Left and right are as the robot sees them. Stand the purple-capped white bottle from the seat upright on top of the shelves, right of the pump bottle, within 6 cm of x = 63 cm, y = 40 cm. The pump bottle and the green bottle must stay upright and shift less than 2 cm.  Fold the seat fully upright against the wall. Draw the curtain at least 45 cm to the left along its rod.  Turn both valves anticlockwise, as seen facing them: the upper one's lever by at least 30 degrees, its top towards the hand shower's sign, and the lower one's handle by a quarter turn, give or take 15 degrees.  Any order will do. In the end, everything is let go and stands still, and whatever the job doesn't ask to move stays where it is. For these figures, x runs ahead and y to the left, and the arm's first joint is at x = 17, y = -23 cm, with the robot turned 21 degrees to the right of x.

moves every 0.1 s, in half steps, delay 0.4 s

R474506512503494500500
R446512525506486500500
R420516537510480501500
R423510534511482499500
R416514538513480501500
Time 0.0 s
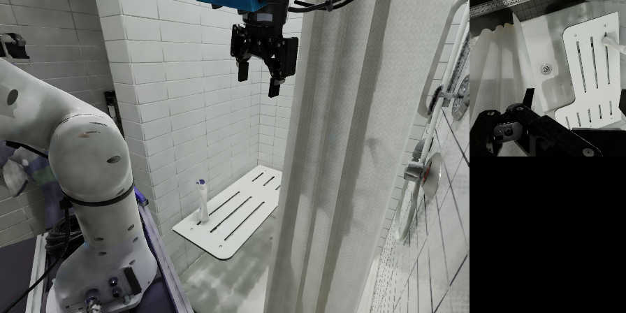C525 R514518370496597526437477575088e404469314

R414520544513476501500
R407528552514474502500
R423524542511478502500
R429528547513478503500
R436534555514478505500
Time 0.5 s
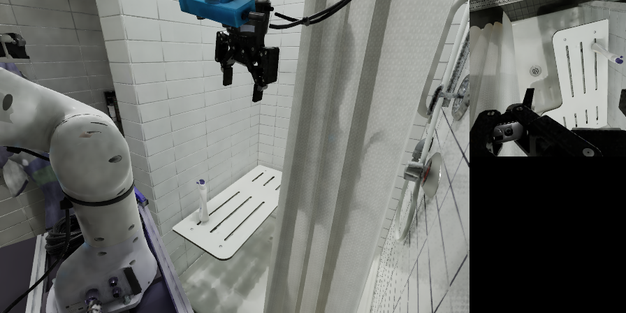C525 R505521376493596528431475568088e400473311

R435540565514474505500
R450534557513480503500
R457538561513480503500
R462542565514480505500
R460548574516478506500
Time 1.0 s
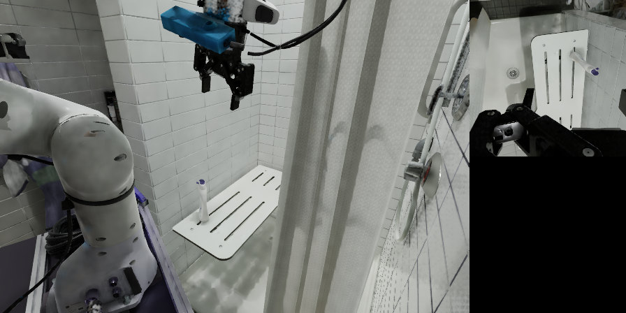C525 R491528385484593533424467556088e398478305

R470542562512482505500
R476546564512482508500
R480548568513482509500
R481554576515480510500
R486546565511482509500
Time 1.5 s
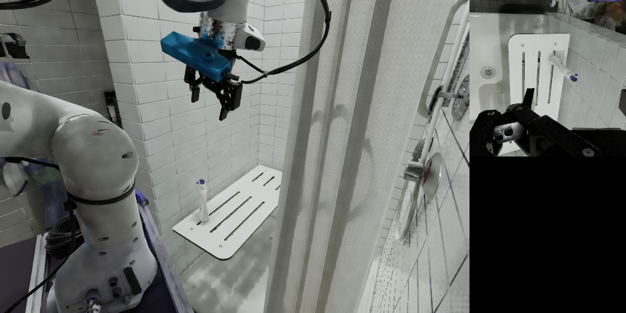C525 R485535395477590536419462545088e401478302

R487548566511482509500
R489550570513482509500
R488556577513482509500
R491548562512484508500
R491552562512484505500
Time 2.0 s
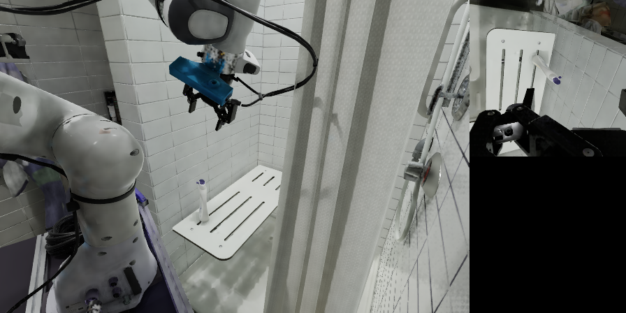C525 R480544406469587538417456534088e410473303

R490554566513484503500
R489560573514482502500
R490550560511486502500
R491554562510486501500
R492558564511484496500
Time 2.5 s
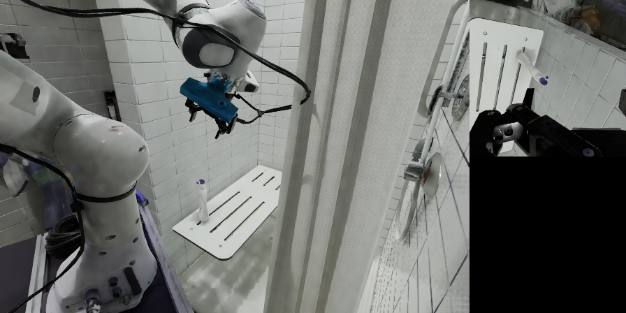C525 R478554417462583540416451523088e422466308

R492562573512482495500
R494552559510486495500
R496556560508486494500
R499558565509486489500
R498562575511484488500
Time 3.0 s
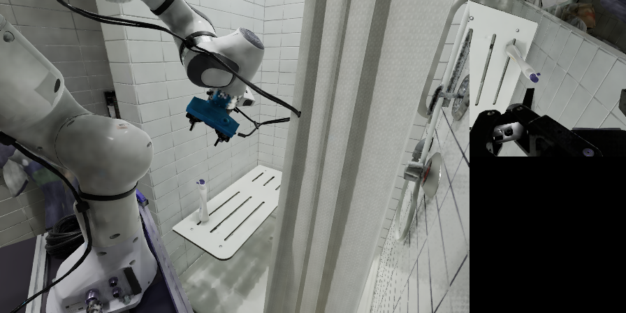C525 R475564428458581541414450512088e433460317

R499552562509486489500
R500558564508486485500
R503562566509486484500
R501568572510484479500
R503558561507486482500
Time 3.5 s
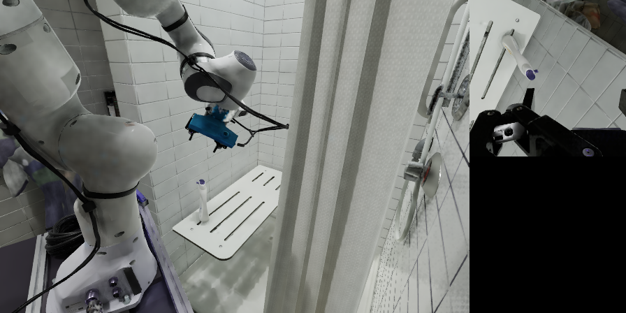C525 R472575438458581542411453502088e441457329

R503562561504486480500
R502566565504486477500
R499572574507484474500
R499562562504486477500
R499568562504486477500
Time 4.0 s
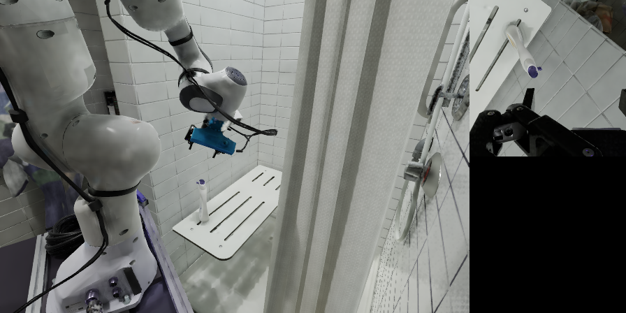C525 R470587448463583542408463492088e446455348

R500572564504486474500
R500576569505486473500
R501564559504488477500
R500570561503488479500
R501572562503490479500
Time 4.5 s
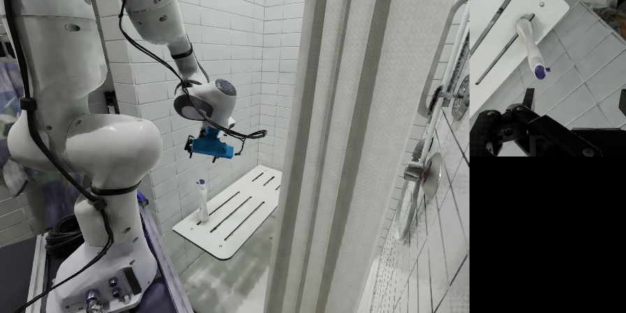C525 R468597457469585542405474484088e446457363

R500580567503488479500
R501566557501490480500
R500572558500492482500
R500576558502492483500
R499580562503492481500
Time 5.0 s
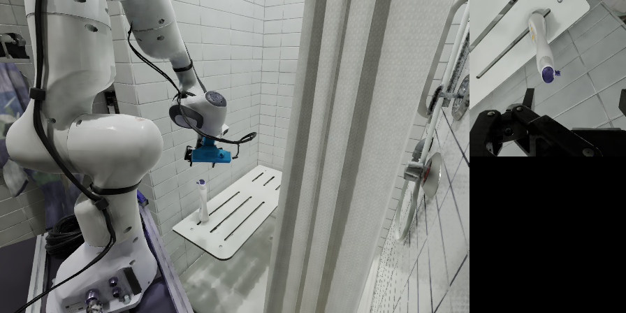C525 R466609466476588542404485476088e443463380

R501570554503494484500
R502566549501496487500e499556568
R503558542501496490500
R504548541502498491500
R507540535504500493500
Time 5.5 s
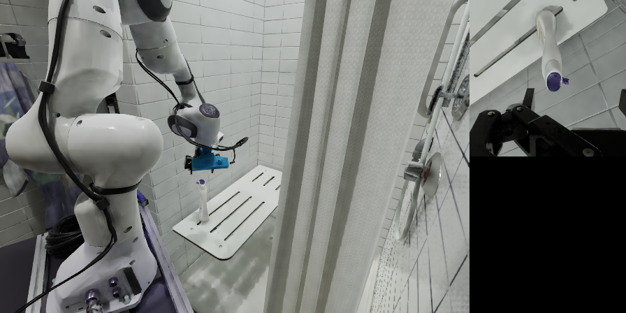C525 R463621474481589541405493471088e441471394

R511532530504500493500
R512526526502500494500
R509522524502500494500
R507518522
R506518521
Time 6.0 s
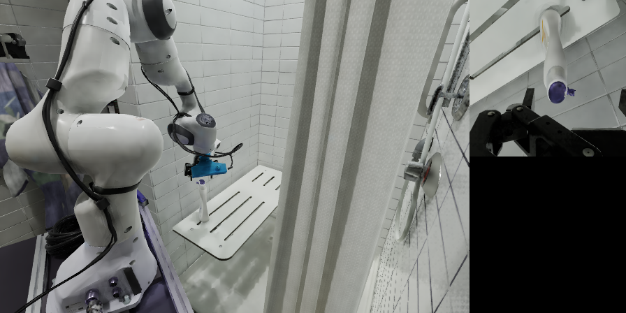C525 R462631479484590540405497469088e440480404

R506518521
R507514517
R508508515
R508504512
R506500511
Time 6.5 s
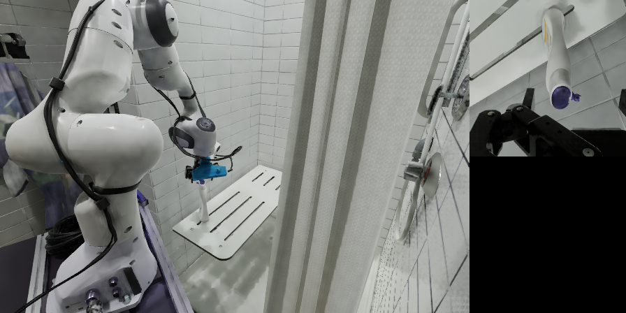C525 R462635481484590540405498468088e440483407

R508498509
R508498509
R506498508
R503500505
hold
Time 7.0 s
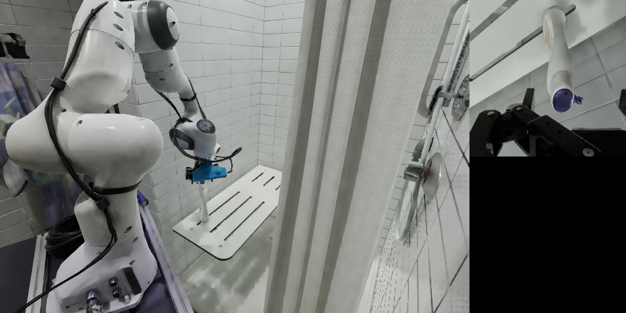C525 R462637482484590540405498468088e440485408

hold
hold
hold
hold
hold
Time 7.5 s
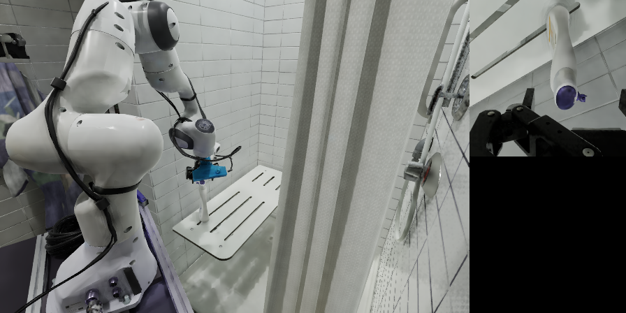C525 R462637483486590541405500469088e440485409

hold
R495526514
R492552527500498500500
R493552526
R492566530
R492568530
R492564533
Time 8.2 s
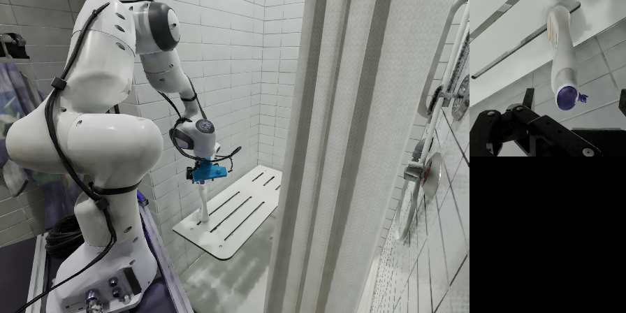C525 R462638485486590542405500469088e440487410

R495548527
R495540524
R494532522
R493528520
R491526519
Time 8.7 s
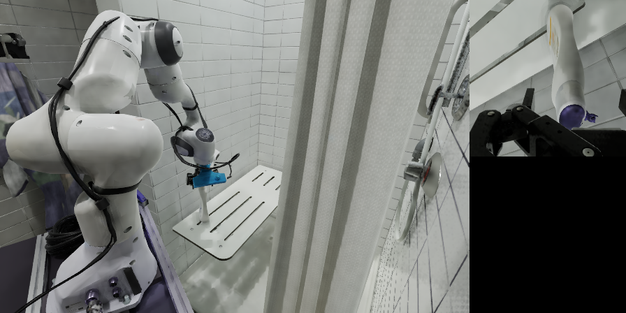C525 R461648488486590541405500468088e440495415

R493524518
R492522515
R494522513
R494520513
R494516510
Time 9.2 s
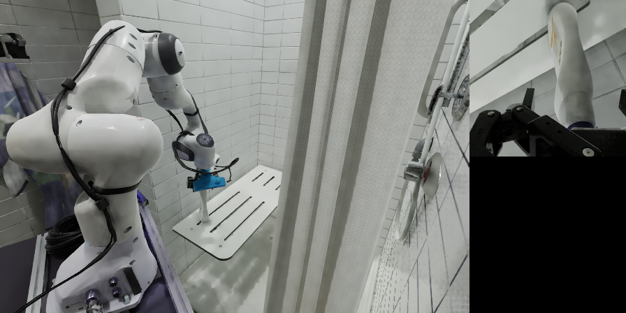C525 R460654491486590541405500468088e440501418

R495512509
R495506506
R493504505500496500460
R495500503500496500460
R495500503500496500460
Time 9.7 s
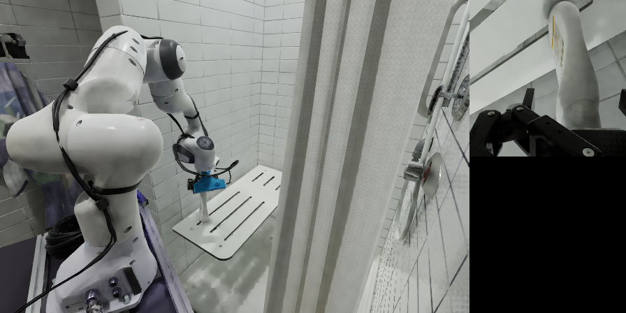C525 R460657493486590541405499468088e440504420

R495500503500498500460
R496502502500498500460
R500502500500498500460
R501502498500498500460
R501502498500500500461
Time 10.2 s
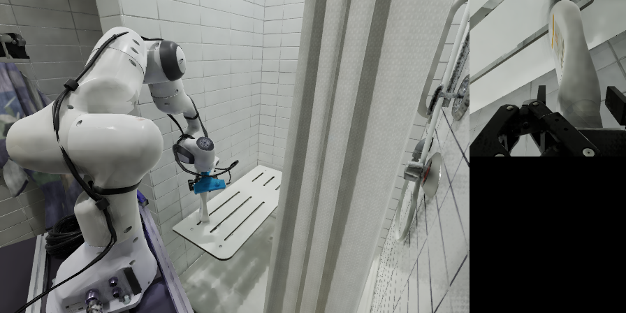C525 R460658493486590541405500468061e440505420

R501502498500500500461
R501502498500500500461
hold
hold
hold
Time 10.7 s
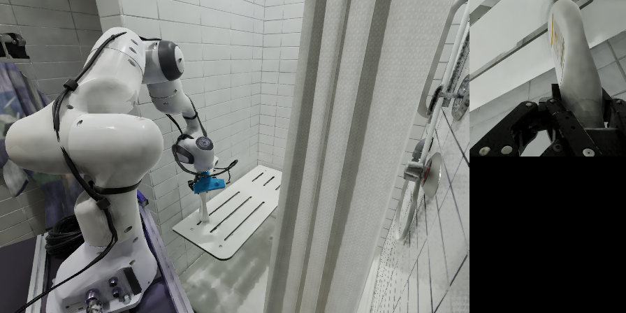C525 R459658494486590541406500467039e439505420

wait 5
R498454496
R497406495
R492360493499500502490
R487320491
R484342491
R476334482499502502490
R473332473497500503490
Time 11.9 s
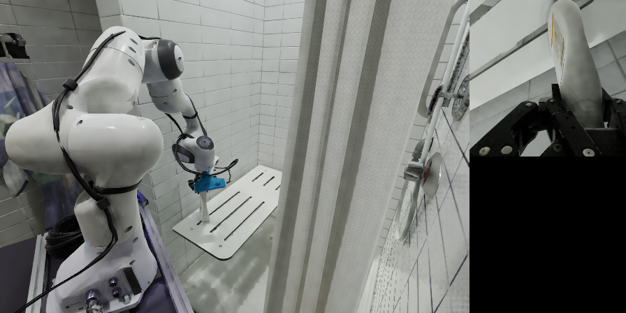C525 R460655494485590541406500466039e439503419

R471322469495500503490
R477356472
R473348471
R470342468498500506490
R468328467498498506490
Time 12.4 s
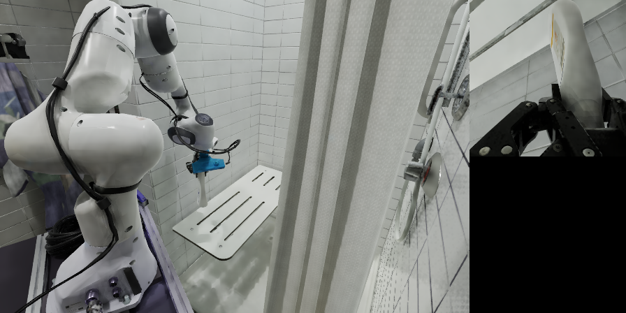C525 R458632495484591539406499465039e438486409

R470358471499498507490
R463352463501500508490
R459348456499500510490
R453336448499500507490
R457366455499500507490
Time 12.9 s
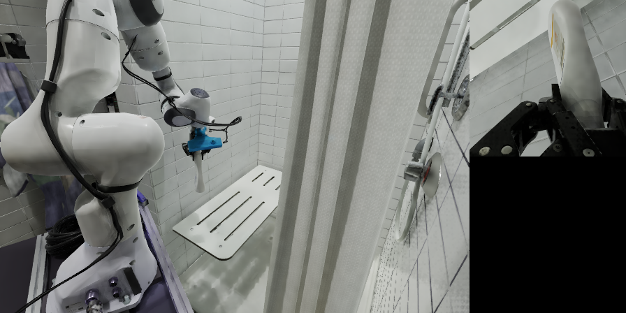C525 R456609494485592537407499465039e435472395

R453360448502500507490
R449356440500500506490
R446344431
R454372441503502505490
R450368432503502505490
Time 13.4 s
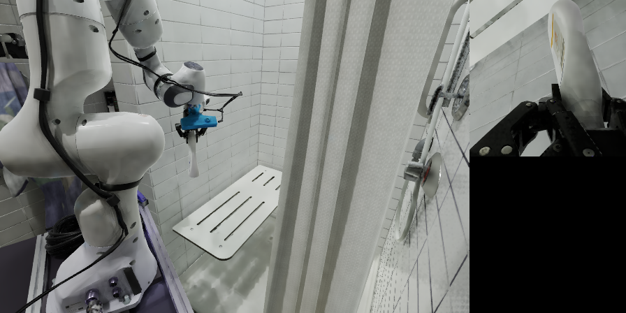C525 R451588490483592536407497464039e437461377

R444368424
R436358415502504501490
R453384429
R457380422504504498490
R457380412505506497490
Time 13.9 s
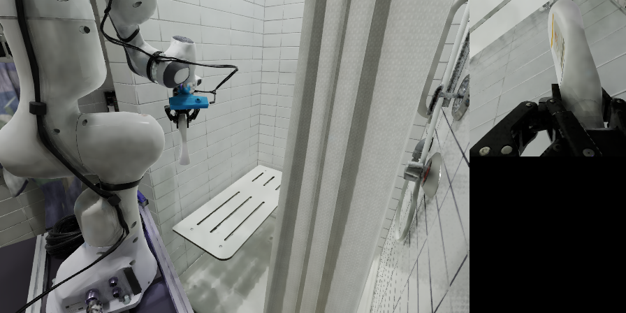C525 R444568483482592535407495464039e442456357

R450372403505506494490
R440364392507508492490
R460394415507508492490
R463398412507508492490
R459400413506510490490
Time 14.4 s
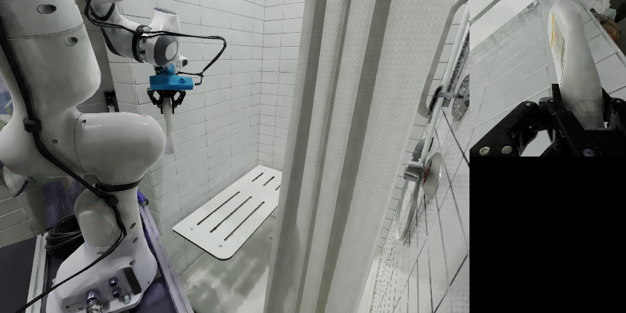C525 R433550472481592534406493465039e445456337

R446390410505512488490
R461410432506512490490
R484434454506510490490
R510460477505508491490
R522476490505508491490
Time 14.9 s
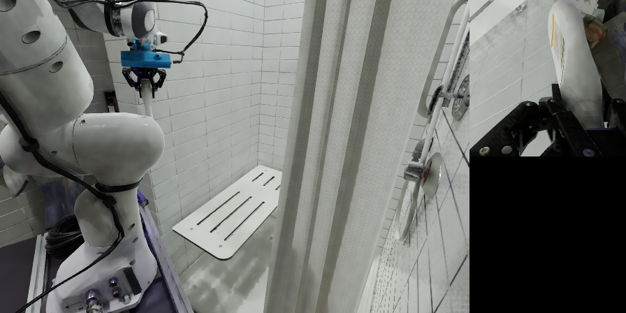C525 R420533458482592534406494467039e444460318

R522482496504508490490
R520484496505506491490
R512482495504504493490
R507484495504504495490
R502488494
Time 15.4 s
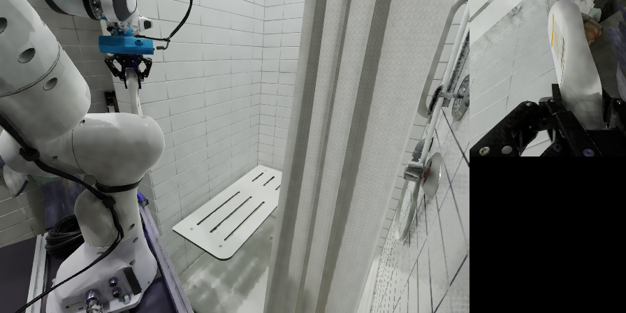C525 R415526452483592535405495469039e443463309

R500492497
hold
hold
R500504503
R500504503
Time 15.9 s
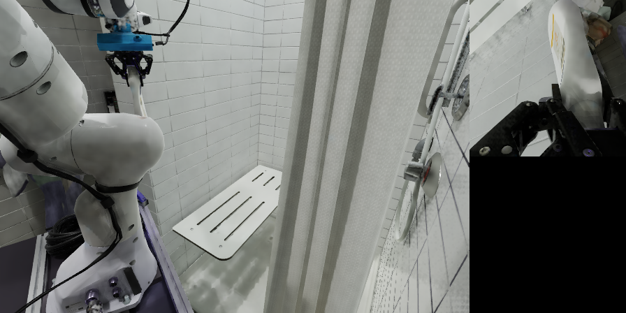C525 R417523451488592538404499472039e442464307

R500504503
R500504503
R500504503
R500504503
R500504503
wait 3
R468468488500502500490
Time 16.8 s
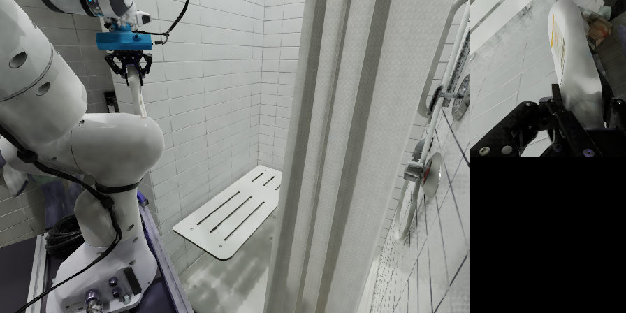C525 R417523451488592538404499472039e442464307

R435436475501506498490
R398412474501512498490
R372398479501514498490
R378410494500516500490
R390430510499516502490
R404446528497516503490
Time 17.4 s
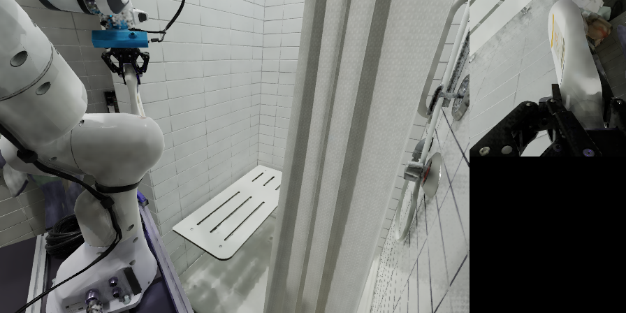C525 R413520450489592537404500473039e441464307

R433466531496512502490
R433474543495510503490
R431476549495512503490
R420472555496514502490
R434476546496510502490
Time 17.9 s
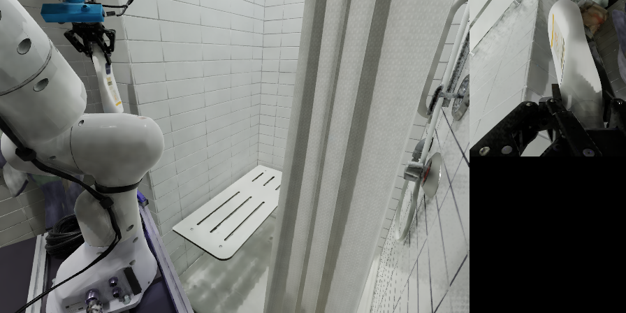C525 R393506449494591541402502482039e436463309

R433478553497510500490
R433480558497512500490
R426480566497514500490
R438484552497512500490
R436484558496514502490
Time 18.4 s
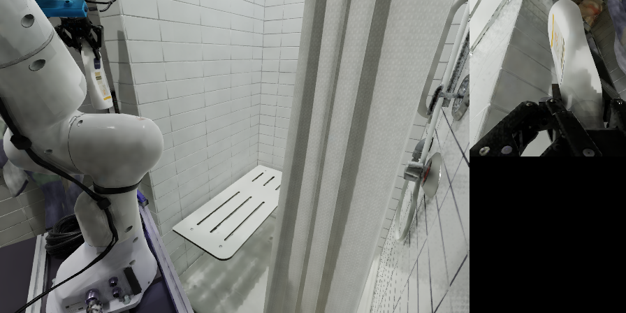C525 R381503456495591541401500488039e431459319

R435484562496516502490
R427484569497518503490
R437486557497514503490
R436492561496518505490
R436494567495522503490
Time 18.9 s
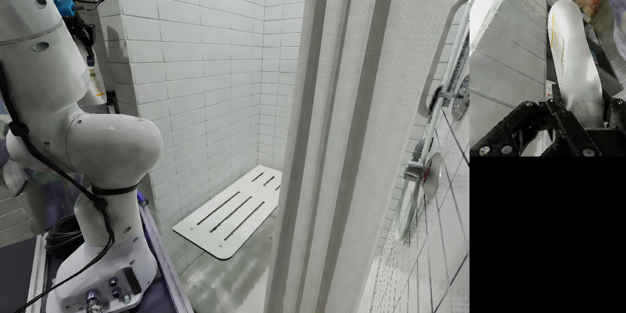C525 R371501466499591541400500496039e427457332

R429494576496526502490
R438494562496520505490
R438502568495526506490
R441510573495534506490
R445510563495532506490
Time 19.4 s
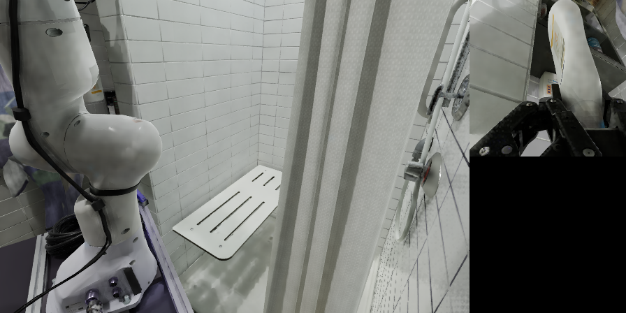C525 R362501476504591542400501509039e426456349

R445524563495536506490
R452532564493542505490
R465542568495548503490
R471550570496550502490
R484558573497546503490
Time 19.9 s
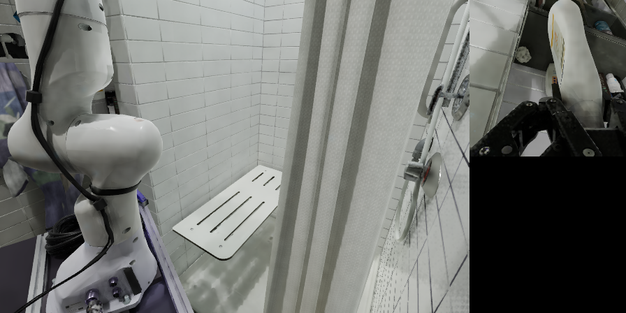C525 R355502488512591541404501528039e424460371

R492562573499542502490
R497556567500536500490
R504552565500530500490
R507550562500524500490
R510548559502518501490
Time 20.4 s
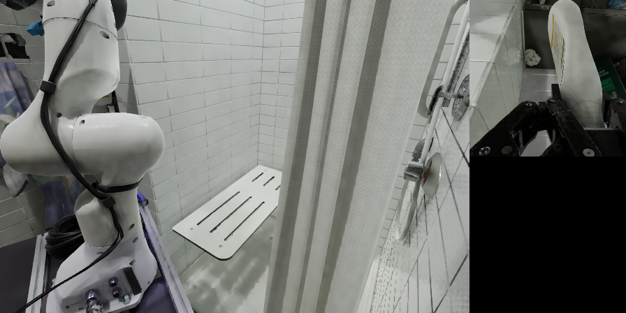C525 R355511501524591535417501555039e418471390

R504536544502514501490
R502530537500508500490
R498524530
R496520526
R494518522501500498490
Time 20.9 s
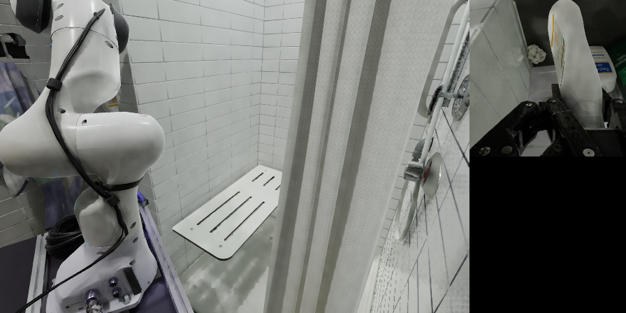C525 R361522514530590530428501570039e412482400

R493514518
R488512516
R485510514
R484508515
R484508515503494500490
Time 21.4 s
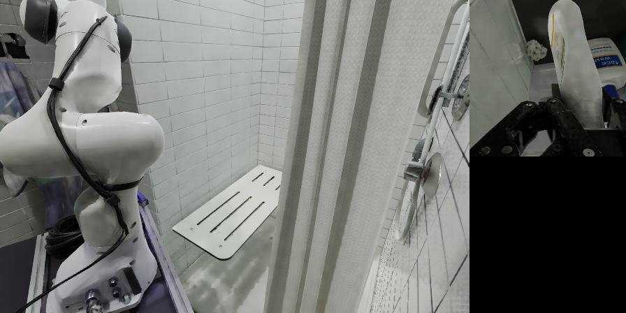C525 R366527520532590529432501573039e411487404

R484508518503494500490
R481508515502494501490
R478504513502492501490
R474502509502492501490
R473500506502492501490
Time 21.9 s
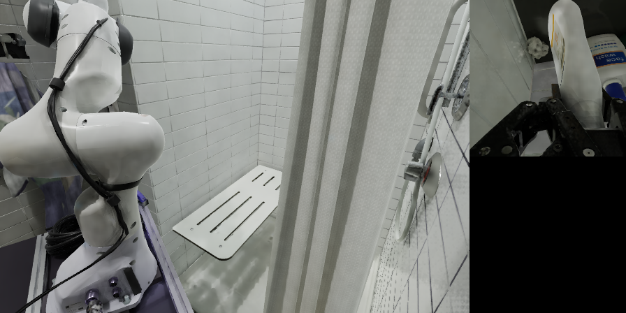C525 R368529522533590528433501575039e411488405

R472500505503492500490
R473500503503490500490
R476500503501492498490
R486500501e493506502
R493500502
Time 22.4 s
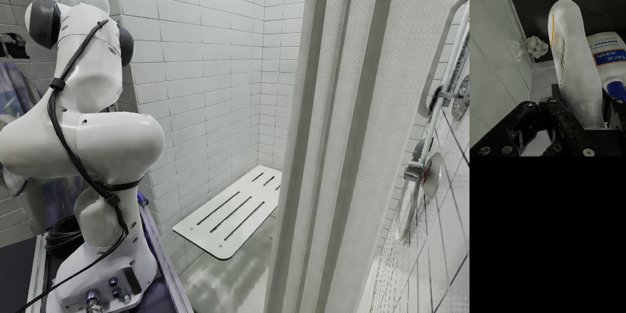C525 R369530524533590528434501575039e411490406

hold
R504500501
hold
R501500496
R502500494
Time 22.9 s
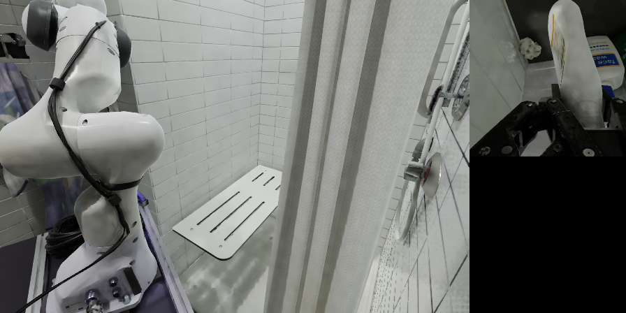C525 R365530524532590530431500572039e409490406

R502500494
R505500494
R504500495
R504500495
hold
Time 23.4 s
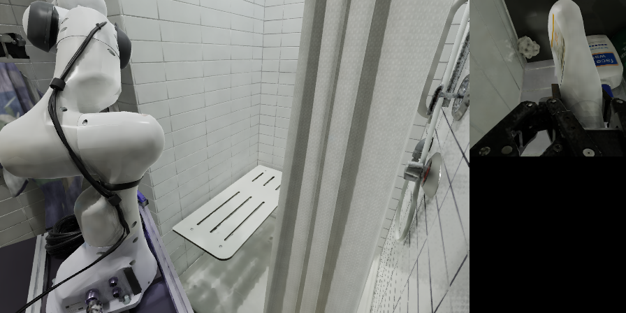C525 R365530525532590531431500572039e409491406

hold
hold
R505518507
R509536514
R516556522
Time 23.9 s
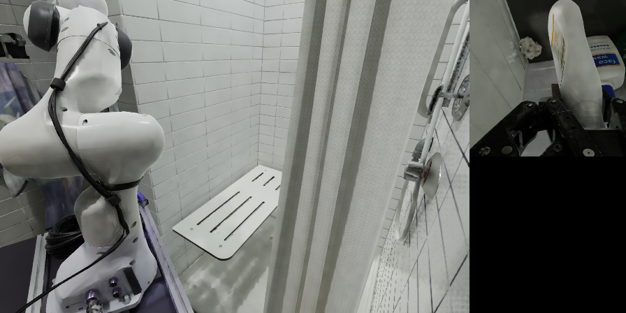C525 R365530524532590530431501572039e409491407

R518566529
R512558529
R506552521
R498544511
R495538506506500502490
R493526505506500502490
R495522503506502502490
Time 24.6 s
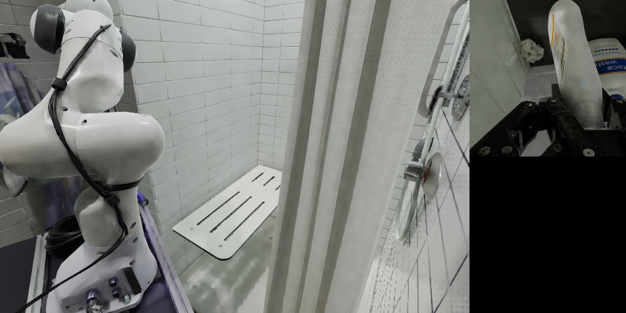C525 R369538527533590528431503572039e411493408

R497518503506502502490
R497520503506502502490
R499516502506502502490
R499516502506502502490
R499516502506502502490
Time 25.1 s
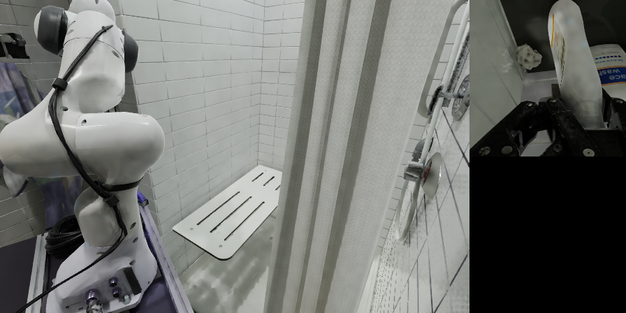C525 R369544528533590528431503572039e412493409

R499514502506500502490
R499512502506500502490
R500506500506502502490
R500502500506502502490
R500498500506502502540
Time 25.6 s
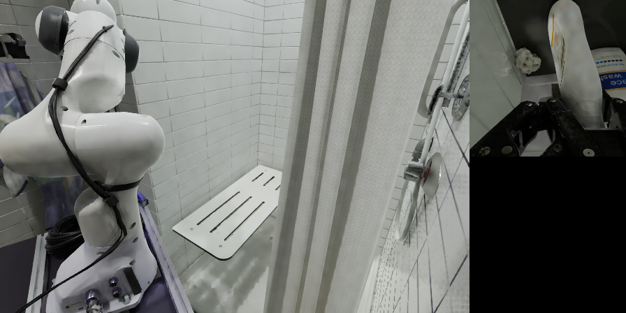C525 R368548528533590528431503572039e413493409

R500498500506502502540
R500498500506502502540
R501502496504502501540
R502506494501500498532
R502510494498500499523
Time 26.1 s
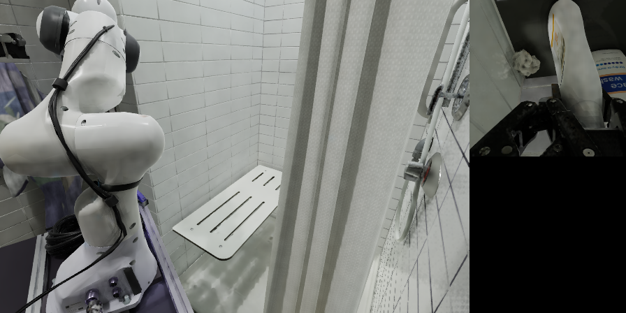C525 R368549528532590528431502572043e413493409

R501508496498500499515
R500506500500500500506
hold
hold
hold
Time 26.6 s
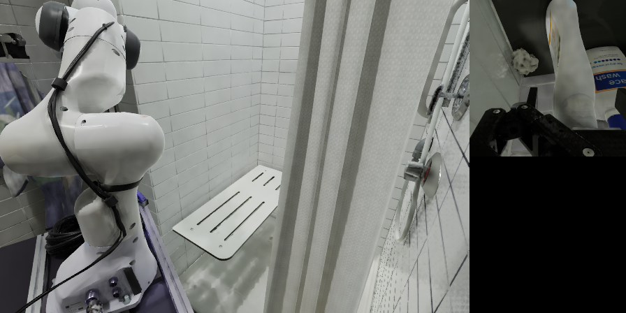C525 R368548528532590530431500572085e414491408

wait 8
R479460482
R461418463
R438390438
R425378413
R441386385492500503500
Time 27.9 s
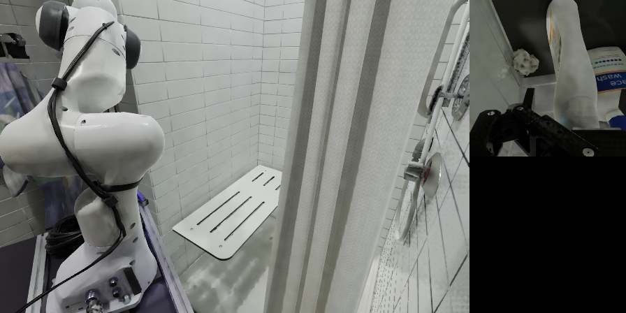C525 R368548528532590530431500573087e414490408

R464400371489498506500
R499422377489498509500
R528440383488498508500
R544454389489498506500
R539472412492498503500
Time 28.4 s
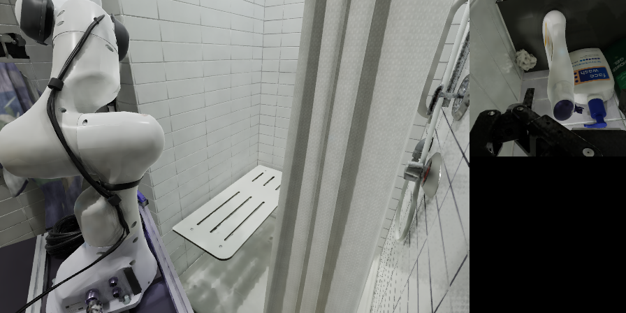C525 R357529517530590533430498571087e411485402

R537478415493496505500
R535480414493492508500
R538478408494490510500
R536478422496490507500
R543484418498488509500
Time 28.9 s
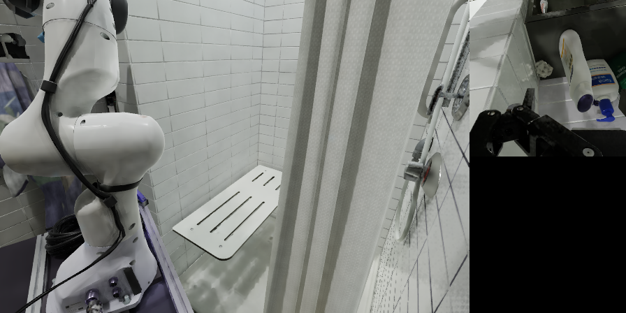C525 R358516500524593529429497570087e418471389

R545494412498484511500
R552502404498482514500
R547504419499486510500
R556514421502484513500
R556526421502480515500
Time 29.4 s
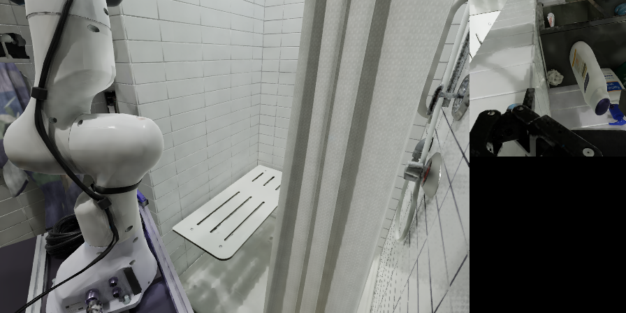C525 R363512487516595527427493568087e425462374

R563538419504478520500
R556532432505482515500
R554540435508482515500
R548550436508480518500
R548560433508478521500
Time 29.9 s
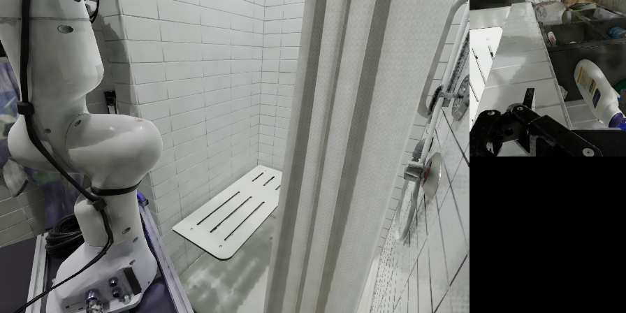C525 R371513474502597526423485562087e427456352

R539552444507480517500
R538554448507482517500
R535558451508484518500
R538566451508484521500
R528556458507486517500
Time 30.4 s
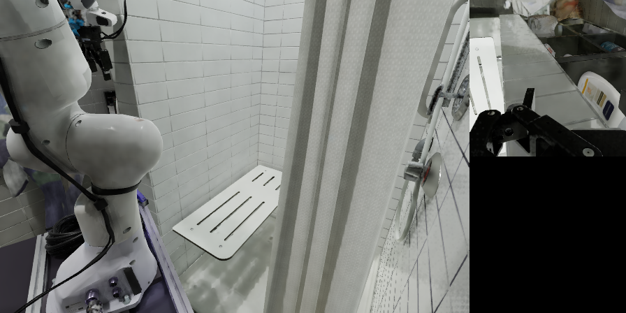C525 R382521465487595528421473555087e430456333

R530558463504490517500
R530560465505492518500
R533568468504494520500
R525556471504494517500
R527558476502496515500
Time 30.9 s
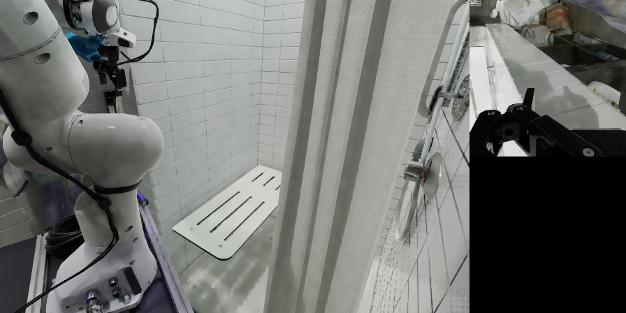C525 R391532458474592530422461550087e434458323

R527558478501498517500
R530564481500500518500
R524554484500500516500
R519548490499500513500
R512540495498500511500
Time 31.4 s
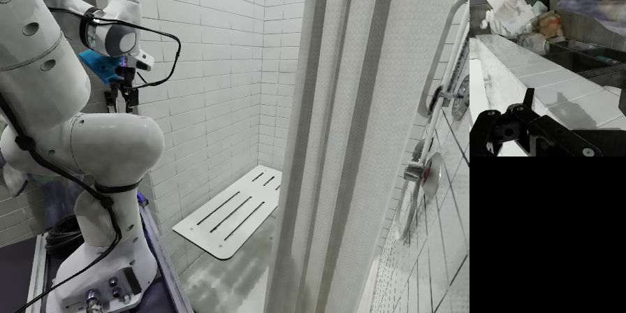C525 R400544454463588531429452551087e439459319

R507536498499500510500
R505534504499500507500
R502530507500498506500
R499524507499498504500
R498520509
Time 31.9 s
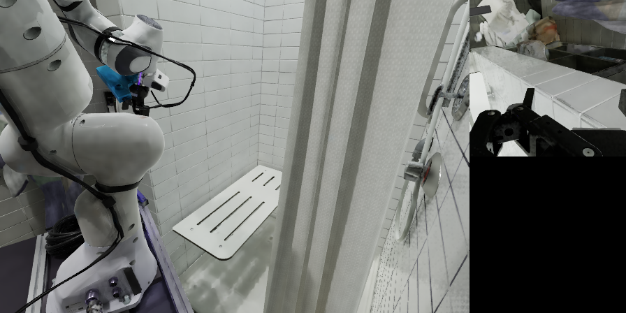C525 R407555451455584531437446555087e442459320

R496516510500496503500
R496516510500496503500
R496516510
R495514509502496501500e489492525
R491508511e487494521
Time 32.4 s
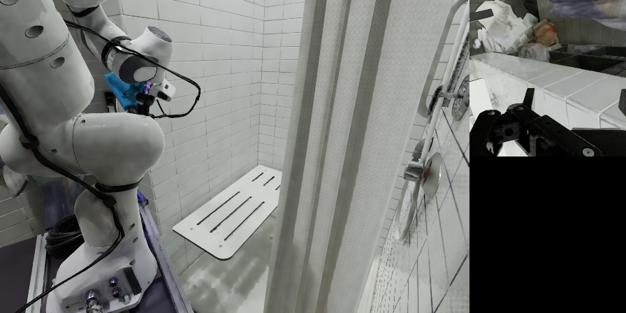C525 R410560450452582531442444558087e444458322

R491504511
R492502512503494497500
R494502510501494496500
R494502510501494496500
R494500510
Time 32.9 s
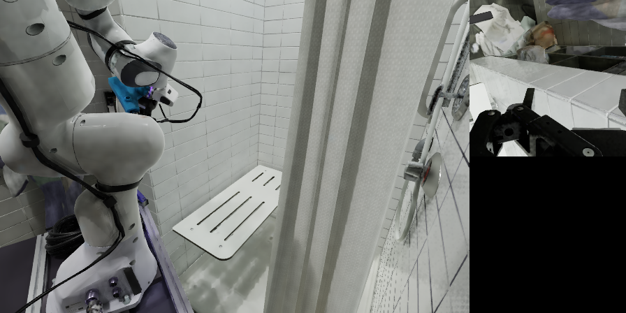C525 R411562450450581531444442560087e444458323

R495498512
R498498511
R499498507
hold
hold
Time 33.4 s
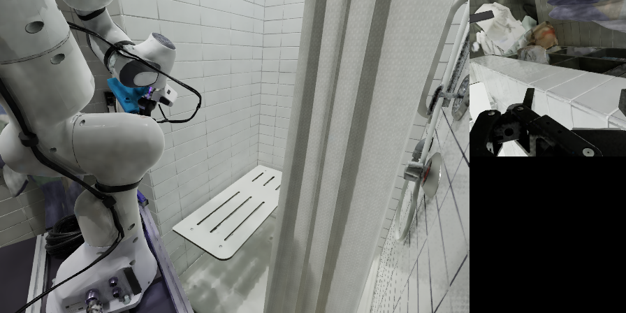C525 R410563450450581531442443558087e443458324

R498498496
R498498496
R498498496
R498498496
R498498496
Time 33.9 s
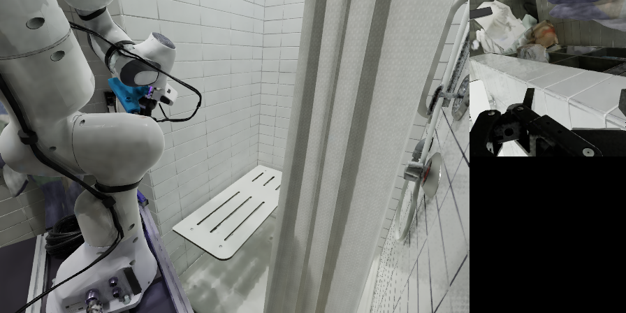C525 R410563451451581531442443558087e443457326

R498498496
R498498496
R498498496
R514522496496506507500
R531548498494512513500
R548572497490516518500
R545572497488514514500
R547580498488514511500
R545584500489514512500
R550590501488516514500
R541578501491512511500
R543580503491512508500
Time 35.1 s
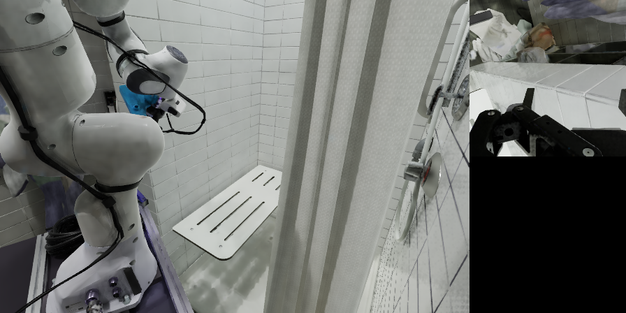C525 R416570451446578532452440564087e443456331

R544582507491512508500
R550588509491514508500
R545578510492512506500
R549582508493514505500
R552586508493514505500
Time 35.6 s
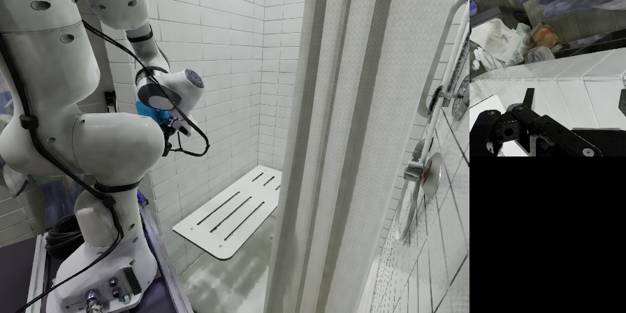C525 R424582450442574533464440571087e444455343

R559594506493516505500
R554582505495512503500
R558588503496512502500
R558590503497514500500
R562598501498516499500
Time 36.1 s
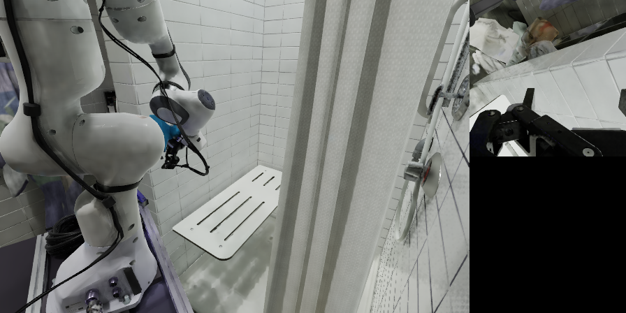C525 R431594451441571537475440576087e444456358

R554586499497512497500
R555590498500512497500
R558592498501514496500
R564600497503516497500
R555588492501512496500
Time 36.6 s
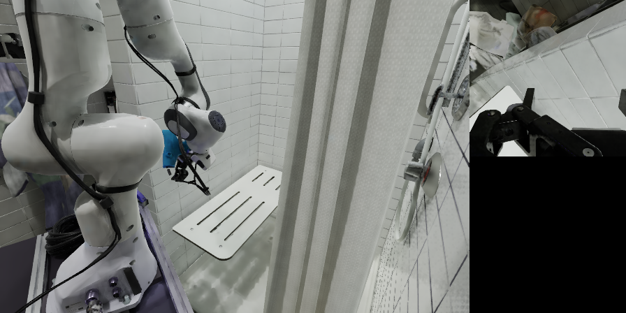C525 R440608452443569545486438577087e444461375

R557592489501514496500e525556583
R559594488502514494500e530562582
R560600486504516493500
R547588483502512494500
R547592477501512493500
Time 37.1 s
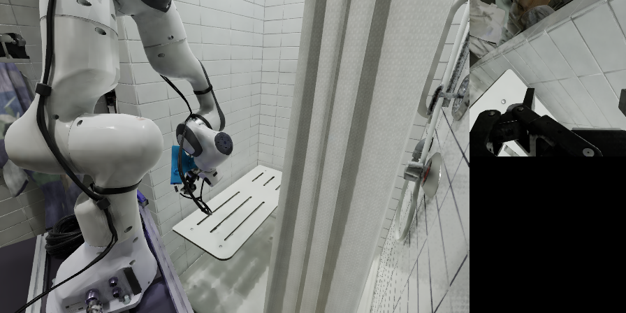C525 R448619453447566553493435575087e446468388

R548594473504512493500
R550598470505514491500
R542588467501512493500
R543590460501512493500
R544590456502514491500
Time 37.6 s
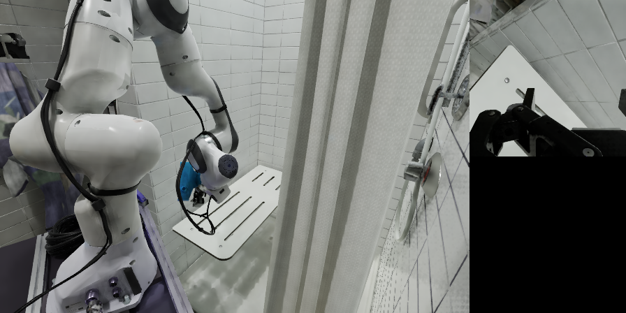C525 R458631453455564562499430571087e451477400

R548594451506514490500
R538582454502512491500
R537584445504512490500
R537584439503512487500
R539586434505514486500
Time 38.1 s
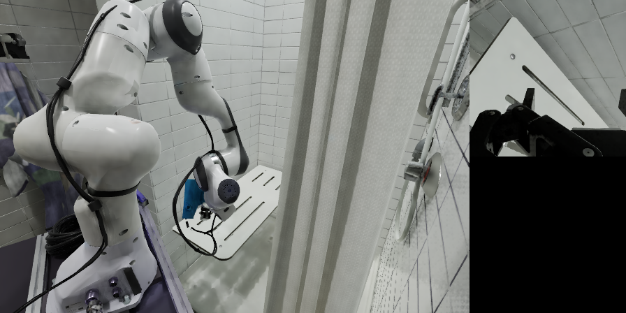C525 R467643450465561571503425566087e457489408

R528576437502510489500e551576518
R528578434502510489500e555582513
R530580433502512489500
R532586427505514486500
R520576435502510489500
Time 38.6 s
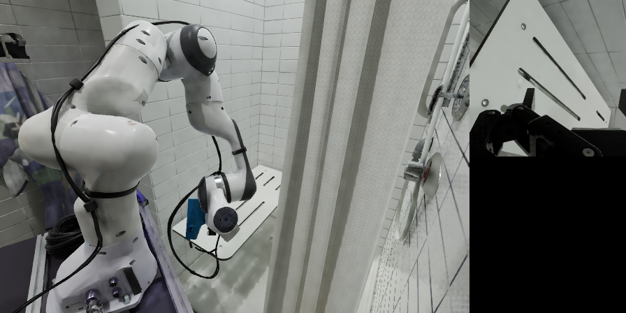C525 R477654443477557579504420559087e465501413

R516586437502508491500
R514594441501508493500
R516600445502508491500
R509590450500506494500
R500590457498502496500
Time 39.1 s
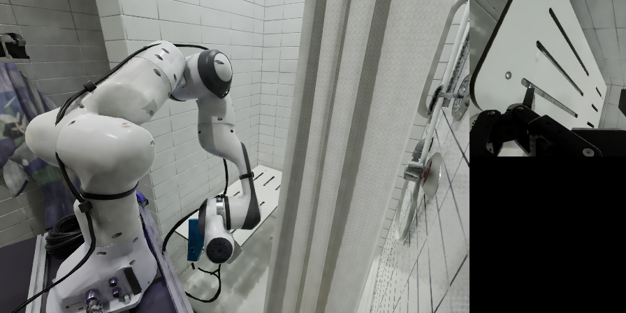C525 R484664434490553584502415553087e475515414

R495582466
R491576474497500500500e521570489
R489568477e518560489
R489560477
R487552475
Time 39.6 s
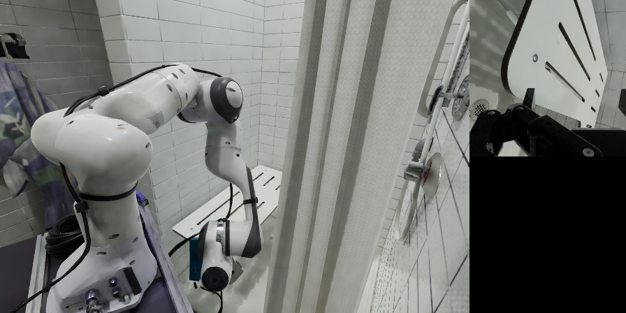C525 R489676428498549587500413549087e482531413

R487546475494500500500
R486544477494498500500
R484542476493498502500
R484542476493498502500
R484538476493498502500e513524488
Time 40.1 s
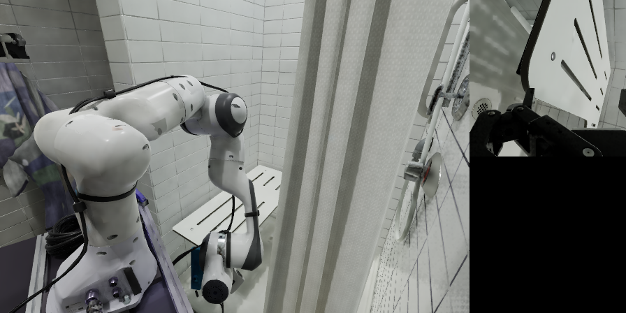C525 R490684428499548588500412548087e485540412

R484532476493498502500e513518488
R484526476493498502500
R483524474492498503500
R479522476492498503500
R479520479492496503500
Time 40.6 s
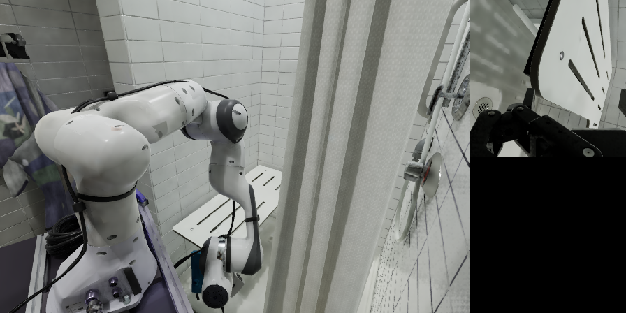C525 R491687428500547588499412547087e486543411

R482514484492496503500
R489508491495496503500
R497502497
hold
R504496501
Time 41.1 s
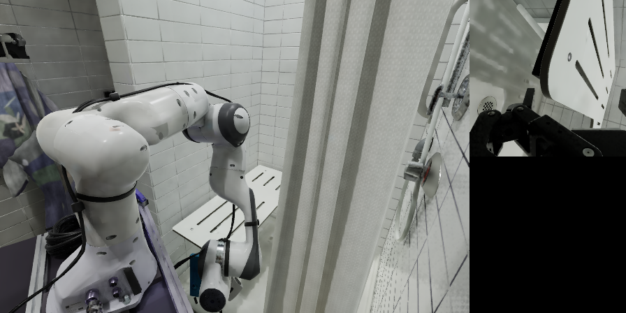C525 R489690425500549587499413549087e487545410

R504496501
R504496501
R504496501
R503496500
R502496501
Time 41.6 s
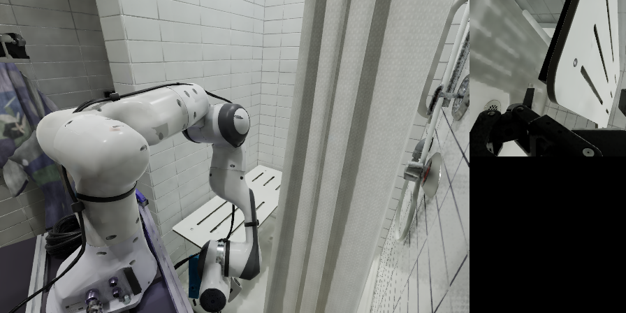C525 R488691424499550586499414550087e487545410

R502496501
R502496501
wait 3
R498498496
R497498497
R502520513
R506540527
R508540528
R505552536
R502558537e504546490
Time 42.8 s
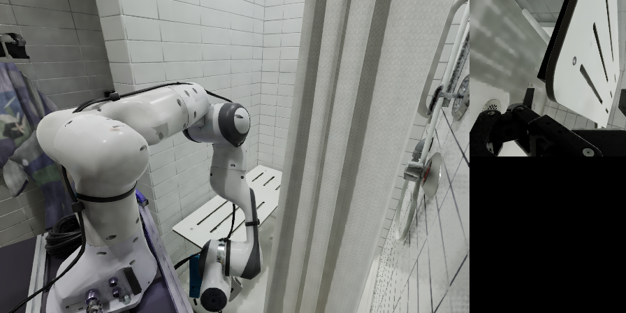C525 R489691425499550586499414550087e487545410

R501562535e505550488
R500552527
R502548525
R502542523
R500540521
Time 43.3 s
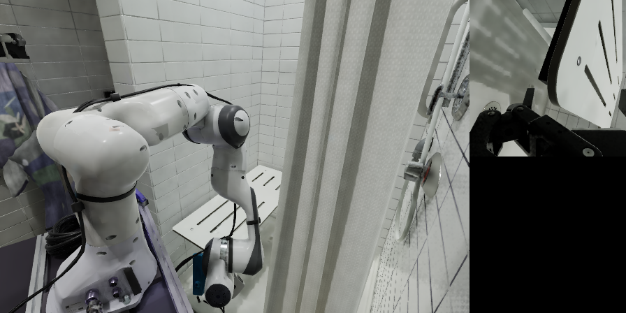C525 R490695430497551586499414551087e487546410

R500538521e506534487
R500538521e508532485
R499536520
R499536520
R497534516
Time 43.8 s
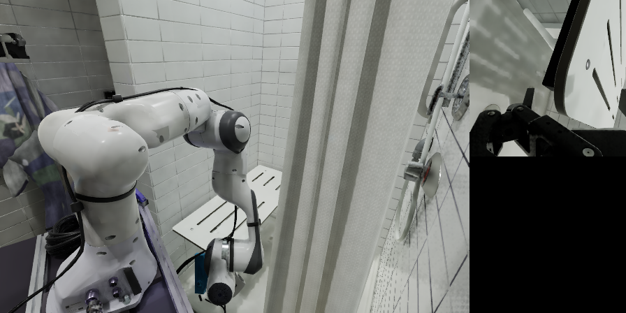C525 R490699434497551586499414551087e488549409

R494530510
R495526506
R495524503501502498460
R495524503501502498460
R495522503501502498460
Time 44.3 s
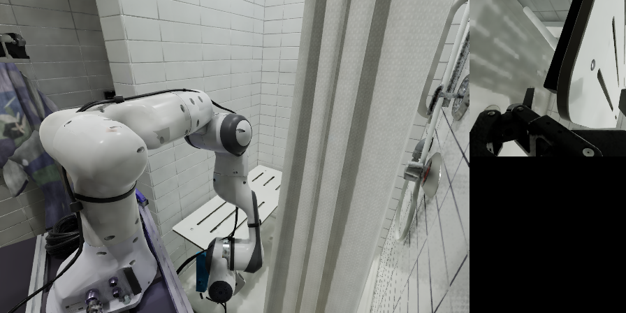C525 R491701437497551586500414551087e488551408

R496520502501502498460
R499516502501504498460
R502510501501502498460
R503502500500502497460
R503500503500500497460
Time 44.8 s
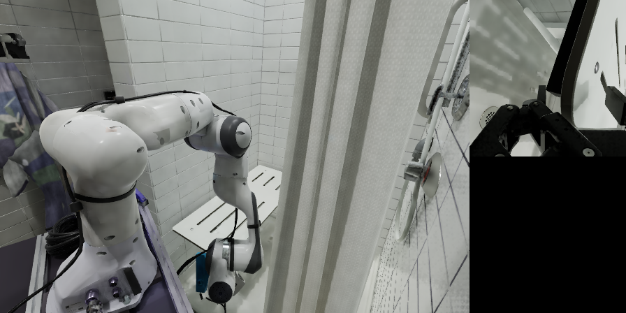C525 R490703437497551586500414551061e488552408

R503500503500500497460
R503500503500500497460
hold
hold
hold
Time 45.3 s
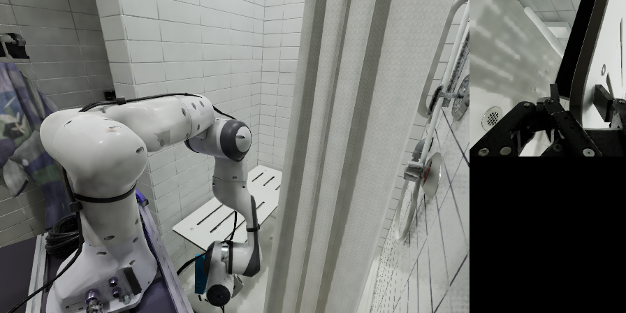C525 R490704437498550586501414550042e488554407

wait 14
R503492503503500497490
R503486505
R503478508505500497490
R505472512508500497490
R507464514510502498490
R507458517513502498490e519478490
R508450521514502496490e522474487
R509444524515500498490
R510438528515500498490
R509432532517498499490
R511424536518498497490
R511418539520498499490
R511414539520496496490
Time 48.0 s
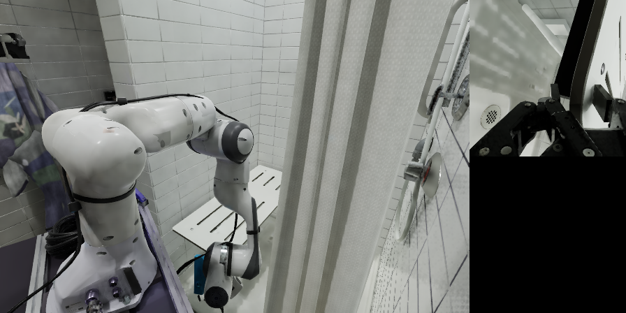C525 R490704437500549587501413549041e490554405

R508410539518496495490
R507406541517494493490e520436499
R507402541517494493490e518430500
R506398542515492492490
R504392544514492491490
R502388544512490492490
R500384545511490491490
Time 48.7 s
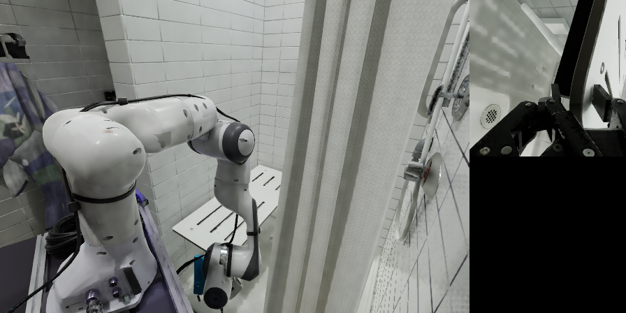C525 R490704437501548588501412548040e491555405

R499378547511488488490
R496372547509488487490
R495366549508486485490
R495368549509486487490
R493364547509486487490
R491362550510484485490
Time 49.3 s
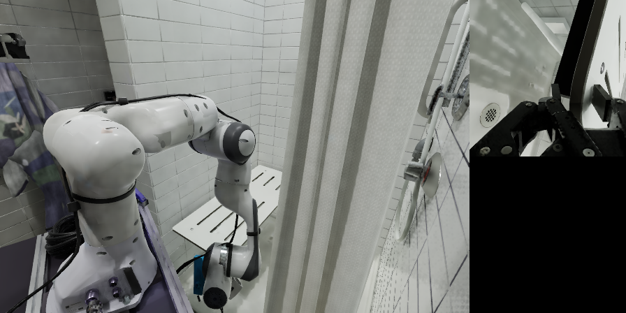C525 R490704437501549587501413549040e491554404

R492364549510486485490
R492368549511486488490
R491364550511486488490
R491368550511486488490
R488362553512484486490
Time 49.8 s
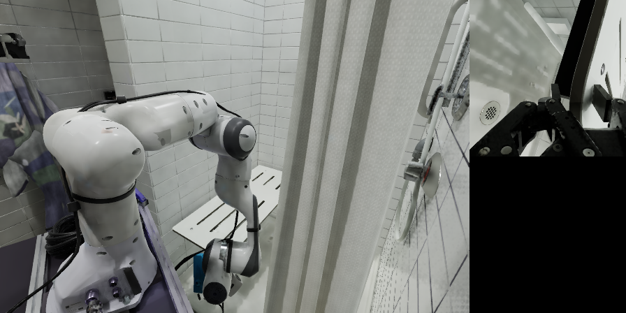C525 R490702437501551586498414551040e491551405

R488364553512486486490
R489368552513486488490
R487362555512484486490
R487366555513484488490
R487366555513486488490
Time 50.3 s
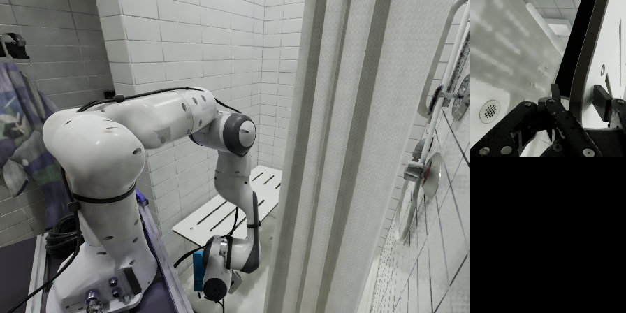C525 R490700437501552585496415552040e491548406

R488370553514486491490
R484362555513484488490
R484364555513484488490
R484366555513486488490
R485368556514486491490
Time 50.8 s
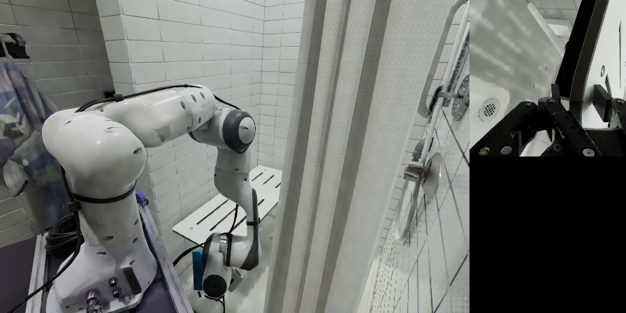C525 R489699437500554584494416554040e491546407

R487370555514486491490
R483364556512484489490
R483364556513484488490
R483366556515484489490
R483368556515486489490
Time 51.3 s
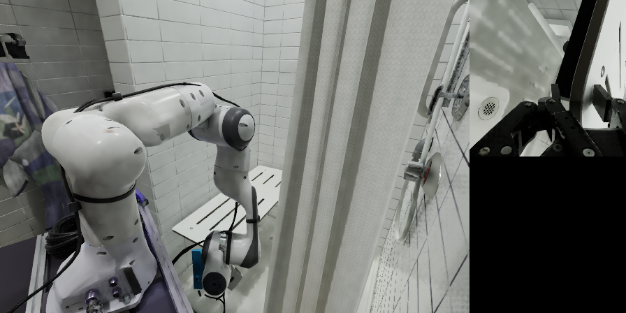C525 R489698437500554584493416554040e491545407

R484370558515486492490
R484372558515486492490
R480362559515484489490
R480362559515484489490
R480364559515484489490
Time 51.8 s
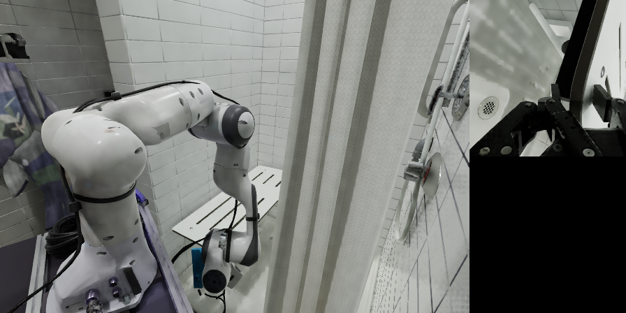C525 R489697437500555583491417555040e490543408

R481366558515484489490
R481368558515486492490
R481370558515486492490
R481370558515486492490
R481370558515486492490
R481372558515486492490
R481372558516486490490
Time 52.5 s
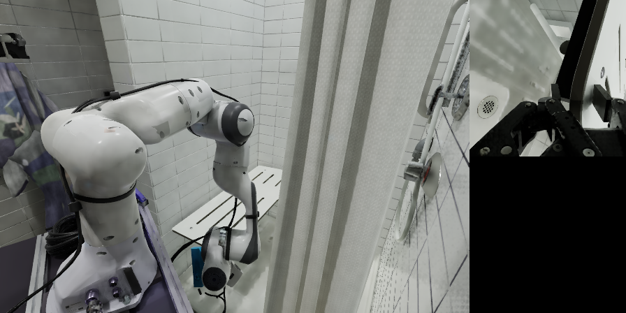C525 R489696437500556583490418556040e490542408

R481372558516486490490
R481372558516486490490
R481372558516486490490
R481372558516486490490
R500500500500500500490
hold
R504508498
R502496501
R502478504501496498460
R500462506501494496460e503464503
R499446507501492496460
R501440508500492494490e501438508
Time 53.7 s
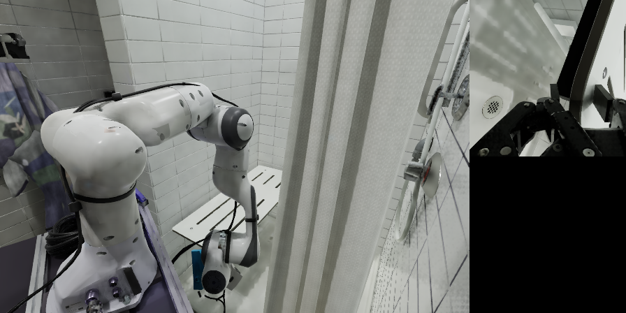C525 R489700436501557582492418557043e490546408

R499440507498490493490
R499440507498490493490
R498430511502490494490
R497420513507490495490
R494408516511490496490
R493398518513490498490
R492388522517490499490
R490378523521490500490
R489368525524490500490
R488360526527490502490
R489360528526490501490
R488356529527492500490
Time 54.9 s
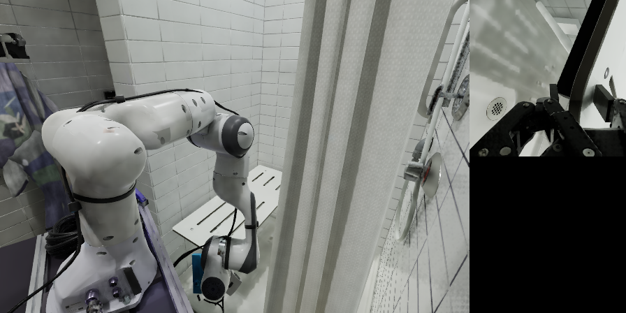C525 R489704436502556583494417556043e490550406

R500500500500500500490
hold
R501510498
R501510498
R502502501504500501490
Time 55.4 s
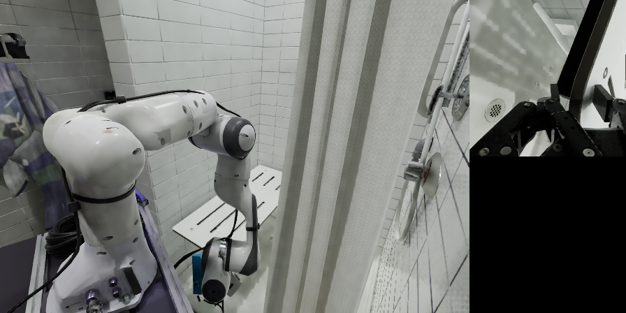C525 R489704435501554584495416554042e491551405

R502496501506500502490
R502488504509500505490
R500482506512500505490
R501474508513500506490
R499468510515500508490
R499460513515498508490
R499454513516498509490e523482483
R500446516516498509490e523476483
R500440518518498507490
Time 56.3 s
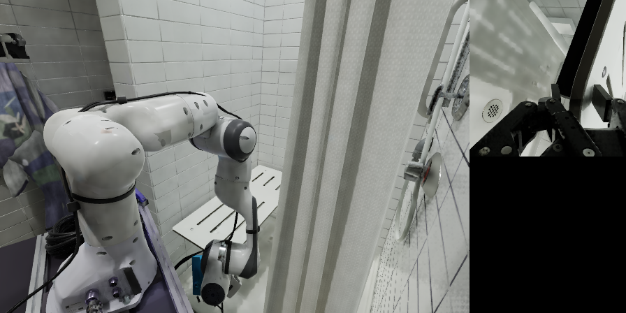C525 R489704435502552586496414552039e492552404

R499432520517498505490
R499426523517498505490
R499422523517496502490
R496416523516496500490
R496412523514494499490
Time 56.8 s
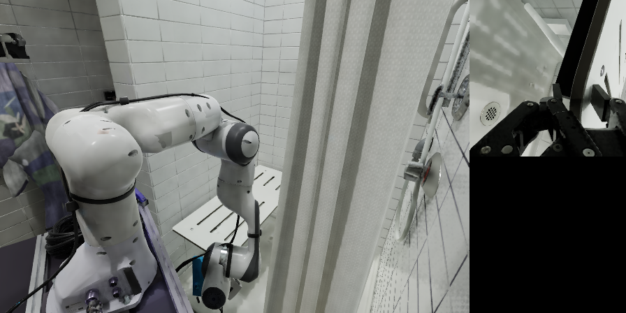C525 R489704435501549587499413549037e494553402

R495406524513494498490
R495400524511492496490
R492394525510492495490
R490388526509490492490
R489382528508488491490e507394514
R488374529506486490490e504384517
R485366529503486487490
R482360532505484486490
R482364532505484486490
R481360534505484486490
R480356535506482484490
R480362535508484485490
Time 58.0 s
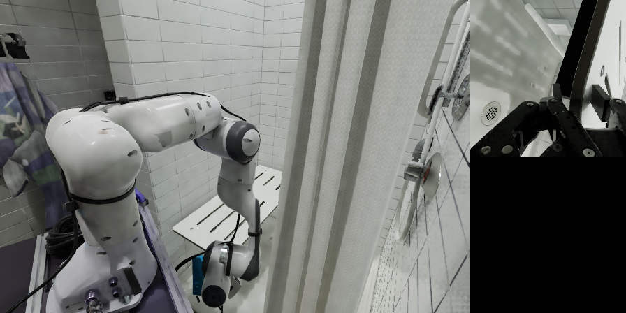C525 R489702435501551586498414551038e495552402

R477358536508482485490
R478364537509484487490
R474358539509482487490
R476362540509482487490
R477366538511484488490
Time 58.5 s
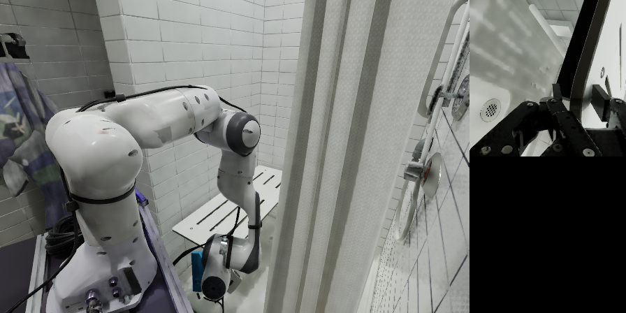C525 R489699435500554584493416554038e494546403

R474360541511482488490
R474364541511484488490
R474366541512484489490
R472358544511482488490
R472362544512482489490
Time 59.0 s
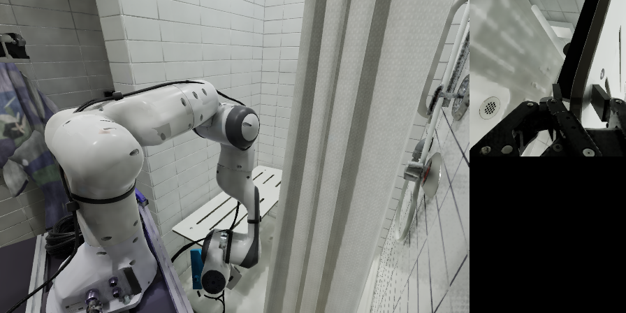C525 R488697435500556583490418556038e494542404

R473364543512484489490
R469358547511482488490
R470362546512482489490
R470364546512484489490
R470368546514484491490
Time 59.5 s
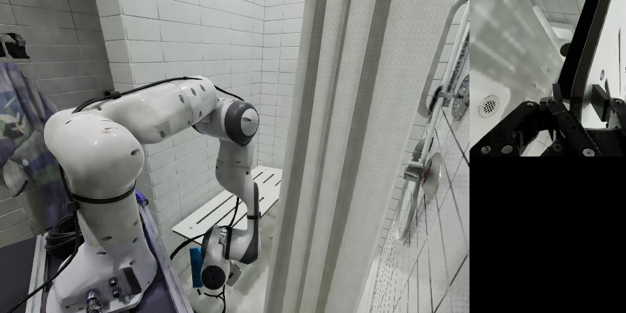C525 R488695435499558582488419557037e493540405

R468360549512482489490
R468362549512482489490
R468364549514482491490
R469366547515484492490
R471370549515484492490
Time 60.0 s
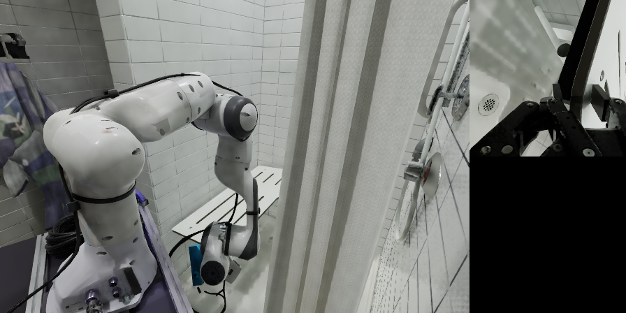C525 R487693436499559581485420558037e492537406

R465360552514482491490
R465362552514482491490
R465362552514484491490
R467366550515484492490
R468370552514484493490
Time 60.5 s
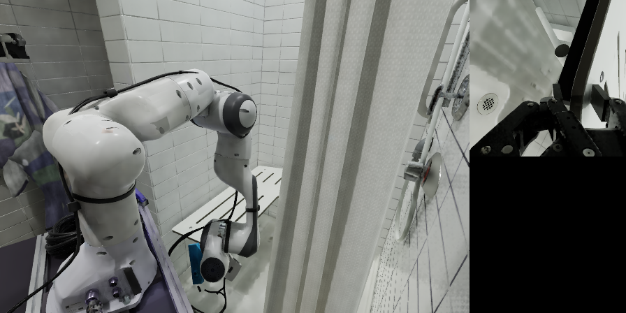C525 R487691436499560580484421559037e491535407

R463360555514482491490
R463360555514482491490
R463362555515482492490
R464366553514484493490
R465370555515484495490
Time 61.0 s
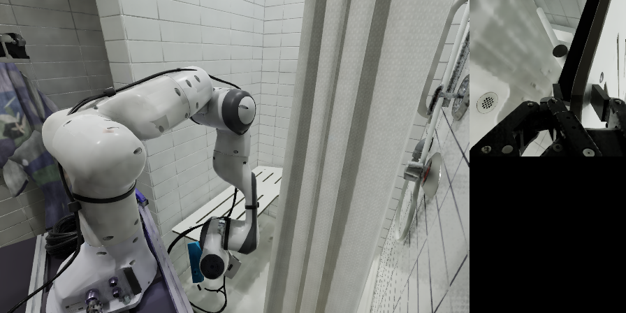C525 R486690436499561579482422560037e491533407

R467372553517484493490
R467374553517486493490
R467374553518486495490
R460362558515482492490
R460362558515482492490
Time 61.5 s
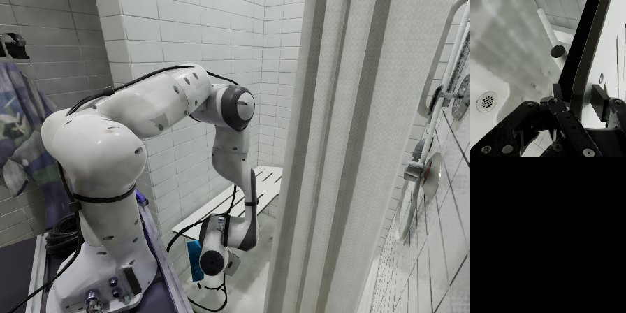C525 R486688436499562578480423561037e490531408

R460362558515482492490
R461364556515484492490
R463368558517484493490
R464370556518484495490
R464372556518484495490
R464372556518484495490
R464372556518484495490
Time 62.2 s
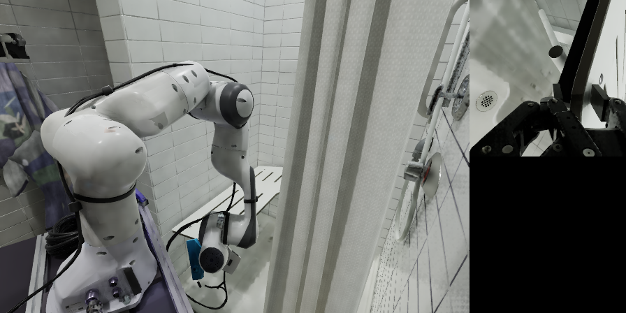C525 R486687436498563578479424561037e489529408

R464372556518484495490
R464372556518486495490
R464372556517486496490
R464372556517486496490
R464372556517486496490
R500500500500500500490
hold
R504506498
R507502498
R508492499503496497490
R509478502504492495490
R512462505505488494490
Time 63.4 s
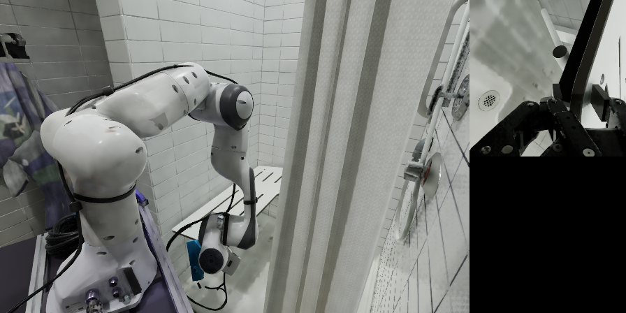C525 R486690435499564577480425562037e489531408

R516442506508484491490
R520428507506478490463
R520428507506478490463e503438500
R522428508506482490463
R523428510506486490490
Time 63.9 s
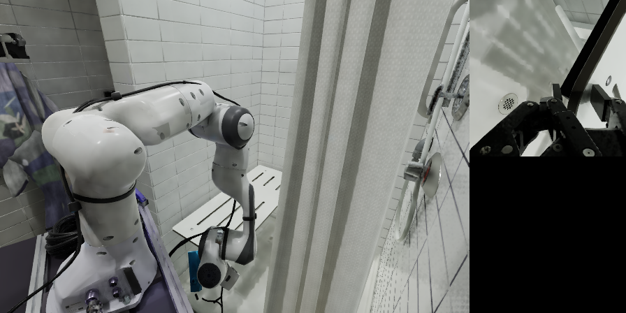C525 R487703432502565576488425565037e490543408

R523428510506488490490
R523428510506488490490
R523428510506490490490
R525428511506490490490e502438501
R523428510506490490490
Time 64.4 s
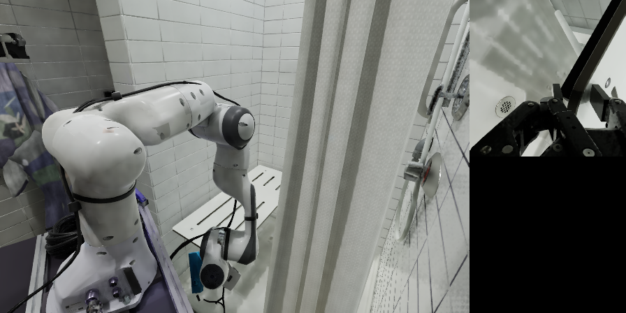C525 R487703432499565576485425564037e490544407

R523430510506492490490
R525430511506492490490
R525430511506492490490
R525430511506492490540
R525430511506492490540
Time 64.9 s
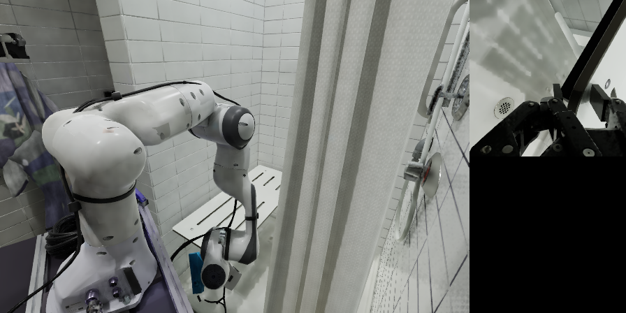C525 R486703432498565576484425564036e491543407

R525430511506492490540
R500500500500500500538
R500500500500500500530
R498506499500502500521
R497506497499502502512
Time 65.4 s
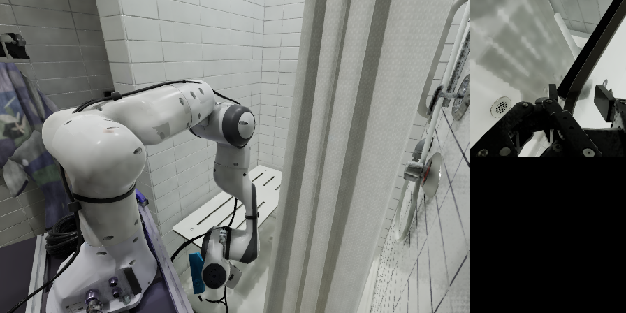C525 R487702433498565576480425563053e491543407

R495506496
R495506496
R497506495
R504482469495506506500
R510456440491510508500
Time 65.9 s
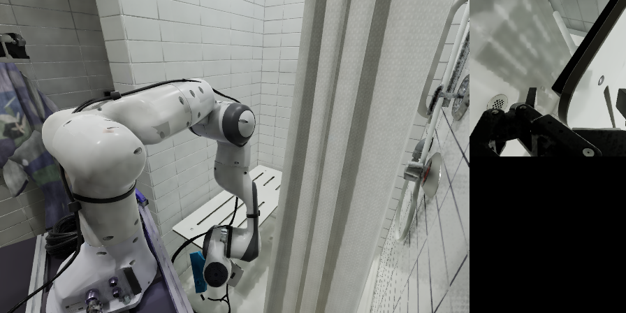C525 R488701433498565576478425563083e491542407

R529446443481520515500
R544436459473530522500
R560442504474528520500
R567448542480522514500
R555460553484516510500
R548474563488512508500
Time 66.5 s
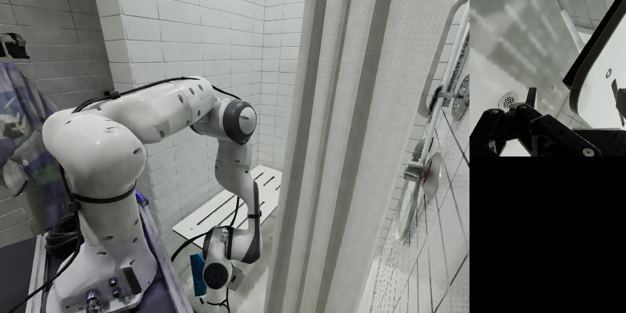C525 R490700426499569573483428568083e492539407

R543488569490508505500
R536496566493506505500
R539500571493504505500
R542502574493504505500
R539504568496502505500
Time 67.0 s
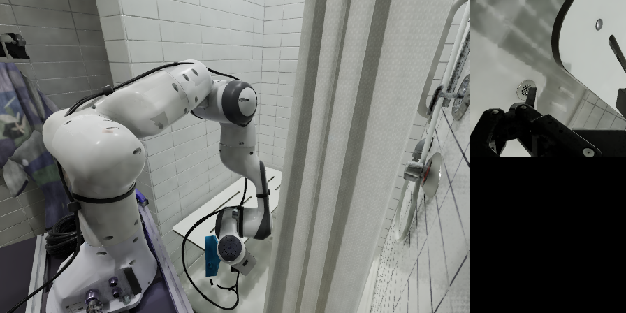C525 R503693432503576565494436576083e491528406

R537508573496500505500
R539514574498498506500
R531520567498498506500
R535524573499496507500
R534528577501496508500
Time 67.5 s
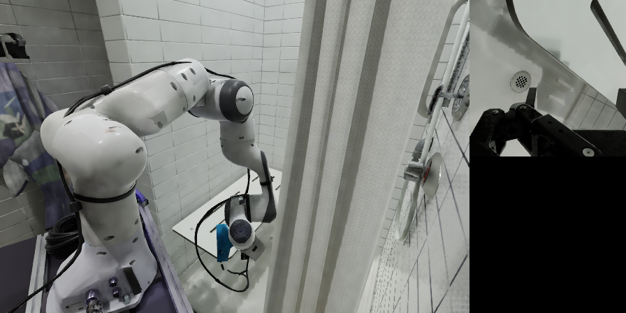C525 R513691444506577563495437578083e489528408

R530528572501496508500
R531532577503494508500
R529534576506490508500
R526536571508490509500
R518532553506494508500
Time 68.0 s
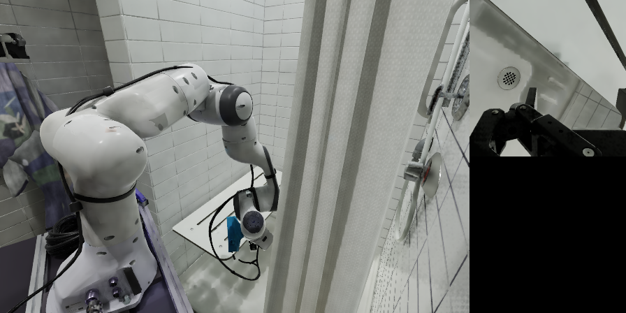C525 R522692457504576564493436576083e489532409

R516532543506494508500
R512530537508492509500
R510526538511492509500
R508524536511492509500
R505522531511494509500
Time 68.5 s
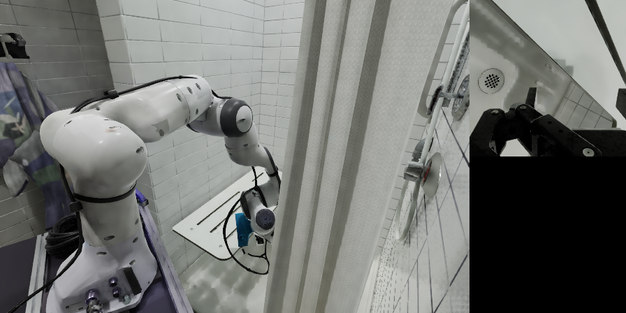C525 R528694469498574568490433573083e489540409

R502520528511494509500
R499518528509494511500
R498516527509494511500
R498514527508494509500
R496512523506494508500
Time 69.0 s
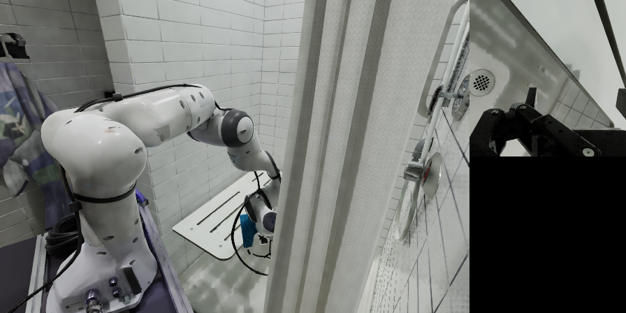C525 R531697474495571571488429570083e489547408

R493510518505496510500
R489508512503498508500
R488508508503498508500
R488506508503498508500
R488506508503498508500
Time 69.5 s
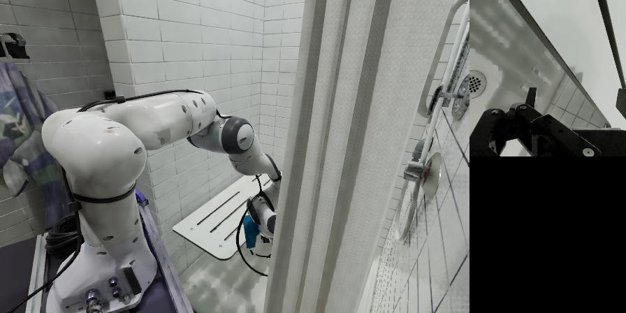C525 R533698477492568573487427567083e490551407

R490506505502498507500
R493504502
R496502502
hold
hold
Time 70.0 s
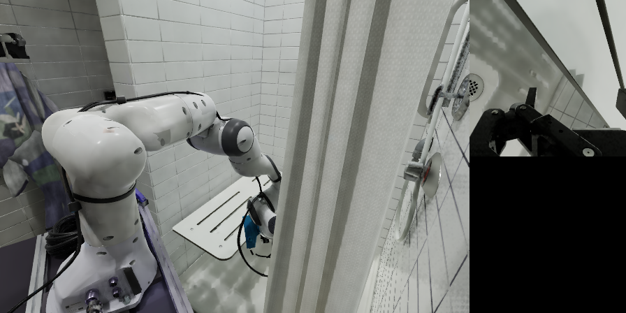C525 R532699478490567574488426566083e490553406

hold
hold
hold
hold
R491504511504496501500
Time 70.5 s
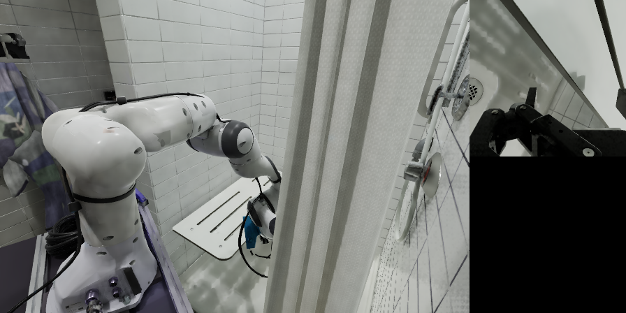C525 R532700478489566574489425565083e490554406

R480508523510492504500
R484508521509492502500
R485514524509492502500
R487516524509494502500
R488516526509494502500
R493512520506496502500
R494512519
R497512519504498501500
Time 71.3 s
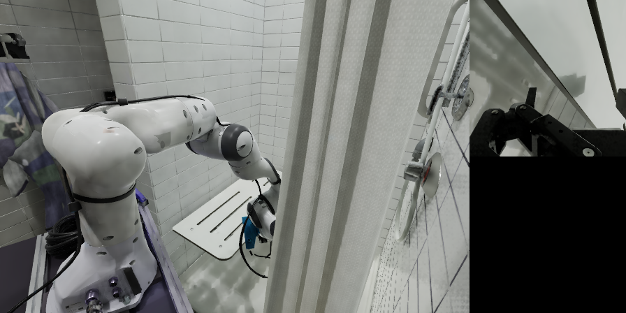C525 R529700481485563576487422562083e489556406

R497512521
R494514522
R494514522
R495512517e499524489
R499508513e504518490
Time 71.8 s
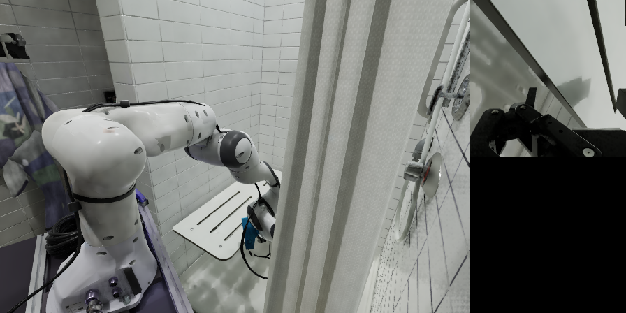C525 R527702484482560578487420559083e488560405

R503506508503502500460
R512504505501504498460
R514502502501504498460
R514502502501504498460
R511502502501504498460
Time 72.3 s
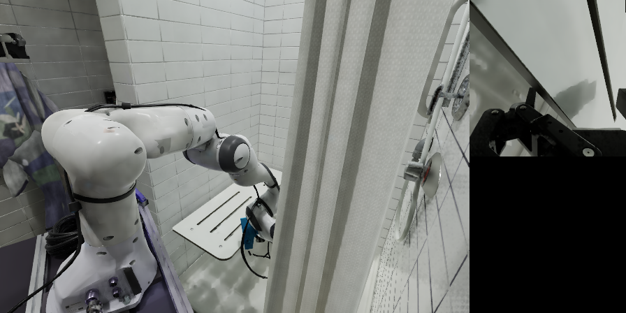C525 R525703487479559578486420558082e487564404

R503500505501504498460
R499496510501502498460
R499496510501502498460
R499496510501502498460
R499496510
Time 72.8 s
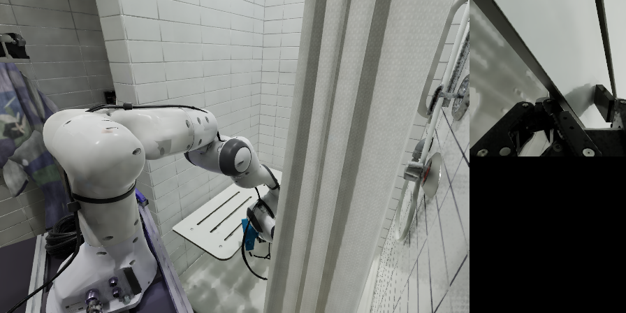C525 R526704486480559578487419558045e488565403

R499496510
R499496510
R499496510
R499496510
R499498510
R499496510
R499496510
R499496510
R499496510
R499496510
R499496510
R499496510
R499496510
R499496510
R499496510
R499496510
R498488514
R495480517504500501490
R496472523507500501490
R493464529509500502490
R492456533510500504490
R491448540512500505490
R489440546516498506490
R489432552518498507490
R487424558519498509490
R484416563521498510490
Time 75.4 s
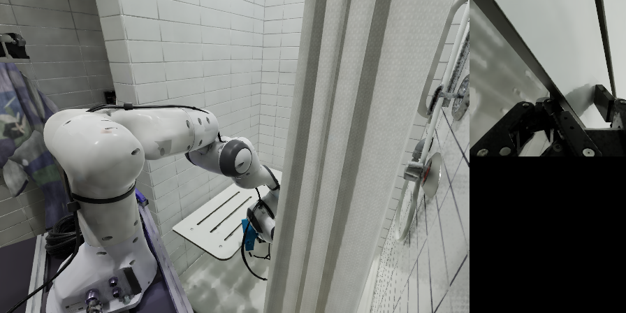C525 R527704486481559579487419557044e489565402

R489390573524498503490
R496362584528498498490
R494362583527498500490
R494364583527498500490
R494364583524498503490
R494364583524498503490
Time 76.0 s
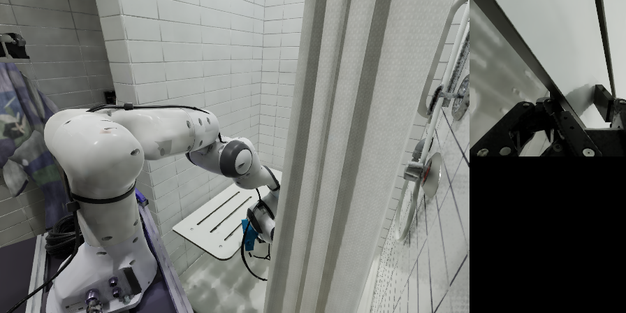C525 R527704486481558579487419557043e489565402

R493364584524498503490
R493364584524498503490
R493364584524498503490
R493364584524498503490
R493364584524498503490
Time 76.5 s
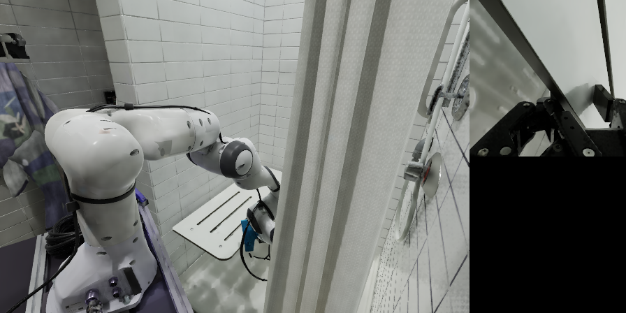C525 R527704486481557580486418555043e490565402

R494364583524498503490
R493364584524498503490
R493364584524498503490
R493364584524498503490
R500500500500500500490
hold
R500508497
R498508499
R498490506503500503490
R495474514508500507490
R496460520509500508490
R495448527512500511490
R494440532514500512490
R492430536515500513490
R493426539517500514490
R493420542515500516490
R490416542515500516490
R490410542515500513490
R487406542514500512490
R484402542514500512490
R483396544513500509490
R480390544513500509490
R479384545513500506490
R477378544512498505490
R473372546513498503490
R470368546513498501490
R469364547513498501490
R469370547514498502490
R466368548514496502490
R464366548514496502490
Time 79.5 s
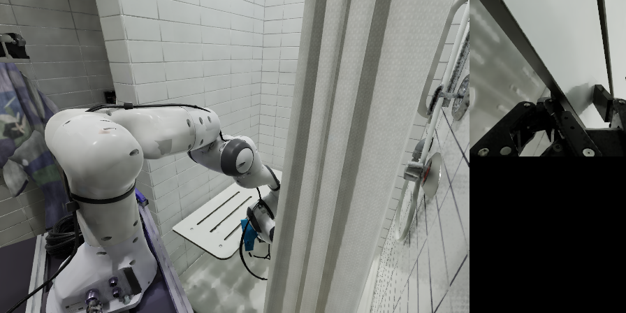C525 R527703486482558580485418556042e490563402

R465370549514496502490
R461366551513496501490
R461372551513496503490
R458368551513496501490
R458372551514496502490
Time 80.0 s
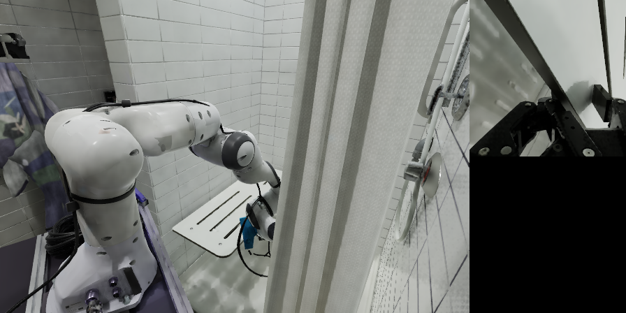C525 R527700486484559580482419556041e491558403

R458374551514496505490
R457372553514494502490
R457374553513494503490
R457376553514496505490
R453370554514494502490
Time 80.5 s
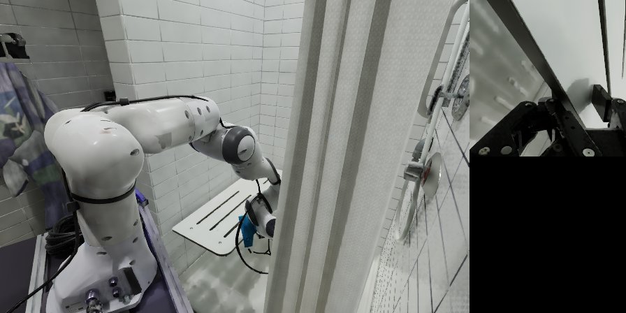C525 R526697486486560579480420557040e491555404

R453372554514494502490
R454374553514494502490
R454378553514494505490
R450372554514494502490
R450374554514494502490
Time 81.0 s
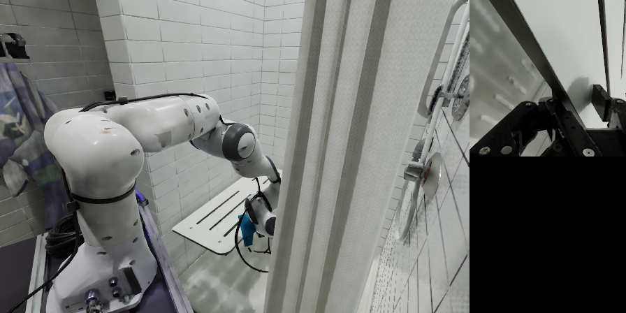C525 R526696486486560579479421557039e491553405

R450374554514494502490
R450376554514494505490
R448372556514494502490
R448372556514494502490
R448374556513494503490
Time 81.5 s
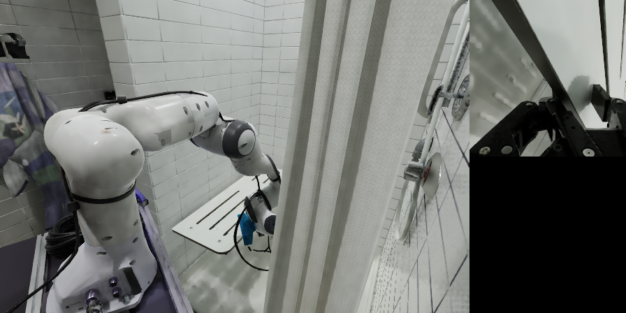C525 R526695486487561579477421557039e491551405

R448376556514494505490
R448378556514494505490
R448380556514494505490
R444372558514494502490
R444374558514494502490
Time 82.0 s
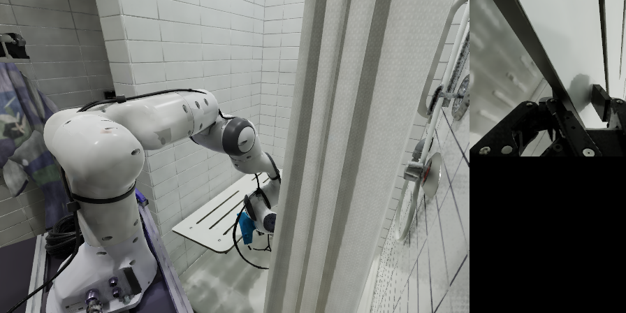C525 R526694486488561578476422558039e491550406

R444374558514494502490
R446376556514494505490
R446378556514494505490
R446380556516494506490
R446380556516494506490
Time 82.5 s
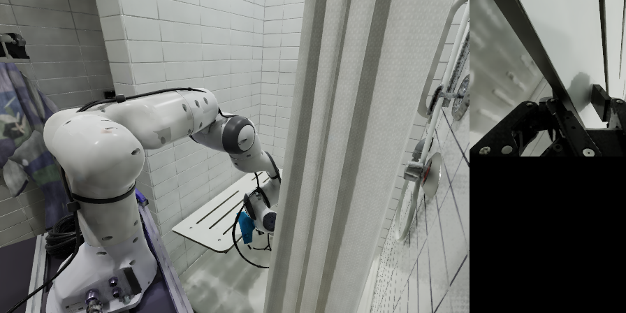C525 R526693486488562578475422558039e491549406

R446380556516494506490
R446380556516494506490
R446380556516494506490
R446380556516494506490
R446380556516494506490
R446380556516494506490
R446380556516494506490
R500500500500500500490
hold
R504506498
R507506498
R508500499
R510494501
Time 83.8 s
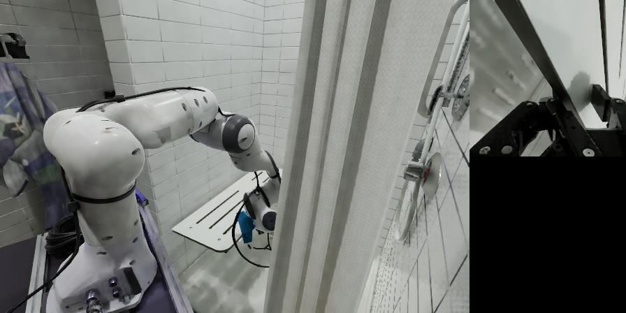C525 R526694486489562578475423558039e490550406

R511486502
R514476502
R517474502
R516474500e503478505
R517474502
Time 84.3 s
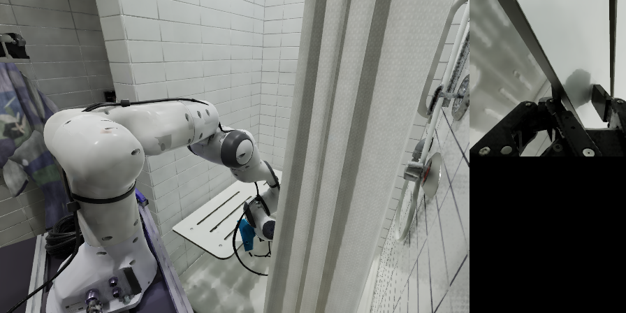C525 R528702485490562578474423558039e490558404

R517474502
R517474502
R518464516506500502490
R521452531512500505490
R521442540514500505490
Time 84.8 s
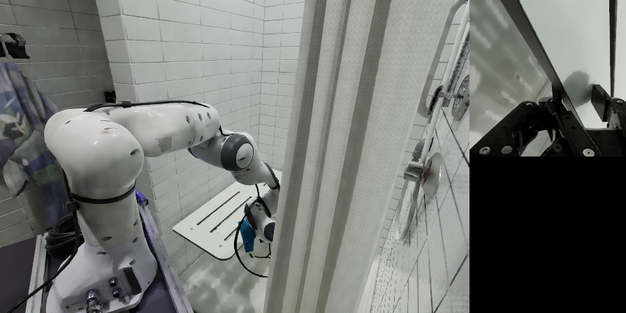C525 R528703484489562578475422558039e490560403

R521432545517500505490
R522426551517500505490
R522418557520500504490
R521414558520500504490
R521410561521500503490
R521406564521500503490
R520400565521502503490
R520396568523502501490
R520392571523502501490
R518386574524502500490
R518380577523502498490
R518382577523502498490
R518382577523502498490
R518382577523502498490
R518382577523502498490
R518382577523502498490
R518382577523502498490
R518382577523502498490
R518382577523502498490
R518382577523502498490
R518382577523502498490
R518382577523502498490
R518382577523502498490
R518382577523502498490
R500500500500500500490
hold
R503508497
R503508497
R503508497500500500534
R503508497500500500534
R503508497500500500534
R498508496500500500526
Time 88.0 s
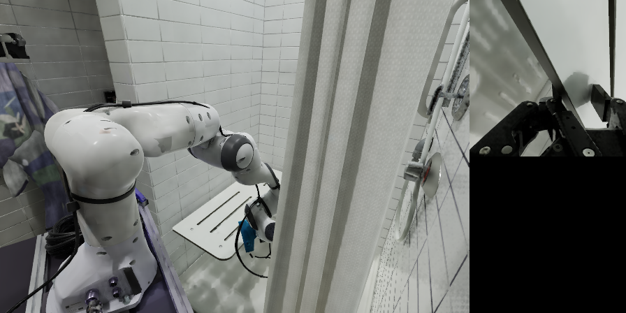C525 R528703484488561578475422558039e490560403

R494512492500498500517
R492512493500498500509
R493508496
R493504502
R496500505
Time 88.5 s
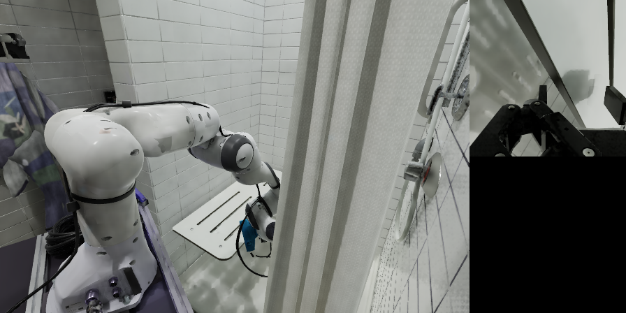C525 R529703485488561578476422558068e490561403

R499496504
R500496503
hold
hold
R487496475499498502500
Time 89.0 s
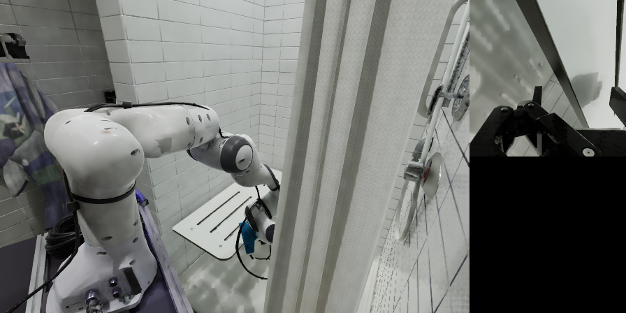C525 R528704484487561578475422557073e490562403

R473494449496494505500
R456494429495490506500
R446488416495488506500
R437482413496486507500
R432476414498484506500
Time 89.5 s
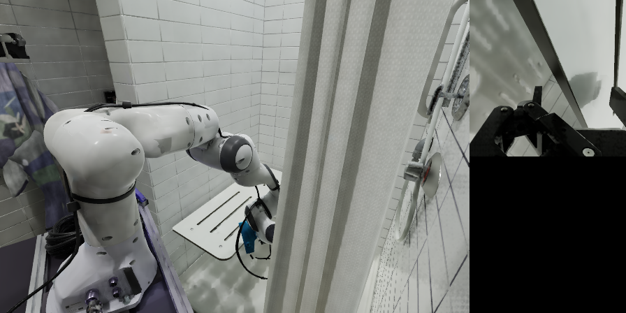C525 R527705483487561578475422557073e489562403

R447472435499486504500
R448472441499488504500
R450472448499488504500
R447474451499486504500
R456474462500488503500
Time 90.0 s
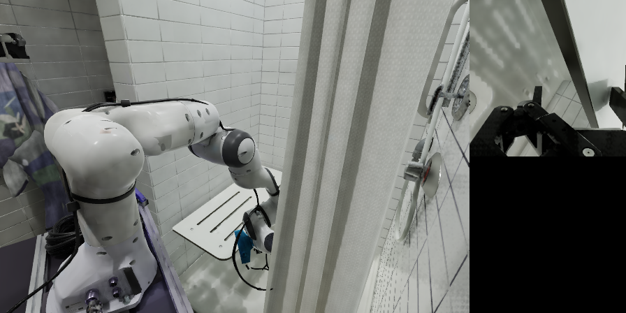C525 R519707469480563575476423559073e491557403

R460476467502490501500
R464476471502490501500
R464478474502490501500
R466478475502490501500
R469478478502490501500e523472486
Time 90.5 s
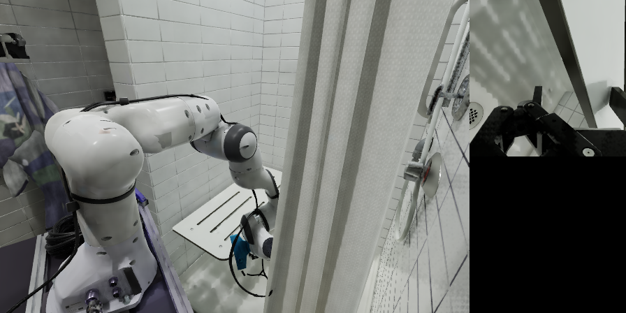C525 R513707463476564573476423559073e492554403

R469478478503492503500e524472484
R470480476503492503500
R472480478503492500500
R476480482503492500500
R479480484503492500500
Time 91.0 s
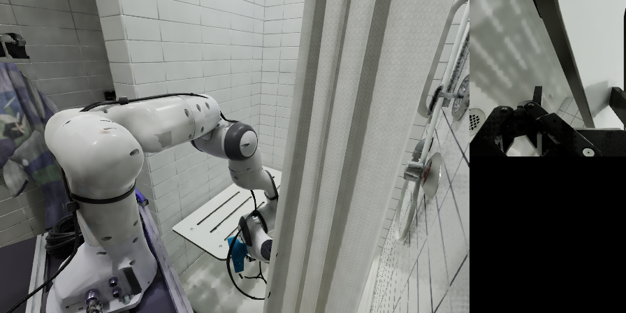C525 R510708460474564572475423559073e493553403

R482480487503494500460
R484480488503494500460
R484482488503494500460
R485490484500492497460e517482486
R486498480498492496460e516488488
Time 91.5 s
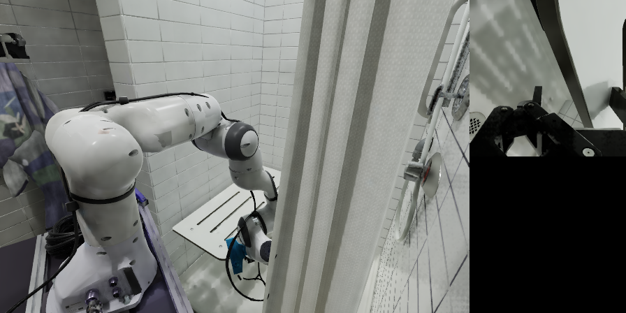C525 R508708459473564572475423559072e493553403

R487504478495492496460
R487504478495492496460
R487504478495492496460
R487504478495492496490
R487504478495492496490
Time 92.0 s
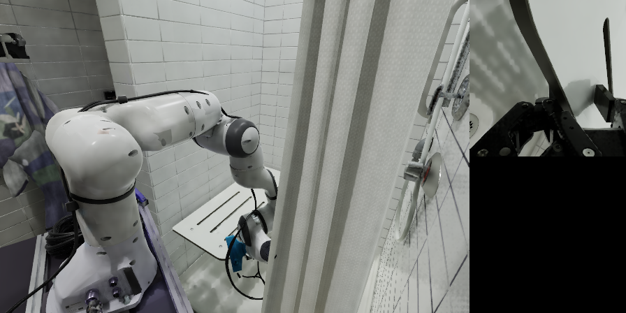C525 R507704460472561574477421556045e494551403

R487504478495492496490
R487504478495492496490
R487506478494494498490
R487506478494494498490
R487506478493494499490
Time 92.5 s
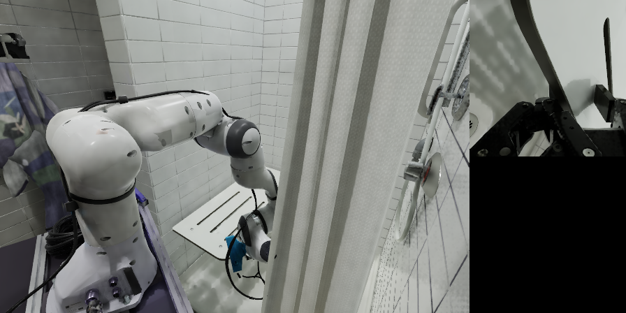C525 R507704460472561574476421556045e495550402

R487506478493494499490
R487506478493496499490
R487506478493496499490
R487506478493496499490
R487506478493496499490
R487506478493496499490
R487506478493496499490
R487506478493496499490
R487506478493496499490
R487506478493496499490
R489484488499496502490
R494462498502496504490
R493444502503496505490
R492426503506496508490
R492414506508496509490
R492402509509496511490
R491396511511496512490
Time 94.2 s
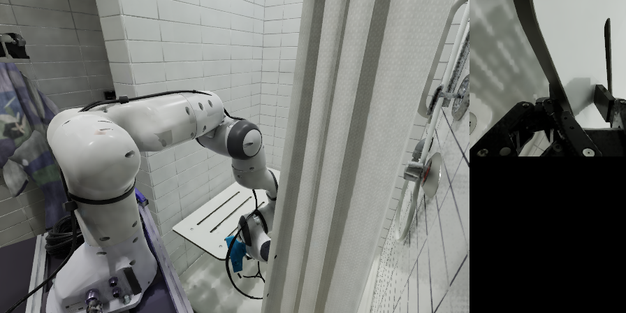C525 R507704460472561574475421556044e496550401

R491390511512496513490
R489386512511496512490
R488382511511496509490
R487378512511496509490
R487376512509496508490
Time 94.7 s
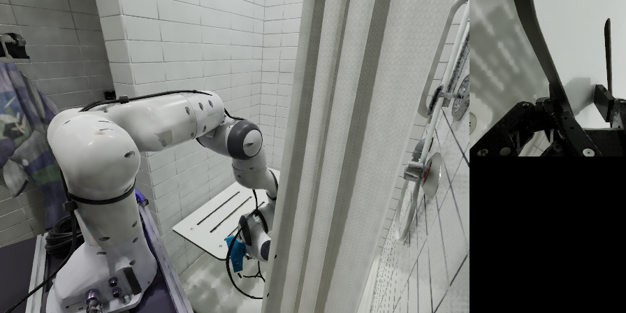C525 R507704460472561574475421556044e496550401

R500500500500500500490
hold
R503510500
R503510500
R498464509505502504490
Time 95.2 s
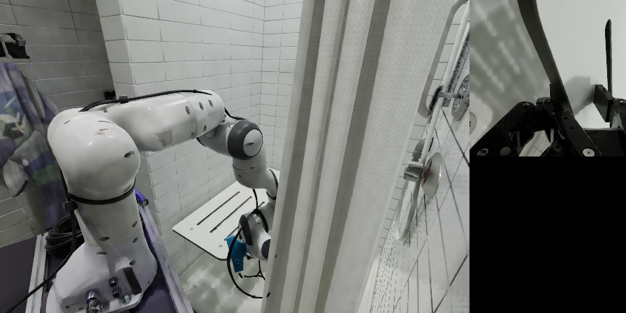C525 R507704459471562573473422556043e496550401

R493418518509502508490
R492392522511502509490
R490366526512502511490
R490360526512502511490
R489356528512502511490
R500500500500500500490
R500500500
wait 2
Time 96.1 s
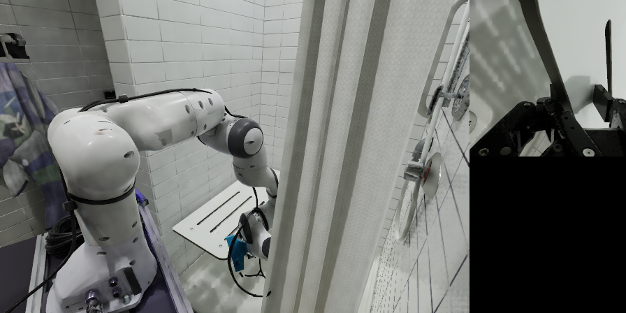C525 R508703459471563572471422556042e496549401

R500476506502500501490
R501454511504500501490
R501438514
R500422518507500504490
R501416520507500504490
R500408521509500505490
R500404521509502505490
R500402524509502505490
R500500500500500500490
hold
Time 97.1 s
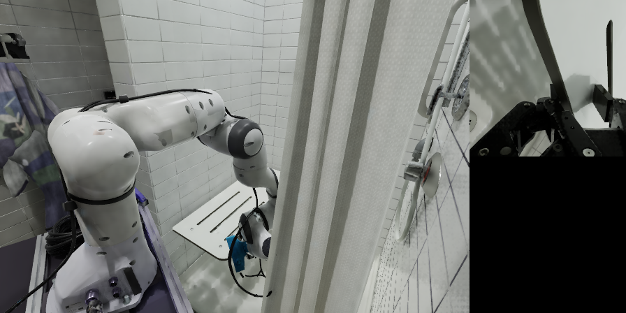C525 R508704459471563572470423556042e497549401

R501510498
R501510498
R500480506
R498450514504500501490
R497430519502500501490
R496408523
R495402524497502500490
R500500500500500500490
hold
R500510500
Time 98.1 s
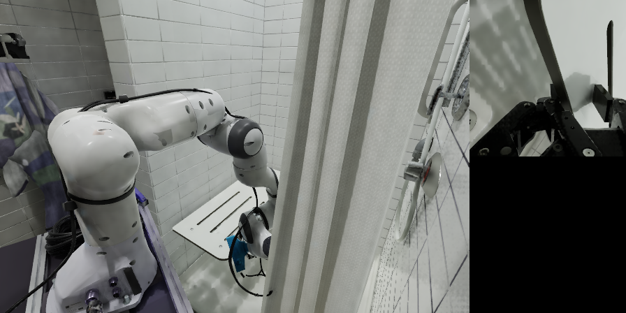C525 R508704459471564571469423556042e497549401

R500510500
R499496504506500502490
R499482510509500505490
R498470514512502505490
R498458517515502508490
R497448521516502509490
R496436526519502509490
R496428529521502510490
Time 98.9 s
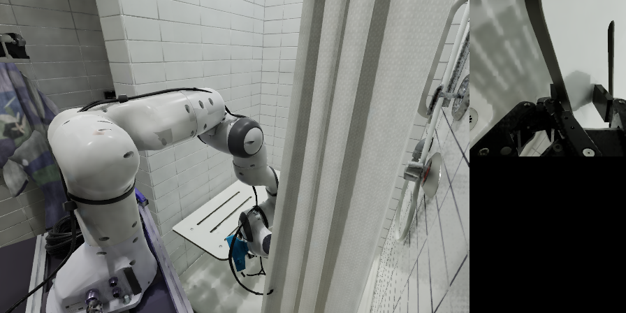C525 R508704459471565570467424557042e497548401

R495420533522502511490
R494414534522502514490
R494408537522502514490
R494402540524504515490
R500500500500500500490
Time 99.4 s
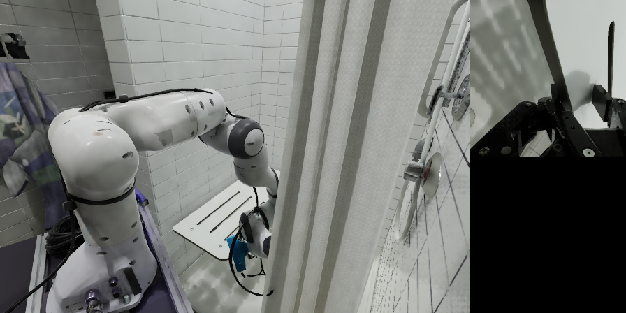C525 R508703458470564571467424555041e497548400

hold
R500508497
R500508497
R500508497500500500540
R500508497500500500540
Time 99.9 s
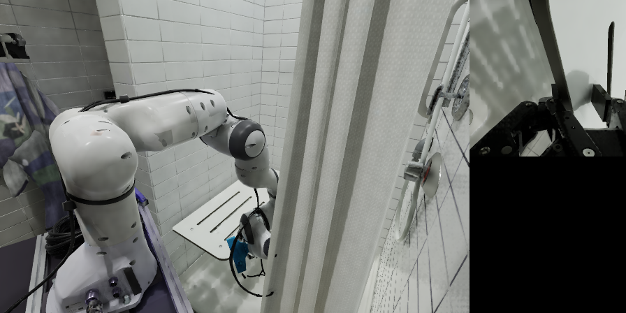C525 R508703458470563572466423554040e498549399

R500508497500500500540
R503502508502502501540
R507498517504504501531
R507496519504504501522
R507496519504504501513
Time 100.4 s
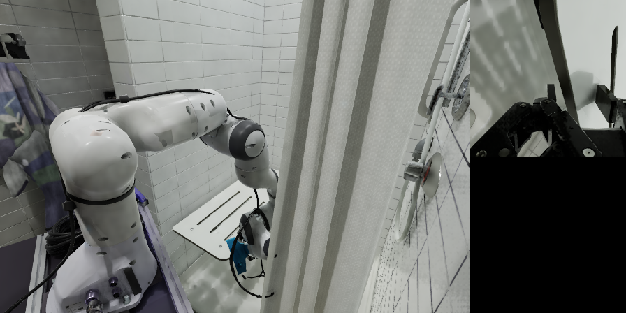C525 R507704457469564570465424555052e498549399

R505496518504504501505
R502496515
R499500510
R498502506
R497504503
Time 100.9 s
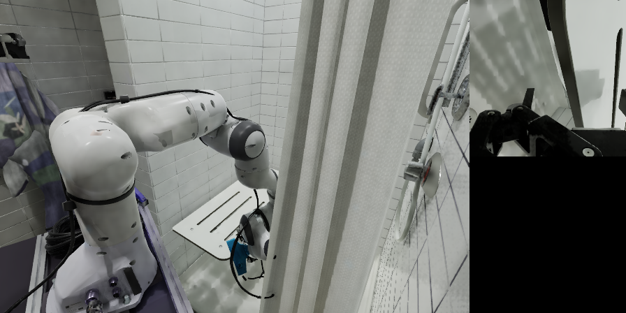C525 R508705456470565570465424555088e498549399

R498502499
hold
hold
R502494491487506499500
R502490486474512499500
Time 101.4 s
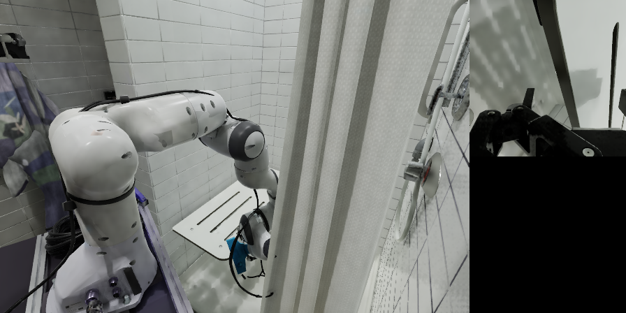C525 R508704458470563572466423554087e498550399

R500484473463518500500
R492472464455520500500
R485460450453520502500
R480452440454522505500
R478450428455524506500
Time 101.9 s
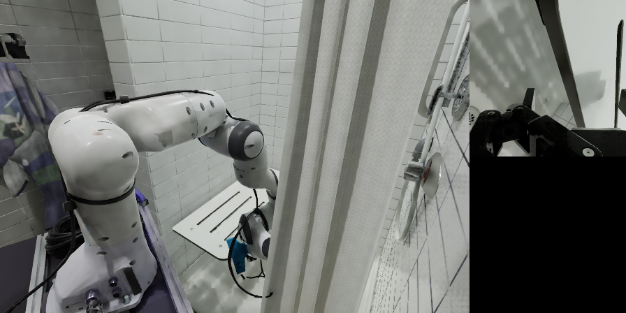C525 R509706458473566570469425559087e497549401

R478448419455526506500
R473450415455526506500
R469450414456528504500
R461454420456526502500
R454456425456526499500
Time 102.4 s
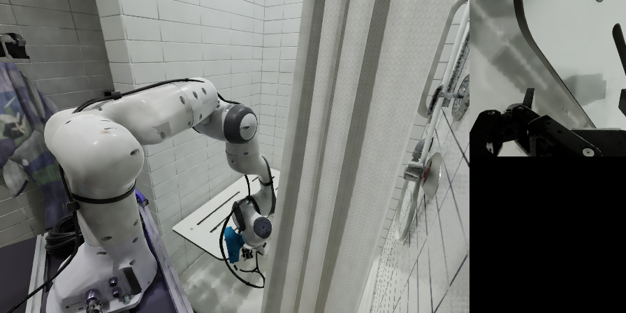C525 R508703451480582554480443579087e492540406

R440464435456522496500
R431470442454520492500
R425480455465514488500
R427488465478510486500
R438492470488504487500
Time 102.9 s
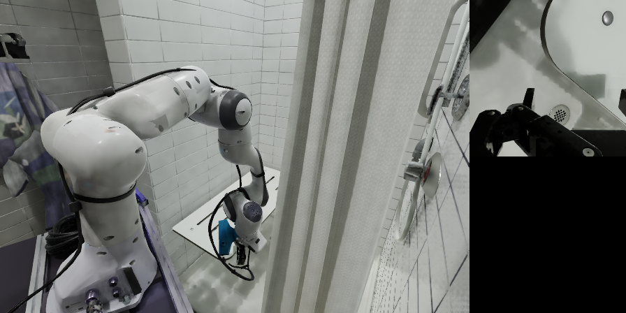C525 R504700438487593535496464593087e487533410

R460494470491498489500
R473496473508496491500
R481500476524494494500
R491502471536494495500
R492500467539494495500
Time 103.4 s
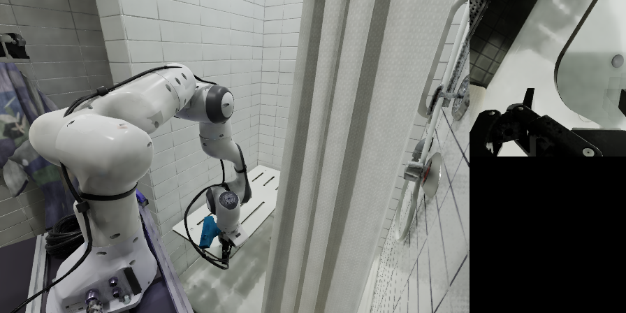C525 R491700434496598521505479598087e473531419

R492498467541494496500
R489496470541494496500
R488494474541494499500
R490494475542496497500
R493496478542498497500
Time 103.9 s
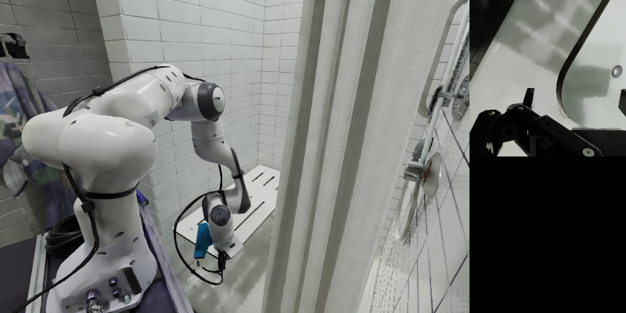C525 R490701434499592540504460592087e468532421

R493498478542498497500
R493500478544498498500
R489500479544496498500e581562444
R486502480543494500500e581570438
R488504484544496501500
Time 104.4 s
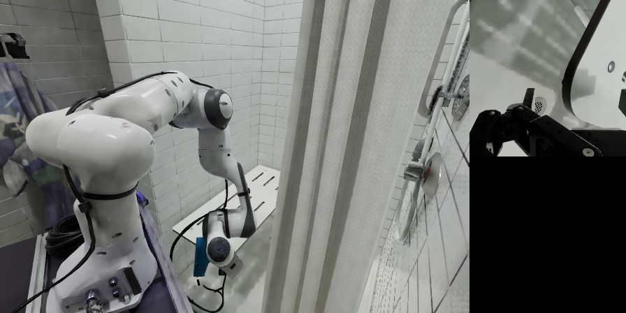C525 R491701433499576565501435576087e475538418

R488504489531496501500
R487506494518496500500
R480506499507496501500
R478500504504494501500
R476496506502494501500
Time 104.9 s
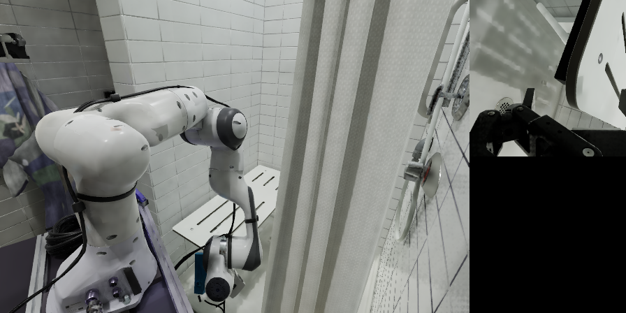C525 R492701430500555583500417555087e485548411

R476496503502494501500
R479498500
R486498498
R494498495
R501498493
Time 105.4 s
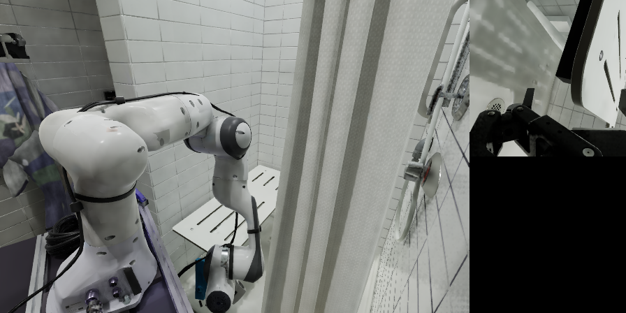C525 R492702430499550586500414550087e488553407

R502498494
R503498497
hold
hold
hold
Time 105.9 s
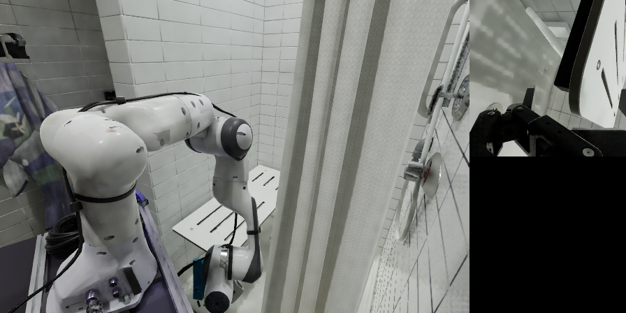C525 R490701430499550587499413550087e489553407

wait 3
R499504513
R499506523
R498510530
R500510524
R502514523
R504516520e503506497
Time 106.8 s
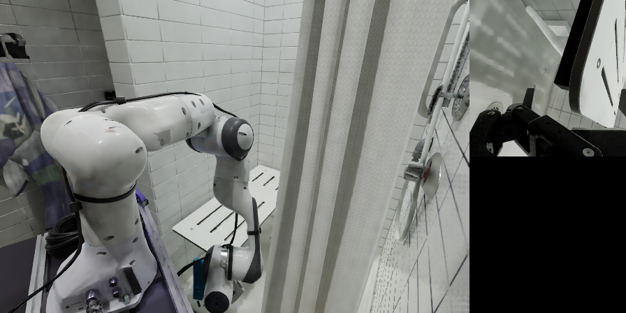C525 R490701431499550587500413550087e490553406

R504518520e503508497
R504518522
R507518522
R508518518
R509516511
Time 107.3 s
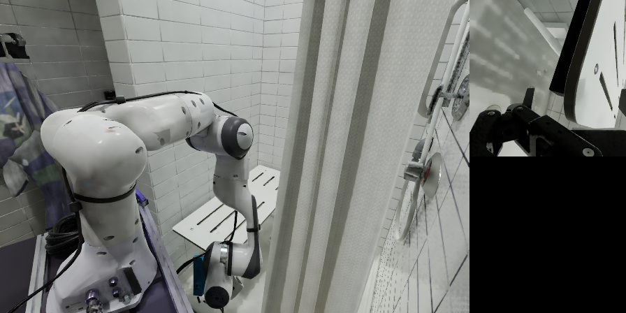C525 R489702434498550586499414550087e489552407

R509514505
R507514501
R508514499
R508514499500504500460
R506514500500504500460
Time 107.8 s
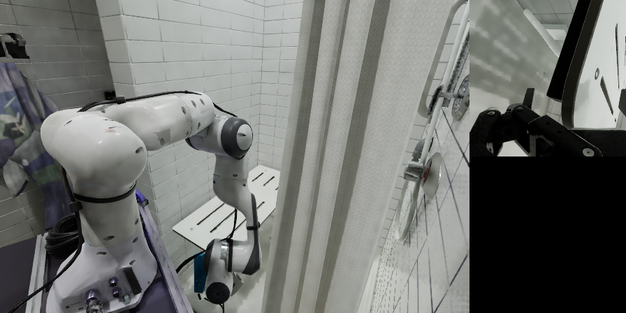C525 R489703438497550586499414550087e489552407

R506512500500504500460
R503512500500502500460
R501508498500502500460
R500504500500500500460
R500500500499500502460
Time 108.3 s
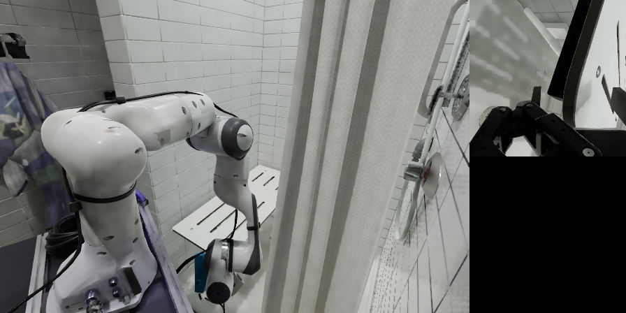C525 R490703438498551586499414551070e489552407

R499500502499500502460
R499500502499500502460
R499500502499500502460
hold
hold
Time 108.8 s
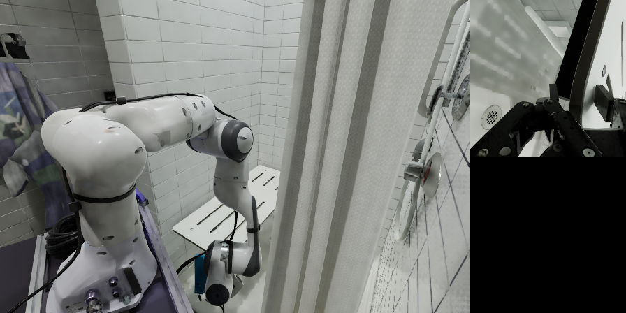C525 R490704437499550586500414550044e490554406

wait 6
R500492506502500501490
R502486507
R504478511504500501490
R504472514507500501490
R504464517510502501490
R506458521510502501490
R506450524513502501490e519472490
R508444528516500500490e521468489
R508438531516500500490
R509432535517498499490
R511424539518498497490
R510418543521498497490
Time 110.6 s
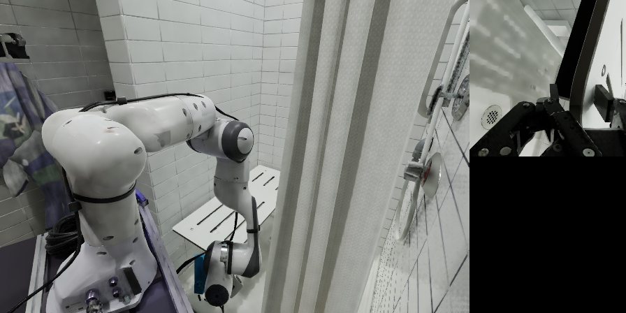C525 R490704437500550587501413550043e490554406

R510414543520496496490
R509410545518496495490
R507406543517494493490
R506402545517494493490
R505398546516492490490e514424502
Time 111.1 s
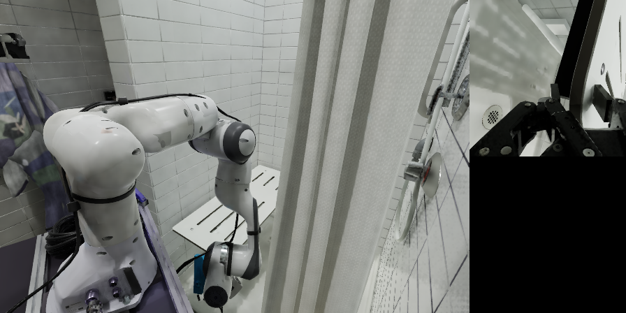C525 R490704437500549587502413549041e491554404

R503392548515492489490e514416505
R502388549513490488490
R501384551512490489490
R499380552512488489490
R496374553511488488490
R495368554510486485490
R495370554510486485490
R494366556510486485490
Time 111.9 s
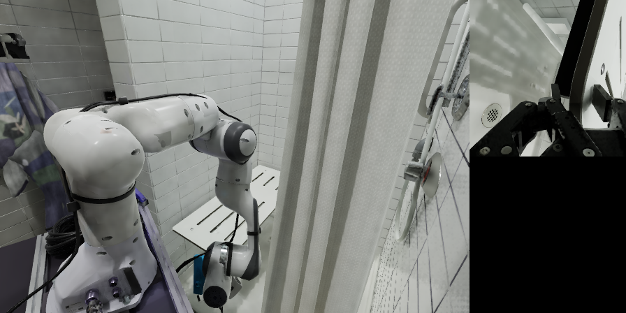C525 R490704437501550587501413550040e492553404

R494370556512486486490
R491368556512486486490
R493370557512486486490
R490366557512484486490
R490368557512486486490
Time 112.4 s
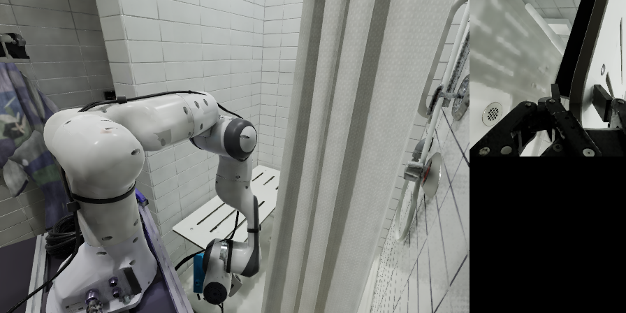C525 R490703437501551586499414551040e492551404

R491370556513486488490
R488368559513484485490
R490370557515484486490
R490370557515486486490
R488366559515484486490
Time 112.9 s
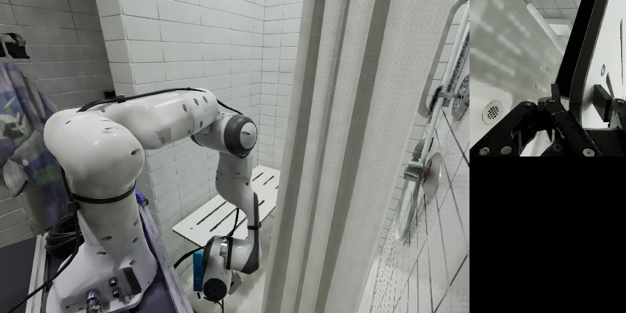C525 R490701437501553585498415553041e492549405

R488368559513484488490
R488370559513484488490
R488370559515486489490
R487368560515484486490
R487368560515484486490
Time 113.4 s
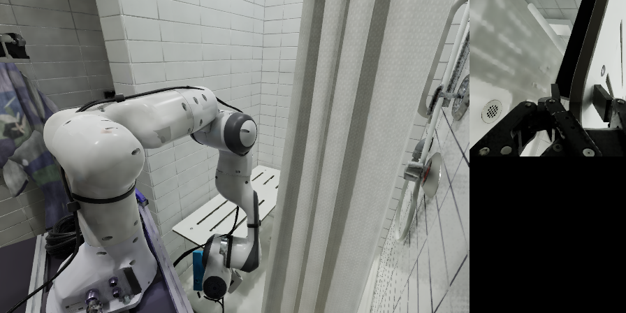C525 R489700437501554584496416554041e492548405

R487370560516484488490
R487370560515486489490
R487372560515486489490
R486368562513484488490
R486368562515484489490
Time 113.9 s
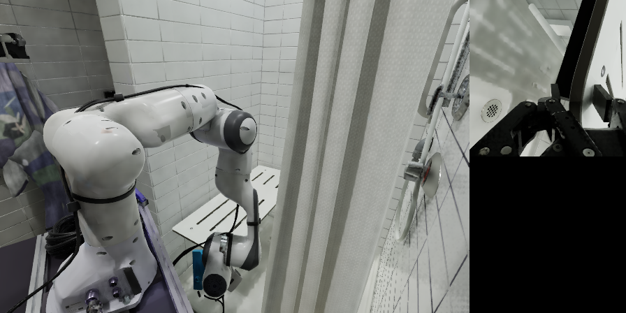C525 R489699437500554584495416554041e492546406

R486368562515484489490
R486370562515486489490
R486372562515486489490
R486372562516486490490
R483368562516484488490
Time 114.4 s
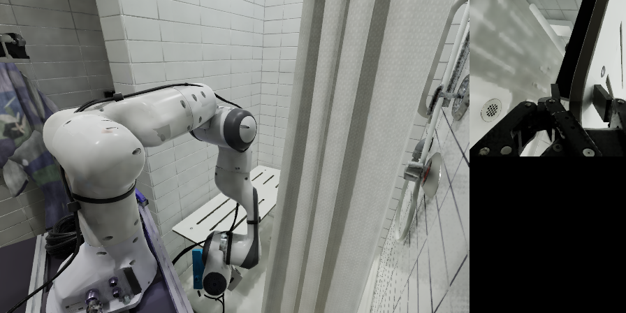C525 R489699437500555584494417555041e492545406

R483368562516484488490
R483368562515484489490
R484370563515484489490
R484370563516484490490
R484372563516486490490
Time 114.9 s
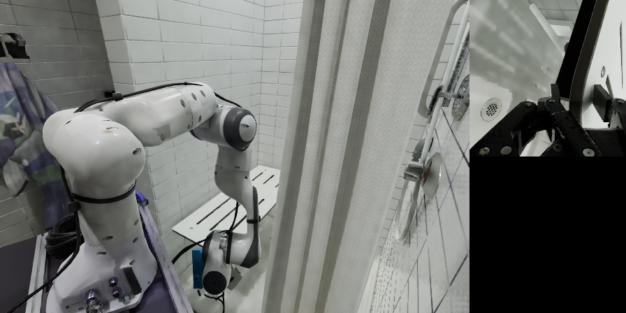C525 R489698437500555583494417555041e492544406

R486372562516486490490
R486372562516486490490
R486372562516486490490
R486372562516486490490
R486374562516486490490
R486374562516486490490
R486374562516486490490
R486374562516486490490
R500500500500500500490
hold
R504508498
R507504498
R507490501501496498460
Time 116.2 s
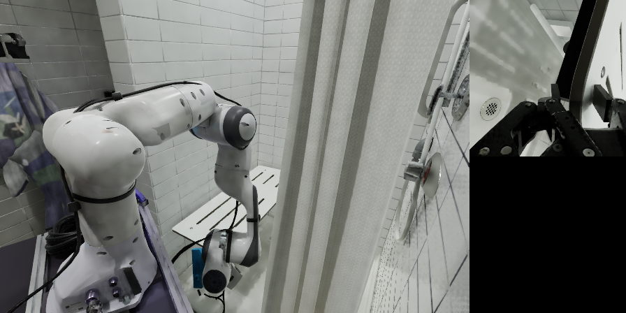C525 R489698437500556583493417556041e491544406

R506476502501494496460
R509480502500494494460
R509480502500494494490
R505474507503496497490
R499468513505496497490
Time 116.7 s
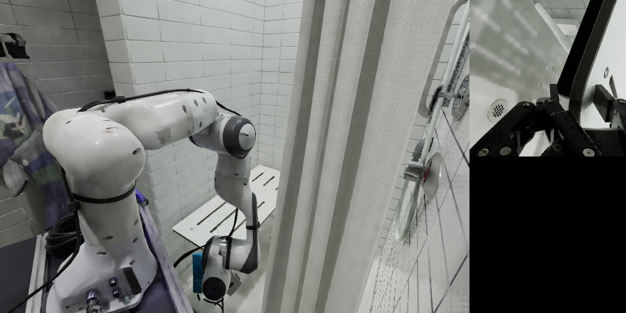C525 R489704436501556583496417556043e491550405

R500460516507496498490
R500452518510498498490
R501444520513498498490
R502436523514500499490
R502428525517500499490
R502420528518502500490
R502414531521502500490
R504408532521502500490
R502402534520500499490
R502394537517496496490e517424496
R503388540517494493490
R504380541514492491490
R504372544512490489490
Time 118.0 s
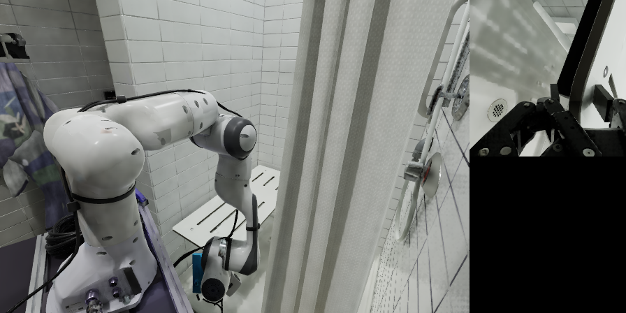C525 R489704436502555584498416555042e492550405

R505364546509488487490
R505364546511488488490
R505366546511488488490
R505362549510488485490
R505364549512488486490
R505368549512488486490
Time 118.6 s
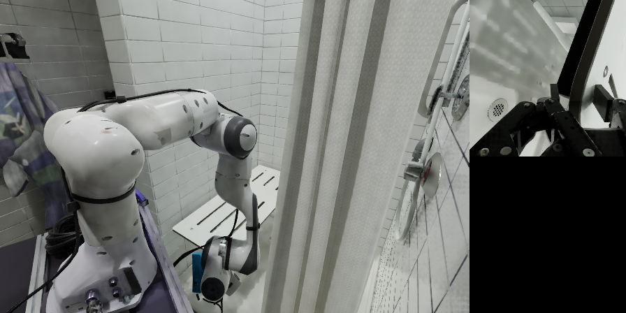C525 R489703436502555583497417556042e492550405

R506362551512486484490
R506364551513486485490
R506366551513486485490
R506362553512486484490
R506364553513486485490
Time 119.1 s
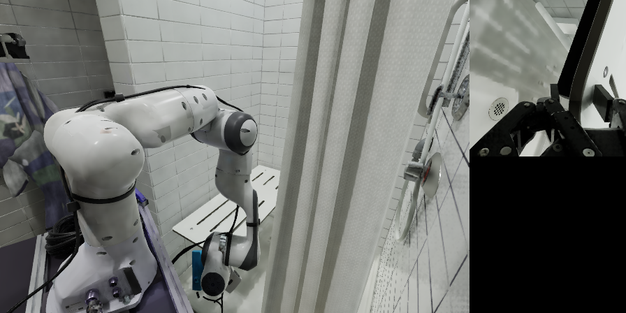C525 R489702436502557582496418557042e492547405

R506366553513486485490
R506368553513486485490
R507362556512486484490
R507364556513486485490
R507364556513486485490
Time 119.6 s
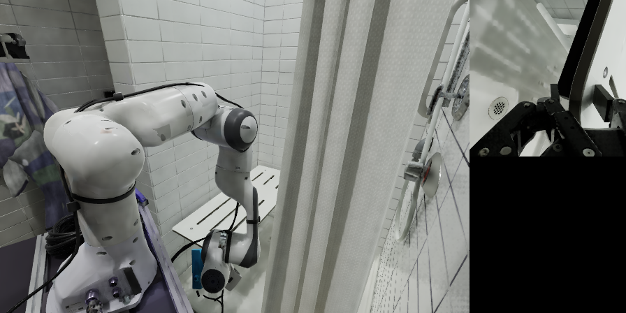C525 R489700436501558581495419558042e492544406

R508368555514486483490
R508370555516486485490
R505364558514486483490
R505364558514486483490
R505364558514486483490
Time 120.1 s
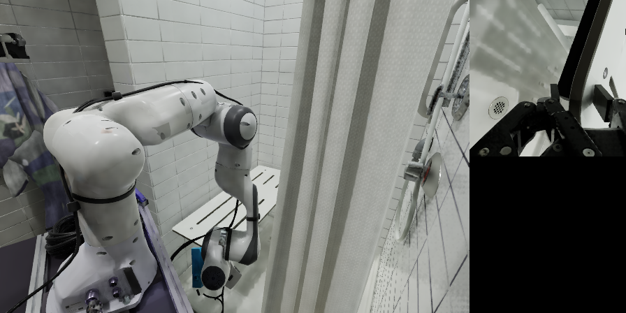C525 R489699436501559580494420559042e492543406

R507366556514486483490
R507368556515486486490
R508370558515488486490
R504362559514486483490
R504364559514486483490
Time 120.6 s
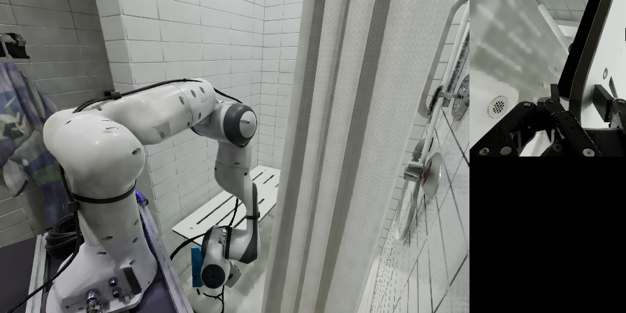C525 R489698436501560580493420560042e492541406

R504364559514486483490
R505366558515486486490
R505368558515486486490
R507370559515486486490
R507370559516486485490
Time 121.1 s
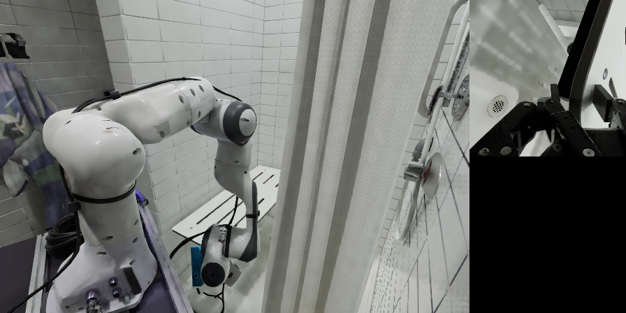C525 R488697436501561580492421560042e491540407

R503364561516486485490
R503364561516486485490
R503364561516486485490
R503366561516486485490
R505368561516486485490
R505368561515486486490
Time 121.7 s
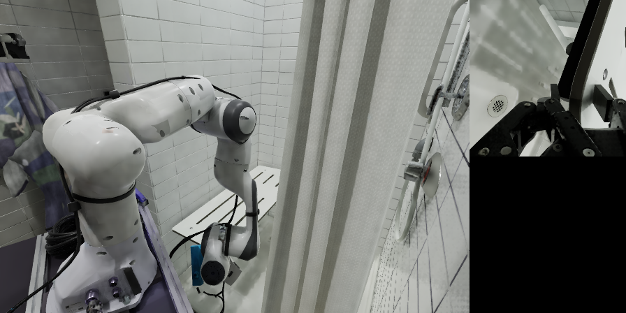C525 R488696436501561579491421561042e491539407

R505370561516486488490
R505370561516486488490
R505370561517486486490
R505370561517486486490
R505370561517488486490
R505370561517488486490
R505370561517488486490
R505370561517488486490
R500500500500500500490
hold
R504508498
R506506500
R508496499501496496490
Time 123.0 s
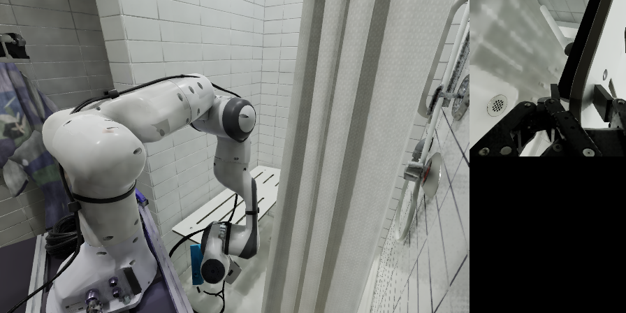C525 R488696436500562579490422561042e491540407

R511484502502492494490
R516482500501488493490
R516482500501488493490e502482501
R514482502501488493490
R514482502501488493540
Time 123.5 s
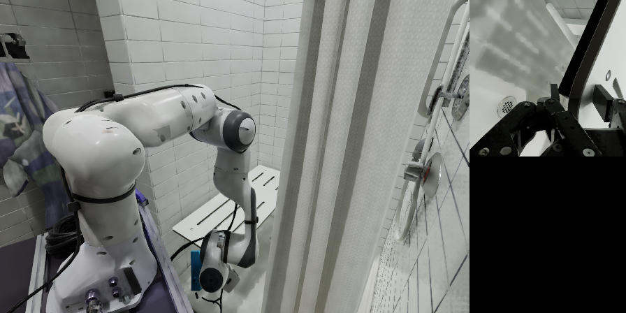C525 R488704434502562579495422562042e491546406

R514482502501488493540
R514482502501488493540
R510482501500490494539
R501484498500494497530
R494488498500496500522
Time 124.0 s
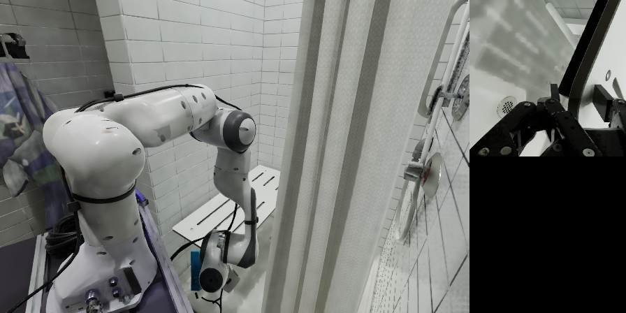C525 R489704434503562579495421562045e491546406

R490492496499498502513
R491494495
R493496496
R496498499
hold
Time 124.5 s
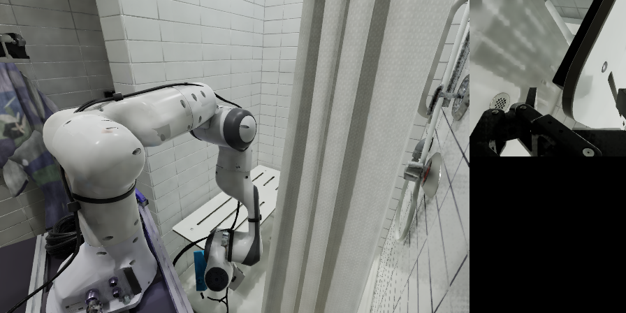C525 R491702435501561579489421561086e492545406

hold
hold
hold
hold
R503466484490504505500
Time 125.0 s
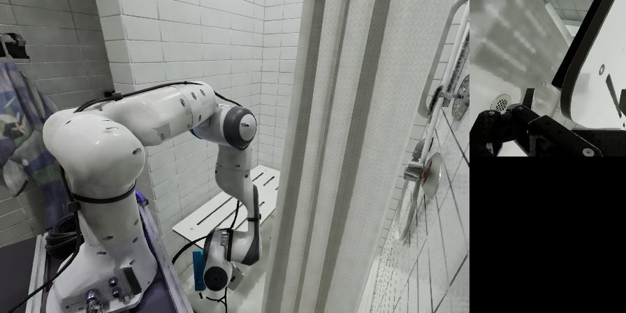C525 R490701434500561579490422561088e492544406

R504432469479508511500
R505408483469514518500
R506392505462520522500
R504388532461522524500
R498392548459524525500
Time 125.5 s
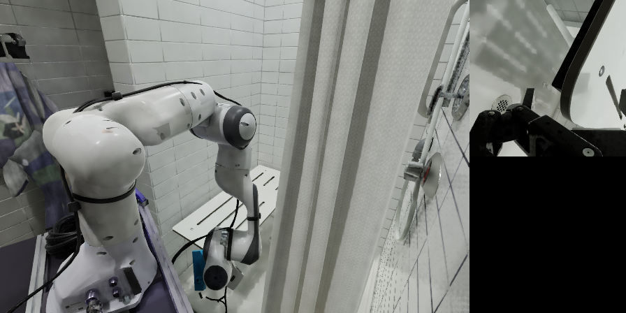C525 R490701433500563577490423563088e491541407

R493394544458524527500
R492396536459524528500
R494398522464518532500
R498400511468514533500
R504410501476512530500
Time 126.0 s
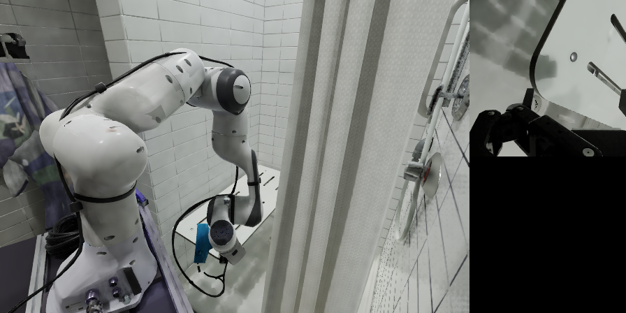C525 R491685435497581559505441581088e486518408

R507420495482512530500
R504430490486510528500
R498438487489508528500
R493438486490506526500
R486436485489504528500
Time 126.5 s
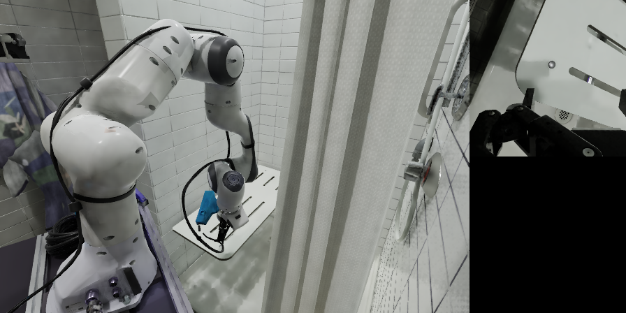C525 R490667439485591538518465592088e482501404

R483428486488500529500
R478420486485498532500
R485420481478492526500
R489424477470488519500
R490444481465480507500
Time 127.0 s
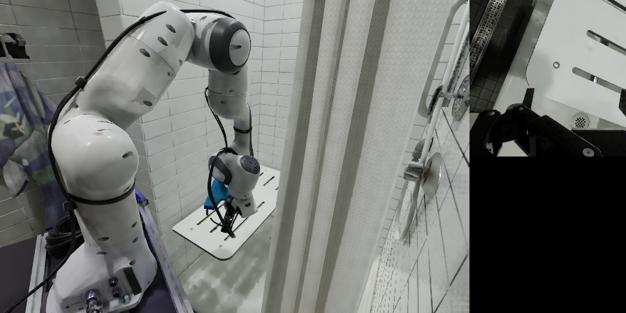C525 R493657436474592529522476595088e485491394

R489464485462476498500
R492490488461474490500
R496508489462474486500
R505524491462472483500
R514536493463472481500
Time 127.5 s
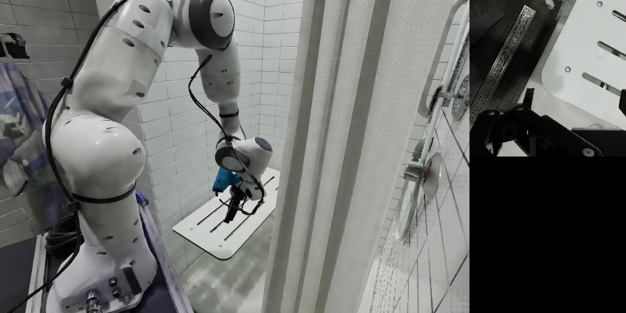C525 R495645433466594510511494599088e474482394

R524552491462470483500
R530564489462468483500
R542578486465464485500
R550586485467460489500
R557596483473458495500
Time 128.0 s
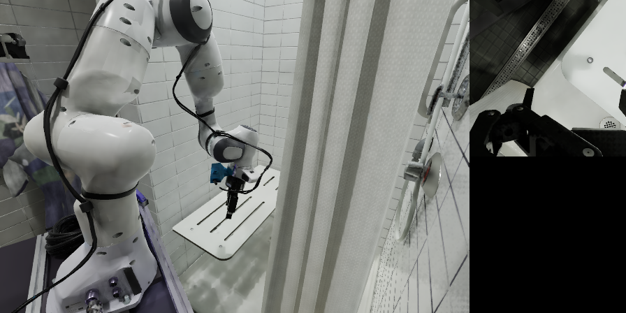C525 R495645433480597488492511599088e463482401

R564604482479456500500
R554588481485464505500e537588540
R558590482493466508500e558582524
R560592483502464513500
R550584485504470514500
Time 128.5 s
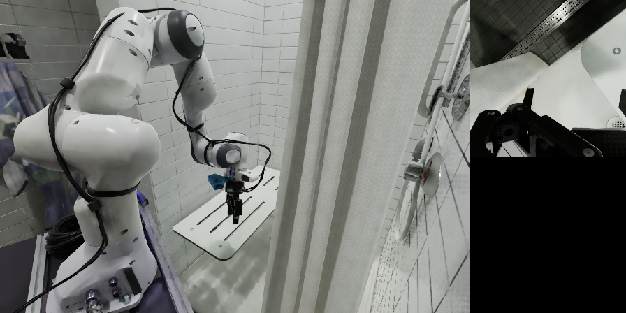C525 R500655433495595471470527592088e457493411

R550590482508470518500
R549596484511468521500
R539586489510472519500
R540594487513472519500
R540598487514472517500
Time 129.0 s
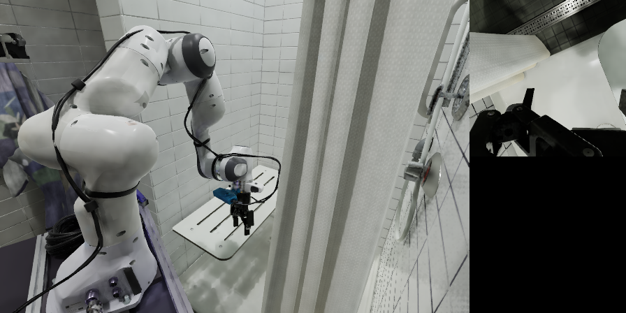C525 R509667431500595470449526582088e464504415

R536596489514472517500
R530596489511478515500
R525588493508482512500
R517580496506486511500
R511570496505488510500
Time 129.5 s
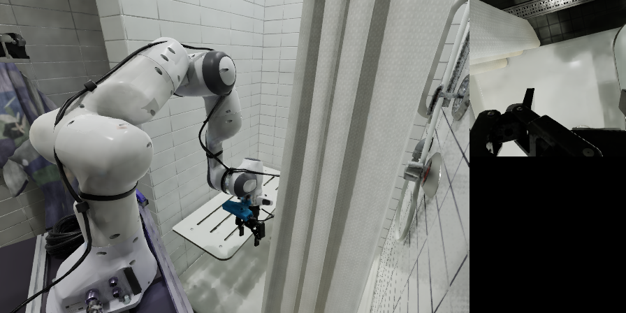C525 R517679430497598478433514573088e478513412

R508564497503490508500
R507556495502492507500
R505552494502494507500
R505550491502496507500
R504548490502496507500
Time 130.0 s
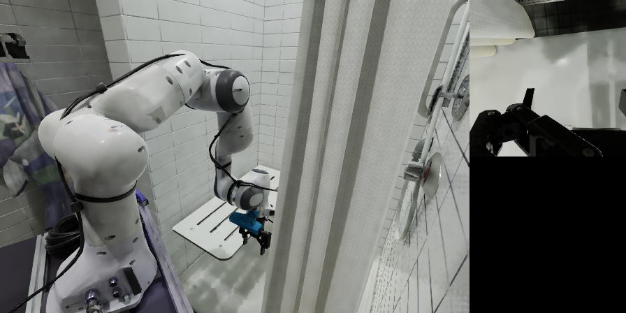C525 R521689429495598483425507566088e486522409

R505548488501496508500
R502542489501496508500
R499538489501498508500
R496532489499500507500
R496530489499500507500
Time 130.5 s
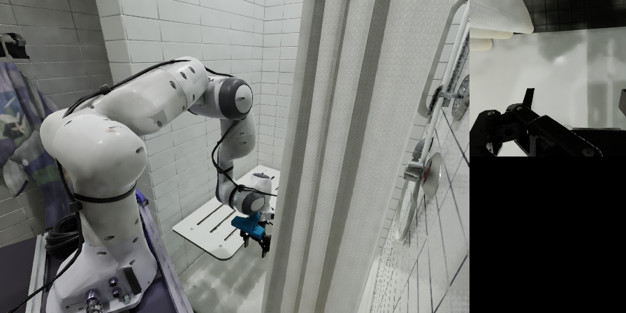C525 R523693430495599485422506563088e488526408

R495528488499500507500
R495528488499500507500
R496526486498500506500
R498518490
R498510496
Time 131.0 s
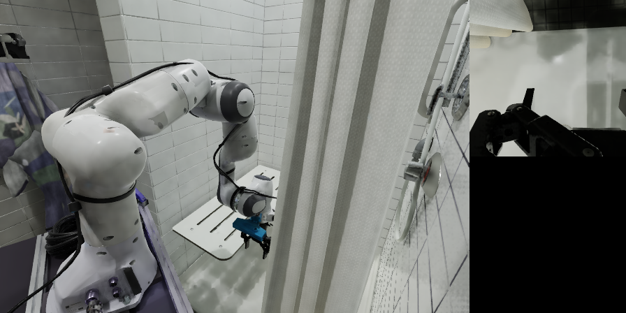C525 R524695430494599486422505562088e490528408

hold
R497496503
R497494500
R498494499
R498494496
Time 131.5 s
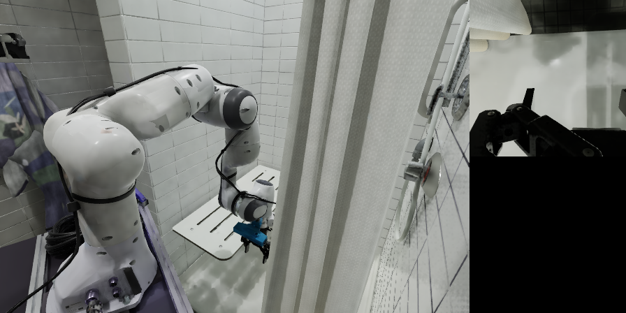C525 R523699428492599486422503562088e492532406

R498494496
R498494496
R498494496
R498494496
R498494496
R498522499501500498500
R498548499503500497500
R499576502504500495500
R500600506507500495500
R505614512509500492500
R508622518511500491500
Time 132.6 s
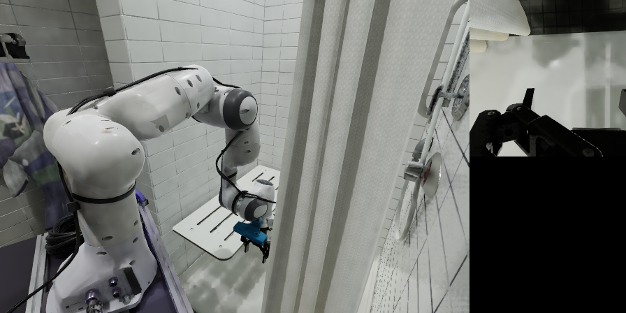C525 R523699429491599485422503562088e492533406

R510624519511502491500
R513624522511502491500
R511622523509502492500
R511622523509504492500
R491604535508504494500
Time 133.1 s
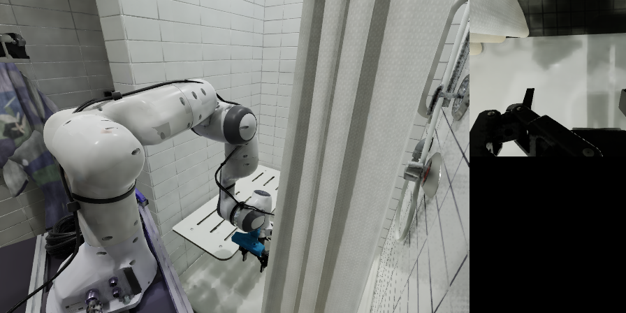C525 R521714427492599485421503561088e491546406

R474584541507504495500
R473560540507506495500
R470534540504506495500
R474516536504506495500
R468508536504506498500
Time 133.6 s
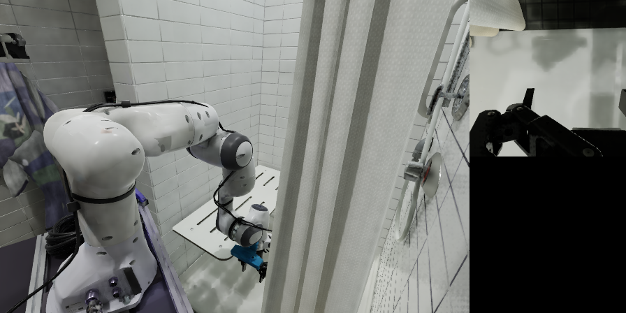C525 R521728429494599487420503560088e489561404

R500500500500500500500
R500500500
R505500494
R505500494
R505500494
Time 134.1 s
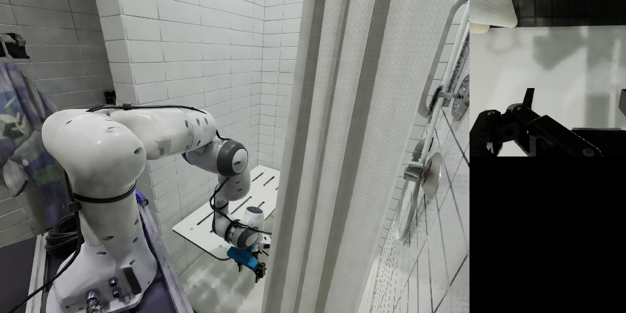C525 R517732432494599488420503559088e486566404

R505500494
R516500490500496500500
R529498485500490500500
R533500492500476500500
R538504499500466500500
R533506508502460501500
R525510514502458501500
R518514519502456501500
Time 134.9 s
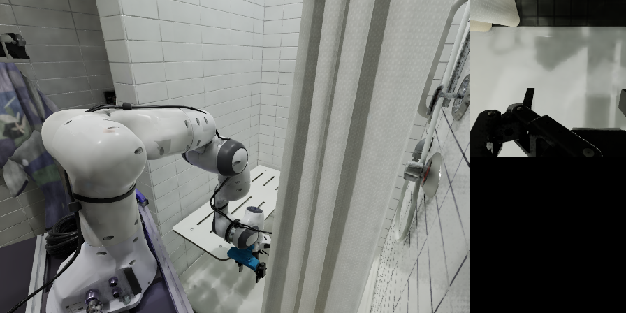C525 R518732431495599487418504557088e486565404

R514518520502456501500
R507522525500456500500
R502526525500456500500
R497528521500468500500
R491528519500480500500
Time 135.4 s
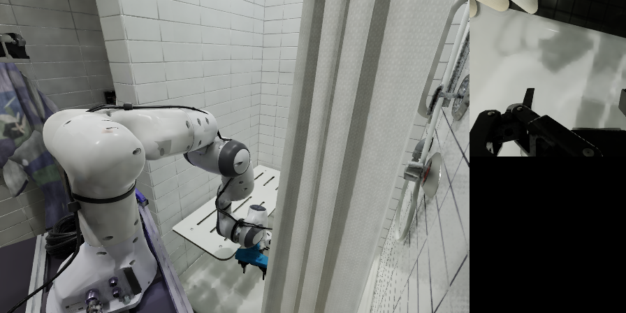C525 R524730432498599486406503535088e488566403

R487524518503490500500
R483522520
R479520521
R476520524
R473520524
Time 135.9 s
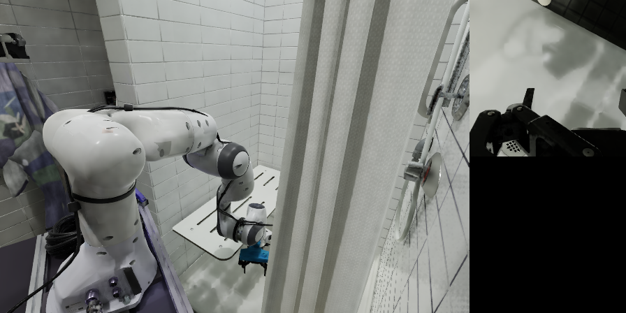C525 R525731435501599485401503515088e487567403

R475520523
R476518521
R479516518
R481512518
R484506518
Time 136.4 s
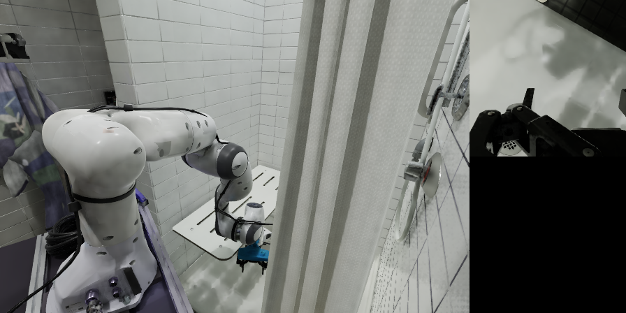C525 R522732437500599485401502512088e486568403

R484502518
R484496518
R484490521
R483484525
R483484525
R483484525
R483484525
R483484525
R483486525
R483486525
R482486527
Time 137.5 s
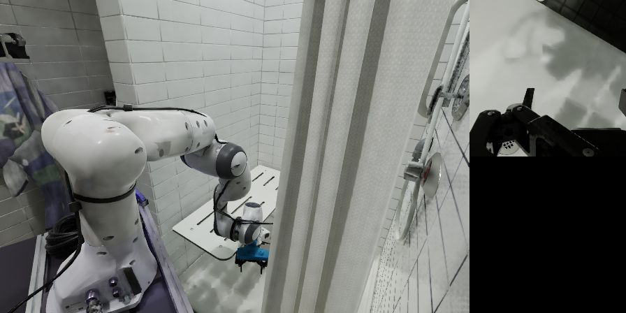C525 R521732437501599485401502511088e485568404

R482486527
R482486527
R482486527
R482486527
R482486527
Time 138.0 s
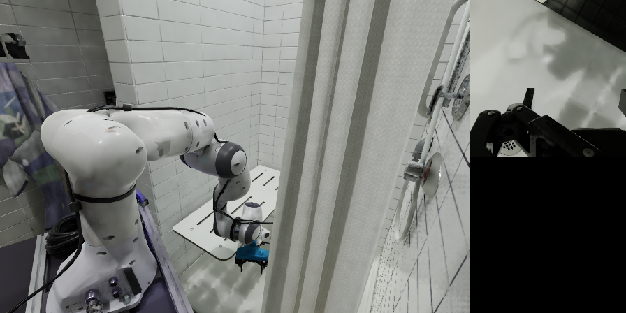C525 R521732437501599484401503512087e485567405

R482486527
R492492515500502500500
R504498501498502496500
R515502492495502493500
R523506483491502492500
R523508480491502492500
R520512477489504491500
R517518475488504492500
R510522479490502494500
R505524486493500496500
R499524492
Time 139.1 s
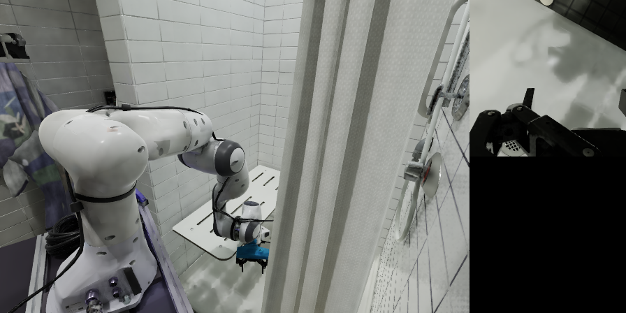C525 R523731437505598482401507513088e483567406

R494526495
R497524495
R495524496
R494524498
R497524495
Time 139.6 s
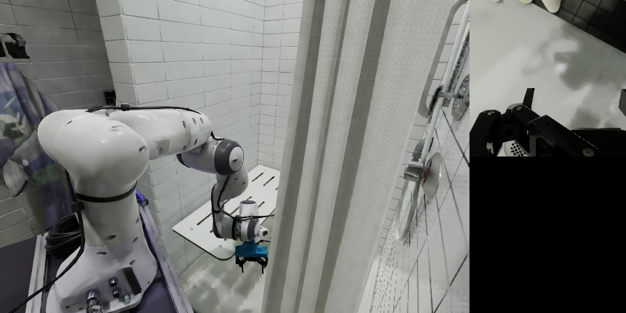C525 R523730436508597478401511512088e483567406

R498522493
R499520492
R501520490
R501520490
R502520489
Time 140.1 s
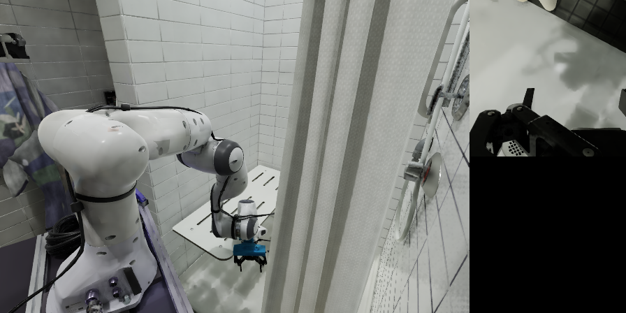C525 R521731437508597478401511513088e482567406

R502520489
R504520490
R504520493
R504516495
R503512500
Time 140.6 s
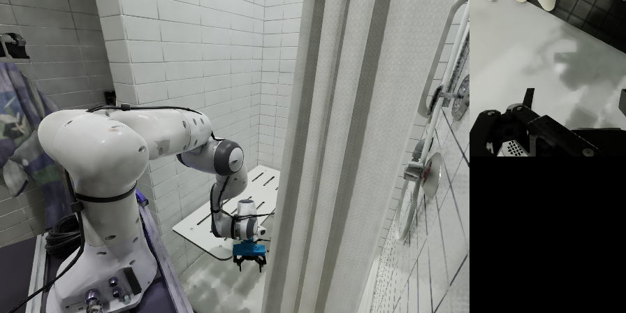C525 R520731437508597477401511513088e482567406

R502506501
R499500504
R499498502
hold
hold
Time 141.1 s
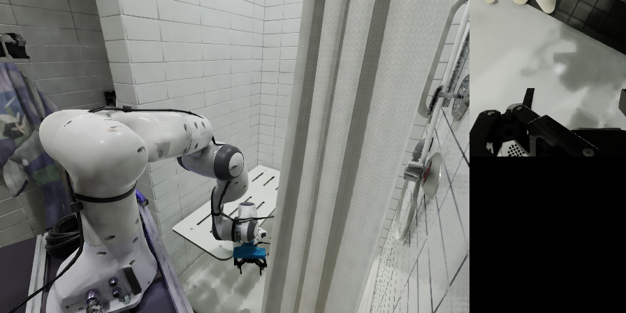C525 R521733436507597477402511514088e483570405

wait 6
R497494503503500503500
R493492508506498505500
R491490513509498508500
R488486516512498511500
R491482519512498511500
R493478520513498509500
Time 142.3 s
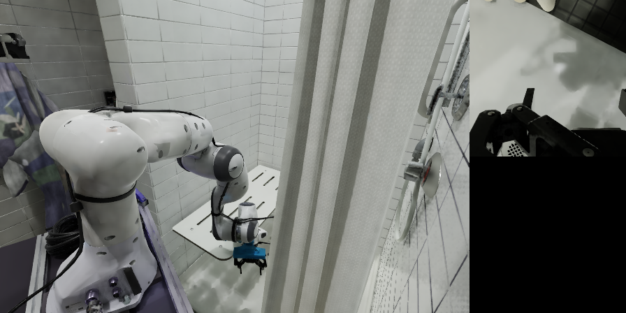C525 R521734436507597478402511514088e483570404

R494480516512500508500
R494484510509500505500
R493488505507500504500
R495492503506500502500
R495492503507498501500
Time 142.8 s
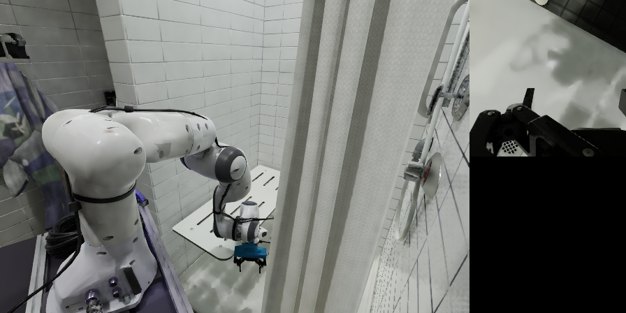C525 R520733439503598481401506513088e485569403

R495492503507498501500
R496492502
R497492500
R498492499
R500492500
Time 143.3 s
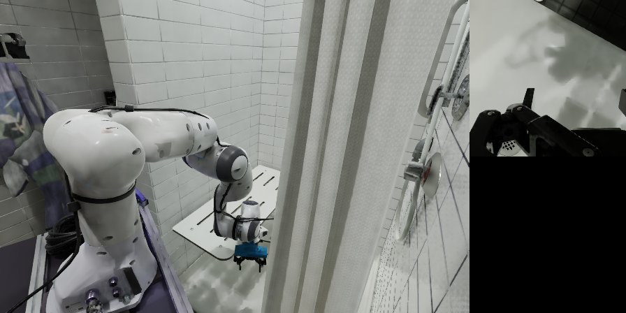C525 R519732440502599483401504513088e486568403

R500492500
R500492500
R500492500
R500492500
R500492500
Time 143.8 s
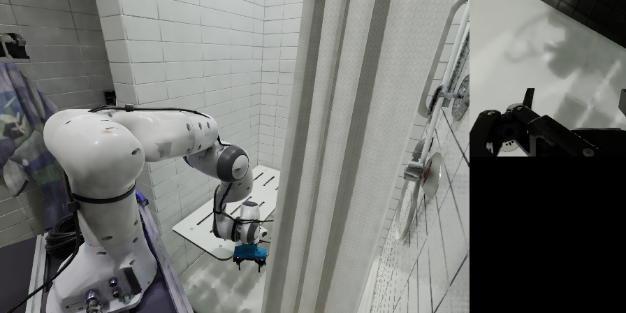C525 R519732440502599486401504513087e487568402

R500492500
R501482511502500501500
R500474521504500501500
R503464530507500501500
R505454536508500499500
R505440539511500499500
R506426545511502499500
R505410549513502498500
R502394555514502499500
R498382557514502499500
R494370556513502501500
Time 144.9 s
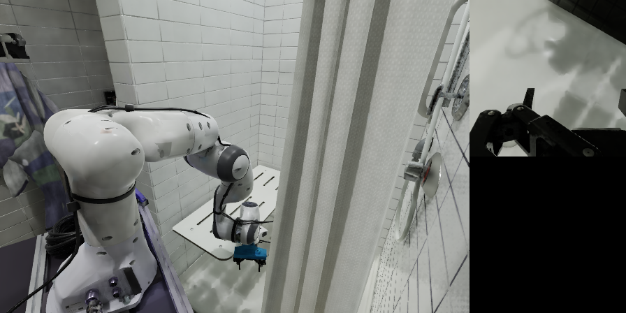C525 R519732441502599488401504513087e487568402

R494370556511504499500e517370536
R494370556511504499500e517370536
R495370554511504499500e515370537
R495370554511504499500e515370537
R495370554511504499500e515370537
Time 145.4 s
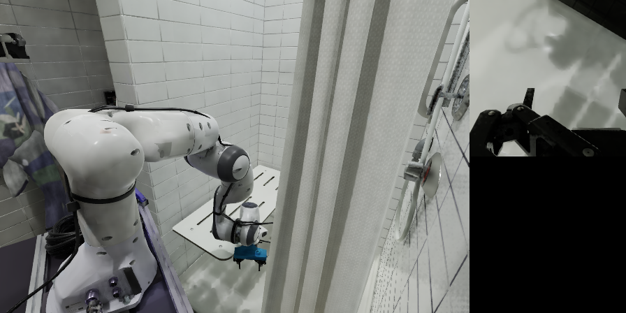C525 R519732441503600491401504512087e488568402

R495370554511504499500e514370539
R495370554511504499500e514370539
R495370554510504498500e514370539
R495370554510506498500e514368539
R495370554510506498500e514368539
R495370554510506498500e514368539
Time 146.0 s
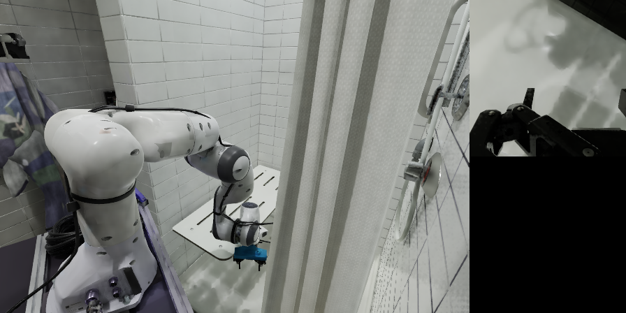C525 R519732442502600491401503512087e488568402

R495370554510506498500e514368539
R491358556511506499500e514356542
R491358556511506499500e514356542
R491358556511506499500e514356542
R491358556511506499500e514356542
R491358556511506499500e514356542
R491358556511506499500e514356542
R491358556511506499500e514356542
R491358556511506499500e514356542
R491358556511506499500e514356542
R491358556511506499500e514356542
R491358556511506499500e514356542
R491358556511506499500e514356542
R491358556511506499500e514356542
R491358556511506499500e513356543
R500500500500500500500
hold
R502502501
R502504501
R502506501
R500508503
R502510504
R502510504
R502512504
R503514505
R503516505
R503518505
R505520507
R505522507
R503516505
R503516505
R503516505
R503516505
R503516505
R503508505
R502500504
R502492504
R503484503
R502478501
R502472501
R502468501
R500462500
R500462500
R500462500
R500462500
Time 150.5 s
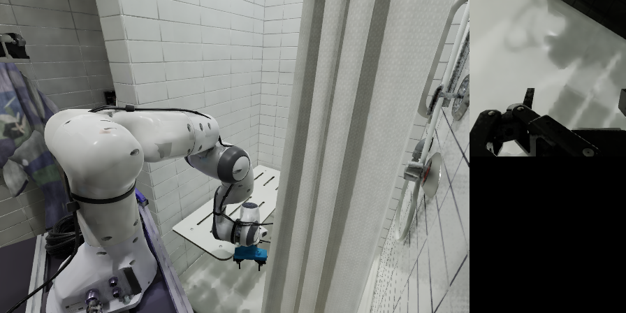C525 R519732442502600492401503511087e488568402

R500462500
R500462500
R500462500
R500462500
R500462500
R500462500
R500462500
R500462500
R500462500
R500462500
R500462500
R500462500
R500462500
R500462500
R500462500
R500462500
R500462500
R500462500
R500462500
R500462500
R500462500
R500462500
R500462500
R500462500
R500462500
R500462500
R500462500
R500462500
R502462501
R502462501
R502462501
R502462501
R502462501
R502462501
R502462501
R502462501
R502462501
R502462501
R502462501
R502462501
R502462501
R502462501
R502462501
R502462501
R502462501
R502462501
R502462501
R502462501
R502462501
R502462501
R502462501
R502462501
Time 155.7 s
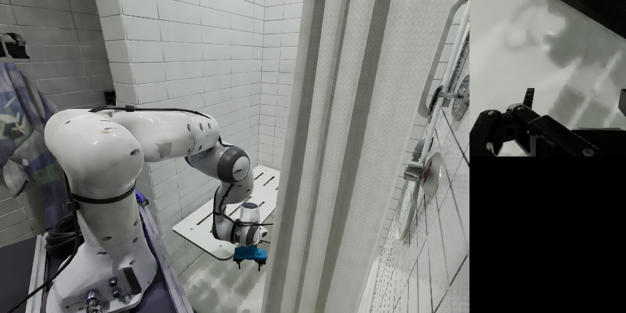C525 R519732442502600492401503512087e488568402

R502462501
R502462501
R502462501
R502462501
R502462501
R502462501
R502462501
R502462501
R502462501
R502462501
R502462501
R502462501
R502462501
R502462501
R502462501
R502462501
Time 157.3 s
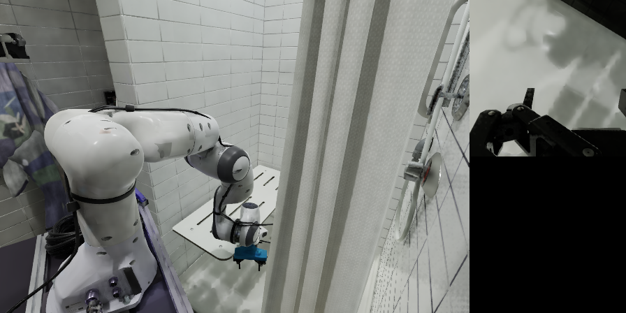C525 R519732442502600492401503512087e488568402

R502462501
R502462501
R502462501
R502462501
R502462501
R502462501
R502462501
R502462501
R502462501
R503462500
R503462500
R503462500
R503462500
R503462500
R503462500
R503462500
R503462500
R503462500
R503462500
R503462500
R503462500
R503462500
R503462500
R503462500
R503462500
R503462500
R503462500
R503462500
R503462500
R503462500
R503462500
R503462500
R503462500
R503462500
R503462500
R503462500
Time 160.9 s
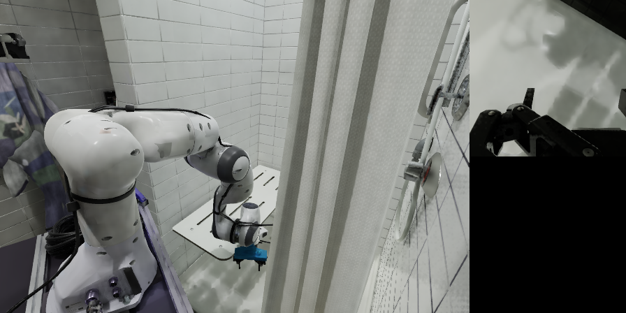C525 R519732442501600492401502512087e487568402

R503462500
R503462500
R503462500
R503462500
R503462500
R503462500
R499454504497498500500
R492448509497498503500
R492440509495498503500
R493432508493498502500
R495424509493498499500
R495418509493498499500
R496410510493498496500e496402544
R496404510493500496500e495394549
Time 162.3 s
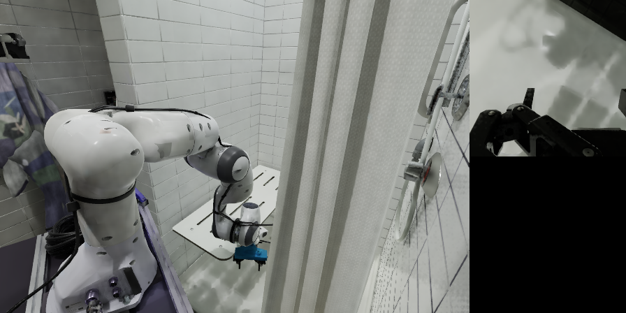C525 R518732442501600492401502511087e487568402

R498398511494500495500e492388552
R496392510491500495500e492382554
R495386509492502493500
R494380510492504493500e488368559
R492374509491506492500e487362560
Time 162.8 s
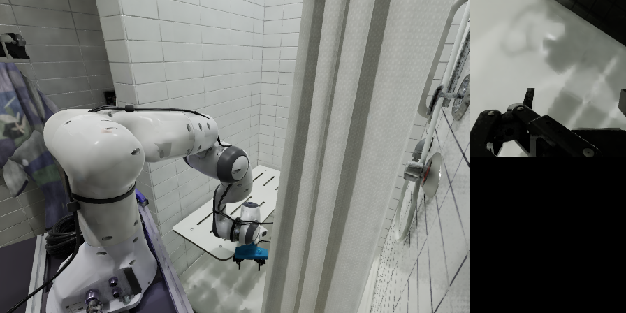C525 R519732442501599489400502508087e486568403

R491368508491508492500e484356563
R488362508492508491500e482350566
R486356509492510491500e479344567
R485358511494510492500e483346565
R482360511494510495500e487346560
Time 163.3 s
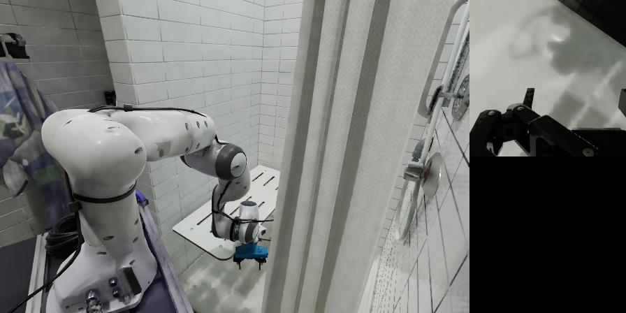C525 R519732442504599488400505505087e485568404

R481360513495508496500e490348557
R481360513497508497500e491348556
R481362513497508497500e491348556
R481362513497508497500e491348556
R481362513497508497500e492348554
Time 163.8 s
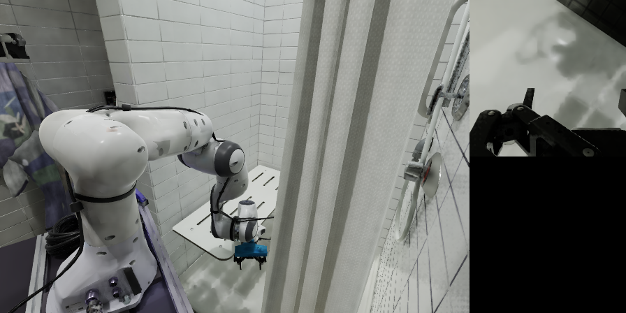C525 R520731441507599485400508505087e483567406

R480362514497508497500e492348554
R480362514497508497500e492348554
R480362514497508497500e492348554
R480362514497508497500e492348554
R480362514497508497500e494348556
R480362514497508497500e494348556
R500500500500500500500
hold
R502502501
R502504501
R502506501
R502508504
R502510504
R502510504
R502512504
R503514505
R503516505
R503518505
R505520507
R509530505
R498514506497502503500
R492510506496504507500
R488508508492506512500
R483506507490508515500
R481500510488508516500
R480494514488510516500
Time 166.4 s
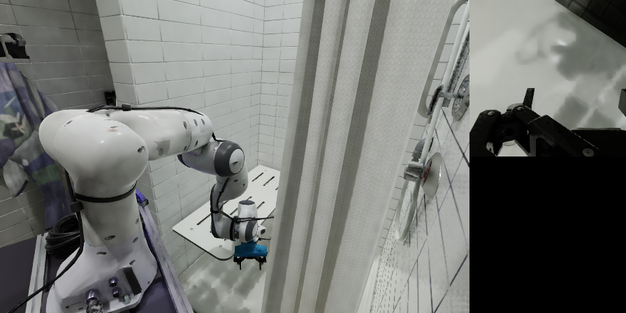C525 R520731441507599485400508506087e483568406

R479490518487510518500
R476484521489510519500
R476478524489508519500
R478472526489506519500
R478466526487506518500
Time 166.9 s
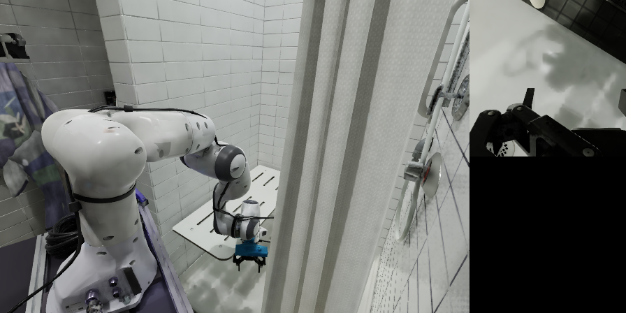C525 R518732438499597478400501509087e485569404

R476460527487506518500
R478456528488504516500
R478454531488504516500
R478454534491506516500
R477452536491506516500
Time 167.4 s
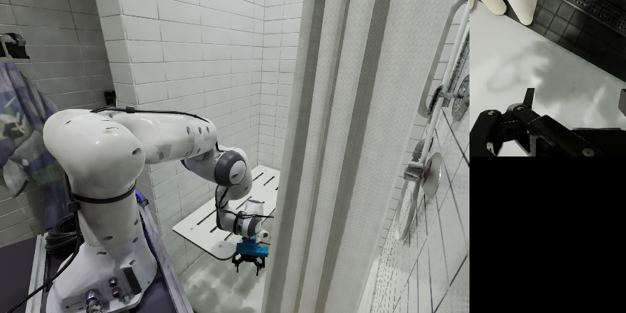C525 R516732435491595469401495513087e485571402

R477452538492506515500
R477450538492508515500
R477450538492508515500
R476448540492508515500
R476446540492510515500
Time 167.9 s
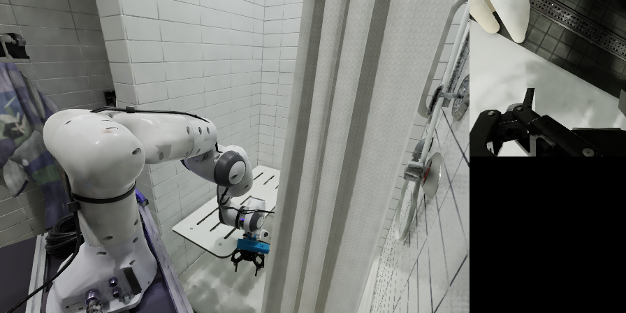C525 R513728432484590460402489513087e485571402

R474444539490510515500
R500500500500500500500
R500500500500500500500
R500496503
R500496503
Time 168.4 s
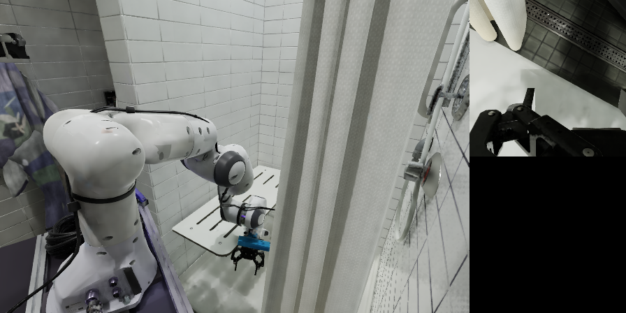C525 R513727432483589457402487513087e485571402

R496500502496510505500
R494512500499514504500
R491528498499516504500
R493530496495514503500
R499534502495512503500
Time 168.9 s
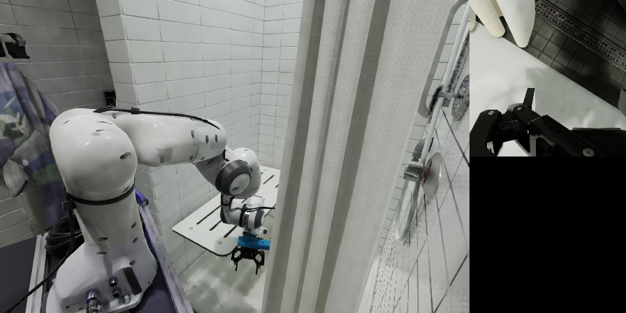C525 R514725432488589457401489507087e491571397

R504526511494508500500
R502526510493510502500
R502522510492510501500
R502522510490510502500
R502520510487510502500
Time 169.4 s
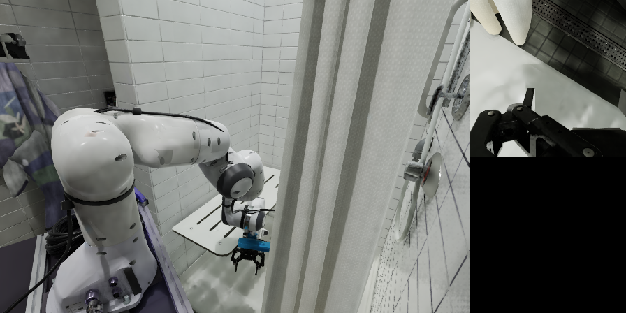C525 R513727431485590459401488508087e493571395

R501520508487512502500e429504563
R505516510486508501500e434502557
R502516510486508501500e434502557
R505512510486506501500e438502552
R503512508485508502500e437502554
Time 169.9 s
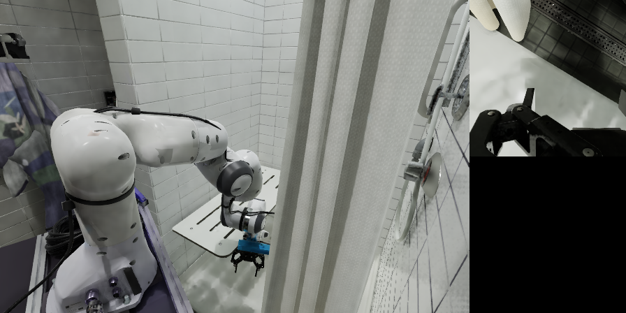C525 R513729431485591462401487509087e492571396

R506508511483504501500e442502551
R504508511483508501500e442502551
R509506514484500500500e449502543
R505504512483504501500e449502543
R508502515483498501500
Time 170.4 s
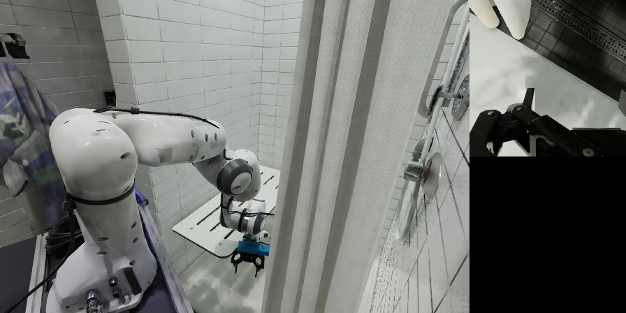C525 R513730431484592463401487510087e490571398

R507502519487498502500
R503504521490500505500
R500504521491502508500
R500504521491502508500
R498496517499500502500
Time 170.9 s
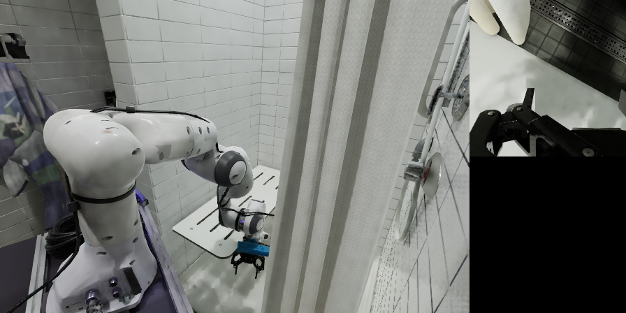C525 R514730430486591461401490512087e485571402

R498496517
R498496517
R498496517
R498496517
R497492516497500503500
R494490513496502505500
R491486511493504505500
R488484511491504508500
R485480508489504509500
R483478507488506511500
R484478510489506509500e489508504
R482484511493510508500e486508507
R485488514493510505500
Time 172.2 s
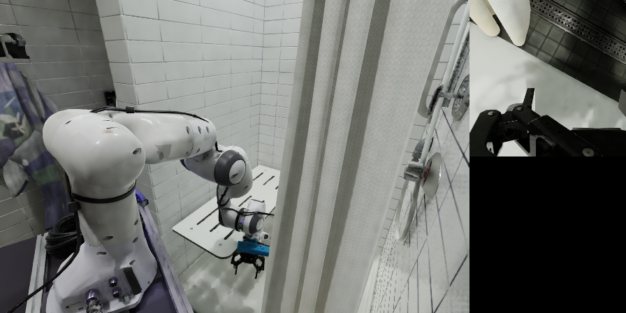C525 R513730429485590460401489513087e485571402

R487486515493506505500e477508514
R489490519496504505500
R489490519e481508510
R490494521e481508510
R490500521502508501500e478508513
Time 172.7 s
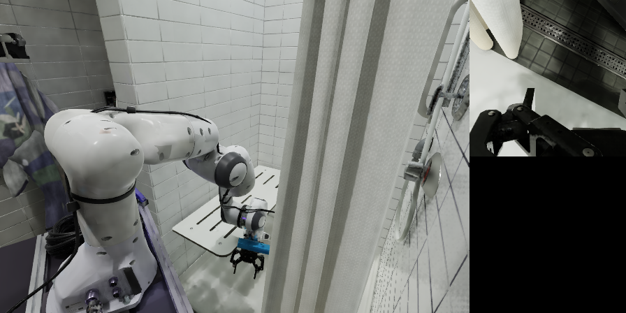C525 R512727427480587455402486516087e486571401

R493504523503506500500e477508514
R496504526
R496502526e484508510
R495500524e485508508
R495500524e485508508
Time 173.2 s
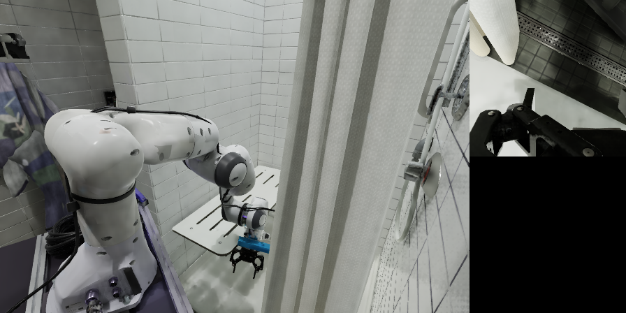C525 R511725427478585452403484517087e486571401

R495500524e485508508
R495500524e485508508
R495500524e485508508
R495500524e485508508
R502514531507500495500
R507526535512500492500
R510532540518500489500
R511534542520502486500
R511532545520502486500
R510530549522502484500
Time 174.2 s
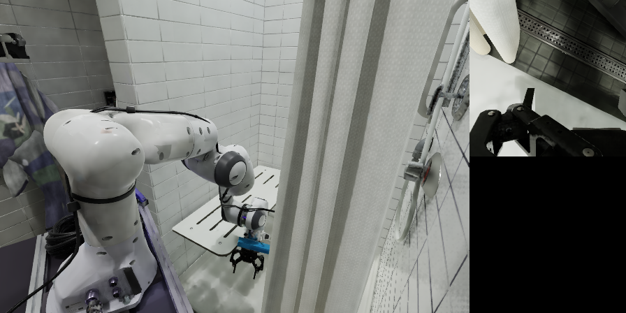C525 R511726427479586454403485517087e485571402

R511526552523504483500
R511524555523504483500
R510520559523506483500
R510516559522506484500
R508514552517506486500
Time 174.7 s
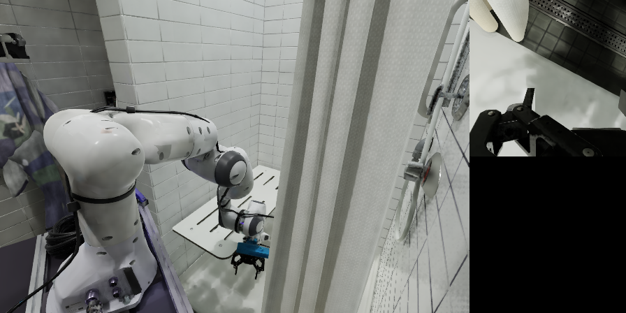C525 R514732431487593466401491514087e485571402

R508512542517508486500
R508514536515510486500e523518467
R509514532516512488500e522518469
R506514532516512490500
R506514532514512491500
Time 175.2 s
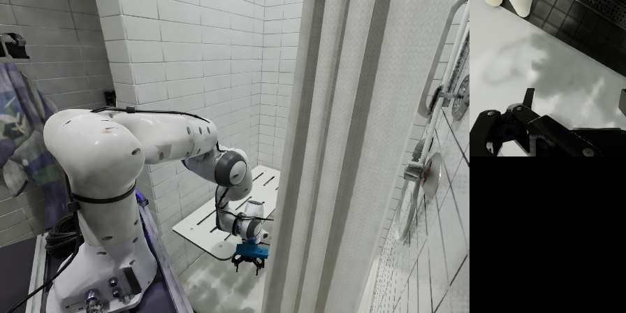C525 R515733437491596475401494512088e486571401

R506514529511512491500
R506512527508510491500
R506512524507510492500
R506512524507510492500
R504512522507512492500
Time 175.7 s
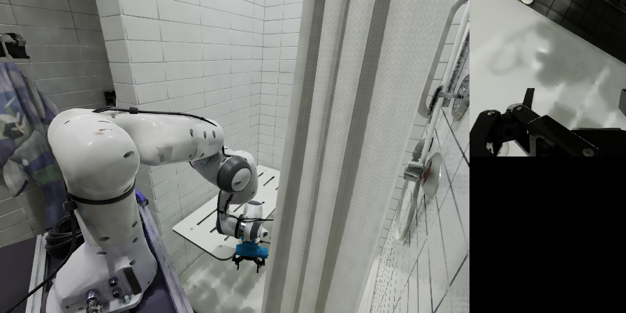C525 R516733440494598481401496512088e490571398

R504512522507512492500
R503514521505510494500
R498514517504506495500
R498514514503504497500
R495514509
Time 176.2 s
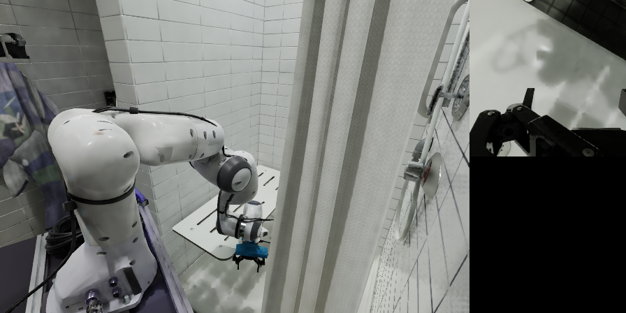C525 R517733441495598482401498513088e490571398

R493516508
R492516506
R492516506e487518499
R490516502
R487516502
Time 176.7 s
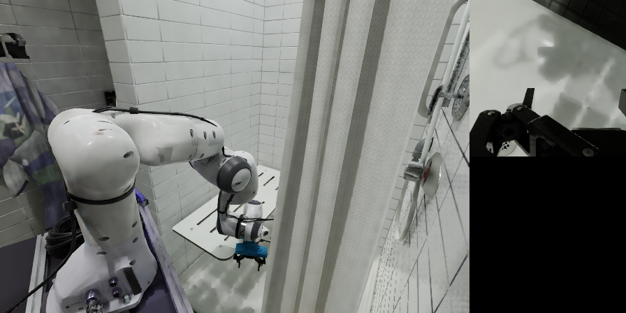C525 R518732442496599484401499516087e490571398

R489516501
R489516501
R487512499
R486508498497498503500
R480504493493500508500
R472502489489500512500
R469502486486498517500
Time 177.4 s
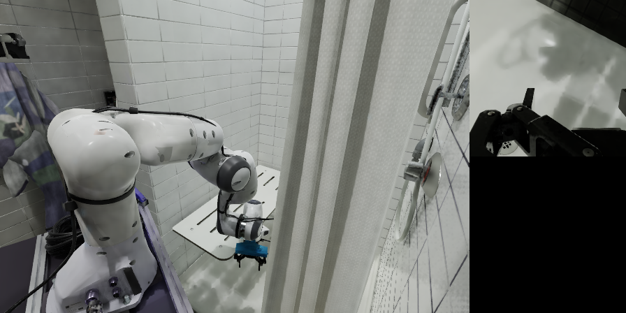C525 R519732443498599484401500516087e490571398

R467502487486498519500e498516490
R462508486487500521500e485516505
R459514483486504522500e473518519
R500500500500500500500
R500500500500500500500
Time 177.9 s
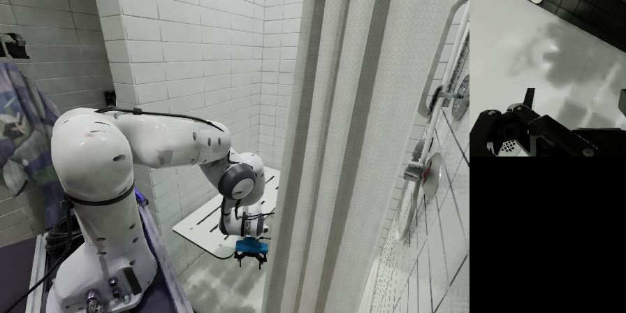C525 R520729442499598479401502514087e494571393

R497500500
R493504499500500506500
R492506501501500508500
R492506501501500508500
R492508501501500508500
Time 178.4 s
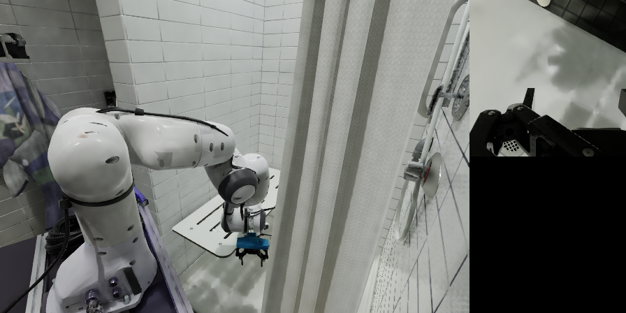C525 R522727443503597477401506513087e497570391

R493510502501498508500
R493512502501496508500
R495512503499494507500
R495512506499492507500
R495512506501492508500
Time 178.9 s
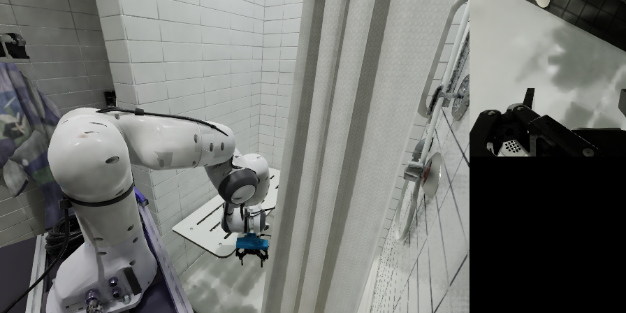C525 R522728442502597477401506516087e496570392

R495510509502492507500
R495510509502492507500
R495508509502492507500
R495506509501492508500e471502527
R495506509501492508500e475502526
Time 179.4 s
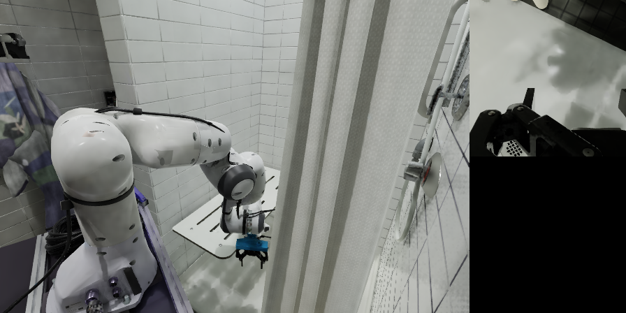C525 R522729442502597476402506517087e494571394

R495504509502492507500e477502523
R495504509502490507500e479502521
R496504507502492507500e481502518
R496504507502492507500e481502518
R495504509502492507500
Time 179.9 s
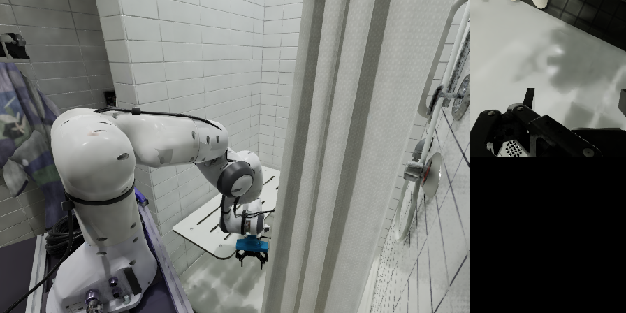C525 R522730442502597476402506517087e492571396

R495504509502492507500
R495504509502492507500
R495504509502492507500
R496504507502492507500
R493504508501492508500
R490504505498492511500
R489504504497492513500
R488502505494490513500
R486502504494490513500
R486502504494490513500
R485500502492492515500
R483500501492492515500
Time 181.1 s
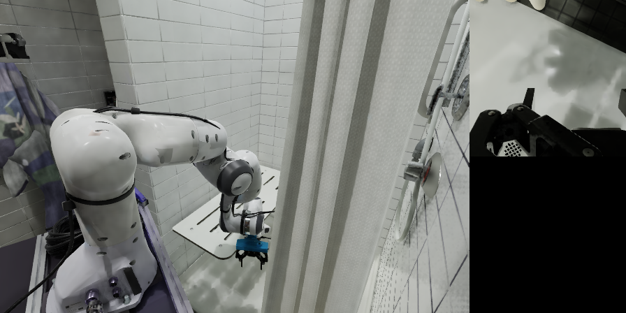C525 R521730441500597476402504518087e491571397

R483500501491490516500
R482500500491490516500
R483498501491490516500
R483498501491490513500
R483500501494494513500e483510507
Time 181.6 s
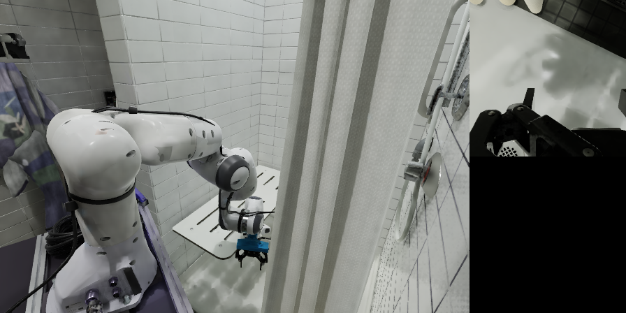C525 R520730441497596474402502518087e488571400

R483504501497498513500e482510508
R482510500498504511500e473510516
R500500500500500500500
R500500500500500500500
R502500501
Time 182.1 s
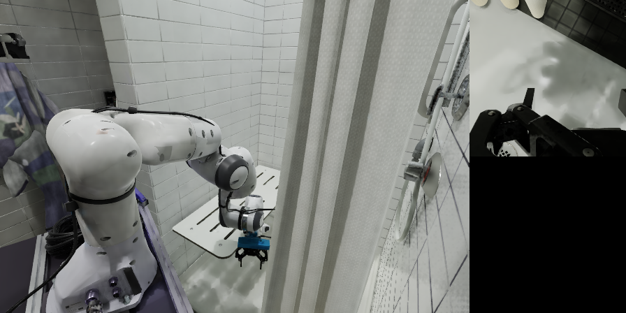C525 R520729441497595470401501513087e487571400

R497500500
R496500499498496506500
R496500499498496506500
R497502500498496506500
R497504500496496507500
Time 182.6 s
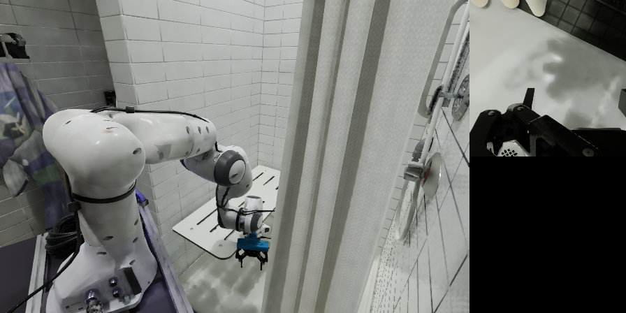C525 R521730441499596472401504516087e485571403

R497506500496496507500
R497508500496496507500
R498510499496496507500
R498512499496496507500
R500514500496496507500
R500516500496496507500
R494494498498496506500
R494494498498496506500
R494494498498494506500
R494494498498494506500
R494494498498494506500
R493490496495494509500
R490486494492496509500
R487482494491496511500
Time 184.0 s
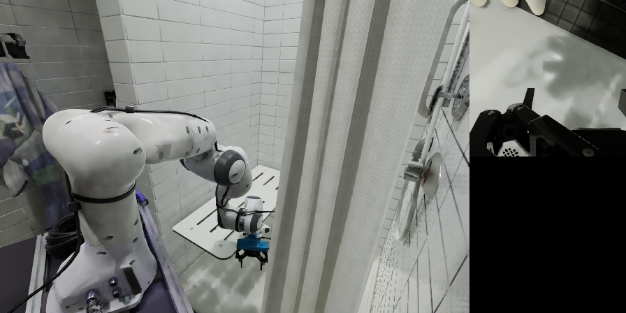C525 R521730441499596473402504517087e484571403

R485478492489496512500
R484474491487496515500
R481470491486494517500
R481468491486494517500
R480466493487494518500
R477466496487494518500
R477464496489494519500
R477466499490494518500
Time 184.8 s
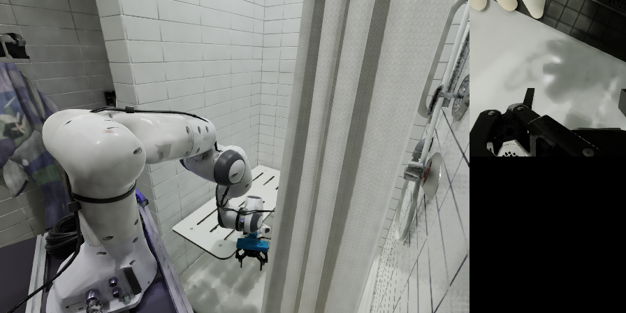C525 R521730440498595470402503518087e484571403

R479468500493494518500
R479470500494496516500
R479470500494496516500
R479470500494496516500
R479470500494496516500
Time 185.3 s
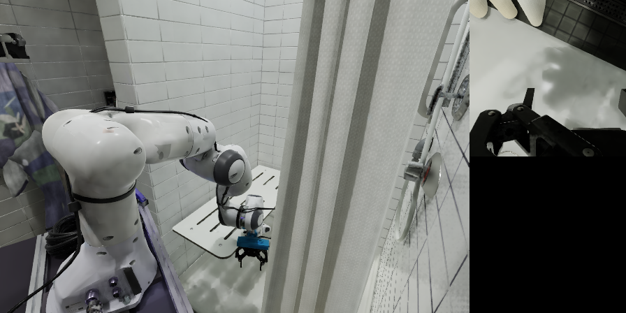C525 R520729439496594467401502517087e484571403

R479470500494498516500
R479470500492498515500
R477472496492498515500
R500500500500500500500
R500500500500500500500
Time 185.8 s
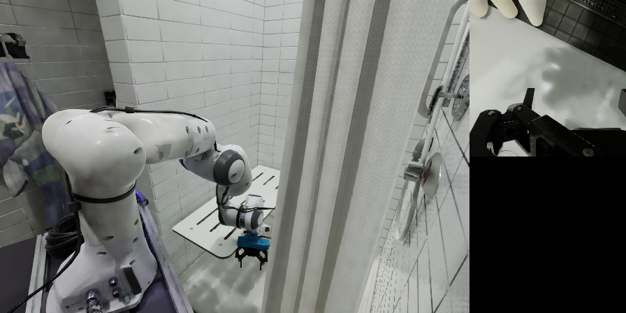C525 R520728440496594467401502516087e484571403

R498500499
R494502498
R490508496501504508500
R488514495499504510500
R490518494498504509500
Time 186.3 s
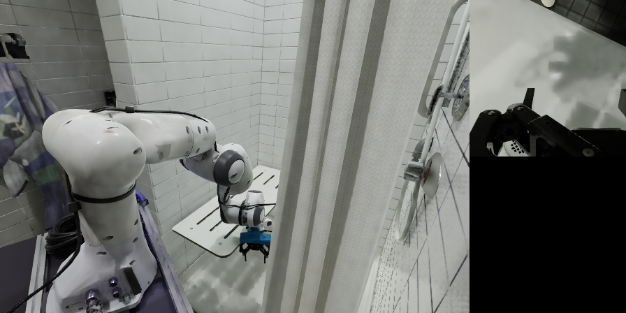C525 R526726447504596472402508515087e485571402

R490522494498502509500
R487528491498504511500
R478536483497506513500
R472542478495504514500
R472540481494500516500
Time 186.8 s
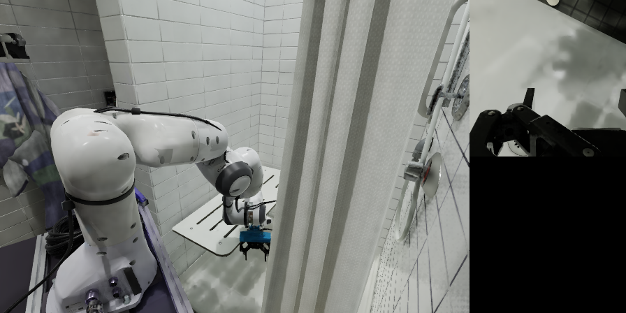C525 R527724448506596473402510514087e491571397

R476534487494494516500
R474534490494494519500
R480528493492488515500e446502546
R478526494494486519500e453500539
R477524496494484519500e453500539
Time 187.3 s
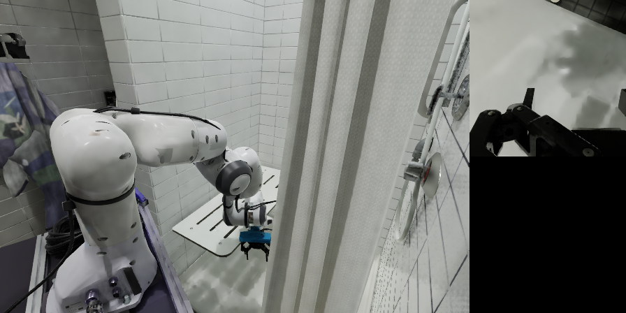C525 R528725448507596475403512521087e490571398

R483520495492482515500e461500532
R486518495492484512500e474500520
R483518498494482516500e479500518
R483516498493480518500e479500518
R486514495491480513500
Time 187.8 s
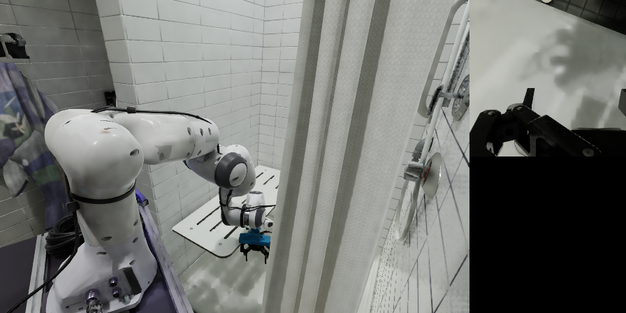C525 R528727447505597475404512525087e486571402

R485516492491484513500e493500505
R482518490491488513500e497500503
R484518488492492512500e499500502
R484522488494496510500e500500500
R480526483495496512500e501500498
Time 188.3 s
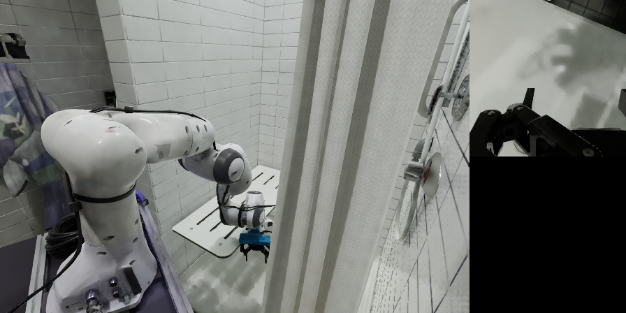C525 R527727448505597476403510520087e483571404

R480526483495496512500e501500498
R479526482494496513500e501500498
R479524482494494513500e501500498
R480524483494494513500e501500498
R477520480495492512500
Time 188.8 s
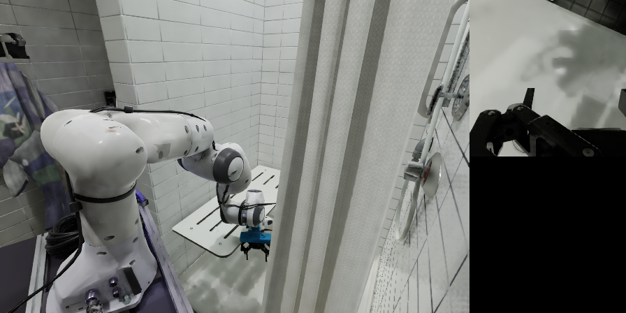C525 R528726449505597475402510519087e483571404

R477520480495492512500
R477520480495492512500
R477520480495492512500
R477520480495492512500
R480514483494492513500
R482508487494492513500
R484502491492492515500
R486496495491492516500
R490490499493492518500
R492490503495496517500e515518476
R500500500500500500500
R500500500500500500500
R497502500
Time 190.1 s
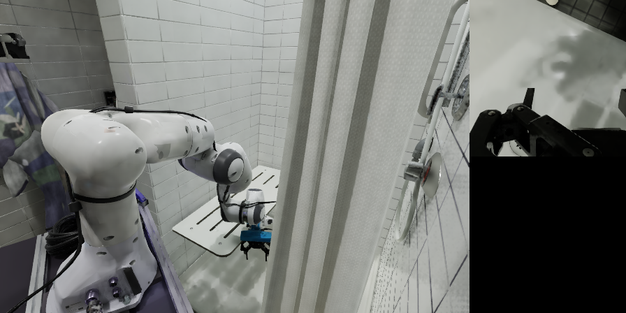C525 R528724449505596472402509515087e484571403

R493504499500502506500
R493506499498502509500
R496508499496498507500
R496508502498496506500
R499508504498492506500
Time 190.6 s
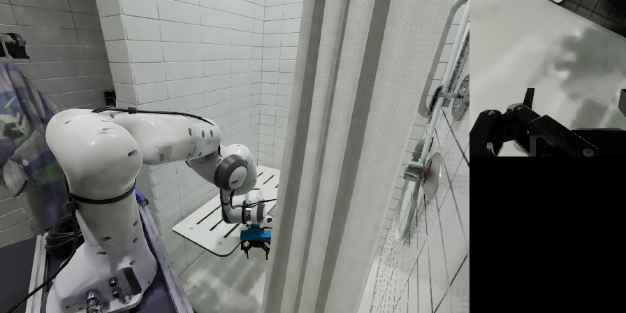C525 R529724449508596473402512516087e487571401

R498510506499490507500
R498510506499490507500
R499512504499490507500
R499514504496492507500
R499514504496492507500
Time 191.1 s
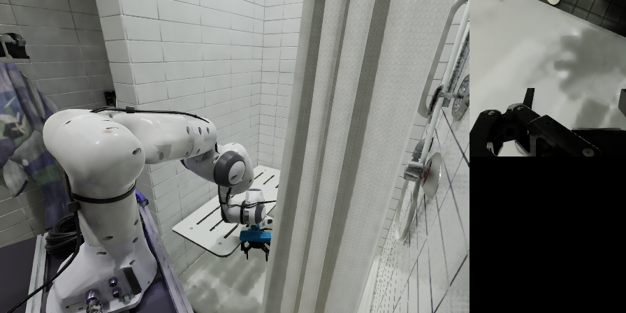C525 R528725448506596473403512520087e484571403

R500516503496492507500
R496506502499492507500
R496506502499492507500
R496504502499492507500
R496504502499490507500
R496504502499490507500
R479490500495486517500
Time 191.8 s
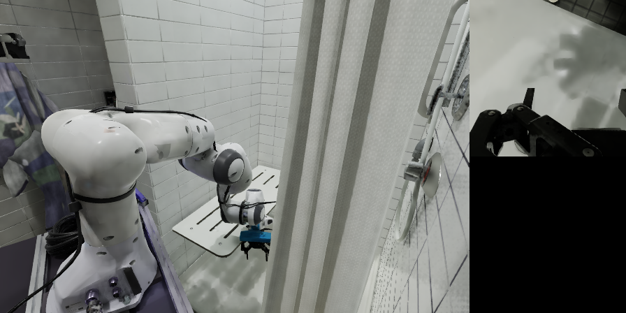C525 R528725449506596474403512520087e483571403

R461474496492484527500
R444460494490480539500
R427448489486482549500
R420444488488484550500
R416440487488486550500
R417442486489490546500e523446510
R417442486489492546500e521448510
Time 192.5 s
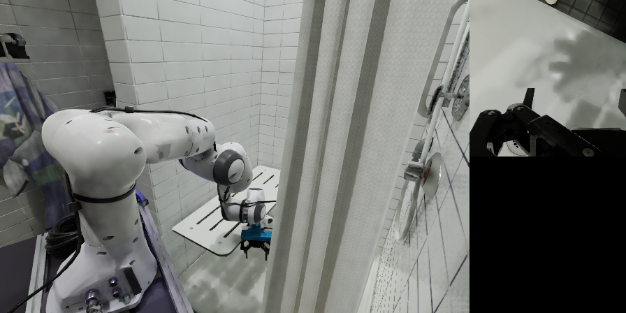C525 R527724449502596472401506515087e484571403

R418440484489496543500e519448511
R417440483487498542500e521448510
R416436480487500542500e521446513
R415434479486502541500e521444513
R500500500500500500500
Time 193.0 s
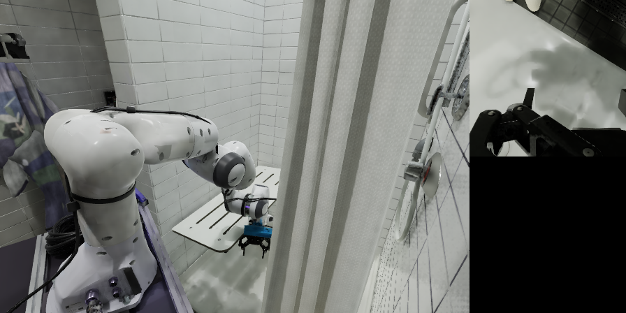C525 R522721450490594469401492509087e485571402

hold
R497506497
R494504498
R490506496
R486510495501504508500
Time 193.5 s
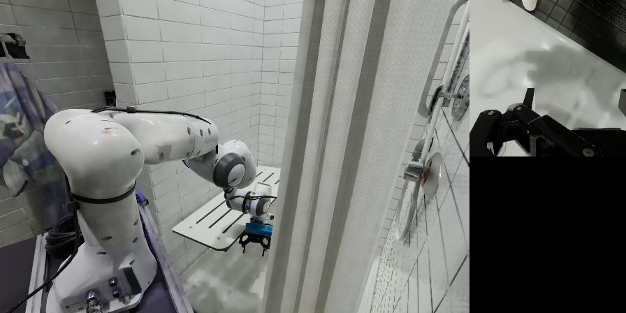C525 R523720451488595470401491510087e485571402

R484512494499502510500
R486514495499500510500
R486516495499500510500
R486516495499498510500
R487516497498494509500
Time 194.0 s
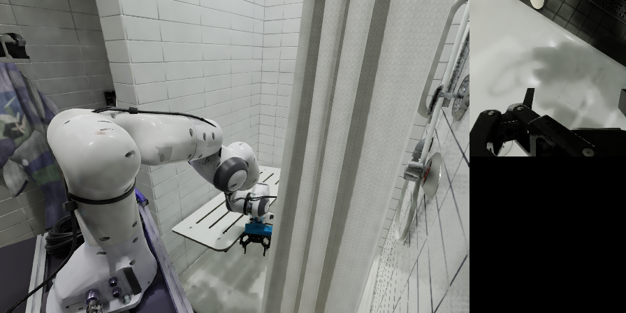C525 R524720451492595470401494508087e487571400

R487514497496492510500
R486514498498492511500
R484516497498492511500
R484514497498492511500
R486514495496494510500e491500508
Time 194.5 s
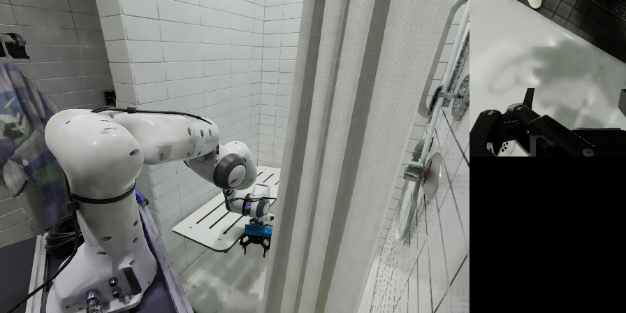C525 R524721451492595471401495512087e485571402

R486514495495494512500e493500505
R486514495495494512500e495500503
R484514497497492513500e497500503
R484514497497492513500e497500503
R484514497497494513500e499500502
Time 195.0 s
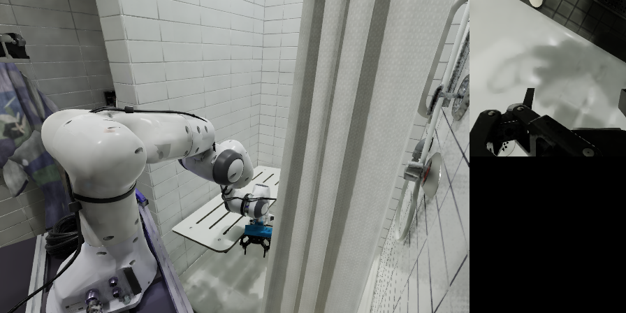C525 R525721451492595471401495511087e483571404

R484514494495494512500e499500502
R484514494495494512500e499500502
R464496498494492519500
R446482504491492529500
R439476503489492533500
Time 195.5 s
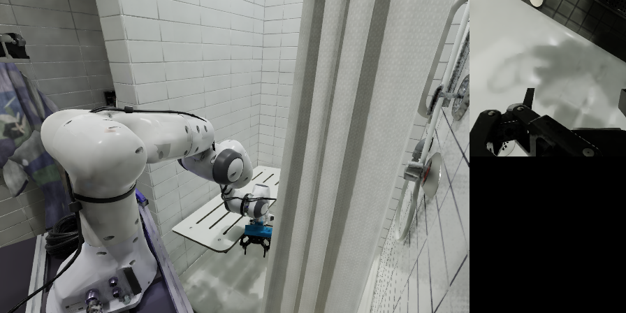C525 R525721451492595471401495511087e483571404

R435476504490494536500e492520493
R500500500500500500500
R500500500500500500500
R478522473496500505500
R473520473495500509500
R471522475496500510500
R470524476496500510500
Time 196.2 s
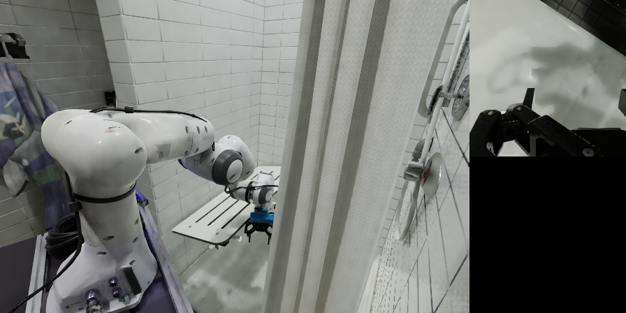C525 R530711461493596472400494508087e483571404

R470524476495498512500
R470526476495498512500
R470528476495498512500
R470530476495498512500
R470530476494496513500
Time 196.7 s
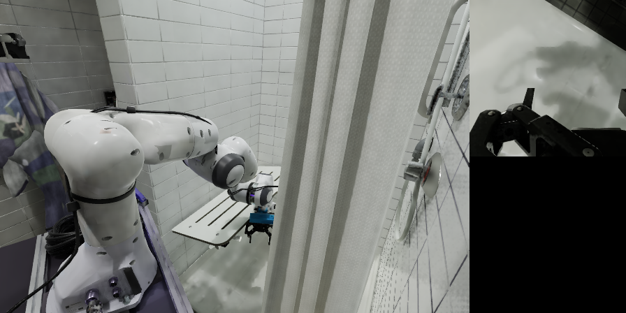C525 R531712461495596472400497508087e484571403

R472528478492494512500
R470528479494492513500
R470530479492492515500
R470528479492492515500
R469528478492492515500e492500506
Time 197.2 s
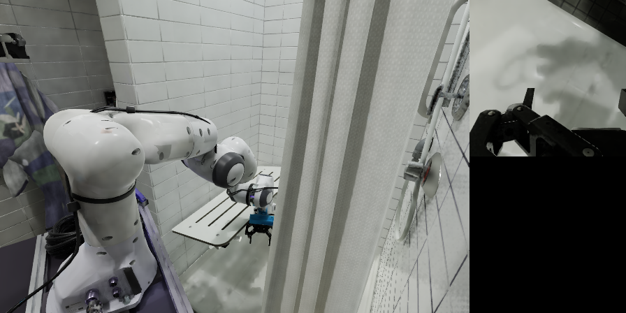C525 R531713460495596473401498511087e484571403

R469528478492492515500e493500505
R469526478492492515500e493500505
R469526478490490515500e496500505
R467526480491492516500e497500503
R467526480491492516500e497500503
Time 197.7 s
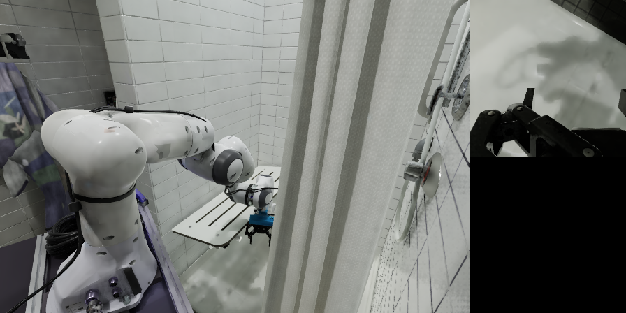C525 R532713460495596474401498511087e483571404

R447496496494494522500
R429470518495496530500
R413448533497498537500e498470517
R401434549500502540500
R399426555501504538500
R393422558502504537500
R500500500500500500500
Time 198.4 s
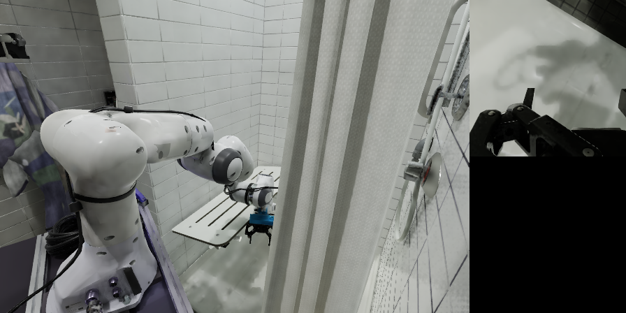C525 R531712461493596473401496510087e482571404

R500500500500500500500
R502502501
R503504503
R500504503
R500504503
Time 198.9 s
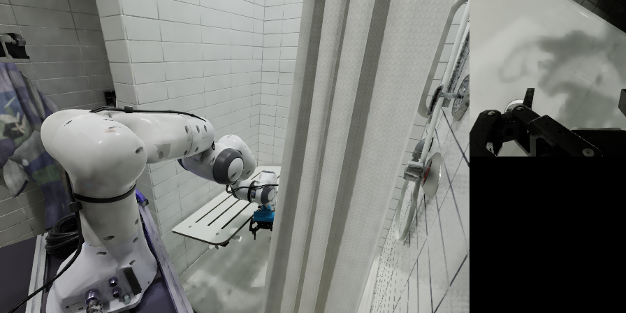C525 R537710464497597477401500510087e483571404

R500506503499496504500
R502506501499496504500
R502508501498496506500
R500508500498496506500
R505514497496496507500
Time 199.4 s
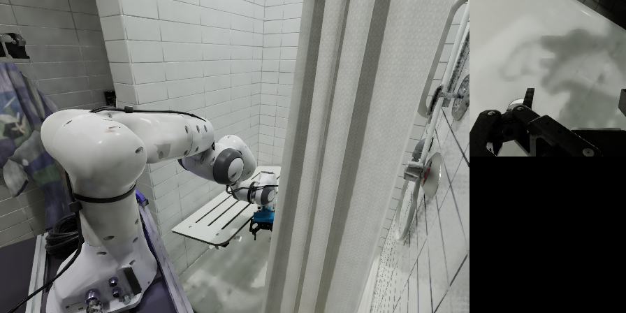C525 R537710464498597478401501511087e483571404

R504514498496496507500
R504514498496496507500
R503514500495494509500
R502512501494494510500
R500510503494492510500e501500498
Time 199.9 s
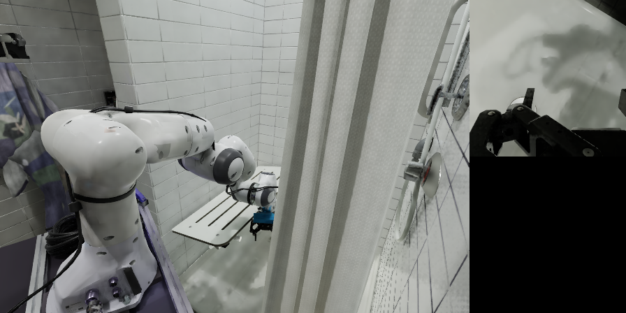C525 R538711464500598479401502511087e483571404

R499506504492490512500e501500498
R498506506492490512500e501500498
R469480523509488514500
R442458545517486520500
R442450551523488523500
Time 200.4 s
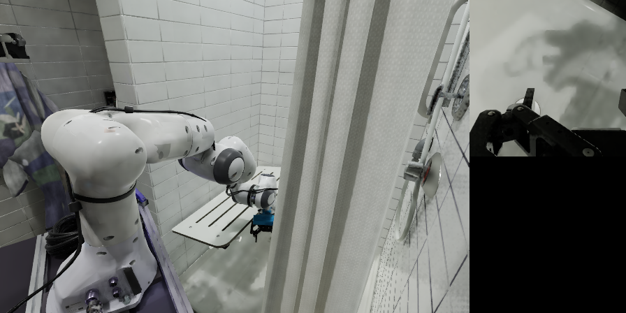C525 R539712463501598480401503513087e484571403

R442438551523490525500
R500500500500500500500
R500500500500500500500
R486508495
R492510485
R500512476e501500498
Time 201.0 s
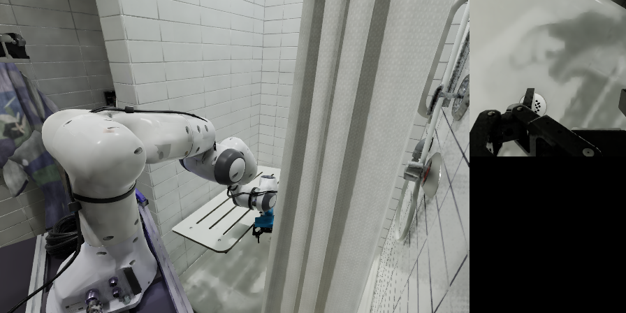C525 R543713463504599483401506513088e484571403

R498512475
R498512475
R506484460
R513456445
R505416433
R498380424493500502500
R478354419490508502500
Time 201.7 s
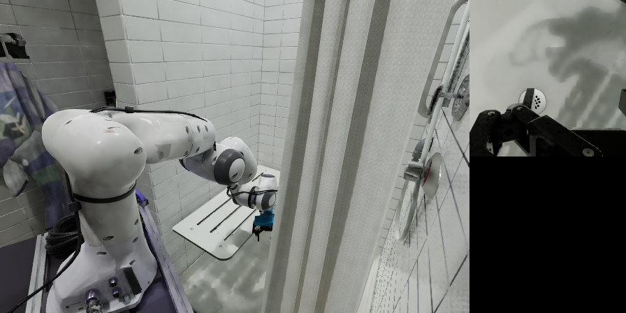C525 R542712465504599485401506513088e485569403

R469382423489508504500
R449382410486514504500
R437382411489522501500
R430370413490530496500
R426358417490536494500
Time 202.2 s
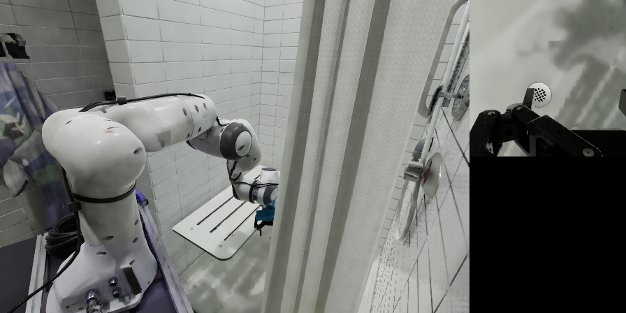C525 R544699463506599488401508515088e488551407

R444386427490528496500
R443382429491532495500
R441382430494538495500
R436372428494546492500
R428362427495548493500
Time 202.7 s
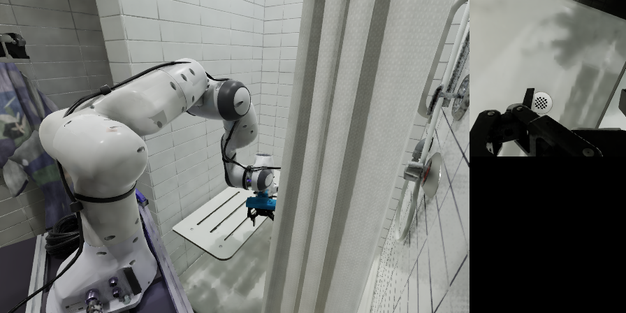C525 R534681456505599484405509529088e486525410

R424356429495550493500
R421354426498550496500
R421354423500550497500
R443390432500536500500
R443392429503534503500
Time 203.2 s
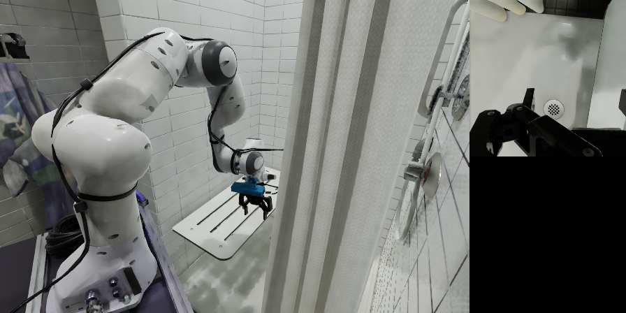C525 R523662450505598481415514551088e476504409

R440390426506536505500
R434380421513538509500
R428370418521536513500
R423366414528534517500
R422368410534532519500
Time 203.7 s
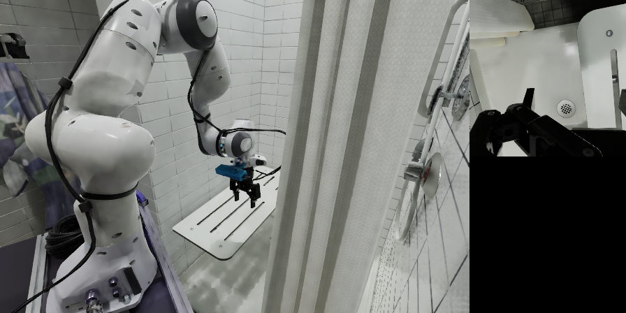C525 R511641444502599483431514571088e465483400

R423378403538528520500
R425386397540524519500
R434412402539522516500
R442438412538522514500
R456476438533520513500
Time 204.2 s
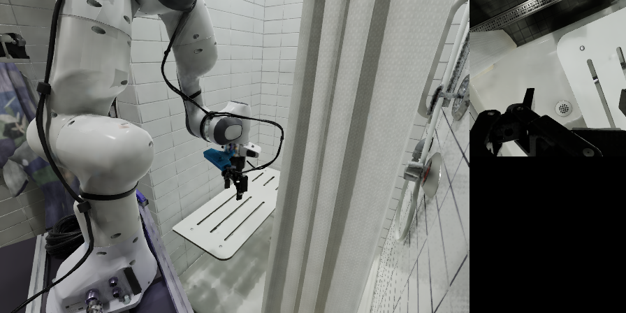C525 R498622433492600497449498586088e458466381

R472506459528520514500
R489536482522520514500
R500560497519520514500
R506582511517520517500
R513598522515520519500
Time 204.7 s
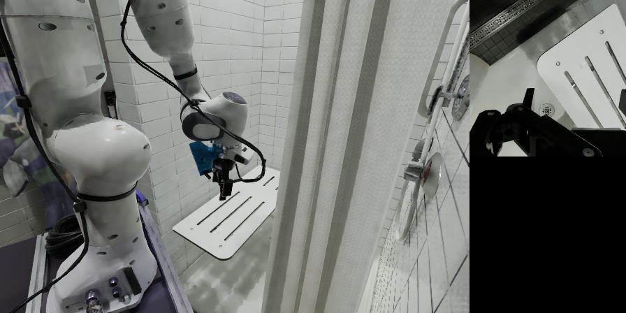C525 R487611420482596521467474591088e449457360

R519600530514518520500
R526606534515516516500
R530610532516518512500
R532612530519518509500
R530614529520518504500
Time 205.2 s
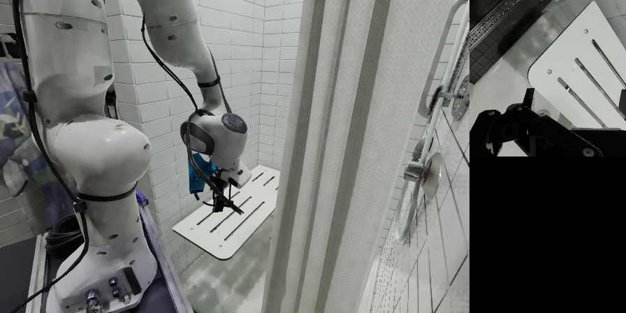C525 R483620418477591534485462591088e455460368

R530614526521516500500
R529614525520516496500
R528614522521516492500
R527614521522516487500
R528614519523516486500
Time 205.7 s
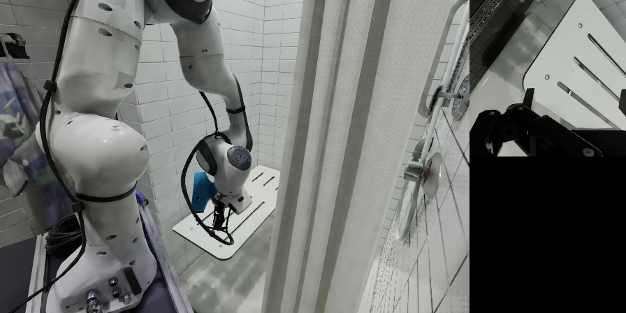C525 R484638422475586544500454589088e468472385

R529614515524516481500
R532616512524516479500
R533614508524516476500
R533616505524514476500
R533616505524514476500
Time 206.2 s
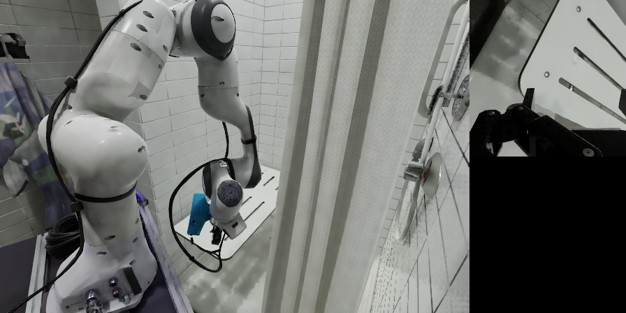C525 R484655426483581556508444583088e478489397

R531616504524514476500
R531618501528512477500
R528616498530512478500
R528610495530510481500
R527586494522508484500
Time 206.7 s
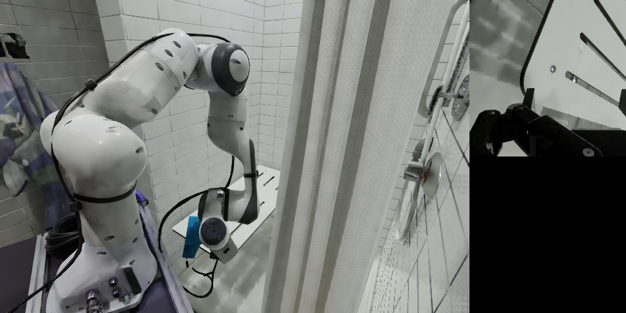C525 R484673427496573568510432573088e487510404

R527576494516506485500
R527562500512504486500
R527552502511502488500
R524546503509502487500
R523540498508502488500e522556472
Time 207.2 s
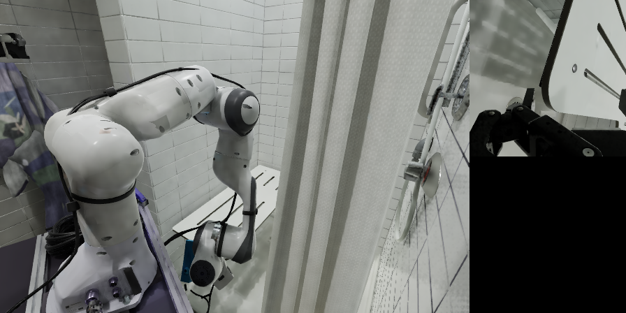C525 R485690427504562579510421561088e494533405

R520536496508502488500e522550469
R521532494508502488500
R519528493506500490500
R518526495508500491500
R515524495508498491500
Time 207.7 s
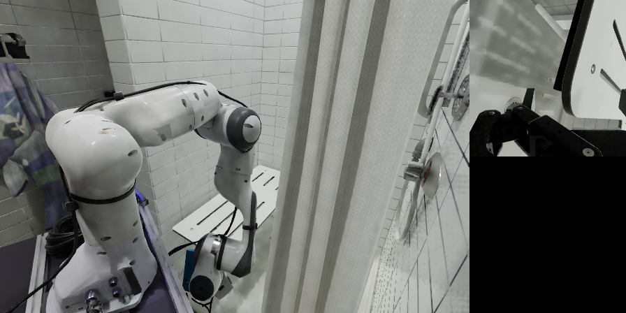C525 R485698428505558581510419558088e495544403

R515518495508498491500
R515514495505498491500
R515508495505500491500
R515504495504500490500
R515502495504500490500
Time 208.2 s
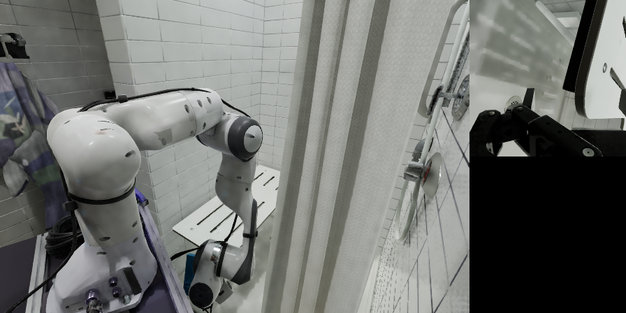C525 R486702428507557582510418556088e496549401

R517502493504500490500
R514502493504500493500
R511504494
R504502495
hold
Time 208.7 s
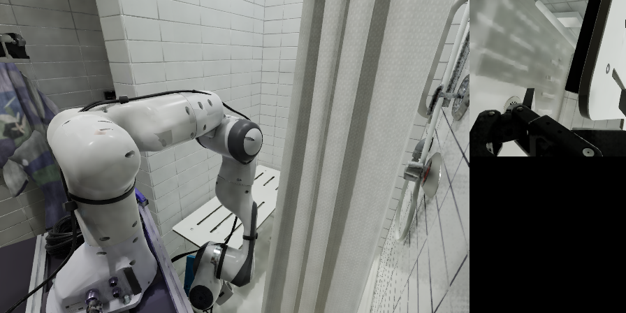C525 R486703428507556583508417555088e496550400

hold
R497498503
hold
hold
hold
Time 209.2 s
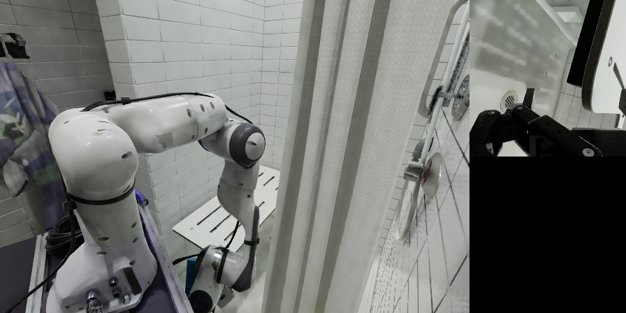C525 R488704426509554584506416554088e498552398

hold
R500500516500494500500
R502502531502490501500
R504504544503486500500
R507506543502486501500
R505510536500488503500
R504512520498492506500
R502514513496494505500
R503514508496496505500
R505516510496496505500e500506500
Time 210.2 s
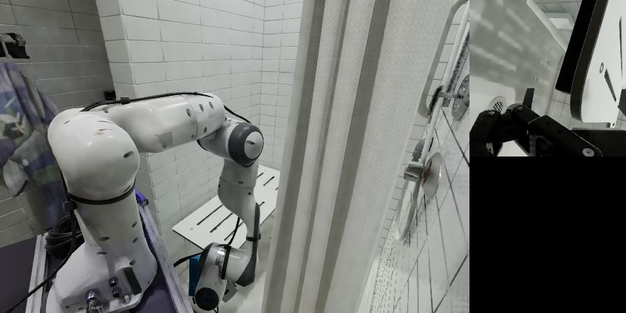C525 R489702433505551586501414551088e497552400

R504516511496494505500e498506499
R504516514498494506500
R504516511498496506500
R503516505495500506500
R503516500495500506500
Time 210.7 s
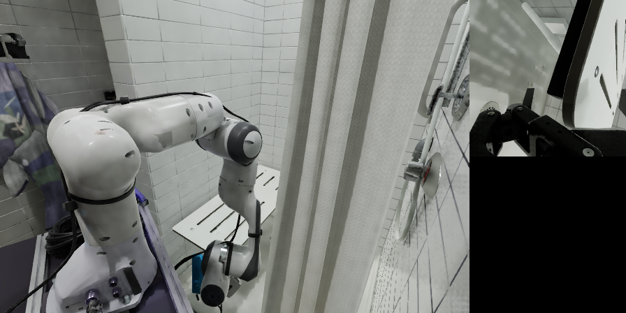C525 R489702437501549587499413549088e496552401

R500516497495502506500
R500514497495502506500
R500514497493502505460
R501512498495500503460
R502508501497500503460
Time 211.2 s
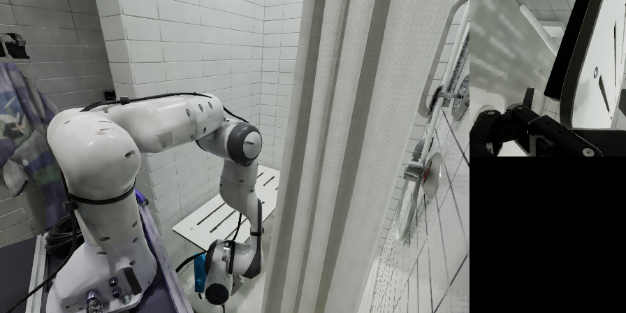C525 R490703439499548587498413548088e496552400

R500504500499500502460
R497502500500500500460
R497500500500500500460
R499496502501500498460
R497496503501500498460
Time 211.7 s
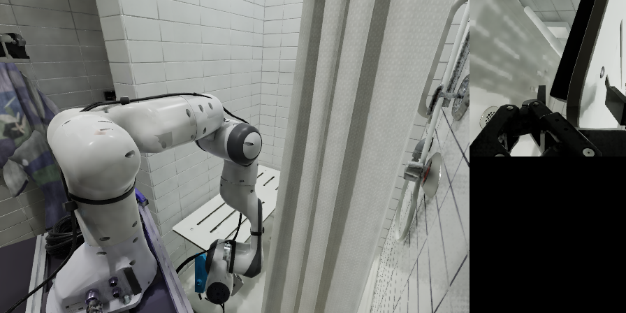C525 R490704439498551586500414551061e496553400

R497496503501500498460
R499496502
R499496502
R499496502
R499496502
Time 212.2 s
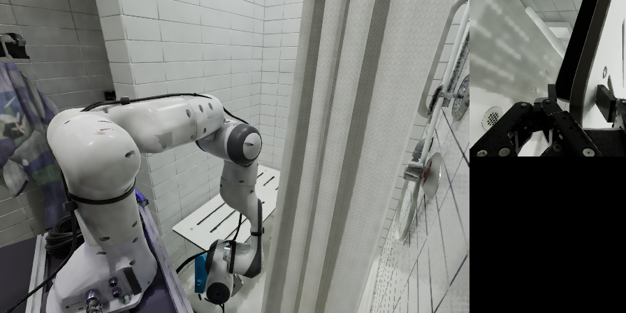C525 R490705438498551586500414551047e496553400

R499496502
R499496502
R499496502
R499496502
R499496502
R499496502
R499496502
R499498502
R499498502
R499498502
R499498502
R499498502
R499498502
R499478507503500500490
R499458510507500498490
R498438514510500495490
R499418520512500495490
R499404526514498491460
R502392534512496486460
R500500500500500500461
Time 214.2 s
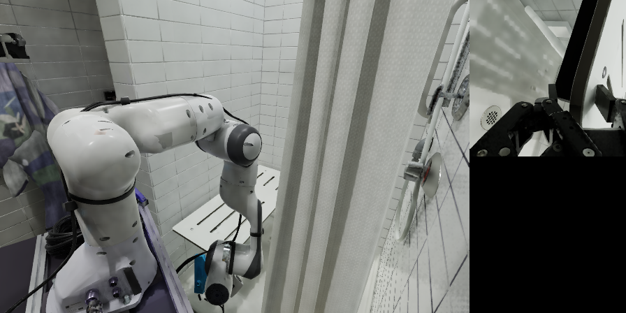C525 R490704438499550586499414550045e496553400

R500500500500500500461
R501510498500500500461
R501510498
R503496503503500500490
R505482507507500498490
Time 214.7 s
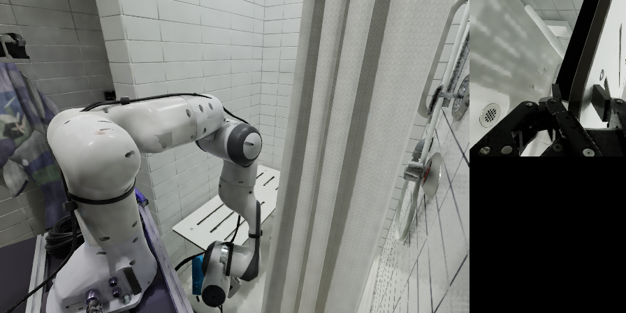C525 R488704436500550587498413550039e496553400

R506474511510500498490
R508464512514500496490
R508456515514500496490
R508448518517500496490
R510440522517500496490
R511432523520498496490
R513424525518500495490
R514416523518502495490
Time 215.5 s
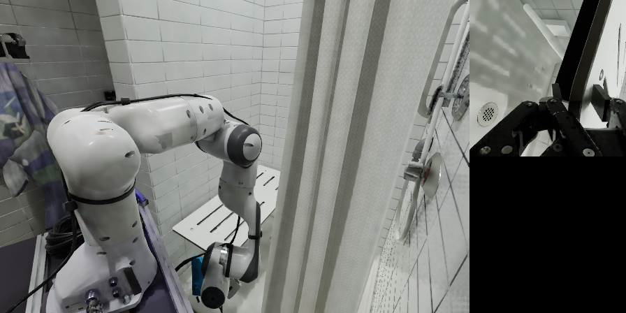C525 R488704436501549587497413549038e496554400

R516408524518504495490e527444484
R519400524518504495490e530436484
R519394524516504490490
R520386526515504489490
R517380526512504486490
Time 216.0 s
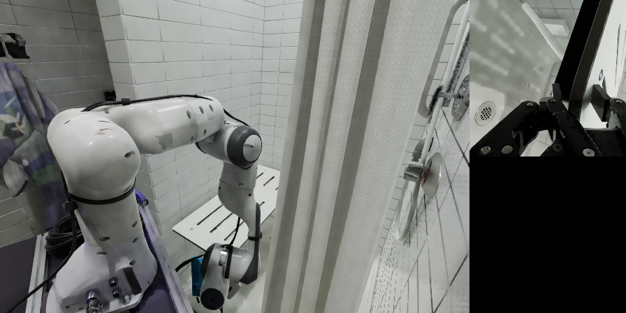C525 R488704436501548588496412548038e496554400

R514374526510502485490
R513370527508502485490
R510368528506502484490
R508366528503500484490
R506366529502500486490
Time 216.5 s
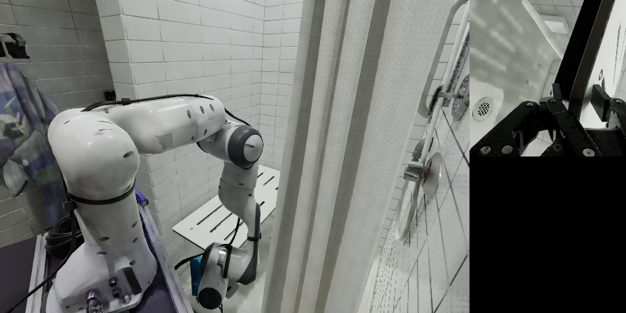C525 R488702436504548588492413548038e497553399

R502366531502498486490
R498366533500496484490
R492366533500494484490
R488366535500492484490
R484368537498490485490
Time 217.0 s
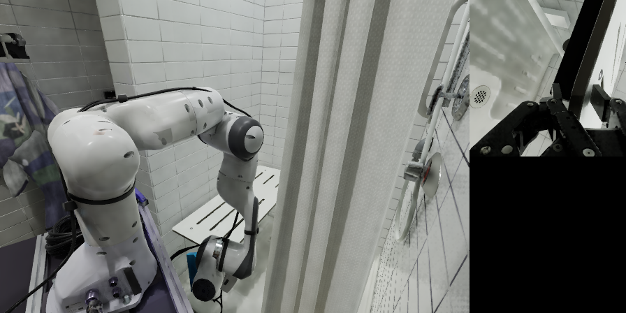C525 R488697437509551586485416552038e497546401

R480368538498488485490e493364499
R476368540498486485490e491364495
R472368542497482482490
R466370542497478482490
R462370544497476482490
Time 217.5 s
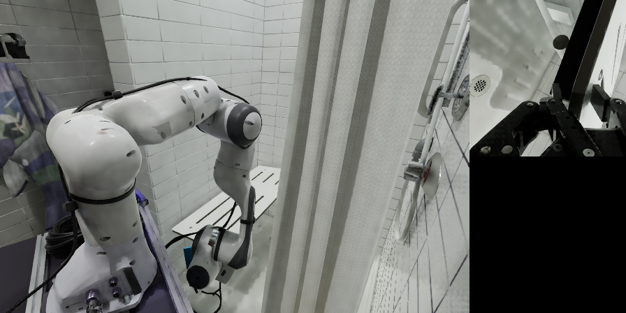C525 R487691437512554583479420556038e495539403

R456372547497474482490e477368493
R452372549497474482490e473368492
R449370549499472483490
R500500500500500500490
R500500500
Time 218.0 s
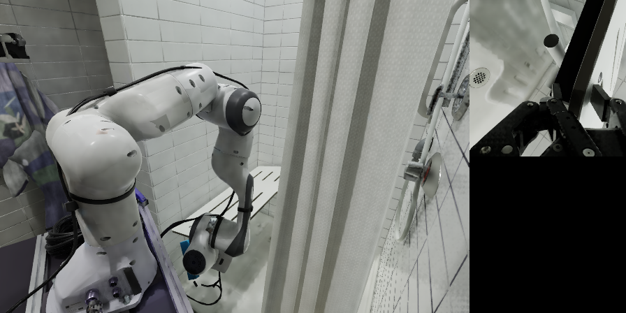C525 R485685438512559580470426560038e494530404

R507508498
R506506500
R510508498
R508502499
R506496502
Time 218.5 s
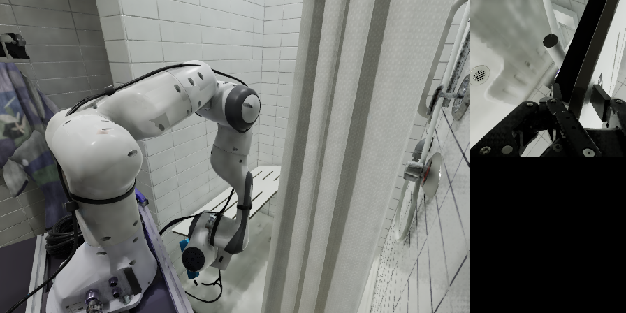C525 R485685438513560579469427560038e494529404

R505490504
R505488504
R505486504
R505486504
R501470508503494500490
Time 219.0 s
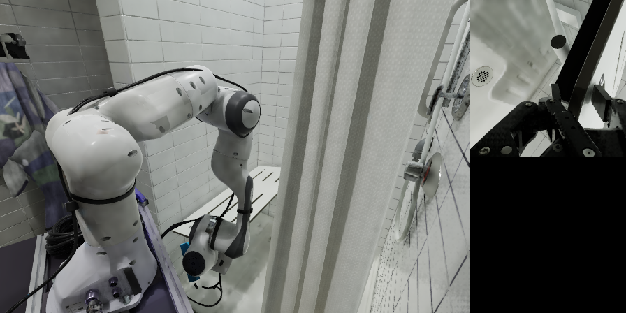C525 R486688437513560579470426561040e494532404

R499456513504492501490
R497442516506488502490
R496430520509486505490e511438481
R493418523510484506490e513430476
R492408527512484508490
R489398530510486506490
R500500500500500500490
R500500500500500500490
R502494501
R500486503
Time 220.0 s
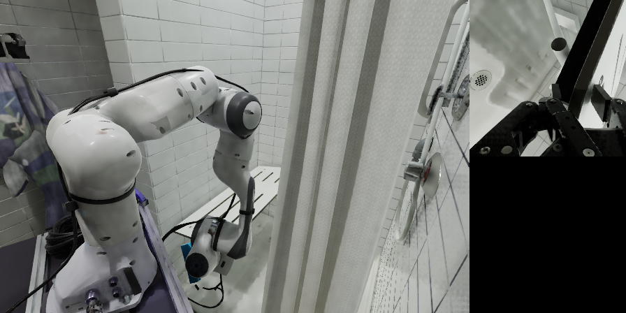C525 R486690436511560579471426560039e495534404

R504494501
R507500498
R510506498
R514510496500494497490
R515512495501494496490
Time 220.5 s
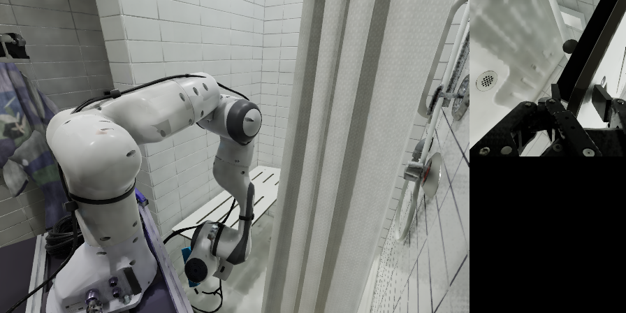C525 R486693436512560579473425561040e495538404

R519512493501492496490
R522512493500492494490
R524512491500492494490
R528512490499490492490
R526504491499490492490e507502492
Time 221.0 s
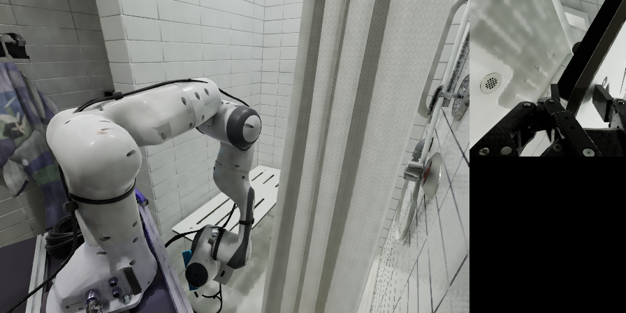C525 R487698435512560579475425561042e495542403

R527496494498490490490
R527488494498490490490
R527482494499488489490
R527482494499488489490
R527482494499488489490
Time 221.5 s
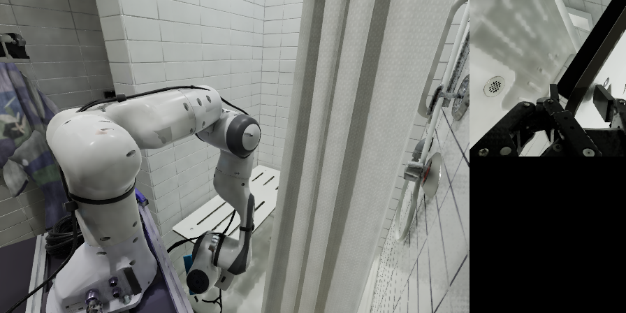C525 R487703434512560579477424561043e495547403

R527482494498490490490
R528482495498494490490
R528482495498498490490
R528482495498498490490
R528482495498498490490
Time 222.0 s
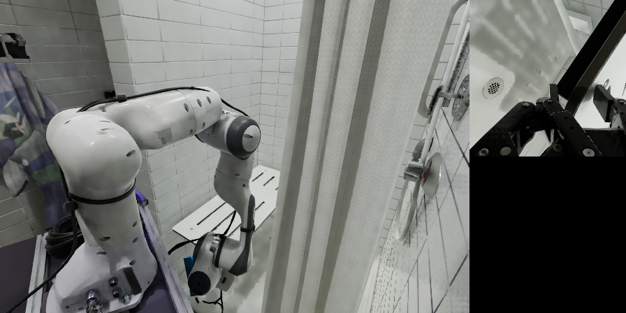C525 R487703434510559580475424560043e495548403

R528482495498498490536
R528482495498498490536
R528482495498498490536
R528484495500506500528
R500500500500500500520
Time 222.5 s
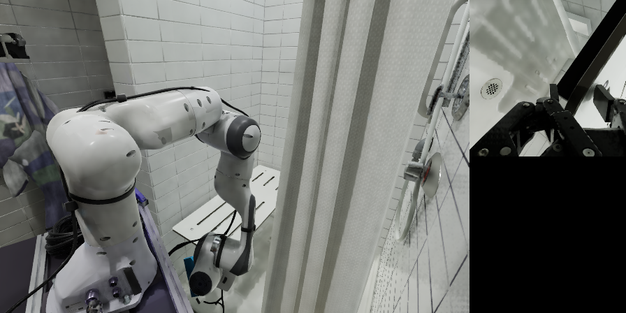C525 R487703434509559580474424560043e495547403

R500500500500500500511
R498504496
R492508493501506508500
R488512495501508511500
R488512495501510514500
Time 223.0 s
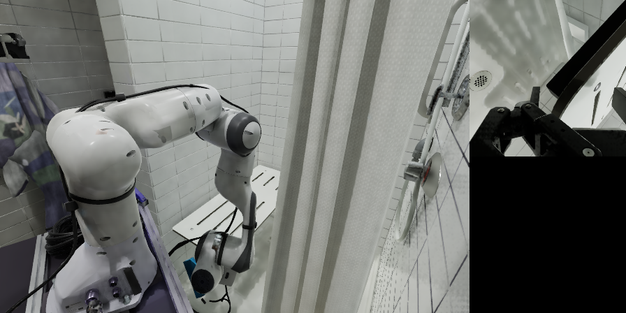C525 R488701435508559580458429556079e495545403

R486512495501510514500
R487512497501510514500
R487516494505516525500
R487520494508520536500
R487526494511524545500
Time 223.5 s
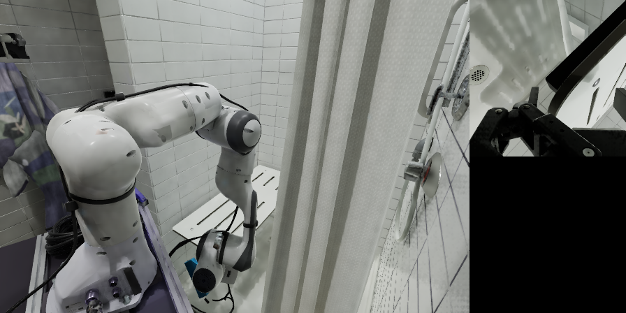C525 R488700435508559580455430556079e495545403

R490530494515524550500
R494532495516526551500
R502534494516528551500
R507534495513526549500
R507530498512526547500
R506528500509520535500
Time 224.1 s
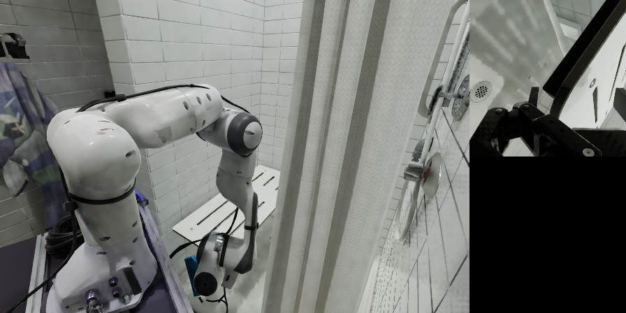C525 R486700435504556583473421555079e496546402

R506526502506516524500
R503524503504512517500
R502524504502510513500
R502524504504508511500
R503524503502508510500
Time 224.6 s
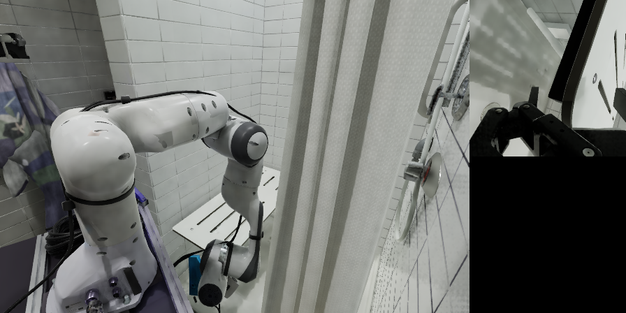C525 R486701434500551586497414551079e500550397

R503522500501506508500
R503518497500506506500
R503510497
R501504498
hold
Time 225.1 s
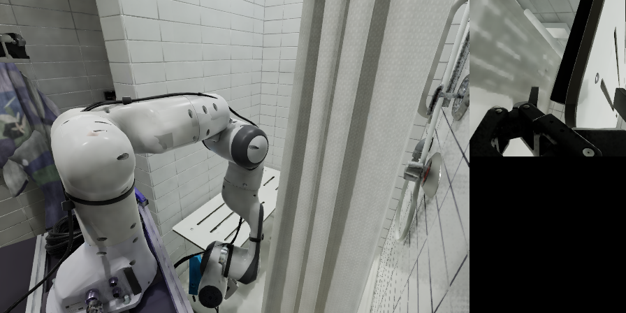C525 R486703435500550587502413550079e500552395

hold
R499496502
hold
hold
hold
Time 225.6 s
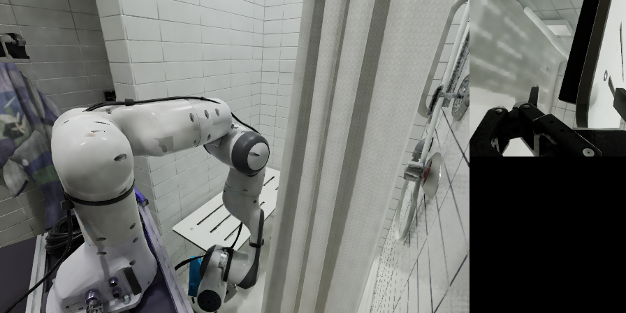C525 R487705434502549587505413549079e501554394

hold
hold
hold
R497496500
R497496500
R496498499
R496498499
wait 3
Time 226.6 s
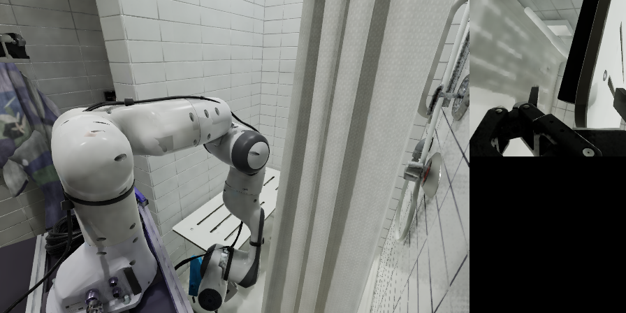C525 R487704434501550587505413550079e501554394

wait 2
R507500504500498497491
R509498508501494493491
R509498511499494492494
R511498512499490489500
R509500514498490487500
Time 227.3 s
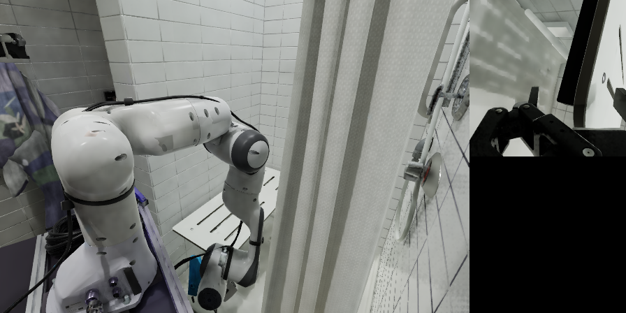C525 R486704434501550587505414550078e501553394

R509502508499492489500
R506504505499494492500
R506506500500496494460
R504508498500498494460
R504508498500498494460
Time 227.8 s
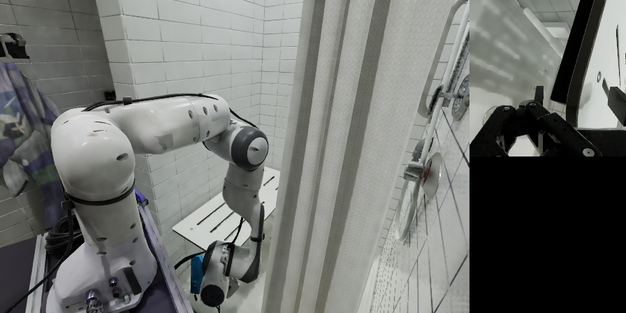C525 R487703436500550587501413550070e500552395

R504508498500498494460
R504508498498498496460
R505502504503500497461
R505500507503500497463
R505500507503500497463
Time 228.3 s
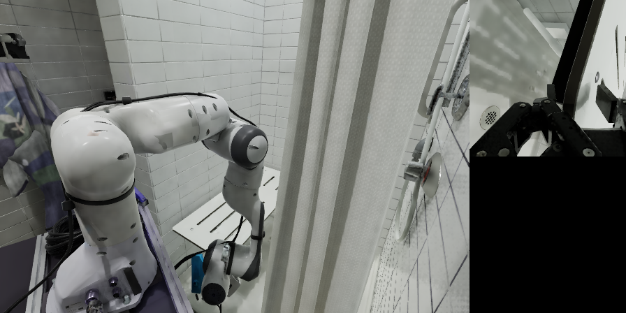C525 R488703436499551586499414551044e500551396

R505500507503500497463
R505500507
R505500507
R505500507
R505500507
R505500507
R505500507
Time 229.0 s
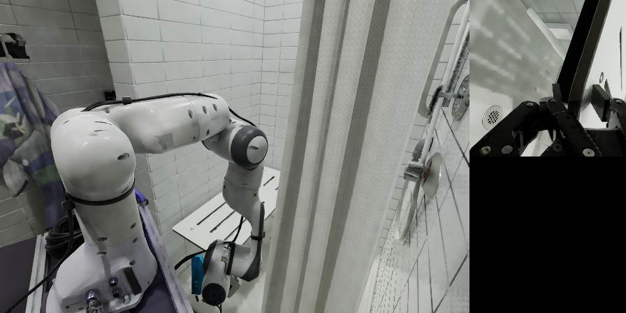C525 R487704436499551586498414551038e500552396

R505500507
R505500507
R505500507
R505500507
R505500507
R505500507
R505500507
R505500507
R505500507
R505500507
R505500507
R506486508505500497490
R508472512510500495490
R508464515511500494490
R510454519512500495490
R511446521514500496490
R511438523515500495490
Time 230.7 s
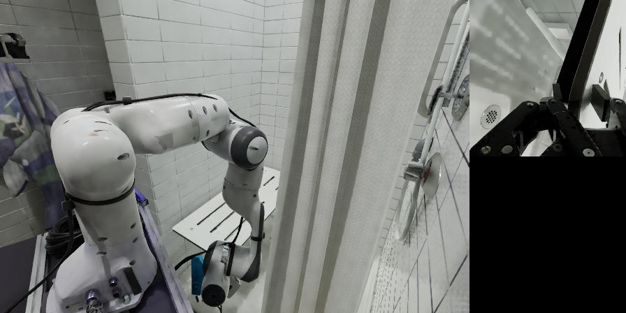C525 R487704436499551586497414550037e500552396

R512430526518500495490
R515422529518500495490
R515414529518502495490
R518406529518504495490
R519398530518506495490
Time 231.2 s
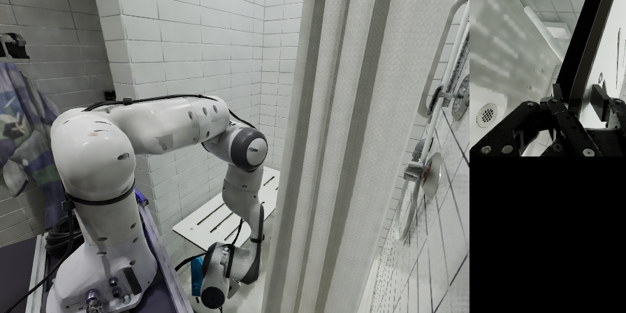C525 R487703436500549587495413549037e500553396

R522390530518506495490
R522382530516506490490
R523376531516506488490
R521368531513506485490
R518362531510506482490
R515356532507504482490
R515360532509504487490
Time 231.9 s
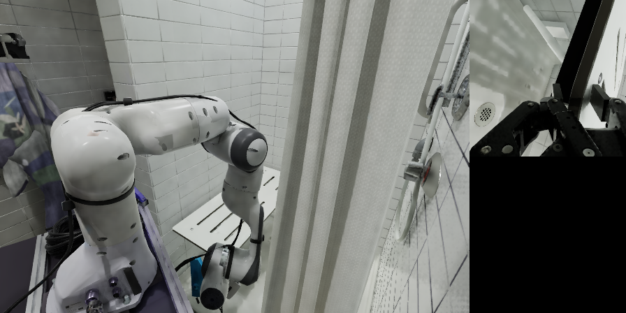C525 R487703436501548587494413548037e500553396

R514360533508502488490
R511358533506502487490
R511362533508502488490
R508360533506500487490
R504358535505500488490
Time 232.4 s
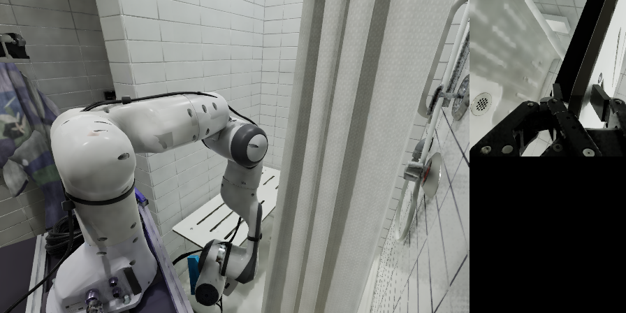C525 R487701436505550587488414550037e500550397

R505364536506500490490
R502360537505498488490
R498360538503496487490
R498364538505496488490
R494362540503494487490
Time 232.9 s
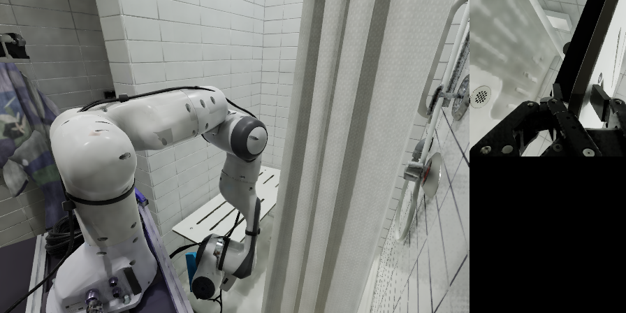C525 R487697436507552585484416552037e499546398

R490362542503494487490
R487358542502492486490e494364498
R487364542503492487490e498372493
R483364544503490487490
R480364544503488484490
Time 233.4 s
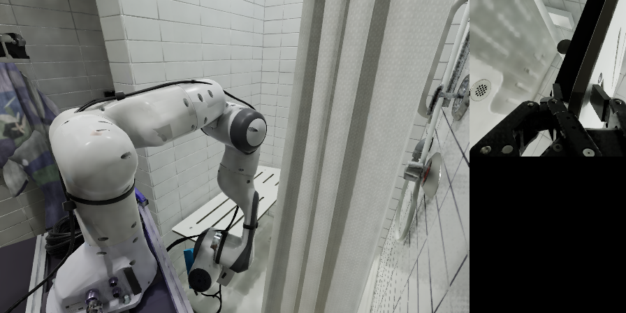C525 R487694436510554583480419555037e499541400

R476362546503486484490
R476368546505486486490
R473366546503482487490
R469364547502480486490e485370490
R469368547503482487490e491376486
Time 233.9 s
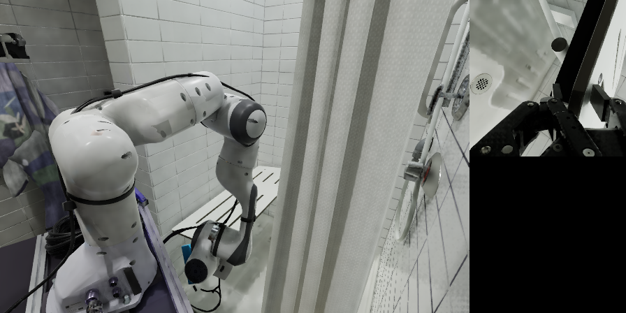C525 R486690437512557581476422558037e498536400

R500500500500500500490
R500500500
R506506500
R510506498
R511498499501498498461
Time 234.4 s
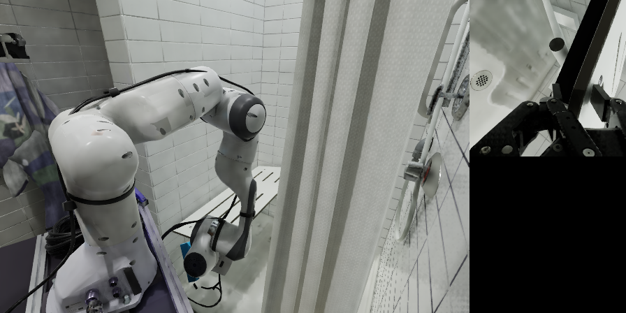C525 R485688437511559580472425560038e498533401

R509482502501496498460
R506470505501494498460
R505460507501494496490
R505456507501494496490
R503456508501494496490
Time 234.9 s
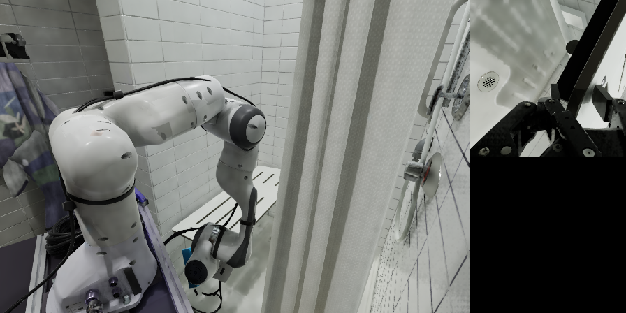C525 R487695436513560579475425561041e498539400

R503454508501494496490
R503456508503494497490
R505460507503494500490
R506470508508494507490
R509480508511496515490
R512494511516500524490
R516504512518504529490
R518508513518508529460
R519508514518510529461
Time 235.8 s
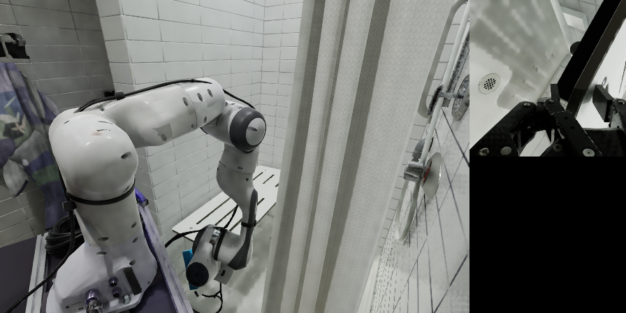C525 R487697435511560580474424560041e498541400

R520504517518512529461
R520500517516512527490
R521496518516514527490
R500500500500500500490
R500500500
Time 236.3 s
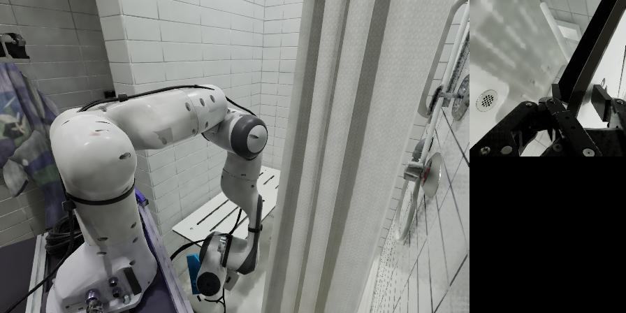C525 R487701435502557582481419556039e500546398

R497484500
R497484500
R497484500
R497484500500500497527
R497484500500500497527
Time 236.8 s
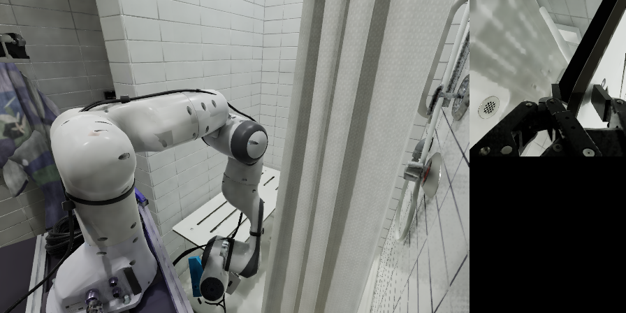C525 R487703434500556583484418555039e500549397

R497484500500500497527
R501488498500504503520
R505494494499508507511
R506502490498510509500
R506504490498512509500
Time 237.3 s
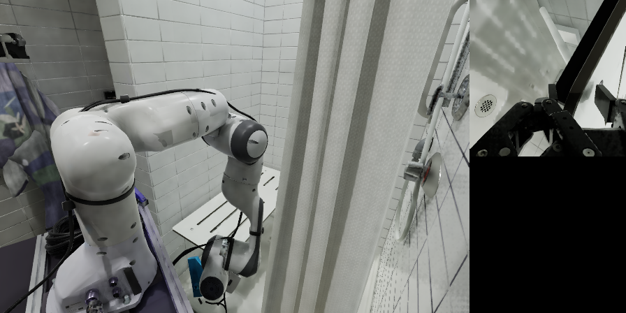C525 R486702435499556583478419554054e500548397

R506504490498512509500
R508504491501510508500
R507506492499508507500
R505508494500506506500
R503508497
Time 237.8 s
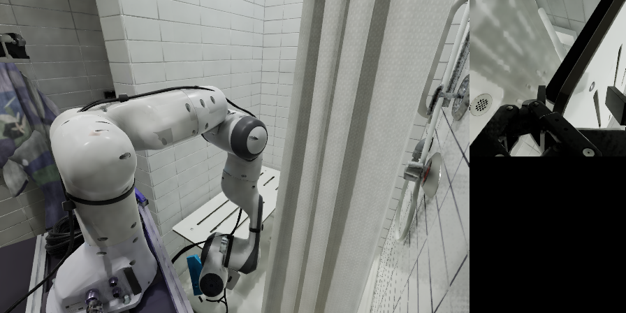C525 R486700435499556583477419555066e500546398

R498510499
R497510500
R494510500
R494510500
R494510500
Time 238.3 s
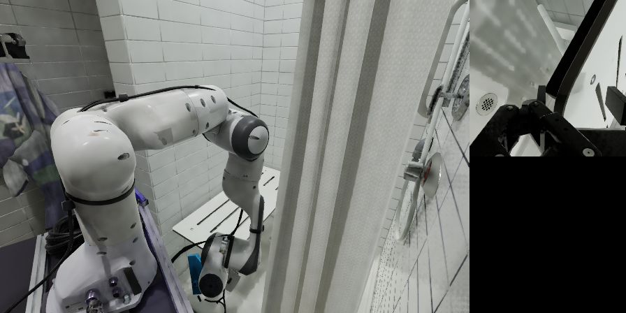C525 R487700434501556583483419556066e500546397

R494510500
R494510500
R494510500
R494508500
R494508500
R494504500
R496502502
hold
R497498503
R497498503
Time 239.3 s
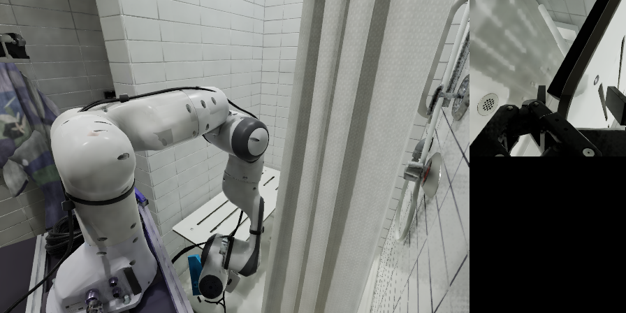C525 R487701434501556583483419556066e500547397

hold
hold
hold
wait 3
R505502504503504505504
R508506507505506510500
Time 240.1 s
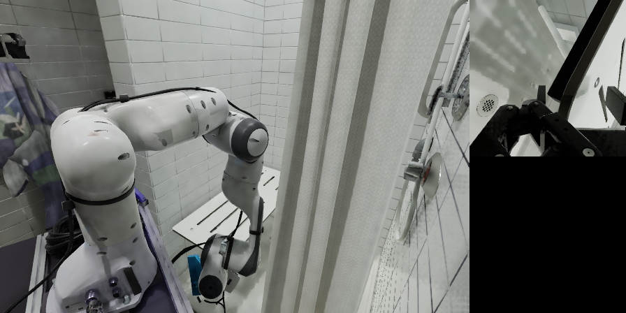C525 R486701435500556583483419555066e500547397

R509510511508508512500
R511512512511508515500
R509516511511510515500
R509516508511510515500
R509514505508508512500
R509510502508508509500
R509506502508506507500
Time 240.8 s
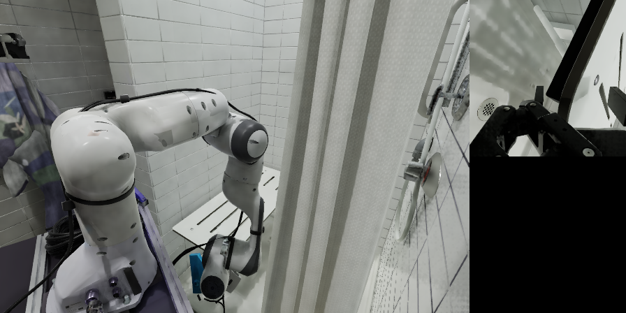C525 R487702437500554584489417554070e500548397

R506502502506504505500
R504502501505504504460
R503500500503502503460
R503500500504502501460
R504500498504502501460
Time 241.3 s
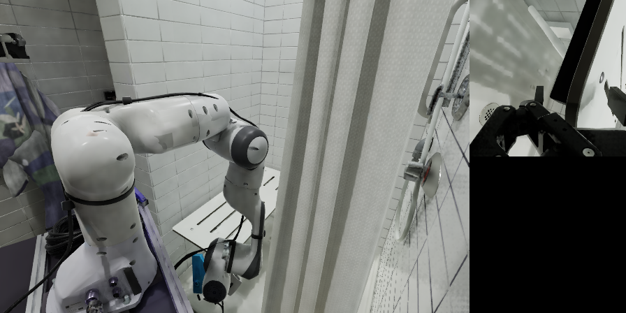C525 R488704438499552585495415552070e500552396

R504500498503502500460
R506500502501500498460
R507502504498498496461
R507502504497498495461
R507502504497498495461
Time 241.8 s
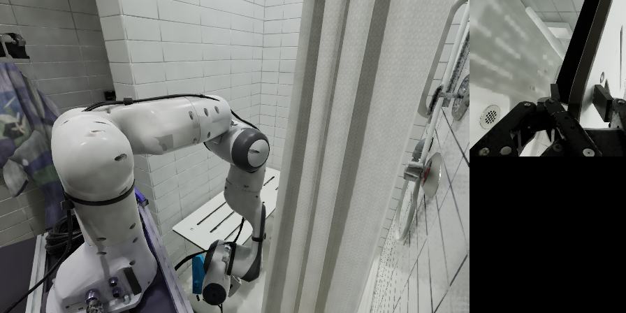C525 R488704437500550586498414550041e501553394

R507502504497498495490
R507502504497498495490
R507502504497498495490
R507502504497498495490
R507502504497498495490
R507502504497498495490
R507502504497498495490
R507502504497498495490
R507502504497498495490
R507502504497498495490
R507502504497498495490
R507502504497498495490
R507502504497498495490
R507502504497498495490
R507502504497498495490
R507502504497498495490
R507502504497498495490
R508488507500496494490
R508474509501496496490
R508466509502496494490
R509456511504494493490
R508448512505494491490
R509440514506492490490
R510430516509492489490
R508422518509492489490
R510410519512490489490
R508400521513490488490
R507388522513490488490
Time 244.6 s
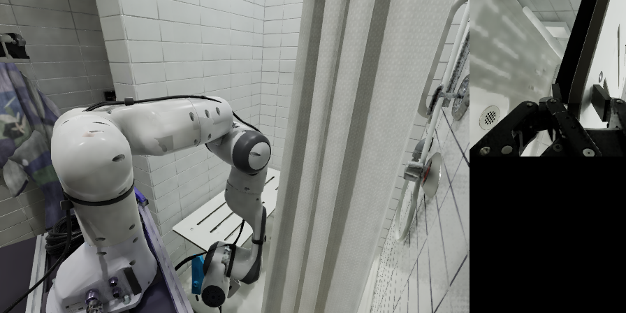C525 R488704437500549587499413549039e502553393

R503376524513490488490
R502364525509490484490
R498354527506490481490
R498356527507490482490
R495350530505492483490
R496358529508494485490
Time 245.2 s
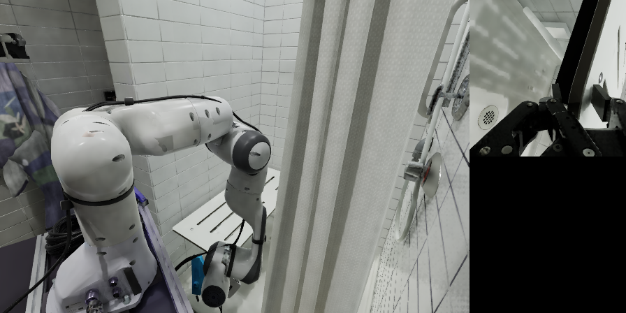C525 R488704437499549587497413549039e502553393

R494352532505494483490
R494360532508494485490
R489352533505494483490
R489360533506494484490
R485352535505492483490
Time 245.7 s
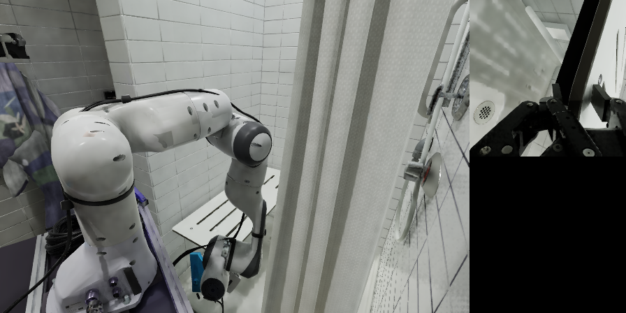C525 R487699437499552586491415552038e502547394

R487358536506492484490
R480352538503490481490
R483358538506490484490
R483364538506490487490
R477358541506488484490
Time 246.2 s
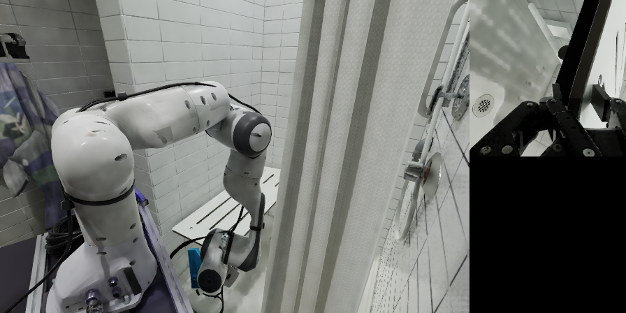C525 R487695437502555584487417554038e502542396

R479364540508490485490
R472354544503484481490
R473360543506484484490
R476366543506486487490
R469358547506484484490
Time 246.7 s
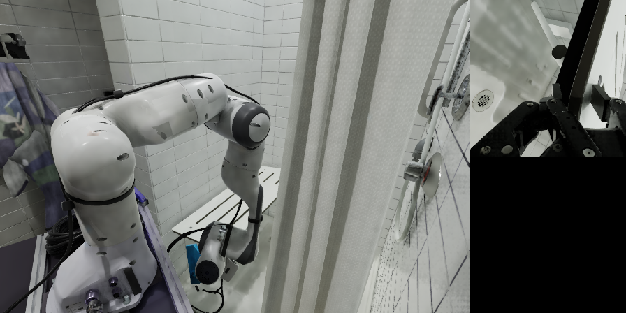C525 R486692437503558582483420557038e501537397

R470364546508486485490
R473368546509486487490
R465360549506482484490
R467364550508484485490
R468368549508486485490
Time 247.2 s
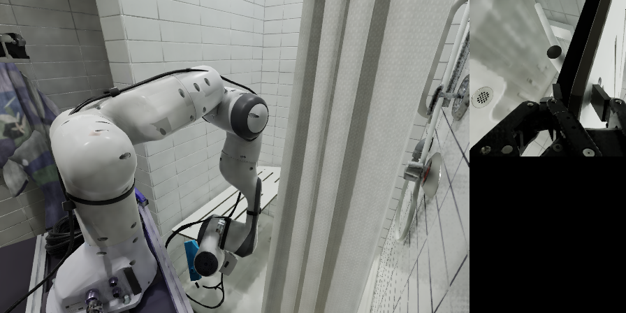C525 R485688438502561580478423559037e499532399

R461360554506482484490
R462364552508482485490
R465368552509484487490
R456360557506478484490
R458366557508480485490
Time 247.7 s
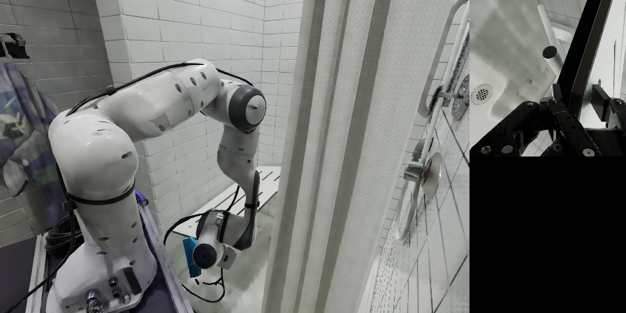C525 R484685438502563578473426561037e497527400

R461370556509482487490
R500500500500500500490
R500500500
R505506497
R508508497
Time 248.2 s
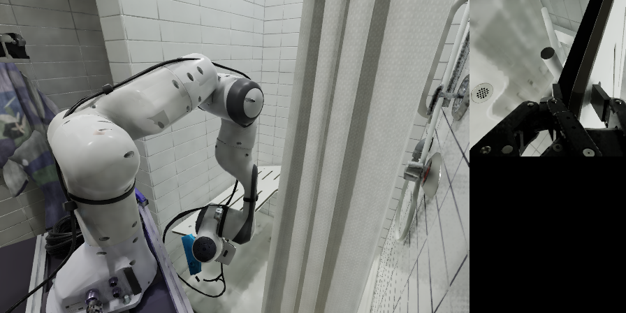C525 R483684438501565576470428563038e496524402

R511502496501498498461
R507488501503496497460
R505474504503494497460e498476499
R501458508502492494490
R499450510504492493490
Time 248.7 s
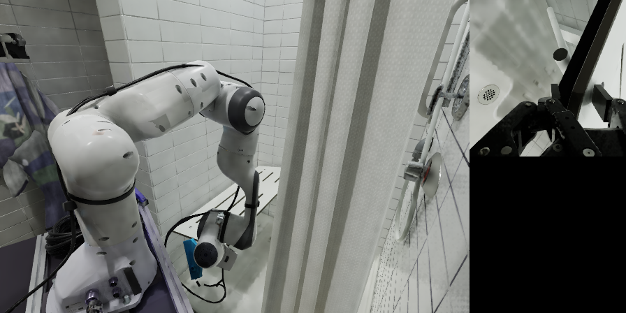C525 R484690437502566575473428564041e497529401

R499448510504492493490
R499448510504492493490
R499448510504492493490
R499448510504492493490
R499448510504492493490
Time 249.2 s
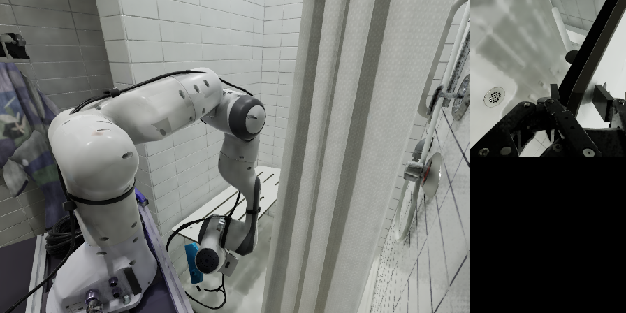C525 R485694436502567575474428565042e498534401

R499448510504492493490
R499448510504492493490
R499448510504492493490
R502454510504492493490
R502460510505494494490
R508480507505494497490
R512498505507496498490
R512500505507498498490
R516512503508500499490
R519522503508502499490
R520528501507502501490
R520528501506502500490
R520526501504502498524
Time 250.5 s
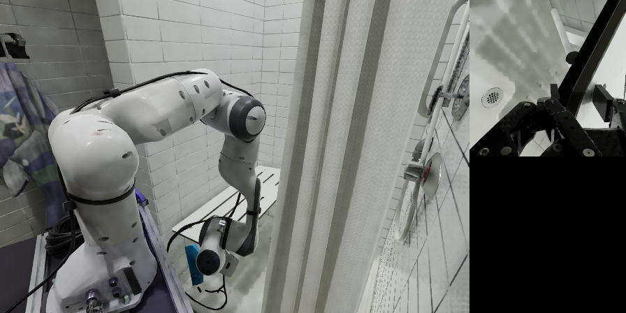C525 R485694435501566575473428564042e498535401

R520522501504502498524
R521520503504502498523
R500500500500500500516
R500500500500500500508
R498506493
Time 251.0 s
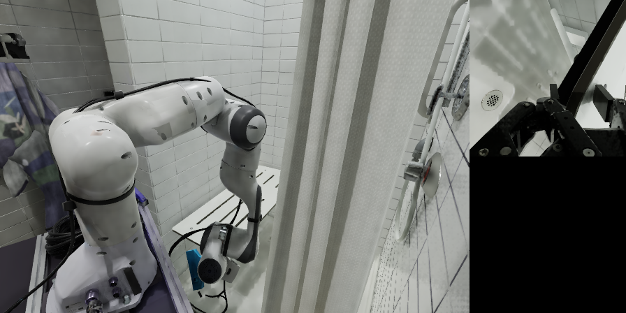C525 R485699435500564577474426562046e498540400

R498506493
R500506494499506504500
R500506494500506506500
R507508495505512512500
R514512496508518518500
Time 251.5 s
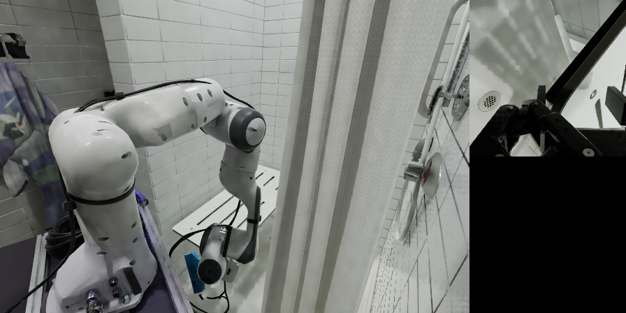C525 R484700434498565576468428561066e498541400

R517514496513520522500
R521518497516522522500
R524522500518522521500
R528528501518524521500
R528530501517522520500
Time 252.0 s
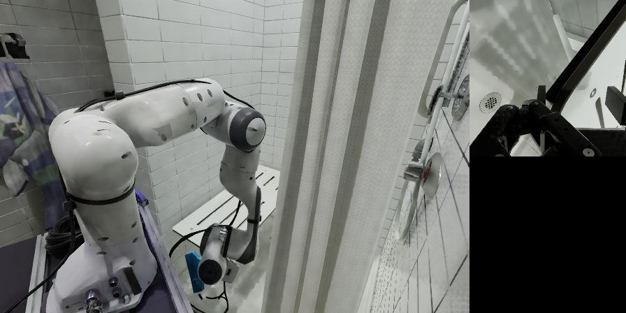C525 R484700434498564577472426561066e498541400

R526532501519524524500
R521530500520526528500
R517530499517522523500
R513532498511516515500
R507532498506510511500
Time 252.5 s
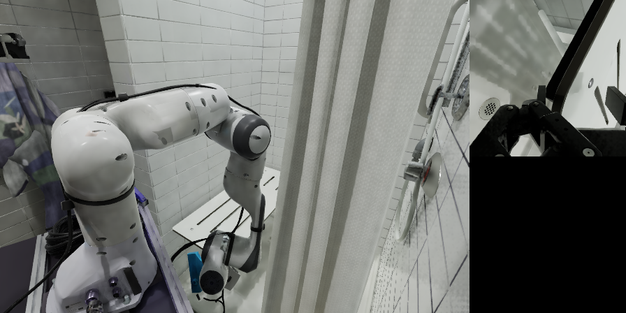C525 R486699435499557582486419556066e502545395

R500530497502508510500
R497530497502506510500
R495530496502506507500
R494528495502504507500
R492524493500504506500
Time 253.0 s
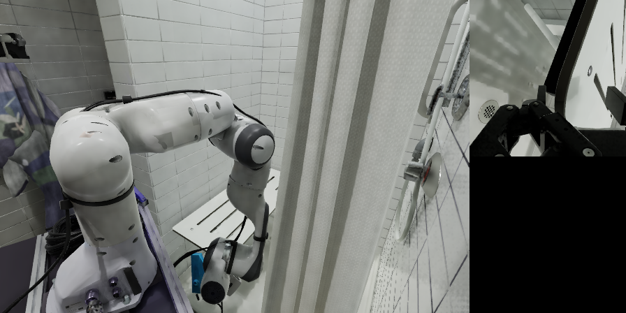C525 R489700435501551586496414551066e504549391

R492516493
R495506496
hold
R502494501
R502494501
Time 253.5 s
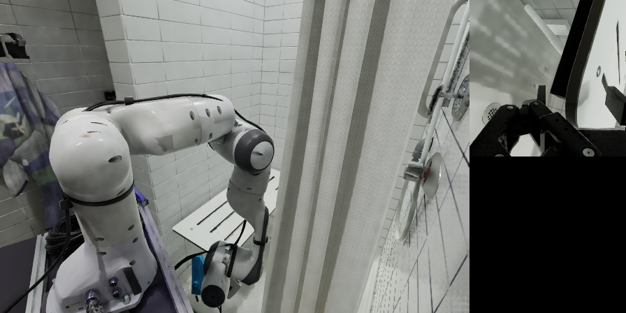C525 R489703435501550586500414550066e504552390

R502494501
R500494500
R500494500
R500494500
R500494500
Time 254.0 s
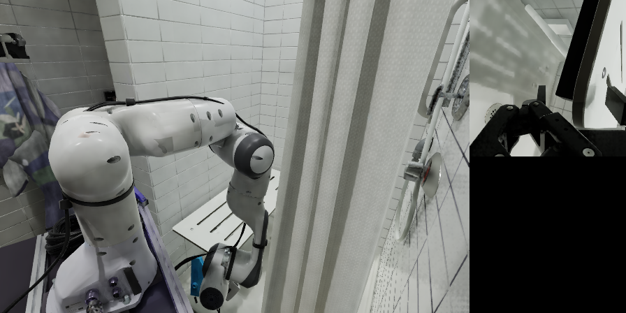C525 R488704435501550587502413550066e504553390

R498494499
R497496497
R497498497
R497498497
hold
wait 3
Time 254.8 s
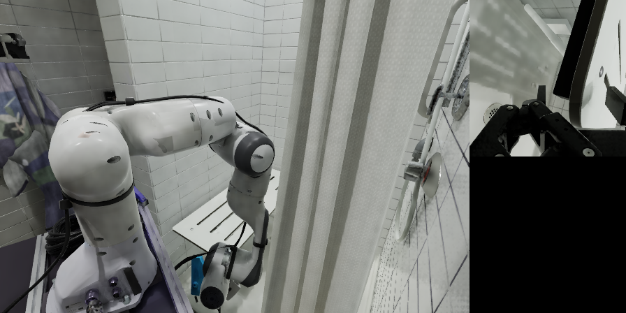C525 R489703435501550587501413550066e505553390

hold
R502506504500496497500
R502508510498496496500
R504510514500494494500
R507512514500494494500
R508514512498494493500
R506514508498496496500
R505512504498496496500
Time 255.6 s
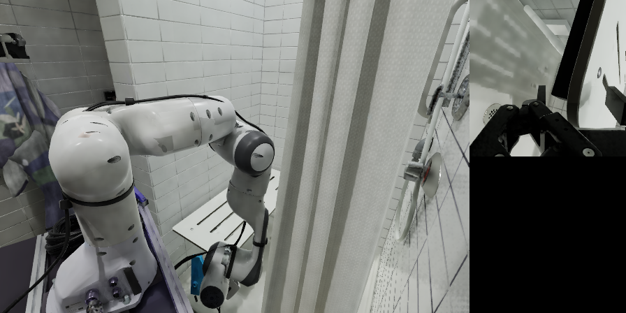C525 R488703435501550587501413550066e504552390

R504512501498498496460
R506512500498498496460
R506512500498498496460
R506512500498498496460
R506508502500498497460
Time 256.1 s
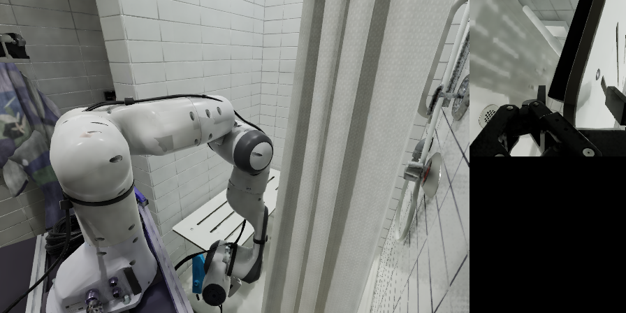C525 R488703437500550587499413550064e504552391

R505504507503498497461
R505504507503498497461
R505504507503498497461
R505504507
R505504507
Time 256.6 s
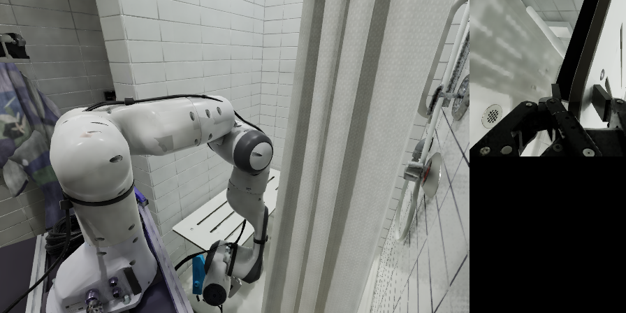C525 R488704436500551586499414551039e504552391

R505504507
R505504507
R505504507
R505504507
R505504507
R505504507
R505504507
R505504507
R505504507
R505504507
R505504507
R505504507
R505504507
R505504507
R505504507
R502490504507498495490
R499474502511498494490
R497464500512498492490
R496456499514498493490
R496448499514500493490
R495440496517500493490
R495430496517500493490
R494422498518500495490
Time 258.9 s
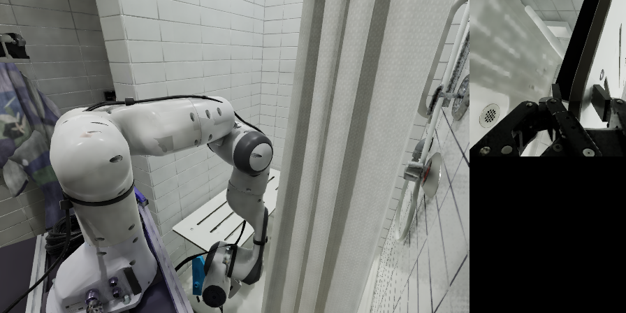C525 R488704436500550587497413550039e503553391

R494416498518502495490
R494408498518502495490
R496400499518504495490
R496392499518506495490
R494386500515506492490
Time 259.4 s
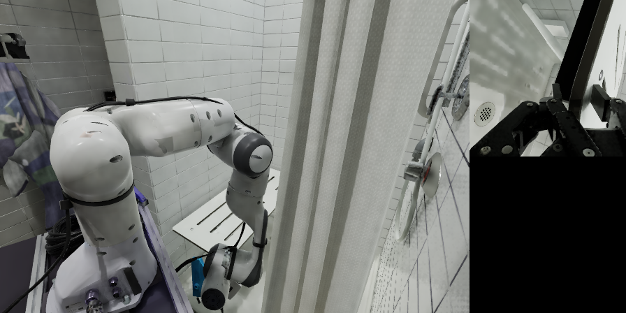C525 R488704436501548588495412548038e503554391

R492378501513506488490
R490372502510506485490
R489366504508506485490
R489362504506504484490
R486360504503504484490
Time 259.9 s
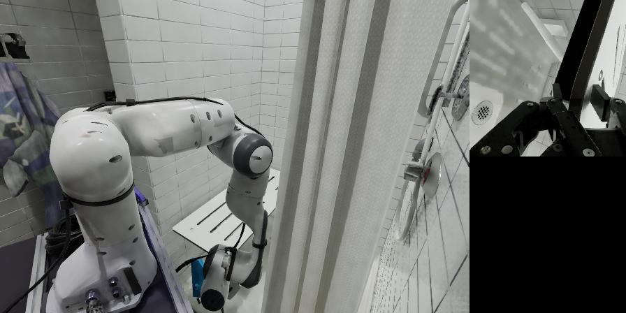C525 R488703436501547588493412547038e503554391

R485358505502502486490
R482356505500502484490
R479356508499500486490
R476354509498498485490
R475354510498496485490
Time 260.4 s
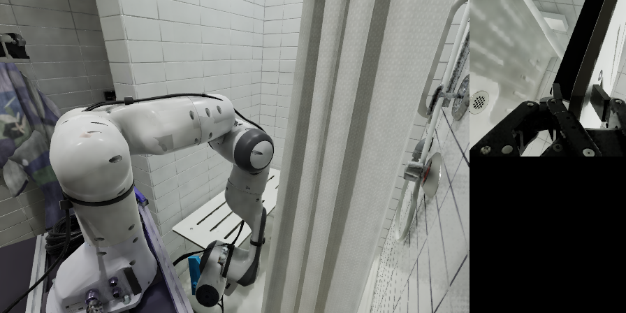C525 R488699436506549587486414549037e504550391

R472354510498496485490
R471354512498494485490
R468354512496492483490
R464354514496488483490
R467364514499490486490
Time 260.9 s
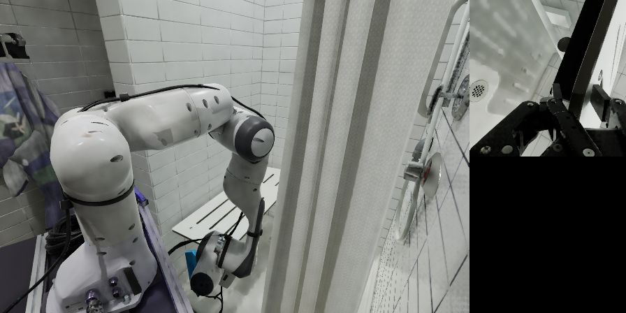C525 R488694437509552585481417553037e504543393

R464364514498486485490
R461364517499484483490
R460360518497482482490
R456358520497480482490
R459366520499482483490e478370492
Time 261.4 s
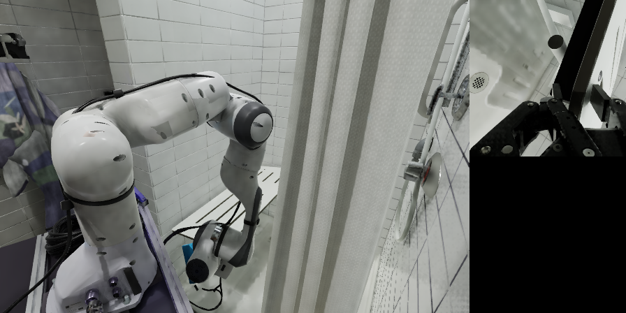C525 R486688437511556582475422557037e502535396

R457366521499482483490e478368489
R455364524499480483490
R451362526499478483490
R455368524502480486490
R500500500500500500490
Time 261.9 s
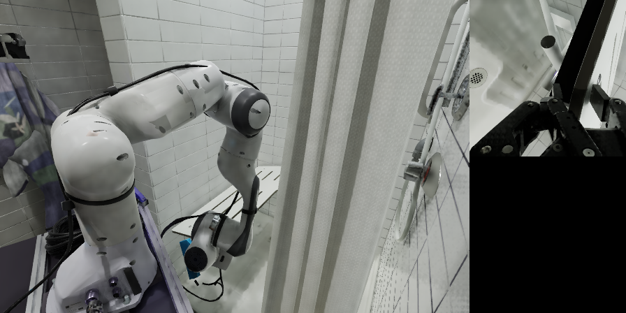C525 R484683438510560580467427559037e500528397

R500500500
R505508497
R508508497
R508504497501498498462
R510500498503496497461
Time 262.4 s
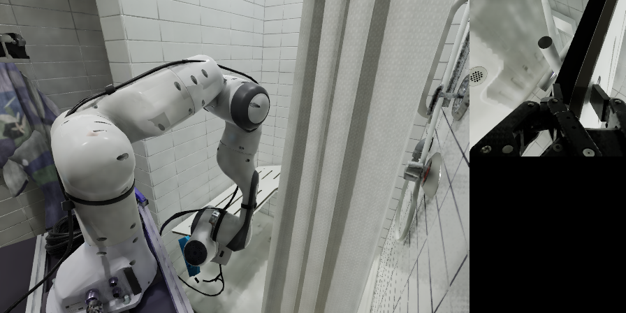C525 R484682438509562578464429560037e500525398

R513496498501496496460
R510486501502494494460
R511480502504492493490
R513472501502492491490
R517474499504492490490
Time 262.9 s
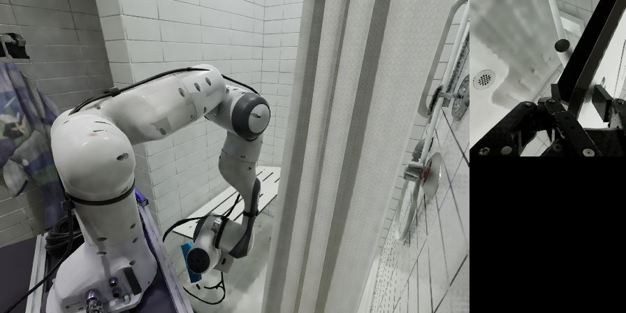C525 R486689436509563577467429562041e500532398

R517472499502492489490
R517470499502492489490
R516468500501492487490
R516464500501492487490
R516462500501492487490
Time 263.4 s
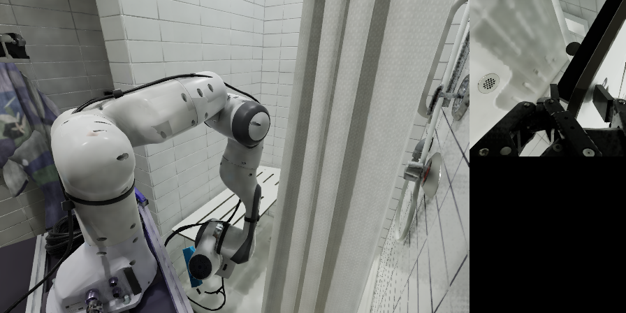C525 R486694435509563577470428562042e501536398

R516462500501492487490
R516462500501492487490
R516464500501492487490
R516466500501494490490
R517466502501494490490
R517466502501496493490
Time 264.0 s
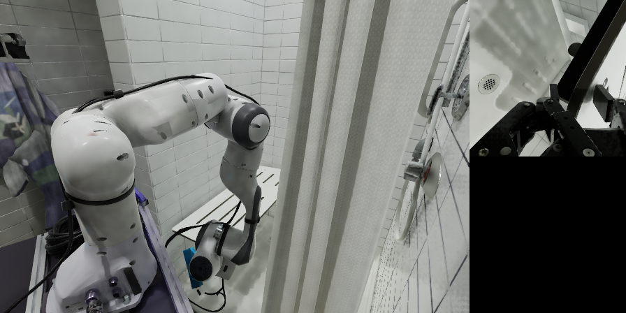C525 R487694435509563578469428562043e501537398

R517466502501496493490
R517466502501496493490
R517466502501496493490
R517466502502498494490
R517466502502498494490
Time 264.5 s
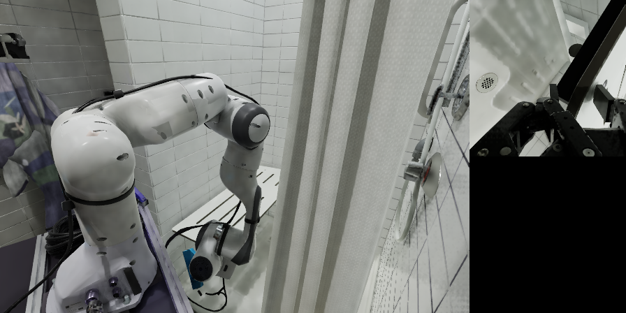C525 R486694435508563578466428561044e501537398

R517466502502498494490
R517466502502498494490
R517466502502498494490
R517466502502498494490
R517466502502498494490
R517466502502498494490
R516458503502498494490
R513450503502498494490
R512442505502498494490
R509436505
R506430508
R506426508501502496490
R500500500500500500490
hold
R504510498
R504510498
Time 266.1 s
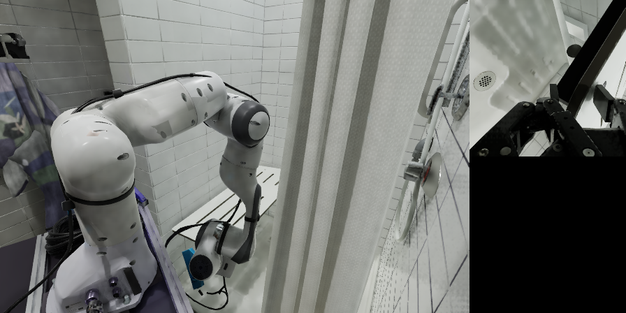C525 R486693435508563577463430561043e500536398

R503504500
R502498501
R502494501
R499490502498500499490
R499486502
R497482503
R497482503497500497490e507480492
R499482502e508480491
R499482502497500495490
R499484502497500495490
R499484502495500493490
R499484502495500493490
R499484502495502493490e512480484
R499484502495502493490e512480484
R499484502495502496490
R499484502
R499484502
R499484502
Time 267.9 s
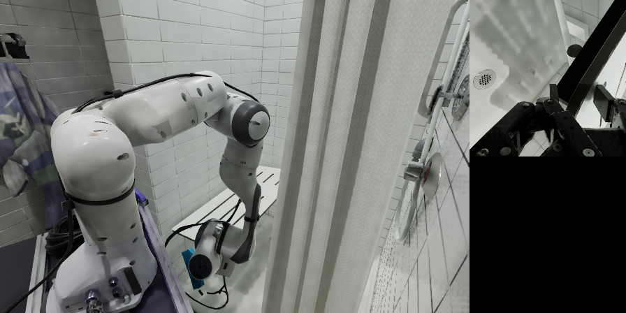C525 R486693435509563577462431561044e500536398

R500484503
R500484503
R499484502
R499484502
R500484503
R499484502
R500484503
R500484503
R499484502
R499484502
R500484503
R500484503
R499484502
R500484503
R500484503
R499484502
R499484502
R500484503
R500484503
R497480503
R497478503
R497474503
R496472505
R496470505
R496468505e516468479
R495466506e517468478
R495464506
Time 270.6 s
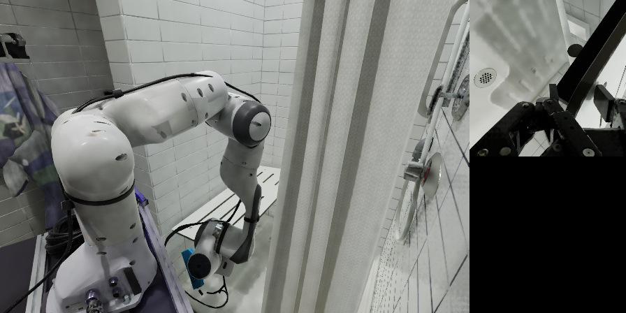C525 R486693435509563577461431561044e501535397

R495464506
R495462506498502499490
R493460508
R493458508
R493458508498502499490e513460479
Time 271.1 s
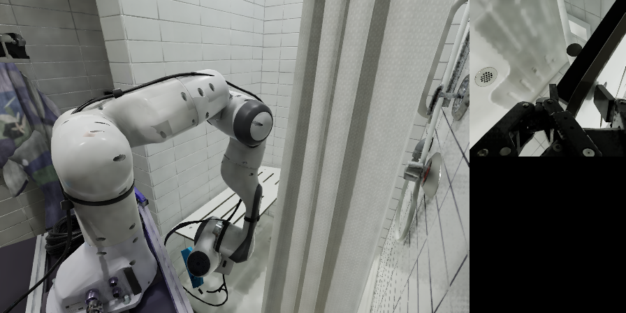C525 R486692435510564576460432562044e502534395

R493458508e514462478
R493458508
R492456509498502499490
R492456509
R492454509
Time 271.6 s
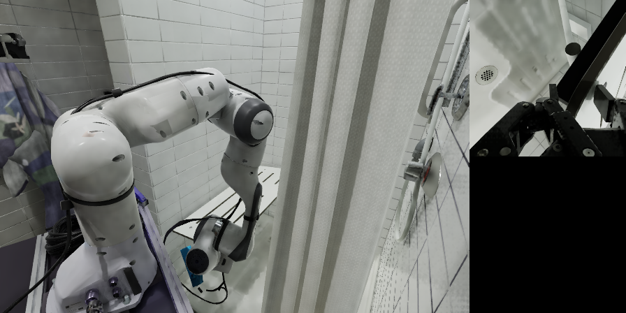C525 R486691435510565575459434563044e503533395

R492454509e510460479
R492454509500502500490e510460479
R491454511
R491454511
R491452511500502500490
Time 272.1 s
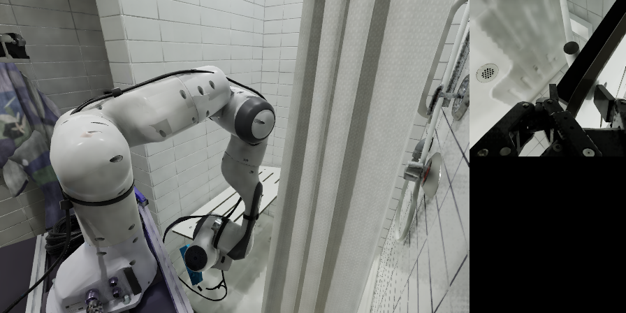C525 R485690435511566575458435564044e503532394

R491452511
R489450512
R489450512500504500490
R489450512
R489450512
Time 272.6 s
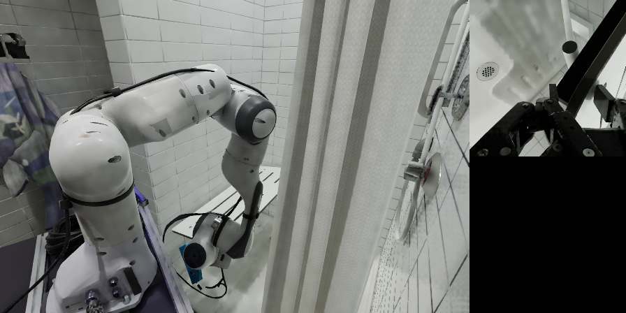C525 R485689435512566574457437564044e504530393

R489450512
R489450512502504501490
R489448512
R487448512
R487448512
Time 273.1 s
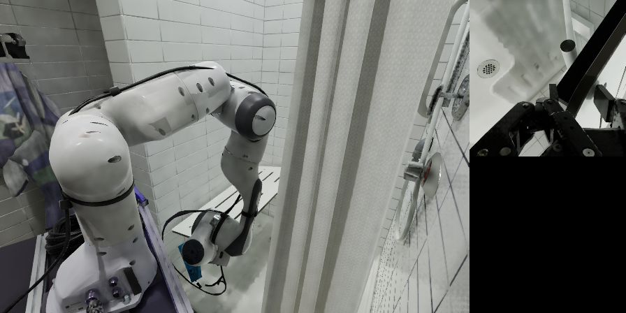C525 R485687435513567573455438565044e504529393

R487448512503504503490
R487446512
R485446514502506504490
R485444514502506504490
R485444514502506504490
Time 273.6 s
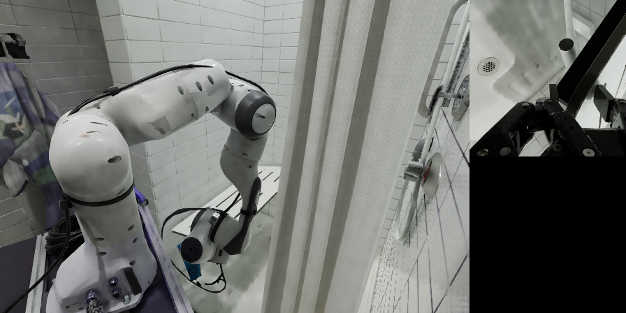C525 R484686436514568572454440565044e504527393

R485444514502506504490
R484444515502506504490
R484444515503506505490
R484444515503506505490
R484444515503506505490e479446511
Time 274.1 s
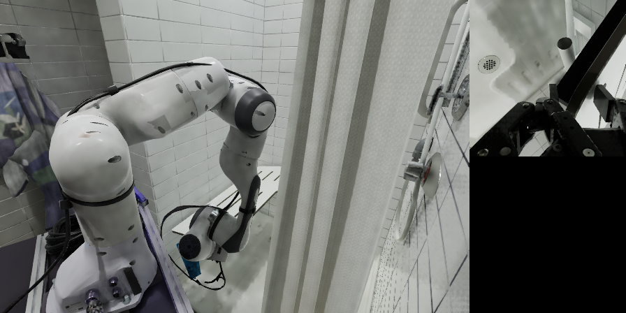C525 R484685436515568572453441566044e503526393

R484444515503506505490e477446511
R483442517503506505490
R483442517503506505490
R483442517505508507490
R483444517505508507490
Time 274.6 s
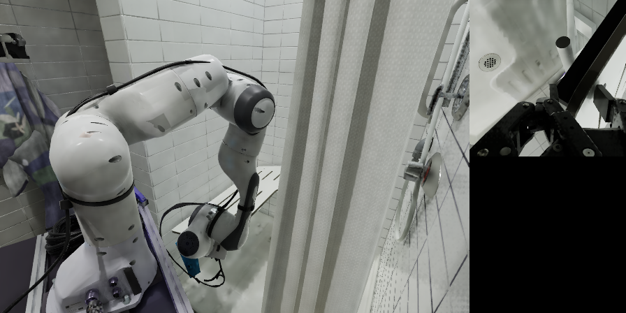C525 R483683436516569571451443566044e503524394

R484446518505508507490
R486448517506508508490
R486448517506508508490
R486450517506508508490
R486450517506508508490
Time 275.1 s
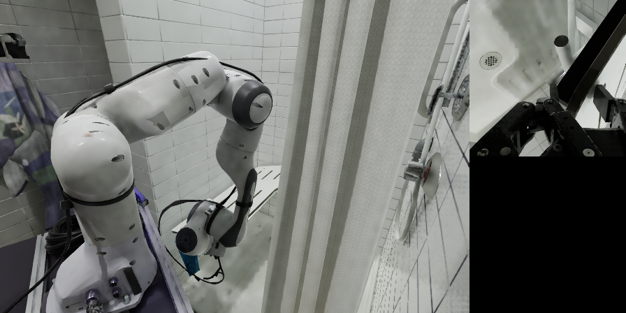C525 R483682436517570570450445567043e501522395

R486450517506508508490
R486450517506508508490
R486450517506508508490
R486450517506508508490
R486450517506508508490
R486450517506508508490
R486450517506508508490
R486450517506508508490
R500500500500500500490
hold
R504508498
R504508498
R503506500
R501502498
R500500500
R500498500
R499494502e476488524
R497492503e473486527
R495490503499498502490
R495486503
R493484505
R492480506
R491478508499498502490
R489474509
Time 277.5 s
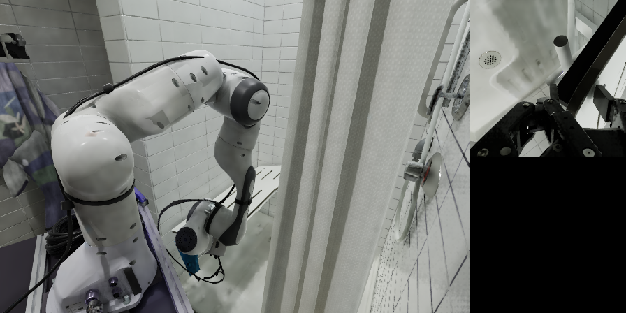C525 R483681436516570570449445566043e499521397

R488472508497496503490
R486470509e469462521
R485466511e467458522
R484464512499496504490
R483462514
R500500500500500500490
hold
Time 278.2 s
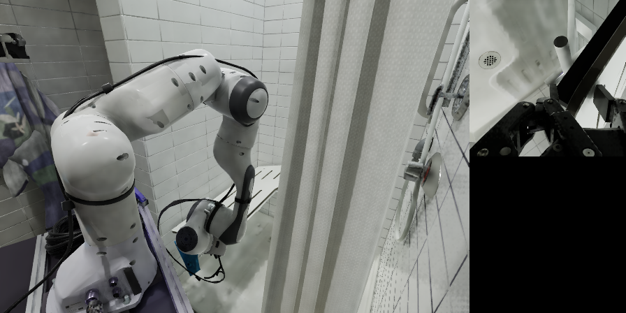C525 R483681436516570570448446566044e498521398

R504508498
R510516495
R514526491
R518534489
R518534489e508532499
R518532489
R516530490
R516528490
R516528490
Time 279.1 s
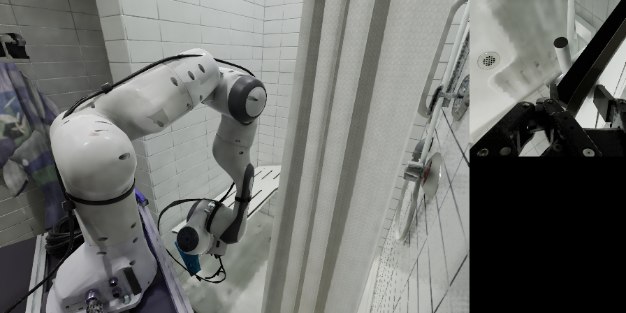C525 R483682436515570570447446565044e497521399

R516526490
R515522492
R512516492
R508508497
R507502498
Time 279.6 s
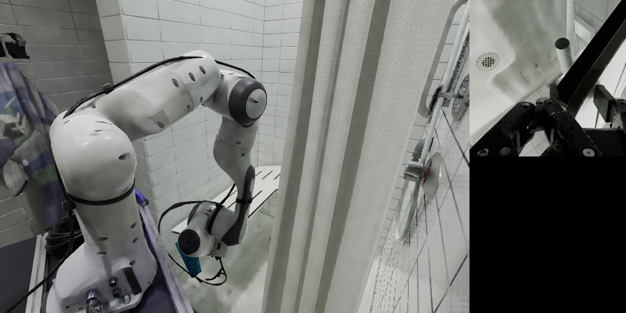C525 R483683436514570570447445565044e498522399

R506498500
R504496501
R504496501
R503492503
R503488505
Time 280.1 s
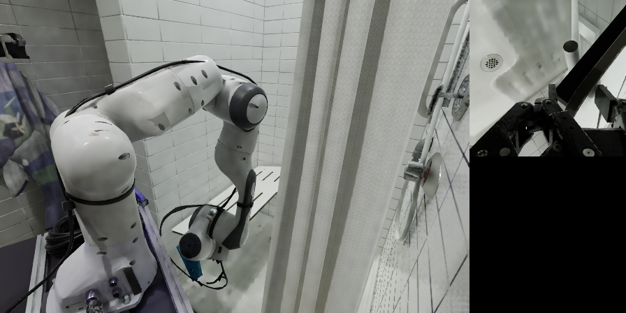C525 R484686435515570570448445566046e498525399

R502484507500500500490
R503480508500500503490
R502476510502500504490
R501472511502500507490
R499472513502500510490
R499470513505500512490
R499470513505500515490
R499468513507502517490
R498466514508504518490
R500464516508506518490
R498464517510508519490
R498462517511508521490
R498462517513510522490
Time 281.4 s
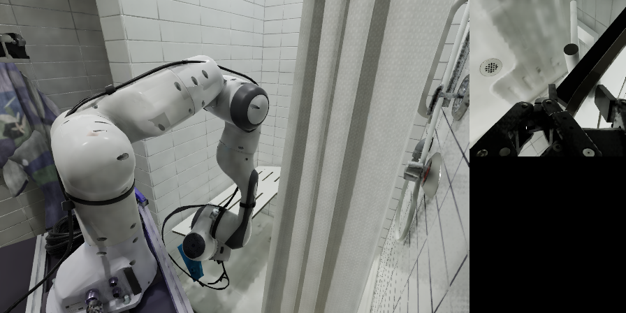C525 R484687434511571570448445565046e499525398

R498460517514510523490
R499460520513512525490
R499460520514514526490
R497458521513516527490e519476469
R497458521515516529490e519476469
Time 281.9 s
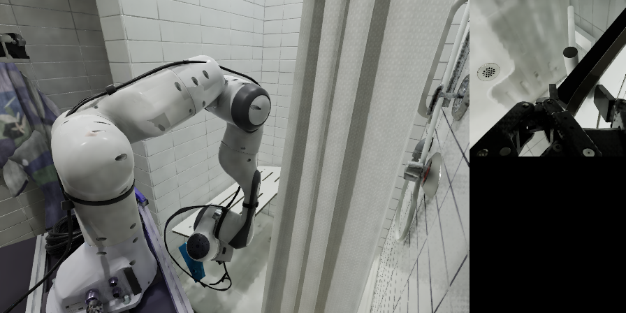C525 R484687434508571570448443563044e500525397

R497456524515518529490
R497456524515518529490
R496454526515518529490
R496454526515518532490
R496454526513518527490
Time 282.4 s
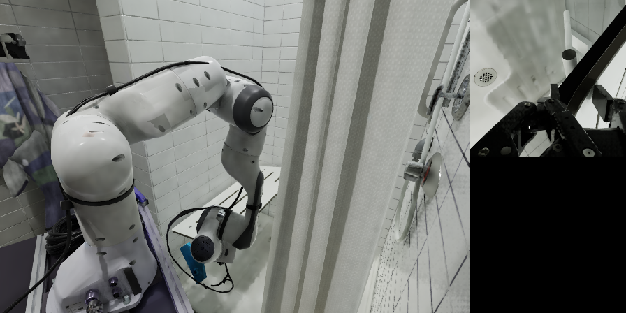C525 R484687433504571571449441562041e502526395

R496454529511518523490
R500500500500500500490
R500500500
R496490502
R496490502
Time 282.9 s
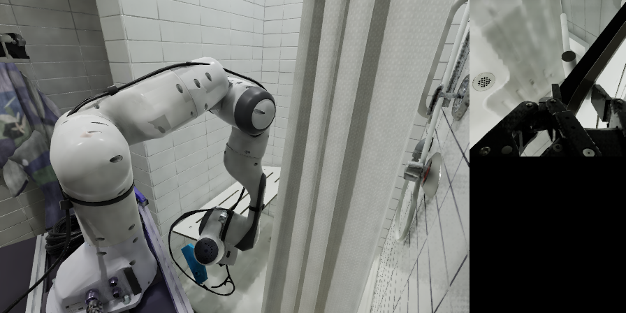C525 R484687433501570571450439561039e503526393

R496488502
R496488502
R499496502
R499502502503500503490
R500506503
R499508504503500505490
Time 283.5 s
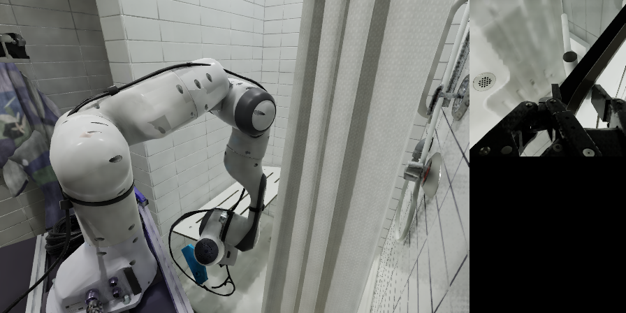C525 R484688433501570571450439561039e503527393

R500510506505500507490
R498508509506502508490
R499508510508502509490
R498508511508502509490
R498508511508502509490
R498508511508502509490
R498508511508502509490
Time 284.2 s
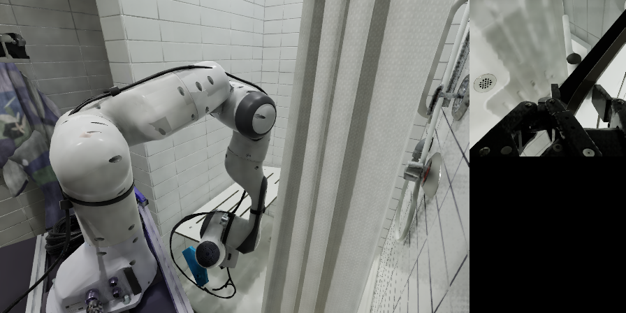C525 R485690432500570571450438561040e504529393

R497508513509502511490
R497506513509502511490
R497506513509502511490
R497506513509502511490
R497506513509502511490
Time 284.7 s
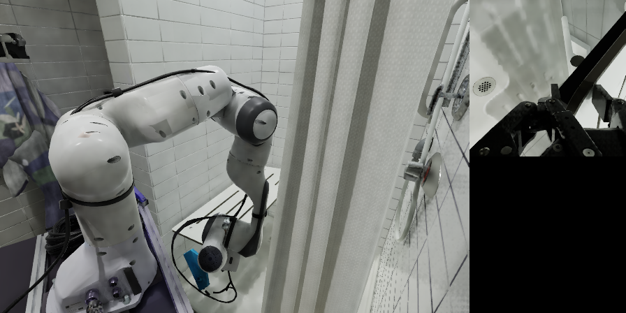C525 R485693432499569572452436560041e505532392

R497506513509502511490
R497506513509502511490
R497506513509502511490
R497506513509502511490
R497506513509502511490
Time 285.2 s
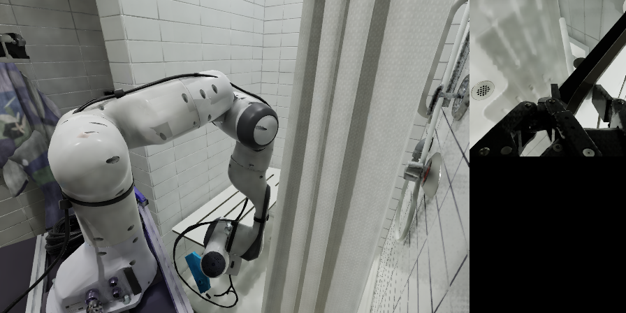C525 R485695432497568574453434559041e506535391

R497506513509502511490
R497506513509502511490
R497506513508502512490
R497506513508502512490
R495506514508502512490
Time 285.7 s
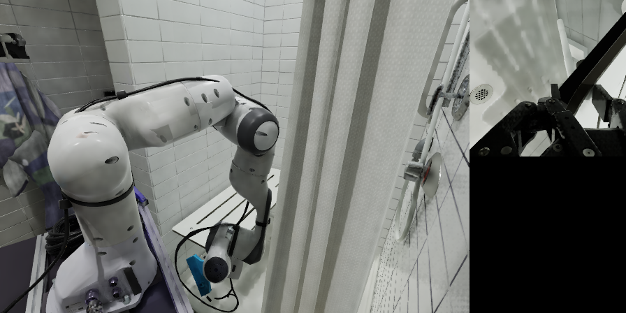C525 R486697431495566575455431557041e506538390

R495506514509502511490
R495506514509502511490
R495506514511502512490
R494506513511502512490
R494506513511502512490
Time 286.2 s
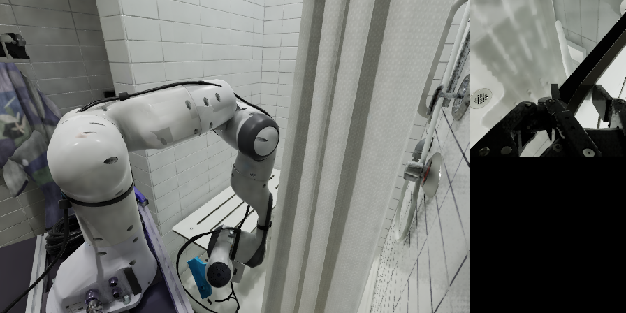C525 R486700431493564576458429556041e507541389

R494504513511502512490
R494504513508502512490
R494504513508502512490e496518502
R494500513508502512490
R494498513508502509490
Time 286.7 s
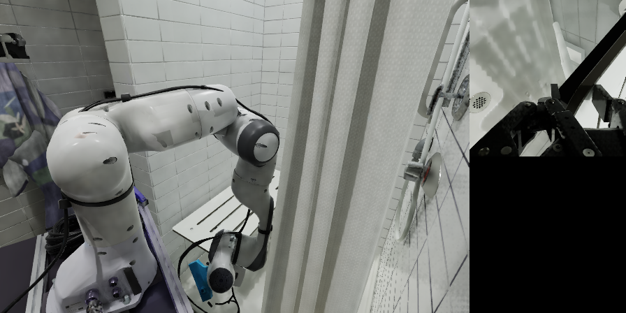C525 R486702431491563577459427555041e507544388

R494498513506502511490
R494498513506502511490
R494498513506502511490
R494498513506502511490
R495498514506502511490
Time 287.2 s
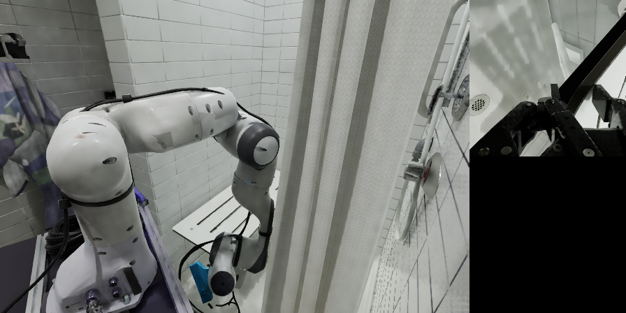C525 R486703431490562578460426554041e507546388

R495498514506504511490
R495498514506504511490
R495498514506504511490
R495498514506504511490
R495498514506504511490
R495498514506504511490
R495498514506504511532
R495498514506504511532
R495498514506504511532
R486496517505508518525
R460500518506510524516
R500500500500500500507
R500500500500500500500
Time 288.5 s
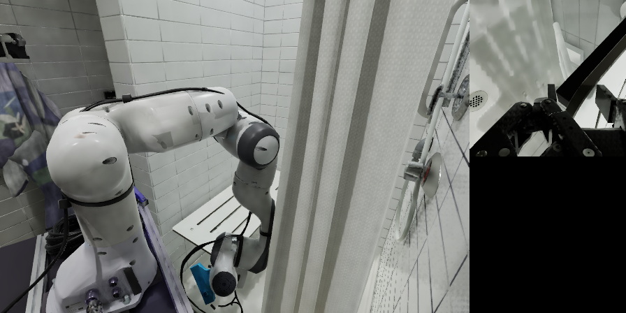C525 R489703431491562578455428552052e507545388

hold
R497502497499508510500
R494504495498512514500
R491506492498514517500
R491506492497514519500
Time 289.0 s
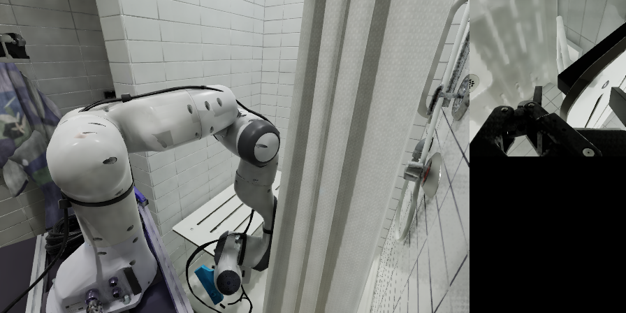C525 R492702432492561579442433546072e507544388

R491506492498514517500
R491506495498512514500
R494506498498510511500
R494504500501506508500
R497504503
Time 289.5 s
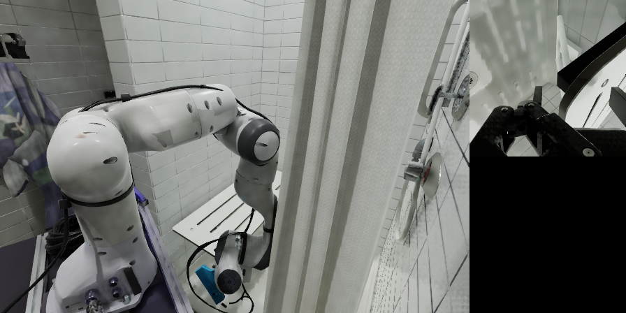C525 R492701432492561578442433546072e507544388

R497504503
R496504502
R496504502
R496504502
R497504503
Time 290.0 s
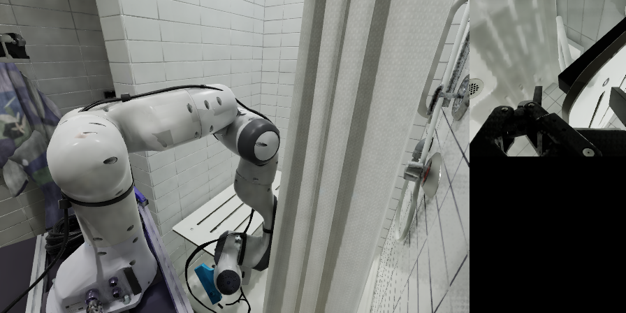C525 R492701431492562578449430550072e507544388

R499504504
R499502504
R499502504
R499500504
hold
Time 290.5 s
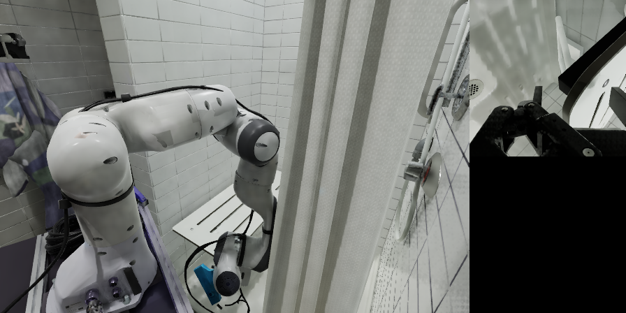C525 R491702431492561579449430550072e507544388

hold
hold
R496500502
R496500502
R496500502500504506500
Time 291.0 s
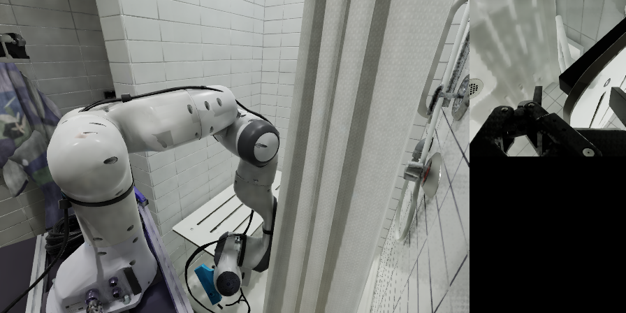C525 R492702431492561579449430549072e507545388

R495500503504508511500
R495500506507516519500
R496500507510522528500
R496500507514528533500
R498500509515530537500
R501500508517532539500
R500500500500500500500
R500500500500500500500
R501498498498496496500
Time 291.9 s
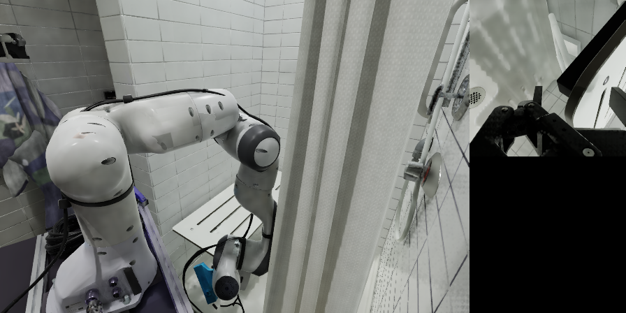C525 R490703432492558581462423551072e508547387

hold
hold
R498500499499502502500e495498509
R494504500501512511500e480506533
R493508502505526525500e455518564
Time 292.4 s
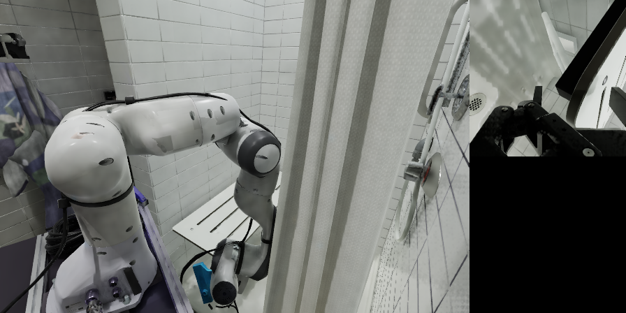C525 R490703432493555583469420550072e508550386

R495508503509536535500e428530594
R496504507514536539500e407536610
R502496510515532534500e404534604
R505492510512522526500e419526581
R505492507507514517500e449514549
R504492501504510511500
R507494495502508507500
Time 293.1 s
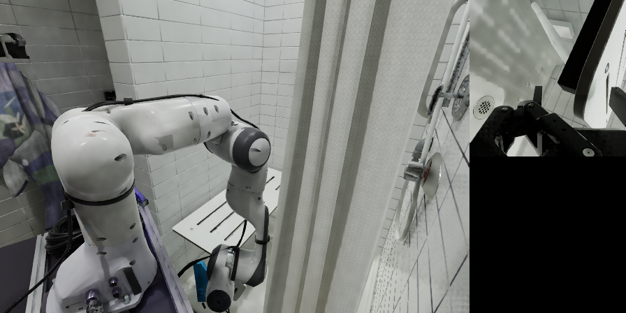C525 R491704433499549587489413549072e501553394

R509494492502508504500
R507496492502508504500
R502496494502508504500
R500498494500506503500
R500498494
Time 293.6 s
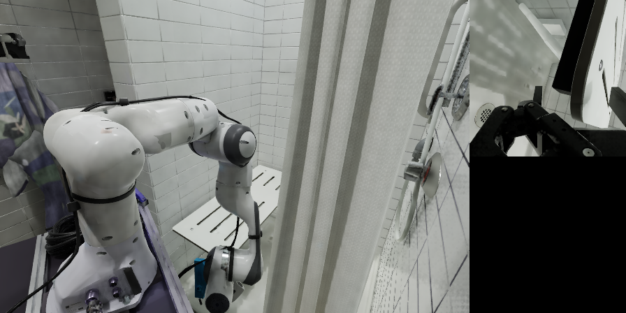C525 R491703435500546589499411546072e492556403

hold
hold
hold
hold
hold
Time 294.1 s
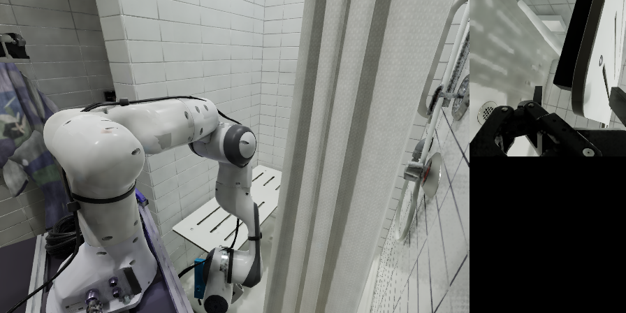C525 R492703434502546589501411546072e492556403

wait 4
R500498503500500500460
R500498503500500500460
R500498503500500500460
R500498503500500500460
R500498503500500500460
R499498502500500500460
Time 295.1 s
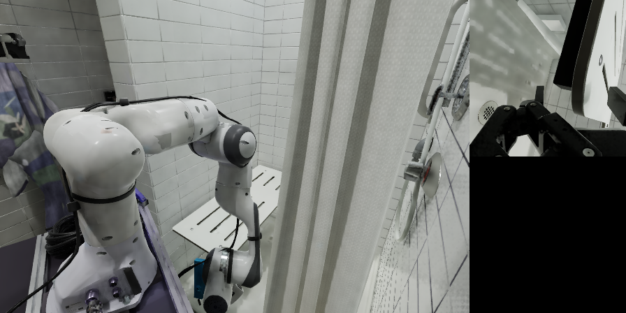C525 R492703433502546589502411546064e492556403

R499496502500500500468
R499496502500500500468
R499498502500500500468
hold
hold
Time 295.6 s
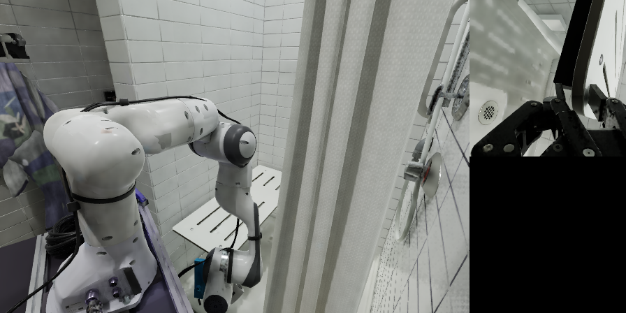C525 R492703434502546589501411546032e492556403

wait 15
R500486506504500498490
R501474508507500498490
R501464511508500497490
R501456514511500496490
R501446517511500496490
R501438520514500496490
R502430523515500495490e522460490
R502422525517500493490e525454490
R502414528519500493490
R502406531521500494490
R501400533519498493490
R501394533519498493490
R499390534518496492490
R498388536519496490490
R498388536518496489490
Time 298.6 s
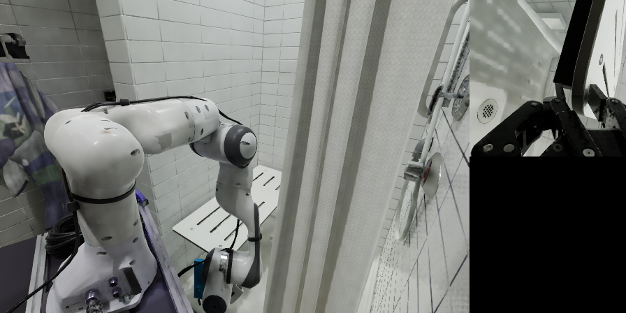C525 R492703434503546589501411546032e492556403

R497390537516496490490
R497392537516494490490
R496394539516494490490
R496396539516494490490e514424499
R496396539516494490490e513426501
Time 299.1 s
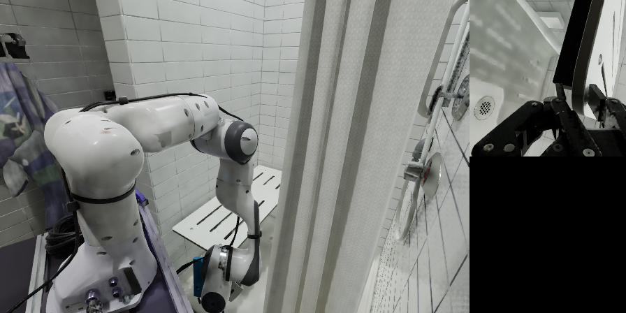C525 R492700434504546589498411546031e493553403

R496398539515494492490
R494398540515494492490
R494398540515492492490
R493398539516492490490
R493400539516492490490
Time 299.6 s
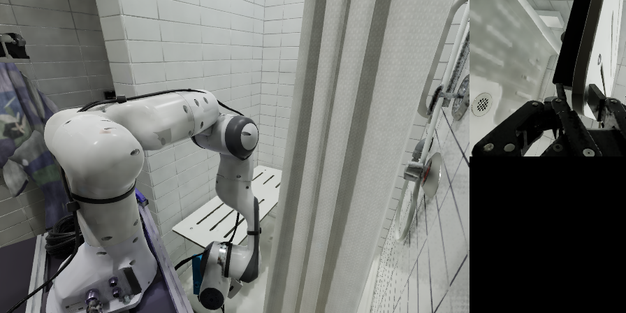C525 R491697434505547588495412547030e493550404

R491400540516492490490
R491400540515492489490
R491400540514492491490
R490400542514492491490
R490400542514492491490
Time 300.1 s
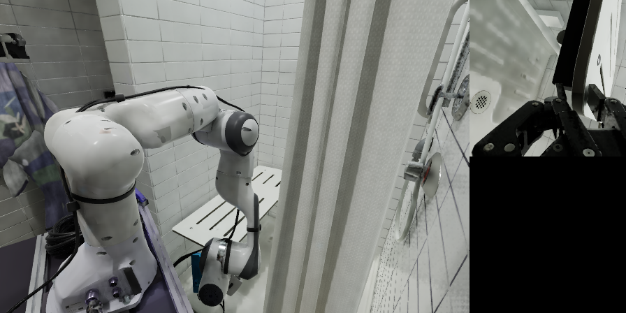C525 R491695434505548588493413548030e493547404

R490402542514490491490
R490402542514490491490
R489402543514490491490
R489402543514490491490
R489402543515490489490
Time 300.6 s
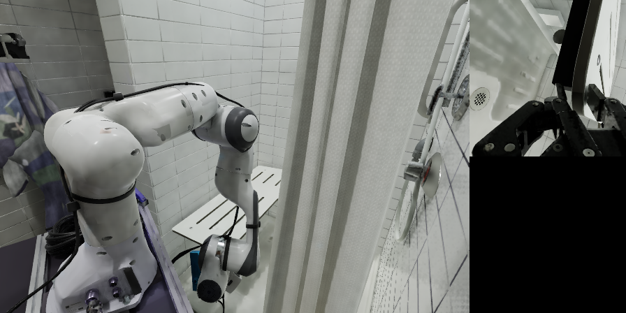C525 R491693434506549587491414549030e493544405

R487402545515490489490
R487402545515490489490
R487404545514490491490
R485404545514488491490
R485402545514488491490
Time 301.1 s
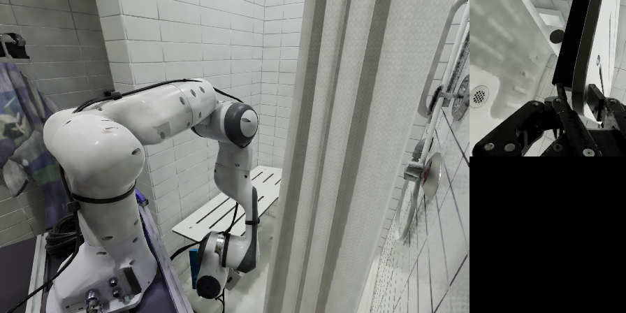C525 R490691434506550586489414550029e493541406

R485402545515488489490
R483402546515488489490
R483404546515486489490
R483404546514486491490
R482404548514486491490
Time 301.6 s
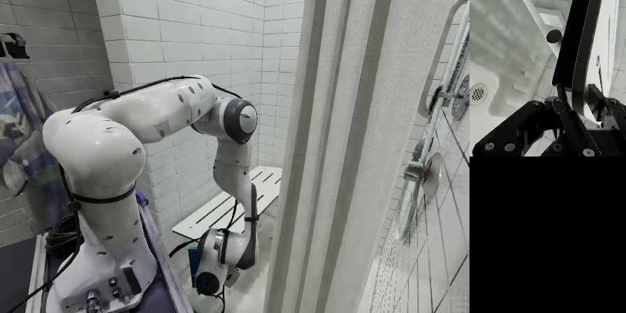C525 R490689434506551586486415551029e492539406

R482404548514486491490
R482404548512486489490
R481404549512486489490
R482408548514486491490
R482412548515486492490
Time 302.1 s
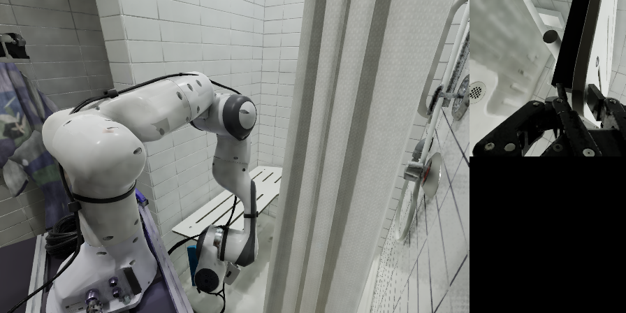C525 R489687435506552585484416552029e491537407

R483416546515488492490
R485418548517488493490
R485418548517488493490
R485418548517488493490
R485418548517488493490
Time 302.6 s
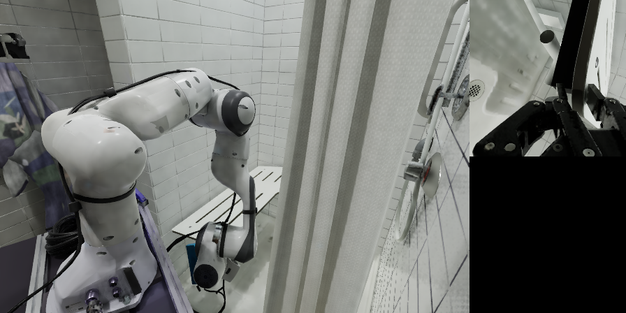C525 R489685435506552585482417553028e491534408

R485418548517488493490
R485418548517488493490
R485418548517488493490
R485418548517488493490
R485418548517488493490
R485418548517488493490
R500500500500500500490
hold
R504508498
R508516497
R512522495
R514526493
R517528493
R515520495
R514510496
R510500498
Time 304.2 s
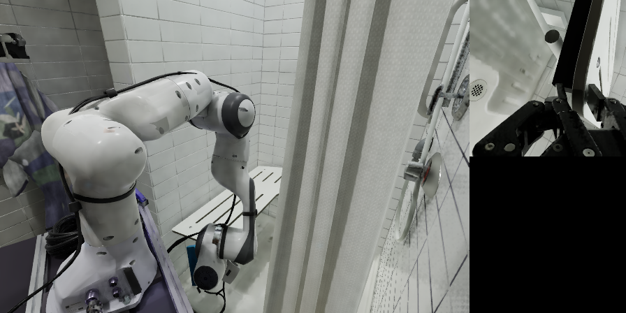C525 R489688434507553585482417553029e491536408

R508494499
R508488499503494497490
R507488501503494497490
R507488501503494497490
R507480504503494497490
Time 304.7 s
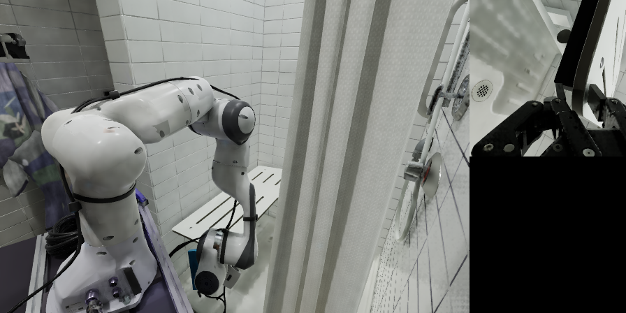C525 R490692433507554584484417554031e491540407

R506474508501494496490
R505470510501494496490
R505464512501494496490
R505462512501494496490
R504458514501494493490e507458495
R504456514501494493490e508454494
R502452515499494492490
R502450515499494492490
R500500500500500500490
hold
R503510497
R504518495
R504516495e503518497
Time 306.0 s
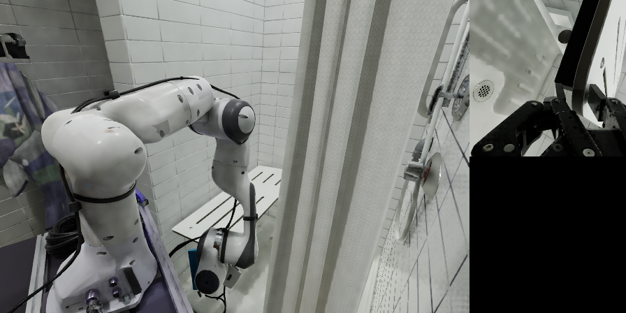C525 R490692433507554584484418555032e491540407

R503512497
R503506497
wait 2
R501496498
R501496498
R500490500
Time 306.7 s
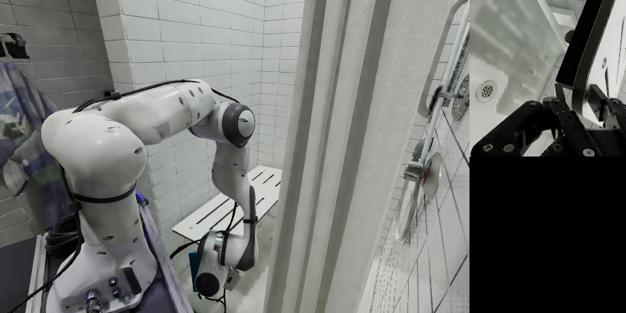C525 R491695433507555583484418555033e490542407

R500484503
R499480504498498499490
R499474504
R498472506497498497490e511464494
R499468507e514460491
R499466507
R498464509
R500500500500500500490
hold
R501510498
R502518494
R502528491
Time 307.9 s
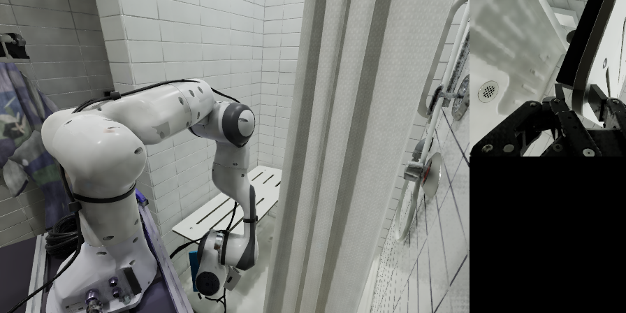C525 R491695433507556583485419556033e491542407

R502524491
R501518493
R500512494
R500506494
R500502494
R498500496
R498500496
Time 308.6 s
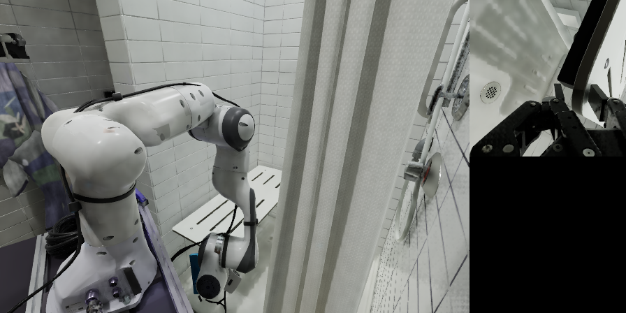C525 R491698432507556583485419556034e490545407

R498500496
R499488504506500500514
R498476514509498502500
R499464523511498502508
R499454531516500503500
R500500500500500500500
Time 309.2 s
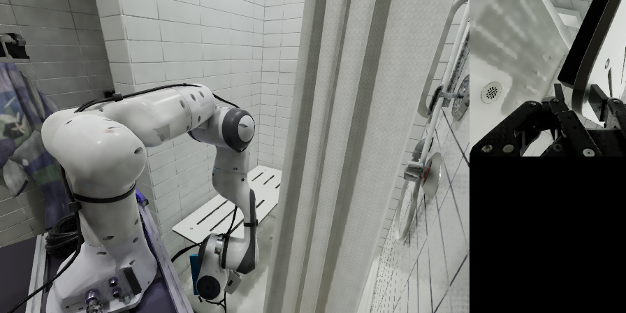C525 R491699432507556583485419556034e490546407

R500500500500500500500
R503502505
R504510498
R504512498502500501495
R504514498502500501495
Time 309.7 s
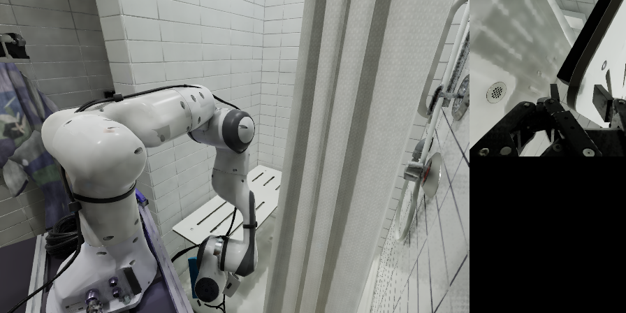C525 R490700429507558581484420558042e490547407

R507516498500500503460
R507516501502500501463e519514482
R506516502502500501463e519514482
R505512510503502503473
R504508514504500501477
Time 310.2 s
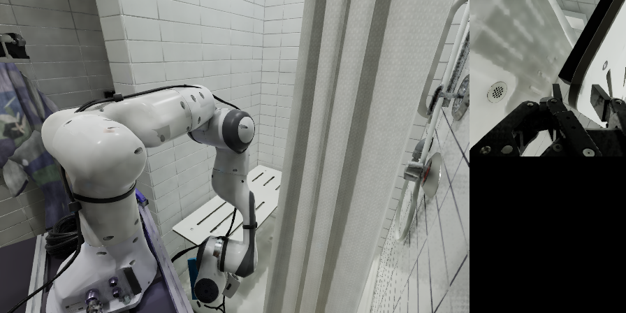C525 R490700428507558581484420558037e491547407

R504508514503500503477
R504508514503500503477
R504508514
R504508514
R504508514
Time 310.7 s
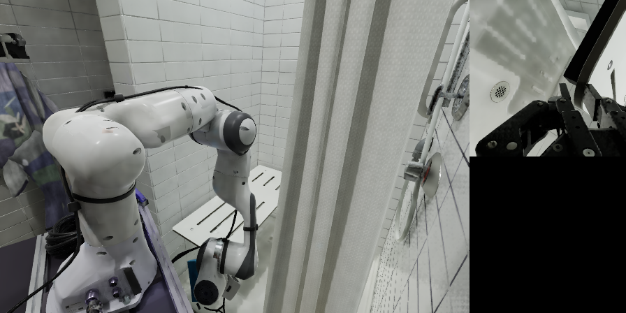C525 R490702427507559581484421559023e492547406

R504508514
R504508514
R504508514
R504508514
R504508514
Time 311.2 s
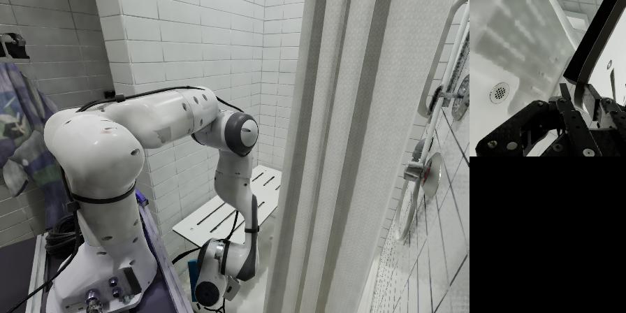C525 R490702427507558581485420558023e493548404

R504508514501500498540
R504508514501500498540
R504508514501500498540
R504510501498500499540
R502512489496502499532
R501514477494502500523
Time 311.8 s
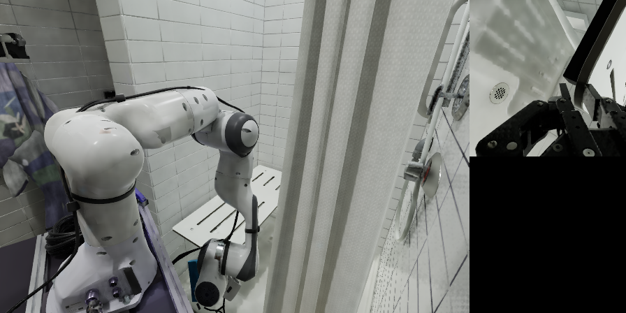C525 R490701428507558582485420558027e493548404

R498514475494502500514
R500514476494502500505
R501510480
R501506487
R502502494
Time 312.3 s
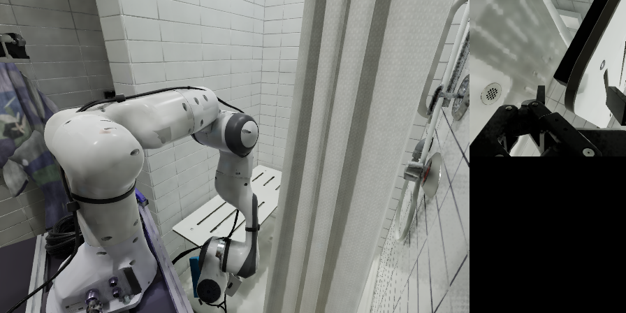C525 R491701431507556583484419556070e493548404

hold
hold
hold
hold
hold
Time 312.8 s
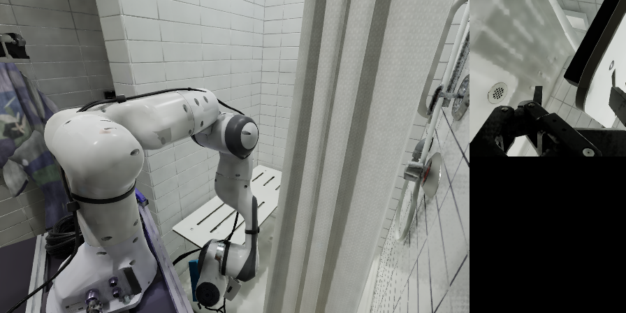C525 R491703428507557582485420558072e493549404

R497498503
R497498503
hold
hold
hold
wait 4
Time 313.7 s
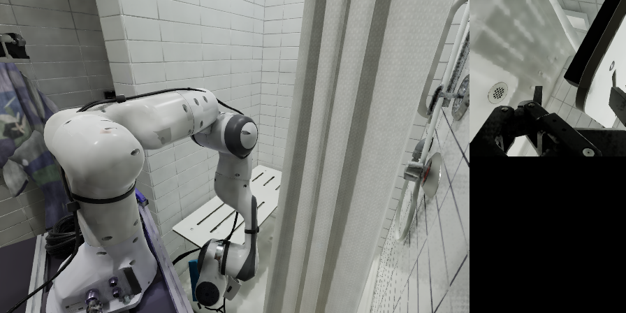C525 R491703428507557582484420558072e493549404

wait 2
R505500510506498505500e497508500
R508502528520494520500e492532501
R503502542532488533500e484556500
R496504541534484537500e483566498
R488514526524484527500e484564497
R481520510517488517500
R479518503512492511500
R479514500509494508500
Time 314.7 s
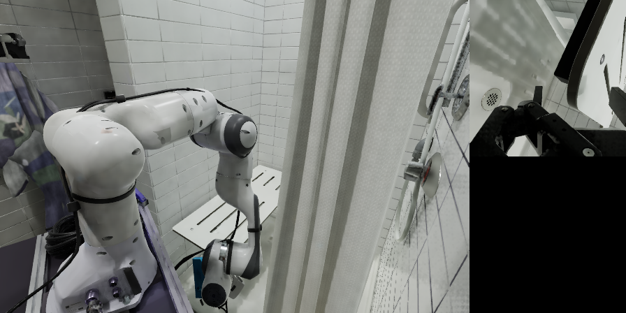C525 R493701432502552585491415552072e492550405

R483510498508494507500
R486508501509494505500
R490508499507494504500
R493508499504496501500
R496506499
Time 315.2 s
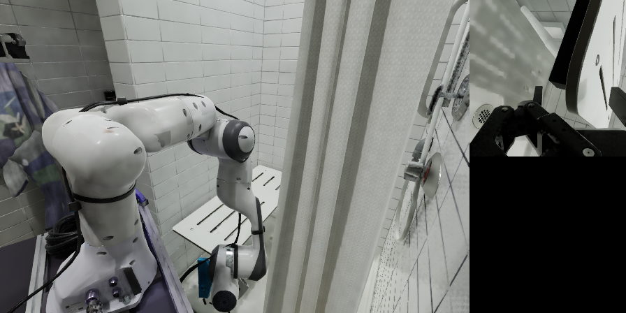C525 R492702434496547588496412547072e491554405

hold
hold
R502496501
R502496501
R503496500
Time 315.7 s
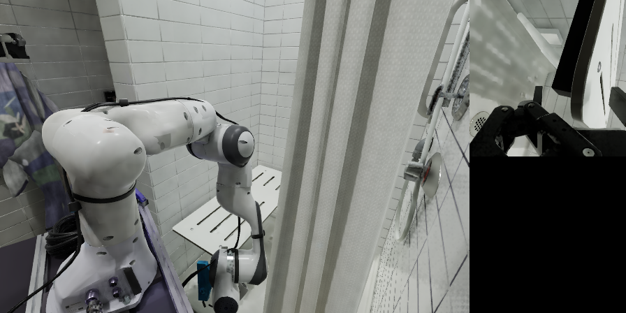C525 R491703434493544590497410544072e490557404

R501496498
R501496498
R500496500
R500496500
R500496500
R500496500500500500460
R500496500500500500460
R500496500500500500460
R500496500499500502460
R500496500499500502463
R500498500499500502473
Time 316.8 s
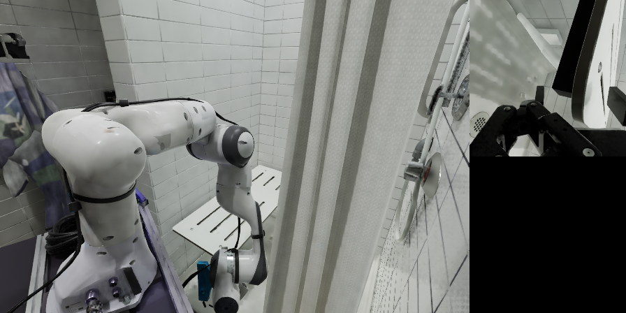C525 R491703435492544590496410544059e490558404

R500496500500500500480
R500496500500500500480
R500496500500500500480
hold
hold
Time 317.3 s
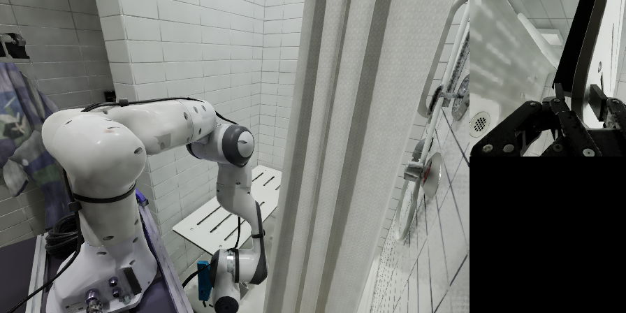C525 R491703434492544589496410544033e490557404

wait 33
R500486506503500500490
R501474508506500500490
R501464511507500498490
R501456514508500499490
R501448517510500498490e519464493
R501440520511500496490e524458491
R503434521513502498490
R503428524515502498490
R503422527518502497490
R503418530520502496490
R504416532522502496490
R505414534522502496490
R504412535521502494490
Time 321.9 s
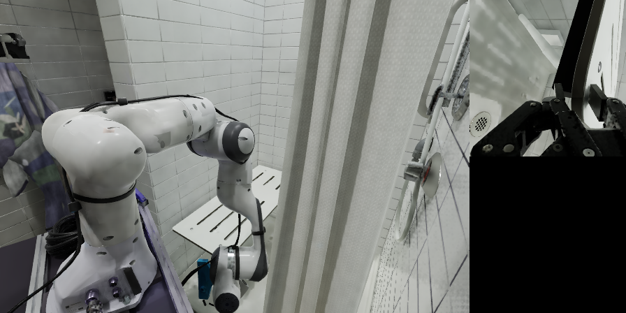C525 R491702434492546589496411545033e491555405

R502412537521502492490e529442485
R502410537519502490490e529440485
R503412540519504490490
R503412540518504492490
R501414541518502492490
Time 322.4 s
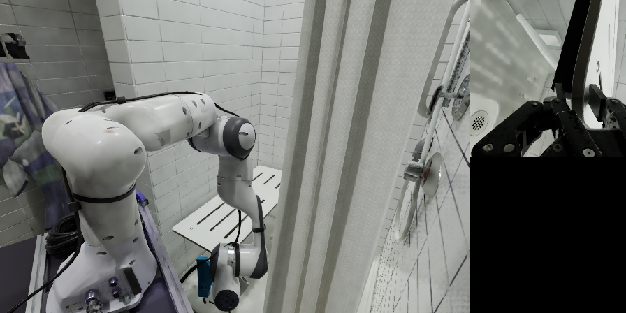C525 R491698434492546589495411545031e491552405

R501416541516502490490
R501416541516502490490
R500416543515504489490
R500416543515504489490
R500418543515504489490
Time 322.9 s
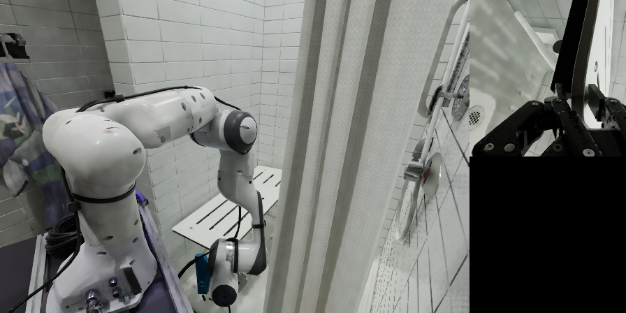C525 R490694435493546588491412546030e492547405

R499418544512504489490
R499418544512504489490
R497418546512504489490
R497418546512504489490
R496418547511502488490
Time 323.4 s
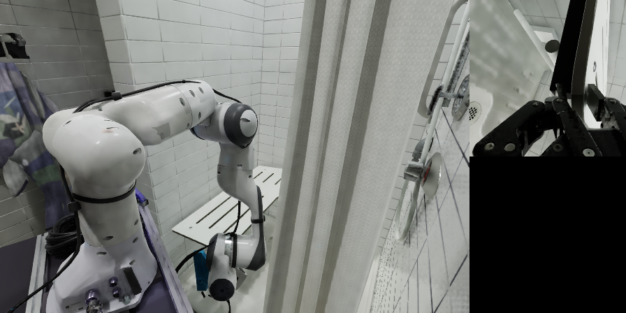C525 R489691435494548588488412547029e492542406

R496418547511502488490
R495418549511502488490
R493418547512502486490
R492418549512502486490
R492418549512500486490
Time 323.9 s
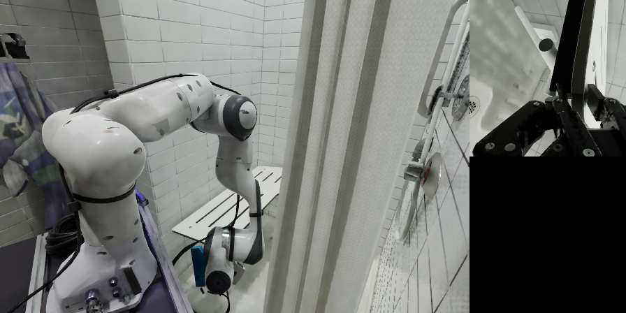C525 R489687435496550587485414549028e492537407

R491420550512500486490
R489418552512498486490
R489418552512498486490
R486418552512496486490
R485418553512496486490
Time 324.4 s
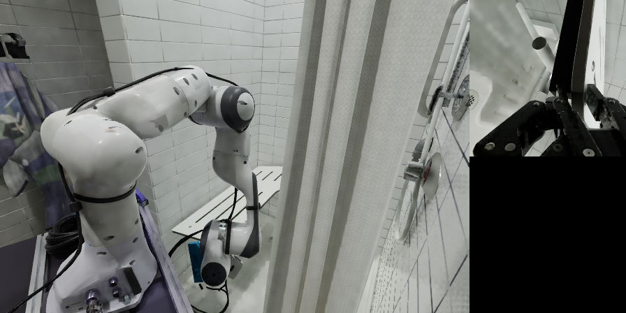C525 R487682436499552585480416551028e490531408

R485418553510496485490
R484418555510496485490
R483418556510494485490
R481418558510494485490
R478418558509492484490
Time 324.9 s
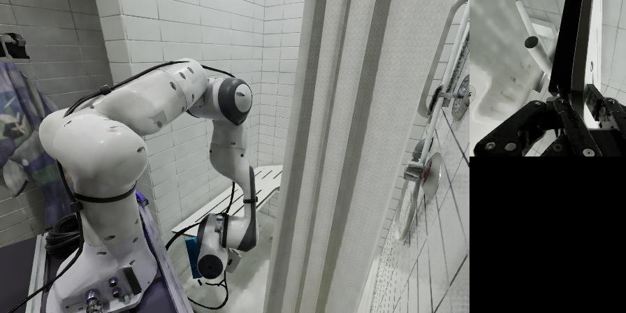C525 R486678437500553585477418552027e488527409

R477418560509492484490
R476418561510490482490e478426492
R472418563510488482490e478426492
R470418564510486482490
R467420565510486482490
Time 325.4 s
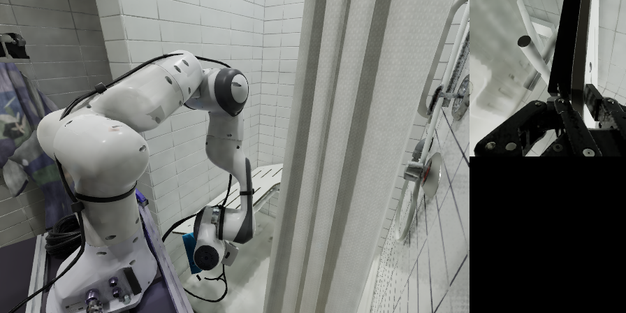C525 R484674438500556583471420553025e485520410

R473428561510488485490
R477436560511490488490
R500500500500500500490
hold
R505508497
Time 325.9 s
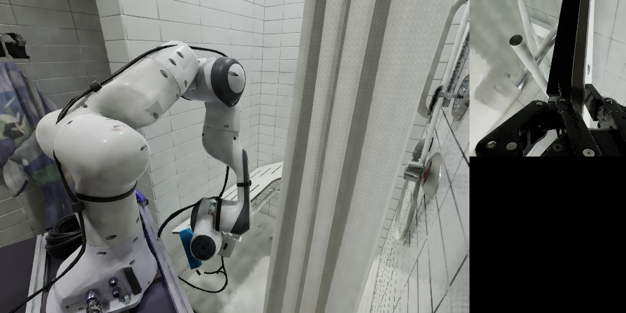C525 R481669439500557582464423553024e483515410

R512514495
R519522490
R525528487
R532536485
R536540483
R541546480
R545548479
R548550478
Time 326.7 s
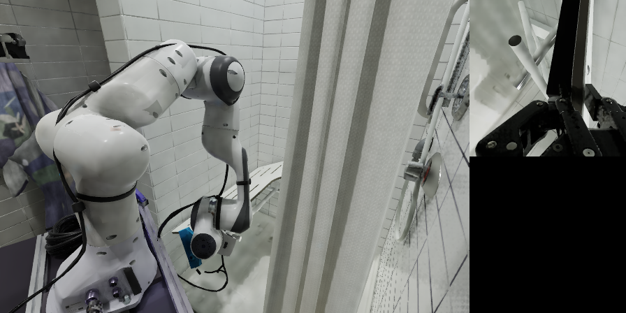C525 R481669439499557582464424553024e483514410

R554556475
R556556475
R561558473
R559558475e532564491
R557550478501502496490e530554489
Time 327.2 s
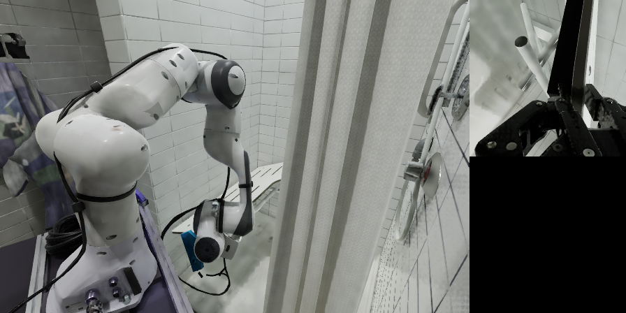C525 R483672438498558582464423553024e483517410

R555548479502502494490
R550538482502504494490
R547528485502504494490e525534490
R546528487502504494490
R545524489502504494490
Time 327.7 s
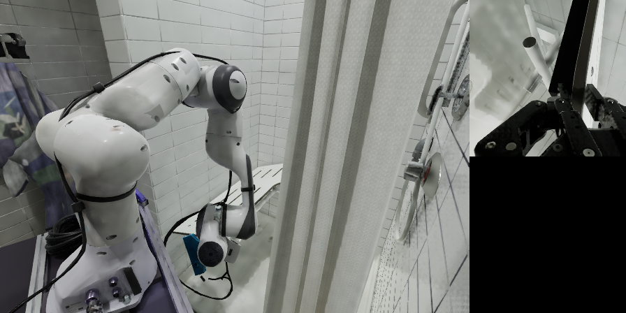C525 R484675437497558581464423553026e484520410

R542520489504504493490
R540514490504504493490
R539512492504504493490
R539512492502504491490
R539512492502504491490
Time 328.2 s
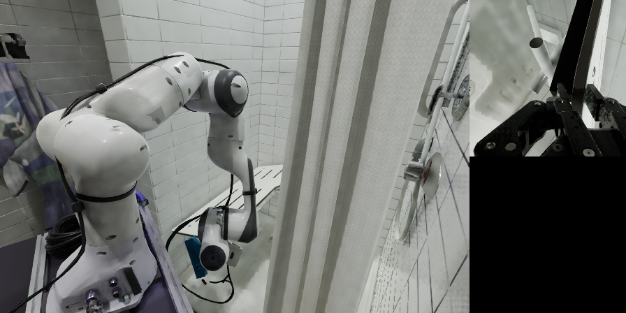C525 R485678436496558581465423554027e485523410

R532498496502504494490
R527484502502504494490
R522470511505502494490
R517458520510502495490
R512446529512500495490
R507434538515500495490
R503424545518500495490
R498414554521498494490
R496406560524498494490
R494400564525496493490
R493400566524494491490
R490402566522492490490
R500500500500500500490
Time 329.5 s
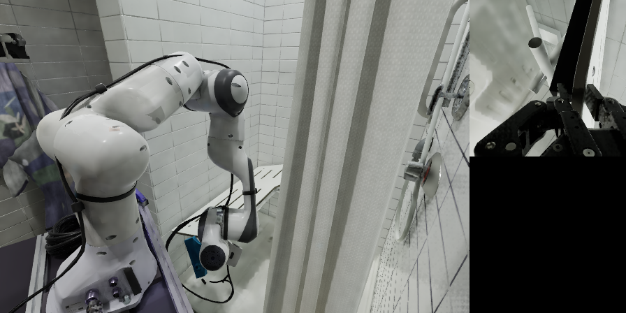C525 R485677436496558581465423553026e485522410

hold
R505510497
R511518494
R516526490
R522534487
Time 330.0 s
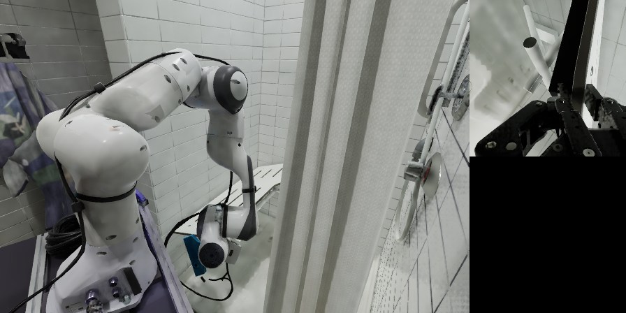C525 R484675437496558582465423553025e485520410

R527540484
R531546482
R534548482
R537548482
R538548480
R541548480
R543546482
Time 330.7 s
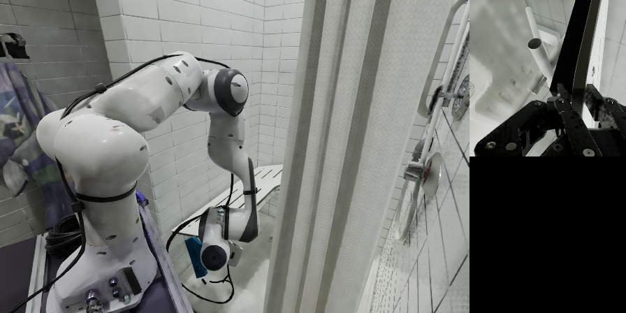C525 R485677436495558581466423553026e486523410

R545546479502500494490
R546544481502500494490
R544542480502500494490
R541534483504502493490
R537524488504502493490
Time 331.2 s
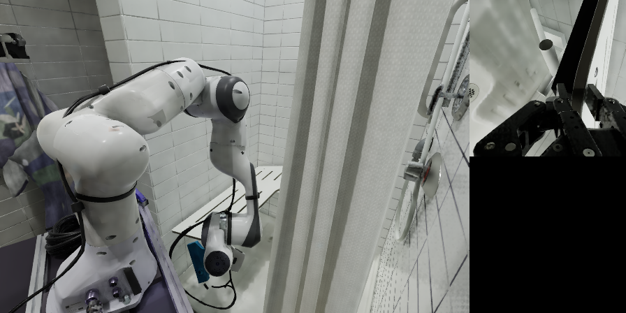C525 R487681434495559581467423554027e486527410

R537518488504502493490e520526486
R537518488504502493490
R536518489504502493490
R536514489504502493490
R533514489504502493490
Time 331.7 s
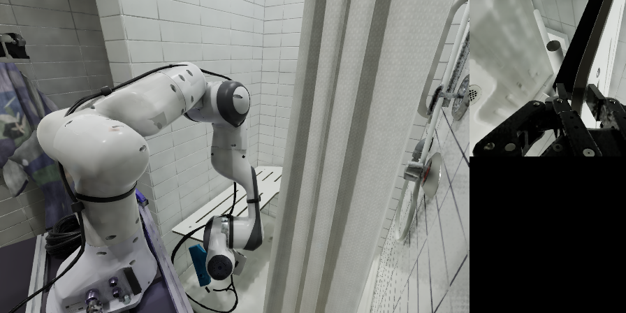C525 R488685433494559581467423554028e487530410

R533512489504502493490
R533512489504502493490
R529496494504502495490
R525482498504504495490
R522468506505504497490
R518456513508504497490
R516444522510504498490
R512430529511504499490
R508418536514504499490
R506406545516504500490
R500500500500500500490
hold
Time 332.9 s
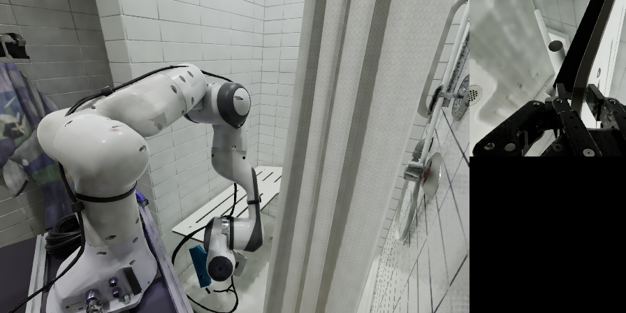C525 R488685433494559581467423554029e487531410

R504510495
R505518491
R508526485
R510536479
R511542475
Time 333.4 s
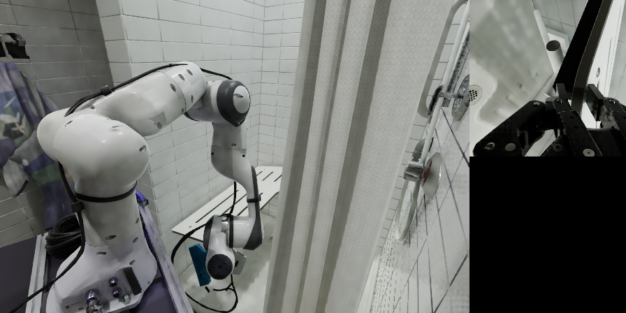C525 R488684433494559580467423554028e487529410

R512548471
R515556465
R517564462
R517564459
R518568455
R521574449
R519572448
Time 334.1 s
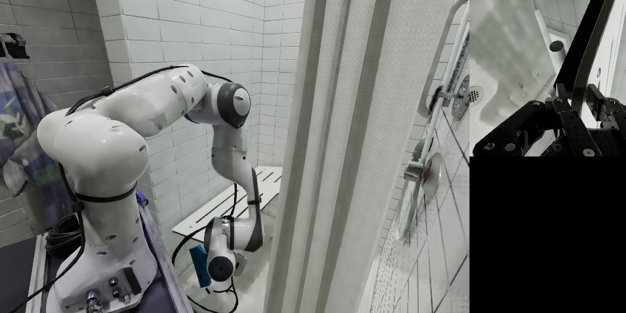C525 R488686433494559580468423554028e487531410

R518566449e523574480
R518564449
R515552452e520558480
R514544454e520550480
R514544454
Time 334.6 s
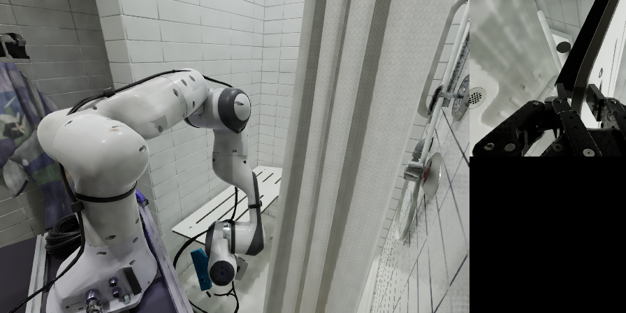C525 R489690432493559581469422554029e488535410

R513538455
R511530457
R510524458
R509520460
R509520460
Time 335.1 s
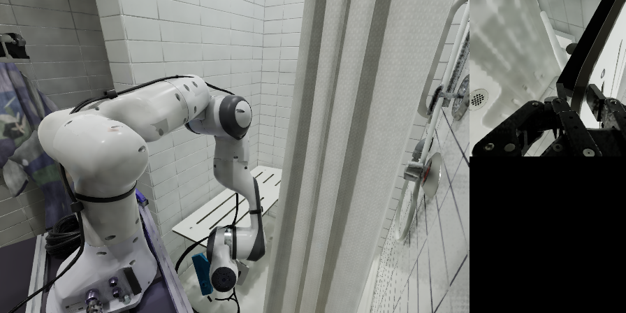C525 R490693431493559581469422554030e488539409

R509520460
R509522460
R510526458500498497490
R510530458
R510534458501498498490
R511538457503498500490
R510538458
R510540458503500500490
R510540458e529548467
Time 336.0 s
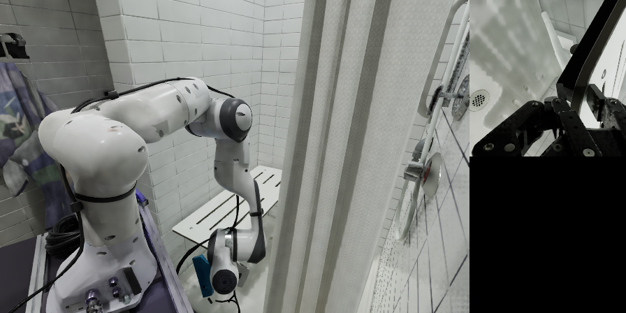C525 R490695431493558581469422554030e489541409

R510538458503500500490e530546465
R510538458504500501490
R510538458
R510538458503500500490
R510534458
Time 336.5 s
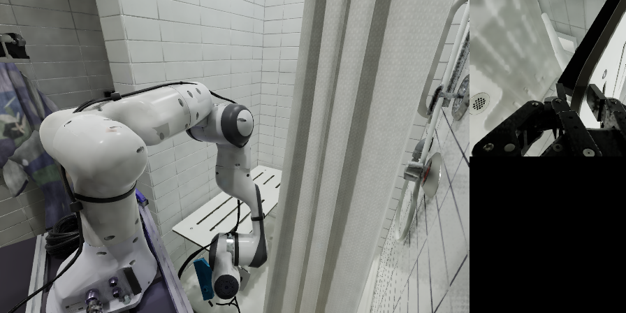C525 R491698430492557582471420553030e490545408

R509530460
R509526460
R509522460
R509520460
R507518461
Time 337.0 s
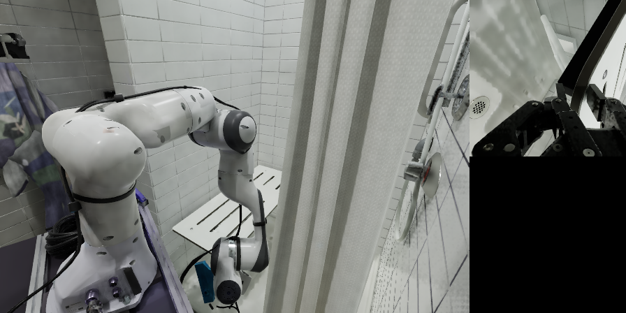C525 R491701430490556582472419552030e492548406

R507518461
R507518461
R507518461
R507518461
R507518461
R507518461
R507518461
R507518461
R500500500500500500490
hold
R500490500
R499480502
R499470502
R497460503
R496450505
R496440505
R495432506
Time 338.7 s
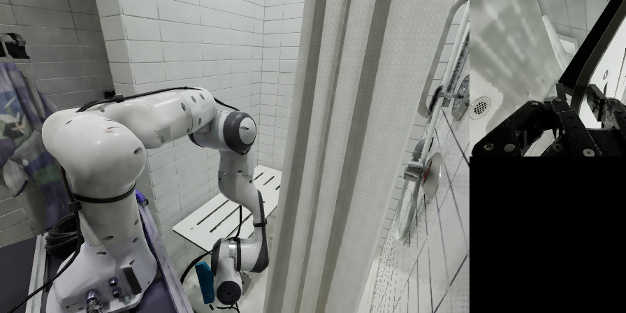C525 R491701430490556582472419552031e492548406

R495426506
R493422508507502501490
R492412509507502501490
R494406510508502499490
R491396511508502499490
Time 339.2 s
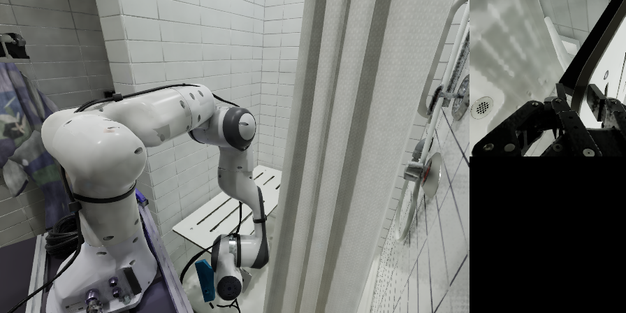C525 R491700430490558580472421554030e491545406

R492404515510500501472e499422504
R491406513511500499472
R491406513511500499472
R491406513511502499490
R492408515511502499490
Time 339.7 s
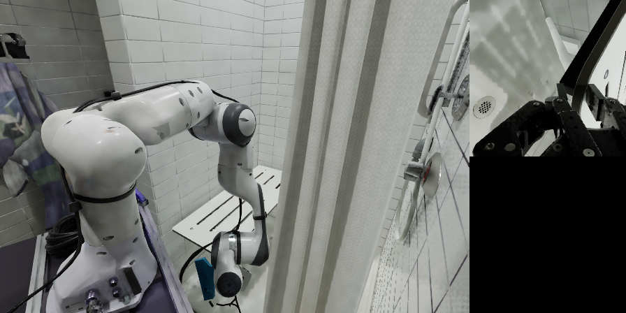C525 R491698429490560579472422556029e491543407

R493418518513500501473e505438497
R493418518514502499473
R493418518514502499473
R494440516511500499490
R497460513508500499490
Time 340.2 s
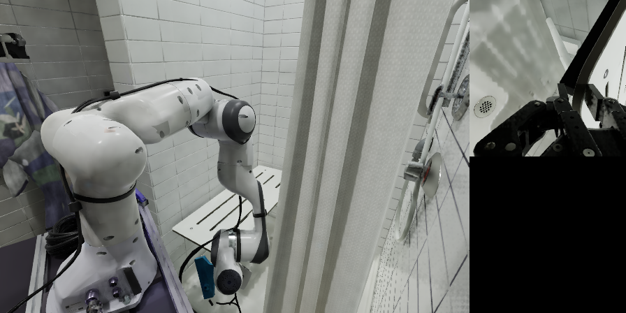C525 R491697429490561579472422556027e491541407

R500500500500500500490
hold
R499490502
R499480502
R497470503
R496460505
R496450505
R495440506
R495430509
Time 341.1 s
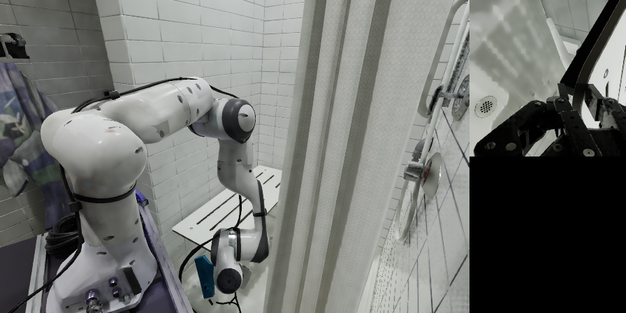C525 R491696429490561578472423557026e491540407

R495420509
R494416510
R495422514508502499476
R495424514508502499476
R495426514508502499476
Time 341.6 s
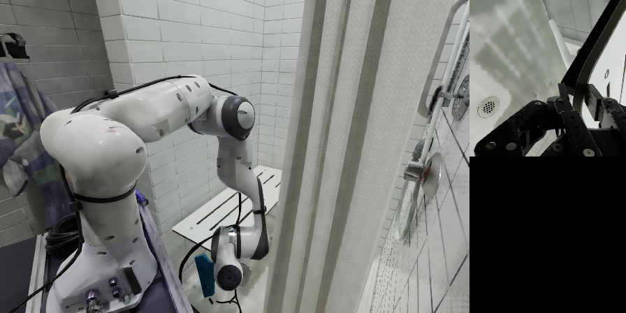C525 R491695428490564576472424559025e490538408

R495432517508502499490
R496438520508502499490
R500500500500500500478
R500500500500500500478
R500502500500500500478
R500492497
R498484493
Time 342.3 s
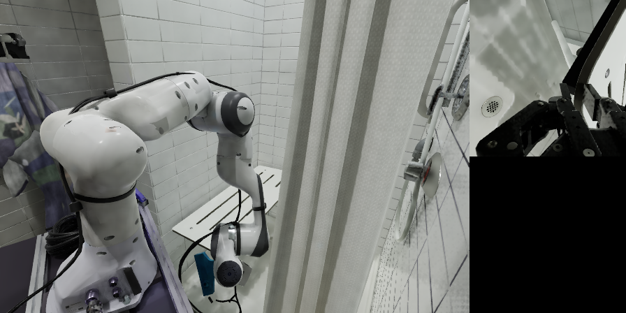C525 R491694428490565575472425560022e490536408

R498474487
R498466485
R496456480
R496448478
R494438489506500500483
R507456495504500498489
R519486503
R522514508502500494500
R521532510502500494500
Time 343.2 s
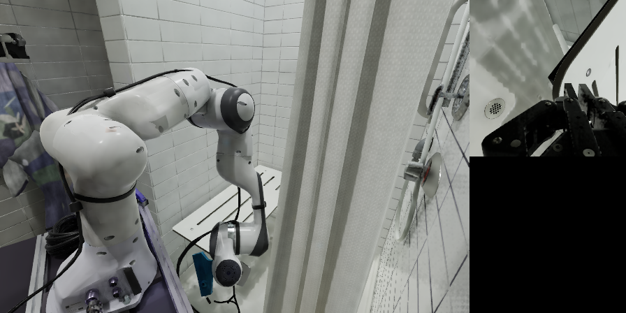C525 R488690424488566574473426561006e490533408

R522542508502500494500
R523544510502500494500
R523544510502500494500
R523542510502500494500
R522538508
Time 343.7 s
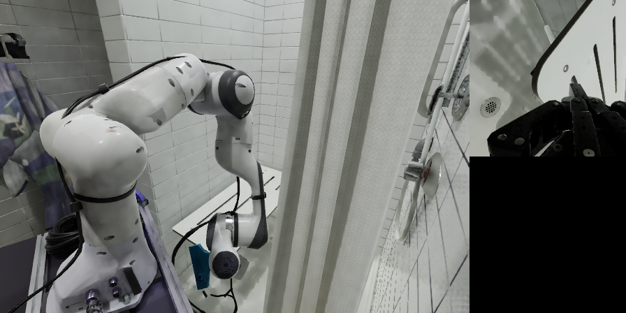C525 R487681423488565575475425561000e490524407

R519530509
R515520508
R510508506
R506500505
R502494504
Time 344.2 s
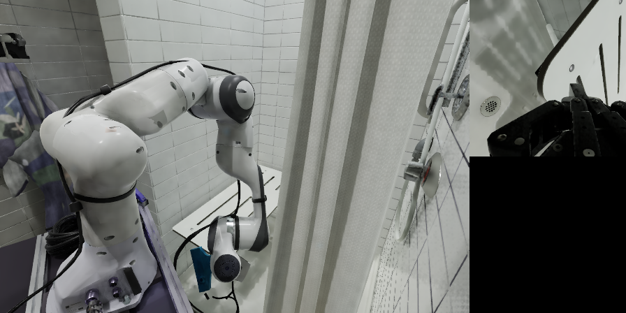C525 R489685423489565575473425561000e490527407

R497492503
R496492502
R496492502
R490502502502508504525
R486512504505516510525
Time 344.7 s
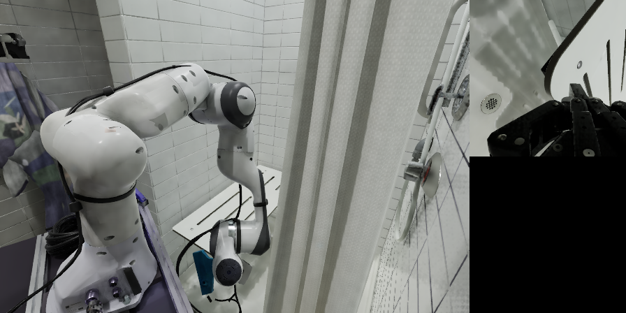C525 R491688424490565576472425560000e491530407

R483524504508522515540
R482534500511526518539
R488532495508520515530
R493534496508520515540
R496534502505518515534
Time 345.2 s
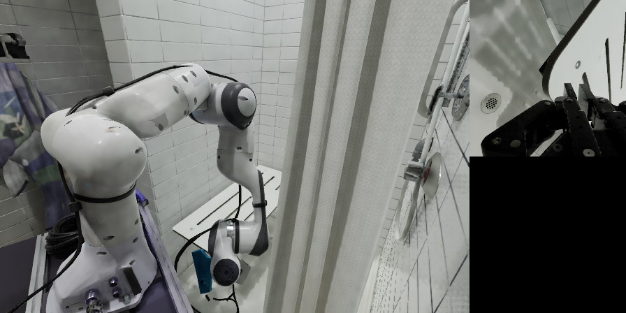C525 R490688425492563577475424560016e492531406

R498532506505518515525
R498528506505512512517
R498526506505512512508
R499528504505514512500
R499530504505516515500
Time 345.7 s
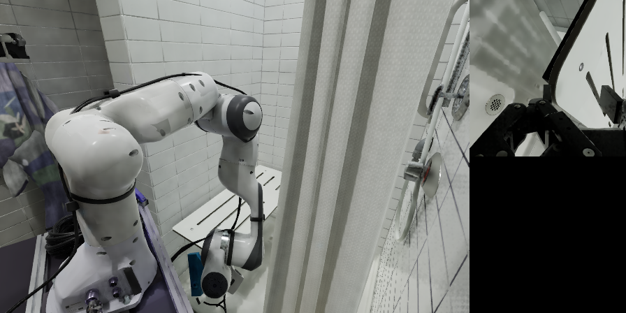C525 R488691425497559581487420558060e496537403

R496530505505516515500
R496524502505512512500
R497520500502508510500
R498516499501504508500
R498512499502502507500
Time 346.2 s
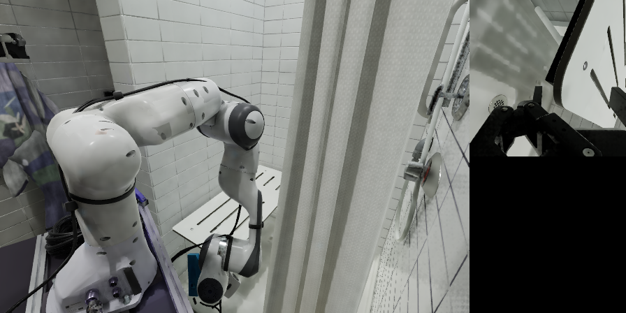C525 R488694426501556583495417556073e497541401

R497510500502502507500
R496510499500502506500
R497510497500500506500
R497508497
R497504500
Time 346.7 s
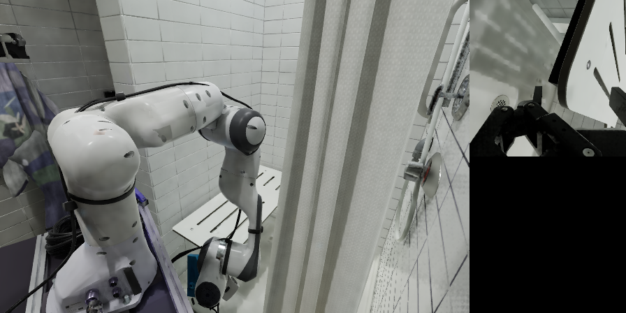C525 R488696426503555584499416555073e498544400

hold
hold
hold
R498498499
R497498497
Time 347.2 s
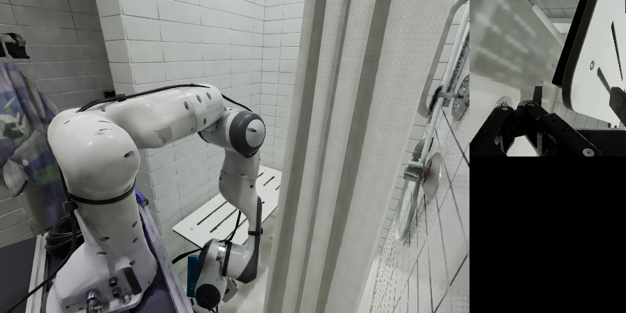C525 R487697426502555584502416555073e498545400

R497498500
hold
hold
hold
hold
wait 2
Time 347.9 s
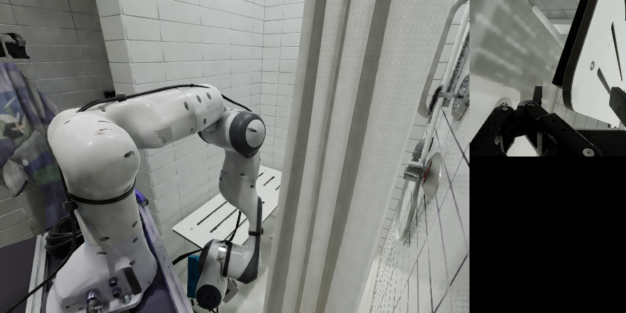C525 R487697426502555584501416555073e498545400

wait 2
R509506511503498500500e493512505
R522524533514492499500e474546517
R526540555524482500500e454580526
R518548555523478501500e447592528
R501548538516482503500e457578518
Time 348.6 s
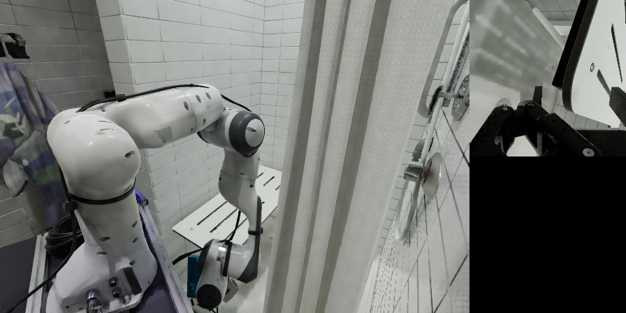C525 R487697426501555584501416555073e497546401

R490538518509488502500
R490526502504494501500
R497516495
R502510494
R502508494
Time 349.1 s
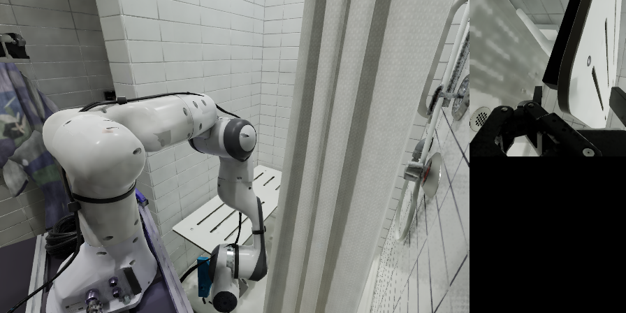C525 R492700435494545589497411545073e492553404

R501506496
R500506497
hold
hold
hold
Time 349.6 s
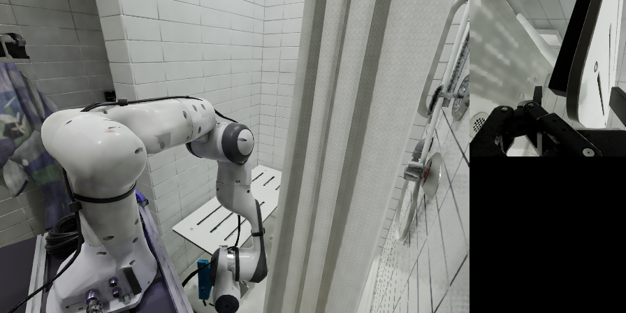C525 R491702435492544589496410544073e490557405

R504498501
hold
hold
hold
hold
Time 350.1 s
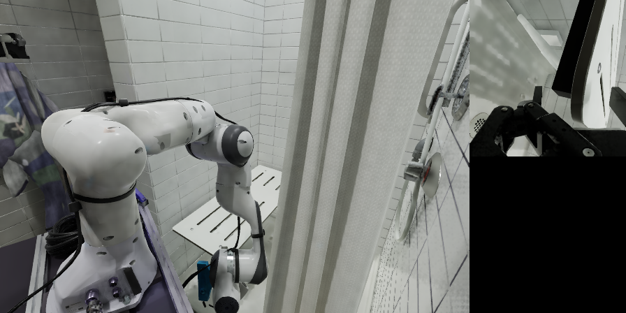C525 R491703434492544589496410544073e490558405

R497498503
R497498503500500500460
R499498502500500500460
R499498502500500500460
R500498500498500499460
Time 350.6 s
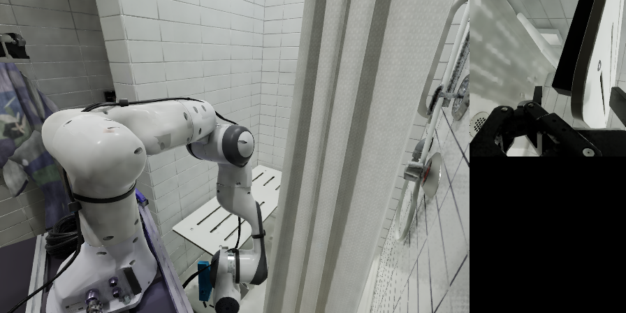C525 R491703434492544590497410544073e490558404

R500498500498500499460
R500498500498500499460
R500496500500502500468
R500496500500502500468
R500496500500500500468
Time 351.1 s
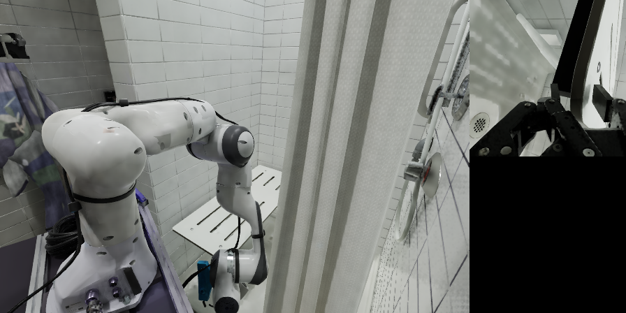C525 R491703434492544590497410544037e490558404

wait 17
R502486504501500498490
R502474510504500498490
R502464513505500497490
R502456515508500497490
R503448518508500497490e520462496
R504440520511500496490e522456493
R504432522511500496490
R505424525514500496490
R503416527514500496490
R503408530517500496490
R504402532517500496490
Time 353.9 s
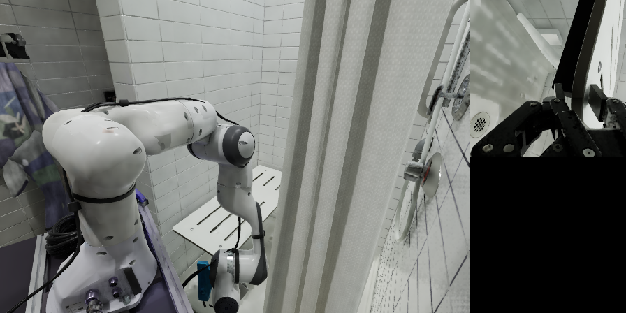C525 R491703434492544590496410544033e491557404

R504398535518500497490
R504396535518500495490e524428497
R502396537517500493490e521422497
R501394538517500493490
R501394538517500493490
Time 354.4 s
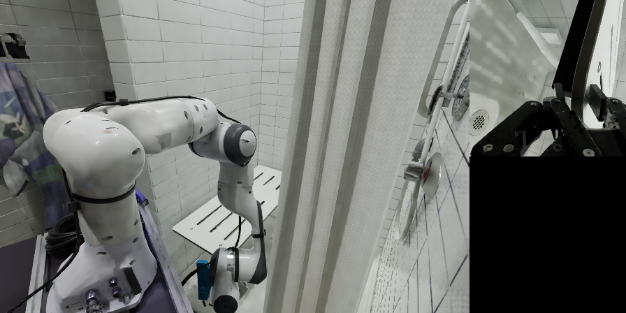C525 R491702434493544589495410544032e492556403

R499390541515500492490
R497388543514498491490
R496384547512500489490
R493380550511500488490
R489376555510500485490
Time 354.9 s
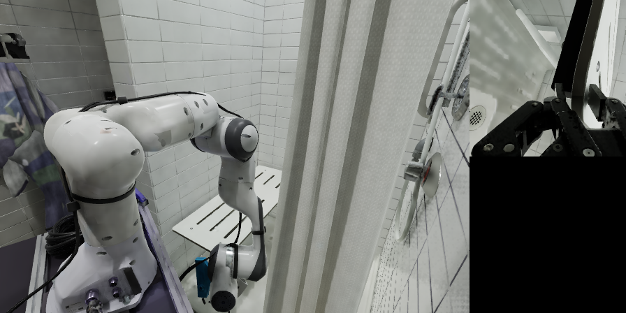C525 R491698434494545589492411545031e493551403

R487370558509500484490
R480364562509498481490
R476360567507498480490
R477374565510498485490
R471370570510494485490
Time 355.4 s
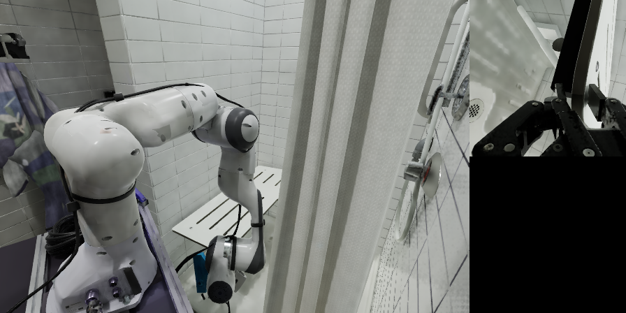C525 R490693435497548587487413548030e493544405

R464366575510490482490
R467378572513490485490
R457372577511486481490
R461384575513488485490
R500500500500500500490
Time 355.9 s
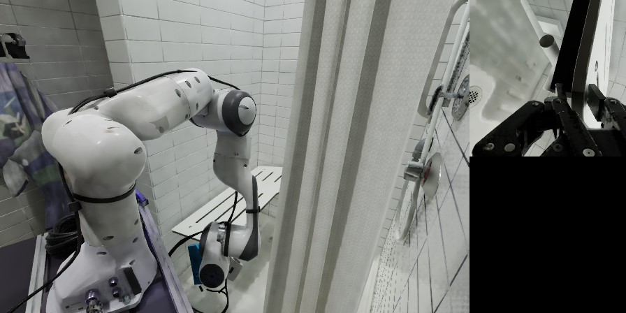C525 R488685436501553585480417552030e491534407

hold
R505510497
R512516495
R517522493
R521526492
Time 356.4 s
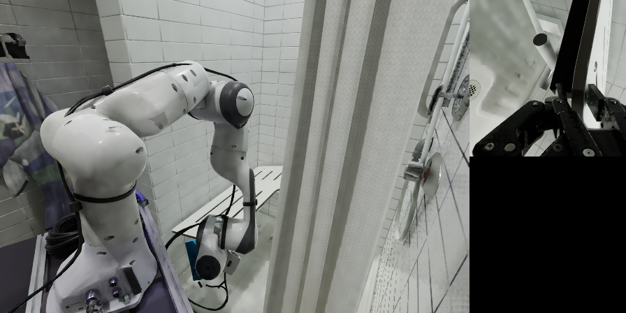C525 R487682436503555584476419554029e489529408

R523530489
R521522492
R519514493
R518508495e500510500
R517504496
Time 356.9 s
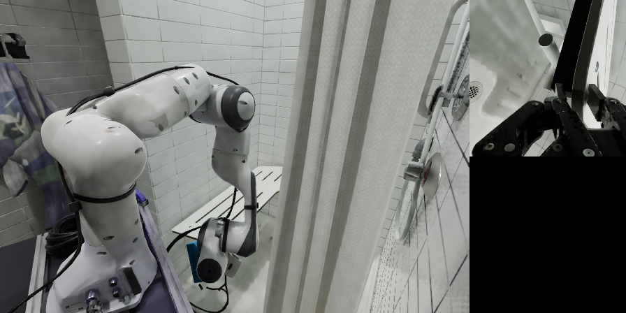C525 R488685436502555584477419554030e490532408

R517502496
R515500498
R515498498
R515498498
R514496496
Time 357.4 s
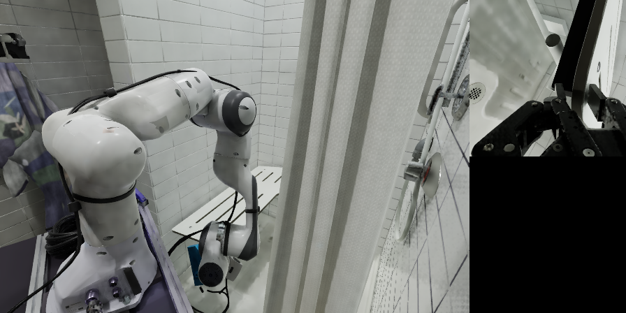C525 R489687435502555584478419554031e491534407

R513496498
R513494498
R513494498
R513494498
R513482503504498495490
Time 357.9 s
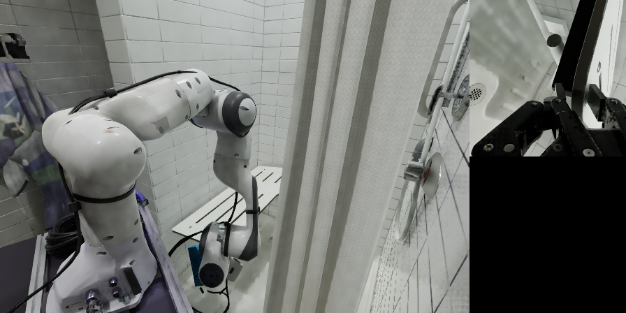C525 R489688435502555584478419554031e491535407

R511472509505498494490
R509462514508498494490
R507454517508498494490
R506446521511498494490
R505438525512496492490
R503432527512496492490
R502424531515496492490
R501416535515496492490
R498410538518496492490
R499404541518496492490
R497398543518498492490
R496396544516498490490
R495394546515498489490
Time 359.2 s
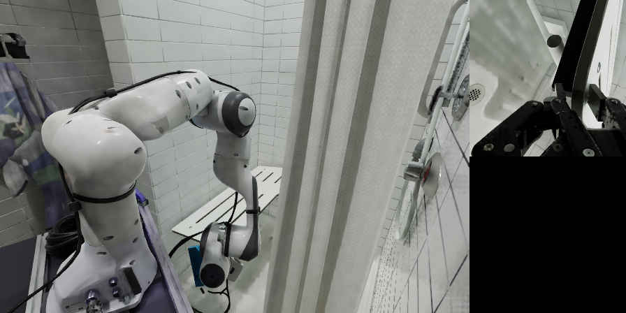C525 R489688435501555584477419553031e491535407

R493394547515500489490
R495396549515500489490
R500500500500500500490
hold
R503510497
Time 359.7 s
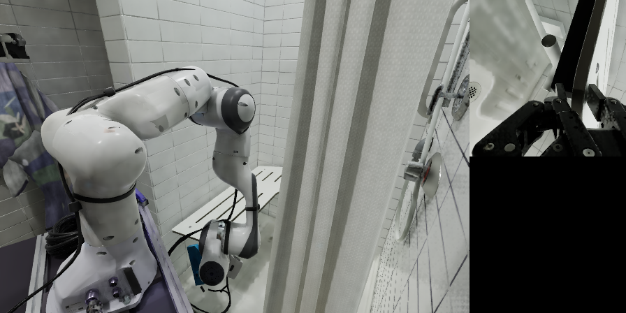C525 R488685435501554584474419553029e490533408

R508518494
R511526491
R509522492
R507516492
R504508495
R504504495
R503500497
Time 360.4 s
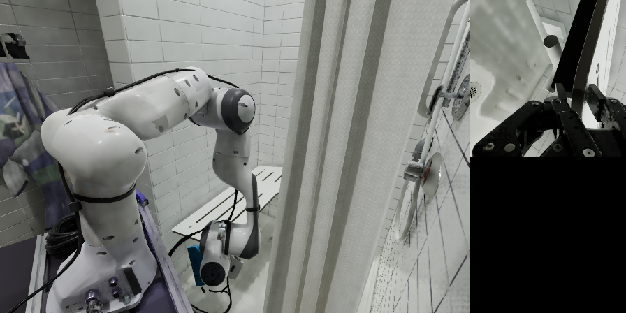C525 R488686435500555584474419553030e490534408

hold
hold
hold
hold
hold
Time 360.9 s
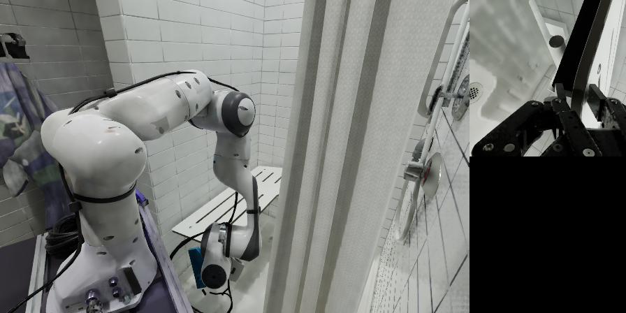C525 R489688434500555584474419553031e491536407

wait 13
R503502497502502501490
R503506497503502503490
R505512497505502507490
R505516497505504510490
R505522497506504511490
R507524498507504514490
R507528498508506515490
R507530498508506518490
R507532501508508518490
R507534501508508521490
R506534502508508521490
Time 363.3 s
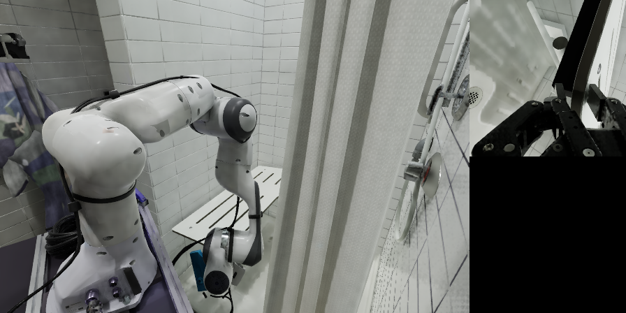C525 R490691434498553585477417551031e492540406

R505532504508510521490
R505522504507508517490
R503520505507508517490
R503516508507508517490e517528475
R503512508508508515490e518524476
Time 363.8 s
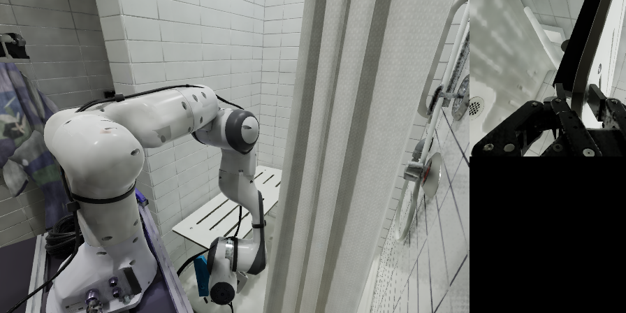C525 R490697433494549587484414548031e494547404

R503512508508510515490
R502512510508510515490
R502512510508510515490
R502510510508510515490
R502506510507510514490
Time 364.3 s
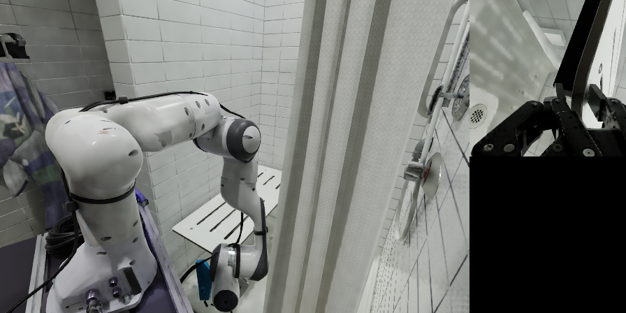C525 R491700433492547588488412546031e495552402

R502502510506510511490
R500500500500500500490
hold
R500490500
R498480499
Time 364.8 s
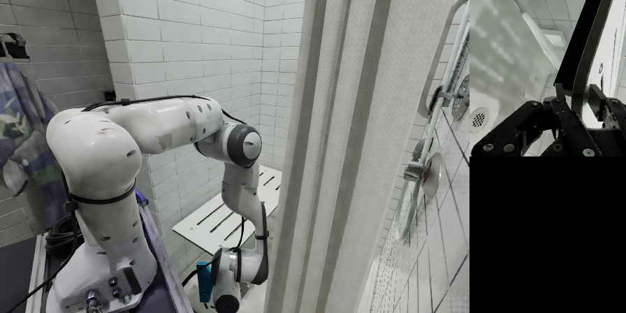C525 R491703433492546588490411545032e496555400

R498470499
R497460497
R497450497
R498440496
R497430495
R497422495
R497414495
R495410493
R495408493
R495408493
R498416493
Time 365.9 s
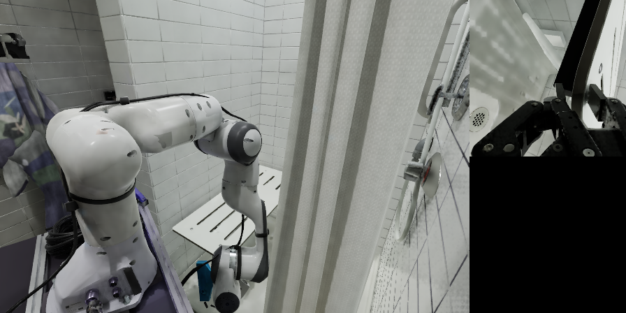C525 R491701433491547588490412546031e496553401

R498426493
R498426493e507438501
R498426493
R498430493
R498434493
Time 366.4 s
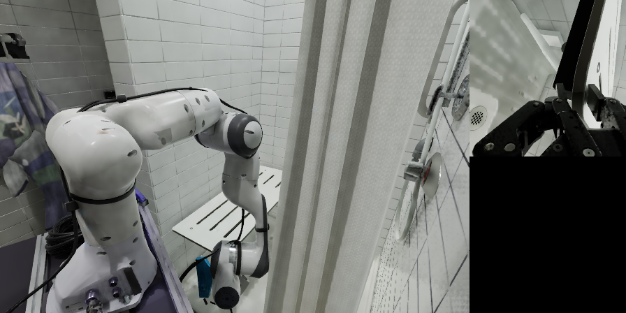C525 R490697433491548587490412547029e496548402

R500436494e506448500
R500436494
R500438494
R500438494
R500440494
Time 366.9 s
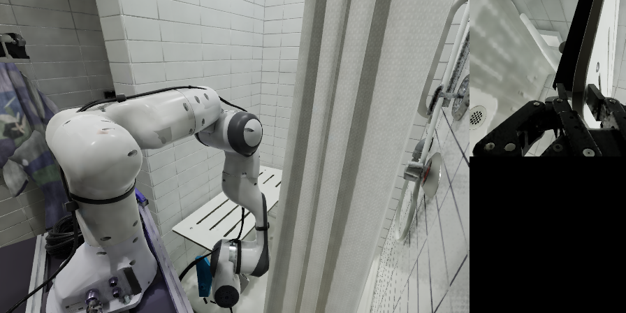C525 R490696433491548587489412547028e496547402

R500440494
R501458496506502505490e502472501
R506496500508502509490e490518505
R504534501511500515490e478562507
R503550503511500518490e472582505
R502546504511500515490e476572503
R502532504508500512490
R500518506508500509490e487538499
R499514507508500509490e489532501
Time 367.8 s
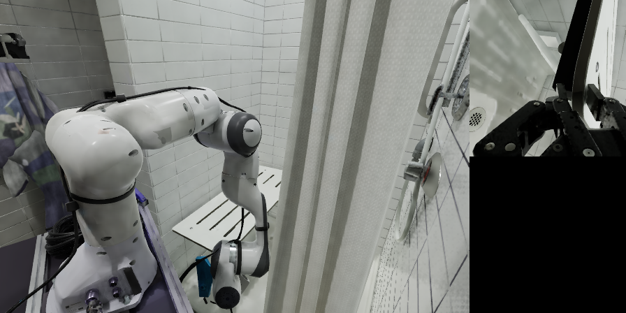C525 R490697433490547588491412546028e495548402

R499508507508500507490
R499502507506500505490
R499500507506500505490
R499498507505500504490
R499496507505500504490
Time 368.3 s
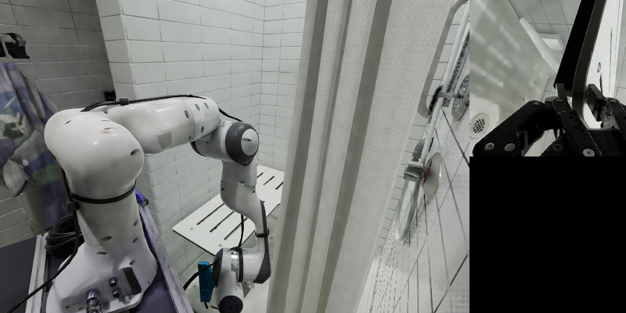C525 R491702432489545589494411545029e493555402

R499496507
R499494507
R499494507
R499494507
R499492507
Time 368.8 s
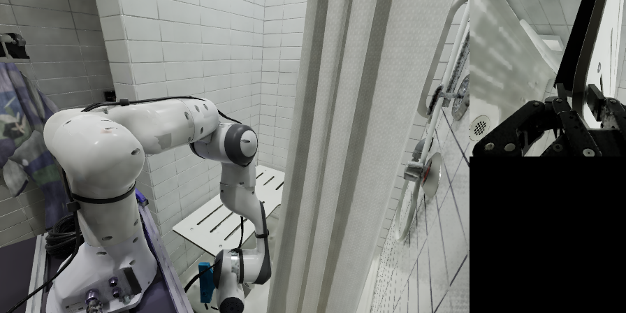C525 R491702432488545589495411544029e493556402

R499492507
R499492507504502501540
R499492507504502501540
R499492507504502501540
R500498503502502501536
R500506497497502500527
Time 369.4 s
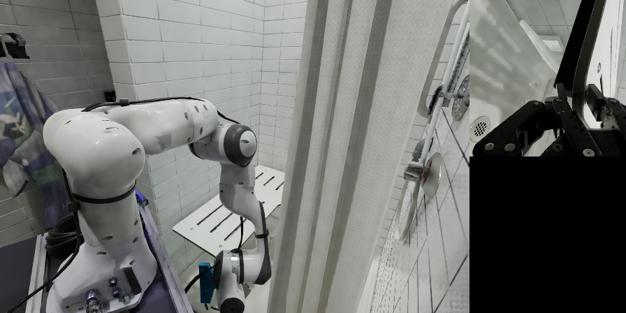C525 R491703432488545589495410544029e492557403

R499514492493500499518
R499522489490500499509
R495528488489500498500
R492532488489500501500
R489532491490500499500
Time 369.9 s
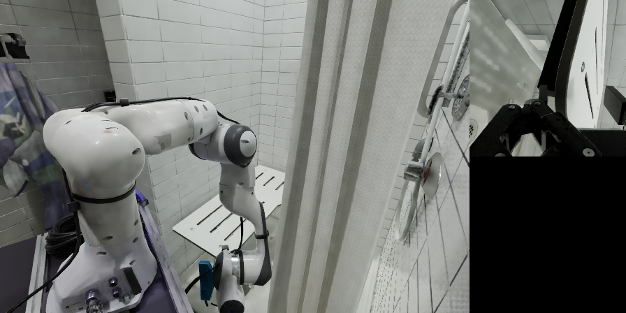C525 R491698435488538592496408538067e492557403

R491526495492500501500
R492520501
R496514502
R500510503
R503508503
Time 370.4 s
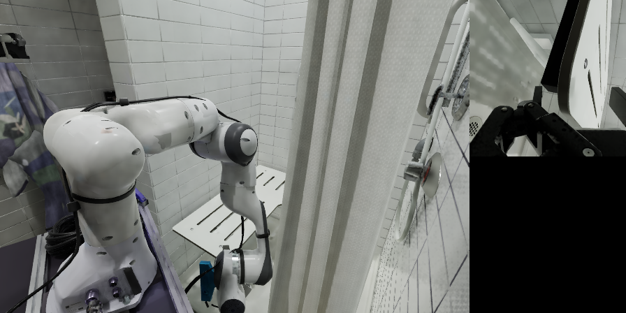C525 R491699433488541590496409541073e493556403

R504506501
R503506500
R501504498
R501504498
hold
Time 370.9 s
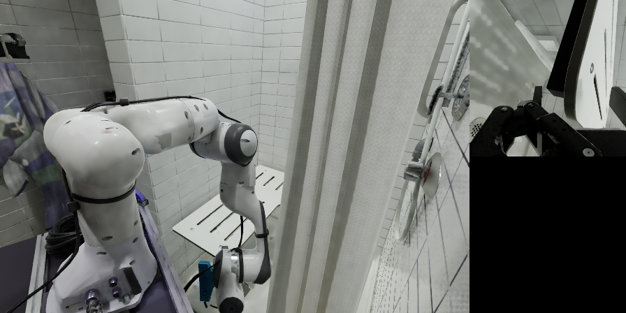C525 R490701433488543589496410543073e493556403

hold
hold
hold
hold
hold
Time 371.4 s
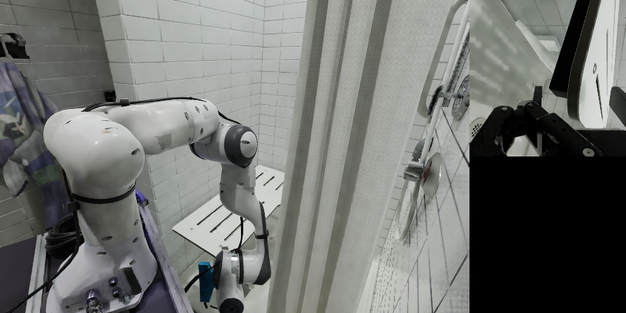C525 R490702433488543589496410543073e493557402

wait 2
R503500503500502497500e496500505
R502504507498508496500e487502512
R501506508498510496500e481502515
R493506508497506497500e484502515
R485504505
R483502504
R485500502
R486500501
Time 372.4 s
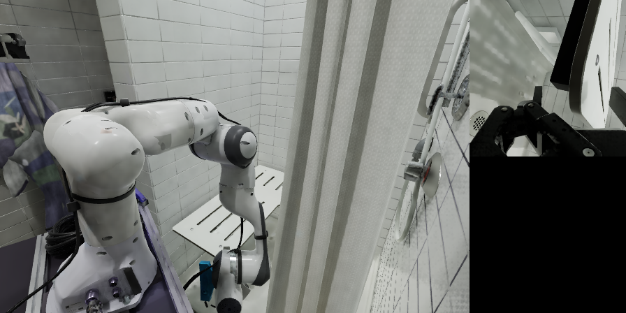C525 R493703434493543590497410543073e492557402

R486500501
R489500498
R494498498
hold
R505498497
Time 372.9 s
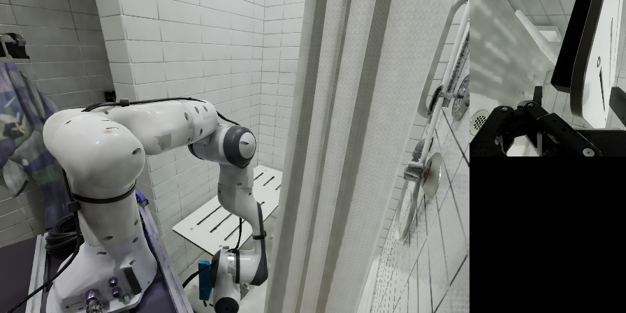C525 R492703435493543590498410543073e491557403

R507496498
R506496500
R502496501
R502496501
R500496503
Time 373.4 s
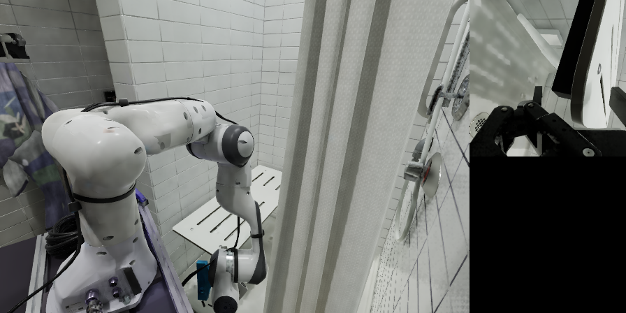C525 R490703434492544589497410544073e490557404

R500496503
hold
hold
hold
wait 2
R500500500500500500460
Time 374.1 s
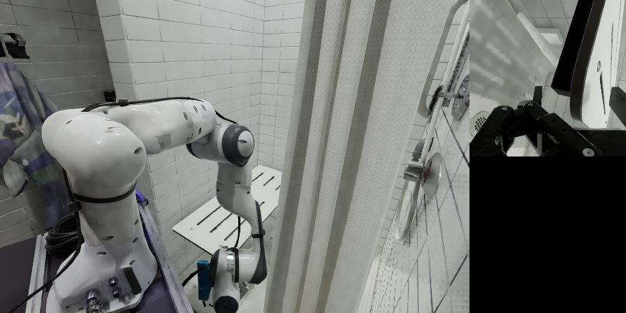C525 R491703435493544589497410544073e490557404

R499500502500500500460
R499500502500500500460
R500500500500500500460
R500500500500500500460
R500502500500500500460
R500496503503500500468
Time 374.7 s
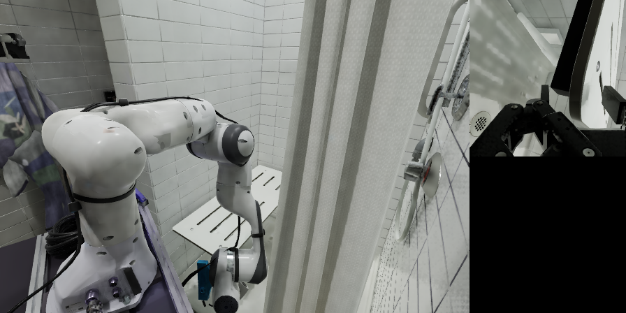C525 R491703434493544589497410544050e490557404

R500496503503500500467
R500496503503500500468
R500496503
R500496503
R500496503
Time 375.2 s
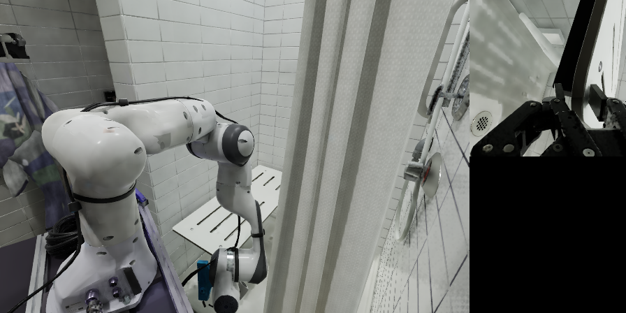C525 R491703434493545589497411545033e490557404

R500496503
R500496503
R500496503
R500496503
R500496503
R500496503
R500496503
R500496503
R500496503
R500496503
R500498503
R500498503
R500498503
R500498503
R499486507503498500490
R501474511506498500490
R501466514507498498490
R501456517508498499490
R501448520510498498490e518464495
R502440523513498498490e522460493
R502432525513498498490
R503424527514500496490
R503416530515500498490
R504408532515500498490
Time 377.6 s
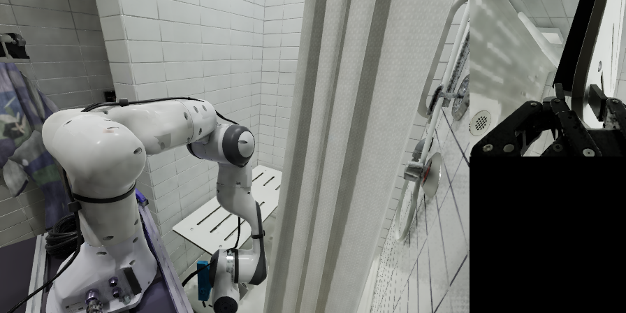C525 R491703434493544589496410544032e491557404

R504402535515500498490
R502394537517500496490
R501386538515500495490e521412503
R500380540512500492490e520400507
R497374543511500491490
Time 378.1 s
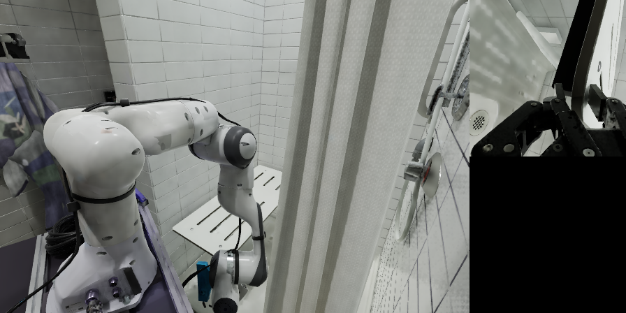C525 R491703434493543590495410543032e492557403

R496370544509500489490
R495368549509500489490
R492366552508500488490
R489364555506502487490
R488362559506502487490
R490372557506502490490
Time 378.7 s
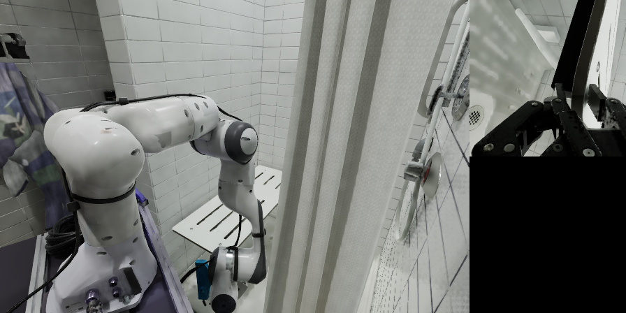C525 R491699434494544590491410543031e493553403

R484370561506502490490
R482370564506500490490
R479366567505500488490
R480374565506500490490
R475370568506500490490
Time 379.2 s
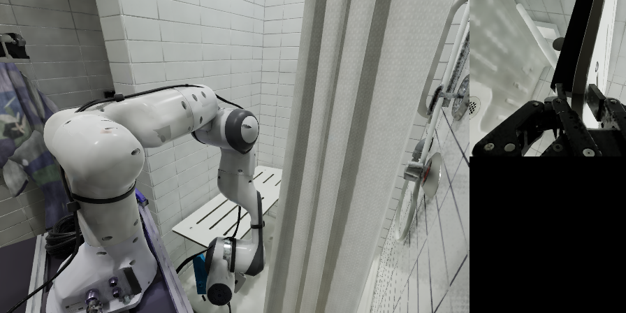C525 R490693434497547588485413546030e493545405

R471368573508496488490
R472376571508496491490
R468372573509494489490
R471380573511494491490
R464376575509492489490
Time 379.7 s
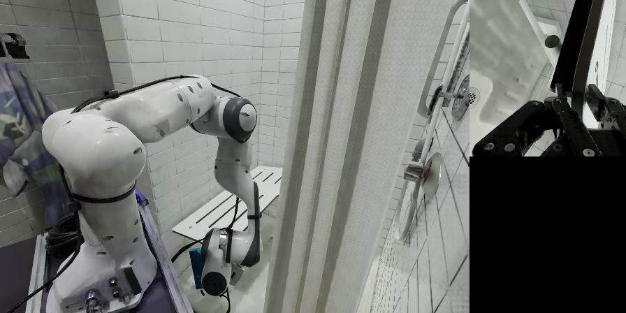C525 R489688435500551586480416550029e492538407

R467384575511494491490
R461378578509492489490
R463384576511492491490
R457378579509490489490
R458386578511490494490
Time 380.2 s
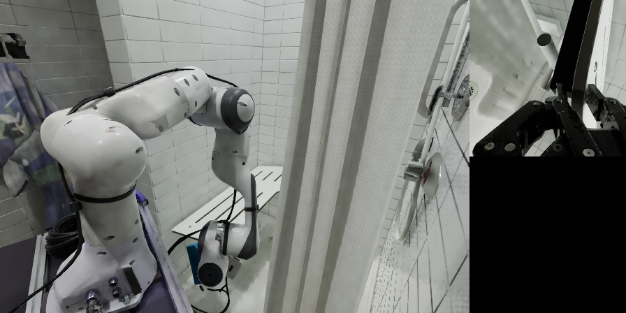C525 R488684436502553585475418551029e490532408

R453380581509488489490e463388502
R454386580511490491490e469396499
R449382583511486491490
R452388583512488492490
R445384585511484491490
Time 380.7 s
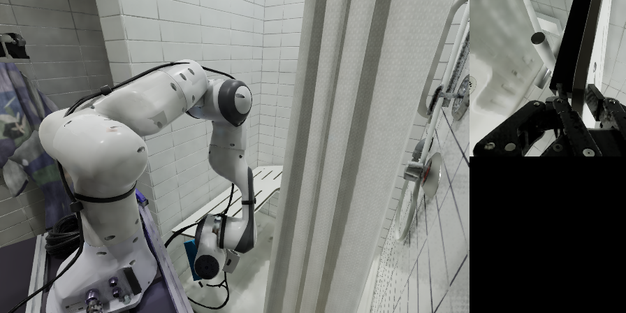C525 R487680436503554584471420553028e488528409

R449390583512486492490
R450396581512488495490
R445392585511486494490
R448396584512486495490e463408497
R439390588512482492490e459398496
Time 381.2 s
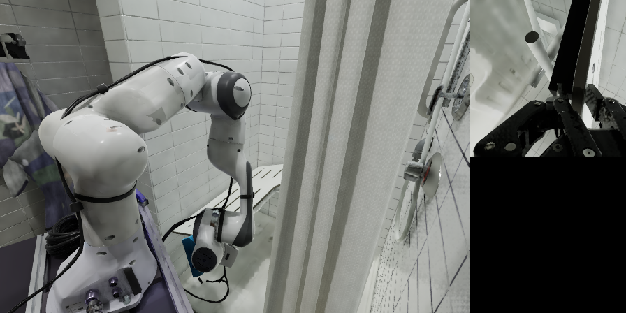C525 R485676437503556583466422553027e487523409

R441394586511484494490
R445398585512486495490
R438394586512484495490
R441398586512484495490
R442402585513486498490
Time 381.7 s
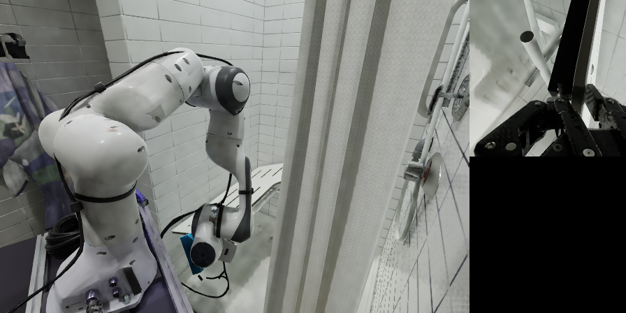C525 R483673438502557582462424553026e486519409

R436396588512482495490
R438400586511484496490e458412493
R441402586513484498490e461416493
R432398590511482496490
R434402588511484496490
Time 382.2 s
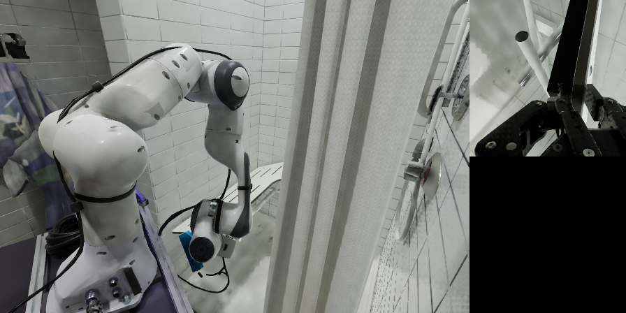C525 R482671439502557582459426553025e486516408

R436404588513484498490
R429400590512482495490
R432404590513482498490
R434408588513484498490e460422491
R428402591511480496490e451416492
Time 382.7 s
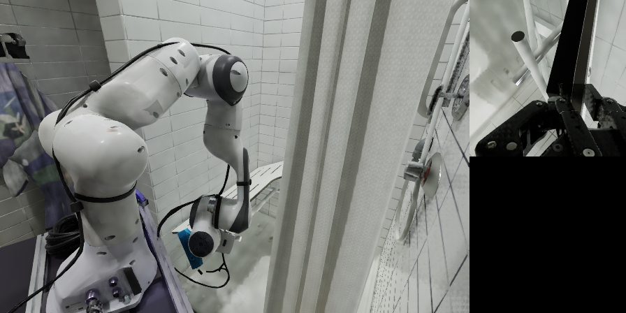C525 R481669439501559581456427553024e485513407

R429406590513482498490
R431408588513484498490
R425404591511480496490
R427408590511482499490
R429412590511482499490
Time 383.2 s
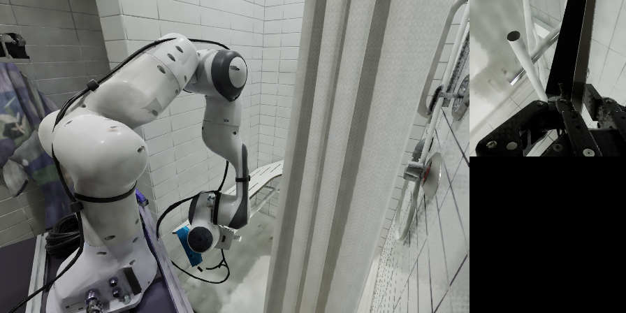C525 R479666440500559580453429552023e484510407

R421408593510480498490
R425412591511480499490
R427414590511482499490e453430493
R418408593510478498490e446422492
R421412593511480499490
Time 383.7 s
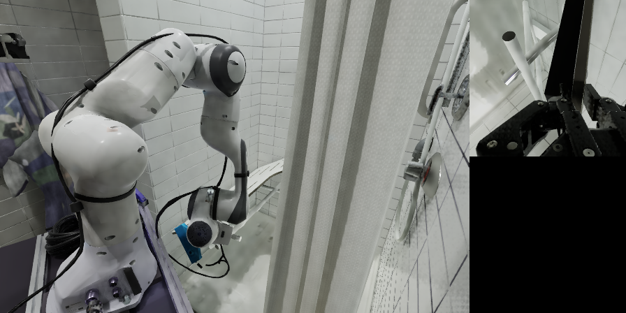C525 R478664441499561580450431552022e483507406

R424416590511482499490
R417412595510478498490
R420416592511480499490
R424420590511482499490
R416416594508478499490
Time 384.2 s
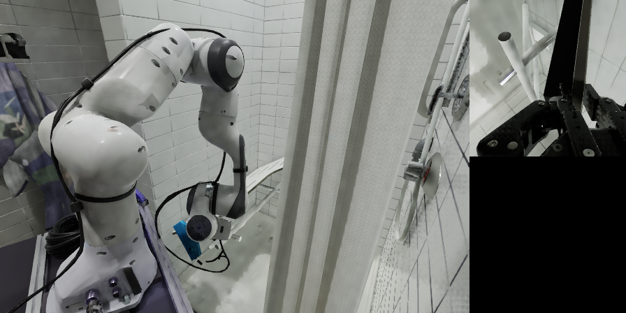C525 R476661442497562578447433551021e482503405

R420420592508480499490
R421422590510482501490
R413418594508478499490
R417422592508480499490
R420426592510482501490
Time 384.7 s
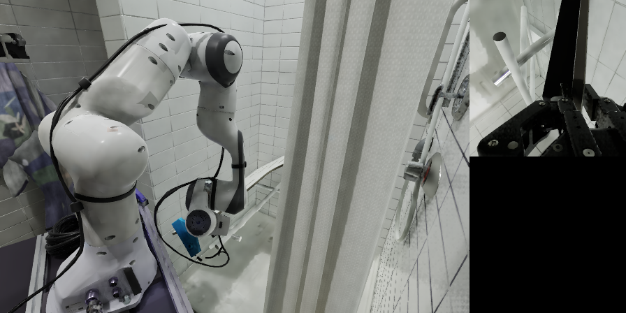C525 R474659443495563577444434550020e481500405

R413420594508480499490e439436494
R417424592508480499490e444442494
R418428591510482501490
R413424594508480499490
R417430592510482501490
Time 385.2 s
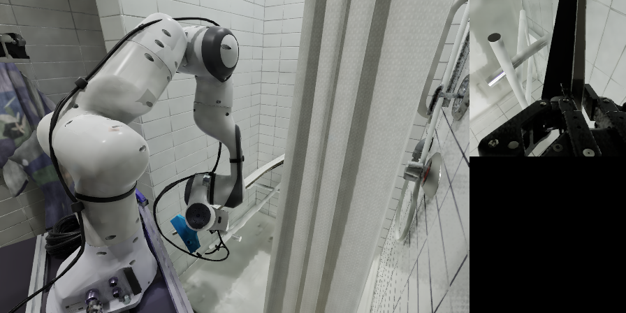C525 R472657444493565576441436549018e478497404

R409426595508480499490
R413428594508482499490
R415432591508482499490
R500500500500500500490
hold
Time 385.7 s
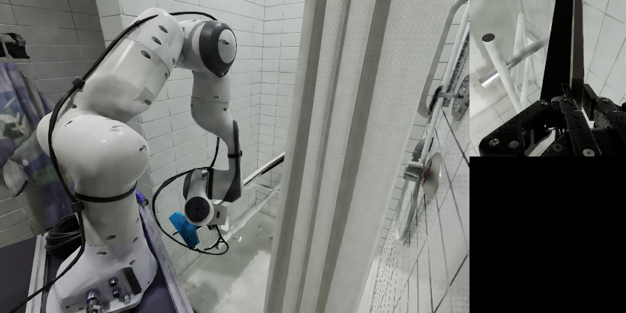C525 R469655446491566575438438548017e477494403

R508506497
R505504497
R504502498
hold
hold
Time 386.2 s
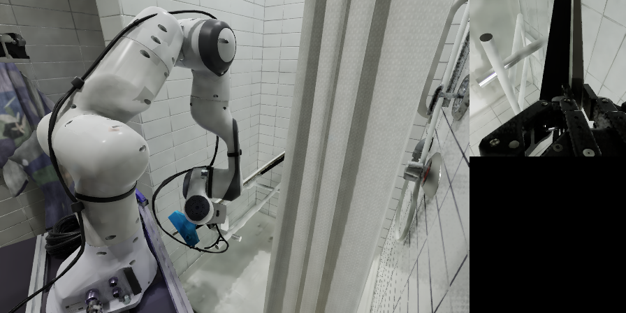C525 R469654446491566575438437547017e477494403

hold
hold
R489488512500498500514
R478478526503496503511
R466468536507494504521
R452456549510492506513
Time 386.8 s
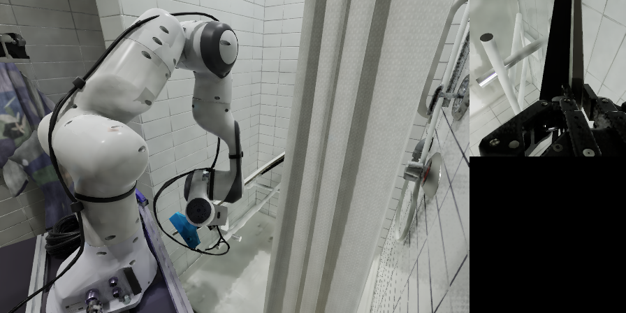C525 R469655445490565575438437547017e478495403

R443446559513492506517
R434438570516490509509
R422430580521488510516
R417424586522488511508
R407416597525486514514
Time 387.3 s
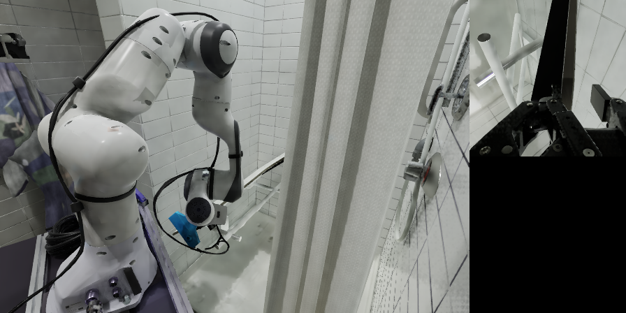C525 R469655446490565576438436546039e478495403

R413420591524486513506
R417422589524486513505
R411418595525486514500
R413420594525486514500
R414422592525486514500
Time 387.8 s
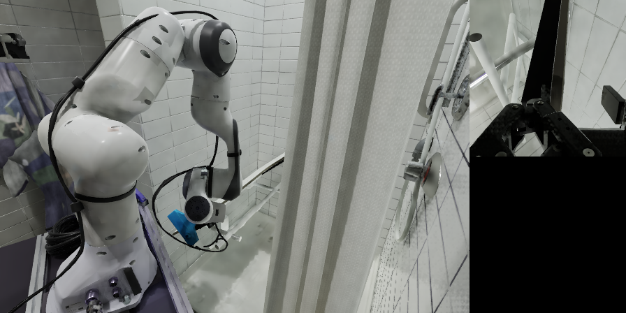C525 R467653448488563576438435544062e477494403

R417424592524488513500
R411422595522486511500
R413424594522486511500
R417426592522486511500
R411426595519486509500
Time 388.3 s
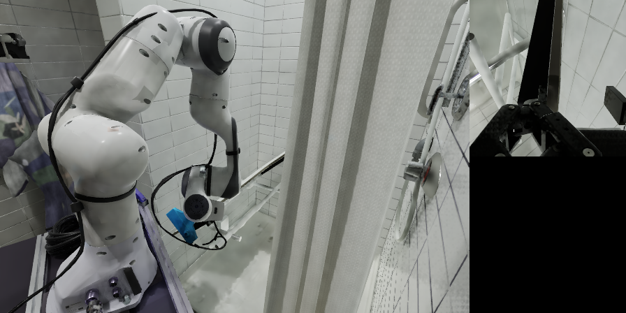C525 R465652449488563577438435543064e477493402

R414428592518486510500
R416430594518486510500
R417430592519486509500
R411428595518484507500
R413430594516484509500
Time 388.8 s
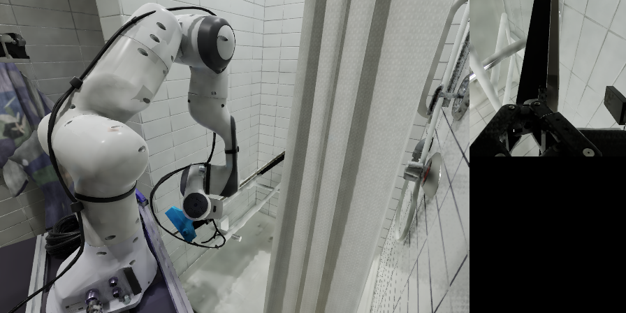C525 R464650450487562577437434542064e476492402

R413430594516486509500
R409428595516484509500
R411430595516486509500
R414432592518486510500
R409430595516484509500
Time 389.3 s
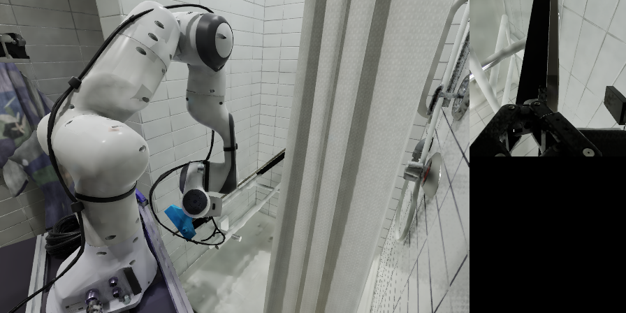C525 R463649451486563576436436542064e475491402

R413432594516486509500
R414434592516486509500
R410434597515484508500
R413436594516486509500
R410436594512484508500
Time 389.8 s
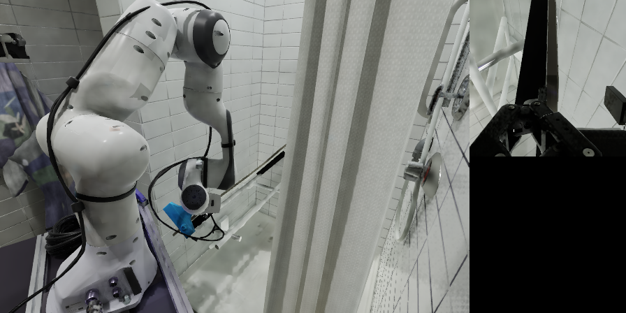C525 R461648452485565575435437542064e473489401

R406436596510484506500
R410438594512484508491
R406436596510482506491
R411440592513484509492e459476499
R500500500500500500500
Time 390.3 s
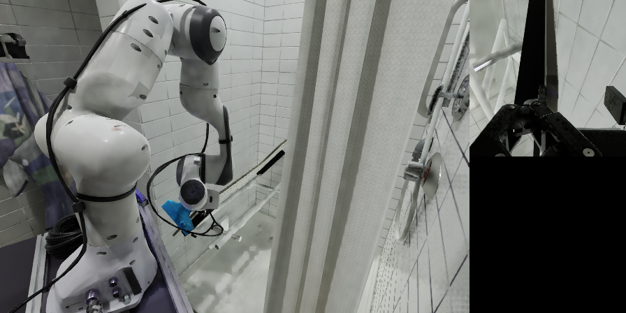C525 R459647453484566573433439541064e471487401

hold
R508504497
R514506493
R517506493
R510502498
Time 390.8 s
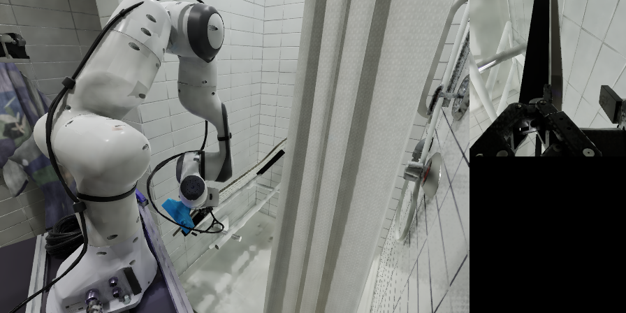C525 R459647453485569571431441543055e470486401

R503498503e510502495
R498494506505496504500
R493492508505496504500
R492488509506496502500
R491488511506498502500
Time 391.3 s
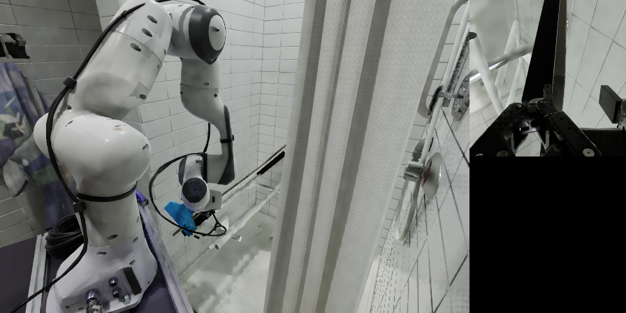C525 R463649450487570570432442545054e471487401

R489486512506498502500
R489486512
R491490511504498501492
R494492510504498501492
R494494510504498501484
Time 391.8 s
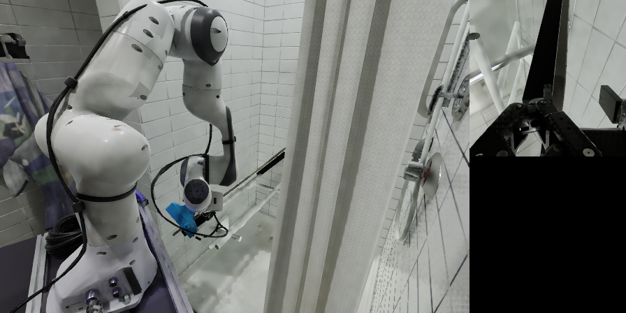C525 R464649450486570570432442544054e472488401

R491494513506498502489
R491496513506498502482
R487496518506496502490
R487498518506496502482
R484496521506496502489
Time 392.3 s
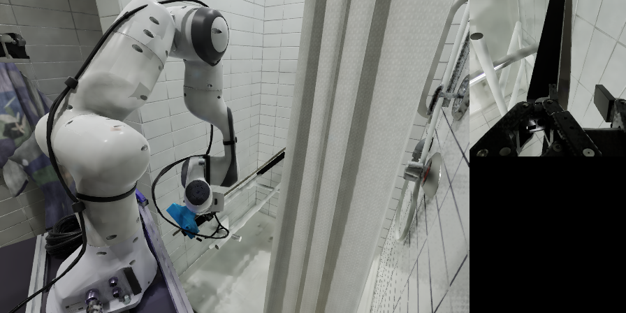C525 R465650449487570570432442545040e472488401

R484496521506496502475
R478492526506494502484
R478492526506496502484
R478492526506496502484
R478492526506496502490
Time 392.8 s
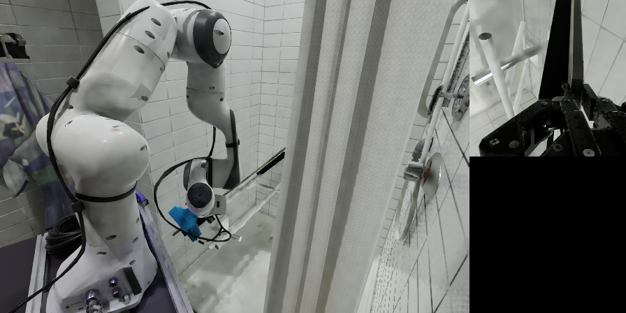C525 R467651447487571570432443546016e474489401

R478492526506496502490
R478492526506496502490
R478492526506496502490
R478492526506496502490
R478492526506496502490
R478492526506496502490
R478492526506496502490
R478492526506496502490
R478492526506496502490
R478492526506496502490
R466482536510494506514
R454472550515492510509
R440462562518490513518
R431454570521490516510
R420444582524490518515
R413438591524490521508
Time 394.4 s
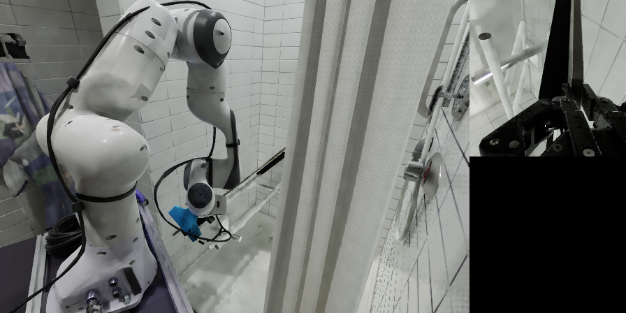C525 R467651447487570570432442545020e474489401

R402430600526488522515
R409436595524490521508
R500500500500500500507
R500500500
R507506492
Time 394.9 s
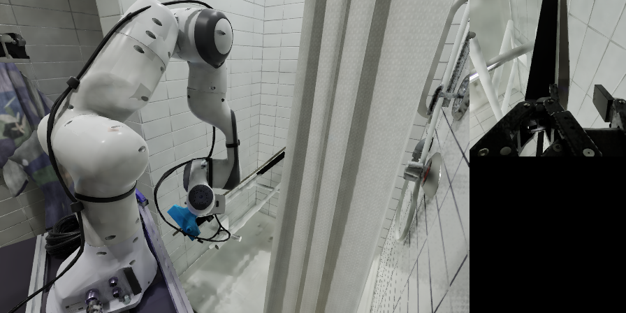C525 R464649449483567573432438541043e475489400

R507506492
R508506491500500500490
R508506491499500502490
R508506491500502503482
R502504494500502503489
R502502494500504506481
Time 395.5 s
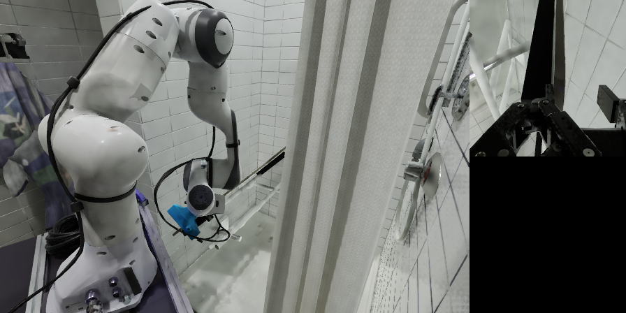C525 R464649449483566573433438540049e475489400

R498500496500502506489
R498500496500502506471
R493494499502502507480
R492494501500502506481
R487492502500502506486
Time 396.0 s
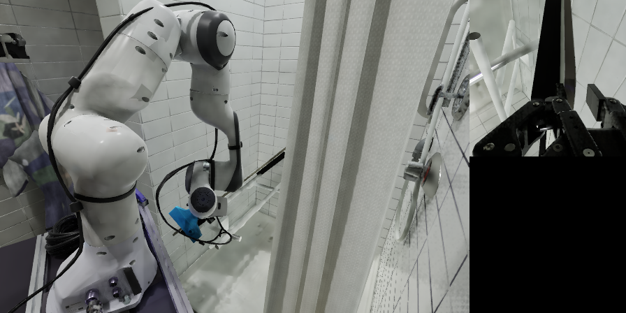C525 R466651447484567573433438542024e477490400

R487492502500502506486
R487492502500502506486
R487492502500502506490
R487492502500502506490
R487492502500502506490
R487492502500502506490
R487492502500502506490
R487492502
R487492502
R487492502
R487492502
R482486508502500507514
R476482516503500508510
R465476525506498508520
R458472533508498509512
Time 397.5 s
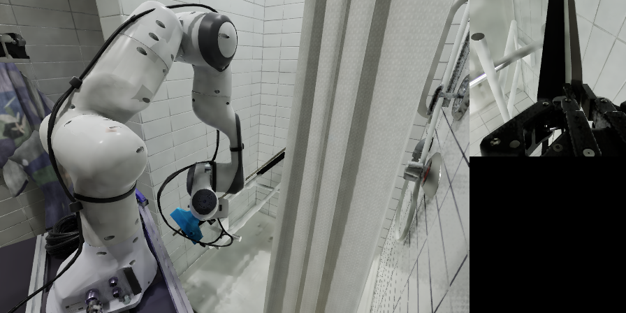C525 R467651447484566573434438542015e478491400

R450466542509496511517
R446464546511496509509
R437458554512494511516
R435456560514494512508
R424450569515492513516
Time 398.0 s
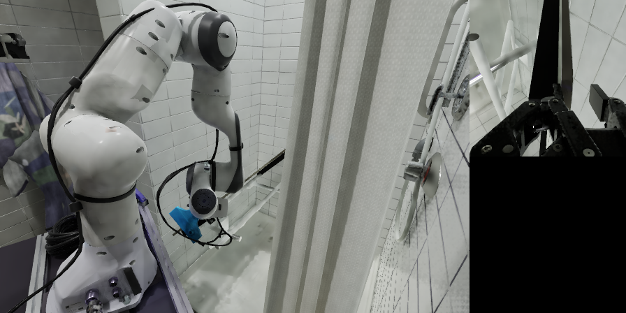C525 R466650448483566574435437541036e477491400

R421448572517492514509
R413444581518490513516
R411442584519490514508
R405440590519490514514
R407440591519490514507
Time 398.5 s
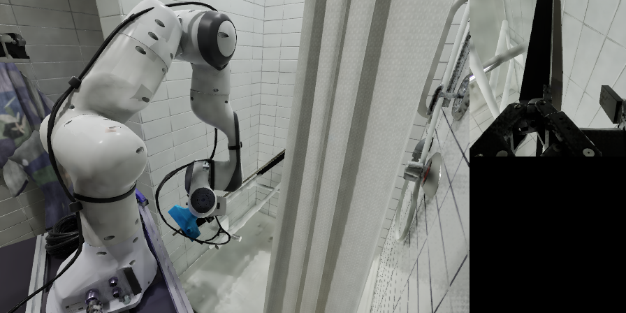C525 R464649450482564574435435540059e477490400

R401438594519488511511
R401438592518486510500
R398440592516486509500
R401442589515484508500
R401444586515484508500
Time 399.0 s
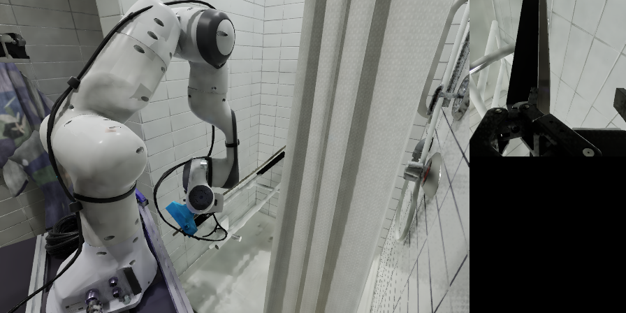C525 R460646453479562576436433537081e476489399

R402448585512482508500
R404450583510482506500
R406454580509482505500
R409458577508482507494
R411460574508484507494
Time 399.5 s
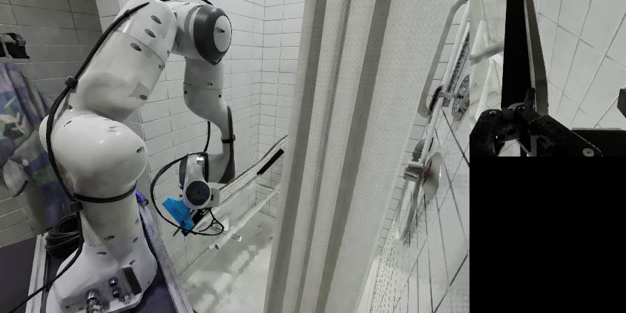C525 R455642456476560576435432533085e474486399

R416464572506484508493
R417466571506484508500
R422470565505484510495
R426474563505486510500
R430476559502486510495
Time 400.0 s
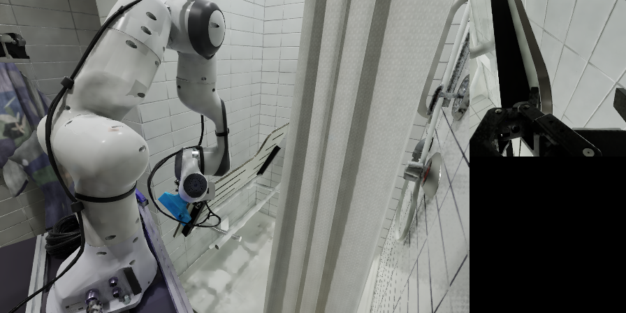C525 R449638460472559575432432528079e470484399

R434480554502486510500
R437482551501486508495
R441484546501486508500
R445486545498488509495
R448488542498488509500
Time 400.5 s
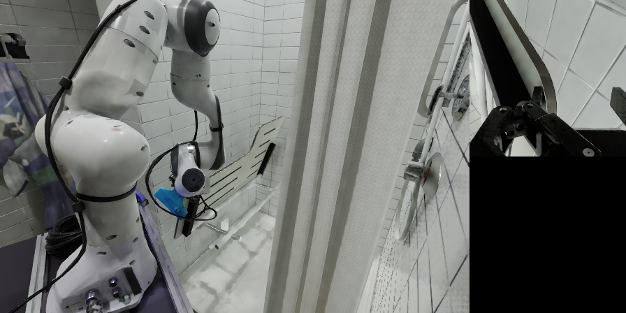C525 R440635465465557574431430521072e467482399

R449490540496490507495
R451494537496490507500
R454498534495490506495
R457502531493492508500
R461508527492492506500
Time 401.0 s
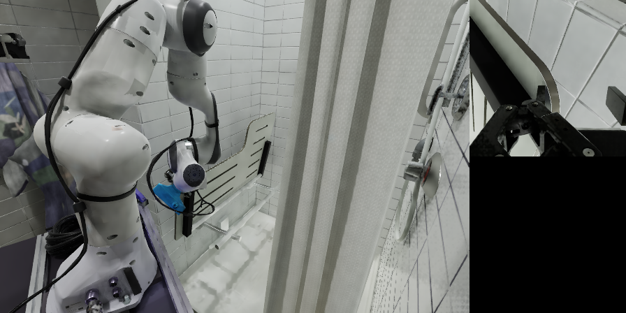C525 R434632469458555572432429515067e465482400

R466516524489492506500
R473524519488494505495
R476530516488494505495
R465530522489494506494
R454530529492492509500
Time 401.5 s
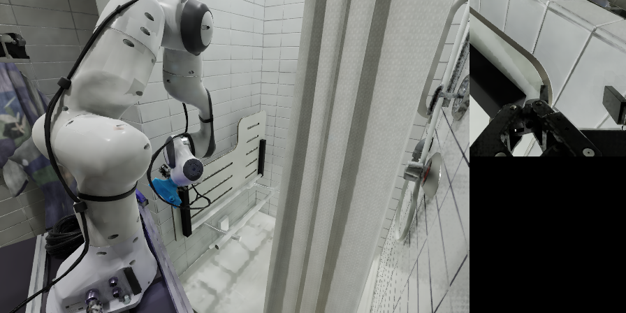C525 R425629474450552570433426508061e463482400

R444530534491492511500
R435528538492492512500
R429530542492492512500
R424530545494492513500
R419528547494492513500
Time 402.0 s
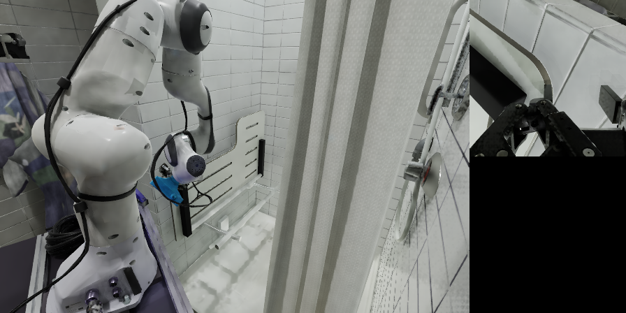C525 R425629474448554566433426507054e462482400

R414528550494492513500
R409530553495492514500
R403530556495492514500
R404530555495492514500
R404530555495492514500
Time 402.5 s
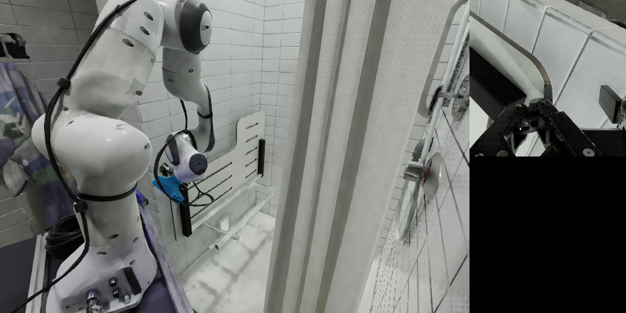C525 R425629474446555564433426507054e462482400

R404530555495492514500
R404530555495492514500
R404530555497494513500
R404530555497494513500
R404530555497494513500
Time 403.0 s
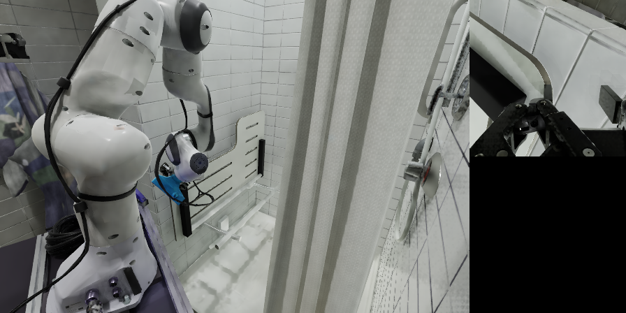C525 R425629474446555563433426507054e462481400

R404530555497494513500
R404530555497494513500
R404530555497494513500
R404530555498494514500
R404530555498494514500
R404530555498494514500
R500500500500500500500
hold
R507500495
R507502495
R508506497
R508510497
R508514497
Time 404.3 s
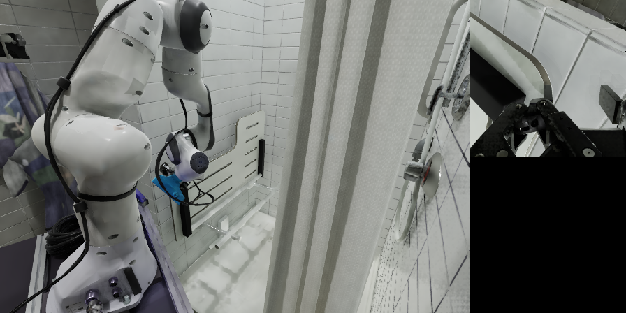C525 R425628474445555563433426507054e462481400

R508514497
R510516498
R510516498
R523510486
R538504475
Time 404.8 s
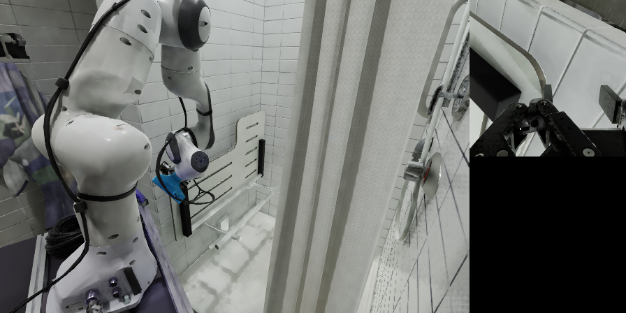C525 R425627474445554563433426505054e462480399

R560494459
R580484448498502499500
R601454437500502494500
R616428428502502491500
R618400428504500490500
R614380430505500488500
R606366436506498487500
R600360441508498485500
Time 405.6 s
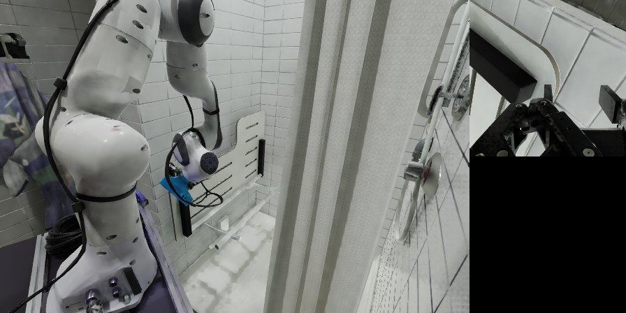C525 R435624468444554563433426504054e464477394

R594356447506498484500
R592354450506498484500
R589352450505500483500
R587352449506502481500
R586352445504502480500
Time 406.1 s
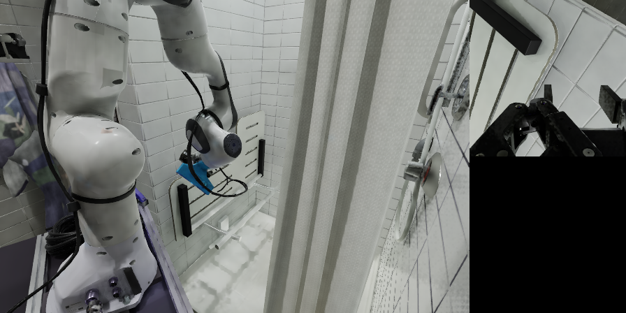C525 R454604458445555563428431498054e458463374

R583354442503504479500
R581354438498506477500
R578354435497508473500
R573354431494510471494
R569352427492512469494
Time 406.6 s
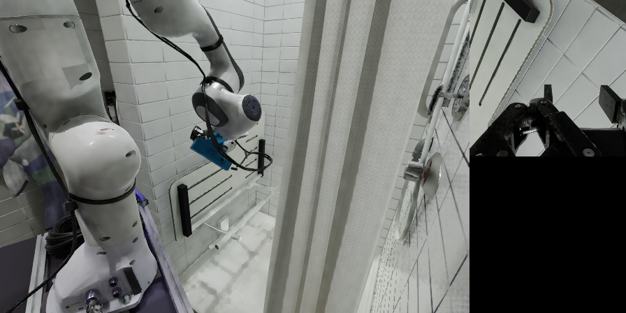C525 R469578450449558563421439492054e442456351

R563352422489516467491
R563352419486520464500
R564352415488522463492
R565354413489524464500
R565358411492524467492
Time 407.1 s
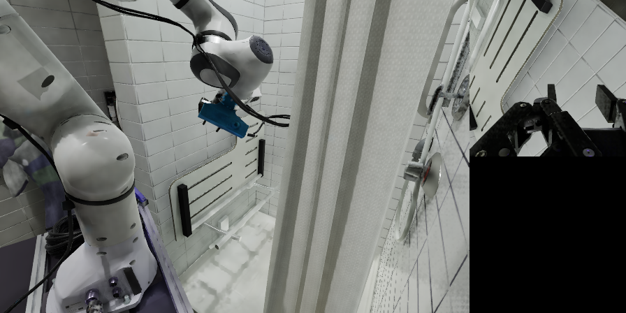C525 R482551437462570561411454497048e419459332

R566360409494524468500
R570364407498526469495
R573364404501526472500
R576366401505526476500
R577366400507524477500
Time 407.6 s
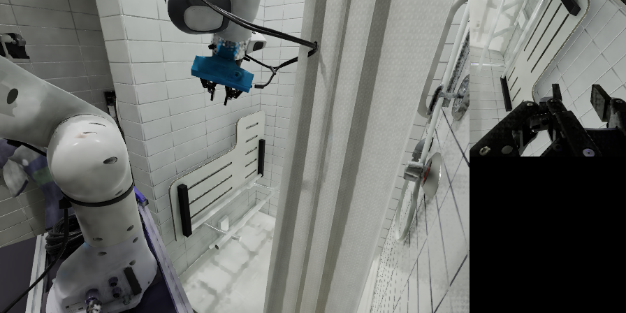C525 R491529423483579558404472509036e400468323

R580368397510524479500
R582370397513524479500
R588376396514524481500
R592380395513522482500
R591398405512518484500
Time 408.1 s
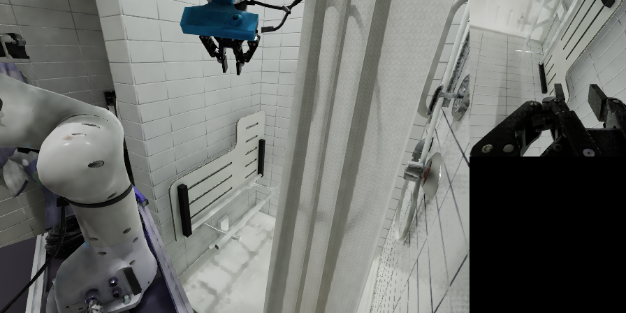C525 R501507405505580560403489524033e388476323

R591416417509512487500
R589432429506510490500
R581448446502506491500
R583460453501504493500
R582470460499502492500
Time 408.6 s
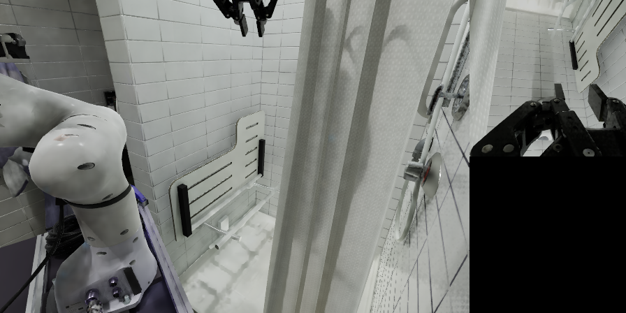C525 R513488387523573565407496538033e385478325

R580474463498502493500
R577478466498502493500
R572478470499502492500
R568478471499502492500
R562478475499502492500
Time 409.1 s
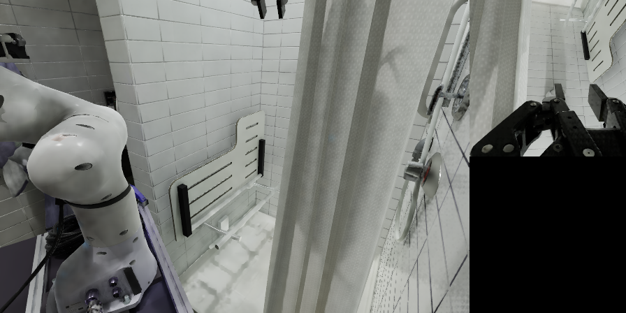C525 R522482378528570566409497541033e389474325

R561478476499502492500
R559480478499502492500
R561480476499502492500
R561480476499502492500
R561478476499504492500
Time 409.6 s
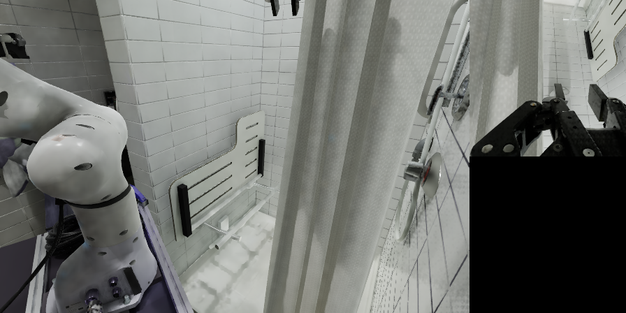C525 R527481375528569566409497542033e393471326

R561478476501504493500
R561478476501504493500
R561478476501504493500
R561478476502504491500
R561478476502504491500
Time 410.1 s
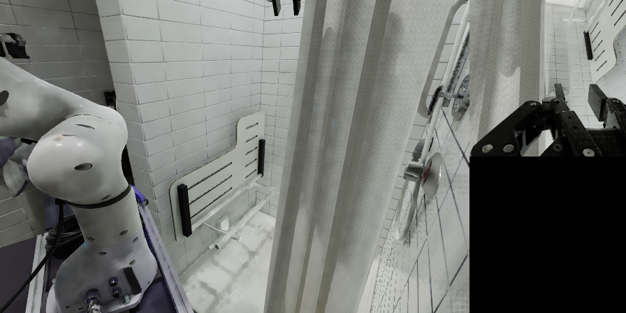C525 R527481375528570566409497541033e394471326

R561478476502504491500
R561478476502504491500
R561478476502504491500
R561478476502504491500
R561478476502504491500
R561478476502504491500
R561478476502504491500
R500500500500500500500
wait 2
R508494497
R512492495
R514492496e507496498
R514492499e508496497
R513492501
R513492501
R527484494504500495500e518490495
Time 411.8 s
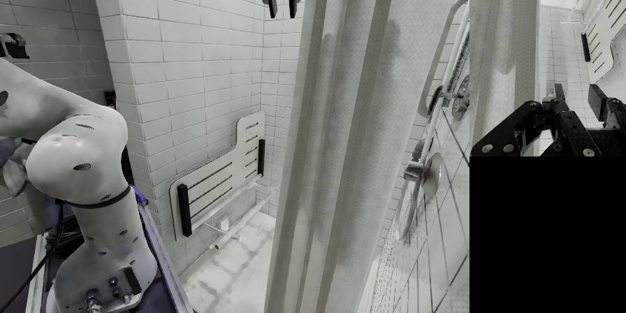C525 R526482375527570566409496541033e393471327

R555474479505500491500e536478492
R568470474506500490500e546474493
R562474475505500491500e543476493
R559478472502502491500
R555482468499506492500
R539490476500502494500
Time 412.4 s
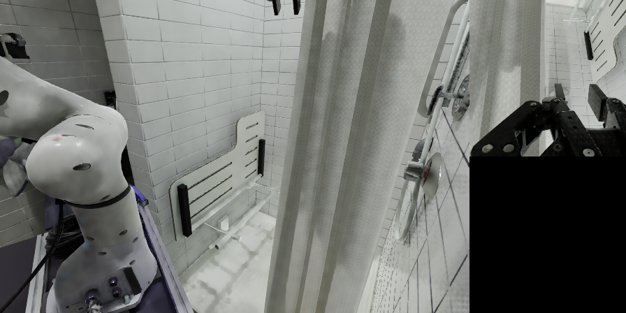C525 R527481375528569567409497541033e394470327

R522498490
R512500495
R508500497
hold
hold
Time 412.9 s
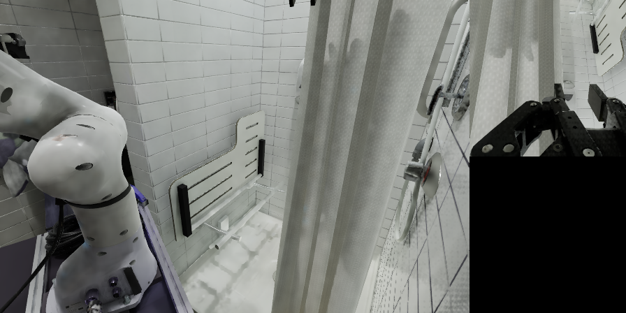C525 R534478372531567568409499542033e398468326

hold
R496500502
R496500502
hold
hold
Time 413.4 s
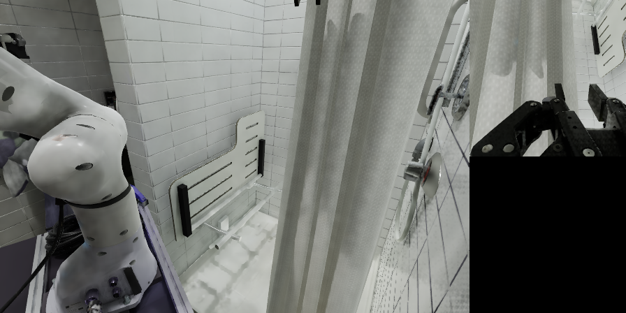C525 R535478371531567568409500541033e399467326

hold
hold
hold
R505512518
R514526539
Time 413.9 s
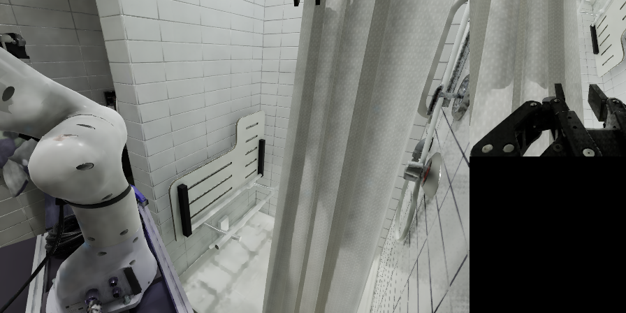C525 R535478372530567568409500541033e400467326

R522538551
R524546555
R522544551
R518530537
R515524532504504501500
R513520527504504501500
R510520528506504502500
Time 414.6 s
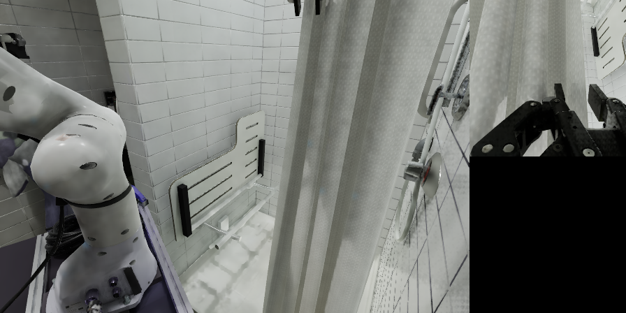C525 R537482377530568567408501540033e401467325

R509520526506504502500
R509520526506502502500
R509520526
R510520528
R509518524
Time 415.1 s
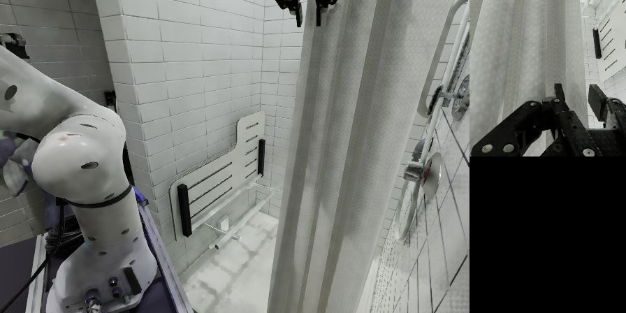C525 R539485381531568566408502540033e402466326

R507514519
R505510515
R504508514
R504508514
R502508510503502500467
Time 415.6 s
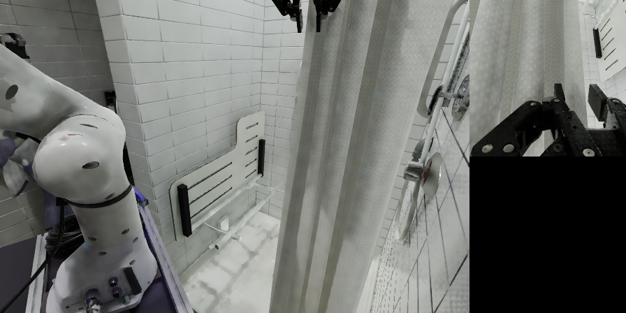C525 R540488383530568567409501540033e403465326

R503508505502502501467
R501504498500502500470
R501502496500502500480
R498502496499500502489
R497502497497500500491
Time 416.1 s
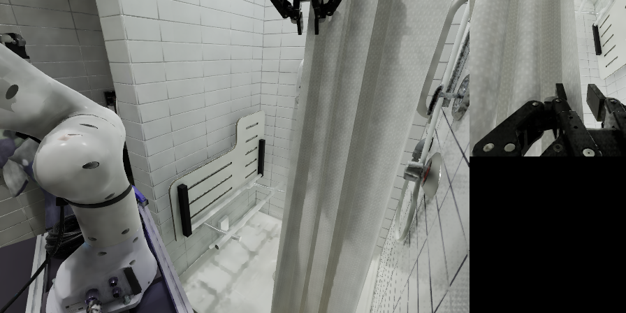C525 R541488385530567568409500541025e403465326

R497502497497498500491
R496502499499498502492
R496502499
R496502499
R496502499
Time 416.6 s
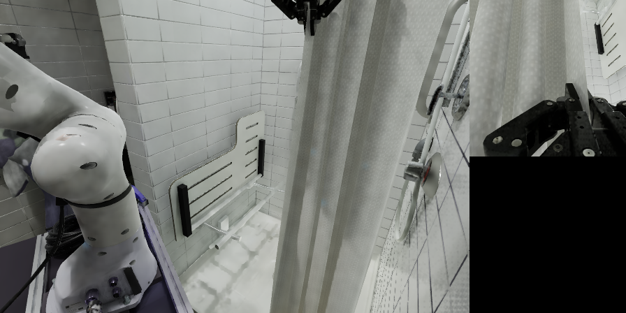C525 R541489385531567567409500542008e403465327

R496502499
R496502499
R496502499
R496502499
R496502499
R496502499
R497502500
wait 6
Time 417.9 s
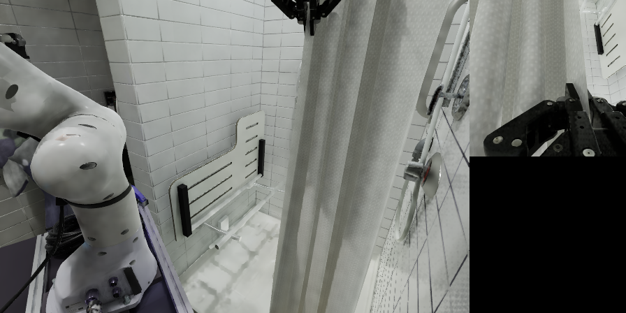C525 R541489385531567568409500542008e403465327

hold
R493502508
R487502512
R473502522
R457502531
R435502547
R416502557
R427502547
R423502549
R420502552503506500491
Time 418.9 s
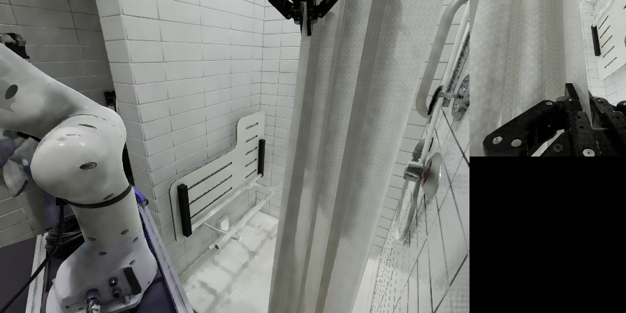C525 R539489386530568567408500540009e402466327

R421502553503506500491
R413500560506506500491
R411500563506506500491
R408500563506508500491
R405500566506508500491
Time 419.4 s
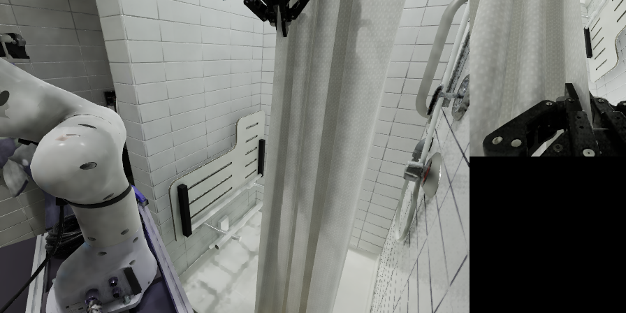C525 R527489394529569567408501539010e393471327

R405500566506508500491
R407500564506508500491
R408500563506508500491
R409500561506508500491
R410500560506508500491
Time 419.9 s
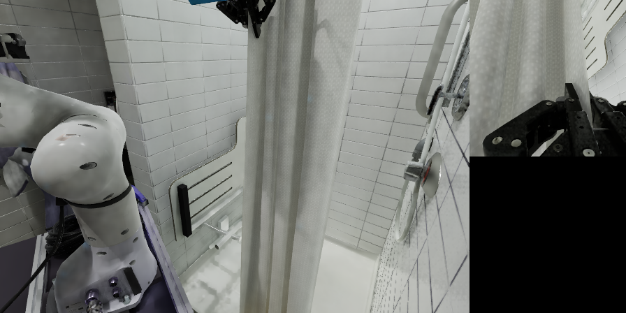C525 R513489404529569567408501539010e384479326

R412500561506508500491
R412500561506508500491
R413500560506508500491
R413500560507508501491
R415500561507508501491
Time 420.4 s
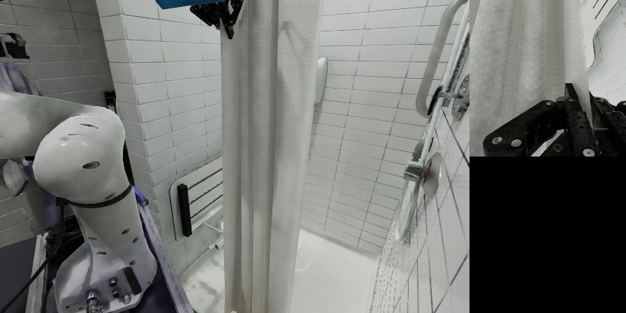C525 R497489415529569567408501539010e376488324

R416500559507508501491
R418500561507508501491
R419500559507508501491
R419500559507508501491
R419500559507506501491
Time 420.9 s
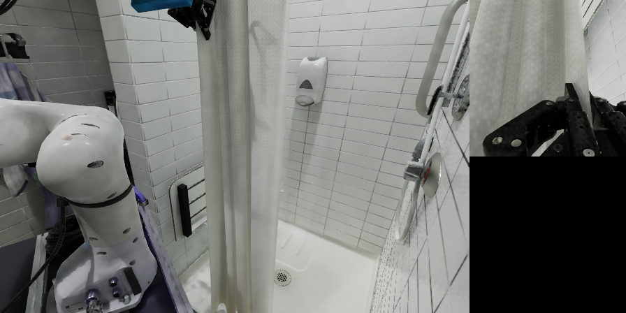C525 R481489426529569566408501539010e371496323

R419500559507506501491
R419500559507506501491
R418500561507506501491
R419500562507508501491
R419500562507508501491
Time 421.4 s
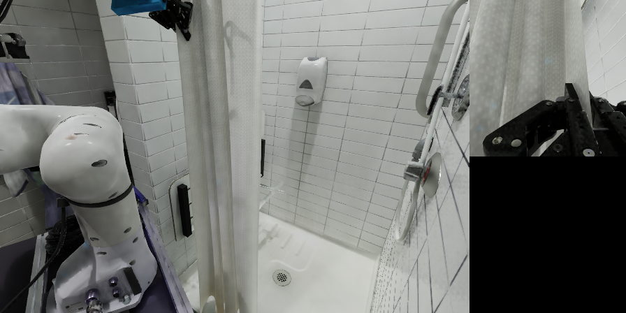C525 R465489436529569566408501539010e368501321

R422500562507508501491e490522502
R429500557507506501491e492516501
R438500552507506501491
R457500543509506502491
R467500538509506502491
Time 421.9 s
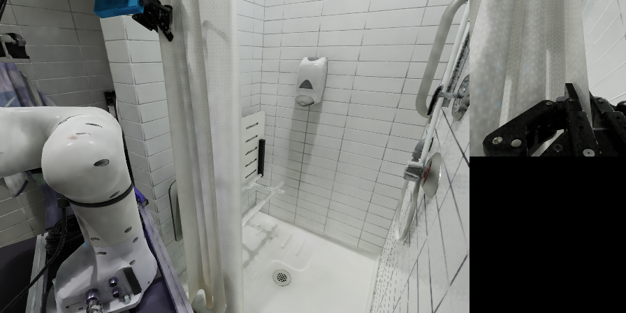C525 R450489446529569566408502539010e367505322

R474500536509506502491
R475500534509506502491
R478500534510506504491e499502502
R481500531510506504491e500500500
R489500528510506504491
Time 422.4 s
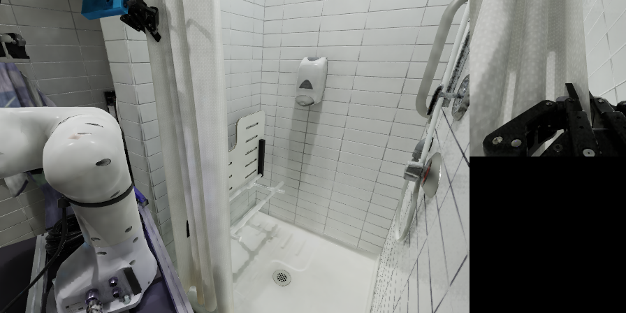C525 R440489452530570565408503539010e366506322

R489500528510506504491
R489500528510506504491
R486500531510506504491
R489500530510506504491
R492500527510504504491
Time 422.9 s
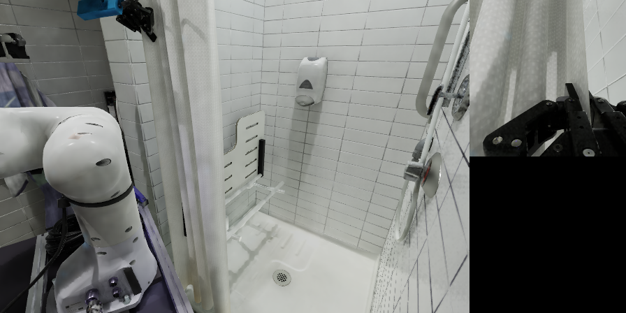C525 R436489454530570565408503539009e366506322

R496500526510504504491
R500500524510504504524
R500500524510504504524
R502500523510504504523
R507494519511506502514
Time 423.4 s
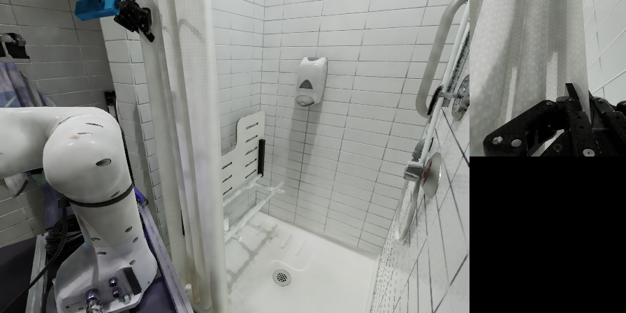C525 R434489456531569565408503539009e366507322

R514486512511508502506
R513486506510506501500
R510488501506504500500
R507492498
R504494498
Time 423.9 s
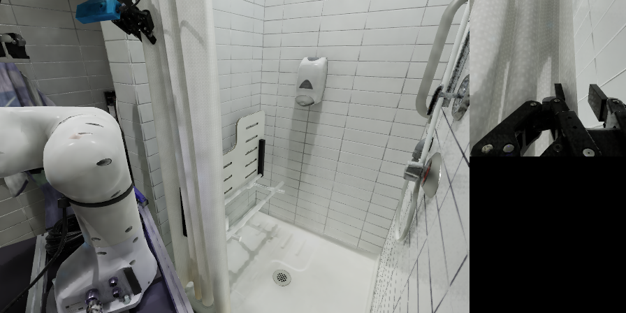C525 R432490458529569566408502539033e366506322

R503496497
R503498497
R503498497
R503498497
R503498497
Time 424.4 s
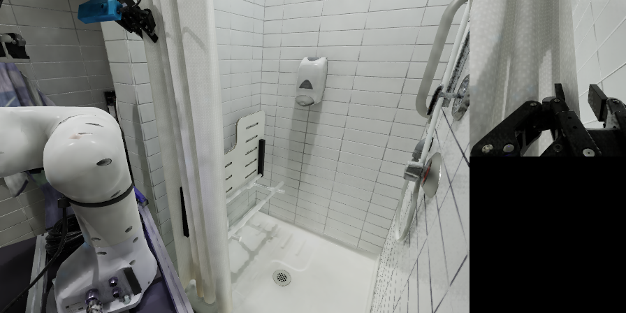C525 R433489459530567568409500541033e366506322

R503498497
R503498497
R503498497
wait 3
R489470464
R476438431
R475416395
R475408377
R496442383493498505500
R519478397486498507500e528484450
R539506409481498507500e530474460
R537514437482496505500
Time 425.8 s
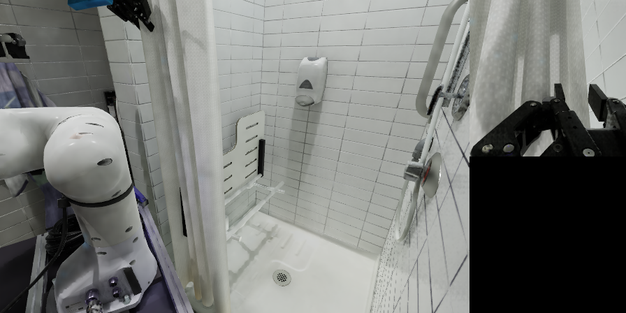C525 R433480450532566568409501541033e366507319

R543524442478494507500
R547532440475490507500
R554538433471490509500
R543532445475490507500
R543534445475488510500
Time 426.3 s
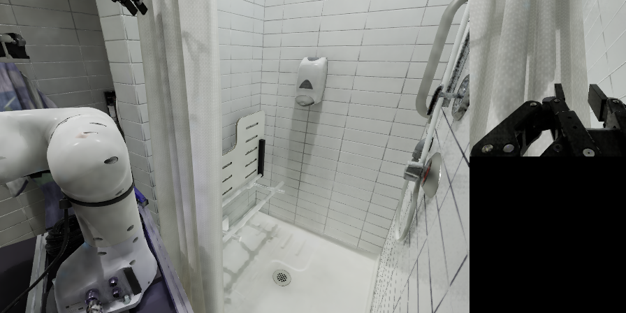C525 R437473432531570565409501542033e370507312

R542534443474486509500
R547536437472486510500
R535530451476486509500
R539532452476486509500
R543534450474486509500
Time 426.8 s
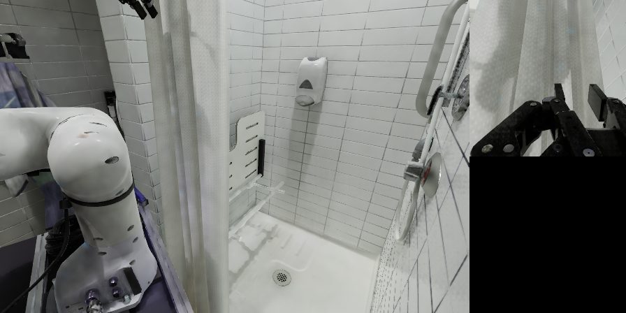C525 R448478420527578556409503540033e372502311

R553536443472486508500
R541528456478488507500
R546528460478488507500
R551530460476488506500
R561532455472486505500
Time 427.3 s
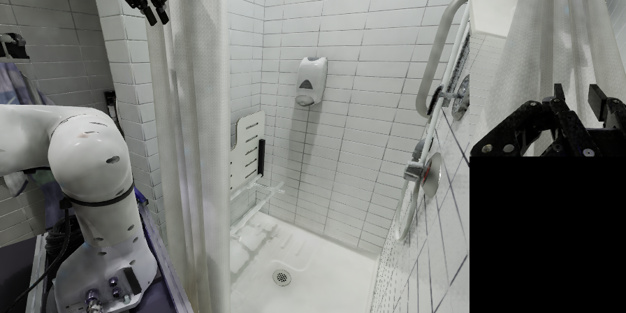C525 R457483409523586546407505537033e376497310

R549526466476488506500
R553528467476488506500
R560528468476488503500
R570528463472488502500
R556522472477490502500
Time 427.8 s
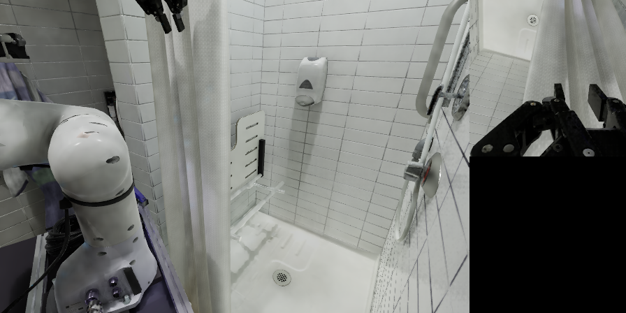C525 R469488400521591535406508534033e380491310

R562522475477490502500
R571520477477492499500
R583520475474492496500
R571514485480492496500
R577516488480492496500
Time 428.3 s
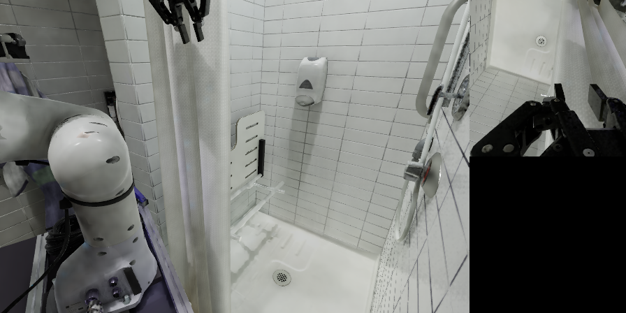C525 R480493393519595524405512529033e384485312

R584516489481492494500
R594520487478490492500
R576516492481492494500
R579518495481492494500e533458542
R585520494480492493500
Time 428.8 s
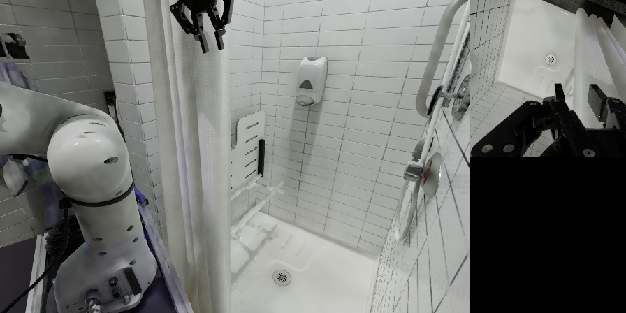C525 R492498388521597512405518526033e388479316

R596520494477492490500
R578518499481492491500
R580520503480492493500
R582522503478492492500
R594524502475492489500
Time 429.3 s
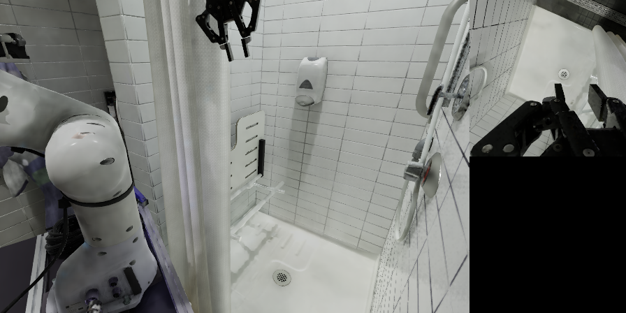C525 R507502384526597502406525522033e393473321

R577520506480492493500
R578524507480492493500
R583526509477492493500
R593528509474494490500
R576524513478494492500
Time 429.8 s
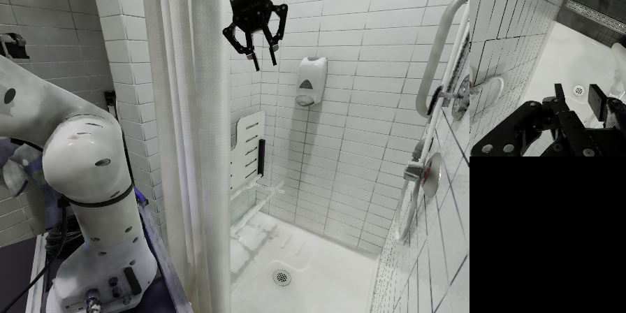C525 R521507382531595491407533517033e399467327

R579530519477496493508
R582532521477496490508
R592536522475498489506
R575532523481498491500
R576538529480500493506
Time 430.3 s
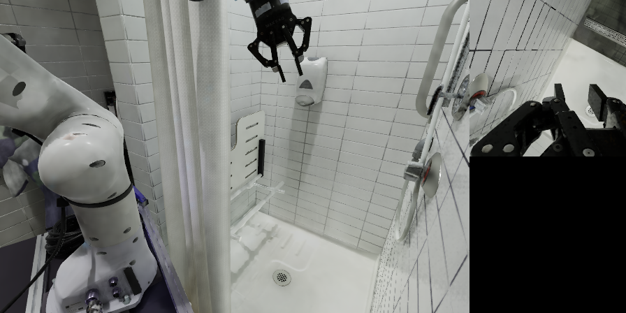C525 R535512380536591479409539511034e407462334

R577540533478500492505
R586546538475502489505
R571540538481502491500
R571546546479502490506
R572550552477502490505
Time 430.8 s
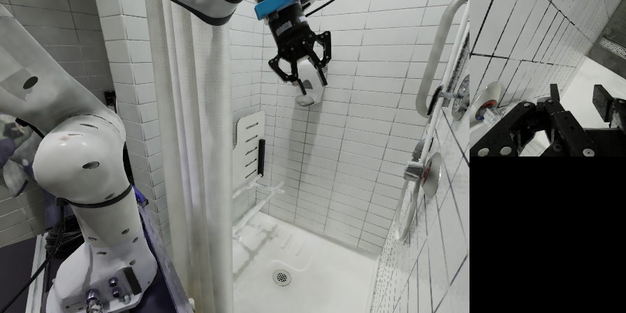C525 R548518381541585467411545504045e417458341

R576556556475502489500
R562550551481502491500
R559554554481504491505
R557554553478504492505
R561558558475504489500
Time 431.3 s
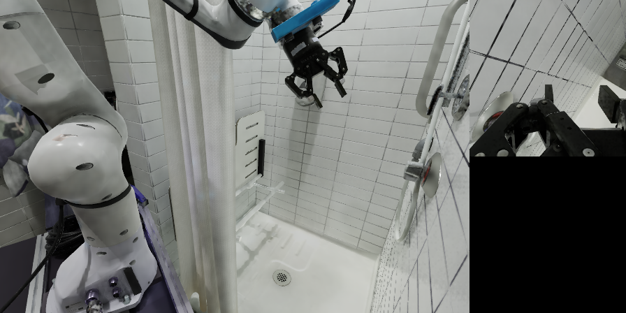C525 R560526384546576454414551497053e431455348

R548550555481504491500
R551556558482502490506
R552556562481500489506
R557560566478498486500
R544552562484500488500
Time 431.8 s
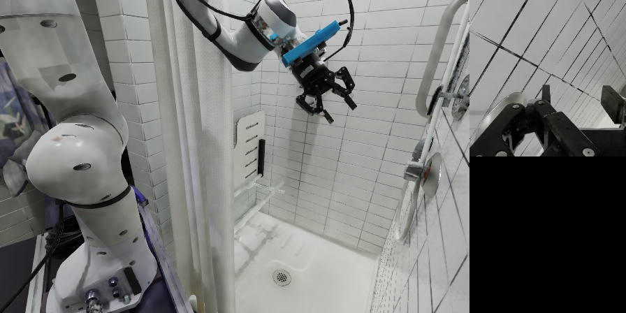C525 R571536390551565443418556490058e448456355

R543558567485498487505
R547558568482496484505
R552560572482494481500
R540554564485494484500
R541558565485494484506
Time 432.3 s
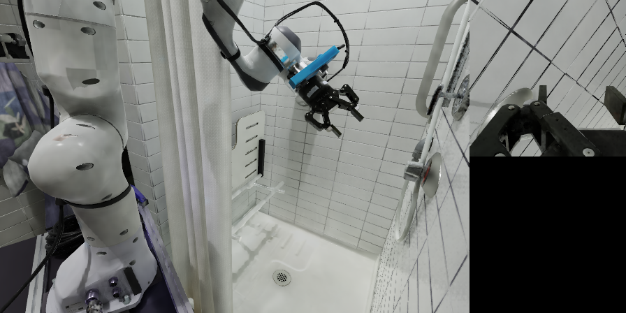C525 R580545396555554437422560483064e464461361

R546558566483492483506
R552562572482490479500
R540554564486492483500
R541558565485490481500
R544558568484488478500
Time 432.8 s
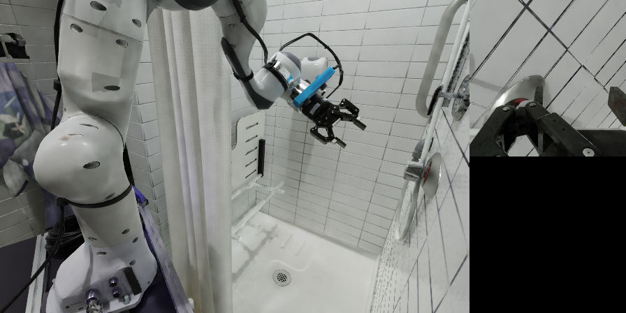C525 R589554404563542435429565473073e477469368

R550560573483486477500
R538554563486490480500
R542556561486490480500
R551556560484490478500
R555556561483488477500
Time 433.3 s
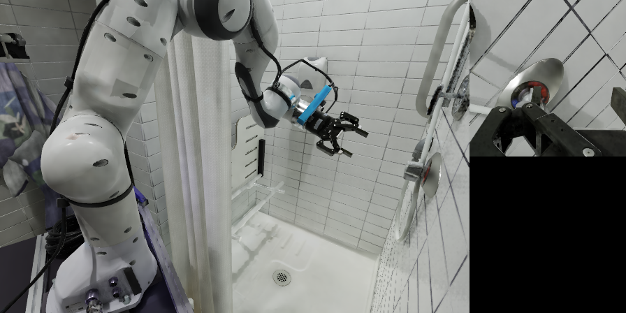C525 R598563411572528436439569461075e486479376

R546552556486490480500
R544546544489494482500
R539534534492496485500
R537524527493496486500
R531520525494496489500
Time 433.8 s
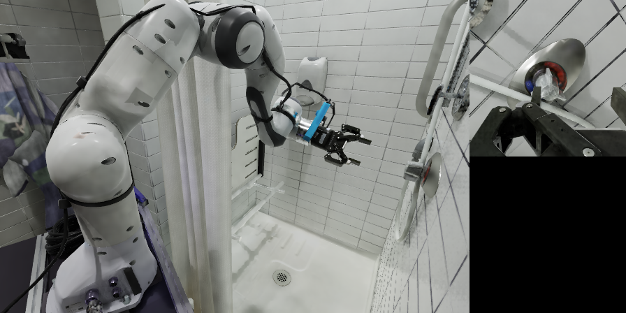C525 R608572418579513440450570450075e493491384

R523518525495496490500
R516518527497496492500
R512518529498496493500
R512518529497496495500
R510518528497496495500
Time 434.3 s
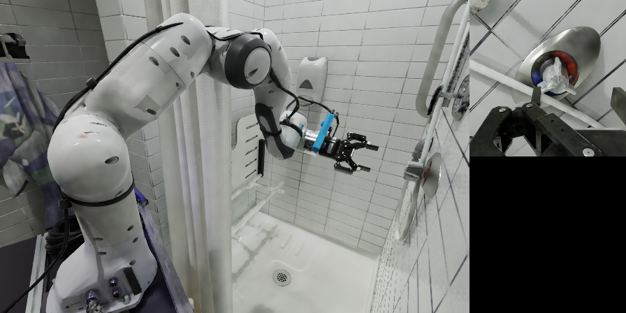C525 R617577418581505441456571445075e498500388

R510520528497494495500
R506518529498494496500
R501516530
R496514531
R494514532
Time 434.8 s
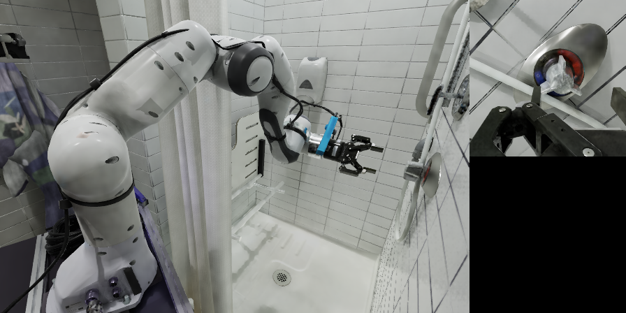C525 R621578418581501442458571443075e499504388

R494514532
R492514530
R495514527
R497510519
R501506508
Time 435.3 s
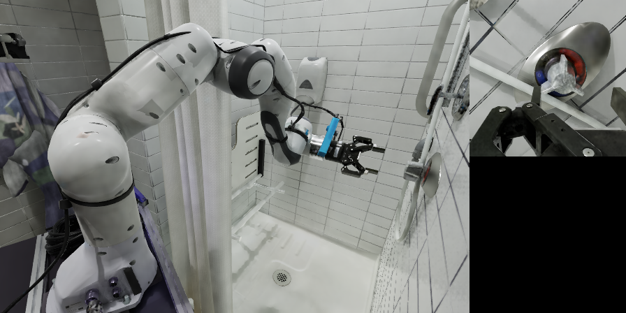C525 R622578418581500442459571443075e500506389

hold
R504500495
R501498496
hold
hold
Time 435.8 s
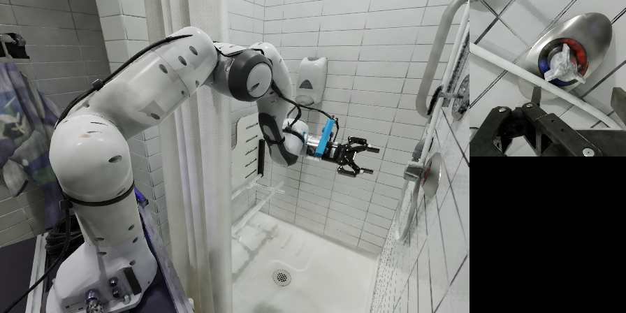C525 R621580422583499444461571442075e499507391

hold
R524500481
R547498464
R549498463
R558498458499502502494
R557502462499502502494
R553502469
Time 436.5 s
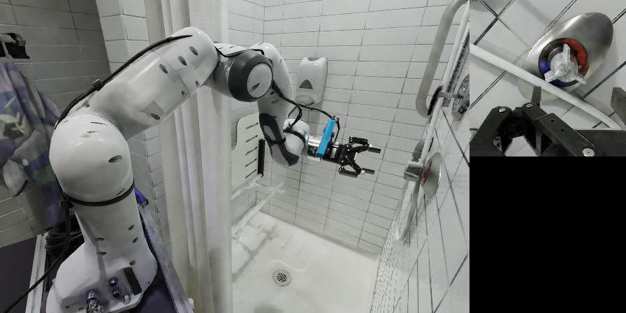C525 R622580421583499444461571442075e499508391

R538504480
R533504484
R530504487
R530504487
R529504488
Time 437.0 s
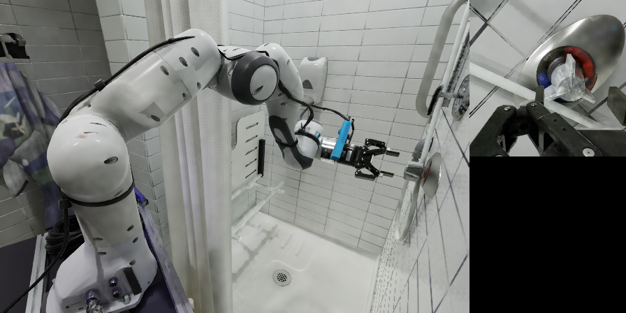C525 R632579413583500444461573443069e502509387

R526504488495500503500
R523504489495500503500
R523502489496500505500
R523502489496500505500
R519502490496500505500
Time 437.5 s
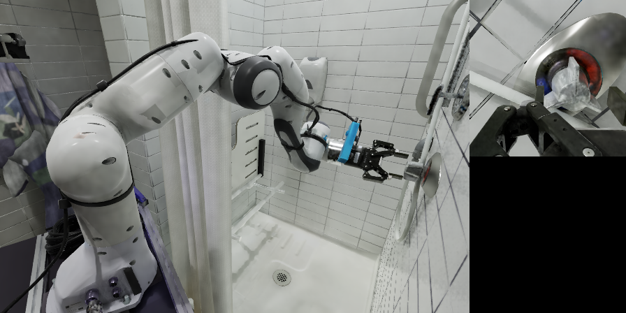C525 R636579411583500444462573443069e504511386

R515502495495502503500
R510504498495502503500
R507504501495502503460
R504504501495500503460
R503502500495500503460
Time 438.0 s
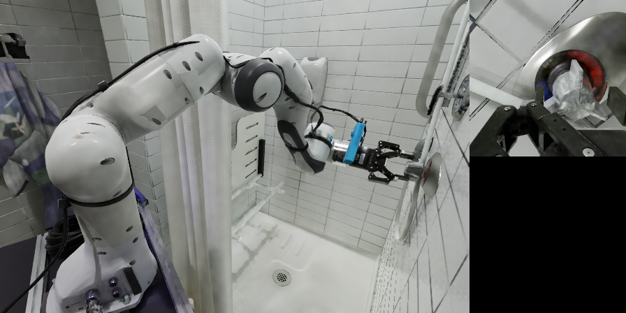C525 R639579408583500444462573443069e505512385

R503502500497500503460
R503500500497500503460
R503500500499500502460
R503500500499500502460
R503500500500500500460
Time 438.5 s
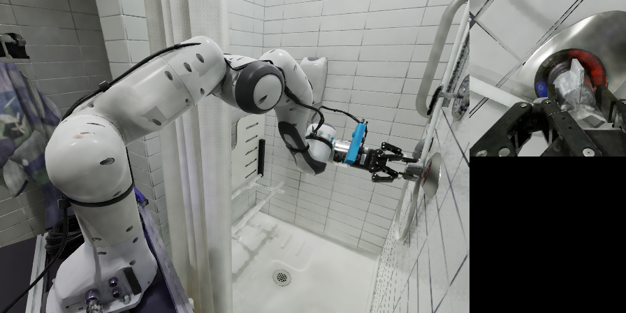C525 R640580408583500444461572442045e505513385

hold
hold
hold
hold
hold
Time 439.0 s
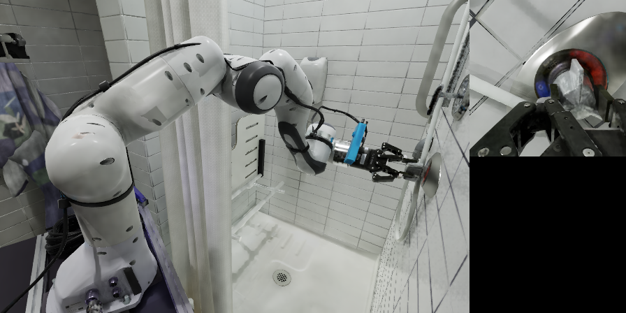C525 R640580408583500444461571442042e505514385

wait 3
R503500500481500513490
R503500500461500527490
R503500500432500547490
R503500500413500560490
R503500500397500572490
R501500498388500577490
R501500498386502579490
R501500498386502579490
R500500497400502569490
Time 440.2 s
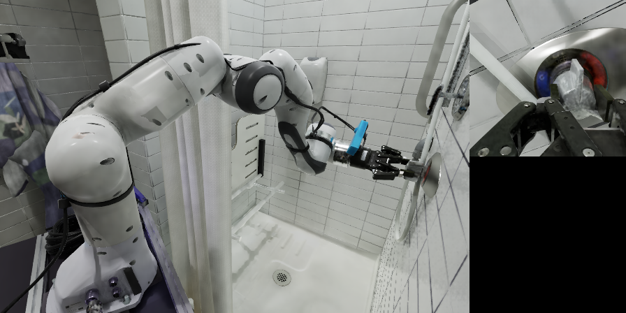C525 R640580409583500444448535423042e505514386

R500500497413502560490
R500500497435500544490
R500500497454500531490
R500498497473502519490
R500498497486502509490
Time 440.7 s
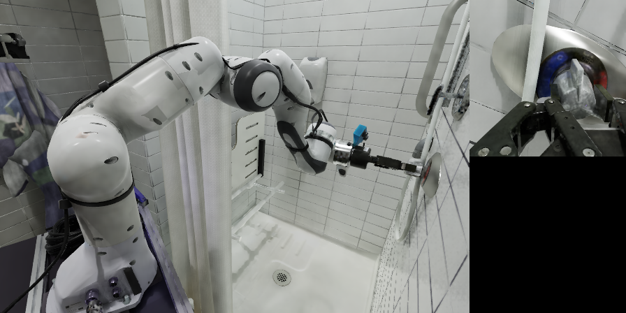C525 R640580409583500444451453427042e504514387

R500498497493502505520
R500498497499502502520
R500498497500502500520
R498500496500502500513
R493502496
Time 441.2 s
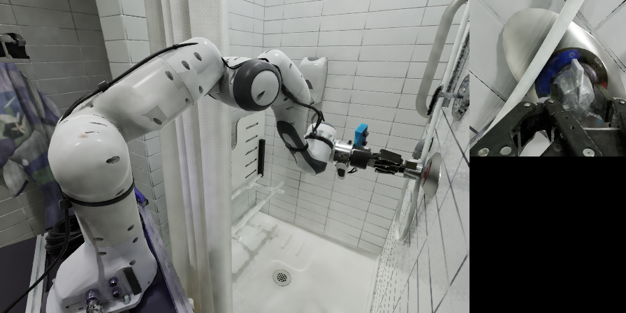C525 R640580409583500444461428442042e504514388

R490502499
R492502501
R494500498
R495500496
R497500495
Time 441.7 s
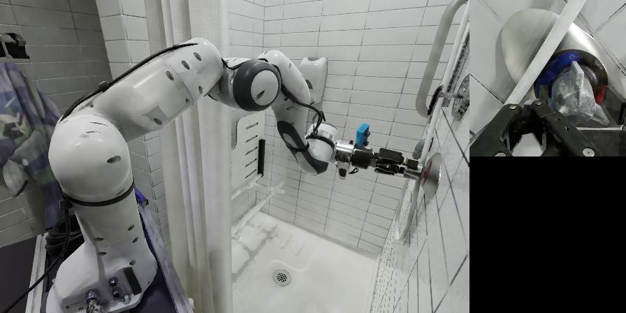C525 R641579408583500444461428443062e504514388

R497500495
R498500496
R497500497
R497500497
R497500497
hold
hold
hold
R498496499
R498496499
R498496499
R498496499
R498496499
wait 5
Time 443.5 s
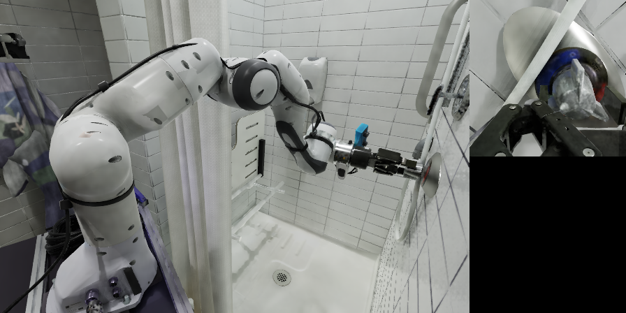C525 R641580409583500444461428443062e503514389

hold
hold
hold
R485500511
R472500520
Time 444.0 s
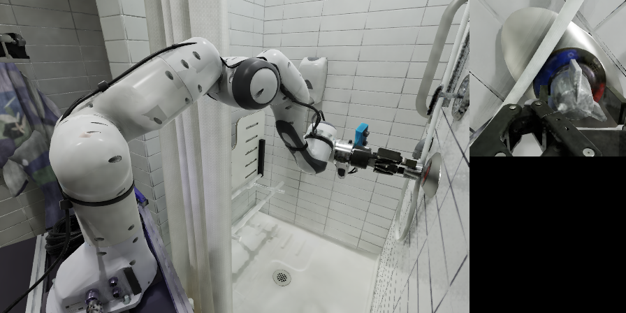C525 R640580408583500444461428443062e503514389

R447496536
R431492549
R440490541
R427466547
R417442550501500498500
R429412539515500489500
R442392527530500481500
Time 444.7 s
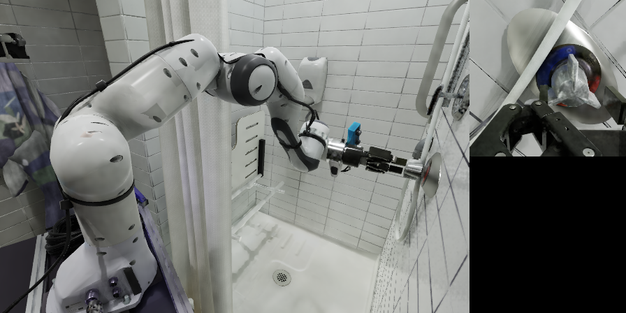C525 R634580413583500444461428443062e501511390

R464388508539500473500
R477394493543500472500
R486406485545500470500
R489416485546500471500
R492420488546500471500
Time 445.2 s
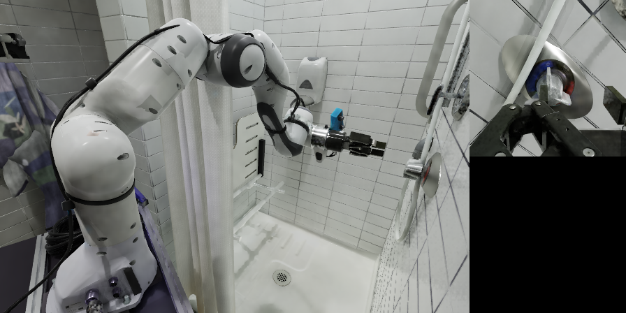C525 R623567422583499444457436437062e494501392

R496420489548500470500
R498412490549500471500
R501406490549500471500
R504388490545498476500
R509372489541498477500
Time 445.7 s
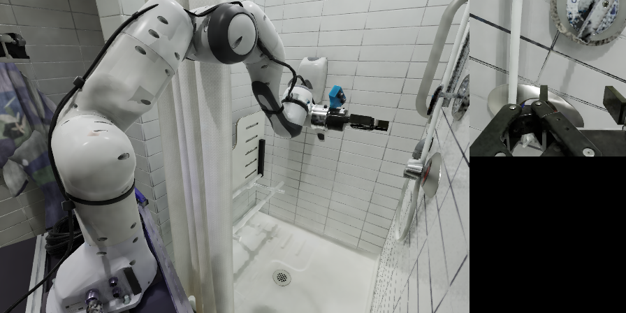C525 R620548421583498444447466423062e489489388

R508408494529498488500
R508450497518496495500
R509490502510496501500
R510514506506496502500
R512520508505496504500
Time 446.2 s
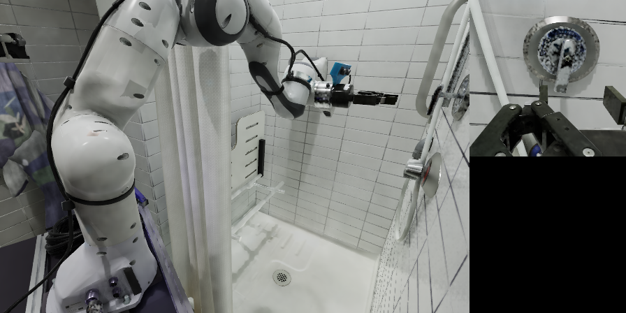C525 R620527419582497442442497418062e484482384

R513516506505496504500
R513510506
R510506504
R509502502
R507500504
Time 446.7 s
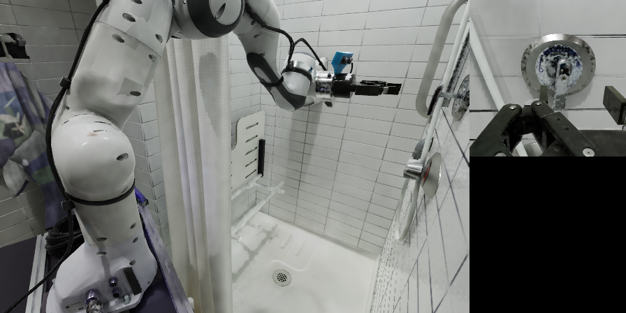C525 R620522418582498443443502418062e482478382

R505498504
R505498504
R506498502
R503500503
hold
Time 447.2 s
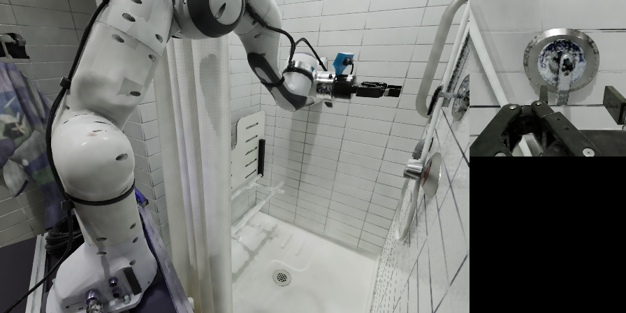C525 R620523419583500444444503417062e483478381

hold
hold
hold
hold
hold
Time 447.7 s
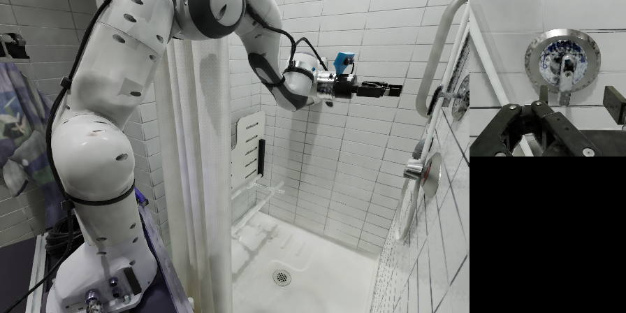C525 R621523419583500444444503417062e483479382

R523500483
R547502467
R565504456
R571506456
R565506462
R547502477
R539500486
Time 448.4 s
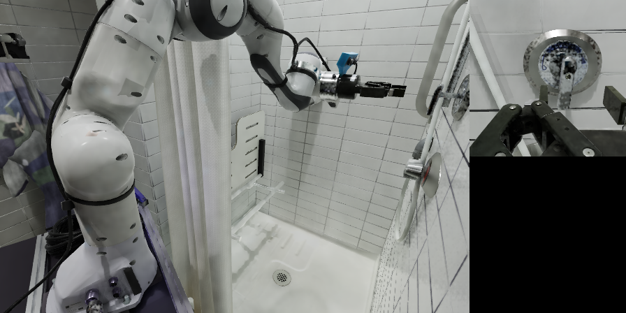C525 R624523417582500443443504418062e484480382

R533496492
R532496491496496499500
R530496489496496499500
R529496488496496499500
R529496488494496500500
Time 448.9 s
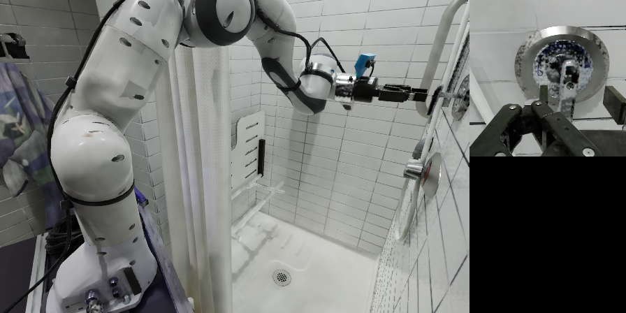C525 R633525410582501442442505418062e488483380

R528496490494496500500
R528496490494496500500
R524496494496496499500
R520498496496496499500
R514498499496496499500
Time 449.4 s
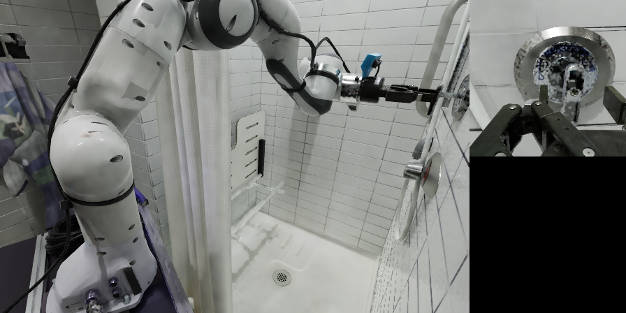C525 R636525408582502442442505418062e490484380

R511498499494496500460
R510496501494496500460
R510496501494496500460
R508496499496498499460
R506500500497498500460
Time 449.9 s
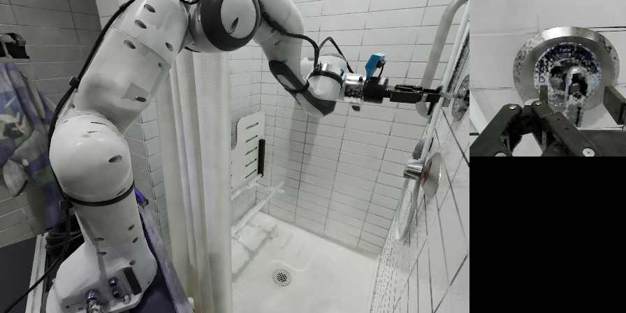C525 R638525406582502442442505418060e491485380

R503502500500500500469
R502502504500500500478
R500500503500500500478
R500500503500500500478
hold
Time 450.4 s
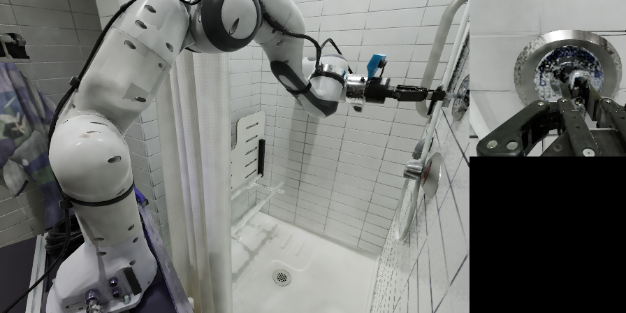C525 R639524406582500443443503418022e491485380

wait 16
R500500503491500508490
R499502502478500516490
R499500502466500524490
R499500502459500528490
R497500500457498531490
R497500500454498531490
R497500500454498531490
R497500500454498531490
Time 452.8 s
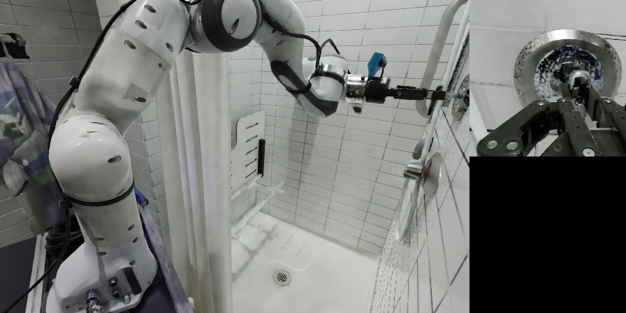C525 R639524406582500443444487418022e491485380

R497500500454498531490
R497500500457498531490
R497500500461498527490
R496500499465498525490
R496500499477498517490
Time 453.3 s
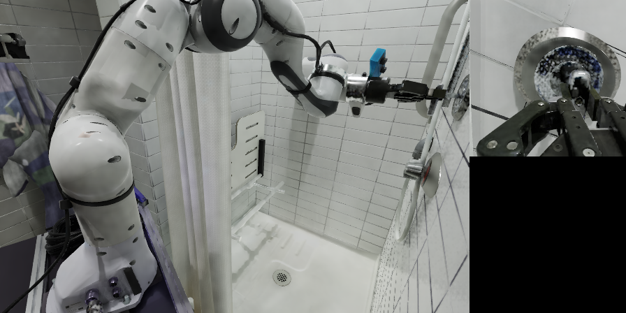C525 R639524406582500443448458425022e491485380

R497500500485498511490
R497502500492498506537
R497502500496498505537
R497502500497498503537
R494498498499500502528
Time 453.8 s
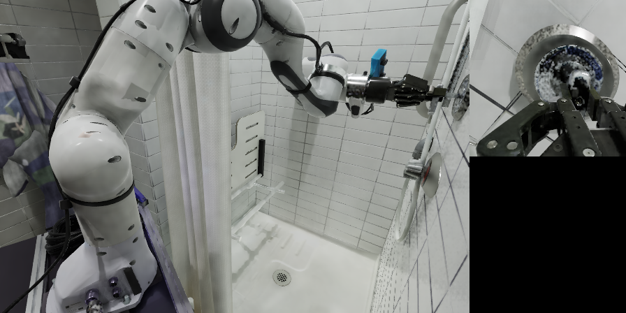C525 R639524406582500443456437436022e491485380

R491498498500502500519
R490498499500502500510
R490500499
R491502498
R492502493
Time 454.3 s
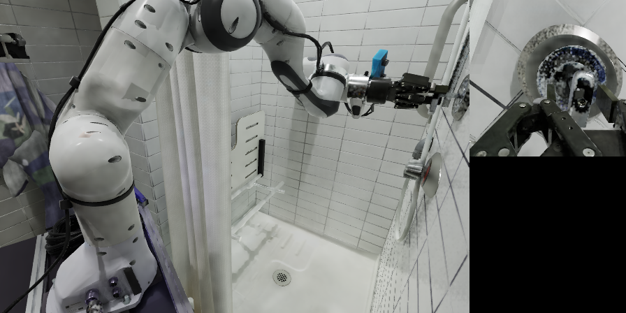C525 R640524406583500444458434438053e491485380

R494502492
R494500492
R494498495
R494498498
R494496498
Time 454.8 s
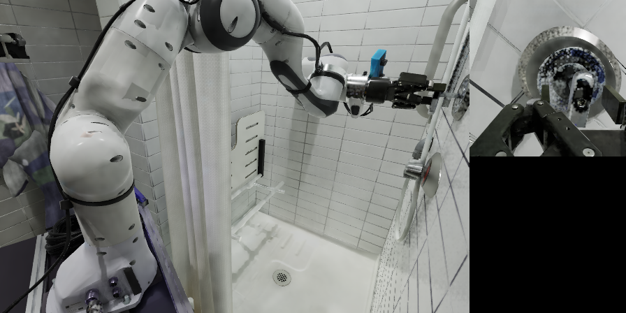C525 R639524406583500444458434438059e491485380

R496496499
R496498499
hold
hold
hold
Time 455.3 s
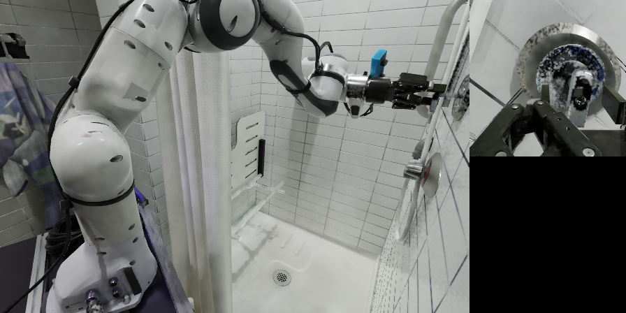C525 R639524406583500444458434438059e491485380

hold
hold
hold
R484500512
R469500523
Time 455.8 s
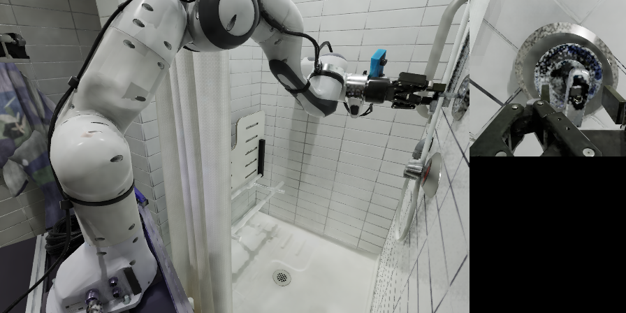C525 R638524406582500443458434438059e490484380

R450500536
R442500539
R443500535
R452500527
R460500518
R471500512
R476500509
R481500507
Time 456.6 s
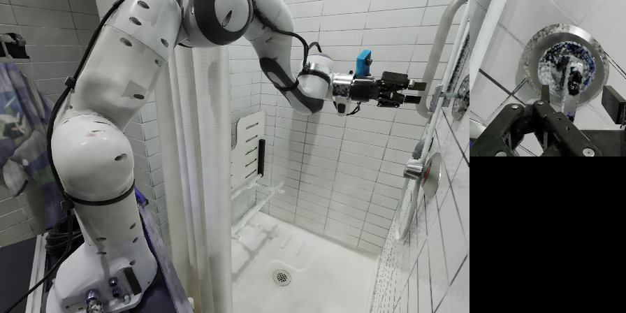C525 R629524413582500443458433439059e486482382

R482500508
R482500508
R484500510
R486500507
R490500505
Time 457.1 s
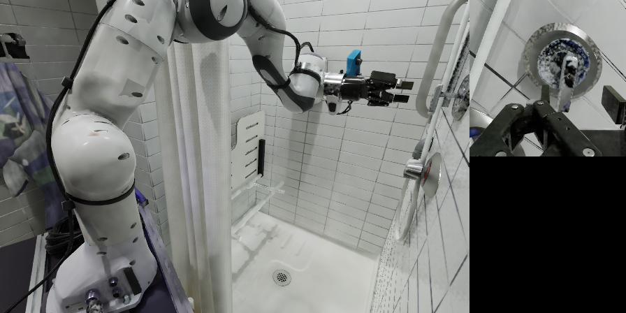C525 R625524415582500443458433439059e484480382

R496500502
hold
hold
hold
R483498474508500499500
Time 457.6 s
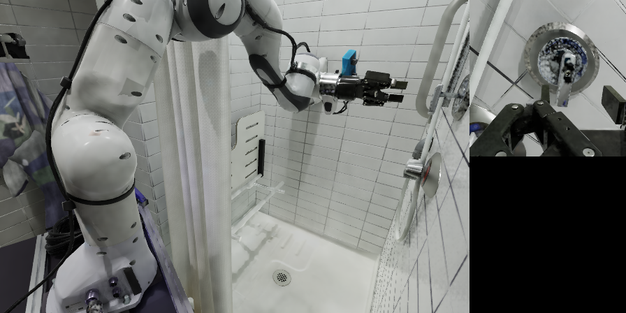C525 R622524417582500443458433439059e483479383

R466496451514500502500
R450494430519502503500
R457492436516500503500
R454490431522500506500
R454494428530500508500
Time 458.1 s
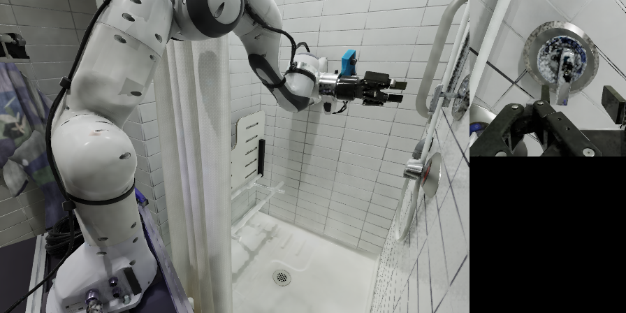C525 R621524416582501443457435438059e482478382

R457496431535500509500
R454492425539502510500
R452490424542504510500
R460492439536504508500
R460492439539506507500
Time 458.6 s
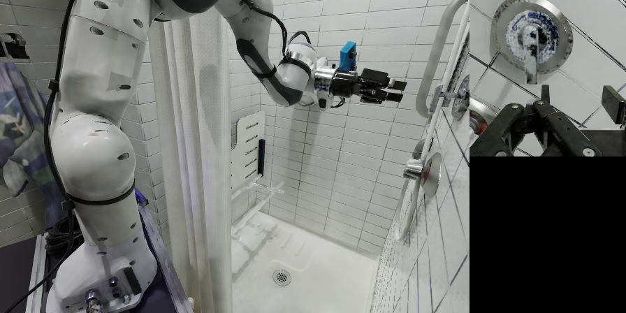C525 R612522404579509440455442432059e474469374

R459492438542508507500
R470496452534506506500
R471490445537508506500
R468490440540512506500
R479492455533508505500
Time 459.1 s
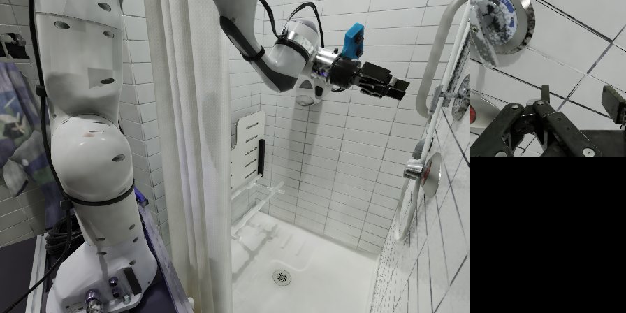C525 R603520390574527438452457424059e465462363

R475486449536510505500
R471486445539514504500
R462482437543520506500
R459478432544522507500
R453472435546524505500
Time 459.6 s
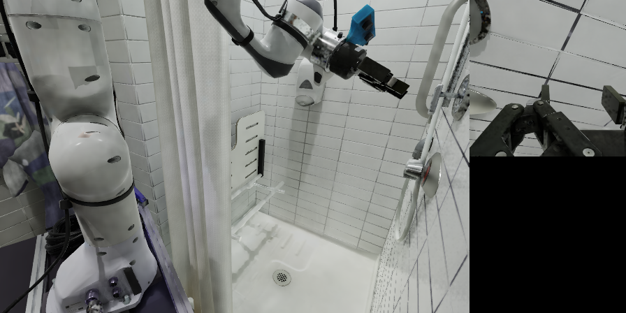C525 R595519378566544439445473421059e455457354

R450470438544524507500
R442468444543524508495
R437466448542526507495
R429464451539528507493
R423462457539528507500
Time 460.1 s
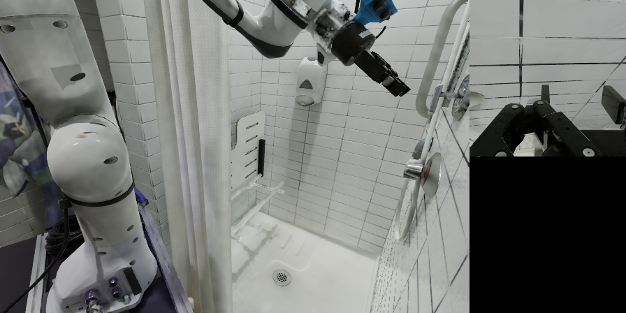C525 R586517367553562442432490427059e448456348

R447468470527518505500
R445468478527518502500
R438468483529522504500
R448472486524520503500
R443466490526520501493
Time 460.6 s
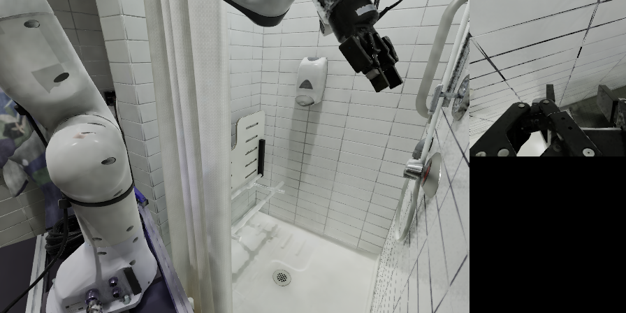C525 R572513358539578452419504441050e437455340

R436462494530520499493
R438464499527520500495
R431460503528520498500
R428460509528520498500
R422458517530520497500
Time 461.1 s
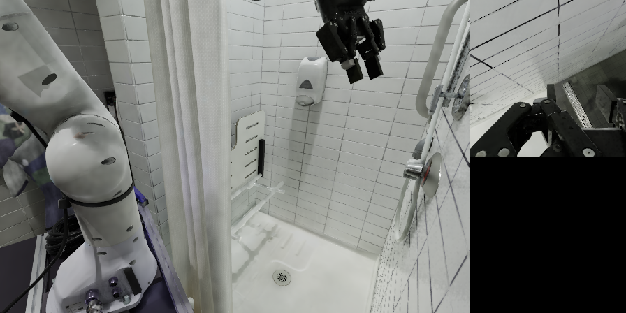C525 R560510356530587461412509453046e429456335

R444466512522514496500
R442464518522512496493
R438464523522514496493
R428462530527516497495
R445464524520512496500
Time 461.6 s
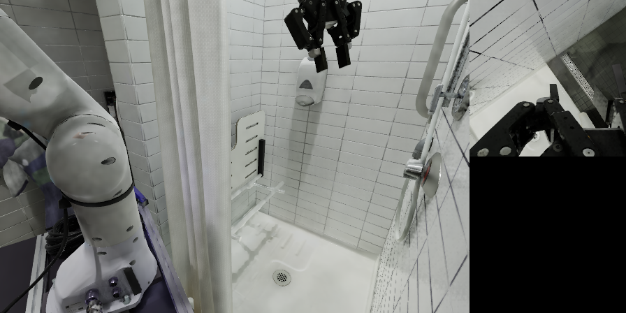C525 R545505358524594474407514467043e419459330

R444462525522512496500
R438462528522514496500
R430460534527516497500
R447464528521512494500
R444462528522512496500
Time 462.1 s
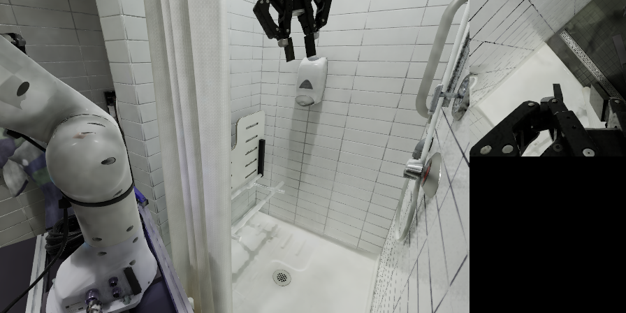C525 R531501362522596485404518477036e410463325

R441462531525514495500
R430460537527516497500
R448464529522512496500
R444462531522512496500
R440462535524514494500
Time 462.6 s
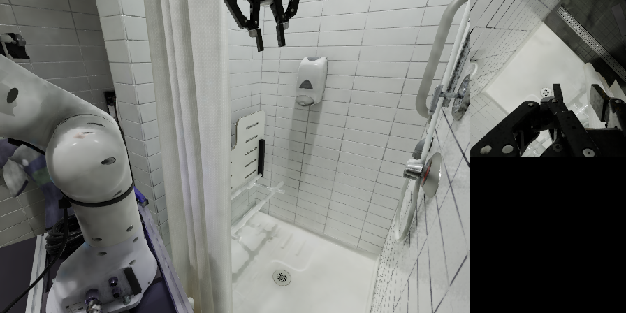C525 R518497368521598497403520488036e402468321

R432460541527514497500
R448464532521512494500
R447462533522512496500
R443460538524514497500
R435458544527514497500
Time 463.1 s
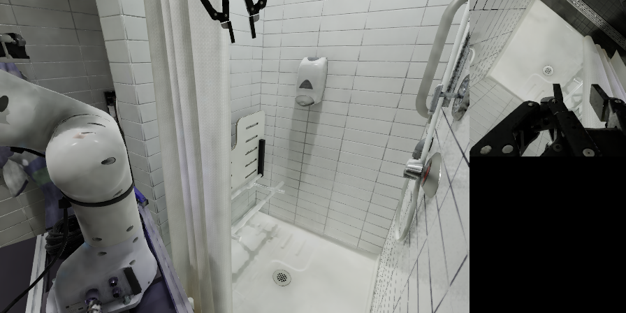C525 R505493374520597510402521499036e394474317

R450462533522512496500
R447462533522512496500
R443462538525512495500
R434458546527514497500
R450462536522512496500
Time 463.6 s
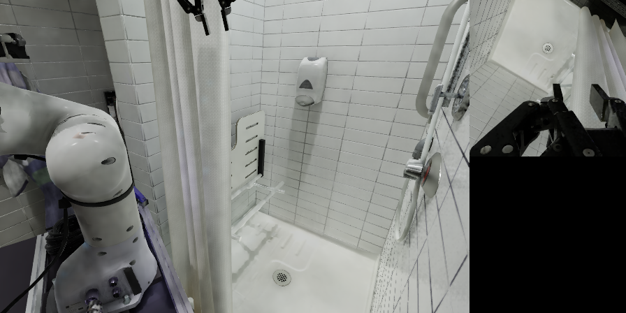C525 R493489382521595523402520509036e387481314

R449462537522512496500
R448462542525512495500
R441458549530514497500
R457462540524512494500e469536508
R458460545524512494500e468538512
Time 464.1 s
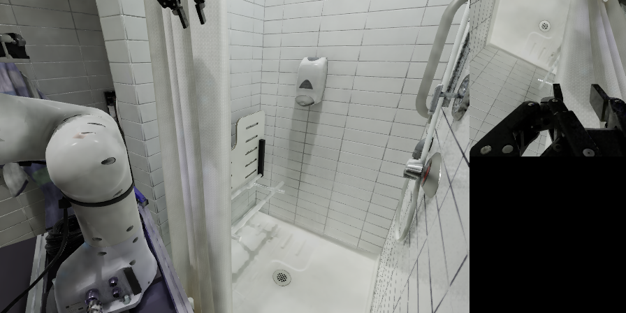C525 R480485389523591534403517518036e381489312

R458460551525514493500
R454456561529516494500
R470460546522514493500
R471462549522514493500
R470462556525514493500
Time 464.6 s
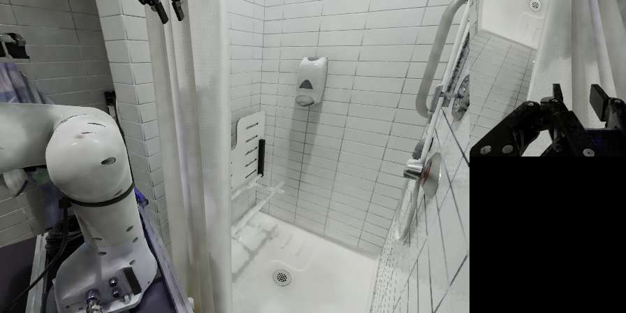C525 R467482397522586545404512525036e376496311

R462460568527514494500
R474464554522514493500
R476464558521514492500
R475464565522512493500
R472464574522512493500
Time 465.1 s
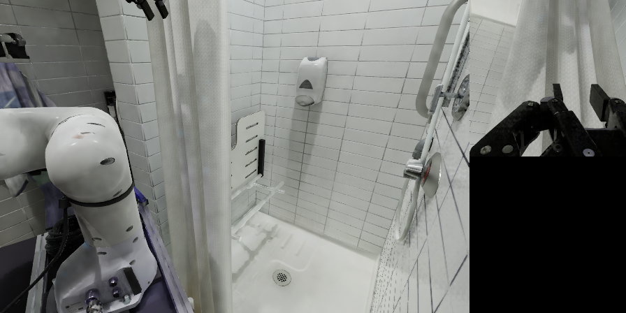C525 R456479407524580555405506532036e372503311

R482466564519512493500
R490470557517510493500e492504515
R496470553514510493500e495498512
R496472550512508492500
R496472547511504494500
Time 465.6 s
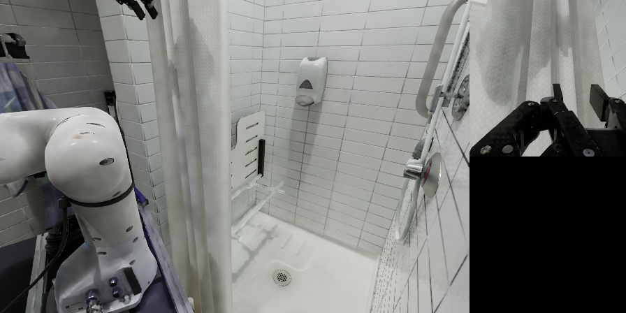C525 R447478419525574562407502536036e369509313

R496470541511502494500
R498470536510502495500
R499470531508502494500e508482497
R499470531508502494500e511480494
R498470533508502494500
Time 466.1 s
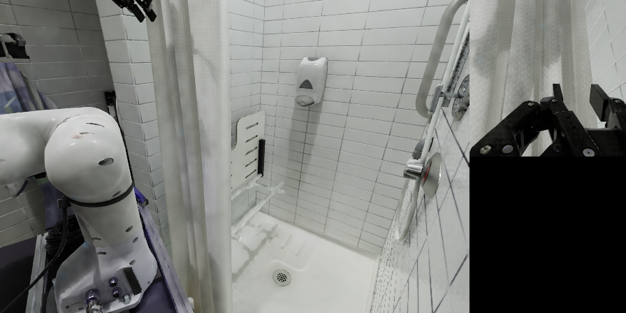C525 R444478427528571564408500540036e367510314

R498470533507500495500
R499470528507500495500
R503470524507500495500
R506470521505500497500e512474495
R505470518505498497500e514474493
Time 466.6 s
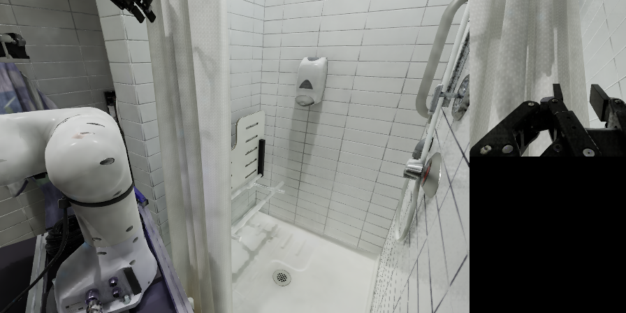C525 R442478430530570565409500541036e367511314

R505470518505498497500
R505470518504498495500
R504474514
R502480510
R502486507
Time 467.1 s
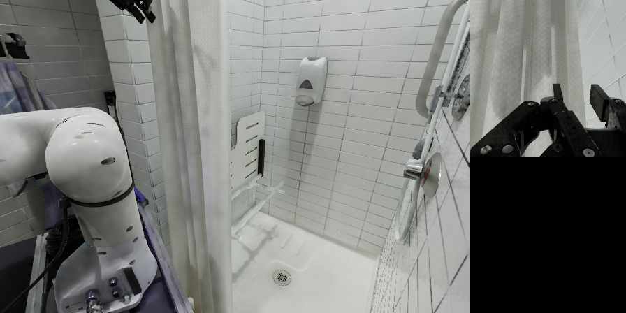C525 R442478432530568567409499542036e367510314

R502492501
R501496498
R503500497
R501502496
R501502496
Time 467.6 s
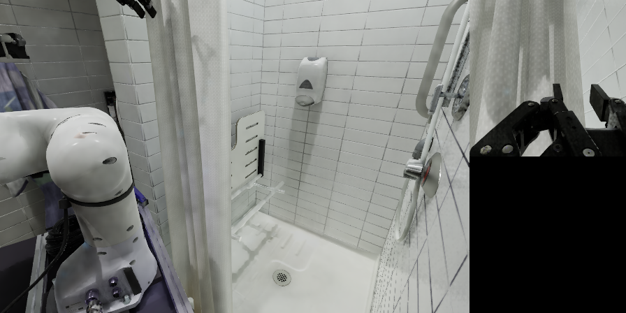C525 R442475434530567568409499541036e369508313

R500502497
R500502497
hold
hold
hold
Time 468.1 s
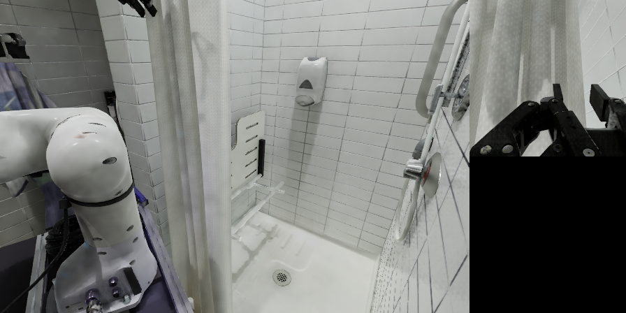C525 R442474434531567567409500541036e369507313

hold
R504516511
R508530528
R513544543
R519550554
R521548555
R522540551e503484508
R520532544e505482507
R516520533505498504500
R513518527505498504500
R510516525505496504500
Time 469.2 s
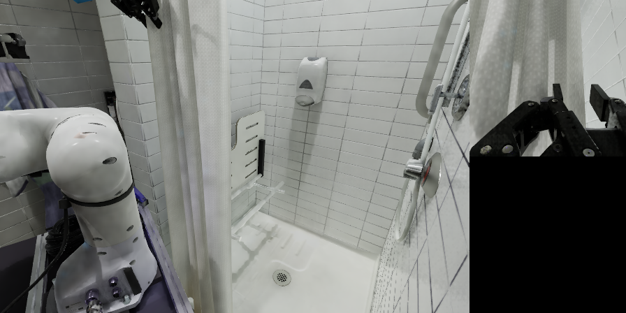C525 R444482440532568566409502542036e368507315

R509516526505496504500
R509516526506496502500
R510516525506496502500
R510516525506496502500
R510516522503496503500
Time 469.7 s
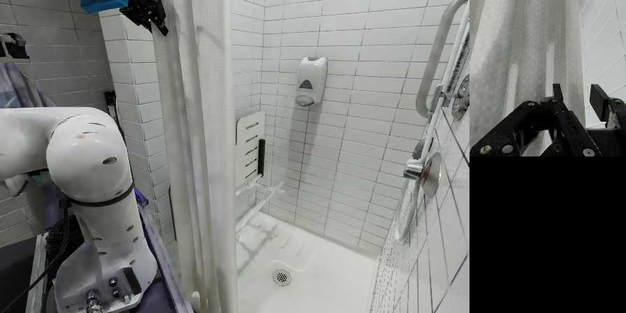C525 R446486444533568565410502543036e369505316

R508512518
R505506515
R505502512504496501464
R505502512504496501464
R505502510504496501467
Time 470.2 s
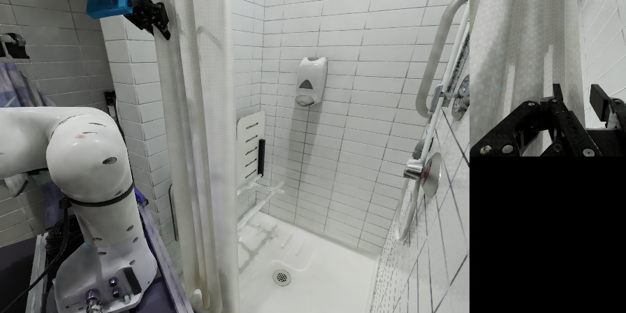C525 R447488447533568566410502543036e369504316

R506502505503496500476
R503502503500498500486
R500502500498498499491
R500502500498498499491
R500502500498498499491
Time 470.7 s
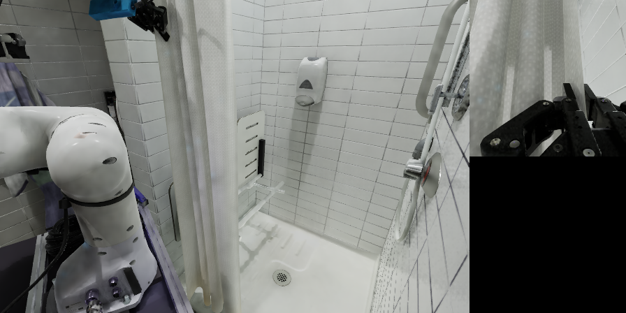C525 R448489449531567567409500542012e369503317

hold
hold
hold
hold
hold
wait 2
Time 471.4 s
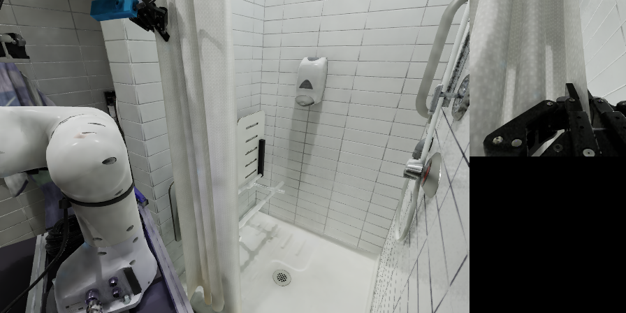C525 R448489449531567568409500542009e369503317

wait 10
R486502504499498502492
R476502509
R454500519499492502492
R432500529499488502492
R410498539500484503491
R398498544500482503491
R414498534500484506491
R414496531500486506490
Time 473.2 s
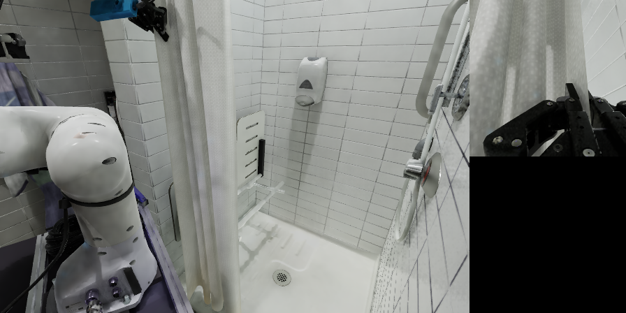C525 R446489450531567568409501540009e369503317

R420496528502486507490
R420496528502486507490
R432496523502486507490
R436496521502486507490
R440496520502486507490
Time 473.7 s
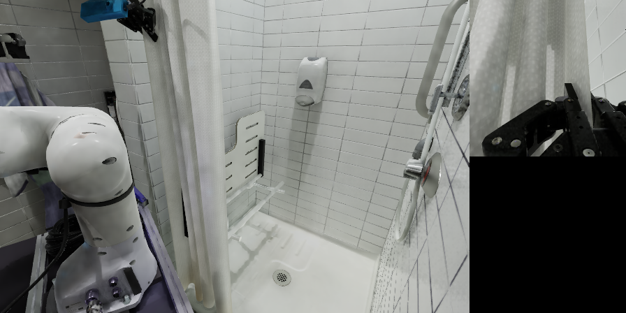C525 R436489456528567569406503535011e368504318

R440496520501486508490
R442494518501486508490
R445494518501486508490
R445494518501486508490
R445494518501486508490
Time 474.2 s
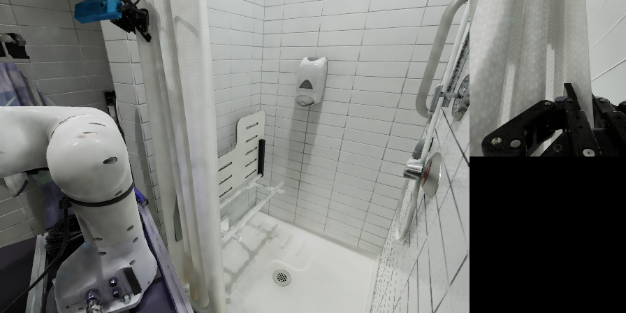C525 R429489458526567570405504532012e368504318

R445494518502486507490
R449494516502486507490
R454494513503488508490
R458494511502488510520
R460494510502488510520
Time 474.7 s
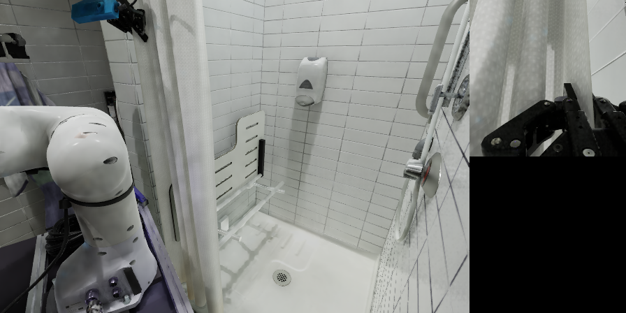C525 R426489460525567570405504530013e368504318

R460494510502488510520
R468494509502490510511
R478492507502494507500
R488492508502496507500
R491492508502498507500
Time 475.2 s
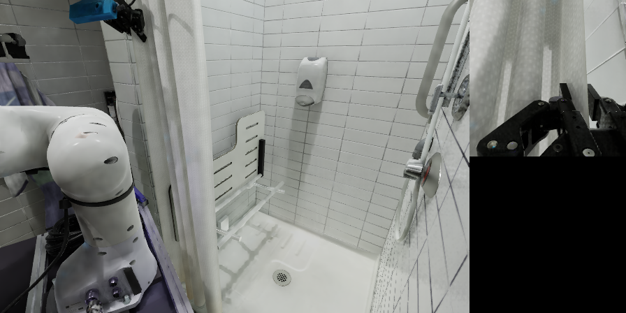C525 R423489461524567570404504528026e368504318

R489492506503498505500
R487492502
R486494501
R486494501
R484494500
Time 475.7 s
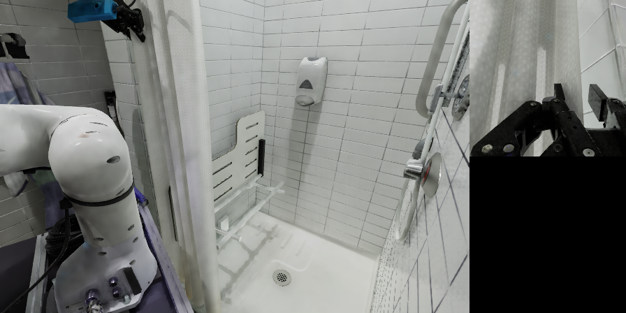C525 R422489462520568571403502526033e370502316

R484494500
R484494500
R484494500
R484494500
R484494500
R484494500
R484494500
R484494500
R484494500
R484494500
R484494500
R484494500
R484494500
R482484490
R479474479
R474454456
R470434437
R468414421
R472394414507502498500
R482386423511502494500
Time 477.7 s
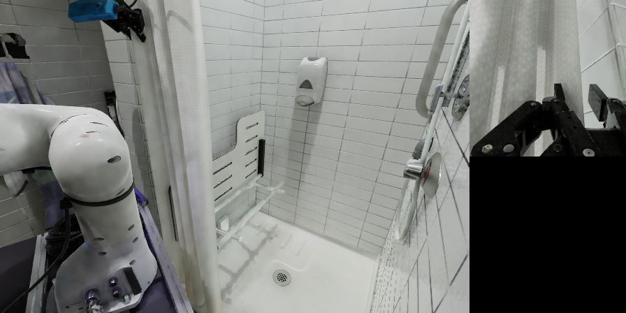C525 R422489461519568571403501525033e371501315

R496378435515504492500
R508380457519508487500
R500500500500500500500
R500500500500500500500
R503522503
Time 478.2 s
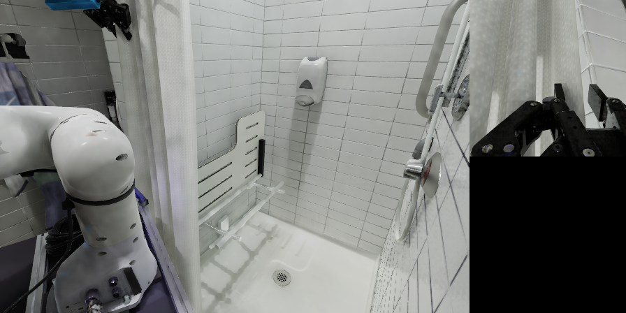C525 R414487450512574566402497522033e374501309

R502522501
R498522499497504495500
R497520495498504493500
R495520493498504493500
R495520493498504493500
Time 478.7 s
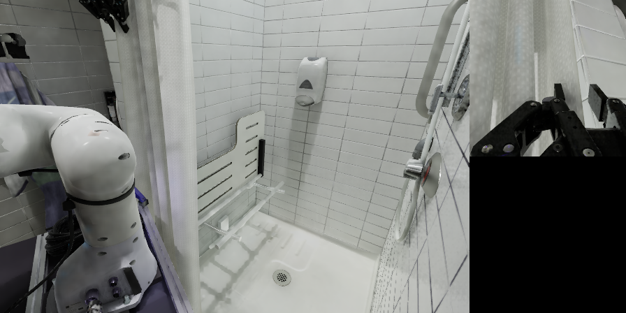C525 R414483449507573568402492518033e377498307

R512514513502520489500e469530523
R543508554506546481500e442540569
R559504575510560477500e430544595
R554502566508554475500e434544588
R540500543506540478500
R522498517503526484500
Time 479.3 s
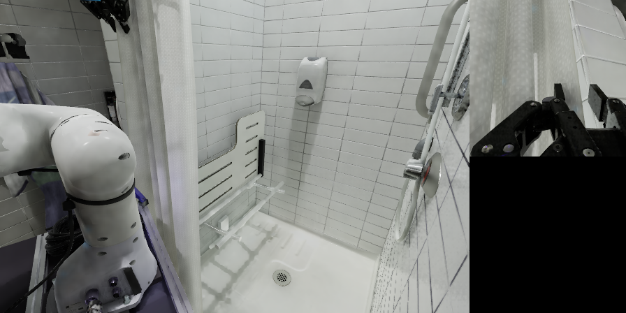C525 R415483450507573568402492519033e376498308

R511498499502520489500
R508496494502516489500
R508496494502516489500
R508496494502514489500
R508496494502514489500
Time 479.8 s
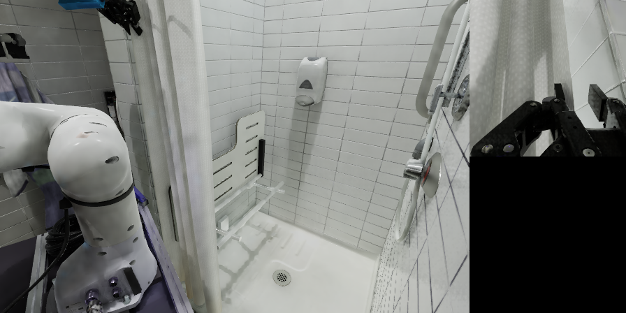C525 R421484460523570567407496536033e371499318

R508496494502512489500
R508496494502512489500
R508496494502512489500
R508496494502512489500
R508496494502512489500
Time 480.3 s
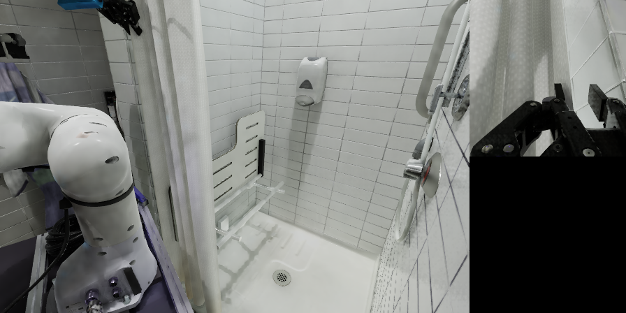C525 R421484460524570567408496538033e371499318

R508496494502512489500
R508496494502512489486
R508496494501512487486
R507498495502512489489
R497498497504510490500
R494498498502508491500
R494498498502508491500
R494498498502508491500
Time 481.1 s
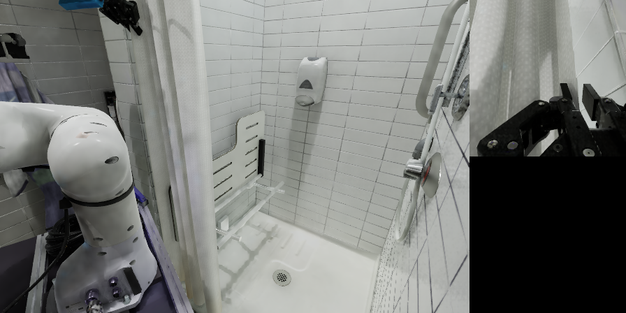C525 R422484459526570566408497539020e371499318

R494498498502508491500
R494498498502508491500
R494498498502508491500
R494498498502508491500
R494498498502508491500
R494498498502508491500
R494498498502508491500
R494498498502508491500
R494498498502508491500
R494498498502508491500
R494498498502508491500
R494498498502508491500
R494498498502508491500
R494498498502508491500
R494498498502508491500
R494498498502508491500
R494498498502508491500
R492502493502508491500
R491504486502508491500
R486512477502508491500
R482518469502508491500
R476522458502508491500
R474526448501508493500
R469528438501508493500
R470530434500508494500
R476532442498508496500e502552449
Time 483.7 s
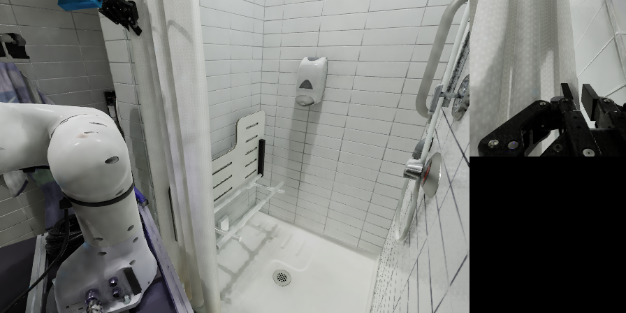C525 R422484458527570566408498540019e370501317

R481532446497508497500e507544453
R485532450497508497500
R490532454496508499500
R493534457494508498500
R498534463494508498500e507526471
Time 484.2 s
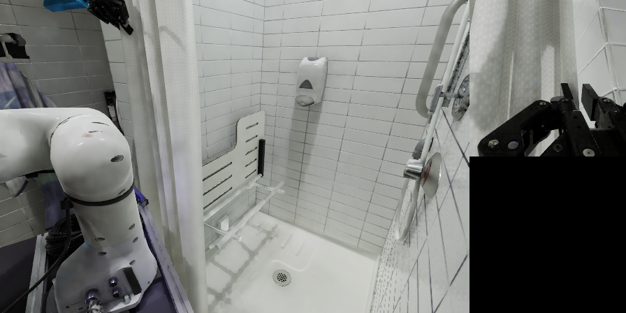C525 R417484452529567568408498540019e370507311

R499534462493510496500e508524470
R497534460494510498500
R497532460494510498500
R502530464495508496500
R505530470495508496500e505522476
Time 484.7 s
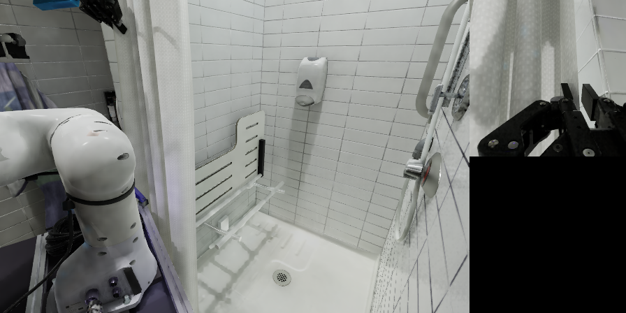C525 R415484448528567569408498539019e372508306

R508530473495510496500e503522481
R508530475495510496500
R511526478495510496500
R511526481497510497500
R513524482497510497500
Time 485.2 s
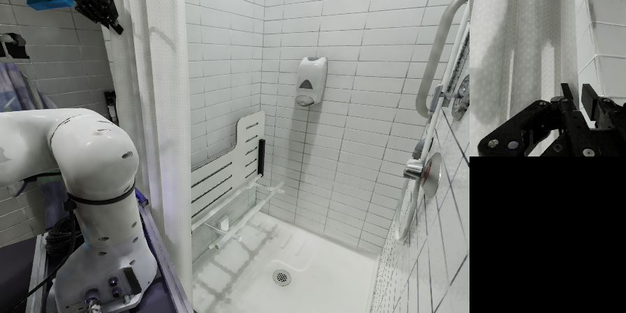C525 R413484445528568568408498539019e374508303

R513524482497510497500
R513524482495510496500
R513524482495510496500
R513524482495510496500
R514524483495510496500
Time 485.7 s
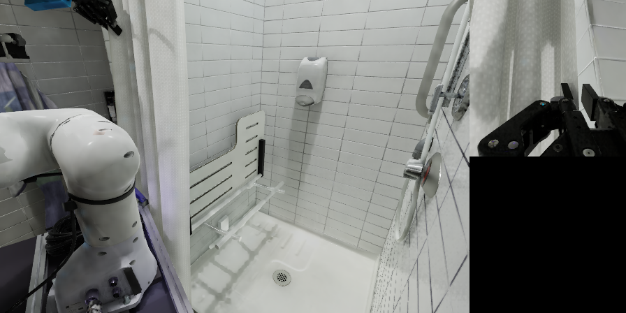C525 R412485445528568568408498539019e375508301

R514520483498508496500
R516516485498508496500
R517510486500508494500
R518500489502506494500
R518492492502506494500
R517490493504504495500
R514490496
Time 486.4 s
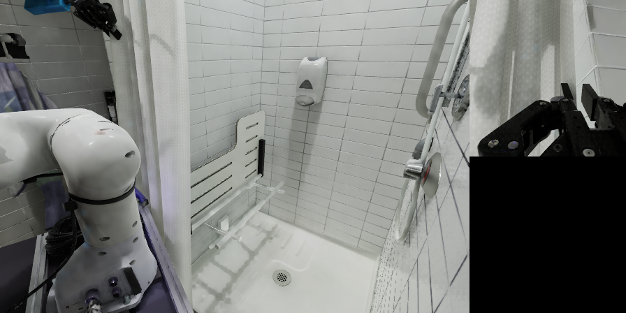C525 R412488444528570566409499540019e376508301

R511490499
R510490504
R507492504
R506494505
R502496504
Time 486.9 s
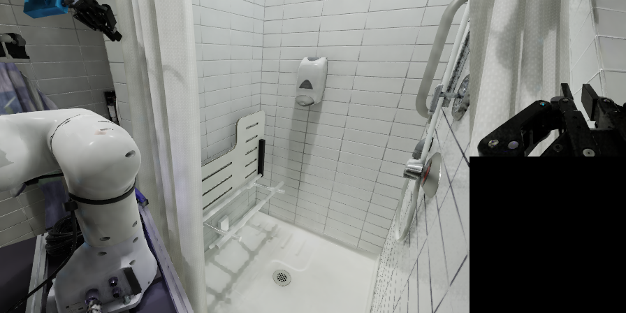C525 R413489442531569566409500543019e375511300

R499496504
R496496505
R496496505
R496496505
R496496505
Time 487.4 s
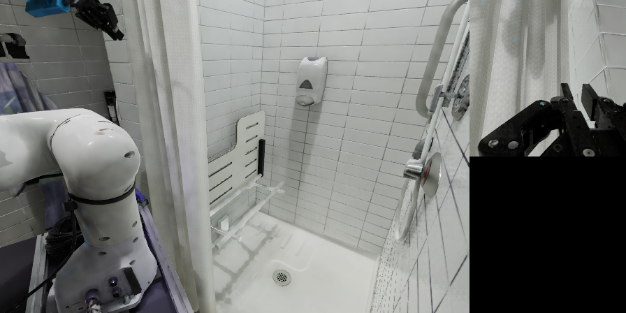C525 R415488442532568566410500544019e375511300

R497498503
R497498503
hold
hold
hold
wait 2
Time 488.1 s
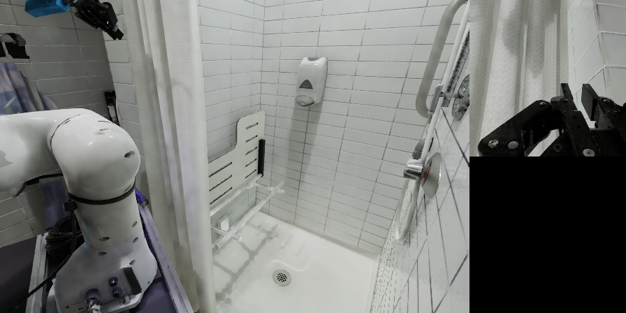C525 R414488442532568566410501543019e375511301

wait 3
R500500503499500502540
R500500503499500502540
R499500502499500502540
R499500502500500500540
R500500500500500500540
R498500499500500500539
R498502499500500500530
R498502499500500500522
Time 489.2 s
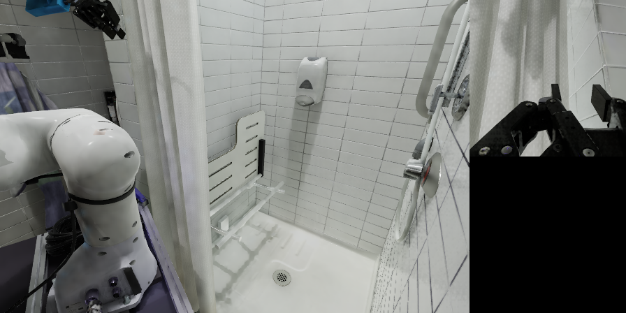C525 R414488443532568566410500543044e375510301

R501502498500500500513
hold
hold
hold
hold
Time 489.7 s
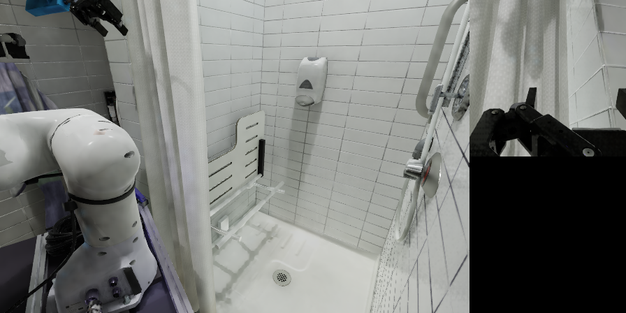C525 R414487443531568566410500543086e375510301

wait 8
R500486497
R498470496
R497440495
R495416493
R495408493
R500408494494502500500
R500428497492502501500
R501446498492502501500
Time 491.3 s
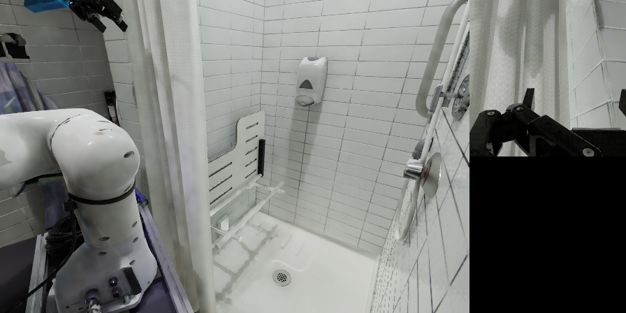C525 R414482442531567568409499542088e375509302

R503468500492502501500
R504482498493504499500
R504490495493504499500
R505494494494504498500
R504494493494504498500
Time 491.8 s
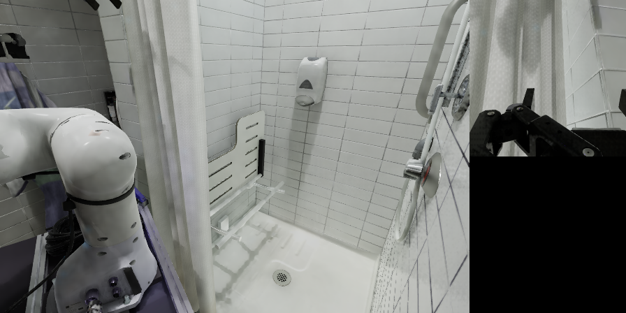C525 R413470442530566569409498541088e375504305

R504494493494504498500
R501494496496504499500
R501496498
hold
hold
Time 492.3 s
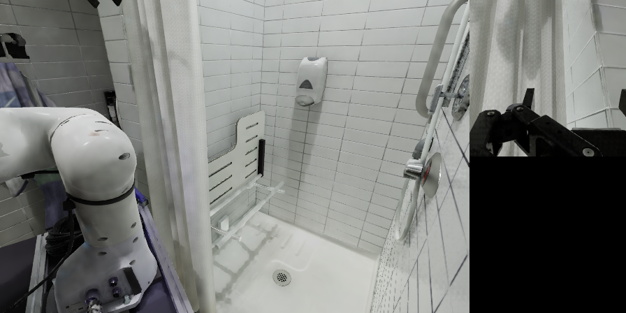C525 R413469442530567568409499542088e375502306

hold
hold
hold
hold
hold
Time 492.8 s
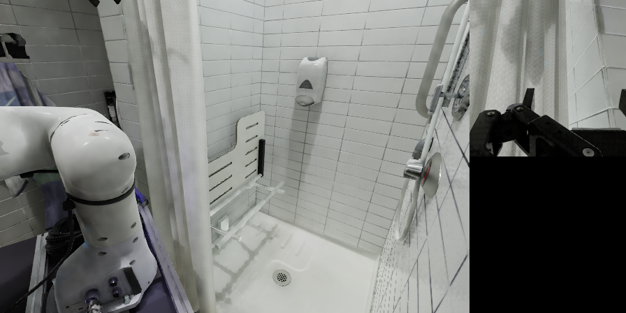C525 R414469441532568566410501543088e376501306

hold
hold
hold
hold
hold
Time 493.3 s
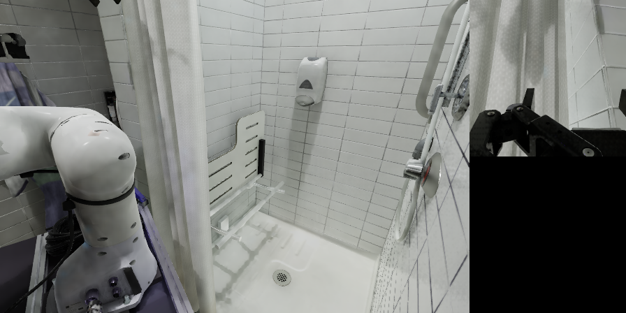C525 R414469441532568566410500543088e376501306

hold
hold
hold
hold
hold
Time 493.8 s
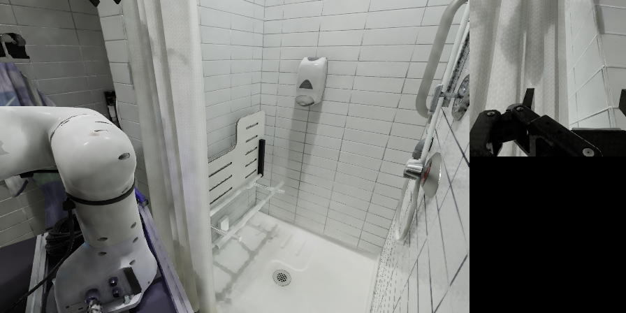C525 R414469441532568566410500543088e376501306

done
